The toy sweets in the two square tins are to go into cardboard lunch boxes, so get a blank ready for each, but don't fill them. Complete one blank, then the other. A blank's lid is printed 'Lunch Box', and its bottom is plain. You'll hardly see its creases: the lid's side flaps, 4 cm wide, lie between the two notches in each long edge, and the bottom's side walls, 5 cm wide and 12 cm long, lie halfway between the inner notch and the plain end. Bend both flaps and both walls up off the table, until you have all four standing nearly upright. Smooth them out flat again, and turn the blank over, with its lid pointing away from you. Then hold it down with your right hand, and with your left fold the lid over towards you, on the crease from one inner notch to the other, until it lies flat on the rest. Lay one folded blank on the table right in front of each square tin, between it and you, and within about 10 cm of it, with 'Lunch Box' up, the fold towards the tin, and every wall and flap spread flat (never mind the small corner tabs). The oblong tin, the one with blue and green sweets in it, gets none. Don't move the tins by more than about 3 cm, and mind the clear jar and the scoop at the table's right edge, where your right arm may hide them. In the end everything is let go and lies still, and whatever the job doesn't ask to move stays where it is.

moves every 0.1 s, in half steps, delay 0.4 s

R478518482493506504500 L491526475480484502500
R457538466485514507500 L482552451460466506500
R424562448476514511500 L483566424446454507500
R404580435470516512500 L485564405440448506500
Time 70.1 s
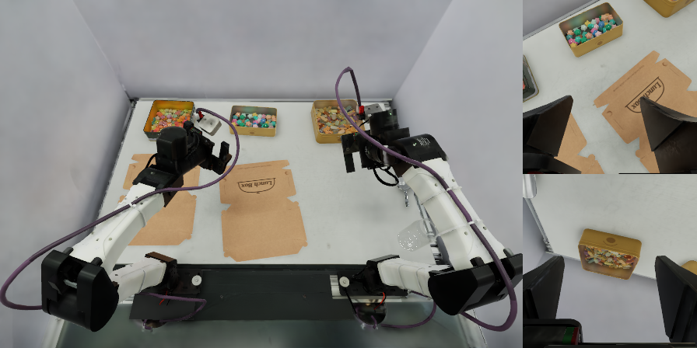C559 R579662356512577563403521492087 L472664371549540578583506445086

R390592428466516513500 L488552396440442504500
R383594425463516511500 L489542394440438504500
R383592425465516511494 L498534394441436501500
R383590425465516511494 L501534394439436502500
R389586432467512511494 L504542395438438504500
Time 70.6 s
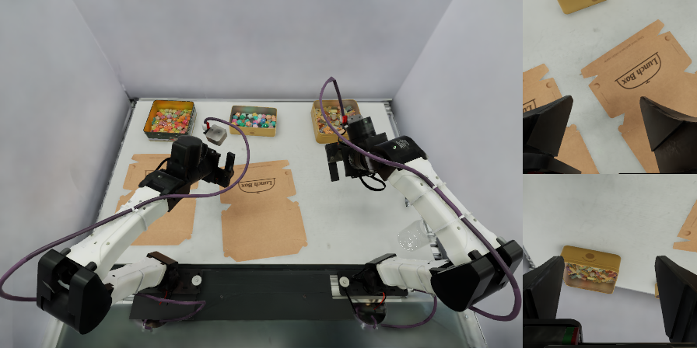C559 R566670349507584554402515490087 L473676359535562570590497457086

R394582439472510512500 L506544397438440506500
R418584457479508508500 L511538410446448505500
R437584472487506509500 L517532423453452501500
R470576481493506504500 L518540447467464498500
R491566485496504499500 L524550465476474494500
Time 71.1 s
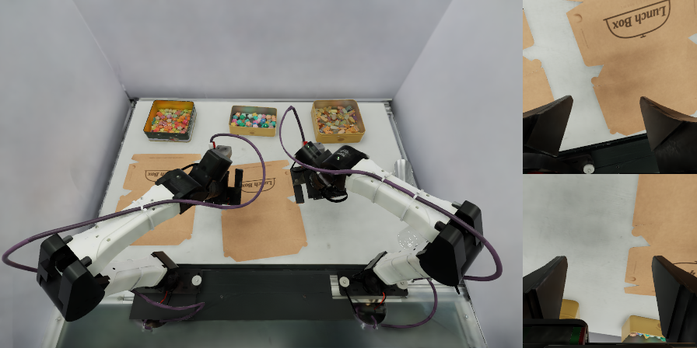C559 R543687336504594535401509488080 L477686339516586548598489486086

R496540491 L511556475485484499500
R495520495 L498566478489492504500
R491508498 L497546486493496504500
R493504497 L503522495
R497504496 L508504500
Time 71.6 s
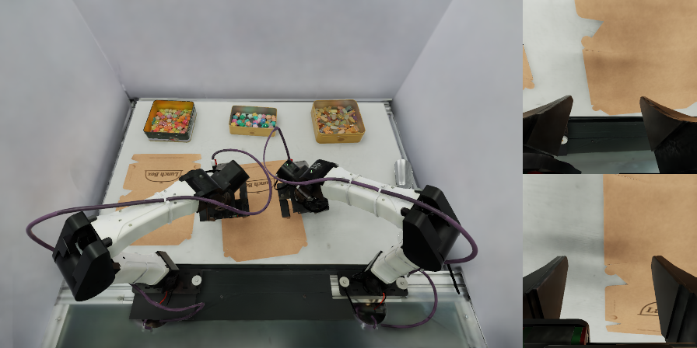C559 R536702330504597526401508488080 L479695328506596529599491509086

R499504494 L506502499
R499504496 L504502497
R501504496 L501502496
R502504498 L501502496
R502504500 L499502496
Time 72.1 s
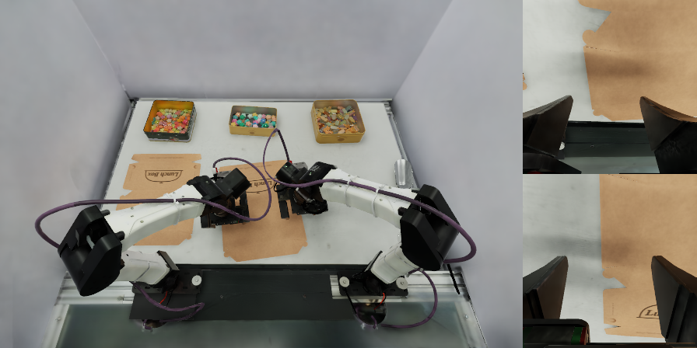C559 R535703330503596526401507489080 L478702326503597525599494511086

L499502496
L499502496
hold
hold
hold
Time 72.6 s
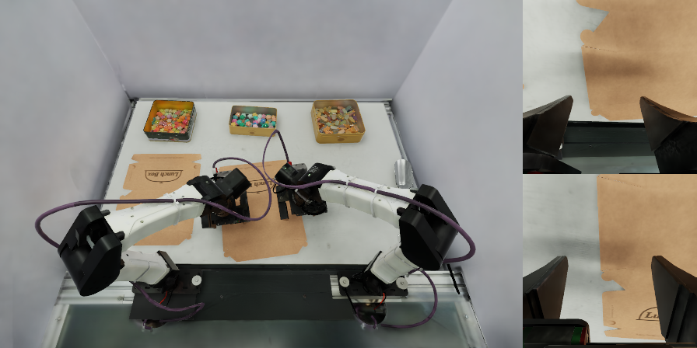C559 R535703330504597526401507489080 L479702326504597525599493512086

hold
R495524505503500504500 L505518503502500498500
R489548508505500505500 L512534508505500495500
R493556504503500504500 L509550506503500495500
R495548503500500502500 L510552508
R493526505 L510536508505500495500
R493514505 L510522510505500495500
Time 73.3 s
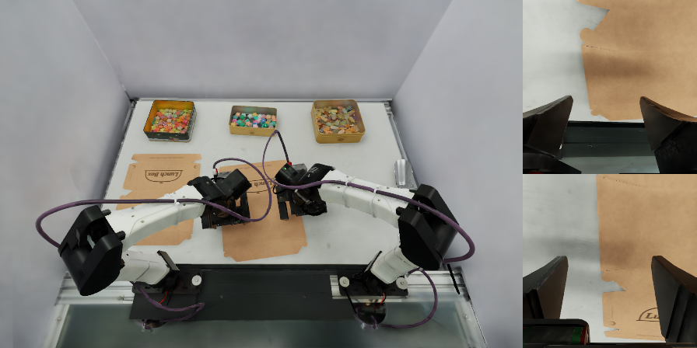C559 R535705330504596526401507489080 L479704325504597525599493512086

R493510504 L513512512505500495500
R495512503 L513510512505500495500
R495512503 L507514507504500497500
R496514503 L503514504502500500500
R498514500 L503510504
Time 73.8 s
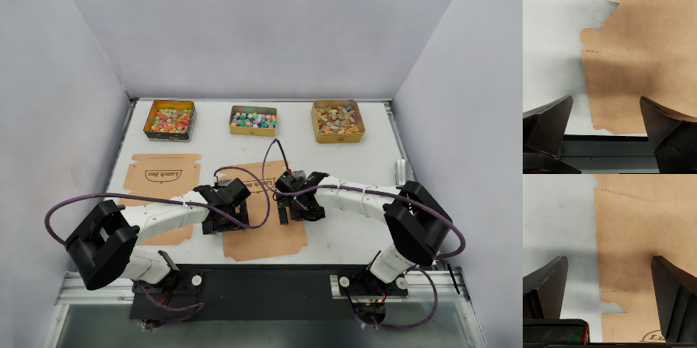C559 R535713329504597526401507489080 L478713324503597523599494512086

R500514498500500498500 L503506505
R502514498 L503506505
R503514495 L505506505
R505514495 L505506505
R505514495 L503506505
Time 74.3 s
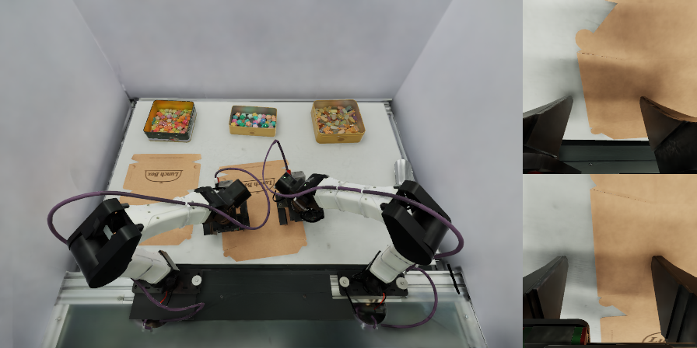C559 R535715330503596527401506489080 L478714324503597524599494512086

R505514495 L503506505
R505514495 L505506505
R505514495 L505506505
R505514495 L503506505
R505514495 L503506505
R507514495 L505506505
R507514495 L503506505
R507514495 L505506505
R507514495 L503506505
R507514495 L505508507
R507514495 L507512507504500497500
R507514495 L505514507
R507514495 L503518505502500498500
R507514495 L503518505
R507514495 L505518505
R507514495 L505518505
R507514495 L505518505
R507512495 L503518505
R507514495 L503518505
R507514495 L505518505
R507514495 L505518505
R507514495 L505518505
R507512495 L503518505
R507514495 L505518505
R507514495 L505518505
R507514495 L503518505
R507514495 L507512505503500495500
R507514495 L509506506502500491500
R507514495 L509506506502500491460
R507512495 L509506506502500491460
R507514495 L513506506502500491460
R507514495 L518504509504498489483
R507514495 L520502510504498487487
R505514495 L523502512504498487492
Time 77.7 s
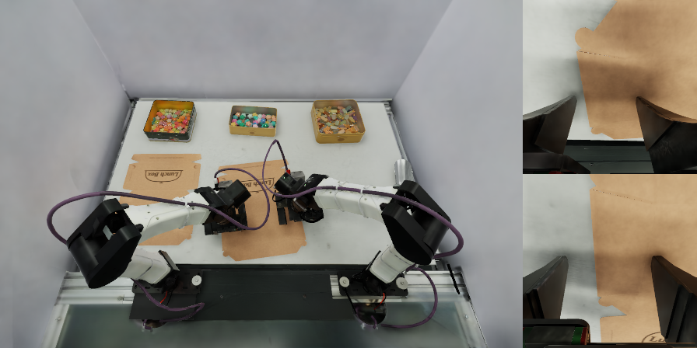C559 R534715330503596527401506489079 L477715324502597524599495512063

R505514493 L525502511504500489494
R505514493 L525502511504500489495
R505514495 L525502511504500487495
R505514493 L527498511504500487506
R505514493 L528492509504500487500
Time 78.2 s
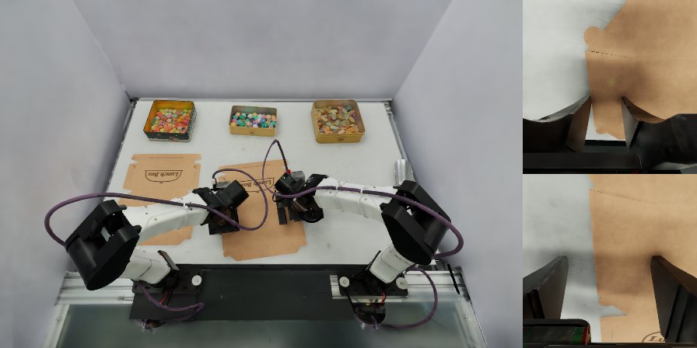C559 R534715330503596528401506489079 L476715324501597524599496512038

R505514493 L528490509504500487500
R505514493 L528486509504500487500
R505514493 L529482511504500487500
R505514493 L529480511504500487500
R505514493 L529476511504500487500
R505514493 L531472510504500487500
R505514493 L531470510504500487500
R505514493 L531466510504500487500
R505514493 L531462510504500487500
R505514493 L533456512504500487500
R505514493 L535452511504500487500
R505514493 L537448513504500487500
R505514493 L535448513504500489517
R505514493 L531450514506500489517
R505514493 L527456515506500491531
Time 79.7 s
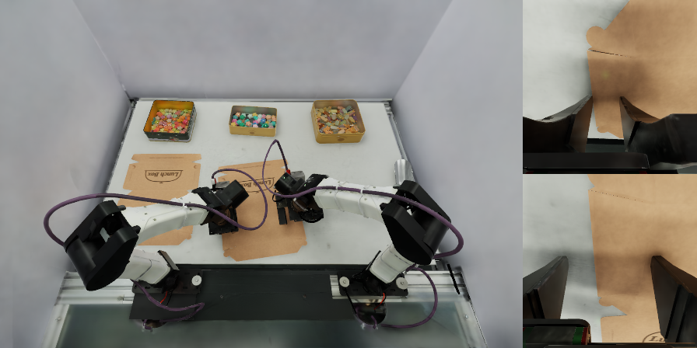C559 R534715330503596528401506489079 L476714323500597523599497513034

R505514493 L513464512505500497519
R505514493 L511466512506500499532
R505514493 L509468513506500499519
R505514493 L509470513506500499514
R505512493 L506472511
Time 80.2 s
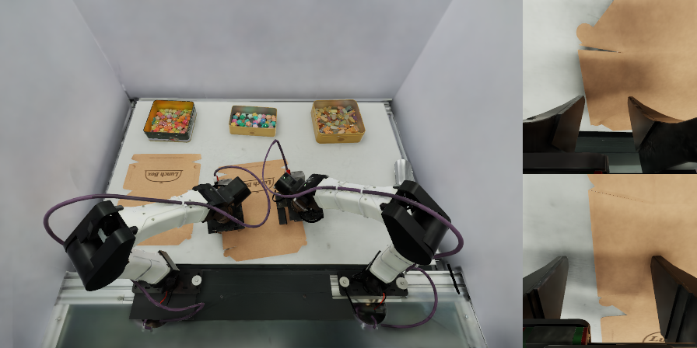C559 R534715330503596528401506489079 L478711324503597522599494513061

R505514493 L507472513
R505514493 L507472513
R505514493 L507474513
R505514493 L502484508
R505514493 L496492503
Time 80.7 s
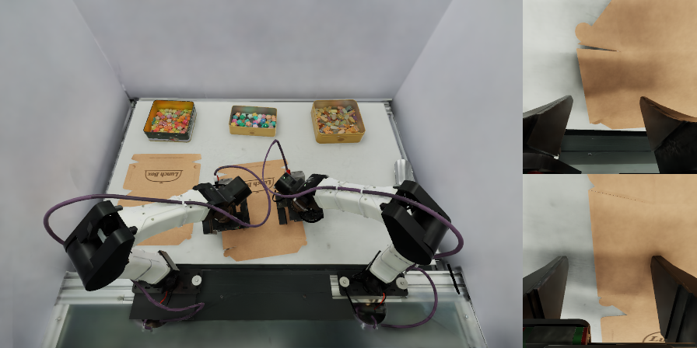C559 R534715330503596528401506489079 L479710324503598522599494513086

R505514493 L494498501
R505514493 L496500503
R505514493
R505514493
R505514493
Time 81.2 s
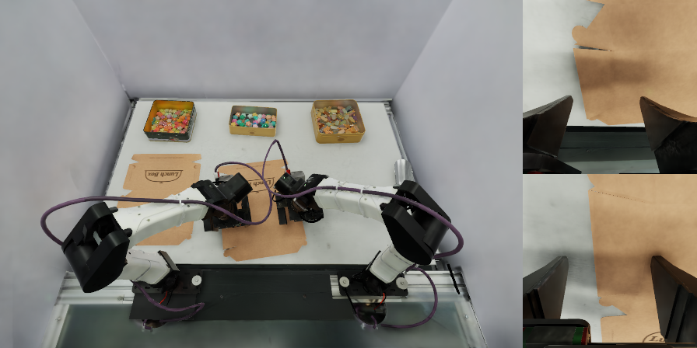C559 R534715330503596528401506489079 L480707325504597524599493512086

R505514493
R505514493
R505514493
R505514493 L509512506502500498500
R505514493 L516526511503500495500
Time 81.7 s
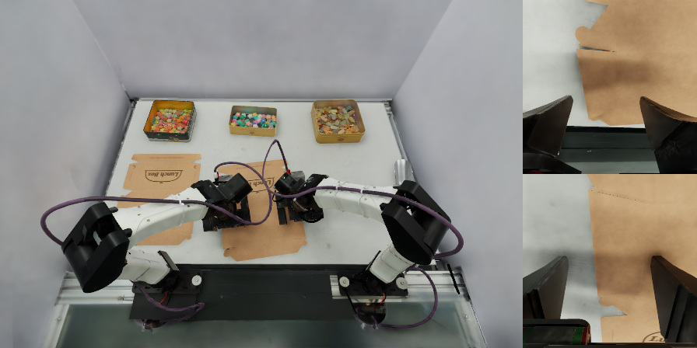C559 R534715330503596528401506489079 L479707325503597524599494513086

R505514493 L514538509
R505514493 L507552503
R505514493 L491554494496500503484
R505514493 L481552485495498505484
R505514493 L493538487493498507479
R505514493 L506532489493498507490
R505514493 L506520489493500507491
R505514493 L505506493495500505500
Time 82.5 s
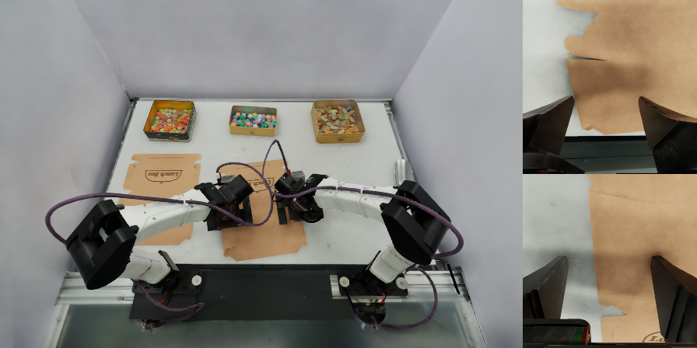C559 R534715330503596528401506489079 L481710327506596527599490512077

R505514493 L504490501498500500494
R505514493 L502486500
R505514493 L501486496498498502492
R505514493 L501486496496498503495
R505514493 L504484497498498502491
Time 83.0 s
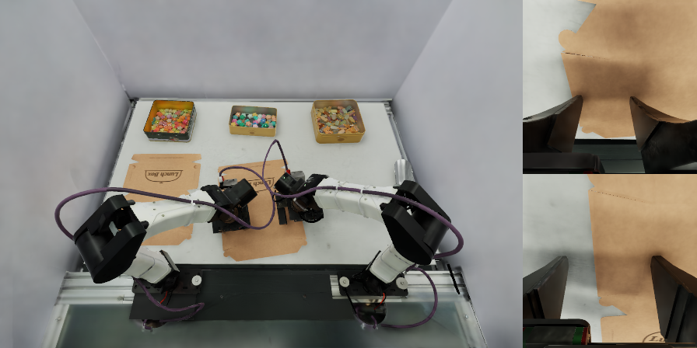C559 R534715330503596528401506489079 L482713325504597525599493512060

R505514493 L504484499498498502494
R505514493 L506492499498500502485
R505514493 L508498498498500500489
R505514493 L503506495498500502480
R505514493 L497512495497500505487
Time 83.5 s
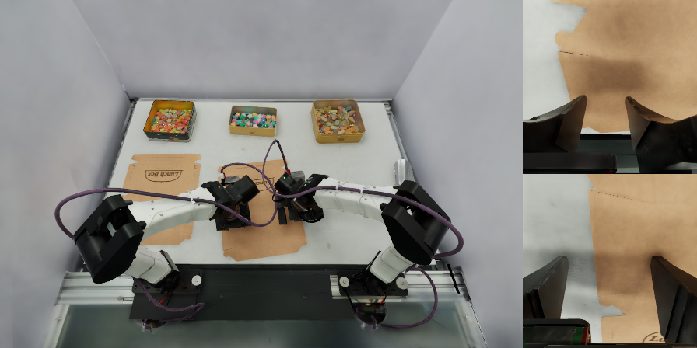C559 R534715330503596528401506489079 L484709326504597525599493512048

R505514493 L489516494496500511480
R505514493 L482518493495498515488
R505514493 L485518495495498515486
R505514493 L489514494494500513493
R505514493 L493512495496500509490
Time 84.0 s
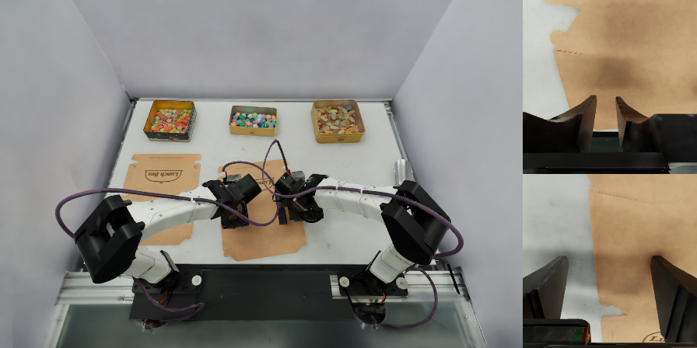C559 R534715330503596528401506489079 L486708326505596526599492512023

R505514493 L493510495496500509500
R505514493 L493510495497500507500
R505514493 L493510495497500507500
R505514493 L493510495497500507500
R505514493 L493510495497498505500
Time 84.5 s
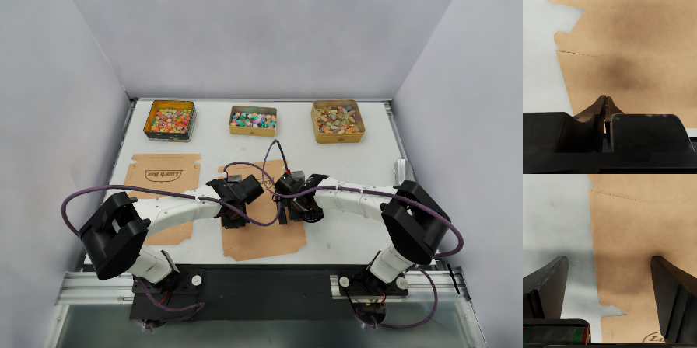C559 R534715330503596528401506489079 L485709326501597525599496512000

R505514493 L493508495
R505514493 L496502499
R505514493 L498502498
R505514493
R505514493
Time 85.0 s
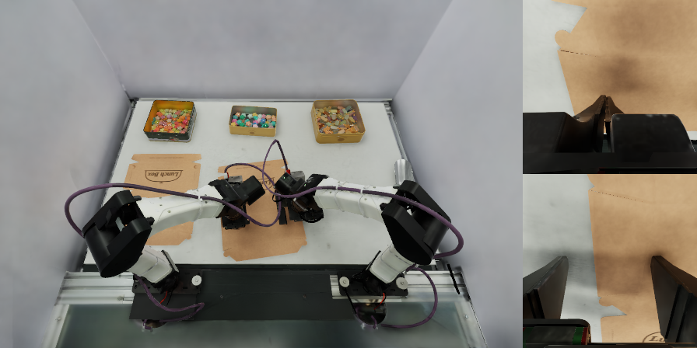C559 R534715330503596528401506489079 L484710326498597524599499512000

R505514493
R505514493
R505514493
R505514493
R505514493
R505514493
R505514493
R505514493 L496498499500502498522
R505514493 L491496498499502496522
R505514493 L487496496499502494540
R505514493 L487496494500504492523
R505514493 L487494496500504492538
R505514493 L491492496500504490524
R505514493 L491492498500504488538
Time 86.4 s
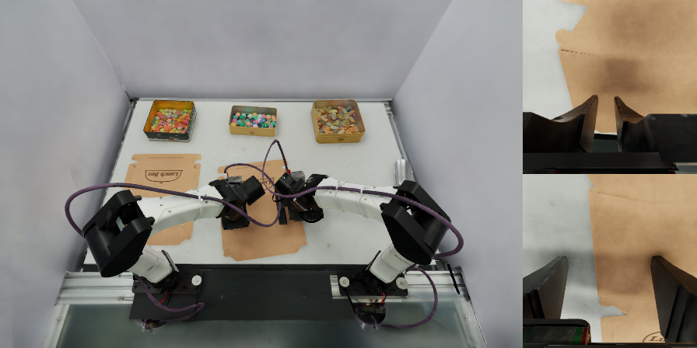C559 R534715330503596528401506489079 L484710326498597524599499513024

R505514493 L491494498500504488523
R505514493 L495494497500504490516
R505514493 L504496497498504490500
R505514493 L510498498498506492500
R505514493 L510498498498506492500
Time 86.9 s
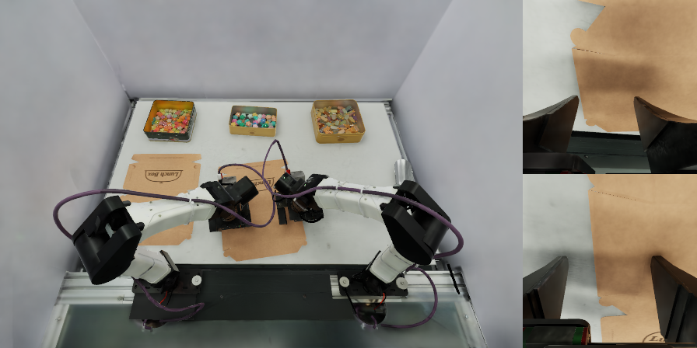C559 R534715330503596528401506489079 L480710325499597525599498514078

R505514493 L508498498498506492500
R505514493 L508498498498504492500
R505514493 L508498498498504492500
R505514493 L506498499
R505514493 L504500499
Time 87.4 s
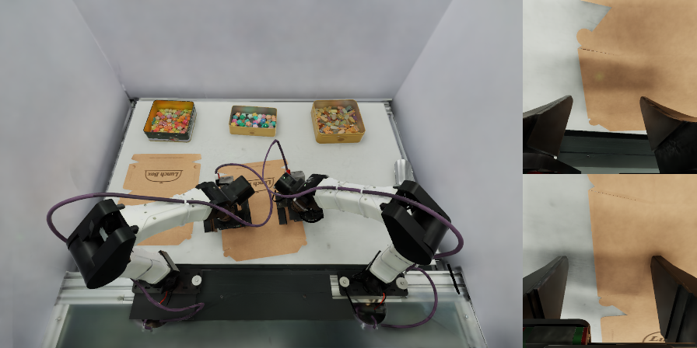C559 R534715330503596528401506489079 L479709325500597525599496514087

R505514493
R507514493
R507514493
R507514493
R505514493 L503508504502498500500
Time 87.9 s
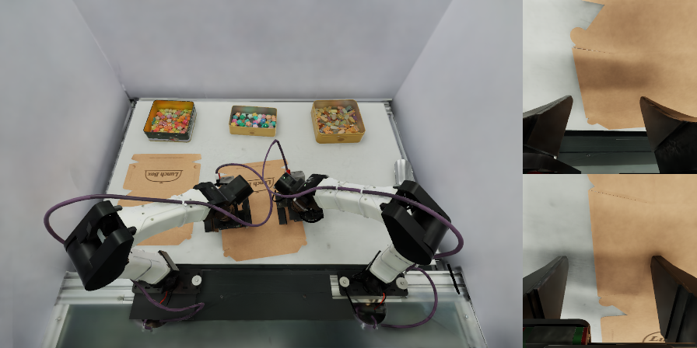C559 R534715330503596528401506489079 L480709325504597524599493512087

R505516495 L505518507
R505518493 L503526505
R507520493 L503530504
R507520493 L498532500
R507520493 L494530501
R507518493 L494526499
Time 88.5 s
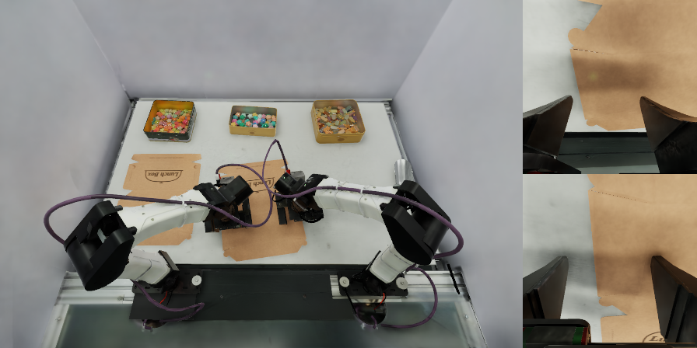C559 R534715330503596528401506489079 L481710325505597525599492511087

R507518493495500497500 L494524499499498504500
R509520492495500497500 L496520501
R509520492495500497500 L496516501
R509520492495500497500 L496516501
R508518490495500497500 L496516501
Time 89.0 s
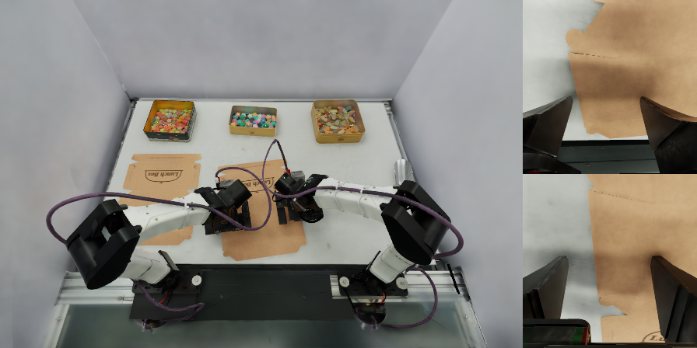C559 R534715330502596528401506489079 L480714325505597525599491512087

R508518490495500495500 L496516501
R508518490495500495500 L496516501
R508518490495500495500 L496516501
R508518490495500495500 L496516501
R508518490495500495500 L496516501
R508518490495500495500 L496516501
R508518490495500495500 L496516501
R508518490495500495500 L496516501
R508518490495500495500 L496516501
R508518490495500495500 L502514502498498502492
R508518490495500495500 L507512503498496502492
R510518490495500495500 L511512502498496502473
R508518490495500495500 L516512501496498503478
R508518490495500495500 L516504501496498503486
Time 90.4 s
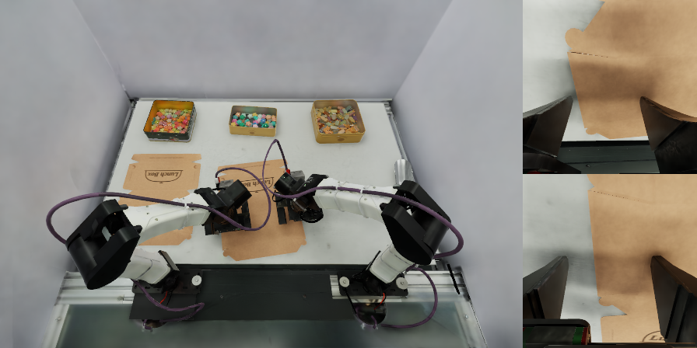C559 R534715330502596528401505489079 L480714325505597525599491512086

R508518490495500495500 L519494502
R508518490495500495500 L521488504
R508518490495500495500 L521482504
R508518490495500495500 L523476504
R508518490495500495500 L525470503
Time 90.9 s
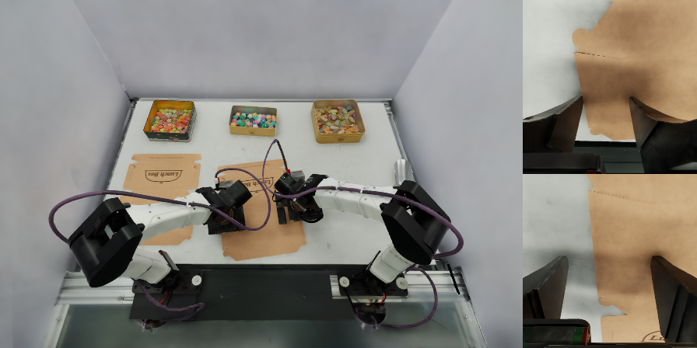C559 R534715330502596528401505489079 L478715325502597525599495512059

R508518490495500495500 L525468505499496496494
R508518490495500495500 L527466505501498494494
R510518490495500495500 L530466506501498494490
R508518490495500495500 L534466509502498491494
R508518490495500495500 L539464511504498491491
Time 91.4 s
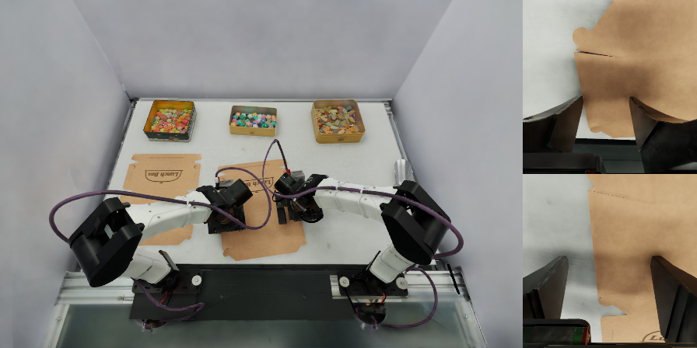C559 R534715330502596528401505489079 L478713324501597524599496512059

R508518490495500495500 L544464514506496489494
R508518490495500495500 L552468516507496486487
R508518490495500495500 L561472519507496484490
R508518490495500495500 L559484519507496484481
R508518490495500495500 L559492519507496482486
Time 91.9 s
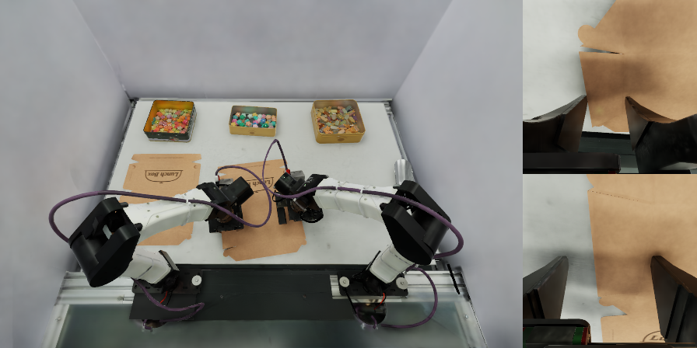C559 R534715330502596528401505490079 L477711324498598522599499512047

R508518490495500495500 L554498518506496487479
R508518490495500497500 L554500518504496489486
R508518490493500495500 L561498519506498487485
R508518490493500497500 L572494523507498482492
R508518490493500497500 L574492522508498480487
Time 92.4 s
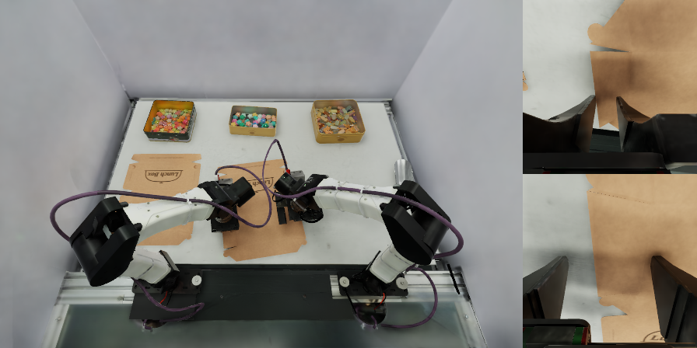C559 R534715330502596528401505490079 L475710323492597522599505512024

R508518490493500497500 L574494522508498478488
R508518490493500497500 L574496522508498476489
R508520490493500497500 L574498522508498476490
R508518490493500497500 L574498522508498476490
R508518490493500495500 L574498522508498476490
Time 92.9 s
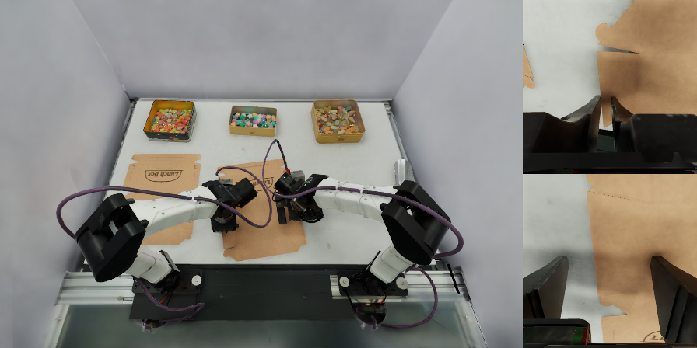C559 R534715330502596528401506490079 L474711323487597521599511512012

R508518490493500495500 L574498522507498474490
R508518490493500497500 L574498522507498474490
R508518490493500497500 L574498522507498474490
R508518490495500497500 L574498522507498474490
R508518490493500497500 L574498522507498474490
R508520490493500495500 L574498522507498474490
R508518490493500497500 L574498522507498474490
R508518490493500497500 L574498522507498474490
R508518490493500495500 L574498522507498474490
R508518490493500497500 L574498522507498474490
R508518490493500495500 L574498522507498474490
R508520490493500497500 L574498522507498474490
R508518490493500497500 L500500500500500500490
R508518490495500497500
R508520490493500495500
R508518490493500497500 L506504499500500498492
R508518490493500497500 L508506498498502500494
R508518490493500495500 L513504502
R508520490493500495500 L498498500500498500500
R508520490493500495500 L490492500
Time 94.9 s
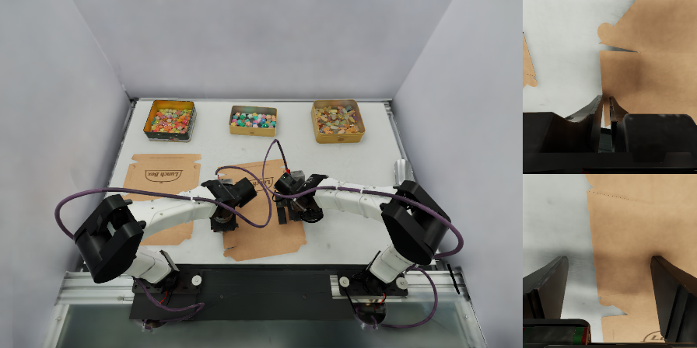C559 R534715330502596528401506490079 L473710323486597521599512512004

R508518490495500497500 L490492500
R508518490493500497500 L491492498
R508520490493500495500 L491492498
R508520490493500495500 L491492498
R508518490495500497500 L491492498
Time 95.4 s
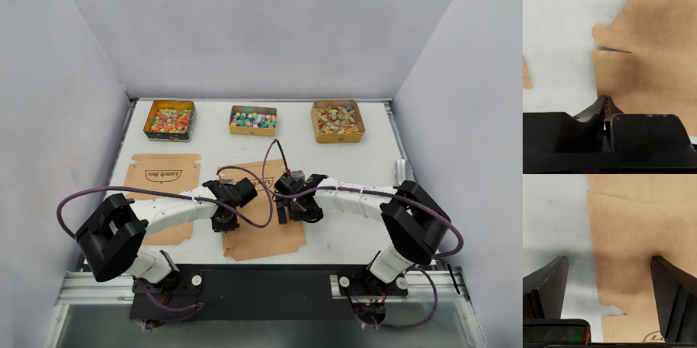C559 R534715330502596528401506490079 L475711323488597521599509511000

R508518490493500497500 L491492498
R508520490493500495500 L491492498
R508520490493500495500 L494494499
R508518490493500495500 L494496499
R508518490493500497500 L496498501
R508518490493500497500 L499498504
R508518490493500495500 L501498504
R508518490493500495500 L501498506
R508520490493500495500 L501498506
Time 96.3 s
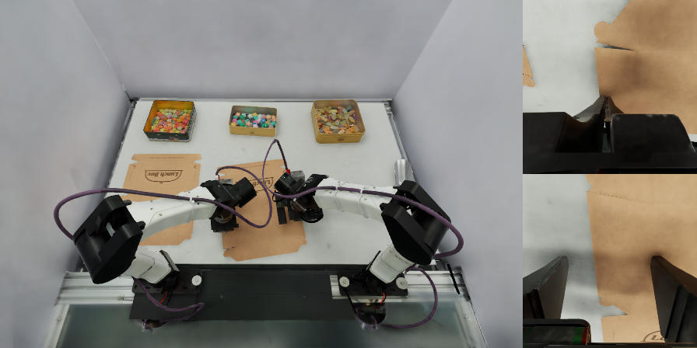C559 R534715330502596528401506490079 L474710323488597521599510511000

R508518490493500497500 L501498506
R508518490493500495500 L501498504
R508518490493500495500 L503498504
R508518490493500497500 L503498504
R508518490493500495500 L503498504
R508520490493500495500 L511494506505500495526
R508518490493500495500 L522488506506500489526
R508518490493500495500 L528488507507500482540
R508520490493500495500 L532490506506502478522
R508520490493500495500 L536492505504502477536
R508518490493500495500 L537498501502502477524
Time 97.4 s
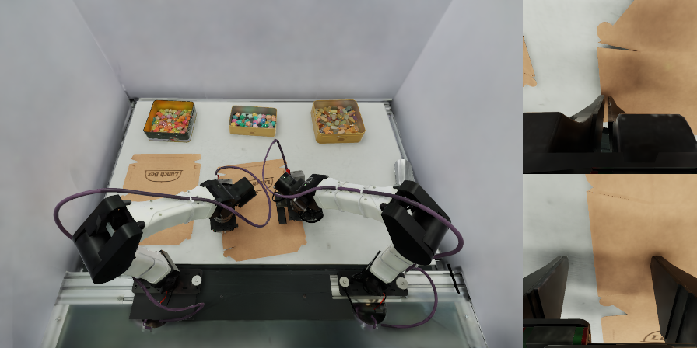C559 R534715330502596528401505490079 L474710323488597521599510512014

R508518490493500495500 L536500499501502475535
R508518490493500495500 L537498501501502475521
R508518490493500495500 L533518500500502480515
R508518490493500495500 L526540497499502486500
R508518490493500495500 L515554491495502493500
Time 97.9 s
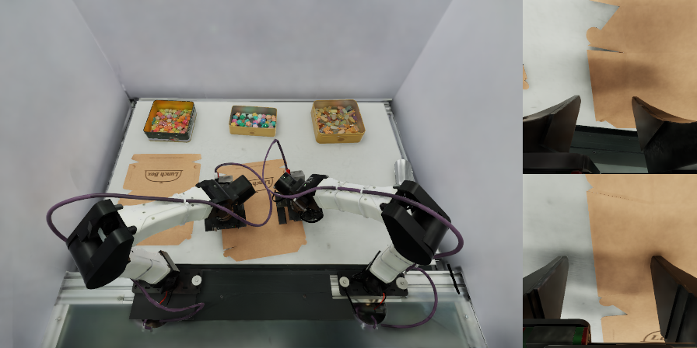C559 R534715330502596528401505490079 L477707325495597525599501513069

R508518490493500495500 L505556485491502498500
R508518490493500495500 L503546483491502498500
R508520490493500495500 L502536481491502498500
R508518490493500495500 L502528481491502498500
R508518490493500495500 L503524483491502498500
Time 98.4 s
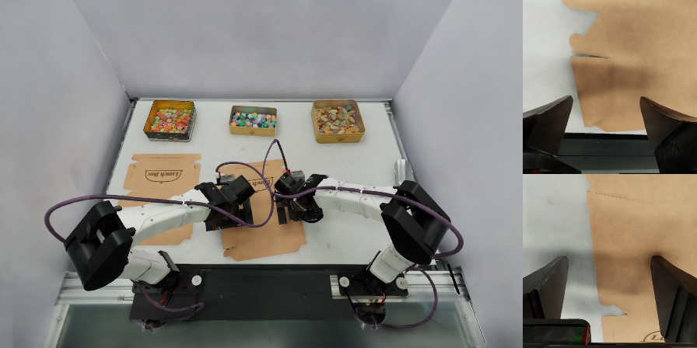C559 R534715330502596528401505490079 L481709327502596528599494513086

R508518490493500495500 L502524481491502498500
R508518490493500495500 L502522481491504498500
R508520490493500495500 L502522481491504498500
R508518490493500495500 L501520484491504498500
R508518490493500495500 L502512489
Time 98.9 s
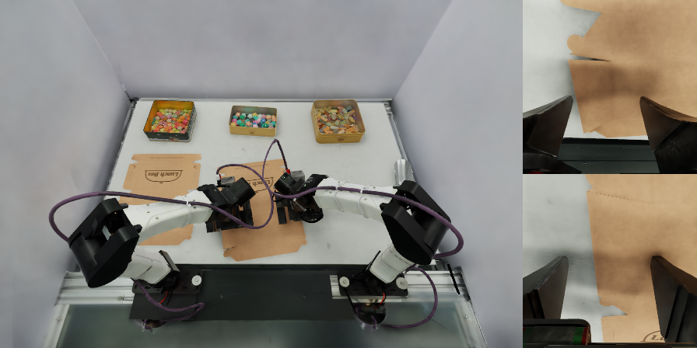C559 R534715330502596528401505490079 L481711326502596528599494514086

R508518490493500495500 L503504495
R508518490493500495500
R508518490493500495500
R508518490493500495500
R508518490493500495500
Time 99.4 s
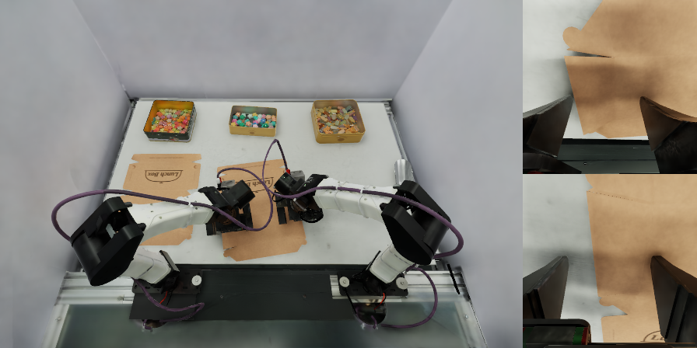C559 R534715330502596528401505490079 L481714324503597524599493513086

R508518490493500495500
R508518490493500495500 L500500500502500502492
R508518490493500495500 L504502501502500500492
R508518490493500497500 L504502501500500500472
R508520490493500495500 L504504501500498502478
R508518490493500495500 L504494499498498502481
R508520490493500495500 L519480502499498496495
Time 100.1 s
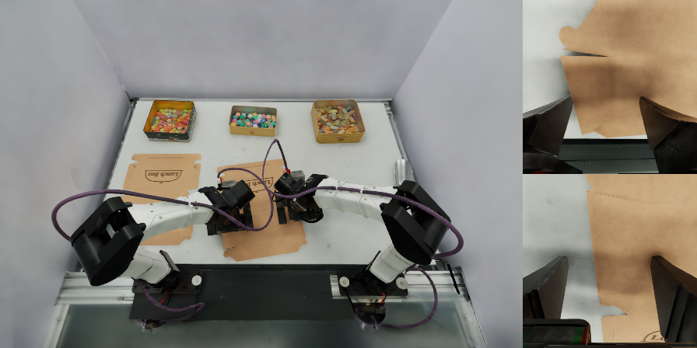C559 R534715330502596528401505490079 L481714324504597524599493513082

R508520490493500495500 L525470505501498494490
R508518490493500495500 L532462506503498493492
R508518490493500497500 L539456511504498491485
R508518490493500497500 L546454515506498489490
R508520490493500495500 L551462519506496487482
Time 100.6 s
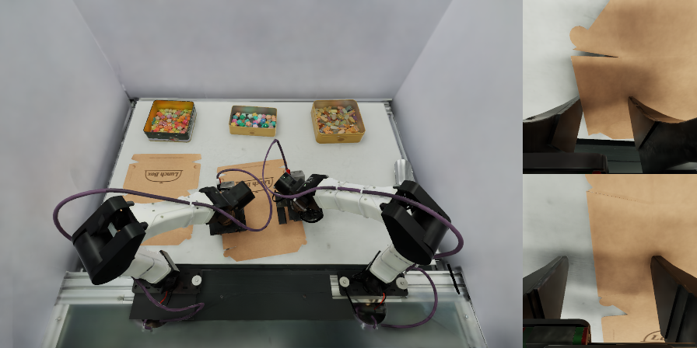C559 R534715331502596528401505490079 L479715323499597523599498513055

R508518490493500495500 L559468521507496482488
R508518490493500495500 L544480516506496487486
R508520490493500495500 L527490511503496493493
R508518490493500495500 L512494508502496502486
R508518490493500495500 L504496507502496508490
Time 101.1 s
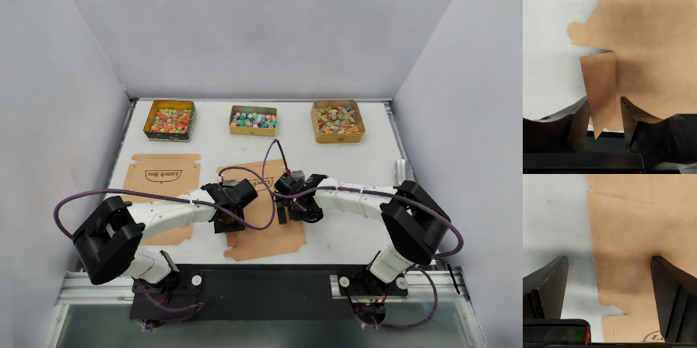C559 R534715331502596528401505490079 L481711323500597523599498511033

R508520490493500495500 L505496507502496508487
R508518490493500497500 L508492511503496505493
R508518490493500495500 L509488513505496503489
R510518490493500495500 L507486513507496503495
R510518490493500495500 L504486511505496503500
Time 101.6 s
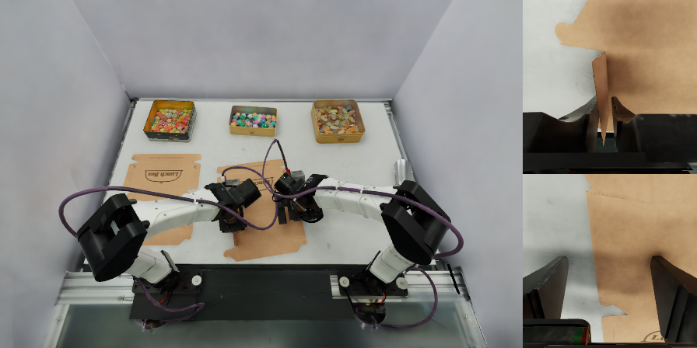C559 R534715331502596528401505490079 L483712323500598522599498511012

R510518490493500495500 L504486511
R510518490493500495500 L504486511
R510518490495500495500 L504486509
R512518489493500495500 L506488509
R512518489493500495500 L505492507
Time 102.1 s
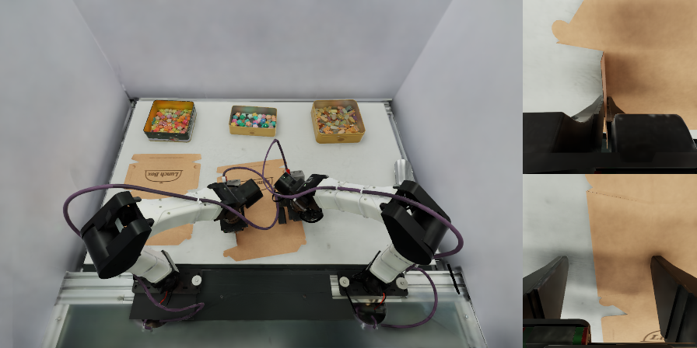C559 R534715331502596528401505490079 L483712324498598521599499512002

R512520487493500495500 L505494507
R512520487493500495500 L505498507
R512518487493500495500 L505498507
R512518489493500495500 L505498507
R512520487493500495500 L505498507
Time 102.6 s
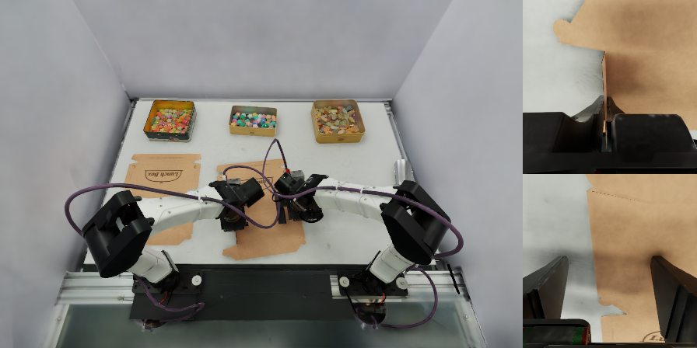C559 R534715331502596529401505490079 L483711324496598522599501513002

R512518487493500495500 L505498507
R512518487493500495500 L505498507
R512520487493500495500 L505498507
R512518487493500495500 L505498507
R512518487493500495500 L505498507
R512520487493500495500 L505498505
R519492482490500492500 L505498507504500497518
R526466475487500488500 L505498507504500497518
R511452482489498496500 L495500505502502500531
R495440493493496505500 L474506491495504507517
R466448513499496527507 L454510485490504512534
R450458526502496542507 L444512483489504516523
R460484524503498536505 L438516484487504517535
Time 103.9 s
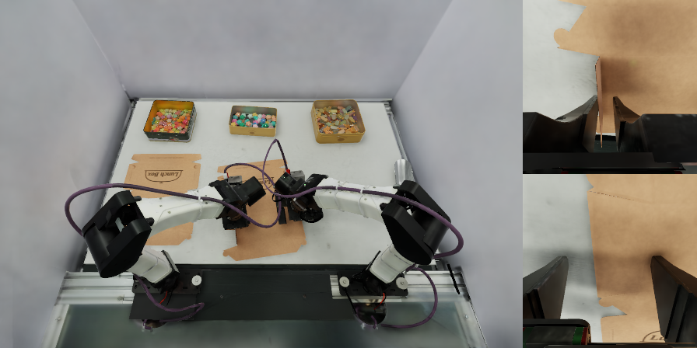C559 R535715330504596527401507490079 L485710327498596527599498513020

R473506520503498526500 L433520483487502517520
R487514507503496516500 L440526475487502515519
R492512502500496510500 L445530470486502513506
R491506504500496508500 L455534466484502513500
R489504506500496508500 L461534467486502511500
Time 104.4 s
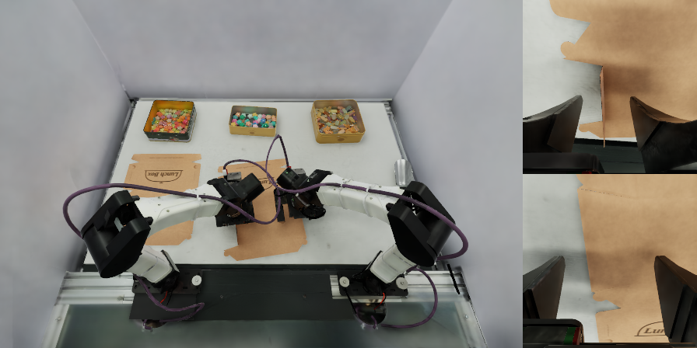C559 R532712330496597525400498490086 L484709330497596529599499513067

R491506504499496506500 L463534467486502511500
R494512501499496506500 L460538465484502511500
R494512501499496506500 L460540465484502511500
R495510503499496506500 L460540465484502511500
R495510503499496506500 L458542463482502514500
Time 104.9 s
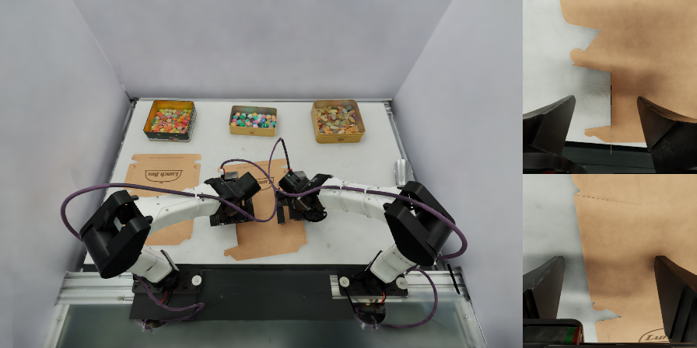C559 R532715330494597525401497491086 L481710331496595530599500513079

R494510501499496506500 L455544460481502516500
R494510501499496506500 L455540460481502516500
R494510501499496506500 L455536460481502516500
R495510503499496506500 L458532461482502514500
R495512503499496506500 L458532461482502514500
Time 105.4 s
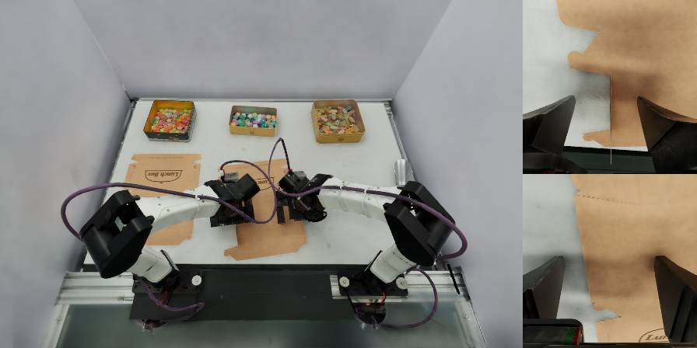C559 R532715330494597525401497491086 L481712331497595531599499513079

R494510501499496506500 L458530461482502514500
R494510501499496506500 L457530459480502514500
R494510501499496506500 L462526465482502514500
R495510503499496506500 L467522468484502511500
R495510503499496506500 L469520469486502511500
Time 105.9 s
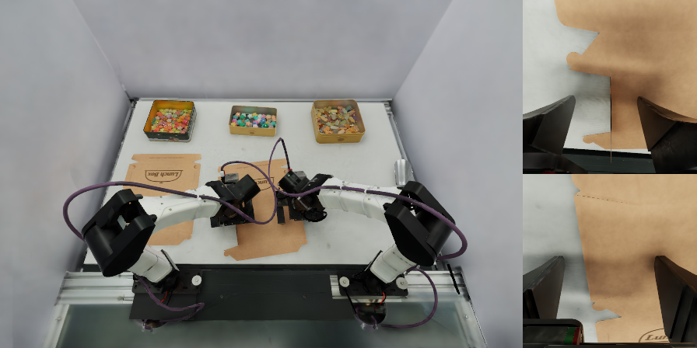C559 R532715330494597525401497491086 L481713331497595530599499513079

R494510501499496506500 L472520471486502511500
R494510501499496506500 L472518471488502513500
R494510501499496506500 L470518471488502513500
R495510503499496506500 L470518471488502513500
R495512503499496506500 L470518471488502513500
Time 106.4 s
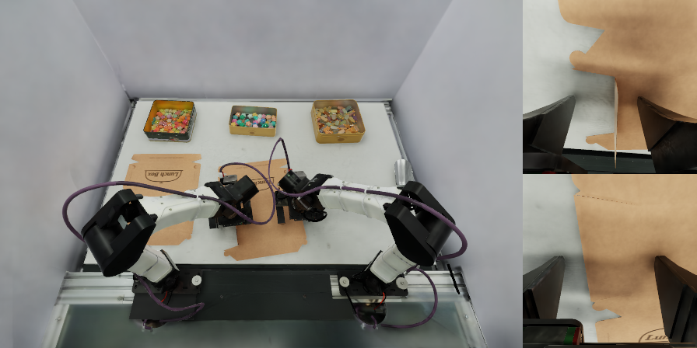C559 R532715330494597525401497491086 L480715330497596529599500513079

R495510503499496506500 L472518471488502513500
R494510501499496506500 L470518471488502513500
R494510501499496506500 L470518471488502513500
R494510501499496506500 L470518471488502513500
R500500500500500500500 L500500500500500500500
hold
hold
L497502496
L497502496
R500498500 L497502496
L497502496
L497502496
L497502496
L497502496
L497502496
L497502496
L497502496
L497502496
L497502496
L497500496
L497502496
L497502496
L497502496
L497502496
L497502496
L498500498
L500498498
L500498500500500500500
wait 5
L495482495498500502500
L488466490495500505500
L488456490495500505500
L492448491
L494450491496500503500
L496452491496502501500
L501466496
L508478500
L516478507505500493500
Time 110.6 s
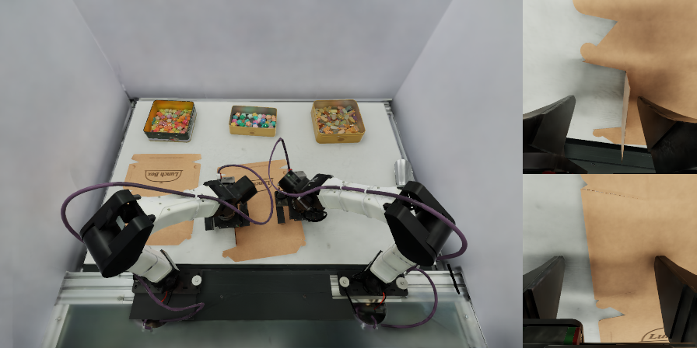C559 R532715330494597525401497491086 L476713327491597523599506513079

L518478511506500491500
L518478511506500491500
L518478511506500491500
L518478511506500491500
L518478511506498491500
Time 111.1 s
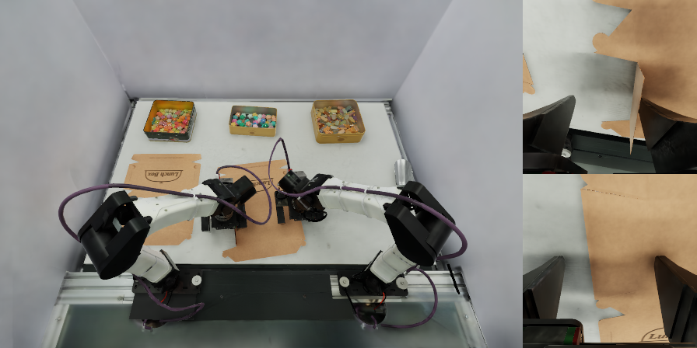C559 R532715330494597525401497491086 L474712325487597520599511512079

L518480511504498491500
L518482509505498493500
L514488507503500495500
L509494502
L504498499
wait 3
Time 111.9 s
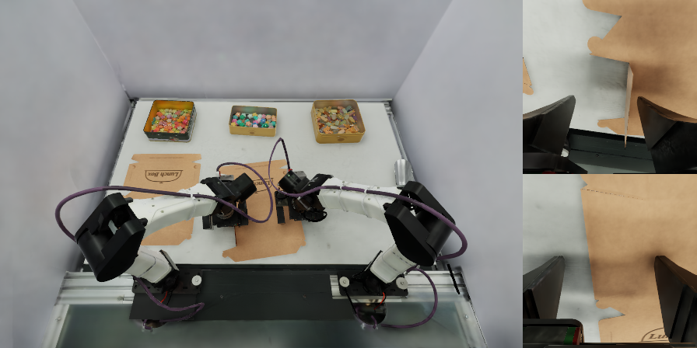C559 R532715330494597525400497491086 L475709326490597523599507512079

R495500503500498502500 L504510501500498498500
R493502505501498504500 L507520505501498496500
R493504505 L507528505
R493506505501496506500 L504534501
R491506504501496506500 L499540496
R491508504499496506500 L492544489
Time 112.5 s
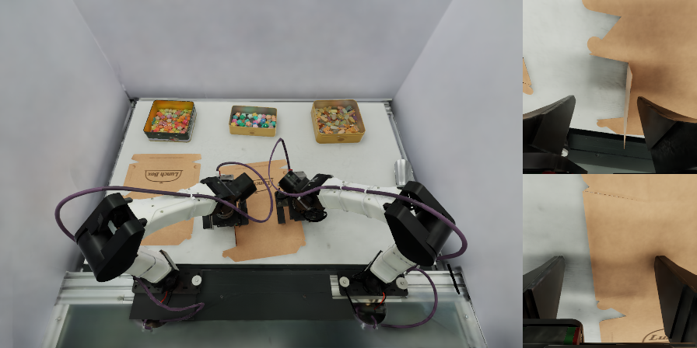C559 R533715330495597525400497491086 L476709327490597523599507512079

R493508504499496506500 L490544490495500505500
R493510504499496506500 L492544489495500505500
R493510504499496506500 L490542490495500505500
R493512504499496506500 L487542486495500505500
R493512504499496504500 L485536487495500505500
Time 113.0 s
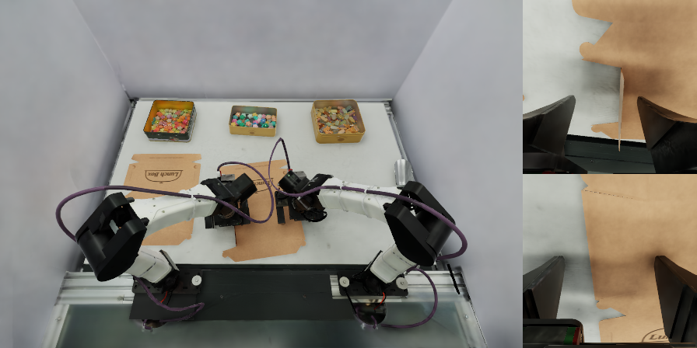C559 R533715330494597525400497491086 L477711328493596525599503513079

R493512504499496504500 L487532488495502505500
R493512504499496504500 L488528490495500505500
R493512504499496504500 L487526488495500505500
R493512504499496504500 L487526488495502505500
R493512504499496504500 L487526488495502505500
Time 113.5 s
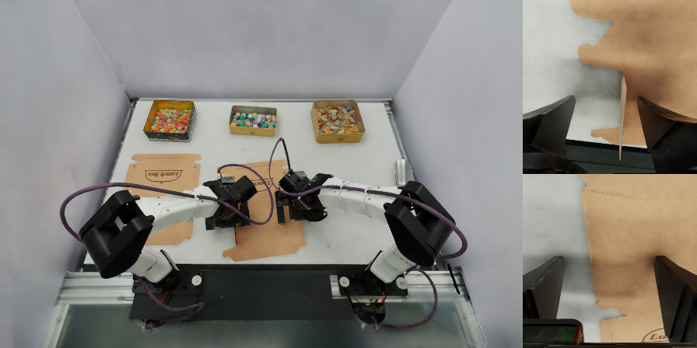C559 R533715330494597524400496491086 L477714328493597525599504513079

R493512504499496504500 L487524488495502505500
R493512504499496504500 L487522488495502505500
R493512504499496504500 L485522487495502507500
R493512504499496504500 L483520487493500507500
R493512504499496504500 L481520487493500507500
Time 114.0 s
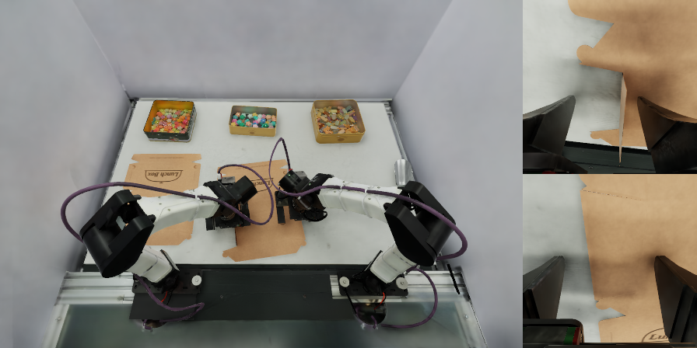C559 R533715330494597524400496491086 L477714328493597525599503513079

R493512504499496504500 L481520487493500507500
R493512504499496504500 L483520485494502509500
R493508504500496508500 L483520485494502509500
R491504504498496513500 L483520485494502509500
R490506502498496513460 L481520485494500509500
R490506502500494510460 L481520487494500509500
R492506500502494508460 L481520487494500509500
R494506499501494506484 L481520487494500509500
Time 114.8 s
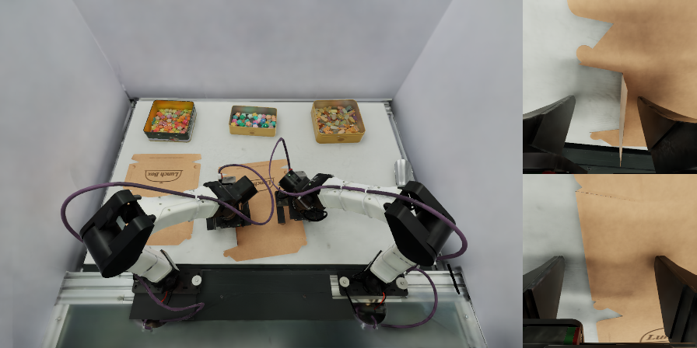C559 R533715330494597524400496491086 L478714328495597525599502513079

R492504500502494508488 L481520485494500509500
R485504499502494510500 L481520485494500509500
R484504499502494510500 L481520485494500509500
R484504499500496508500 L481520487494500509500
R484504499500498508500 L481520487494500509500
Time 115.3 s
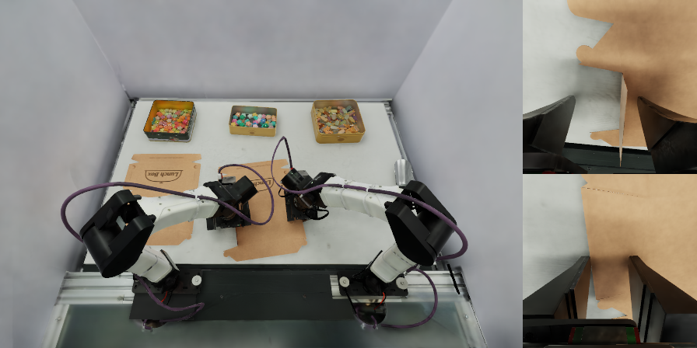C559 R534715331493597524400495492035 L478714328495597525599502513079

R483498497498498509500 L481520487494500509500
R483494497498498509500 L481520485494500509500
R483490497498500509500 L481520485494500509500
R483486497498500509500 L481520485494500509500
R481482498498500509500 L481520487494500509500
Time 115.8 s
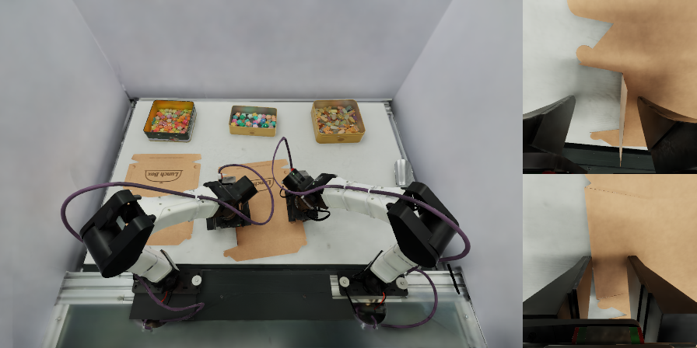C559 R534715331492597524401494490033 L478714328495597525599502513079

R481480498498500509500 L481520487494500509500
R481476498498500509500 L481520487494500509500
R481472498498500509500 L481520487494500509500
R481468496498500509500 L481520485494500509500
R481466496498500509500 L481520485494500509500
R479462496497500507500 L481520485494500509500
R479458496497500507500 L481520485494500509500
R477456496497500507500 L481520487494500509500
R475454497497500507500 L481520487494500509500
R479456498499500506517 L481520487494500509500
R482458500501500504517 L481520485494500509500
R488464500502500502531 L481520485494500509500
R501470504503502495520 L481520485494500509500
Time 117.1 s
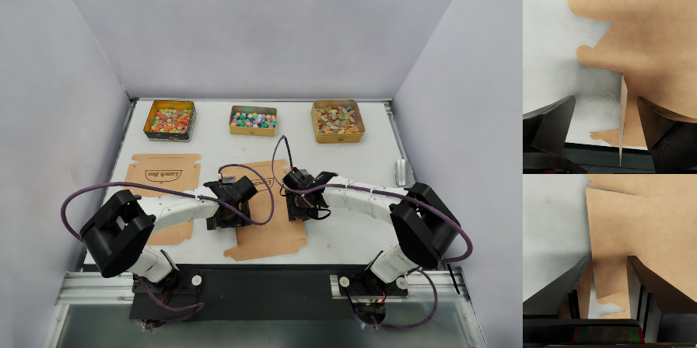C559 R534713330492597524401494490032 L478714328495597525599502513079

R503474505503504493532 L481520487494500509500
R505476507505504493519 L481520487494500509500
R505492507505504493513 L481520485494500509500
R505508507505504493500 L481520485494500509500
R507522507503504493500 L481520487494500509500
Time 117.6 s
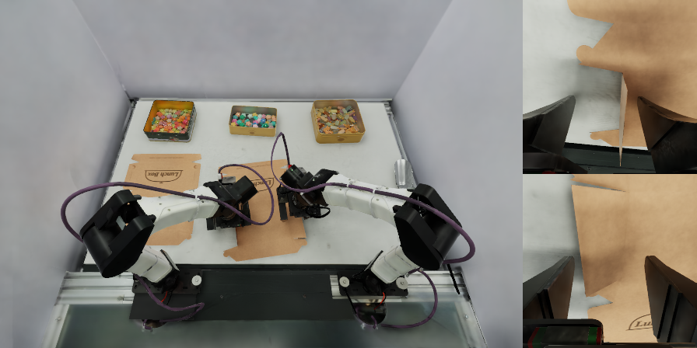C559 R530710330487596523401490488070 L478714328495597525599502513079

R511536502502504491500 L481520487494500509500
R522544496498504488500 L481520487494500509500
R527542493497504486500 L481520485494500509500
R525534493497504486500 L481520485494500509500
R526528495497504486500 L481520485494500509500
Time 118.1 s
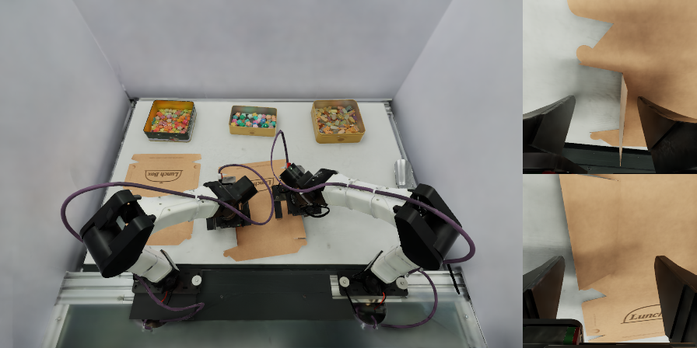C559 R528710332485595526402488487086 L478714328495597525599502513079

R524522495497504486500 L481520487494500509500
R524520495497504486500 L481520487494500509500
R524520495497504484500 L481520487494500509500
R524520495497504486500 L481520485494500509500
R524520495497504486500 L481520485494500509500
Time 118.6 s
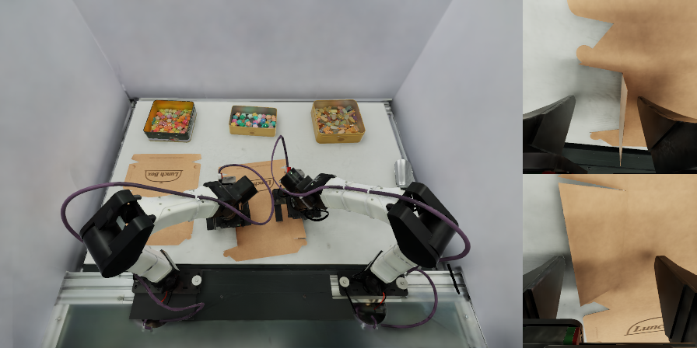C559 R529714331485596525402488487086 L478714328495597525599502513079

R524518495497504486500 L481520485494500509500
R524518495497504486500 L481520487494500509500
R524520495497504486500 L481520487494500509500
R524520495497504486500 L481520485494500509500
R526520495497504484500 L481520485494500509500
R524520495497504484500 L481520485494500509500
R524520495495504487500 L481520487494500509500
R524520495495504487500 L481520487494500509500
R517512493495506487492 L481520487494500509500
R508504490495506487492 L481520485494500509500
R504504489495506487472 L481520485494500509500
R502504489495504487478 L481520485494500509500
R506494491495504485481 L481520487494500509500
R498482490494504491495 L481520487494500509500
R494472491494504491490 L481520487494500509500
R490468492495504493492 L481520485494500509500
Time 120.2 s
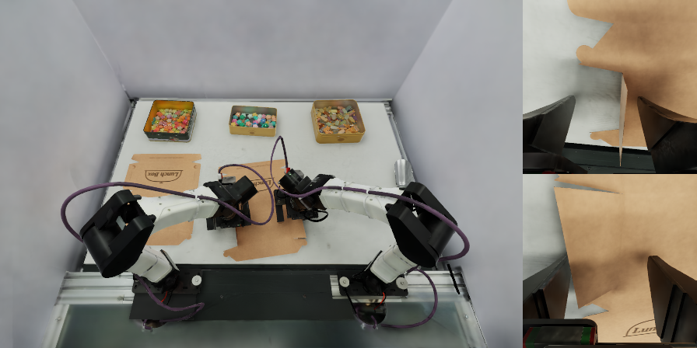C559 R529715331487596525401489488065 L478714328495597525599502513079

R487468494497504495486 L481520485494500509500
R491470496497504495491 L481520485494500509500
R495482495496504493483 L481520487494500509500
R495488495498504490489 L481520487494500509500
R503494495498504488486 L481520487494500509500
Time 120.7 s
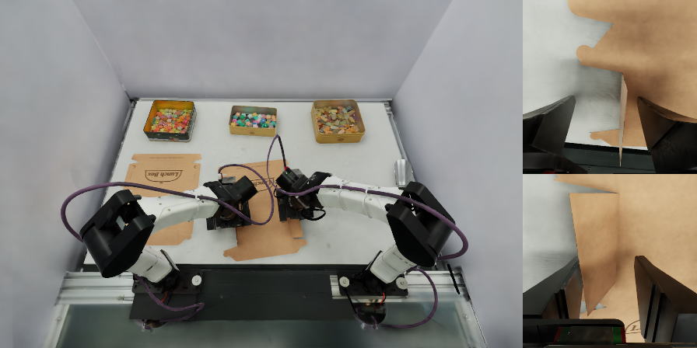C559 R527712330488596525401490488046 L478714328495597525599502513079

R511502496497504486493 L481520485494500509500
R526508499498506478486 L481520485494500509500
R535510499499506472490 L481520485494500509500
R533510500501506473487 L481520487494500509500
R527506501501504475493 L481520487494500509500
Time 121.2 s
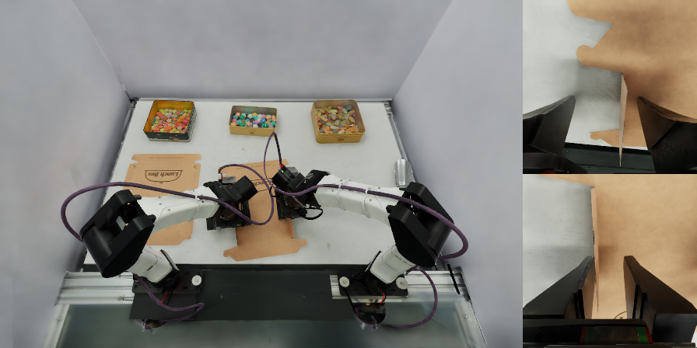C559 R523709330485596525402488487024 L478714328495597525599502513079

R523502502502504481490 L481520487494500509500
R515500501501504485495 L481520485494500509500
R510498500500504488500 L481520485494500509500
R510498500500502488500 L481520485494500509500
R510498500500502488500 L481520487494500509500
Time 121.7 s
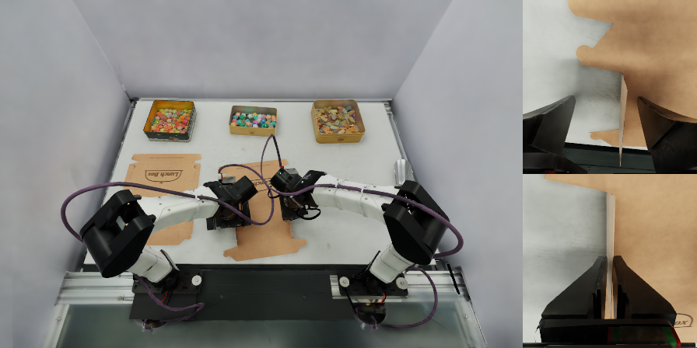C559 R526711330491596525401494488003 L478714328495597525599502513079

R510498500500502488499 L481520487494500509500
R510498500500502490499 L481520487494500509500
R510498500498502492499 L481520485494500509500
R510498500499502494499 L481520485494500509500
R508498500 L481520485494500509500
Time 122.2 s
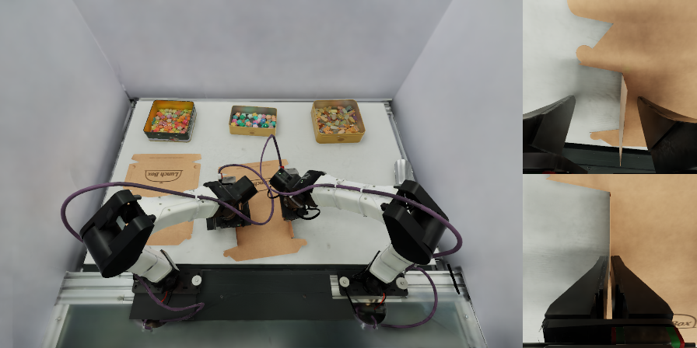C559 R526711330493597525401496489001 L478714328495597525599502513079

R506500501 L479520486494500509500
R506500499 L479520486494500509500
R504500499 L477520484494500509500
L477520484494500511500
L477520484492500512500
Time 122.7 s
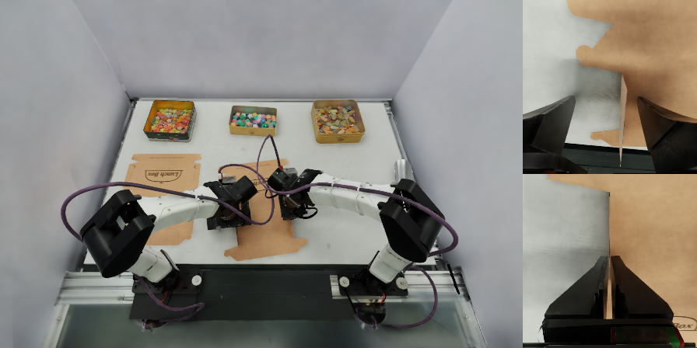C559 R526711330496597525401499489002 L479714328495597526599502513079

L476520482492500512500
L475520485492500512500
L474520483492502512500
R502500500500500500518 L469492478491502514500
R502500500500500500518 L462466471487502519500
R503490505498496500519 L468458484491506514500
R500478512498494500500 L478450500494508511500
R495476558499490504521 L495452556500510502500
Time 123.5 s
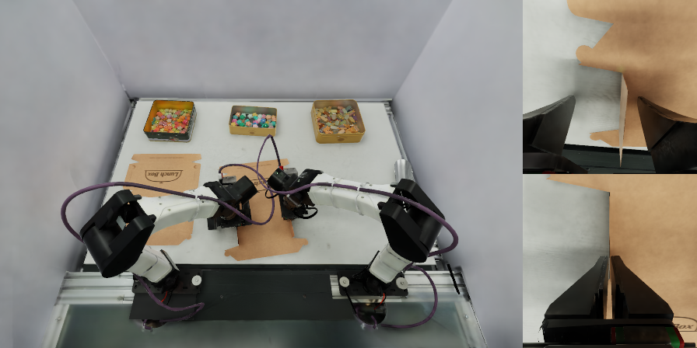C559 R527711330497597525401500489002 L479715329496596526599501513079

R493482599500488508519 L503456607505510497500
R497496641498488509537 L497466649505506497500
R500506657495488507524 L492480665502506500500
R494512656498488509536 L498488667504506497500
R489514649500488512520 L504492666507506495500
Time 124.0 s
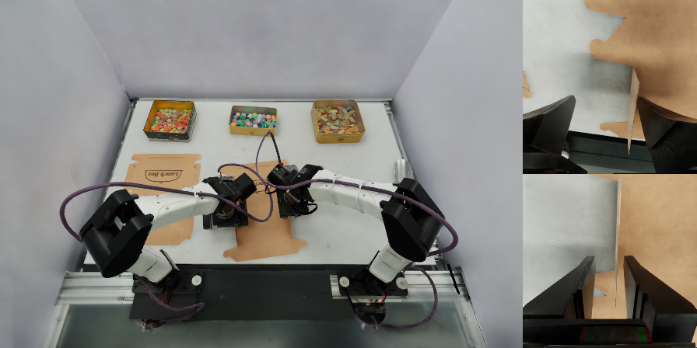C559 R527707334498597525401500489033 L475711329490597521599508511079

R488528602502490510518 L508504625509506494500
R488540564502490508505 L508516584509504494500
R491538524499490506500 L506514542507504496500
R486530513501490506500 L507506527505504497500
R484520513505492507500 L504506522505504497500
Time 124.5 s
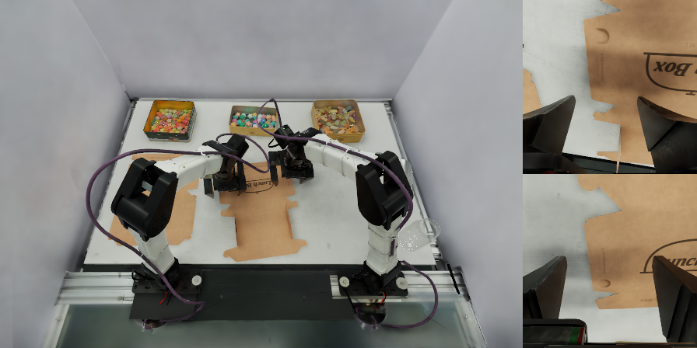C559 R527708365494597525400496492082 L473711358489597520599508515079

R484520513505494507500 L503510518
R488524511504494507500 L501516514
R493530505501494506500 L498520509500502500500
R495528503501494504500 L495520505
R494526499501494504500 L492518502
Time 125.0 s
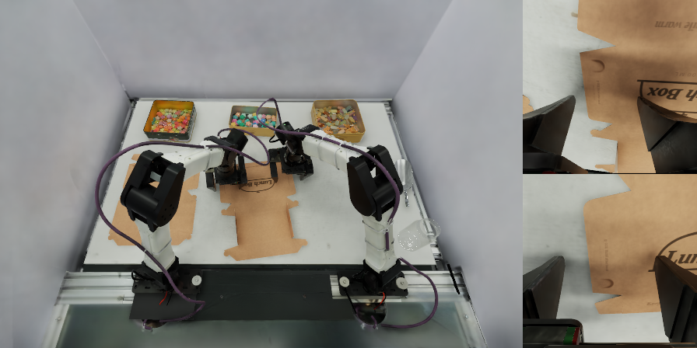C559 R528713369494597523400496491086 L474714364491597522599506514079

R494522499501494504500 L490518502
R496522499501494504500 L490518500
R496520501501494504500 L490518500
R496520499501494504500 L490518500
R496516499501494504500 L490518500
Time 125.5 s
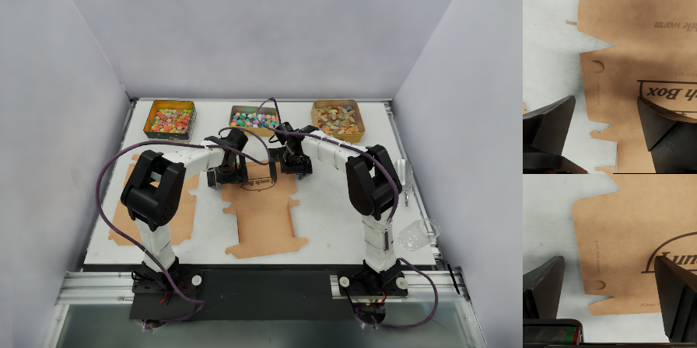C559 R527714370493597524401495491086 L475714365493597524599504514079

R496512501 L490518500
R496512501 L490518500497500505500
R496512503 L490516500497500505500
R496512503 L490516500497500507500
R496512503 L490516500497500507500
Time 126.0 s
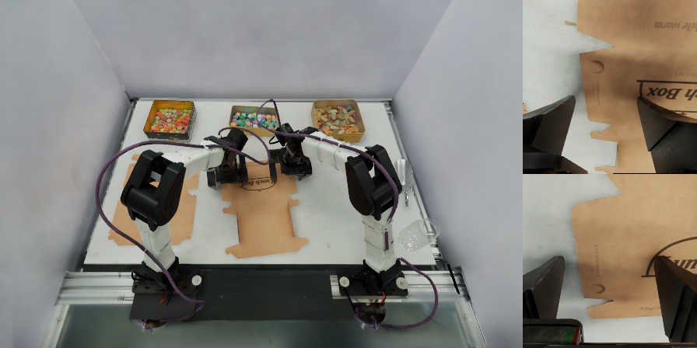C559 R527715370493597523401495489086 L475714365493597523599504514079

R496512503 L490516500497500507500
R496512503 L490516500497500507500
R496512503 L490516500497500507500
R496512503 L490516500497500507500
R496512503 L490518500497500507500
R490510502 L490516500497500507500
R484506501502498500500 L490516500497500507500
R486506501502498500477 L490516500497500507500
R486506503502500500477 L490516500497500507500
R486506501500500502483 L490516500497500507500
R486504501 L490516500497500507500
R485504499 L490516500497500507500
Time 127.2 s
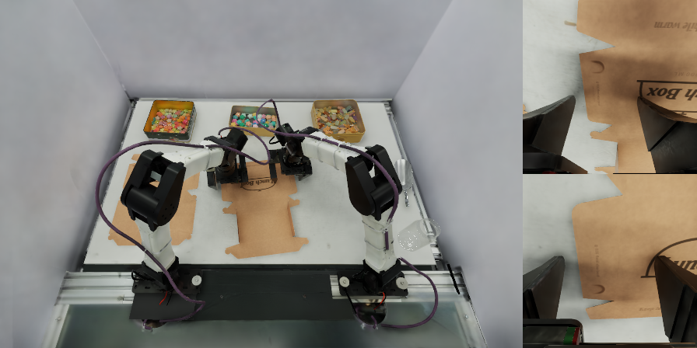C559 R527715370493597523401495488083 L475714365493597523599504514079

R485504499 L490516500497500507500
R486504501 L490516500497500507500
R498508498501502485495 L490518500497500507500
R509512496502504471495 L490516500497500507500
R513508493501504463492 L490516500497500507500
R511504492502502461494 L490516500497500507500
R506504491501500465491 L490516500497500507500
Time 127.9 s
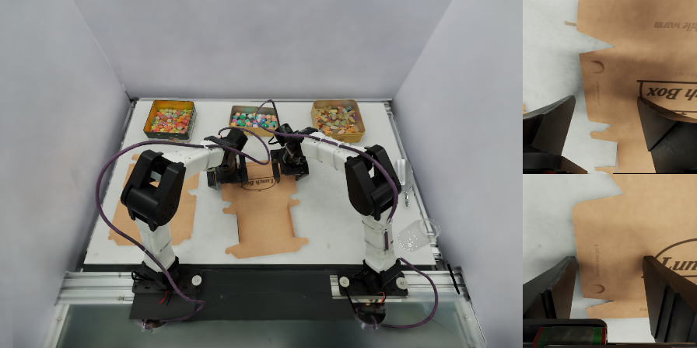C559 R527715370494597524401496488063 L475714365493597523599504514079

R500502492500500469494 L490516500497500507500
R496500491498500482492 L489516498497500507500
R488498492498500492494 L490516500497500507500
R488494492498502500491 L489516498497500507500
R484490493499502504494 L491516498497500507500
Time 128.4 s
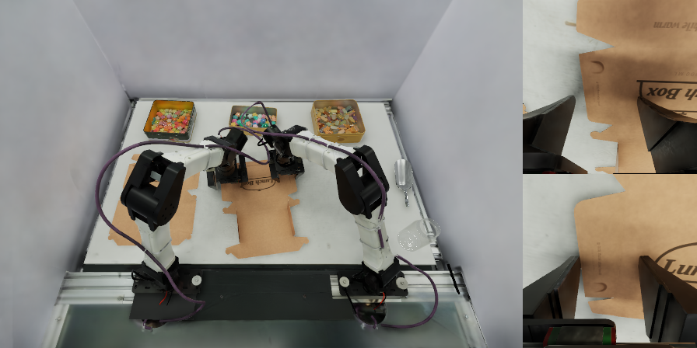C559 R528714371511596527402515488054 L475714365493597523599504514079

R478488492497500507494 L491516498497500507500
R468484494498500513500 L490516500497500507500
R466474494497498525512 L490516500497500507500
R463464497497498537514 L491516498497500507500
R469464498497496545526 L491516498497500507500
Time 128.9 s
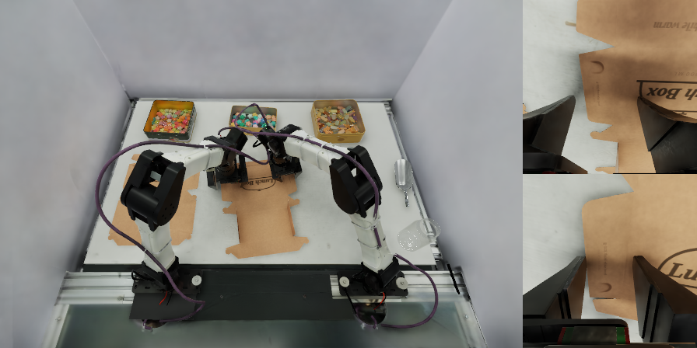C559 R529714371519594527404523488044 L475714365493597523599504514079

R482462502498498549516 L491516498497500507500
R495456503499498549526 L489518498497500507500
R507450507502498542516 L492516500497500507500
R514458509506500529511 L492516500497500507500
R522468516509500516500 L491516498497500505500
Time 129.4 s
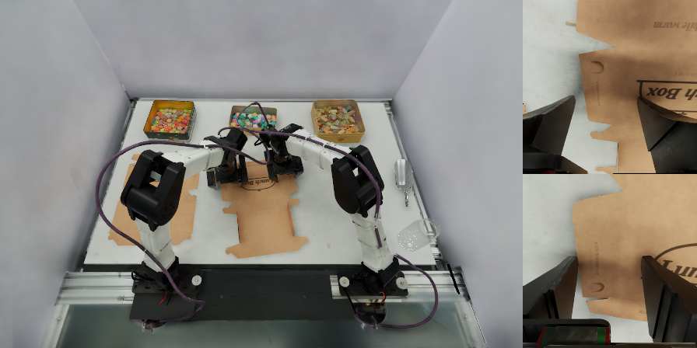C559 R526714370510596525402513487065 L475714365493597523599504514079

R519480515510500508500 L490516500497500507500
R518490509509498504500 L489516498497500507500
R518496507507500503500 L490516500497500507500
R520502506506500501500 L491516498497500507500
R521506504 L491516498497500507500
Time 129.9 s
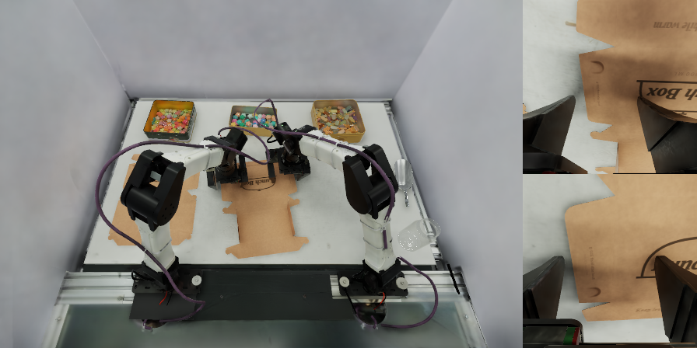C559 R526715370492597521401494488086 L475714365493597523599504514079

R521510504 L489516498497500507500
R521510504 L489518498497500507500
R521510504 L489518498497500507500
R521512502 L492516500497500505500
R521512502 L491516498497500507500
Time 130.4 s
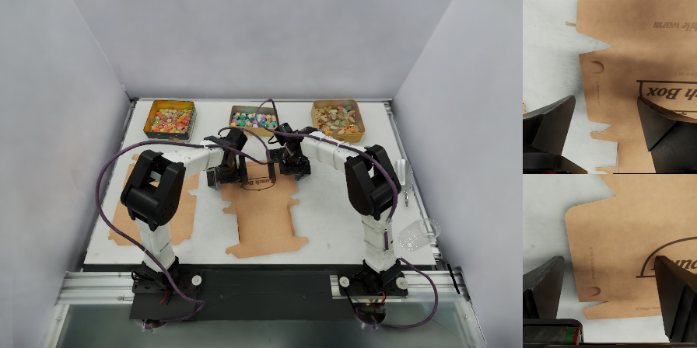C559 R526715370491597523401493488086 L475714365493597523599504514079

R521512504 L491516498497500507500
R521512502 L491516498497500507500
R521512502 L489516498497500507500
R521512502 L490516500497500507500
R521512502 L492516500497500507500
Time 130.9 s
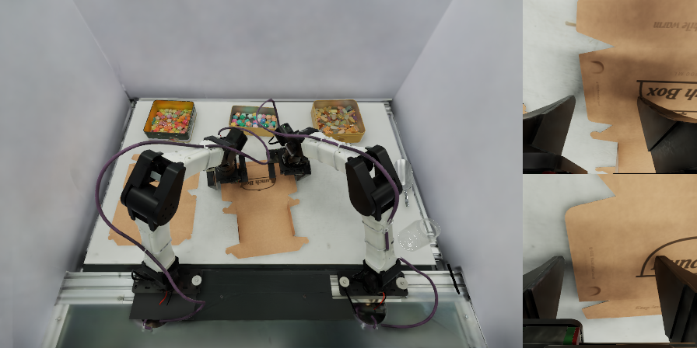C559 R526715370490597524401493488086 L475714365493597523599504514079

R521512502 L491516498497500507500
R521510504 L491516498497500507500
R521512504 L490516500497500507500
R521512502 L492516500497500507500
R513510502500500498492 L491516498497500507500
R502508500498500500492 L491516498497500507500
R504508499498500500464 L489518498497500507500
R508510500498500500469 L491516498497500507500
R510502498498500498480 L492516500497500507500
R496492493 L491518498497500505500
R495484493 L491518498497500505500
R495478493 L491518498497500505500
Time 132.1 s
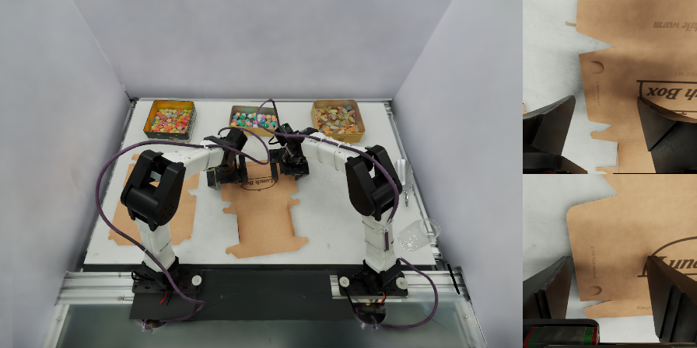C559 R527715370492597525401495488060 L475714365493597523599504514079

R493470493496498503494 L491516498497500505500
R490464492496498503494 L491518498497500505500
R486460493497498505490 L491518498497500505500
R482456493497498507493 L491518498
R478458494499498506489 L493518497
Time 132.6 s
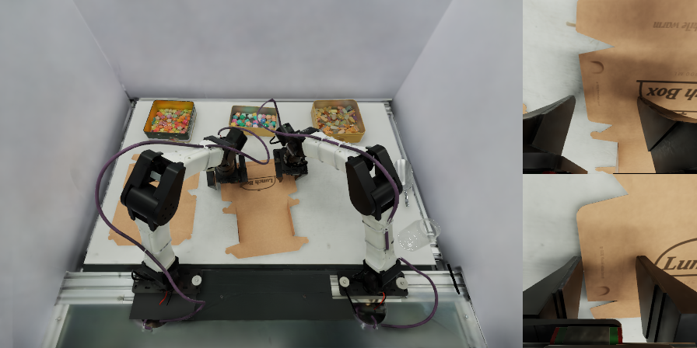C559 R528715370493597525401496489049 L474714366493597523599504514079

R472456493500498508492 L493516497
R469462496502498510490 L493516497
R465468497502498510494 L491518498497500505500
R477480498502498508490 L493516497
R497488505503500504493 L493518497
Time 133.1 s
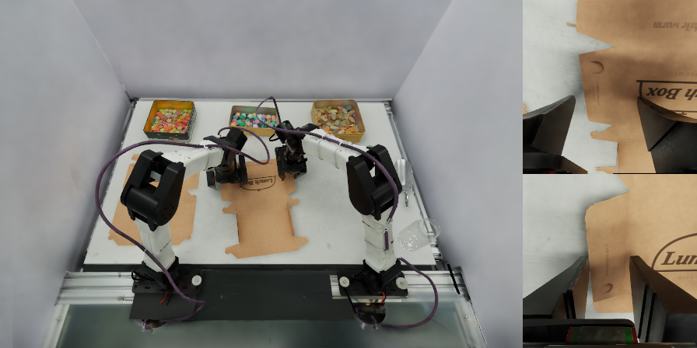C559 R529713370495597523401498489036 L474714366493597523599504514079

R516496509505504495486 L493518497
R524502509506504487490 L493516497
R526504507506504487487 L493516497
R524502506504502487493 L493518497
R519494504504502491489 L493518497497500505500
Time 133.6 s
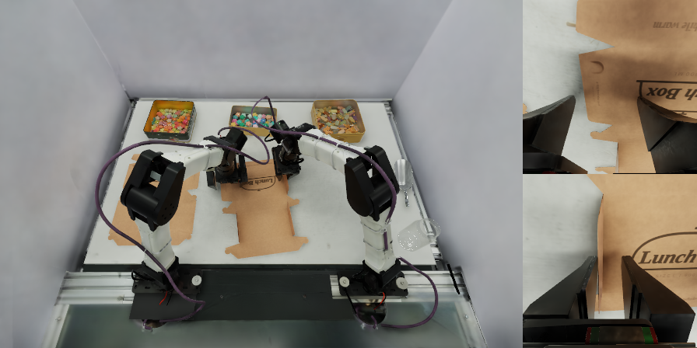C559 R523711369491597523401493487021 L474714366493597523599504514079

R515490503503502493495 L493518497497500505500
R513490502 L491516498497500505500
R513490502 L491518498497500505500
R511490502 L493518497497500505500
R511490502 L493518497497500505500
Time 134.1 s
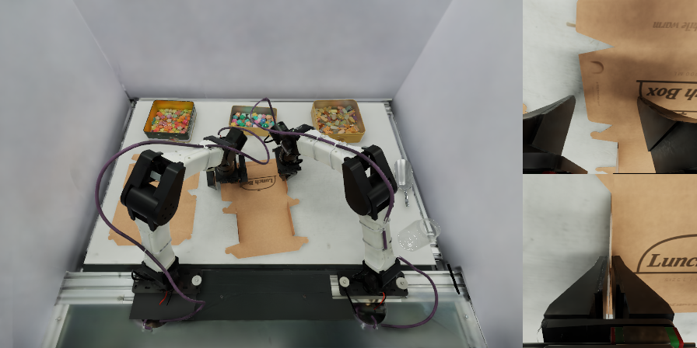C559 R525713370495597523401498488002 L474714366493597523599504514079

R511490502 L491518498497500505500
R510490500 L491518498497500507500
R508490500 L491516498497500507500
R506490501 L491516496497500507500
R506490501 L489516496497500507500
R504490501 L489516496497500507500
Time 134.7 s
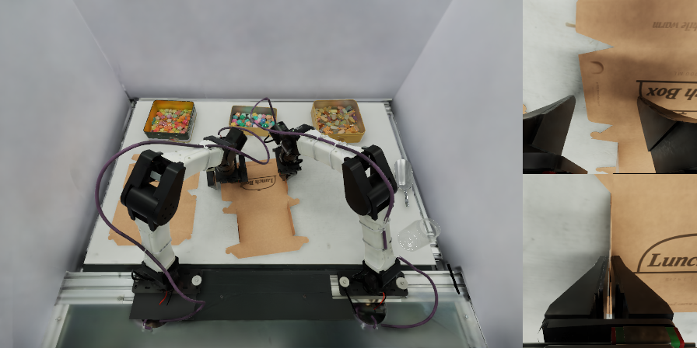C559 R525713370495597524401498488002 L475714366494597524599503514079

R504490501 L487516494498500509500
R502492500 L487516494496500509500
R500492500 L485516495496500509500
R500494500 L484516493496500509500
R500494500 L484516493496500509500
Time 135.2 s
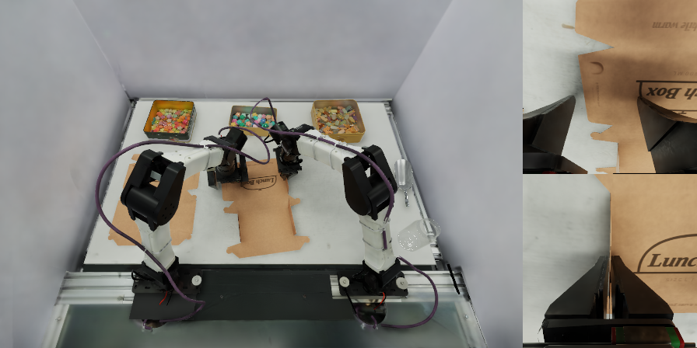C559 R526713370497597524401500489002 L475714366495597524599502513079

R500494500 L484516493496500509500
R500494500 L484516493496500511500
R500494500 L484516493496500511500
R500494498 L484516493496500511500
R498494498 L484516493496500511500
R498494498 L484516493496500509500
R498494498 L484516493496500511500
R500496498 L484516493496500511500
L482516493496500511500
L482516493496500511500
L482516493496500511500
L482516493496500511500
L482516493496500511500
L480516494496498511500
L480516494496498511500
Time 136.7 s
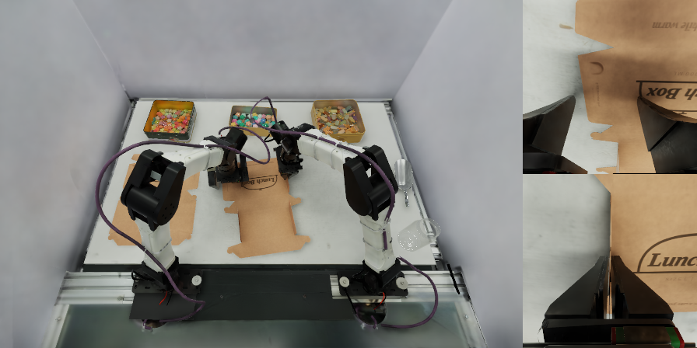C559 R526712370497597525401500489002 L476714366496597524599501513079

R498502500500500500518 L477492486494500513500
R498502500500500500518 L476466480491500514500
R502502502500502498531 L484454489493500507500
R504506507501506496516 L497440505500502500500
R506510511501508494533 L512448530511504484507
R509510515502508491523 L521456547519504470507
R508510521504508491535 L514480540517502472506
R509516523506508491520 L508498531517500480500
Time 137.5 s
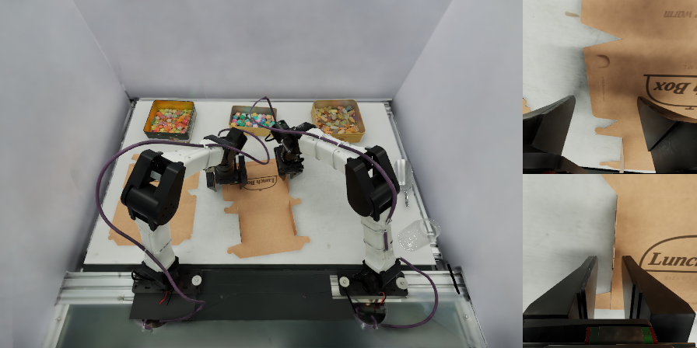C559 R527711369498597524401501485028 L474714363493598519599505513079

R504524522505508493519 L505502515512502489500
R502532520505508493506 L506496511509504492500
R502538518503508495500 L506498511509504494500
R500542518503508495500 L509502513507502495500
R500548518503510495500 L506508511507502495500
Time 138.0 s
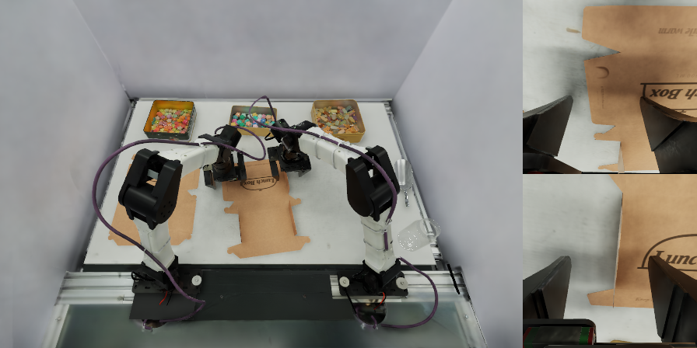C559 R528709370500597525401504485075 L474715367500598521599497514086

R499552516501510496500 L506512509505502495500
R501558514501510496500 L506512509505502495500
R504562509499510494500 L506512509505502495500
R504564507497510495500 L506512509505502495500
R505562505497510495500 L506512509505502495500
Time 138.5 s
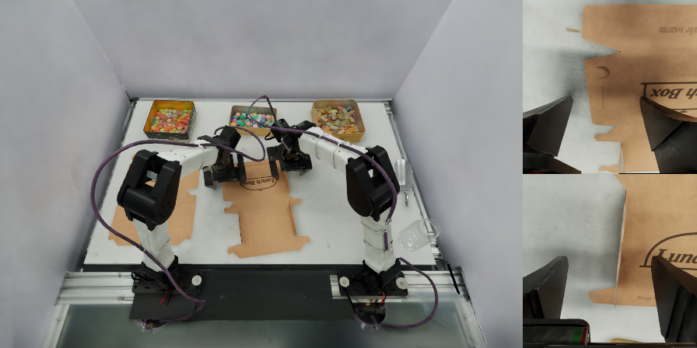C559 R529709371501597526401505485079 L474715366501598522599496514086

R505560505497510495500 L506512509503502495500
R505560503497508495500 L506512509503502495500
R505558503496508493500 L506512509503502495500
R505558503496508493500 L506512509503502495500
R505552503497508495500 L506512509503502495500
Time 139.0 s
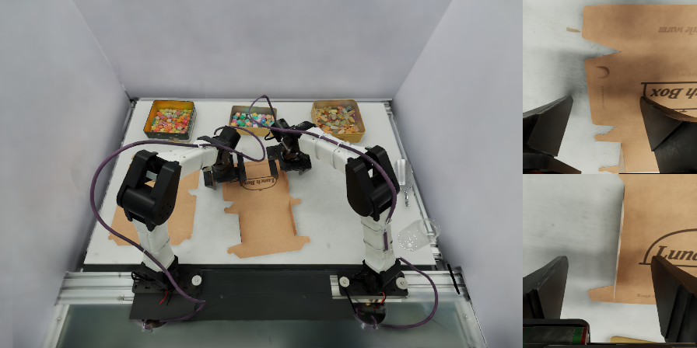C559 R528710371500596527401504485079 L474715366501597523599496514086

R504536501497508496500 L506512509503502495500
R502516502500506498500 L506512509503502495500
R502516502 L506512509503502495500
R502516500 L506512509503502495500
R504516499 L506512509503502495500
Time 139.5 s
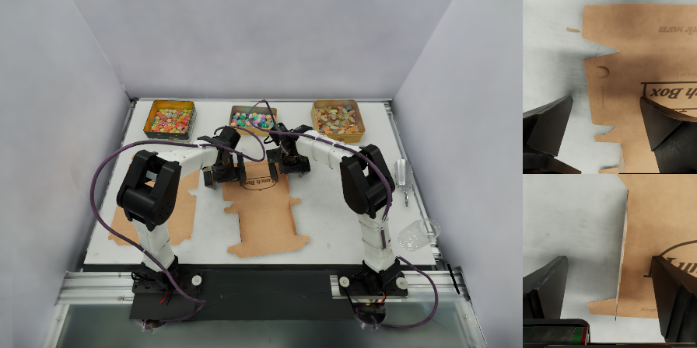C559 R528715372502597526401506486079 L474715366501597523599496514086

R504516499 L506512509503502495500
R506516499 L506512509503502495500
R506516499 L506512509503502495500
R505516497 L506512509503502495500
R505516497 L506512509503502495500
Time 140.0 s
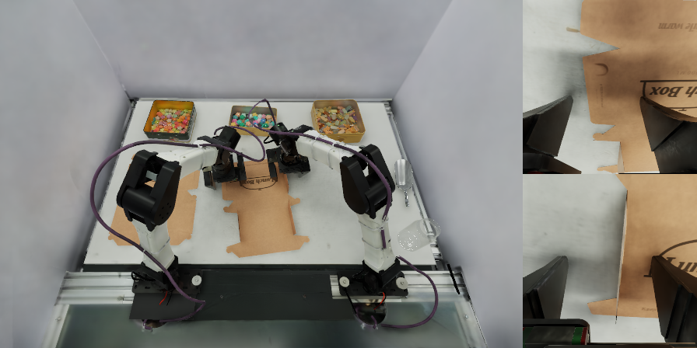C559 R528715372502596526401505487079 L474715366501597523599496514086

R505516497 L506512509503502495500
R508516498 L520508510
R507516496 L535506513504502497500
R508516498 L535506513504502497477
R505516497 L531506514504502497477
R505516497 L529504513503500493482
R505516497 L520504508
R507516496 L518504509
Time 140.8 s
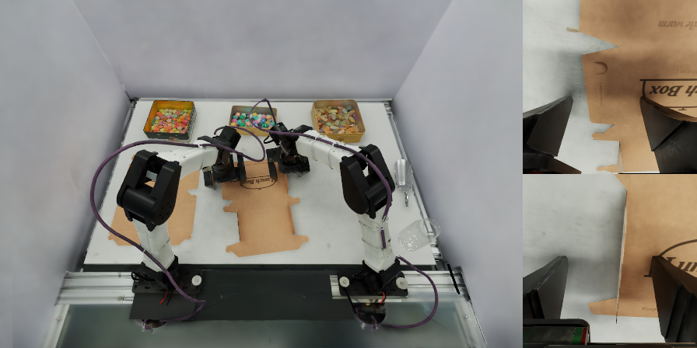C559 R528715372502596527401505488079 L474715366500597523599497514084

R507516496 L518504509
R507516496 L518504509
R507516496 L509508504498498511495
R507516496 L500512498495496525495
R505516497 L502508498494496532493
R505516495 L504506497495498536494
R505516497 L510502500497500525490
R507516496 L517500503499500515493
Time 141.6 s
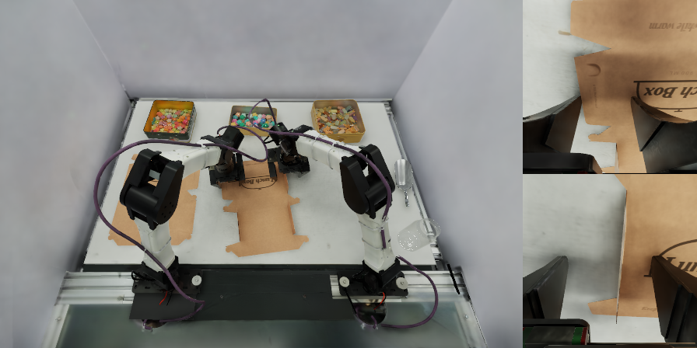C559 R528715372502596527401505488079 L476715367499597523599498513062

R507516496 L521496502501500506491
R505516497 L525492503502498500494
R505516495 L527488505502498498491
R505516495 L530484506501498494494
R505516497 L536482509502500491494
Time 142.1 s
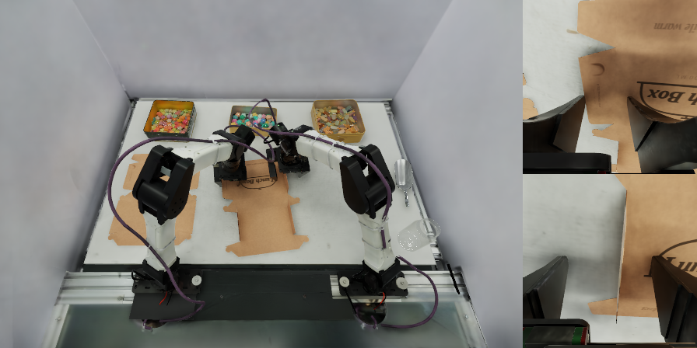C559 R528715372502596527401505488079 L475714367483596520598515512053

R507516496 L543478512506500487500
R507516496 L544472514508502476513
R505516495 L544464516509502466514
R505516495 L540462515510502459526
R505516495 L525460513512502457516
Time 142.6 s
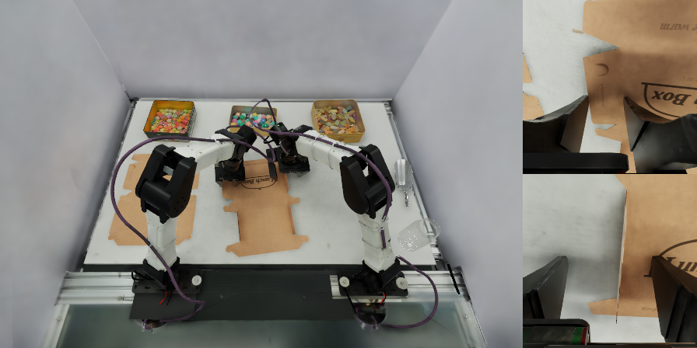C559 R528715372502596527401505488079 L474714367479596519597519512044

R507516496 L517456513514502456526
R505516497 L503452516515502462516
R505516497 L498464519515502475512
R505516495 L498480519515502483500
R505516495 L503496516512502489500
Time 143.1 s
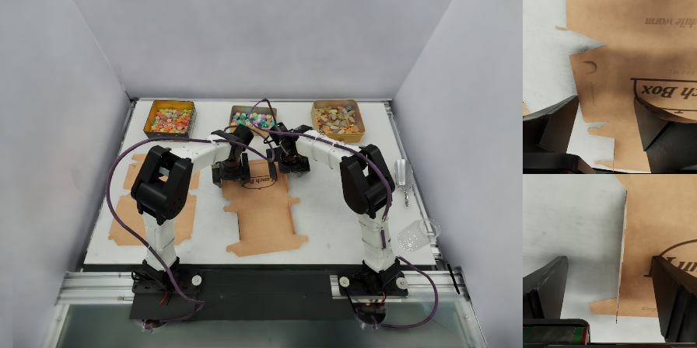C559 R528715372502596527401505488079 L477714366492598519599506512073

R505516495 L504502511511502492500
R505516497 L507498513511502494500
R505516497 L507502513509502494500
R507516496 L504506511507502495500
R505516495 L504510509505502495500
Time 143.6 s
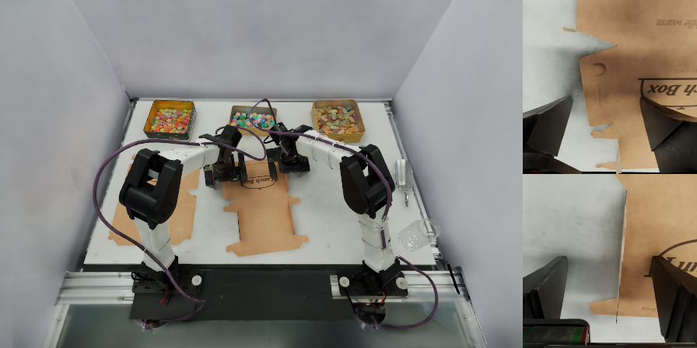C559 R528715372502596527401505488079 L475715366501598521599496514086

R505516497 L504510509505502495500
R505516495 L504510509505502497500
R507516496 L504510509505502497500
R505516497 L504510509505502497500
R505516495 L504510509505502495500
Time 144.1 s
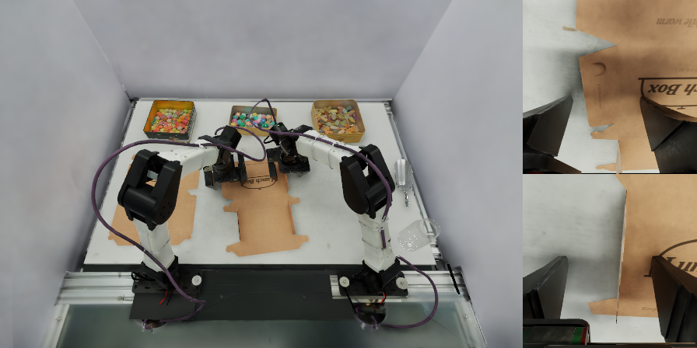C559 R528715372502596527401505488079 L475715366501598522599496514086

R505516495 L504510509505502495500
R505516495 L504510509505502495500
R507516496 L504510509505502497500
R507516496 L504510509505502497500
R507516496 L504510509505502497500
R505516495 L504510509505502497500
R505516495 L504510509505502495500
R505516495 L504510509505502495500
R507516496 L514502509503502495492
R507516495 L522496510503502495492
R505516495 L520498510503502495462
R505516495 L518498511503502495467
R505516495 L518490511503500493475
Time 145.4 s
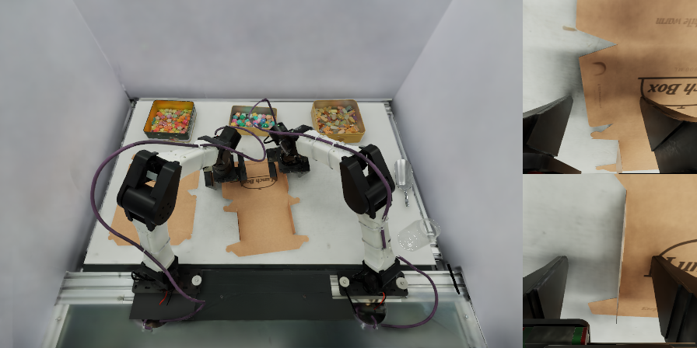C559 R528715372502596527401505488079 L475715366502597522599495514086

R507516496 L522480506501500494500
R507516495 L525474505501500494492
R507516495 L524468509503500493493
R505516495 L529464511503500493488
R505516495 L535458513504500491492
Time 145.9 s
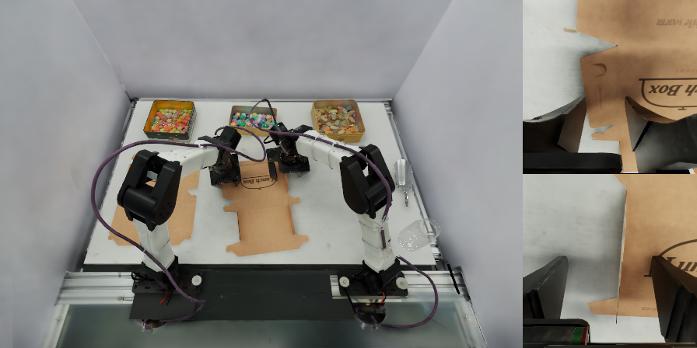C559 R528715372502596527401505488079 L474715366501597523599496513047

R505516495 L540460517506500491489
R507516495 L549464519508500488494
R507516496 L542472518508500488490
R507516496 L538478519508500488493
R505516495 L530482517507500495485
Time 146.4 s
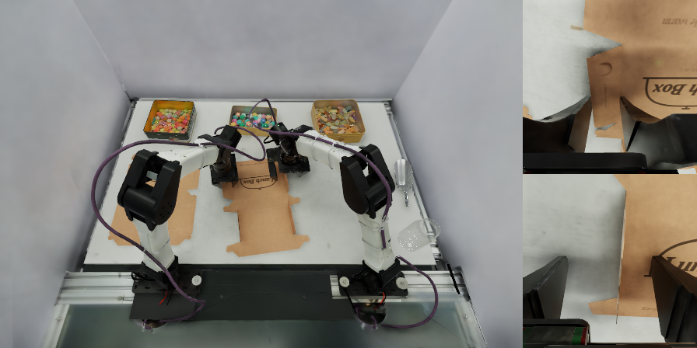C559 R528715372502596527401505488079 L473714366498598521599499514034

R505516495 L516482519507500503490
R505516495 L512480520507500503486
R507516495 L510480520507500503492
R505516495 L507478517507500503489
R509516492495500495500 L503480514505500503500
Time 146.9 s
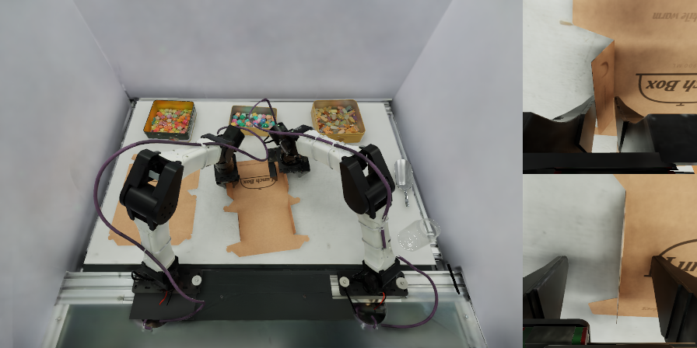C559 R528715372502596527401505489079 L476714365499598520599498513017

R509516492495500495500 L500480512505500503500
R509516492495500495500 L500480512505500503500
R509516492495500495500 L500480512505500503500
R509516492495498495500 L500480512505500503499
R510516490495498495500 L500480510507500503499
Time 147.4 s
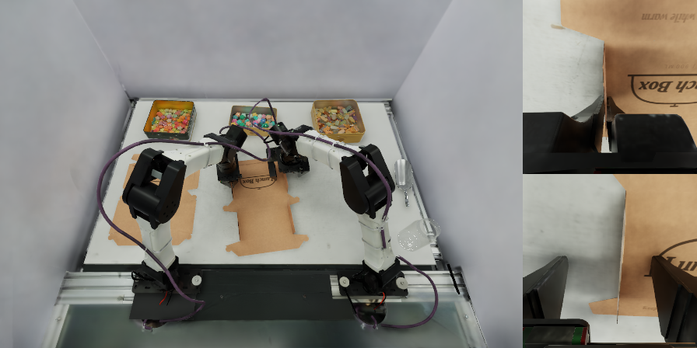C559 R528715373501596528401505489079 L477714366499598521599498513002

R510516488495498493500 L502484510
R510516488493498493500 L502488508
R512516487493498493500 L502488508
R512516487493498493500 L502488508
R512516487493498493500 L502490508
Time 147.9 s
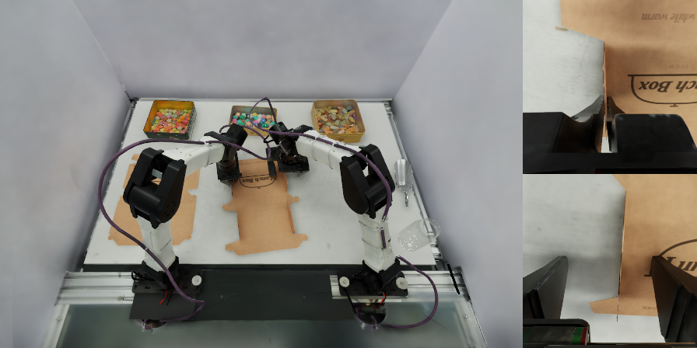C559 R527715373501596528401504489079 L477713367497598521599500513002

R512516487493498493500 L502490508
R512516487493498493500 L502490508
R512516487493498493500 L502490508
R509516486493498493500 L502490508
R509516486493498493500 L502490508
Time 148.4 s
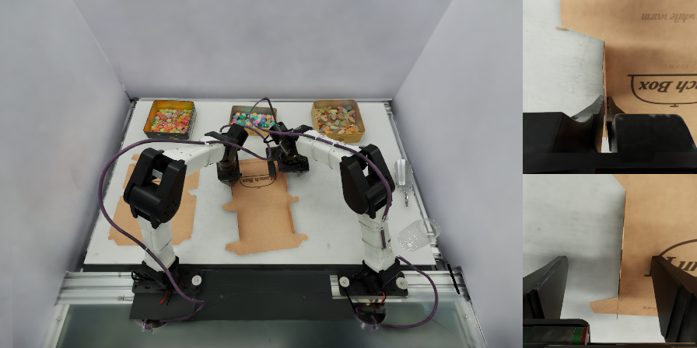C559 R527715373501596528401504489079 L477713367497598521599501513002

R511516486493498493500 L501492506
R512518487493498493500 L503494505
R514518487493498493500 L503496505
R513518485493498493500 L503498504
R513518483492498491500 L503500504
R511518484492498491500 L503500504
R513518483492498491500 L503500504
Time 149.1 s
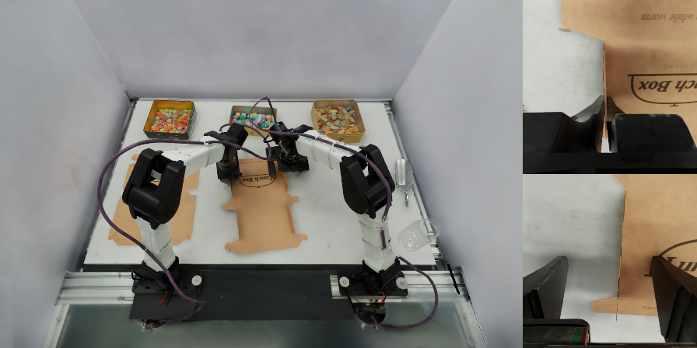C559 R527715374501596529401504490079 L477712367496597522599501513002

R515518485492498491500 L505500503
R515518485492498491500 L505500503
R515518485492498491500 L505500503
R515518485492498491500 L503500504
R515518485492498491500 L503500504
R515518485492498491500 L503500504
R511512486493498493484 L502500512502502500515
R511508486491500496484 L502500520502504502515
R509502484491500496472 L501502516502504502513
R509494484491500498483 L493514495495504505500
R505490485492498500472 L485528474487504509500
R504484487492498500483 L483532467484502509500
R496478489493498504472 L483532467484502509500
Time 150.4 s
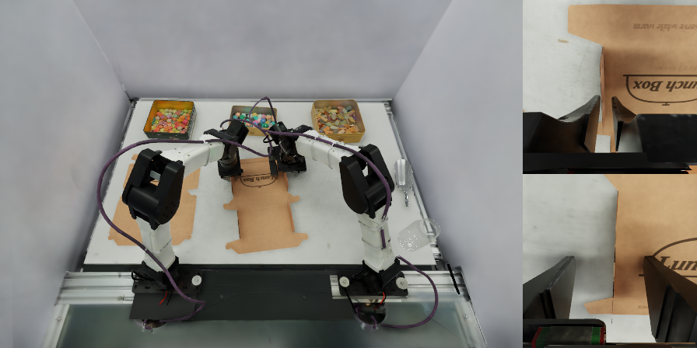C559 R527715374500596529401503490062 L479709372499596528599498513015

R490472492495496507483 L483532467483502507500
R477468496495494525479 L499526476487508488492
R465464501496490542490 L517522484492512469492
R466456505494486575494 L522510488500516437494
R469446506495484599500 L522488500510516408500
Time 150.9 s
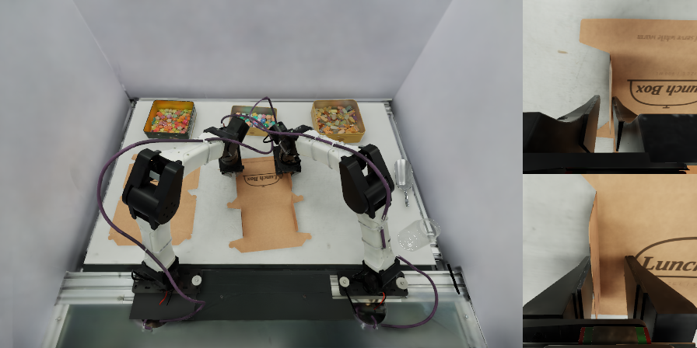C559 R526715374500596528400503491022 L479708374499595531599497512015

R476444505496484613500 L515472501515514391500
R484440503498482615500 L513464504520516386500
R492446502500484604500 L511474502520514394500
R502452500502486593500 L509484494518514405500
R507466495501490567500 L507496484508510429500
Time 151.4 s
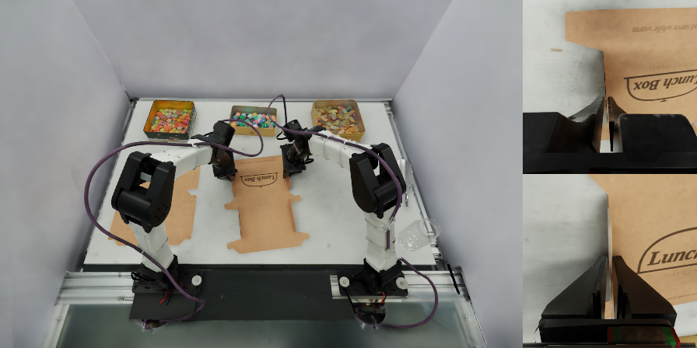C559 R526716374474594523404475493004 L477711371521593530596475510004

R513480493499494545500 L498510480501506451500
R526490495500496508511 L478526472489502488512
R544498493500498480511 L460538463479498516512
R560500492502498449523 L447534459474498546523
R578504493505500420517 L440526457472498567515
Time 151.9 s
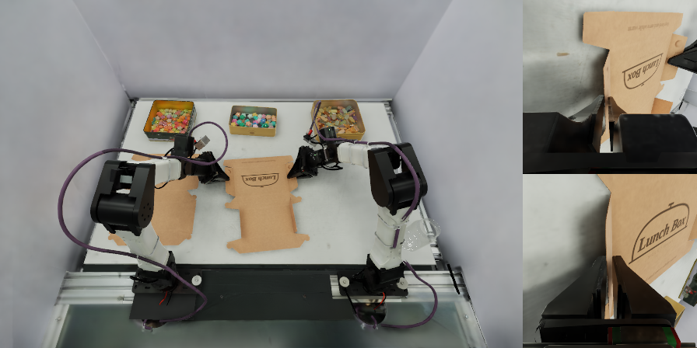C559 R529715373430569518429429498004 L474709371564568536571430506004

R586500493509500392524 L436506466477498588523
R592498490510498376514 L433502462474498605513
R575488487511496378514 L453492469478500604513
R565480487512494384506 L465484478481500600505
R533472491510492416500 L487488488486502572500
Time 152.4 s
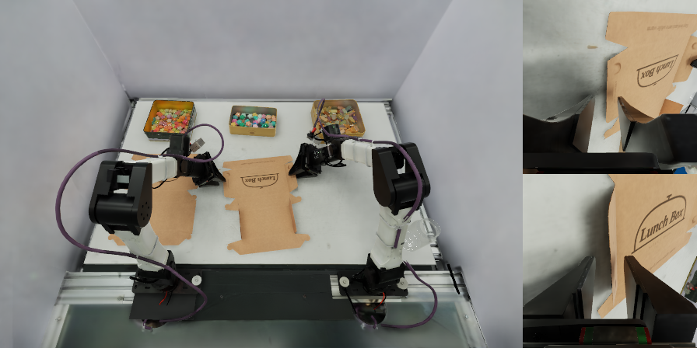C559 R532713374436575519424435499029 L467712370552579533580442513031

R498468500508488447500 L503502495487502549500
R492468502505490473500 L497518486485496529500
R496466503504494487500 L491520484487494517500
R502466500503496493500 L489516484489492508500
R498464500 L492512489493494504500
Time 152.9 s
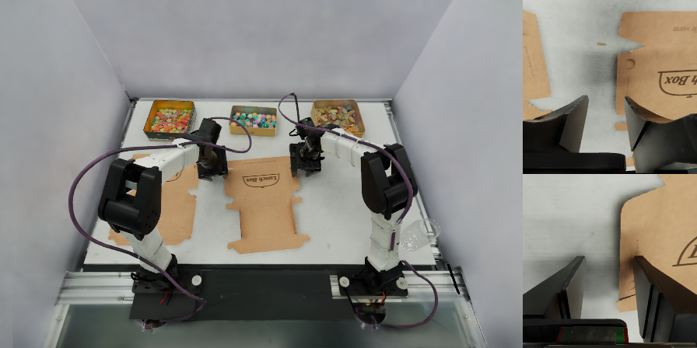C559 R539714374491596525400492494045 L467707370506595530599491509046

R494464501 L496512491492494502500
R490464502503494504500 L496512493492496502500
R489466504503494504500 L498512492492496502500
R490472502503494504500 L499510494494496501500
R492478500503496504500 L500504498
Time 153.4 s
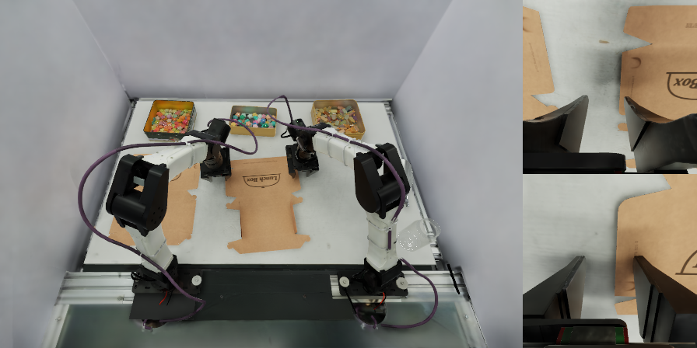C559 R540714374501597525400503493045 L466708369498596528600500509046

R493484497
R496486499 L501498504
R496486501
R496488501
R498494500
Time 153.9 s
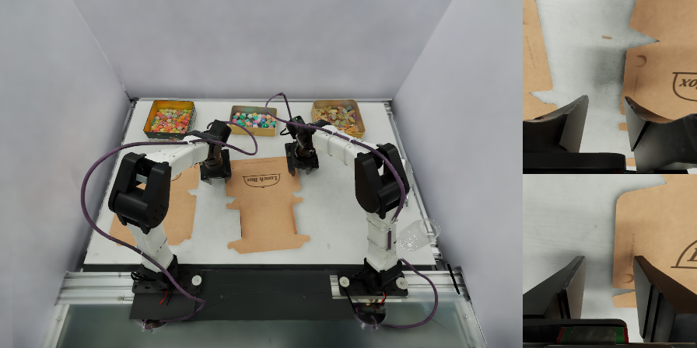C559 R539712374501597525400503491045 L466710368496597524599501511046

hold
R500506500
R502506500
R502506500
R502506500
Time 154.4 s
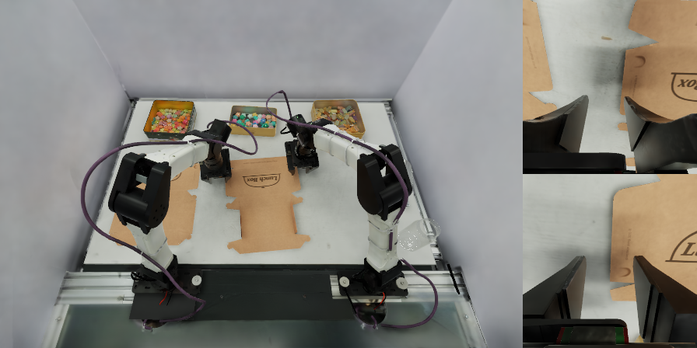C559 R538709374499596527400502491045 L466709368496597524599501511046

R502506500
R502506500
R502506500
R502506500
R515512503 L511504504502500502500
R526516507502498498500 L524510506
R526520507 L524516508
R518518509502500500500 L522518508
R510514510 L516516507
R504514509 L509516506
R505518507 L507518505
R505520507 L506522501
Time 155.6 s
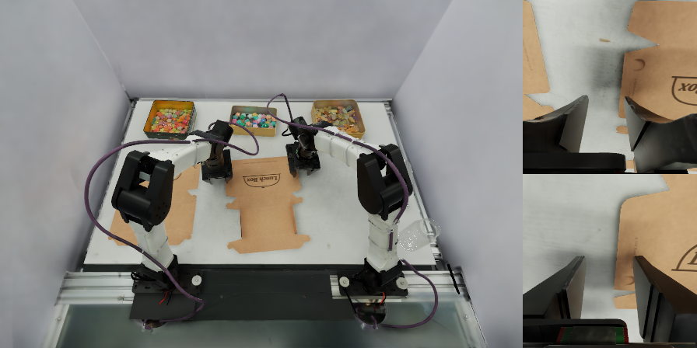C559 R540712374500597526401503490045 L467711369495597523599502512046

R505522507 L503528493
R507524507 L499532486498502502500
R509526504 L497528482
R510530500498500498500 L496524480
R510526500 L498520482
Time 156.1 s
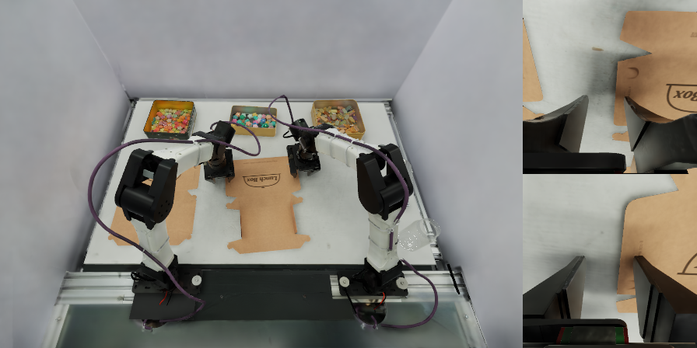C559 R541714374499596527401502490045 L468713371496597525599501512046

R508522500 L498518482
R508522500 L498518482
R508522500 L498518482
R510522500 L497518482
R510522500 L497518482
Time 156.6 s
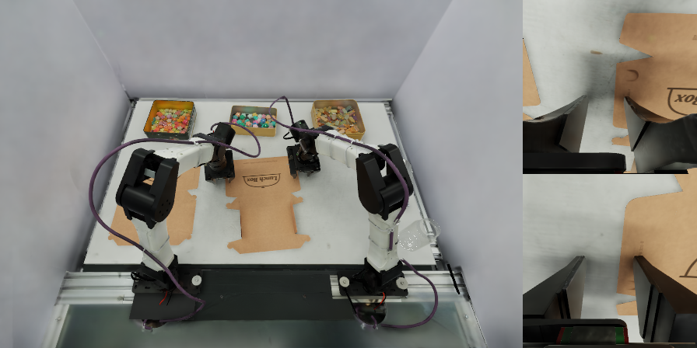C559 R541715374499596528401502490045 L468715371496596526599501512046

R508522498 L497516482495500503500
R508522498 L497516482495500503500
R508520498 L497516482495500503500
R508520498 L497516482495500503500
R508520498497502495500 L497516482495500503500
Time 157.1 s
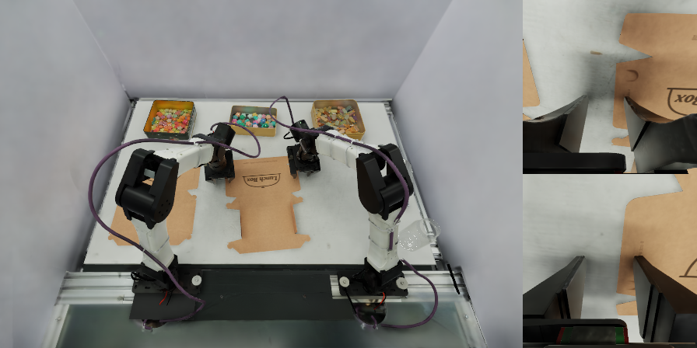C559 R541715375498596528401501489045 L468715371497596527599500512046

R508520498497502495500 L497516482495500503500
R508520498 L497516482495500503500
R508520498497502495500 L497516482495500503500
R508520498497502495500 L497516482495500503500
R507520496497502495500 L497516482495500503500
R508520498497502495500 L497516482495500503500
R508520498497502495500 L497492472491500506500
R508520498 L495466462487498507500
R507520496497502495500 L520452457489496504510
R507520496497502495500 L546438454492496502510
R509520496497502495500 L575440459500498498518
R509520496497502495500 L592442472509498492511
R509494486493504493500 L582450459511496492510
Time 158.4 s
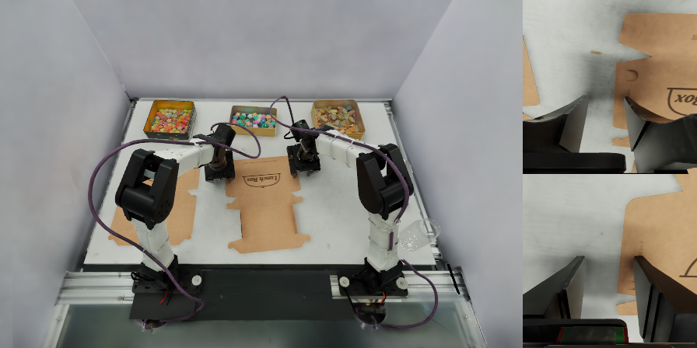C559 R541716375498596528401501489045 L468714370495596526599502512047

R512470477490506492500 L566458444511494492500
R491456465493508493510 L543462426511492492500
R469442455495512497510 L522472406507490495500
R442442446500512500517 L511480400505490495495
R417442439505508505511 L512484404505490495495
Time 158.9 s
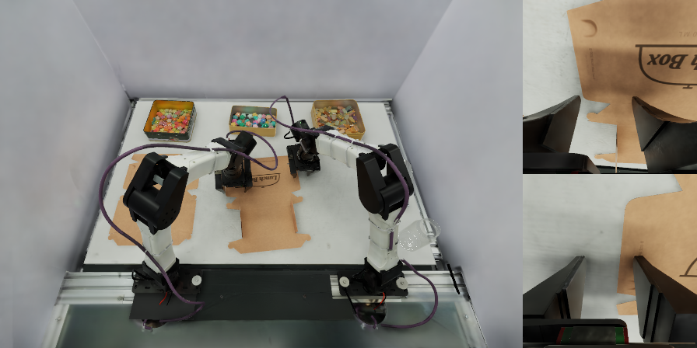C559 R541715375497596528401500489045 L482712359495597522600504509067

R424446423509506506510 L512484416507494495493
R444448413510508508500 L512484426507496495500
R477454403509510506500 L508486458507498495473
R490456406512510508500 L505488483505498495475
R496462407512508508495 L502488502505496495463
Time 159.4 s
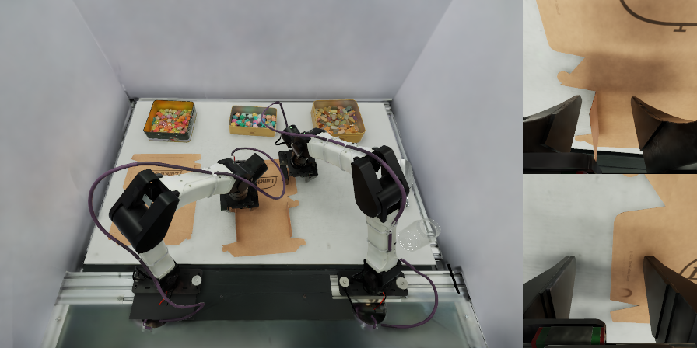C559 R534715366501597524400503491065 L486711340495597522600503509063

R496466405511508506495 L504486507505496497479
R494468416511506506494 L520482510508500476477
R492470426509504506500 L538478515508504458490
R491472457509504506473 L540466515512510426494
R492476481509504506474 L540450517515514399500
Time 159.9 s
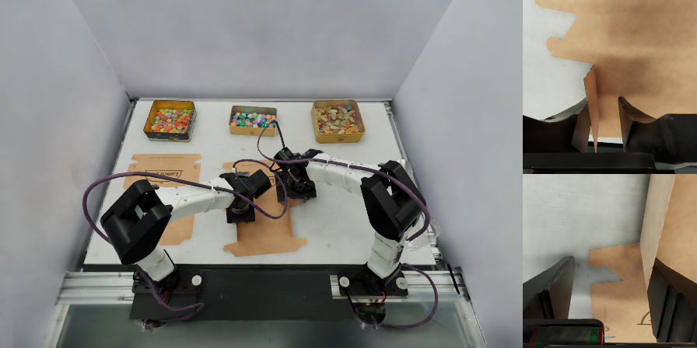C559 R532714345502597523400504492064 L487712331495597523600503507024

R490476500509504506462 L529442515518516384500
R491474504509504506480 L527438515523518379500
R474466505507498525477 L523448516525518389500
R462462503502492542490 L512460510524518404500
R464454503500488573494 L506478499515514432500
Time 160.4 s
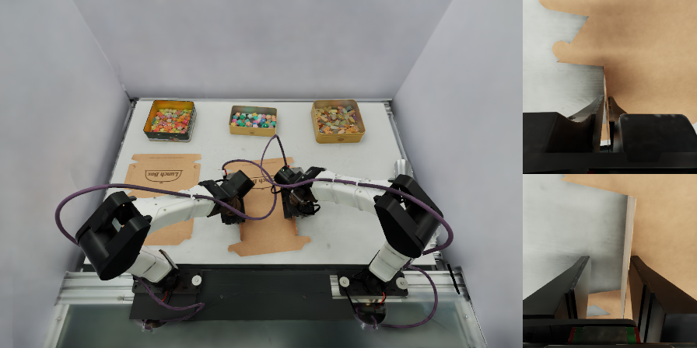C559 R533715333502597523400504491033 L486712331521594527597476509005

R469444508499486596500 L496496491508510456500
R484442509499486608500 L478504480496508493511
R492440512503486609500 L454516472488504523511
R500456508503488599500 L434510474486500554522
R495460505504488593500 L425504480486498576516
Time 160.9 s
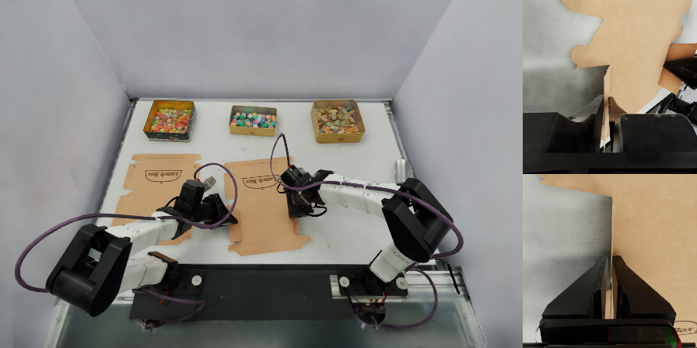C559 R530715333482596523402484491004 L482711331564569533570430510005

R492468502504488571500 L422494487486498596524
R495482497501492549500 L422488487487498609514
R512490489498492511511 L444476493488500606513
R534498485494496481511 L462468501493500599505
R552500486496498448523 L489470508496502572500
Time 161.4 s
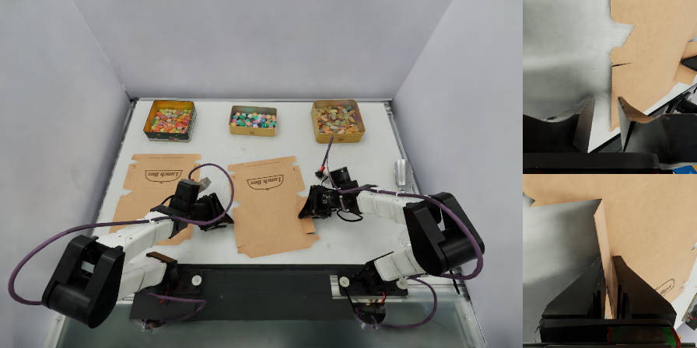C559 R536715334437575521424436500004 L476712330553579531580441514031

R571502490497502421516 L509472513499502547500
R578496495502504398523 L504478509501498524500
R582492494505504383514 L500480508500496512500
R564482495508502384514 L497480505501496506500
R551472498511504392505 L501480506
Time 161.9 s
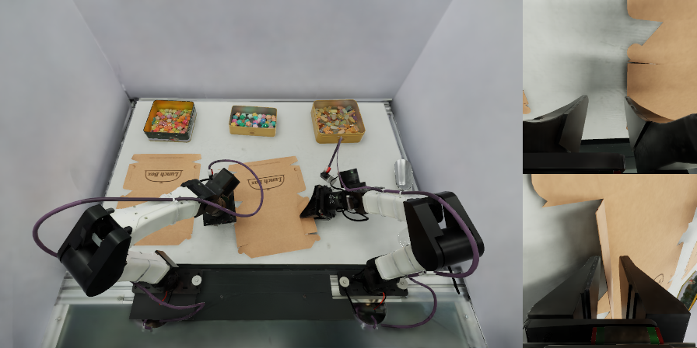C559 R539714333433572520427432500023 L474710330505597525599493508046

R517468503511500422500 L504478507
R491470506508498449500 L508478509
R495474505505502473500 L508482509
R499474504503506485500 L503488504
R501474506505506493500 L500496500
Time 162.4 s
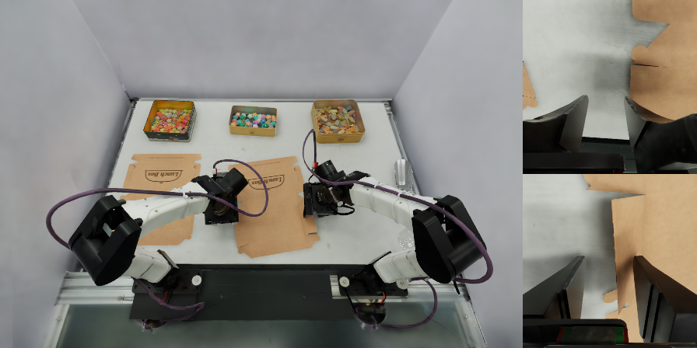C559 R546713334483596524402484493045 L473710330496597524600502508046

R497472505504506497500
R493472505
R493472505
R491476506
R494484501
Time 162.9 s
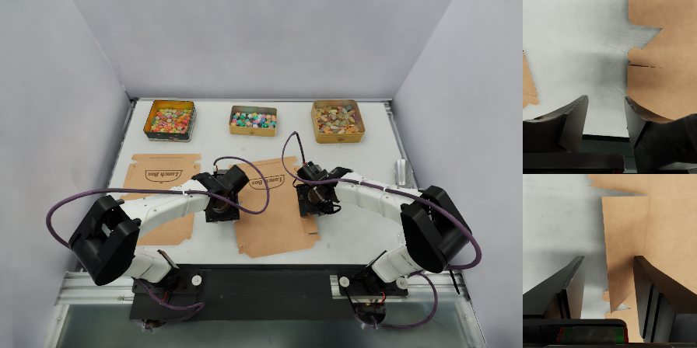C559 R546712334499597525400501491045 L474708331496597524600502509046

R498490498
R500494498
R498494502
R497492505
R496494503
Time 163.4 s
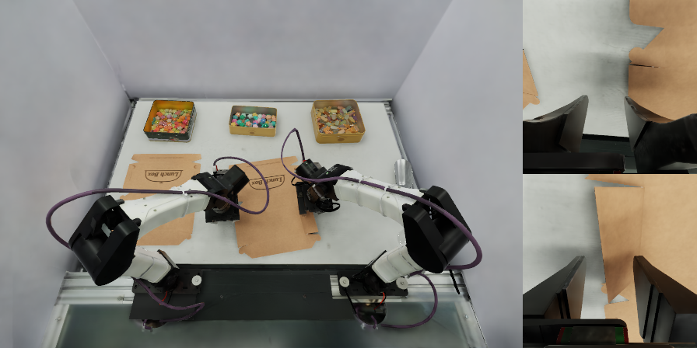C559 R545710335500597526400502493045 L474708331496597524600502509046

R498496502
hold
hold
hold
hold
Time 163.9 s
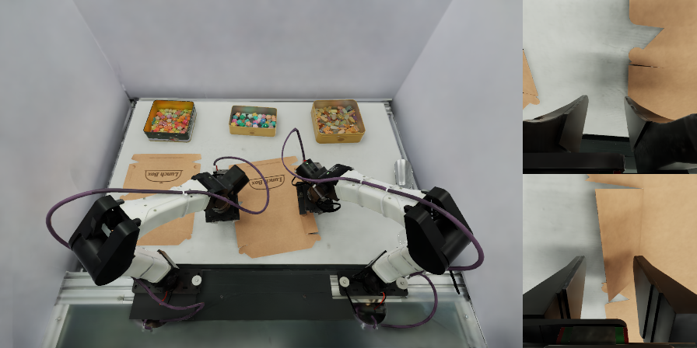C559 R545709335500597526400502493045 L474708331496597524600502509046

R526506509502496500500 L528504507502498500500
R554512516504494497500 L556510513
R550518515502496498500 L552516514
R540528504500498498500 L533526510500498500500
R514534497 L503528504
R507538493 L494528501
R507538493 L491534498
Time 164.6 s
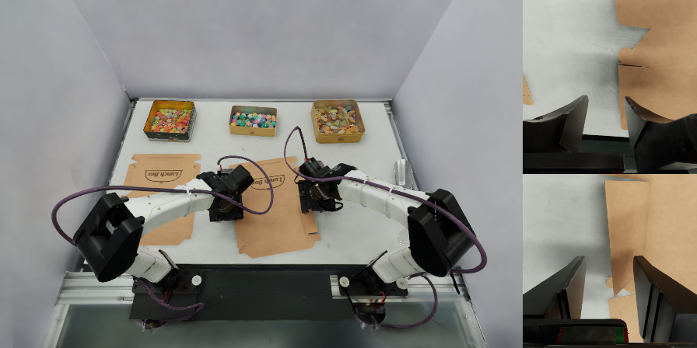C559 R548708336500596528400502493045 L479708332497597525600501508046

R507540493 L485540495497498505500
R507542493 L480546490495498507500
R507544493494498499500 L479546488495498507500
R510546488493498497500 L477546486495498507500
R513548483491498496500 L475544487494498509500
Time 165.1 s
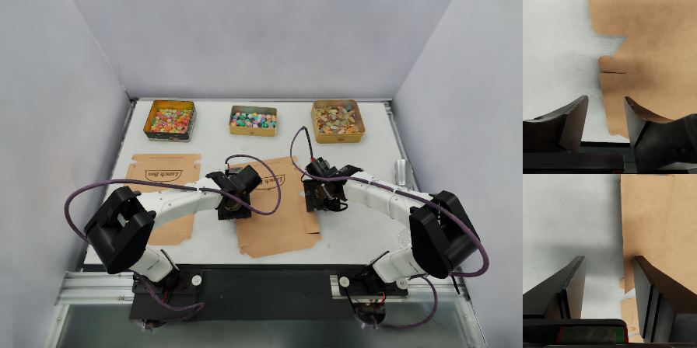C559 R551711338500595530400502494045 L484709334500596528600498508046

R511542484491498496500 L477538486494498509500
R511536486491498496500 L477532488493498507500
R510530488491498498500 L479528486495498507500
R510528488493498497500 L479526486495498507500
R509528486493498497500 L477524486495498507500
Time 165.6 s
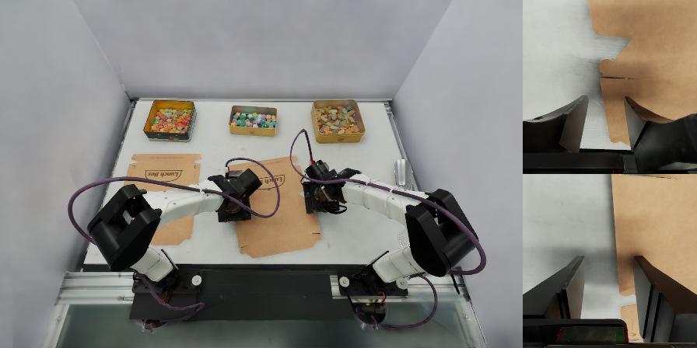C559 R551714338500595530400502494045 L483713333499596527600499508046

R509528486491498498500 L477524486493498507500
R509524486491498498500 L479520488495498507500
R508520488493498497500 L482516489495498507500
R508520488493498497500 L482516489495498507500
R508520488493498497500 L484516489495498505500
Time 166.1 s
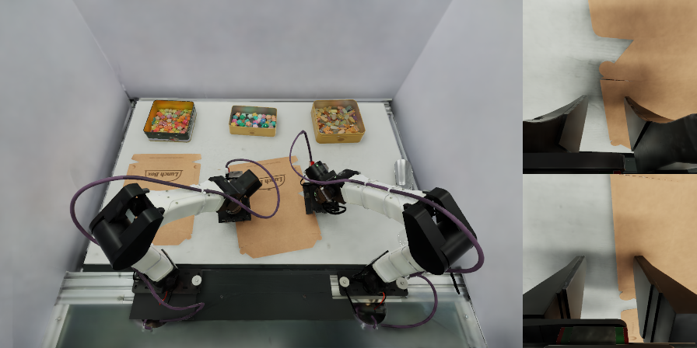C559 R551715338500595530400502493045 L483714333498596527600499508046

R508520488493500497500 L484516489495498505500
R508518488493500497500 L484516489495498505500
R508518488493500495500 L484516489495498507500
R508518488493500495500 L484516489495498507500
R508520488493500495500 L484516489495498507500
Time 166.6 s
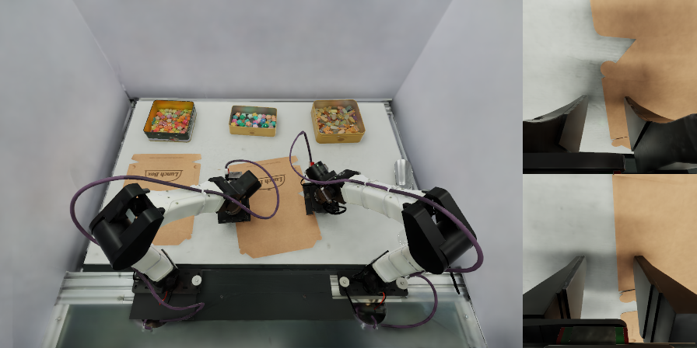C559 R551715338499596529400501492045 L483715333498596527600499508046

R508518488493500497500 L484516489495498507500
R508518488493500497500 L484514489495498507500
R514494479491500494500 L477490484492498510500
R520468469486500491500 L469464478490498512500
R513448481493500493500 L474454481492496510500
R503430495502502498500 L483448487493494507500
R476426525525500511516 L524446508502488502517
R456428543543498520516 L559448521508484498517
R445442541552496524527 L582466525508484498528
R436456539556494526517 L591492519504488501517
R448486527547496523521 L563512510502492502513
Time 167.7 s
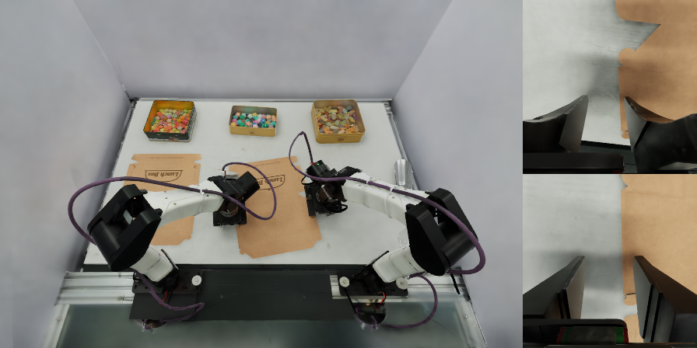C559 R553712335501597525400503492047 L479713329492597521599506510048

R454506525543498520511 L540518508502496500500
R469522520529502515507 L520510506
R480530514518504511500 L516506507503500495500
R485518517512504508500 L514506507
R489514514507504507500 L509510504
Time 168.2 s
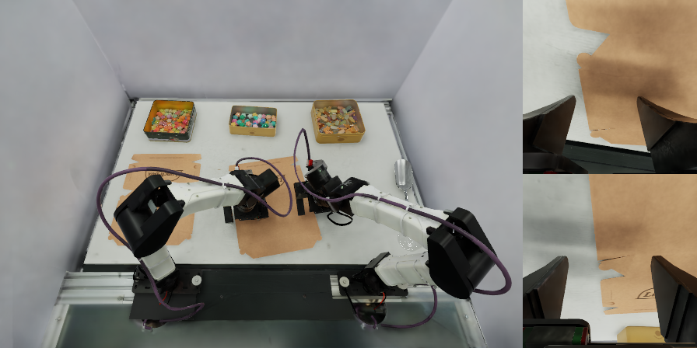C559 R545708338489588547401495485082 L491713332489597523598507516079

R490508512507504505500 L504514499
R492506512507504505500 L499520496
R495512505505504503500 L497518495
R500518500 L495518493
R501518496 L494518491497500505500
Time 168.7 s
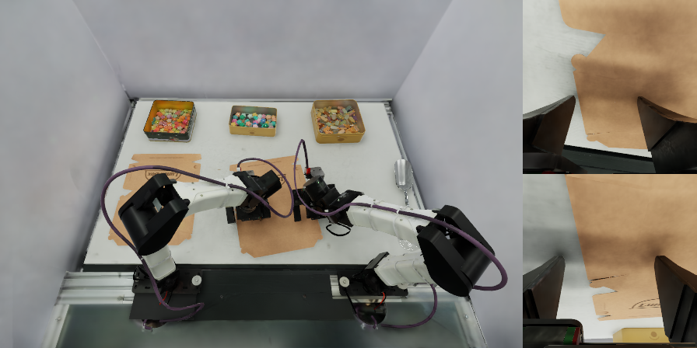C559 R544715339486585552402494484086 L493714333491597524598505517079

R502520491 L492518489497500507500
R504520487493502497500 L492516489495500507500
R505520485491502498500 L490516490495500507500
R505520483491502498500 L490516492495500507500
R505520483489502498500 L490516492495500507500
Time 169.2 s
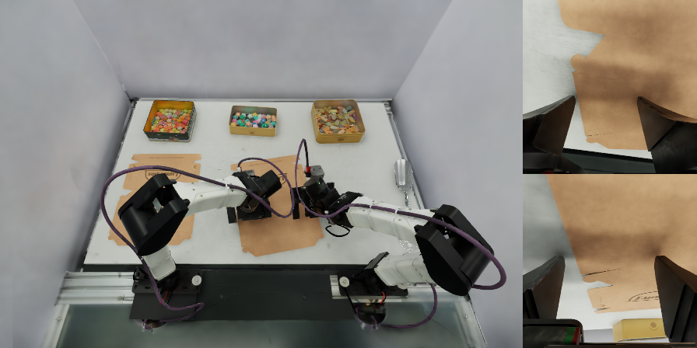C559 R543715341485581556402493484086 L493714334492596526599503517079

R505520483489502498500 L490516490495500507500
R505520483489502498500 L490516490495500507500
R505520483491502498500 L490516490495502507500
R505520483489502498500 L490516490495502507500
R504520481489502498500 L490516490495502507500
R505520483489502498500 L490516490495502507500
R504520481489502498500 L490516490495502507500
R504514481490502502500 L490516490495502507500
R507510482489502506500 L492516489495502507500
R505510483489502506460 L490516490495502507500
R504510481489500504460 L490516490495500507500
R502510479489500504466 L490516490495500507500
R492506479491498508493 L492516489495502507500
R489506478491496508495 L492516489495502507500
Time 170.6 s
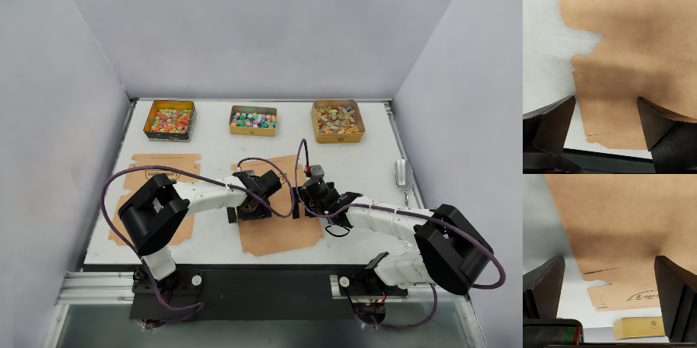C559 R543715342485581557401493485081 L494714334492596526599503517080

R486506478489496508500 L490516492495500507500
R486506478489496508500 L490516492495500507500
R486506478489496508500 L490516492495500507500
R485502476489496508500 L492516489495502507500
R485498474487496509500 L492516489495502507500
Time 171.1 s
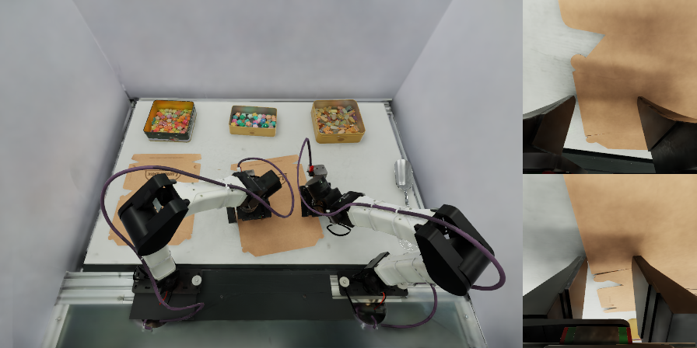C559 R545715342488581557401494487042 L493714334492596526599503517079

R486494478489496508500 L492516489495502507500
R484490483493496507500 L492516491497500505500
R484486489495496505500 L492516491497500505500
R484484493497498505500 L493518493497500505500
R484480499 L495518493497500505500
R484476501 L495518493497502505500
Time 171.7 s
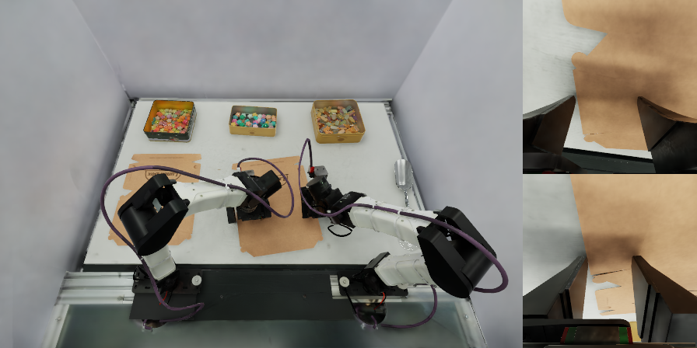C559 R545715340487583555401492487042 L493714334492596525598504517079

R482472503 L495516493497502505500
R483468507 L495516493
R482464512505498503500 L495516493
R481460518507500505500 L495518493
R478452523511500504500 L495518493
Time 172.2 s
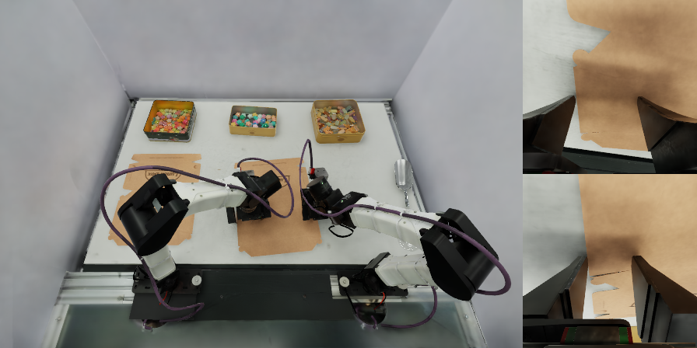C559 R545715338486585551401491487042 L493714334492596525598504517079

R477446529513500504500 L495518493
R481444536517500503514 L495518493
R484442544521500502514 L495518493
R489444547523502502526 L495518493497502505500
R500450551526504497516 L495516493
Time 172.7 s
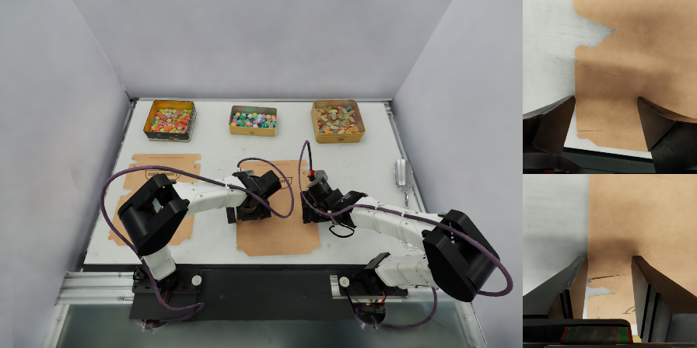C559 R545715334486588546401491487042 L493714334492596525598504517079

R503452556527504495527 L495516493497502505500
R505454558529504492516 L494516491497502505500
R508466562529506494512 L494516491497502505500
R509478566530506496500 L492516491497500505500
R510492563530506496500 L492516491495500505500
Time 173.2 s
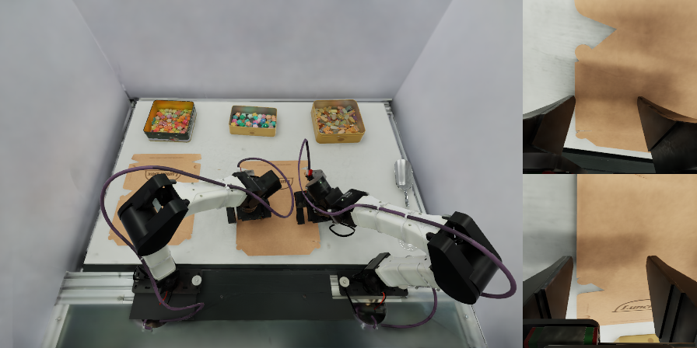C559 R543713333482588543402488484072 L493714334492596525598504517079

R514508558527506493500 L492516491495500507500
R520514551524506489500 L492516491495500507500
R520512549522506488500 L492516491495500505500
R525514542520506486500 L492516491495500505500
R500500500500500500500 L492516491495500507500
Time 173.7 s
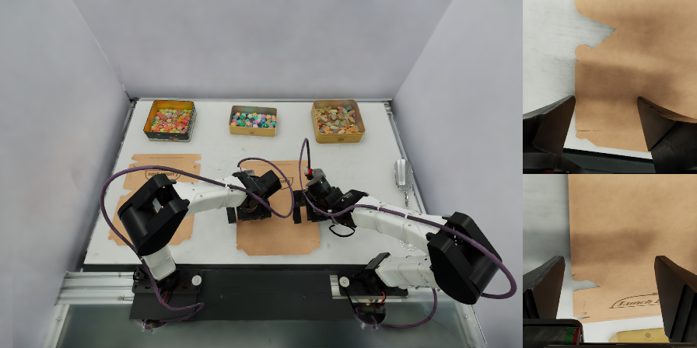C559 R542713334480587545402486484086 L493714334492596526599504517079

R500500500500500500500 L492516491495502507500
L492516491495500507500
L490516492495500507500
L490516492495500507500
R502498500 L492516491495500505500
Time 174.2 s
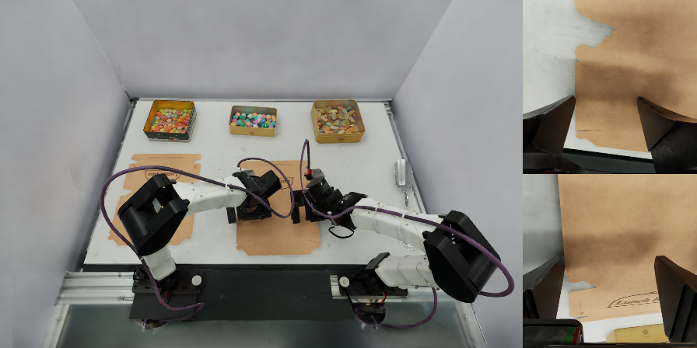C559 R540714335477585548403483482086 L493714334492596526598504517079

R500498500500500500500 L492516491495500505500
L492516491495500507500
L492516491495500507500
L492516491495500507500
L490516492495500507500
L492516491495500505500
L492516491495500505500
L492516491495500507500
L492516491495500507500
L492516491495500507500
L492516491495500505500
L492516491495500505500
L492516491495500507500
L492516491495502507500
L492516491495500505500
R513486506507508495500 L492516491495500505500
R526476507514514489500 L492516491495500507500
R528478509516512487500 L492516491495502507500
R529480523519508484500 L492516491495500505500
R533490532520508480500 L492516491495500505500
R534494536522508477500 L492516491495500507500
R532498540523506481500 L492516491495502507500
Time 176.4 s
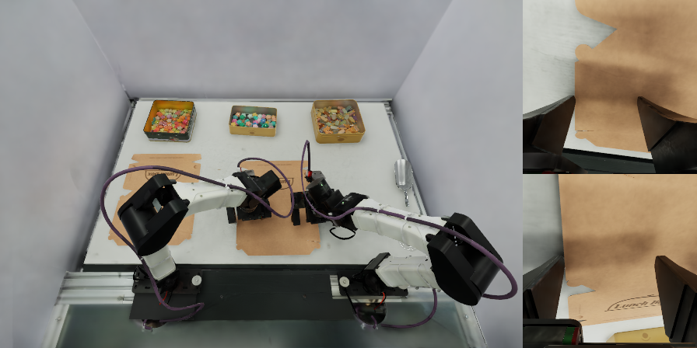C559 R540713332476586545403482483086 L493714334492596526598504517079

R530502541522506486500 L492516491495502505500
R529506541520506486500 L492516491495500505500
R525506542520506488500 L492516491495500507500
R519504547522506489500 L492516491495502507500
R518508548522506489500 L492516491495502505500
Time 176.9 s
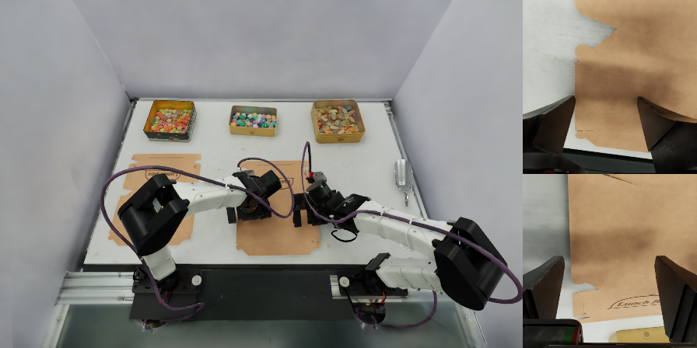C559 R542712331479586546402485484086 L493714334492596526598504517079

R521512543520506488500 L492516491495500505500
R526516538518506486500 L492516491495500507500
R529518533515506485500 L492516491495502507500
R530518529513506485500 L492516491495502507500
R532518526513506483500 L490516492495500507500
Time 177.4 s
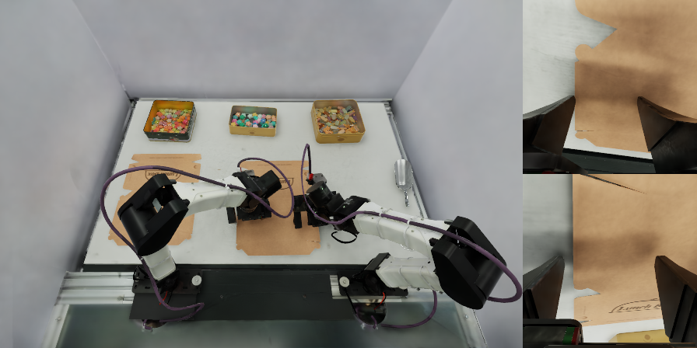C559 R542714331479586547402486483086 L493714334492596526598504517079

R531518524511506484500 L492516491495500505500
R533518524511506484500 L492516491495500505500
R533518522511506484500 L492516491495500507500
R533518522511506484500 L492516491495502507500
R533518522511506484500 L492516491495502505500
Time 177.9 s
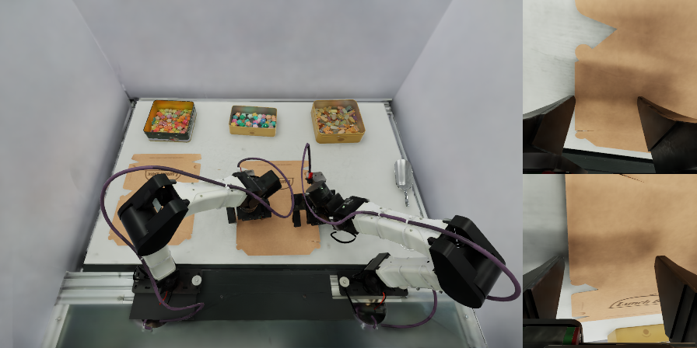C559 R541714333479584549403485483086 L493714334492596526598504517079

R533518522511506484500 L490516492495500505500
R533518522509506484500 L492516491495500507500
R533518522509506484500 L492516491495502507500
R533518522509506484500 L492516491495502507500
R532518518509506484500 L492516491495500505500
R533518514507506484500 L492516491495500507500
R533518512505506485500 L492516491495502507500
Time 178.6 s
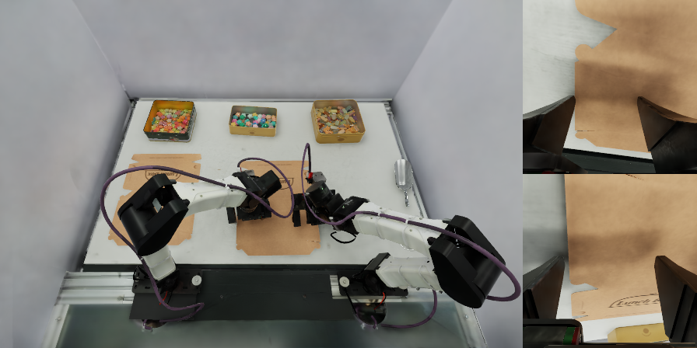C559 R541714333478584550403485483086 L493714334492596526598504517079

R533518512505506483500 L492516491495500507500
R533518510505506483500 L490516492495500507500
R533518510505506483500 L492516491495500505500
R533518510505506483500 L490516492495500507500
R533518510505506483500 L492516491495500507500
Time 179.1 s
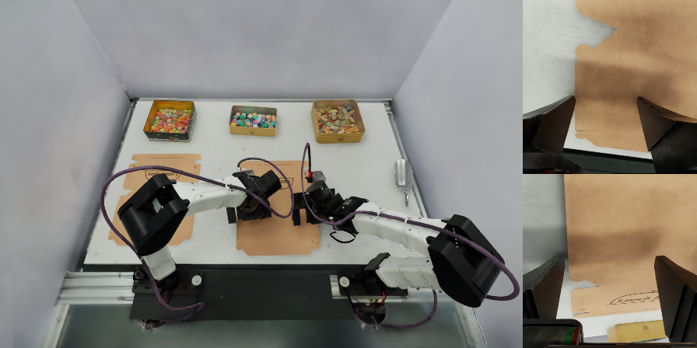C559 R541714334478583551403486483086 L493714334492596526598504517079

R533518510505506483500 L492516491495502507500
R533518510505506483500 L492516491495500505500
R533518510505506483500 L490516492495500507500
R520516510505508485491 L490516492495500507500
R509512513507510486491 L492516491495502507500
R506514509506508487475 L492516491495500507500
R501514506504506489482 L492516491495500505500
R500506502500504492488 L492516491495500505500
R495496497 L490516492495500507500
R493486497 L492516491495502507500
R493476497 L492516491495502507500
R489466498498502498493 L492516491495500505500
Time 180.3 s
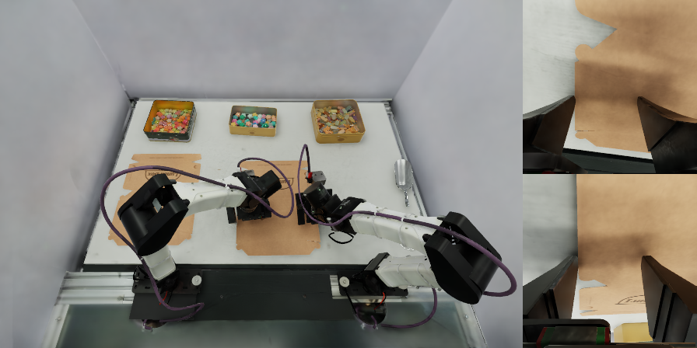C559 R543715336486583555401493485060 L493714334492596526598504517079

R487456505502502500493 L490516492495500505500
R482448514506504501487 L490516492495500507500
R474440523511504506492 L492516491495502507500
R467436531516504509486 L492516489495502507500
R458434533519502513490 L492516491495502507500
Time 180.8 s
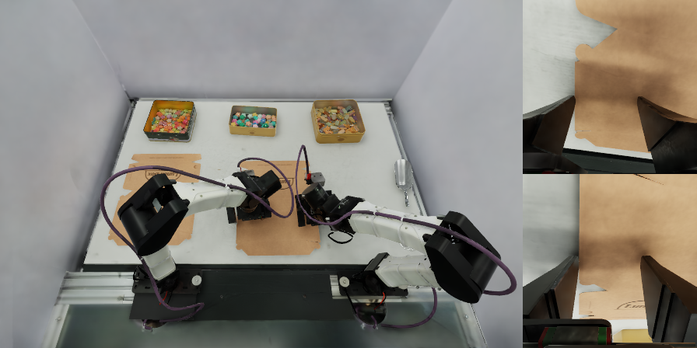C559 R544715333488585550401495485057 L493714334492596526598503517079

R450438536519502515482 L492516491495500507500
R438442539520500518488 L492516491495500505500
R438454539520500520485 L492516491495500505500
R436466539521498522492 L492516491495500505500
R444478538520498517485 L492516491495502505500
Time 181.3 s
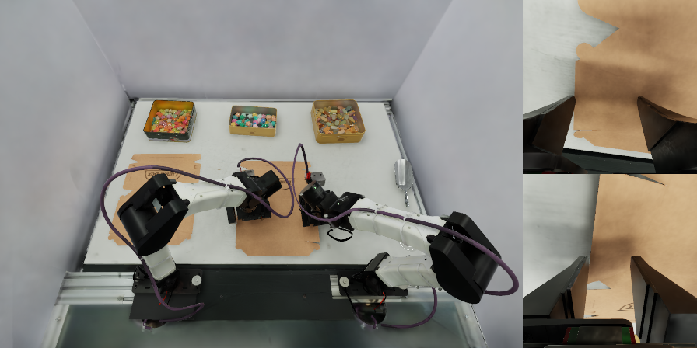C559 R545712331493588548401500486038 L493714334492596526598504517079

R450490536517498513489 L492516491495502505500
R448490535517496513485 L494516491495502505500
R445490531515496515488 L496516489495502505500
R445488529513496516482 L496516489495502505500
R447488529513496516482 L496516491495502503500
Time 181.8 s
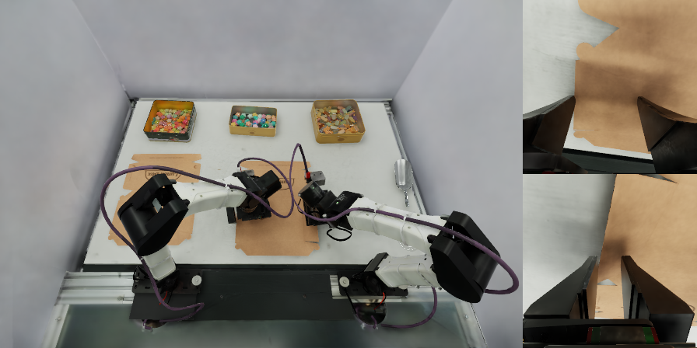C559 R547712332498587550401505488020 L493714334492596526598504517079

R446490527511496516482 L496516491495500503500
R448490527512494518490 L496518491495502503500
R448490527512494518490 L498518488495502503500
R448490527512494518490 L498518488495502503500
R448490527512494518490 L498518488495502503500
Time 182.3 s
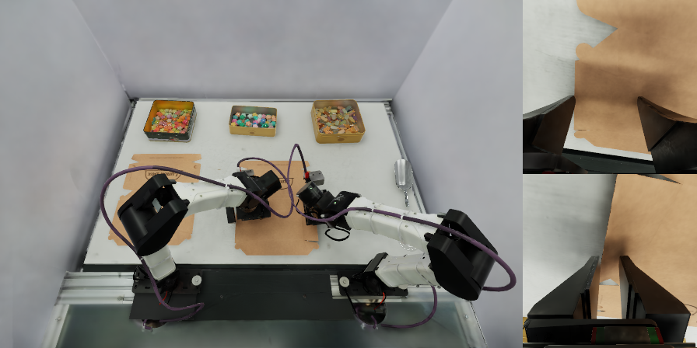C559 R547712333499586551401507488018 L493714334491596526598505517079

R448490527512494518490 L498518490495502503500
R448490527512494518490 L496518491495500503500
R448490525512494518490 L498518490495502503500
R448490525512494518490 L498518490495502503500
R448490525511494516490 L498518490495502503500
R448490525511494516490 L498518490495502503500
R448490525512494518490 L498518490495502503500
R448490525512494518490 L498518490495502503500
R448490525512494518490 L498518488495502503500
R448490525511494516490 L498518490495502503500
R448490525512494518490 L498518490495500503500
R500500500500500500490 L498518490495502503500
L498518488495502503500
L498518488495502503500
L498518490495502503500
L498518490495502503500
R500500500 L498518490495500503500
R500498500 L498518490495502503500
L498518490495502503500
L498518488495502503500
L498518490495500503500
L498518490495502503500
L498518490495502503500
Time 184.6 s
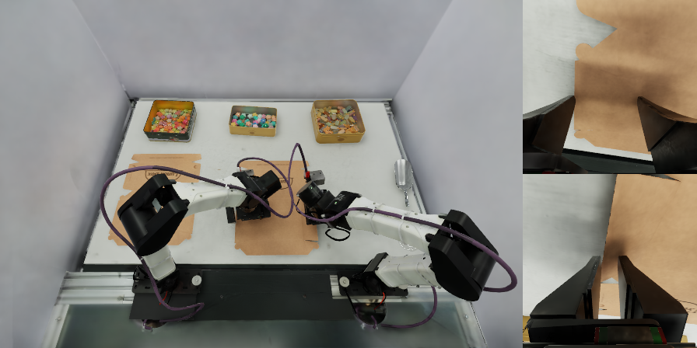C559 R547711333499586551401506489015 L492714334491596527598505517079

L498518490495502503500
L498518490495502503500
L498518490495502503500
L498518488495502503500
L498518490495502503500
L498518488495502503500
L498518490495502503500
L498518488495502503500
L498518490495502503500
R492494502505494505520 L498518490495502503500
R484490503513490512520 L498518490495500503500
R482490502511490514536 L498518490495502503500
R482480514515494515519 L496518489495502503500
R479470527517498515530 L496518489493502504500
R480472531517500515519 L496518489493502504500
R484472532519502513531 L495518487493502504500
R484470534519504515519 L495518487493502504500
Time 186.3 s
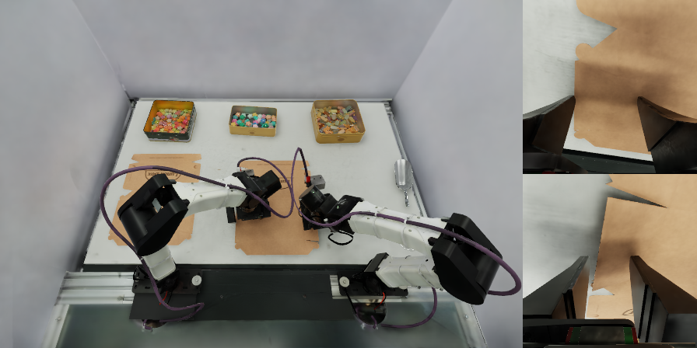C559 R546713329494588548401501486044 L493714335491596527598504517079

R487478537520504510513 L495518487493502504500
R489486539522506508500 L495518487493502504500
R495494538519506504500 L495516487493502504500
R497498535519506502500 L495516487493502504500
R501500535516506501500 L495518487493502504500
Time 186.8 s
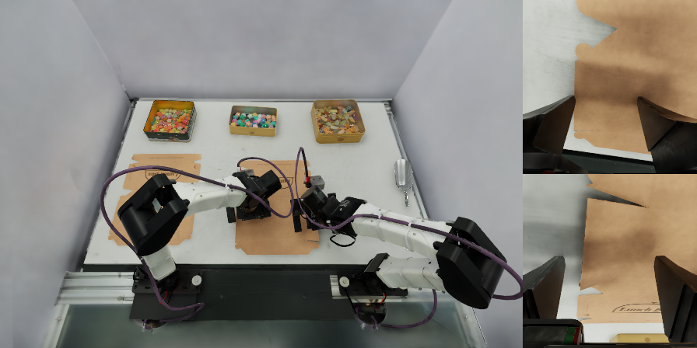C559 R543712328486587547402494483086 L493714335491596527598504517079

R502502530516506499500 L495518487493502504500
R502496530516506499500 L495518487493502504500
R502494530514506499500 L495516487493502504500
R506494529514506497500 L495516487493502504500
R506494529514506497500 L495518487493502504500
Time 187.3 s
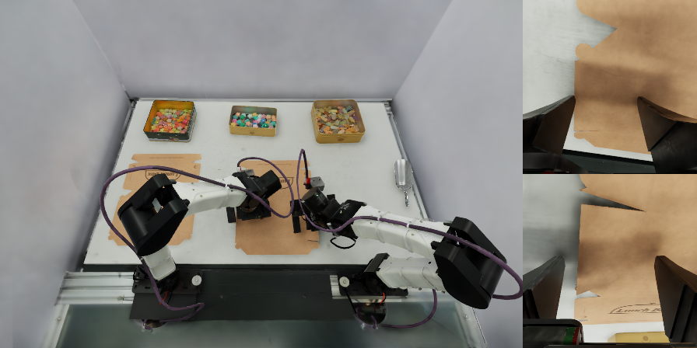C559 R542714328484586549402492483086 L493714335491596527598504517079

R505494527514506497500 L495518487493502504500
R505494527514506497500 L495516487493502504500
R507494525511506496500 L495518487493502504500
R509496523511506496500 L495518485493502504500
R508496519509504496500 L495518485493502504500
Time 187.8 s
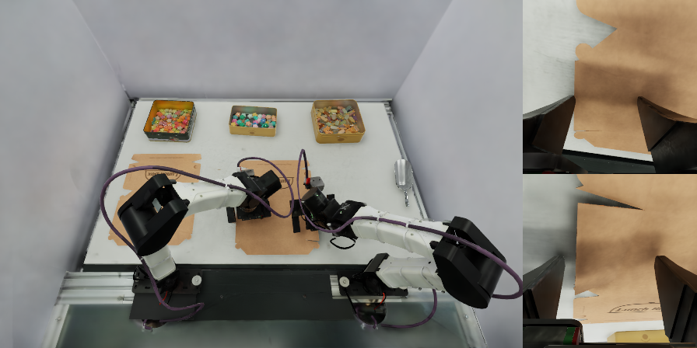C559 R542715329483585550402491483086 L493714335491596527598504517079

R507496515507504496500 L495518485493502505500
R504496509 L493518487493502505500
R501496506 L493516487493502504500
R499494504 L493516487493500504500
R496494503 L493516487493502505500
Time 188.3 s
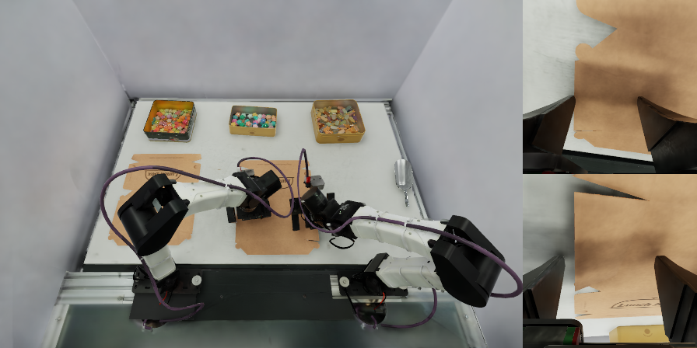C559 R542715331485583553402492484086 L493714335491596527598504517079

R496494501 L495518485493502505500
R496494501 L495516485493502504500
R496494501 L493518487493502505500
R496494501 L493516487493502505500
R496494501 L493516487493502504500
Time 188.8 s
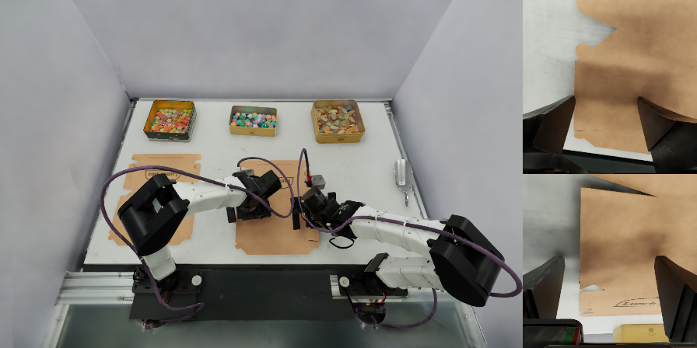C559 R543715332487583554401494486086 L493714335491596527598504517079

R496496501 L493516487493502504500
R496496501 L493516487493502504500
R492494502501500504492 L495516485493502505500
R488494502501500504491 L495518485493502505500
R488496500498500502472 L493516485493502504500
R488498500498500502478 L493516487493502504500
R487490498498500500482 L493516487493502505500
R487482496 L493516487493502505500
R483474497498500500490 L493516485493502505500
R479470496498500502492 L493518487493502504500
R473468497499502504486 L493516487493502504500
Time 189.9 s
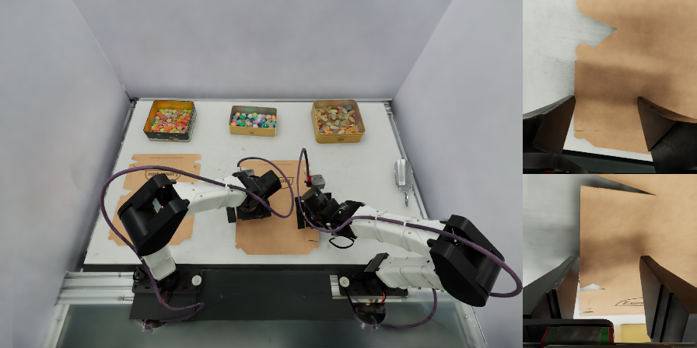C559 R543715332487583555401494486057 L493714335491596527598504517079

R467466498500500508491 L493518487493502505500
R465474499500500510483 L493516485493502505500
R467484498500500508489 L493518485493502505500
R480498494497502505486 L493516487493502504500
R489502494496502501493 L493516487493502505500
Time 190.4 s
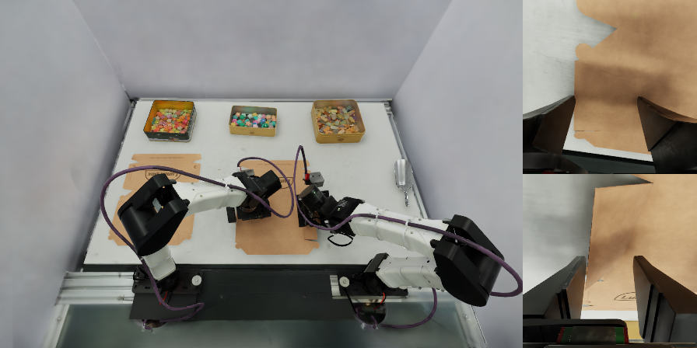C559 R542711333489583555401496485042 L493714335491596527598504517079

R501510496497502495486 L493518487493502505500
R507514496497502486490 L493516485493502504500
R507514496495502487487 L493516487493502504500
R505512495496502489493 L493516487493502505500
R501506496496502493489 L493516485493502505500
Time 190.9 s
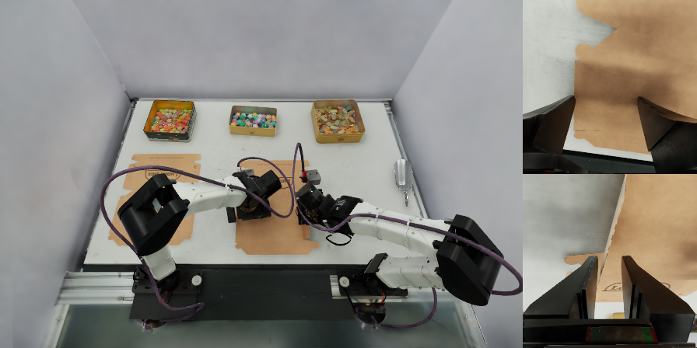C559 R538708333486582556401493484021 L493714335491596527598504517079

R503504495497500495493 L493518485493502505500
R503506493497498495495 L491516485493502505500
R500506490497496495500 L489516486493500505500
R500506490495494495500 L487516486493500507500
R500506490495494495500 L487516486493500507500
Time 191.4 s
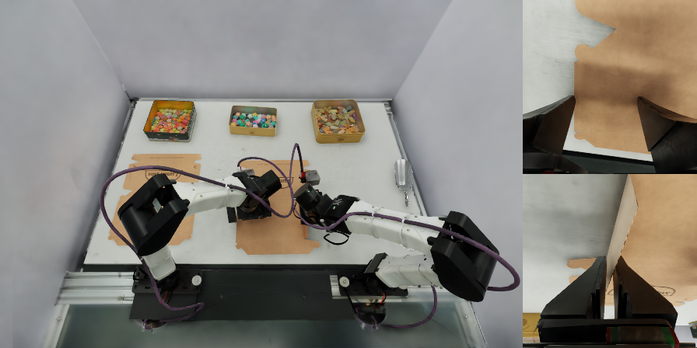C559 R539710334490582556401497487005 L493714335492596527598503517079

R500506490495494495497 L487516486493500507500
R500506488495494497497 L487516486493502507500
R500506488495494497497 L487516486493502507500
R500504490496496499497 L487516486493502507500
R500504492 L487516486493502507500
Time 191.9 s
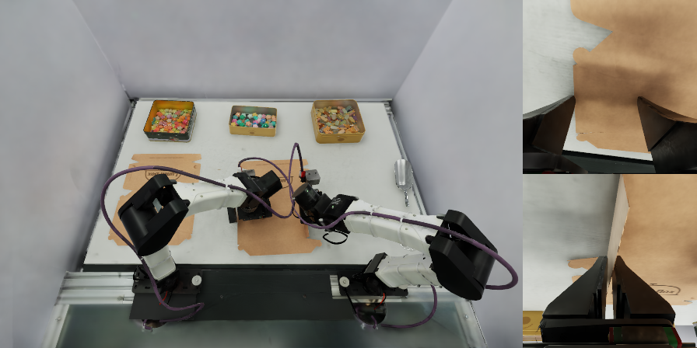C559 R539710334491582557401498488003 L494714335493596527599503517079

R498504492 L487516486493502507500
R498504492 L487516486493502507500
R498504492 L487516486493502507500
R498504492 L487516486493502507500
R498504492 L485516487493500507500
R499504494 L486516489493500507500
R499504494 L486516489493502507500
R499504494 L486516489493502507500
R499504494 L486516489493500507500
R499502494 L486516489493500507500
R499504494 L476490482490500512500
R501504494 L468464474487502517500
R499504494 L473442479489504514500
R504502497 L483420485492506510500
R514502509502510498498 L472412501496516499500
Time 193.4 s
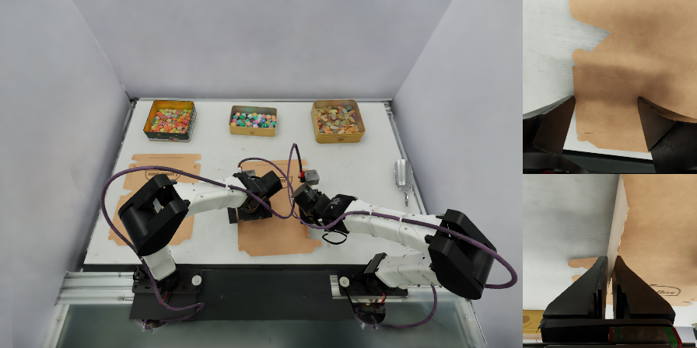C559 R539710334492582557401499487003 L494714334493596527599503517079

R517502513504514497498 L451410512498522490500
R517502513504512497498 L405422513495530487500
R514502511504512497498 L373440505491534487500
R536482497496514491498 L348462493486538491494
R560462484490514482498 L343472490486542491494
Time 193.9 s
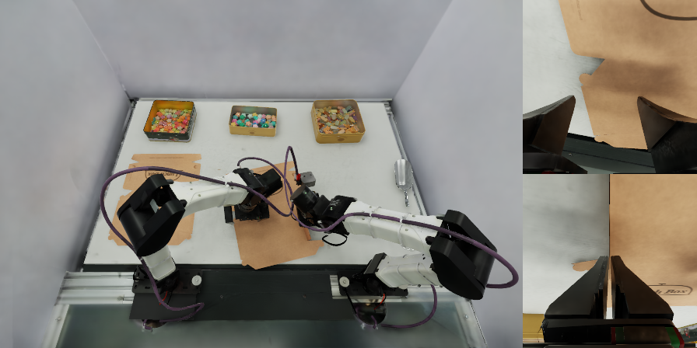C559 R537710331487583554402498480002 L490709332487597522598510514080

R580408480488516478498 L350474495487540488493
R580354484493516483499 L356472496489540486500
R572300502501514496499 L380474499493528487500
R573280510507514503499 L398476502496516489500
R587286509507510503499 L445480499498514490500
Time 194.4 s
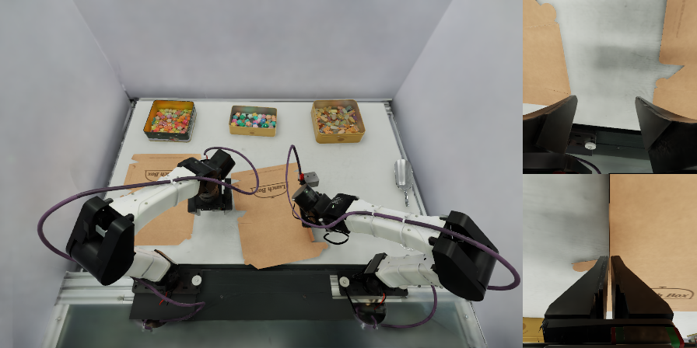C559 R542709329495587549401503484002 L461702335492598518600507506074

R597298505506504501499 L483482497500516490500
R601326507509496502499 L510482498502516489500
R600346511511490504499 L518482498504514489500
R596382514515490503499 L516482499504510489500
R587404517517490503499 L516482499504508489500
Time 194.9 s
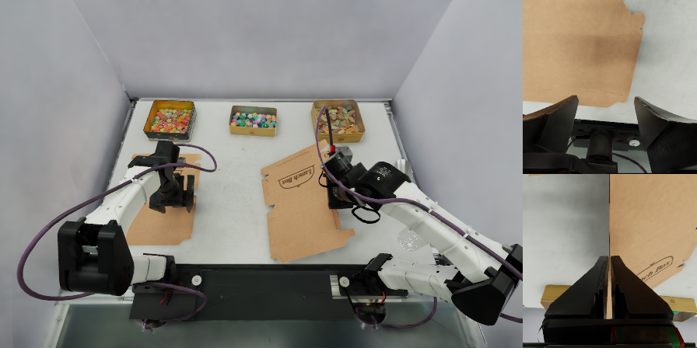C559 R557674330502588547400503498002 L436700336494599514600506505072

R561434521519492502499 L515482501504506491500
R542450526520496500499 L511486502503504493500
R518462527520494500498 L505488505
R504464530522494500499 L502492508
R500464533522494498498 L500492510
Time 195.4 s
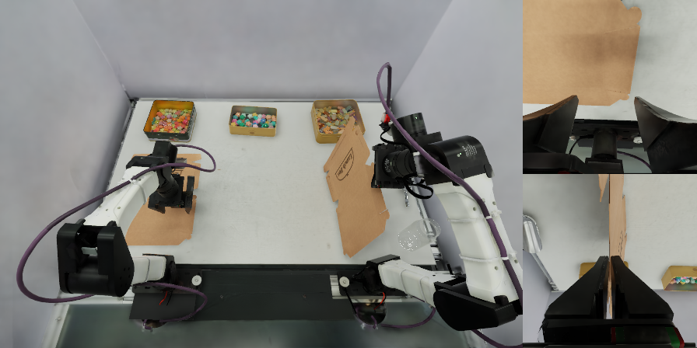C559 R577650330502588548400499506002 L437700335497599513600503499072

R500464533524496497498 L500494510
R503464534524496497498 L499496506
R503466534524496497498 L499500504
R502468532522498498498
R502474530520498498498
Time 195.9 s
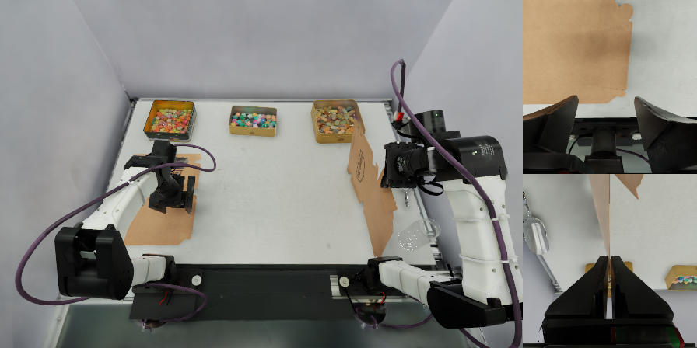C559 R580649329501589546400498505002 L438698335500599514600500497072

R501482524516500499498
R501490516510500498498
R502494508506502499498
R502496502
hold
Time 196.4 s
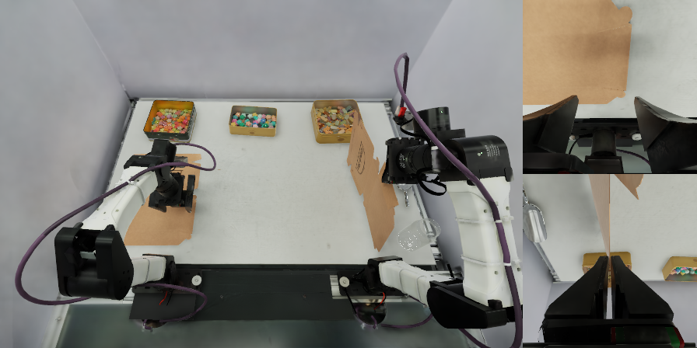C559 R580646332500585552400498503002 L438698335500599514600500497072

hold
hold
hold
hold
hold
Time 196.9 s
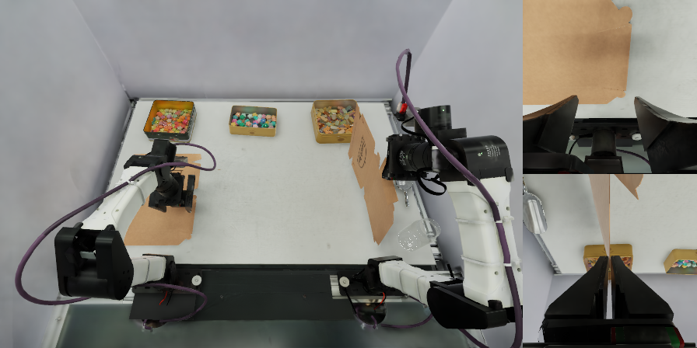C559 R581645334501583555400499503002 L438698335500599514600500497072

hold
R500502498
R499502496
R502508500503508493498
R503512504505518485498
R478524504508518478498
R457540509508518476498
R424552509504516481498
R405554513504516487498
R385552515501514494498
R372554515498514500498
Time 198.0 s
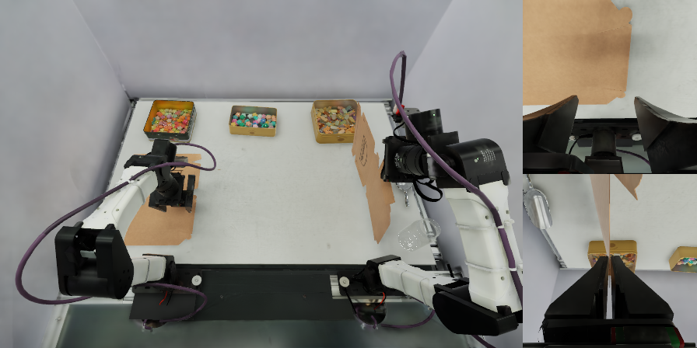C559 R578645334507581558400505505002 L438698336500599514600500497072

R356552514497514507498
R342544513500512512498
R330540515503510518498
R327544514502508520498
R336554514502508520498
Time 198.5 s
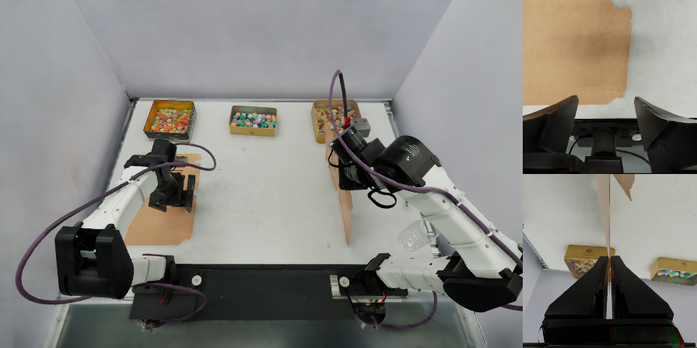C559 R555654333510582557401510503002 L438698336500599514600500497072

R342560513502508520498
R351576511503506514499
R355586508504506507498
R363602509505504503498
R373612509504504501498
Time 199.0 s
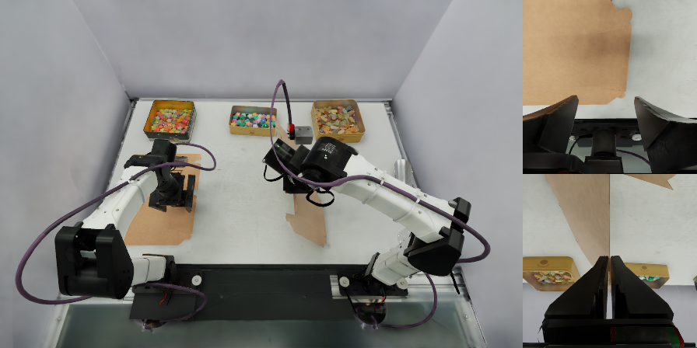C559 R522663335502583556400500503002 L438698336500599514600500497072

R398618508
R416618508506502501499
R440612508
R460610506506500499498
R484604501503500493499
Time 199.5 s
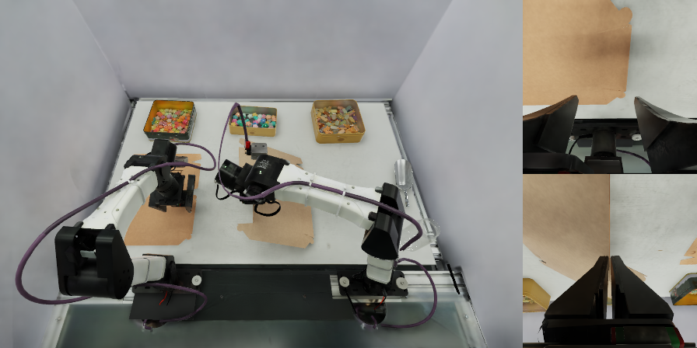C559 R495681336499584555400496503002 L438698336500599514600500497072

R500598498502500487499
R509580494502500487498
R517568493502500487498
R521556492499500486498
R523552491499500486498
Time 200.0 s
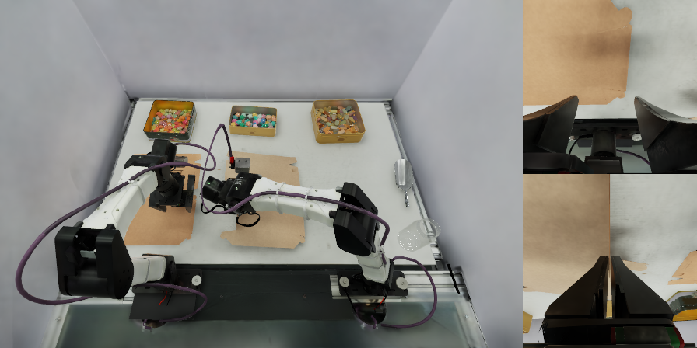C559 R484698337496583556400493503002 L438698336500599514600500497072

R523544491499500486498
R525542491499500486498
R525538491499500486498
R525538491499500486498
R525538491499500484498
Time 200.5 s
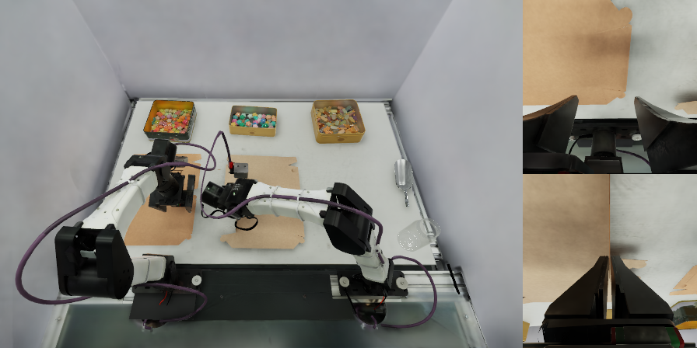C559 R483704337496583556400493503002 L438698336500599514600500497072

R527536491499500484498
R525534491499500486498
R519522492500500488498
R512508498501500494499
R504500499
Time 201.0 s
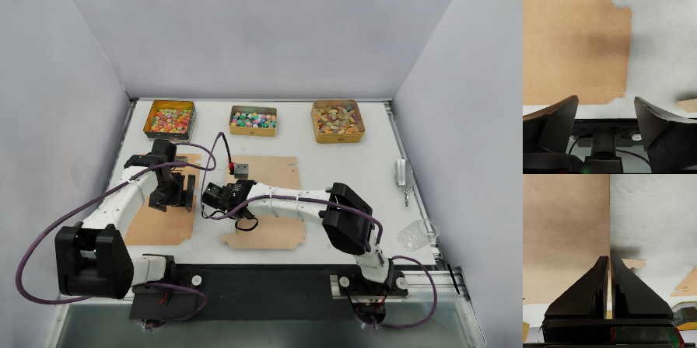C559 R484706337497583556400494503002 L438698336500599514600500497072

R504498499
R504498499
hold
hold
hold
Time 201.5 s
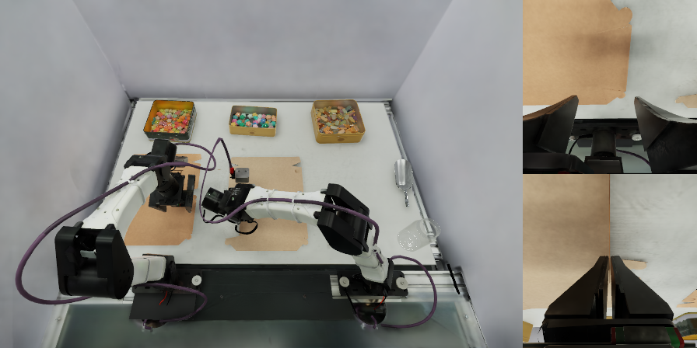C559 R486709336501583556400499503002 L438698336500599514600500497072

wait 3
R498498500500500502520
R498498500500500502520
R498498500500500502518
hold
hold
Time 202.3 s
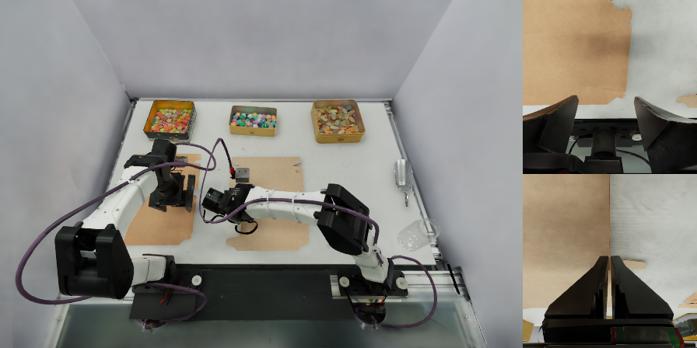C559 R486709336502583556400500503002 L438698336500599514600500497072

hold
hold
R509468496497500496517
R517438495496500493517
R505422495497500496526
R488414500499498506514
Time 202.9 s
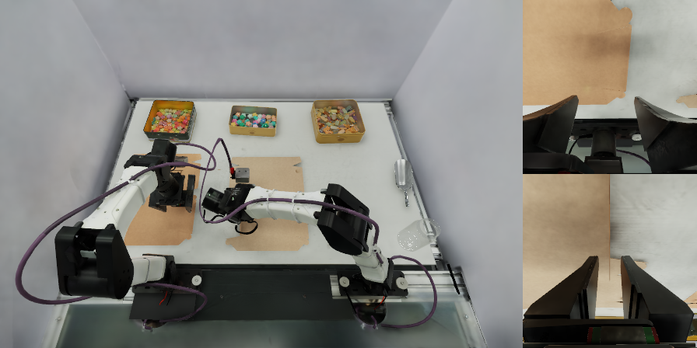C559 R486709336502583556400500503021 L438698336500599514600500497072

R516436499494496509509
R553458492485494509500
R608468487477492507500
R636472487473492505500
R653472492469490508500
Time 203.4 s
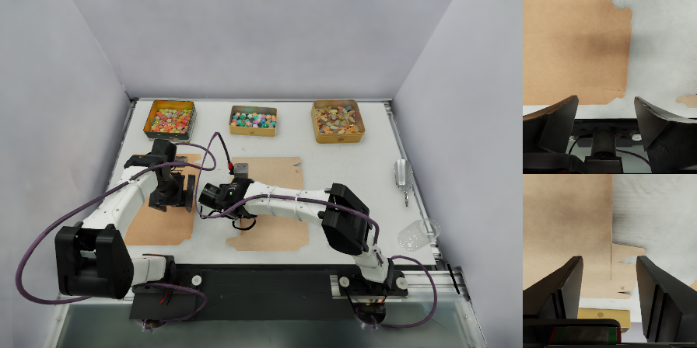C559 R487703336503583555400502503051 L438698336500599514600500497072

R655478490469488508500
R650484487469486508495 L533500502504490501500
R642488488471486508495 L566498503508480500500
R617502495478488511500 L611498503510480500494
R600518501484492511500 L633498502514480499494
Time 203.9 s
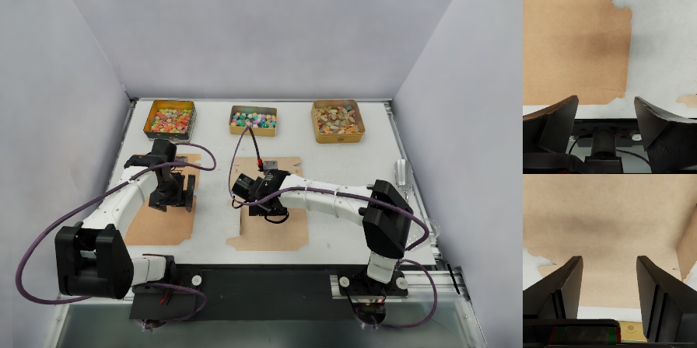C559 R512700333507590543400506503051 L438698336500599514600500497072

R556542503492494512500 L646496504515480501493
R514558509498494513500 L653496509516482501500
R488562511503494514500 L650494515518484498495
R479560508502492512500 L646494518520488496500
R483552505500494510500 L616516518517490495500
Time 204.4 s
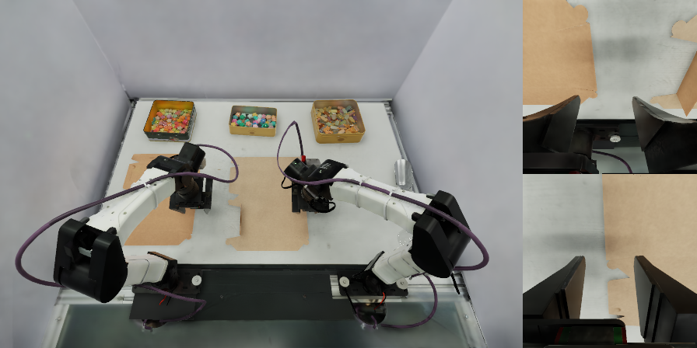C559 R542700332508595529400506506046 L456698334500599517600500498066

R486542503498494509500 L592538521515494495500
R484530503498494509500 L546558515510494498500
R487522505500494508500 L516566511506496501500
R487522505499496506500 L493556504505496505474
R488522502497496507500 L478548492500498508474
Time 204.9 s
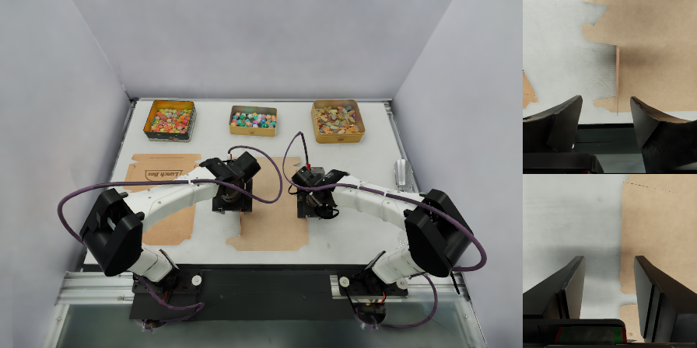C559 R545711331507596528400506505046 L485699334502597523600499497061

R492524500497496505500 L478532494500498508462
R493524497495496505500 L481522498502498508479
R493518497497496505500 L483518495502498508486
R493516497497496505500 L483516495502500508500
R495516497495496505500 L481516496502498508500
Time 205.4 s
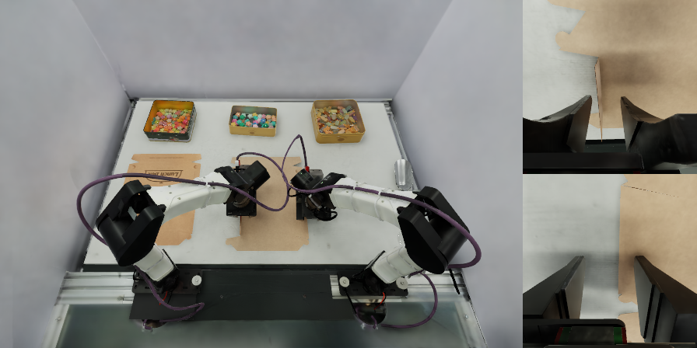C559 R545714331506596528400505505046 L489708335502597525600498498034

R495516495495496505500 L481516496499498506500
R495516495495496505500 L483514495499498506500
R495516495495496505500 L489508498
R497516495495496503500 L496504499
R498514492494496501500
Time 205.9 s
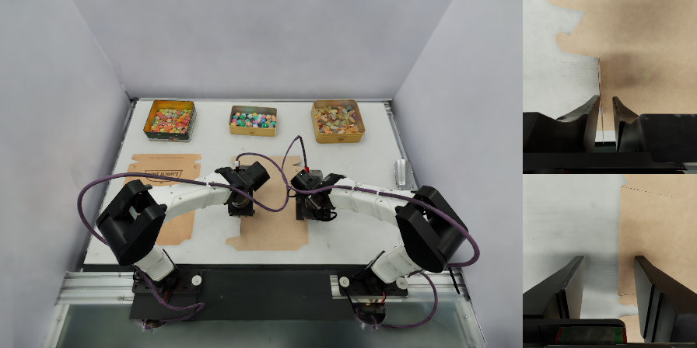C559 R544715332506596529400505505046 L489709335501597525600499499016

R502514491
R502514491
R504514491
R504514489
R504514489 L519496502500506480491
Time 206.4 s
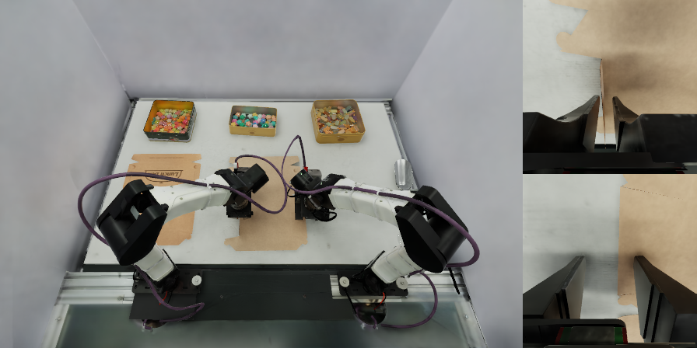C559 R543715332503596529400503503046 L487710334499597525600501499016

R504514489 L536492505500510461491
R506514491 L538480505502516428494
R506514491 L543458510505520399500
R506514491 L535446513509520382500
R506514489 L531440514514522377500
R506514491 L523454512515520389500
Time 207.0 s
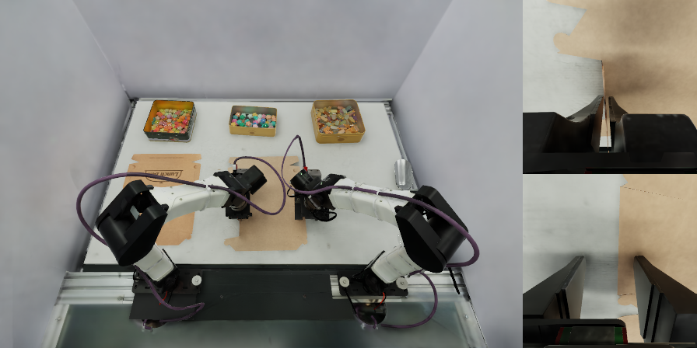C559 R543715332503596529400502503046 L487712334503597524600497499006

R506514489 L516462507517520399500
R506514489493500497500 L510476500512516426500
R506514489493500497500 L503490493506512450500
R510514490493500497500 L485498485500512488511
R510512490495500495500 L463506477493508518511
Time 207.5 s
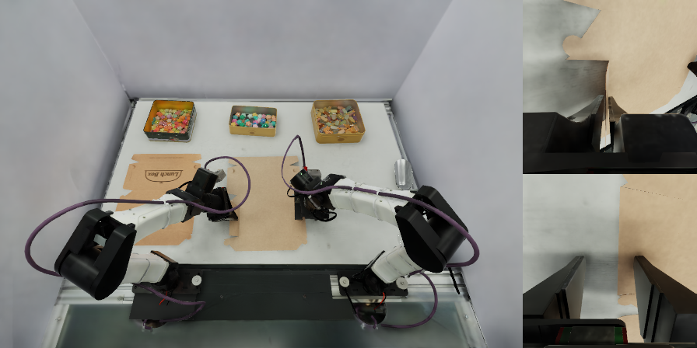C559 R543715332503596529400502503046 L482712334554580526582443504005

R510512488495500495500 L445504478493506548522
R510512488495500495500 L431500483492502573515
R512512489495500495500 L427490492496502595523
R512512489495500495500 L425486492497502609514
R512512489495500495500 L446474496501502606514
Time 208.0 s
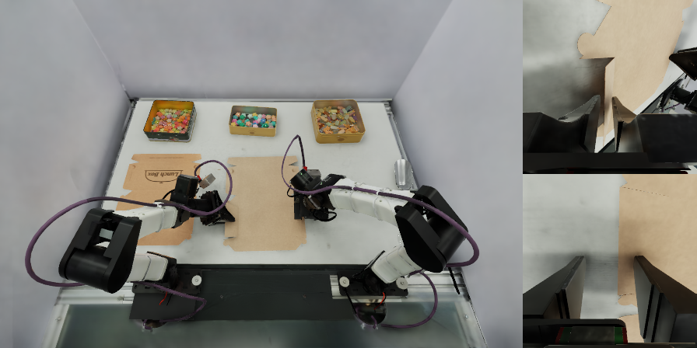C559 R542715332502596529400501503046 L479712333567570525571430506017

R512512489495500495500 L462466505503502599505
R512512489495500495500 L491474508502504571500
R512512489495500495500 L510478510503504546500
R512512489495500495500 L505482507503502524500
R512512489495500495500 L501482506502498512500
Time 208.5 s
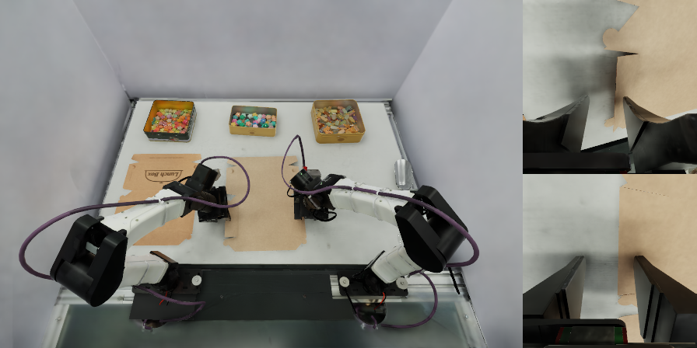C559 R542715332502596529400501503046 L473710333524594524597475502044

R512512489495500495500 L499482506503498505500
R512512489495500495500 L502482508
R512512489495500495500 L506482509
R512512489495500495500 L510482508
R510512490495500495500 L510484508
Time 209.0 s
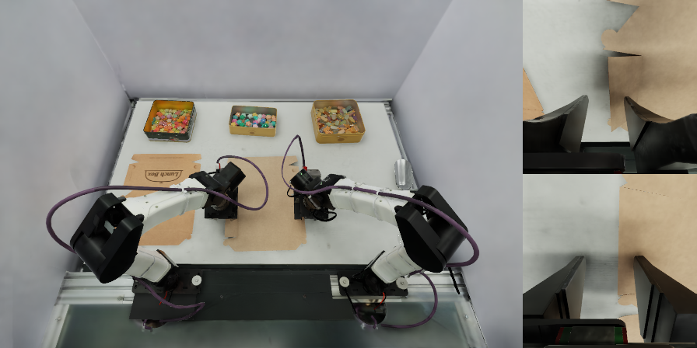C559 R542715332502596529400501503046 L473710333500597524600501499046

R512512489495500495500 L507490503
R512512489495500495500 L500496500
R512512489495500495500
R510512490495500495500
R510512490495500495500
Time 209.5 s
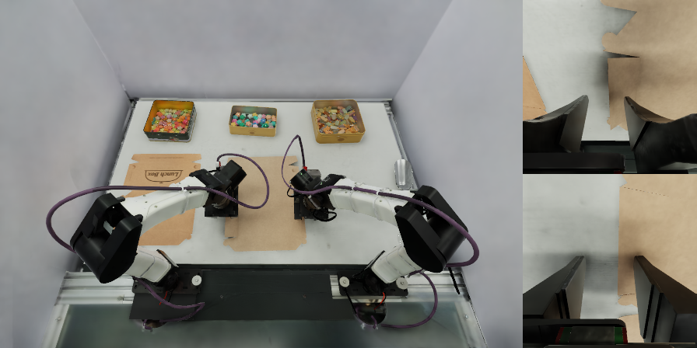C559 R542715332502596529400501503046 L474708334499597526600501499046

R512512489495500495500
R512512489495500495500 L493504504
R512512489495500495500 L485510505502502502500
R512512489495500495500 L487516505
R512512489495500495500 L489522504502500500500
R512512489495500495500 L488528502
R512512489495500495500 L487534498
R512512489495500495500 L487536498
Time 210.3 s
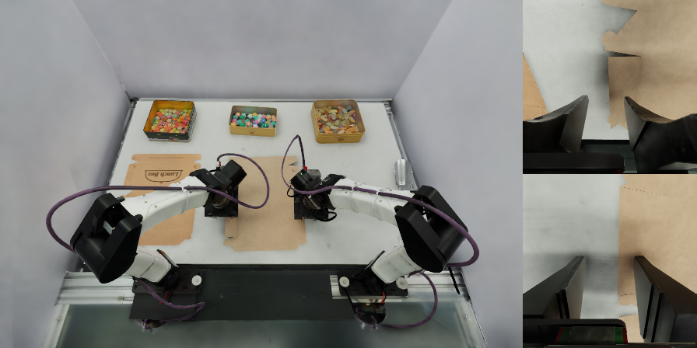C559 R542715332502596529400501503046 L474708334499597525600502499046

R510512490495500495500 L489536498
R510512490495500495500 L489538498
R512512489495500495500 L489538498
R512512489495500495500 L487538494
R512512489495500495500 L484540491497502505500
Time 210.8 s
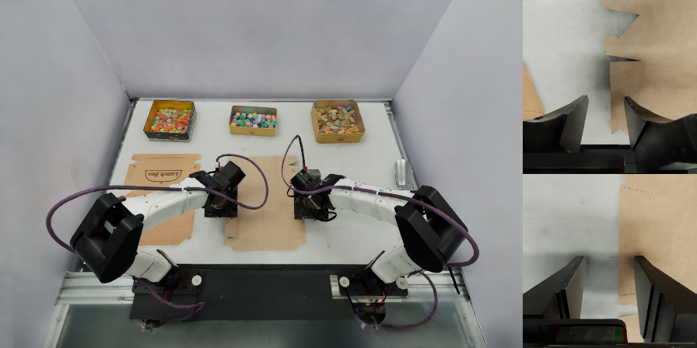C559 R542715332502596529400501503046 L473710335500596527600501499046

R512512489495500495500 L484534491497502505500
R512512489495500495500 L484528493
R512512489495500495500 L487522494
R510512490495500495500 L487518494
R512512489495500495500 L486518493
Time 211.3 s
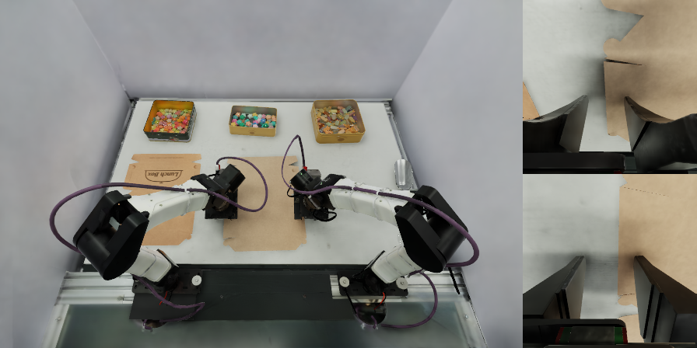C559 R542715332502596529400501503046 L473714335499596527600501500046

R510512490495500495500 L486518493
R512512489495500495500 L486516493
R512512489495500495500 L486516493
R512512489495500495500 L486516493
R512512489495500495500 L486516493
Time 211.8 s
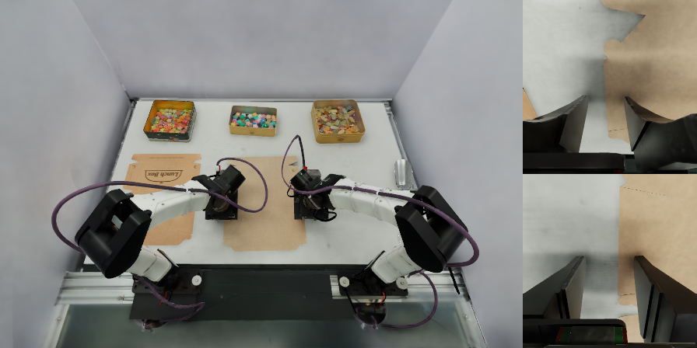C559 R542715332502596529400501503046 L473715335499596526600501499046

R512512487495500495500 L486516493
R512512489495500495500 L486516493
R512512489495500495500 L486516493
R520486480490500492500 L478490482491500506500
R529460470486500489500 L469464469486500511500
R523438473486506491500 L477438476489508508500
R518416478491512494500 L491412487493518504500
R471412500495540503506 L501408538506552487506
R433414513498566511506 L498418574514584477506
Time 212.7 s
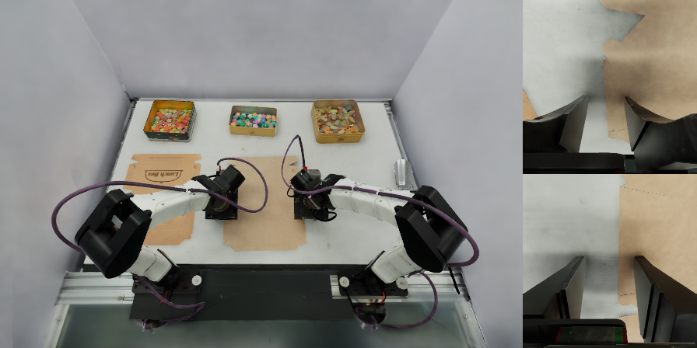C559 R542715332502596529400501503046 L472714335499597526600501499046

R398438520494592509514 L479448600515612471512
R378464512485604507510 L478466614518632468508
R369480508478614504516 L516470644522650459517
R365478508478620504510 L553476663525662452512
R364474515481614506516 L603478659521654453516
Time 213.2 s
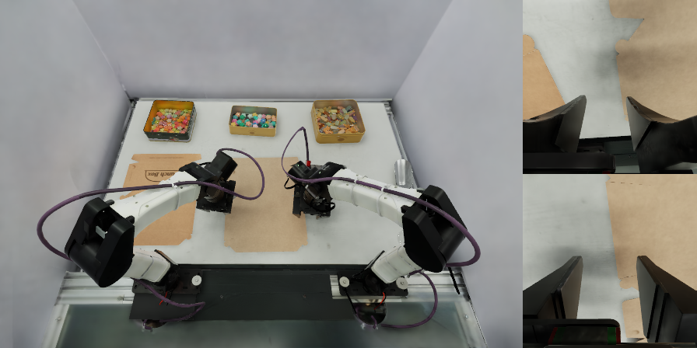C559 R539705331508597522402504519053 L468703339504597525598501480052

R367472516483606507510 L631476637517638454509
R391490513487582509511 L650474607512618459512
R410508510489564508505 L658472587509604464507
R451522499493538504500 L641494566508582468507
R473524499496518503500 L618516552507562472500
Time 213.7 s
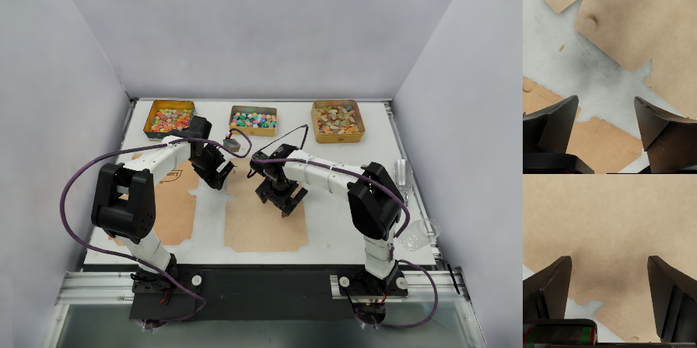C559 R510706338512599506430505571076 L467703367535592515558491419075

R487516496498508502500 L573536518500538480500
R491508496 L545542501497520482500
R495508493 L529528490495510485500
R496508493 L526516489497506484500
R495504495 L526514487495506485500
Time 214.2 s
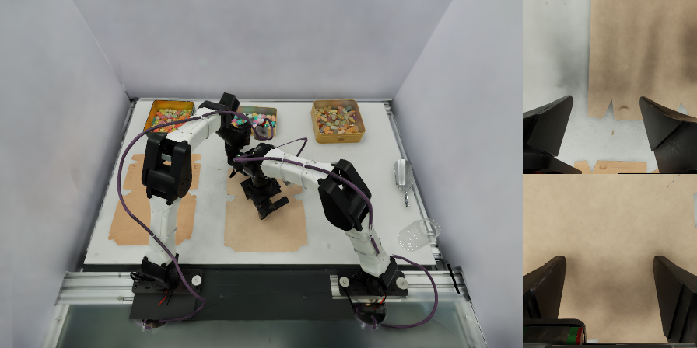C559 R497712341511599498452507588083 L489705387550587500508496400086

R493504495 L526516485493506485500
R496506493498502500500 L526514487493506485500
R502510489 L526516485493506485500
R504510489495502497500 L523518481493506487500
R506508487495502495500 L522518479491506487500
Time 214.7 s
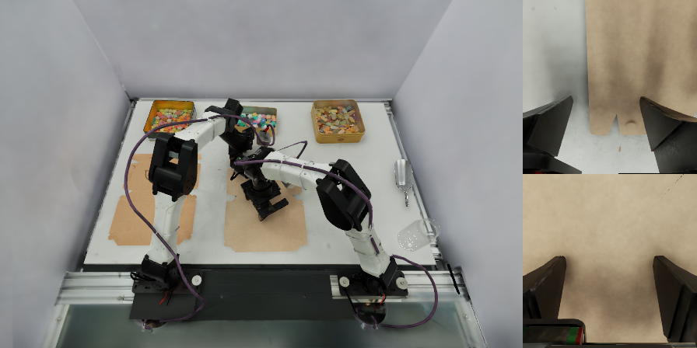C559 R497715341509600498453506588083 L490712388550587498504496400086

R507508486495502495500 L522512479491504487500
R507508486495502495500 L520512478489504488500
R507508486495502495500 L520512476489504488500
R507508486495502495500 L519512474489504488500
R507508486495502495500 L519512474487504488500
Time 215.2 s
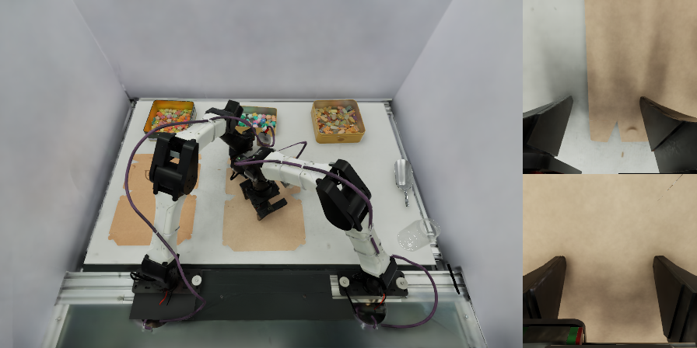C559 R496715341508600499453504588083 L491713389551586499503497400086

R507508486495502495500 L519512472488504490500
R510508488495502495500 L517512470486504491500
R510508488495500495500 L517512472486504491500
R510508488495500495500 L515512473486504491500
R510508488495500495500 L511510473488504492500
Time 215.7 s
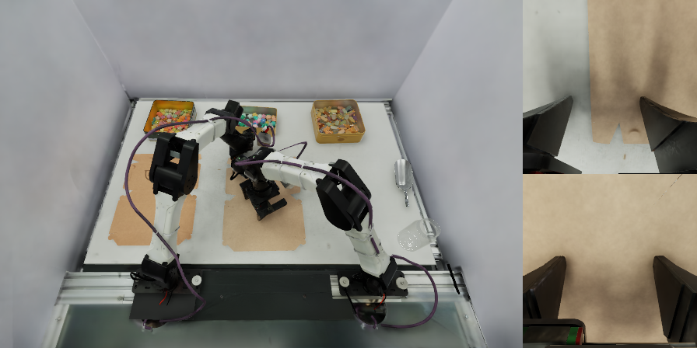C559 R496715341507600499453504588083 L491714389552586500503498400086

R510508488497500495500 L508512476489502494500
R510508488496498493500 L504512479489500498500
R510508488496498493500 L500512482490500500500
R510508488497498495500 L499512484492500502500
R510508488497498495500 L499512484492500502500
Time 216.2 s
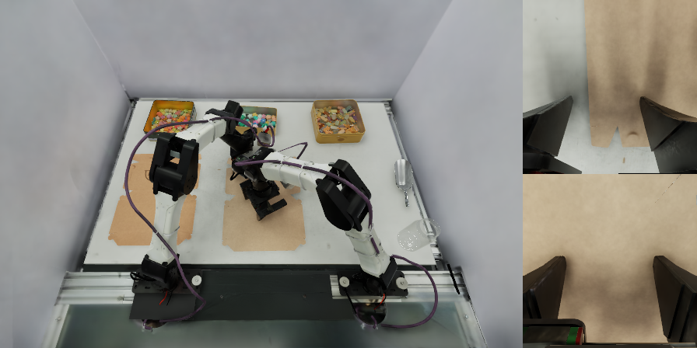C559 R495715341507600499454504589083 L493713389555584498502497400086

R510508488497498495500 L499512484492500502500
R510508488496498493500 L497512484493500504500
R510508488497498495500 L497512484493500504500
R510508488497498495500 L497512486493500504500
R510508488497498495500 L497512484493500504500
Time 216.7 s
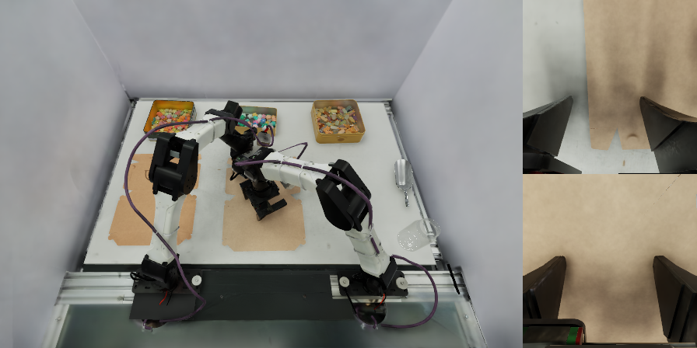C559 R495715341507600499454504589083 L493713388557582498501497400086

R510508488497498495500 L497512486493500504500
R510508488495498493500 L497512484493500504500
R510508488497498495500 L497512484493500504500
R510508488497498495500 L497508476493500504500
R510508488497498495500 L497504466495500503500
R510508488496498493500 L498504468495500503477
R510508488497498495500 L498504468493500504477
R510508490497498495500 L497504474491498506483
R510508490497498495500 L496498478491498508500
R510508488495498495500 L494498481492498510500
R510508488497498495500 L494498481492498510500
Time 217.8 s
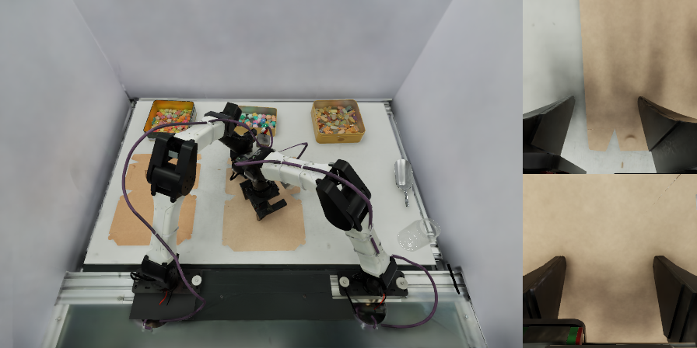C559 R495715341507600499455504589083 L493713387558581498500498400073

R510508490497498495500 L494498481492498510500
R510508490497498495500 L497500496510496508495
R510508490497498495500 L500502510526494507495
R510508490495498493500 L498498511536494507492
R510508490496498493500 L498496511540496508495
R510508490496498493500 L495496507537496511492
R513508491496498493500 L494496501535496511494
R513508491496498493500 L493498495525496511491
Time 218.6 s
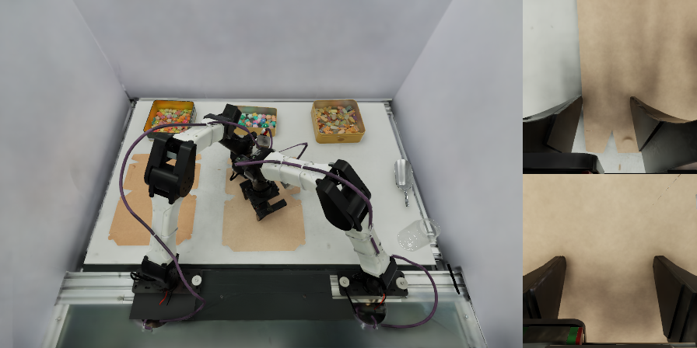C559 R495715341507600499455504589083 L494713386559580502501502400060

R513508491496498493500 L491500485516496511494
R513508491496498493500 L490496482506498509492
R513508493496498493500 L489492478498498509494
R513508493496498493500 L487496466490498510493
R513508495498498492500 L485496456484500511500
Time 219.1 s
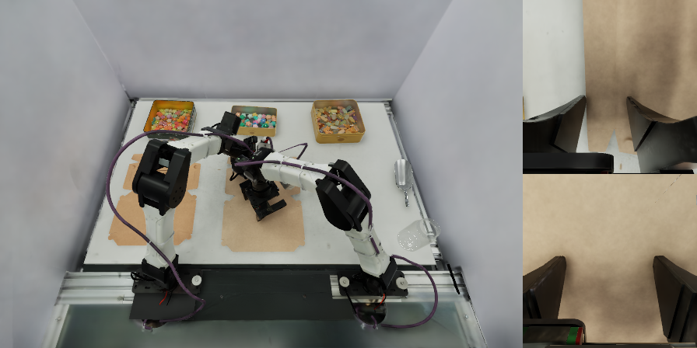C559 R495715341507600498455505589083 L494712387559579519501523403051

R516508497498498492500 L483484454467500511513
R516508501500498492500 L482472452451500512514
R517508503500498492500 L485468464445500509526
R520508506500500492500 L491466487447500502515
R520508506500500492500 L496464509456500496526
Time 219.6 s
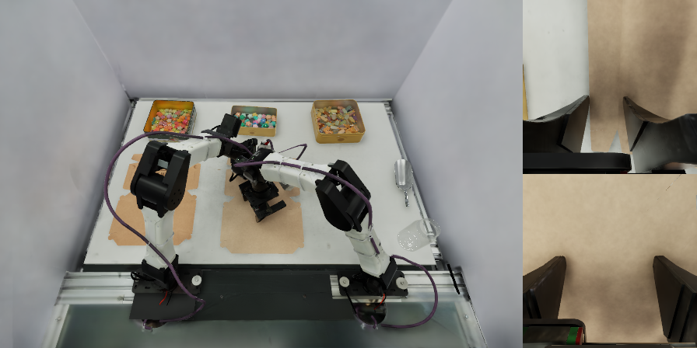C559 R494715340506600497454506589083 L494712386557579521501524403044

R520508506500500492500 L499454537466498494516
R517508505500498492500 L503462548488498492512
R517508503500498492500 L507468556510498490500
R517508503500498492500 L503480536516500491500
R517508503500498492500 L504488532518500490500
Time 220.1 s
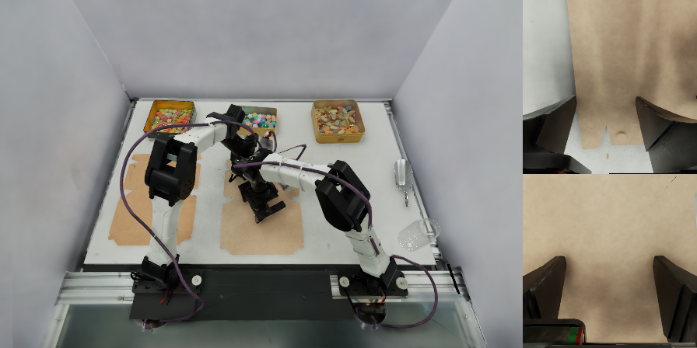C559 R494715339506600497454506588083 L493712382552585494500493400080

R517508503500500492500 L502492522517500493500
R517508503500500492500 L501498516515500493500
R517508503500500492500 L502498510513500495500
R517508503500500492500 L499496506510502498500
R515508503500498492500 L500496508508500498500
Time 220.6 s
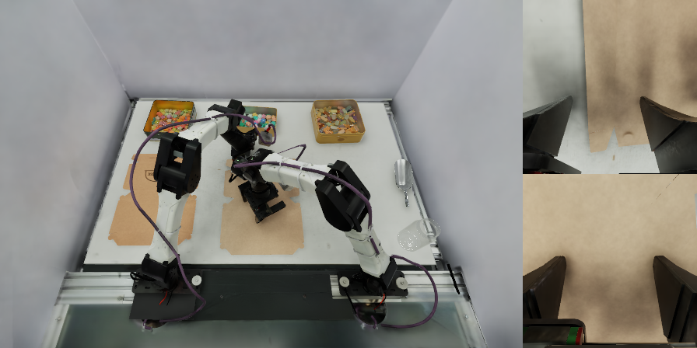C559 R494715339506600497454506588083 L493712385554584490502487401086

R517508503500498492500 L498494511508500498500
R517508503500500492500 L498494511508500498500
R517508503500500492500 L498494511508500498500
R517508503500500492500 L498494511506500499500
R517508503500500492500 L498494511506500499500
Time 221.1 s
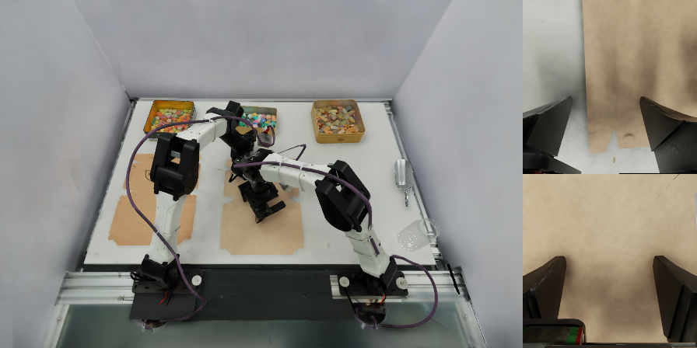C559 R494715339506600497454506588083 L493712385555583492502490401086

R517508503500500492500 L498494511506500499500
R517508503500498492500 L498494511506500499500
R517508503500498492500 L498494511506500499500
R517508503500500492500 L498494511506500499500
R515508503500500492500 L498494511
R517508503500500492500 L498494509
R517508503500500492500 L499494506
R515508503500498492500 L499494506
R517508503500498492500 L499494506
R517508503500500492500 L499494506
R515508503500500492500 L499494506
R515508503500500492500 L499494506
R517508503500500492500 L497494507
R517508503500500492500 L497494507
R517508503500500492500 L497494507
R515508503500500492500 L500492490504500499492
R517508503500500492500 L501490473504500499492
R517508503500500492500 L501492475502500500460
R517508503500500492500 L498492482498500502465
R515508503500498492500 L503486493498498502473
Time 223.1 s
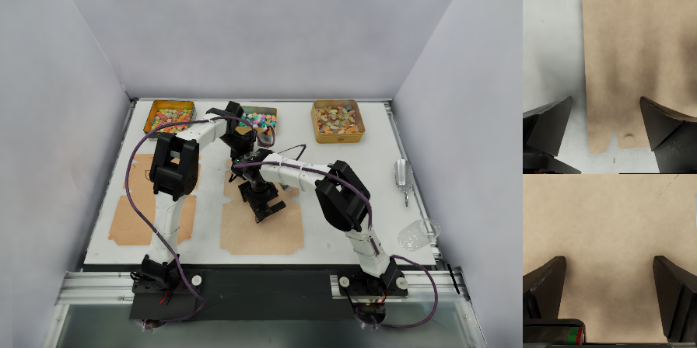C559 R494715339506600497454506588083 L493712385555583493501491400086

R513508506503500493500 L500480482495498503495
R514508507503500493500 L500476480493498504493
R514508507503502493500 L499472476493498504494
R514508507503502493500 L501470473492498502490
R514508507503502493500 L500466469492498502493
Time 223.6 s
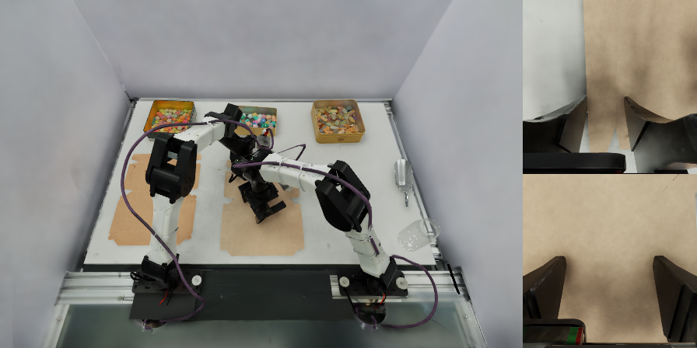C559 R494715338507600496453507588083 L493713384556583496501495400045

R514508507503502493500 L500466469494498501490
R512508508503502493500 L502466467494498501493
R512508508503502493500 L501468475498498502480
R512510510503502493500 L500472482503498504483
R512510510503502495500 L500478478501500504481
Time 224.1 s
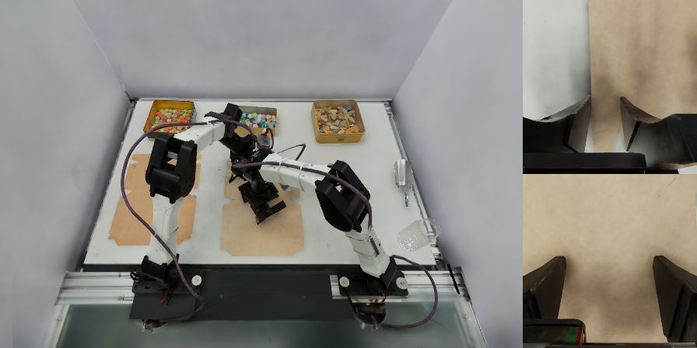C559 R495715338507600496452507588083 L493713385556583498501497400034

R512510510503502493500 L499490476499500504489
R512510510503502493500 L498496480497500505486
R512510510503502495500 L500502488499500504490
R512510510503502495500 L497504495499500506494
R512510508503502495500 L498504509505498507500
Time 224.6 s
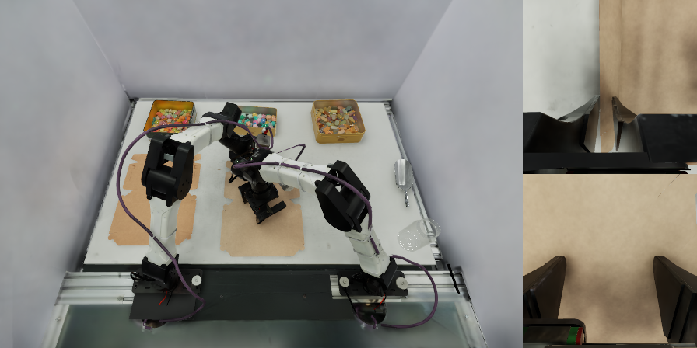C559 R495715338507600496452507587083 L493710384557582501501500400013

R512510508503502495500 L498504509505498507500
R512510508503502495500 L498504509505498507500
R512508508503502495500 L498504509505498507500
R512510508503502495500 L496504509505498507500
R512510508503502495500 L498504509505498507500
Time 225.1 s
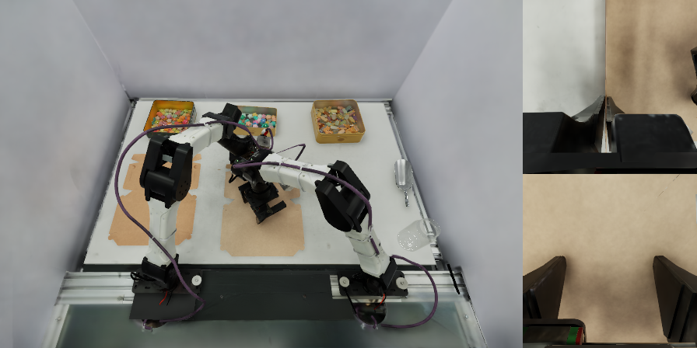C559 R495715338508600496452507587083 L493709381558582497501496400002

R512510508503502495500 L498504509505498507500
R512510508503502495500 L498504509505498505500
R512508508503502495500 L498504509505498505500
R512510508503502495500 L498504509505498505500
R512508508503502495500 L498504509505498507500
R512510508503502495500 L498504509505498507500
R512508508503502495500 L498504509505498507500
R512508508503502495500 L498504509505498505500
R512508508503502495500 L498504509505498505500
R512510508503502495500 L498504509505498505500
R519484504500502492500 L498504509505498507500
R526460499498502488500 L498504509505498507500
R522440506504496491500 L498504509505498507500
R511420516509492496500 L496504509505498505500
R496418533526472507492 L492504510505498505500
R483416548542452518492 L492504510505498505500
R485422550557432521484 L494504509505498505500
R483416550567420528490 L494504509505498505500
R476404552576408532481 L494504509505498505500
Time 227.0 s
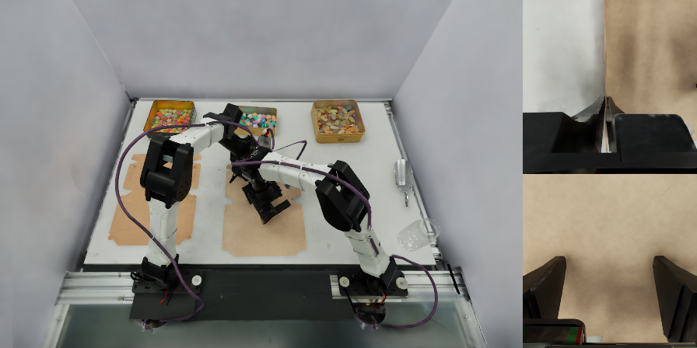C559 R500713337517598496451512586083 L494709381558582497500496400001

R466400556582400535488 L494504509505498505500
R464402554586392534479 L494504509505498505499
R464402556588390532487 L494504509505498505499
R463398552590388531478 L494504509505498505499
R459392553592386535487 L494504509505498505499
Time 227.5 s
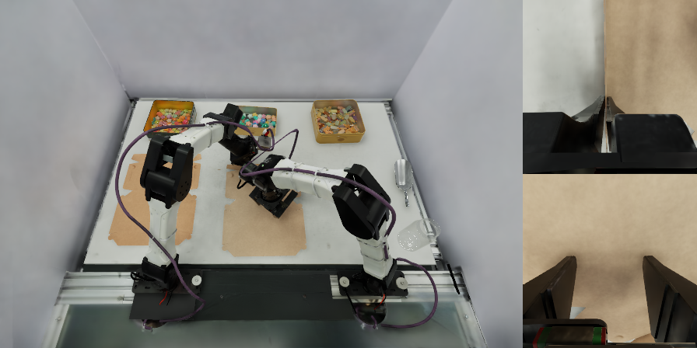C559 R509712339515596522421498562059 L494709381558582497500496400002

R463390548591390535480 L494504509505498505499
R462388546587392536488 L494504509505498505499
R458386547583402539482 L494504509505498505499
R456384543579406539490 L492504510505498505499
R453402542571424539491 L492504510505498505499
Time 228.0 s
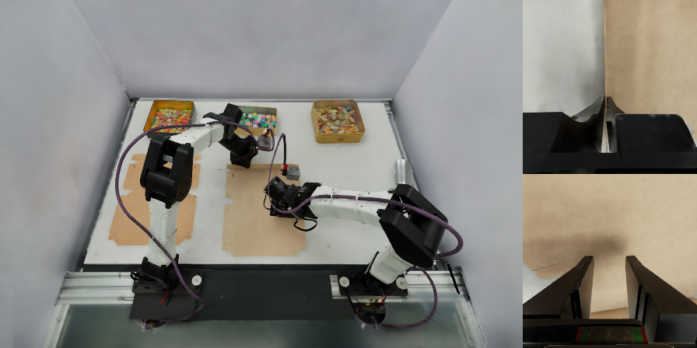C559 R520713338488584552401486500029 L494709381558582497501496400002

R456416543565438540500 L491504508505498505499
R451438540550458537500 L492504510505498505499
R452456536537476533500 L494504509505498505499
R454468527525484526500 L493504507503498505499
R463480518518488519500 L491504508503498505499
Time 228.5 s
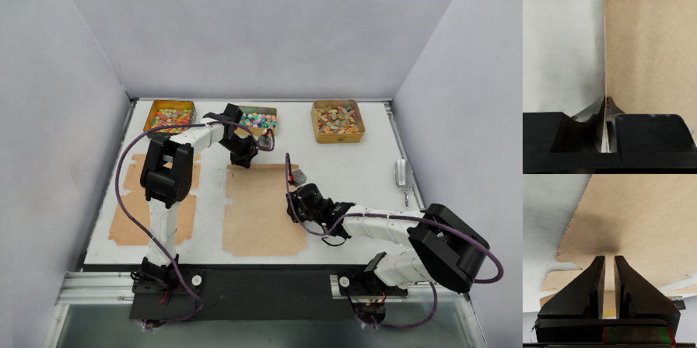C559 R528714340457569558414488451007 L494709381558582497501496400002

R473486505511488514500 L491504508503498505499
R480492500506490511500 L493504507
R485498495504490507500 L493504507
R486502493501490506500 L493504507
R489510488499490504500 L493504507
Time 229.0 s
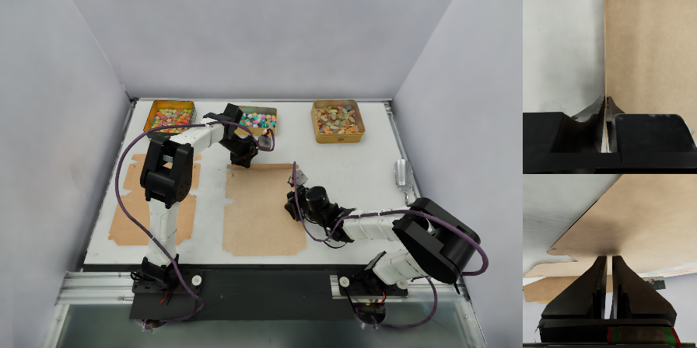C559 R525714345446555563420488442005 L494709381557582498501497400002

R493518485496490501500 L493504507
R495516483494490499500 L493504507
R498518480493488497500 L493504507
R499518476491488498500 L493504507
R499516476491488498500 L493504507
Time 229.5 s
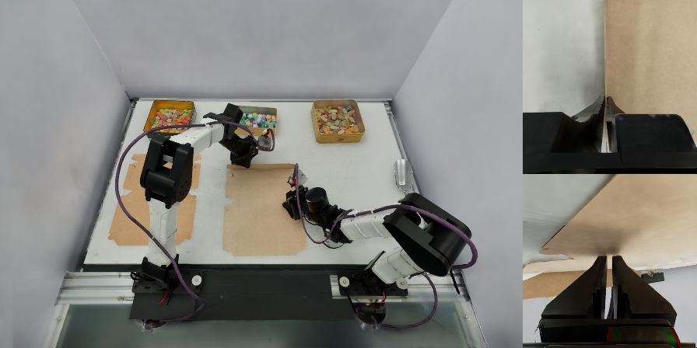C559 R523714347444550566420487441005 L494709381557582498501497400002

R500516478491490496500 L493504507
R502516477491490496500 L493504507
R502518477491490496500 L493504507
R500518478491490496500 L493504507
R500516478489490496500 L493504507
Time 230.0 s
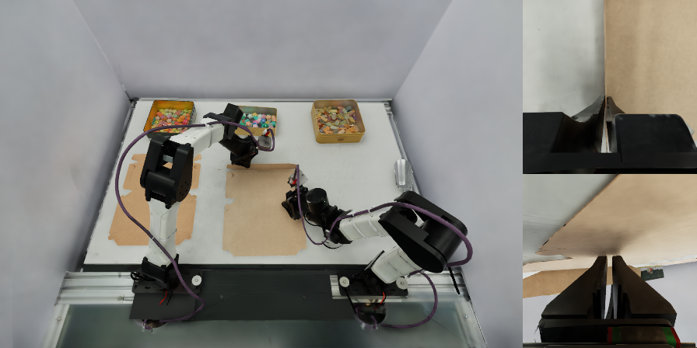C559 R523714348443548566420487441005 L494709381557582498501497400002

R500518478489490496500 L493504507
R499516476489490496500 L493504507
R500516478489490496500 L493504507
R500518478489490496500 L493504507
R499518476489490496500 L496482521527496503499
R500516478489490496500 L499460535551494502499
R502516477489490496500 L499434527576492503499
R500516478489490496500 L498406523592492502499
R502516477489490496500 L497382507596492499499
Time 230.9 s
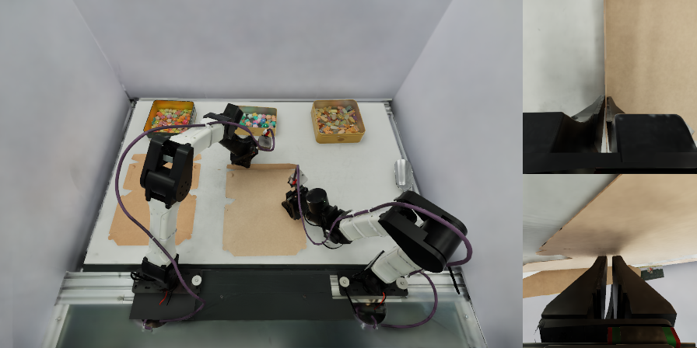C559 R523714348443548566420487441005 L494709381557582498501497400002

R502518477491490494500 L503362495599494495499
R504518479491492494500 L509366486588500491499
R504518481491492494500 L511384475576504491499
R504518481491494494500 L513418475551508492499
R507518482491494494500 L514446477535510493499
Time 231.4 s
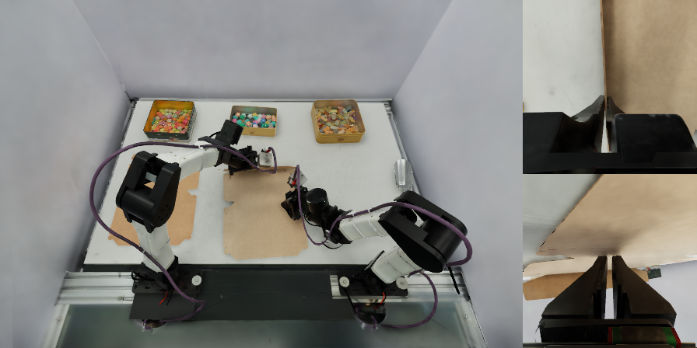C559 R522714347441548565421486440004 L491706376551581529502532405002

R513500475486494489500 L514458489521510494499
R520484469480496483500 L515466495513510495499
R523472473483500485500 L516466499509512494499
R515458485490506492500 L513464504509510494499
R511460465495514497500 L511460506511508494499
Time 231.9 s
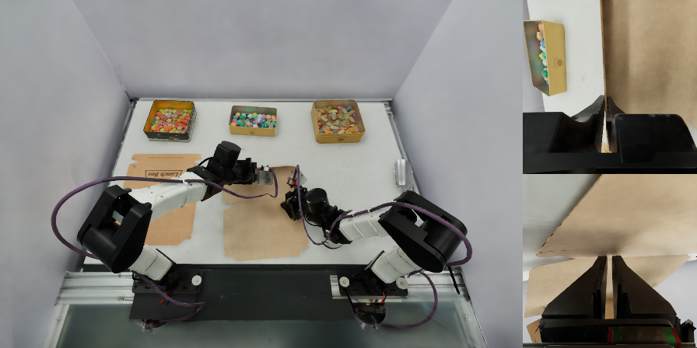C559 R522714347441548564422486439004 L491695369551567555503562421002

R509458441500522500500 L512460508511508492500
R500454406503522505500 L512460508511508492500
R493450391507522513500 L512462508509506492500
R476450399509518523500 L512468508509504492499
R458452412510514531500 L510476508505502493499
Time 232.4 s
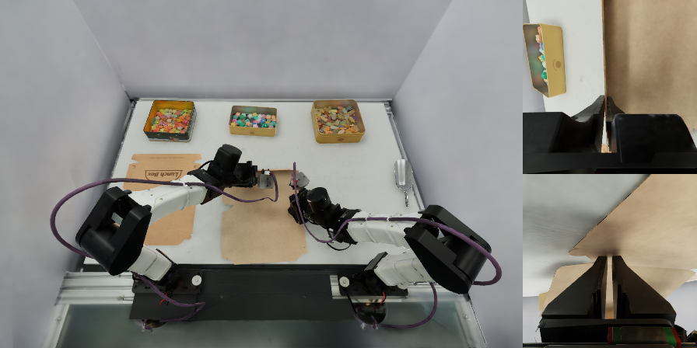C559 R528714339450562560418489443004 L492696368551567554501562422002

R451466450509508533500 L508484509505500493499
R451478479507504533500 L508486511503498495499
R459484500502504530500 L504486511503498495499
R465490499499500525500 L504486511503498495499
R473494495498498519500 L504486511503498495499
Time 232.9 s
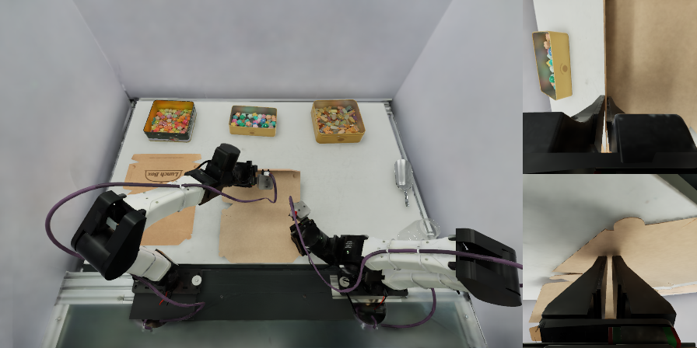C559 R529715316454564561417494444004 L493693367554565553498564423002

R478500490495494515500 L506488511
R479504488495494515500 L508488509
R481506485493494514500 L505492505
R484510483492492510500 L505494503
R486514480489492508500 L505498503
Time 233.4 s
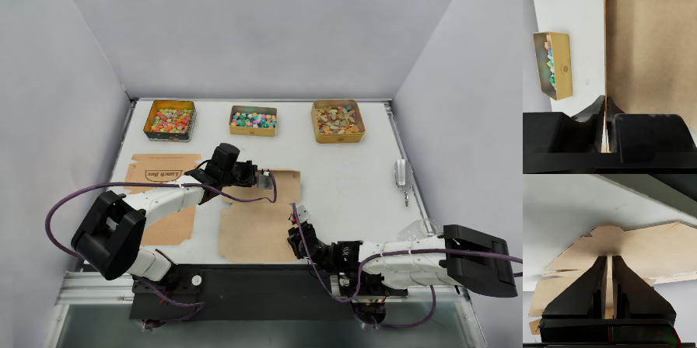C559 R526714316452558566416491447004 L492693367554565554498565424002

R488514478489490506500 L504498501
R489514478489490504500 L504500501
R491514475487488505500
R491514475486488503500
R493514473486488503500
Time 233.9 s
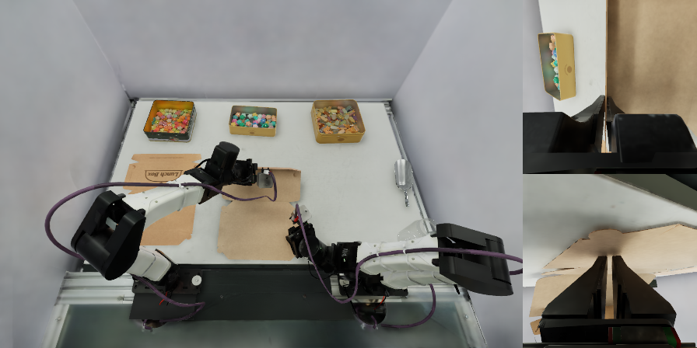C559 R525714318452554569415489448004 L493691368555563555499566425002

R493514473486488503500
R493514473486488503500
R493514473486488503500
R493514473486488503500
R493514473486488503500
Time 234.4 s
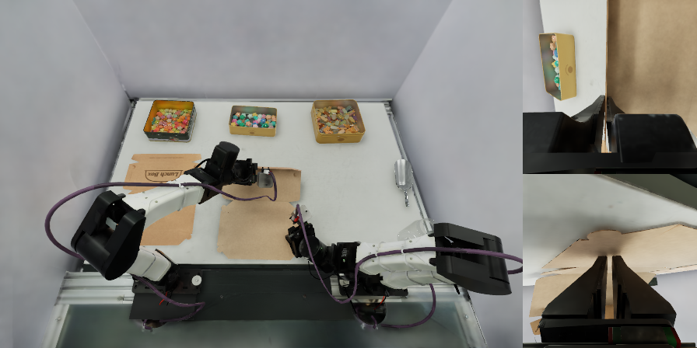C559 R525714318451553569415489449004 L493691368555563555499566425002

R493514473486488503500
R493514475486488503500
R493514475486488503500
R493514473486488503500 L499482504520496500499
R491514473486488501500 L500464510542494498499
R492514471486488501500 L492464491555492499499
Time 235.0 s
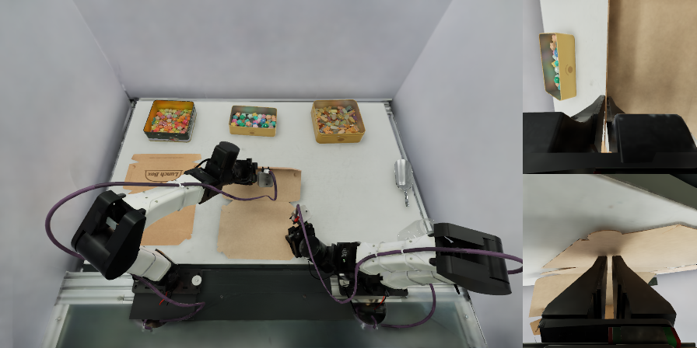C559 R525714318451553569415489449004 L493691369555563555500566425002

R493514473486488501500 L484464471560490503499
R493514473486488501500 L477466445548490505499
R493514473486488501500 L474478428534490509499
R493514473486488501500 L468504402511492514499
R493514473486488501500 L465528383491494518499
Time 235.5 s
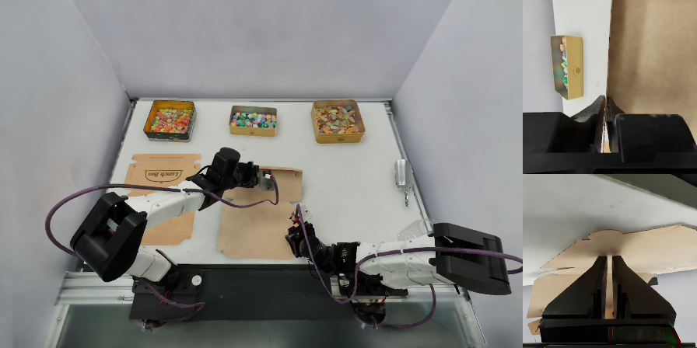C559 R525714318451553570415489449004 L494690368555555562501574433002

R493514473486488501500 L462546359453498519499
R493514473486488503500 L461562343416500521499
R493514473486488501500 L471562343387504516499
R493514473486488501500 L483558342366508512499
R493514473486488501500 L493566361363510507499
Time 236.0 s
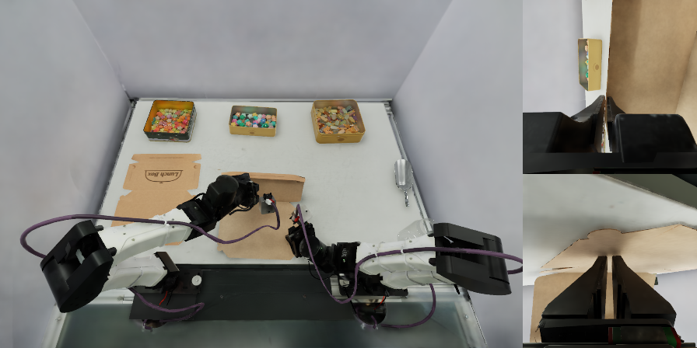C559 R525714318451553570415489449004 L494682353555543572502585448002

R490514471486488503500 L502568375365512500499
R490514471484486503500 L505580401387508496499
R488514468484486503500 L506586417405508496499
R488516468484484503500 L497592435435504499499
R487518466482484502500 L498586460461502500499
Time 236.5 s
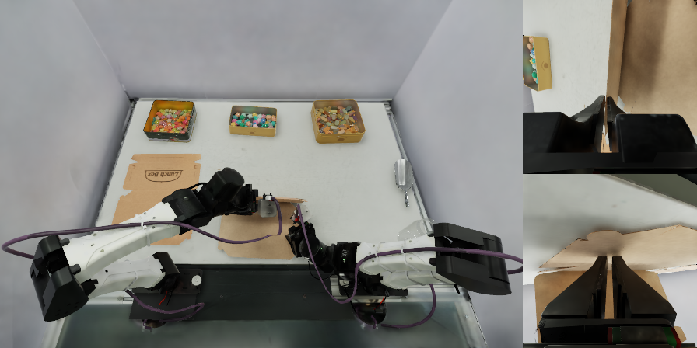C559 R525714319452552570414489450004 L494681335555573541502548412002

R487516464482482502500 L495578474484502499499
R485514464482482503500 L495576483
R487516464482482503500 L494568491
R487518464482482502500 L495564495
R487518464482482502500 L494558499506502501499
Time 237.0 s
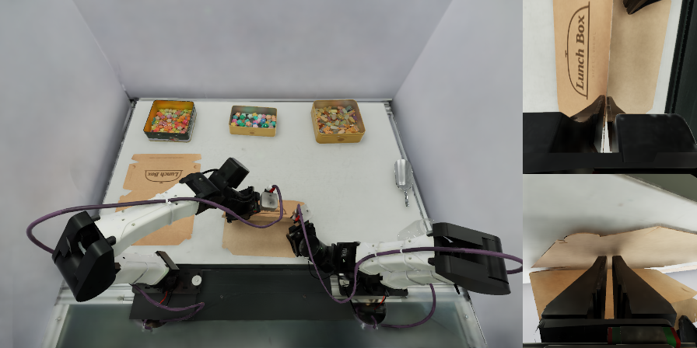C559 R526714319453552572413490451005 L495694324556583502502501400003

R487518464482482502500 L492554502507504503499
R487518464482482502500 L488546502507504505499
R487518464482482502500 L485544499505504505499
R487518464482482502500 L484536499507504505499
R487518464482482502500 L484528499507504505499
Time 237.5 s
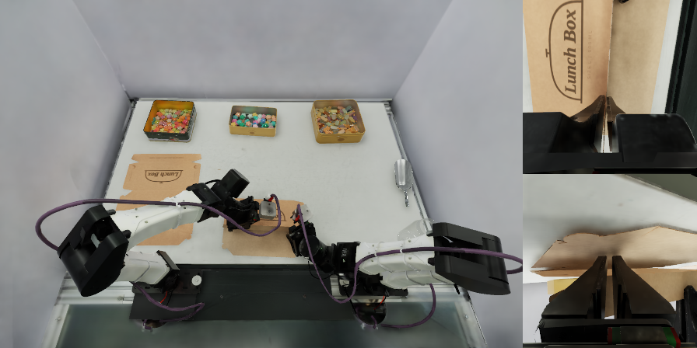C559 R525714319453552572413490451005 L495704321557582498502496400003

R487518464482482502500 L484522501507504505499
R487518464482482502500 L484520501507504505499
R487516464482482502500 L484520501507504507499
R487516464482482502500 L484520501507504507499
R487516464482482502500 L484518501505504507499
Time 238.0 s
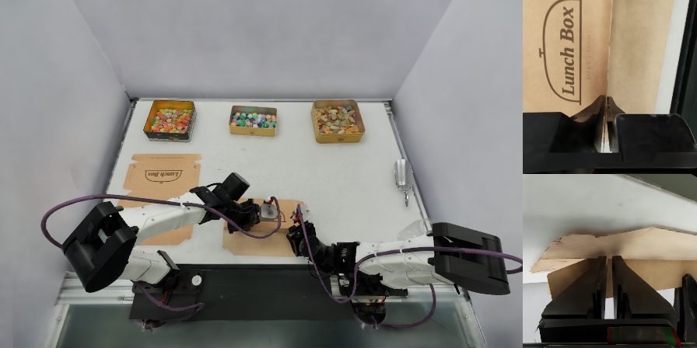C559 R525714319453552572413490451005 L495708321557582498503496400002

R489520463482482502500 L484516501505504507499
R487520464482482502500 L484516501505504505499
R489520463482482502500 L486514501505504505499
R487518464482482502500 L484516499505504505499
R487516464482482502500 L484516501504504507499
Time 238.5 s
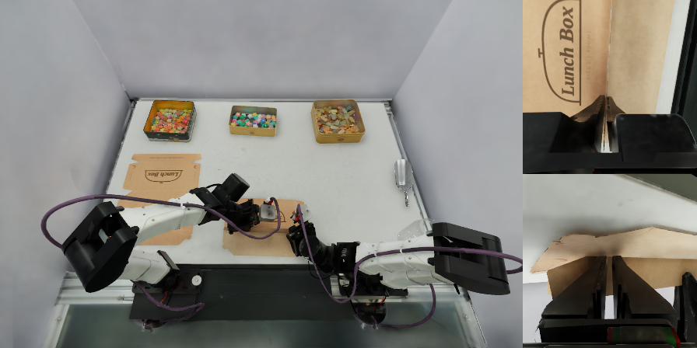C559 R525714319453552572413490451005 L495709321557582498503496400002

R487518464482482502500 L484516501504502507499
R487518464482482502500 L484516501504502507499
R489518463482482502500 L484516501504502507499
R487518464482482502500 L484514501504502507499
R487518464482482502500 L484514501504504507499
R489520463482482502500 L484514501504504507499
R487518464482482502500 L486514501504502507499
R504504458480482492500 L492504500504502507518
R522490455476484480500 L496494501504502507518
R517464454476482480500 L484468489496502513515
R507436462481482487500 L466448470486502521500
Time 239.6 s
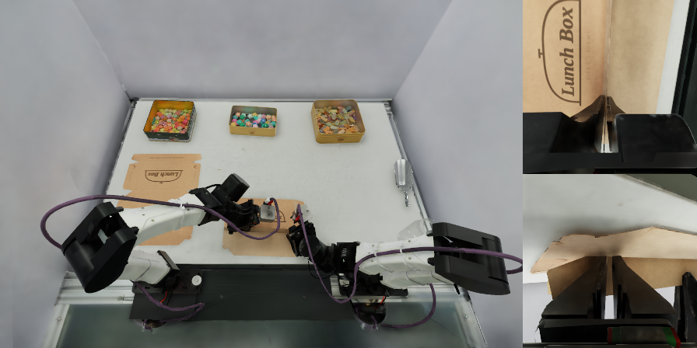C559 R525714319453552572413490451005 L495709321558582498502497400002

R488408468485474497500 L455418476484490522500
R468378474489464506500 L442404483484478522500
R470382483491442508509 L406432500481452526514
R484402489493424505509 L374466515476430531514
R486428501493408493520 L338498524469408537523
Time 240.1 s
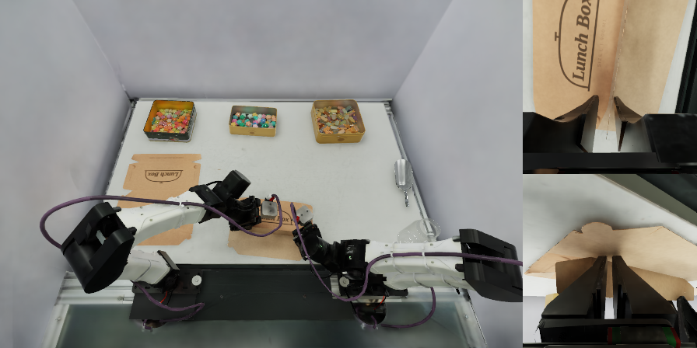C559 R533714314459566563416499446005 L496704323557582502504500400019

R471436508493396485514 L321508525465396540514
R419430522494392481523 L316502526465390538523
R383432535494392481513 L318496528467388537514
R340436538498404488517 L330492527468394533521
R318436540502420498509 L340494524467398531513
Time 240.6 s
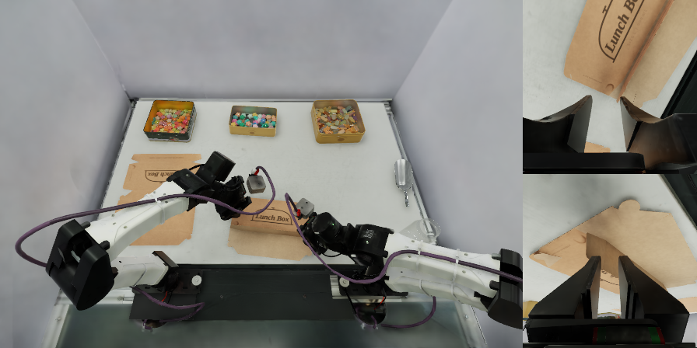C559 R539705313456579542432501426021 L483693333549586518540497408040

R318448536509438513511 L364500513466416525517
R329466534510452520505 L385500506467432521509
R376494524509470527500 L428496488474460515506
R404506521511482533500 L460496471478480511500
R427506514509490535500 L481496457479494508500
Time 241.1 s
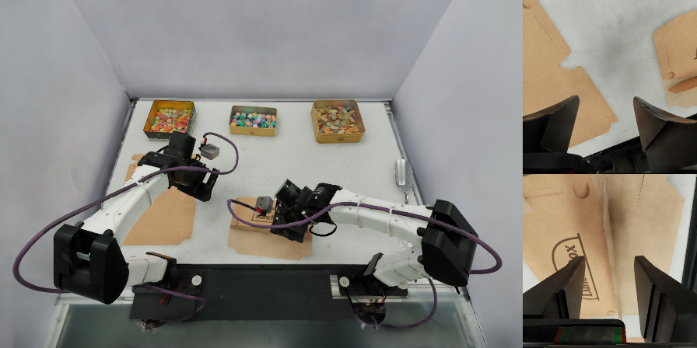C559 R524704320468594508478501403048 L453692348518593532590497457071

R438508508507492533500 L487496456479500506500
R438494508506492531483 L489496455481500506500
R433478513507492533483 L490494457481502506500
R427464514509494535487 L490496459483502505500
R433464511506494531500 L491498463483502505500
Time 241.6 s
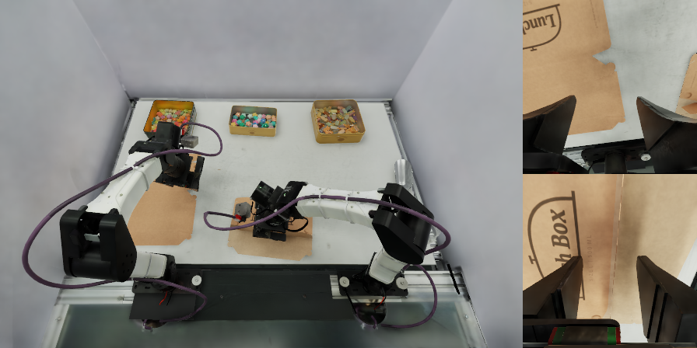C559 R515712321472596503491500400051 L443693354507595531598500480078

R435464511506494531500 L493502467484502503500
R435464511506494531500 L495502473488502502500
R437464510506494529482 L498504480492502502500
R445466513507496525482 L498502488
R458468514508496521487 L499502496
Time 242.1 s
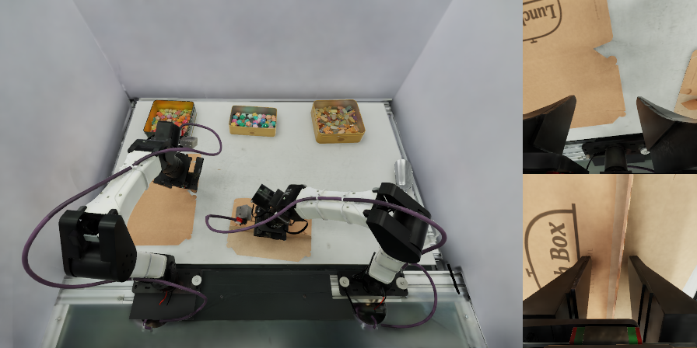C559 R515715321472596503491500400035 L442692351505596527598501481078

R469470516507498517500
R476472515509500513500
R484476511506500509500
R493484507505500503483
R501496504502502500483
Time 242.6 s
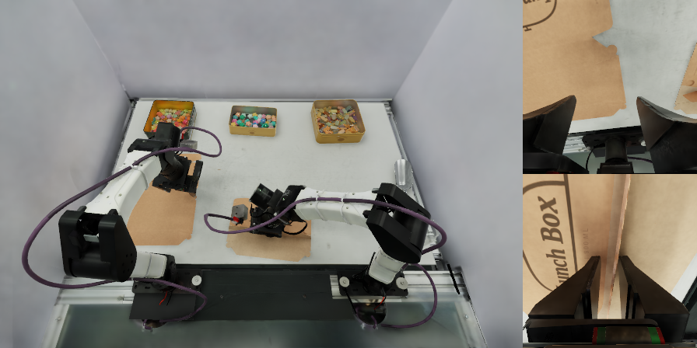C559 R510714321463593502494499400017 L441692348504597522598501480078

R506504501499502496490
R508506498
R508506498
R508506498
R508506498
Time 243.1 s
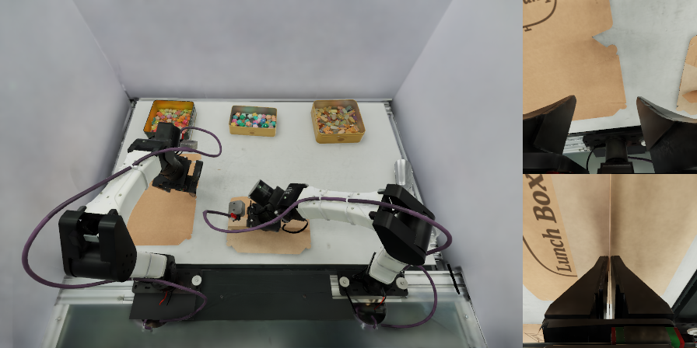C559 R506710323458591504494502400002 L441692348504597522598501480078

R508506498
R508506498
R506506499
R504504499
R504504499
R504504499
R504504499
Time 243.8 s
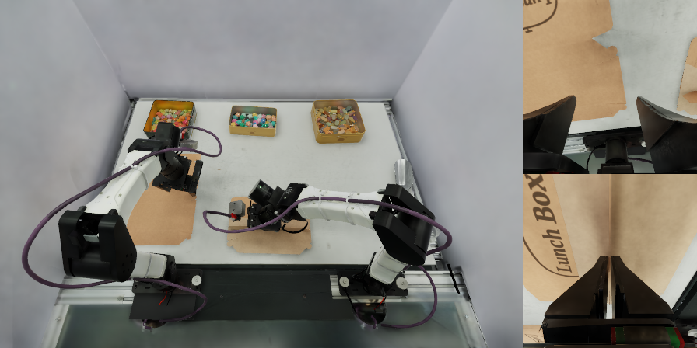C559 R507710323458591505494502400002 L441692348504597523598501480078

R502504500
R502504500
R502504500
R502504500
R502504500
R502504500
R502504500
R504492497500498498498
R507480495499496496498
R522480508500492498498
R533482524500490502498
R555486542503488505498
R574486555503488505498
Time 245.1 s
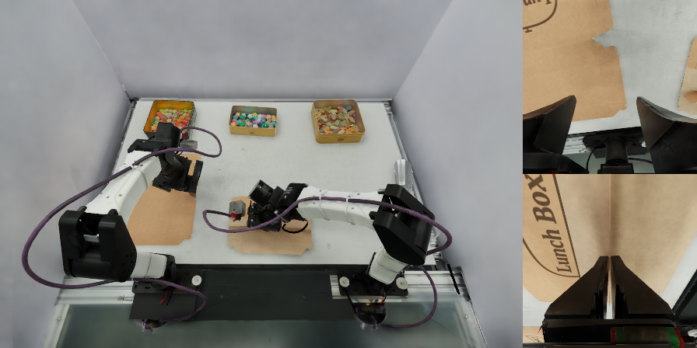C559 R507710323460591504494502400002 L441692348504597523598501480078

R595486559503486505498
R605488557501482506498
R614490559499480506498
R618492560499478506498
R618494560499478506498
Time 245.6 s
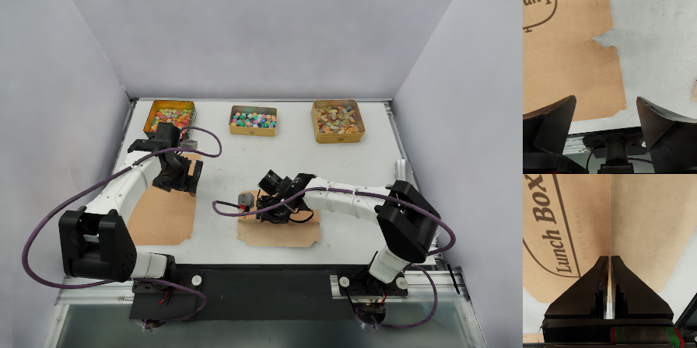C559 R516709330462592504494502400002 L441692348504597523598501480078

R618492560500478508498
R612490563500480508498
R608490570502482508498
R598492572502482508498
R595496567500484508498
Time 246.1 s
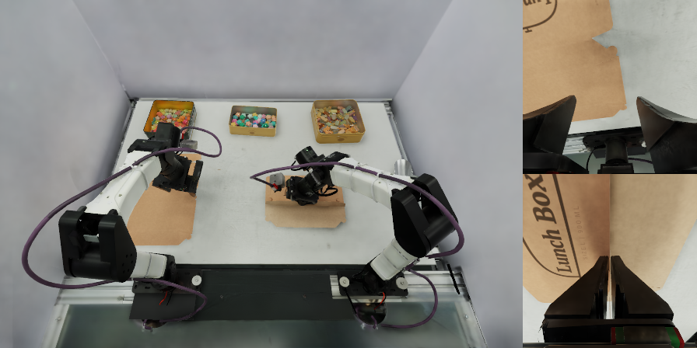C559 R540709346463593503494501400002 L441692348504597523598501480078

R585496559498484509498
R578496554498486509498
R562494545500488508498
R551494539502492510498
R525500524502494510498
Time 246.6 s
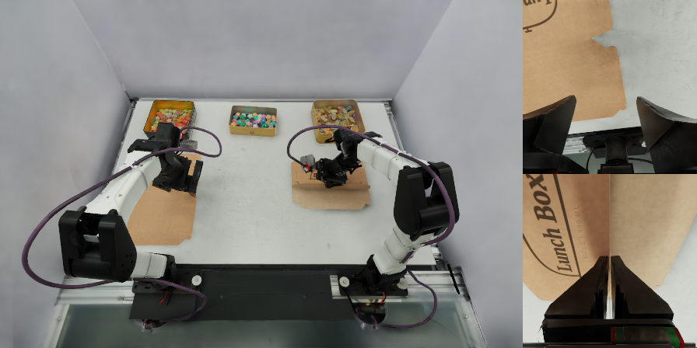C559 R564708363462593504494502400002 L441692348504597523598501480078

R505508513502494510498
R493516505504494507498
R489522508505494507498
R491514524523496502514
R492510534536496497505
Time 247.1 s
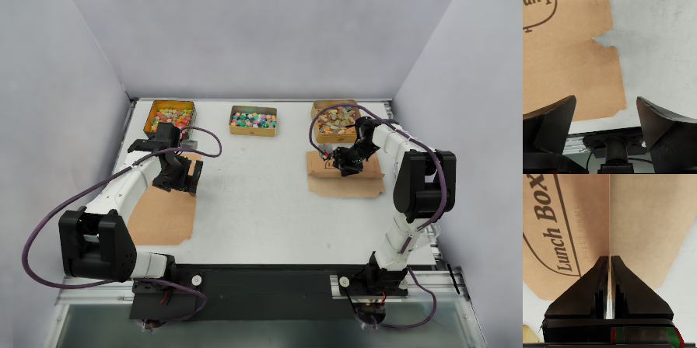C559 R577708373462592505494502400002 L441692348504597523598501480078

R493492536567498491500
R494458544599502487500
R493432538621506484500
R492416542632508486500
R491432538622508490500
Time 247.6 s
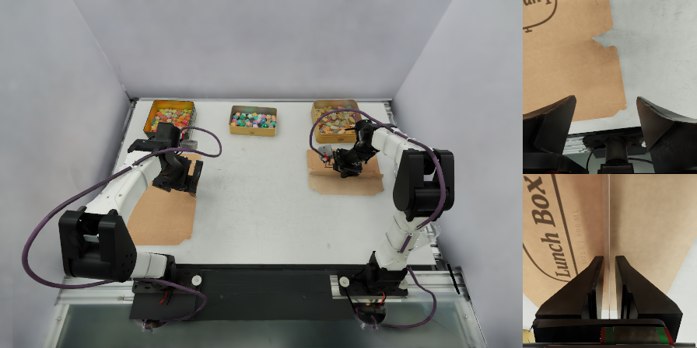C559 R578713375463592510494508400007 L441692348504597523598501480078

R491448526611508494500
R493476507577506497500
R495496493551502500500
R498502470511500502513
R500522437474500501513
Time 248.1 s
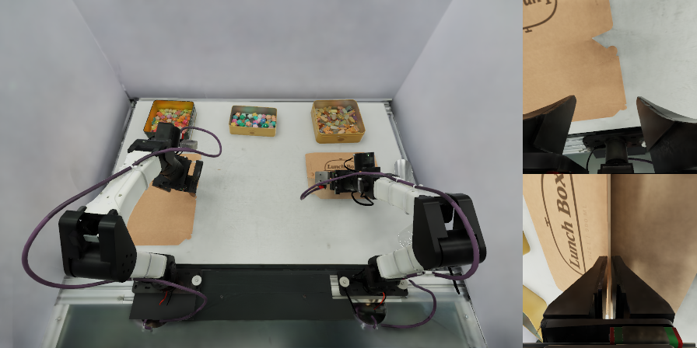C559 R577712370472578556498558418003 L441692348504597523598501480078

R499524414441498501524
R500528396414498501515
R498516396396498502523
R497506393385500504513
R497492421391500505513
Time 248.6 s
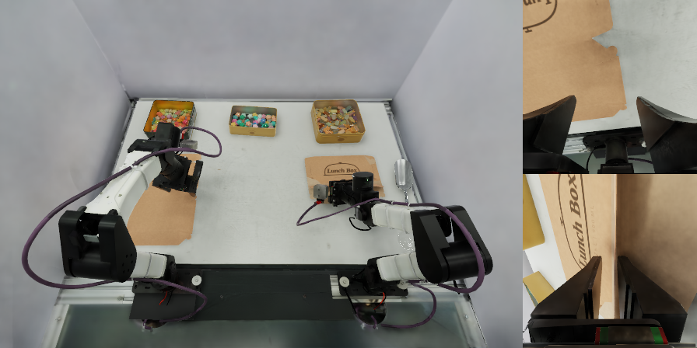C559 R577713366475568569498571429017 L441692348504597523598501480078

R497484444397502506500
R495490474424502507500
R494494499448502506500
R494498489471500506500
R494498481481500506500
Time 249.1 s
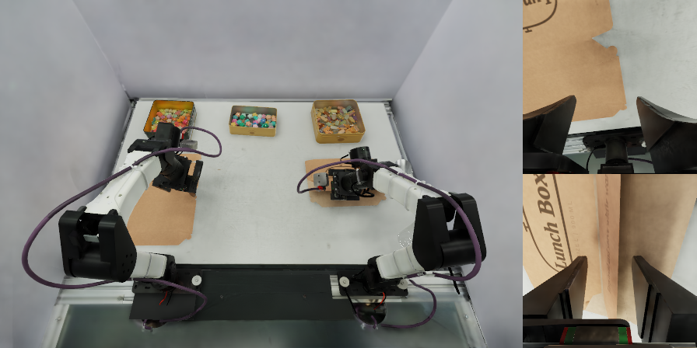C559 R577710360476593527499527404044 L441692348504597523598501480078

R495498474489500506500
R494496481493500507500
R494496489495500507500
R492496491498500509500
R495496493497500507500
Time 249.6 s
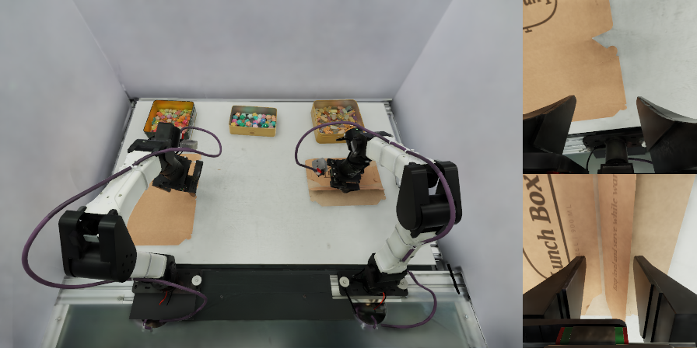C559 R577710362476597503498503400045 L441692348504597523598501480078

R495496497
R497496496
R498496500
hold
hold
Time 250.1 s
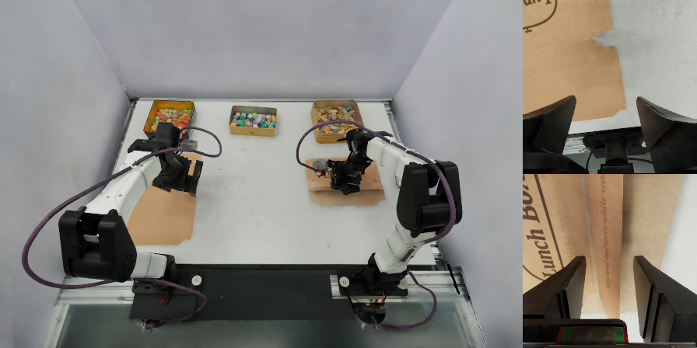C559 R576710360474597501497500400045 L441692348504597523598501480078

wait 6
R500494482
R500492461
R500498461
R501512465
R500528482
R501538485494500499500
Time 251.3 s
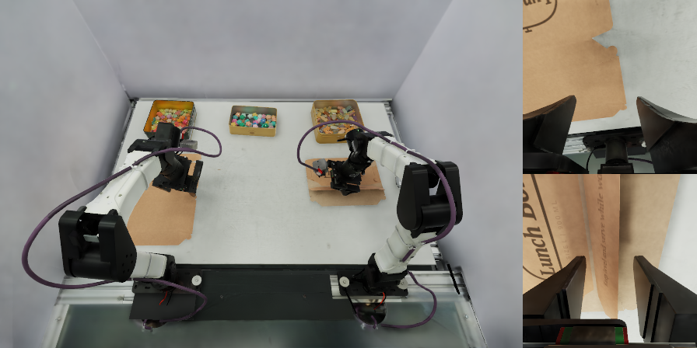C559 R576709360473596501497500400045 L441692348504597523598501480078

R500540490
R500542490
R500544490
R500548490
R500548490
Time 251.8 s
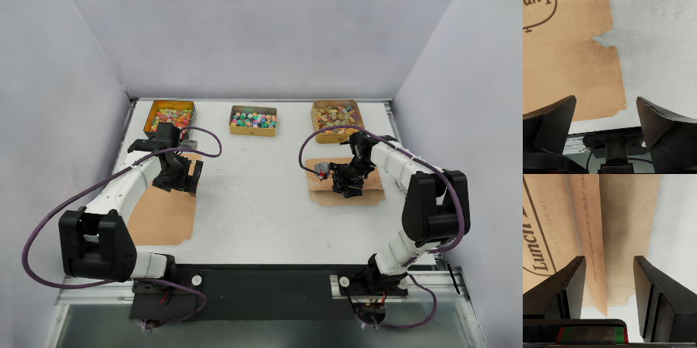C559 R576708356473596503497502400045 L441692348504597523598501480078

R500550488494500499500
R500550480489500498500
R501550473487500498500
R500518471485500499500
R502486469485500499500
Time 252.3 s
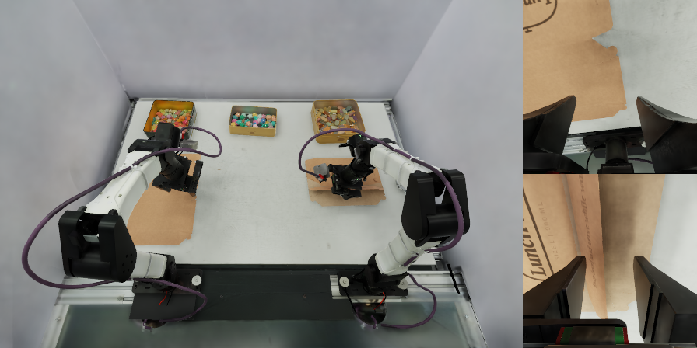C559 R576710356473596504497503400045 L441692348504597523598501480078

R500472480489500498500
R499462496496500499500
R498466541505498497517
R499476576509498496517
R499500600511496496527
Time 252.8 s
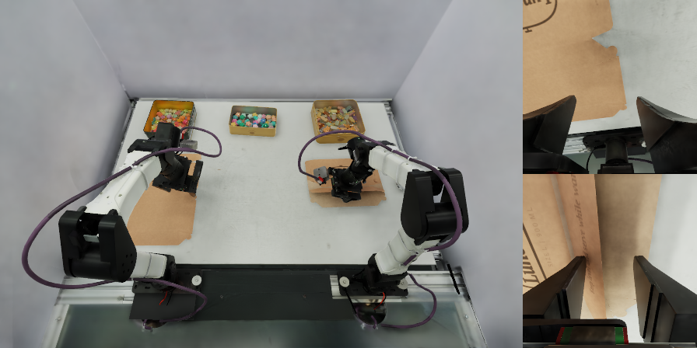C559 R576712354473596500497499400045 L441692348504597523598501480078

R501532606507498495515
R503560565499498494511
R503566538
R507554513
R507542505
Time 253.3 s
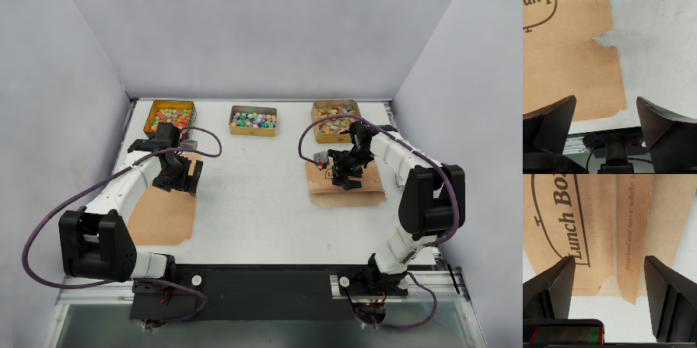C559 R575704366472596507498507400071 L441692348504597523598501480078

R508544498
R507546493495500495500
R507546493493500495500
R507548493493500495500
R508552488491500496500
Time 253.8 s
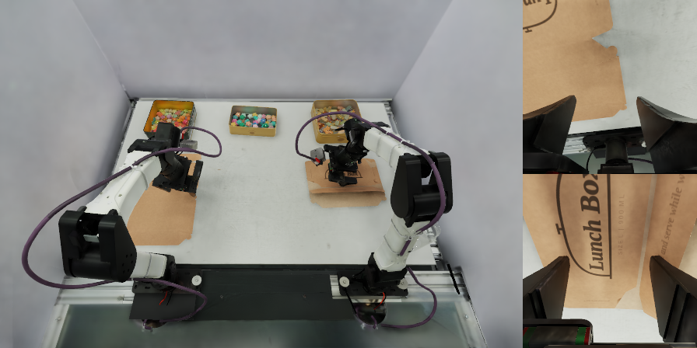C559 R575709373473596507499507400077 L441692348504597523598501480078

R507552486491502496500
R507546486493502495500
R507542486493502495500
R508538488493502495500
R508536490493502495500
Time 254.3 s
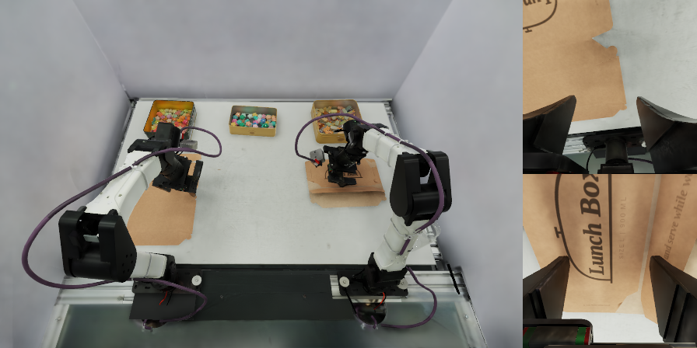C559 R575711373473596507500507400077 L441692348504597523598501480078

R508536488493502495500
R508536488493502495500
R508532488493502495500
R505522493
R503512495
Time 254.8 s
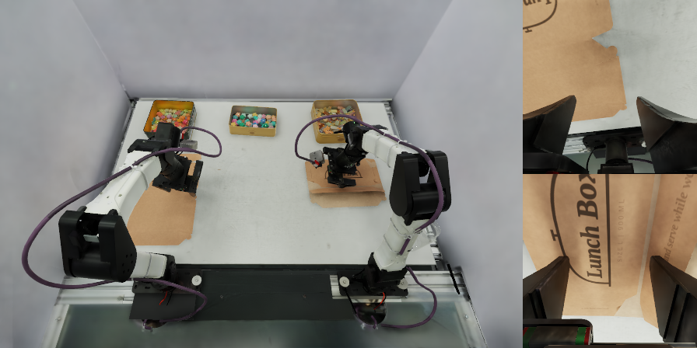C559 R575712373473596507500507400077 L441692348504597523598501480078

R505512495
R503512495
R503512493
R503512493
R503512493
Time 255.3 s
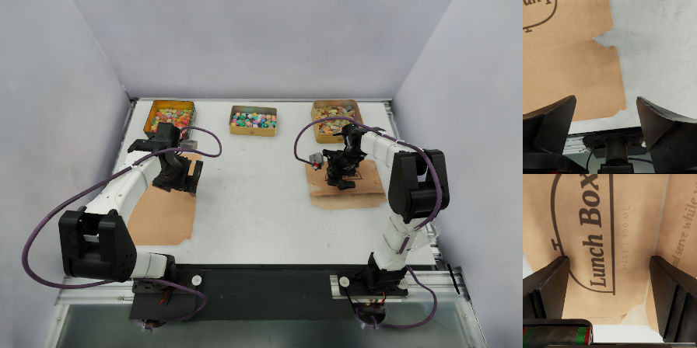C559 R575715372474596506499506400076 L441692348504597523598501480078

R501512494
R501512494
R501512494
R501512494
R503488485494500499500
R504462477489500498500
R504450481491498498500
R504436487496496499500
R510438478500494502492
R519440462505492503492
R528448444505492503485
R531454429505492503491
R519474451505492503493
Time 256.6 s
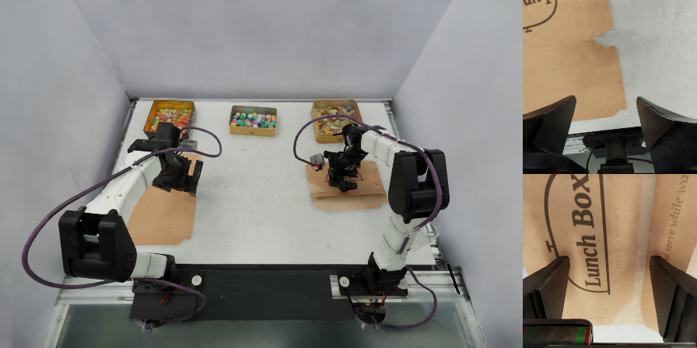C559 R577714369476597501499500400076 L441692348504597523598501480078

R509496474505494503500
R499500504505494503500
R495496525505496505500
R493488546505496505500
R492482561505498505500
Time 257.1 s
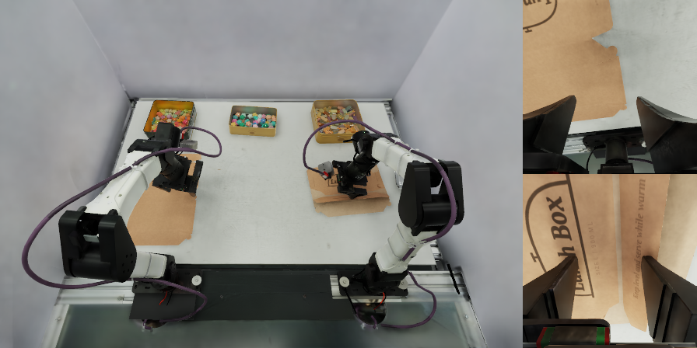C559 R582712359476597498500498400060 L441692348504597523598501480078

R492476571507496505500
R491476567505496505500
R492474542503496504500
R492470520
R493460485501498504493
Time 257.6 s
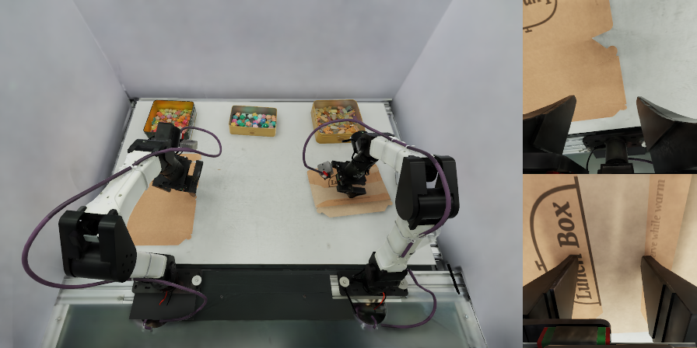C559 R582715363476597498501498400060 L441692348504597523598501480078

R495450466501498504493
R496444450503498504487
R496440440503496504492
R495444446505496505494
R495454454507498505500
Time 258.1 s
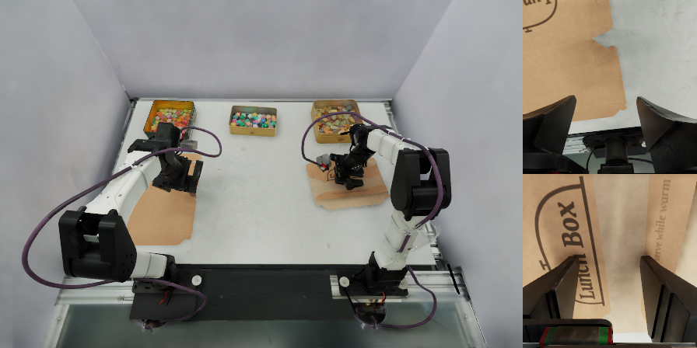C559 R582715369476597499501499400056 L441692348504597523598501480078

R496464468505498505500
R495468483505498505500
R494466501509498504500
R493466504509498504500
R493466504509498504500
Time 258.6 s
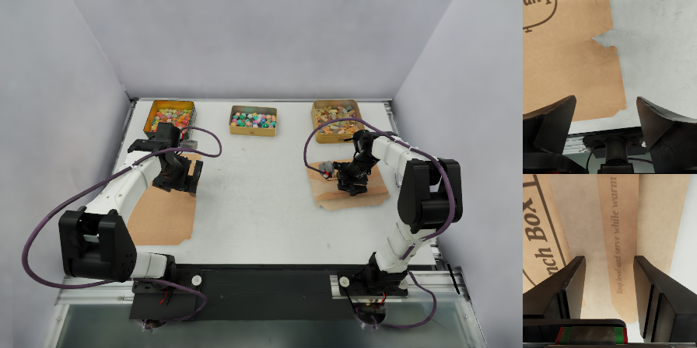C559 R583712359477597497501497400045 L441692348504597523598501480078

R493464505509498504500
R493468504507498505500
R494476501505498503500
R494488499
R494494501
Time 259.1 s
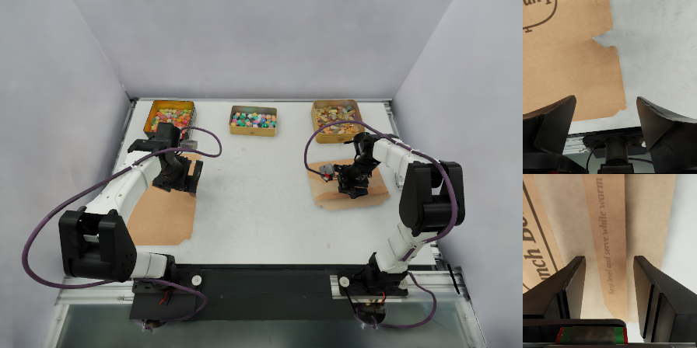C559 R583711358477597497501498400045 L441692348504597523598501480078

R495496503
R497496505
R497496507
R500498508
R499498506
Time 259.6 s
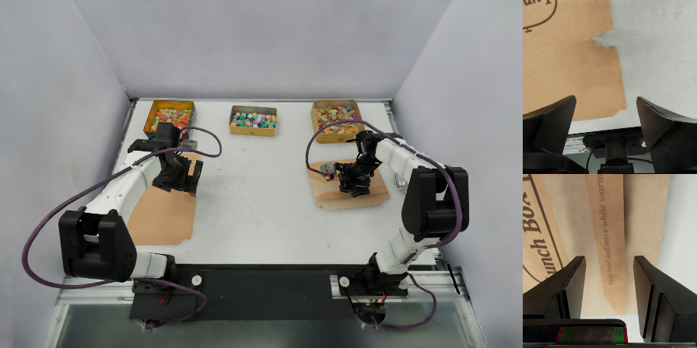C559 R582708357476597499502500400045 L441692348504597523598501480078

hold
hold
hold
hold
hold
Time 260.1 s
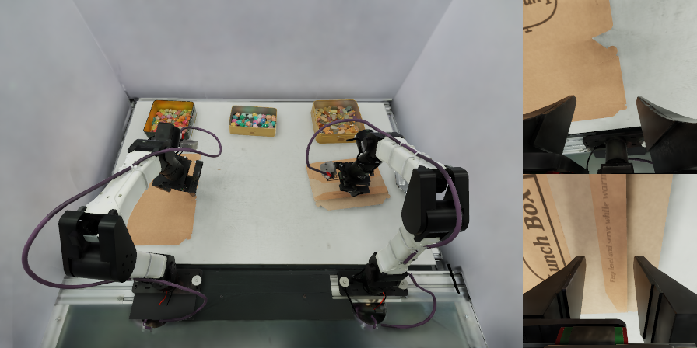C559 R582707358475597500502501400045 L441692348504597523598501480078

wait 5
R500474492494502501500 L466502492494504499500
R498446482490504502500 L432504485487506498500
R469434488495510507500 L386508480480502500500
R439434490498514511500 L363510476475500499500
R399456485501520516500 L351512480473498497506
R369470487504520520500 L344508486475496495506
R347482487505524524493 L345504492479494496506
R337490491505528527493 L348504495481492496500
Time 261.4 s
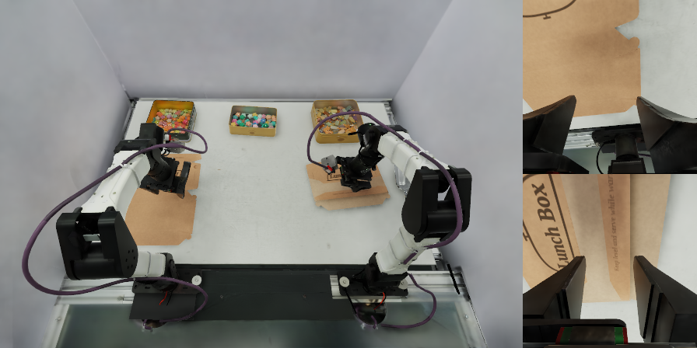C559 R581701359474597501500501400045 L429693346502598518599501484078

R325494490506530529491 L372520501487494496500
R316496487506530531500 L391536503490494500500
R304494486507530533494 L438548498491498498500
R296494487507532535500 L473552497493500497500
R292498490505532536493 L488534502
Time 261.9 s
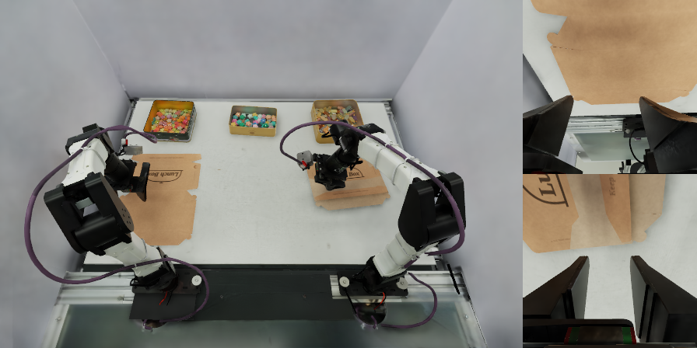C559 R555696357465594504494502400038 L398696344502600505600499497085

R289502495503532534495 L494522501
R287502503505532534493 L498518498
R283492508509532535500 L497514496
R283486508511532535494 L499514496
R287486505511530535500 L499514494
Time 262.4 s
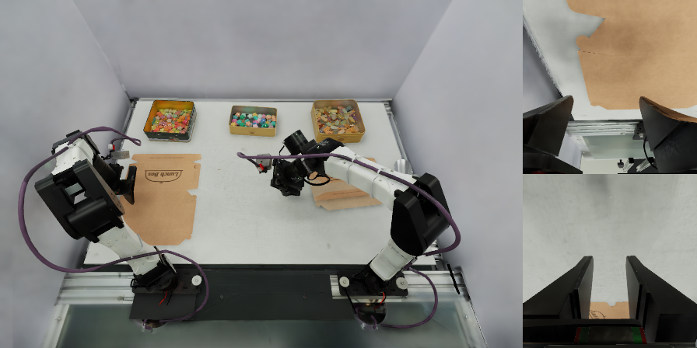C559 R519695350451586510485503401029 L388702344503600501600497500085

R293488506511530533493 L501514494
R303492504510530531500 L501510494
R315494504510528529494 L499506496
R325494502509526527500
R337492502509524527495
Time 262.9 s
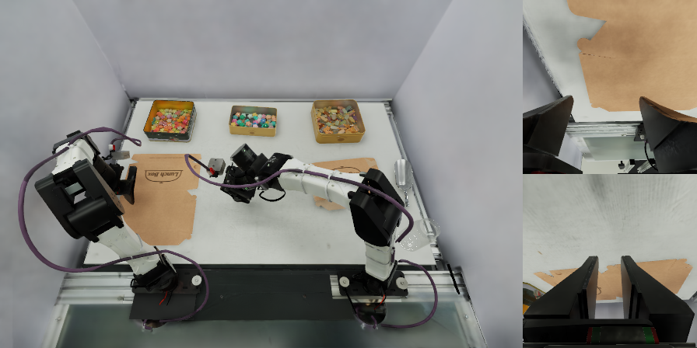C559 R480697345440578516475501403021 L388703344503600501600497499085

R346490504509522527500
R364502504507520527500
R378516504507516525500
R422546505506512519500
R451564508507510515500
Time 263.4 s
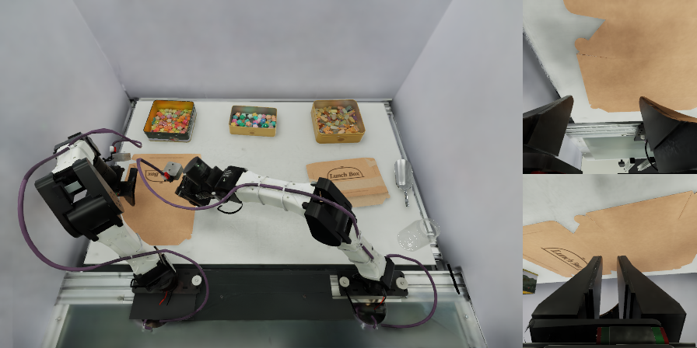C559 R445698342431569524467500405013 L388704343504600499600496499085

R477572509506508509500
R484570509506508509500
R485560509504508507500
R489556506503508505500
R489542506504508507500
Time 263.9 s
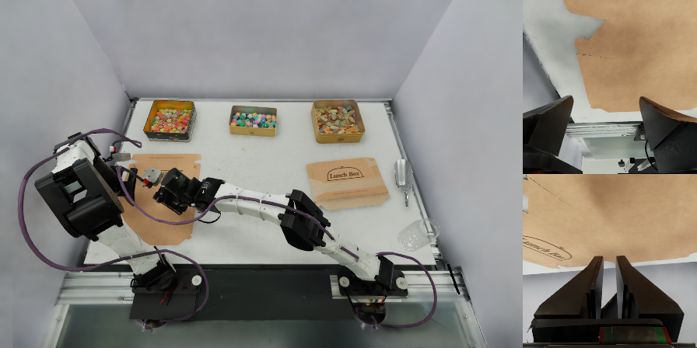C559 R429704341427562527464499407012 L388704343504600499600496499085

R489534506504508507500
R489530508505508507500
R487528509505508507500
R489532506505506507500
R493538504503506505500
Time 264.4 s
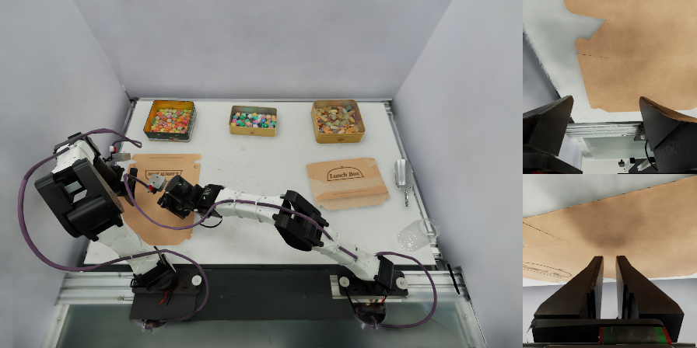C559 R429713341427563527464499407012 L388704343504600499600496499085

R495538503503506504500
R493530504503506504500
R493528504503506504500
R495528503503506504500
R495528503503506504500
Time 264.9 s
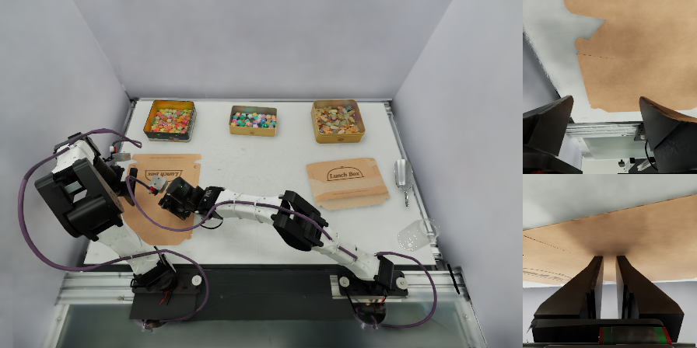C559 R429714341426562528464499407012 L388704343504600499600496499085

R495530503502506502500
R496528503502506502500
R500528500
R505528497
R509528494496502493500
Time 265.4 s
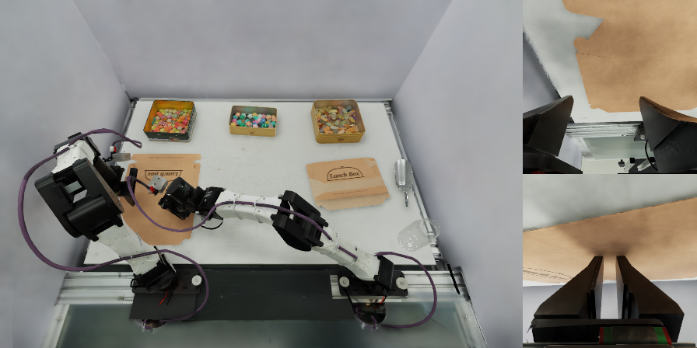C559 R428714342426560529463499407012 L388704343504600499600496499085

R511528494496500491500
R513528493496500491500
R513528493496498491500
R513528493496498491500 L488518513502502498500
R513526493496498491500 L474536523503506495500
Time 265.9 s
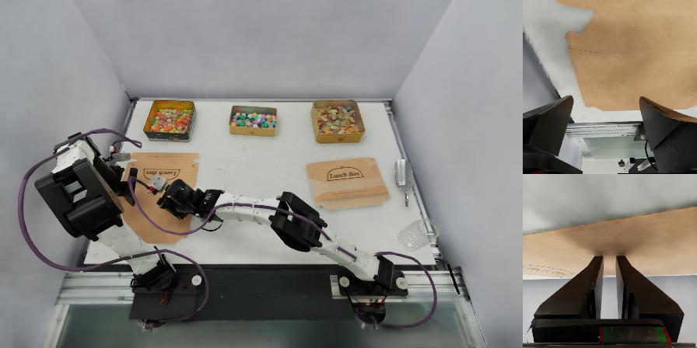C559 R426714343424556532461499408012 L388704343504600499600496499085

R513526493496498491500 L472552524503504495500
R513526493496498491500 L476554525506504499500
R511524494496498493500 L488534521508502500500
R511524494496498493500 L497520515508502500500
R511524494496498493500 L504518507505502497500
R511524494496498493500 L509522502
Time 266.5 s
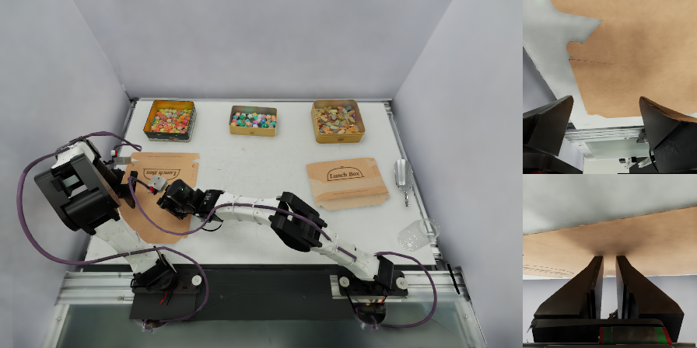C559 R426714343424556532461499408012 L386711343506600496600494499085

R511524494496498493500 L512524498501502494500
R511524494496498493500 L513524495501502494500
R511524494496498493500 L513518495501502494500
R511524494496498493500 L510512498
R511524494496498493500 L510510500
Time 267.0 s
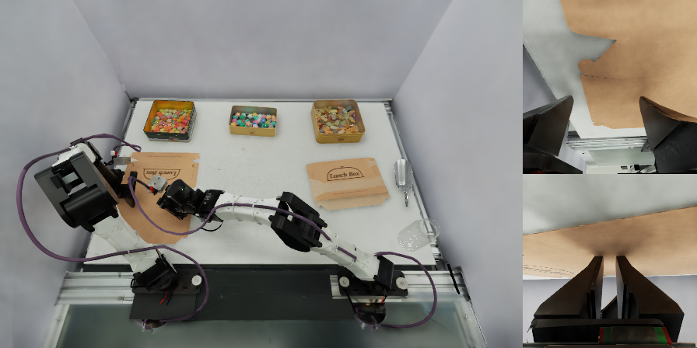C559 R426714343424556532461499408012 L383714346504600499600496499085

R511524494496498493500 L510508500
R511524494496498493500 L510508500
R511524494496498493500 L510508500
R511524494496498493500 L510508500
R511524494496498493500 L510508500
R511524494496498493500 L510508500
R511524494496498493500 L508508498
R511524494496498493500 L508508500
R511524494496498493500 L508508500
R511524494496498493500 L508508500
R511524494496498493500 L520506500
R511522494496498493500 L531504500
R511524494496498493500 L530504498501502496483
R511524494496498493500 L528502499501500494483
R511522494496498493500 L526502499498500492487
R511524494496498493500 L526502497498500492500
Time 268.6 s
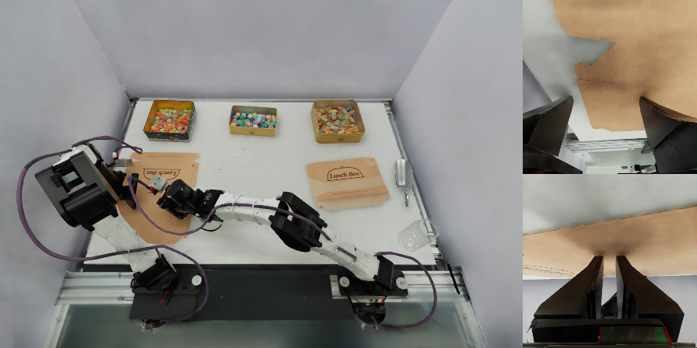C559 R426714343424556532461499408012 L384716345504600498600495498085

R511524494496498493500 L526502497498500492500
R511524494496498493500 L526502497498500492500
R511524494496498493500 L516506501500498508500
R511524494496498493500 L505510505500496522500
R511524494496498493500 L504506501500494531492
R511524494496498493500 L500504502499494537492
R511522496496498493500 L500504502499492537489
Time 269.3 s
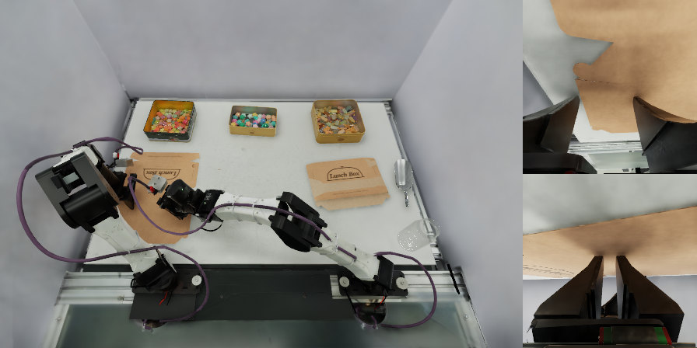C559 R426714343424556532461499408012 L384716345503600500600497498069

R511524494496498493500 L504504501499492535493
R511524494496498493500 L506504501498492531491
R511524494496498493500 L508504500500492529494
R511524494496498493500 L510506500501492526491
R511524494496498493500 L514506499503492524494
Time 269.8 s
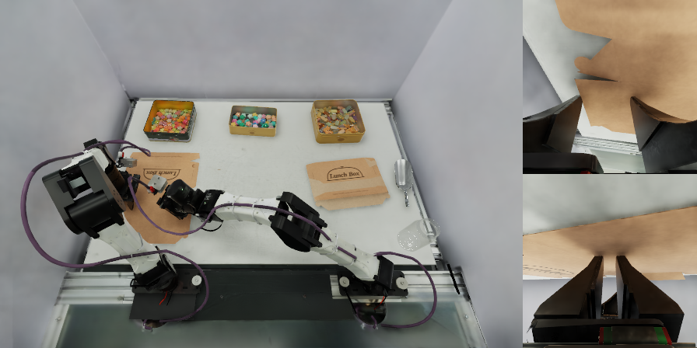C559 R426714343424556532461499408012 L384715345485599500599515496060

R511524494496498493500 L525510493498496511494
R511524494496498493500 L538514486496498499500
R511524494496498493500 L546498483494500469511
R511524494496498493500 L551480480493502444511
R511524494496498493500 L544474485496500427523
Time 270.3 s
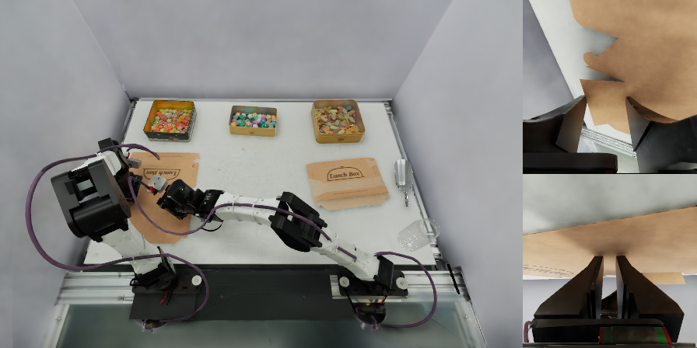C559 R426714343424556532461499408012 L383714345465594500594535496050

R511524494496498493500 L531472492497500423514
R511524494496498493500 L510472498497498431524
R511524494496498493500 L489466504499498443515
R511524494496498493500 L480478512504498469510
R511524494496498493500 L476492515506498491500
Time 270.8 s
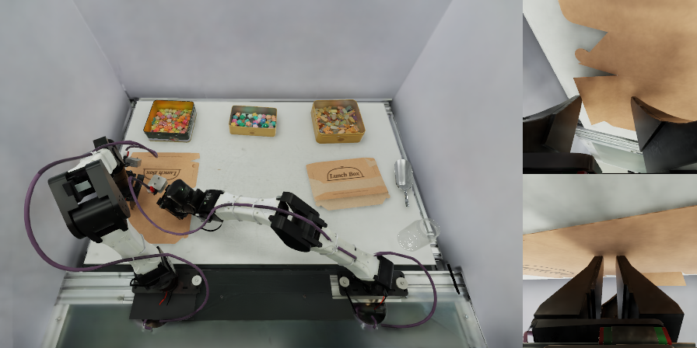C559 R426714343424556532461499408012 L386712344481598499598519495068

R511524494496498493500 L489506508
R511524494496498493500 L493512505
R511524494496498493500 L498516502498502502500
R511524494496498493500 L502516500
R511524494496498493500 L500506502
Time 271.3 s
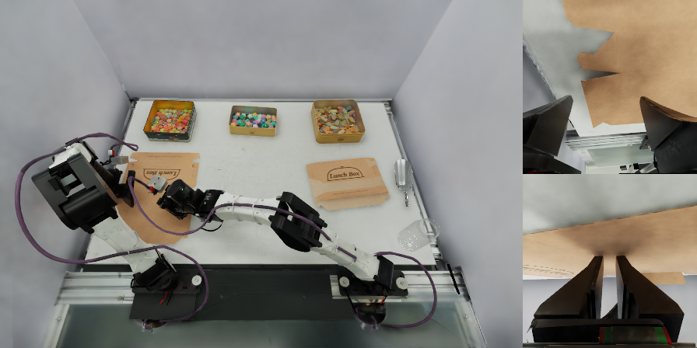C559 R426714343424556532461499408012 L384712345508600500600492499087

R511524494496498493500 L500500502
R511524494496498493500 L497494505
R511524494496498493500 L497494507
R511524494496498493500 L497494505
R511524494496498493500 L497494505
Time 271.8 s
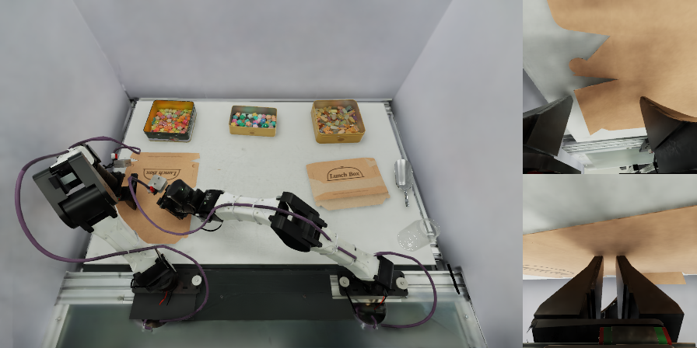C559 R426714343424556532461499408012 L385715344510600499600490499087

R511524494496498493500 L497494505
R511524494496498493500 L497494505
R511524494496498493500 L497494505
R511524494496498493500 L497492507
R511524494496498493500 L497492505
R511524494496498493500 L497492505
R511524494496498493500 L496492503
R511524494496498493500 L496492503
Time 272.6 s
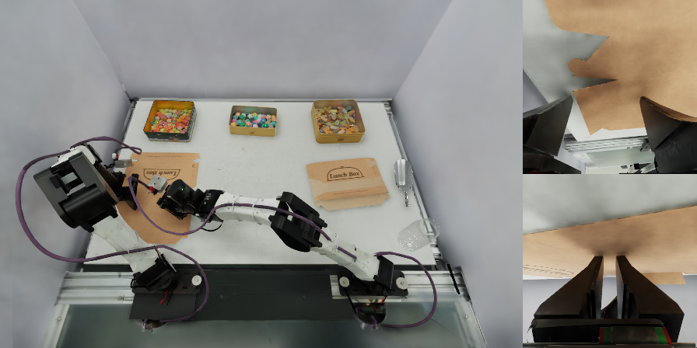C559 R426714343424556532461499408012 L385715344508600498600492498087

R511524494496498493500 L498494500
R511524494496498493500 L498494500
R511524494496498493500 L498494500
R511524494496498493500 L500496498
R511524494496498493500
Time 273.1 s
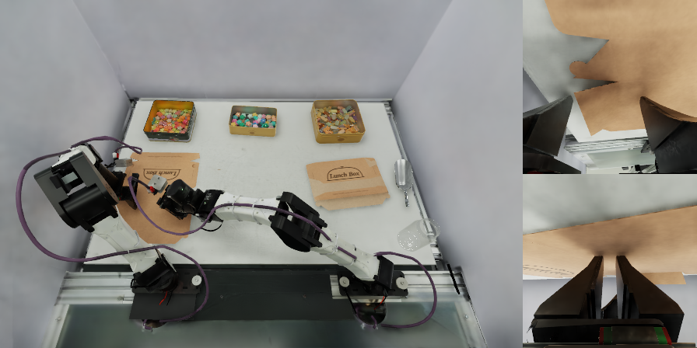C559 R426714343424556532461499408012 L385715345508600499600492497087

R511524494496498493500 L506498499498498498492
R511524494496498493500 L512500500499498496492
R511524494496498493500 L514502499497498496472
R511524494496498493500 L518502497497500496478
R511524494496498493500 L519492494497500496481
R511524494496498493500 L521482492495500495500
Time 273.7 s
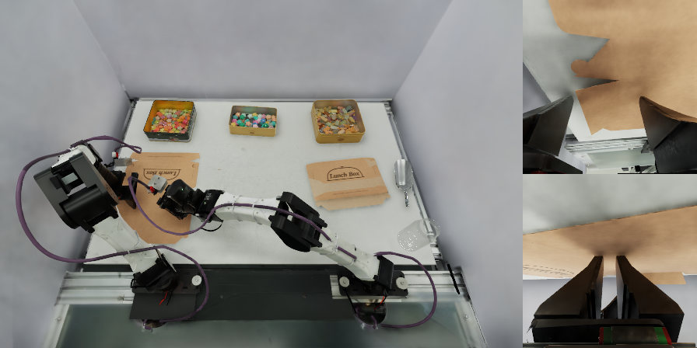C559 R426714343424556532461499408012 L385715345507600500600493498082

R511524494496498493500 L525476491495500495490
R511524494496498493500 L525474491495500495492
R511524494496498493500 L523474493495498495486
R511524494496498493500 L520474498497498496491
R511524494496498493500 L518482500498498498483
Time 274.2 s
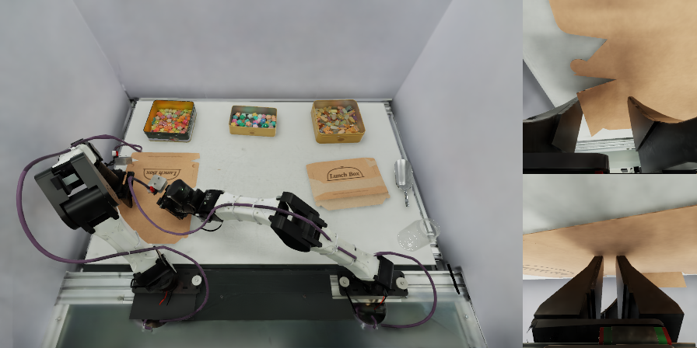C559 R426714343424556532461499408012 L386713346507600501600493498054

R511524494496498493500 L517488505500500500489
R511524494496498493500 L509496504500500502486
R511524494496498493500 L502502502500500502493
R511522494496498493500 L492508500500500508486
R511524494496498493500 L485514497498498513490
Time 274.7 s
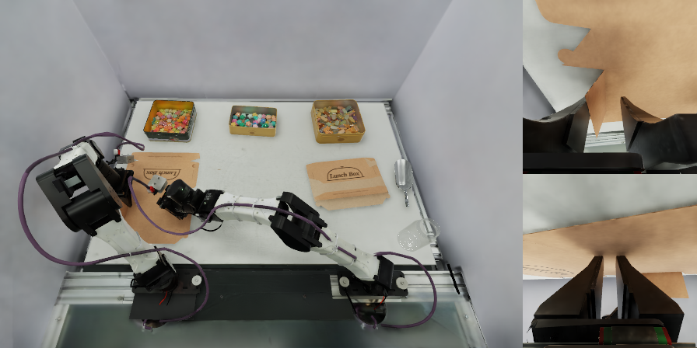C559 R426714343424556532461499408012 L389710345508600500600492498033

R511524494496498493500 L489514494496500513487
R511524494496498493500 L493512493496500511493
R511524494496498493500 L495508495496500509489
R511524494496498493500 L495506495495500507495
R511524494496498493500 L497506495
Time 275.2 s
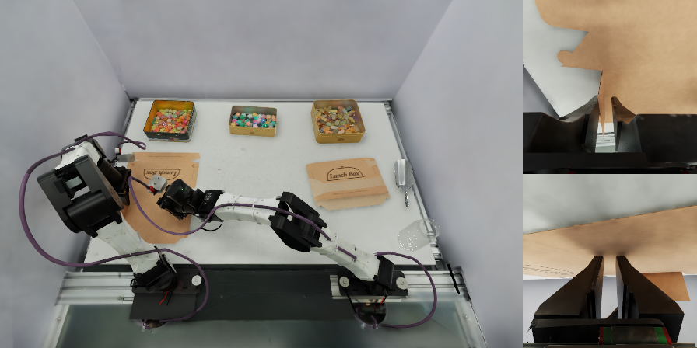C559 R426714343424556532461499408012 L389710346506600501600494498013

R511524494496498493500 L499506494
R511524494496498493500 L499506494
R511524494496498493500 L499506494
R511524494496498493500 L499506494
R511524494496498493500 L501506494
R511524494496498493500 L499506494
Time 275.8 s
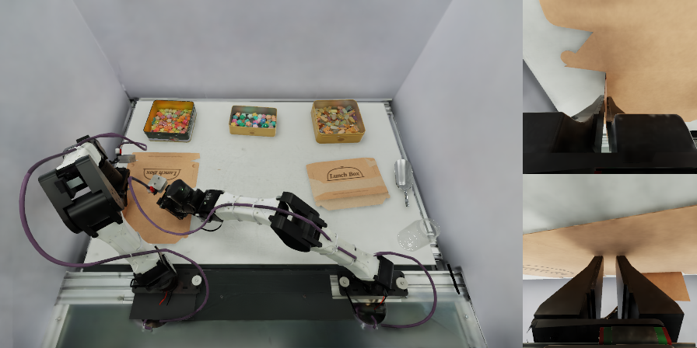C559 R426714343424556532461499408012 L389710346503600501600497498002

R511524494496498493500 L499506494
R511524494496498493500 L499506494
R511524494496498493500 L499506494
R511524494496498493500 L499504494
R511524494496498493500 L499504496
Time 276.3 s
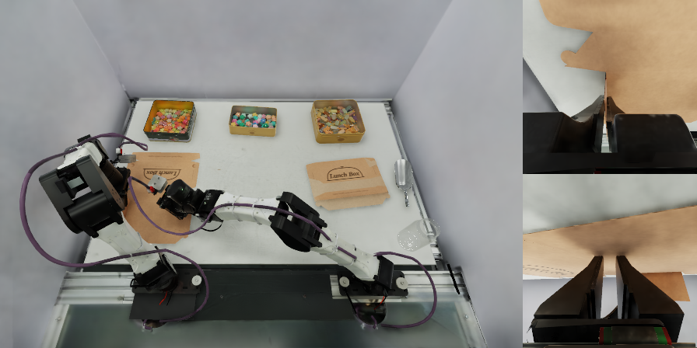C559 R426714343424556532461499408012 L389710346502600500600498498002

R511524494496498493500 L499504496
R511524494496498493500 L499504496
R511524494496498493500 L499504496
R511524494496498493500 L501504496
R511524494496498493500 L501504496
R519502492495498487500 L500502498
R526482489493498483500 L498498500
R526454489493500483500
R525426491493500485500 L496498503
R524390495493508493500 L496494503
R523356502495514503500 L496490503500498500499
R544352508492530512509 L521490504500496500499
R567348511489542518509 L544492506502494500499
R609354507485556515517 L576492503502492500499
R628358509485564515510 L606492501505492497499
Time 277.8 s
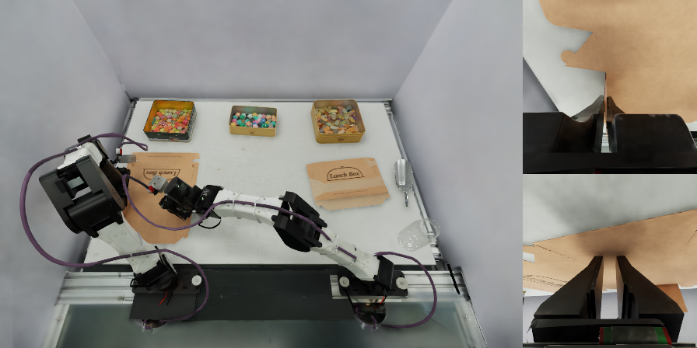C559 R432715340433569529459499409012 L389710345501600500600499498002

R637360514485570515519 L631492503507492493499
R645362520485576515512 L642492507509490492499
R652368525483580516521 L653490509511490492499
R660378524482580512513 L661490509513488491499
R660390517484578509521 L667490510513486491499
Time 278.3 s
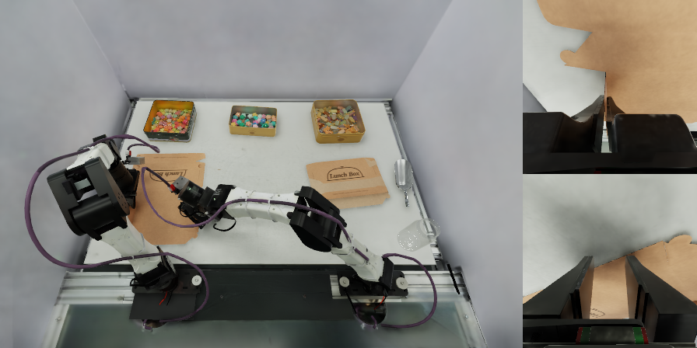C559 R456714333454583532438495422031 L398711343498600495600502501002

R658400514483576507512 L672490513512486489499
R649410511485572507519 L672490515514486487499
R641416513487568507511 L671490511512486487499
R622426517492560510516 L665490510511486486499
R605432518496552513508 L661488511511488486499
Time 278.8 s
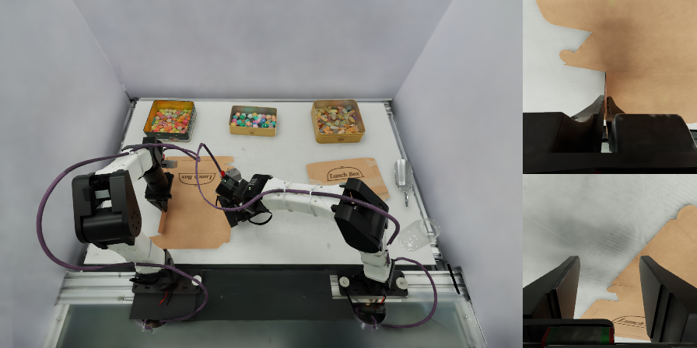C559 R492707330481593531410495457061 L426711340495600494600505499002

R569448519501538516509 L652488515509490484499
R541460520508526519500 L645488520509492484499
R505460524512514522500 L629488523509494482499
R487456525515508524500 L617488524509496482499
R470446532518504527500 L586490524509498482499
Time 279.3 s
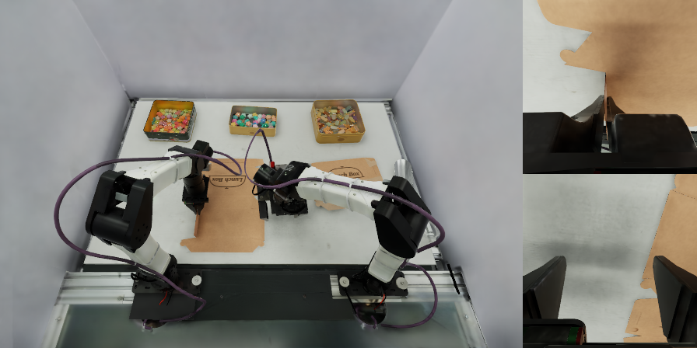C559 R522704329502598522400503495083 L454711338493600495600507498002

R466442533520502527500 L562492526509500482499
R466442533520502527500 L543496524507500482499
R466442533522502526500 L537500523505500483499
R470444532519502525500 L538500525507500482499
R473452530516502521500 L537500523507500482499
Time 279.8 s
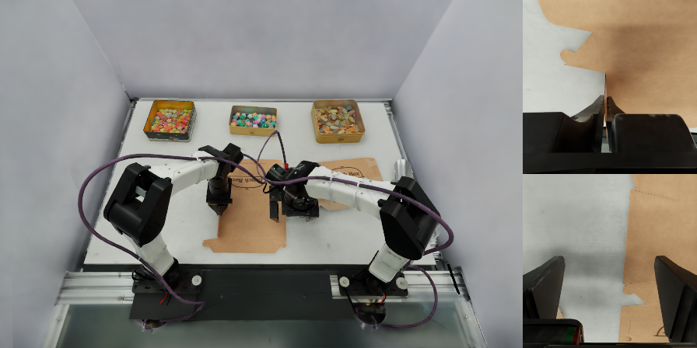C559 R528706327506598517400506503086 L470711338493600497600507497002

R480468522511502516500 L537500523507500482499
R485482515508500509500 L537500523505500483499
R491496506 L538500525507500482499
R496498501 L538500525507500482499
L538500525507500482499
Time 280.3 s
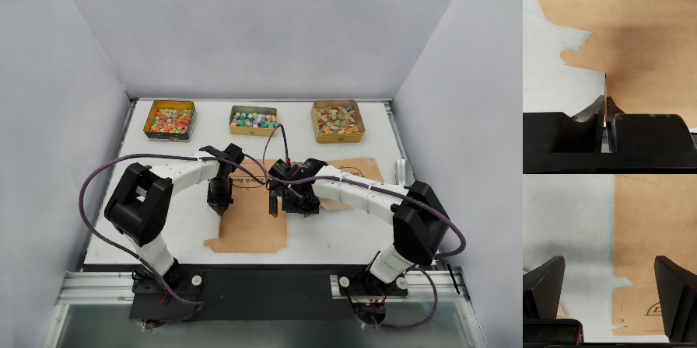C559 R526700330498597523400497504086 L470711338493600497600507497002

L537500523507500482499
L538500525507500482499
L537500523505500483499
L537500523507500482499
L537500523507500482499
L538500525507500482499
R500500500 L500500500500500500499
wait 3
R502504498
R502502498 L500498500
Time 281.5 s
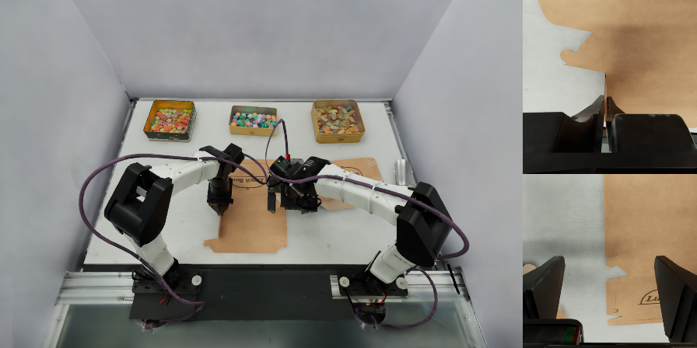C559 R524698332495597526400494504086 L470711338493600497600507497002

R502502498
R502502498
R502504498
R502504498
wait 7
R500500500
hold
R500496500
R500496500
hold
hold
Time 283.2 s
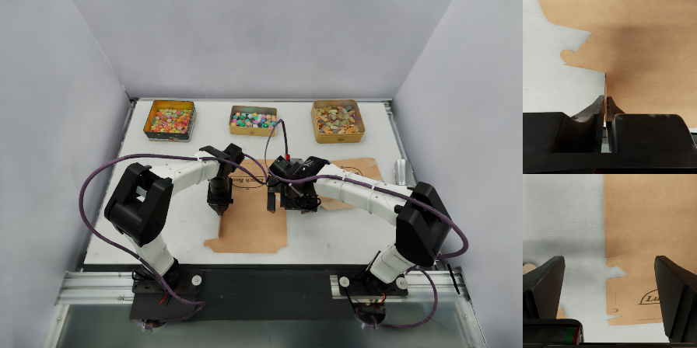C559 R524699332496597526400494504086 L470711338493600497600507497002

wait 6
L506496509503502493499
L507494517504504487499
L504492522505502483499
L503488526506498478499
L525488522507498482499
L552490516507500486499
L554492516508504488499
L551494519507506486499
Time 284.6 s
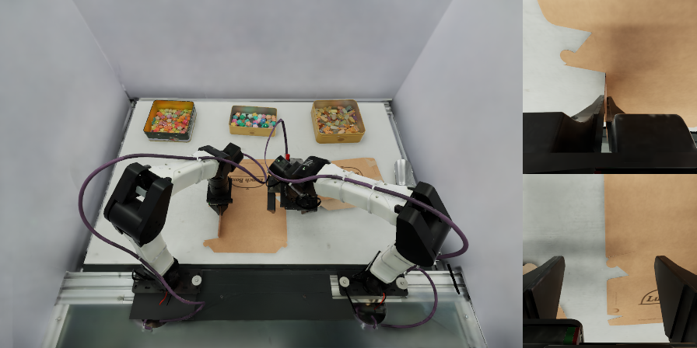C559 R524698332496597525400495504086 L470711338494600496600506498002

L539496521507504486499
L533500522506502487499
L533500522506502487499
L533500522505502485499
L533500522505502485499
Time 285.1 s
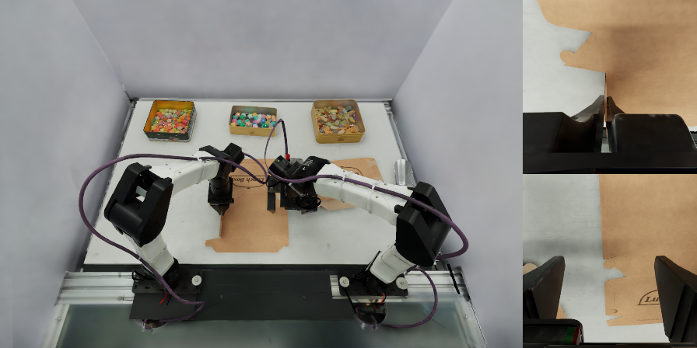C559 R524698332496597525400495504086 L471711338495600497600505498002

L533500522505502485499
L533500522506502487499
L533500522506502487499
L531500522506502487499
L533500522506502487499
L533500522505502485499
L533500522505502485499
L533500522505502485499
L533500522506502487499
L531500522506502487499
R484516503503500505500 L517502513507502486499
R467534507506500509500 L502504502507502484499
R462564501505500507500 L504506501505502485499
R464596495501498504500 L506508501506502487499
R486604489497498496500 L509510506502504489499
R500592490495500495500 L509512506502504491499
R503562495 L509512506502504491499
R500546498500500498500 L509512506502504491499
R502544498 L509512506502504491499
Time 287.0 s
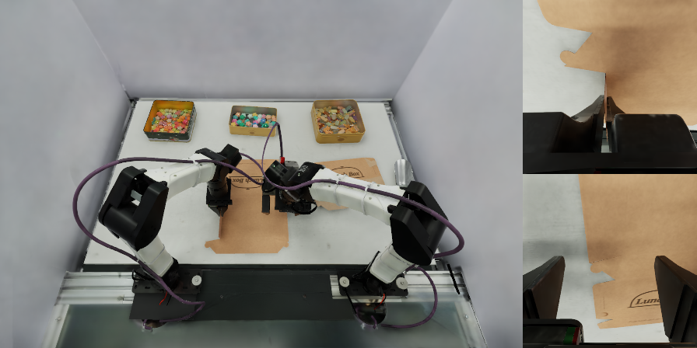C559 R519704331492596528400491502086 L471711337497600498600503499002

R505546495 L509512506502504491499
R510548490497500495500 L509512506500504492499
R514548489495500493500 L509512506500504492499
R512542489495500493500 L509512506500504492499
R511538492497500495500 L509512506500504492499
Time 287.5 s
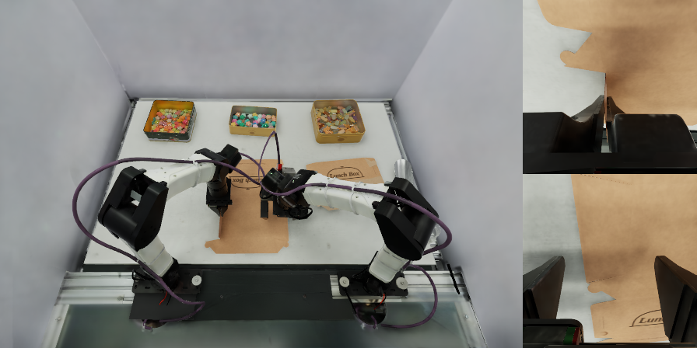C559 R519711331492596527400491502086 L471711337498600499600502499002

R511532492497500495500 L509512506500504492499
R511530492 L509512506500504492499
R511528492 L509512506500504492499
R513530491497502495500 L509512506500504492499
R511526492 L509512506500504492499
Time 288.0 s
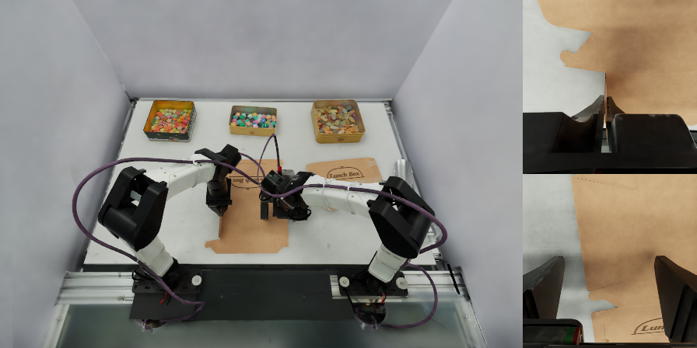C559 R519714331493596526400492502086 L471711337498600499600502499002

R507518495 L509512506500504492499
R507518495 L509512506500504492499
R507518495 L509512506500504492499
R507518495 L509512506500504492499
R507518495 L509512506500504492499
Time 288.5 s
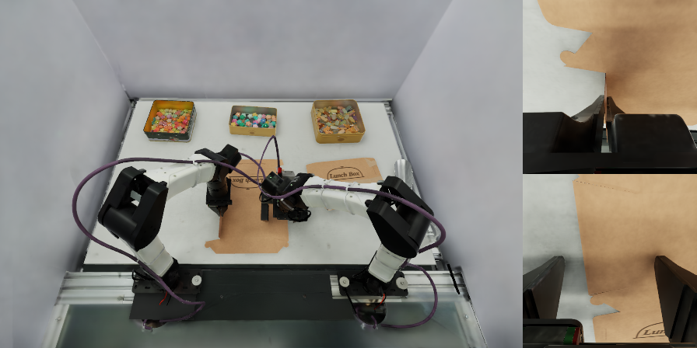C559 R519715331494596527400493502086 L471711337498600499600502499002

R507516495 L509512506500504492499
R507518495 L509512506500504492499
R507516495 L509512506500504492499
R507518495 L509512506500504492499
R507518495 L509512506500504492499
R489514494 L509512506500504492499
R470508494 L509512506500504492499
R470508494495500497482 L509512506500504492499
R473508495494500499481 L509512506500504492499
R475504497495502505486 L509512506500504492499
R478500494493502507500 L509512506500504492499
R480500494493502507500 L509512506500504492499
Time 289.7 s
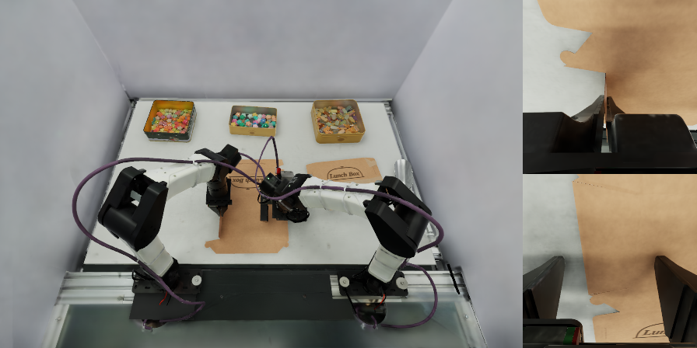C559 R519715330497596528400497502084 L471711337498600499600502499002

R480500494493502507500 L509512506500504492499
R480500494493502507500 L509512506500504492499
R492504491494502491500 L509512506500504492499
R504508487493504475500 L509512506500504492499
R502504487493502467492 L509512506500504492499
R510500488493502463492 L509512506500504492499
R502498487495500473489 L509512506500504492499
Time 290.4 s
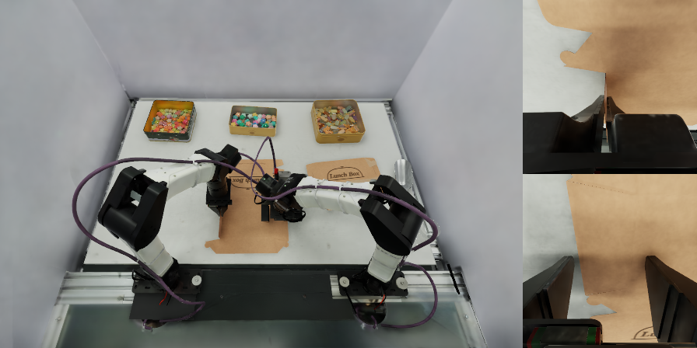C559 R518716331499596528400498502068 L471711337498600499600502499002

R492496489495500485493 L509512506500504492499
R488492490495500493491 L509512506500504492499
R484488491494502501494 L509512506500504492499
R480484492495502503492 L509512506500504492499
R476478492495502507495 L509512506500504492499
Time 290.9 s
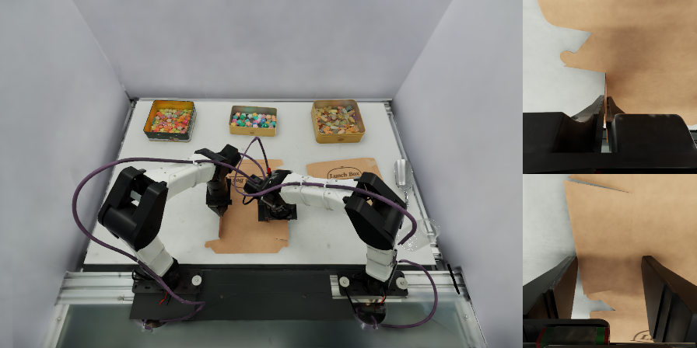C559 R518714331514595527401514502059 L471711337498600499600502499002

R468476494496500509494 L511512506500504492499
R463474497496500513500 L511512506500504492499
R465468501499498525511 L511512506500502492499
R468462502499498535513 L511512506500502492499
R478462502498498541523 L511512506500502492499
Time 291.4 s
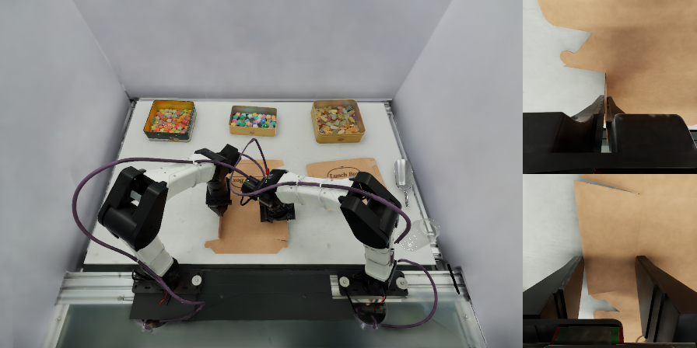C559 R519714330519595526402519502049 L471711337498600499600502498002

R495456503498496543514 L511512506502502491499
R506454509500498541523 L511512506500502492499
R516458511501498538515 L511512506500502492499
R508476509503498528510 L511512506500502492499
R499492506503498518500 L511512506500502492499
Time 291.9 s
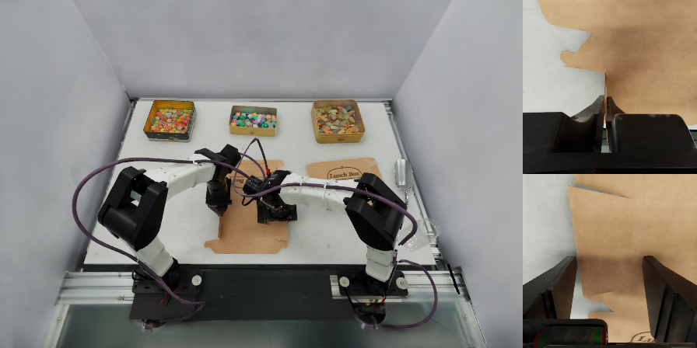C559 R518713329511596525401511502067 L471711337498600499600502498002

R487504507502496512500 L511512506500502492499
R485512505502496510500 L511512506500502492499
R484514501499496506500 L511512506500502492499
R483514497496496503500 L511512506502502491499
R481508496496496503500 L511512506500502492499
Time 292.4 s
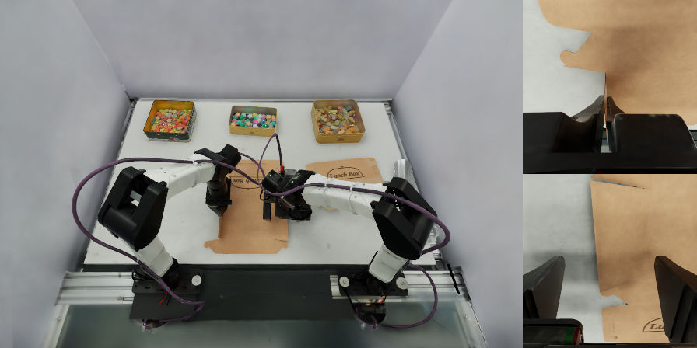C559 R522712330498597526400497505086 L471711337498600499600502498002

R481500496496496503500 L511512506500502492499
R481492498497496505500 L511512506500502492499
R481492498497496507500 L511512506500502492499
R482492500497496507500 L511512506500502492499
R482492500497496507500 L511512506500502492499
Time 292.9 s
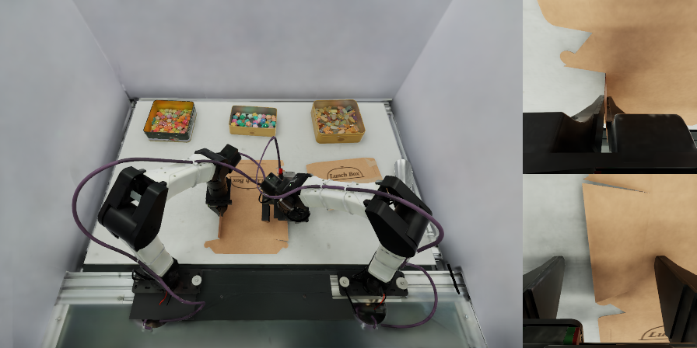C559 R521715330498596526400497504086 L471711337498600499600502498002

R482492500497496507500 L511512506500502492499
R482492500497496507500 L511512506500502492499
R484492499 L511512506500502492499
R490492500 L511512506500502492499
R495492503 L511512506500502492499
R499494504 L511512506500502492499
R501494506 L511512506500502492499
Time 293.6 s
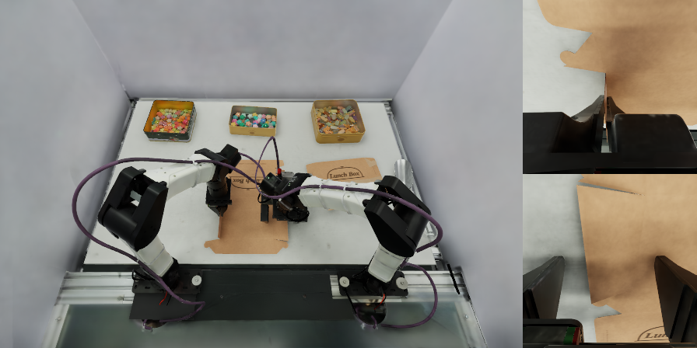C559 R519715330496597525400495503086 L471711337498600499600502498002

R503496504 L511512506500502492499
R505496503 L511512506500502492499
R505496503 L511512506500502492499
R505496503 L511512506500502492499
R505496503 L511512506500502492499
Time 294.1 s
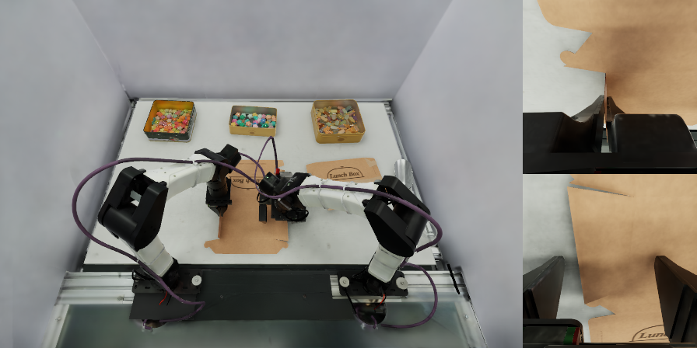C559 R518715329494597524400494502086 L471711337498600499600502498002

R505496503 L511512506500502492499
R505498503 L511512506500502492499
R503498504 L511512506500502492499
R503498504 L511512506500502492499
R502498502 L511512506500502492499
L511512506500502492499
L511512506500502492499
L511512506500502492499
R496500501500502500494 L511512506500502492499
R492504502500502502494 L511512506500502492499
R485504499501502504474 L511512506500502492499
R479506498499500504478 L511512506500502492499
R475490499499500516484 L511512506500502492499
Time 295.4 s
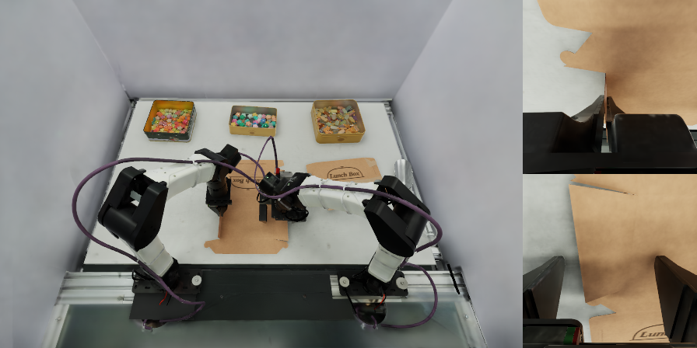C559 R518715330495597525400494502085 L471711337498600499600502498002

R471474498497498527500 L511512506500502492499
R476464494496498533494 L511512506500502492499
R480458494498500539494 L511512506500502492499
R484466493498500531489 L511512506500502492499
R488480490495500517493 L511512506500502492499
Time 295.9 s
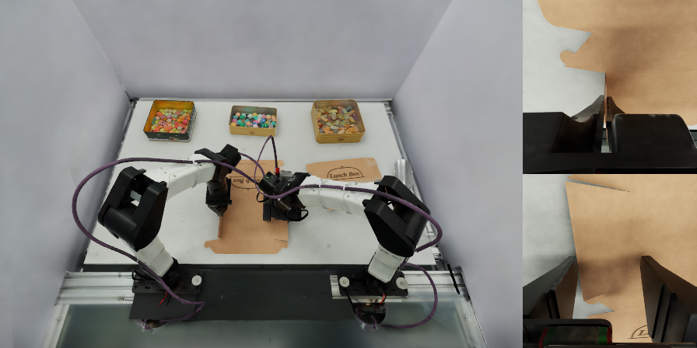C559 R518714330494596526400493502059 L471711337498600499600502498002

R491492487493500505487 L511512506500502492499
R493498487494502499491 L511512506500502492499
R491500487493502487483 L511512506500502492499
R486502493495502476489 L511512506500502492499
R485516495496502470486 L511512506500502492499
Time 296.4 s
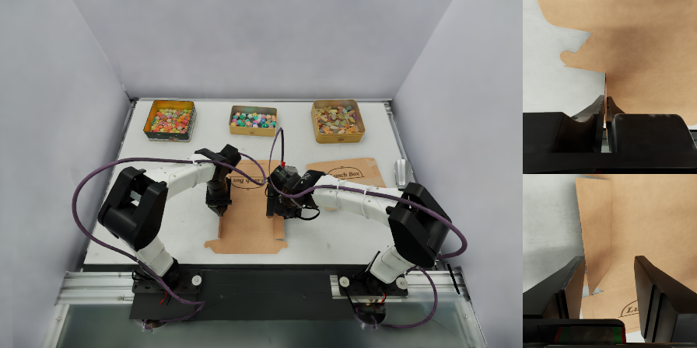C559 R516706331480594527402478503046 L471711337498600499600502498002

R490534492495500466493 L511512506500502492499
R510546488493502467486 L511510506500502492499
R518546488494502471490 L511512506500502492499
R516536491496504478487 L511512506500502492499
R510528490495504485493 L511512506500502492499
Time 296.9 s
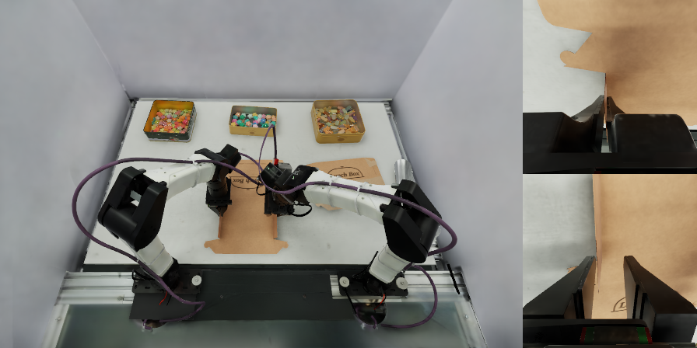C559 R512704331486595528401485502024 L471711337498600499600502498002

R506522491496504491490 L511512506500502492499
R502518491496502493500 L511512506500502492499
R504520491496500493500 L511512506500502492499
R504520491496500493500 L511512506501502494499
R504520491496500493500 L511512506500502492499
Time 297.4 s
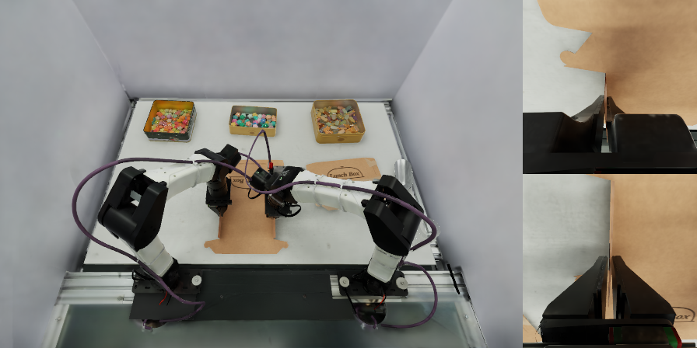C559 R514708331497596527400497502003 L471711337498600499600502498002

R504518491496500493499 L511512506500502492499
R504518491496500493499 L511512506500502492499
R506518491495500495499 L511512506500502492499
R508518490495500495499 L511512506500502492499
R508518490495500495499 L511512506503502493499
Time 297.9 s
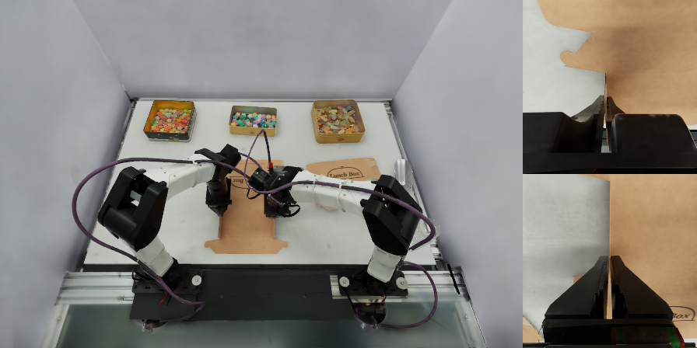C559 R513708331498596527400497503001 L471711337498600499600502498002

R508518490495500497499 L511512506501502494499
R506516491 L511512506500502492499
R506518491495500497499 L511512506500502492499
R508518490495500495499 L511512506500502492499
R508516490495500497499 L511512506501502494499
R508516490495500497499 L511512506501502494499
R506516491495500497499 L511512506500502492499
R508516490495500497499 L511512506502502491499
R505506495495500497518 L505506503501502494518
R500496500495500497518 L500500500501502494518
R503494528495494497528 L497482507503504495519
R504482560497490505514 L498456523507506495505
R508476602500490510529 L497450576520506496522
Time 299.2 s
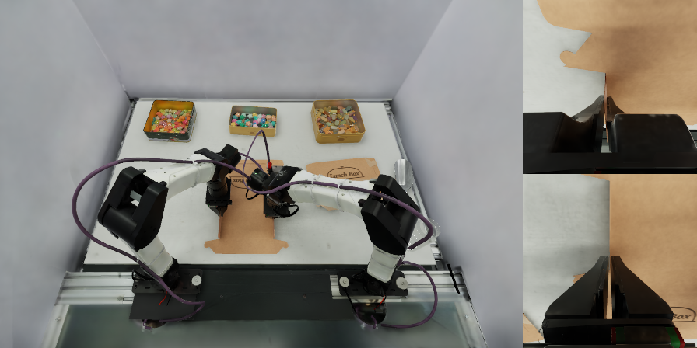C559 R513708331499596527400498503002 L471711337498600499600502498002

R519480627498494511520 L495446629532508498519
R520482641498494513534 L496452678545508499537
R515484640499494515521 L492464697547508501524
R511490628499494515529 L495486682543508502533
R509496618501496516515 L499496669542506498518
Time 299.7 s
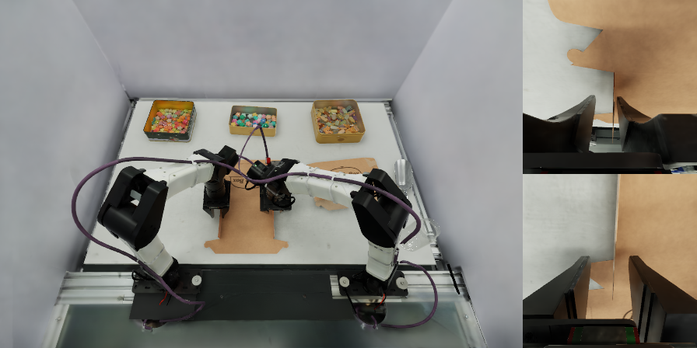C559 R515710339502597525400502501043 L468711338496600498600504499034

R503508579501496514512 L505510619532506496512
R499516545500498512500 L511518577523506493500
R494510520502498510500 L514510550517506493500
R485502515504498511500 L514502538515506493500
R486500513504498511500 L511506533511506494500
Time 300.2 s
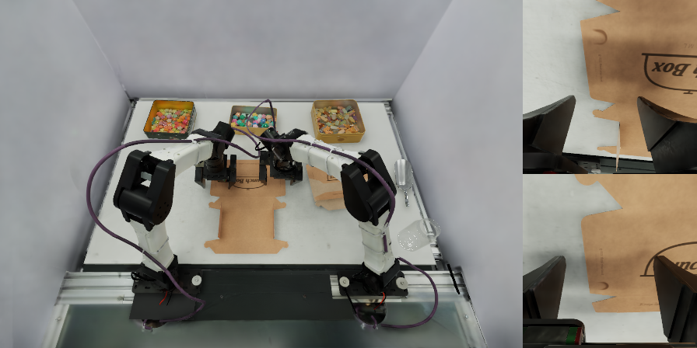C559 R519711365499597525400498504084 L465712365492598516600508501080

R488504511504498511500 L509510527509506494500
R491510506502498510500 L506516521507506496500
R495514503500498508500 L505520517505504497500
R495510503500498508500 L505520515505504497500
R495508503500498508500 L505520515505504497500
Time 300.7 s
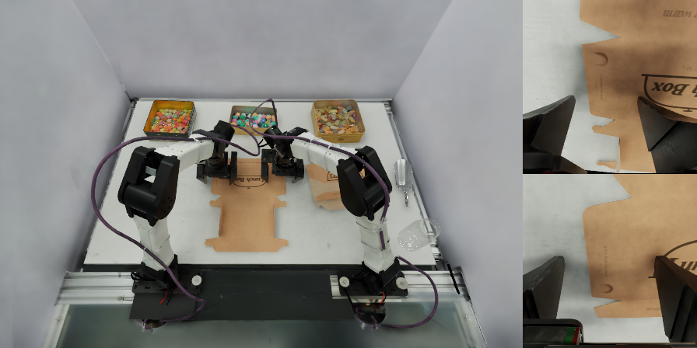C559 R521715368499597525400498504086 L465714370493598521600508501080

R495508503500498508500 L505520515505504497500
R495508503500498508500 L505520515504504497500
R494508501500498508500 L505520515504504497500
R494508501500498508500 L505520515504504497500
R495508503500498508500 L505520515504504497500
R495508503500498508500 L505520515504504497500
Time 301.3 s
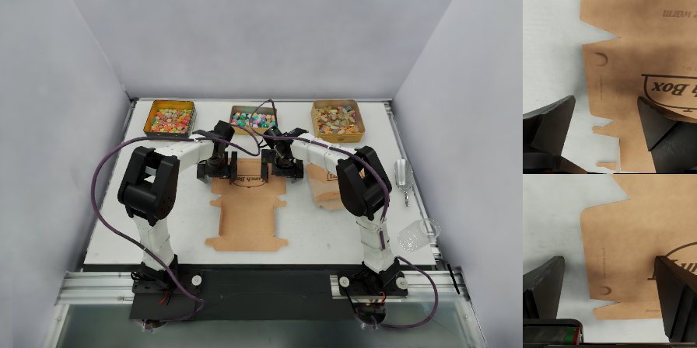C559 R520715369499597525400498504086 L465714370493597521600507500080

R495508503500498508500 L505520515504504497500
R495508503500498508500 L505520515504504497500
R494508501500498508500 L505520515504506497500
R495508503500498508500 L505520515504506497500
R495508503500498508500 L505520515504504497500
R484504503499498506500 L505520515504504497500
R472500501499498506500 L505518515504504497500
R474500503499498506477 L505520515504504497500
R474500503500498508477 L505520515504504497500
R482500502500498508483 L505520515504504497500
R490500502499500506500 L505520515504504497500
R490500502499500506500 L505520515504504497500
R490500502499500506500 L505520515504504497500
R502504498496502491495 L505520515504504497500
R515508491495504476495 L505520515504504497500
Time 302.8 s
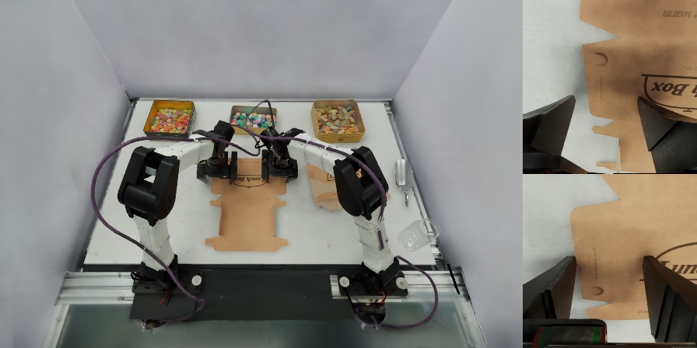C559 R518716369499597525400498503063 L465714370493597521600507500080

R515504491495502466492 L505520515504504497500
R512500489499502462494 L505520515504504497500
R507500493499500464492 L505520515504506497500
R499498494500500469494 L505520515504504497500
R493496497500502482492 L505520515504504497500
R485494499503502493494 L505520515504504497500
R484490499502502502492 L505520515504504497500
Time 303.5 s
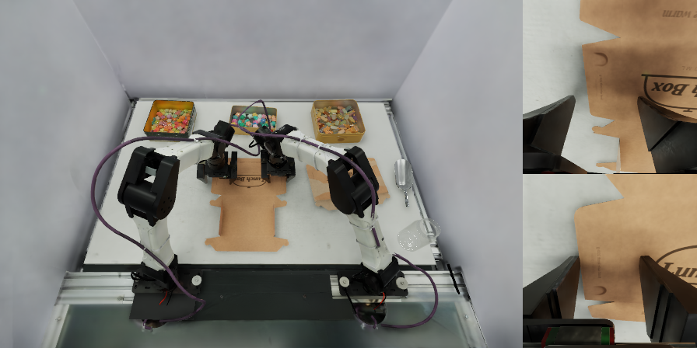C559 R519715369511597524401511502056 L465714370493597521600507500080

R480486500503502505494 L505520515504504497500
R472484503504502509494 L505520515504504497500
R462482505505500515500 L505520515504504497500
R461472510506500529513 L505518515504504497500
R462462514508498541514 L505520515504504497500
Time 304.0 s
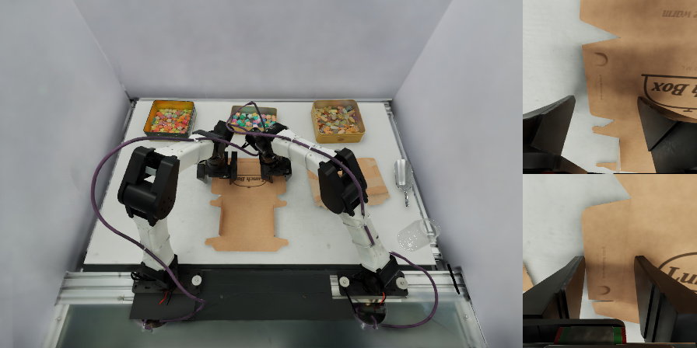C559 R520714369523595523403523501045 L465714370493597521600507500080

R472460514508498549526 L505520515504504497500
R488458513508498551516 L505520515504504497500
R500452512508498549526 L505520515504504497500
R516446517510500543516 L505520515504504497500
R514454520512502530512 L505518515504504497500
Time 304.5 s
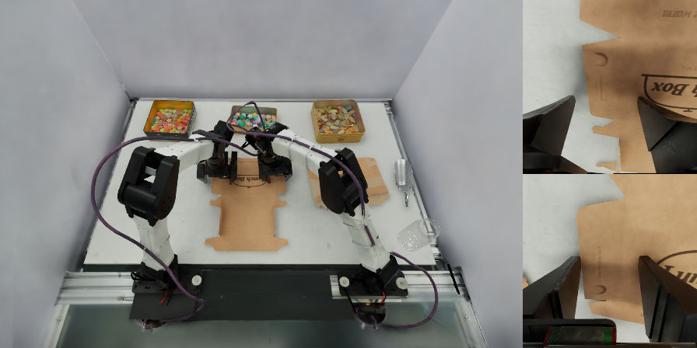C559 R519714368518596523402518501057 L465714370493597521600507500080

R508466519514502520500 L505520515504504497500
R495482515513500512500 L505520515504504497500
R493492507510498508500 L505520515504504497500
R489490506509498506500 L505520515504504497500
R487492505507498507500 L505520515504504497500
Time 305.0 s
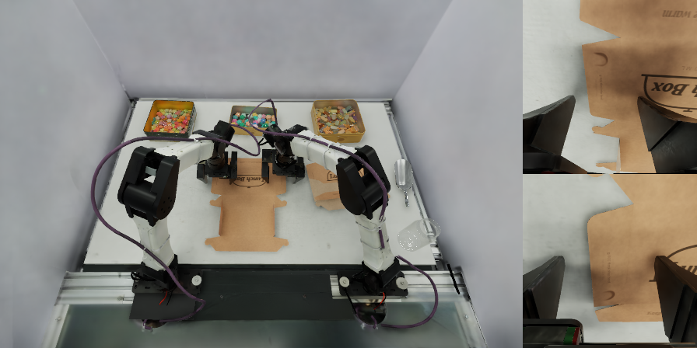C559 R522714368499598521400498504086 L465714370493597521600507500080

R482492503507498507500 L505520515504504497500
R480492504507498507500 L505520515504504497500
R482490503507498507500 L503520516504504497500
R482490503505498507500 L505520515504504497500
R487492505505498507500 L505520515504504497500
R487492505505498507500 L505520515504504497500
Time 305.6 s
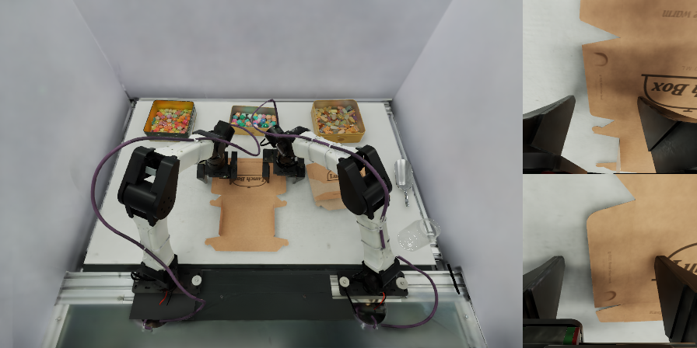C559 R521715368498597522400497504086 L465714370493597521600507500080

R487490505505498507500 L505520515504504497500
R487490505505498507500 L505520515504504497500
R487492505505498505500 L505520515504504497500
R489492504505500505500 L503518516504504497500
R491492504505500505500 L505520515504504497500
R496492503 L505518515504504497500
R498494502 L505520515504504497500
R500494502 L503520516504504497500
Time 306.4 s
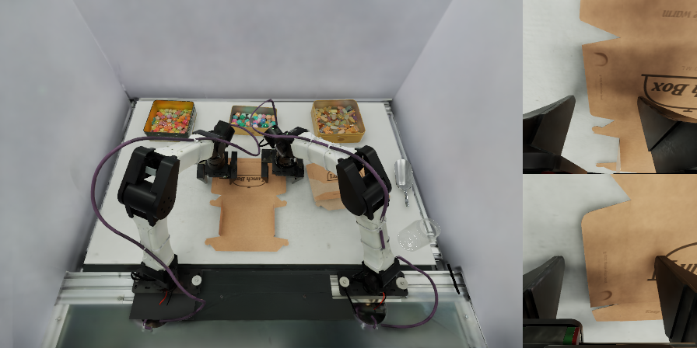C559 R520715368497597524400497503086 L465714370493597521600507500080

R502494500 L505518515504504497500
R504496499 L505520515504504497500
R504496499 L505520515504504497500
R504496499 L505520515504504497500
R504496499 L505518515504504497500
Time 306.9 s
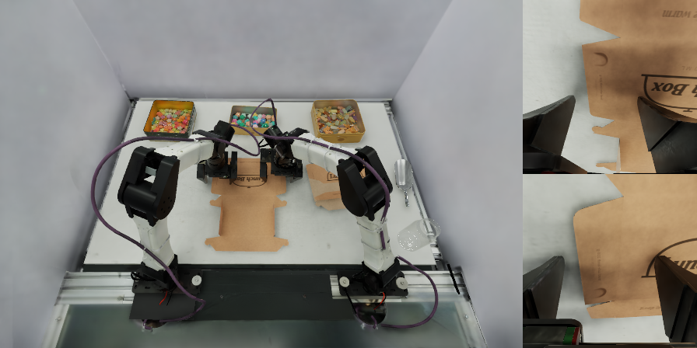C559 R519715369495597526400494502086 L465714370493597521600507500080

R504496499 L505518515504504497500
R504496499 L505520515504504497500
R504496499 L503520516504504497500
R500500500498500500493 L503520516504504497500
R496504501498500502493 L505520515504504497500
R494504499498500502464 L505520515504504497500
R494506501499498504468 L505518515504504497500
R492490502501498514477 L503520516504504497500
R480476502500496531500 L505520515504504497500
R480464502501496536500 L505520513504504497500
R484458501501496538500 L505520515504504497500
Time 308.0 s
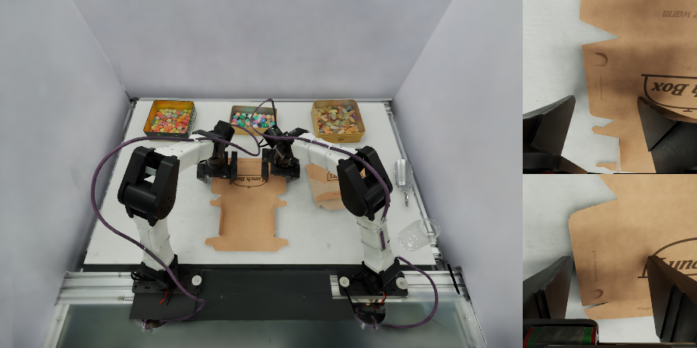C559 R519715369494597525400493503061 L465714370493597522600507500080

R488460502503496526490 L505520513504504497500
R493468504502498512490 L505520515504504497500
R495476505502498502486 L505520513504504497500
R501482504501500496493 L505520515504504497500
R503486505501502484491 L505520513504504497500
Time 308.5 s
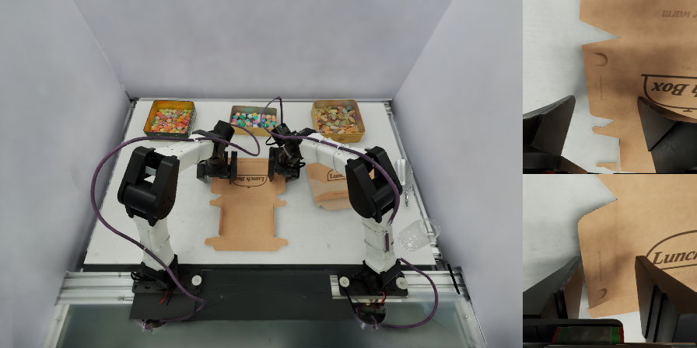C559 R518712368482596524402481504047 L465714370493597522600507500080

R502488508501502473495 L505520515504504497500
R498498511503500465490 L505520515504504497500
R499522506500498461493 L505518515504504497500
R514544499497498462486 L505520513504504497500
R530552496495500464490 L505520513504504497500
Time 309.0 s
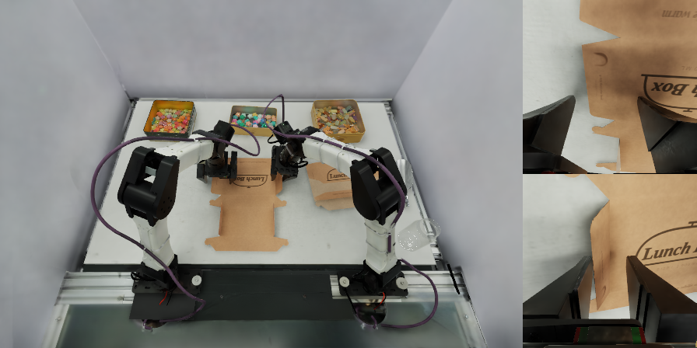C559 R518708367480595524402479505030 L465714370493597522600507500080

R531538500497500472487 L505520513504504497500
R522526506498500478493 L505520513504504497500
R513520506499500484490 L505520513504504497500
R509518506499498486500 L505520513504504497500
R511520502500498488500 L505520513504504497500
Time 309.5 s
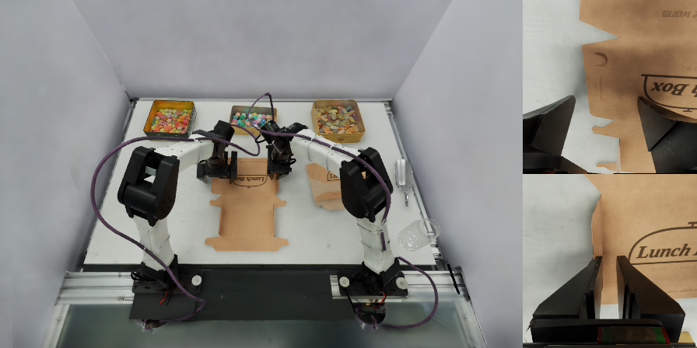C559 R516709368493597525400492503011 L465714370493597522600507500080

R511518502500498488500 L505520513504504497500
R511520502498498488500 L505520513504504497500
R509520502498498488500 L505520513504504497500
R508518500498498490500 L505520513504504497500
R506510501498498492500 L505520513504504497500
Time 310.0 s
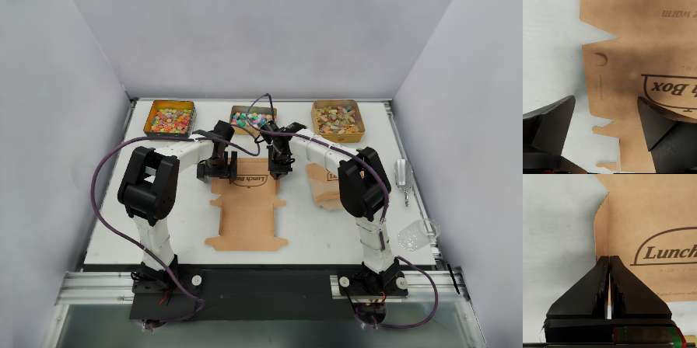C559 R517709369496597525400495504000 L465714370493597522600507500080

R506502499 L505520513504504497500
R504498501 L505520513504504497500
L505520513504504497500
L505520513504504497500
L505520513504504497500
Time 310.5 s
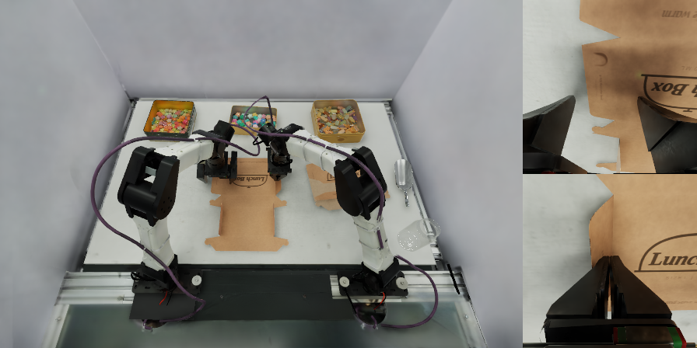C559 R517712369500597525400499504000 L465714370493597522600507500080

L505520513504504497500
L505520513504504497500
L505520513504504497500
L505520513504504497500
L505520513504504497500
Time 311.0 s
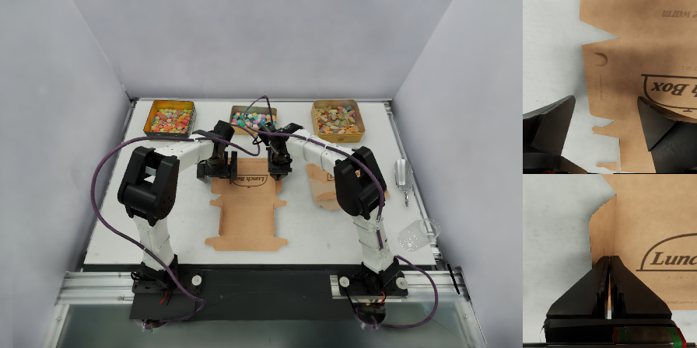C559 R518712369501597525400500503000 L465714370493597522600507500080

R499482496499500504514 L505520513504504497500
R498462492497500507506 L505520513504504497500
R497454496498500509512 L505520513504504497500
R496448499500500508505 L505520513504504497500
R503454504504500509524 L505520513504504497500
R513462504504498509517 L505520513504504497500
R517468505504500509528 L505520513504504497500
R520466506506500511517 L505520513504504497500
R513488506506502511512 L505520513504504497500
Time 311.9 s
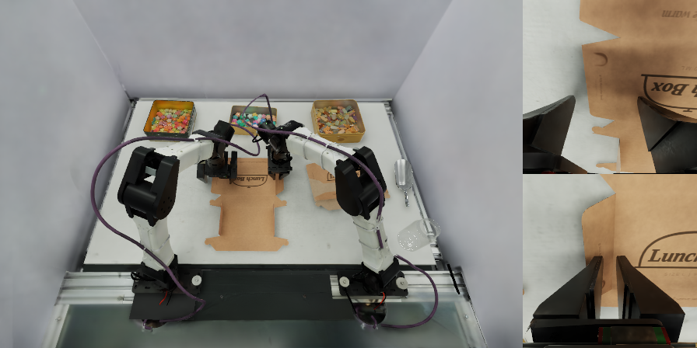C559 R518709369501597524400500502015 L465714370493597522600507500080

R505508505508502511500 L505520513504504497500
R500518502506502511500 L505520513504504497500
R500518498504502509500 L505520513504504497500
R488504500504502507490 L505520513504504497500
R478496500502502508490 L505520513504504497500
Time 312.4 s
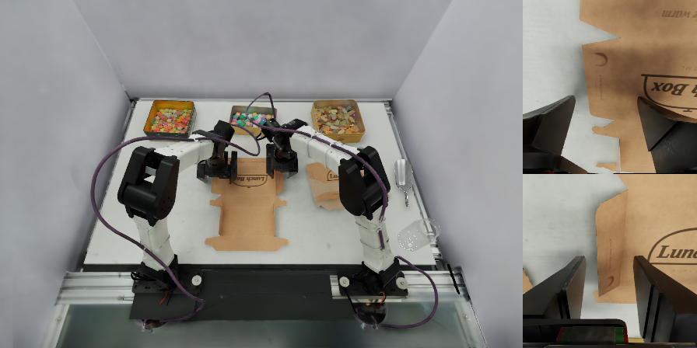C559 R521709369501597523400500502045 L465714370493597522600507500080

R470490502504502507479 L505520513504504497500
R464488503504502507485 L505520513504504497500
R472492501503502504478 L505520513504504497500
R483498497500502502488 L505520513504504497500
R495502497498502498487 L505520513504504497500
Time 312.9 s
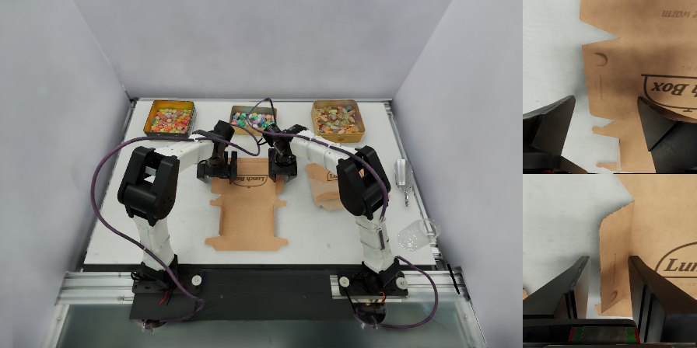C559 R521713368501597523400500502034 L465714370493597522600507500080

R500502498500504498495 L505520513504504497500
R500500500500504498491 L505520513504504497500
L502520510
R504502497 L502520510
R504500497 L502520510
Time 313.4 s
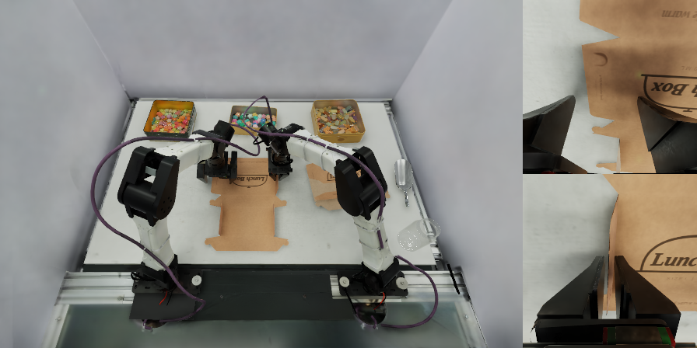C559 R518712369500597525400499501006 L465714370493597522600507500080

R504502497 L502520510
R504502497 L502518510
R504502497 L502518510
R504500497 L502520510
R504502497 L502518510
R504500497 L502518510
R504500497 L502518510
R504500497 L502518510
R504500497 L502518510
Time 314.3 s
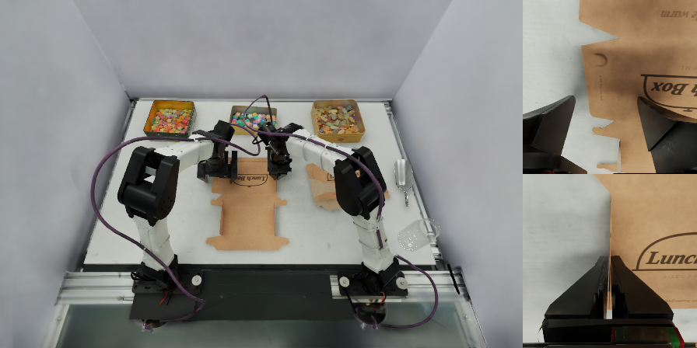C559 R517712370500597526400499503002 L466714371494597523600506500080

R504500497 L502518510
R504502497 L502518510
R504500497 L502520510
R504500497 L502518510
R504502497 L502518510
R500502500 L503494505500506498500
R498502502 L506468501497506496500
R498506502 L513468516501508484505
R498508500 L520468531504508471505
R496512501 L520478541508506468506
R492514502 L519486545510504469500
R490514502501500506499 L520492541512506477500
R490514502501500506498 L523496532511508484500
R490514502501500506498 L519500525509508486500
R492514502499500506498 L519500523508508488500
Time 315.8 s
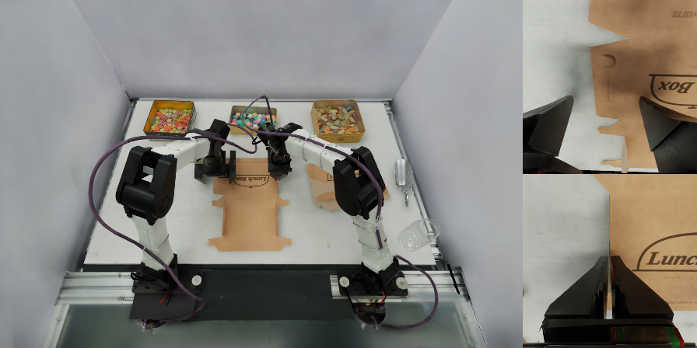C559 R518712369503597525400502503002 L464714371498598519600501502086

R492514502 L516504519508508488500
R492514500 L515510515506508491500
R492514500 L515510515506508491500
R494514499 L513508516506508491500
R494514499 L515508515506508491500
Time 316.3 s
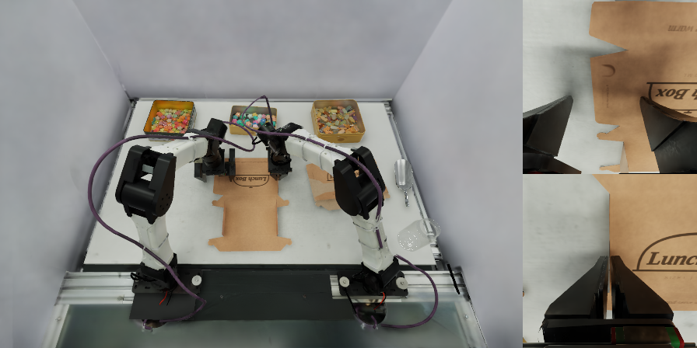C559 R518712369503597525400502503002 L465715372502598521600498502086

R492512500 L515508515506508491500
R492512500 L515508515506508491500
R492514500 L515508515506508491500
R492514500 L515508515506508489500
R492514500 L515508515506508489500
R492514500 L515508515506508491500
R494514499 L515508515506508491500
R492512500 L514508518506508491500
R492512500 L515508515506508491500
R492514500 L515508515506508491500
R492514500 L534506516506508491500
R492512500 L554502516507508493500
R494514499 L553502518506508491477
R492514500 L546502517506506491477
R492512500 L536502517504506491483
R494514499 L522504516503504493500
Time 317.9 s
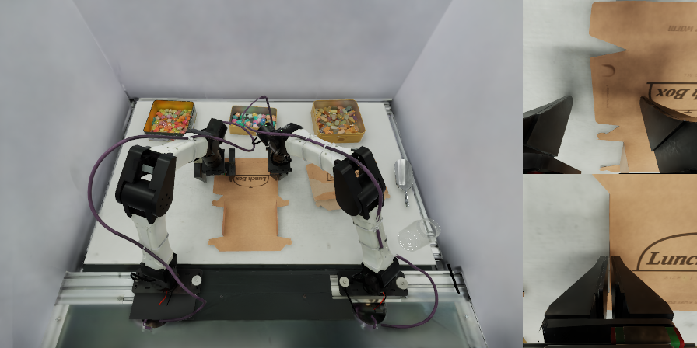C559 R518712369503597525400502503002 L465715372502598521600498502086

R492512500 L522504516503504493500
R492514500 L522504516503504493500
R492514500 L522504516503502493500
R492514500 L511508514502502508495
R492514500 L502510510500500522495
R492514500 L504508509500500531492
R494514499 L508506509500502533494
R492514500 L512502510501502524491
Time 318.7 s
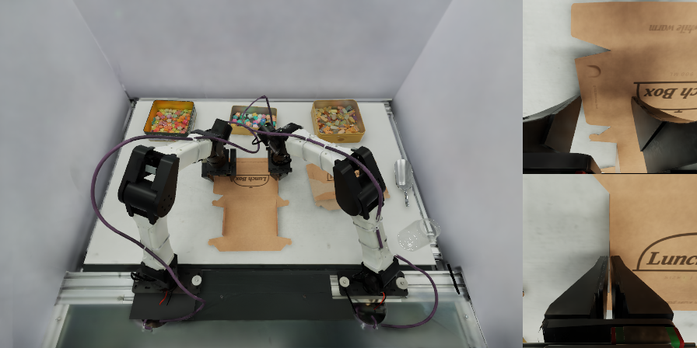C559 R518712369503597525400502503002 L469715373503597523600497500063

R492514500 L520500510500504512494
R492512500 L523496512500504502491
R492512500 L527494511499504496494
R492512500 L529488513500504492492
R494512499 L535484513502504489495
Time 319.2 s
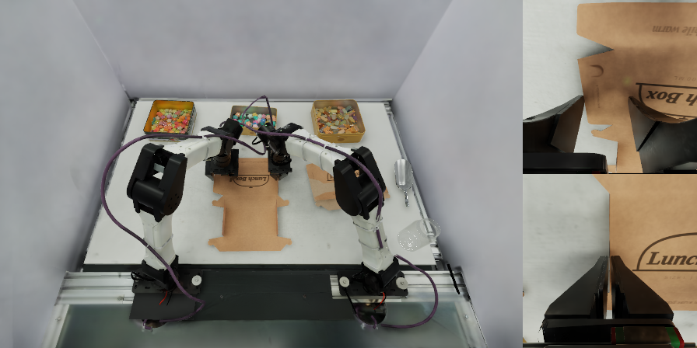C559 R518712369503597525400502503002 L468714373486597522599514500055

R494514499 L540482515502504487494
R492514500 L546480515503506485500
R492514500 L544472518505508475513
R492514500 L542464518505508462514
R492512500 L536462519506508456526
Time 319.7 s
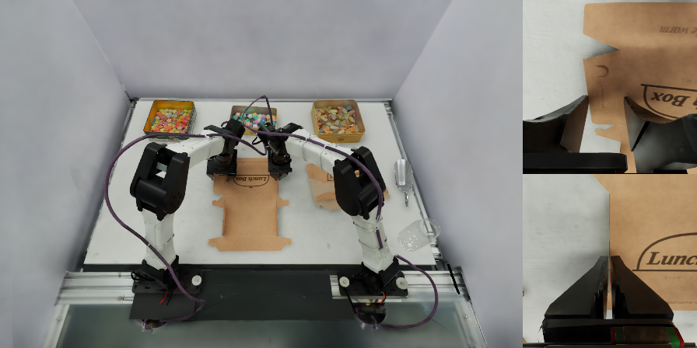C559 R518712369503597525400502503002 L467714373481596521598519500044

R492514500 L528462519507508452517
R492512500 L512456522511506455527
R492514500 L505452524514506458517
R492514500 L510460531518506468511
R492514500 L517470533520506476500
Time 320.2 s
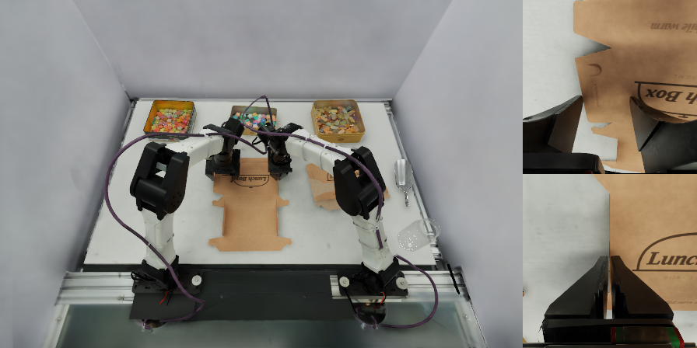C559 R518712369503597525400502503002 L469714372488598518599512499065

R492514500 L525482532519508482500
R492512500 L528488527515508485500
R492512500 L528488527515508485500
R492512500 L529492523512508487500
R492514500 L526490519512508487500
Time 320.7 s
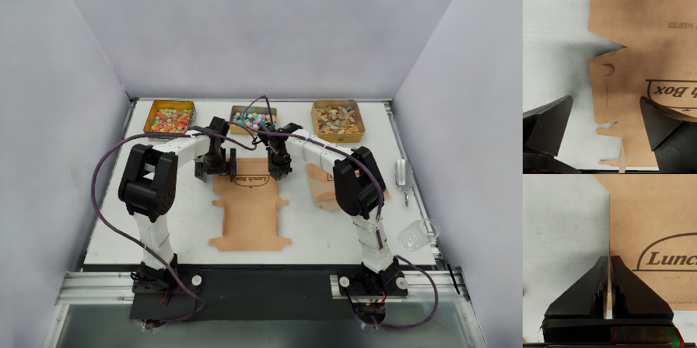C559 R518712369503597525400502503002 L465714372500598518600500503087

R492512500 L526490519510508490500
R492514500 L522490518510508490500
R492514500 L522490518510508490500
R492514500 L522490518510508490500
R494514499 L522490518510508490500
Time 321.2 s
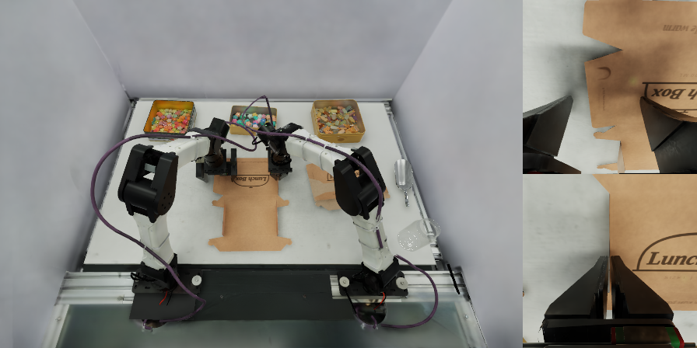C559 R518712369503597525400502503002 L466715372502598519600498502087

R492512500 L522490518510506490500
R492514500 L522490518510506490500
R492514500 L522490518510508490500
R492514500 L522490518510508490500
R494514499 L522490518510508490500
R492514500 L522490520510508490500
R492514500 L522490518510508490500
R492512500 L522490520510506490500
R492512500 L522490518510506490500
R492512500 L528490519510506488496
R492514500 L534492520510508488500
R492514500 L532492518509508486461
R492512500 L530494517507508486463
R492512500 L527488515507506484472
R492514500 L525480511505506485500
R492514500 L529474511504506481492
R492514500 L531468510504506479493
R492514500 L533464512506506480488
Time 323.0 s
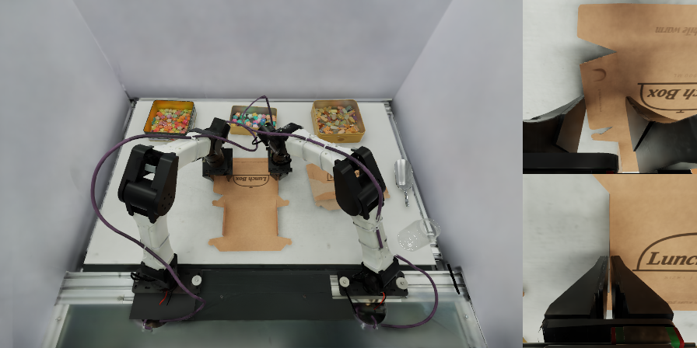C559 R518712369503597525400502503002 L467715373503598521600497502049

R492512500 L539460513507506482491
R492514500 L542460514507506486489
R492512500 L546462515508506490493
R492514500 L538468515508508498479
R492512500 L532474516509508504482
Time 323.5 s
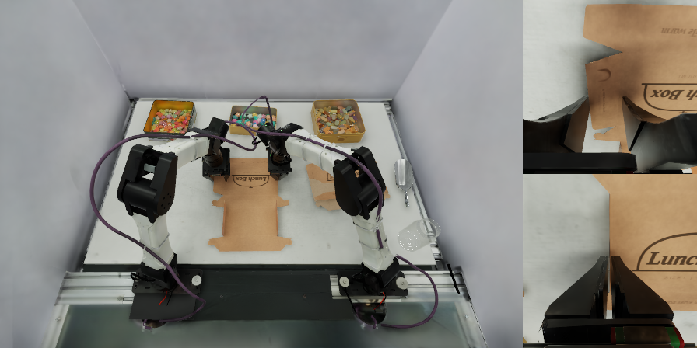C559 R518712369503597525400502503002 L466715373502598520600497503038

R492512500 L536478517508508498479
R492514500 L540486517507508493486
R492514500 L540490517506506489482
R492512500 L538496517506506487485
R492514500 L538498517506506487487
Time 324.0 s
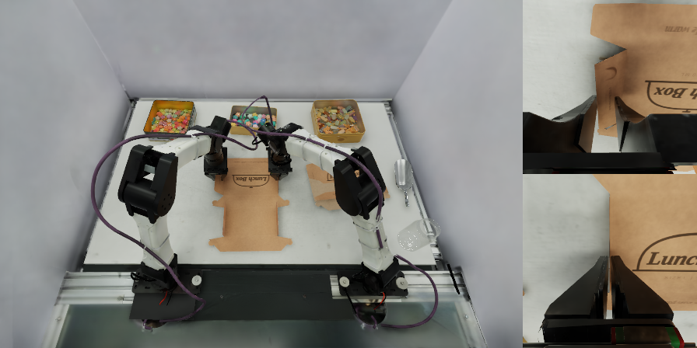C559 R519712369503597525400503503002 L465713373496598521600504502020

R492512500 L538498517506506487487
R492512500 L538498517506506487487
R492514500 L538498517506506487490
R492512500 L538498517506506487490
R492512500 L538498517506506487490
R492514500 L538498517506506487490
R492514500 L538498517506506487490
R492512500 L538498517506506487490
R492512500 L538498517506506487490
R492514500 L538498517506506487490
R492512500 L538498517506506487490
R492512500 L538498517506506487490
R492512500 L538498517506506487490
R492514500 L538498517506506487490
R492514500 L538498517506506487490
R492512500 L538494517505506475515
R492512500 L536488517505506462515
R492512500 L544486516505504464518
R492514500 L544476516507502474506
R492512500 L548468525511504482500
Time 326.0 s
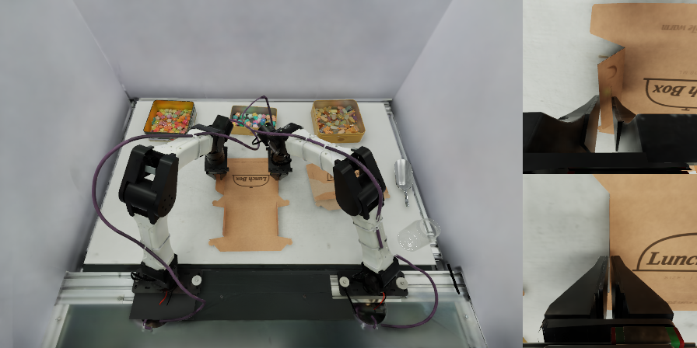C559 R519712369503597525400503503002 L465711373494598521600506501014

R492514500 L552468528513504483500
R492512500 L544472528513506485490
R492514500 L538476529512506487490
R492512500 L522480530511506496482
R492512500 L508482531511504504489
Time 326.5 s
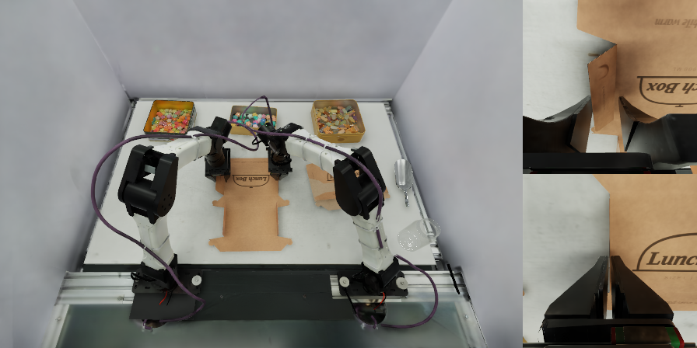C559 R519712369503597525400503503002 L468713371502598518600498502032

R492512500 L510482531511504504487
R492514500 L512478532513506502494
R492512500 L511474533512504500490
R492514500 L506476531512504498500
R494514499 L506474531510504498500
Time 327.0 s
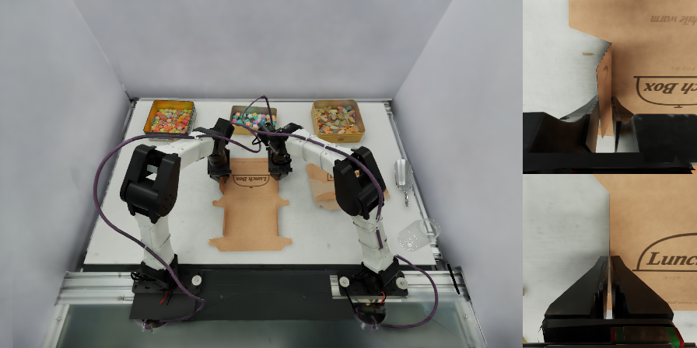C559 R519712369503597525400503503002 L469714371501598518600499501012

R494514499 L506476531510504498500
R494512499 L506476529510504498500
R494514499 L507480527509502496499
R493514497 L507484523509502496499
R493512497 L506488521509502496499
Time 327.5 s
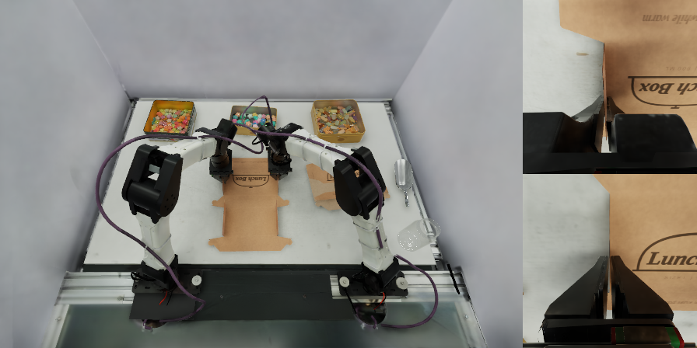C559 R518712369503597526400502503002 L470714371500598519600500500002

R495514497 L506490521509500496499
R495514497 L508492519509500496499
R495514495 L507492517509500496499
R495514495 L507492517509500496499
R495514495 L507494515507500496499
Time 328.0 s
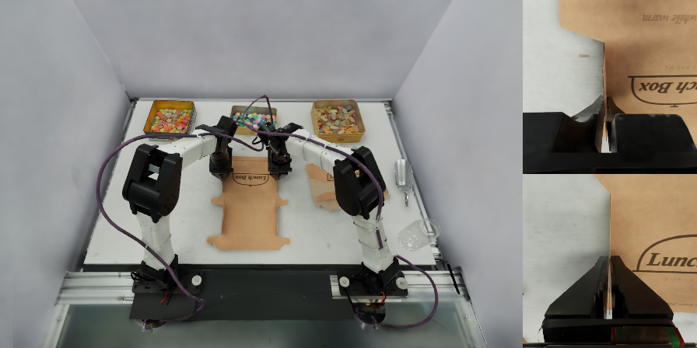C559 R518712370502597526400501504002 L470712372499598519600501499002

R495514495 L507494513507500496499
R495514495 L506494511505498497499
R495514493 L506494509505498497499
R495512493 L505494507504498497499
R494514491 L505494507
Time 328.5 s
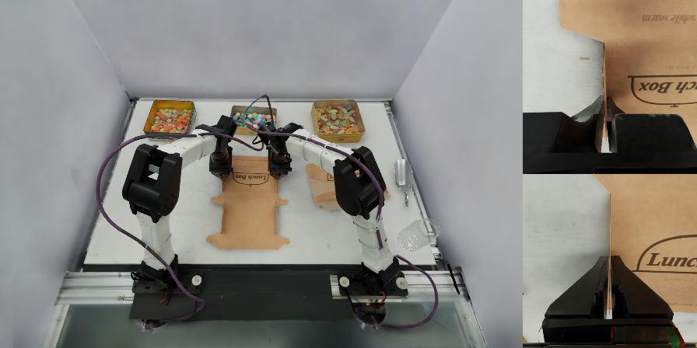C559 R518712370502596526400501504002 L470712373500598520600501498002

R494514491496496503499 L505494505
R494514491496496503499 L505496503
R492514489496496503499 L505496503
R492514489496496501499 L505496503
R494514489494496501499 L505496503
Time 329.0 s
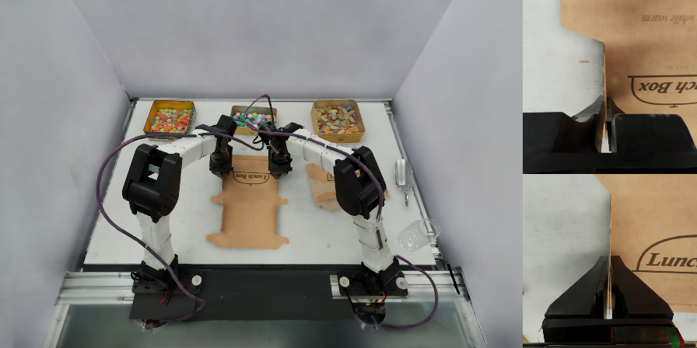C559 R518712371502596527400501505002 L471712374500598521600501497002

R492512489494496501499 L504496501
R492512489494496501499 L502496502
R492512489494496501499 L502496502
R492512489494496501499 L502496502
R492512489495496503499 L502496502
R491514487495494503499
R491514487495494503499
R491514487494494501499
R493512487494494501499
R491512485492494502499
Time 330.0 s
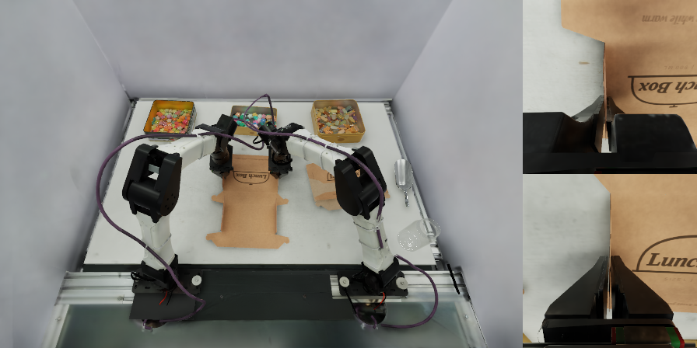C559 R519712371503596528400501505002 L471712374500598522600500497002

R491512485493494504499
R491512485493494504499
R498506492494498501515 L496500499502502502515
R506498501498500498515 L492500502505504503515
R506498501498500498513 L492502500503506504513
R506484509 L481512475490510510500
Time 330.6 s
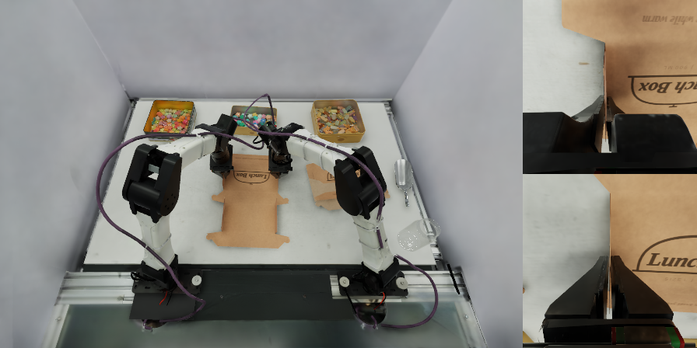C559 R519712371503596528400501505001 L471712375500597522600500498002

R503474514504504501500 L473526458480510514500
R501474514507504503500 L470532451477510517500
R480468524509502523491 L484530450477516498492
R462462534513498544491 L497526454479520478492
R460452534515494577494 L499518455481526447494
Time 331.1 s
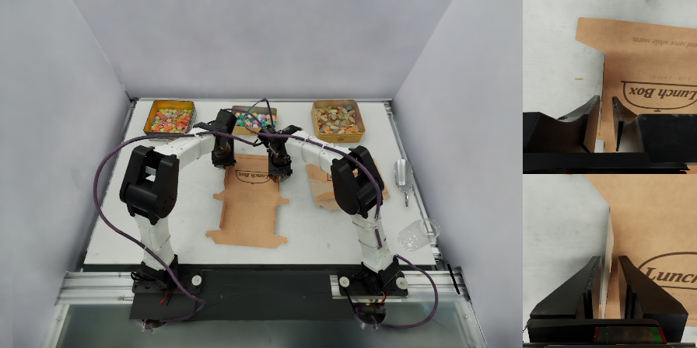C559 R519715369504597524400503503015 L474707382505594534600494500015

R459438541518494602500 L501512451483528422500
R470434536519494617500 L496510450486530407500
R477428539522494620500 L494508450488528400500
R489436535521496608500 L495520444488526407500
R498444531521498596500 L498528439485526413500
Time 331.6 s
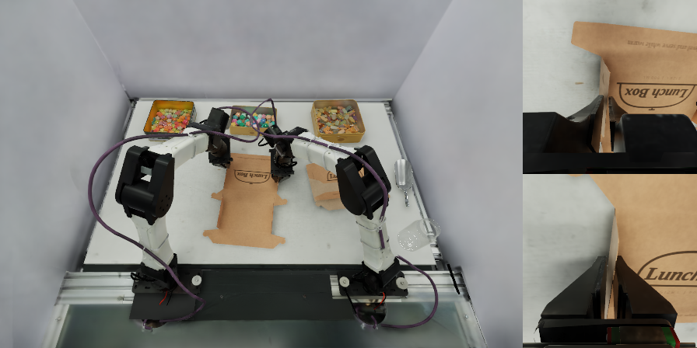C559 R519716369489597523401487503005 L473707383519592534598480499006

R505460524515502566500 L503542434481522436500
R513478516509504543500 L506560429475520454500
R532490508503506504512 L494570420469516488512
R549502502497506476512 L480568418468512514512
R565504497495506444523 L464560421468508545523
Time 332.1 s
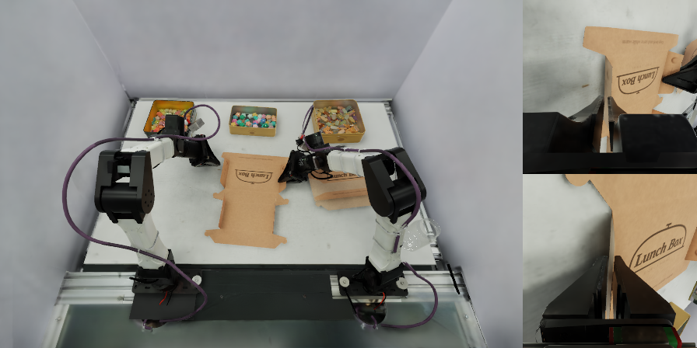C559 R520715368436573524426433506004 L465703384562570536576435496004

R585510496494508416516 L450556424467504570515
R593502496497508393524 L446536431471504591523
R598500491496506376514 L446512441478506604513
R582490492498504378514 L462502444480508606513
R567478499501502384505 L468504441478506604505
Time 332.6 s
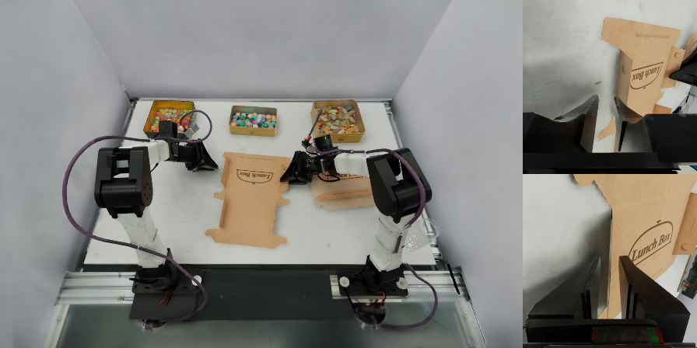C559 R523714368433571524428430507022 L461709382562571533575434500024

R527474515506500417500 L484518438475508580500
R499472525510498447500 L496526438475510558500
R502474522508502470500 L486534438473508538500
R509474523509506484500 L476540440471506526500
R511472522511506492500 L472544440469504520500
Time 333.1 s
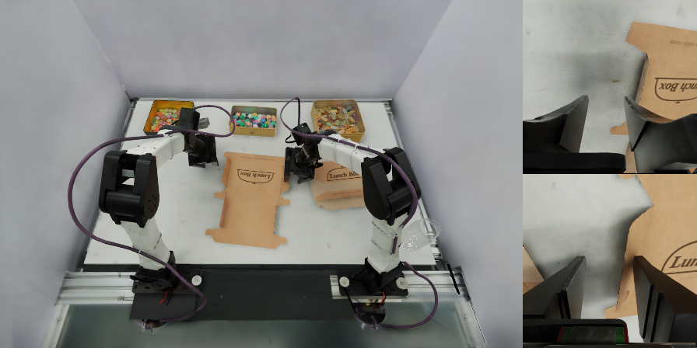C559 R531713368485596522402484506045 L459705383518591536598480500046

R506472521509506496500 L476544441469506518500
R502470522510506498500 L479544443471506516500
R500470522510506498500 L481544443470506514500
R500474522510506500500 L483542444472508514500
R497480517508504500500 L486534450476506511500
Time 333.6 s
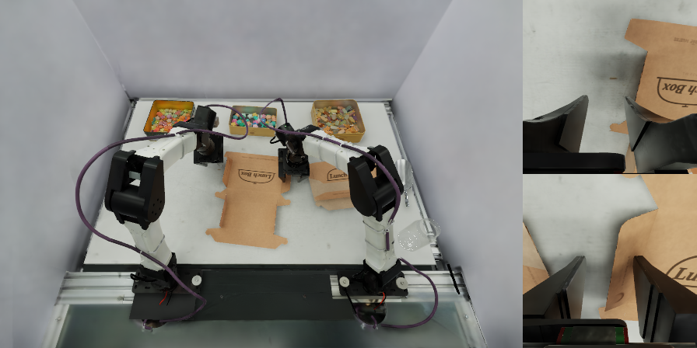C559 R531713368501598522400501502045 L461704383506593537600494499046

R500488508504504501500 L488522460481506508500
R499490506 L492512471487504505500
R497490505 L496508480492504502500
R498492502 L498506488
R498494502 L501506494
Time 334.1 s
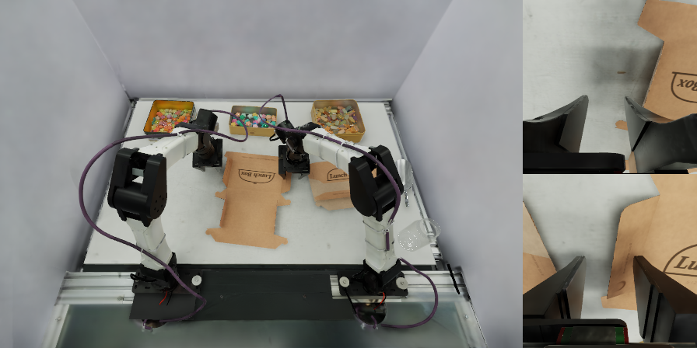C559 R531711370504597525400503504045 L459708379501596529600499499046

R500496500 L501506496
R500496500 L502504498
R498496500
R500496500 L502498502
R498496500 L503498504
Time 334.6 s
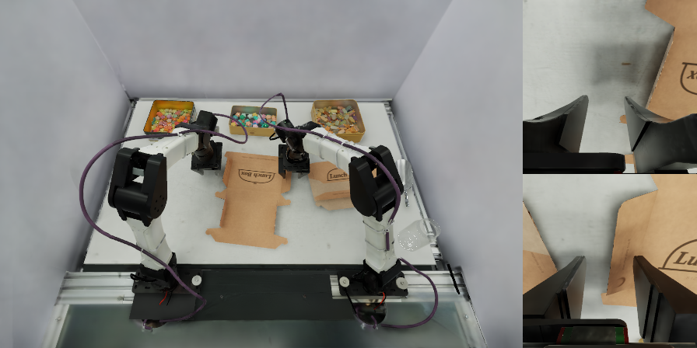C559 R531710371504597526400502505045 L458709376500597525600501497046

R498496500 L503498504
R498496500 L503498504
L503498504
L503498504
L503498504
R518502500502498500500 L503498504
R537508501 L503498504
R535514499
R530526496
R512534498
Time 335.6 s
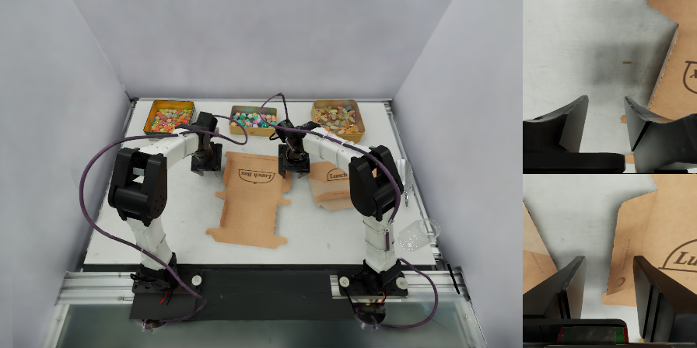C559 R531710371504597526400502505045 L458710375500597524600501497046

R505540495
R501540496
R503542495
R504544491
R506548489495496497500
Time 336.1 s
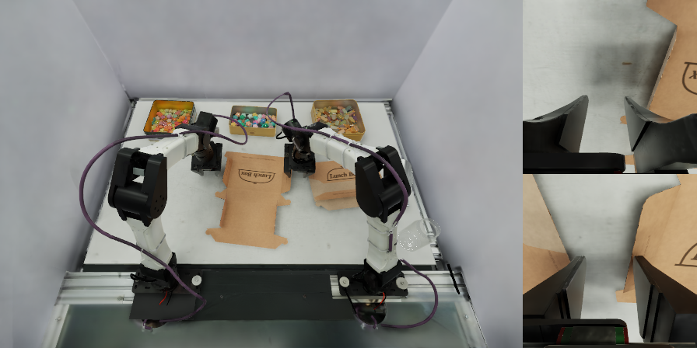C559 R536710371504596527400502507045 L458710376500597525600501497046

R506542489495496497500
R506536491495496497500
R506534491495496497500
R506534489495496497500
R506534489495496497500
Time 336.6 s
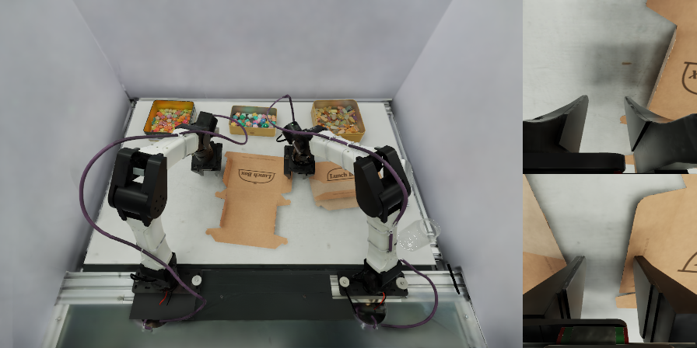C559 R536713371503596528400501507045 L458710376500597525600501496046

R506534489495496497500
R506530491495498497500
R503522493
R502516498
R501516496
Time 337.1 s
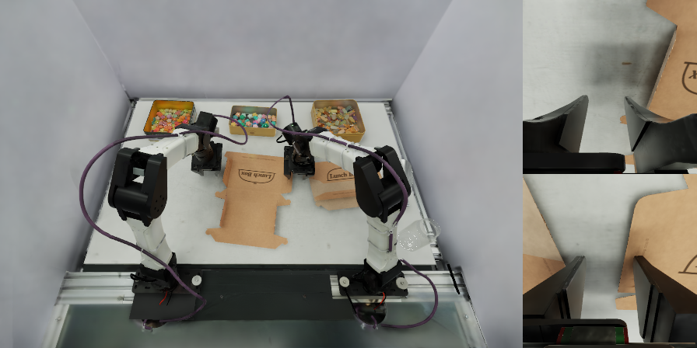C559 R536714371503596528400501506045 L458710376500597525600501496046

R501516496
R501514496
R503514495
R501514496
R503514495
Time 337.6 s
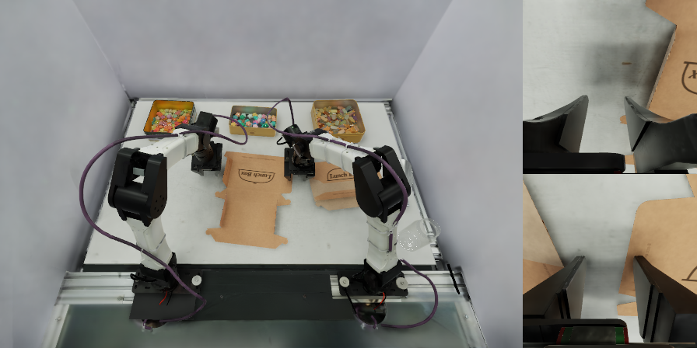C559 R536715371503596528400502505045 L458710376500597525600501496046

R503514495
R503514495
R501514496
R503514495
R503514495 L509498516496500503500
R501514496 L520496531495502503500
R503514495 L536494558493506504510
R503514495 L545498573491508504510
R503514495 L546500579487508505513
R503514495 L546502579485508505507
R503514495 L547500582489510504510
R503514495 L549500582491510504506
R503512495 L543502563498508500506
R503514493 L537504544504508499500
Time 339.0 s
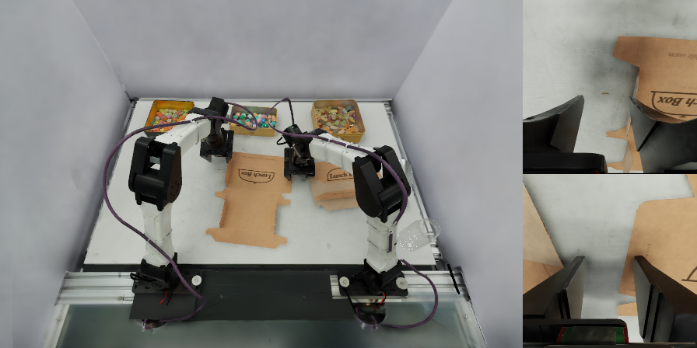C559 R536715371503596528400502505045 L467708391501597525600501493059

R503514495 L516512478502506500500
R503514493 L503514442504504499500
R503514495 L491518404502502500494
R503514495 L490492396506500499494
R503514493 L495470422515500495493
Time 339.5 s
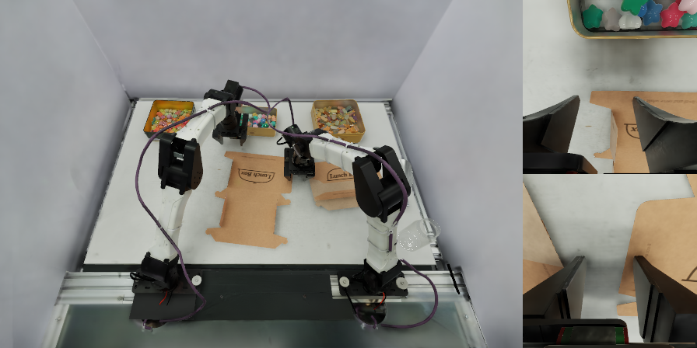C559 R536715371503596528400502505045 L477707408503596528599500489068

R503514493 L497472435515500495500
R503514495 L499488462510498498473
R503514495 L498502480506498499474
R503514493 L504504499504500497462
R503514495 L507502503503500495480
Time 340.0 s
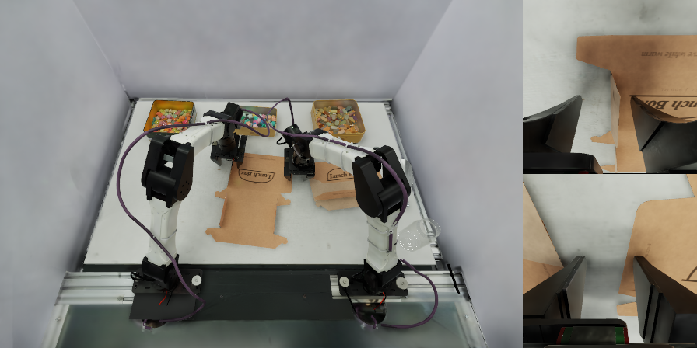C559 R536715371503596528400502505045 L475712385502598522599501486062

R503514493 L517494503502504479477
R503514493 L525490503501506465490
R503514493 L523484504497508435494
R503514493 L521474502494512409500
R503512493 L515472503493512391500
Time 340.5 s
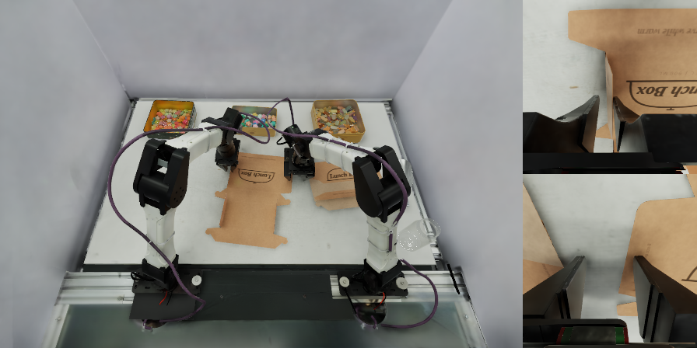C559 R536715371503596528400501505045 L476712382504597524599499486015

R503514493 L509470502494512387500
R503514493 L502474502496510397500
R503514493 L498480500498508407500
R503514493 L495500497497508431500
R503514493 L493522487493506453500
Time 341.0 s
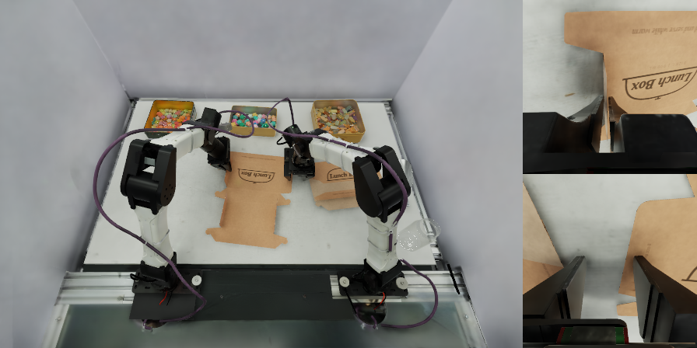C559 R536715371503596528400502505045 L475711382539590519592462489005

R503514493 L480528483494504489511
R503514493 L466528482495504515511
R503514493 L451520487499502545523
R503514493 L435516490499500569515
R503514493 L431500499506498593523
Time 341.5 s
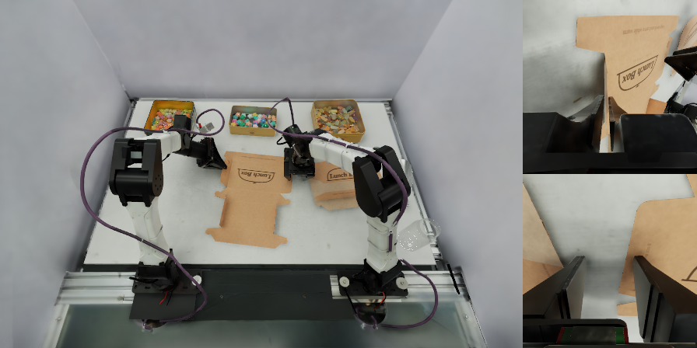C559 R536715371503596528400501505045 L471710383572567518569428494006

R503514493 L421498501510498614513
R503514493 L437490500512500614513
R503514493 L449482502511500610505
R503514493 L473476505512502579500
R503514493 L491472508513504555500
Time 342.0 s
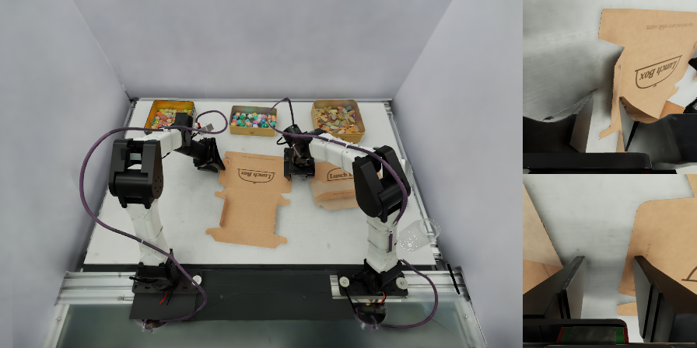C559 R536715371503596528400501505045 L466712382553583518585447493037

R503514493 L487478507508500531500
R503514493 L479484506504496520500
R503514493 L475484509503494514500
R503514493495500497500 L482484510504494509500
R503514493 L484486509504496507500
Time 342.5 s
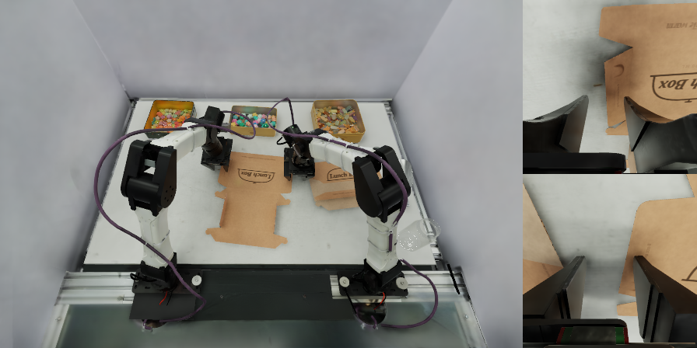C559 R536715371503596528400501505045 L467711382510597523599493484045

R503514493 L485488507503496505500
R503514493 L489488506
R503514493 L491490506
R503514493 L493492505
R503514493 L495494503
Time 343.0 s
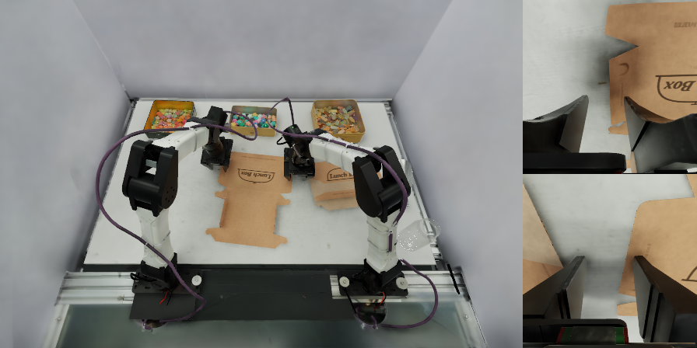C559 R536715371503596528400501505045 L466711382505597523599499485045

R503514493 L496496503
R503514493
R503514493
R503514493
R503514493
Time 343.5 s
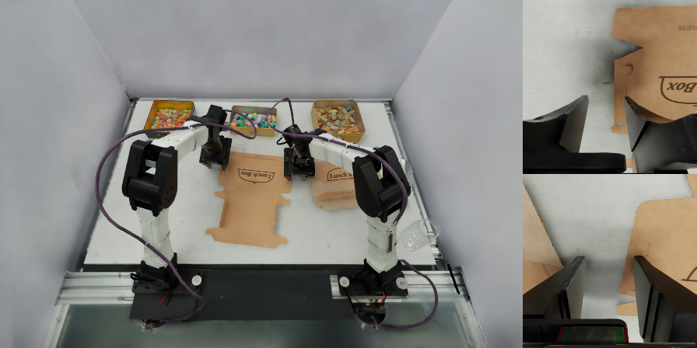C559 R536715371503596528400501505045 L464710382502597524599501486045

R503514493
R503514493
R503514493
R503514493
R503514493
R503514493
R503514493 L498506502
R503514493 L497512505502500502500
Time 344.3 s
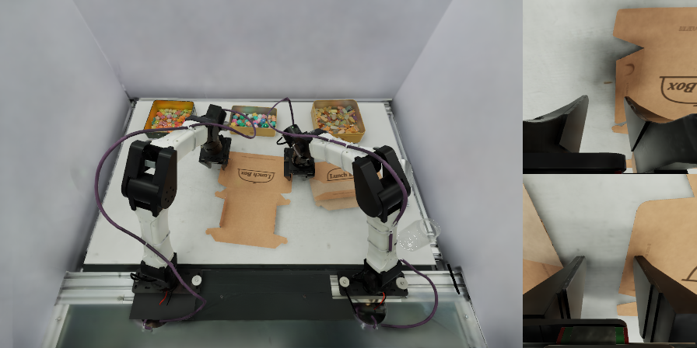C559 R536715371503596528400501505045 L464709383502597524599501486045

R503514493 L497518505
R503514493 L499524504
R503514493 L496530503
R503514493 L495536497
R503514493 L495544493
R503514493 L492548489495500503500
R503514493 L491550487493500505500
R503514493 L491552485493500505500
R503514493 L491552485491500506500
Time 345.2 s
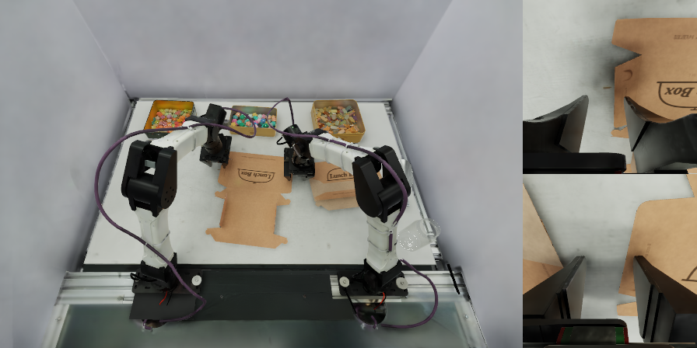C559 R536715371503596528400501505045 L465710385503596528599500486045

R503514493 L491550484491500504500
R503514493 L491546485491500504500
R503514493 L491546485491500504500
R503514493 L491546484491500504500
R503514493 L491546484491500506500
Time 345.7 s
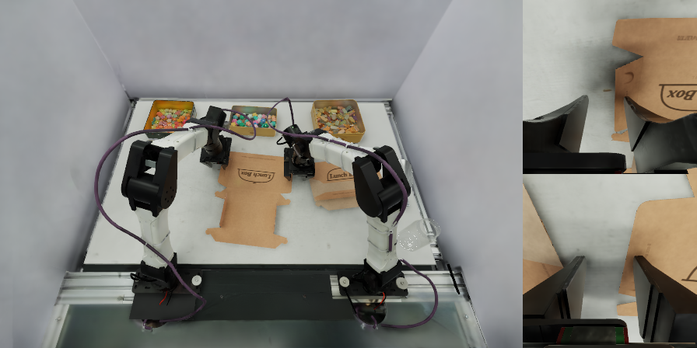C559 R536715371503596528400501505045 L464711385504596528599500486045

R503514493 L493542483491500506500
R503514493 L494532489493500504500
R503514493 L496518493
R503514493 L496516493
R503514493 L496516493
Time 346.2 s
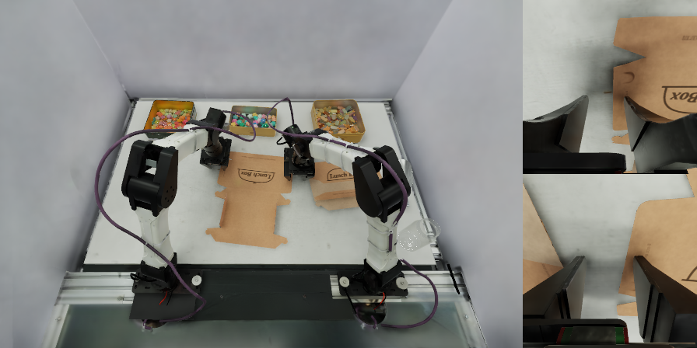C559 R536715371503596528400501505045 L464714384503596527599501487046

R503514493 L497516495
R503514493 L496516493
R503514493 L496516493
R503514493 L496516493
R503514493 L497516495
R503514493 L497516495
R503514493 L496516493
R505488485491504496500 L497490484493500504500
R508462476489506494500 L495464476489498504500
R483448467491514496510 L517450462493496504510
R456436462495520497510 L538438454496494501510
R423440462502522502517 L565438448504494497517
R404448466507522505511 L584438443509496494511
R417464449507520505510 L573444424511498492510
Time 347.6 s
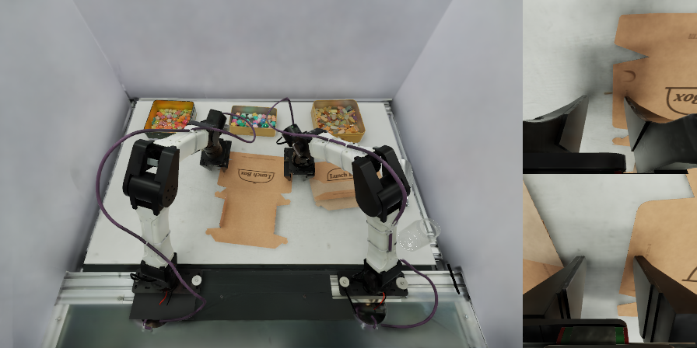C559 R536715370504596526400503506046 L463715382502597525599501487047

R436476435507520503500 L552452412511496492500
R463480416506516501500 L524460406509496494500
R481480402506514501500 L510464408511496494500
R488468398509512502495 L503466412513496493495
R482454408514510507495 L500470408513496493495
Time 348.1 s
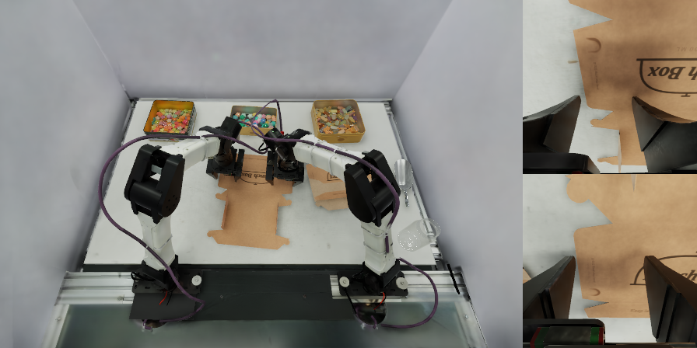C559 R521711362504597525401501512066 L474713370500598521599502487066

R482458418514508507494 L504470418513498493494
R484464428512506508500 L507472431513498491500
R488466462512506508473 L509476464511498492473
R493468487511504506474 L509480486509500494474
R495466507511506506462 L513480504509500494462
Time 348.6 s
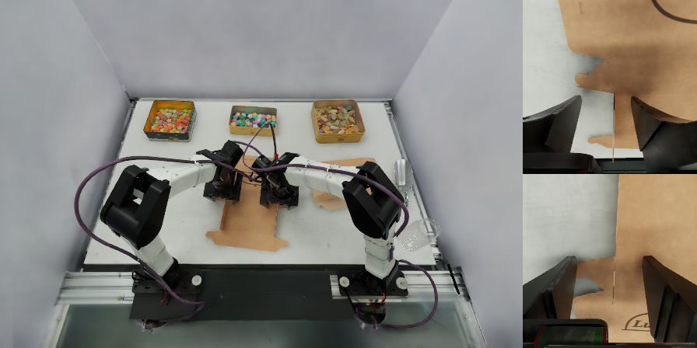C559 R518714340508597521401505513062 L472713348499598520599503487063

R496464511511506506480 L514478507509500494480
R498464509511506506486 L511478506509500494486
R498464509511504506500 L511478504507500495500
R500464508511504504500 L511478504507500495500
R500462508511504504500 L511478504507500495500
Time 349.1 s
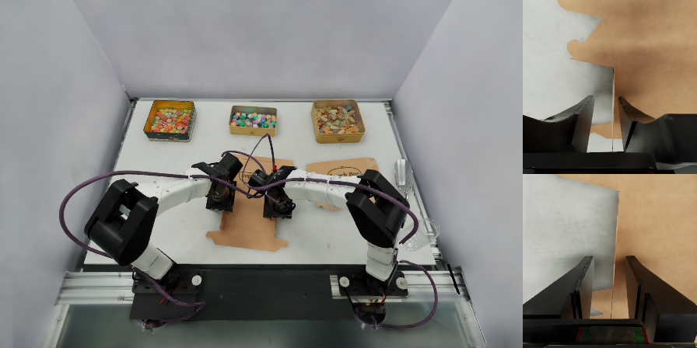C559 R517715332508597522401505512023 L472713341500598522599503487024

R478460514513502526491 L521478504504506477491
R456464517513498546491 L533482502499512462491
R454466517515492575494 L531482500495518432494
R453464519515488599500 L522482500492522408500
R467460519516486613500 L511482502491520394500
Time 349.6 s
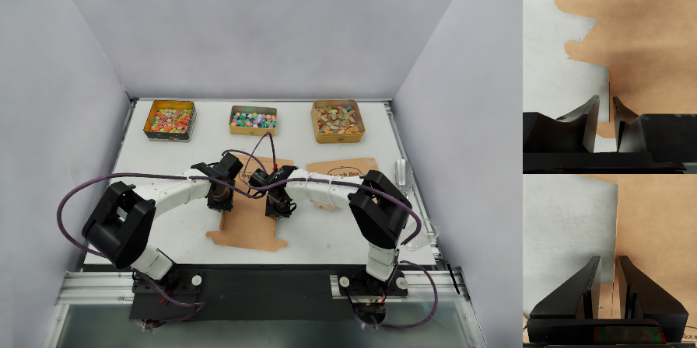C559 R516713333506597525401503514014 L473711341502597524599501487015

R467448521522484620500 L509478504496520387500
R473456518524484609500 L511484504498520396500
R480464512523484597500 L509488502499516404500
R491486504514488569500 L507500495496514427500
R501504496505492546500 L502508487493510446500
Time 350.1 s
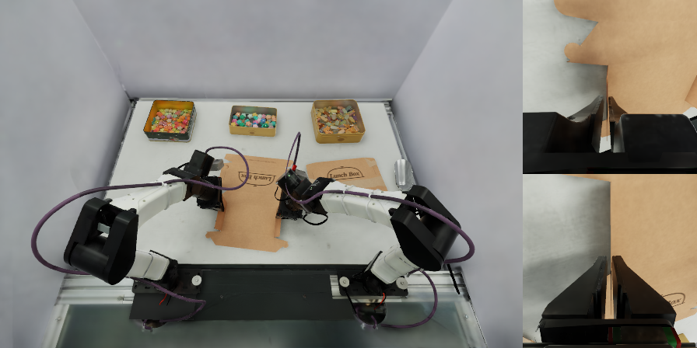C559 R518711332469589532409462516004 L471709342538590522592463490005

R523516483493494507511 L487506486495508483511
R550530474485496474511 L467508486494504511511
R566524473481496445523 L451504489496502544522
R575510475483496424515 L438498498499498565515
R576498483483496405523 L435484511507498586523
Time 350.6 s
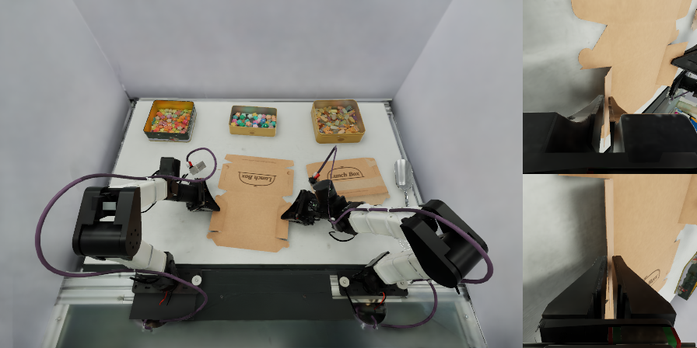C559 R521713332436568537432428514005 L468711342571568518570429495007

R575494479483496393513 L433484511508496600513
R554484485483494395513 L453480507510496600513
R537486493484494399505 L467474511511496596505
R514496497487494423500 L489478508508500570500
R492500502490494447500 L506482511505502546500
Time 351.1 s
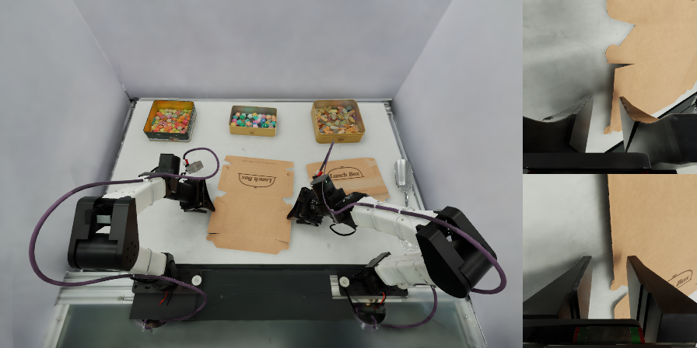C559 R529712331460586533414453519037 L460711341548586519588453494037

R498504500494498469500 L502492508501498526500
R504504499494500481500 L495500505497496515500
R508506498496502489500 L493500504496496509500
R506504499494500491500 L495498505497498505500
R500504500497500495500 L499498506
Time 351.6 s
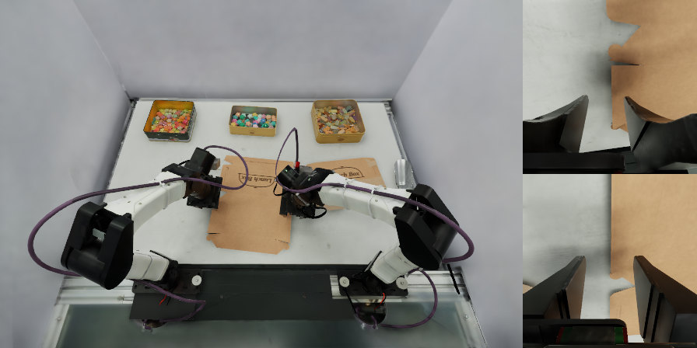C559 R529708332499596529401495514045 L461708342508596526599496485046

R498504502 L501498506
R496504503 L501498506
R496504501 L501498504
hold
hold
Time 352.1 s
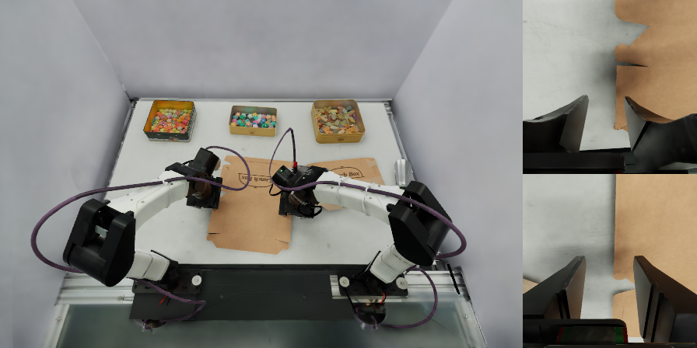C559 R530708331504596528401500515045 L460708342503597526599501487046

hold
hold
hold
R506504501 L509504502502500500500
R511510502 L515510505502498502500
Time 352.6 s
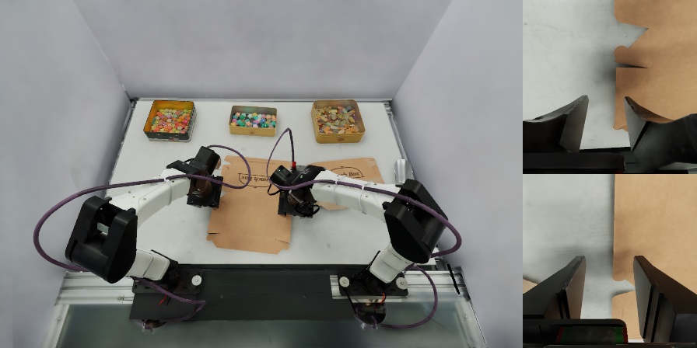C559 R529708332505596527401502514045 L460708343502597525599501487046

R511516502 L513516506
R513522502 L512518508504500499500
R512528500 L506518511506500499500
R512532500 L504520511508500498500
R512534500 L501526506
R510536500 L498530500
R510536500 L495536495
R511536502 L494536491
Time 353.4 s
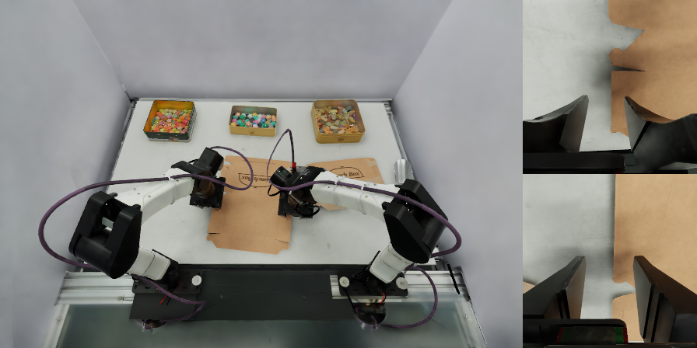C559 R530709331505596527401501514045 L462710343502597525599501487046

R514536499500500498500 L492538489498500502500
R516536497 L491536487
R516528497 L491530487
R514522497 L491524487
R512516500 L492518491
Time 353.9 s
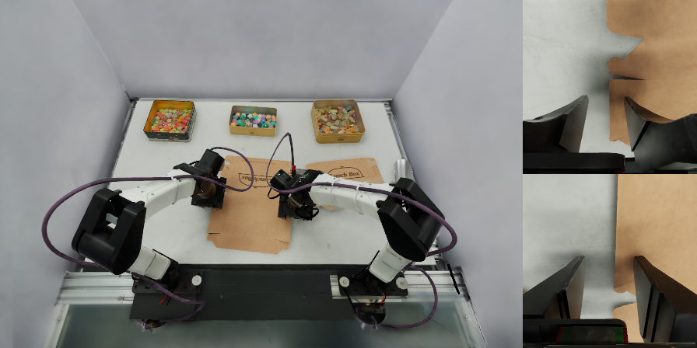C559 R530713331506596527401502514045 L462712344502596526599501487046

R512516500 L492518491
R514516499 L492518489
R514516497 L492516489
R514514497 L492516489
R514514497 L492516489
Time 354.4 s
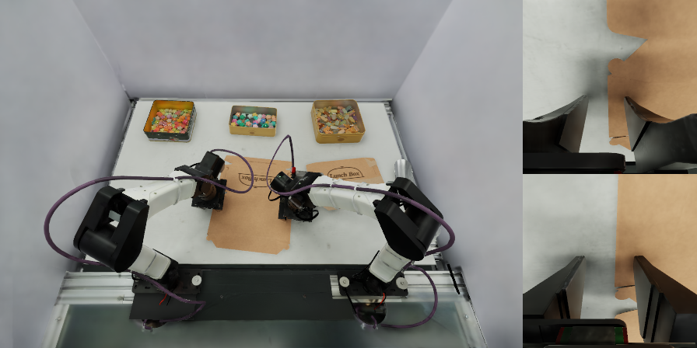C559 R530715331506596527401502514045 L462715344502597526599501487046

R514514497 L492516489
R514514497 L494516489
R514514497 L492516489
R514514497 L491516487
R514514497 L492516489
R514514497 L491490485495498503500
R514514497 L491462484493496504500
R514514497 L509458496507494496517
R514514497 L533452510524492487517
R514514497 L553456518538494478532
R514514497 L562468512544496475520
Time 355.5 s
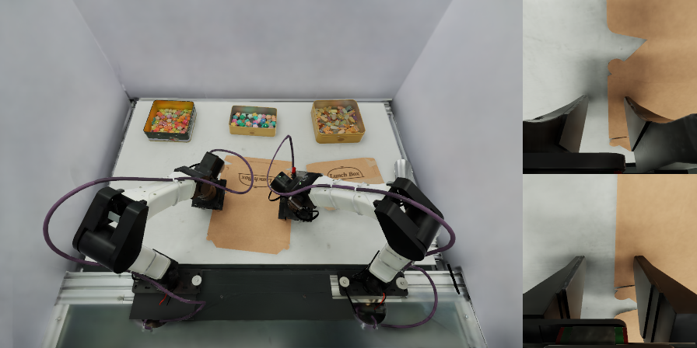C559 R530715331505596527401501514045 L462715344503596527599501487046

R514514497 L545498501531496482519
R514514497 L529514500522498486506
R514514497 L516516507513496491500
R514514497 L507514507509498494500
R514514497 L508508511507498496500
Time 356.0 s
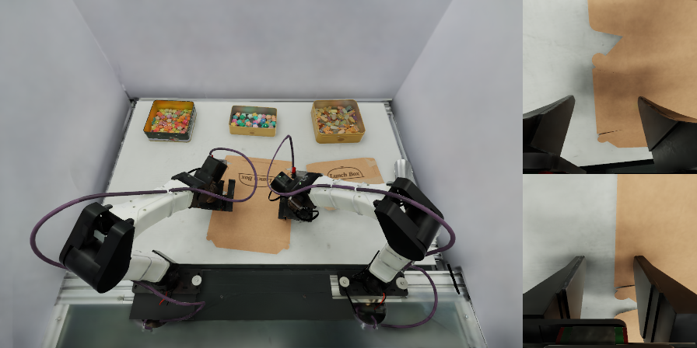C559 R530715331505596528401501515045 L468709343509592538599496487082

R514514497 L506510509505498497500
R513514495 L503514504
R513514495 L500518500502498500500
R513514495 L500514498
R513514495 L499514496
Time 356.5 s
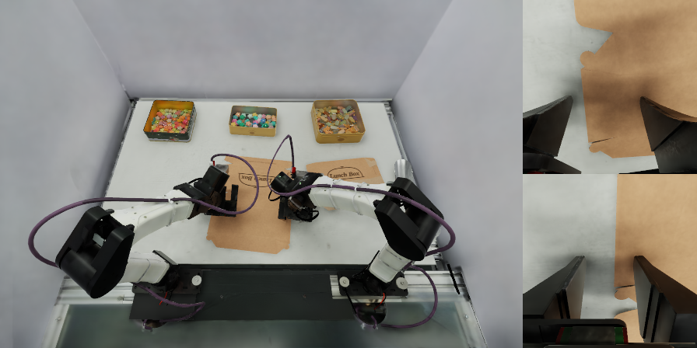C559 R530715331505596528401501515045 L470713342511590543599494487086

R513514495 L498514492
R514514497 L498514490
R513514495 L498514490
R513514495 L498514490
R513514495 L498514488
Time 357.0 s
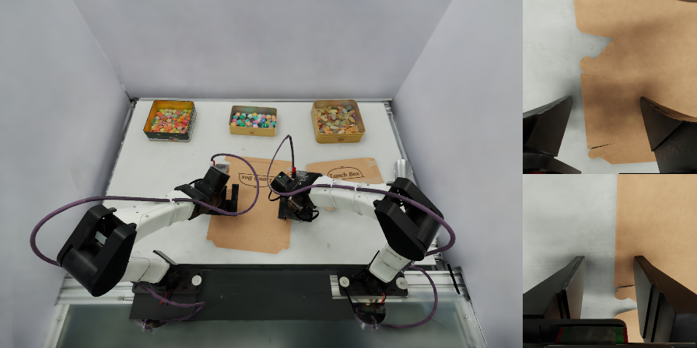C559 R530715331505596528401501515045 L470713343511588545599494488086

R513514495 L498514488
R513514495 L498514488494500499500
R513514495 L498514488494500499500
R513514495 L498514488494500499500
R513514495 L500514488494500499500
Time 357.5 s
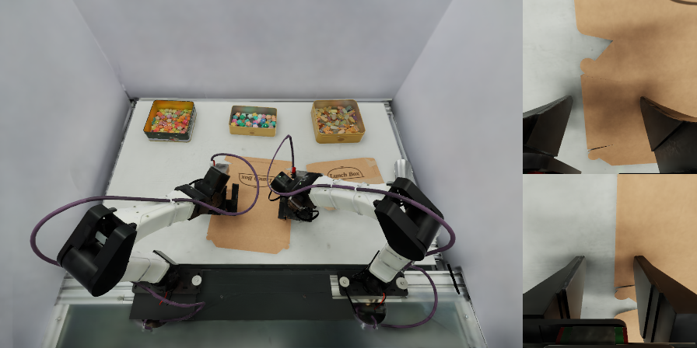C559 R530715331505596528401501515045 L470713344511588546599494488086

R513514495 L500514488494502499500
R513514495 L513510485494502501500
R513514495 L529506484494500501500
R513514495 L527506484494500501482
R513514495 L526504487491500498482
R513514495 L518504486491500494486
R513514495 L513504485491500494500
R513514495 L515504485491502494500
R513514495 L513504485491502494500
R513514495 L505508485491500508494
R511514496 L497512484492496522494
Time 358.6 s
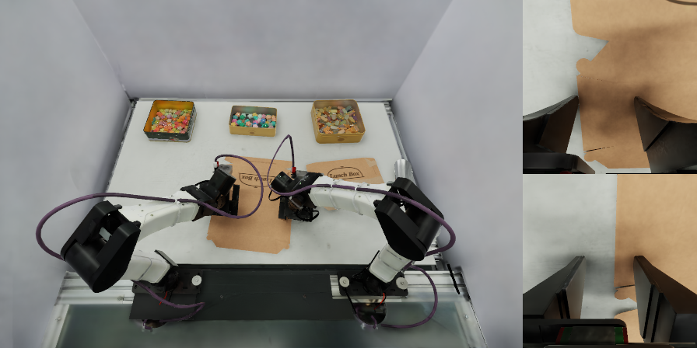C559 R530715331505596528401501514045 L471714344507587548599498488071

R511514494 L495508483494498532491
R511514494 L494506479493500536493
R509514492 L495506474491500536490
R509514492 L501506473489502535493
R509514492 L505506473487502527491
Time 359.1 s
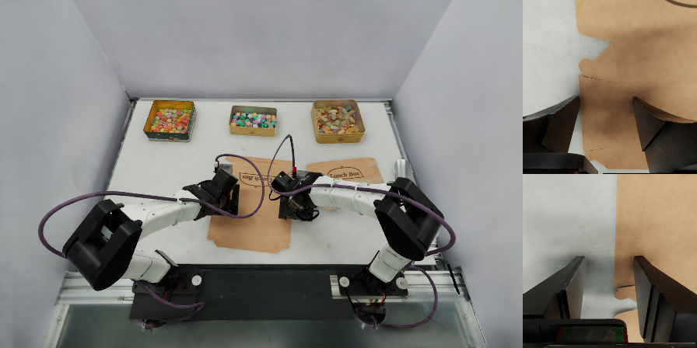C559 R530715332505596528401501515045 L471713344502587550599503490067

R509514492 L511506473485504517494
R509514492 L513504473485504505491
R509514492 L519500474483504497494
R509514492 L525498473482504493493
R509514492 L533496473484506489500
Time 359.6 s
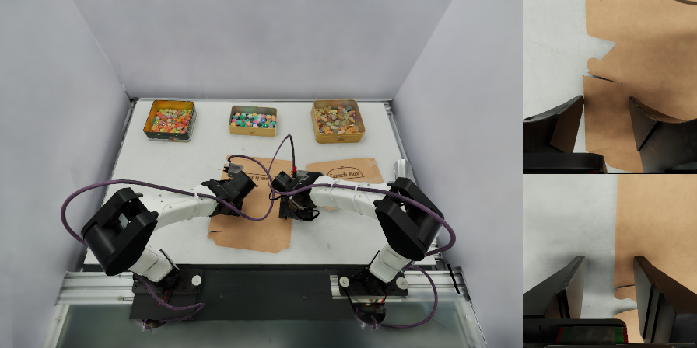C559 R531715332506596528401501515045 L471712345483583552596525491056

R509514492 L534486477482510473511
R509514492 L535472483481510457512
R509514492 L530470486483512446524
R509514492 L518470490487510443514
R509514492 L506470499494508448524
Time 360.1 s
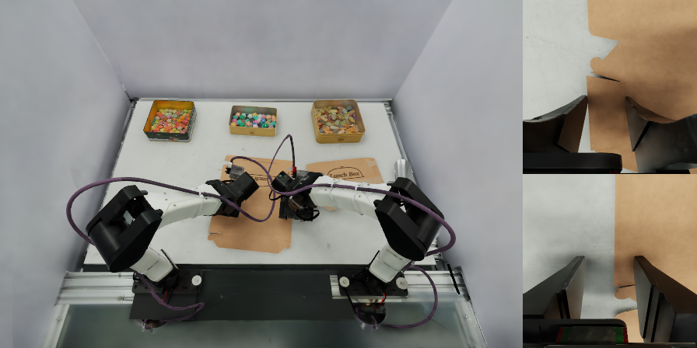C559 R531715332506596528401502515045 L470712344479584551595530490049

R509514492 L497470507497506454515
R509514492 L501482514504504467510
R509514492 L507496515508504480500
R509514492 L516510511508506488500
R509514492 L516514509507506493500
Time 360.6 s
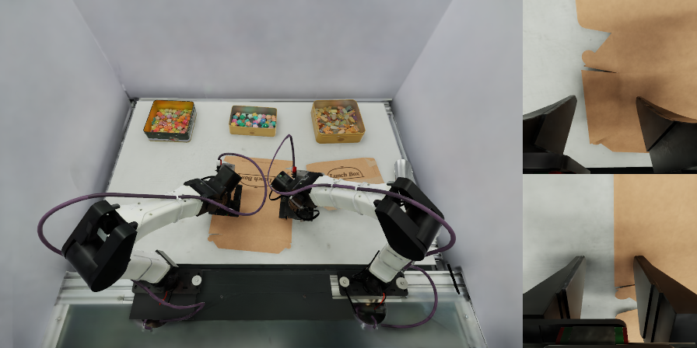C559 R531715332506596528401502515045 L470709341502590543599503489081

R509514492 L516512509505506495500
R509514492 L517510505503506495500
R509514492 L517502505503506495500
R509514492 L517496503503506495500
R509514492 L515494503501506496500
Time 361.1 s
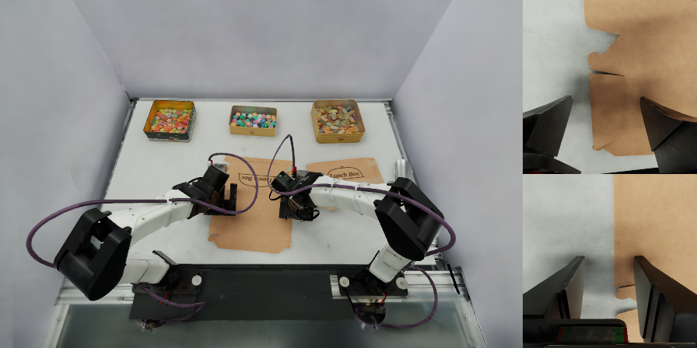C559 R531715332506596528401502515045 L469712342509590543599495491087

R509514492 L513494504
R509514492 L511494502
R509514492 L511494504
R509514492 L511494502
R509514492 L511494504
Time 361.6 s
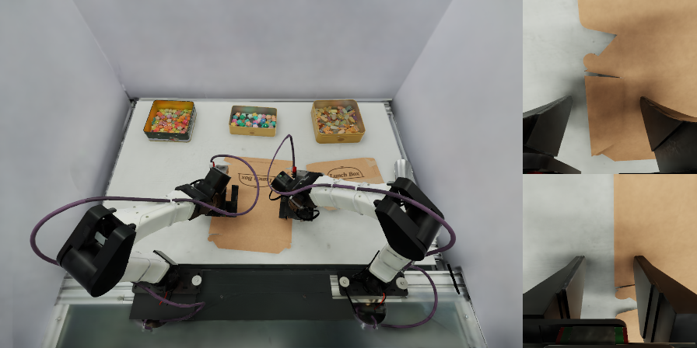C559 R531715332506596528401502515045 L469714342509590543599495490087

R509514492 L511494504
R509514492 L509494504
R509514492 L509494504
R509514492 L509494504
R509514492 L509494504
R509514492 L507494505
R509514492 L505494503
R509514492 L501496504
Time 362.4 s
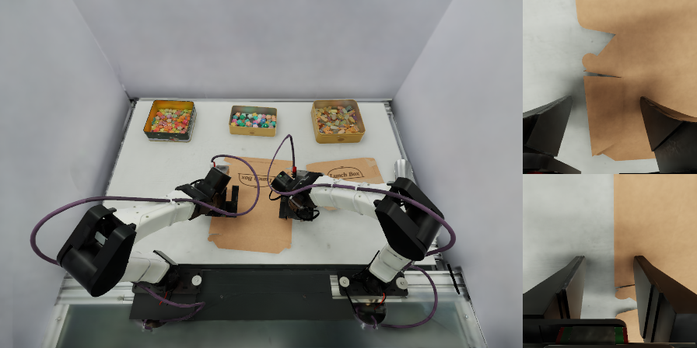C559 R531715332506596528401502515045 L470714341510590543599495488087

R509514492 L499496504
R509514492 L499496504
R509514492 L499496504
R509514492 L499496504
R509514492 L498496502
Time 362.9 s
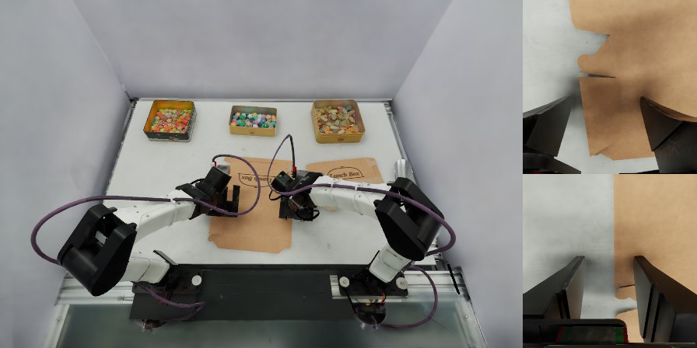C559 R531715332506596528401502515045 L471713341512590543599493487087

R509514492 L498498502
R509514492
R509514492 L496498503
R509514492 L496498503
R509514492 L505500503502496500500
R509514492 L515502503504496499500
R509514492 L516506501502498500472
R509514492 L514508497500498500472
R509514492 L505498497498498498478
R506514491 L517484493494502489500
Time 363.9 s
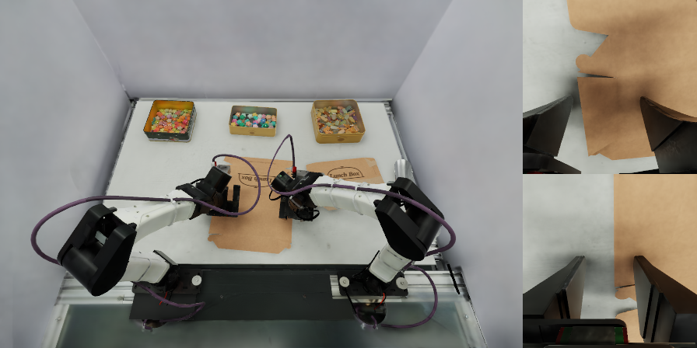C559 R531715332506596528401502515045 L472713341513590543599492487087

R506514491 L519476492495502485493
R507514493 L521470492494502481494
R507514493 L521470492496502480489
R506514491 L521472492495502483493
R506514491 L511478492496500491488
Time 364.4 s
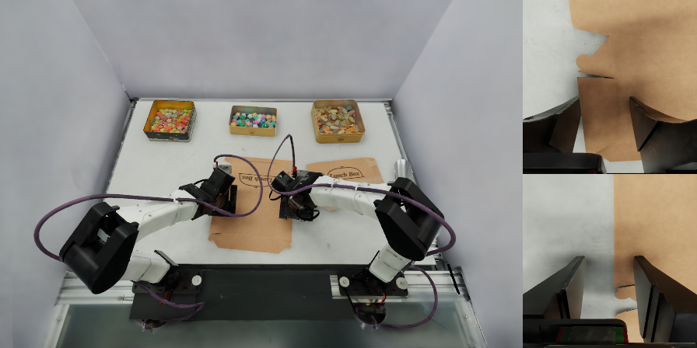C559 R531715332506596528401502515045 L472713342509589544599495489058

R506514491 L505482493495498497492
R507514493 L507488493497496505484
R507514493 L511494494500498508488
R507514493 L505504493501498514486
R506514491 L495518493498500519493
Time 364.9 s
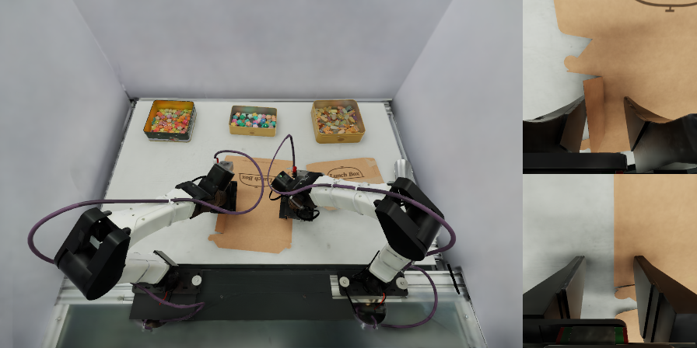C559 R531715332506596528401502515045 L476708342518588544598487488042

R506514491 L476524494496498523486
R506514491 L469522496497498525490
R506514491 L473516495498498521486
R507514493 L478512494499500516493
R507514493 L482510493498500513490
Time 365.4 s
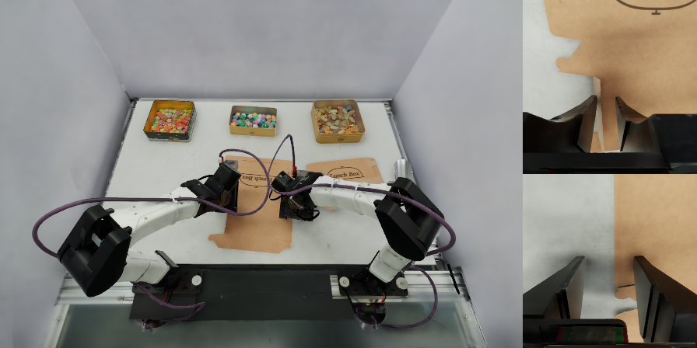C559 R531715332506596528401502515045 L479707342516588545599489487022

R507514493 L490510492498502509495
R506514491 L496510493497502505500
R506514491 L500510492495502503500
R506514491 L500510492494502501500
R506514491 L500510492
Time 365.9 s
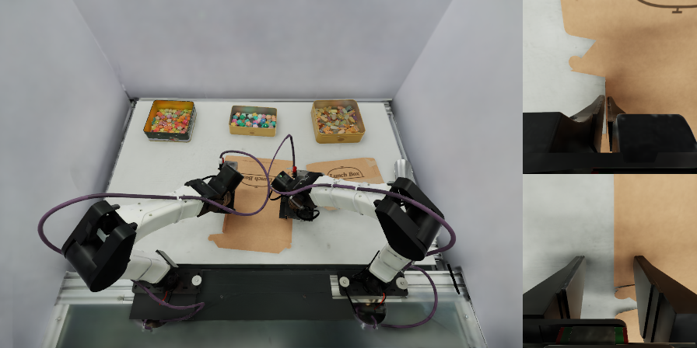C559 R531715332506596528401502515045 L476708343506588546599499489002

R506514491 L498510492
R506514491 L498508492
R507514493 L498508492
R507514493 L498508492
R507514493 L498508492
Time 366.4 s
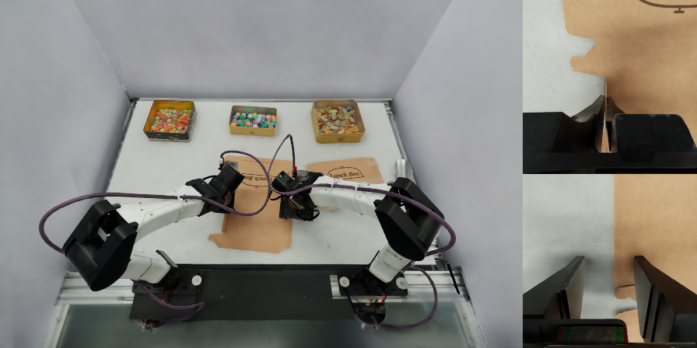C559 R531715332506596528401502515045 L476708343505588546599500489002

R506514491 L498508492
R506514491 L498508492
R506514491 L498508492
R506514491 L498508492
R506514491 L498508492
R506514491 L498508492
R506514491 L498508492
R506514491 L498508492
R515488485491498494500 L499504496
R524464477488498490500 L500500500
R520442478488496492500
R511424484491494496500
R526414495495488503500 L493500495
R544414497496482509500 L493500495
R587432495489478508511 L493500495
R614450490487474507511 L493500495
R637472479480472504516 L471480479490500510499
R641482472478472504508 L450458463483502516499
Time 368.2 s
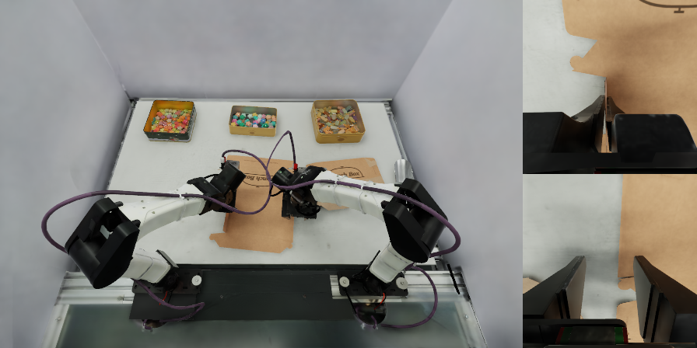C559 R534708331509596525401506513045 L477708343506589545599499488002

R622482480483480505511 L426404457483500518499
R603482486489490506505 L415352464486500513499
R556488485493490507500 L406310478495500507499
R523492481493488507500 L396296480496502503499
R498496482495486507500 L379306477496506503499
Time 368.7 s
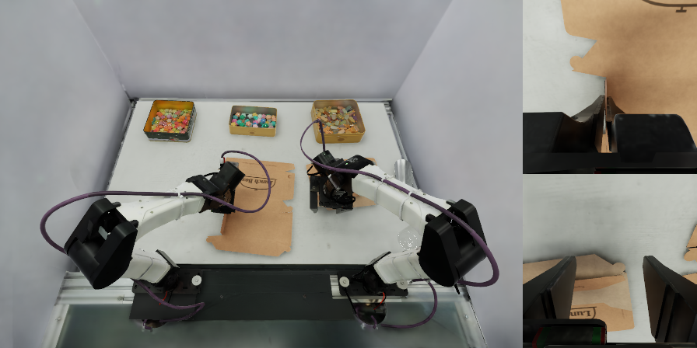C559 R558700333506598521400504508064 L474706340504592539599501487002

R493496483495490507500 L371318475495508503499
R493494485497492507500 L368344481498510502499
R493494485497494507500 L369366489502514502499
R494496489497496505500 L377408496501512504499
R496496493 L386434502501510504499
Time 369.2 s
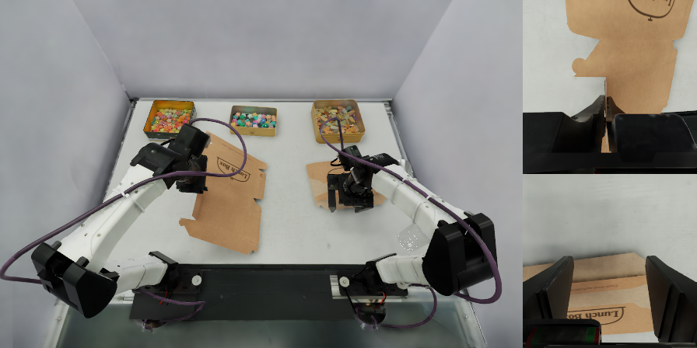C559 R569699333505598518400504507069 L457669341505592540600498492002

R497500496 L418462506503506504499
R500500498 L442474507505502503499
L474484505507504503499
L491488506507504503499
L495490507507504503499
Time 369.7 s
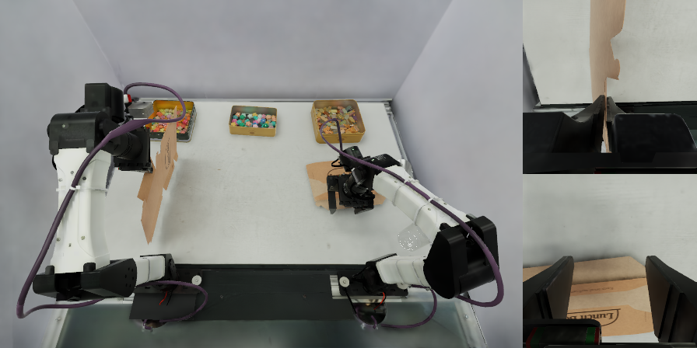C559 R568698331502599517400502504069 L431646342503591542600498498002

L495490507507502503499
L496488509509502502499
L494488509509500504499
L494490509509500504499
L496490509507500503499
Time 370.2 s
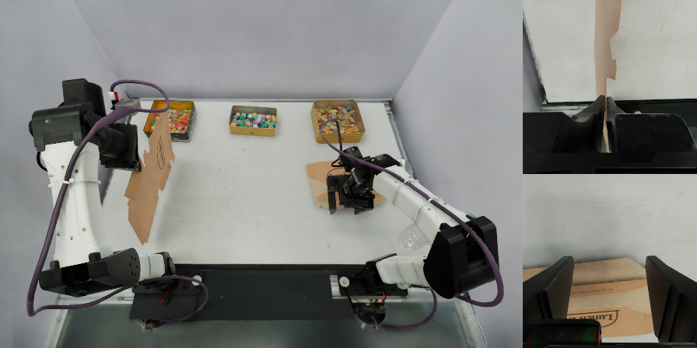C559 R568698331502599516400501504069 L426645342503591541600498497002

L496492509507500503499
L495492507507498503499
L497496505
L496498503
hold
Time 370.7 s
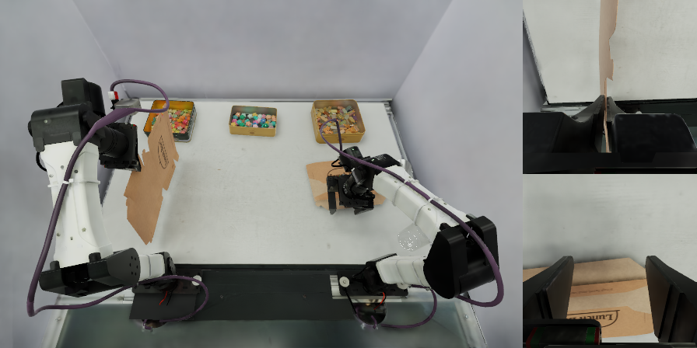C559 R568698331502599516400501504069 L426644342503591542600498497002

hold
L499502496
L499502496
L497502496
L498504498
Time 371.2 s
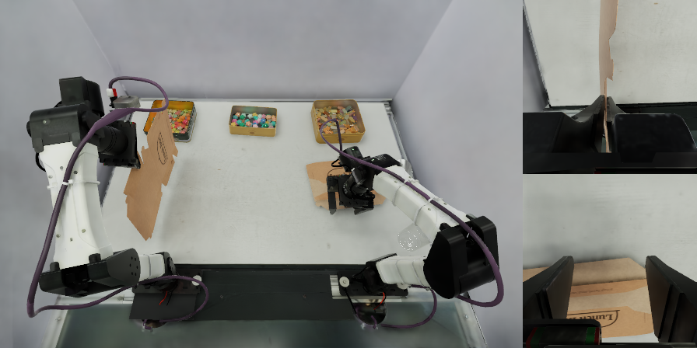C559 R568698331502599516400501504069 L426643343503589545600499496002

L500504498
L500504498
L500504498
L502504500
L502504500
L496506503501490516499
L491510506507480533499
L517522505510478543499
L545526503515480546499
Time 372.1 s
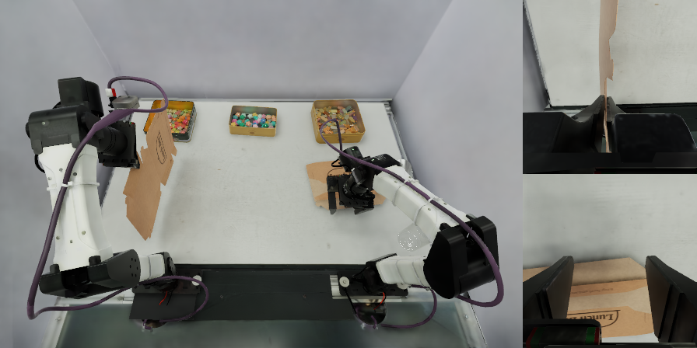C559 R568698331502599516400502504069 L426643343502589546600499497002

L578530501515482536499
L596534503513484526499
L613534506508484511499
L624538508504484497499
L640540509499484486499
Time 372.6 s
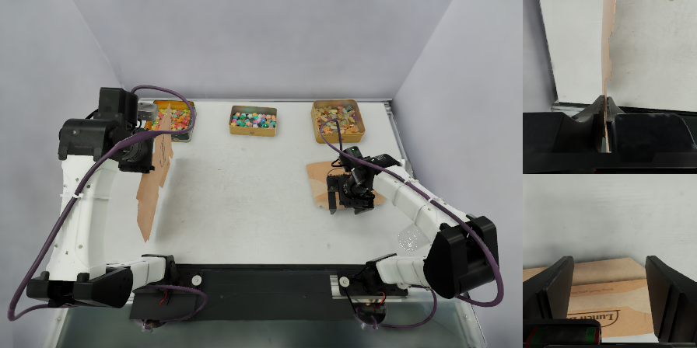C559 R568698331502599516400502504069 L432647342486587546599517498002

L655538508500486478499
L667536508500488469499
L673536509499490462499
L669540511500492459499
L667544512500492459499
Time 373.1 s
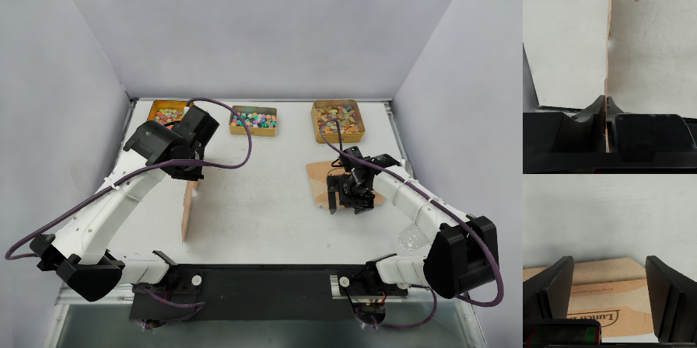C559 R568698331502599516400502504069 L459655342485586548598519496002

L663558511502494469499
L660572507502496481499
L652590505504498487499
L642600505504500491499
L616602510506498491499
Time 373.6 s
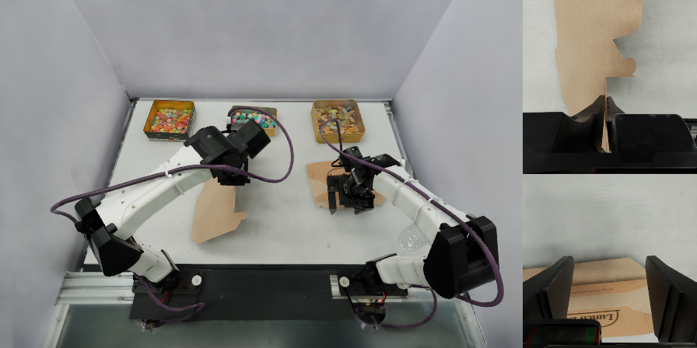C559 R568698331502599516400502504069 L489665343499589546600502499002

L594608510507498493499
L565608508506498499499
L544610504
L525594501503500505499
L512580500503500505499
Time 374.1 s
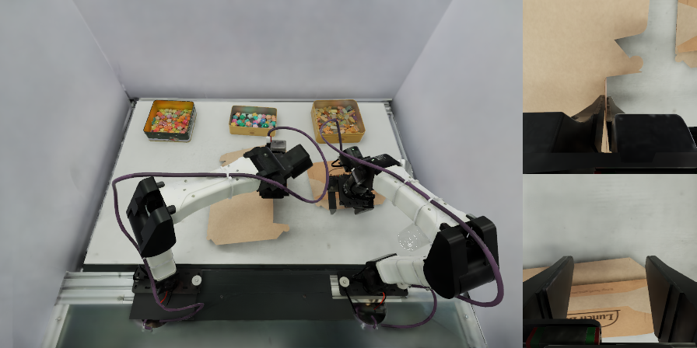C559 R568698331502599516400502504069 L515684342505589544600496497002

L502558500503500505499
L498546498503500505499
L493536495504500507499
L491534494502500510499
L489528494502502510499
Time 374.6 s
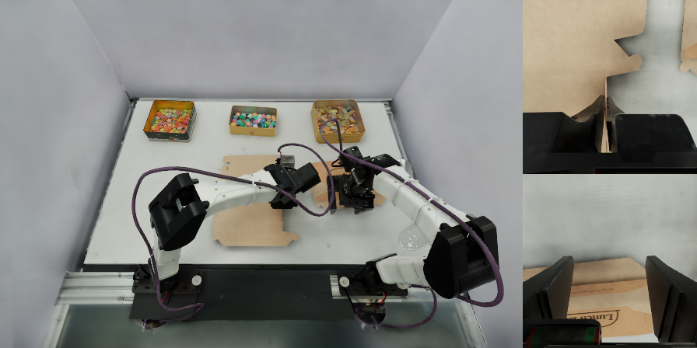C559 R568698331502599516400502504069 L521701342505590544600496497002

L489526494502502510499
L489522494502502510499
L489518494502502510499
L489518494502502510499
L489518494502502510499
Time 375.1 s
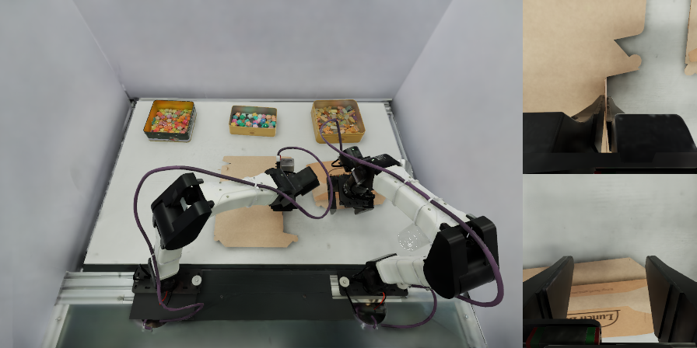C559 R568698331502599516400502504069 L522705342505590544600495498002

L489516494502502510499
L491512496502500508499
L494506499
L494502499
L494500499
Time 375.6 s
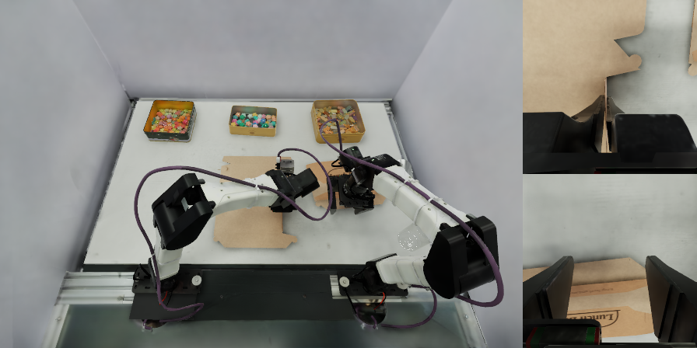C559 R568698331502599516400502504069 L521706342504589545600497497002

L496500499
L496500499
L496500499
L496500499
hold
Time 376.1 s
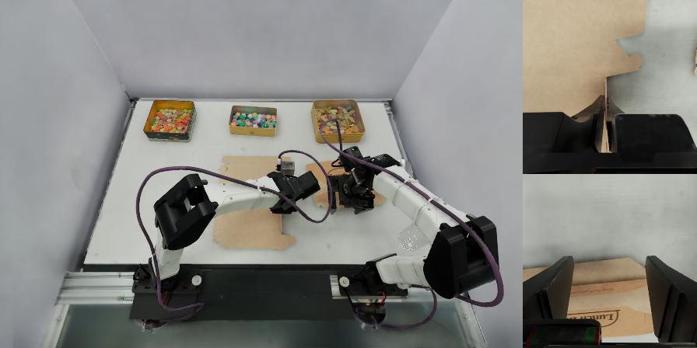C559 R568698331502599516400502504069 L521707342502589546600499497002

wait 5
L502500500498500500521
L500500500498500500521
L502500500498500500518
L506496501
L508494500
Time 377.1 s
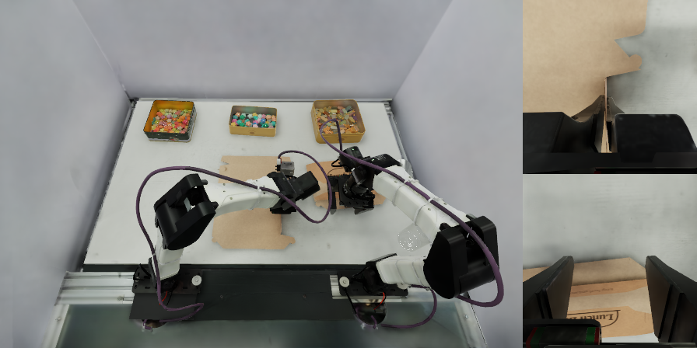C559 R568698331502599516400502504069 L520707341501589545600500497003

L511494502
L511494502
L502466498500500498518
L493438495496500503518
L499428496498502500526
L508426498499504494514
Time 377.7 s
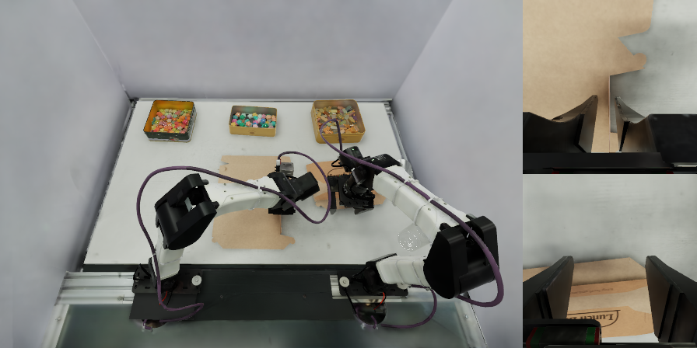C559 R568698331502599516400502504069 L519708341499590544600502497021

L474450493497506495509
L441464489493508493500
L393472484487510496500
L359480487483510497500
L340488487481510498500
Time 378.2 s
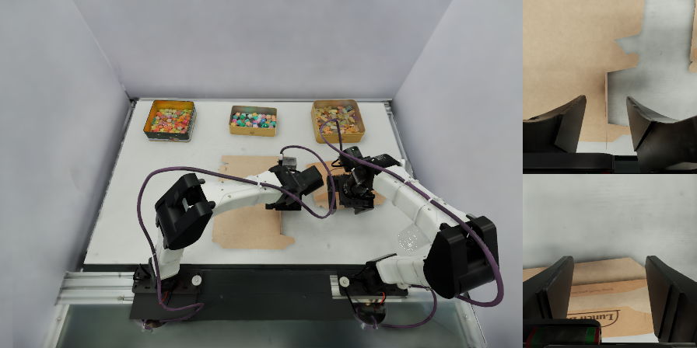C559 R568698331502599516400502504069 L520701341499590544600503497052

L336494484479514498500
R466500505504508501500 L344498484481514498495
R434498509508516500500 L350498485483516497495
R390498510510516500500 L372512491489512496500
R363496517513516502500 L387524494493510495500
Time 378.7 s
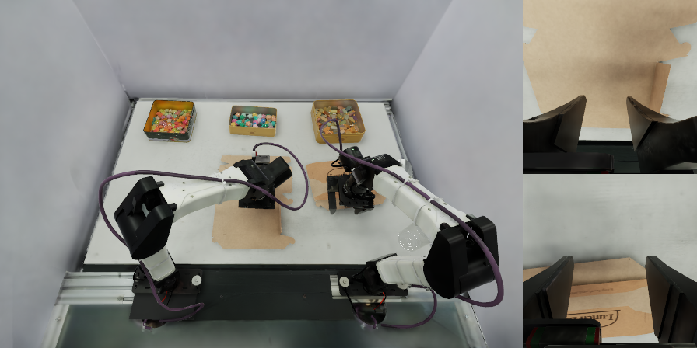C559 R568698331502599516400502504069 L497698339498594535600503497052

R349496520515514501494 L430548497497508495500
R343496523516514501494 L470562504503506493500
R346496524519512502493 L499566504503508493500
R348496526520510506500 L507566505503508493500
R378518524518508507500 L507556503501508496500
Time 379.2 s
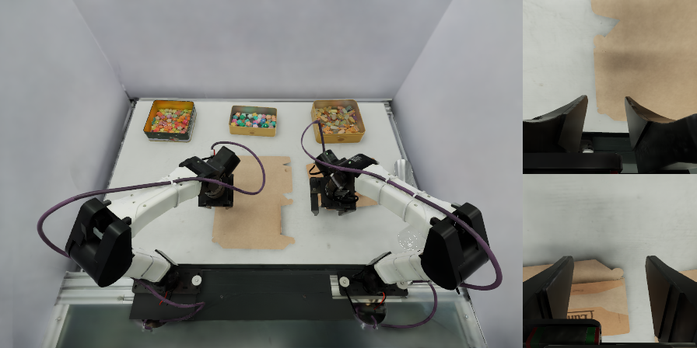C559 R553698330504598518400503504068 L468699339497596527600503500047

R403540525516506509500 L505546497501506496500
R445558519511504506500 L505534497501506496500
R472566514507502503500 L506528499501506496500
R491554506504502501474 L504526497501506496500
R505548497501502496474 L503528495499506496500
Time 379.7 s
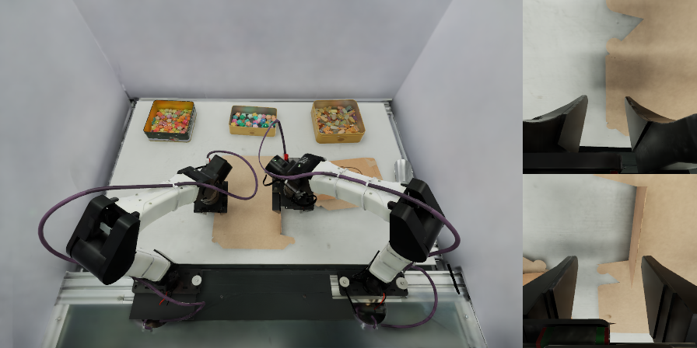C559 R525700332502597524400502503061 L464710338497597525600503499047

R505532497501502496462 L500528492500506498500
R502520500504502497480 L500528490498506498500
R502516500504502497486 L500524490
R504516497 L498520490
R504516497 L498520488
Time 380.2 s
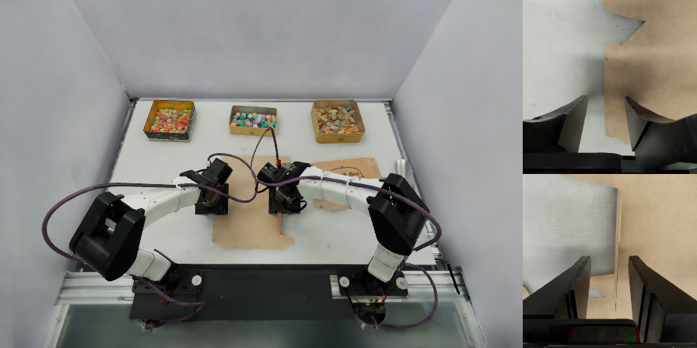C559 R521708333502597525400501504033 L465714338497596526600503499047

R503516495 L498520488
R503514495 L497520486
R500508498 L497520486
R500504500 L495518487
L495518487
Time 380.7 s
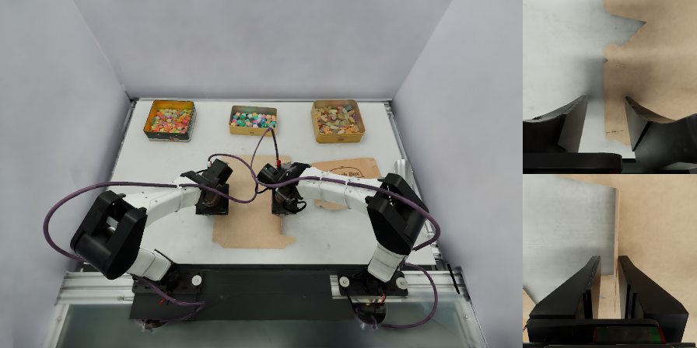C559 R521709333502596526400501505016 L465714339498596527600502499047

L495518487
L495518485
L495518485
L495518485
R482496503500496520491 L493518485
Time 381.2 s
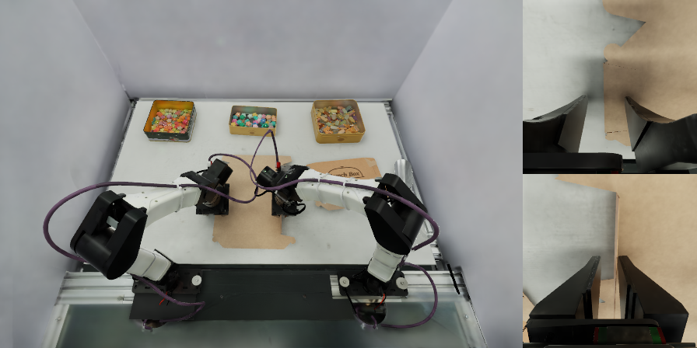C559 R521711333503596527400502505016 L465715339499596527600502498047

R461490510502492542491 L493518485
R460476512505488575494 L493518485
R459450518508484602500 L493518485
R468432525513486620500 L493518485
R474426525518484623500 L491518484
R481444518518484611500 L490518482495502503500
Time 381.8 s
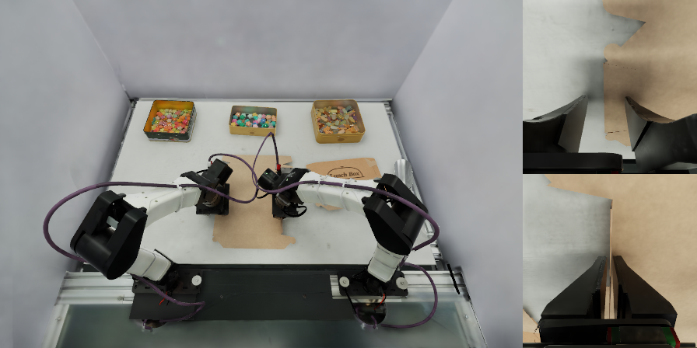C559 R520714332498597526400496504005 L466715339499596527600502498047

R488454513517484598500 L488518482495502503500
R497474505512488571500 L486518482495502505500
R508492498505492548500 L486518482493502505500
R528502488498494509511 L484518481493502507500
R551514482489498478511 L482518479493500507500
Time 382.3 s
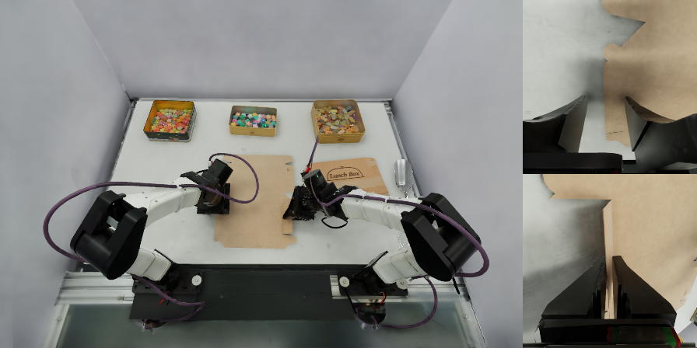C559 R523713332447580528419443508005 L466715340501596528600500498047

R567510479489498445522 L480518480493500507500
R580504482491498422515 L480516480493500507500
R583494488495500401523 L482516479492500510500
R585488485495498391513 L482516479492502510500
R561476490499496394513 L482516479492500510500
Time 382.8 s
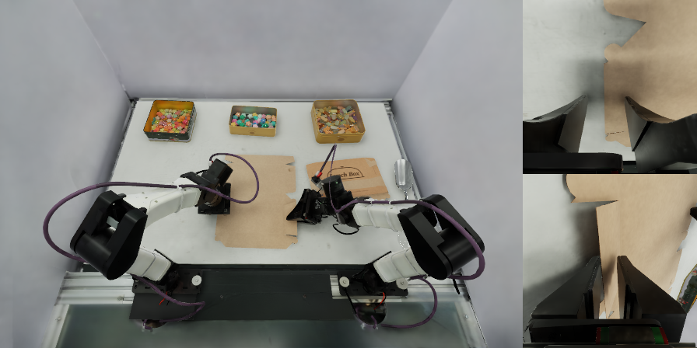C559 R527714331435571527429430510016 L467715340503596528600498497047

R543470500501496400505 L480516480492500510500
R513478506500494427500 L480516480492500510500
R491480508501494451500 L480516480492500510500
R497484507501500473500 L480516480492500510500
R503484505501502485500 L480516480492500510500
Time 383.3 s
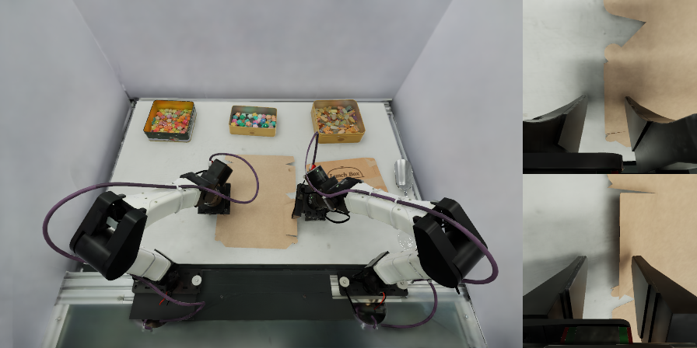C559 R535711331478594527403475508043 L467715340503596529600498497047

R507484505501502494500 L480516480492500510500
R505484505 L480516480492500510500
R499484506 L480516480492500510500
R497484507 L480516480492500510500
R495484507 L480516480492500510500
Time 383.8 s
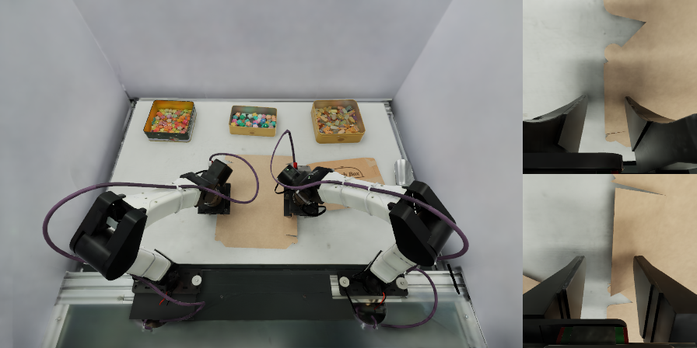C559 R534710332502596527400501504045 L467715340503596529600498497047

R497488507 L480516480492500510500
R499494504 L480516480492500510500
L480516480492500510500
L480516480492500510500
L480516480492500510500
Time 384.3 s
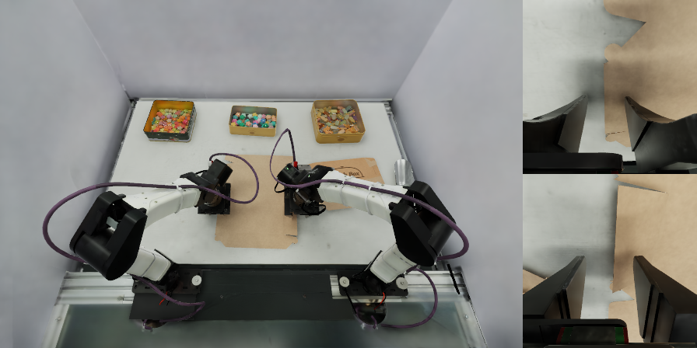C559 R534709333503596527400502504045 L467715340503596529600498497047

L480516480492500510500
R508504500 L480516480492500510500
R517510503 L480516480492500510500
R517516503 L480516480492500510500
R516522499 L480516480492500510500
R509526496 L480516480492500510500
R505528495 L480516480492500510500
R504530497 L480516480492500510500
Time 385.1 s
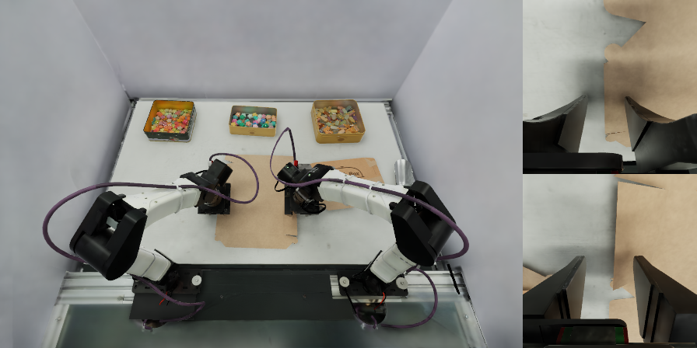C559 R535708333503596527400502505045 L467715340503596529600498497047

R504530497 L480516480492500510500
R504532497 L480516480492500510500
R505536497 L480516480492500510500
R509540494 L480516480492500510500
R512542489497498496500 L480516480492500510500
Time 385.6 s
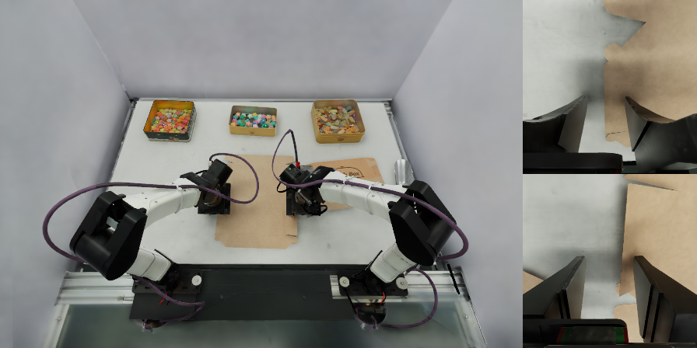C559 R536711333503596527400502505045 L467715340503596529600498497047

R512536489 L480516480492500510500
R511528492 L480516480492500510500
R507522495 L480516480492500510500
R507522495 L480516480492500510500
R509520494 L480516480492500510500
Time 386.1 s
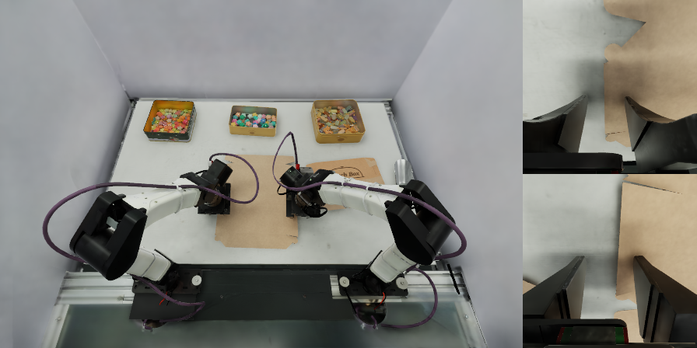C559 R536714333503596528400501505045 L467715340503596529600498497047

R507514495 L480516480492500510500
R507514495 L480516480492500510500
R507514495 L480516480492500510500
R507514495 L480516480492500510500
R507514495 L480516480492500510500
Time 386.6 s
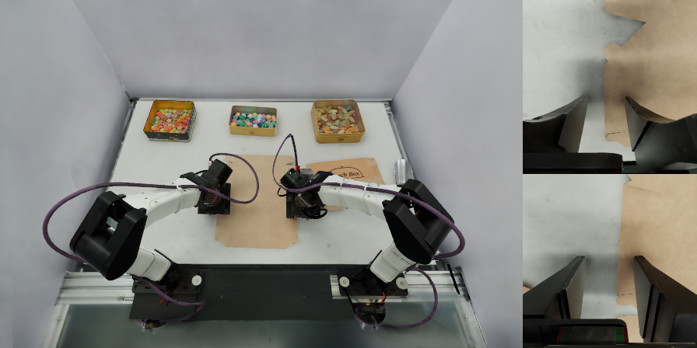C559 R536715333503596528400502505045 L467715340503596529600498497047

R507514495 L480516480492500510500
R507514495 L480516480492500510500
R507514495 L480516480492500510500
R507514495 L478516480492500510500
R507514495 L480516480492500510500
R507514495 L471490469486500513500
R507514495 L465464456481500516500
R507514495 L471438465484504513500
R509514492 L483416475489510508500
R509514492 L519404533509534492500
R509514492 L545404575520558480500
R519488484492500491500 L561428600521582473509
R528462474487500488500 L567448611520598469509
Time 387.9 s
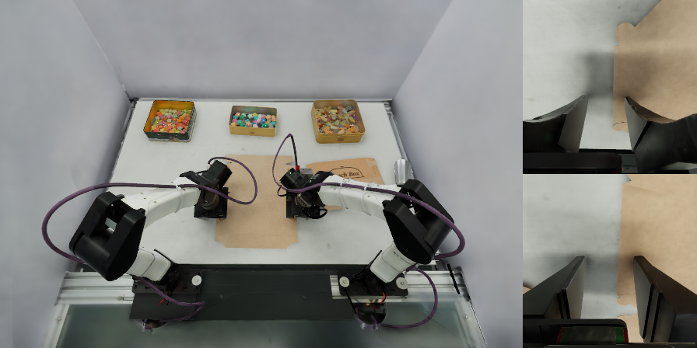C559 R536715333502596528400501504045 L464713334497598519600504496047

R522438475488510490500 L575466624518612468515
R512414479489518494500 L582468628519622464509
R461412500492550502509 L586464634522626459514
R421422512491580506509 L586460636522628455508
R381446517485606505518 L582458628520624455513
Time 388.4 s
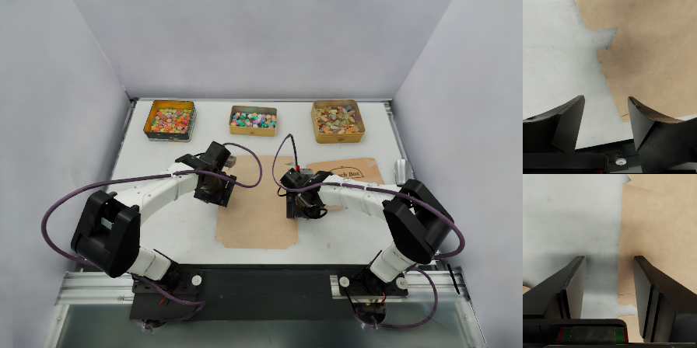C559 R537715332504596526400503504045 L469704345511597522593498462056

R363476509474620501512 L576458616516620456508
R354488504470622502520 L570460605515608460512
R351482507472622503512 L564462595513596463507
R363490511479600508515 L555482581514572469507
R378502512482582512507 L546500568513554473500
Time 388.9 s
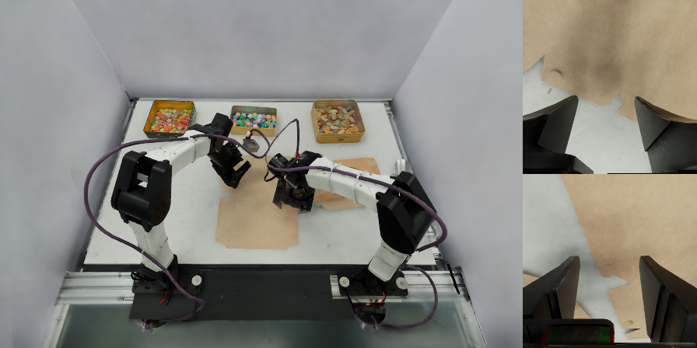C559 R524704337510598519407503537061 L480705369538592508547488412075

R428522496487550507505 L529514535508530478500
R463532489491524504500 L520518520505514483500
R490524480492510502500 L514506509503506485500
R494516481494504501500 L514500507503502485500
R494512481494504501500 L513498506501502485500
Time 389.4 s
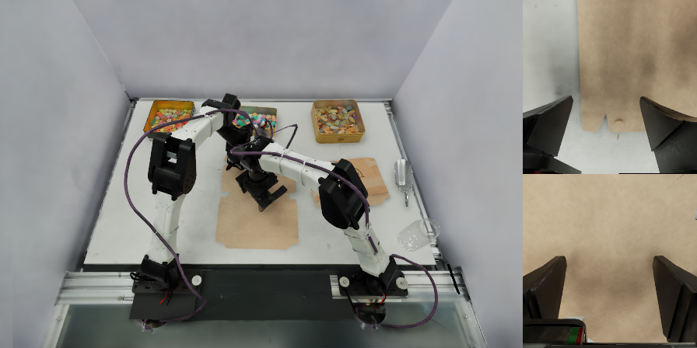C559 R494708345510599503441503581083 L489708388550587493500492400086

R493508483494504501500 L513500504499500486500
R494510481494504501500 L513500504499500486500
R494510481494502501500 L513506502499500486500
R496512480492502500500 L510510498498500488500
R500514478492502500500 L507514495496500491500
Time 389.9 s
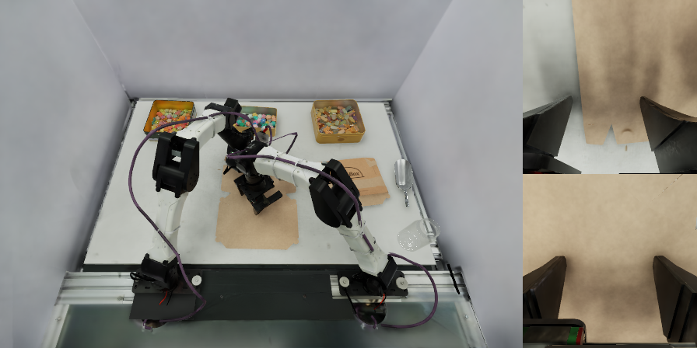C559 R492714345510599501447505584083 L489713389550586492496493400086

R502512477491502498500 L506514491495500493500
R504512477491502498500 L504514489493500493500
R505512475491502496500 L504514489493500495500
R505512475491502496500 L504514487493500495500
R507512474491502496500 L504514487493500495500
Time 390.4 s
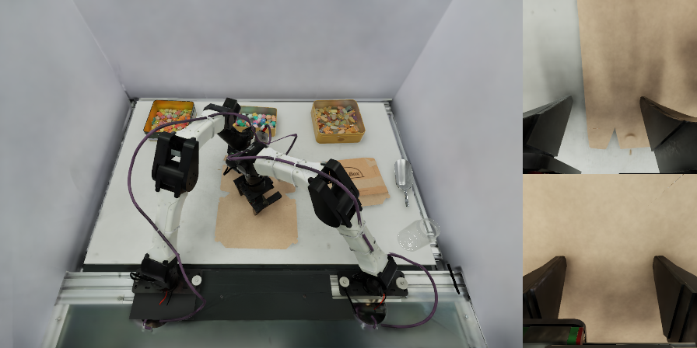C559 R492715346509600502447503585083 L490713390553585494496495400086

R507510474491502496500 L504514487493500495500
R507510474491502496500 L504514487491500496500
R509510474491502494500 L502514487491500496500
R509510474491502494500 L502514487491500496500
R509510474491502494500 L501512485491500496500
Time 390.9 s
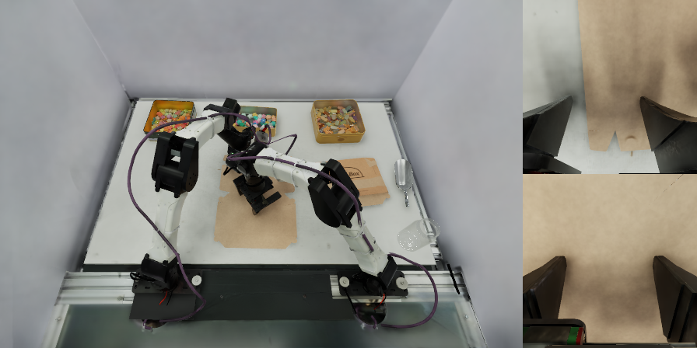C559 R491715346508600502447503585083 L490713390554584494496496400086

R509510474491502494500 L502512487491500496500
R509510474491502494500 L502512487491500498500
R509510474491502494500 L502512487491500498500
R509510474491502494500 L502512487491500498500
R509510474491502494500 L502508477494500499500
R509510474491500494500 L502504469
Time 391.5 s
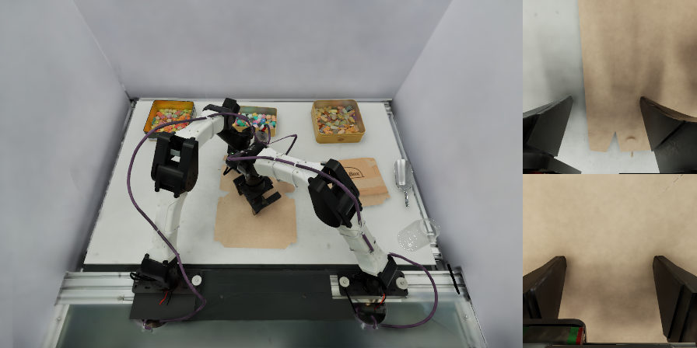C559 R491715346508600502447502585083 L490713390554584494496496400086

R509510474491500494500 L502504469496500499477
R509510474491500494500 L499504474494500501477
R509510474491500494500 L499502474490500502482
R509510474491500494500 L496502478491498506500
R509510474491500494500 L496502480491498506500
R509510474491500494500 L496502478491498506500
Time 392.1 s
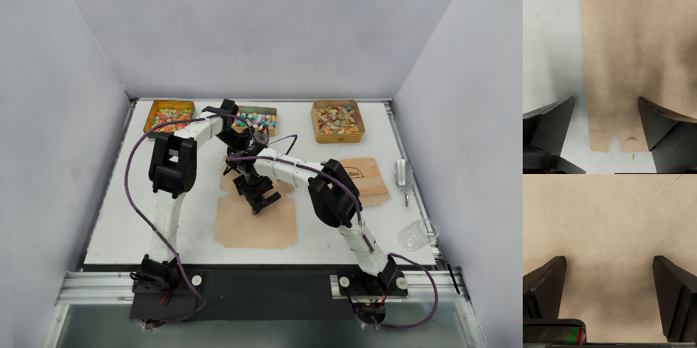C559 R491715346508600502447502585083 L490713390557582496495498400073

R509510474491500494500 L496502480491498506500
R509510474491500494500 L499506496509498504500
R509510474491500494500 L502506512527498503500
R509510474491500494500 L502504512535498503492
R509510476491500494500 L501500514540498504492
R509510476491500494500 L502500510538498507489
R509510476491500494500 L498502502536498507493
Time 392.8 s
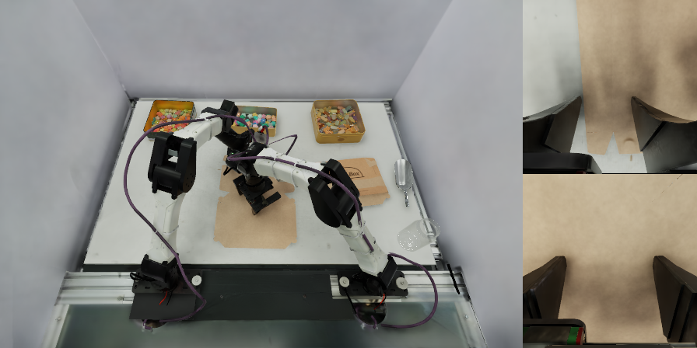C559 R491715346508600502447503585083 L490713389558581497496499400063

R511510475491500494500 L497502495526500509491
R512510477493500493500 L495504487516500509494
R512510479493500493500 L493502483504500509492
R512510479493500493500 L492498479498500509495
R513510481493500493500 L489500467489500508494
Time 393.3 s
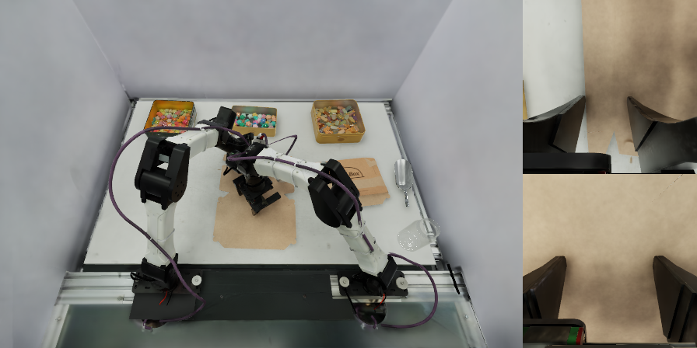C559 R491715346507600501447503585083 L491712389559579514497520402053

R513510481492500491500 L487500456484502509500
R513510483494500491500 L486488450467502509512
R515510485494500491500 L485476446451502510513
R516510489494500491500 L487472456443502509526
R519510492496502491500 L493468477446502505516
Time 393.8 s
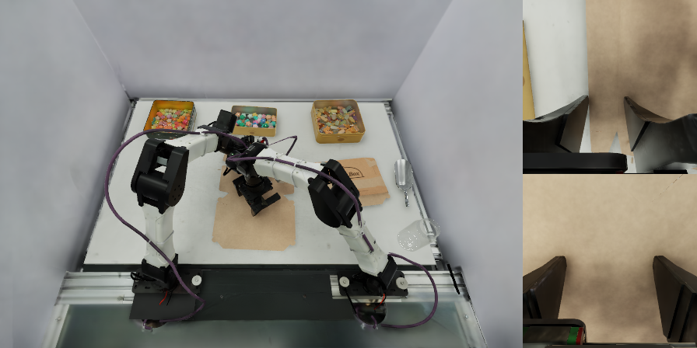C559 R490715345507600500448503585083 L491712389558579519497526403044

R520510496496502491500 L500458500455500497526
R520510496496502491500 L505446526468500492516
R520510496496502491500 L510452539487500488511
R520510496496502491500 L512470551507500486500
R520510496496502491500 L509484537516500487500
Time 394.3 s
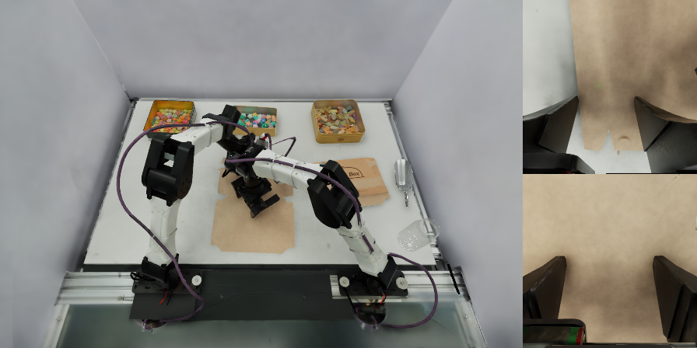C559 R489715343506600499447504585083 L489713384551586497495500400073

R517510495496500493500 L509492535518502488500
R517510495496500493500 L507498527516502489500
R517510493496500493500 L507502523515502491500
R517510493496500493500 L506502521513502491500
R517510493496500493500 L505502517511502494500
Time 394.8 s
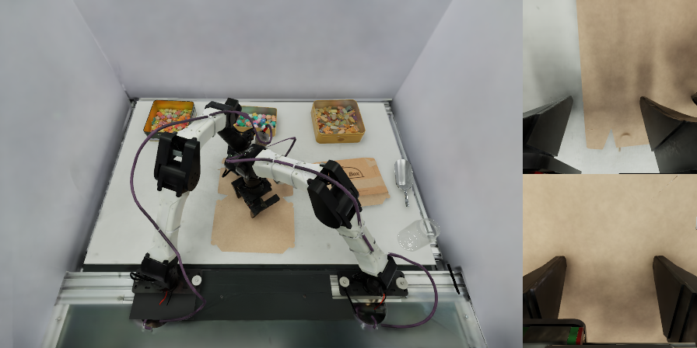C559 R489715343506600499447504585083 L489712386552585487497486401086

R517510493496500493500 L505502517511502494500
R517510493496500493500 L505502517509502494500
R517510493496500493500 L506500519509502494500
R517510493496500493500 L506500519509502494500
R517510493496500493500 L506500519509502494500
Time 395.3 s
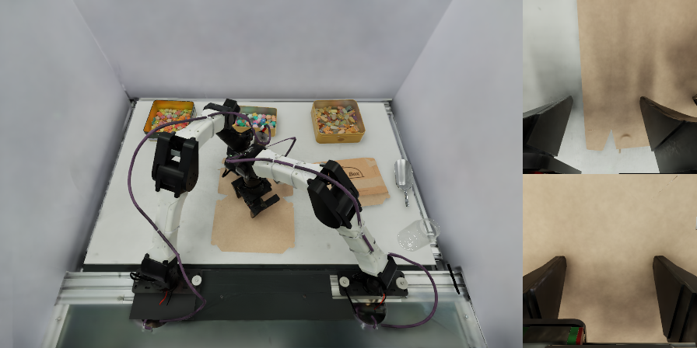C559 R489715343506600499447504585083 L489712386553584488497488401086

R517510493496500493500 L506500519509502494500
R517510493496500493500 L506500519509502494500
R517510493496500493500 L506500519509502494500
R517510493496500493500 L506500519509502494500
R517510493496500493500 L506500519509502494500
R517510493496500493500 L506500519509502494500
R517510493496500493500 L506500519509502494500
R517510493496500493500 L506500519509502494500
R515512493496500493500 L507504517509502494500
R515514493496500493500 L507508515511502494500
R515516493496500493500 L506514509509502494500
R517518493496500493500 L502518502507502496500
R517518493496500493500 L503516505507502496500
R517518493496500493500 L503516505505502497500
R517518493496500493500 L503514505
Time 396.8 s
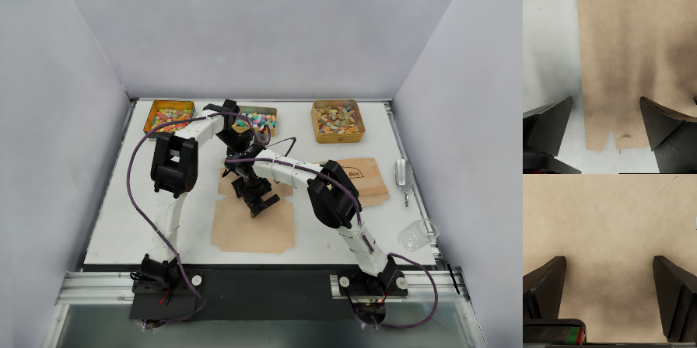C559 R489715343506600499447504585083 L489712386554583489497489401086

R517518493496500493500 L503514505
R517518493496500493500 L503514505
R517518493496500493500 L503514505
R517518493496500493500 L503514505
R517518493496500493500 L503514505
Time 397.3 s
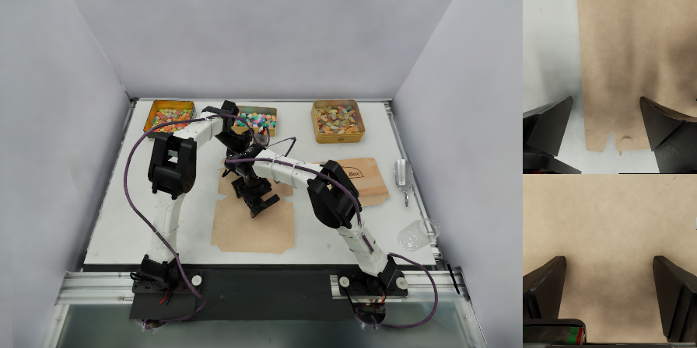C559 R489715343506600499447504585083 L489713386555583491497492400086

R517518493496500493500 L503514505
R517518493496500493500 L503514505
R517518493496500493500 L503514505
R517518493496500493500 L503514505
R517518493496500493500 L503514505
R517518493496500493500 L502510502498502498500
R517518493496500493500 L504508497494502499500
R517518493496500493500 L504508499494502499460
R517518493496500493500 L504508499496502499460
R517518493496500493500 L501506496494500499460
R517518495498500492500 L500504490492500500483
R517518495498500492500 L499504486490500500488
R515518495498500492500 L500502478488500500500
R516518497498500492500 L500502478488500500500
R516518497498500492500 L498502478488500500500
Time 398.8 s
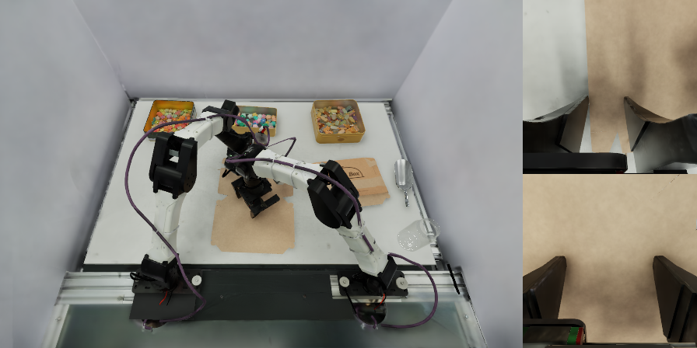C559 R489715343506600499447505585083 L490713388555583493496495400041

R516518497498500492500 L498502478488500500500
R516518497498500492500 L499498474486500501500
R516518497498500492500 L498492470484500501500
R516518497498500492500 L498490470484500501500
R516518497498500492500 L496486470486500501500
R516518497498500492500 L497484472486500501500
R516518497498500492500 L497480474486500501500
R516518497498500492500 L497476474486500501500
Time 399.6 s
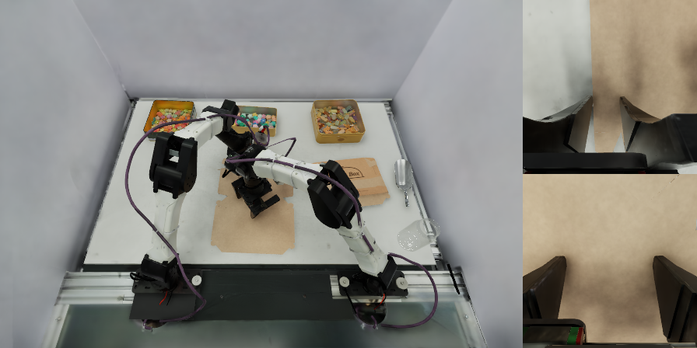C559 R490715343506600498447505585083 L490713389556583494496495400034

R516518501500500492500 L498474478486500501500
R516518501500500492500 L498470482488500500500
R517518503500500492500 L499466484490500500500
R515518503500500492500 L499462486494500499500
R515518505502500491500 L501458485
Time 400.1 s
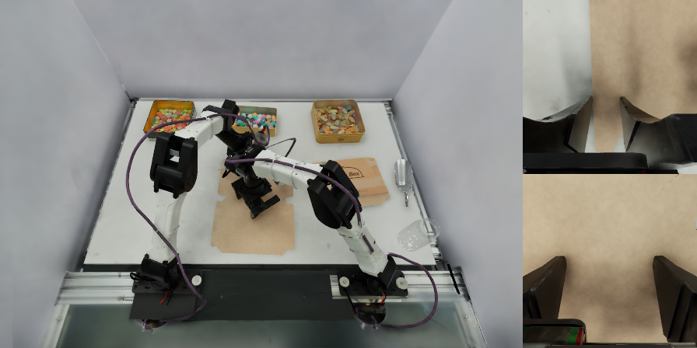C559 R490715342506600497447506585083 L490713388555583492496493400034

R515518505502500491500 L502454491500500498516
R516520507502500491500 L504452497502500498516
R516520509502502491500 L504452501505500497531
R516520509502500491500 L505454513513500495519
R516520509502500491500 L504454520517500495532
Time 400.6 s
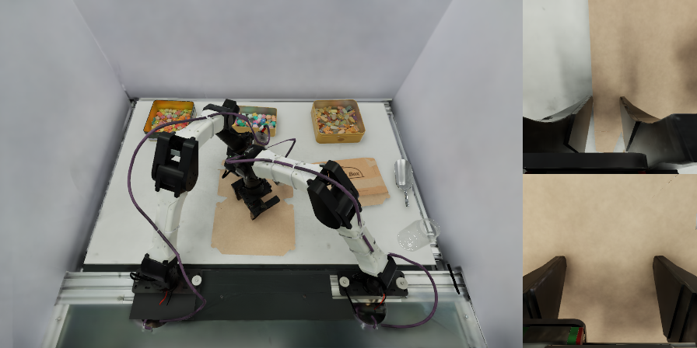C559 R490715341506600496447507584083 L489713387554583489496489401036

R516520509502500491500 L507458533524498495520
R516520509502502491500 L507468537526498495514
R516518509503500493500 L507482546530498496500
R516520509502500491500 L507490546530500496500
R516520509502502491500 L507498546528500497500
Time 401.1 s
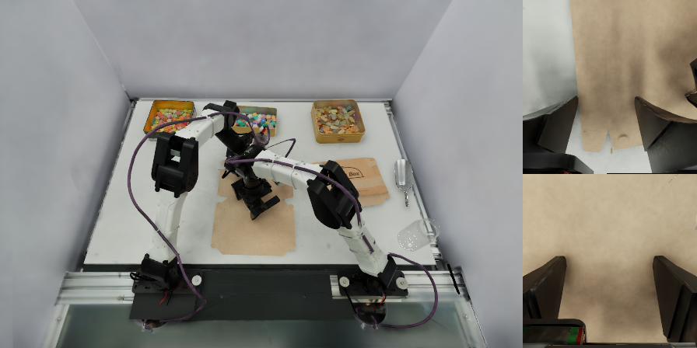C559 R490715341506600496447507584083 L489712382554582482496482402079

R516518509502500491500 L507502544526500497500
R516518509503500493500 L505506538524500497500
R516520509502502491500 L505506534522500498500
R516520509503500493500 L504506532520500498500
R516518509502500491500 L504504532518500498500
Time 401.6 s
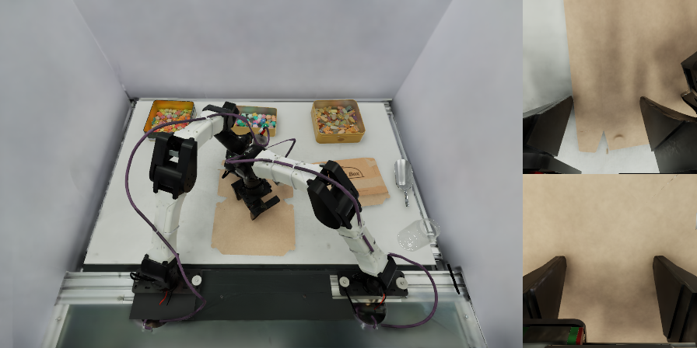C559 R490715341506600496447507584083 L489711381554582483496483402086

R516520509502500491500 L504504532518500498500
R516520509502500491500 L504504532518500498500
R516518509503500493500 L504504532518500498500
R516518509503500493500 L505504534518500498500
R516520509502502491500 L505504534518500498500
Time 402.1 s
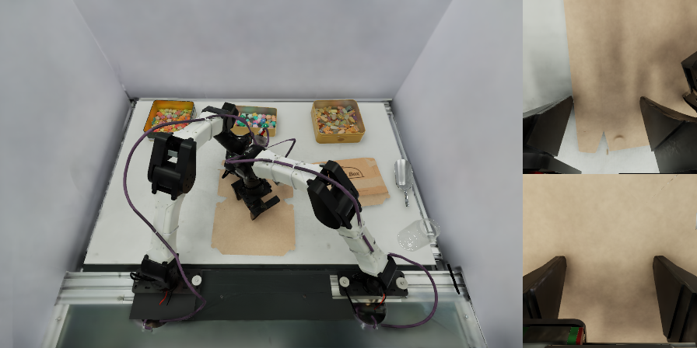C559 R490715341506600496447507584083 L489712381555582485496485401086

R516520509502500491500 L504504532518500498500
R516518509503500493500 L504504532516500499500
R516518509503502493500 L504504532516500501500
R516520509502500491500 L505504534516500499500
R516520509502502491500 L505504536518500498500
R516518509502500491500 L505504536518500498500
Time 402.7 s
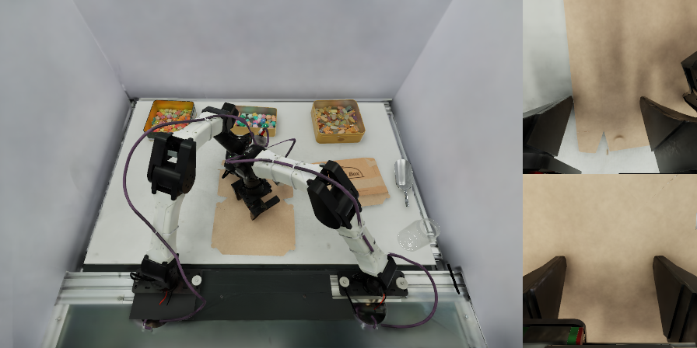C559 R490715341507600496447507584083 L489712381555582485496485401086

R516518509503500493500 L505504534518500498500
R509494504503500493500 L496488513515498503500
R500468500503500493500 L488472490512498508500
R499470476505490495500 L482468493512498522500
R497472456508482500500 L477466498509498537500
R496478427509472504500 L483466516513500546500
R499480402507464507500 L485464527514500552500
R494484418505468507500 L498472553525500544500
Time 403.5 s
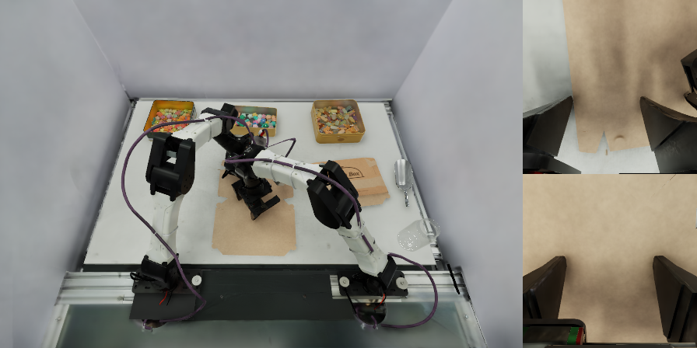C559 R490715341509600495447509584083 L489712380555583486496486401087

R488490441504474509500 L505478566530502537500
R481494475502484512500 L509488567531500520500
R480498492502490512500 L514500571532500508500
R480500494502490512500 L513502567530500498500
R480504494502490512500 L517506564529502494500
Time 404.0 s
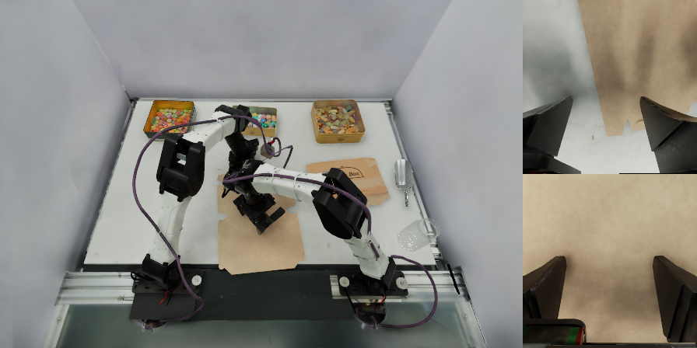C559 R495714326515599498437511577083 L487712375529593480497480402087

R480508494502490510500 L514510562527500493500
R480512494500490510500 L514516562527500493500
R482514493500490508500 L514520560527500493500
R482518491500490508500 L514524558525502493500
R482518491500490508500 L514524558525502493500
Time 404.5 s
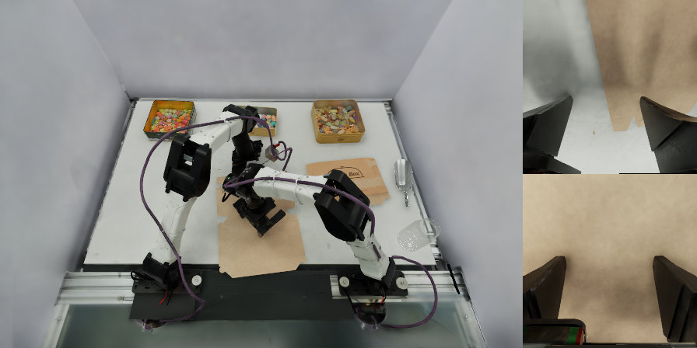C559 R495715325514599499436510576083 L487713375521596480498480402087

R482518491500490508500 L514524558525502493500
R482518493500490508500 L514524558525502493500
R482518493499490506500 L514524558526502495500
R482518493499490506500 L514524558526502495500
R482518491499490506500 L514524558525502493500
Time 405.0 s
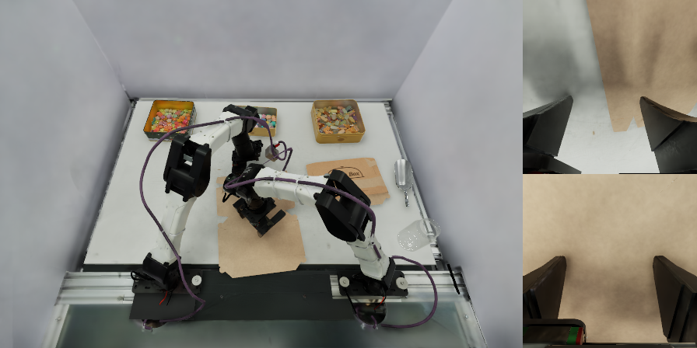C559 R495715325513599499436509576083 L487713375521596481498481402086

R482518493499490506500 L512524559525502493500
R482518491499490506500 L512524559525502493500
R482518491499490506500 L514524558525502493500
R482518491499490506500 L514524558525502493500
R482518491499490506500 L514524558525502493500
R482518491499490506500 L514524558525502493500
R482518493499490506500 L514524558525502493500
R500500500500500500500 L500500500500500500500
hold
hold
L497502507
L499500504
L500498502
L500498500500500500500
hold
hold
hold
hold
hold
hold
R500498500
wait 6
L499480504
L499460506502500500500
L507458537516502497500
L522458579535502489500
L526466589542502486500
L523472587542502486500
L522472581540502486500
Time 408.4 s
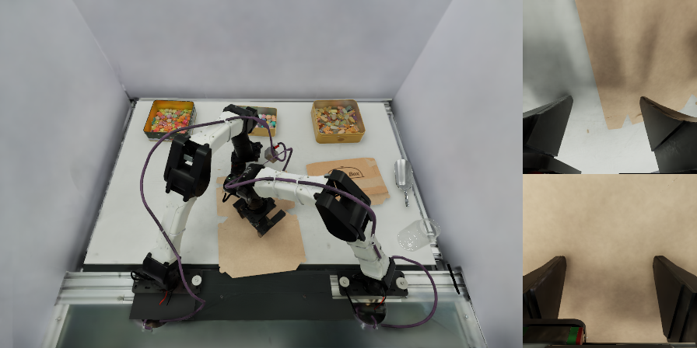C559 R495715325513599500436509576083 L486712372518595476499476403086

L521472577538502486500
L523470577538502486500
L523470577538502486500
L523470577538502486500
L523470577538502486500
L523472575538502486500
L522472569534502487500
L519470553526502489500
L514468538520502490500
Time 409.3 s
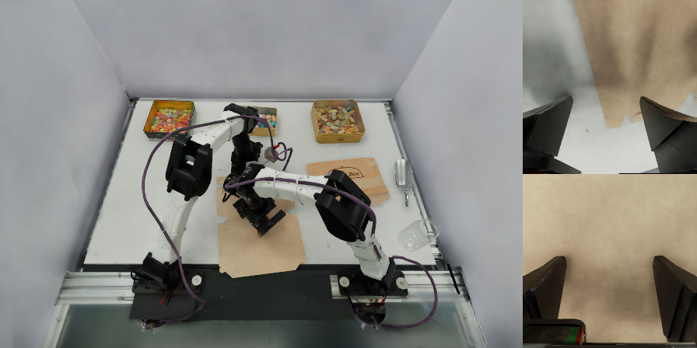C559 R495715325513599500436509576083 L486712373518595476499476403086

L509470523513500493500
L502476510507500496500
L498488502
L497500496
L497508495
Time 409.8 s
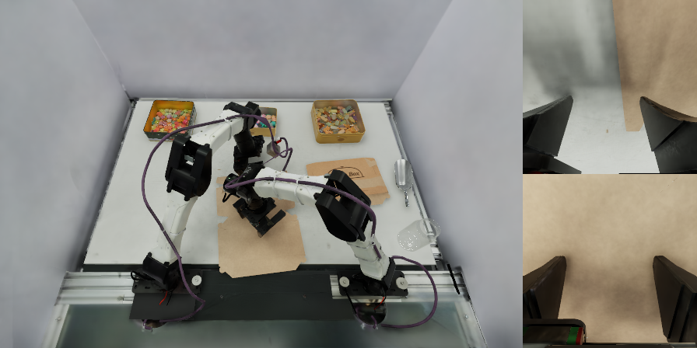C559 R495715325513599500436509576083 L489711382522597489497489401086

L496508493
L496508493
L496508493
L499508494
L499508496
L499508496
L499508496
L499508496
R496502499500498502500 L500518500
R492506500501496504500 L503528504500500498500
R489508498501496504500 L503536504
R487512496501494506500 L500544500
R487514496499494506500 L499548496
R485514495499492506500 L499548494
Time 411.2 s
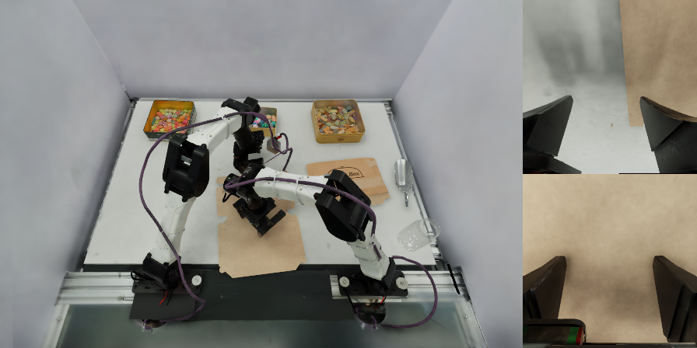C559 R495715325513599500436509576083 L489708383524597493497493400086

R485516495499492506500 L499544496
R483518495500492508500 L499544496
R482520493499492506500 L498544492496500501500
R482522493499492506500 L496544491495500503500
R482522493499492506500 L496538491495500503500
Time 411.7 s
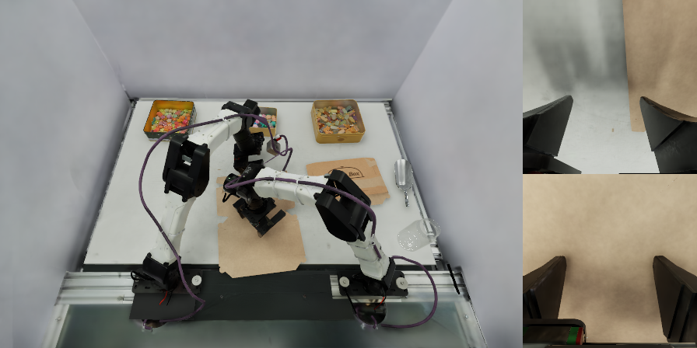C559 R495715325513599500436509576083 L489711384524597493497494400086

R482522493499492506500 L496534491
R482522493499492506500 L496532491
R482522493499492506500 L496530493
R482522493499492506500 L496530493
R482522493499492506500 L498530492
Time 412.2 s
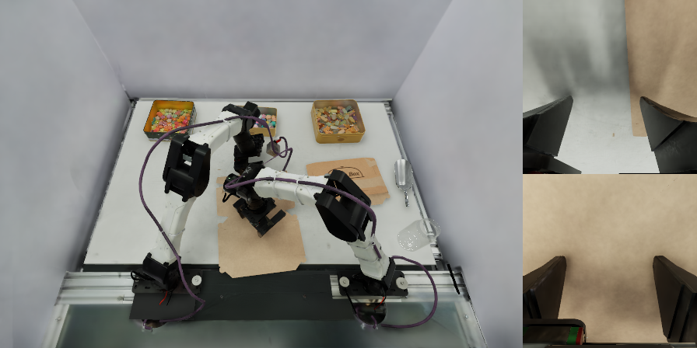C559 R495715325513599500436509576083 L489713384524597493497494400086

R482522493499492506500 L496528493
R482522493499492506500 L498522492
R482522493499492506500 L498522492
R482522493499492506500 L498522492
R482522493499492506500 L496522493
R482522493499492506500 L498522492
R482522493499492506500 L498522492
R482522493499492506500 L498522492
R482520493499492506500 L498522492
R482522493499492506500 L498522492
R482522493499492506500 L496522493
R495494495499492504500 L496498491495500503500
R509468494496492503500 L496474491493500504500
R505458495499490504500 L499462496496496501500
R501448494499490506500 L507452507502494498500
R499446465502482510500 L506456480505484495500
R495444442503476516500 L503462455509476494500
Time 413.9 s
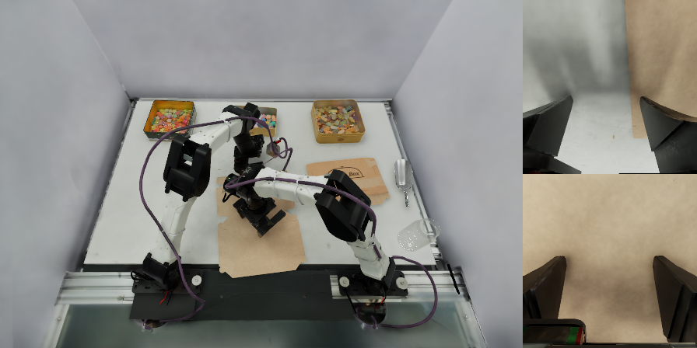C559 R495715325513599500436509576083 L489714383524597493497493400086

R495458422505472517500 L496476419507472495500
R486470411506468521500 L499476413511474494500
R472486442507476523500 L510488445513484491500
R465500476507484525500 L513508473509492494500
R463502499505492524500 L515512501509496494500
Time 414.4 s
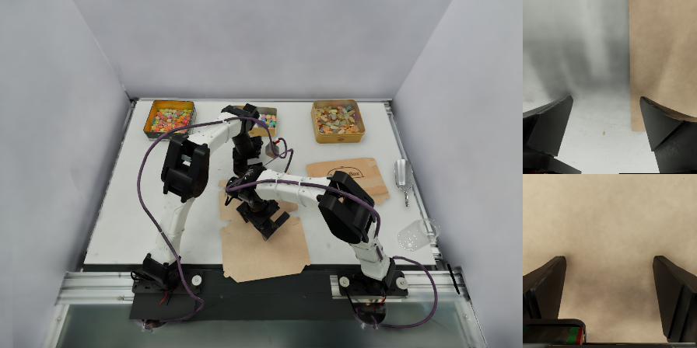C559 R500714320518598498433514573083 L487713378522597490503490401086

R464504503504494520500 L511510504507498496500
R464508503503494518500 L509510502505498497500
R466510503503494518500 L508514500
R466514503503494518500 L506518499
R464518503503494518500 L505524497500500498500
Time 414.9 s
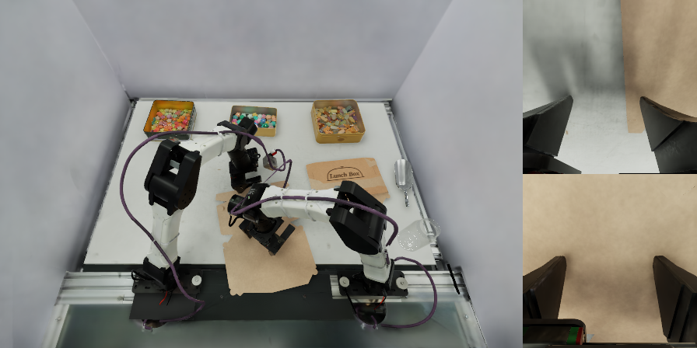C559 R503714309517598500426513566083 L486714367523597493510491401086

R466522503503494516500 L505522495
R468526502501494514500 L505522495
R468526502501494514500 L505522495
R468524502501494514500 L505522495
R468524502501494514500 L505522495
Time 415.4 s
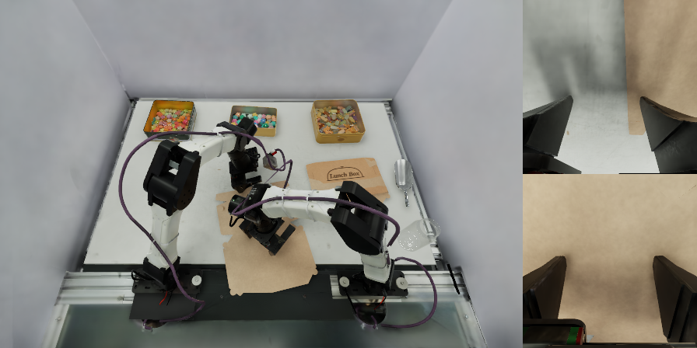C559 R503714309516599500426512566083 L486714367524597495510492401086

R468524502501494514500 L505522495
R468524502501494514500 L505522495
R468524502501494514500 L505522495
R468524502501494514500 L505522495
R468524502501494514500 L505522495
R468524502501494514500 L505522495
R468524502501494514500 L505522495
R468524502501494514500 L505522495
R468524502501494514500 L505522495
R468524502501494514500 L505522495
R484520501501494514500 L500498490496500501500
R498516500501494514500 L493474485493500504500
R496516501503494514500 L493452483492502502500
R494512499500494512500 L495430485492506502500
R496514509497496505500 L498422521496514491500
R494512520496498503500 L498422553498520482500
R491512536496502503500 L493442589499522476500
R488512553498508502500 L488474604497524474500
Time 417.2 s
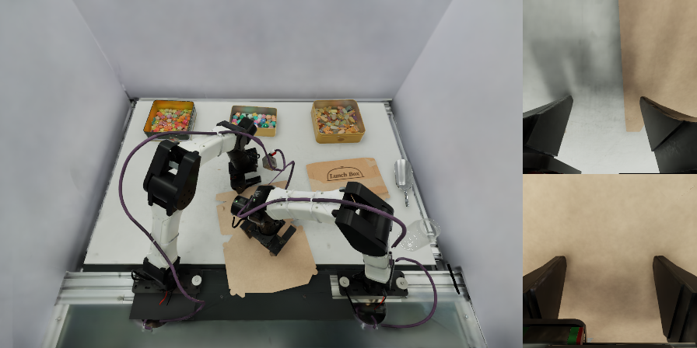C559 R503715309512599502425508566083 L485713366522597492510490401086

R484512574502514502500 L492496583496518480500
R481512587504516501500 L499500557497512484500
R480512596508518498500 L509492516496510489500
R481514600508518498500 L516482501498508488500
R483514599510520498500 L521482492496506491500
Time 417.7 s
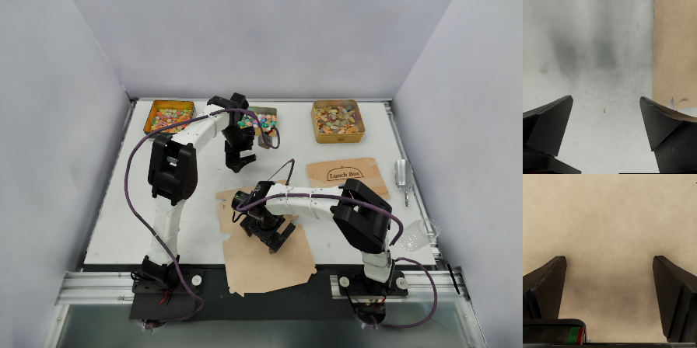C559 R502714312511599497426510567083 L483703384530595495503494400086

R483514601510520498500 L520484490496504491500
R484514597512520500500 L519484492498504490500
R484514595512518500500 L519486492498504490500
R500500500500500500500 L500500500500500500500
R500500500 L500500500500500500500
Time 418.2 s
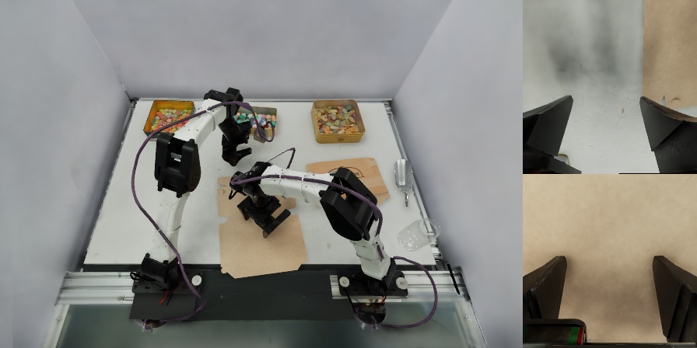C559 R498714325511599494434512574082 L481704389532595494499493400086

R504502489 L496500503
R505502493
R503500495
R501500496
R500498498500500500500
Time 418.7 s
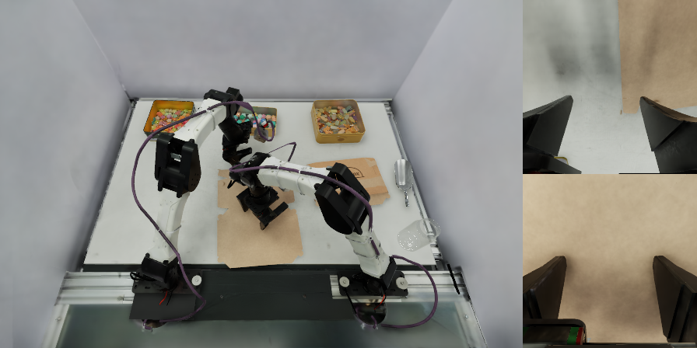C559 R497714331511599493437512577083 L482704389534594492499492400086

R500498500
hold
hold
hold
hold
hold
hold
L500498500
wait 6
R504486497500500498500
R509474494497500496500
R507460495
R504446497
R491444506503500505500
R474442515509500513500
R463446521512500518500
R458448525512500522500
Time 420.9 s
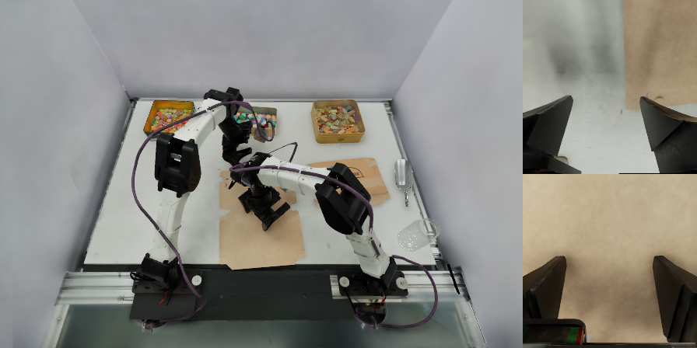C559 R500714329515598490438517577083 L482704389533594492499492400086

R456452525512500522500
R458454525512500522500
R458454525512500522500
R456456525512500522500
R460460522512500522500
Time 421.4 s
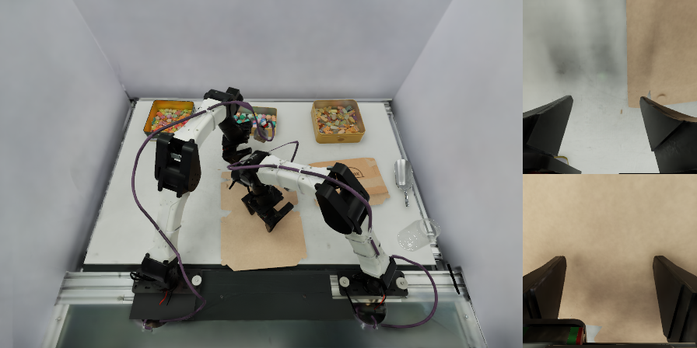C559 R503712328521597487439523576083 L482704389533594492499492400086

R470466514509500516500
R479474508507500513500
R483476505504500511500
R485480505504500509500
R490490502502500508500
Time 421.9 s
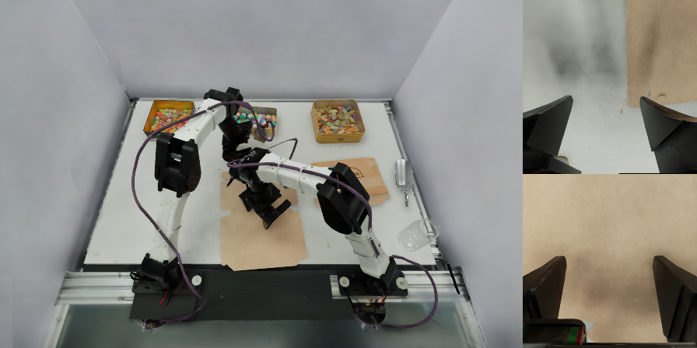C559 R500710330517598490438518577083 L482704389533594492499492400086

R496498499
R499504496
R503506495
R505506495
R507508496
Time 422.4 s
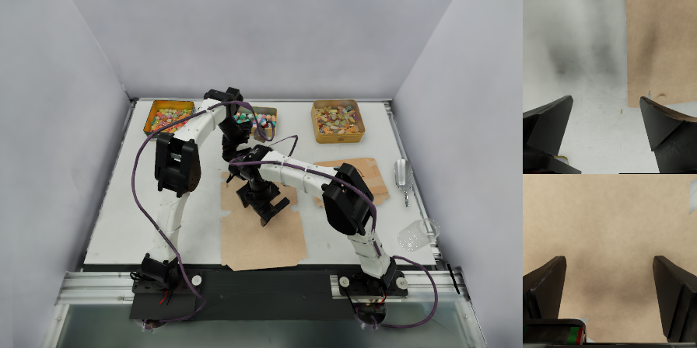C559 R497706331511599493437512577083 L482704389533594492499492400086

R507508496
R507506496
R505506497
R504504497
R504504499
R504504499
R502502500
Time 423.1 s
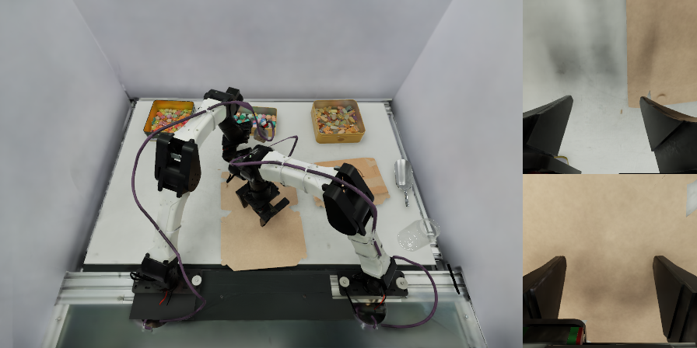C559 R497706331510599493437512577083 L482704389533594492499492400086

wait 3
R497502476507490503500 L517504480503490505500
R495502452516480507500 L535508460508478511500
R501512420518472507500 L550524423507478515500
R498514407520466510500 L565530404507482515500
R494526440514476509500 L548540433508490509500
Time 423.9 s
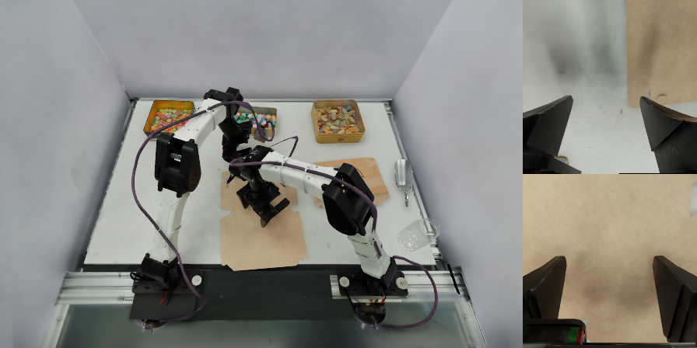C559 R497707331511599493437513577083 L482704389533594492499492400086

R497542476509488504500 L524552467505494505500
R495540505507496503500 L502550498504496501500
R498534513506498499500 L487542507502494502500
R502530512 L487536507
R502528512 L486536503
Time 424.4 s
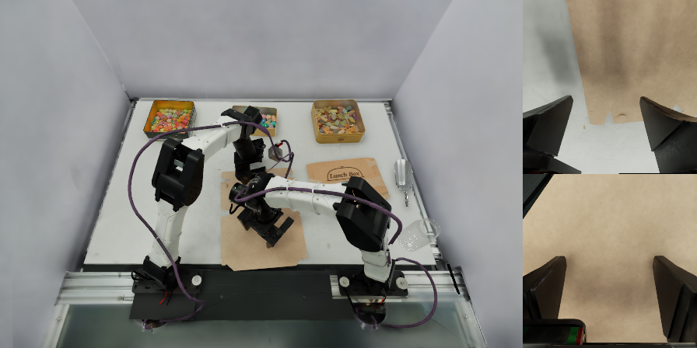C559 R500710313510599498426508567083 L492708371525597492505491401086

R504532509 L485538499
R505534507503500493500 L485540495
R509536506501500494500 L485536497
R511538506500500492500 L485530499
R511536506500500492500 L488526500
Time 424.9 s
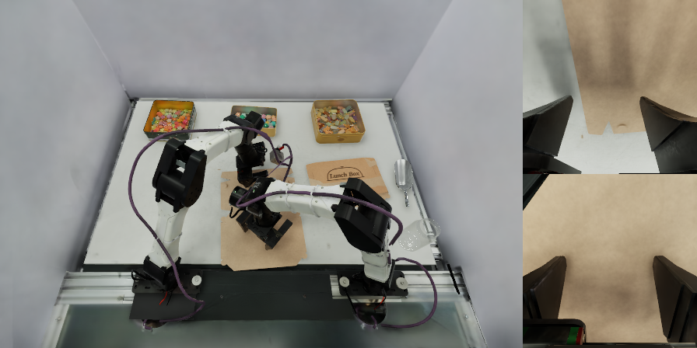C559 R499712313507600500425505566083 L492712372525597495506493400086

R509532506500500492500 L487526498
R507530507500500492500 L485526497
R509528506500500492500 L485526497497498505500
R509528506500500492500 L487522496
R509528506500500492500 L489518498
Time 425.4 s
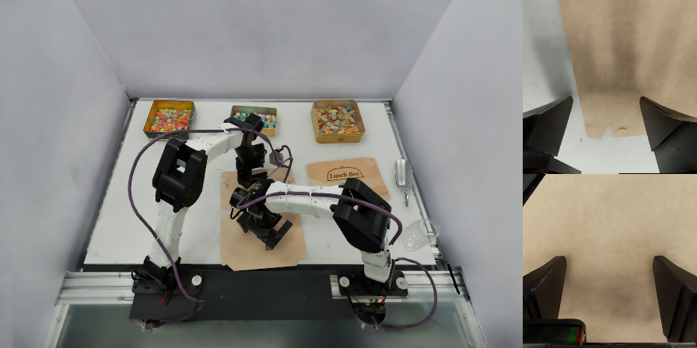C559 R499714313507600500425505566083 L492713371526597495506493400086

R509524506501500494500 L489516498
R507520505501500494500 L489518498
R507520505501500494500 L491518498
R509518504501500494500 L491516498
R509518504501500494500 L491516498
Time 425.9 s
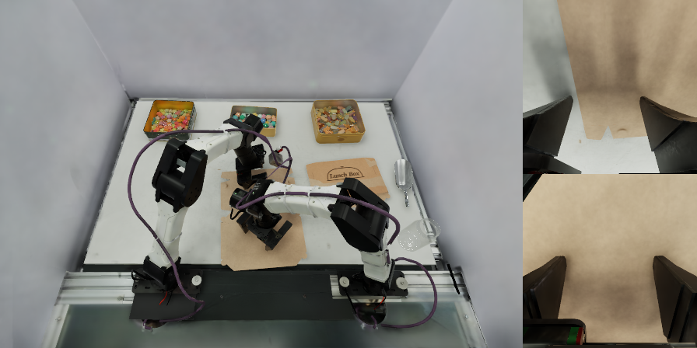C559 R499715314508600500425506566083 L492714371525597495507493400086

R509518504501500494500 L491516498
R509518504501500494500 L491516498
R509518504501500494500 L491516498
R509518504501500494500 L491516496
R509518504501500494500 L491516496
R509518504501500494500 L491516496
R509518502501500494500 L492512489
R509518502501500494500 L493506485
R509518502501500494500 L493506485498500502477
R509518504501500494500 L493508485497500505477
R509518502501500494500 L495506483495500503483
R509518502501500494500 L495504474491500504500
R509518502501500494500 L495504474491502504500
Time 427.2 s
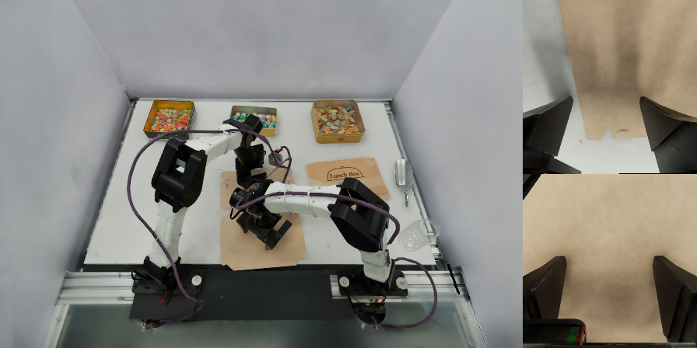C559 R499715314507600501425505566083 L492714372526597497507495400084

R509518502501500494500 L495504474491502504500
R509518502501500494500 L495504476491500504500
R509518502501500494500 L500506490507500503495
R509518502501500494500 L503510505525498503495
R509518502501500494500 L502506508533498504492
R511518502500502492500 L502504508536498507494
R511518502500502492500 L503502505534498508491
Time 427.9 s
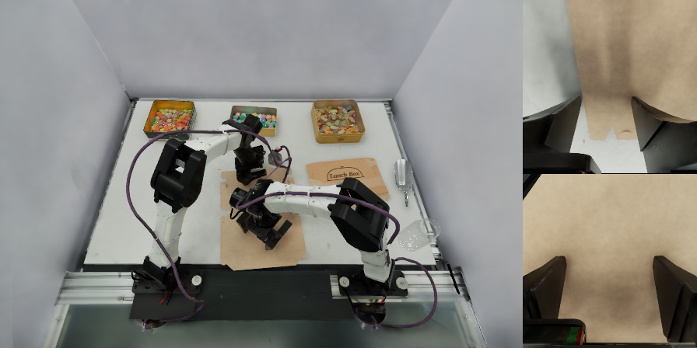C559 R499715314507600501425505566083 L491715373525597499508497400064

R511518502500502492500 L503502504532498508494
R511518502500502492500 L502502502530498506492
R511518502501502494500 L502502500527498505495
R511518502500502492500 L502504498525498505492
R511518502500502492500 L503504493523498504494
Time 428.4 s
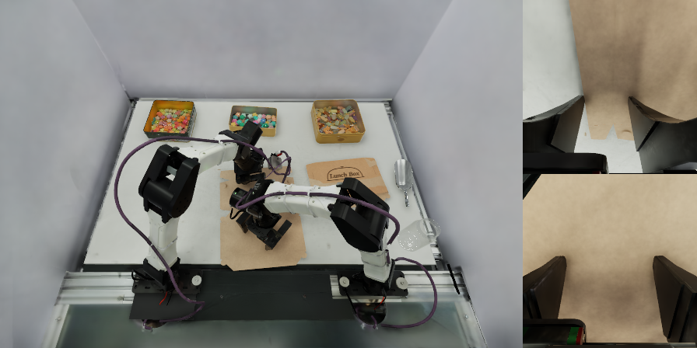C559 R499715314507600501424505565083 L490714373524595518508517402054

R511518502500502492500 L495512476509500506494
R511518502500502492500 L491520455495502507500
R511518502500502492500 L487504443463502507512
R511518504500502492500 L484488430436504507513
R511518504500502492500 L488482439421504503526
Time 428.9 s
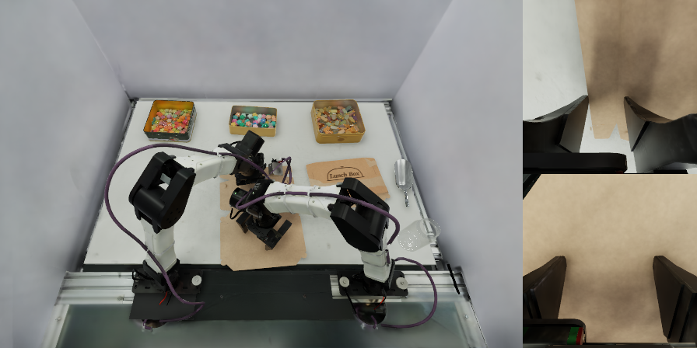C559 R499715314507600501424505565083 L490713374522591536507536407045

R511518504502502491500 L495480456418502496516
R511518504502502491500 L505480495433500491526
R511518504502502491500 L517470533452500485516
R513518504502502491500 L520468531471502485511
R513518504502502491500 L525466526489504484500
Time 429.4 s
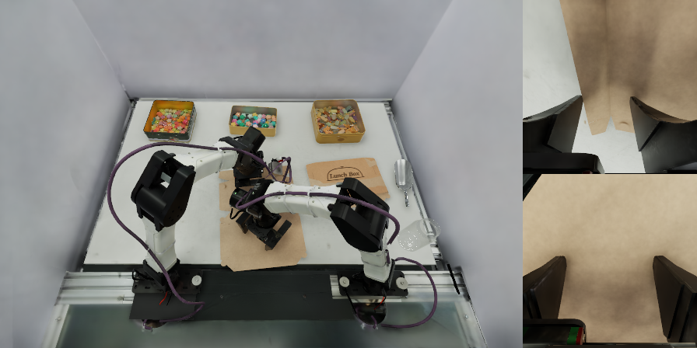C559 R499715314507600500424505565083 L489711370519596520506519402066

R513518504502502491500 L524466509497506486500
R513518504502502491500 L526470509504508487500
R513518504502502491500 L529470521507508486500
R513518504502502491500 L530472529511506486500
R513518504502502491500 L528472529512506487500
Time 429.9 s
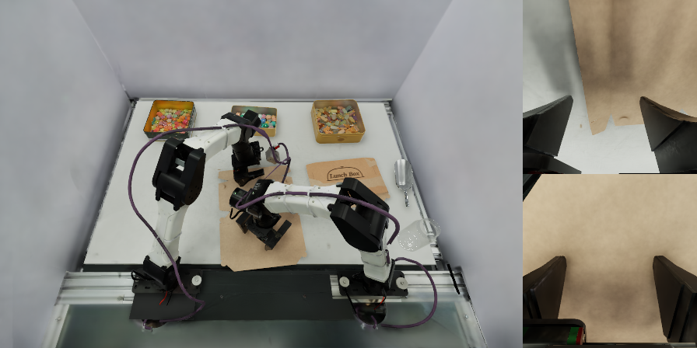C559 R499715314507600500424505565083 L487711372519598493511491401086

R513518504502502491500 L521482522508504490500
R513518504502502491500 L513490512505502495500
R513518504502502491500 L505498505
R513518504502502491500
R513518504502502491500
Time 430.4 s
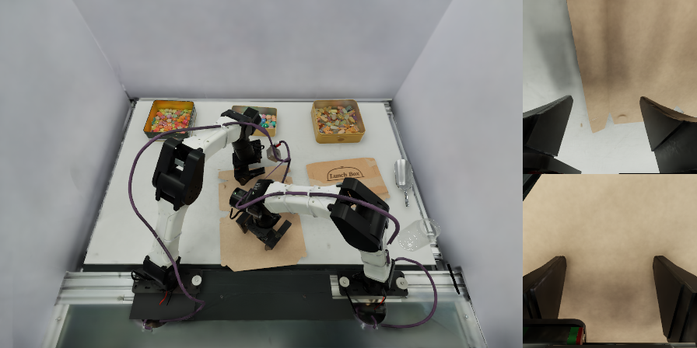C559 R499715314507600500424505565083 L489708372522597493509491401086

R513518504502502491500
R513518504502502491500 L508500509506500487500
R513518504502502491500 L515500513509500472500
R513518504502502491500 L510500510509500462500
R513518504502502491500 L497494505510498455500
R513518504502502491500 L487480507511494453500
R513518504502502491500 L487474507513494453500
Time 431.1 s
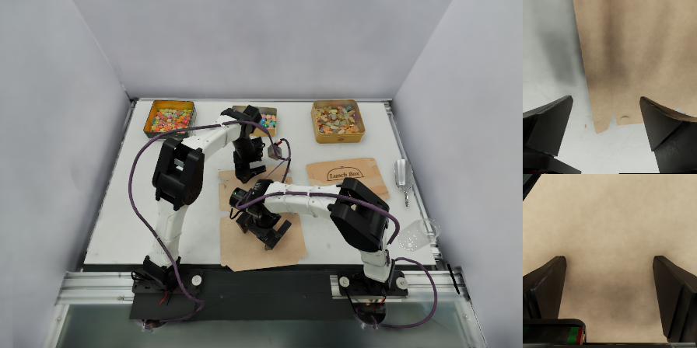C559 R499715314507600500424505565083 L491708374526596494507492401086

R513518504502502491500 L491478504512496459500
R513518504502502491500 L490486500509496466500
R513518504502502491500 L493498497508498478500
R513518504502502491500 L495504493506498487500
R513518504502502491500 L498506490505500493500
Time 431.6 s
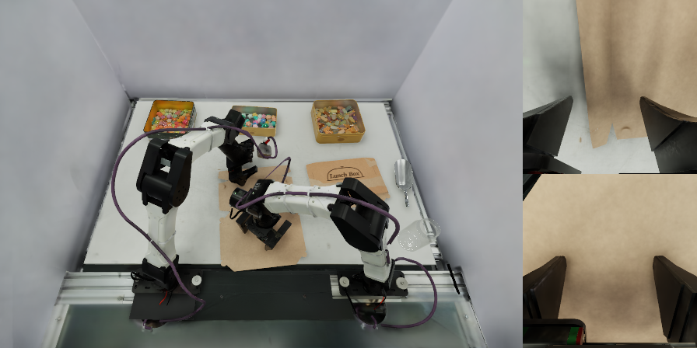C559 R499715314507600500424505565083 L488710373546589496509491401086

R513518504502502491500 L498506488503500495500
R513518504502502491500 L498500490
R513518504502502491500 L498498490
R513518504502502491500 L498498490
R513518504502502491500 L496498489
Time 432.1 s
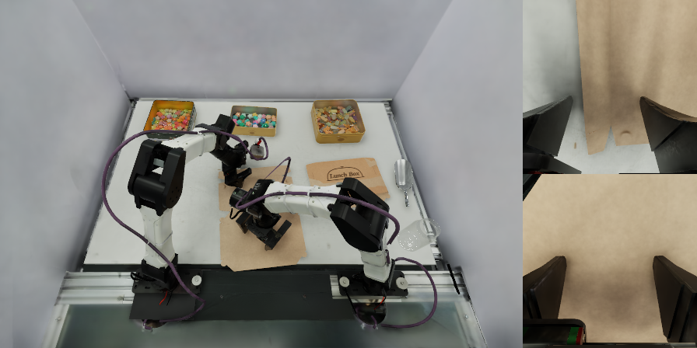C559 R499715314507600500424505565083 L486713372554584498510491401086

R513518504502502491500 L496498489
R513518504502502491500 L496496489
R513518504502502491500 L496496493
R513518504502502491500 L499496496
R513518504502502491500
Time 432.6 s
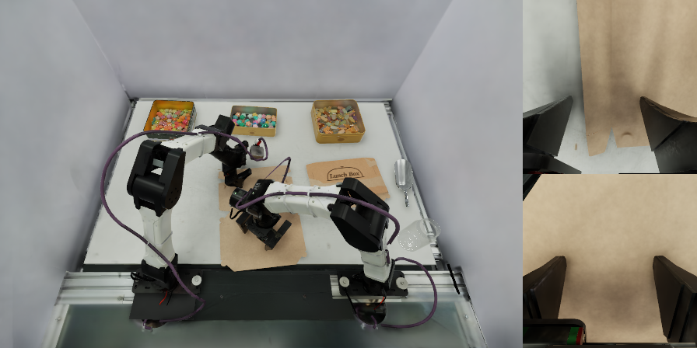C559 R499715314507600500424505565083 L486713372555584499510493401086

R513518504502502491500
R513518504502502491500
R513518504502502491500
R513518504502502491500
R513518504502502491500
R513518504502502491500
R513518504502502491500
R513518504502502491500
R513518504502502491500 L500502498
R513518504502502491500 L501504494
R513518504502502491500 L498506492498500498461
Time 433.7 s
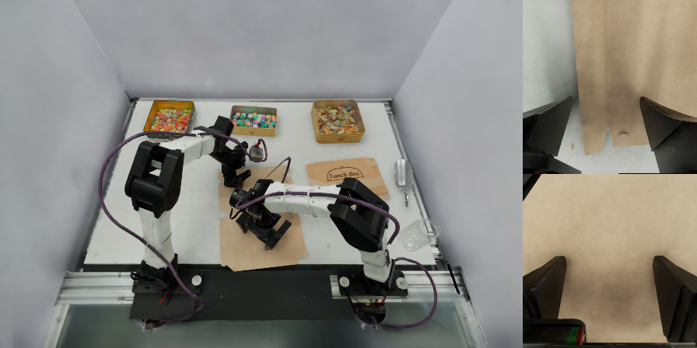C559 R499715314507600500424505565083 L486712371555583499509492401086

R513518504502502491500 L499508494496500499461
R513518504502502491500 L501498494494500499469
R513518506502504491500 L501492484486500501495
R513518506502504491500 L504486487488500500493
R513518506502502491500 L507478495490500500494
R513518506502504491500 L509476504496500499489
R513518506502504491500 L510476508502500498492
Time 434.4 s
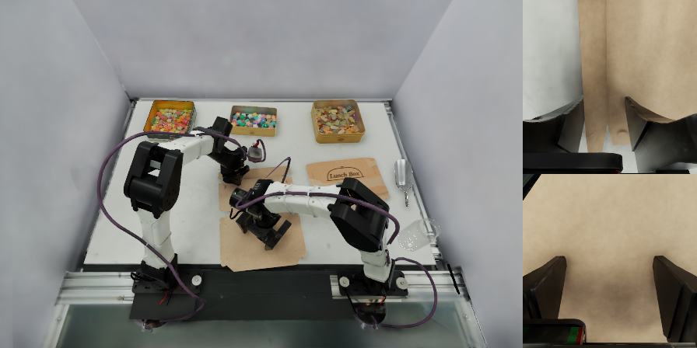C559 R498715313506600500424505565083 L485713370555583498510491401046

R513518506502502491500 L510482510508500498490
R513518506502502491500 L513486512514500497495
R513518506502502491500 L510492520522500500481
R513518506502504491500 L509504525529500500484
R513518506502504491500 L506512519521500504482
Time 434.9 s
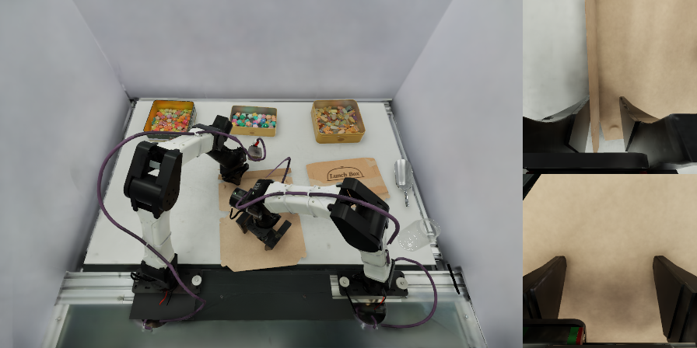C559 R498715313506600500424505565083 L485710368555583494510486401033

R513518506502504491500 L502514512515500505493
R513518506502504491500 L502510512509500506489
R513518506502502491500 L503510505507500507495
R513518506502502491500 L502508502503500505500
R513518506502502491500 L504508499503500505500
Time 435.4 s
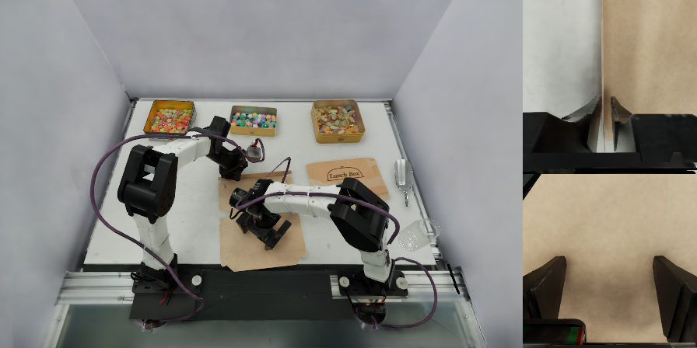C559 R498715313506600500424505565083 L485709369557582501510494401008

R513518506502504491500 L504508499
R513518506502502491500 L504508499
R513518506502502491500 L504508499
R513518506502504491500 L502506502
R513518506502502491500 L502506502
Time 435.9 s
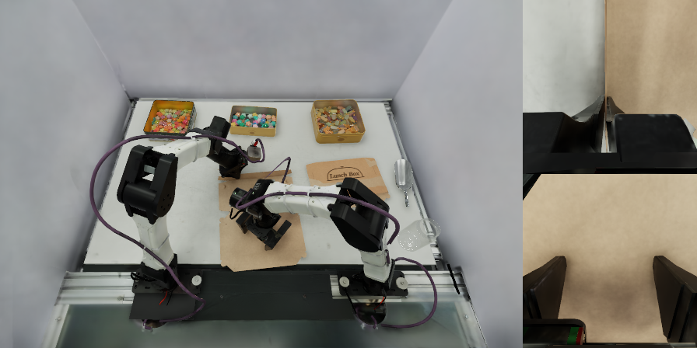C559 R498715313506600500424505565083 L485709370557582504511497401002

R513518506502502491500 L500504500
R513518506502502491500 L500504500
R513518504502502491500 L500504500
R513518504502502491500 L500504500
R513518504502502491500 L500504500
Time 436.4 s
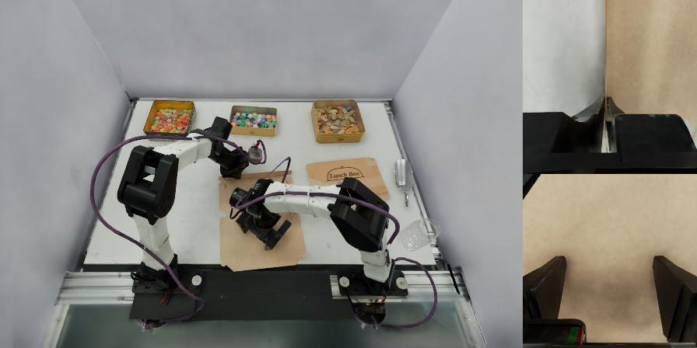C559 R498715314506600500424505565083 L486710370555583505510499401002

R513518504502502491500 L500504500
R513518504502502491500 L500504500
R513518504502502491500 L500504500
R513518504502502491500 L500504500
R513518504502502491500
R512496500500502490500 L500502500
R511476496499502486500 L500500500
R511460496499502486500
R509446494500502490500
R502438502504502497500
R495434505507498503500 L494500501
R491440524520482508494 L494492499500506500500
R490446541531468512494 L493486495498506500500
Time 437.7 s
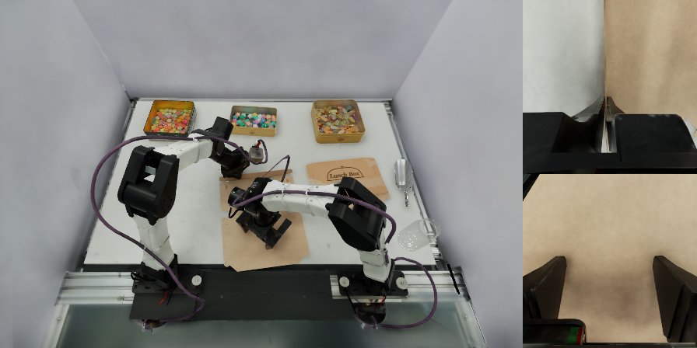C559 R500714314511599500424508565083 L486710370555583505512498401002

R492446555544450516486 L495486505498510500499
R492442565553440522490 L499486515498514500499
R496440572560430523482 L501486538498518500499
R492438581566426524488 L505488556498518500499
R487434588570420525479 L505490566500518498499
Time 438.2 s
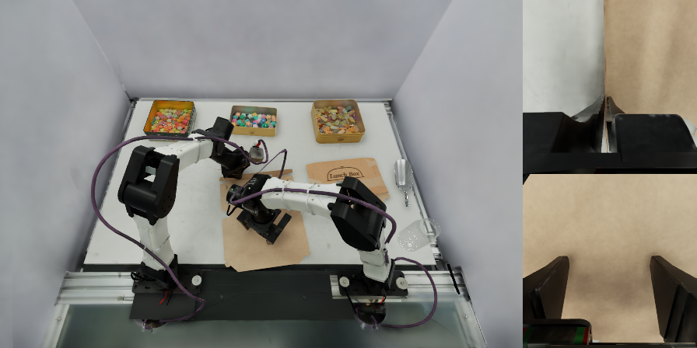C559 R501711317513599507420506560076 L486710370555583505512498401002

R486432593574418526487 L503490565497518496499
R486428594577416528479 L501490559499516496499
R482422595579414529487 L503488556501512496499
R479420590580416531479 L503492536501508494499
R476416586580418531488 L502496522501506494499
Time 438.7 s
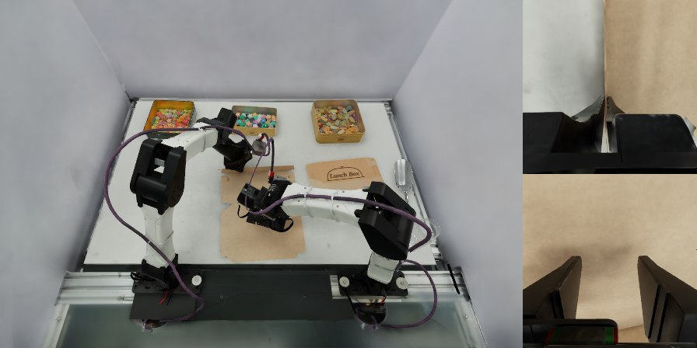C559 R506709326497593536403489521049 L488709378553585500505497400002

R472416577574422532482 L498500509501504494499
R469412571572424533490 L497504505499504496499
R470424563563436532488 L497502505499504496499
R472436556557444532495 L497504505499504496499
R475464538540462525500 L497502505499504496499
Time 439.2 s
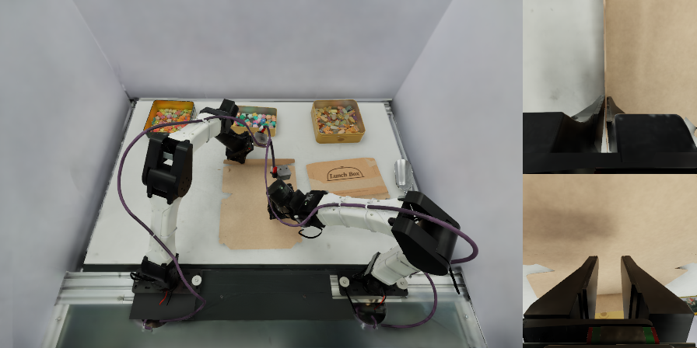C559 R514709340470576558405484472020 L489709386553584499501498400002

R478490521524478518500 L497502505499504496499
R472488512515486515500 L497502505499504496499
R471478508511488514500 L497502505499504496499
R467460511514490518500 L497502505
R466452513514490518500 L497500505
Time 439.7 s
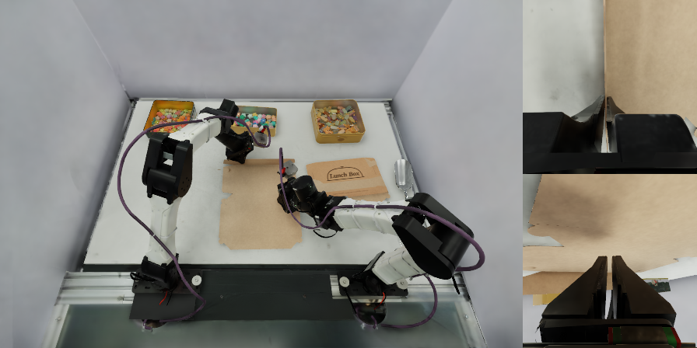C559 R519710349450560562418488445004 L489709386554584499501498400002

R467454511514492518500
R469458510511492516500
R473460509511494514500
R479466508508496511500
R487472507508498509500
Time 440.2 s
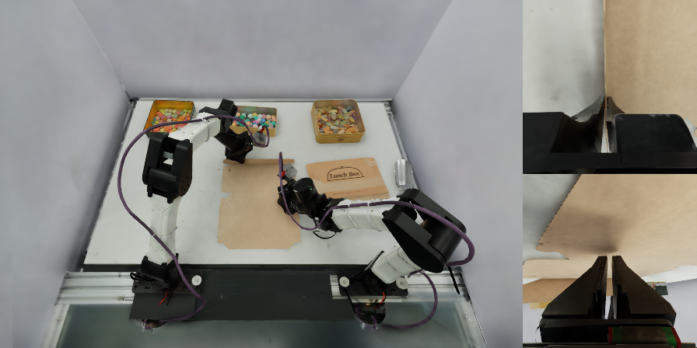C559 R519713349448560561419489443004 L488710387554584498499498400002

R491478506505498507500
R493482504
R496492501
R500500500
hold
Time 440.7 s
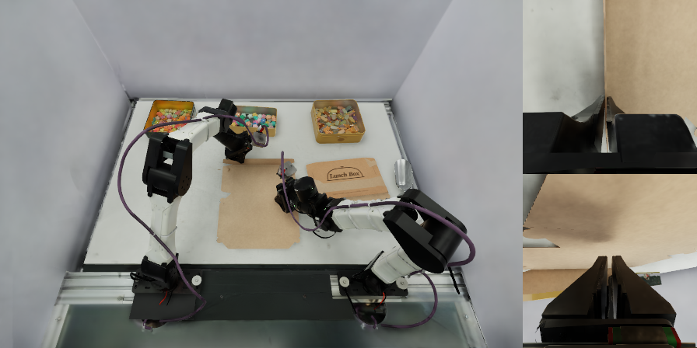C559 R516710350444555562421486440004 L488710387555584498499498400002

hold
R515502501502498500500
R527500503505494503500
R529518504505496503500
R529540502
R515550495498500498500
R511554492495498495500
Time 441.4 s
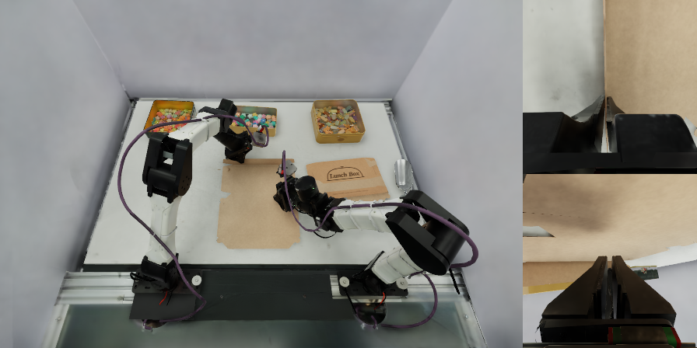C559 R515708351441552562422486439004 L488710387555584498499498400002

R508548490495500495500
R509540492
R510544490493500495500
R514548487493500493500
R514544487493500493500
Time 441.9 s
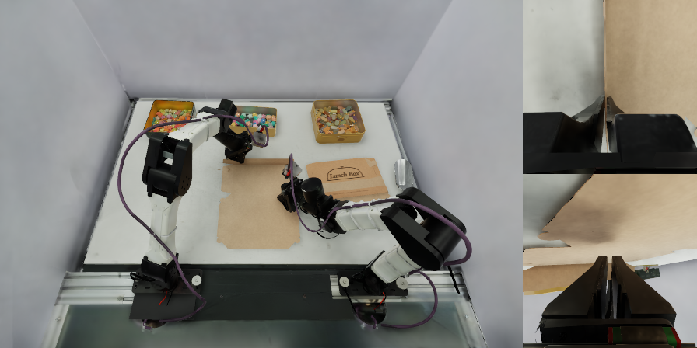C559 R519711352440550563423486438004 L488710387555584498499498400002

R513538485493500493500
R514532489493500495500
R514532489493500493500
R514532487493500493500
R512532487493500493500
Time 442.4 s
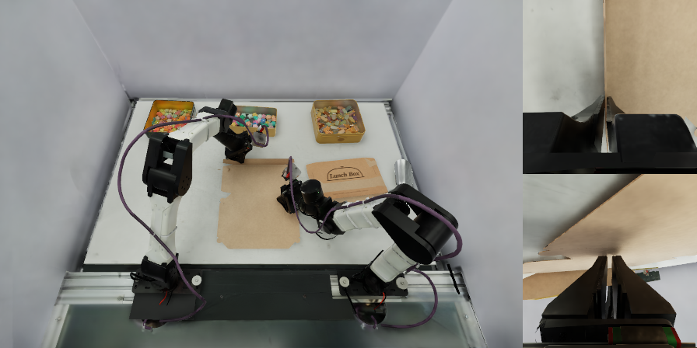C559 R519714352440550563423486438004 L488710387555584498499498400002

R512530487493500493500
R512528487493500493500
R513528485491500494500
R513528485490500492500
R513528485490500492500
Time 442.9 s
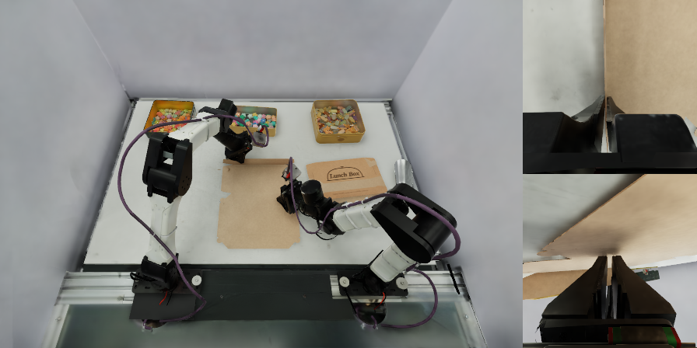C559 R518714352440549563423486438004 L488710387555584498499498400002

R513528485490500492500
R513528485490500492500
R513526485490500492500
R512524487490500492500
R512524487491500494500
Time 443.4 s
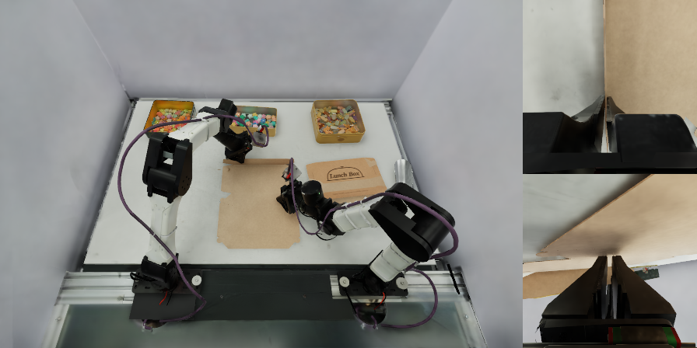C559 R518714352439548563423486437004 L488710387555584498499498400002

R512524487493500493500
R512524487492500491500
R512524487492502491500
R512524487492502491500
R512522487492500491500
R512522487493500493500
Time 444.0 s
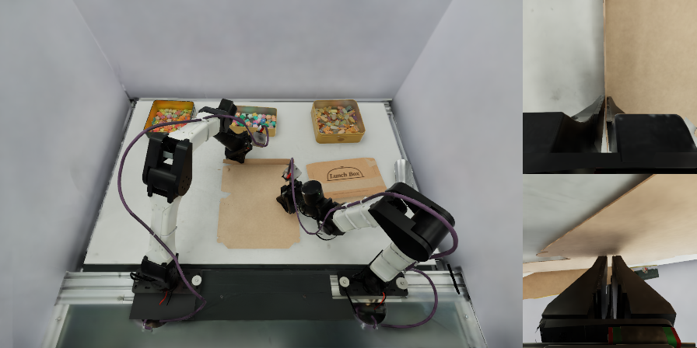C559 R518714352439548563424486437004 L488710387555584498499498400002

R512524487492500491500
R512522487492502491500
R512522487492502491500 L504484522526498499499
R512522487492502491500 L508466541553498498499
R512524487492500491500 L507440533577496497499
R512522487493500493500 L505412527596494499499
R512524487493500493500 L502388510602492502499
R512524487492502491500 L501368494602492502499
R512522487492502491500 L502378477590494503499
R512524487492502491500 L499402465576496501499
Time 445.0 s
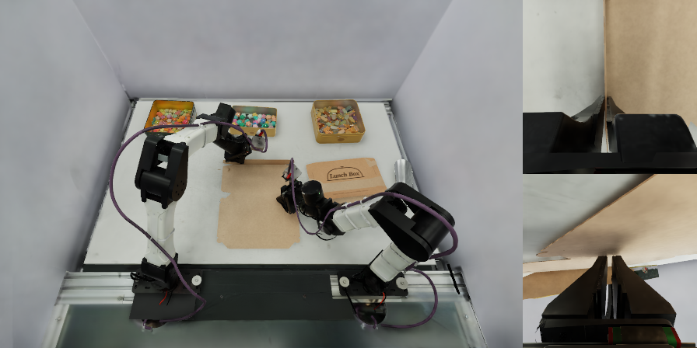C559 R518714352439548563424486437004 L488710386557582509499512401002

R512524489492502491500 L499440465551498502499
R512524489492502491500 L499466465533498504500
R519506484487502488500 L500480478519498502499
R526488477482502483500 L501486484511498504499
R524474479485506485500 L499488486507500503499
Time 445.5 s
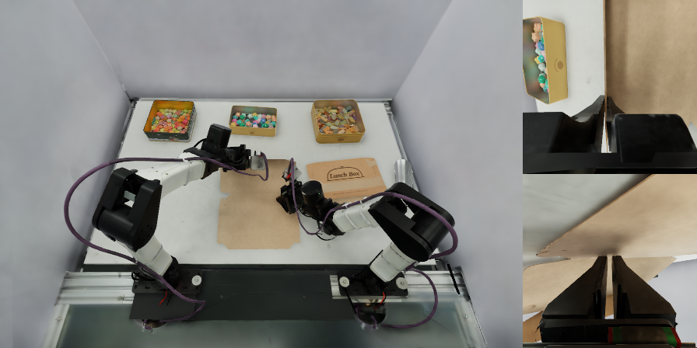C559 R518714352439548563424485437004 L488696379556568547500557418002

R520462488490510490500 L496486491507498503499
R514462469495518495500 L491486494507496503499
R512460447500526498500 L491486494507496503499
R505458411503528504500 L489486496507496503499
R499454394508528509500 L492484500507496503499
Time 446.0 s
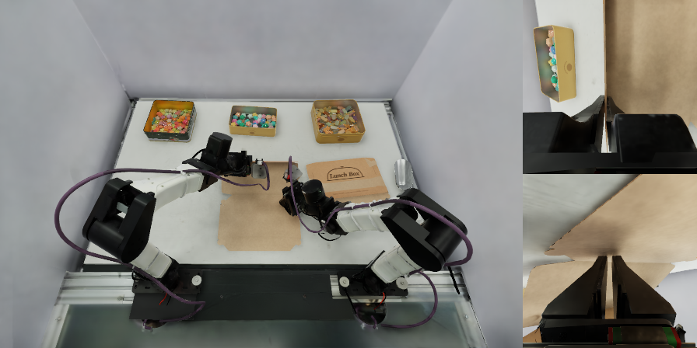C559 R521714348442556559423486438004 L489694376557564551499563422002

R485456403509524516500 L496488503506498501499
R470458418511518524500 L497492505
R464470460511514526500 L499496504
R463484487511508526500 L501496504
R472490503507508523500 L503496504
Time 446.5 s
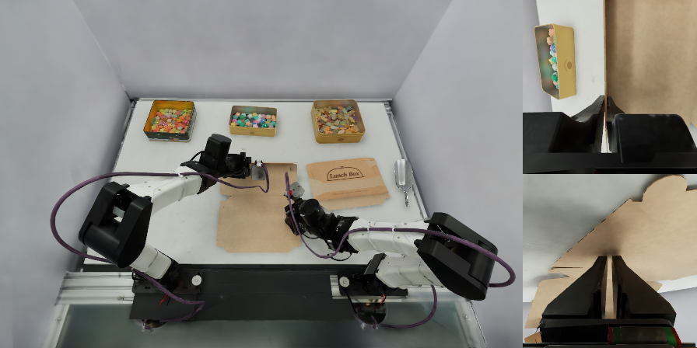C559 R525715329451565558419490442004 L488693375556564553499564423002

R478496502503504518500 L503496504
R482498500501502514500 L506498499
R485504497498500511500 L507500496
R487508494498500509500 L507500496
R488508492498500509500 L507502496495500495500
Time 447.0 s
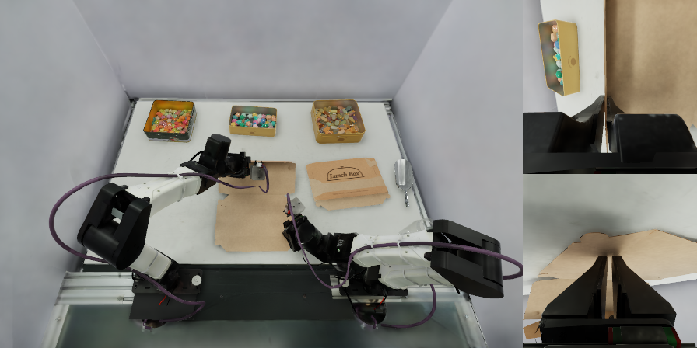C559 R522714321450559563417489445004 L487693376554564555498566425002

R496516489497500505500 L507502496
R503524485494500499500 L507502496
R505524485494498499500 L505502497
R503518485492498500500 L505502497
R505520485491498498500 L507502496
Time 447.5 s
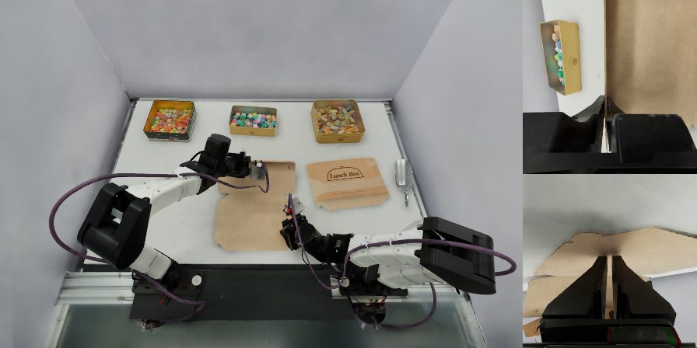C559 R520714322448555565417487445004 L487693376554564555497567426001

R505520483491498496500 L507500496
R505520483491498496500 L507500496
R505518483491498496500 L505500497
R507520482491498496500 L505500497
R507520482491498496500 L505500497
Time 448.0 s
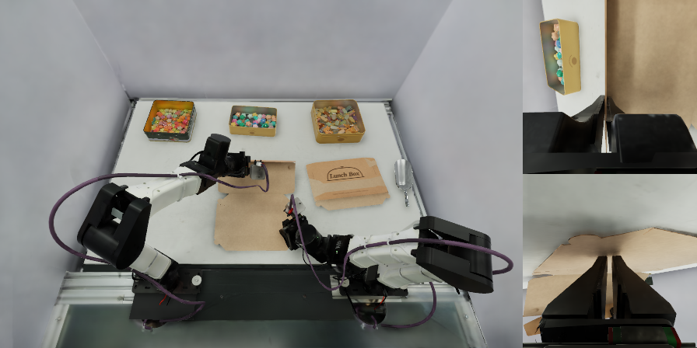C559 R520714323447553566417486446004 L487693376554564555499566425002

R507520482491496496500 L505500497
R507520482491496496500 L506500499
R507520482491496496500 L506500499
R507520482491496496500 L506500499
R507520482491496496500 L504500497
R507520482491496496500
R507520482491496496500
R507522482491496496500
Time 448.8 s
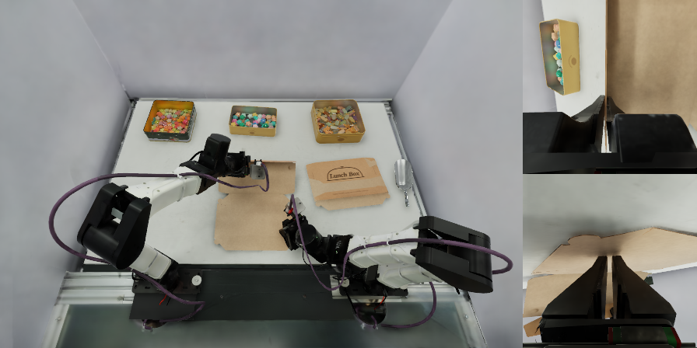C559 R520714323447553566417486446004 L487692376554563555499566425002

R507522482491496496500
R507522482491496496500 L501484506520498500499
R507520482491496496500 L500466512542496498499
R507520482491496496500 L496464493555494499499
R507520482491496496500 L487464474562490504499
R507520482491496494500 L482468449550490506499
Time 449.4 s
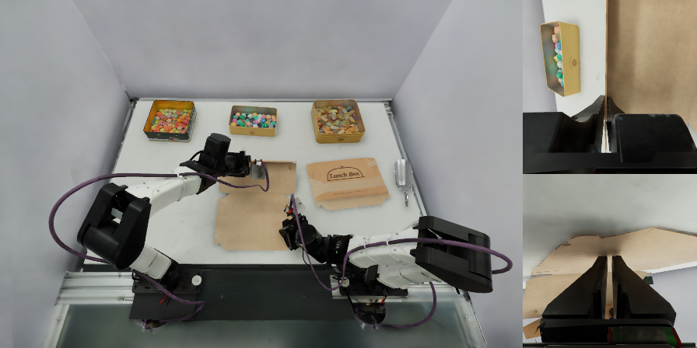C559 R520714323447553567417485446004 L488692376555563555499566425002

R507520482491496494500 L476480431537490511499
R507520482491496494500 L471506406511490514499
R509522482491496494500 L467532384489492518499
R509522482491496494500 L463550363451494520499
R509522482491496494500 L457568345416494521499
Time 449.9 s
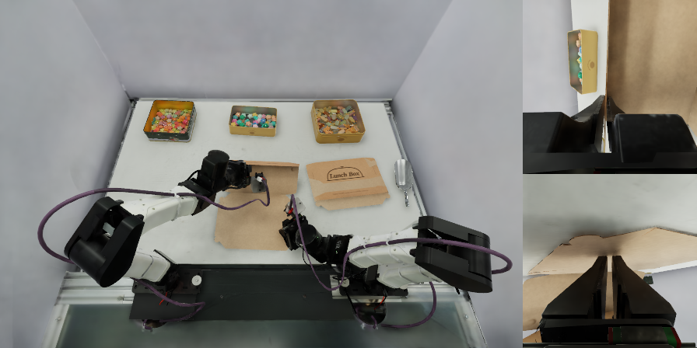C559 R520714323447553567417485446004 L489688370557547568500582442002

R508524480491496494500 L462568349387494518499
R506524480489496494500 L475560352371498515499
R506524480489496494500 L486560378369500509499
R506522480489496494500 L493556402378500504499
R506522478489496496500 L500554439405498496499
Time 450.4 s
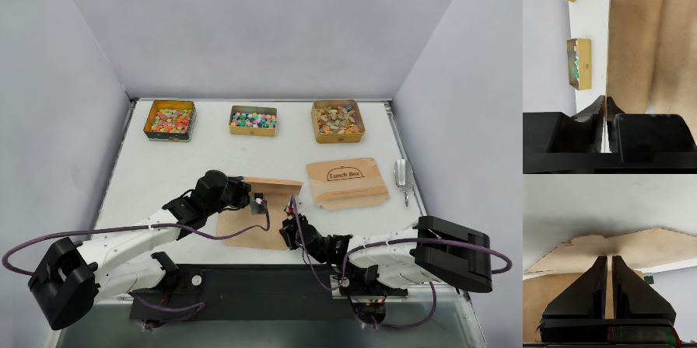C559 R520714323447553567417486446004 L489682350558553562499576435002

R506522478489496494500 L508546468433498493499
R506522478489496494500 L512548487464500491499
R508524478489496494500 L515548501486502491499
R508524478489496494500 L514546509502504489499
R508526478489494494500 L513552512510504488499
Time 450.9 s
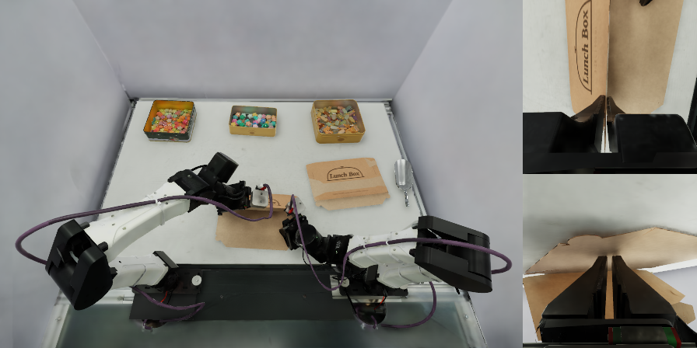C559 R520714323448552567417486446004 L488692331553584510499512401002

R508524478489494494500 L513554516514506489499
R508526478489494494500 L512552520516506491499
R508524478489494494500 L511544524516508491499
R508526478488494492500 L509540525519508492499
R508526478489494494500 L507534523517508493499
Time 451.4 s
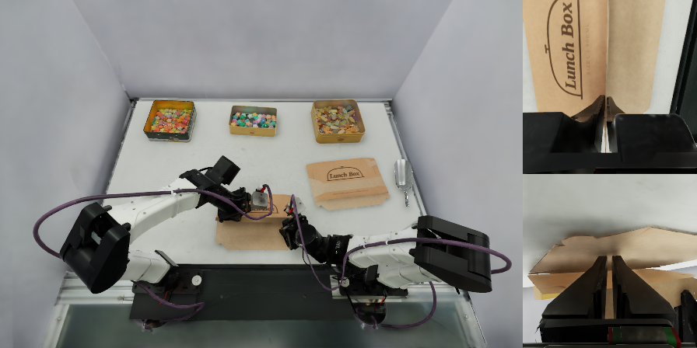C559 R520714323448552567417486447004 L488702326553585496503493400002

R508526478488494492500 L504530522517508495499
R508526478489494494500 L504520522515508495499
R508524478489494494500 L504520522515508495499
R508524478489494494500 L504520522515508495499
R508524478489494494500 L504520522515508495499
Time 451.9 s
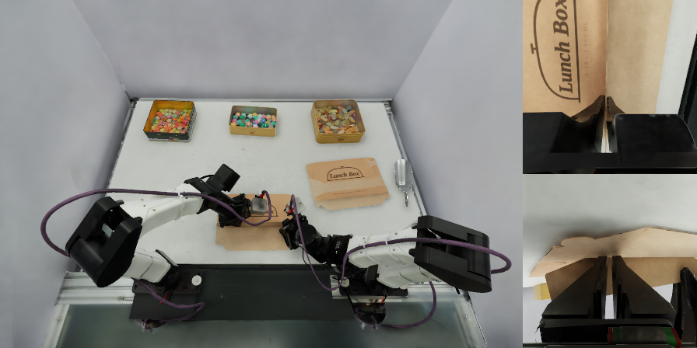C559 R520714323448552567417486447004 L487710325553585495503492400002

R508526478489494494500 L504520522515508495499
R508526478489494494500 L504520522515508495499
R508526478489494494500 L504518522515508495499
R508524478489494494500 L504520522515508495499
R508524478489494494500 L504520522515508495499
R506524478489494494500 L504520522515508495499
R508526478488494492500 L504520522515508495499
R508526478489494494500 L504520522515508495499
R506524476489494494500 L504520522515508495499
R511510486486494489500 L502508512515508495499
R515494493484494483500 L500498502515508495499
R518480490482494481500 L500500502515508495499
R516466487485494485500 L497500507518506498499
R509442486490494490500 L490504512518506500499
R504418491495496495500 L481510516517504505499
R503396504494500499506 L479516516517504505499
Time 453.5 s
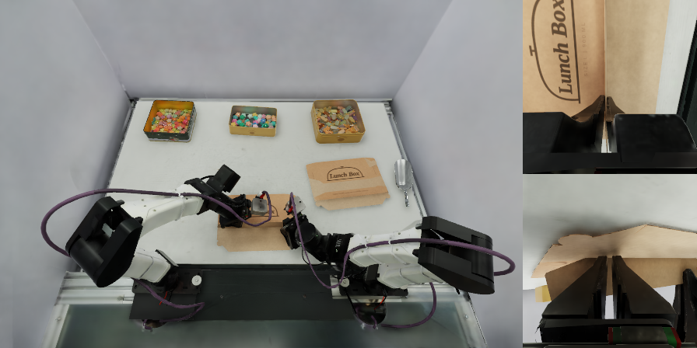C559 R521714323450556565416487447004 L489709324555584494502491400002

R497376517493502507506 L479518516517506505499
R514386538485510509517 L478514514516506507517
R536406546478514504513 L478510512514506507517
R562428555473520497525 L478504514514504509532
R570434557470520494517 L477500519516500509519
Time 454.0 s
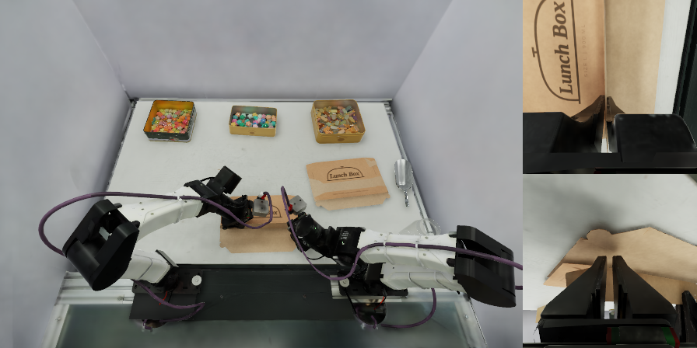C559 R530711318460573555416495446007 L490708323557582494502491400002

R575436569471522489528 L492502522518498517513
R578438576473522487517 L509504525517494525500
R575440583479522488525 L532508526519494535500
R574442587483520487515 L549508529520496539500
R559446594494518491520 L549510533520496537500
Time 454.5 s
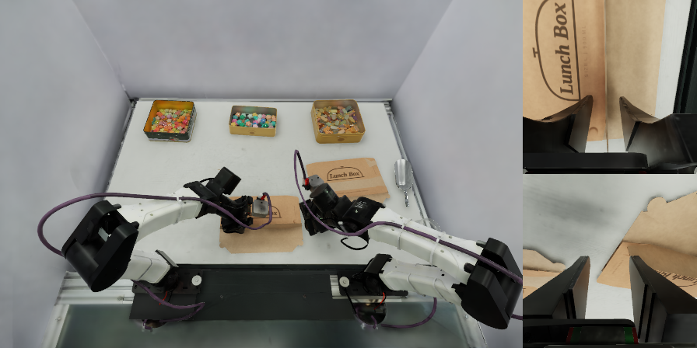C559 R546703324478588541407494463040 L490708323558581495502492400034

R546448601503518495510 L543510532519496533500
R521454584514510499507 L516512531518498527500
R503456569521504504500 L498514529518500519500
R490458555525498505500 L479514529517500515483
R485458556528498507500 L475512529517500515483
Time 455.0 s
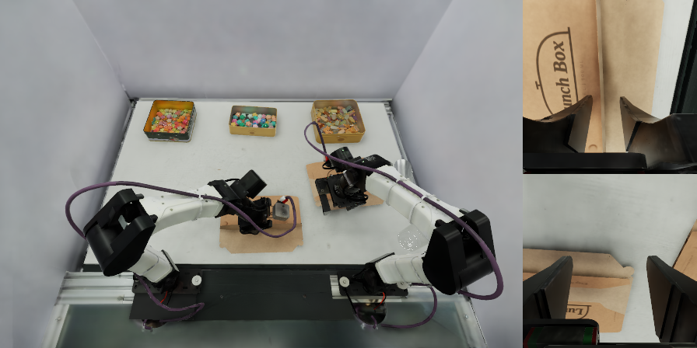C559 R564699334498598517401501484074 L503708322548587495501494400035

R483458558530498506500 L475512529515500513487
R481458561532498508500 L475512529515500513500
R485462556530500506500 L475512529515502513500
R489472545525500505500 L477512527515502513500
R492480532519500504500 L478512525515502513482
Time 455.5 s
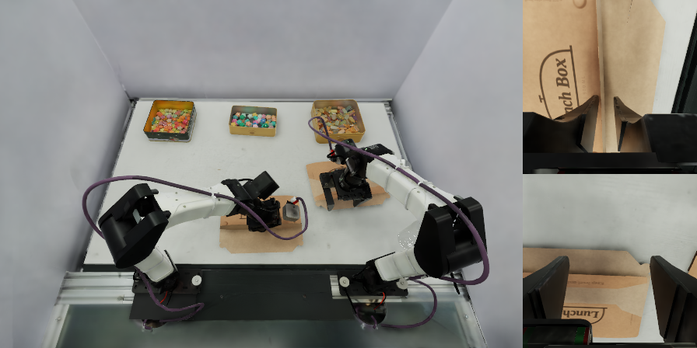C559 R568698336501599512401502487077 L507709322545589496501495400019

R496486521513500502500 L482508522513502512482
R498494513508500500500 L487504517510502508490
R499498504 L492500512507500503500
L493500507
R499502496 L495500505
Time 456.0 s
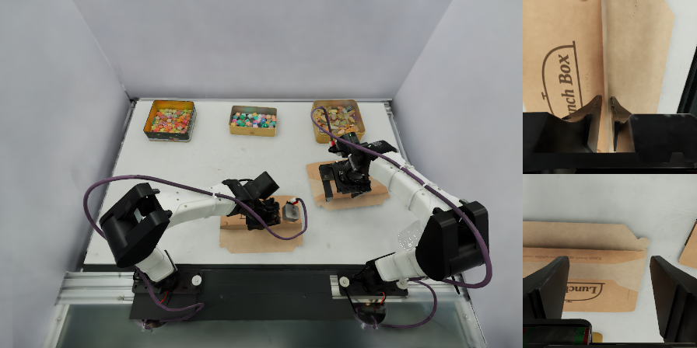C559 R566694342498597522401501487077 L505710323542591499501499400006

R499504494 L495500505
R499504494 L495500503
R501504494 L496500503
R501504496 L496500501
R501504496
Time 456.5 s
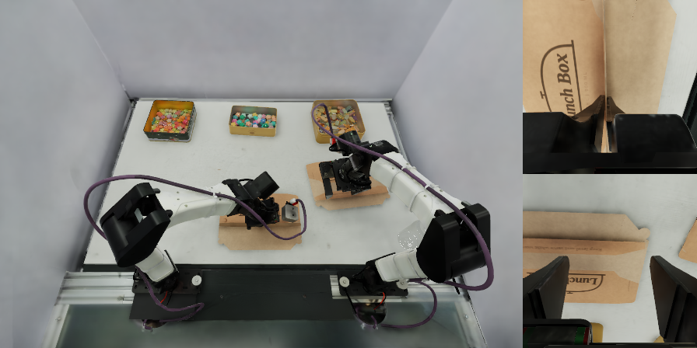C559 R566693344498597526401501487077 L505710325541591501499501400002

R501504496
R501504496
R501504496
R501504496 L499500496
R501504496
R501504496
R501504496
R501504496
R501504496
L499500496
L499500496
hold
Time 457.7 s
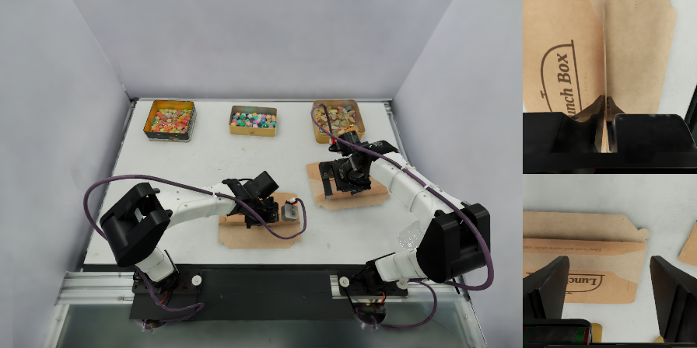C559 R566694344498597526401501487077 L504710325540592503500503400002

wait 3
L499492496498504500499
L496482493496504503499
L480482504498508502499
L467484517500510500499
L448486535500512498499
L435488541501516494499
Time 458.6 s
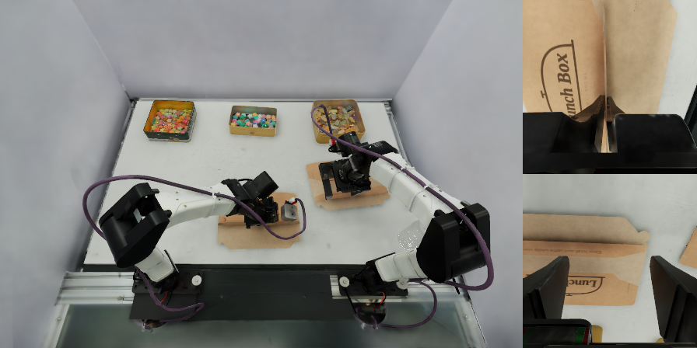C559 R566694343498597525401501487077 L504710325540592503501503400002

L420492540499518494499
L412496540499522494499
L405494545499522494499
L402496550498524492499
L394496553496524493499
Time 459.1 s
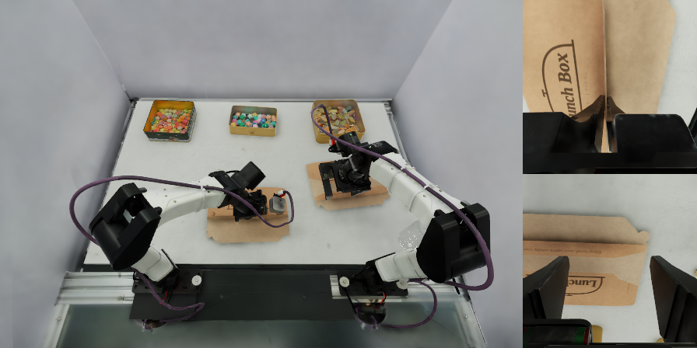C559 R566694343498597525401501487077 L493709331537593504502503400002

L393494556498524492499
L394492564498524492499
L396490573498522490499
L397490577500522490499
L397490577500520490499
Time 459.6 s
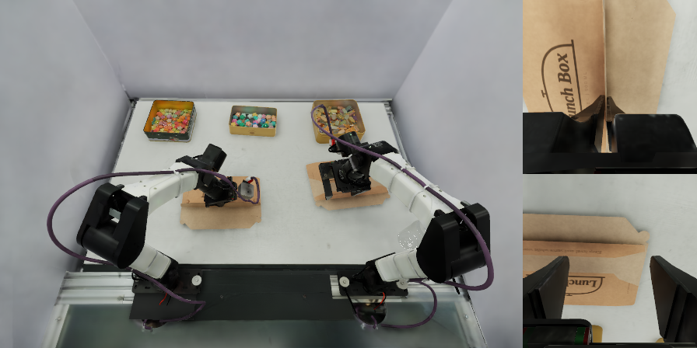C559 R566694343498597525401501487077 L469709343536593503502502400002

L400492573498520490499
L404492570498518488499
L409492567498516488499
L412494562498514488499
L423494556498512488499
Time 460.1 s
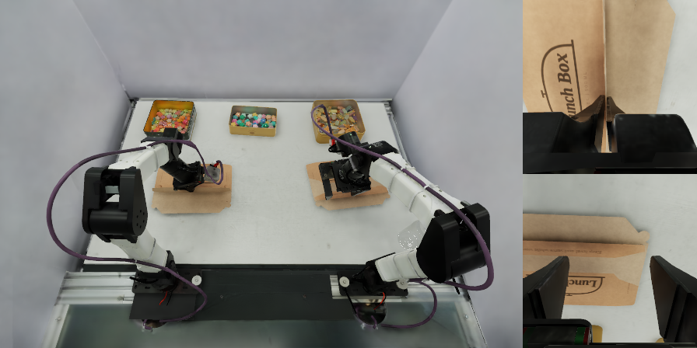C559 R566694343498597525401501487077 L443709357536593502502501400002

L431496552498510490499
L444496546498508490499
L452498544500508492499
L474504532500506492499
L492510520501506494499
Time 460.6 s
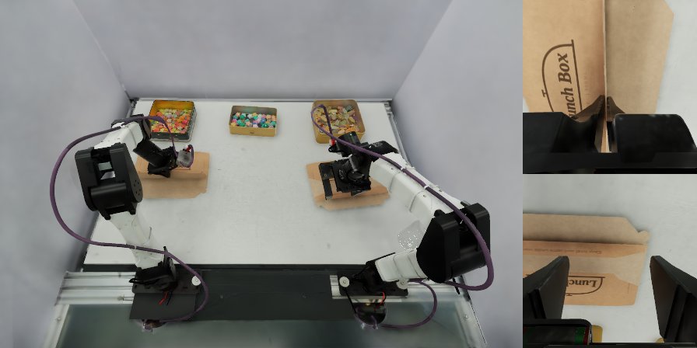C559 R566694343498597525401501487077 L421708371537593502501501400002

L507516507498506492499
L513518504498506492499
L513516504498506492499
L513516504498506492499
L513516504498504492499
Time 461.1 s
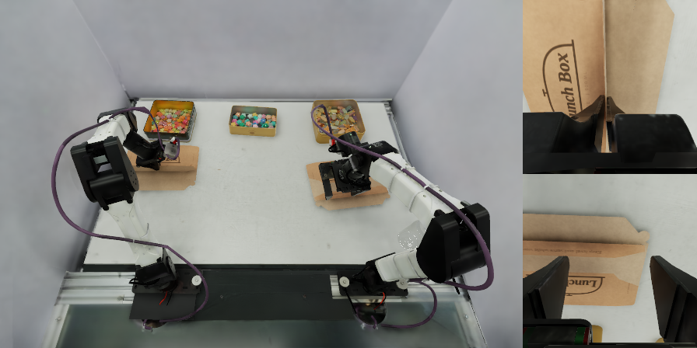C559 R566694343498597525401501487077 L412708378537593503501503400002

L513516504496504493499
L513516504496504493499
L513516504498504492499
L511512504498504492499
L509502506501504494499
L505500505
L503498504
L502498502
hold
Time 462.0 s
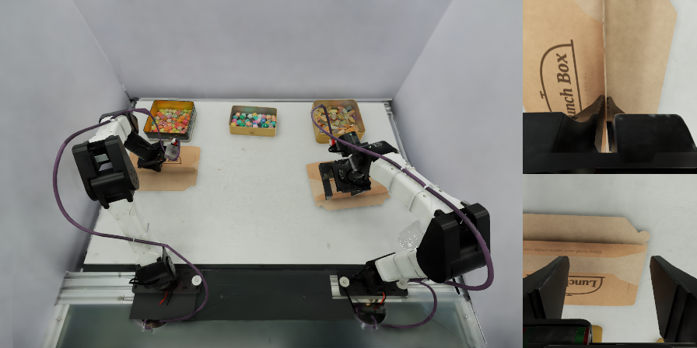C559 R566694343498597525401501487077 L412711377540592501499501400002

hold
L493496526522500506514
L485494550542500514506
L483482556575498520505
L483456556605498524500
L482432544623496525500
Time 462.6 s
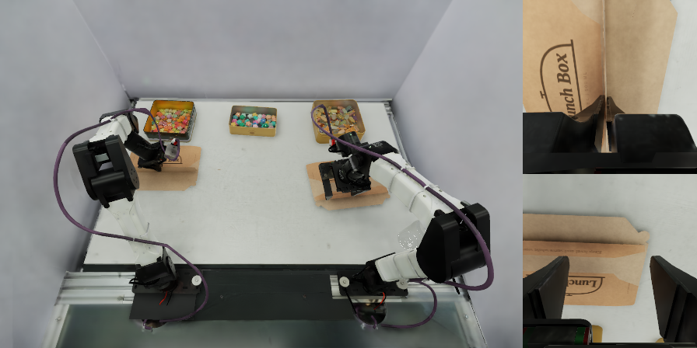C559 R566694343498597525401501487077 L413711378540592501498502400002

L480424545631494525500
L477434539622492521500
L481444528614490518500
L489470508582492510500
L495490493556492503500
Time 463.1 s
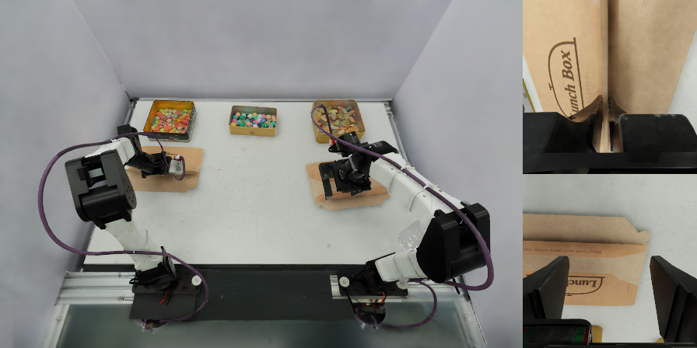C559 R566694343498597525401501487077 L414713376534588533497536407005

L496498470512492500511
L500516439477492496511
L501518414440490496523
L500520398416490496516
L496508397396490500523
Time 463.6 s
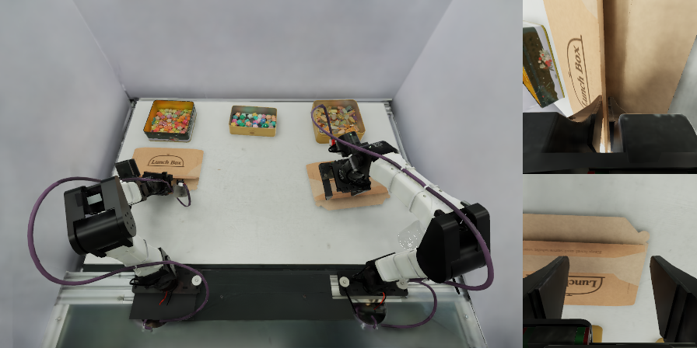C559 R566694343498597525401501487077 L414715373529568568496572430006

L499504390382492503513
L499484414387496506513
L495468432396498508505
L490472457424496509500
L484476483449496510500
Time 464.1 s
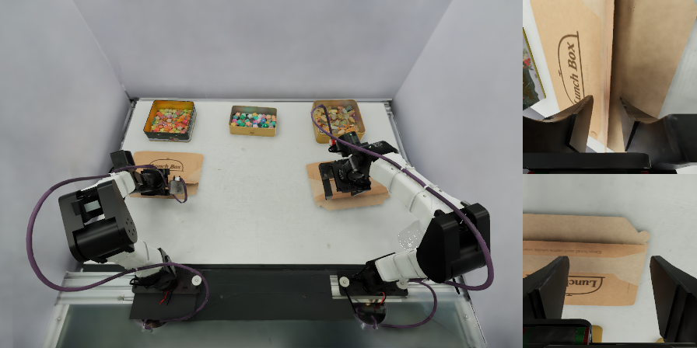C559 R566694343498597525401501487077 L414712366530584546500549413037

L488488478469496508500
L489494478479496508500
L493496475487496509500
L492496481491496508500
L489496488496496509500
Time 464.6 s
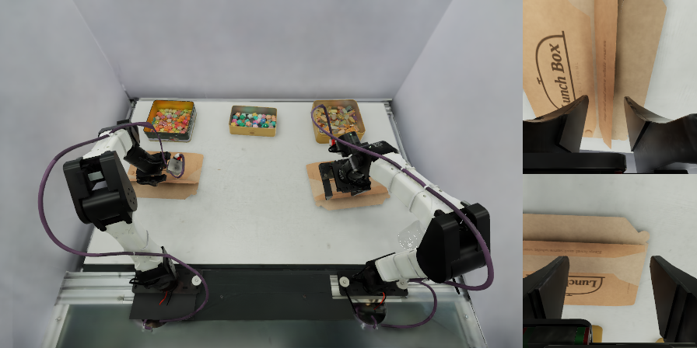C559 R566694343498597525401501487077 L413707366529595506497507400045

L490496492496496509500
L491496494498496509500
L495496495499496506500
L496496499
L498496498
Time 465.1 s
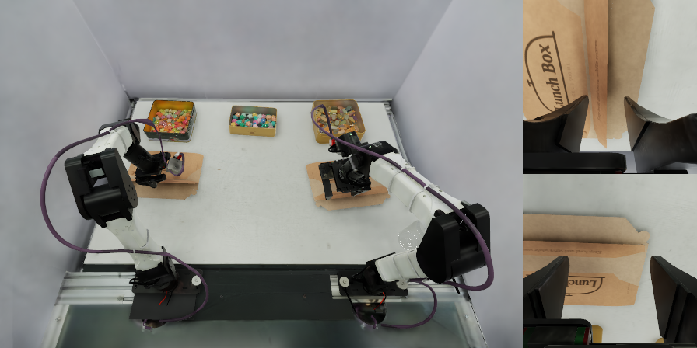C559 R566694343498597525401501487077 L413707364529596500497501400045

L500496500
L500496500
L502496500
hold
hold
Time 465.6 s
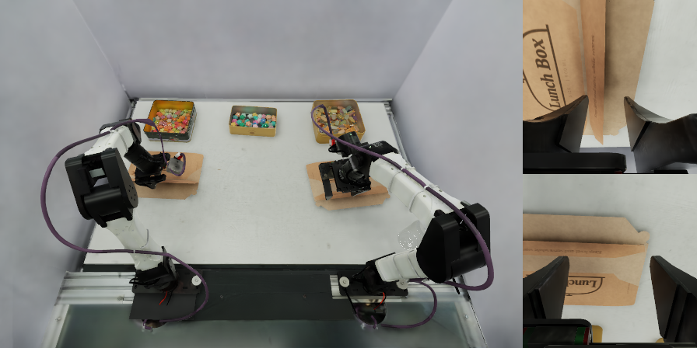C559 R566694343498597525401501487077 L412707363526597499499499400045

hold
L502506500
L500504502
L501502504
hold
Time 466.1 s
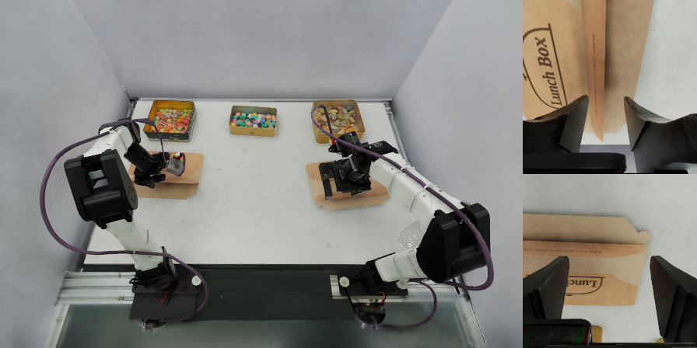C559 R566694343498597525401501487077 L412706363525597500499500400045

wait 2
L495500493500504508500
L491500485501506516500
L493500475500510520500
L494496471502510522500
L494496481503508516500
L496498489502504510500
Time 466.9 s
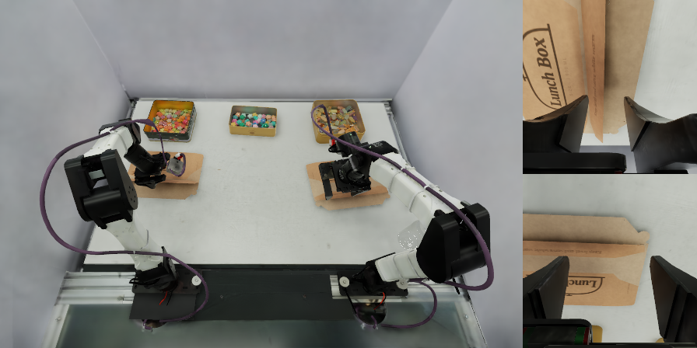C559 R566694343498597525401501487077 L412706362524597500499500400045

L493502497499502506500
L494502499
L495502497
L495502497
L495502497
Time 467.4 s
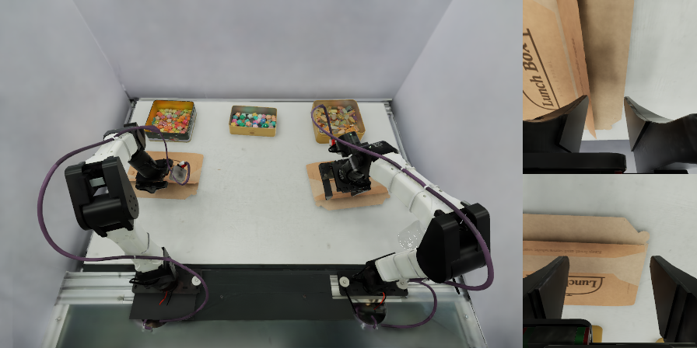C559 R566694343498597525401501487077 L413706358517598499495500400045

L495502497
L496502499
hold
hold
hold
hold
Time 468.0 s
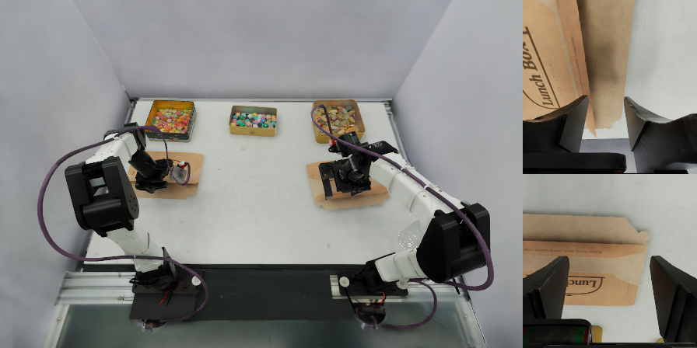C559 R566694343498597525401501487077 L412706358516599499495500400045

hold
L500508500
L500512502502502500500
L500518500
L500522498
L500522498500500500500
L498520500
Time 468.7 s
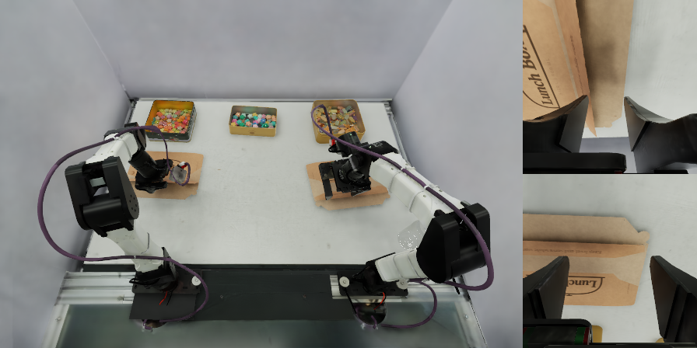C559 R566694343498597525401501487077 L412706358515599499494500400045

L498522500498500500500
L498524498
L498528498
L499530496
L499530496496500499500
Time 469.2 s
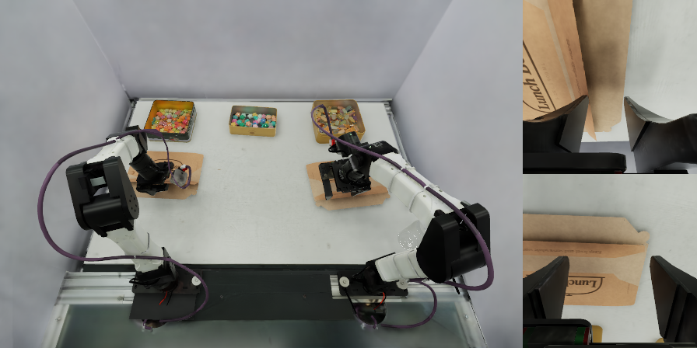C559 R566694343498597525401501487077 L412709358515599500494500400045

L500530498
L499530496
L501530494494500499500
L501524494
L499518496
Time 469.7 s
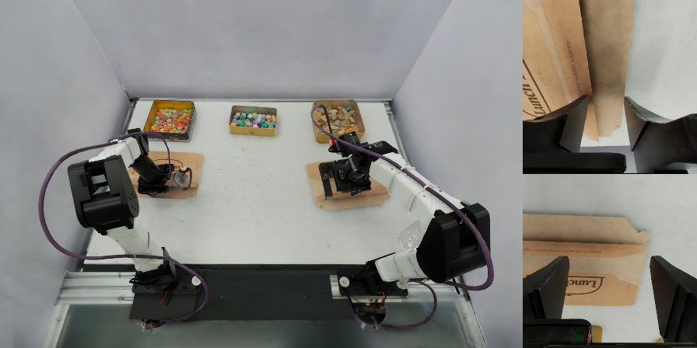C559 R566694343498597525401501487077 L412712357515599499494500400045

L500512498
L502510498
L500510498
L500510498
L502510498
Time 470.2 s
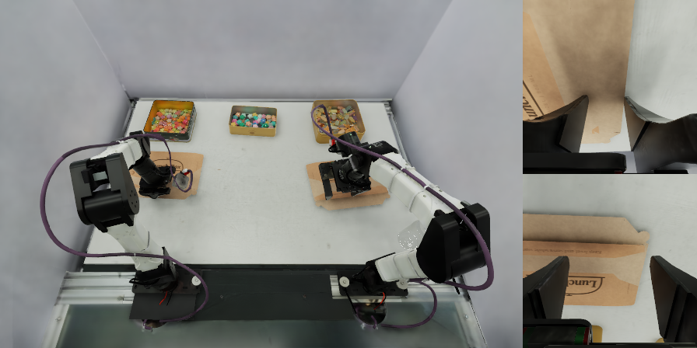C559 R566694343498597525401501487077 L412715357515599498494498400045

L502510498
L500510498
L500510498
L502510498
L500508498
L500510498
L503494493495500497500
L504478487493500497500
L505458485491500496500
L506440480489500496500
L504418489493496497511
L502404500500492498511
L528408497504476499512
L555414489508460498500
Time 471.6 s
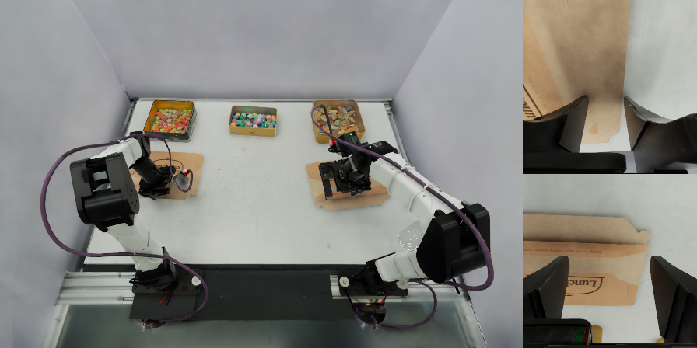C559 R566694343498597525401501487077 L412714356515599495494496400045

L591414474507446496508
L615412463509436492505
L631418450506430489509
L637422442503426485506
L636424445503430485509
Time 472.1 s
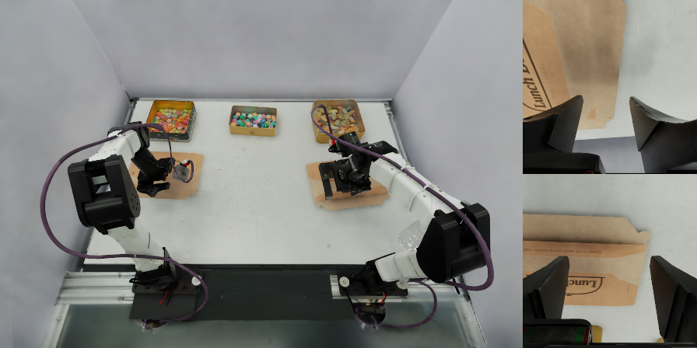C559 R566694343498597525401501487077 L416704356515599495501494400060

L630428448503432485506
L613434455506450487507
L597440463507464486500
L559452478506474491500
L529460490507480493500
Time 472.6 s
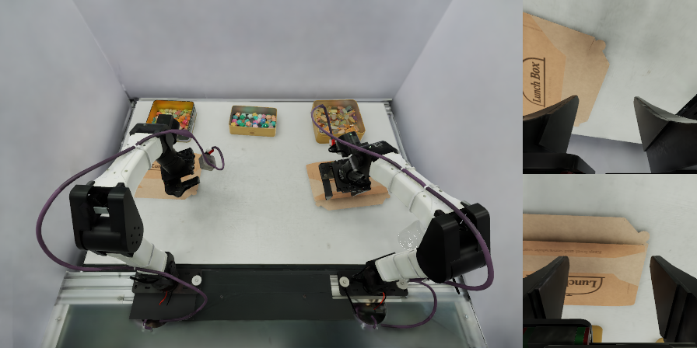C559 R566694343498597525401501487077 L440691351516599505531500405073

L508464500509484494500
L501466506511488494500
L502466508511492494500
L502466508511494494500
L502468508511496496500
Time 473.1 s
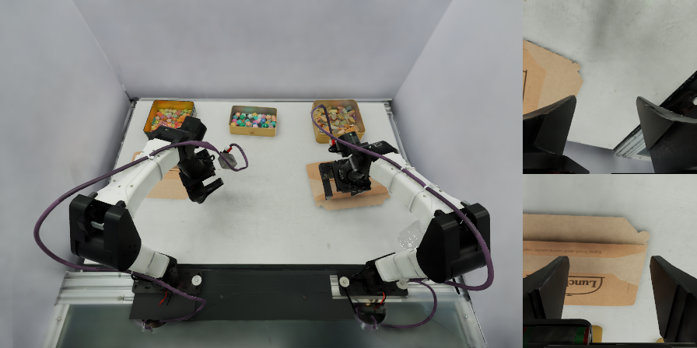C559 R566694343498597525401501487077 L455687344518598506544497410077

L501474506509496496500
L500488502
hold
L498504500
L500504500
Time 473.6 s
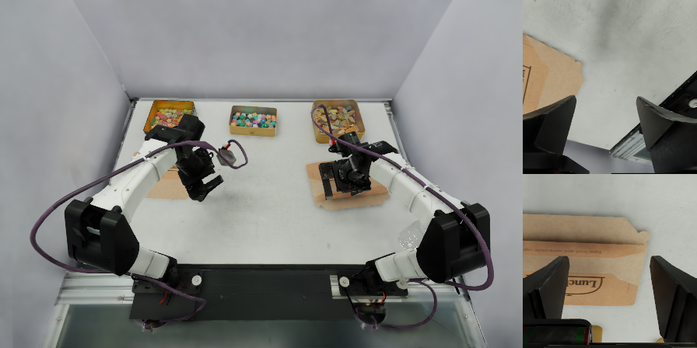C559 R566694343498597525401501487077 L456684345520597510547500412077

L500504500
L502504500
L502504500
L502504500
L502504500
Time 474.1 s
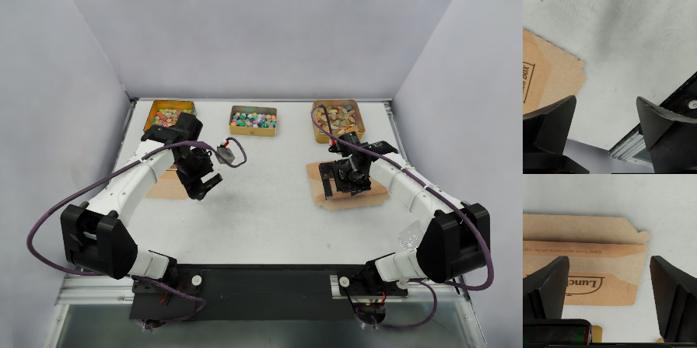C559 R566694343498597525401501487077 L456682345520597512548501412077

L502504500
L500504500
L500504500
L502504500
hold
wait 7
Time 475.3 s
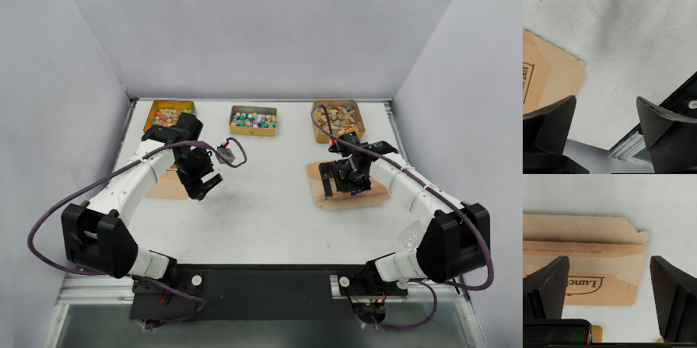C559 R566694343498597525401501487077 L456683345520597512548501412077

done
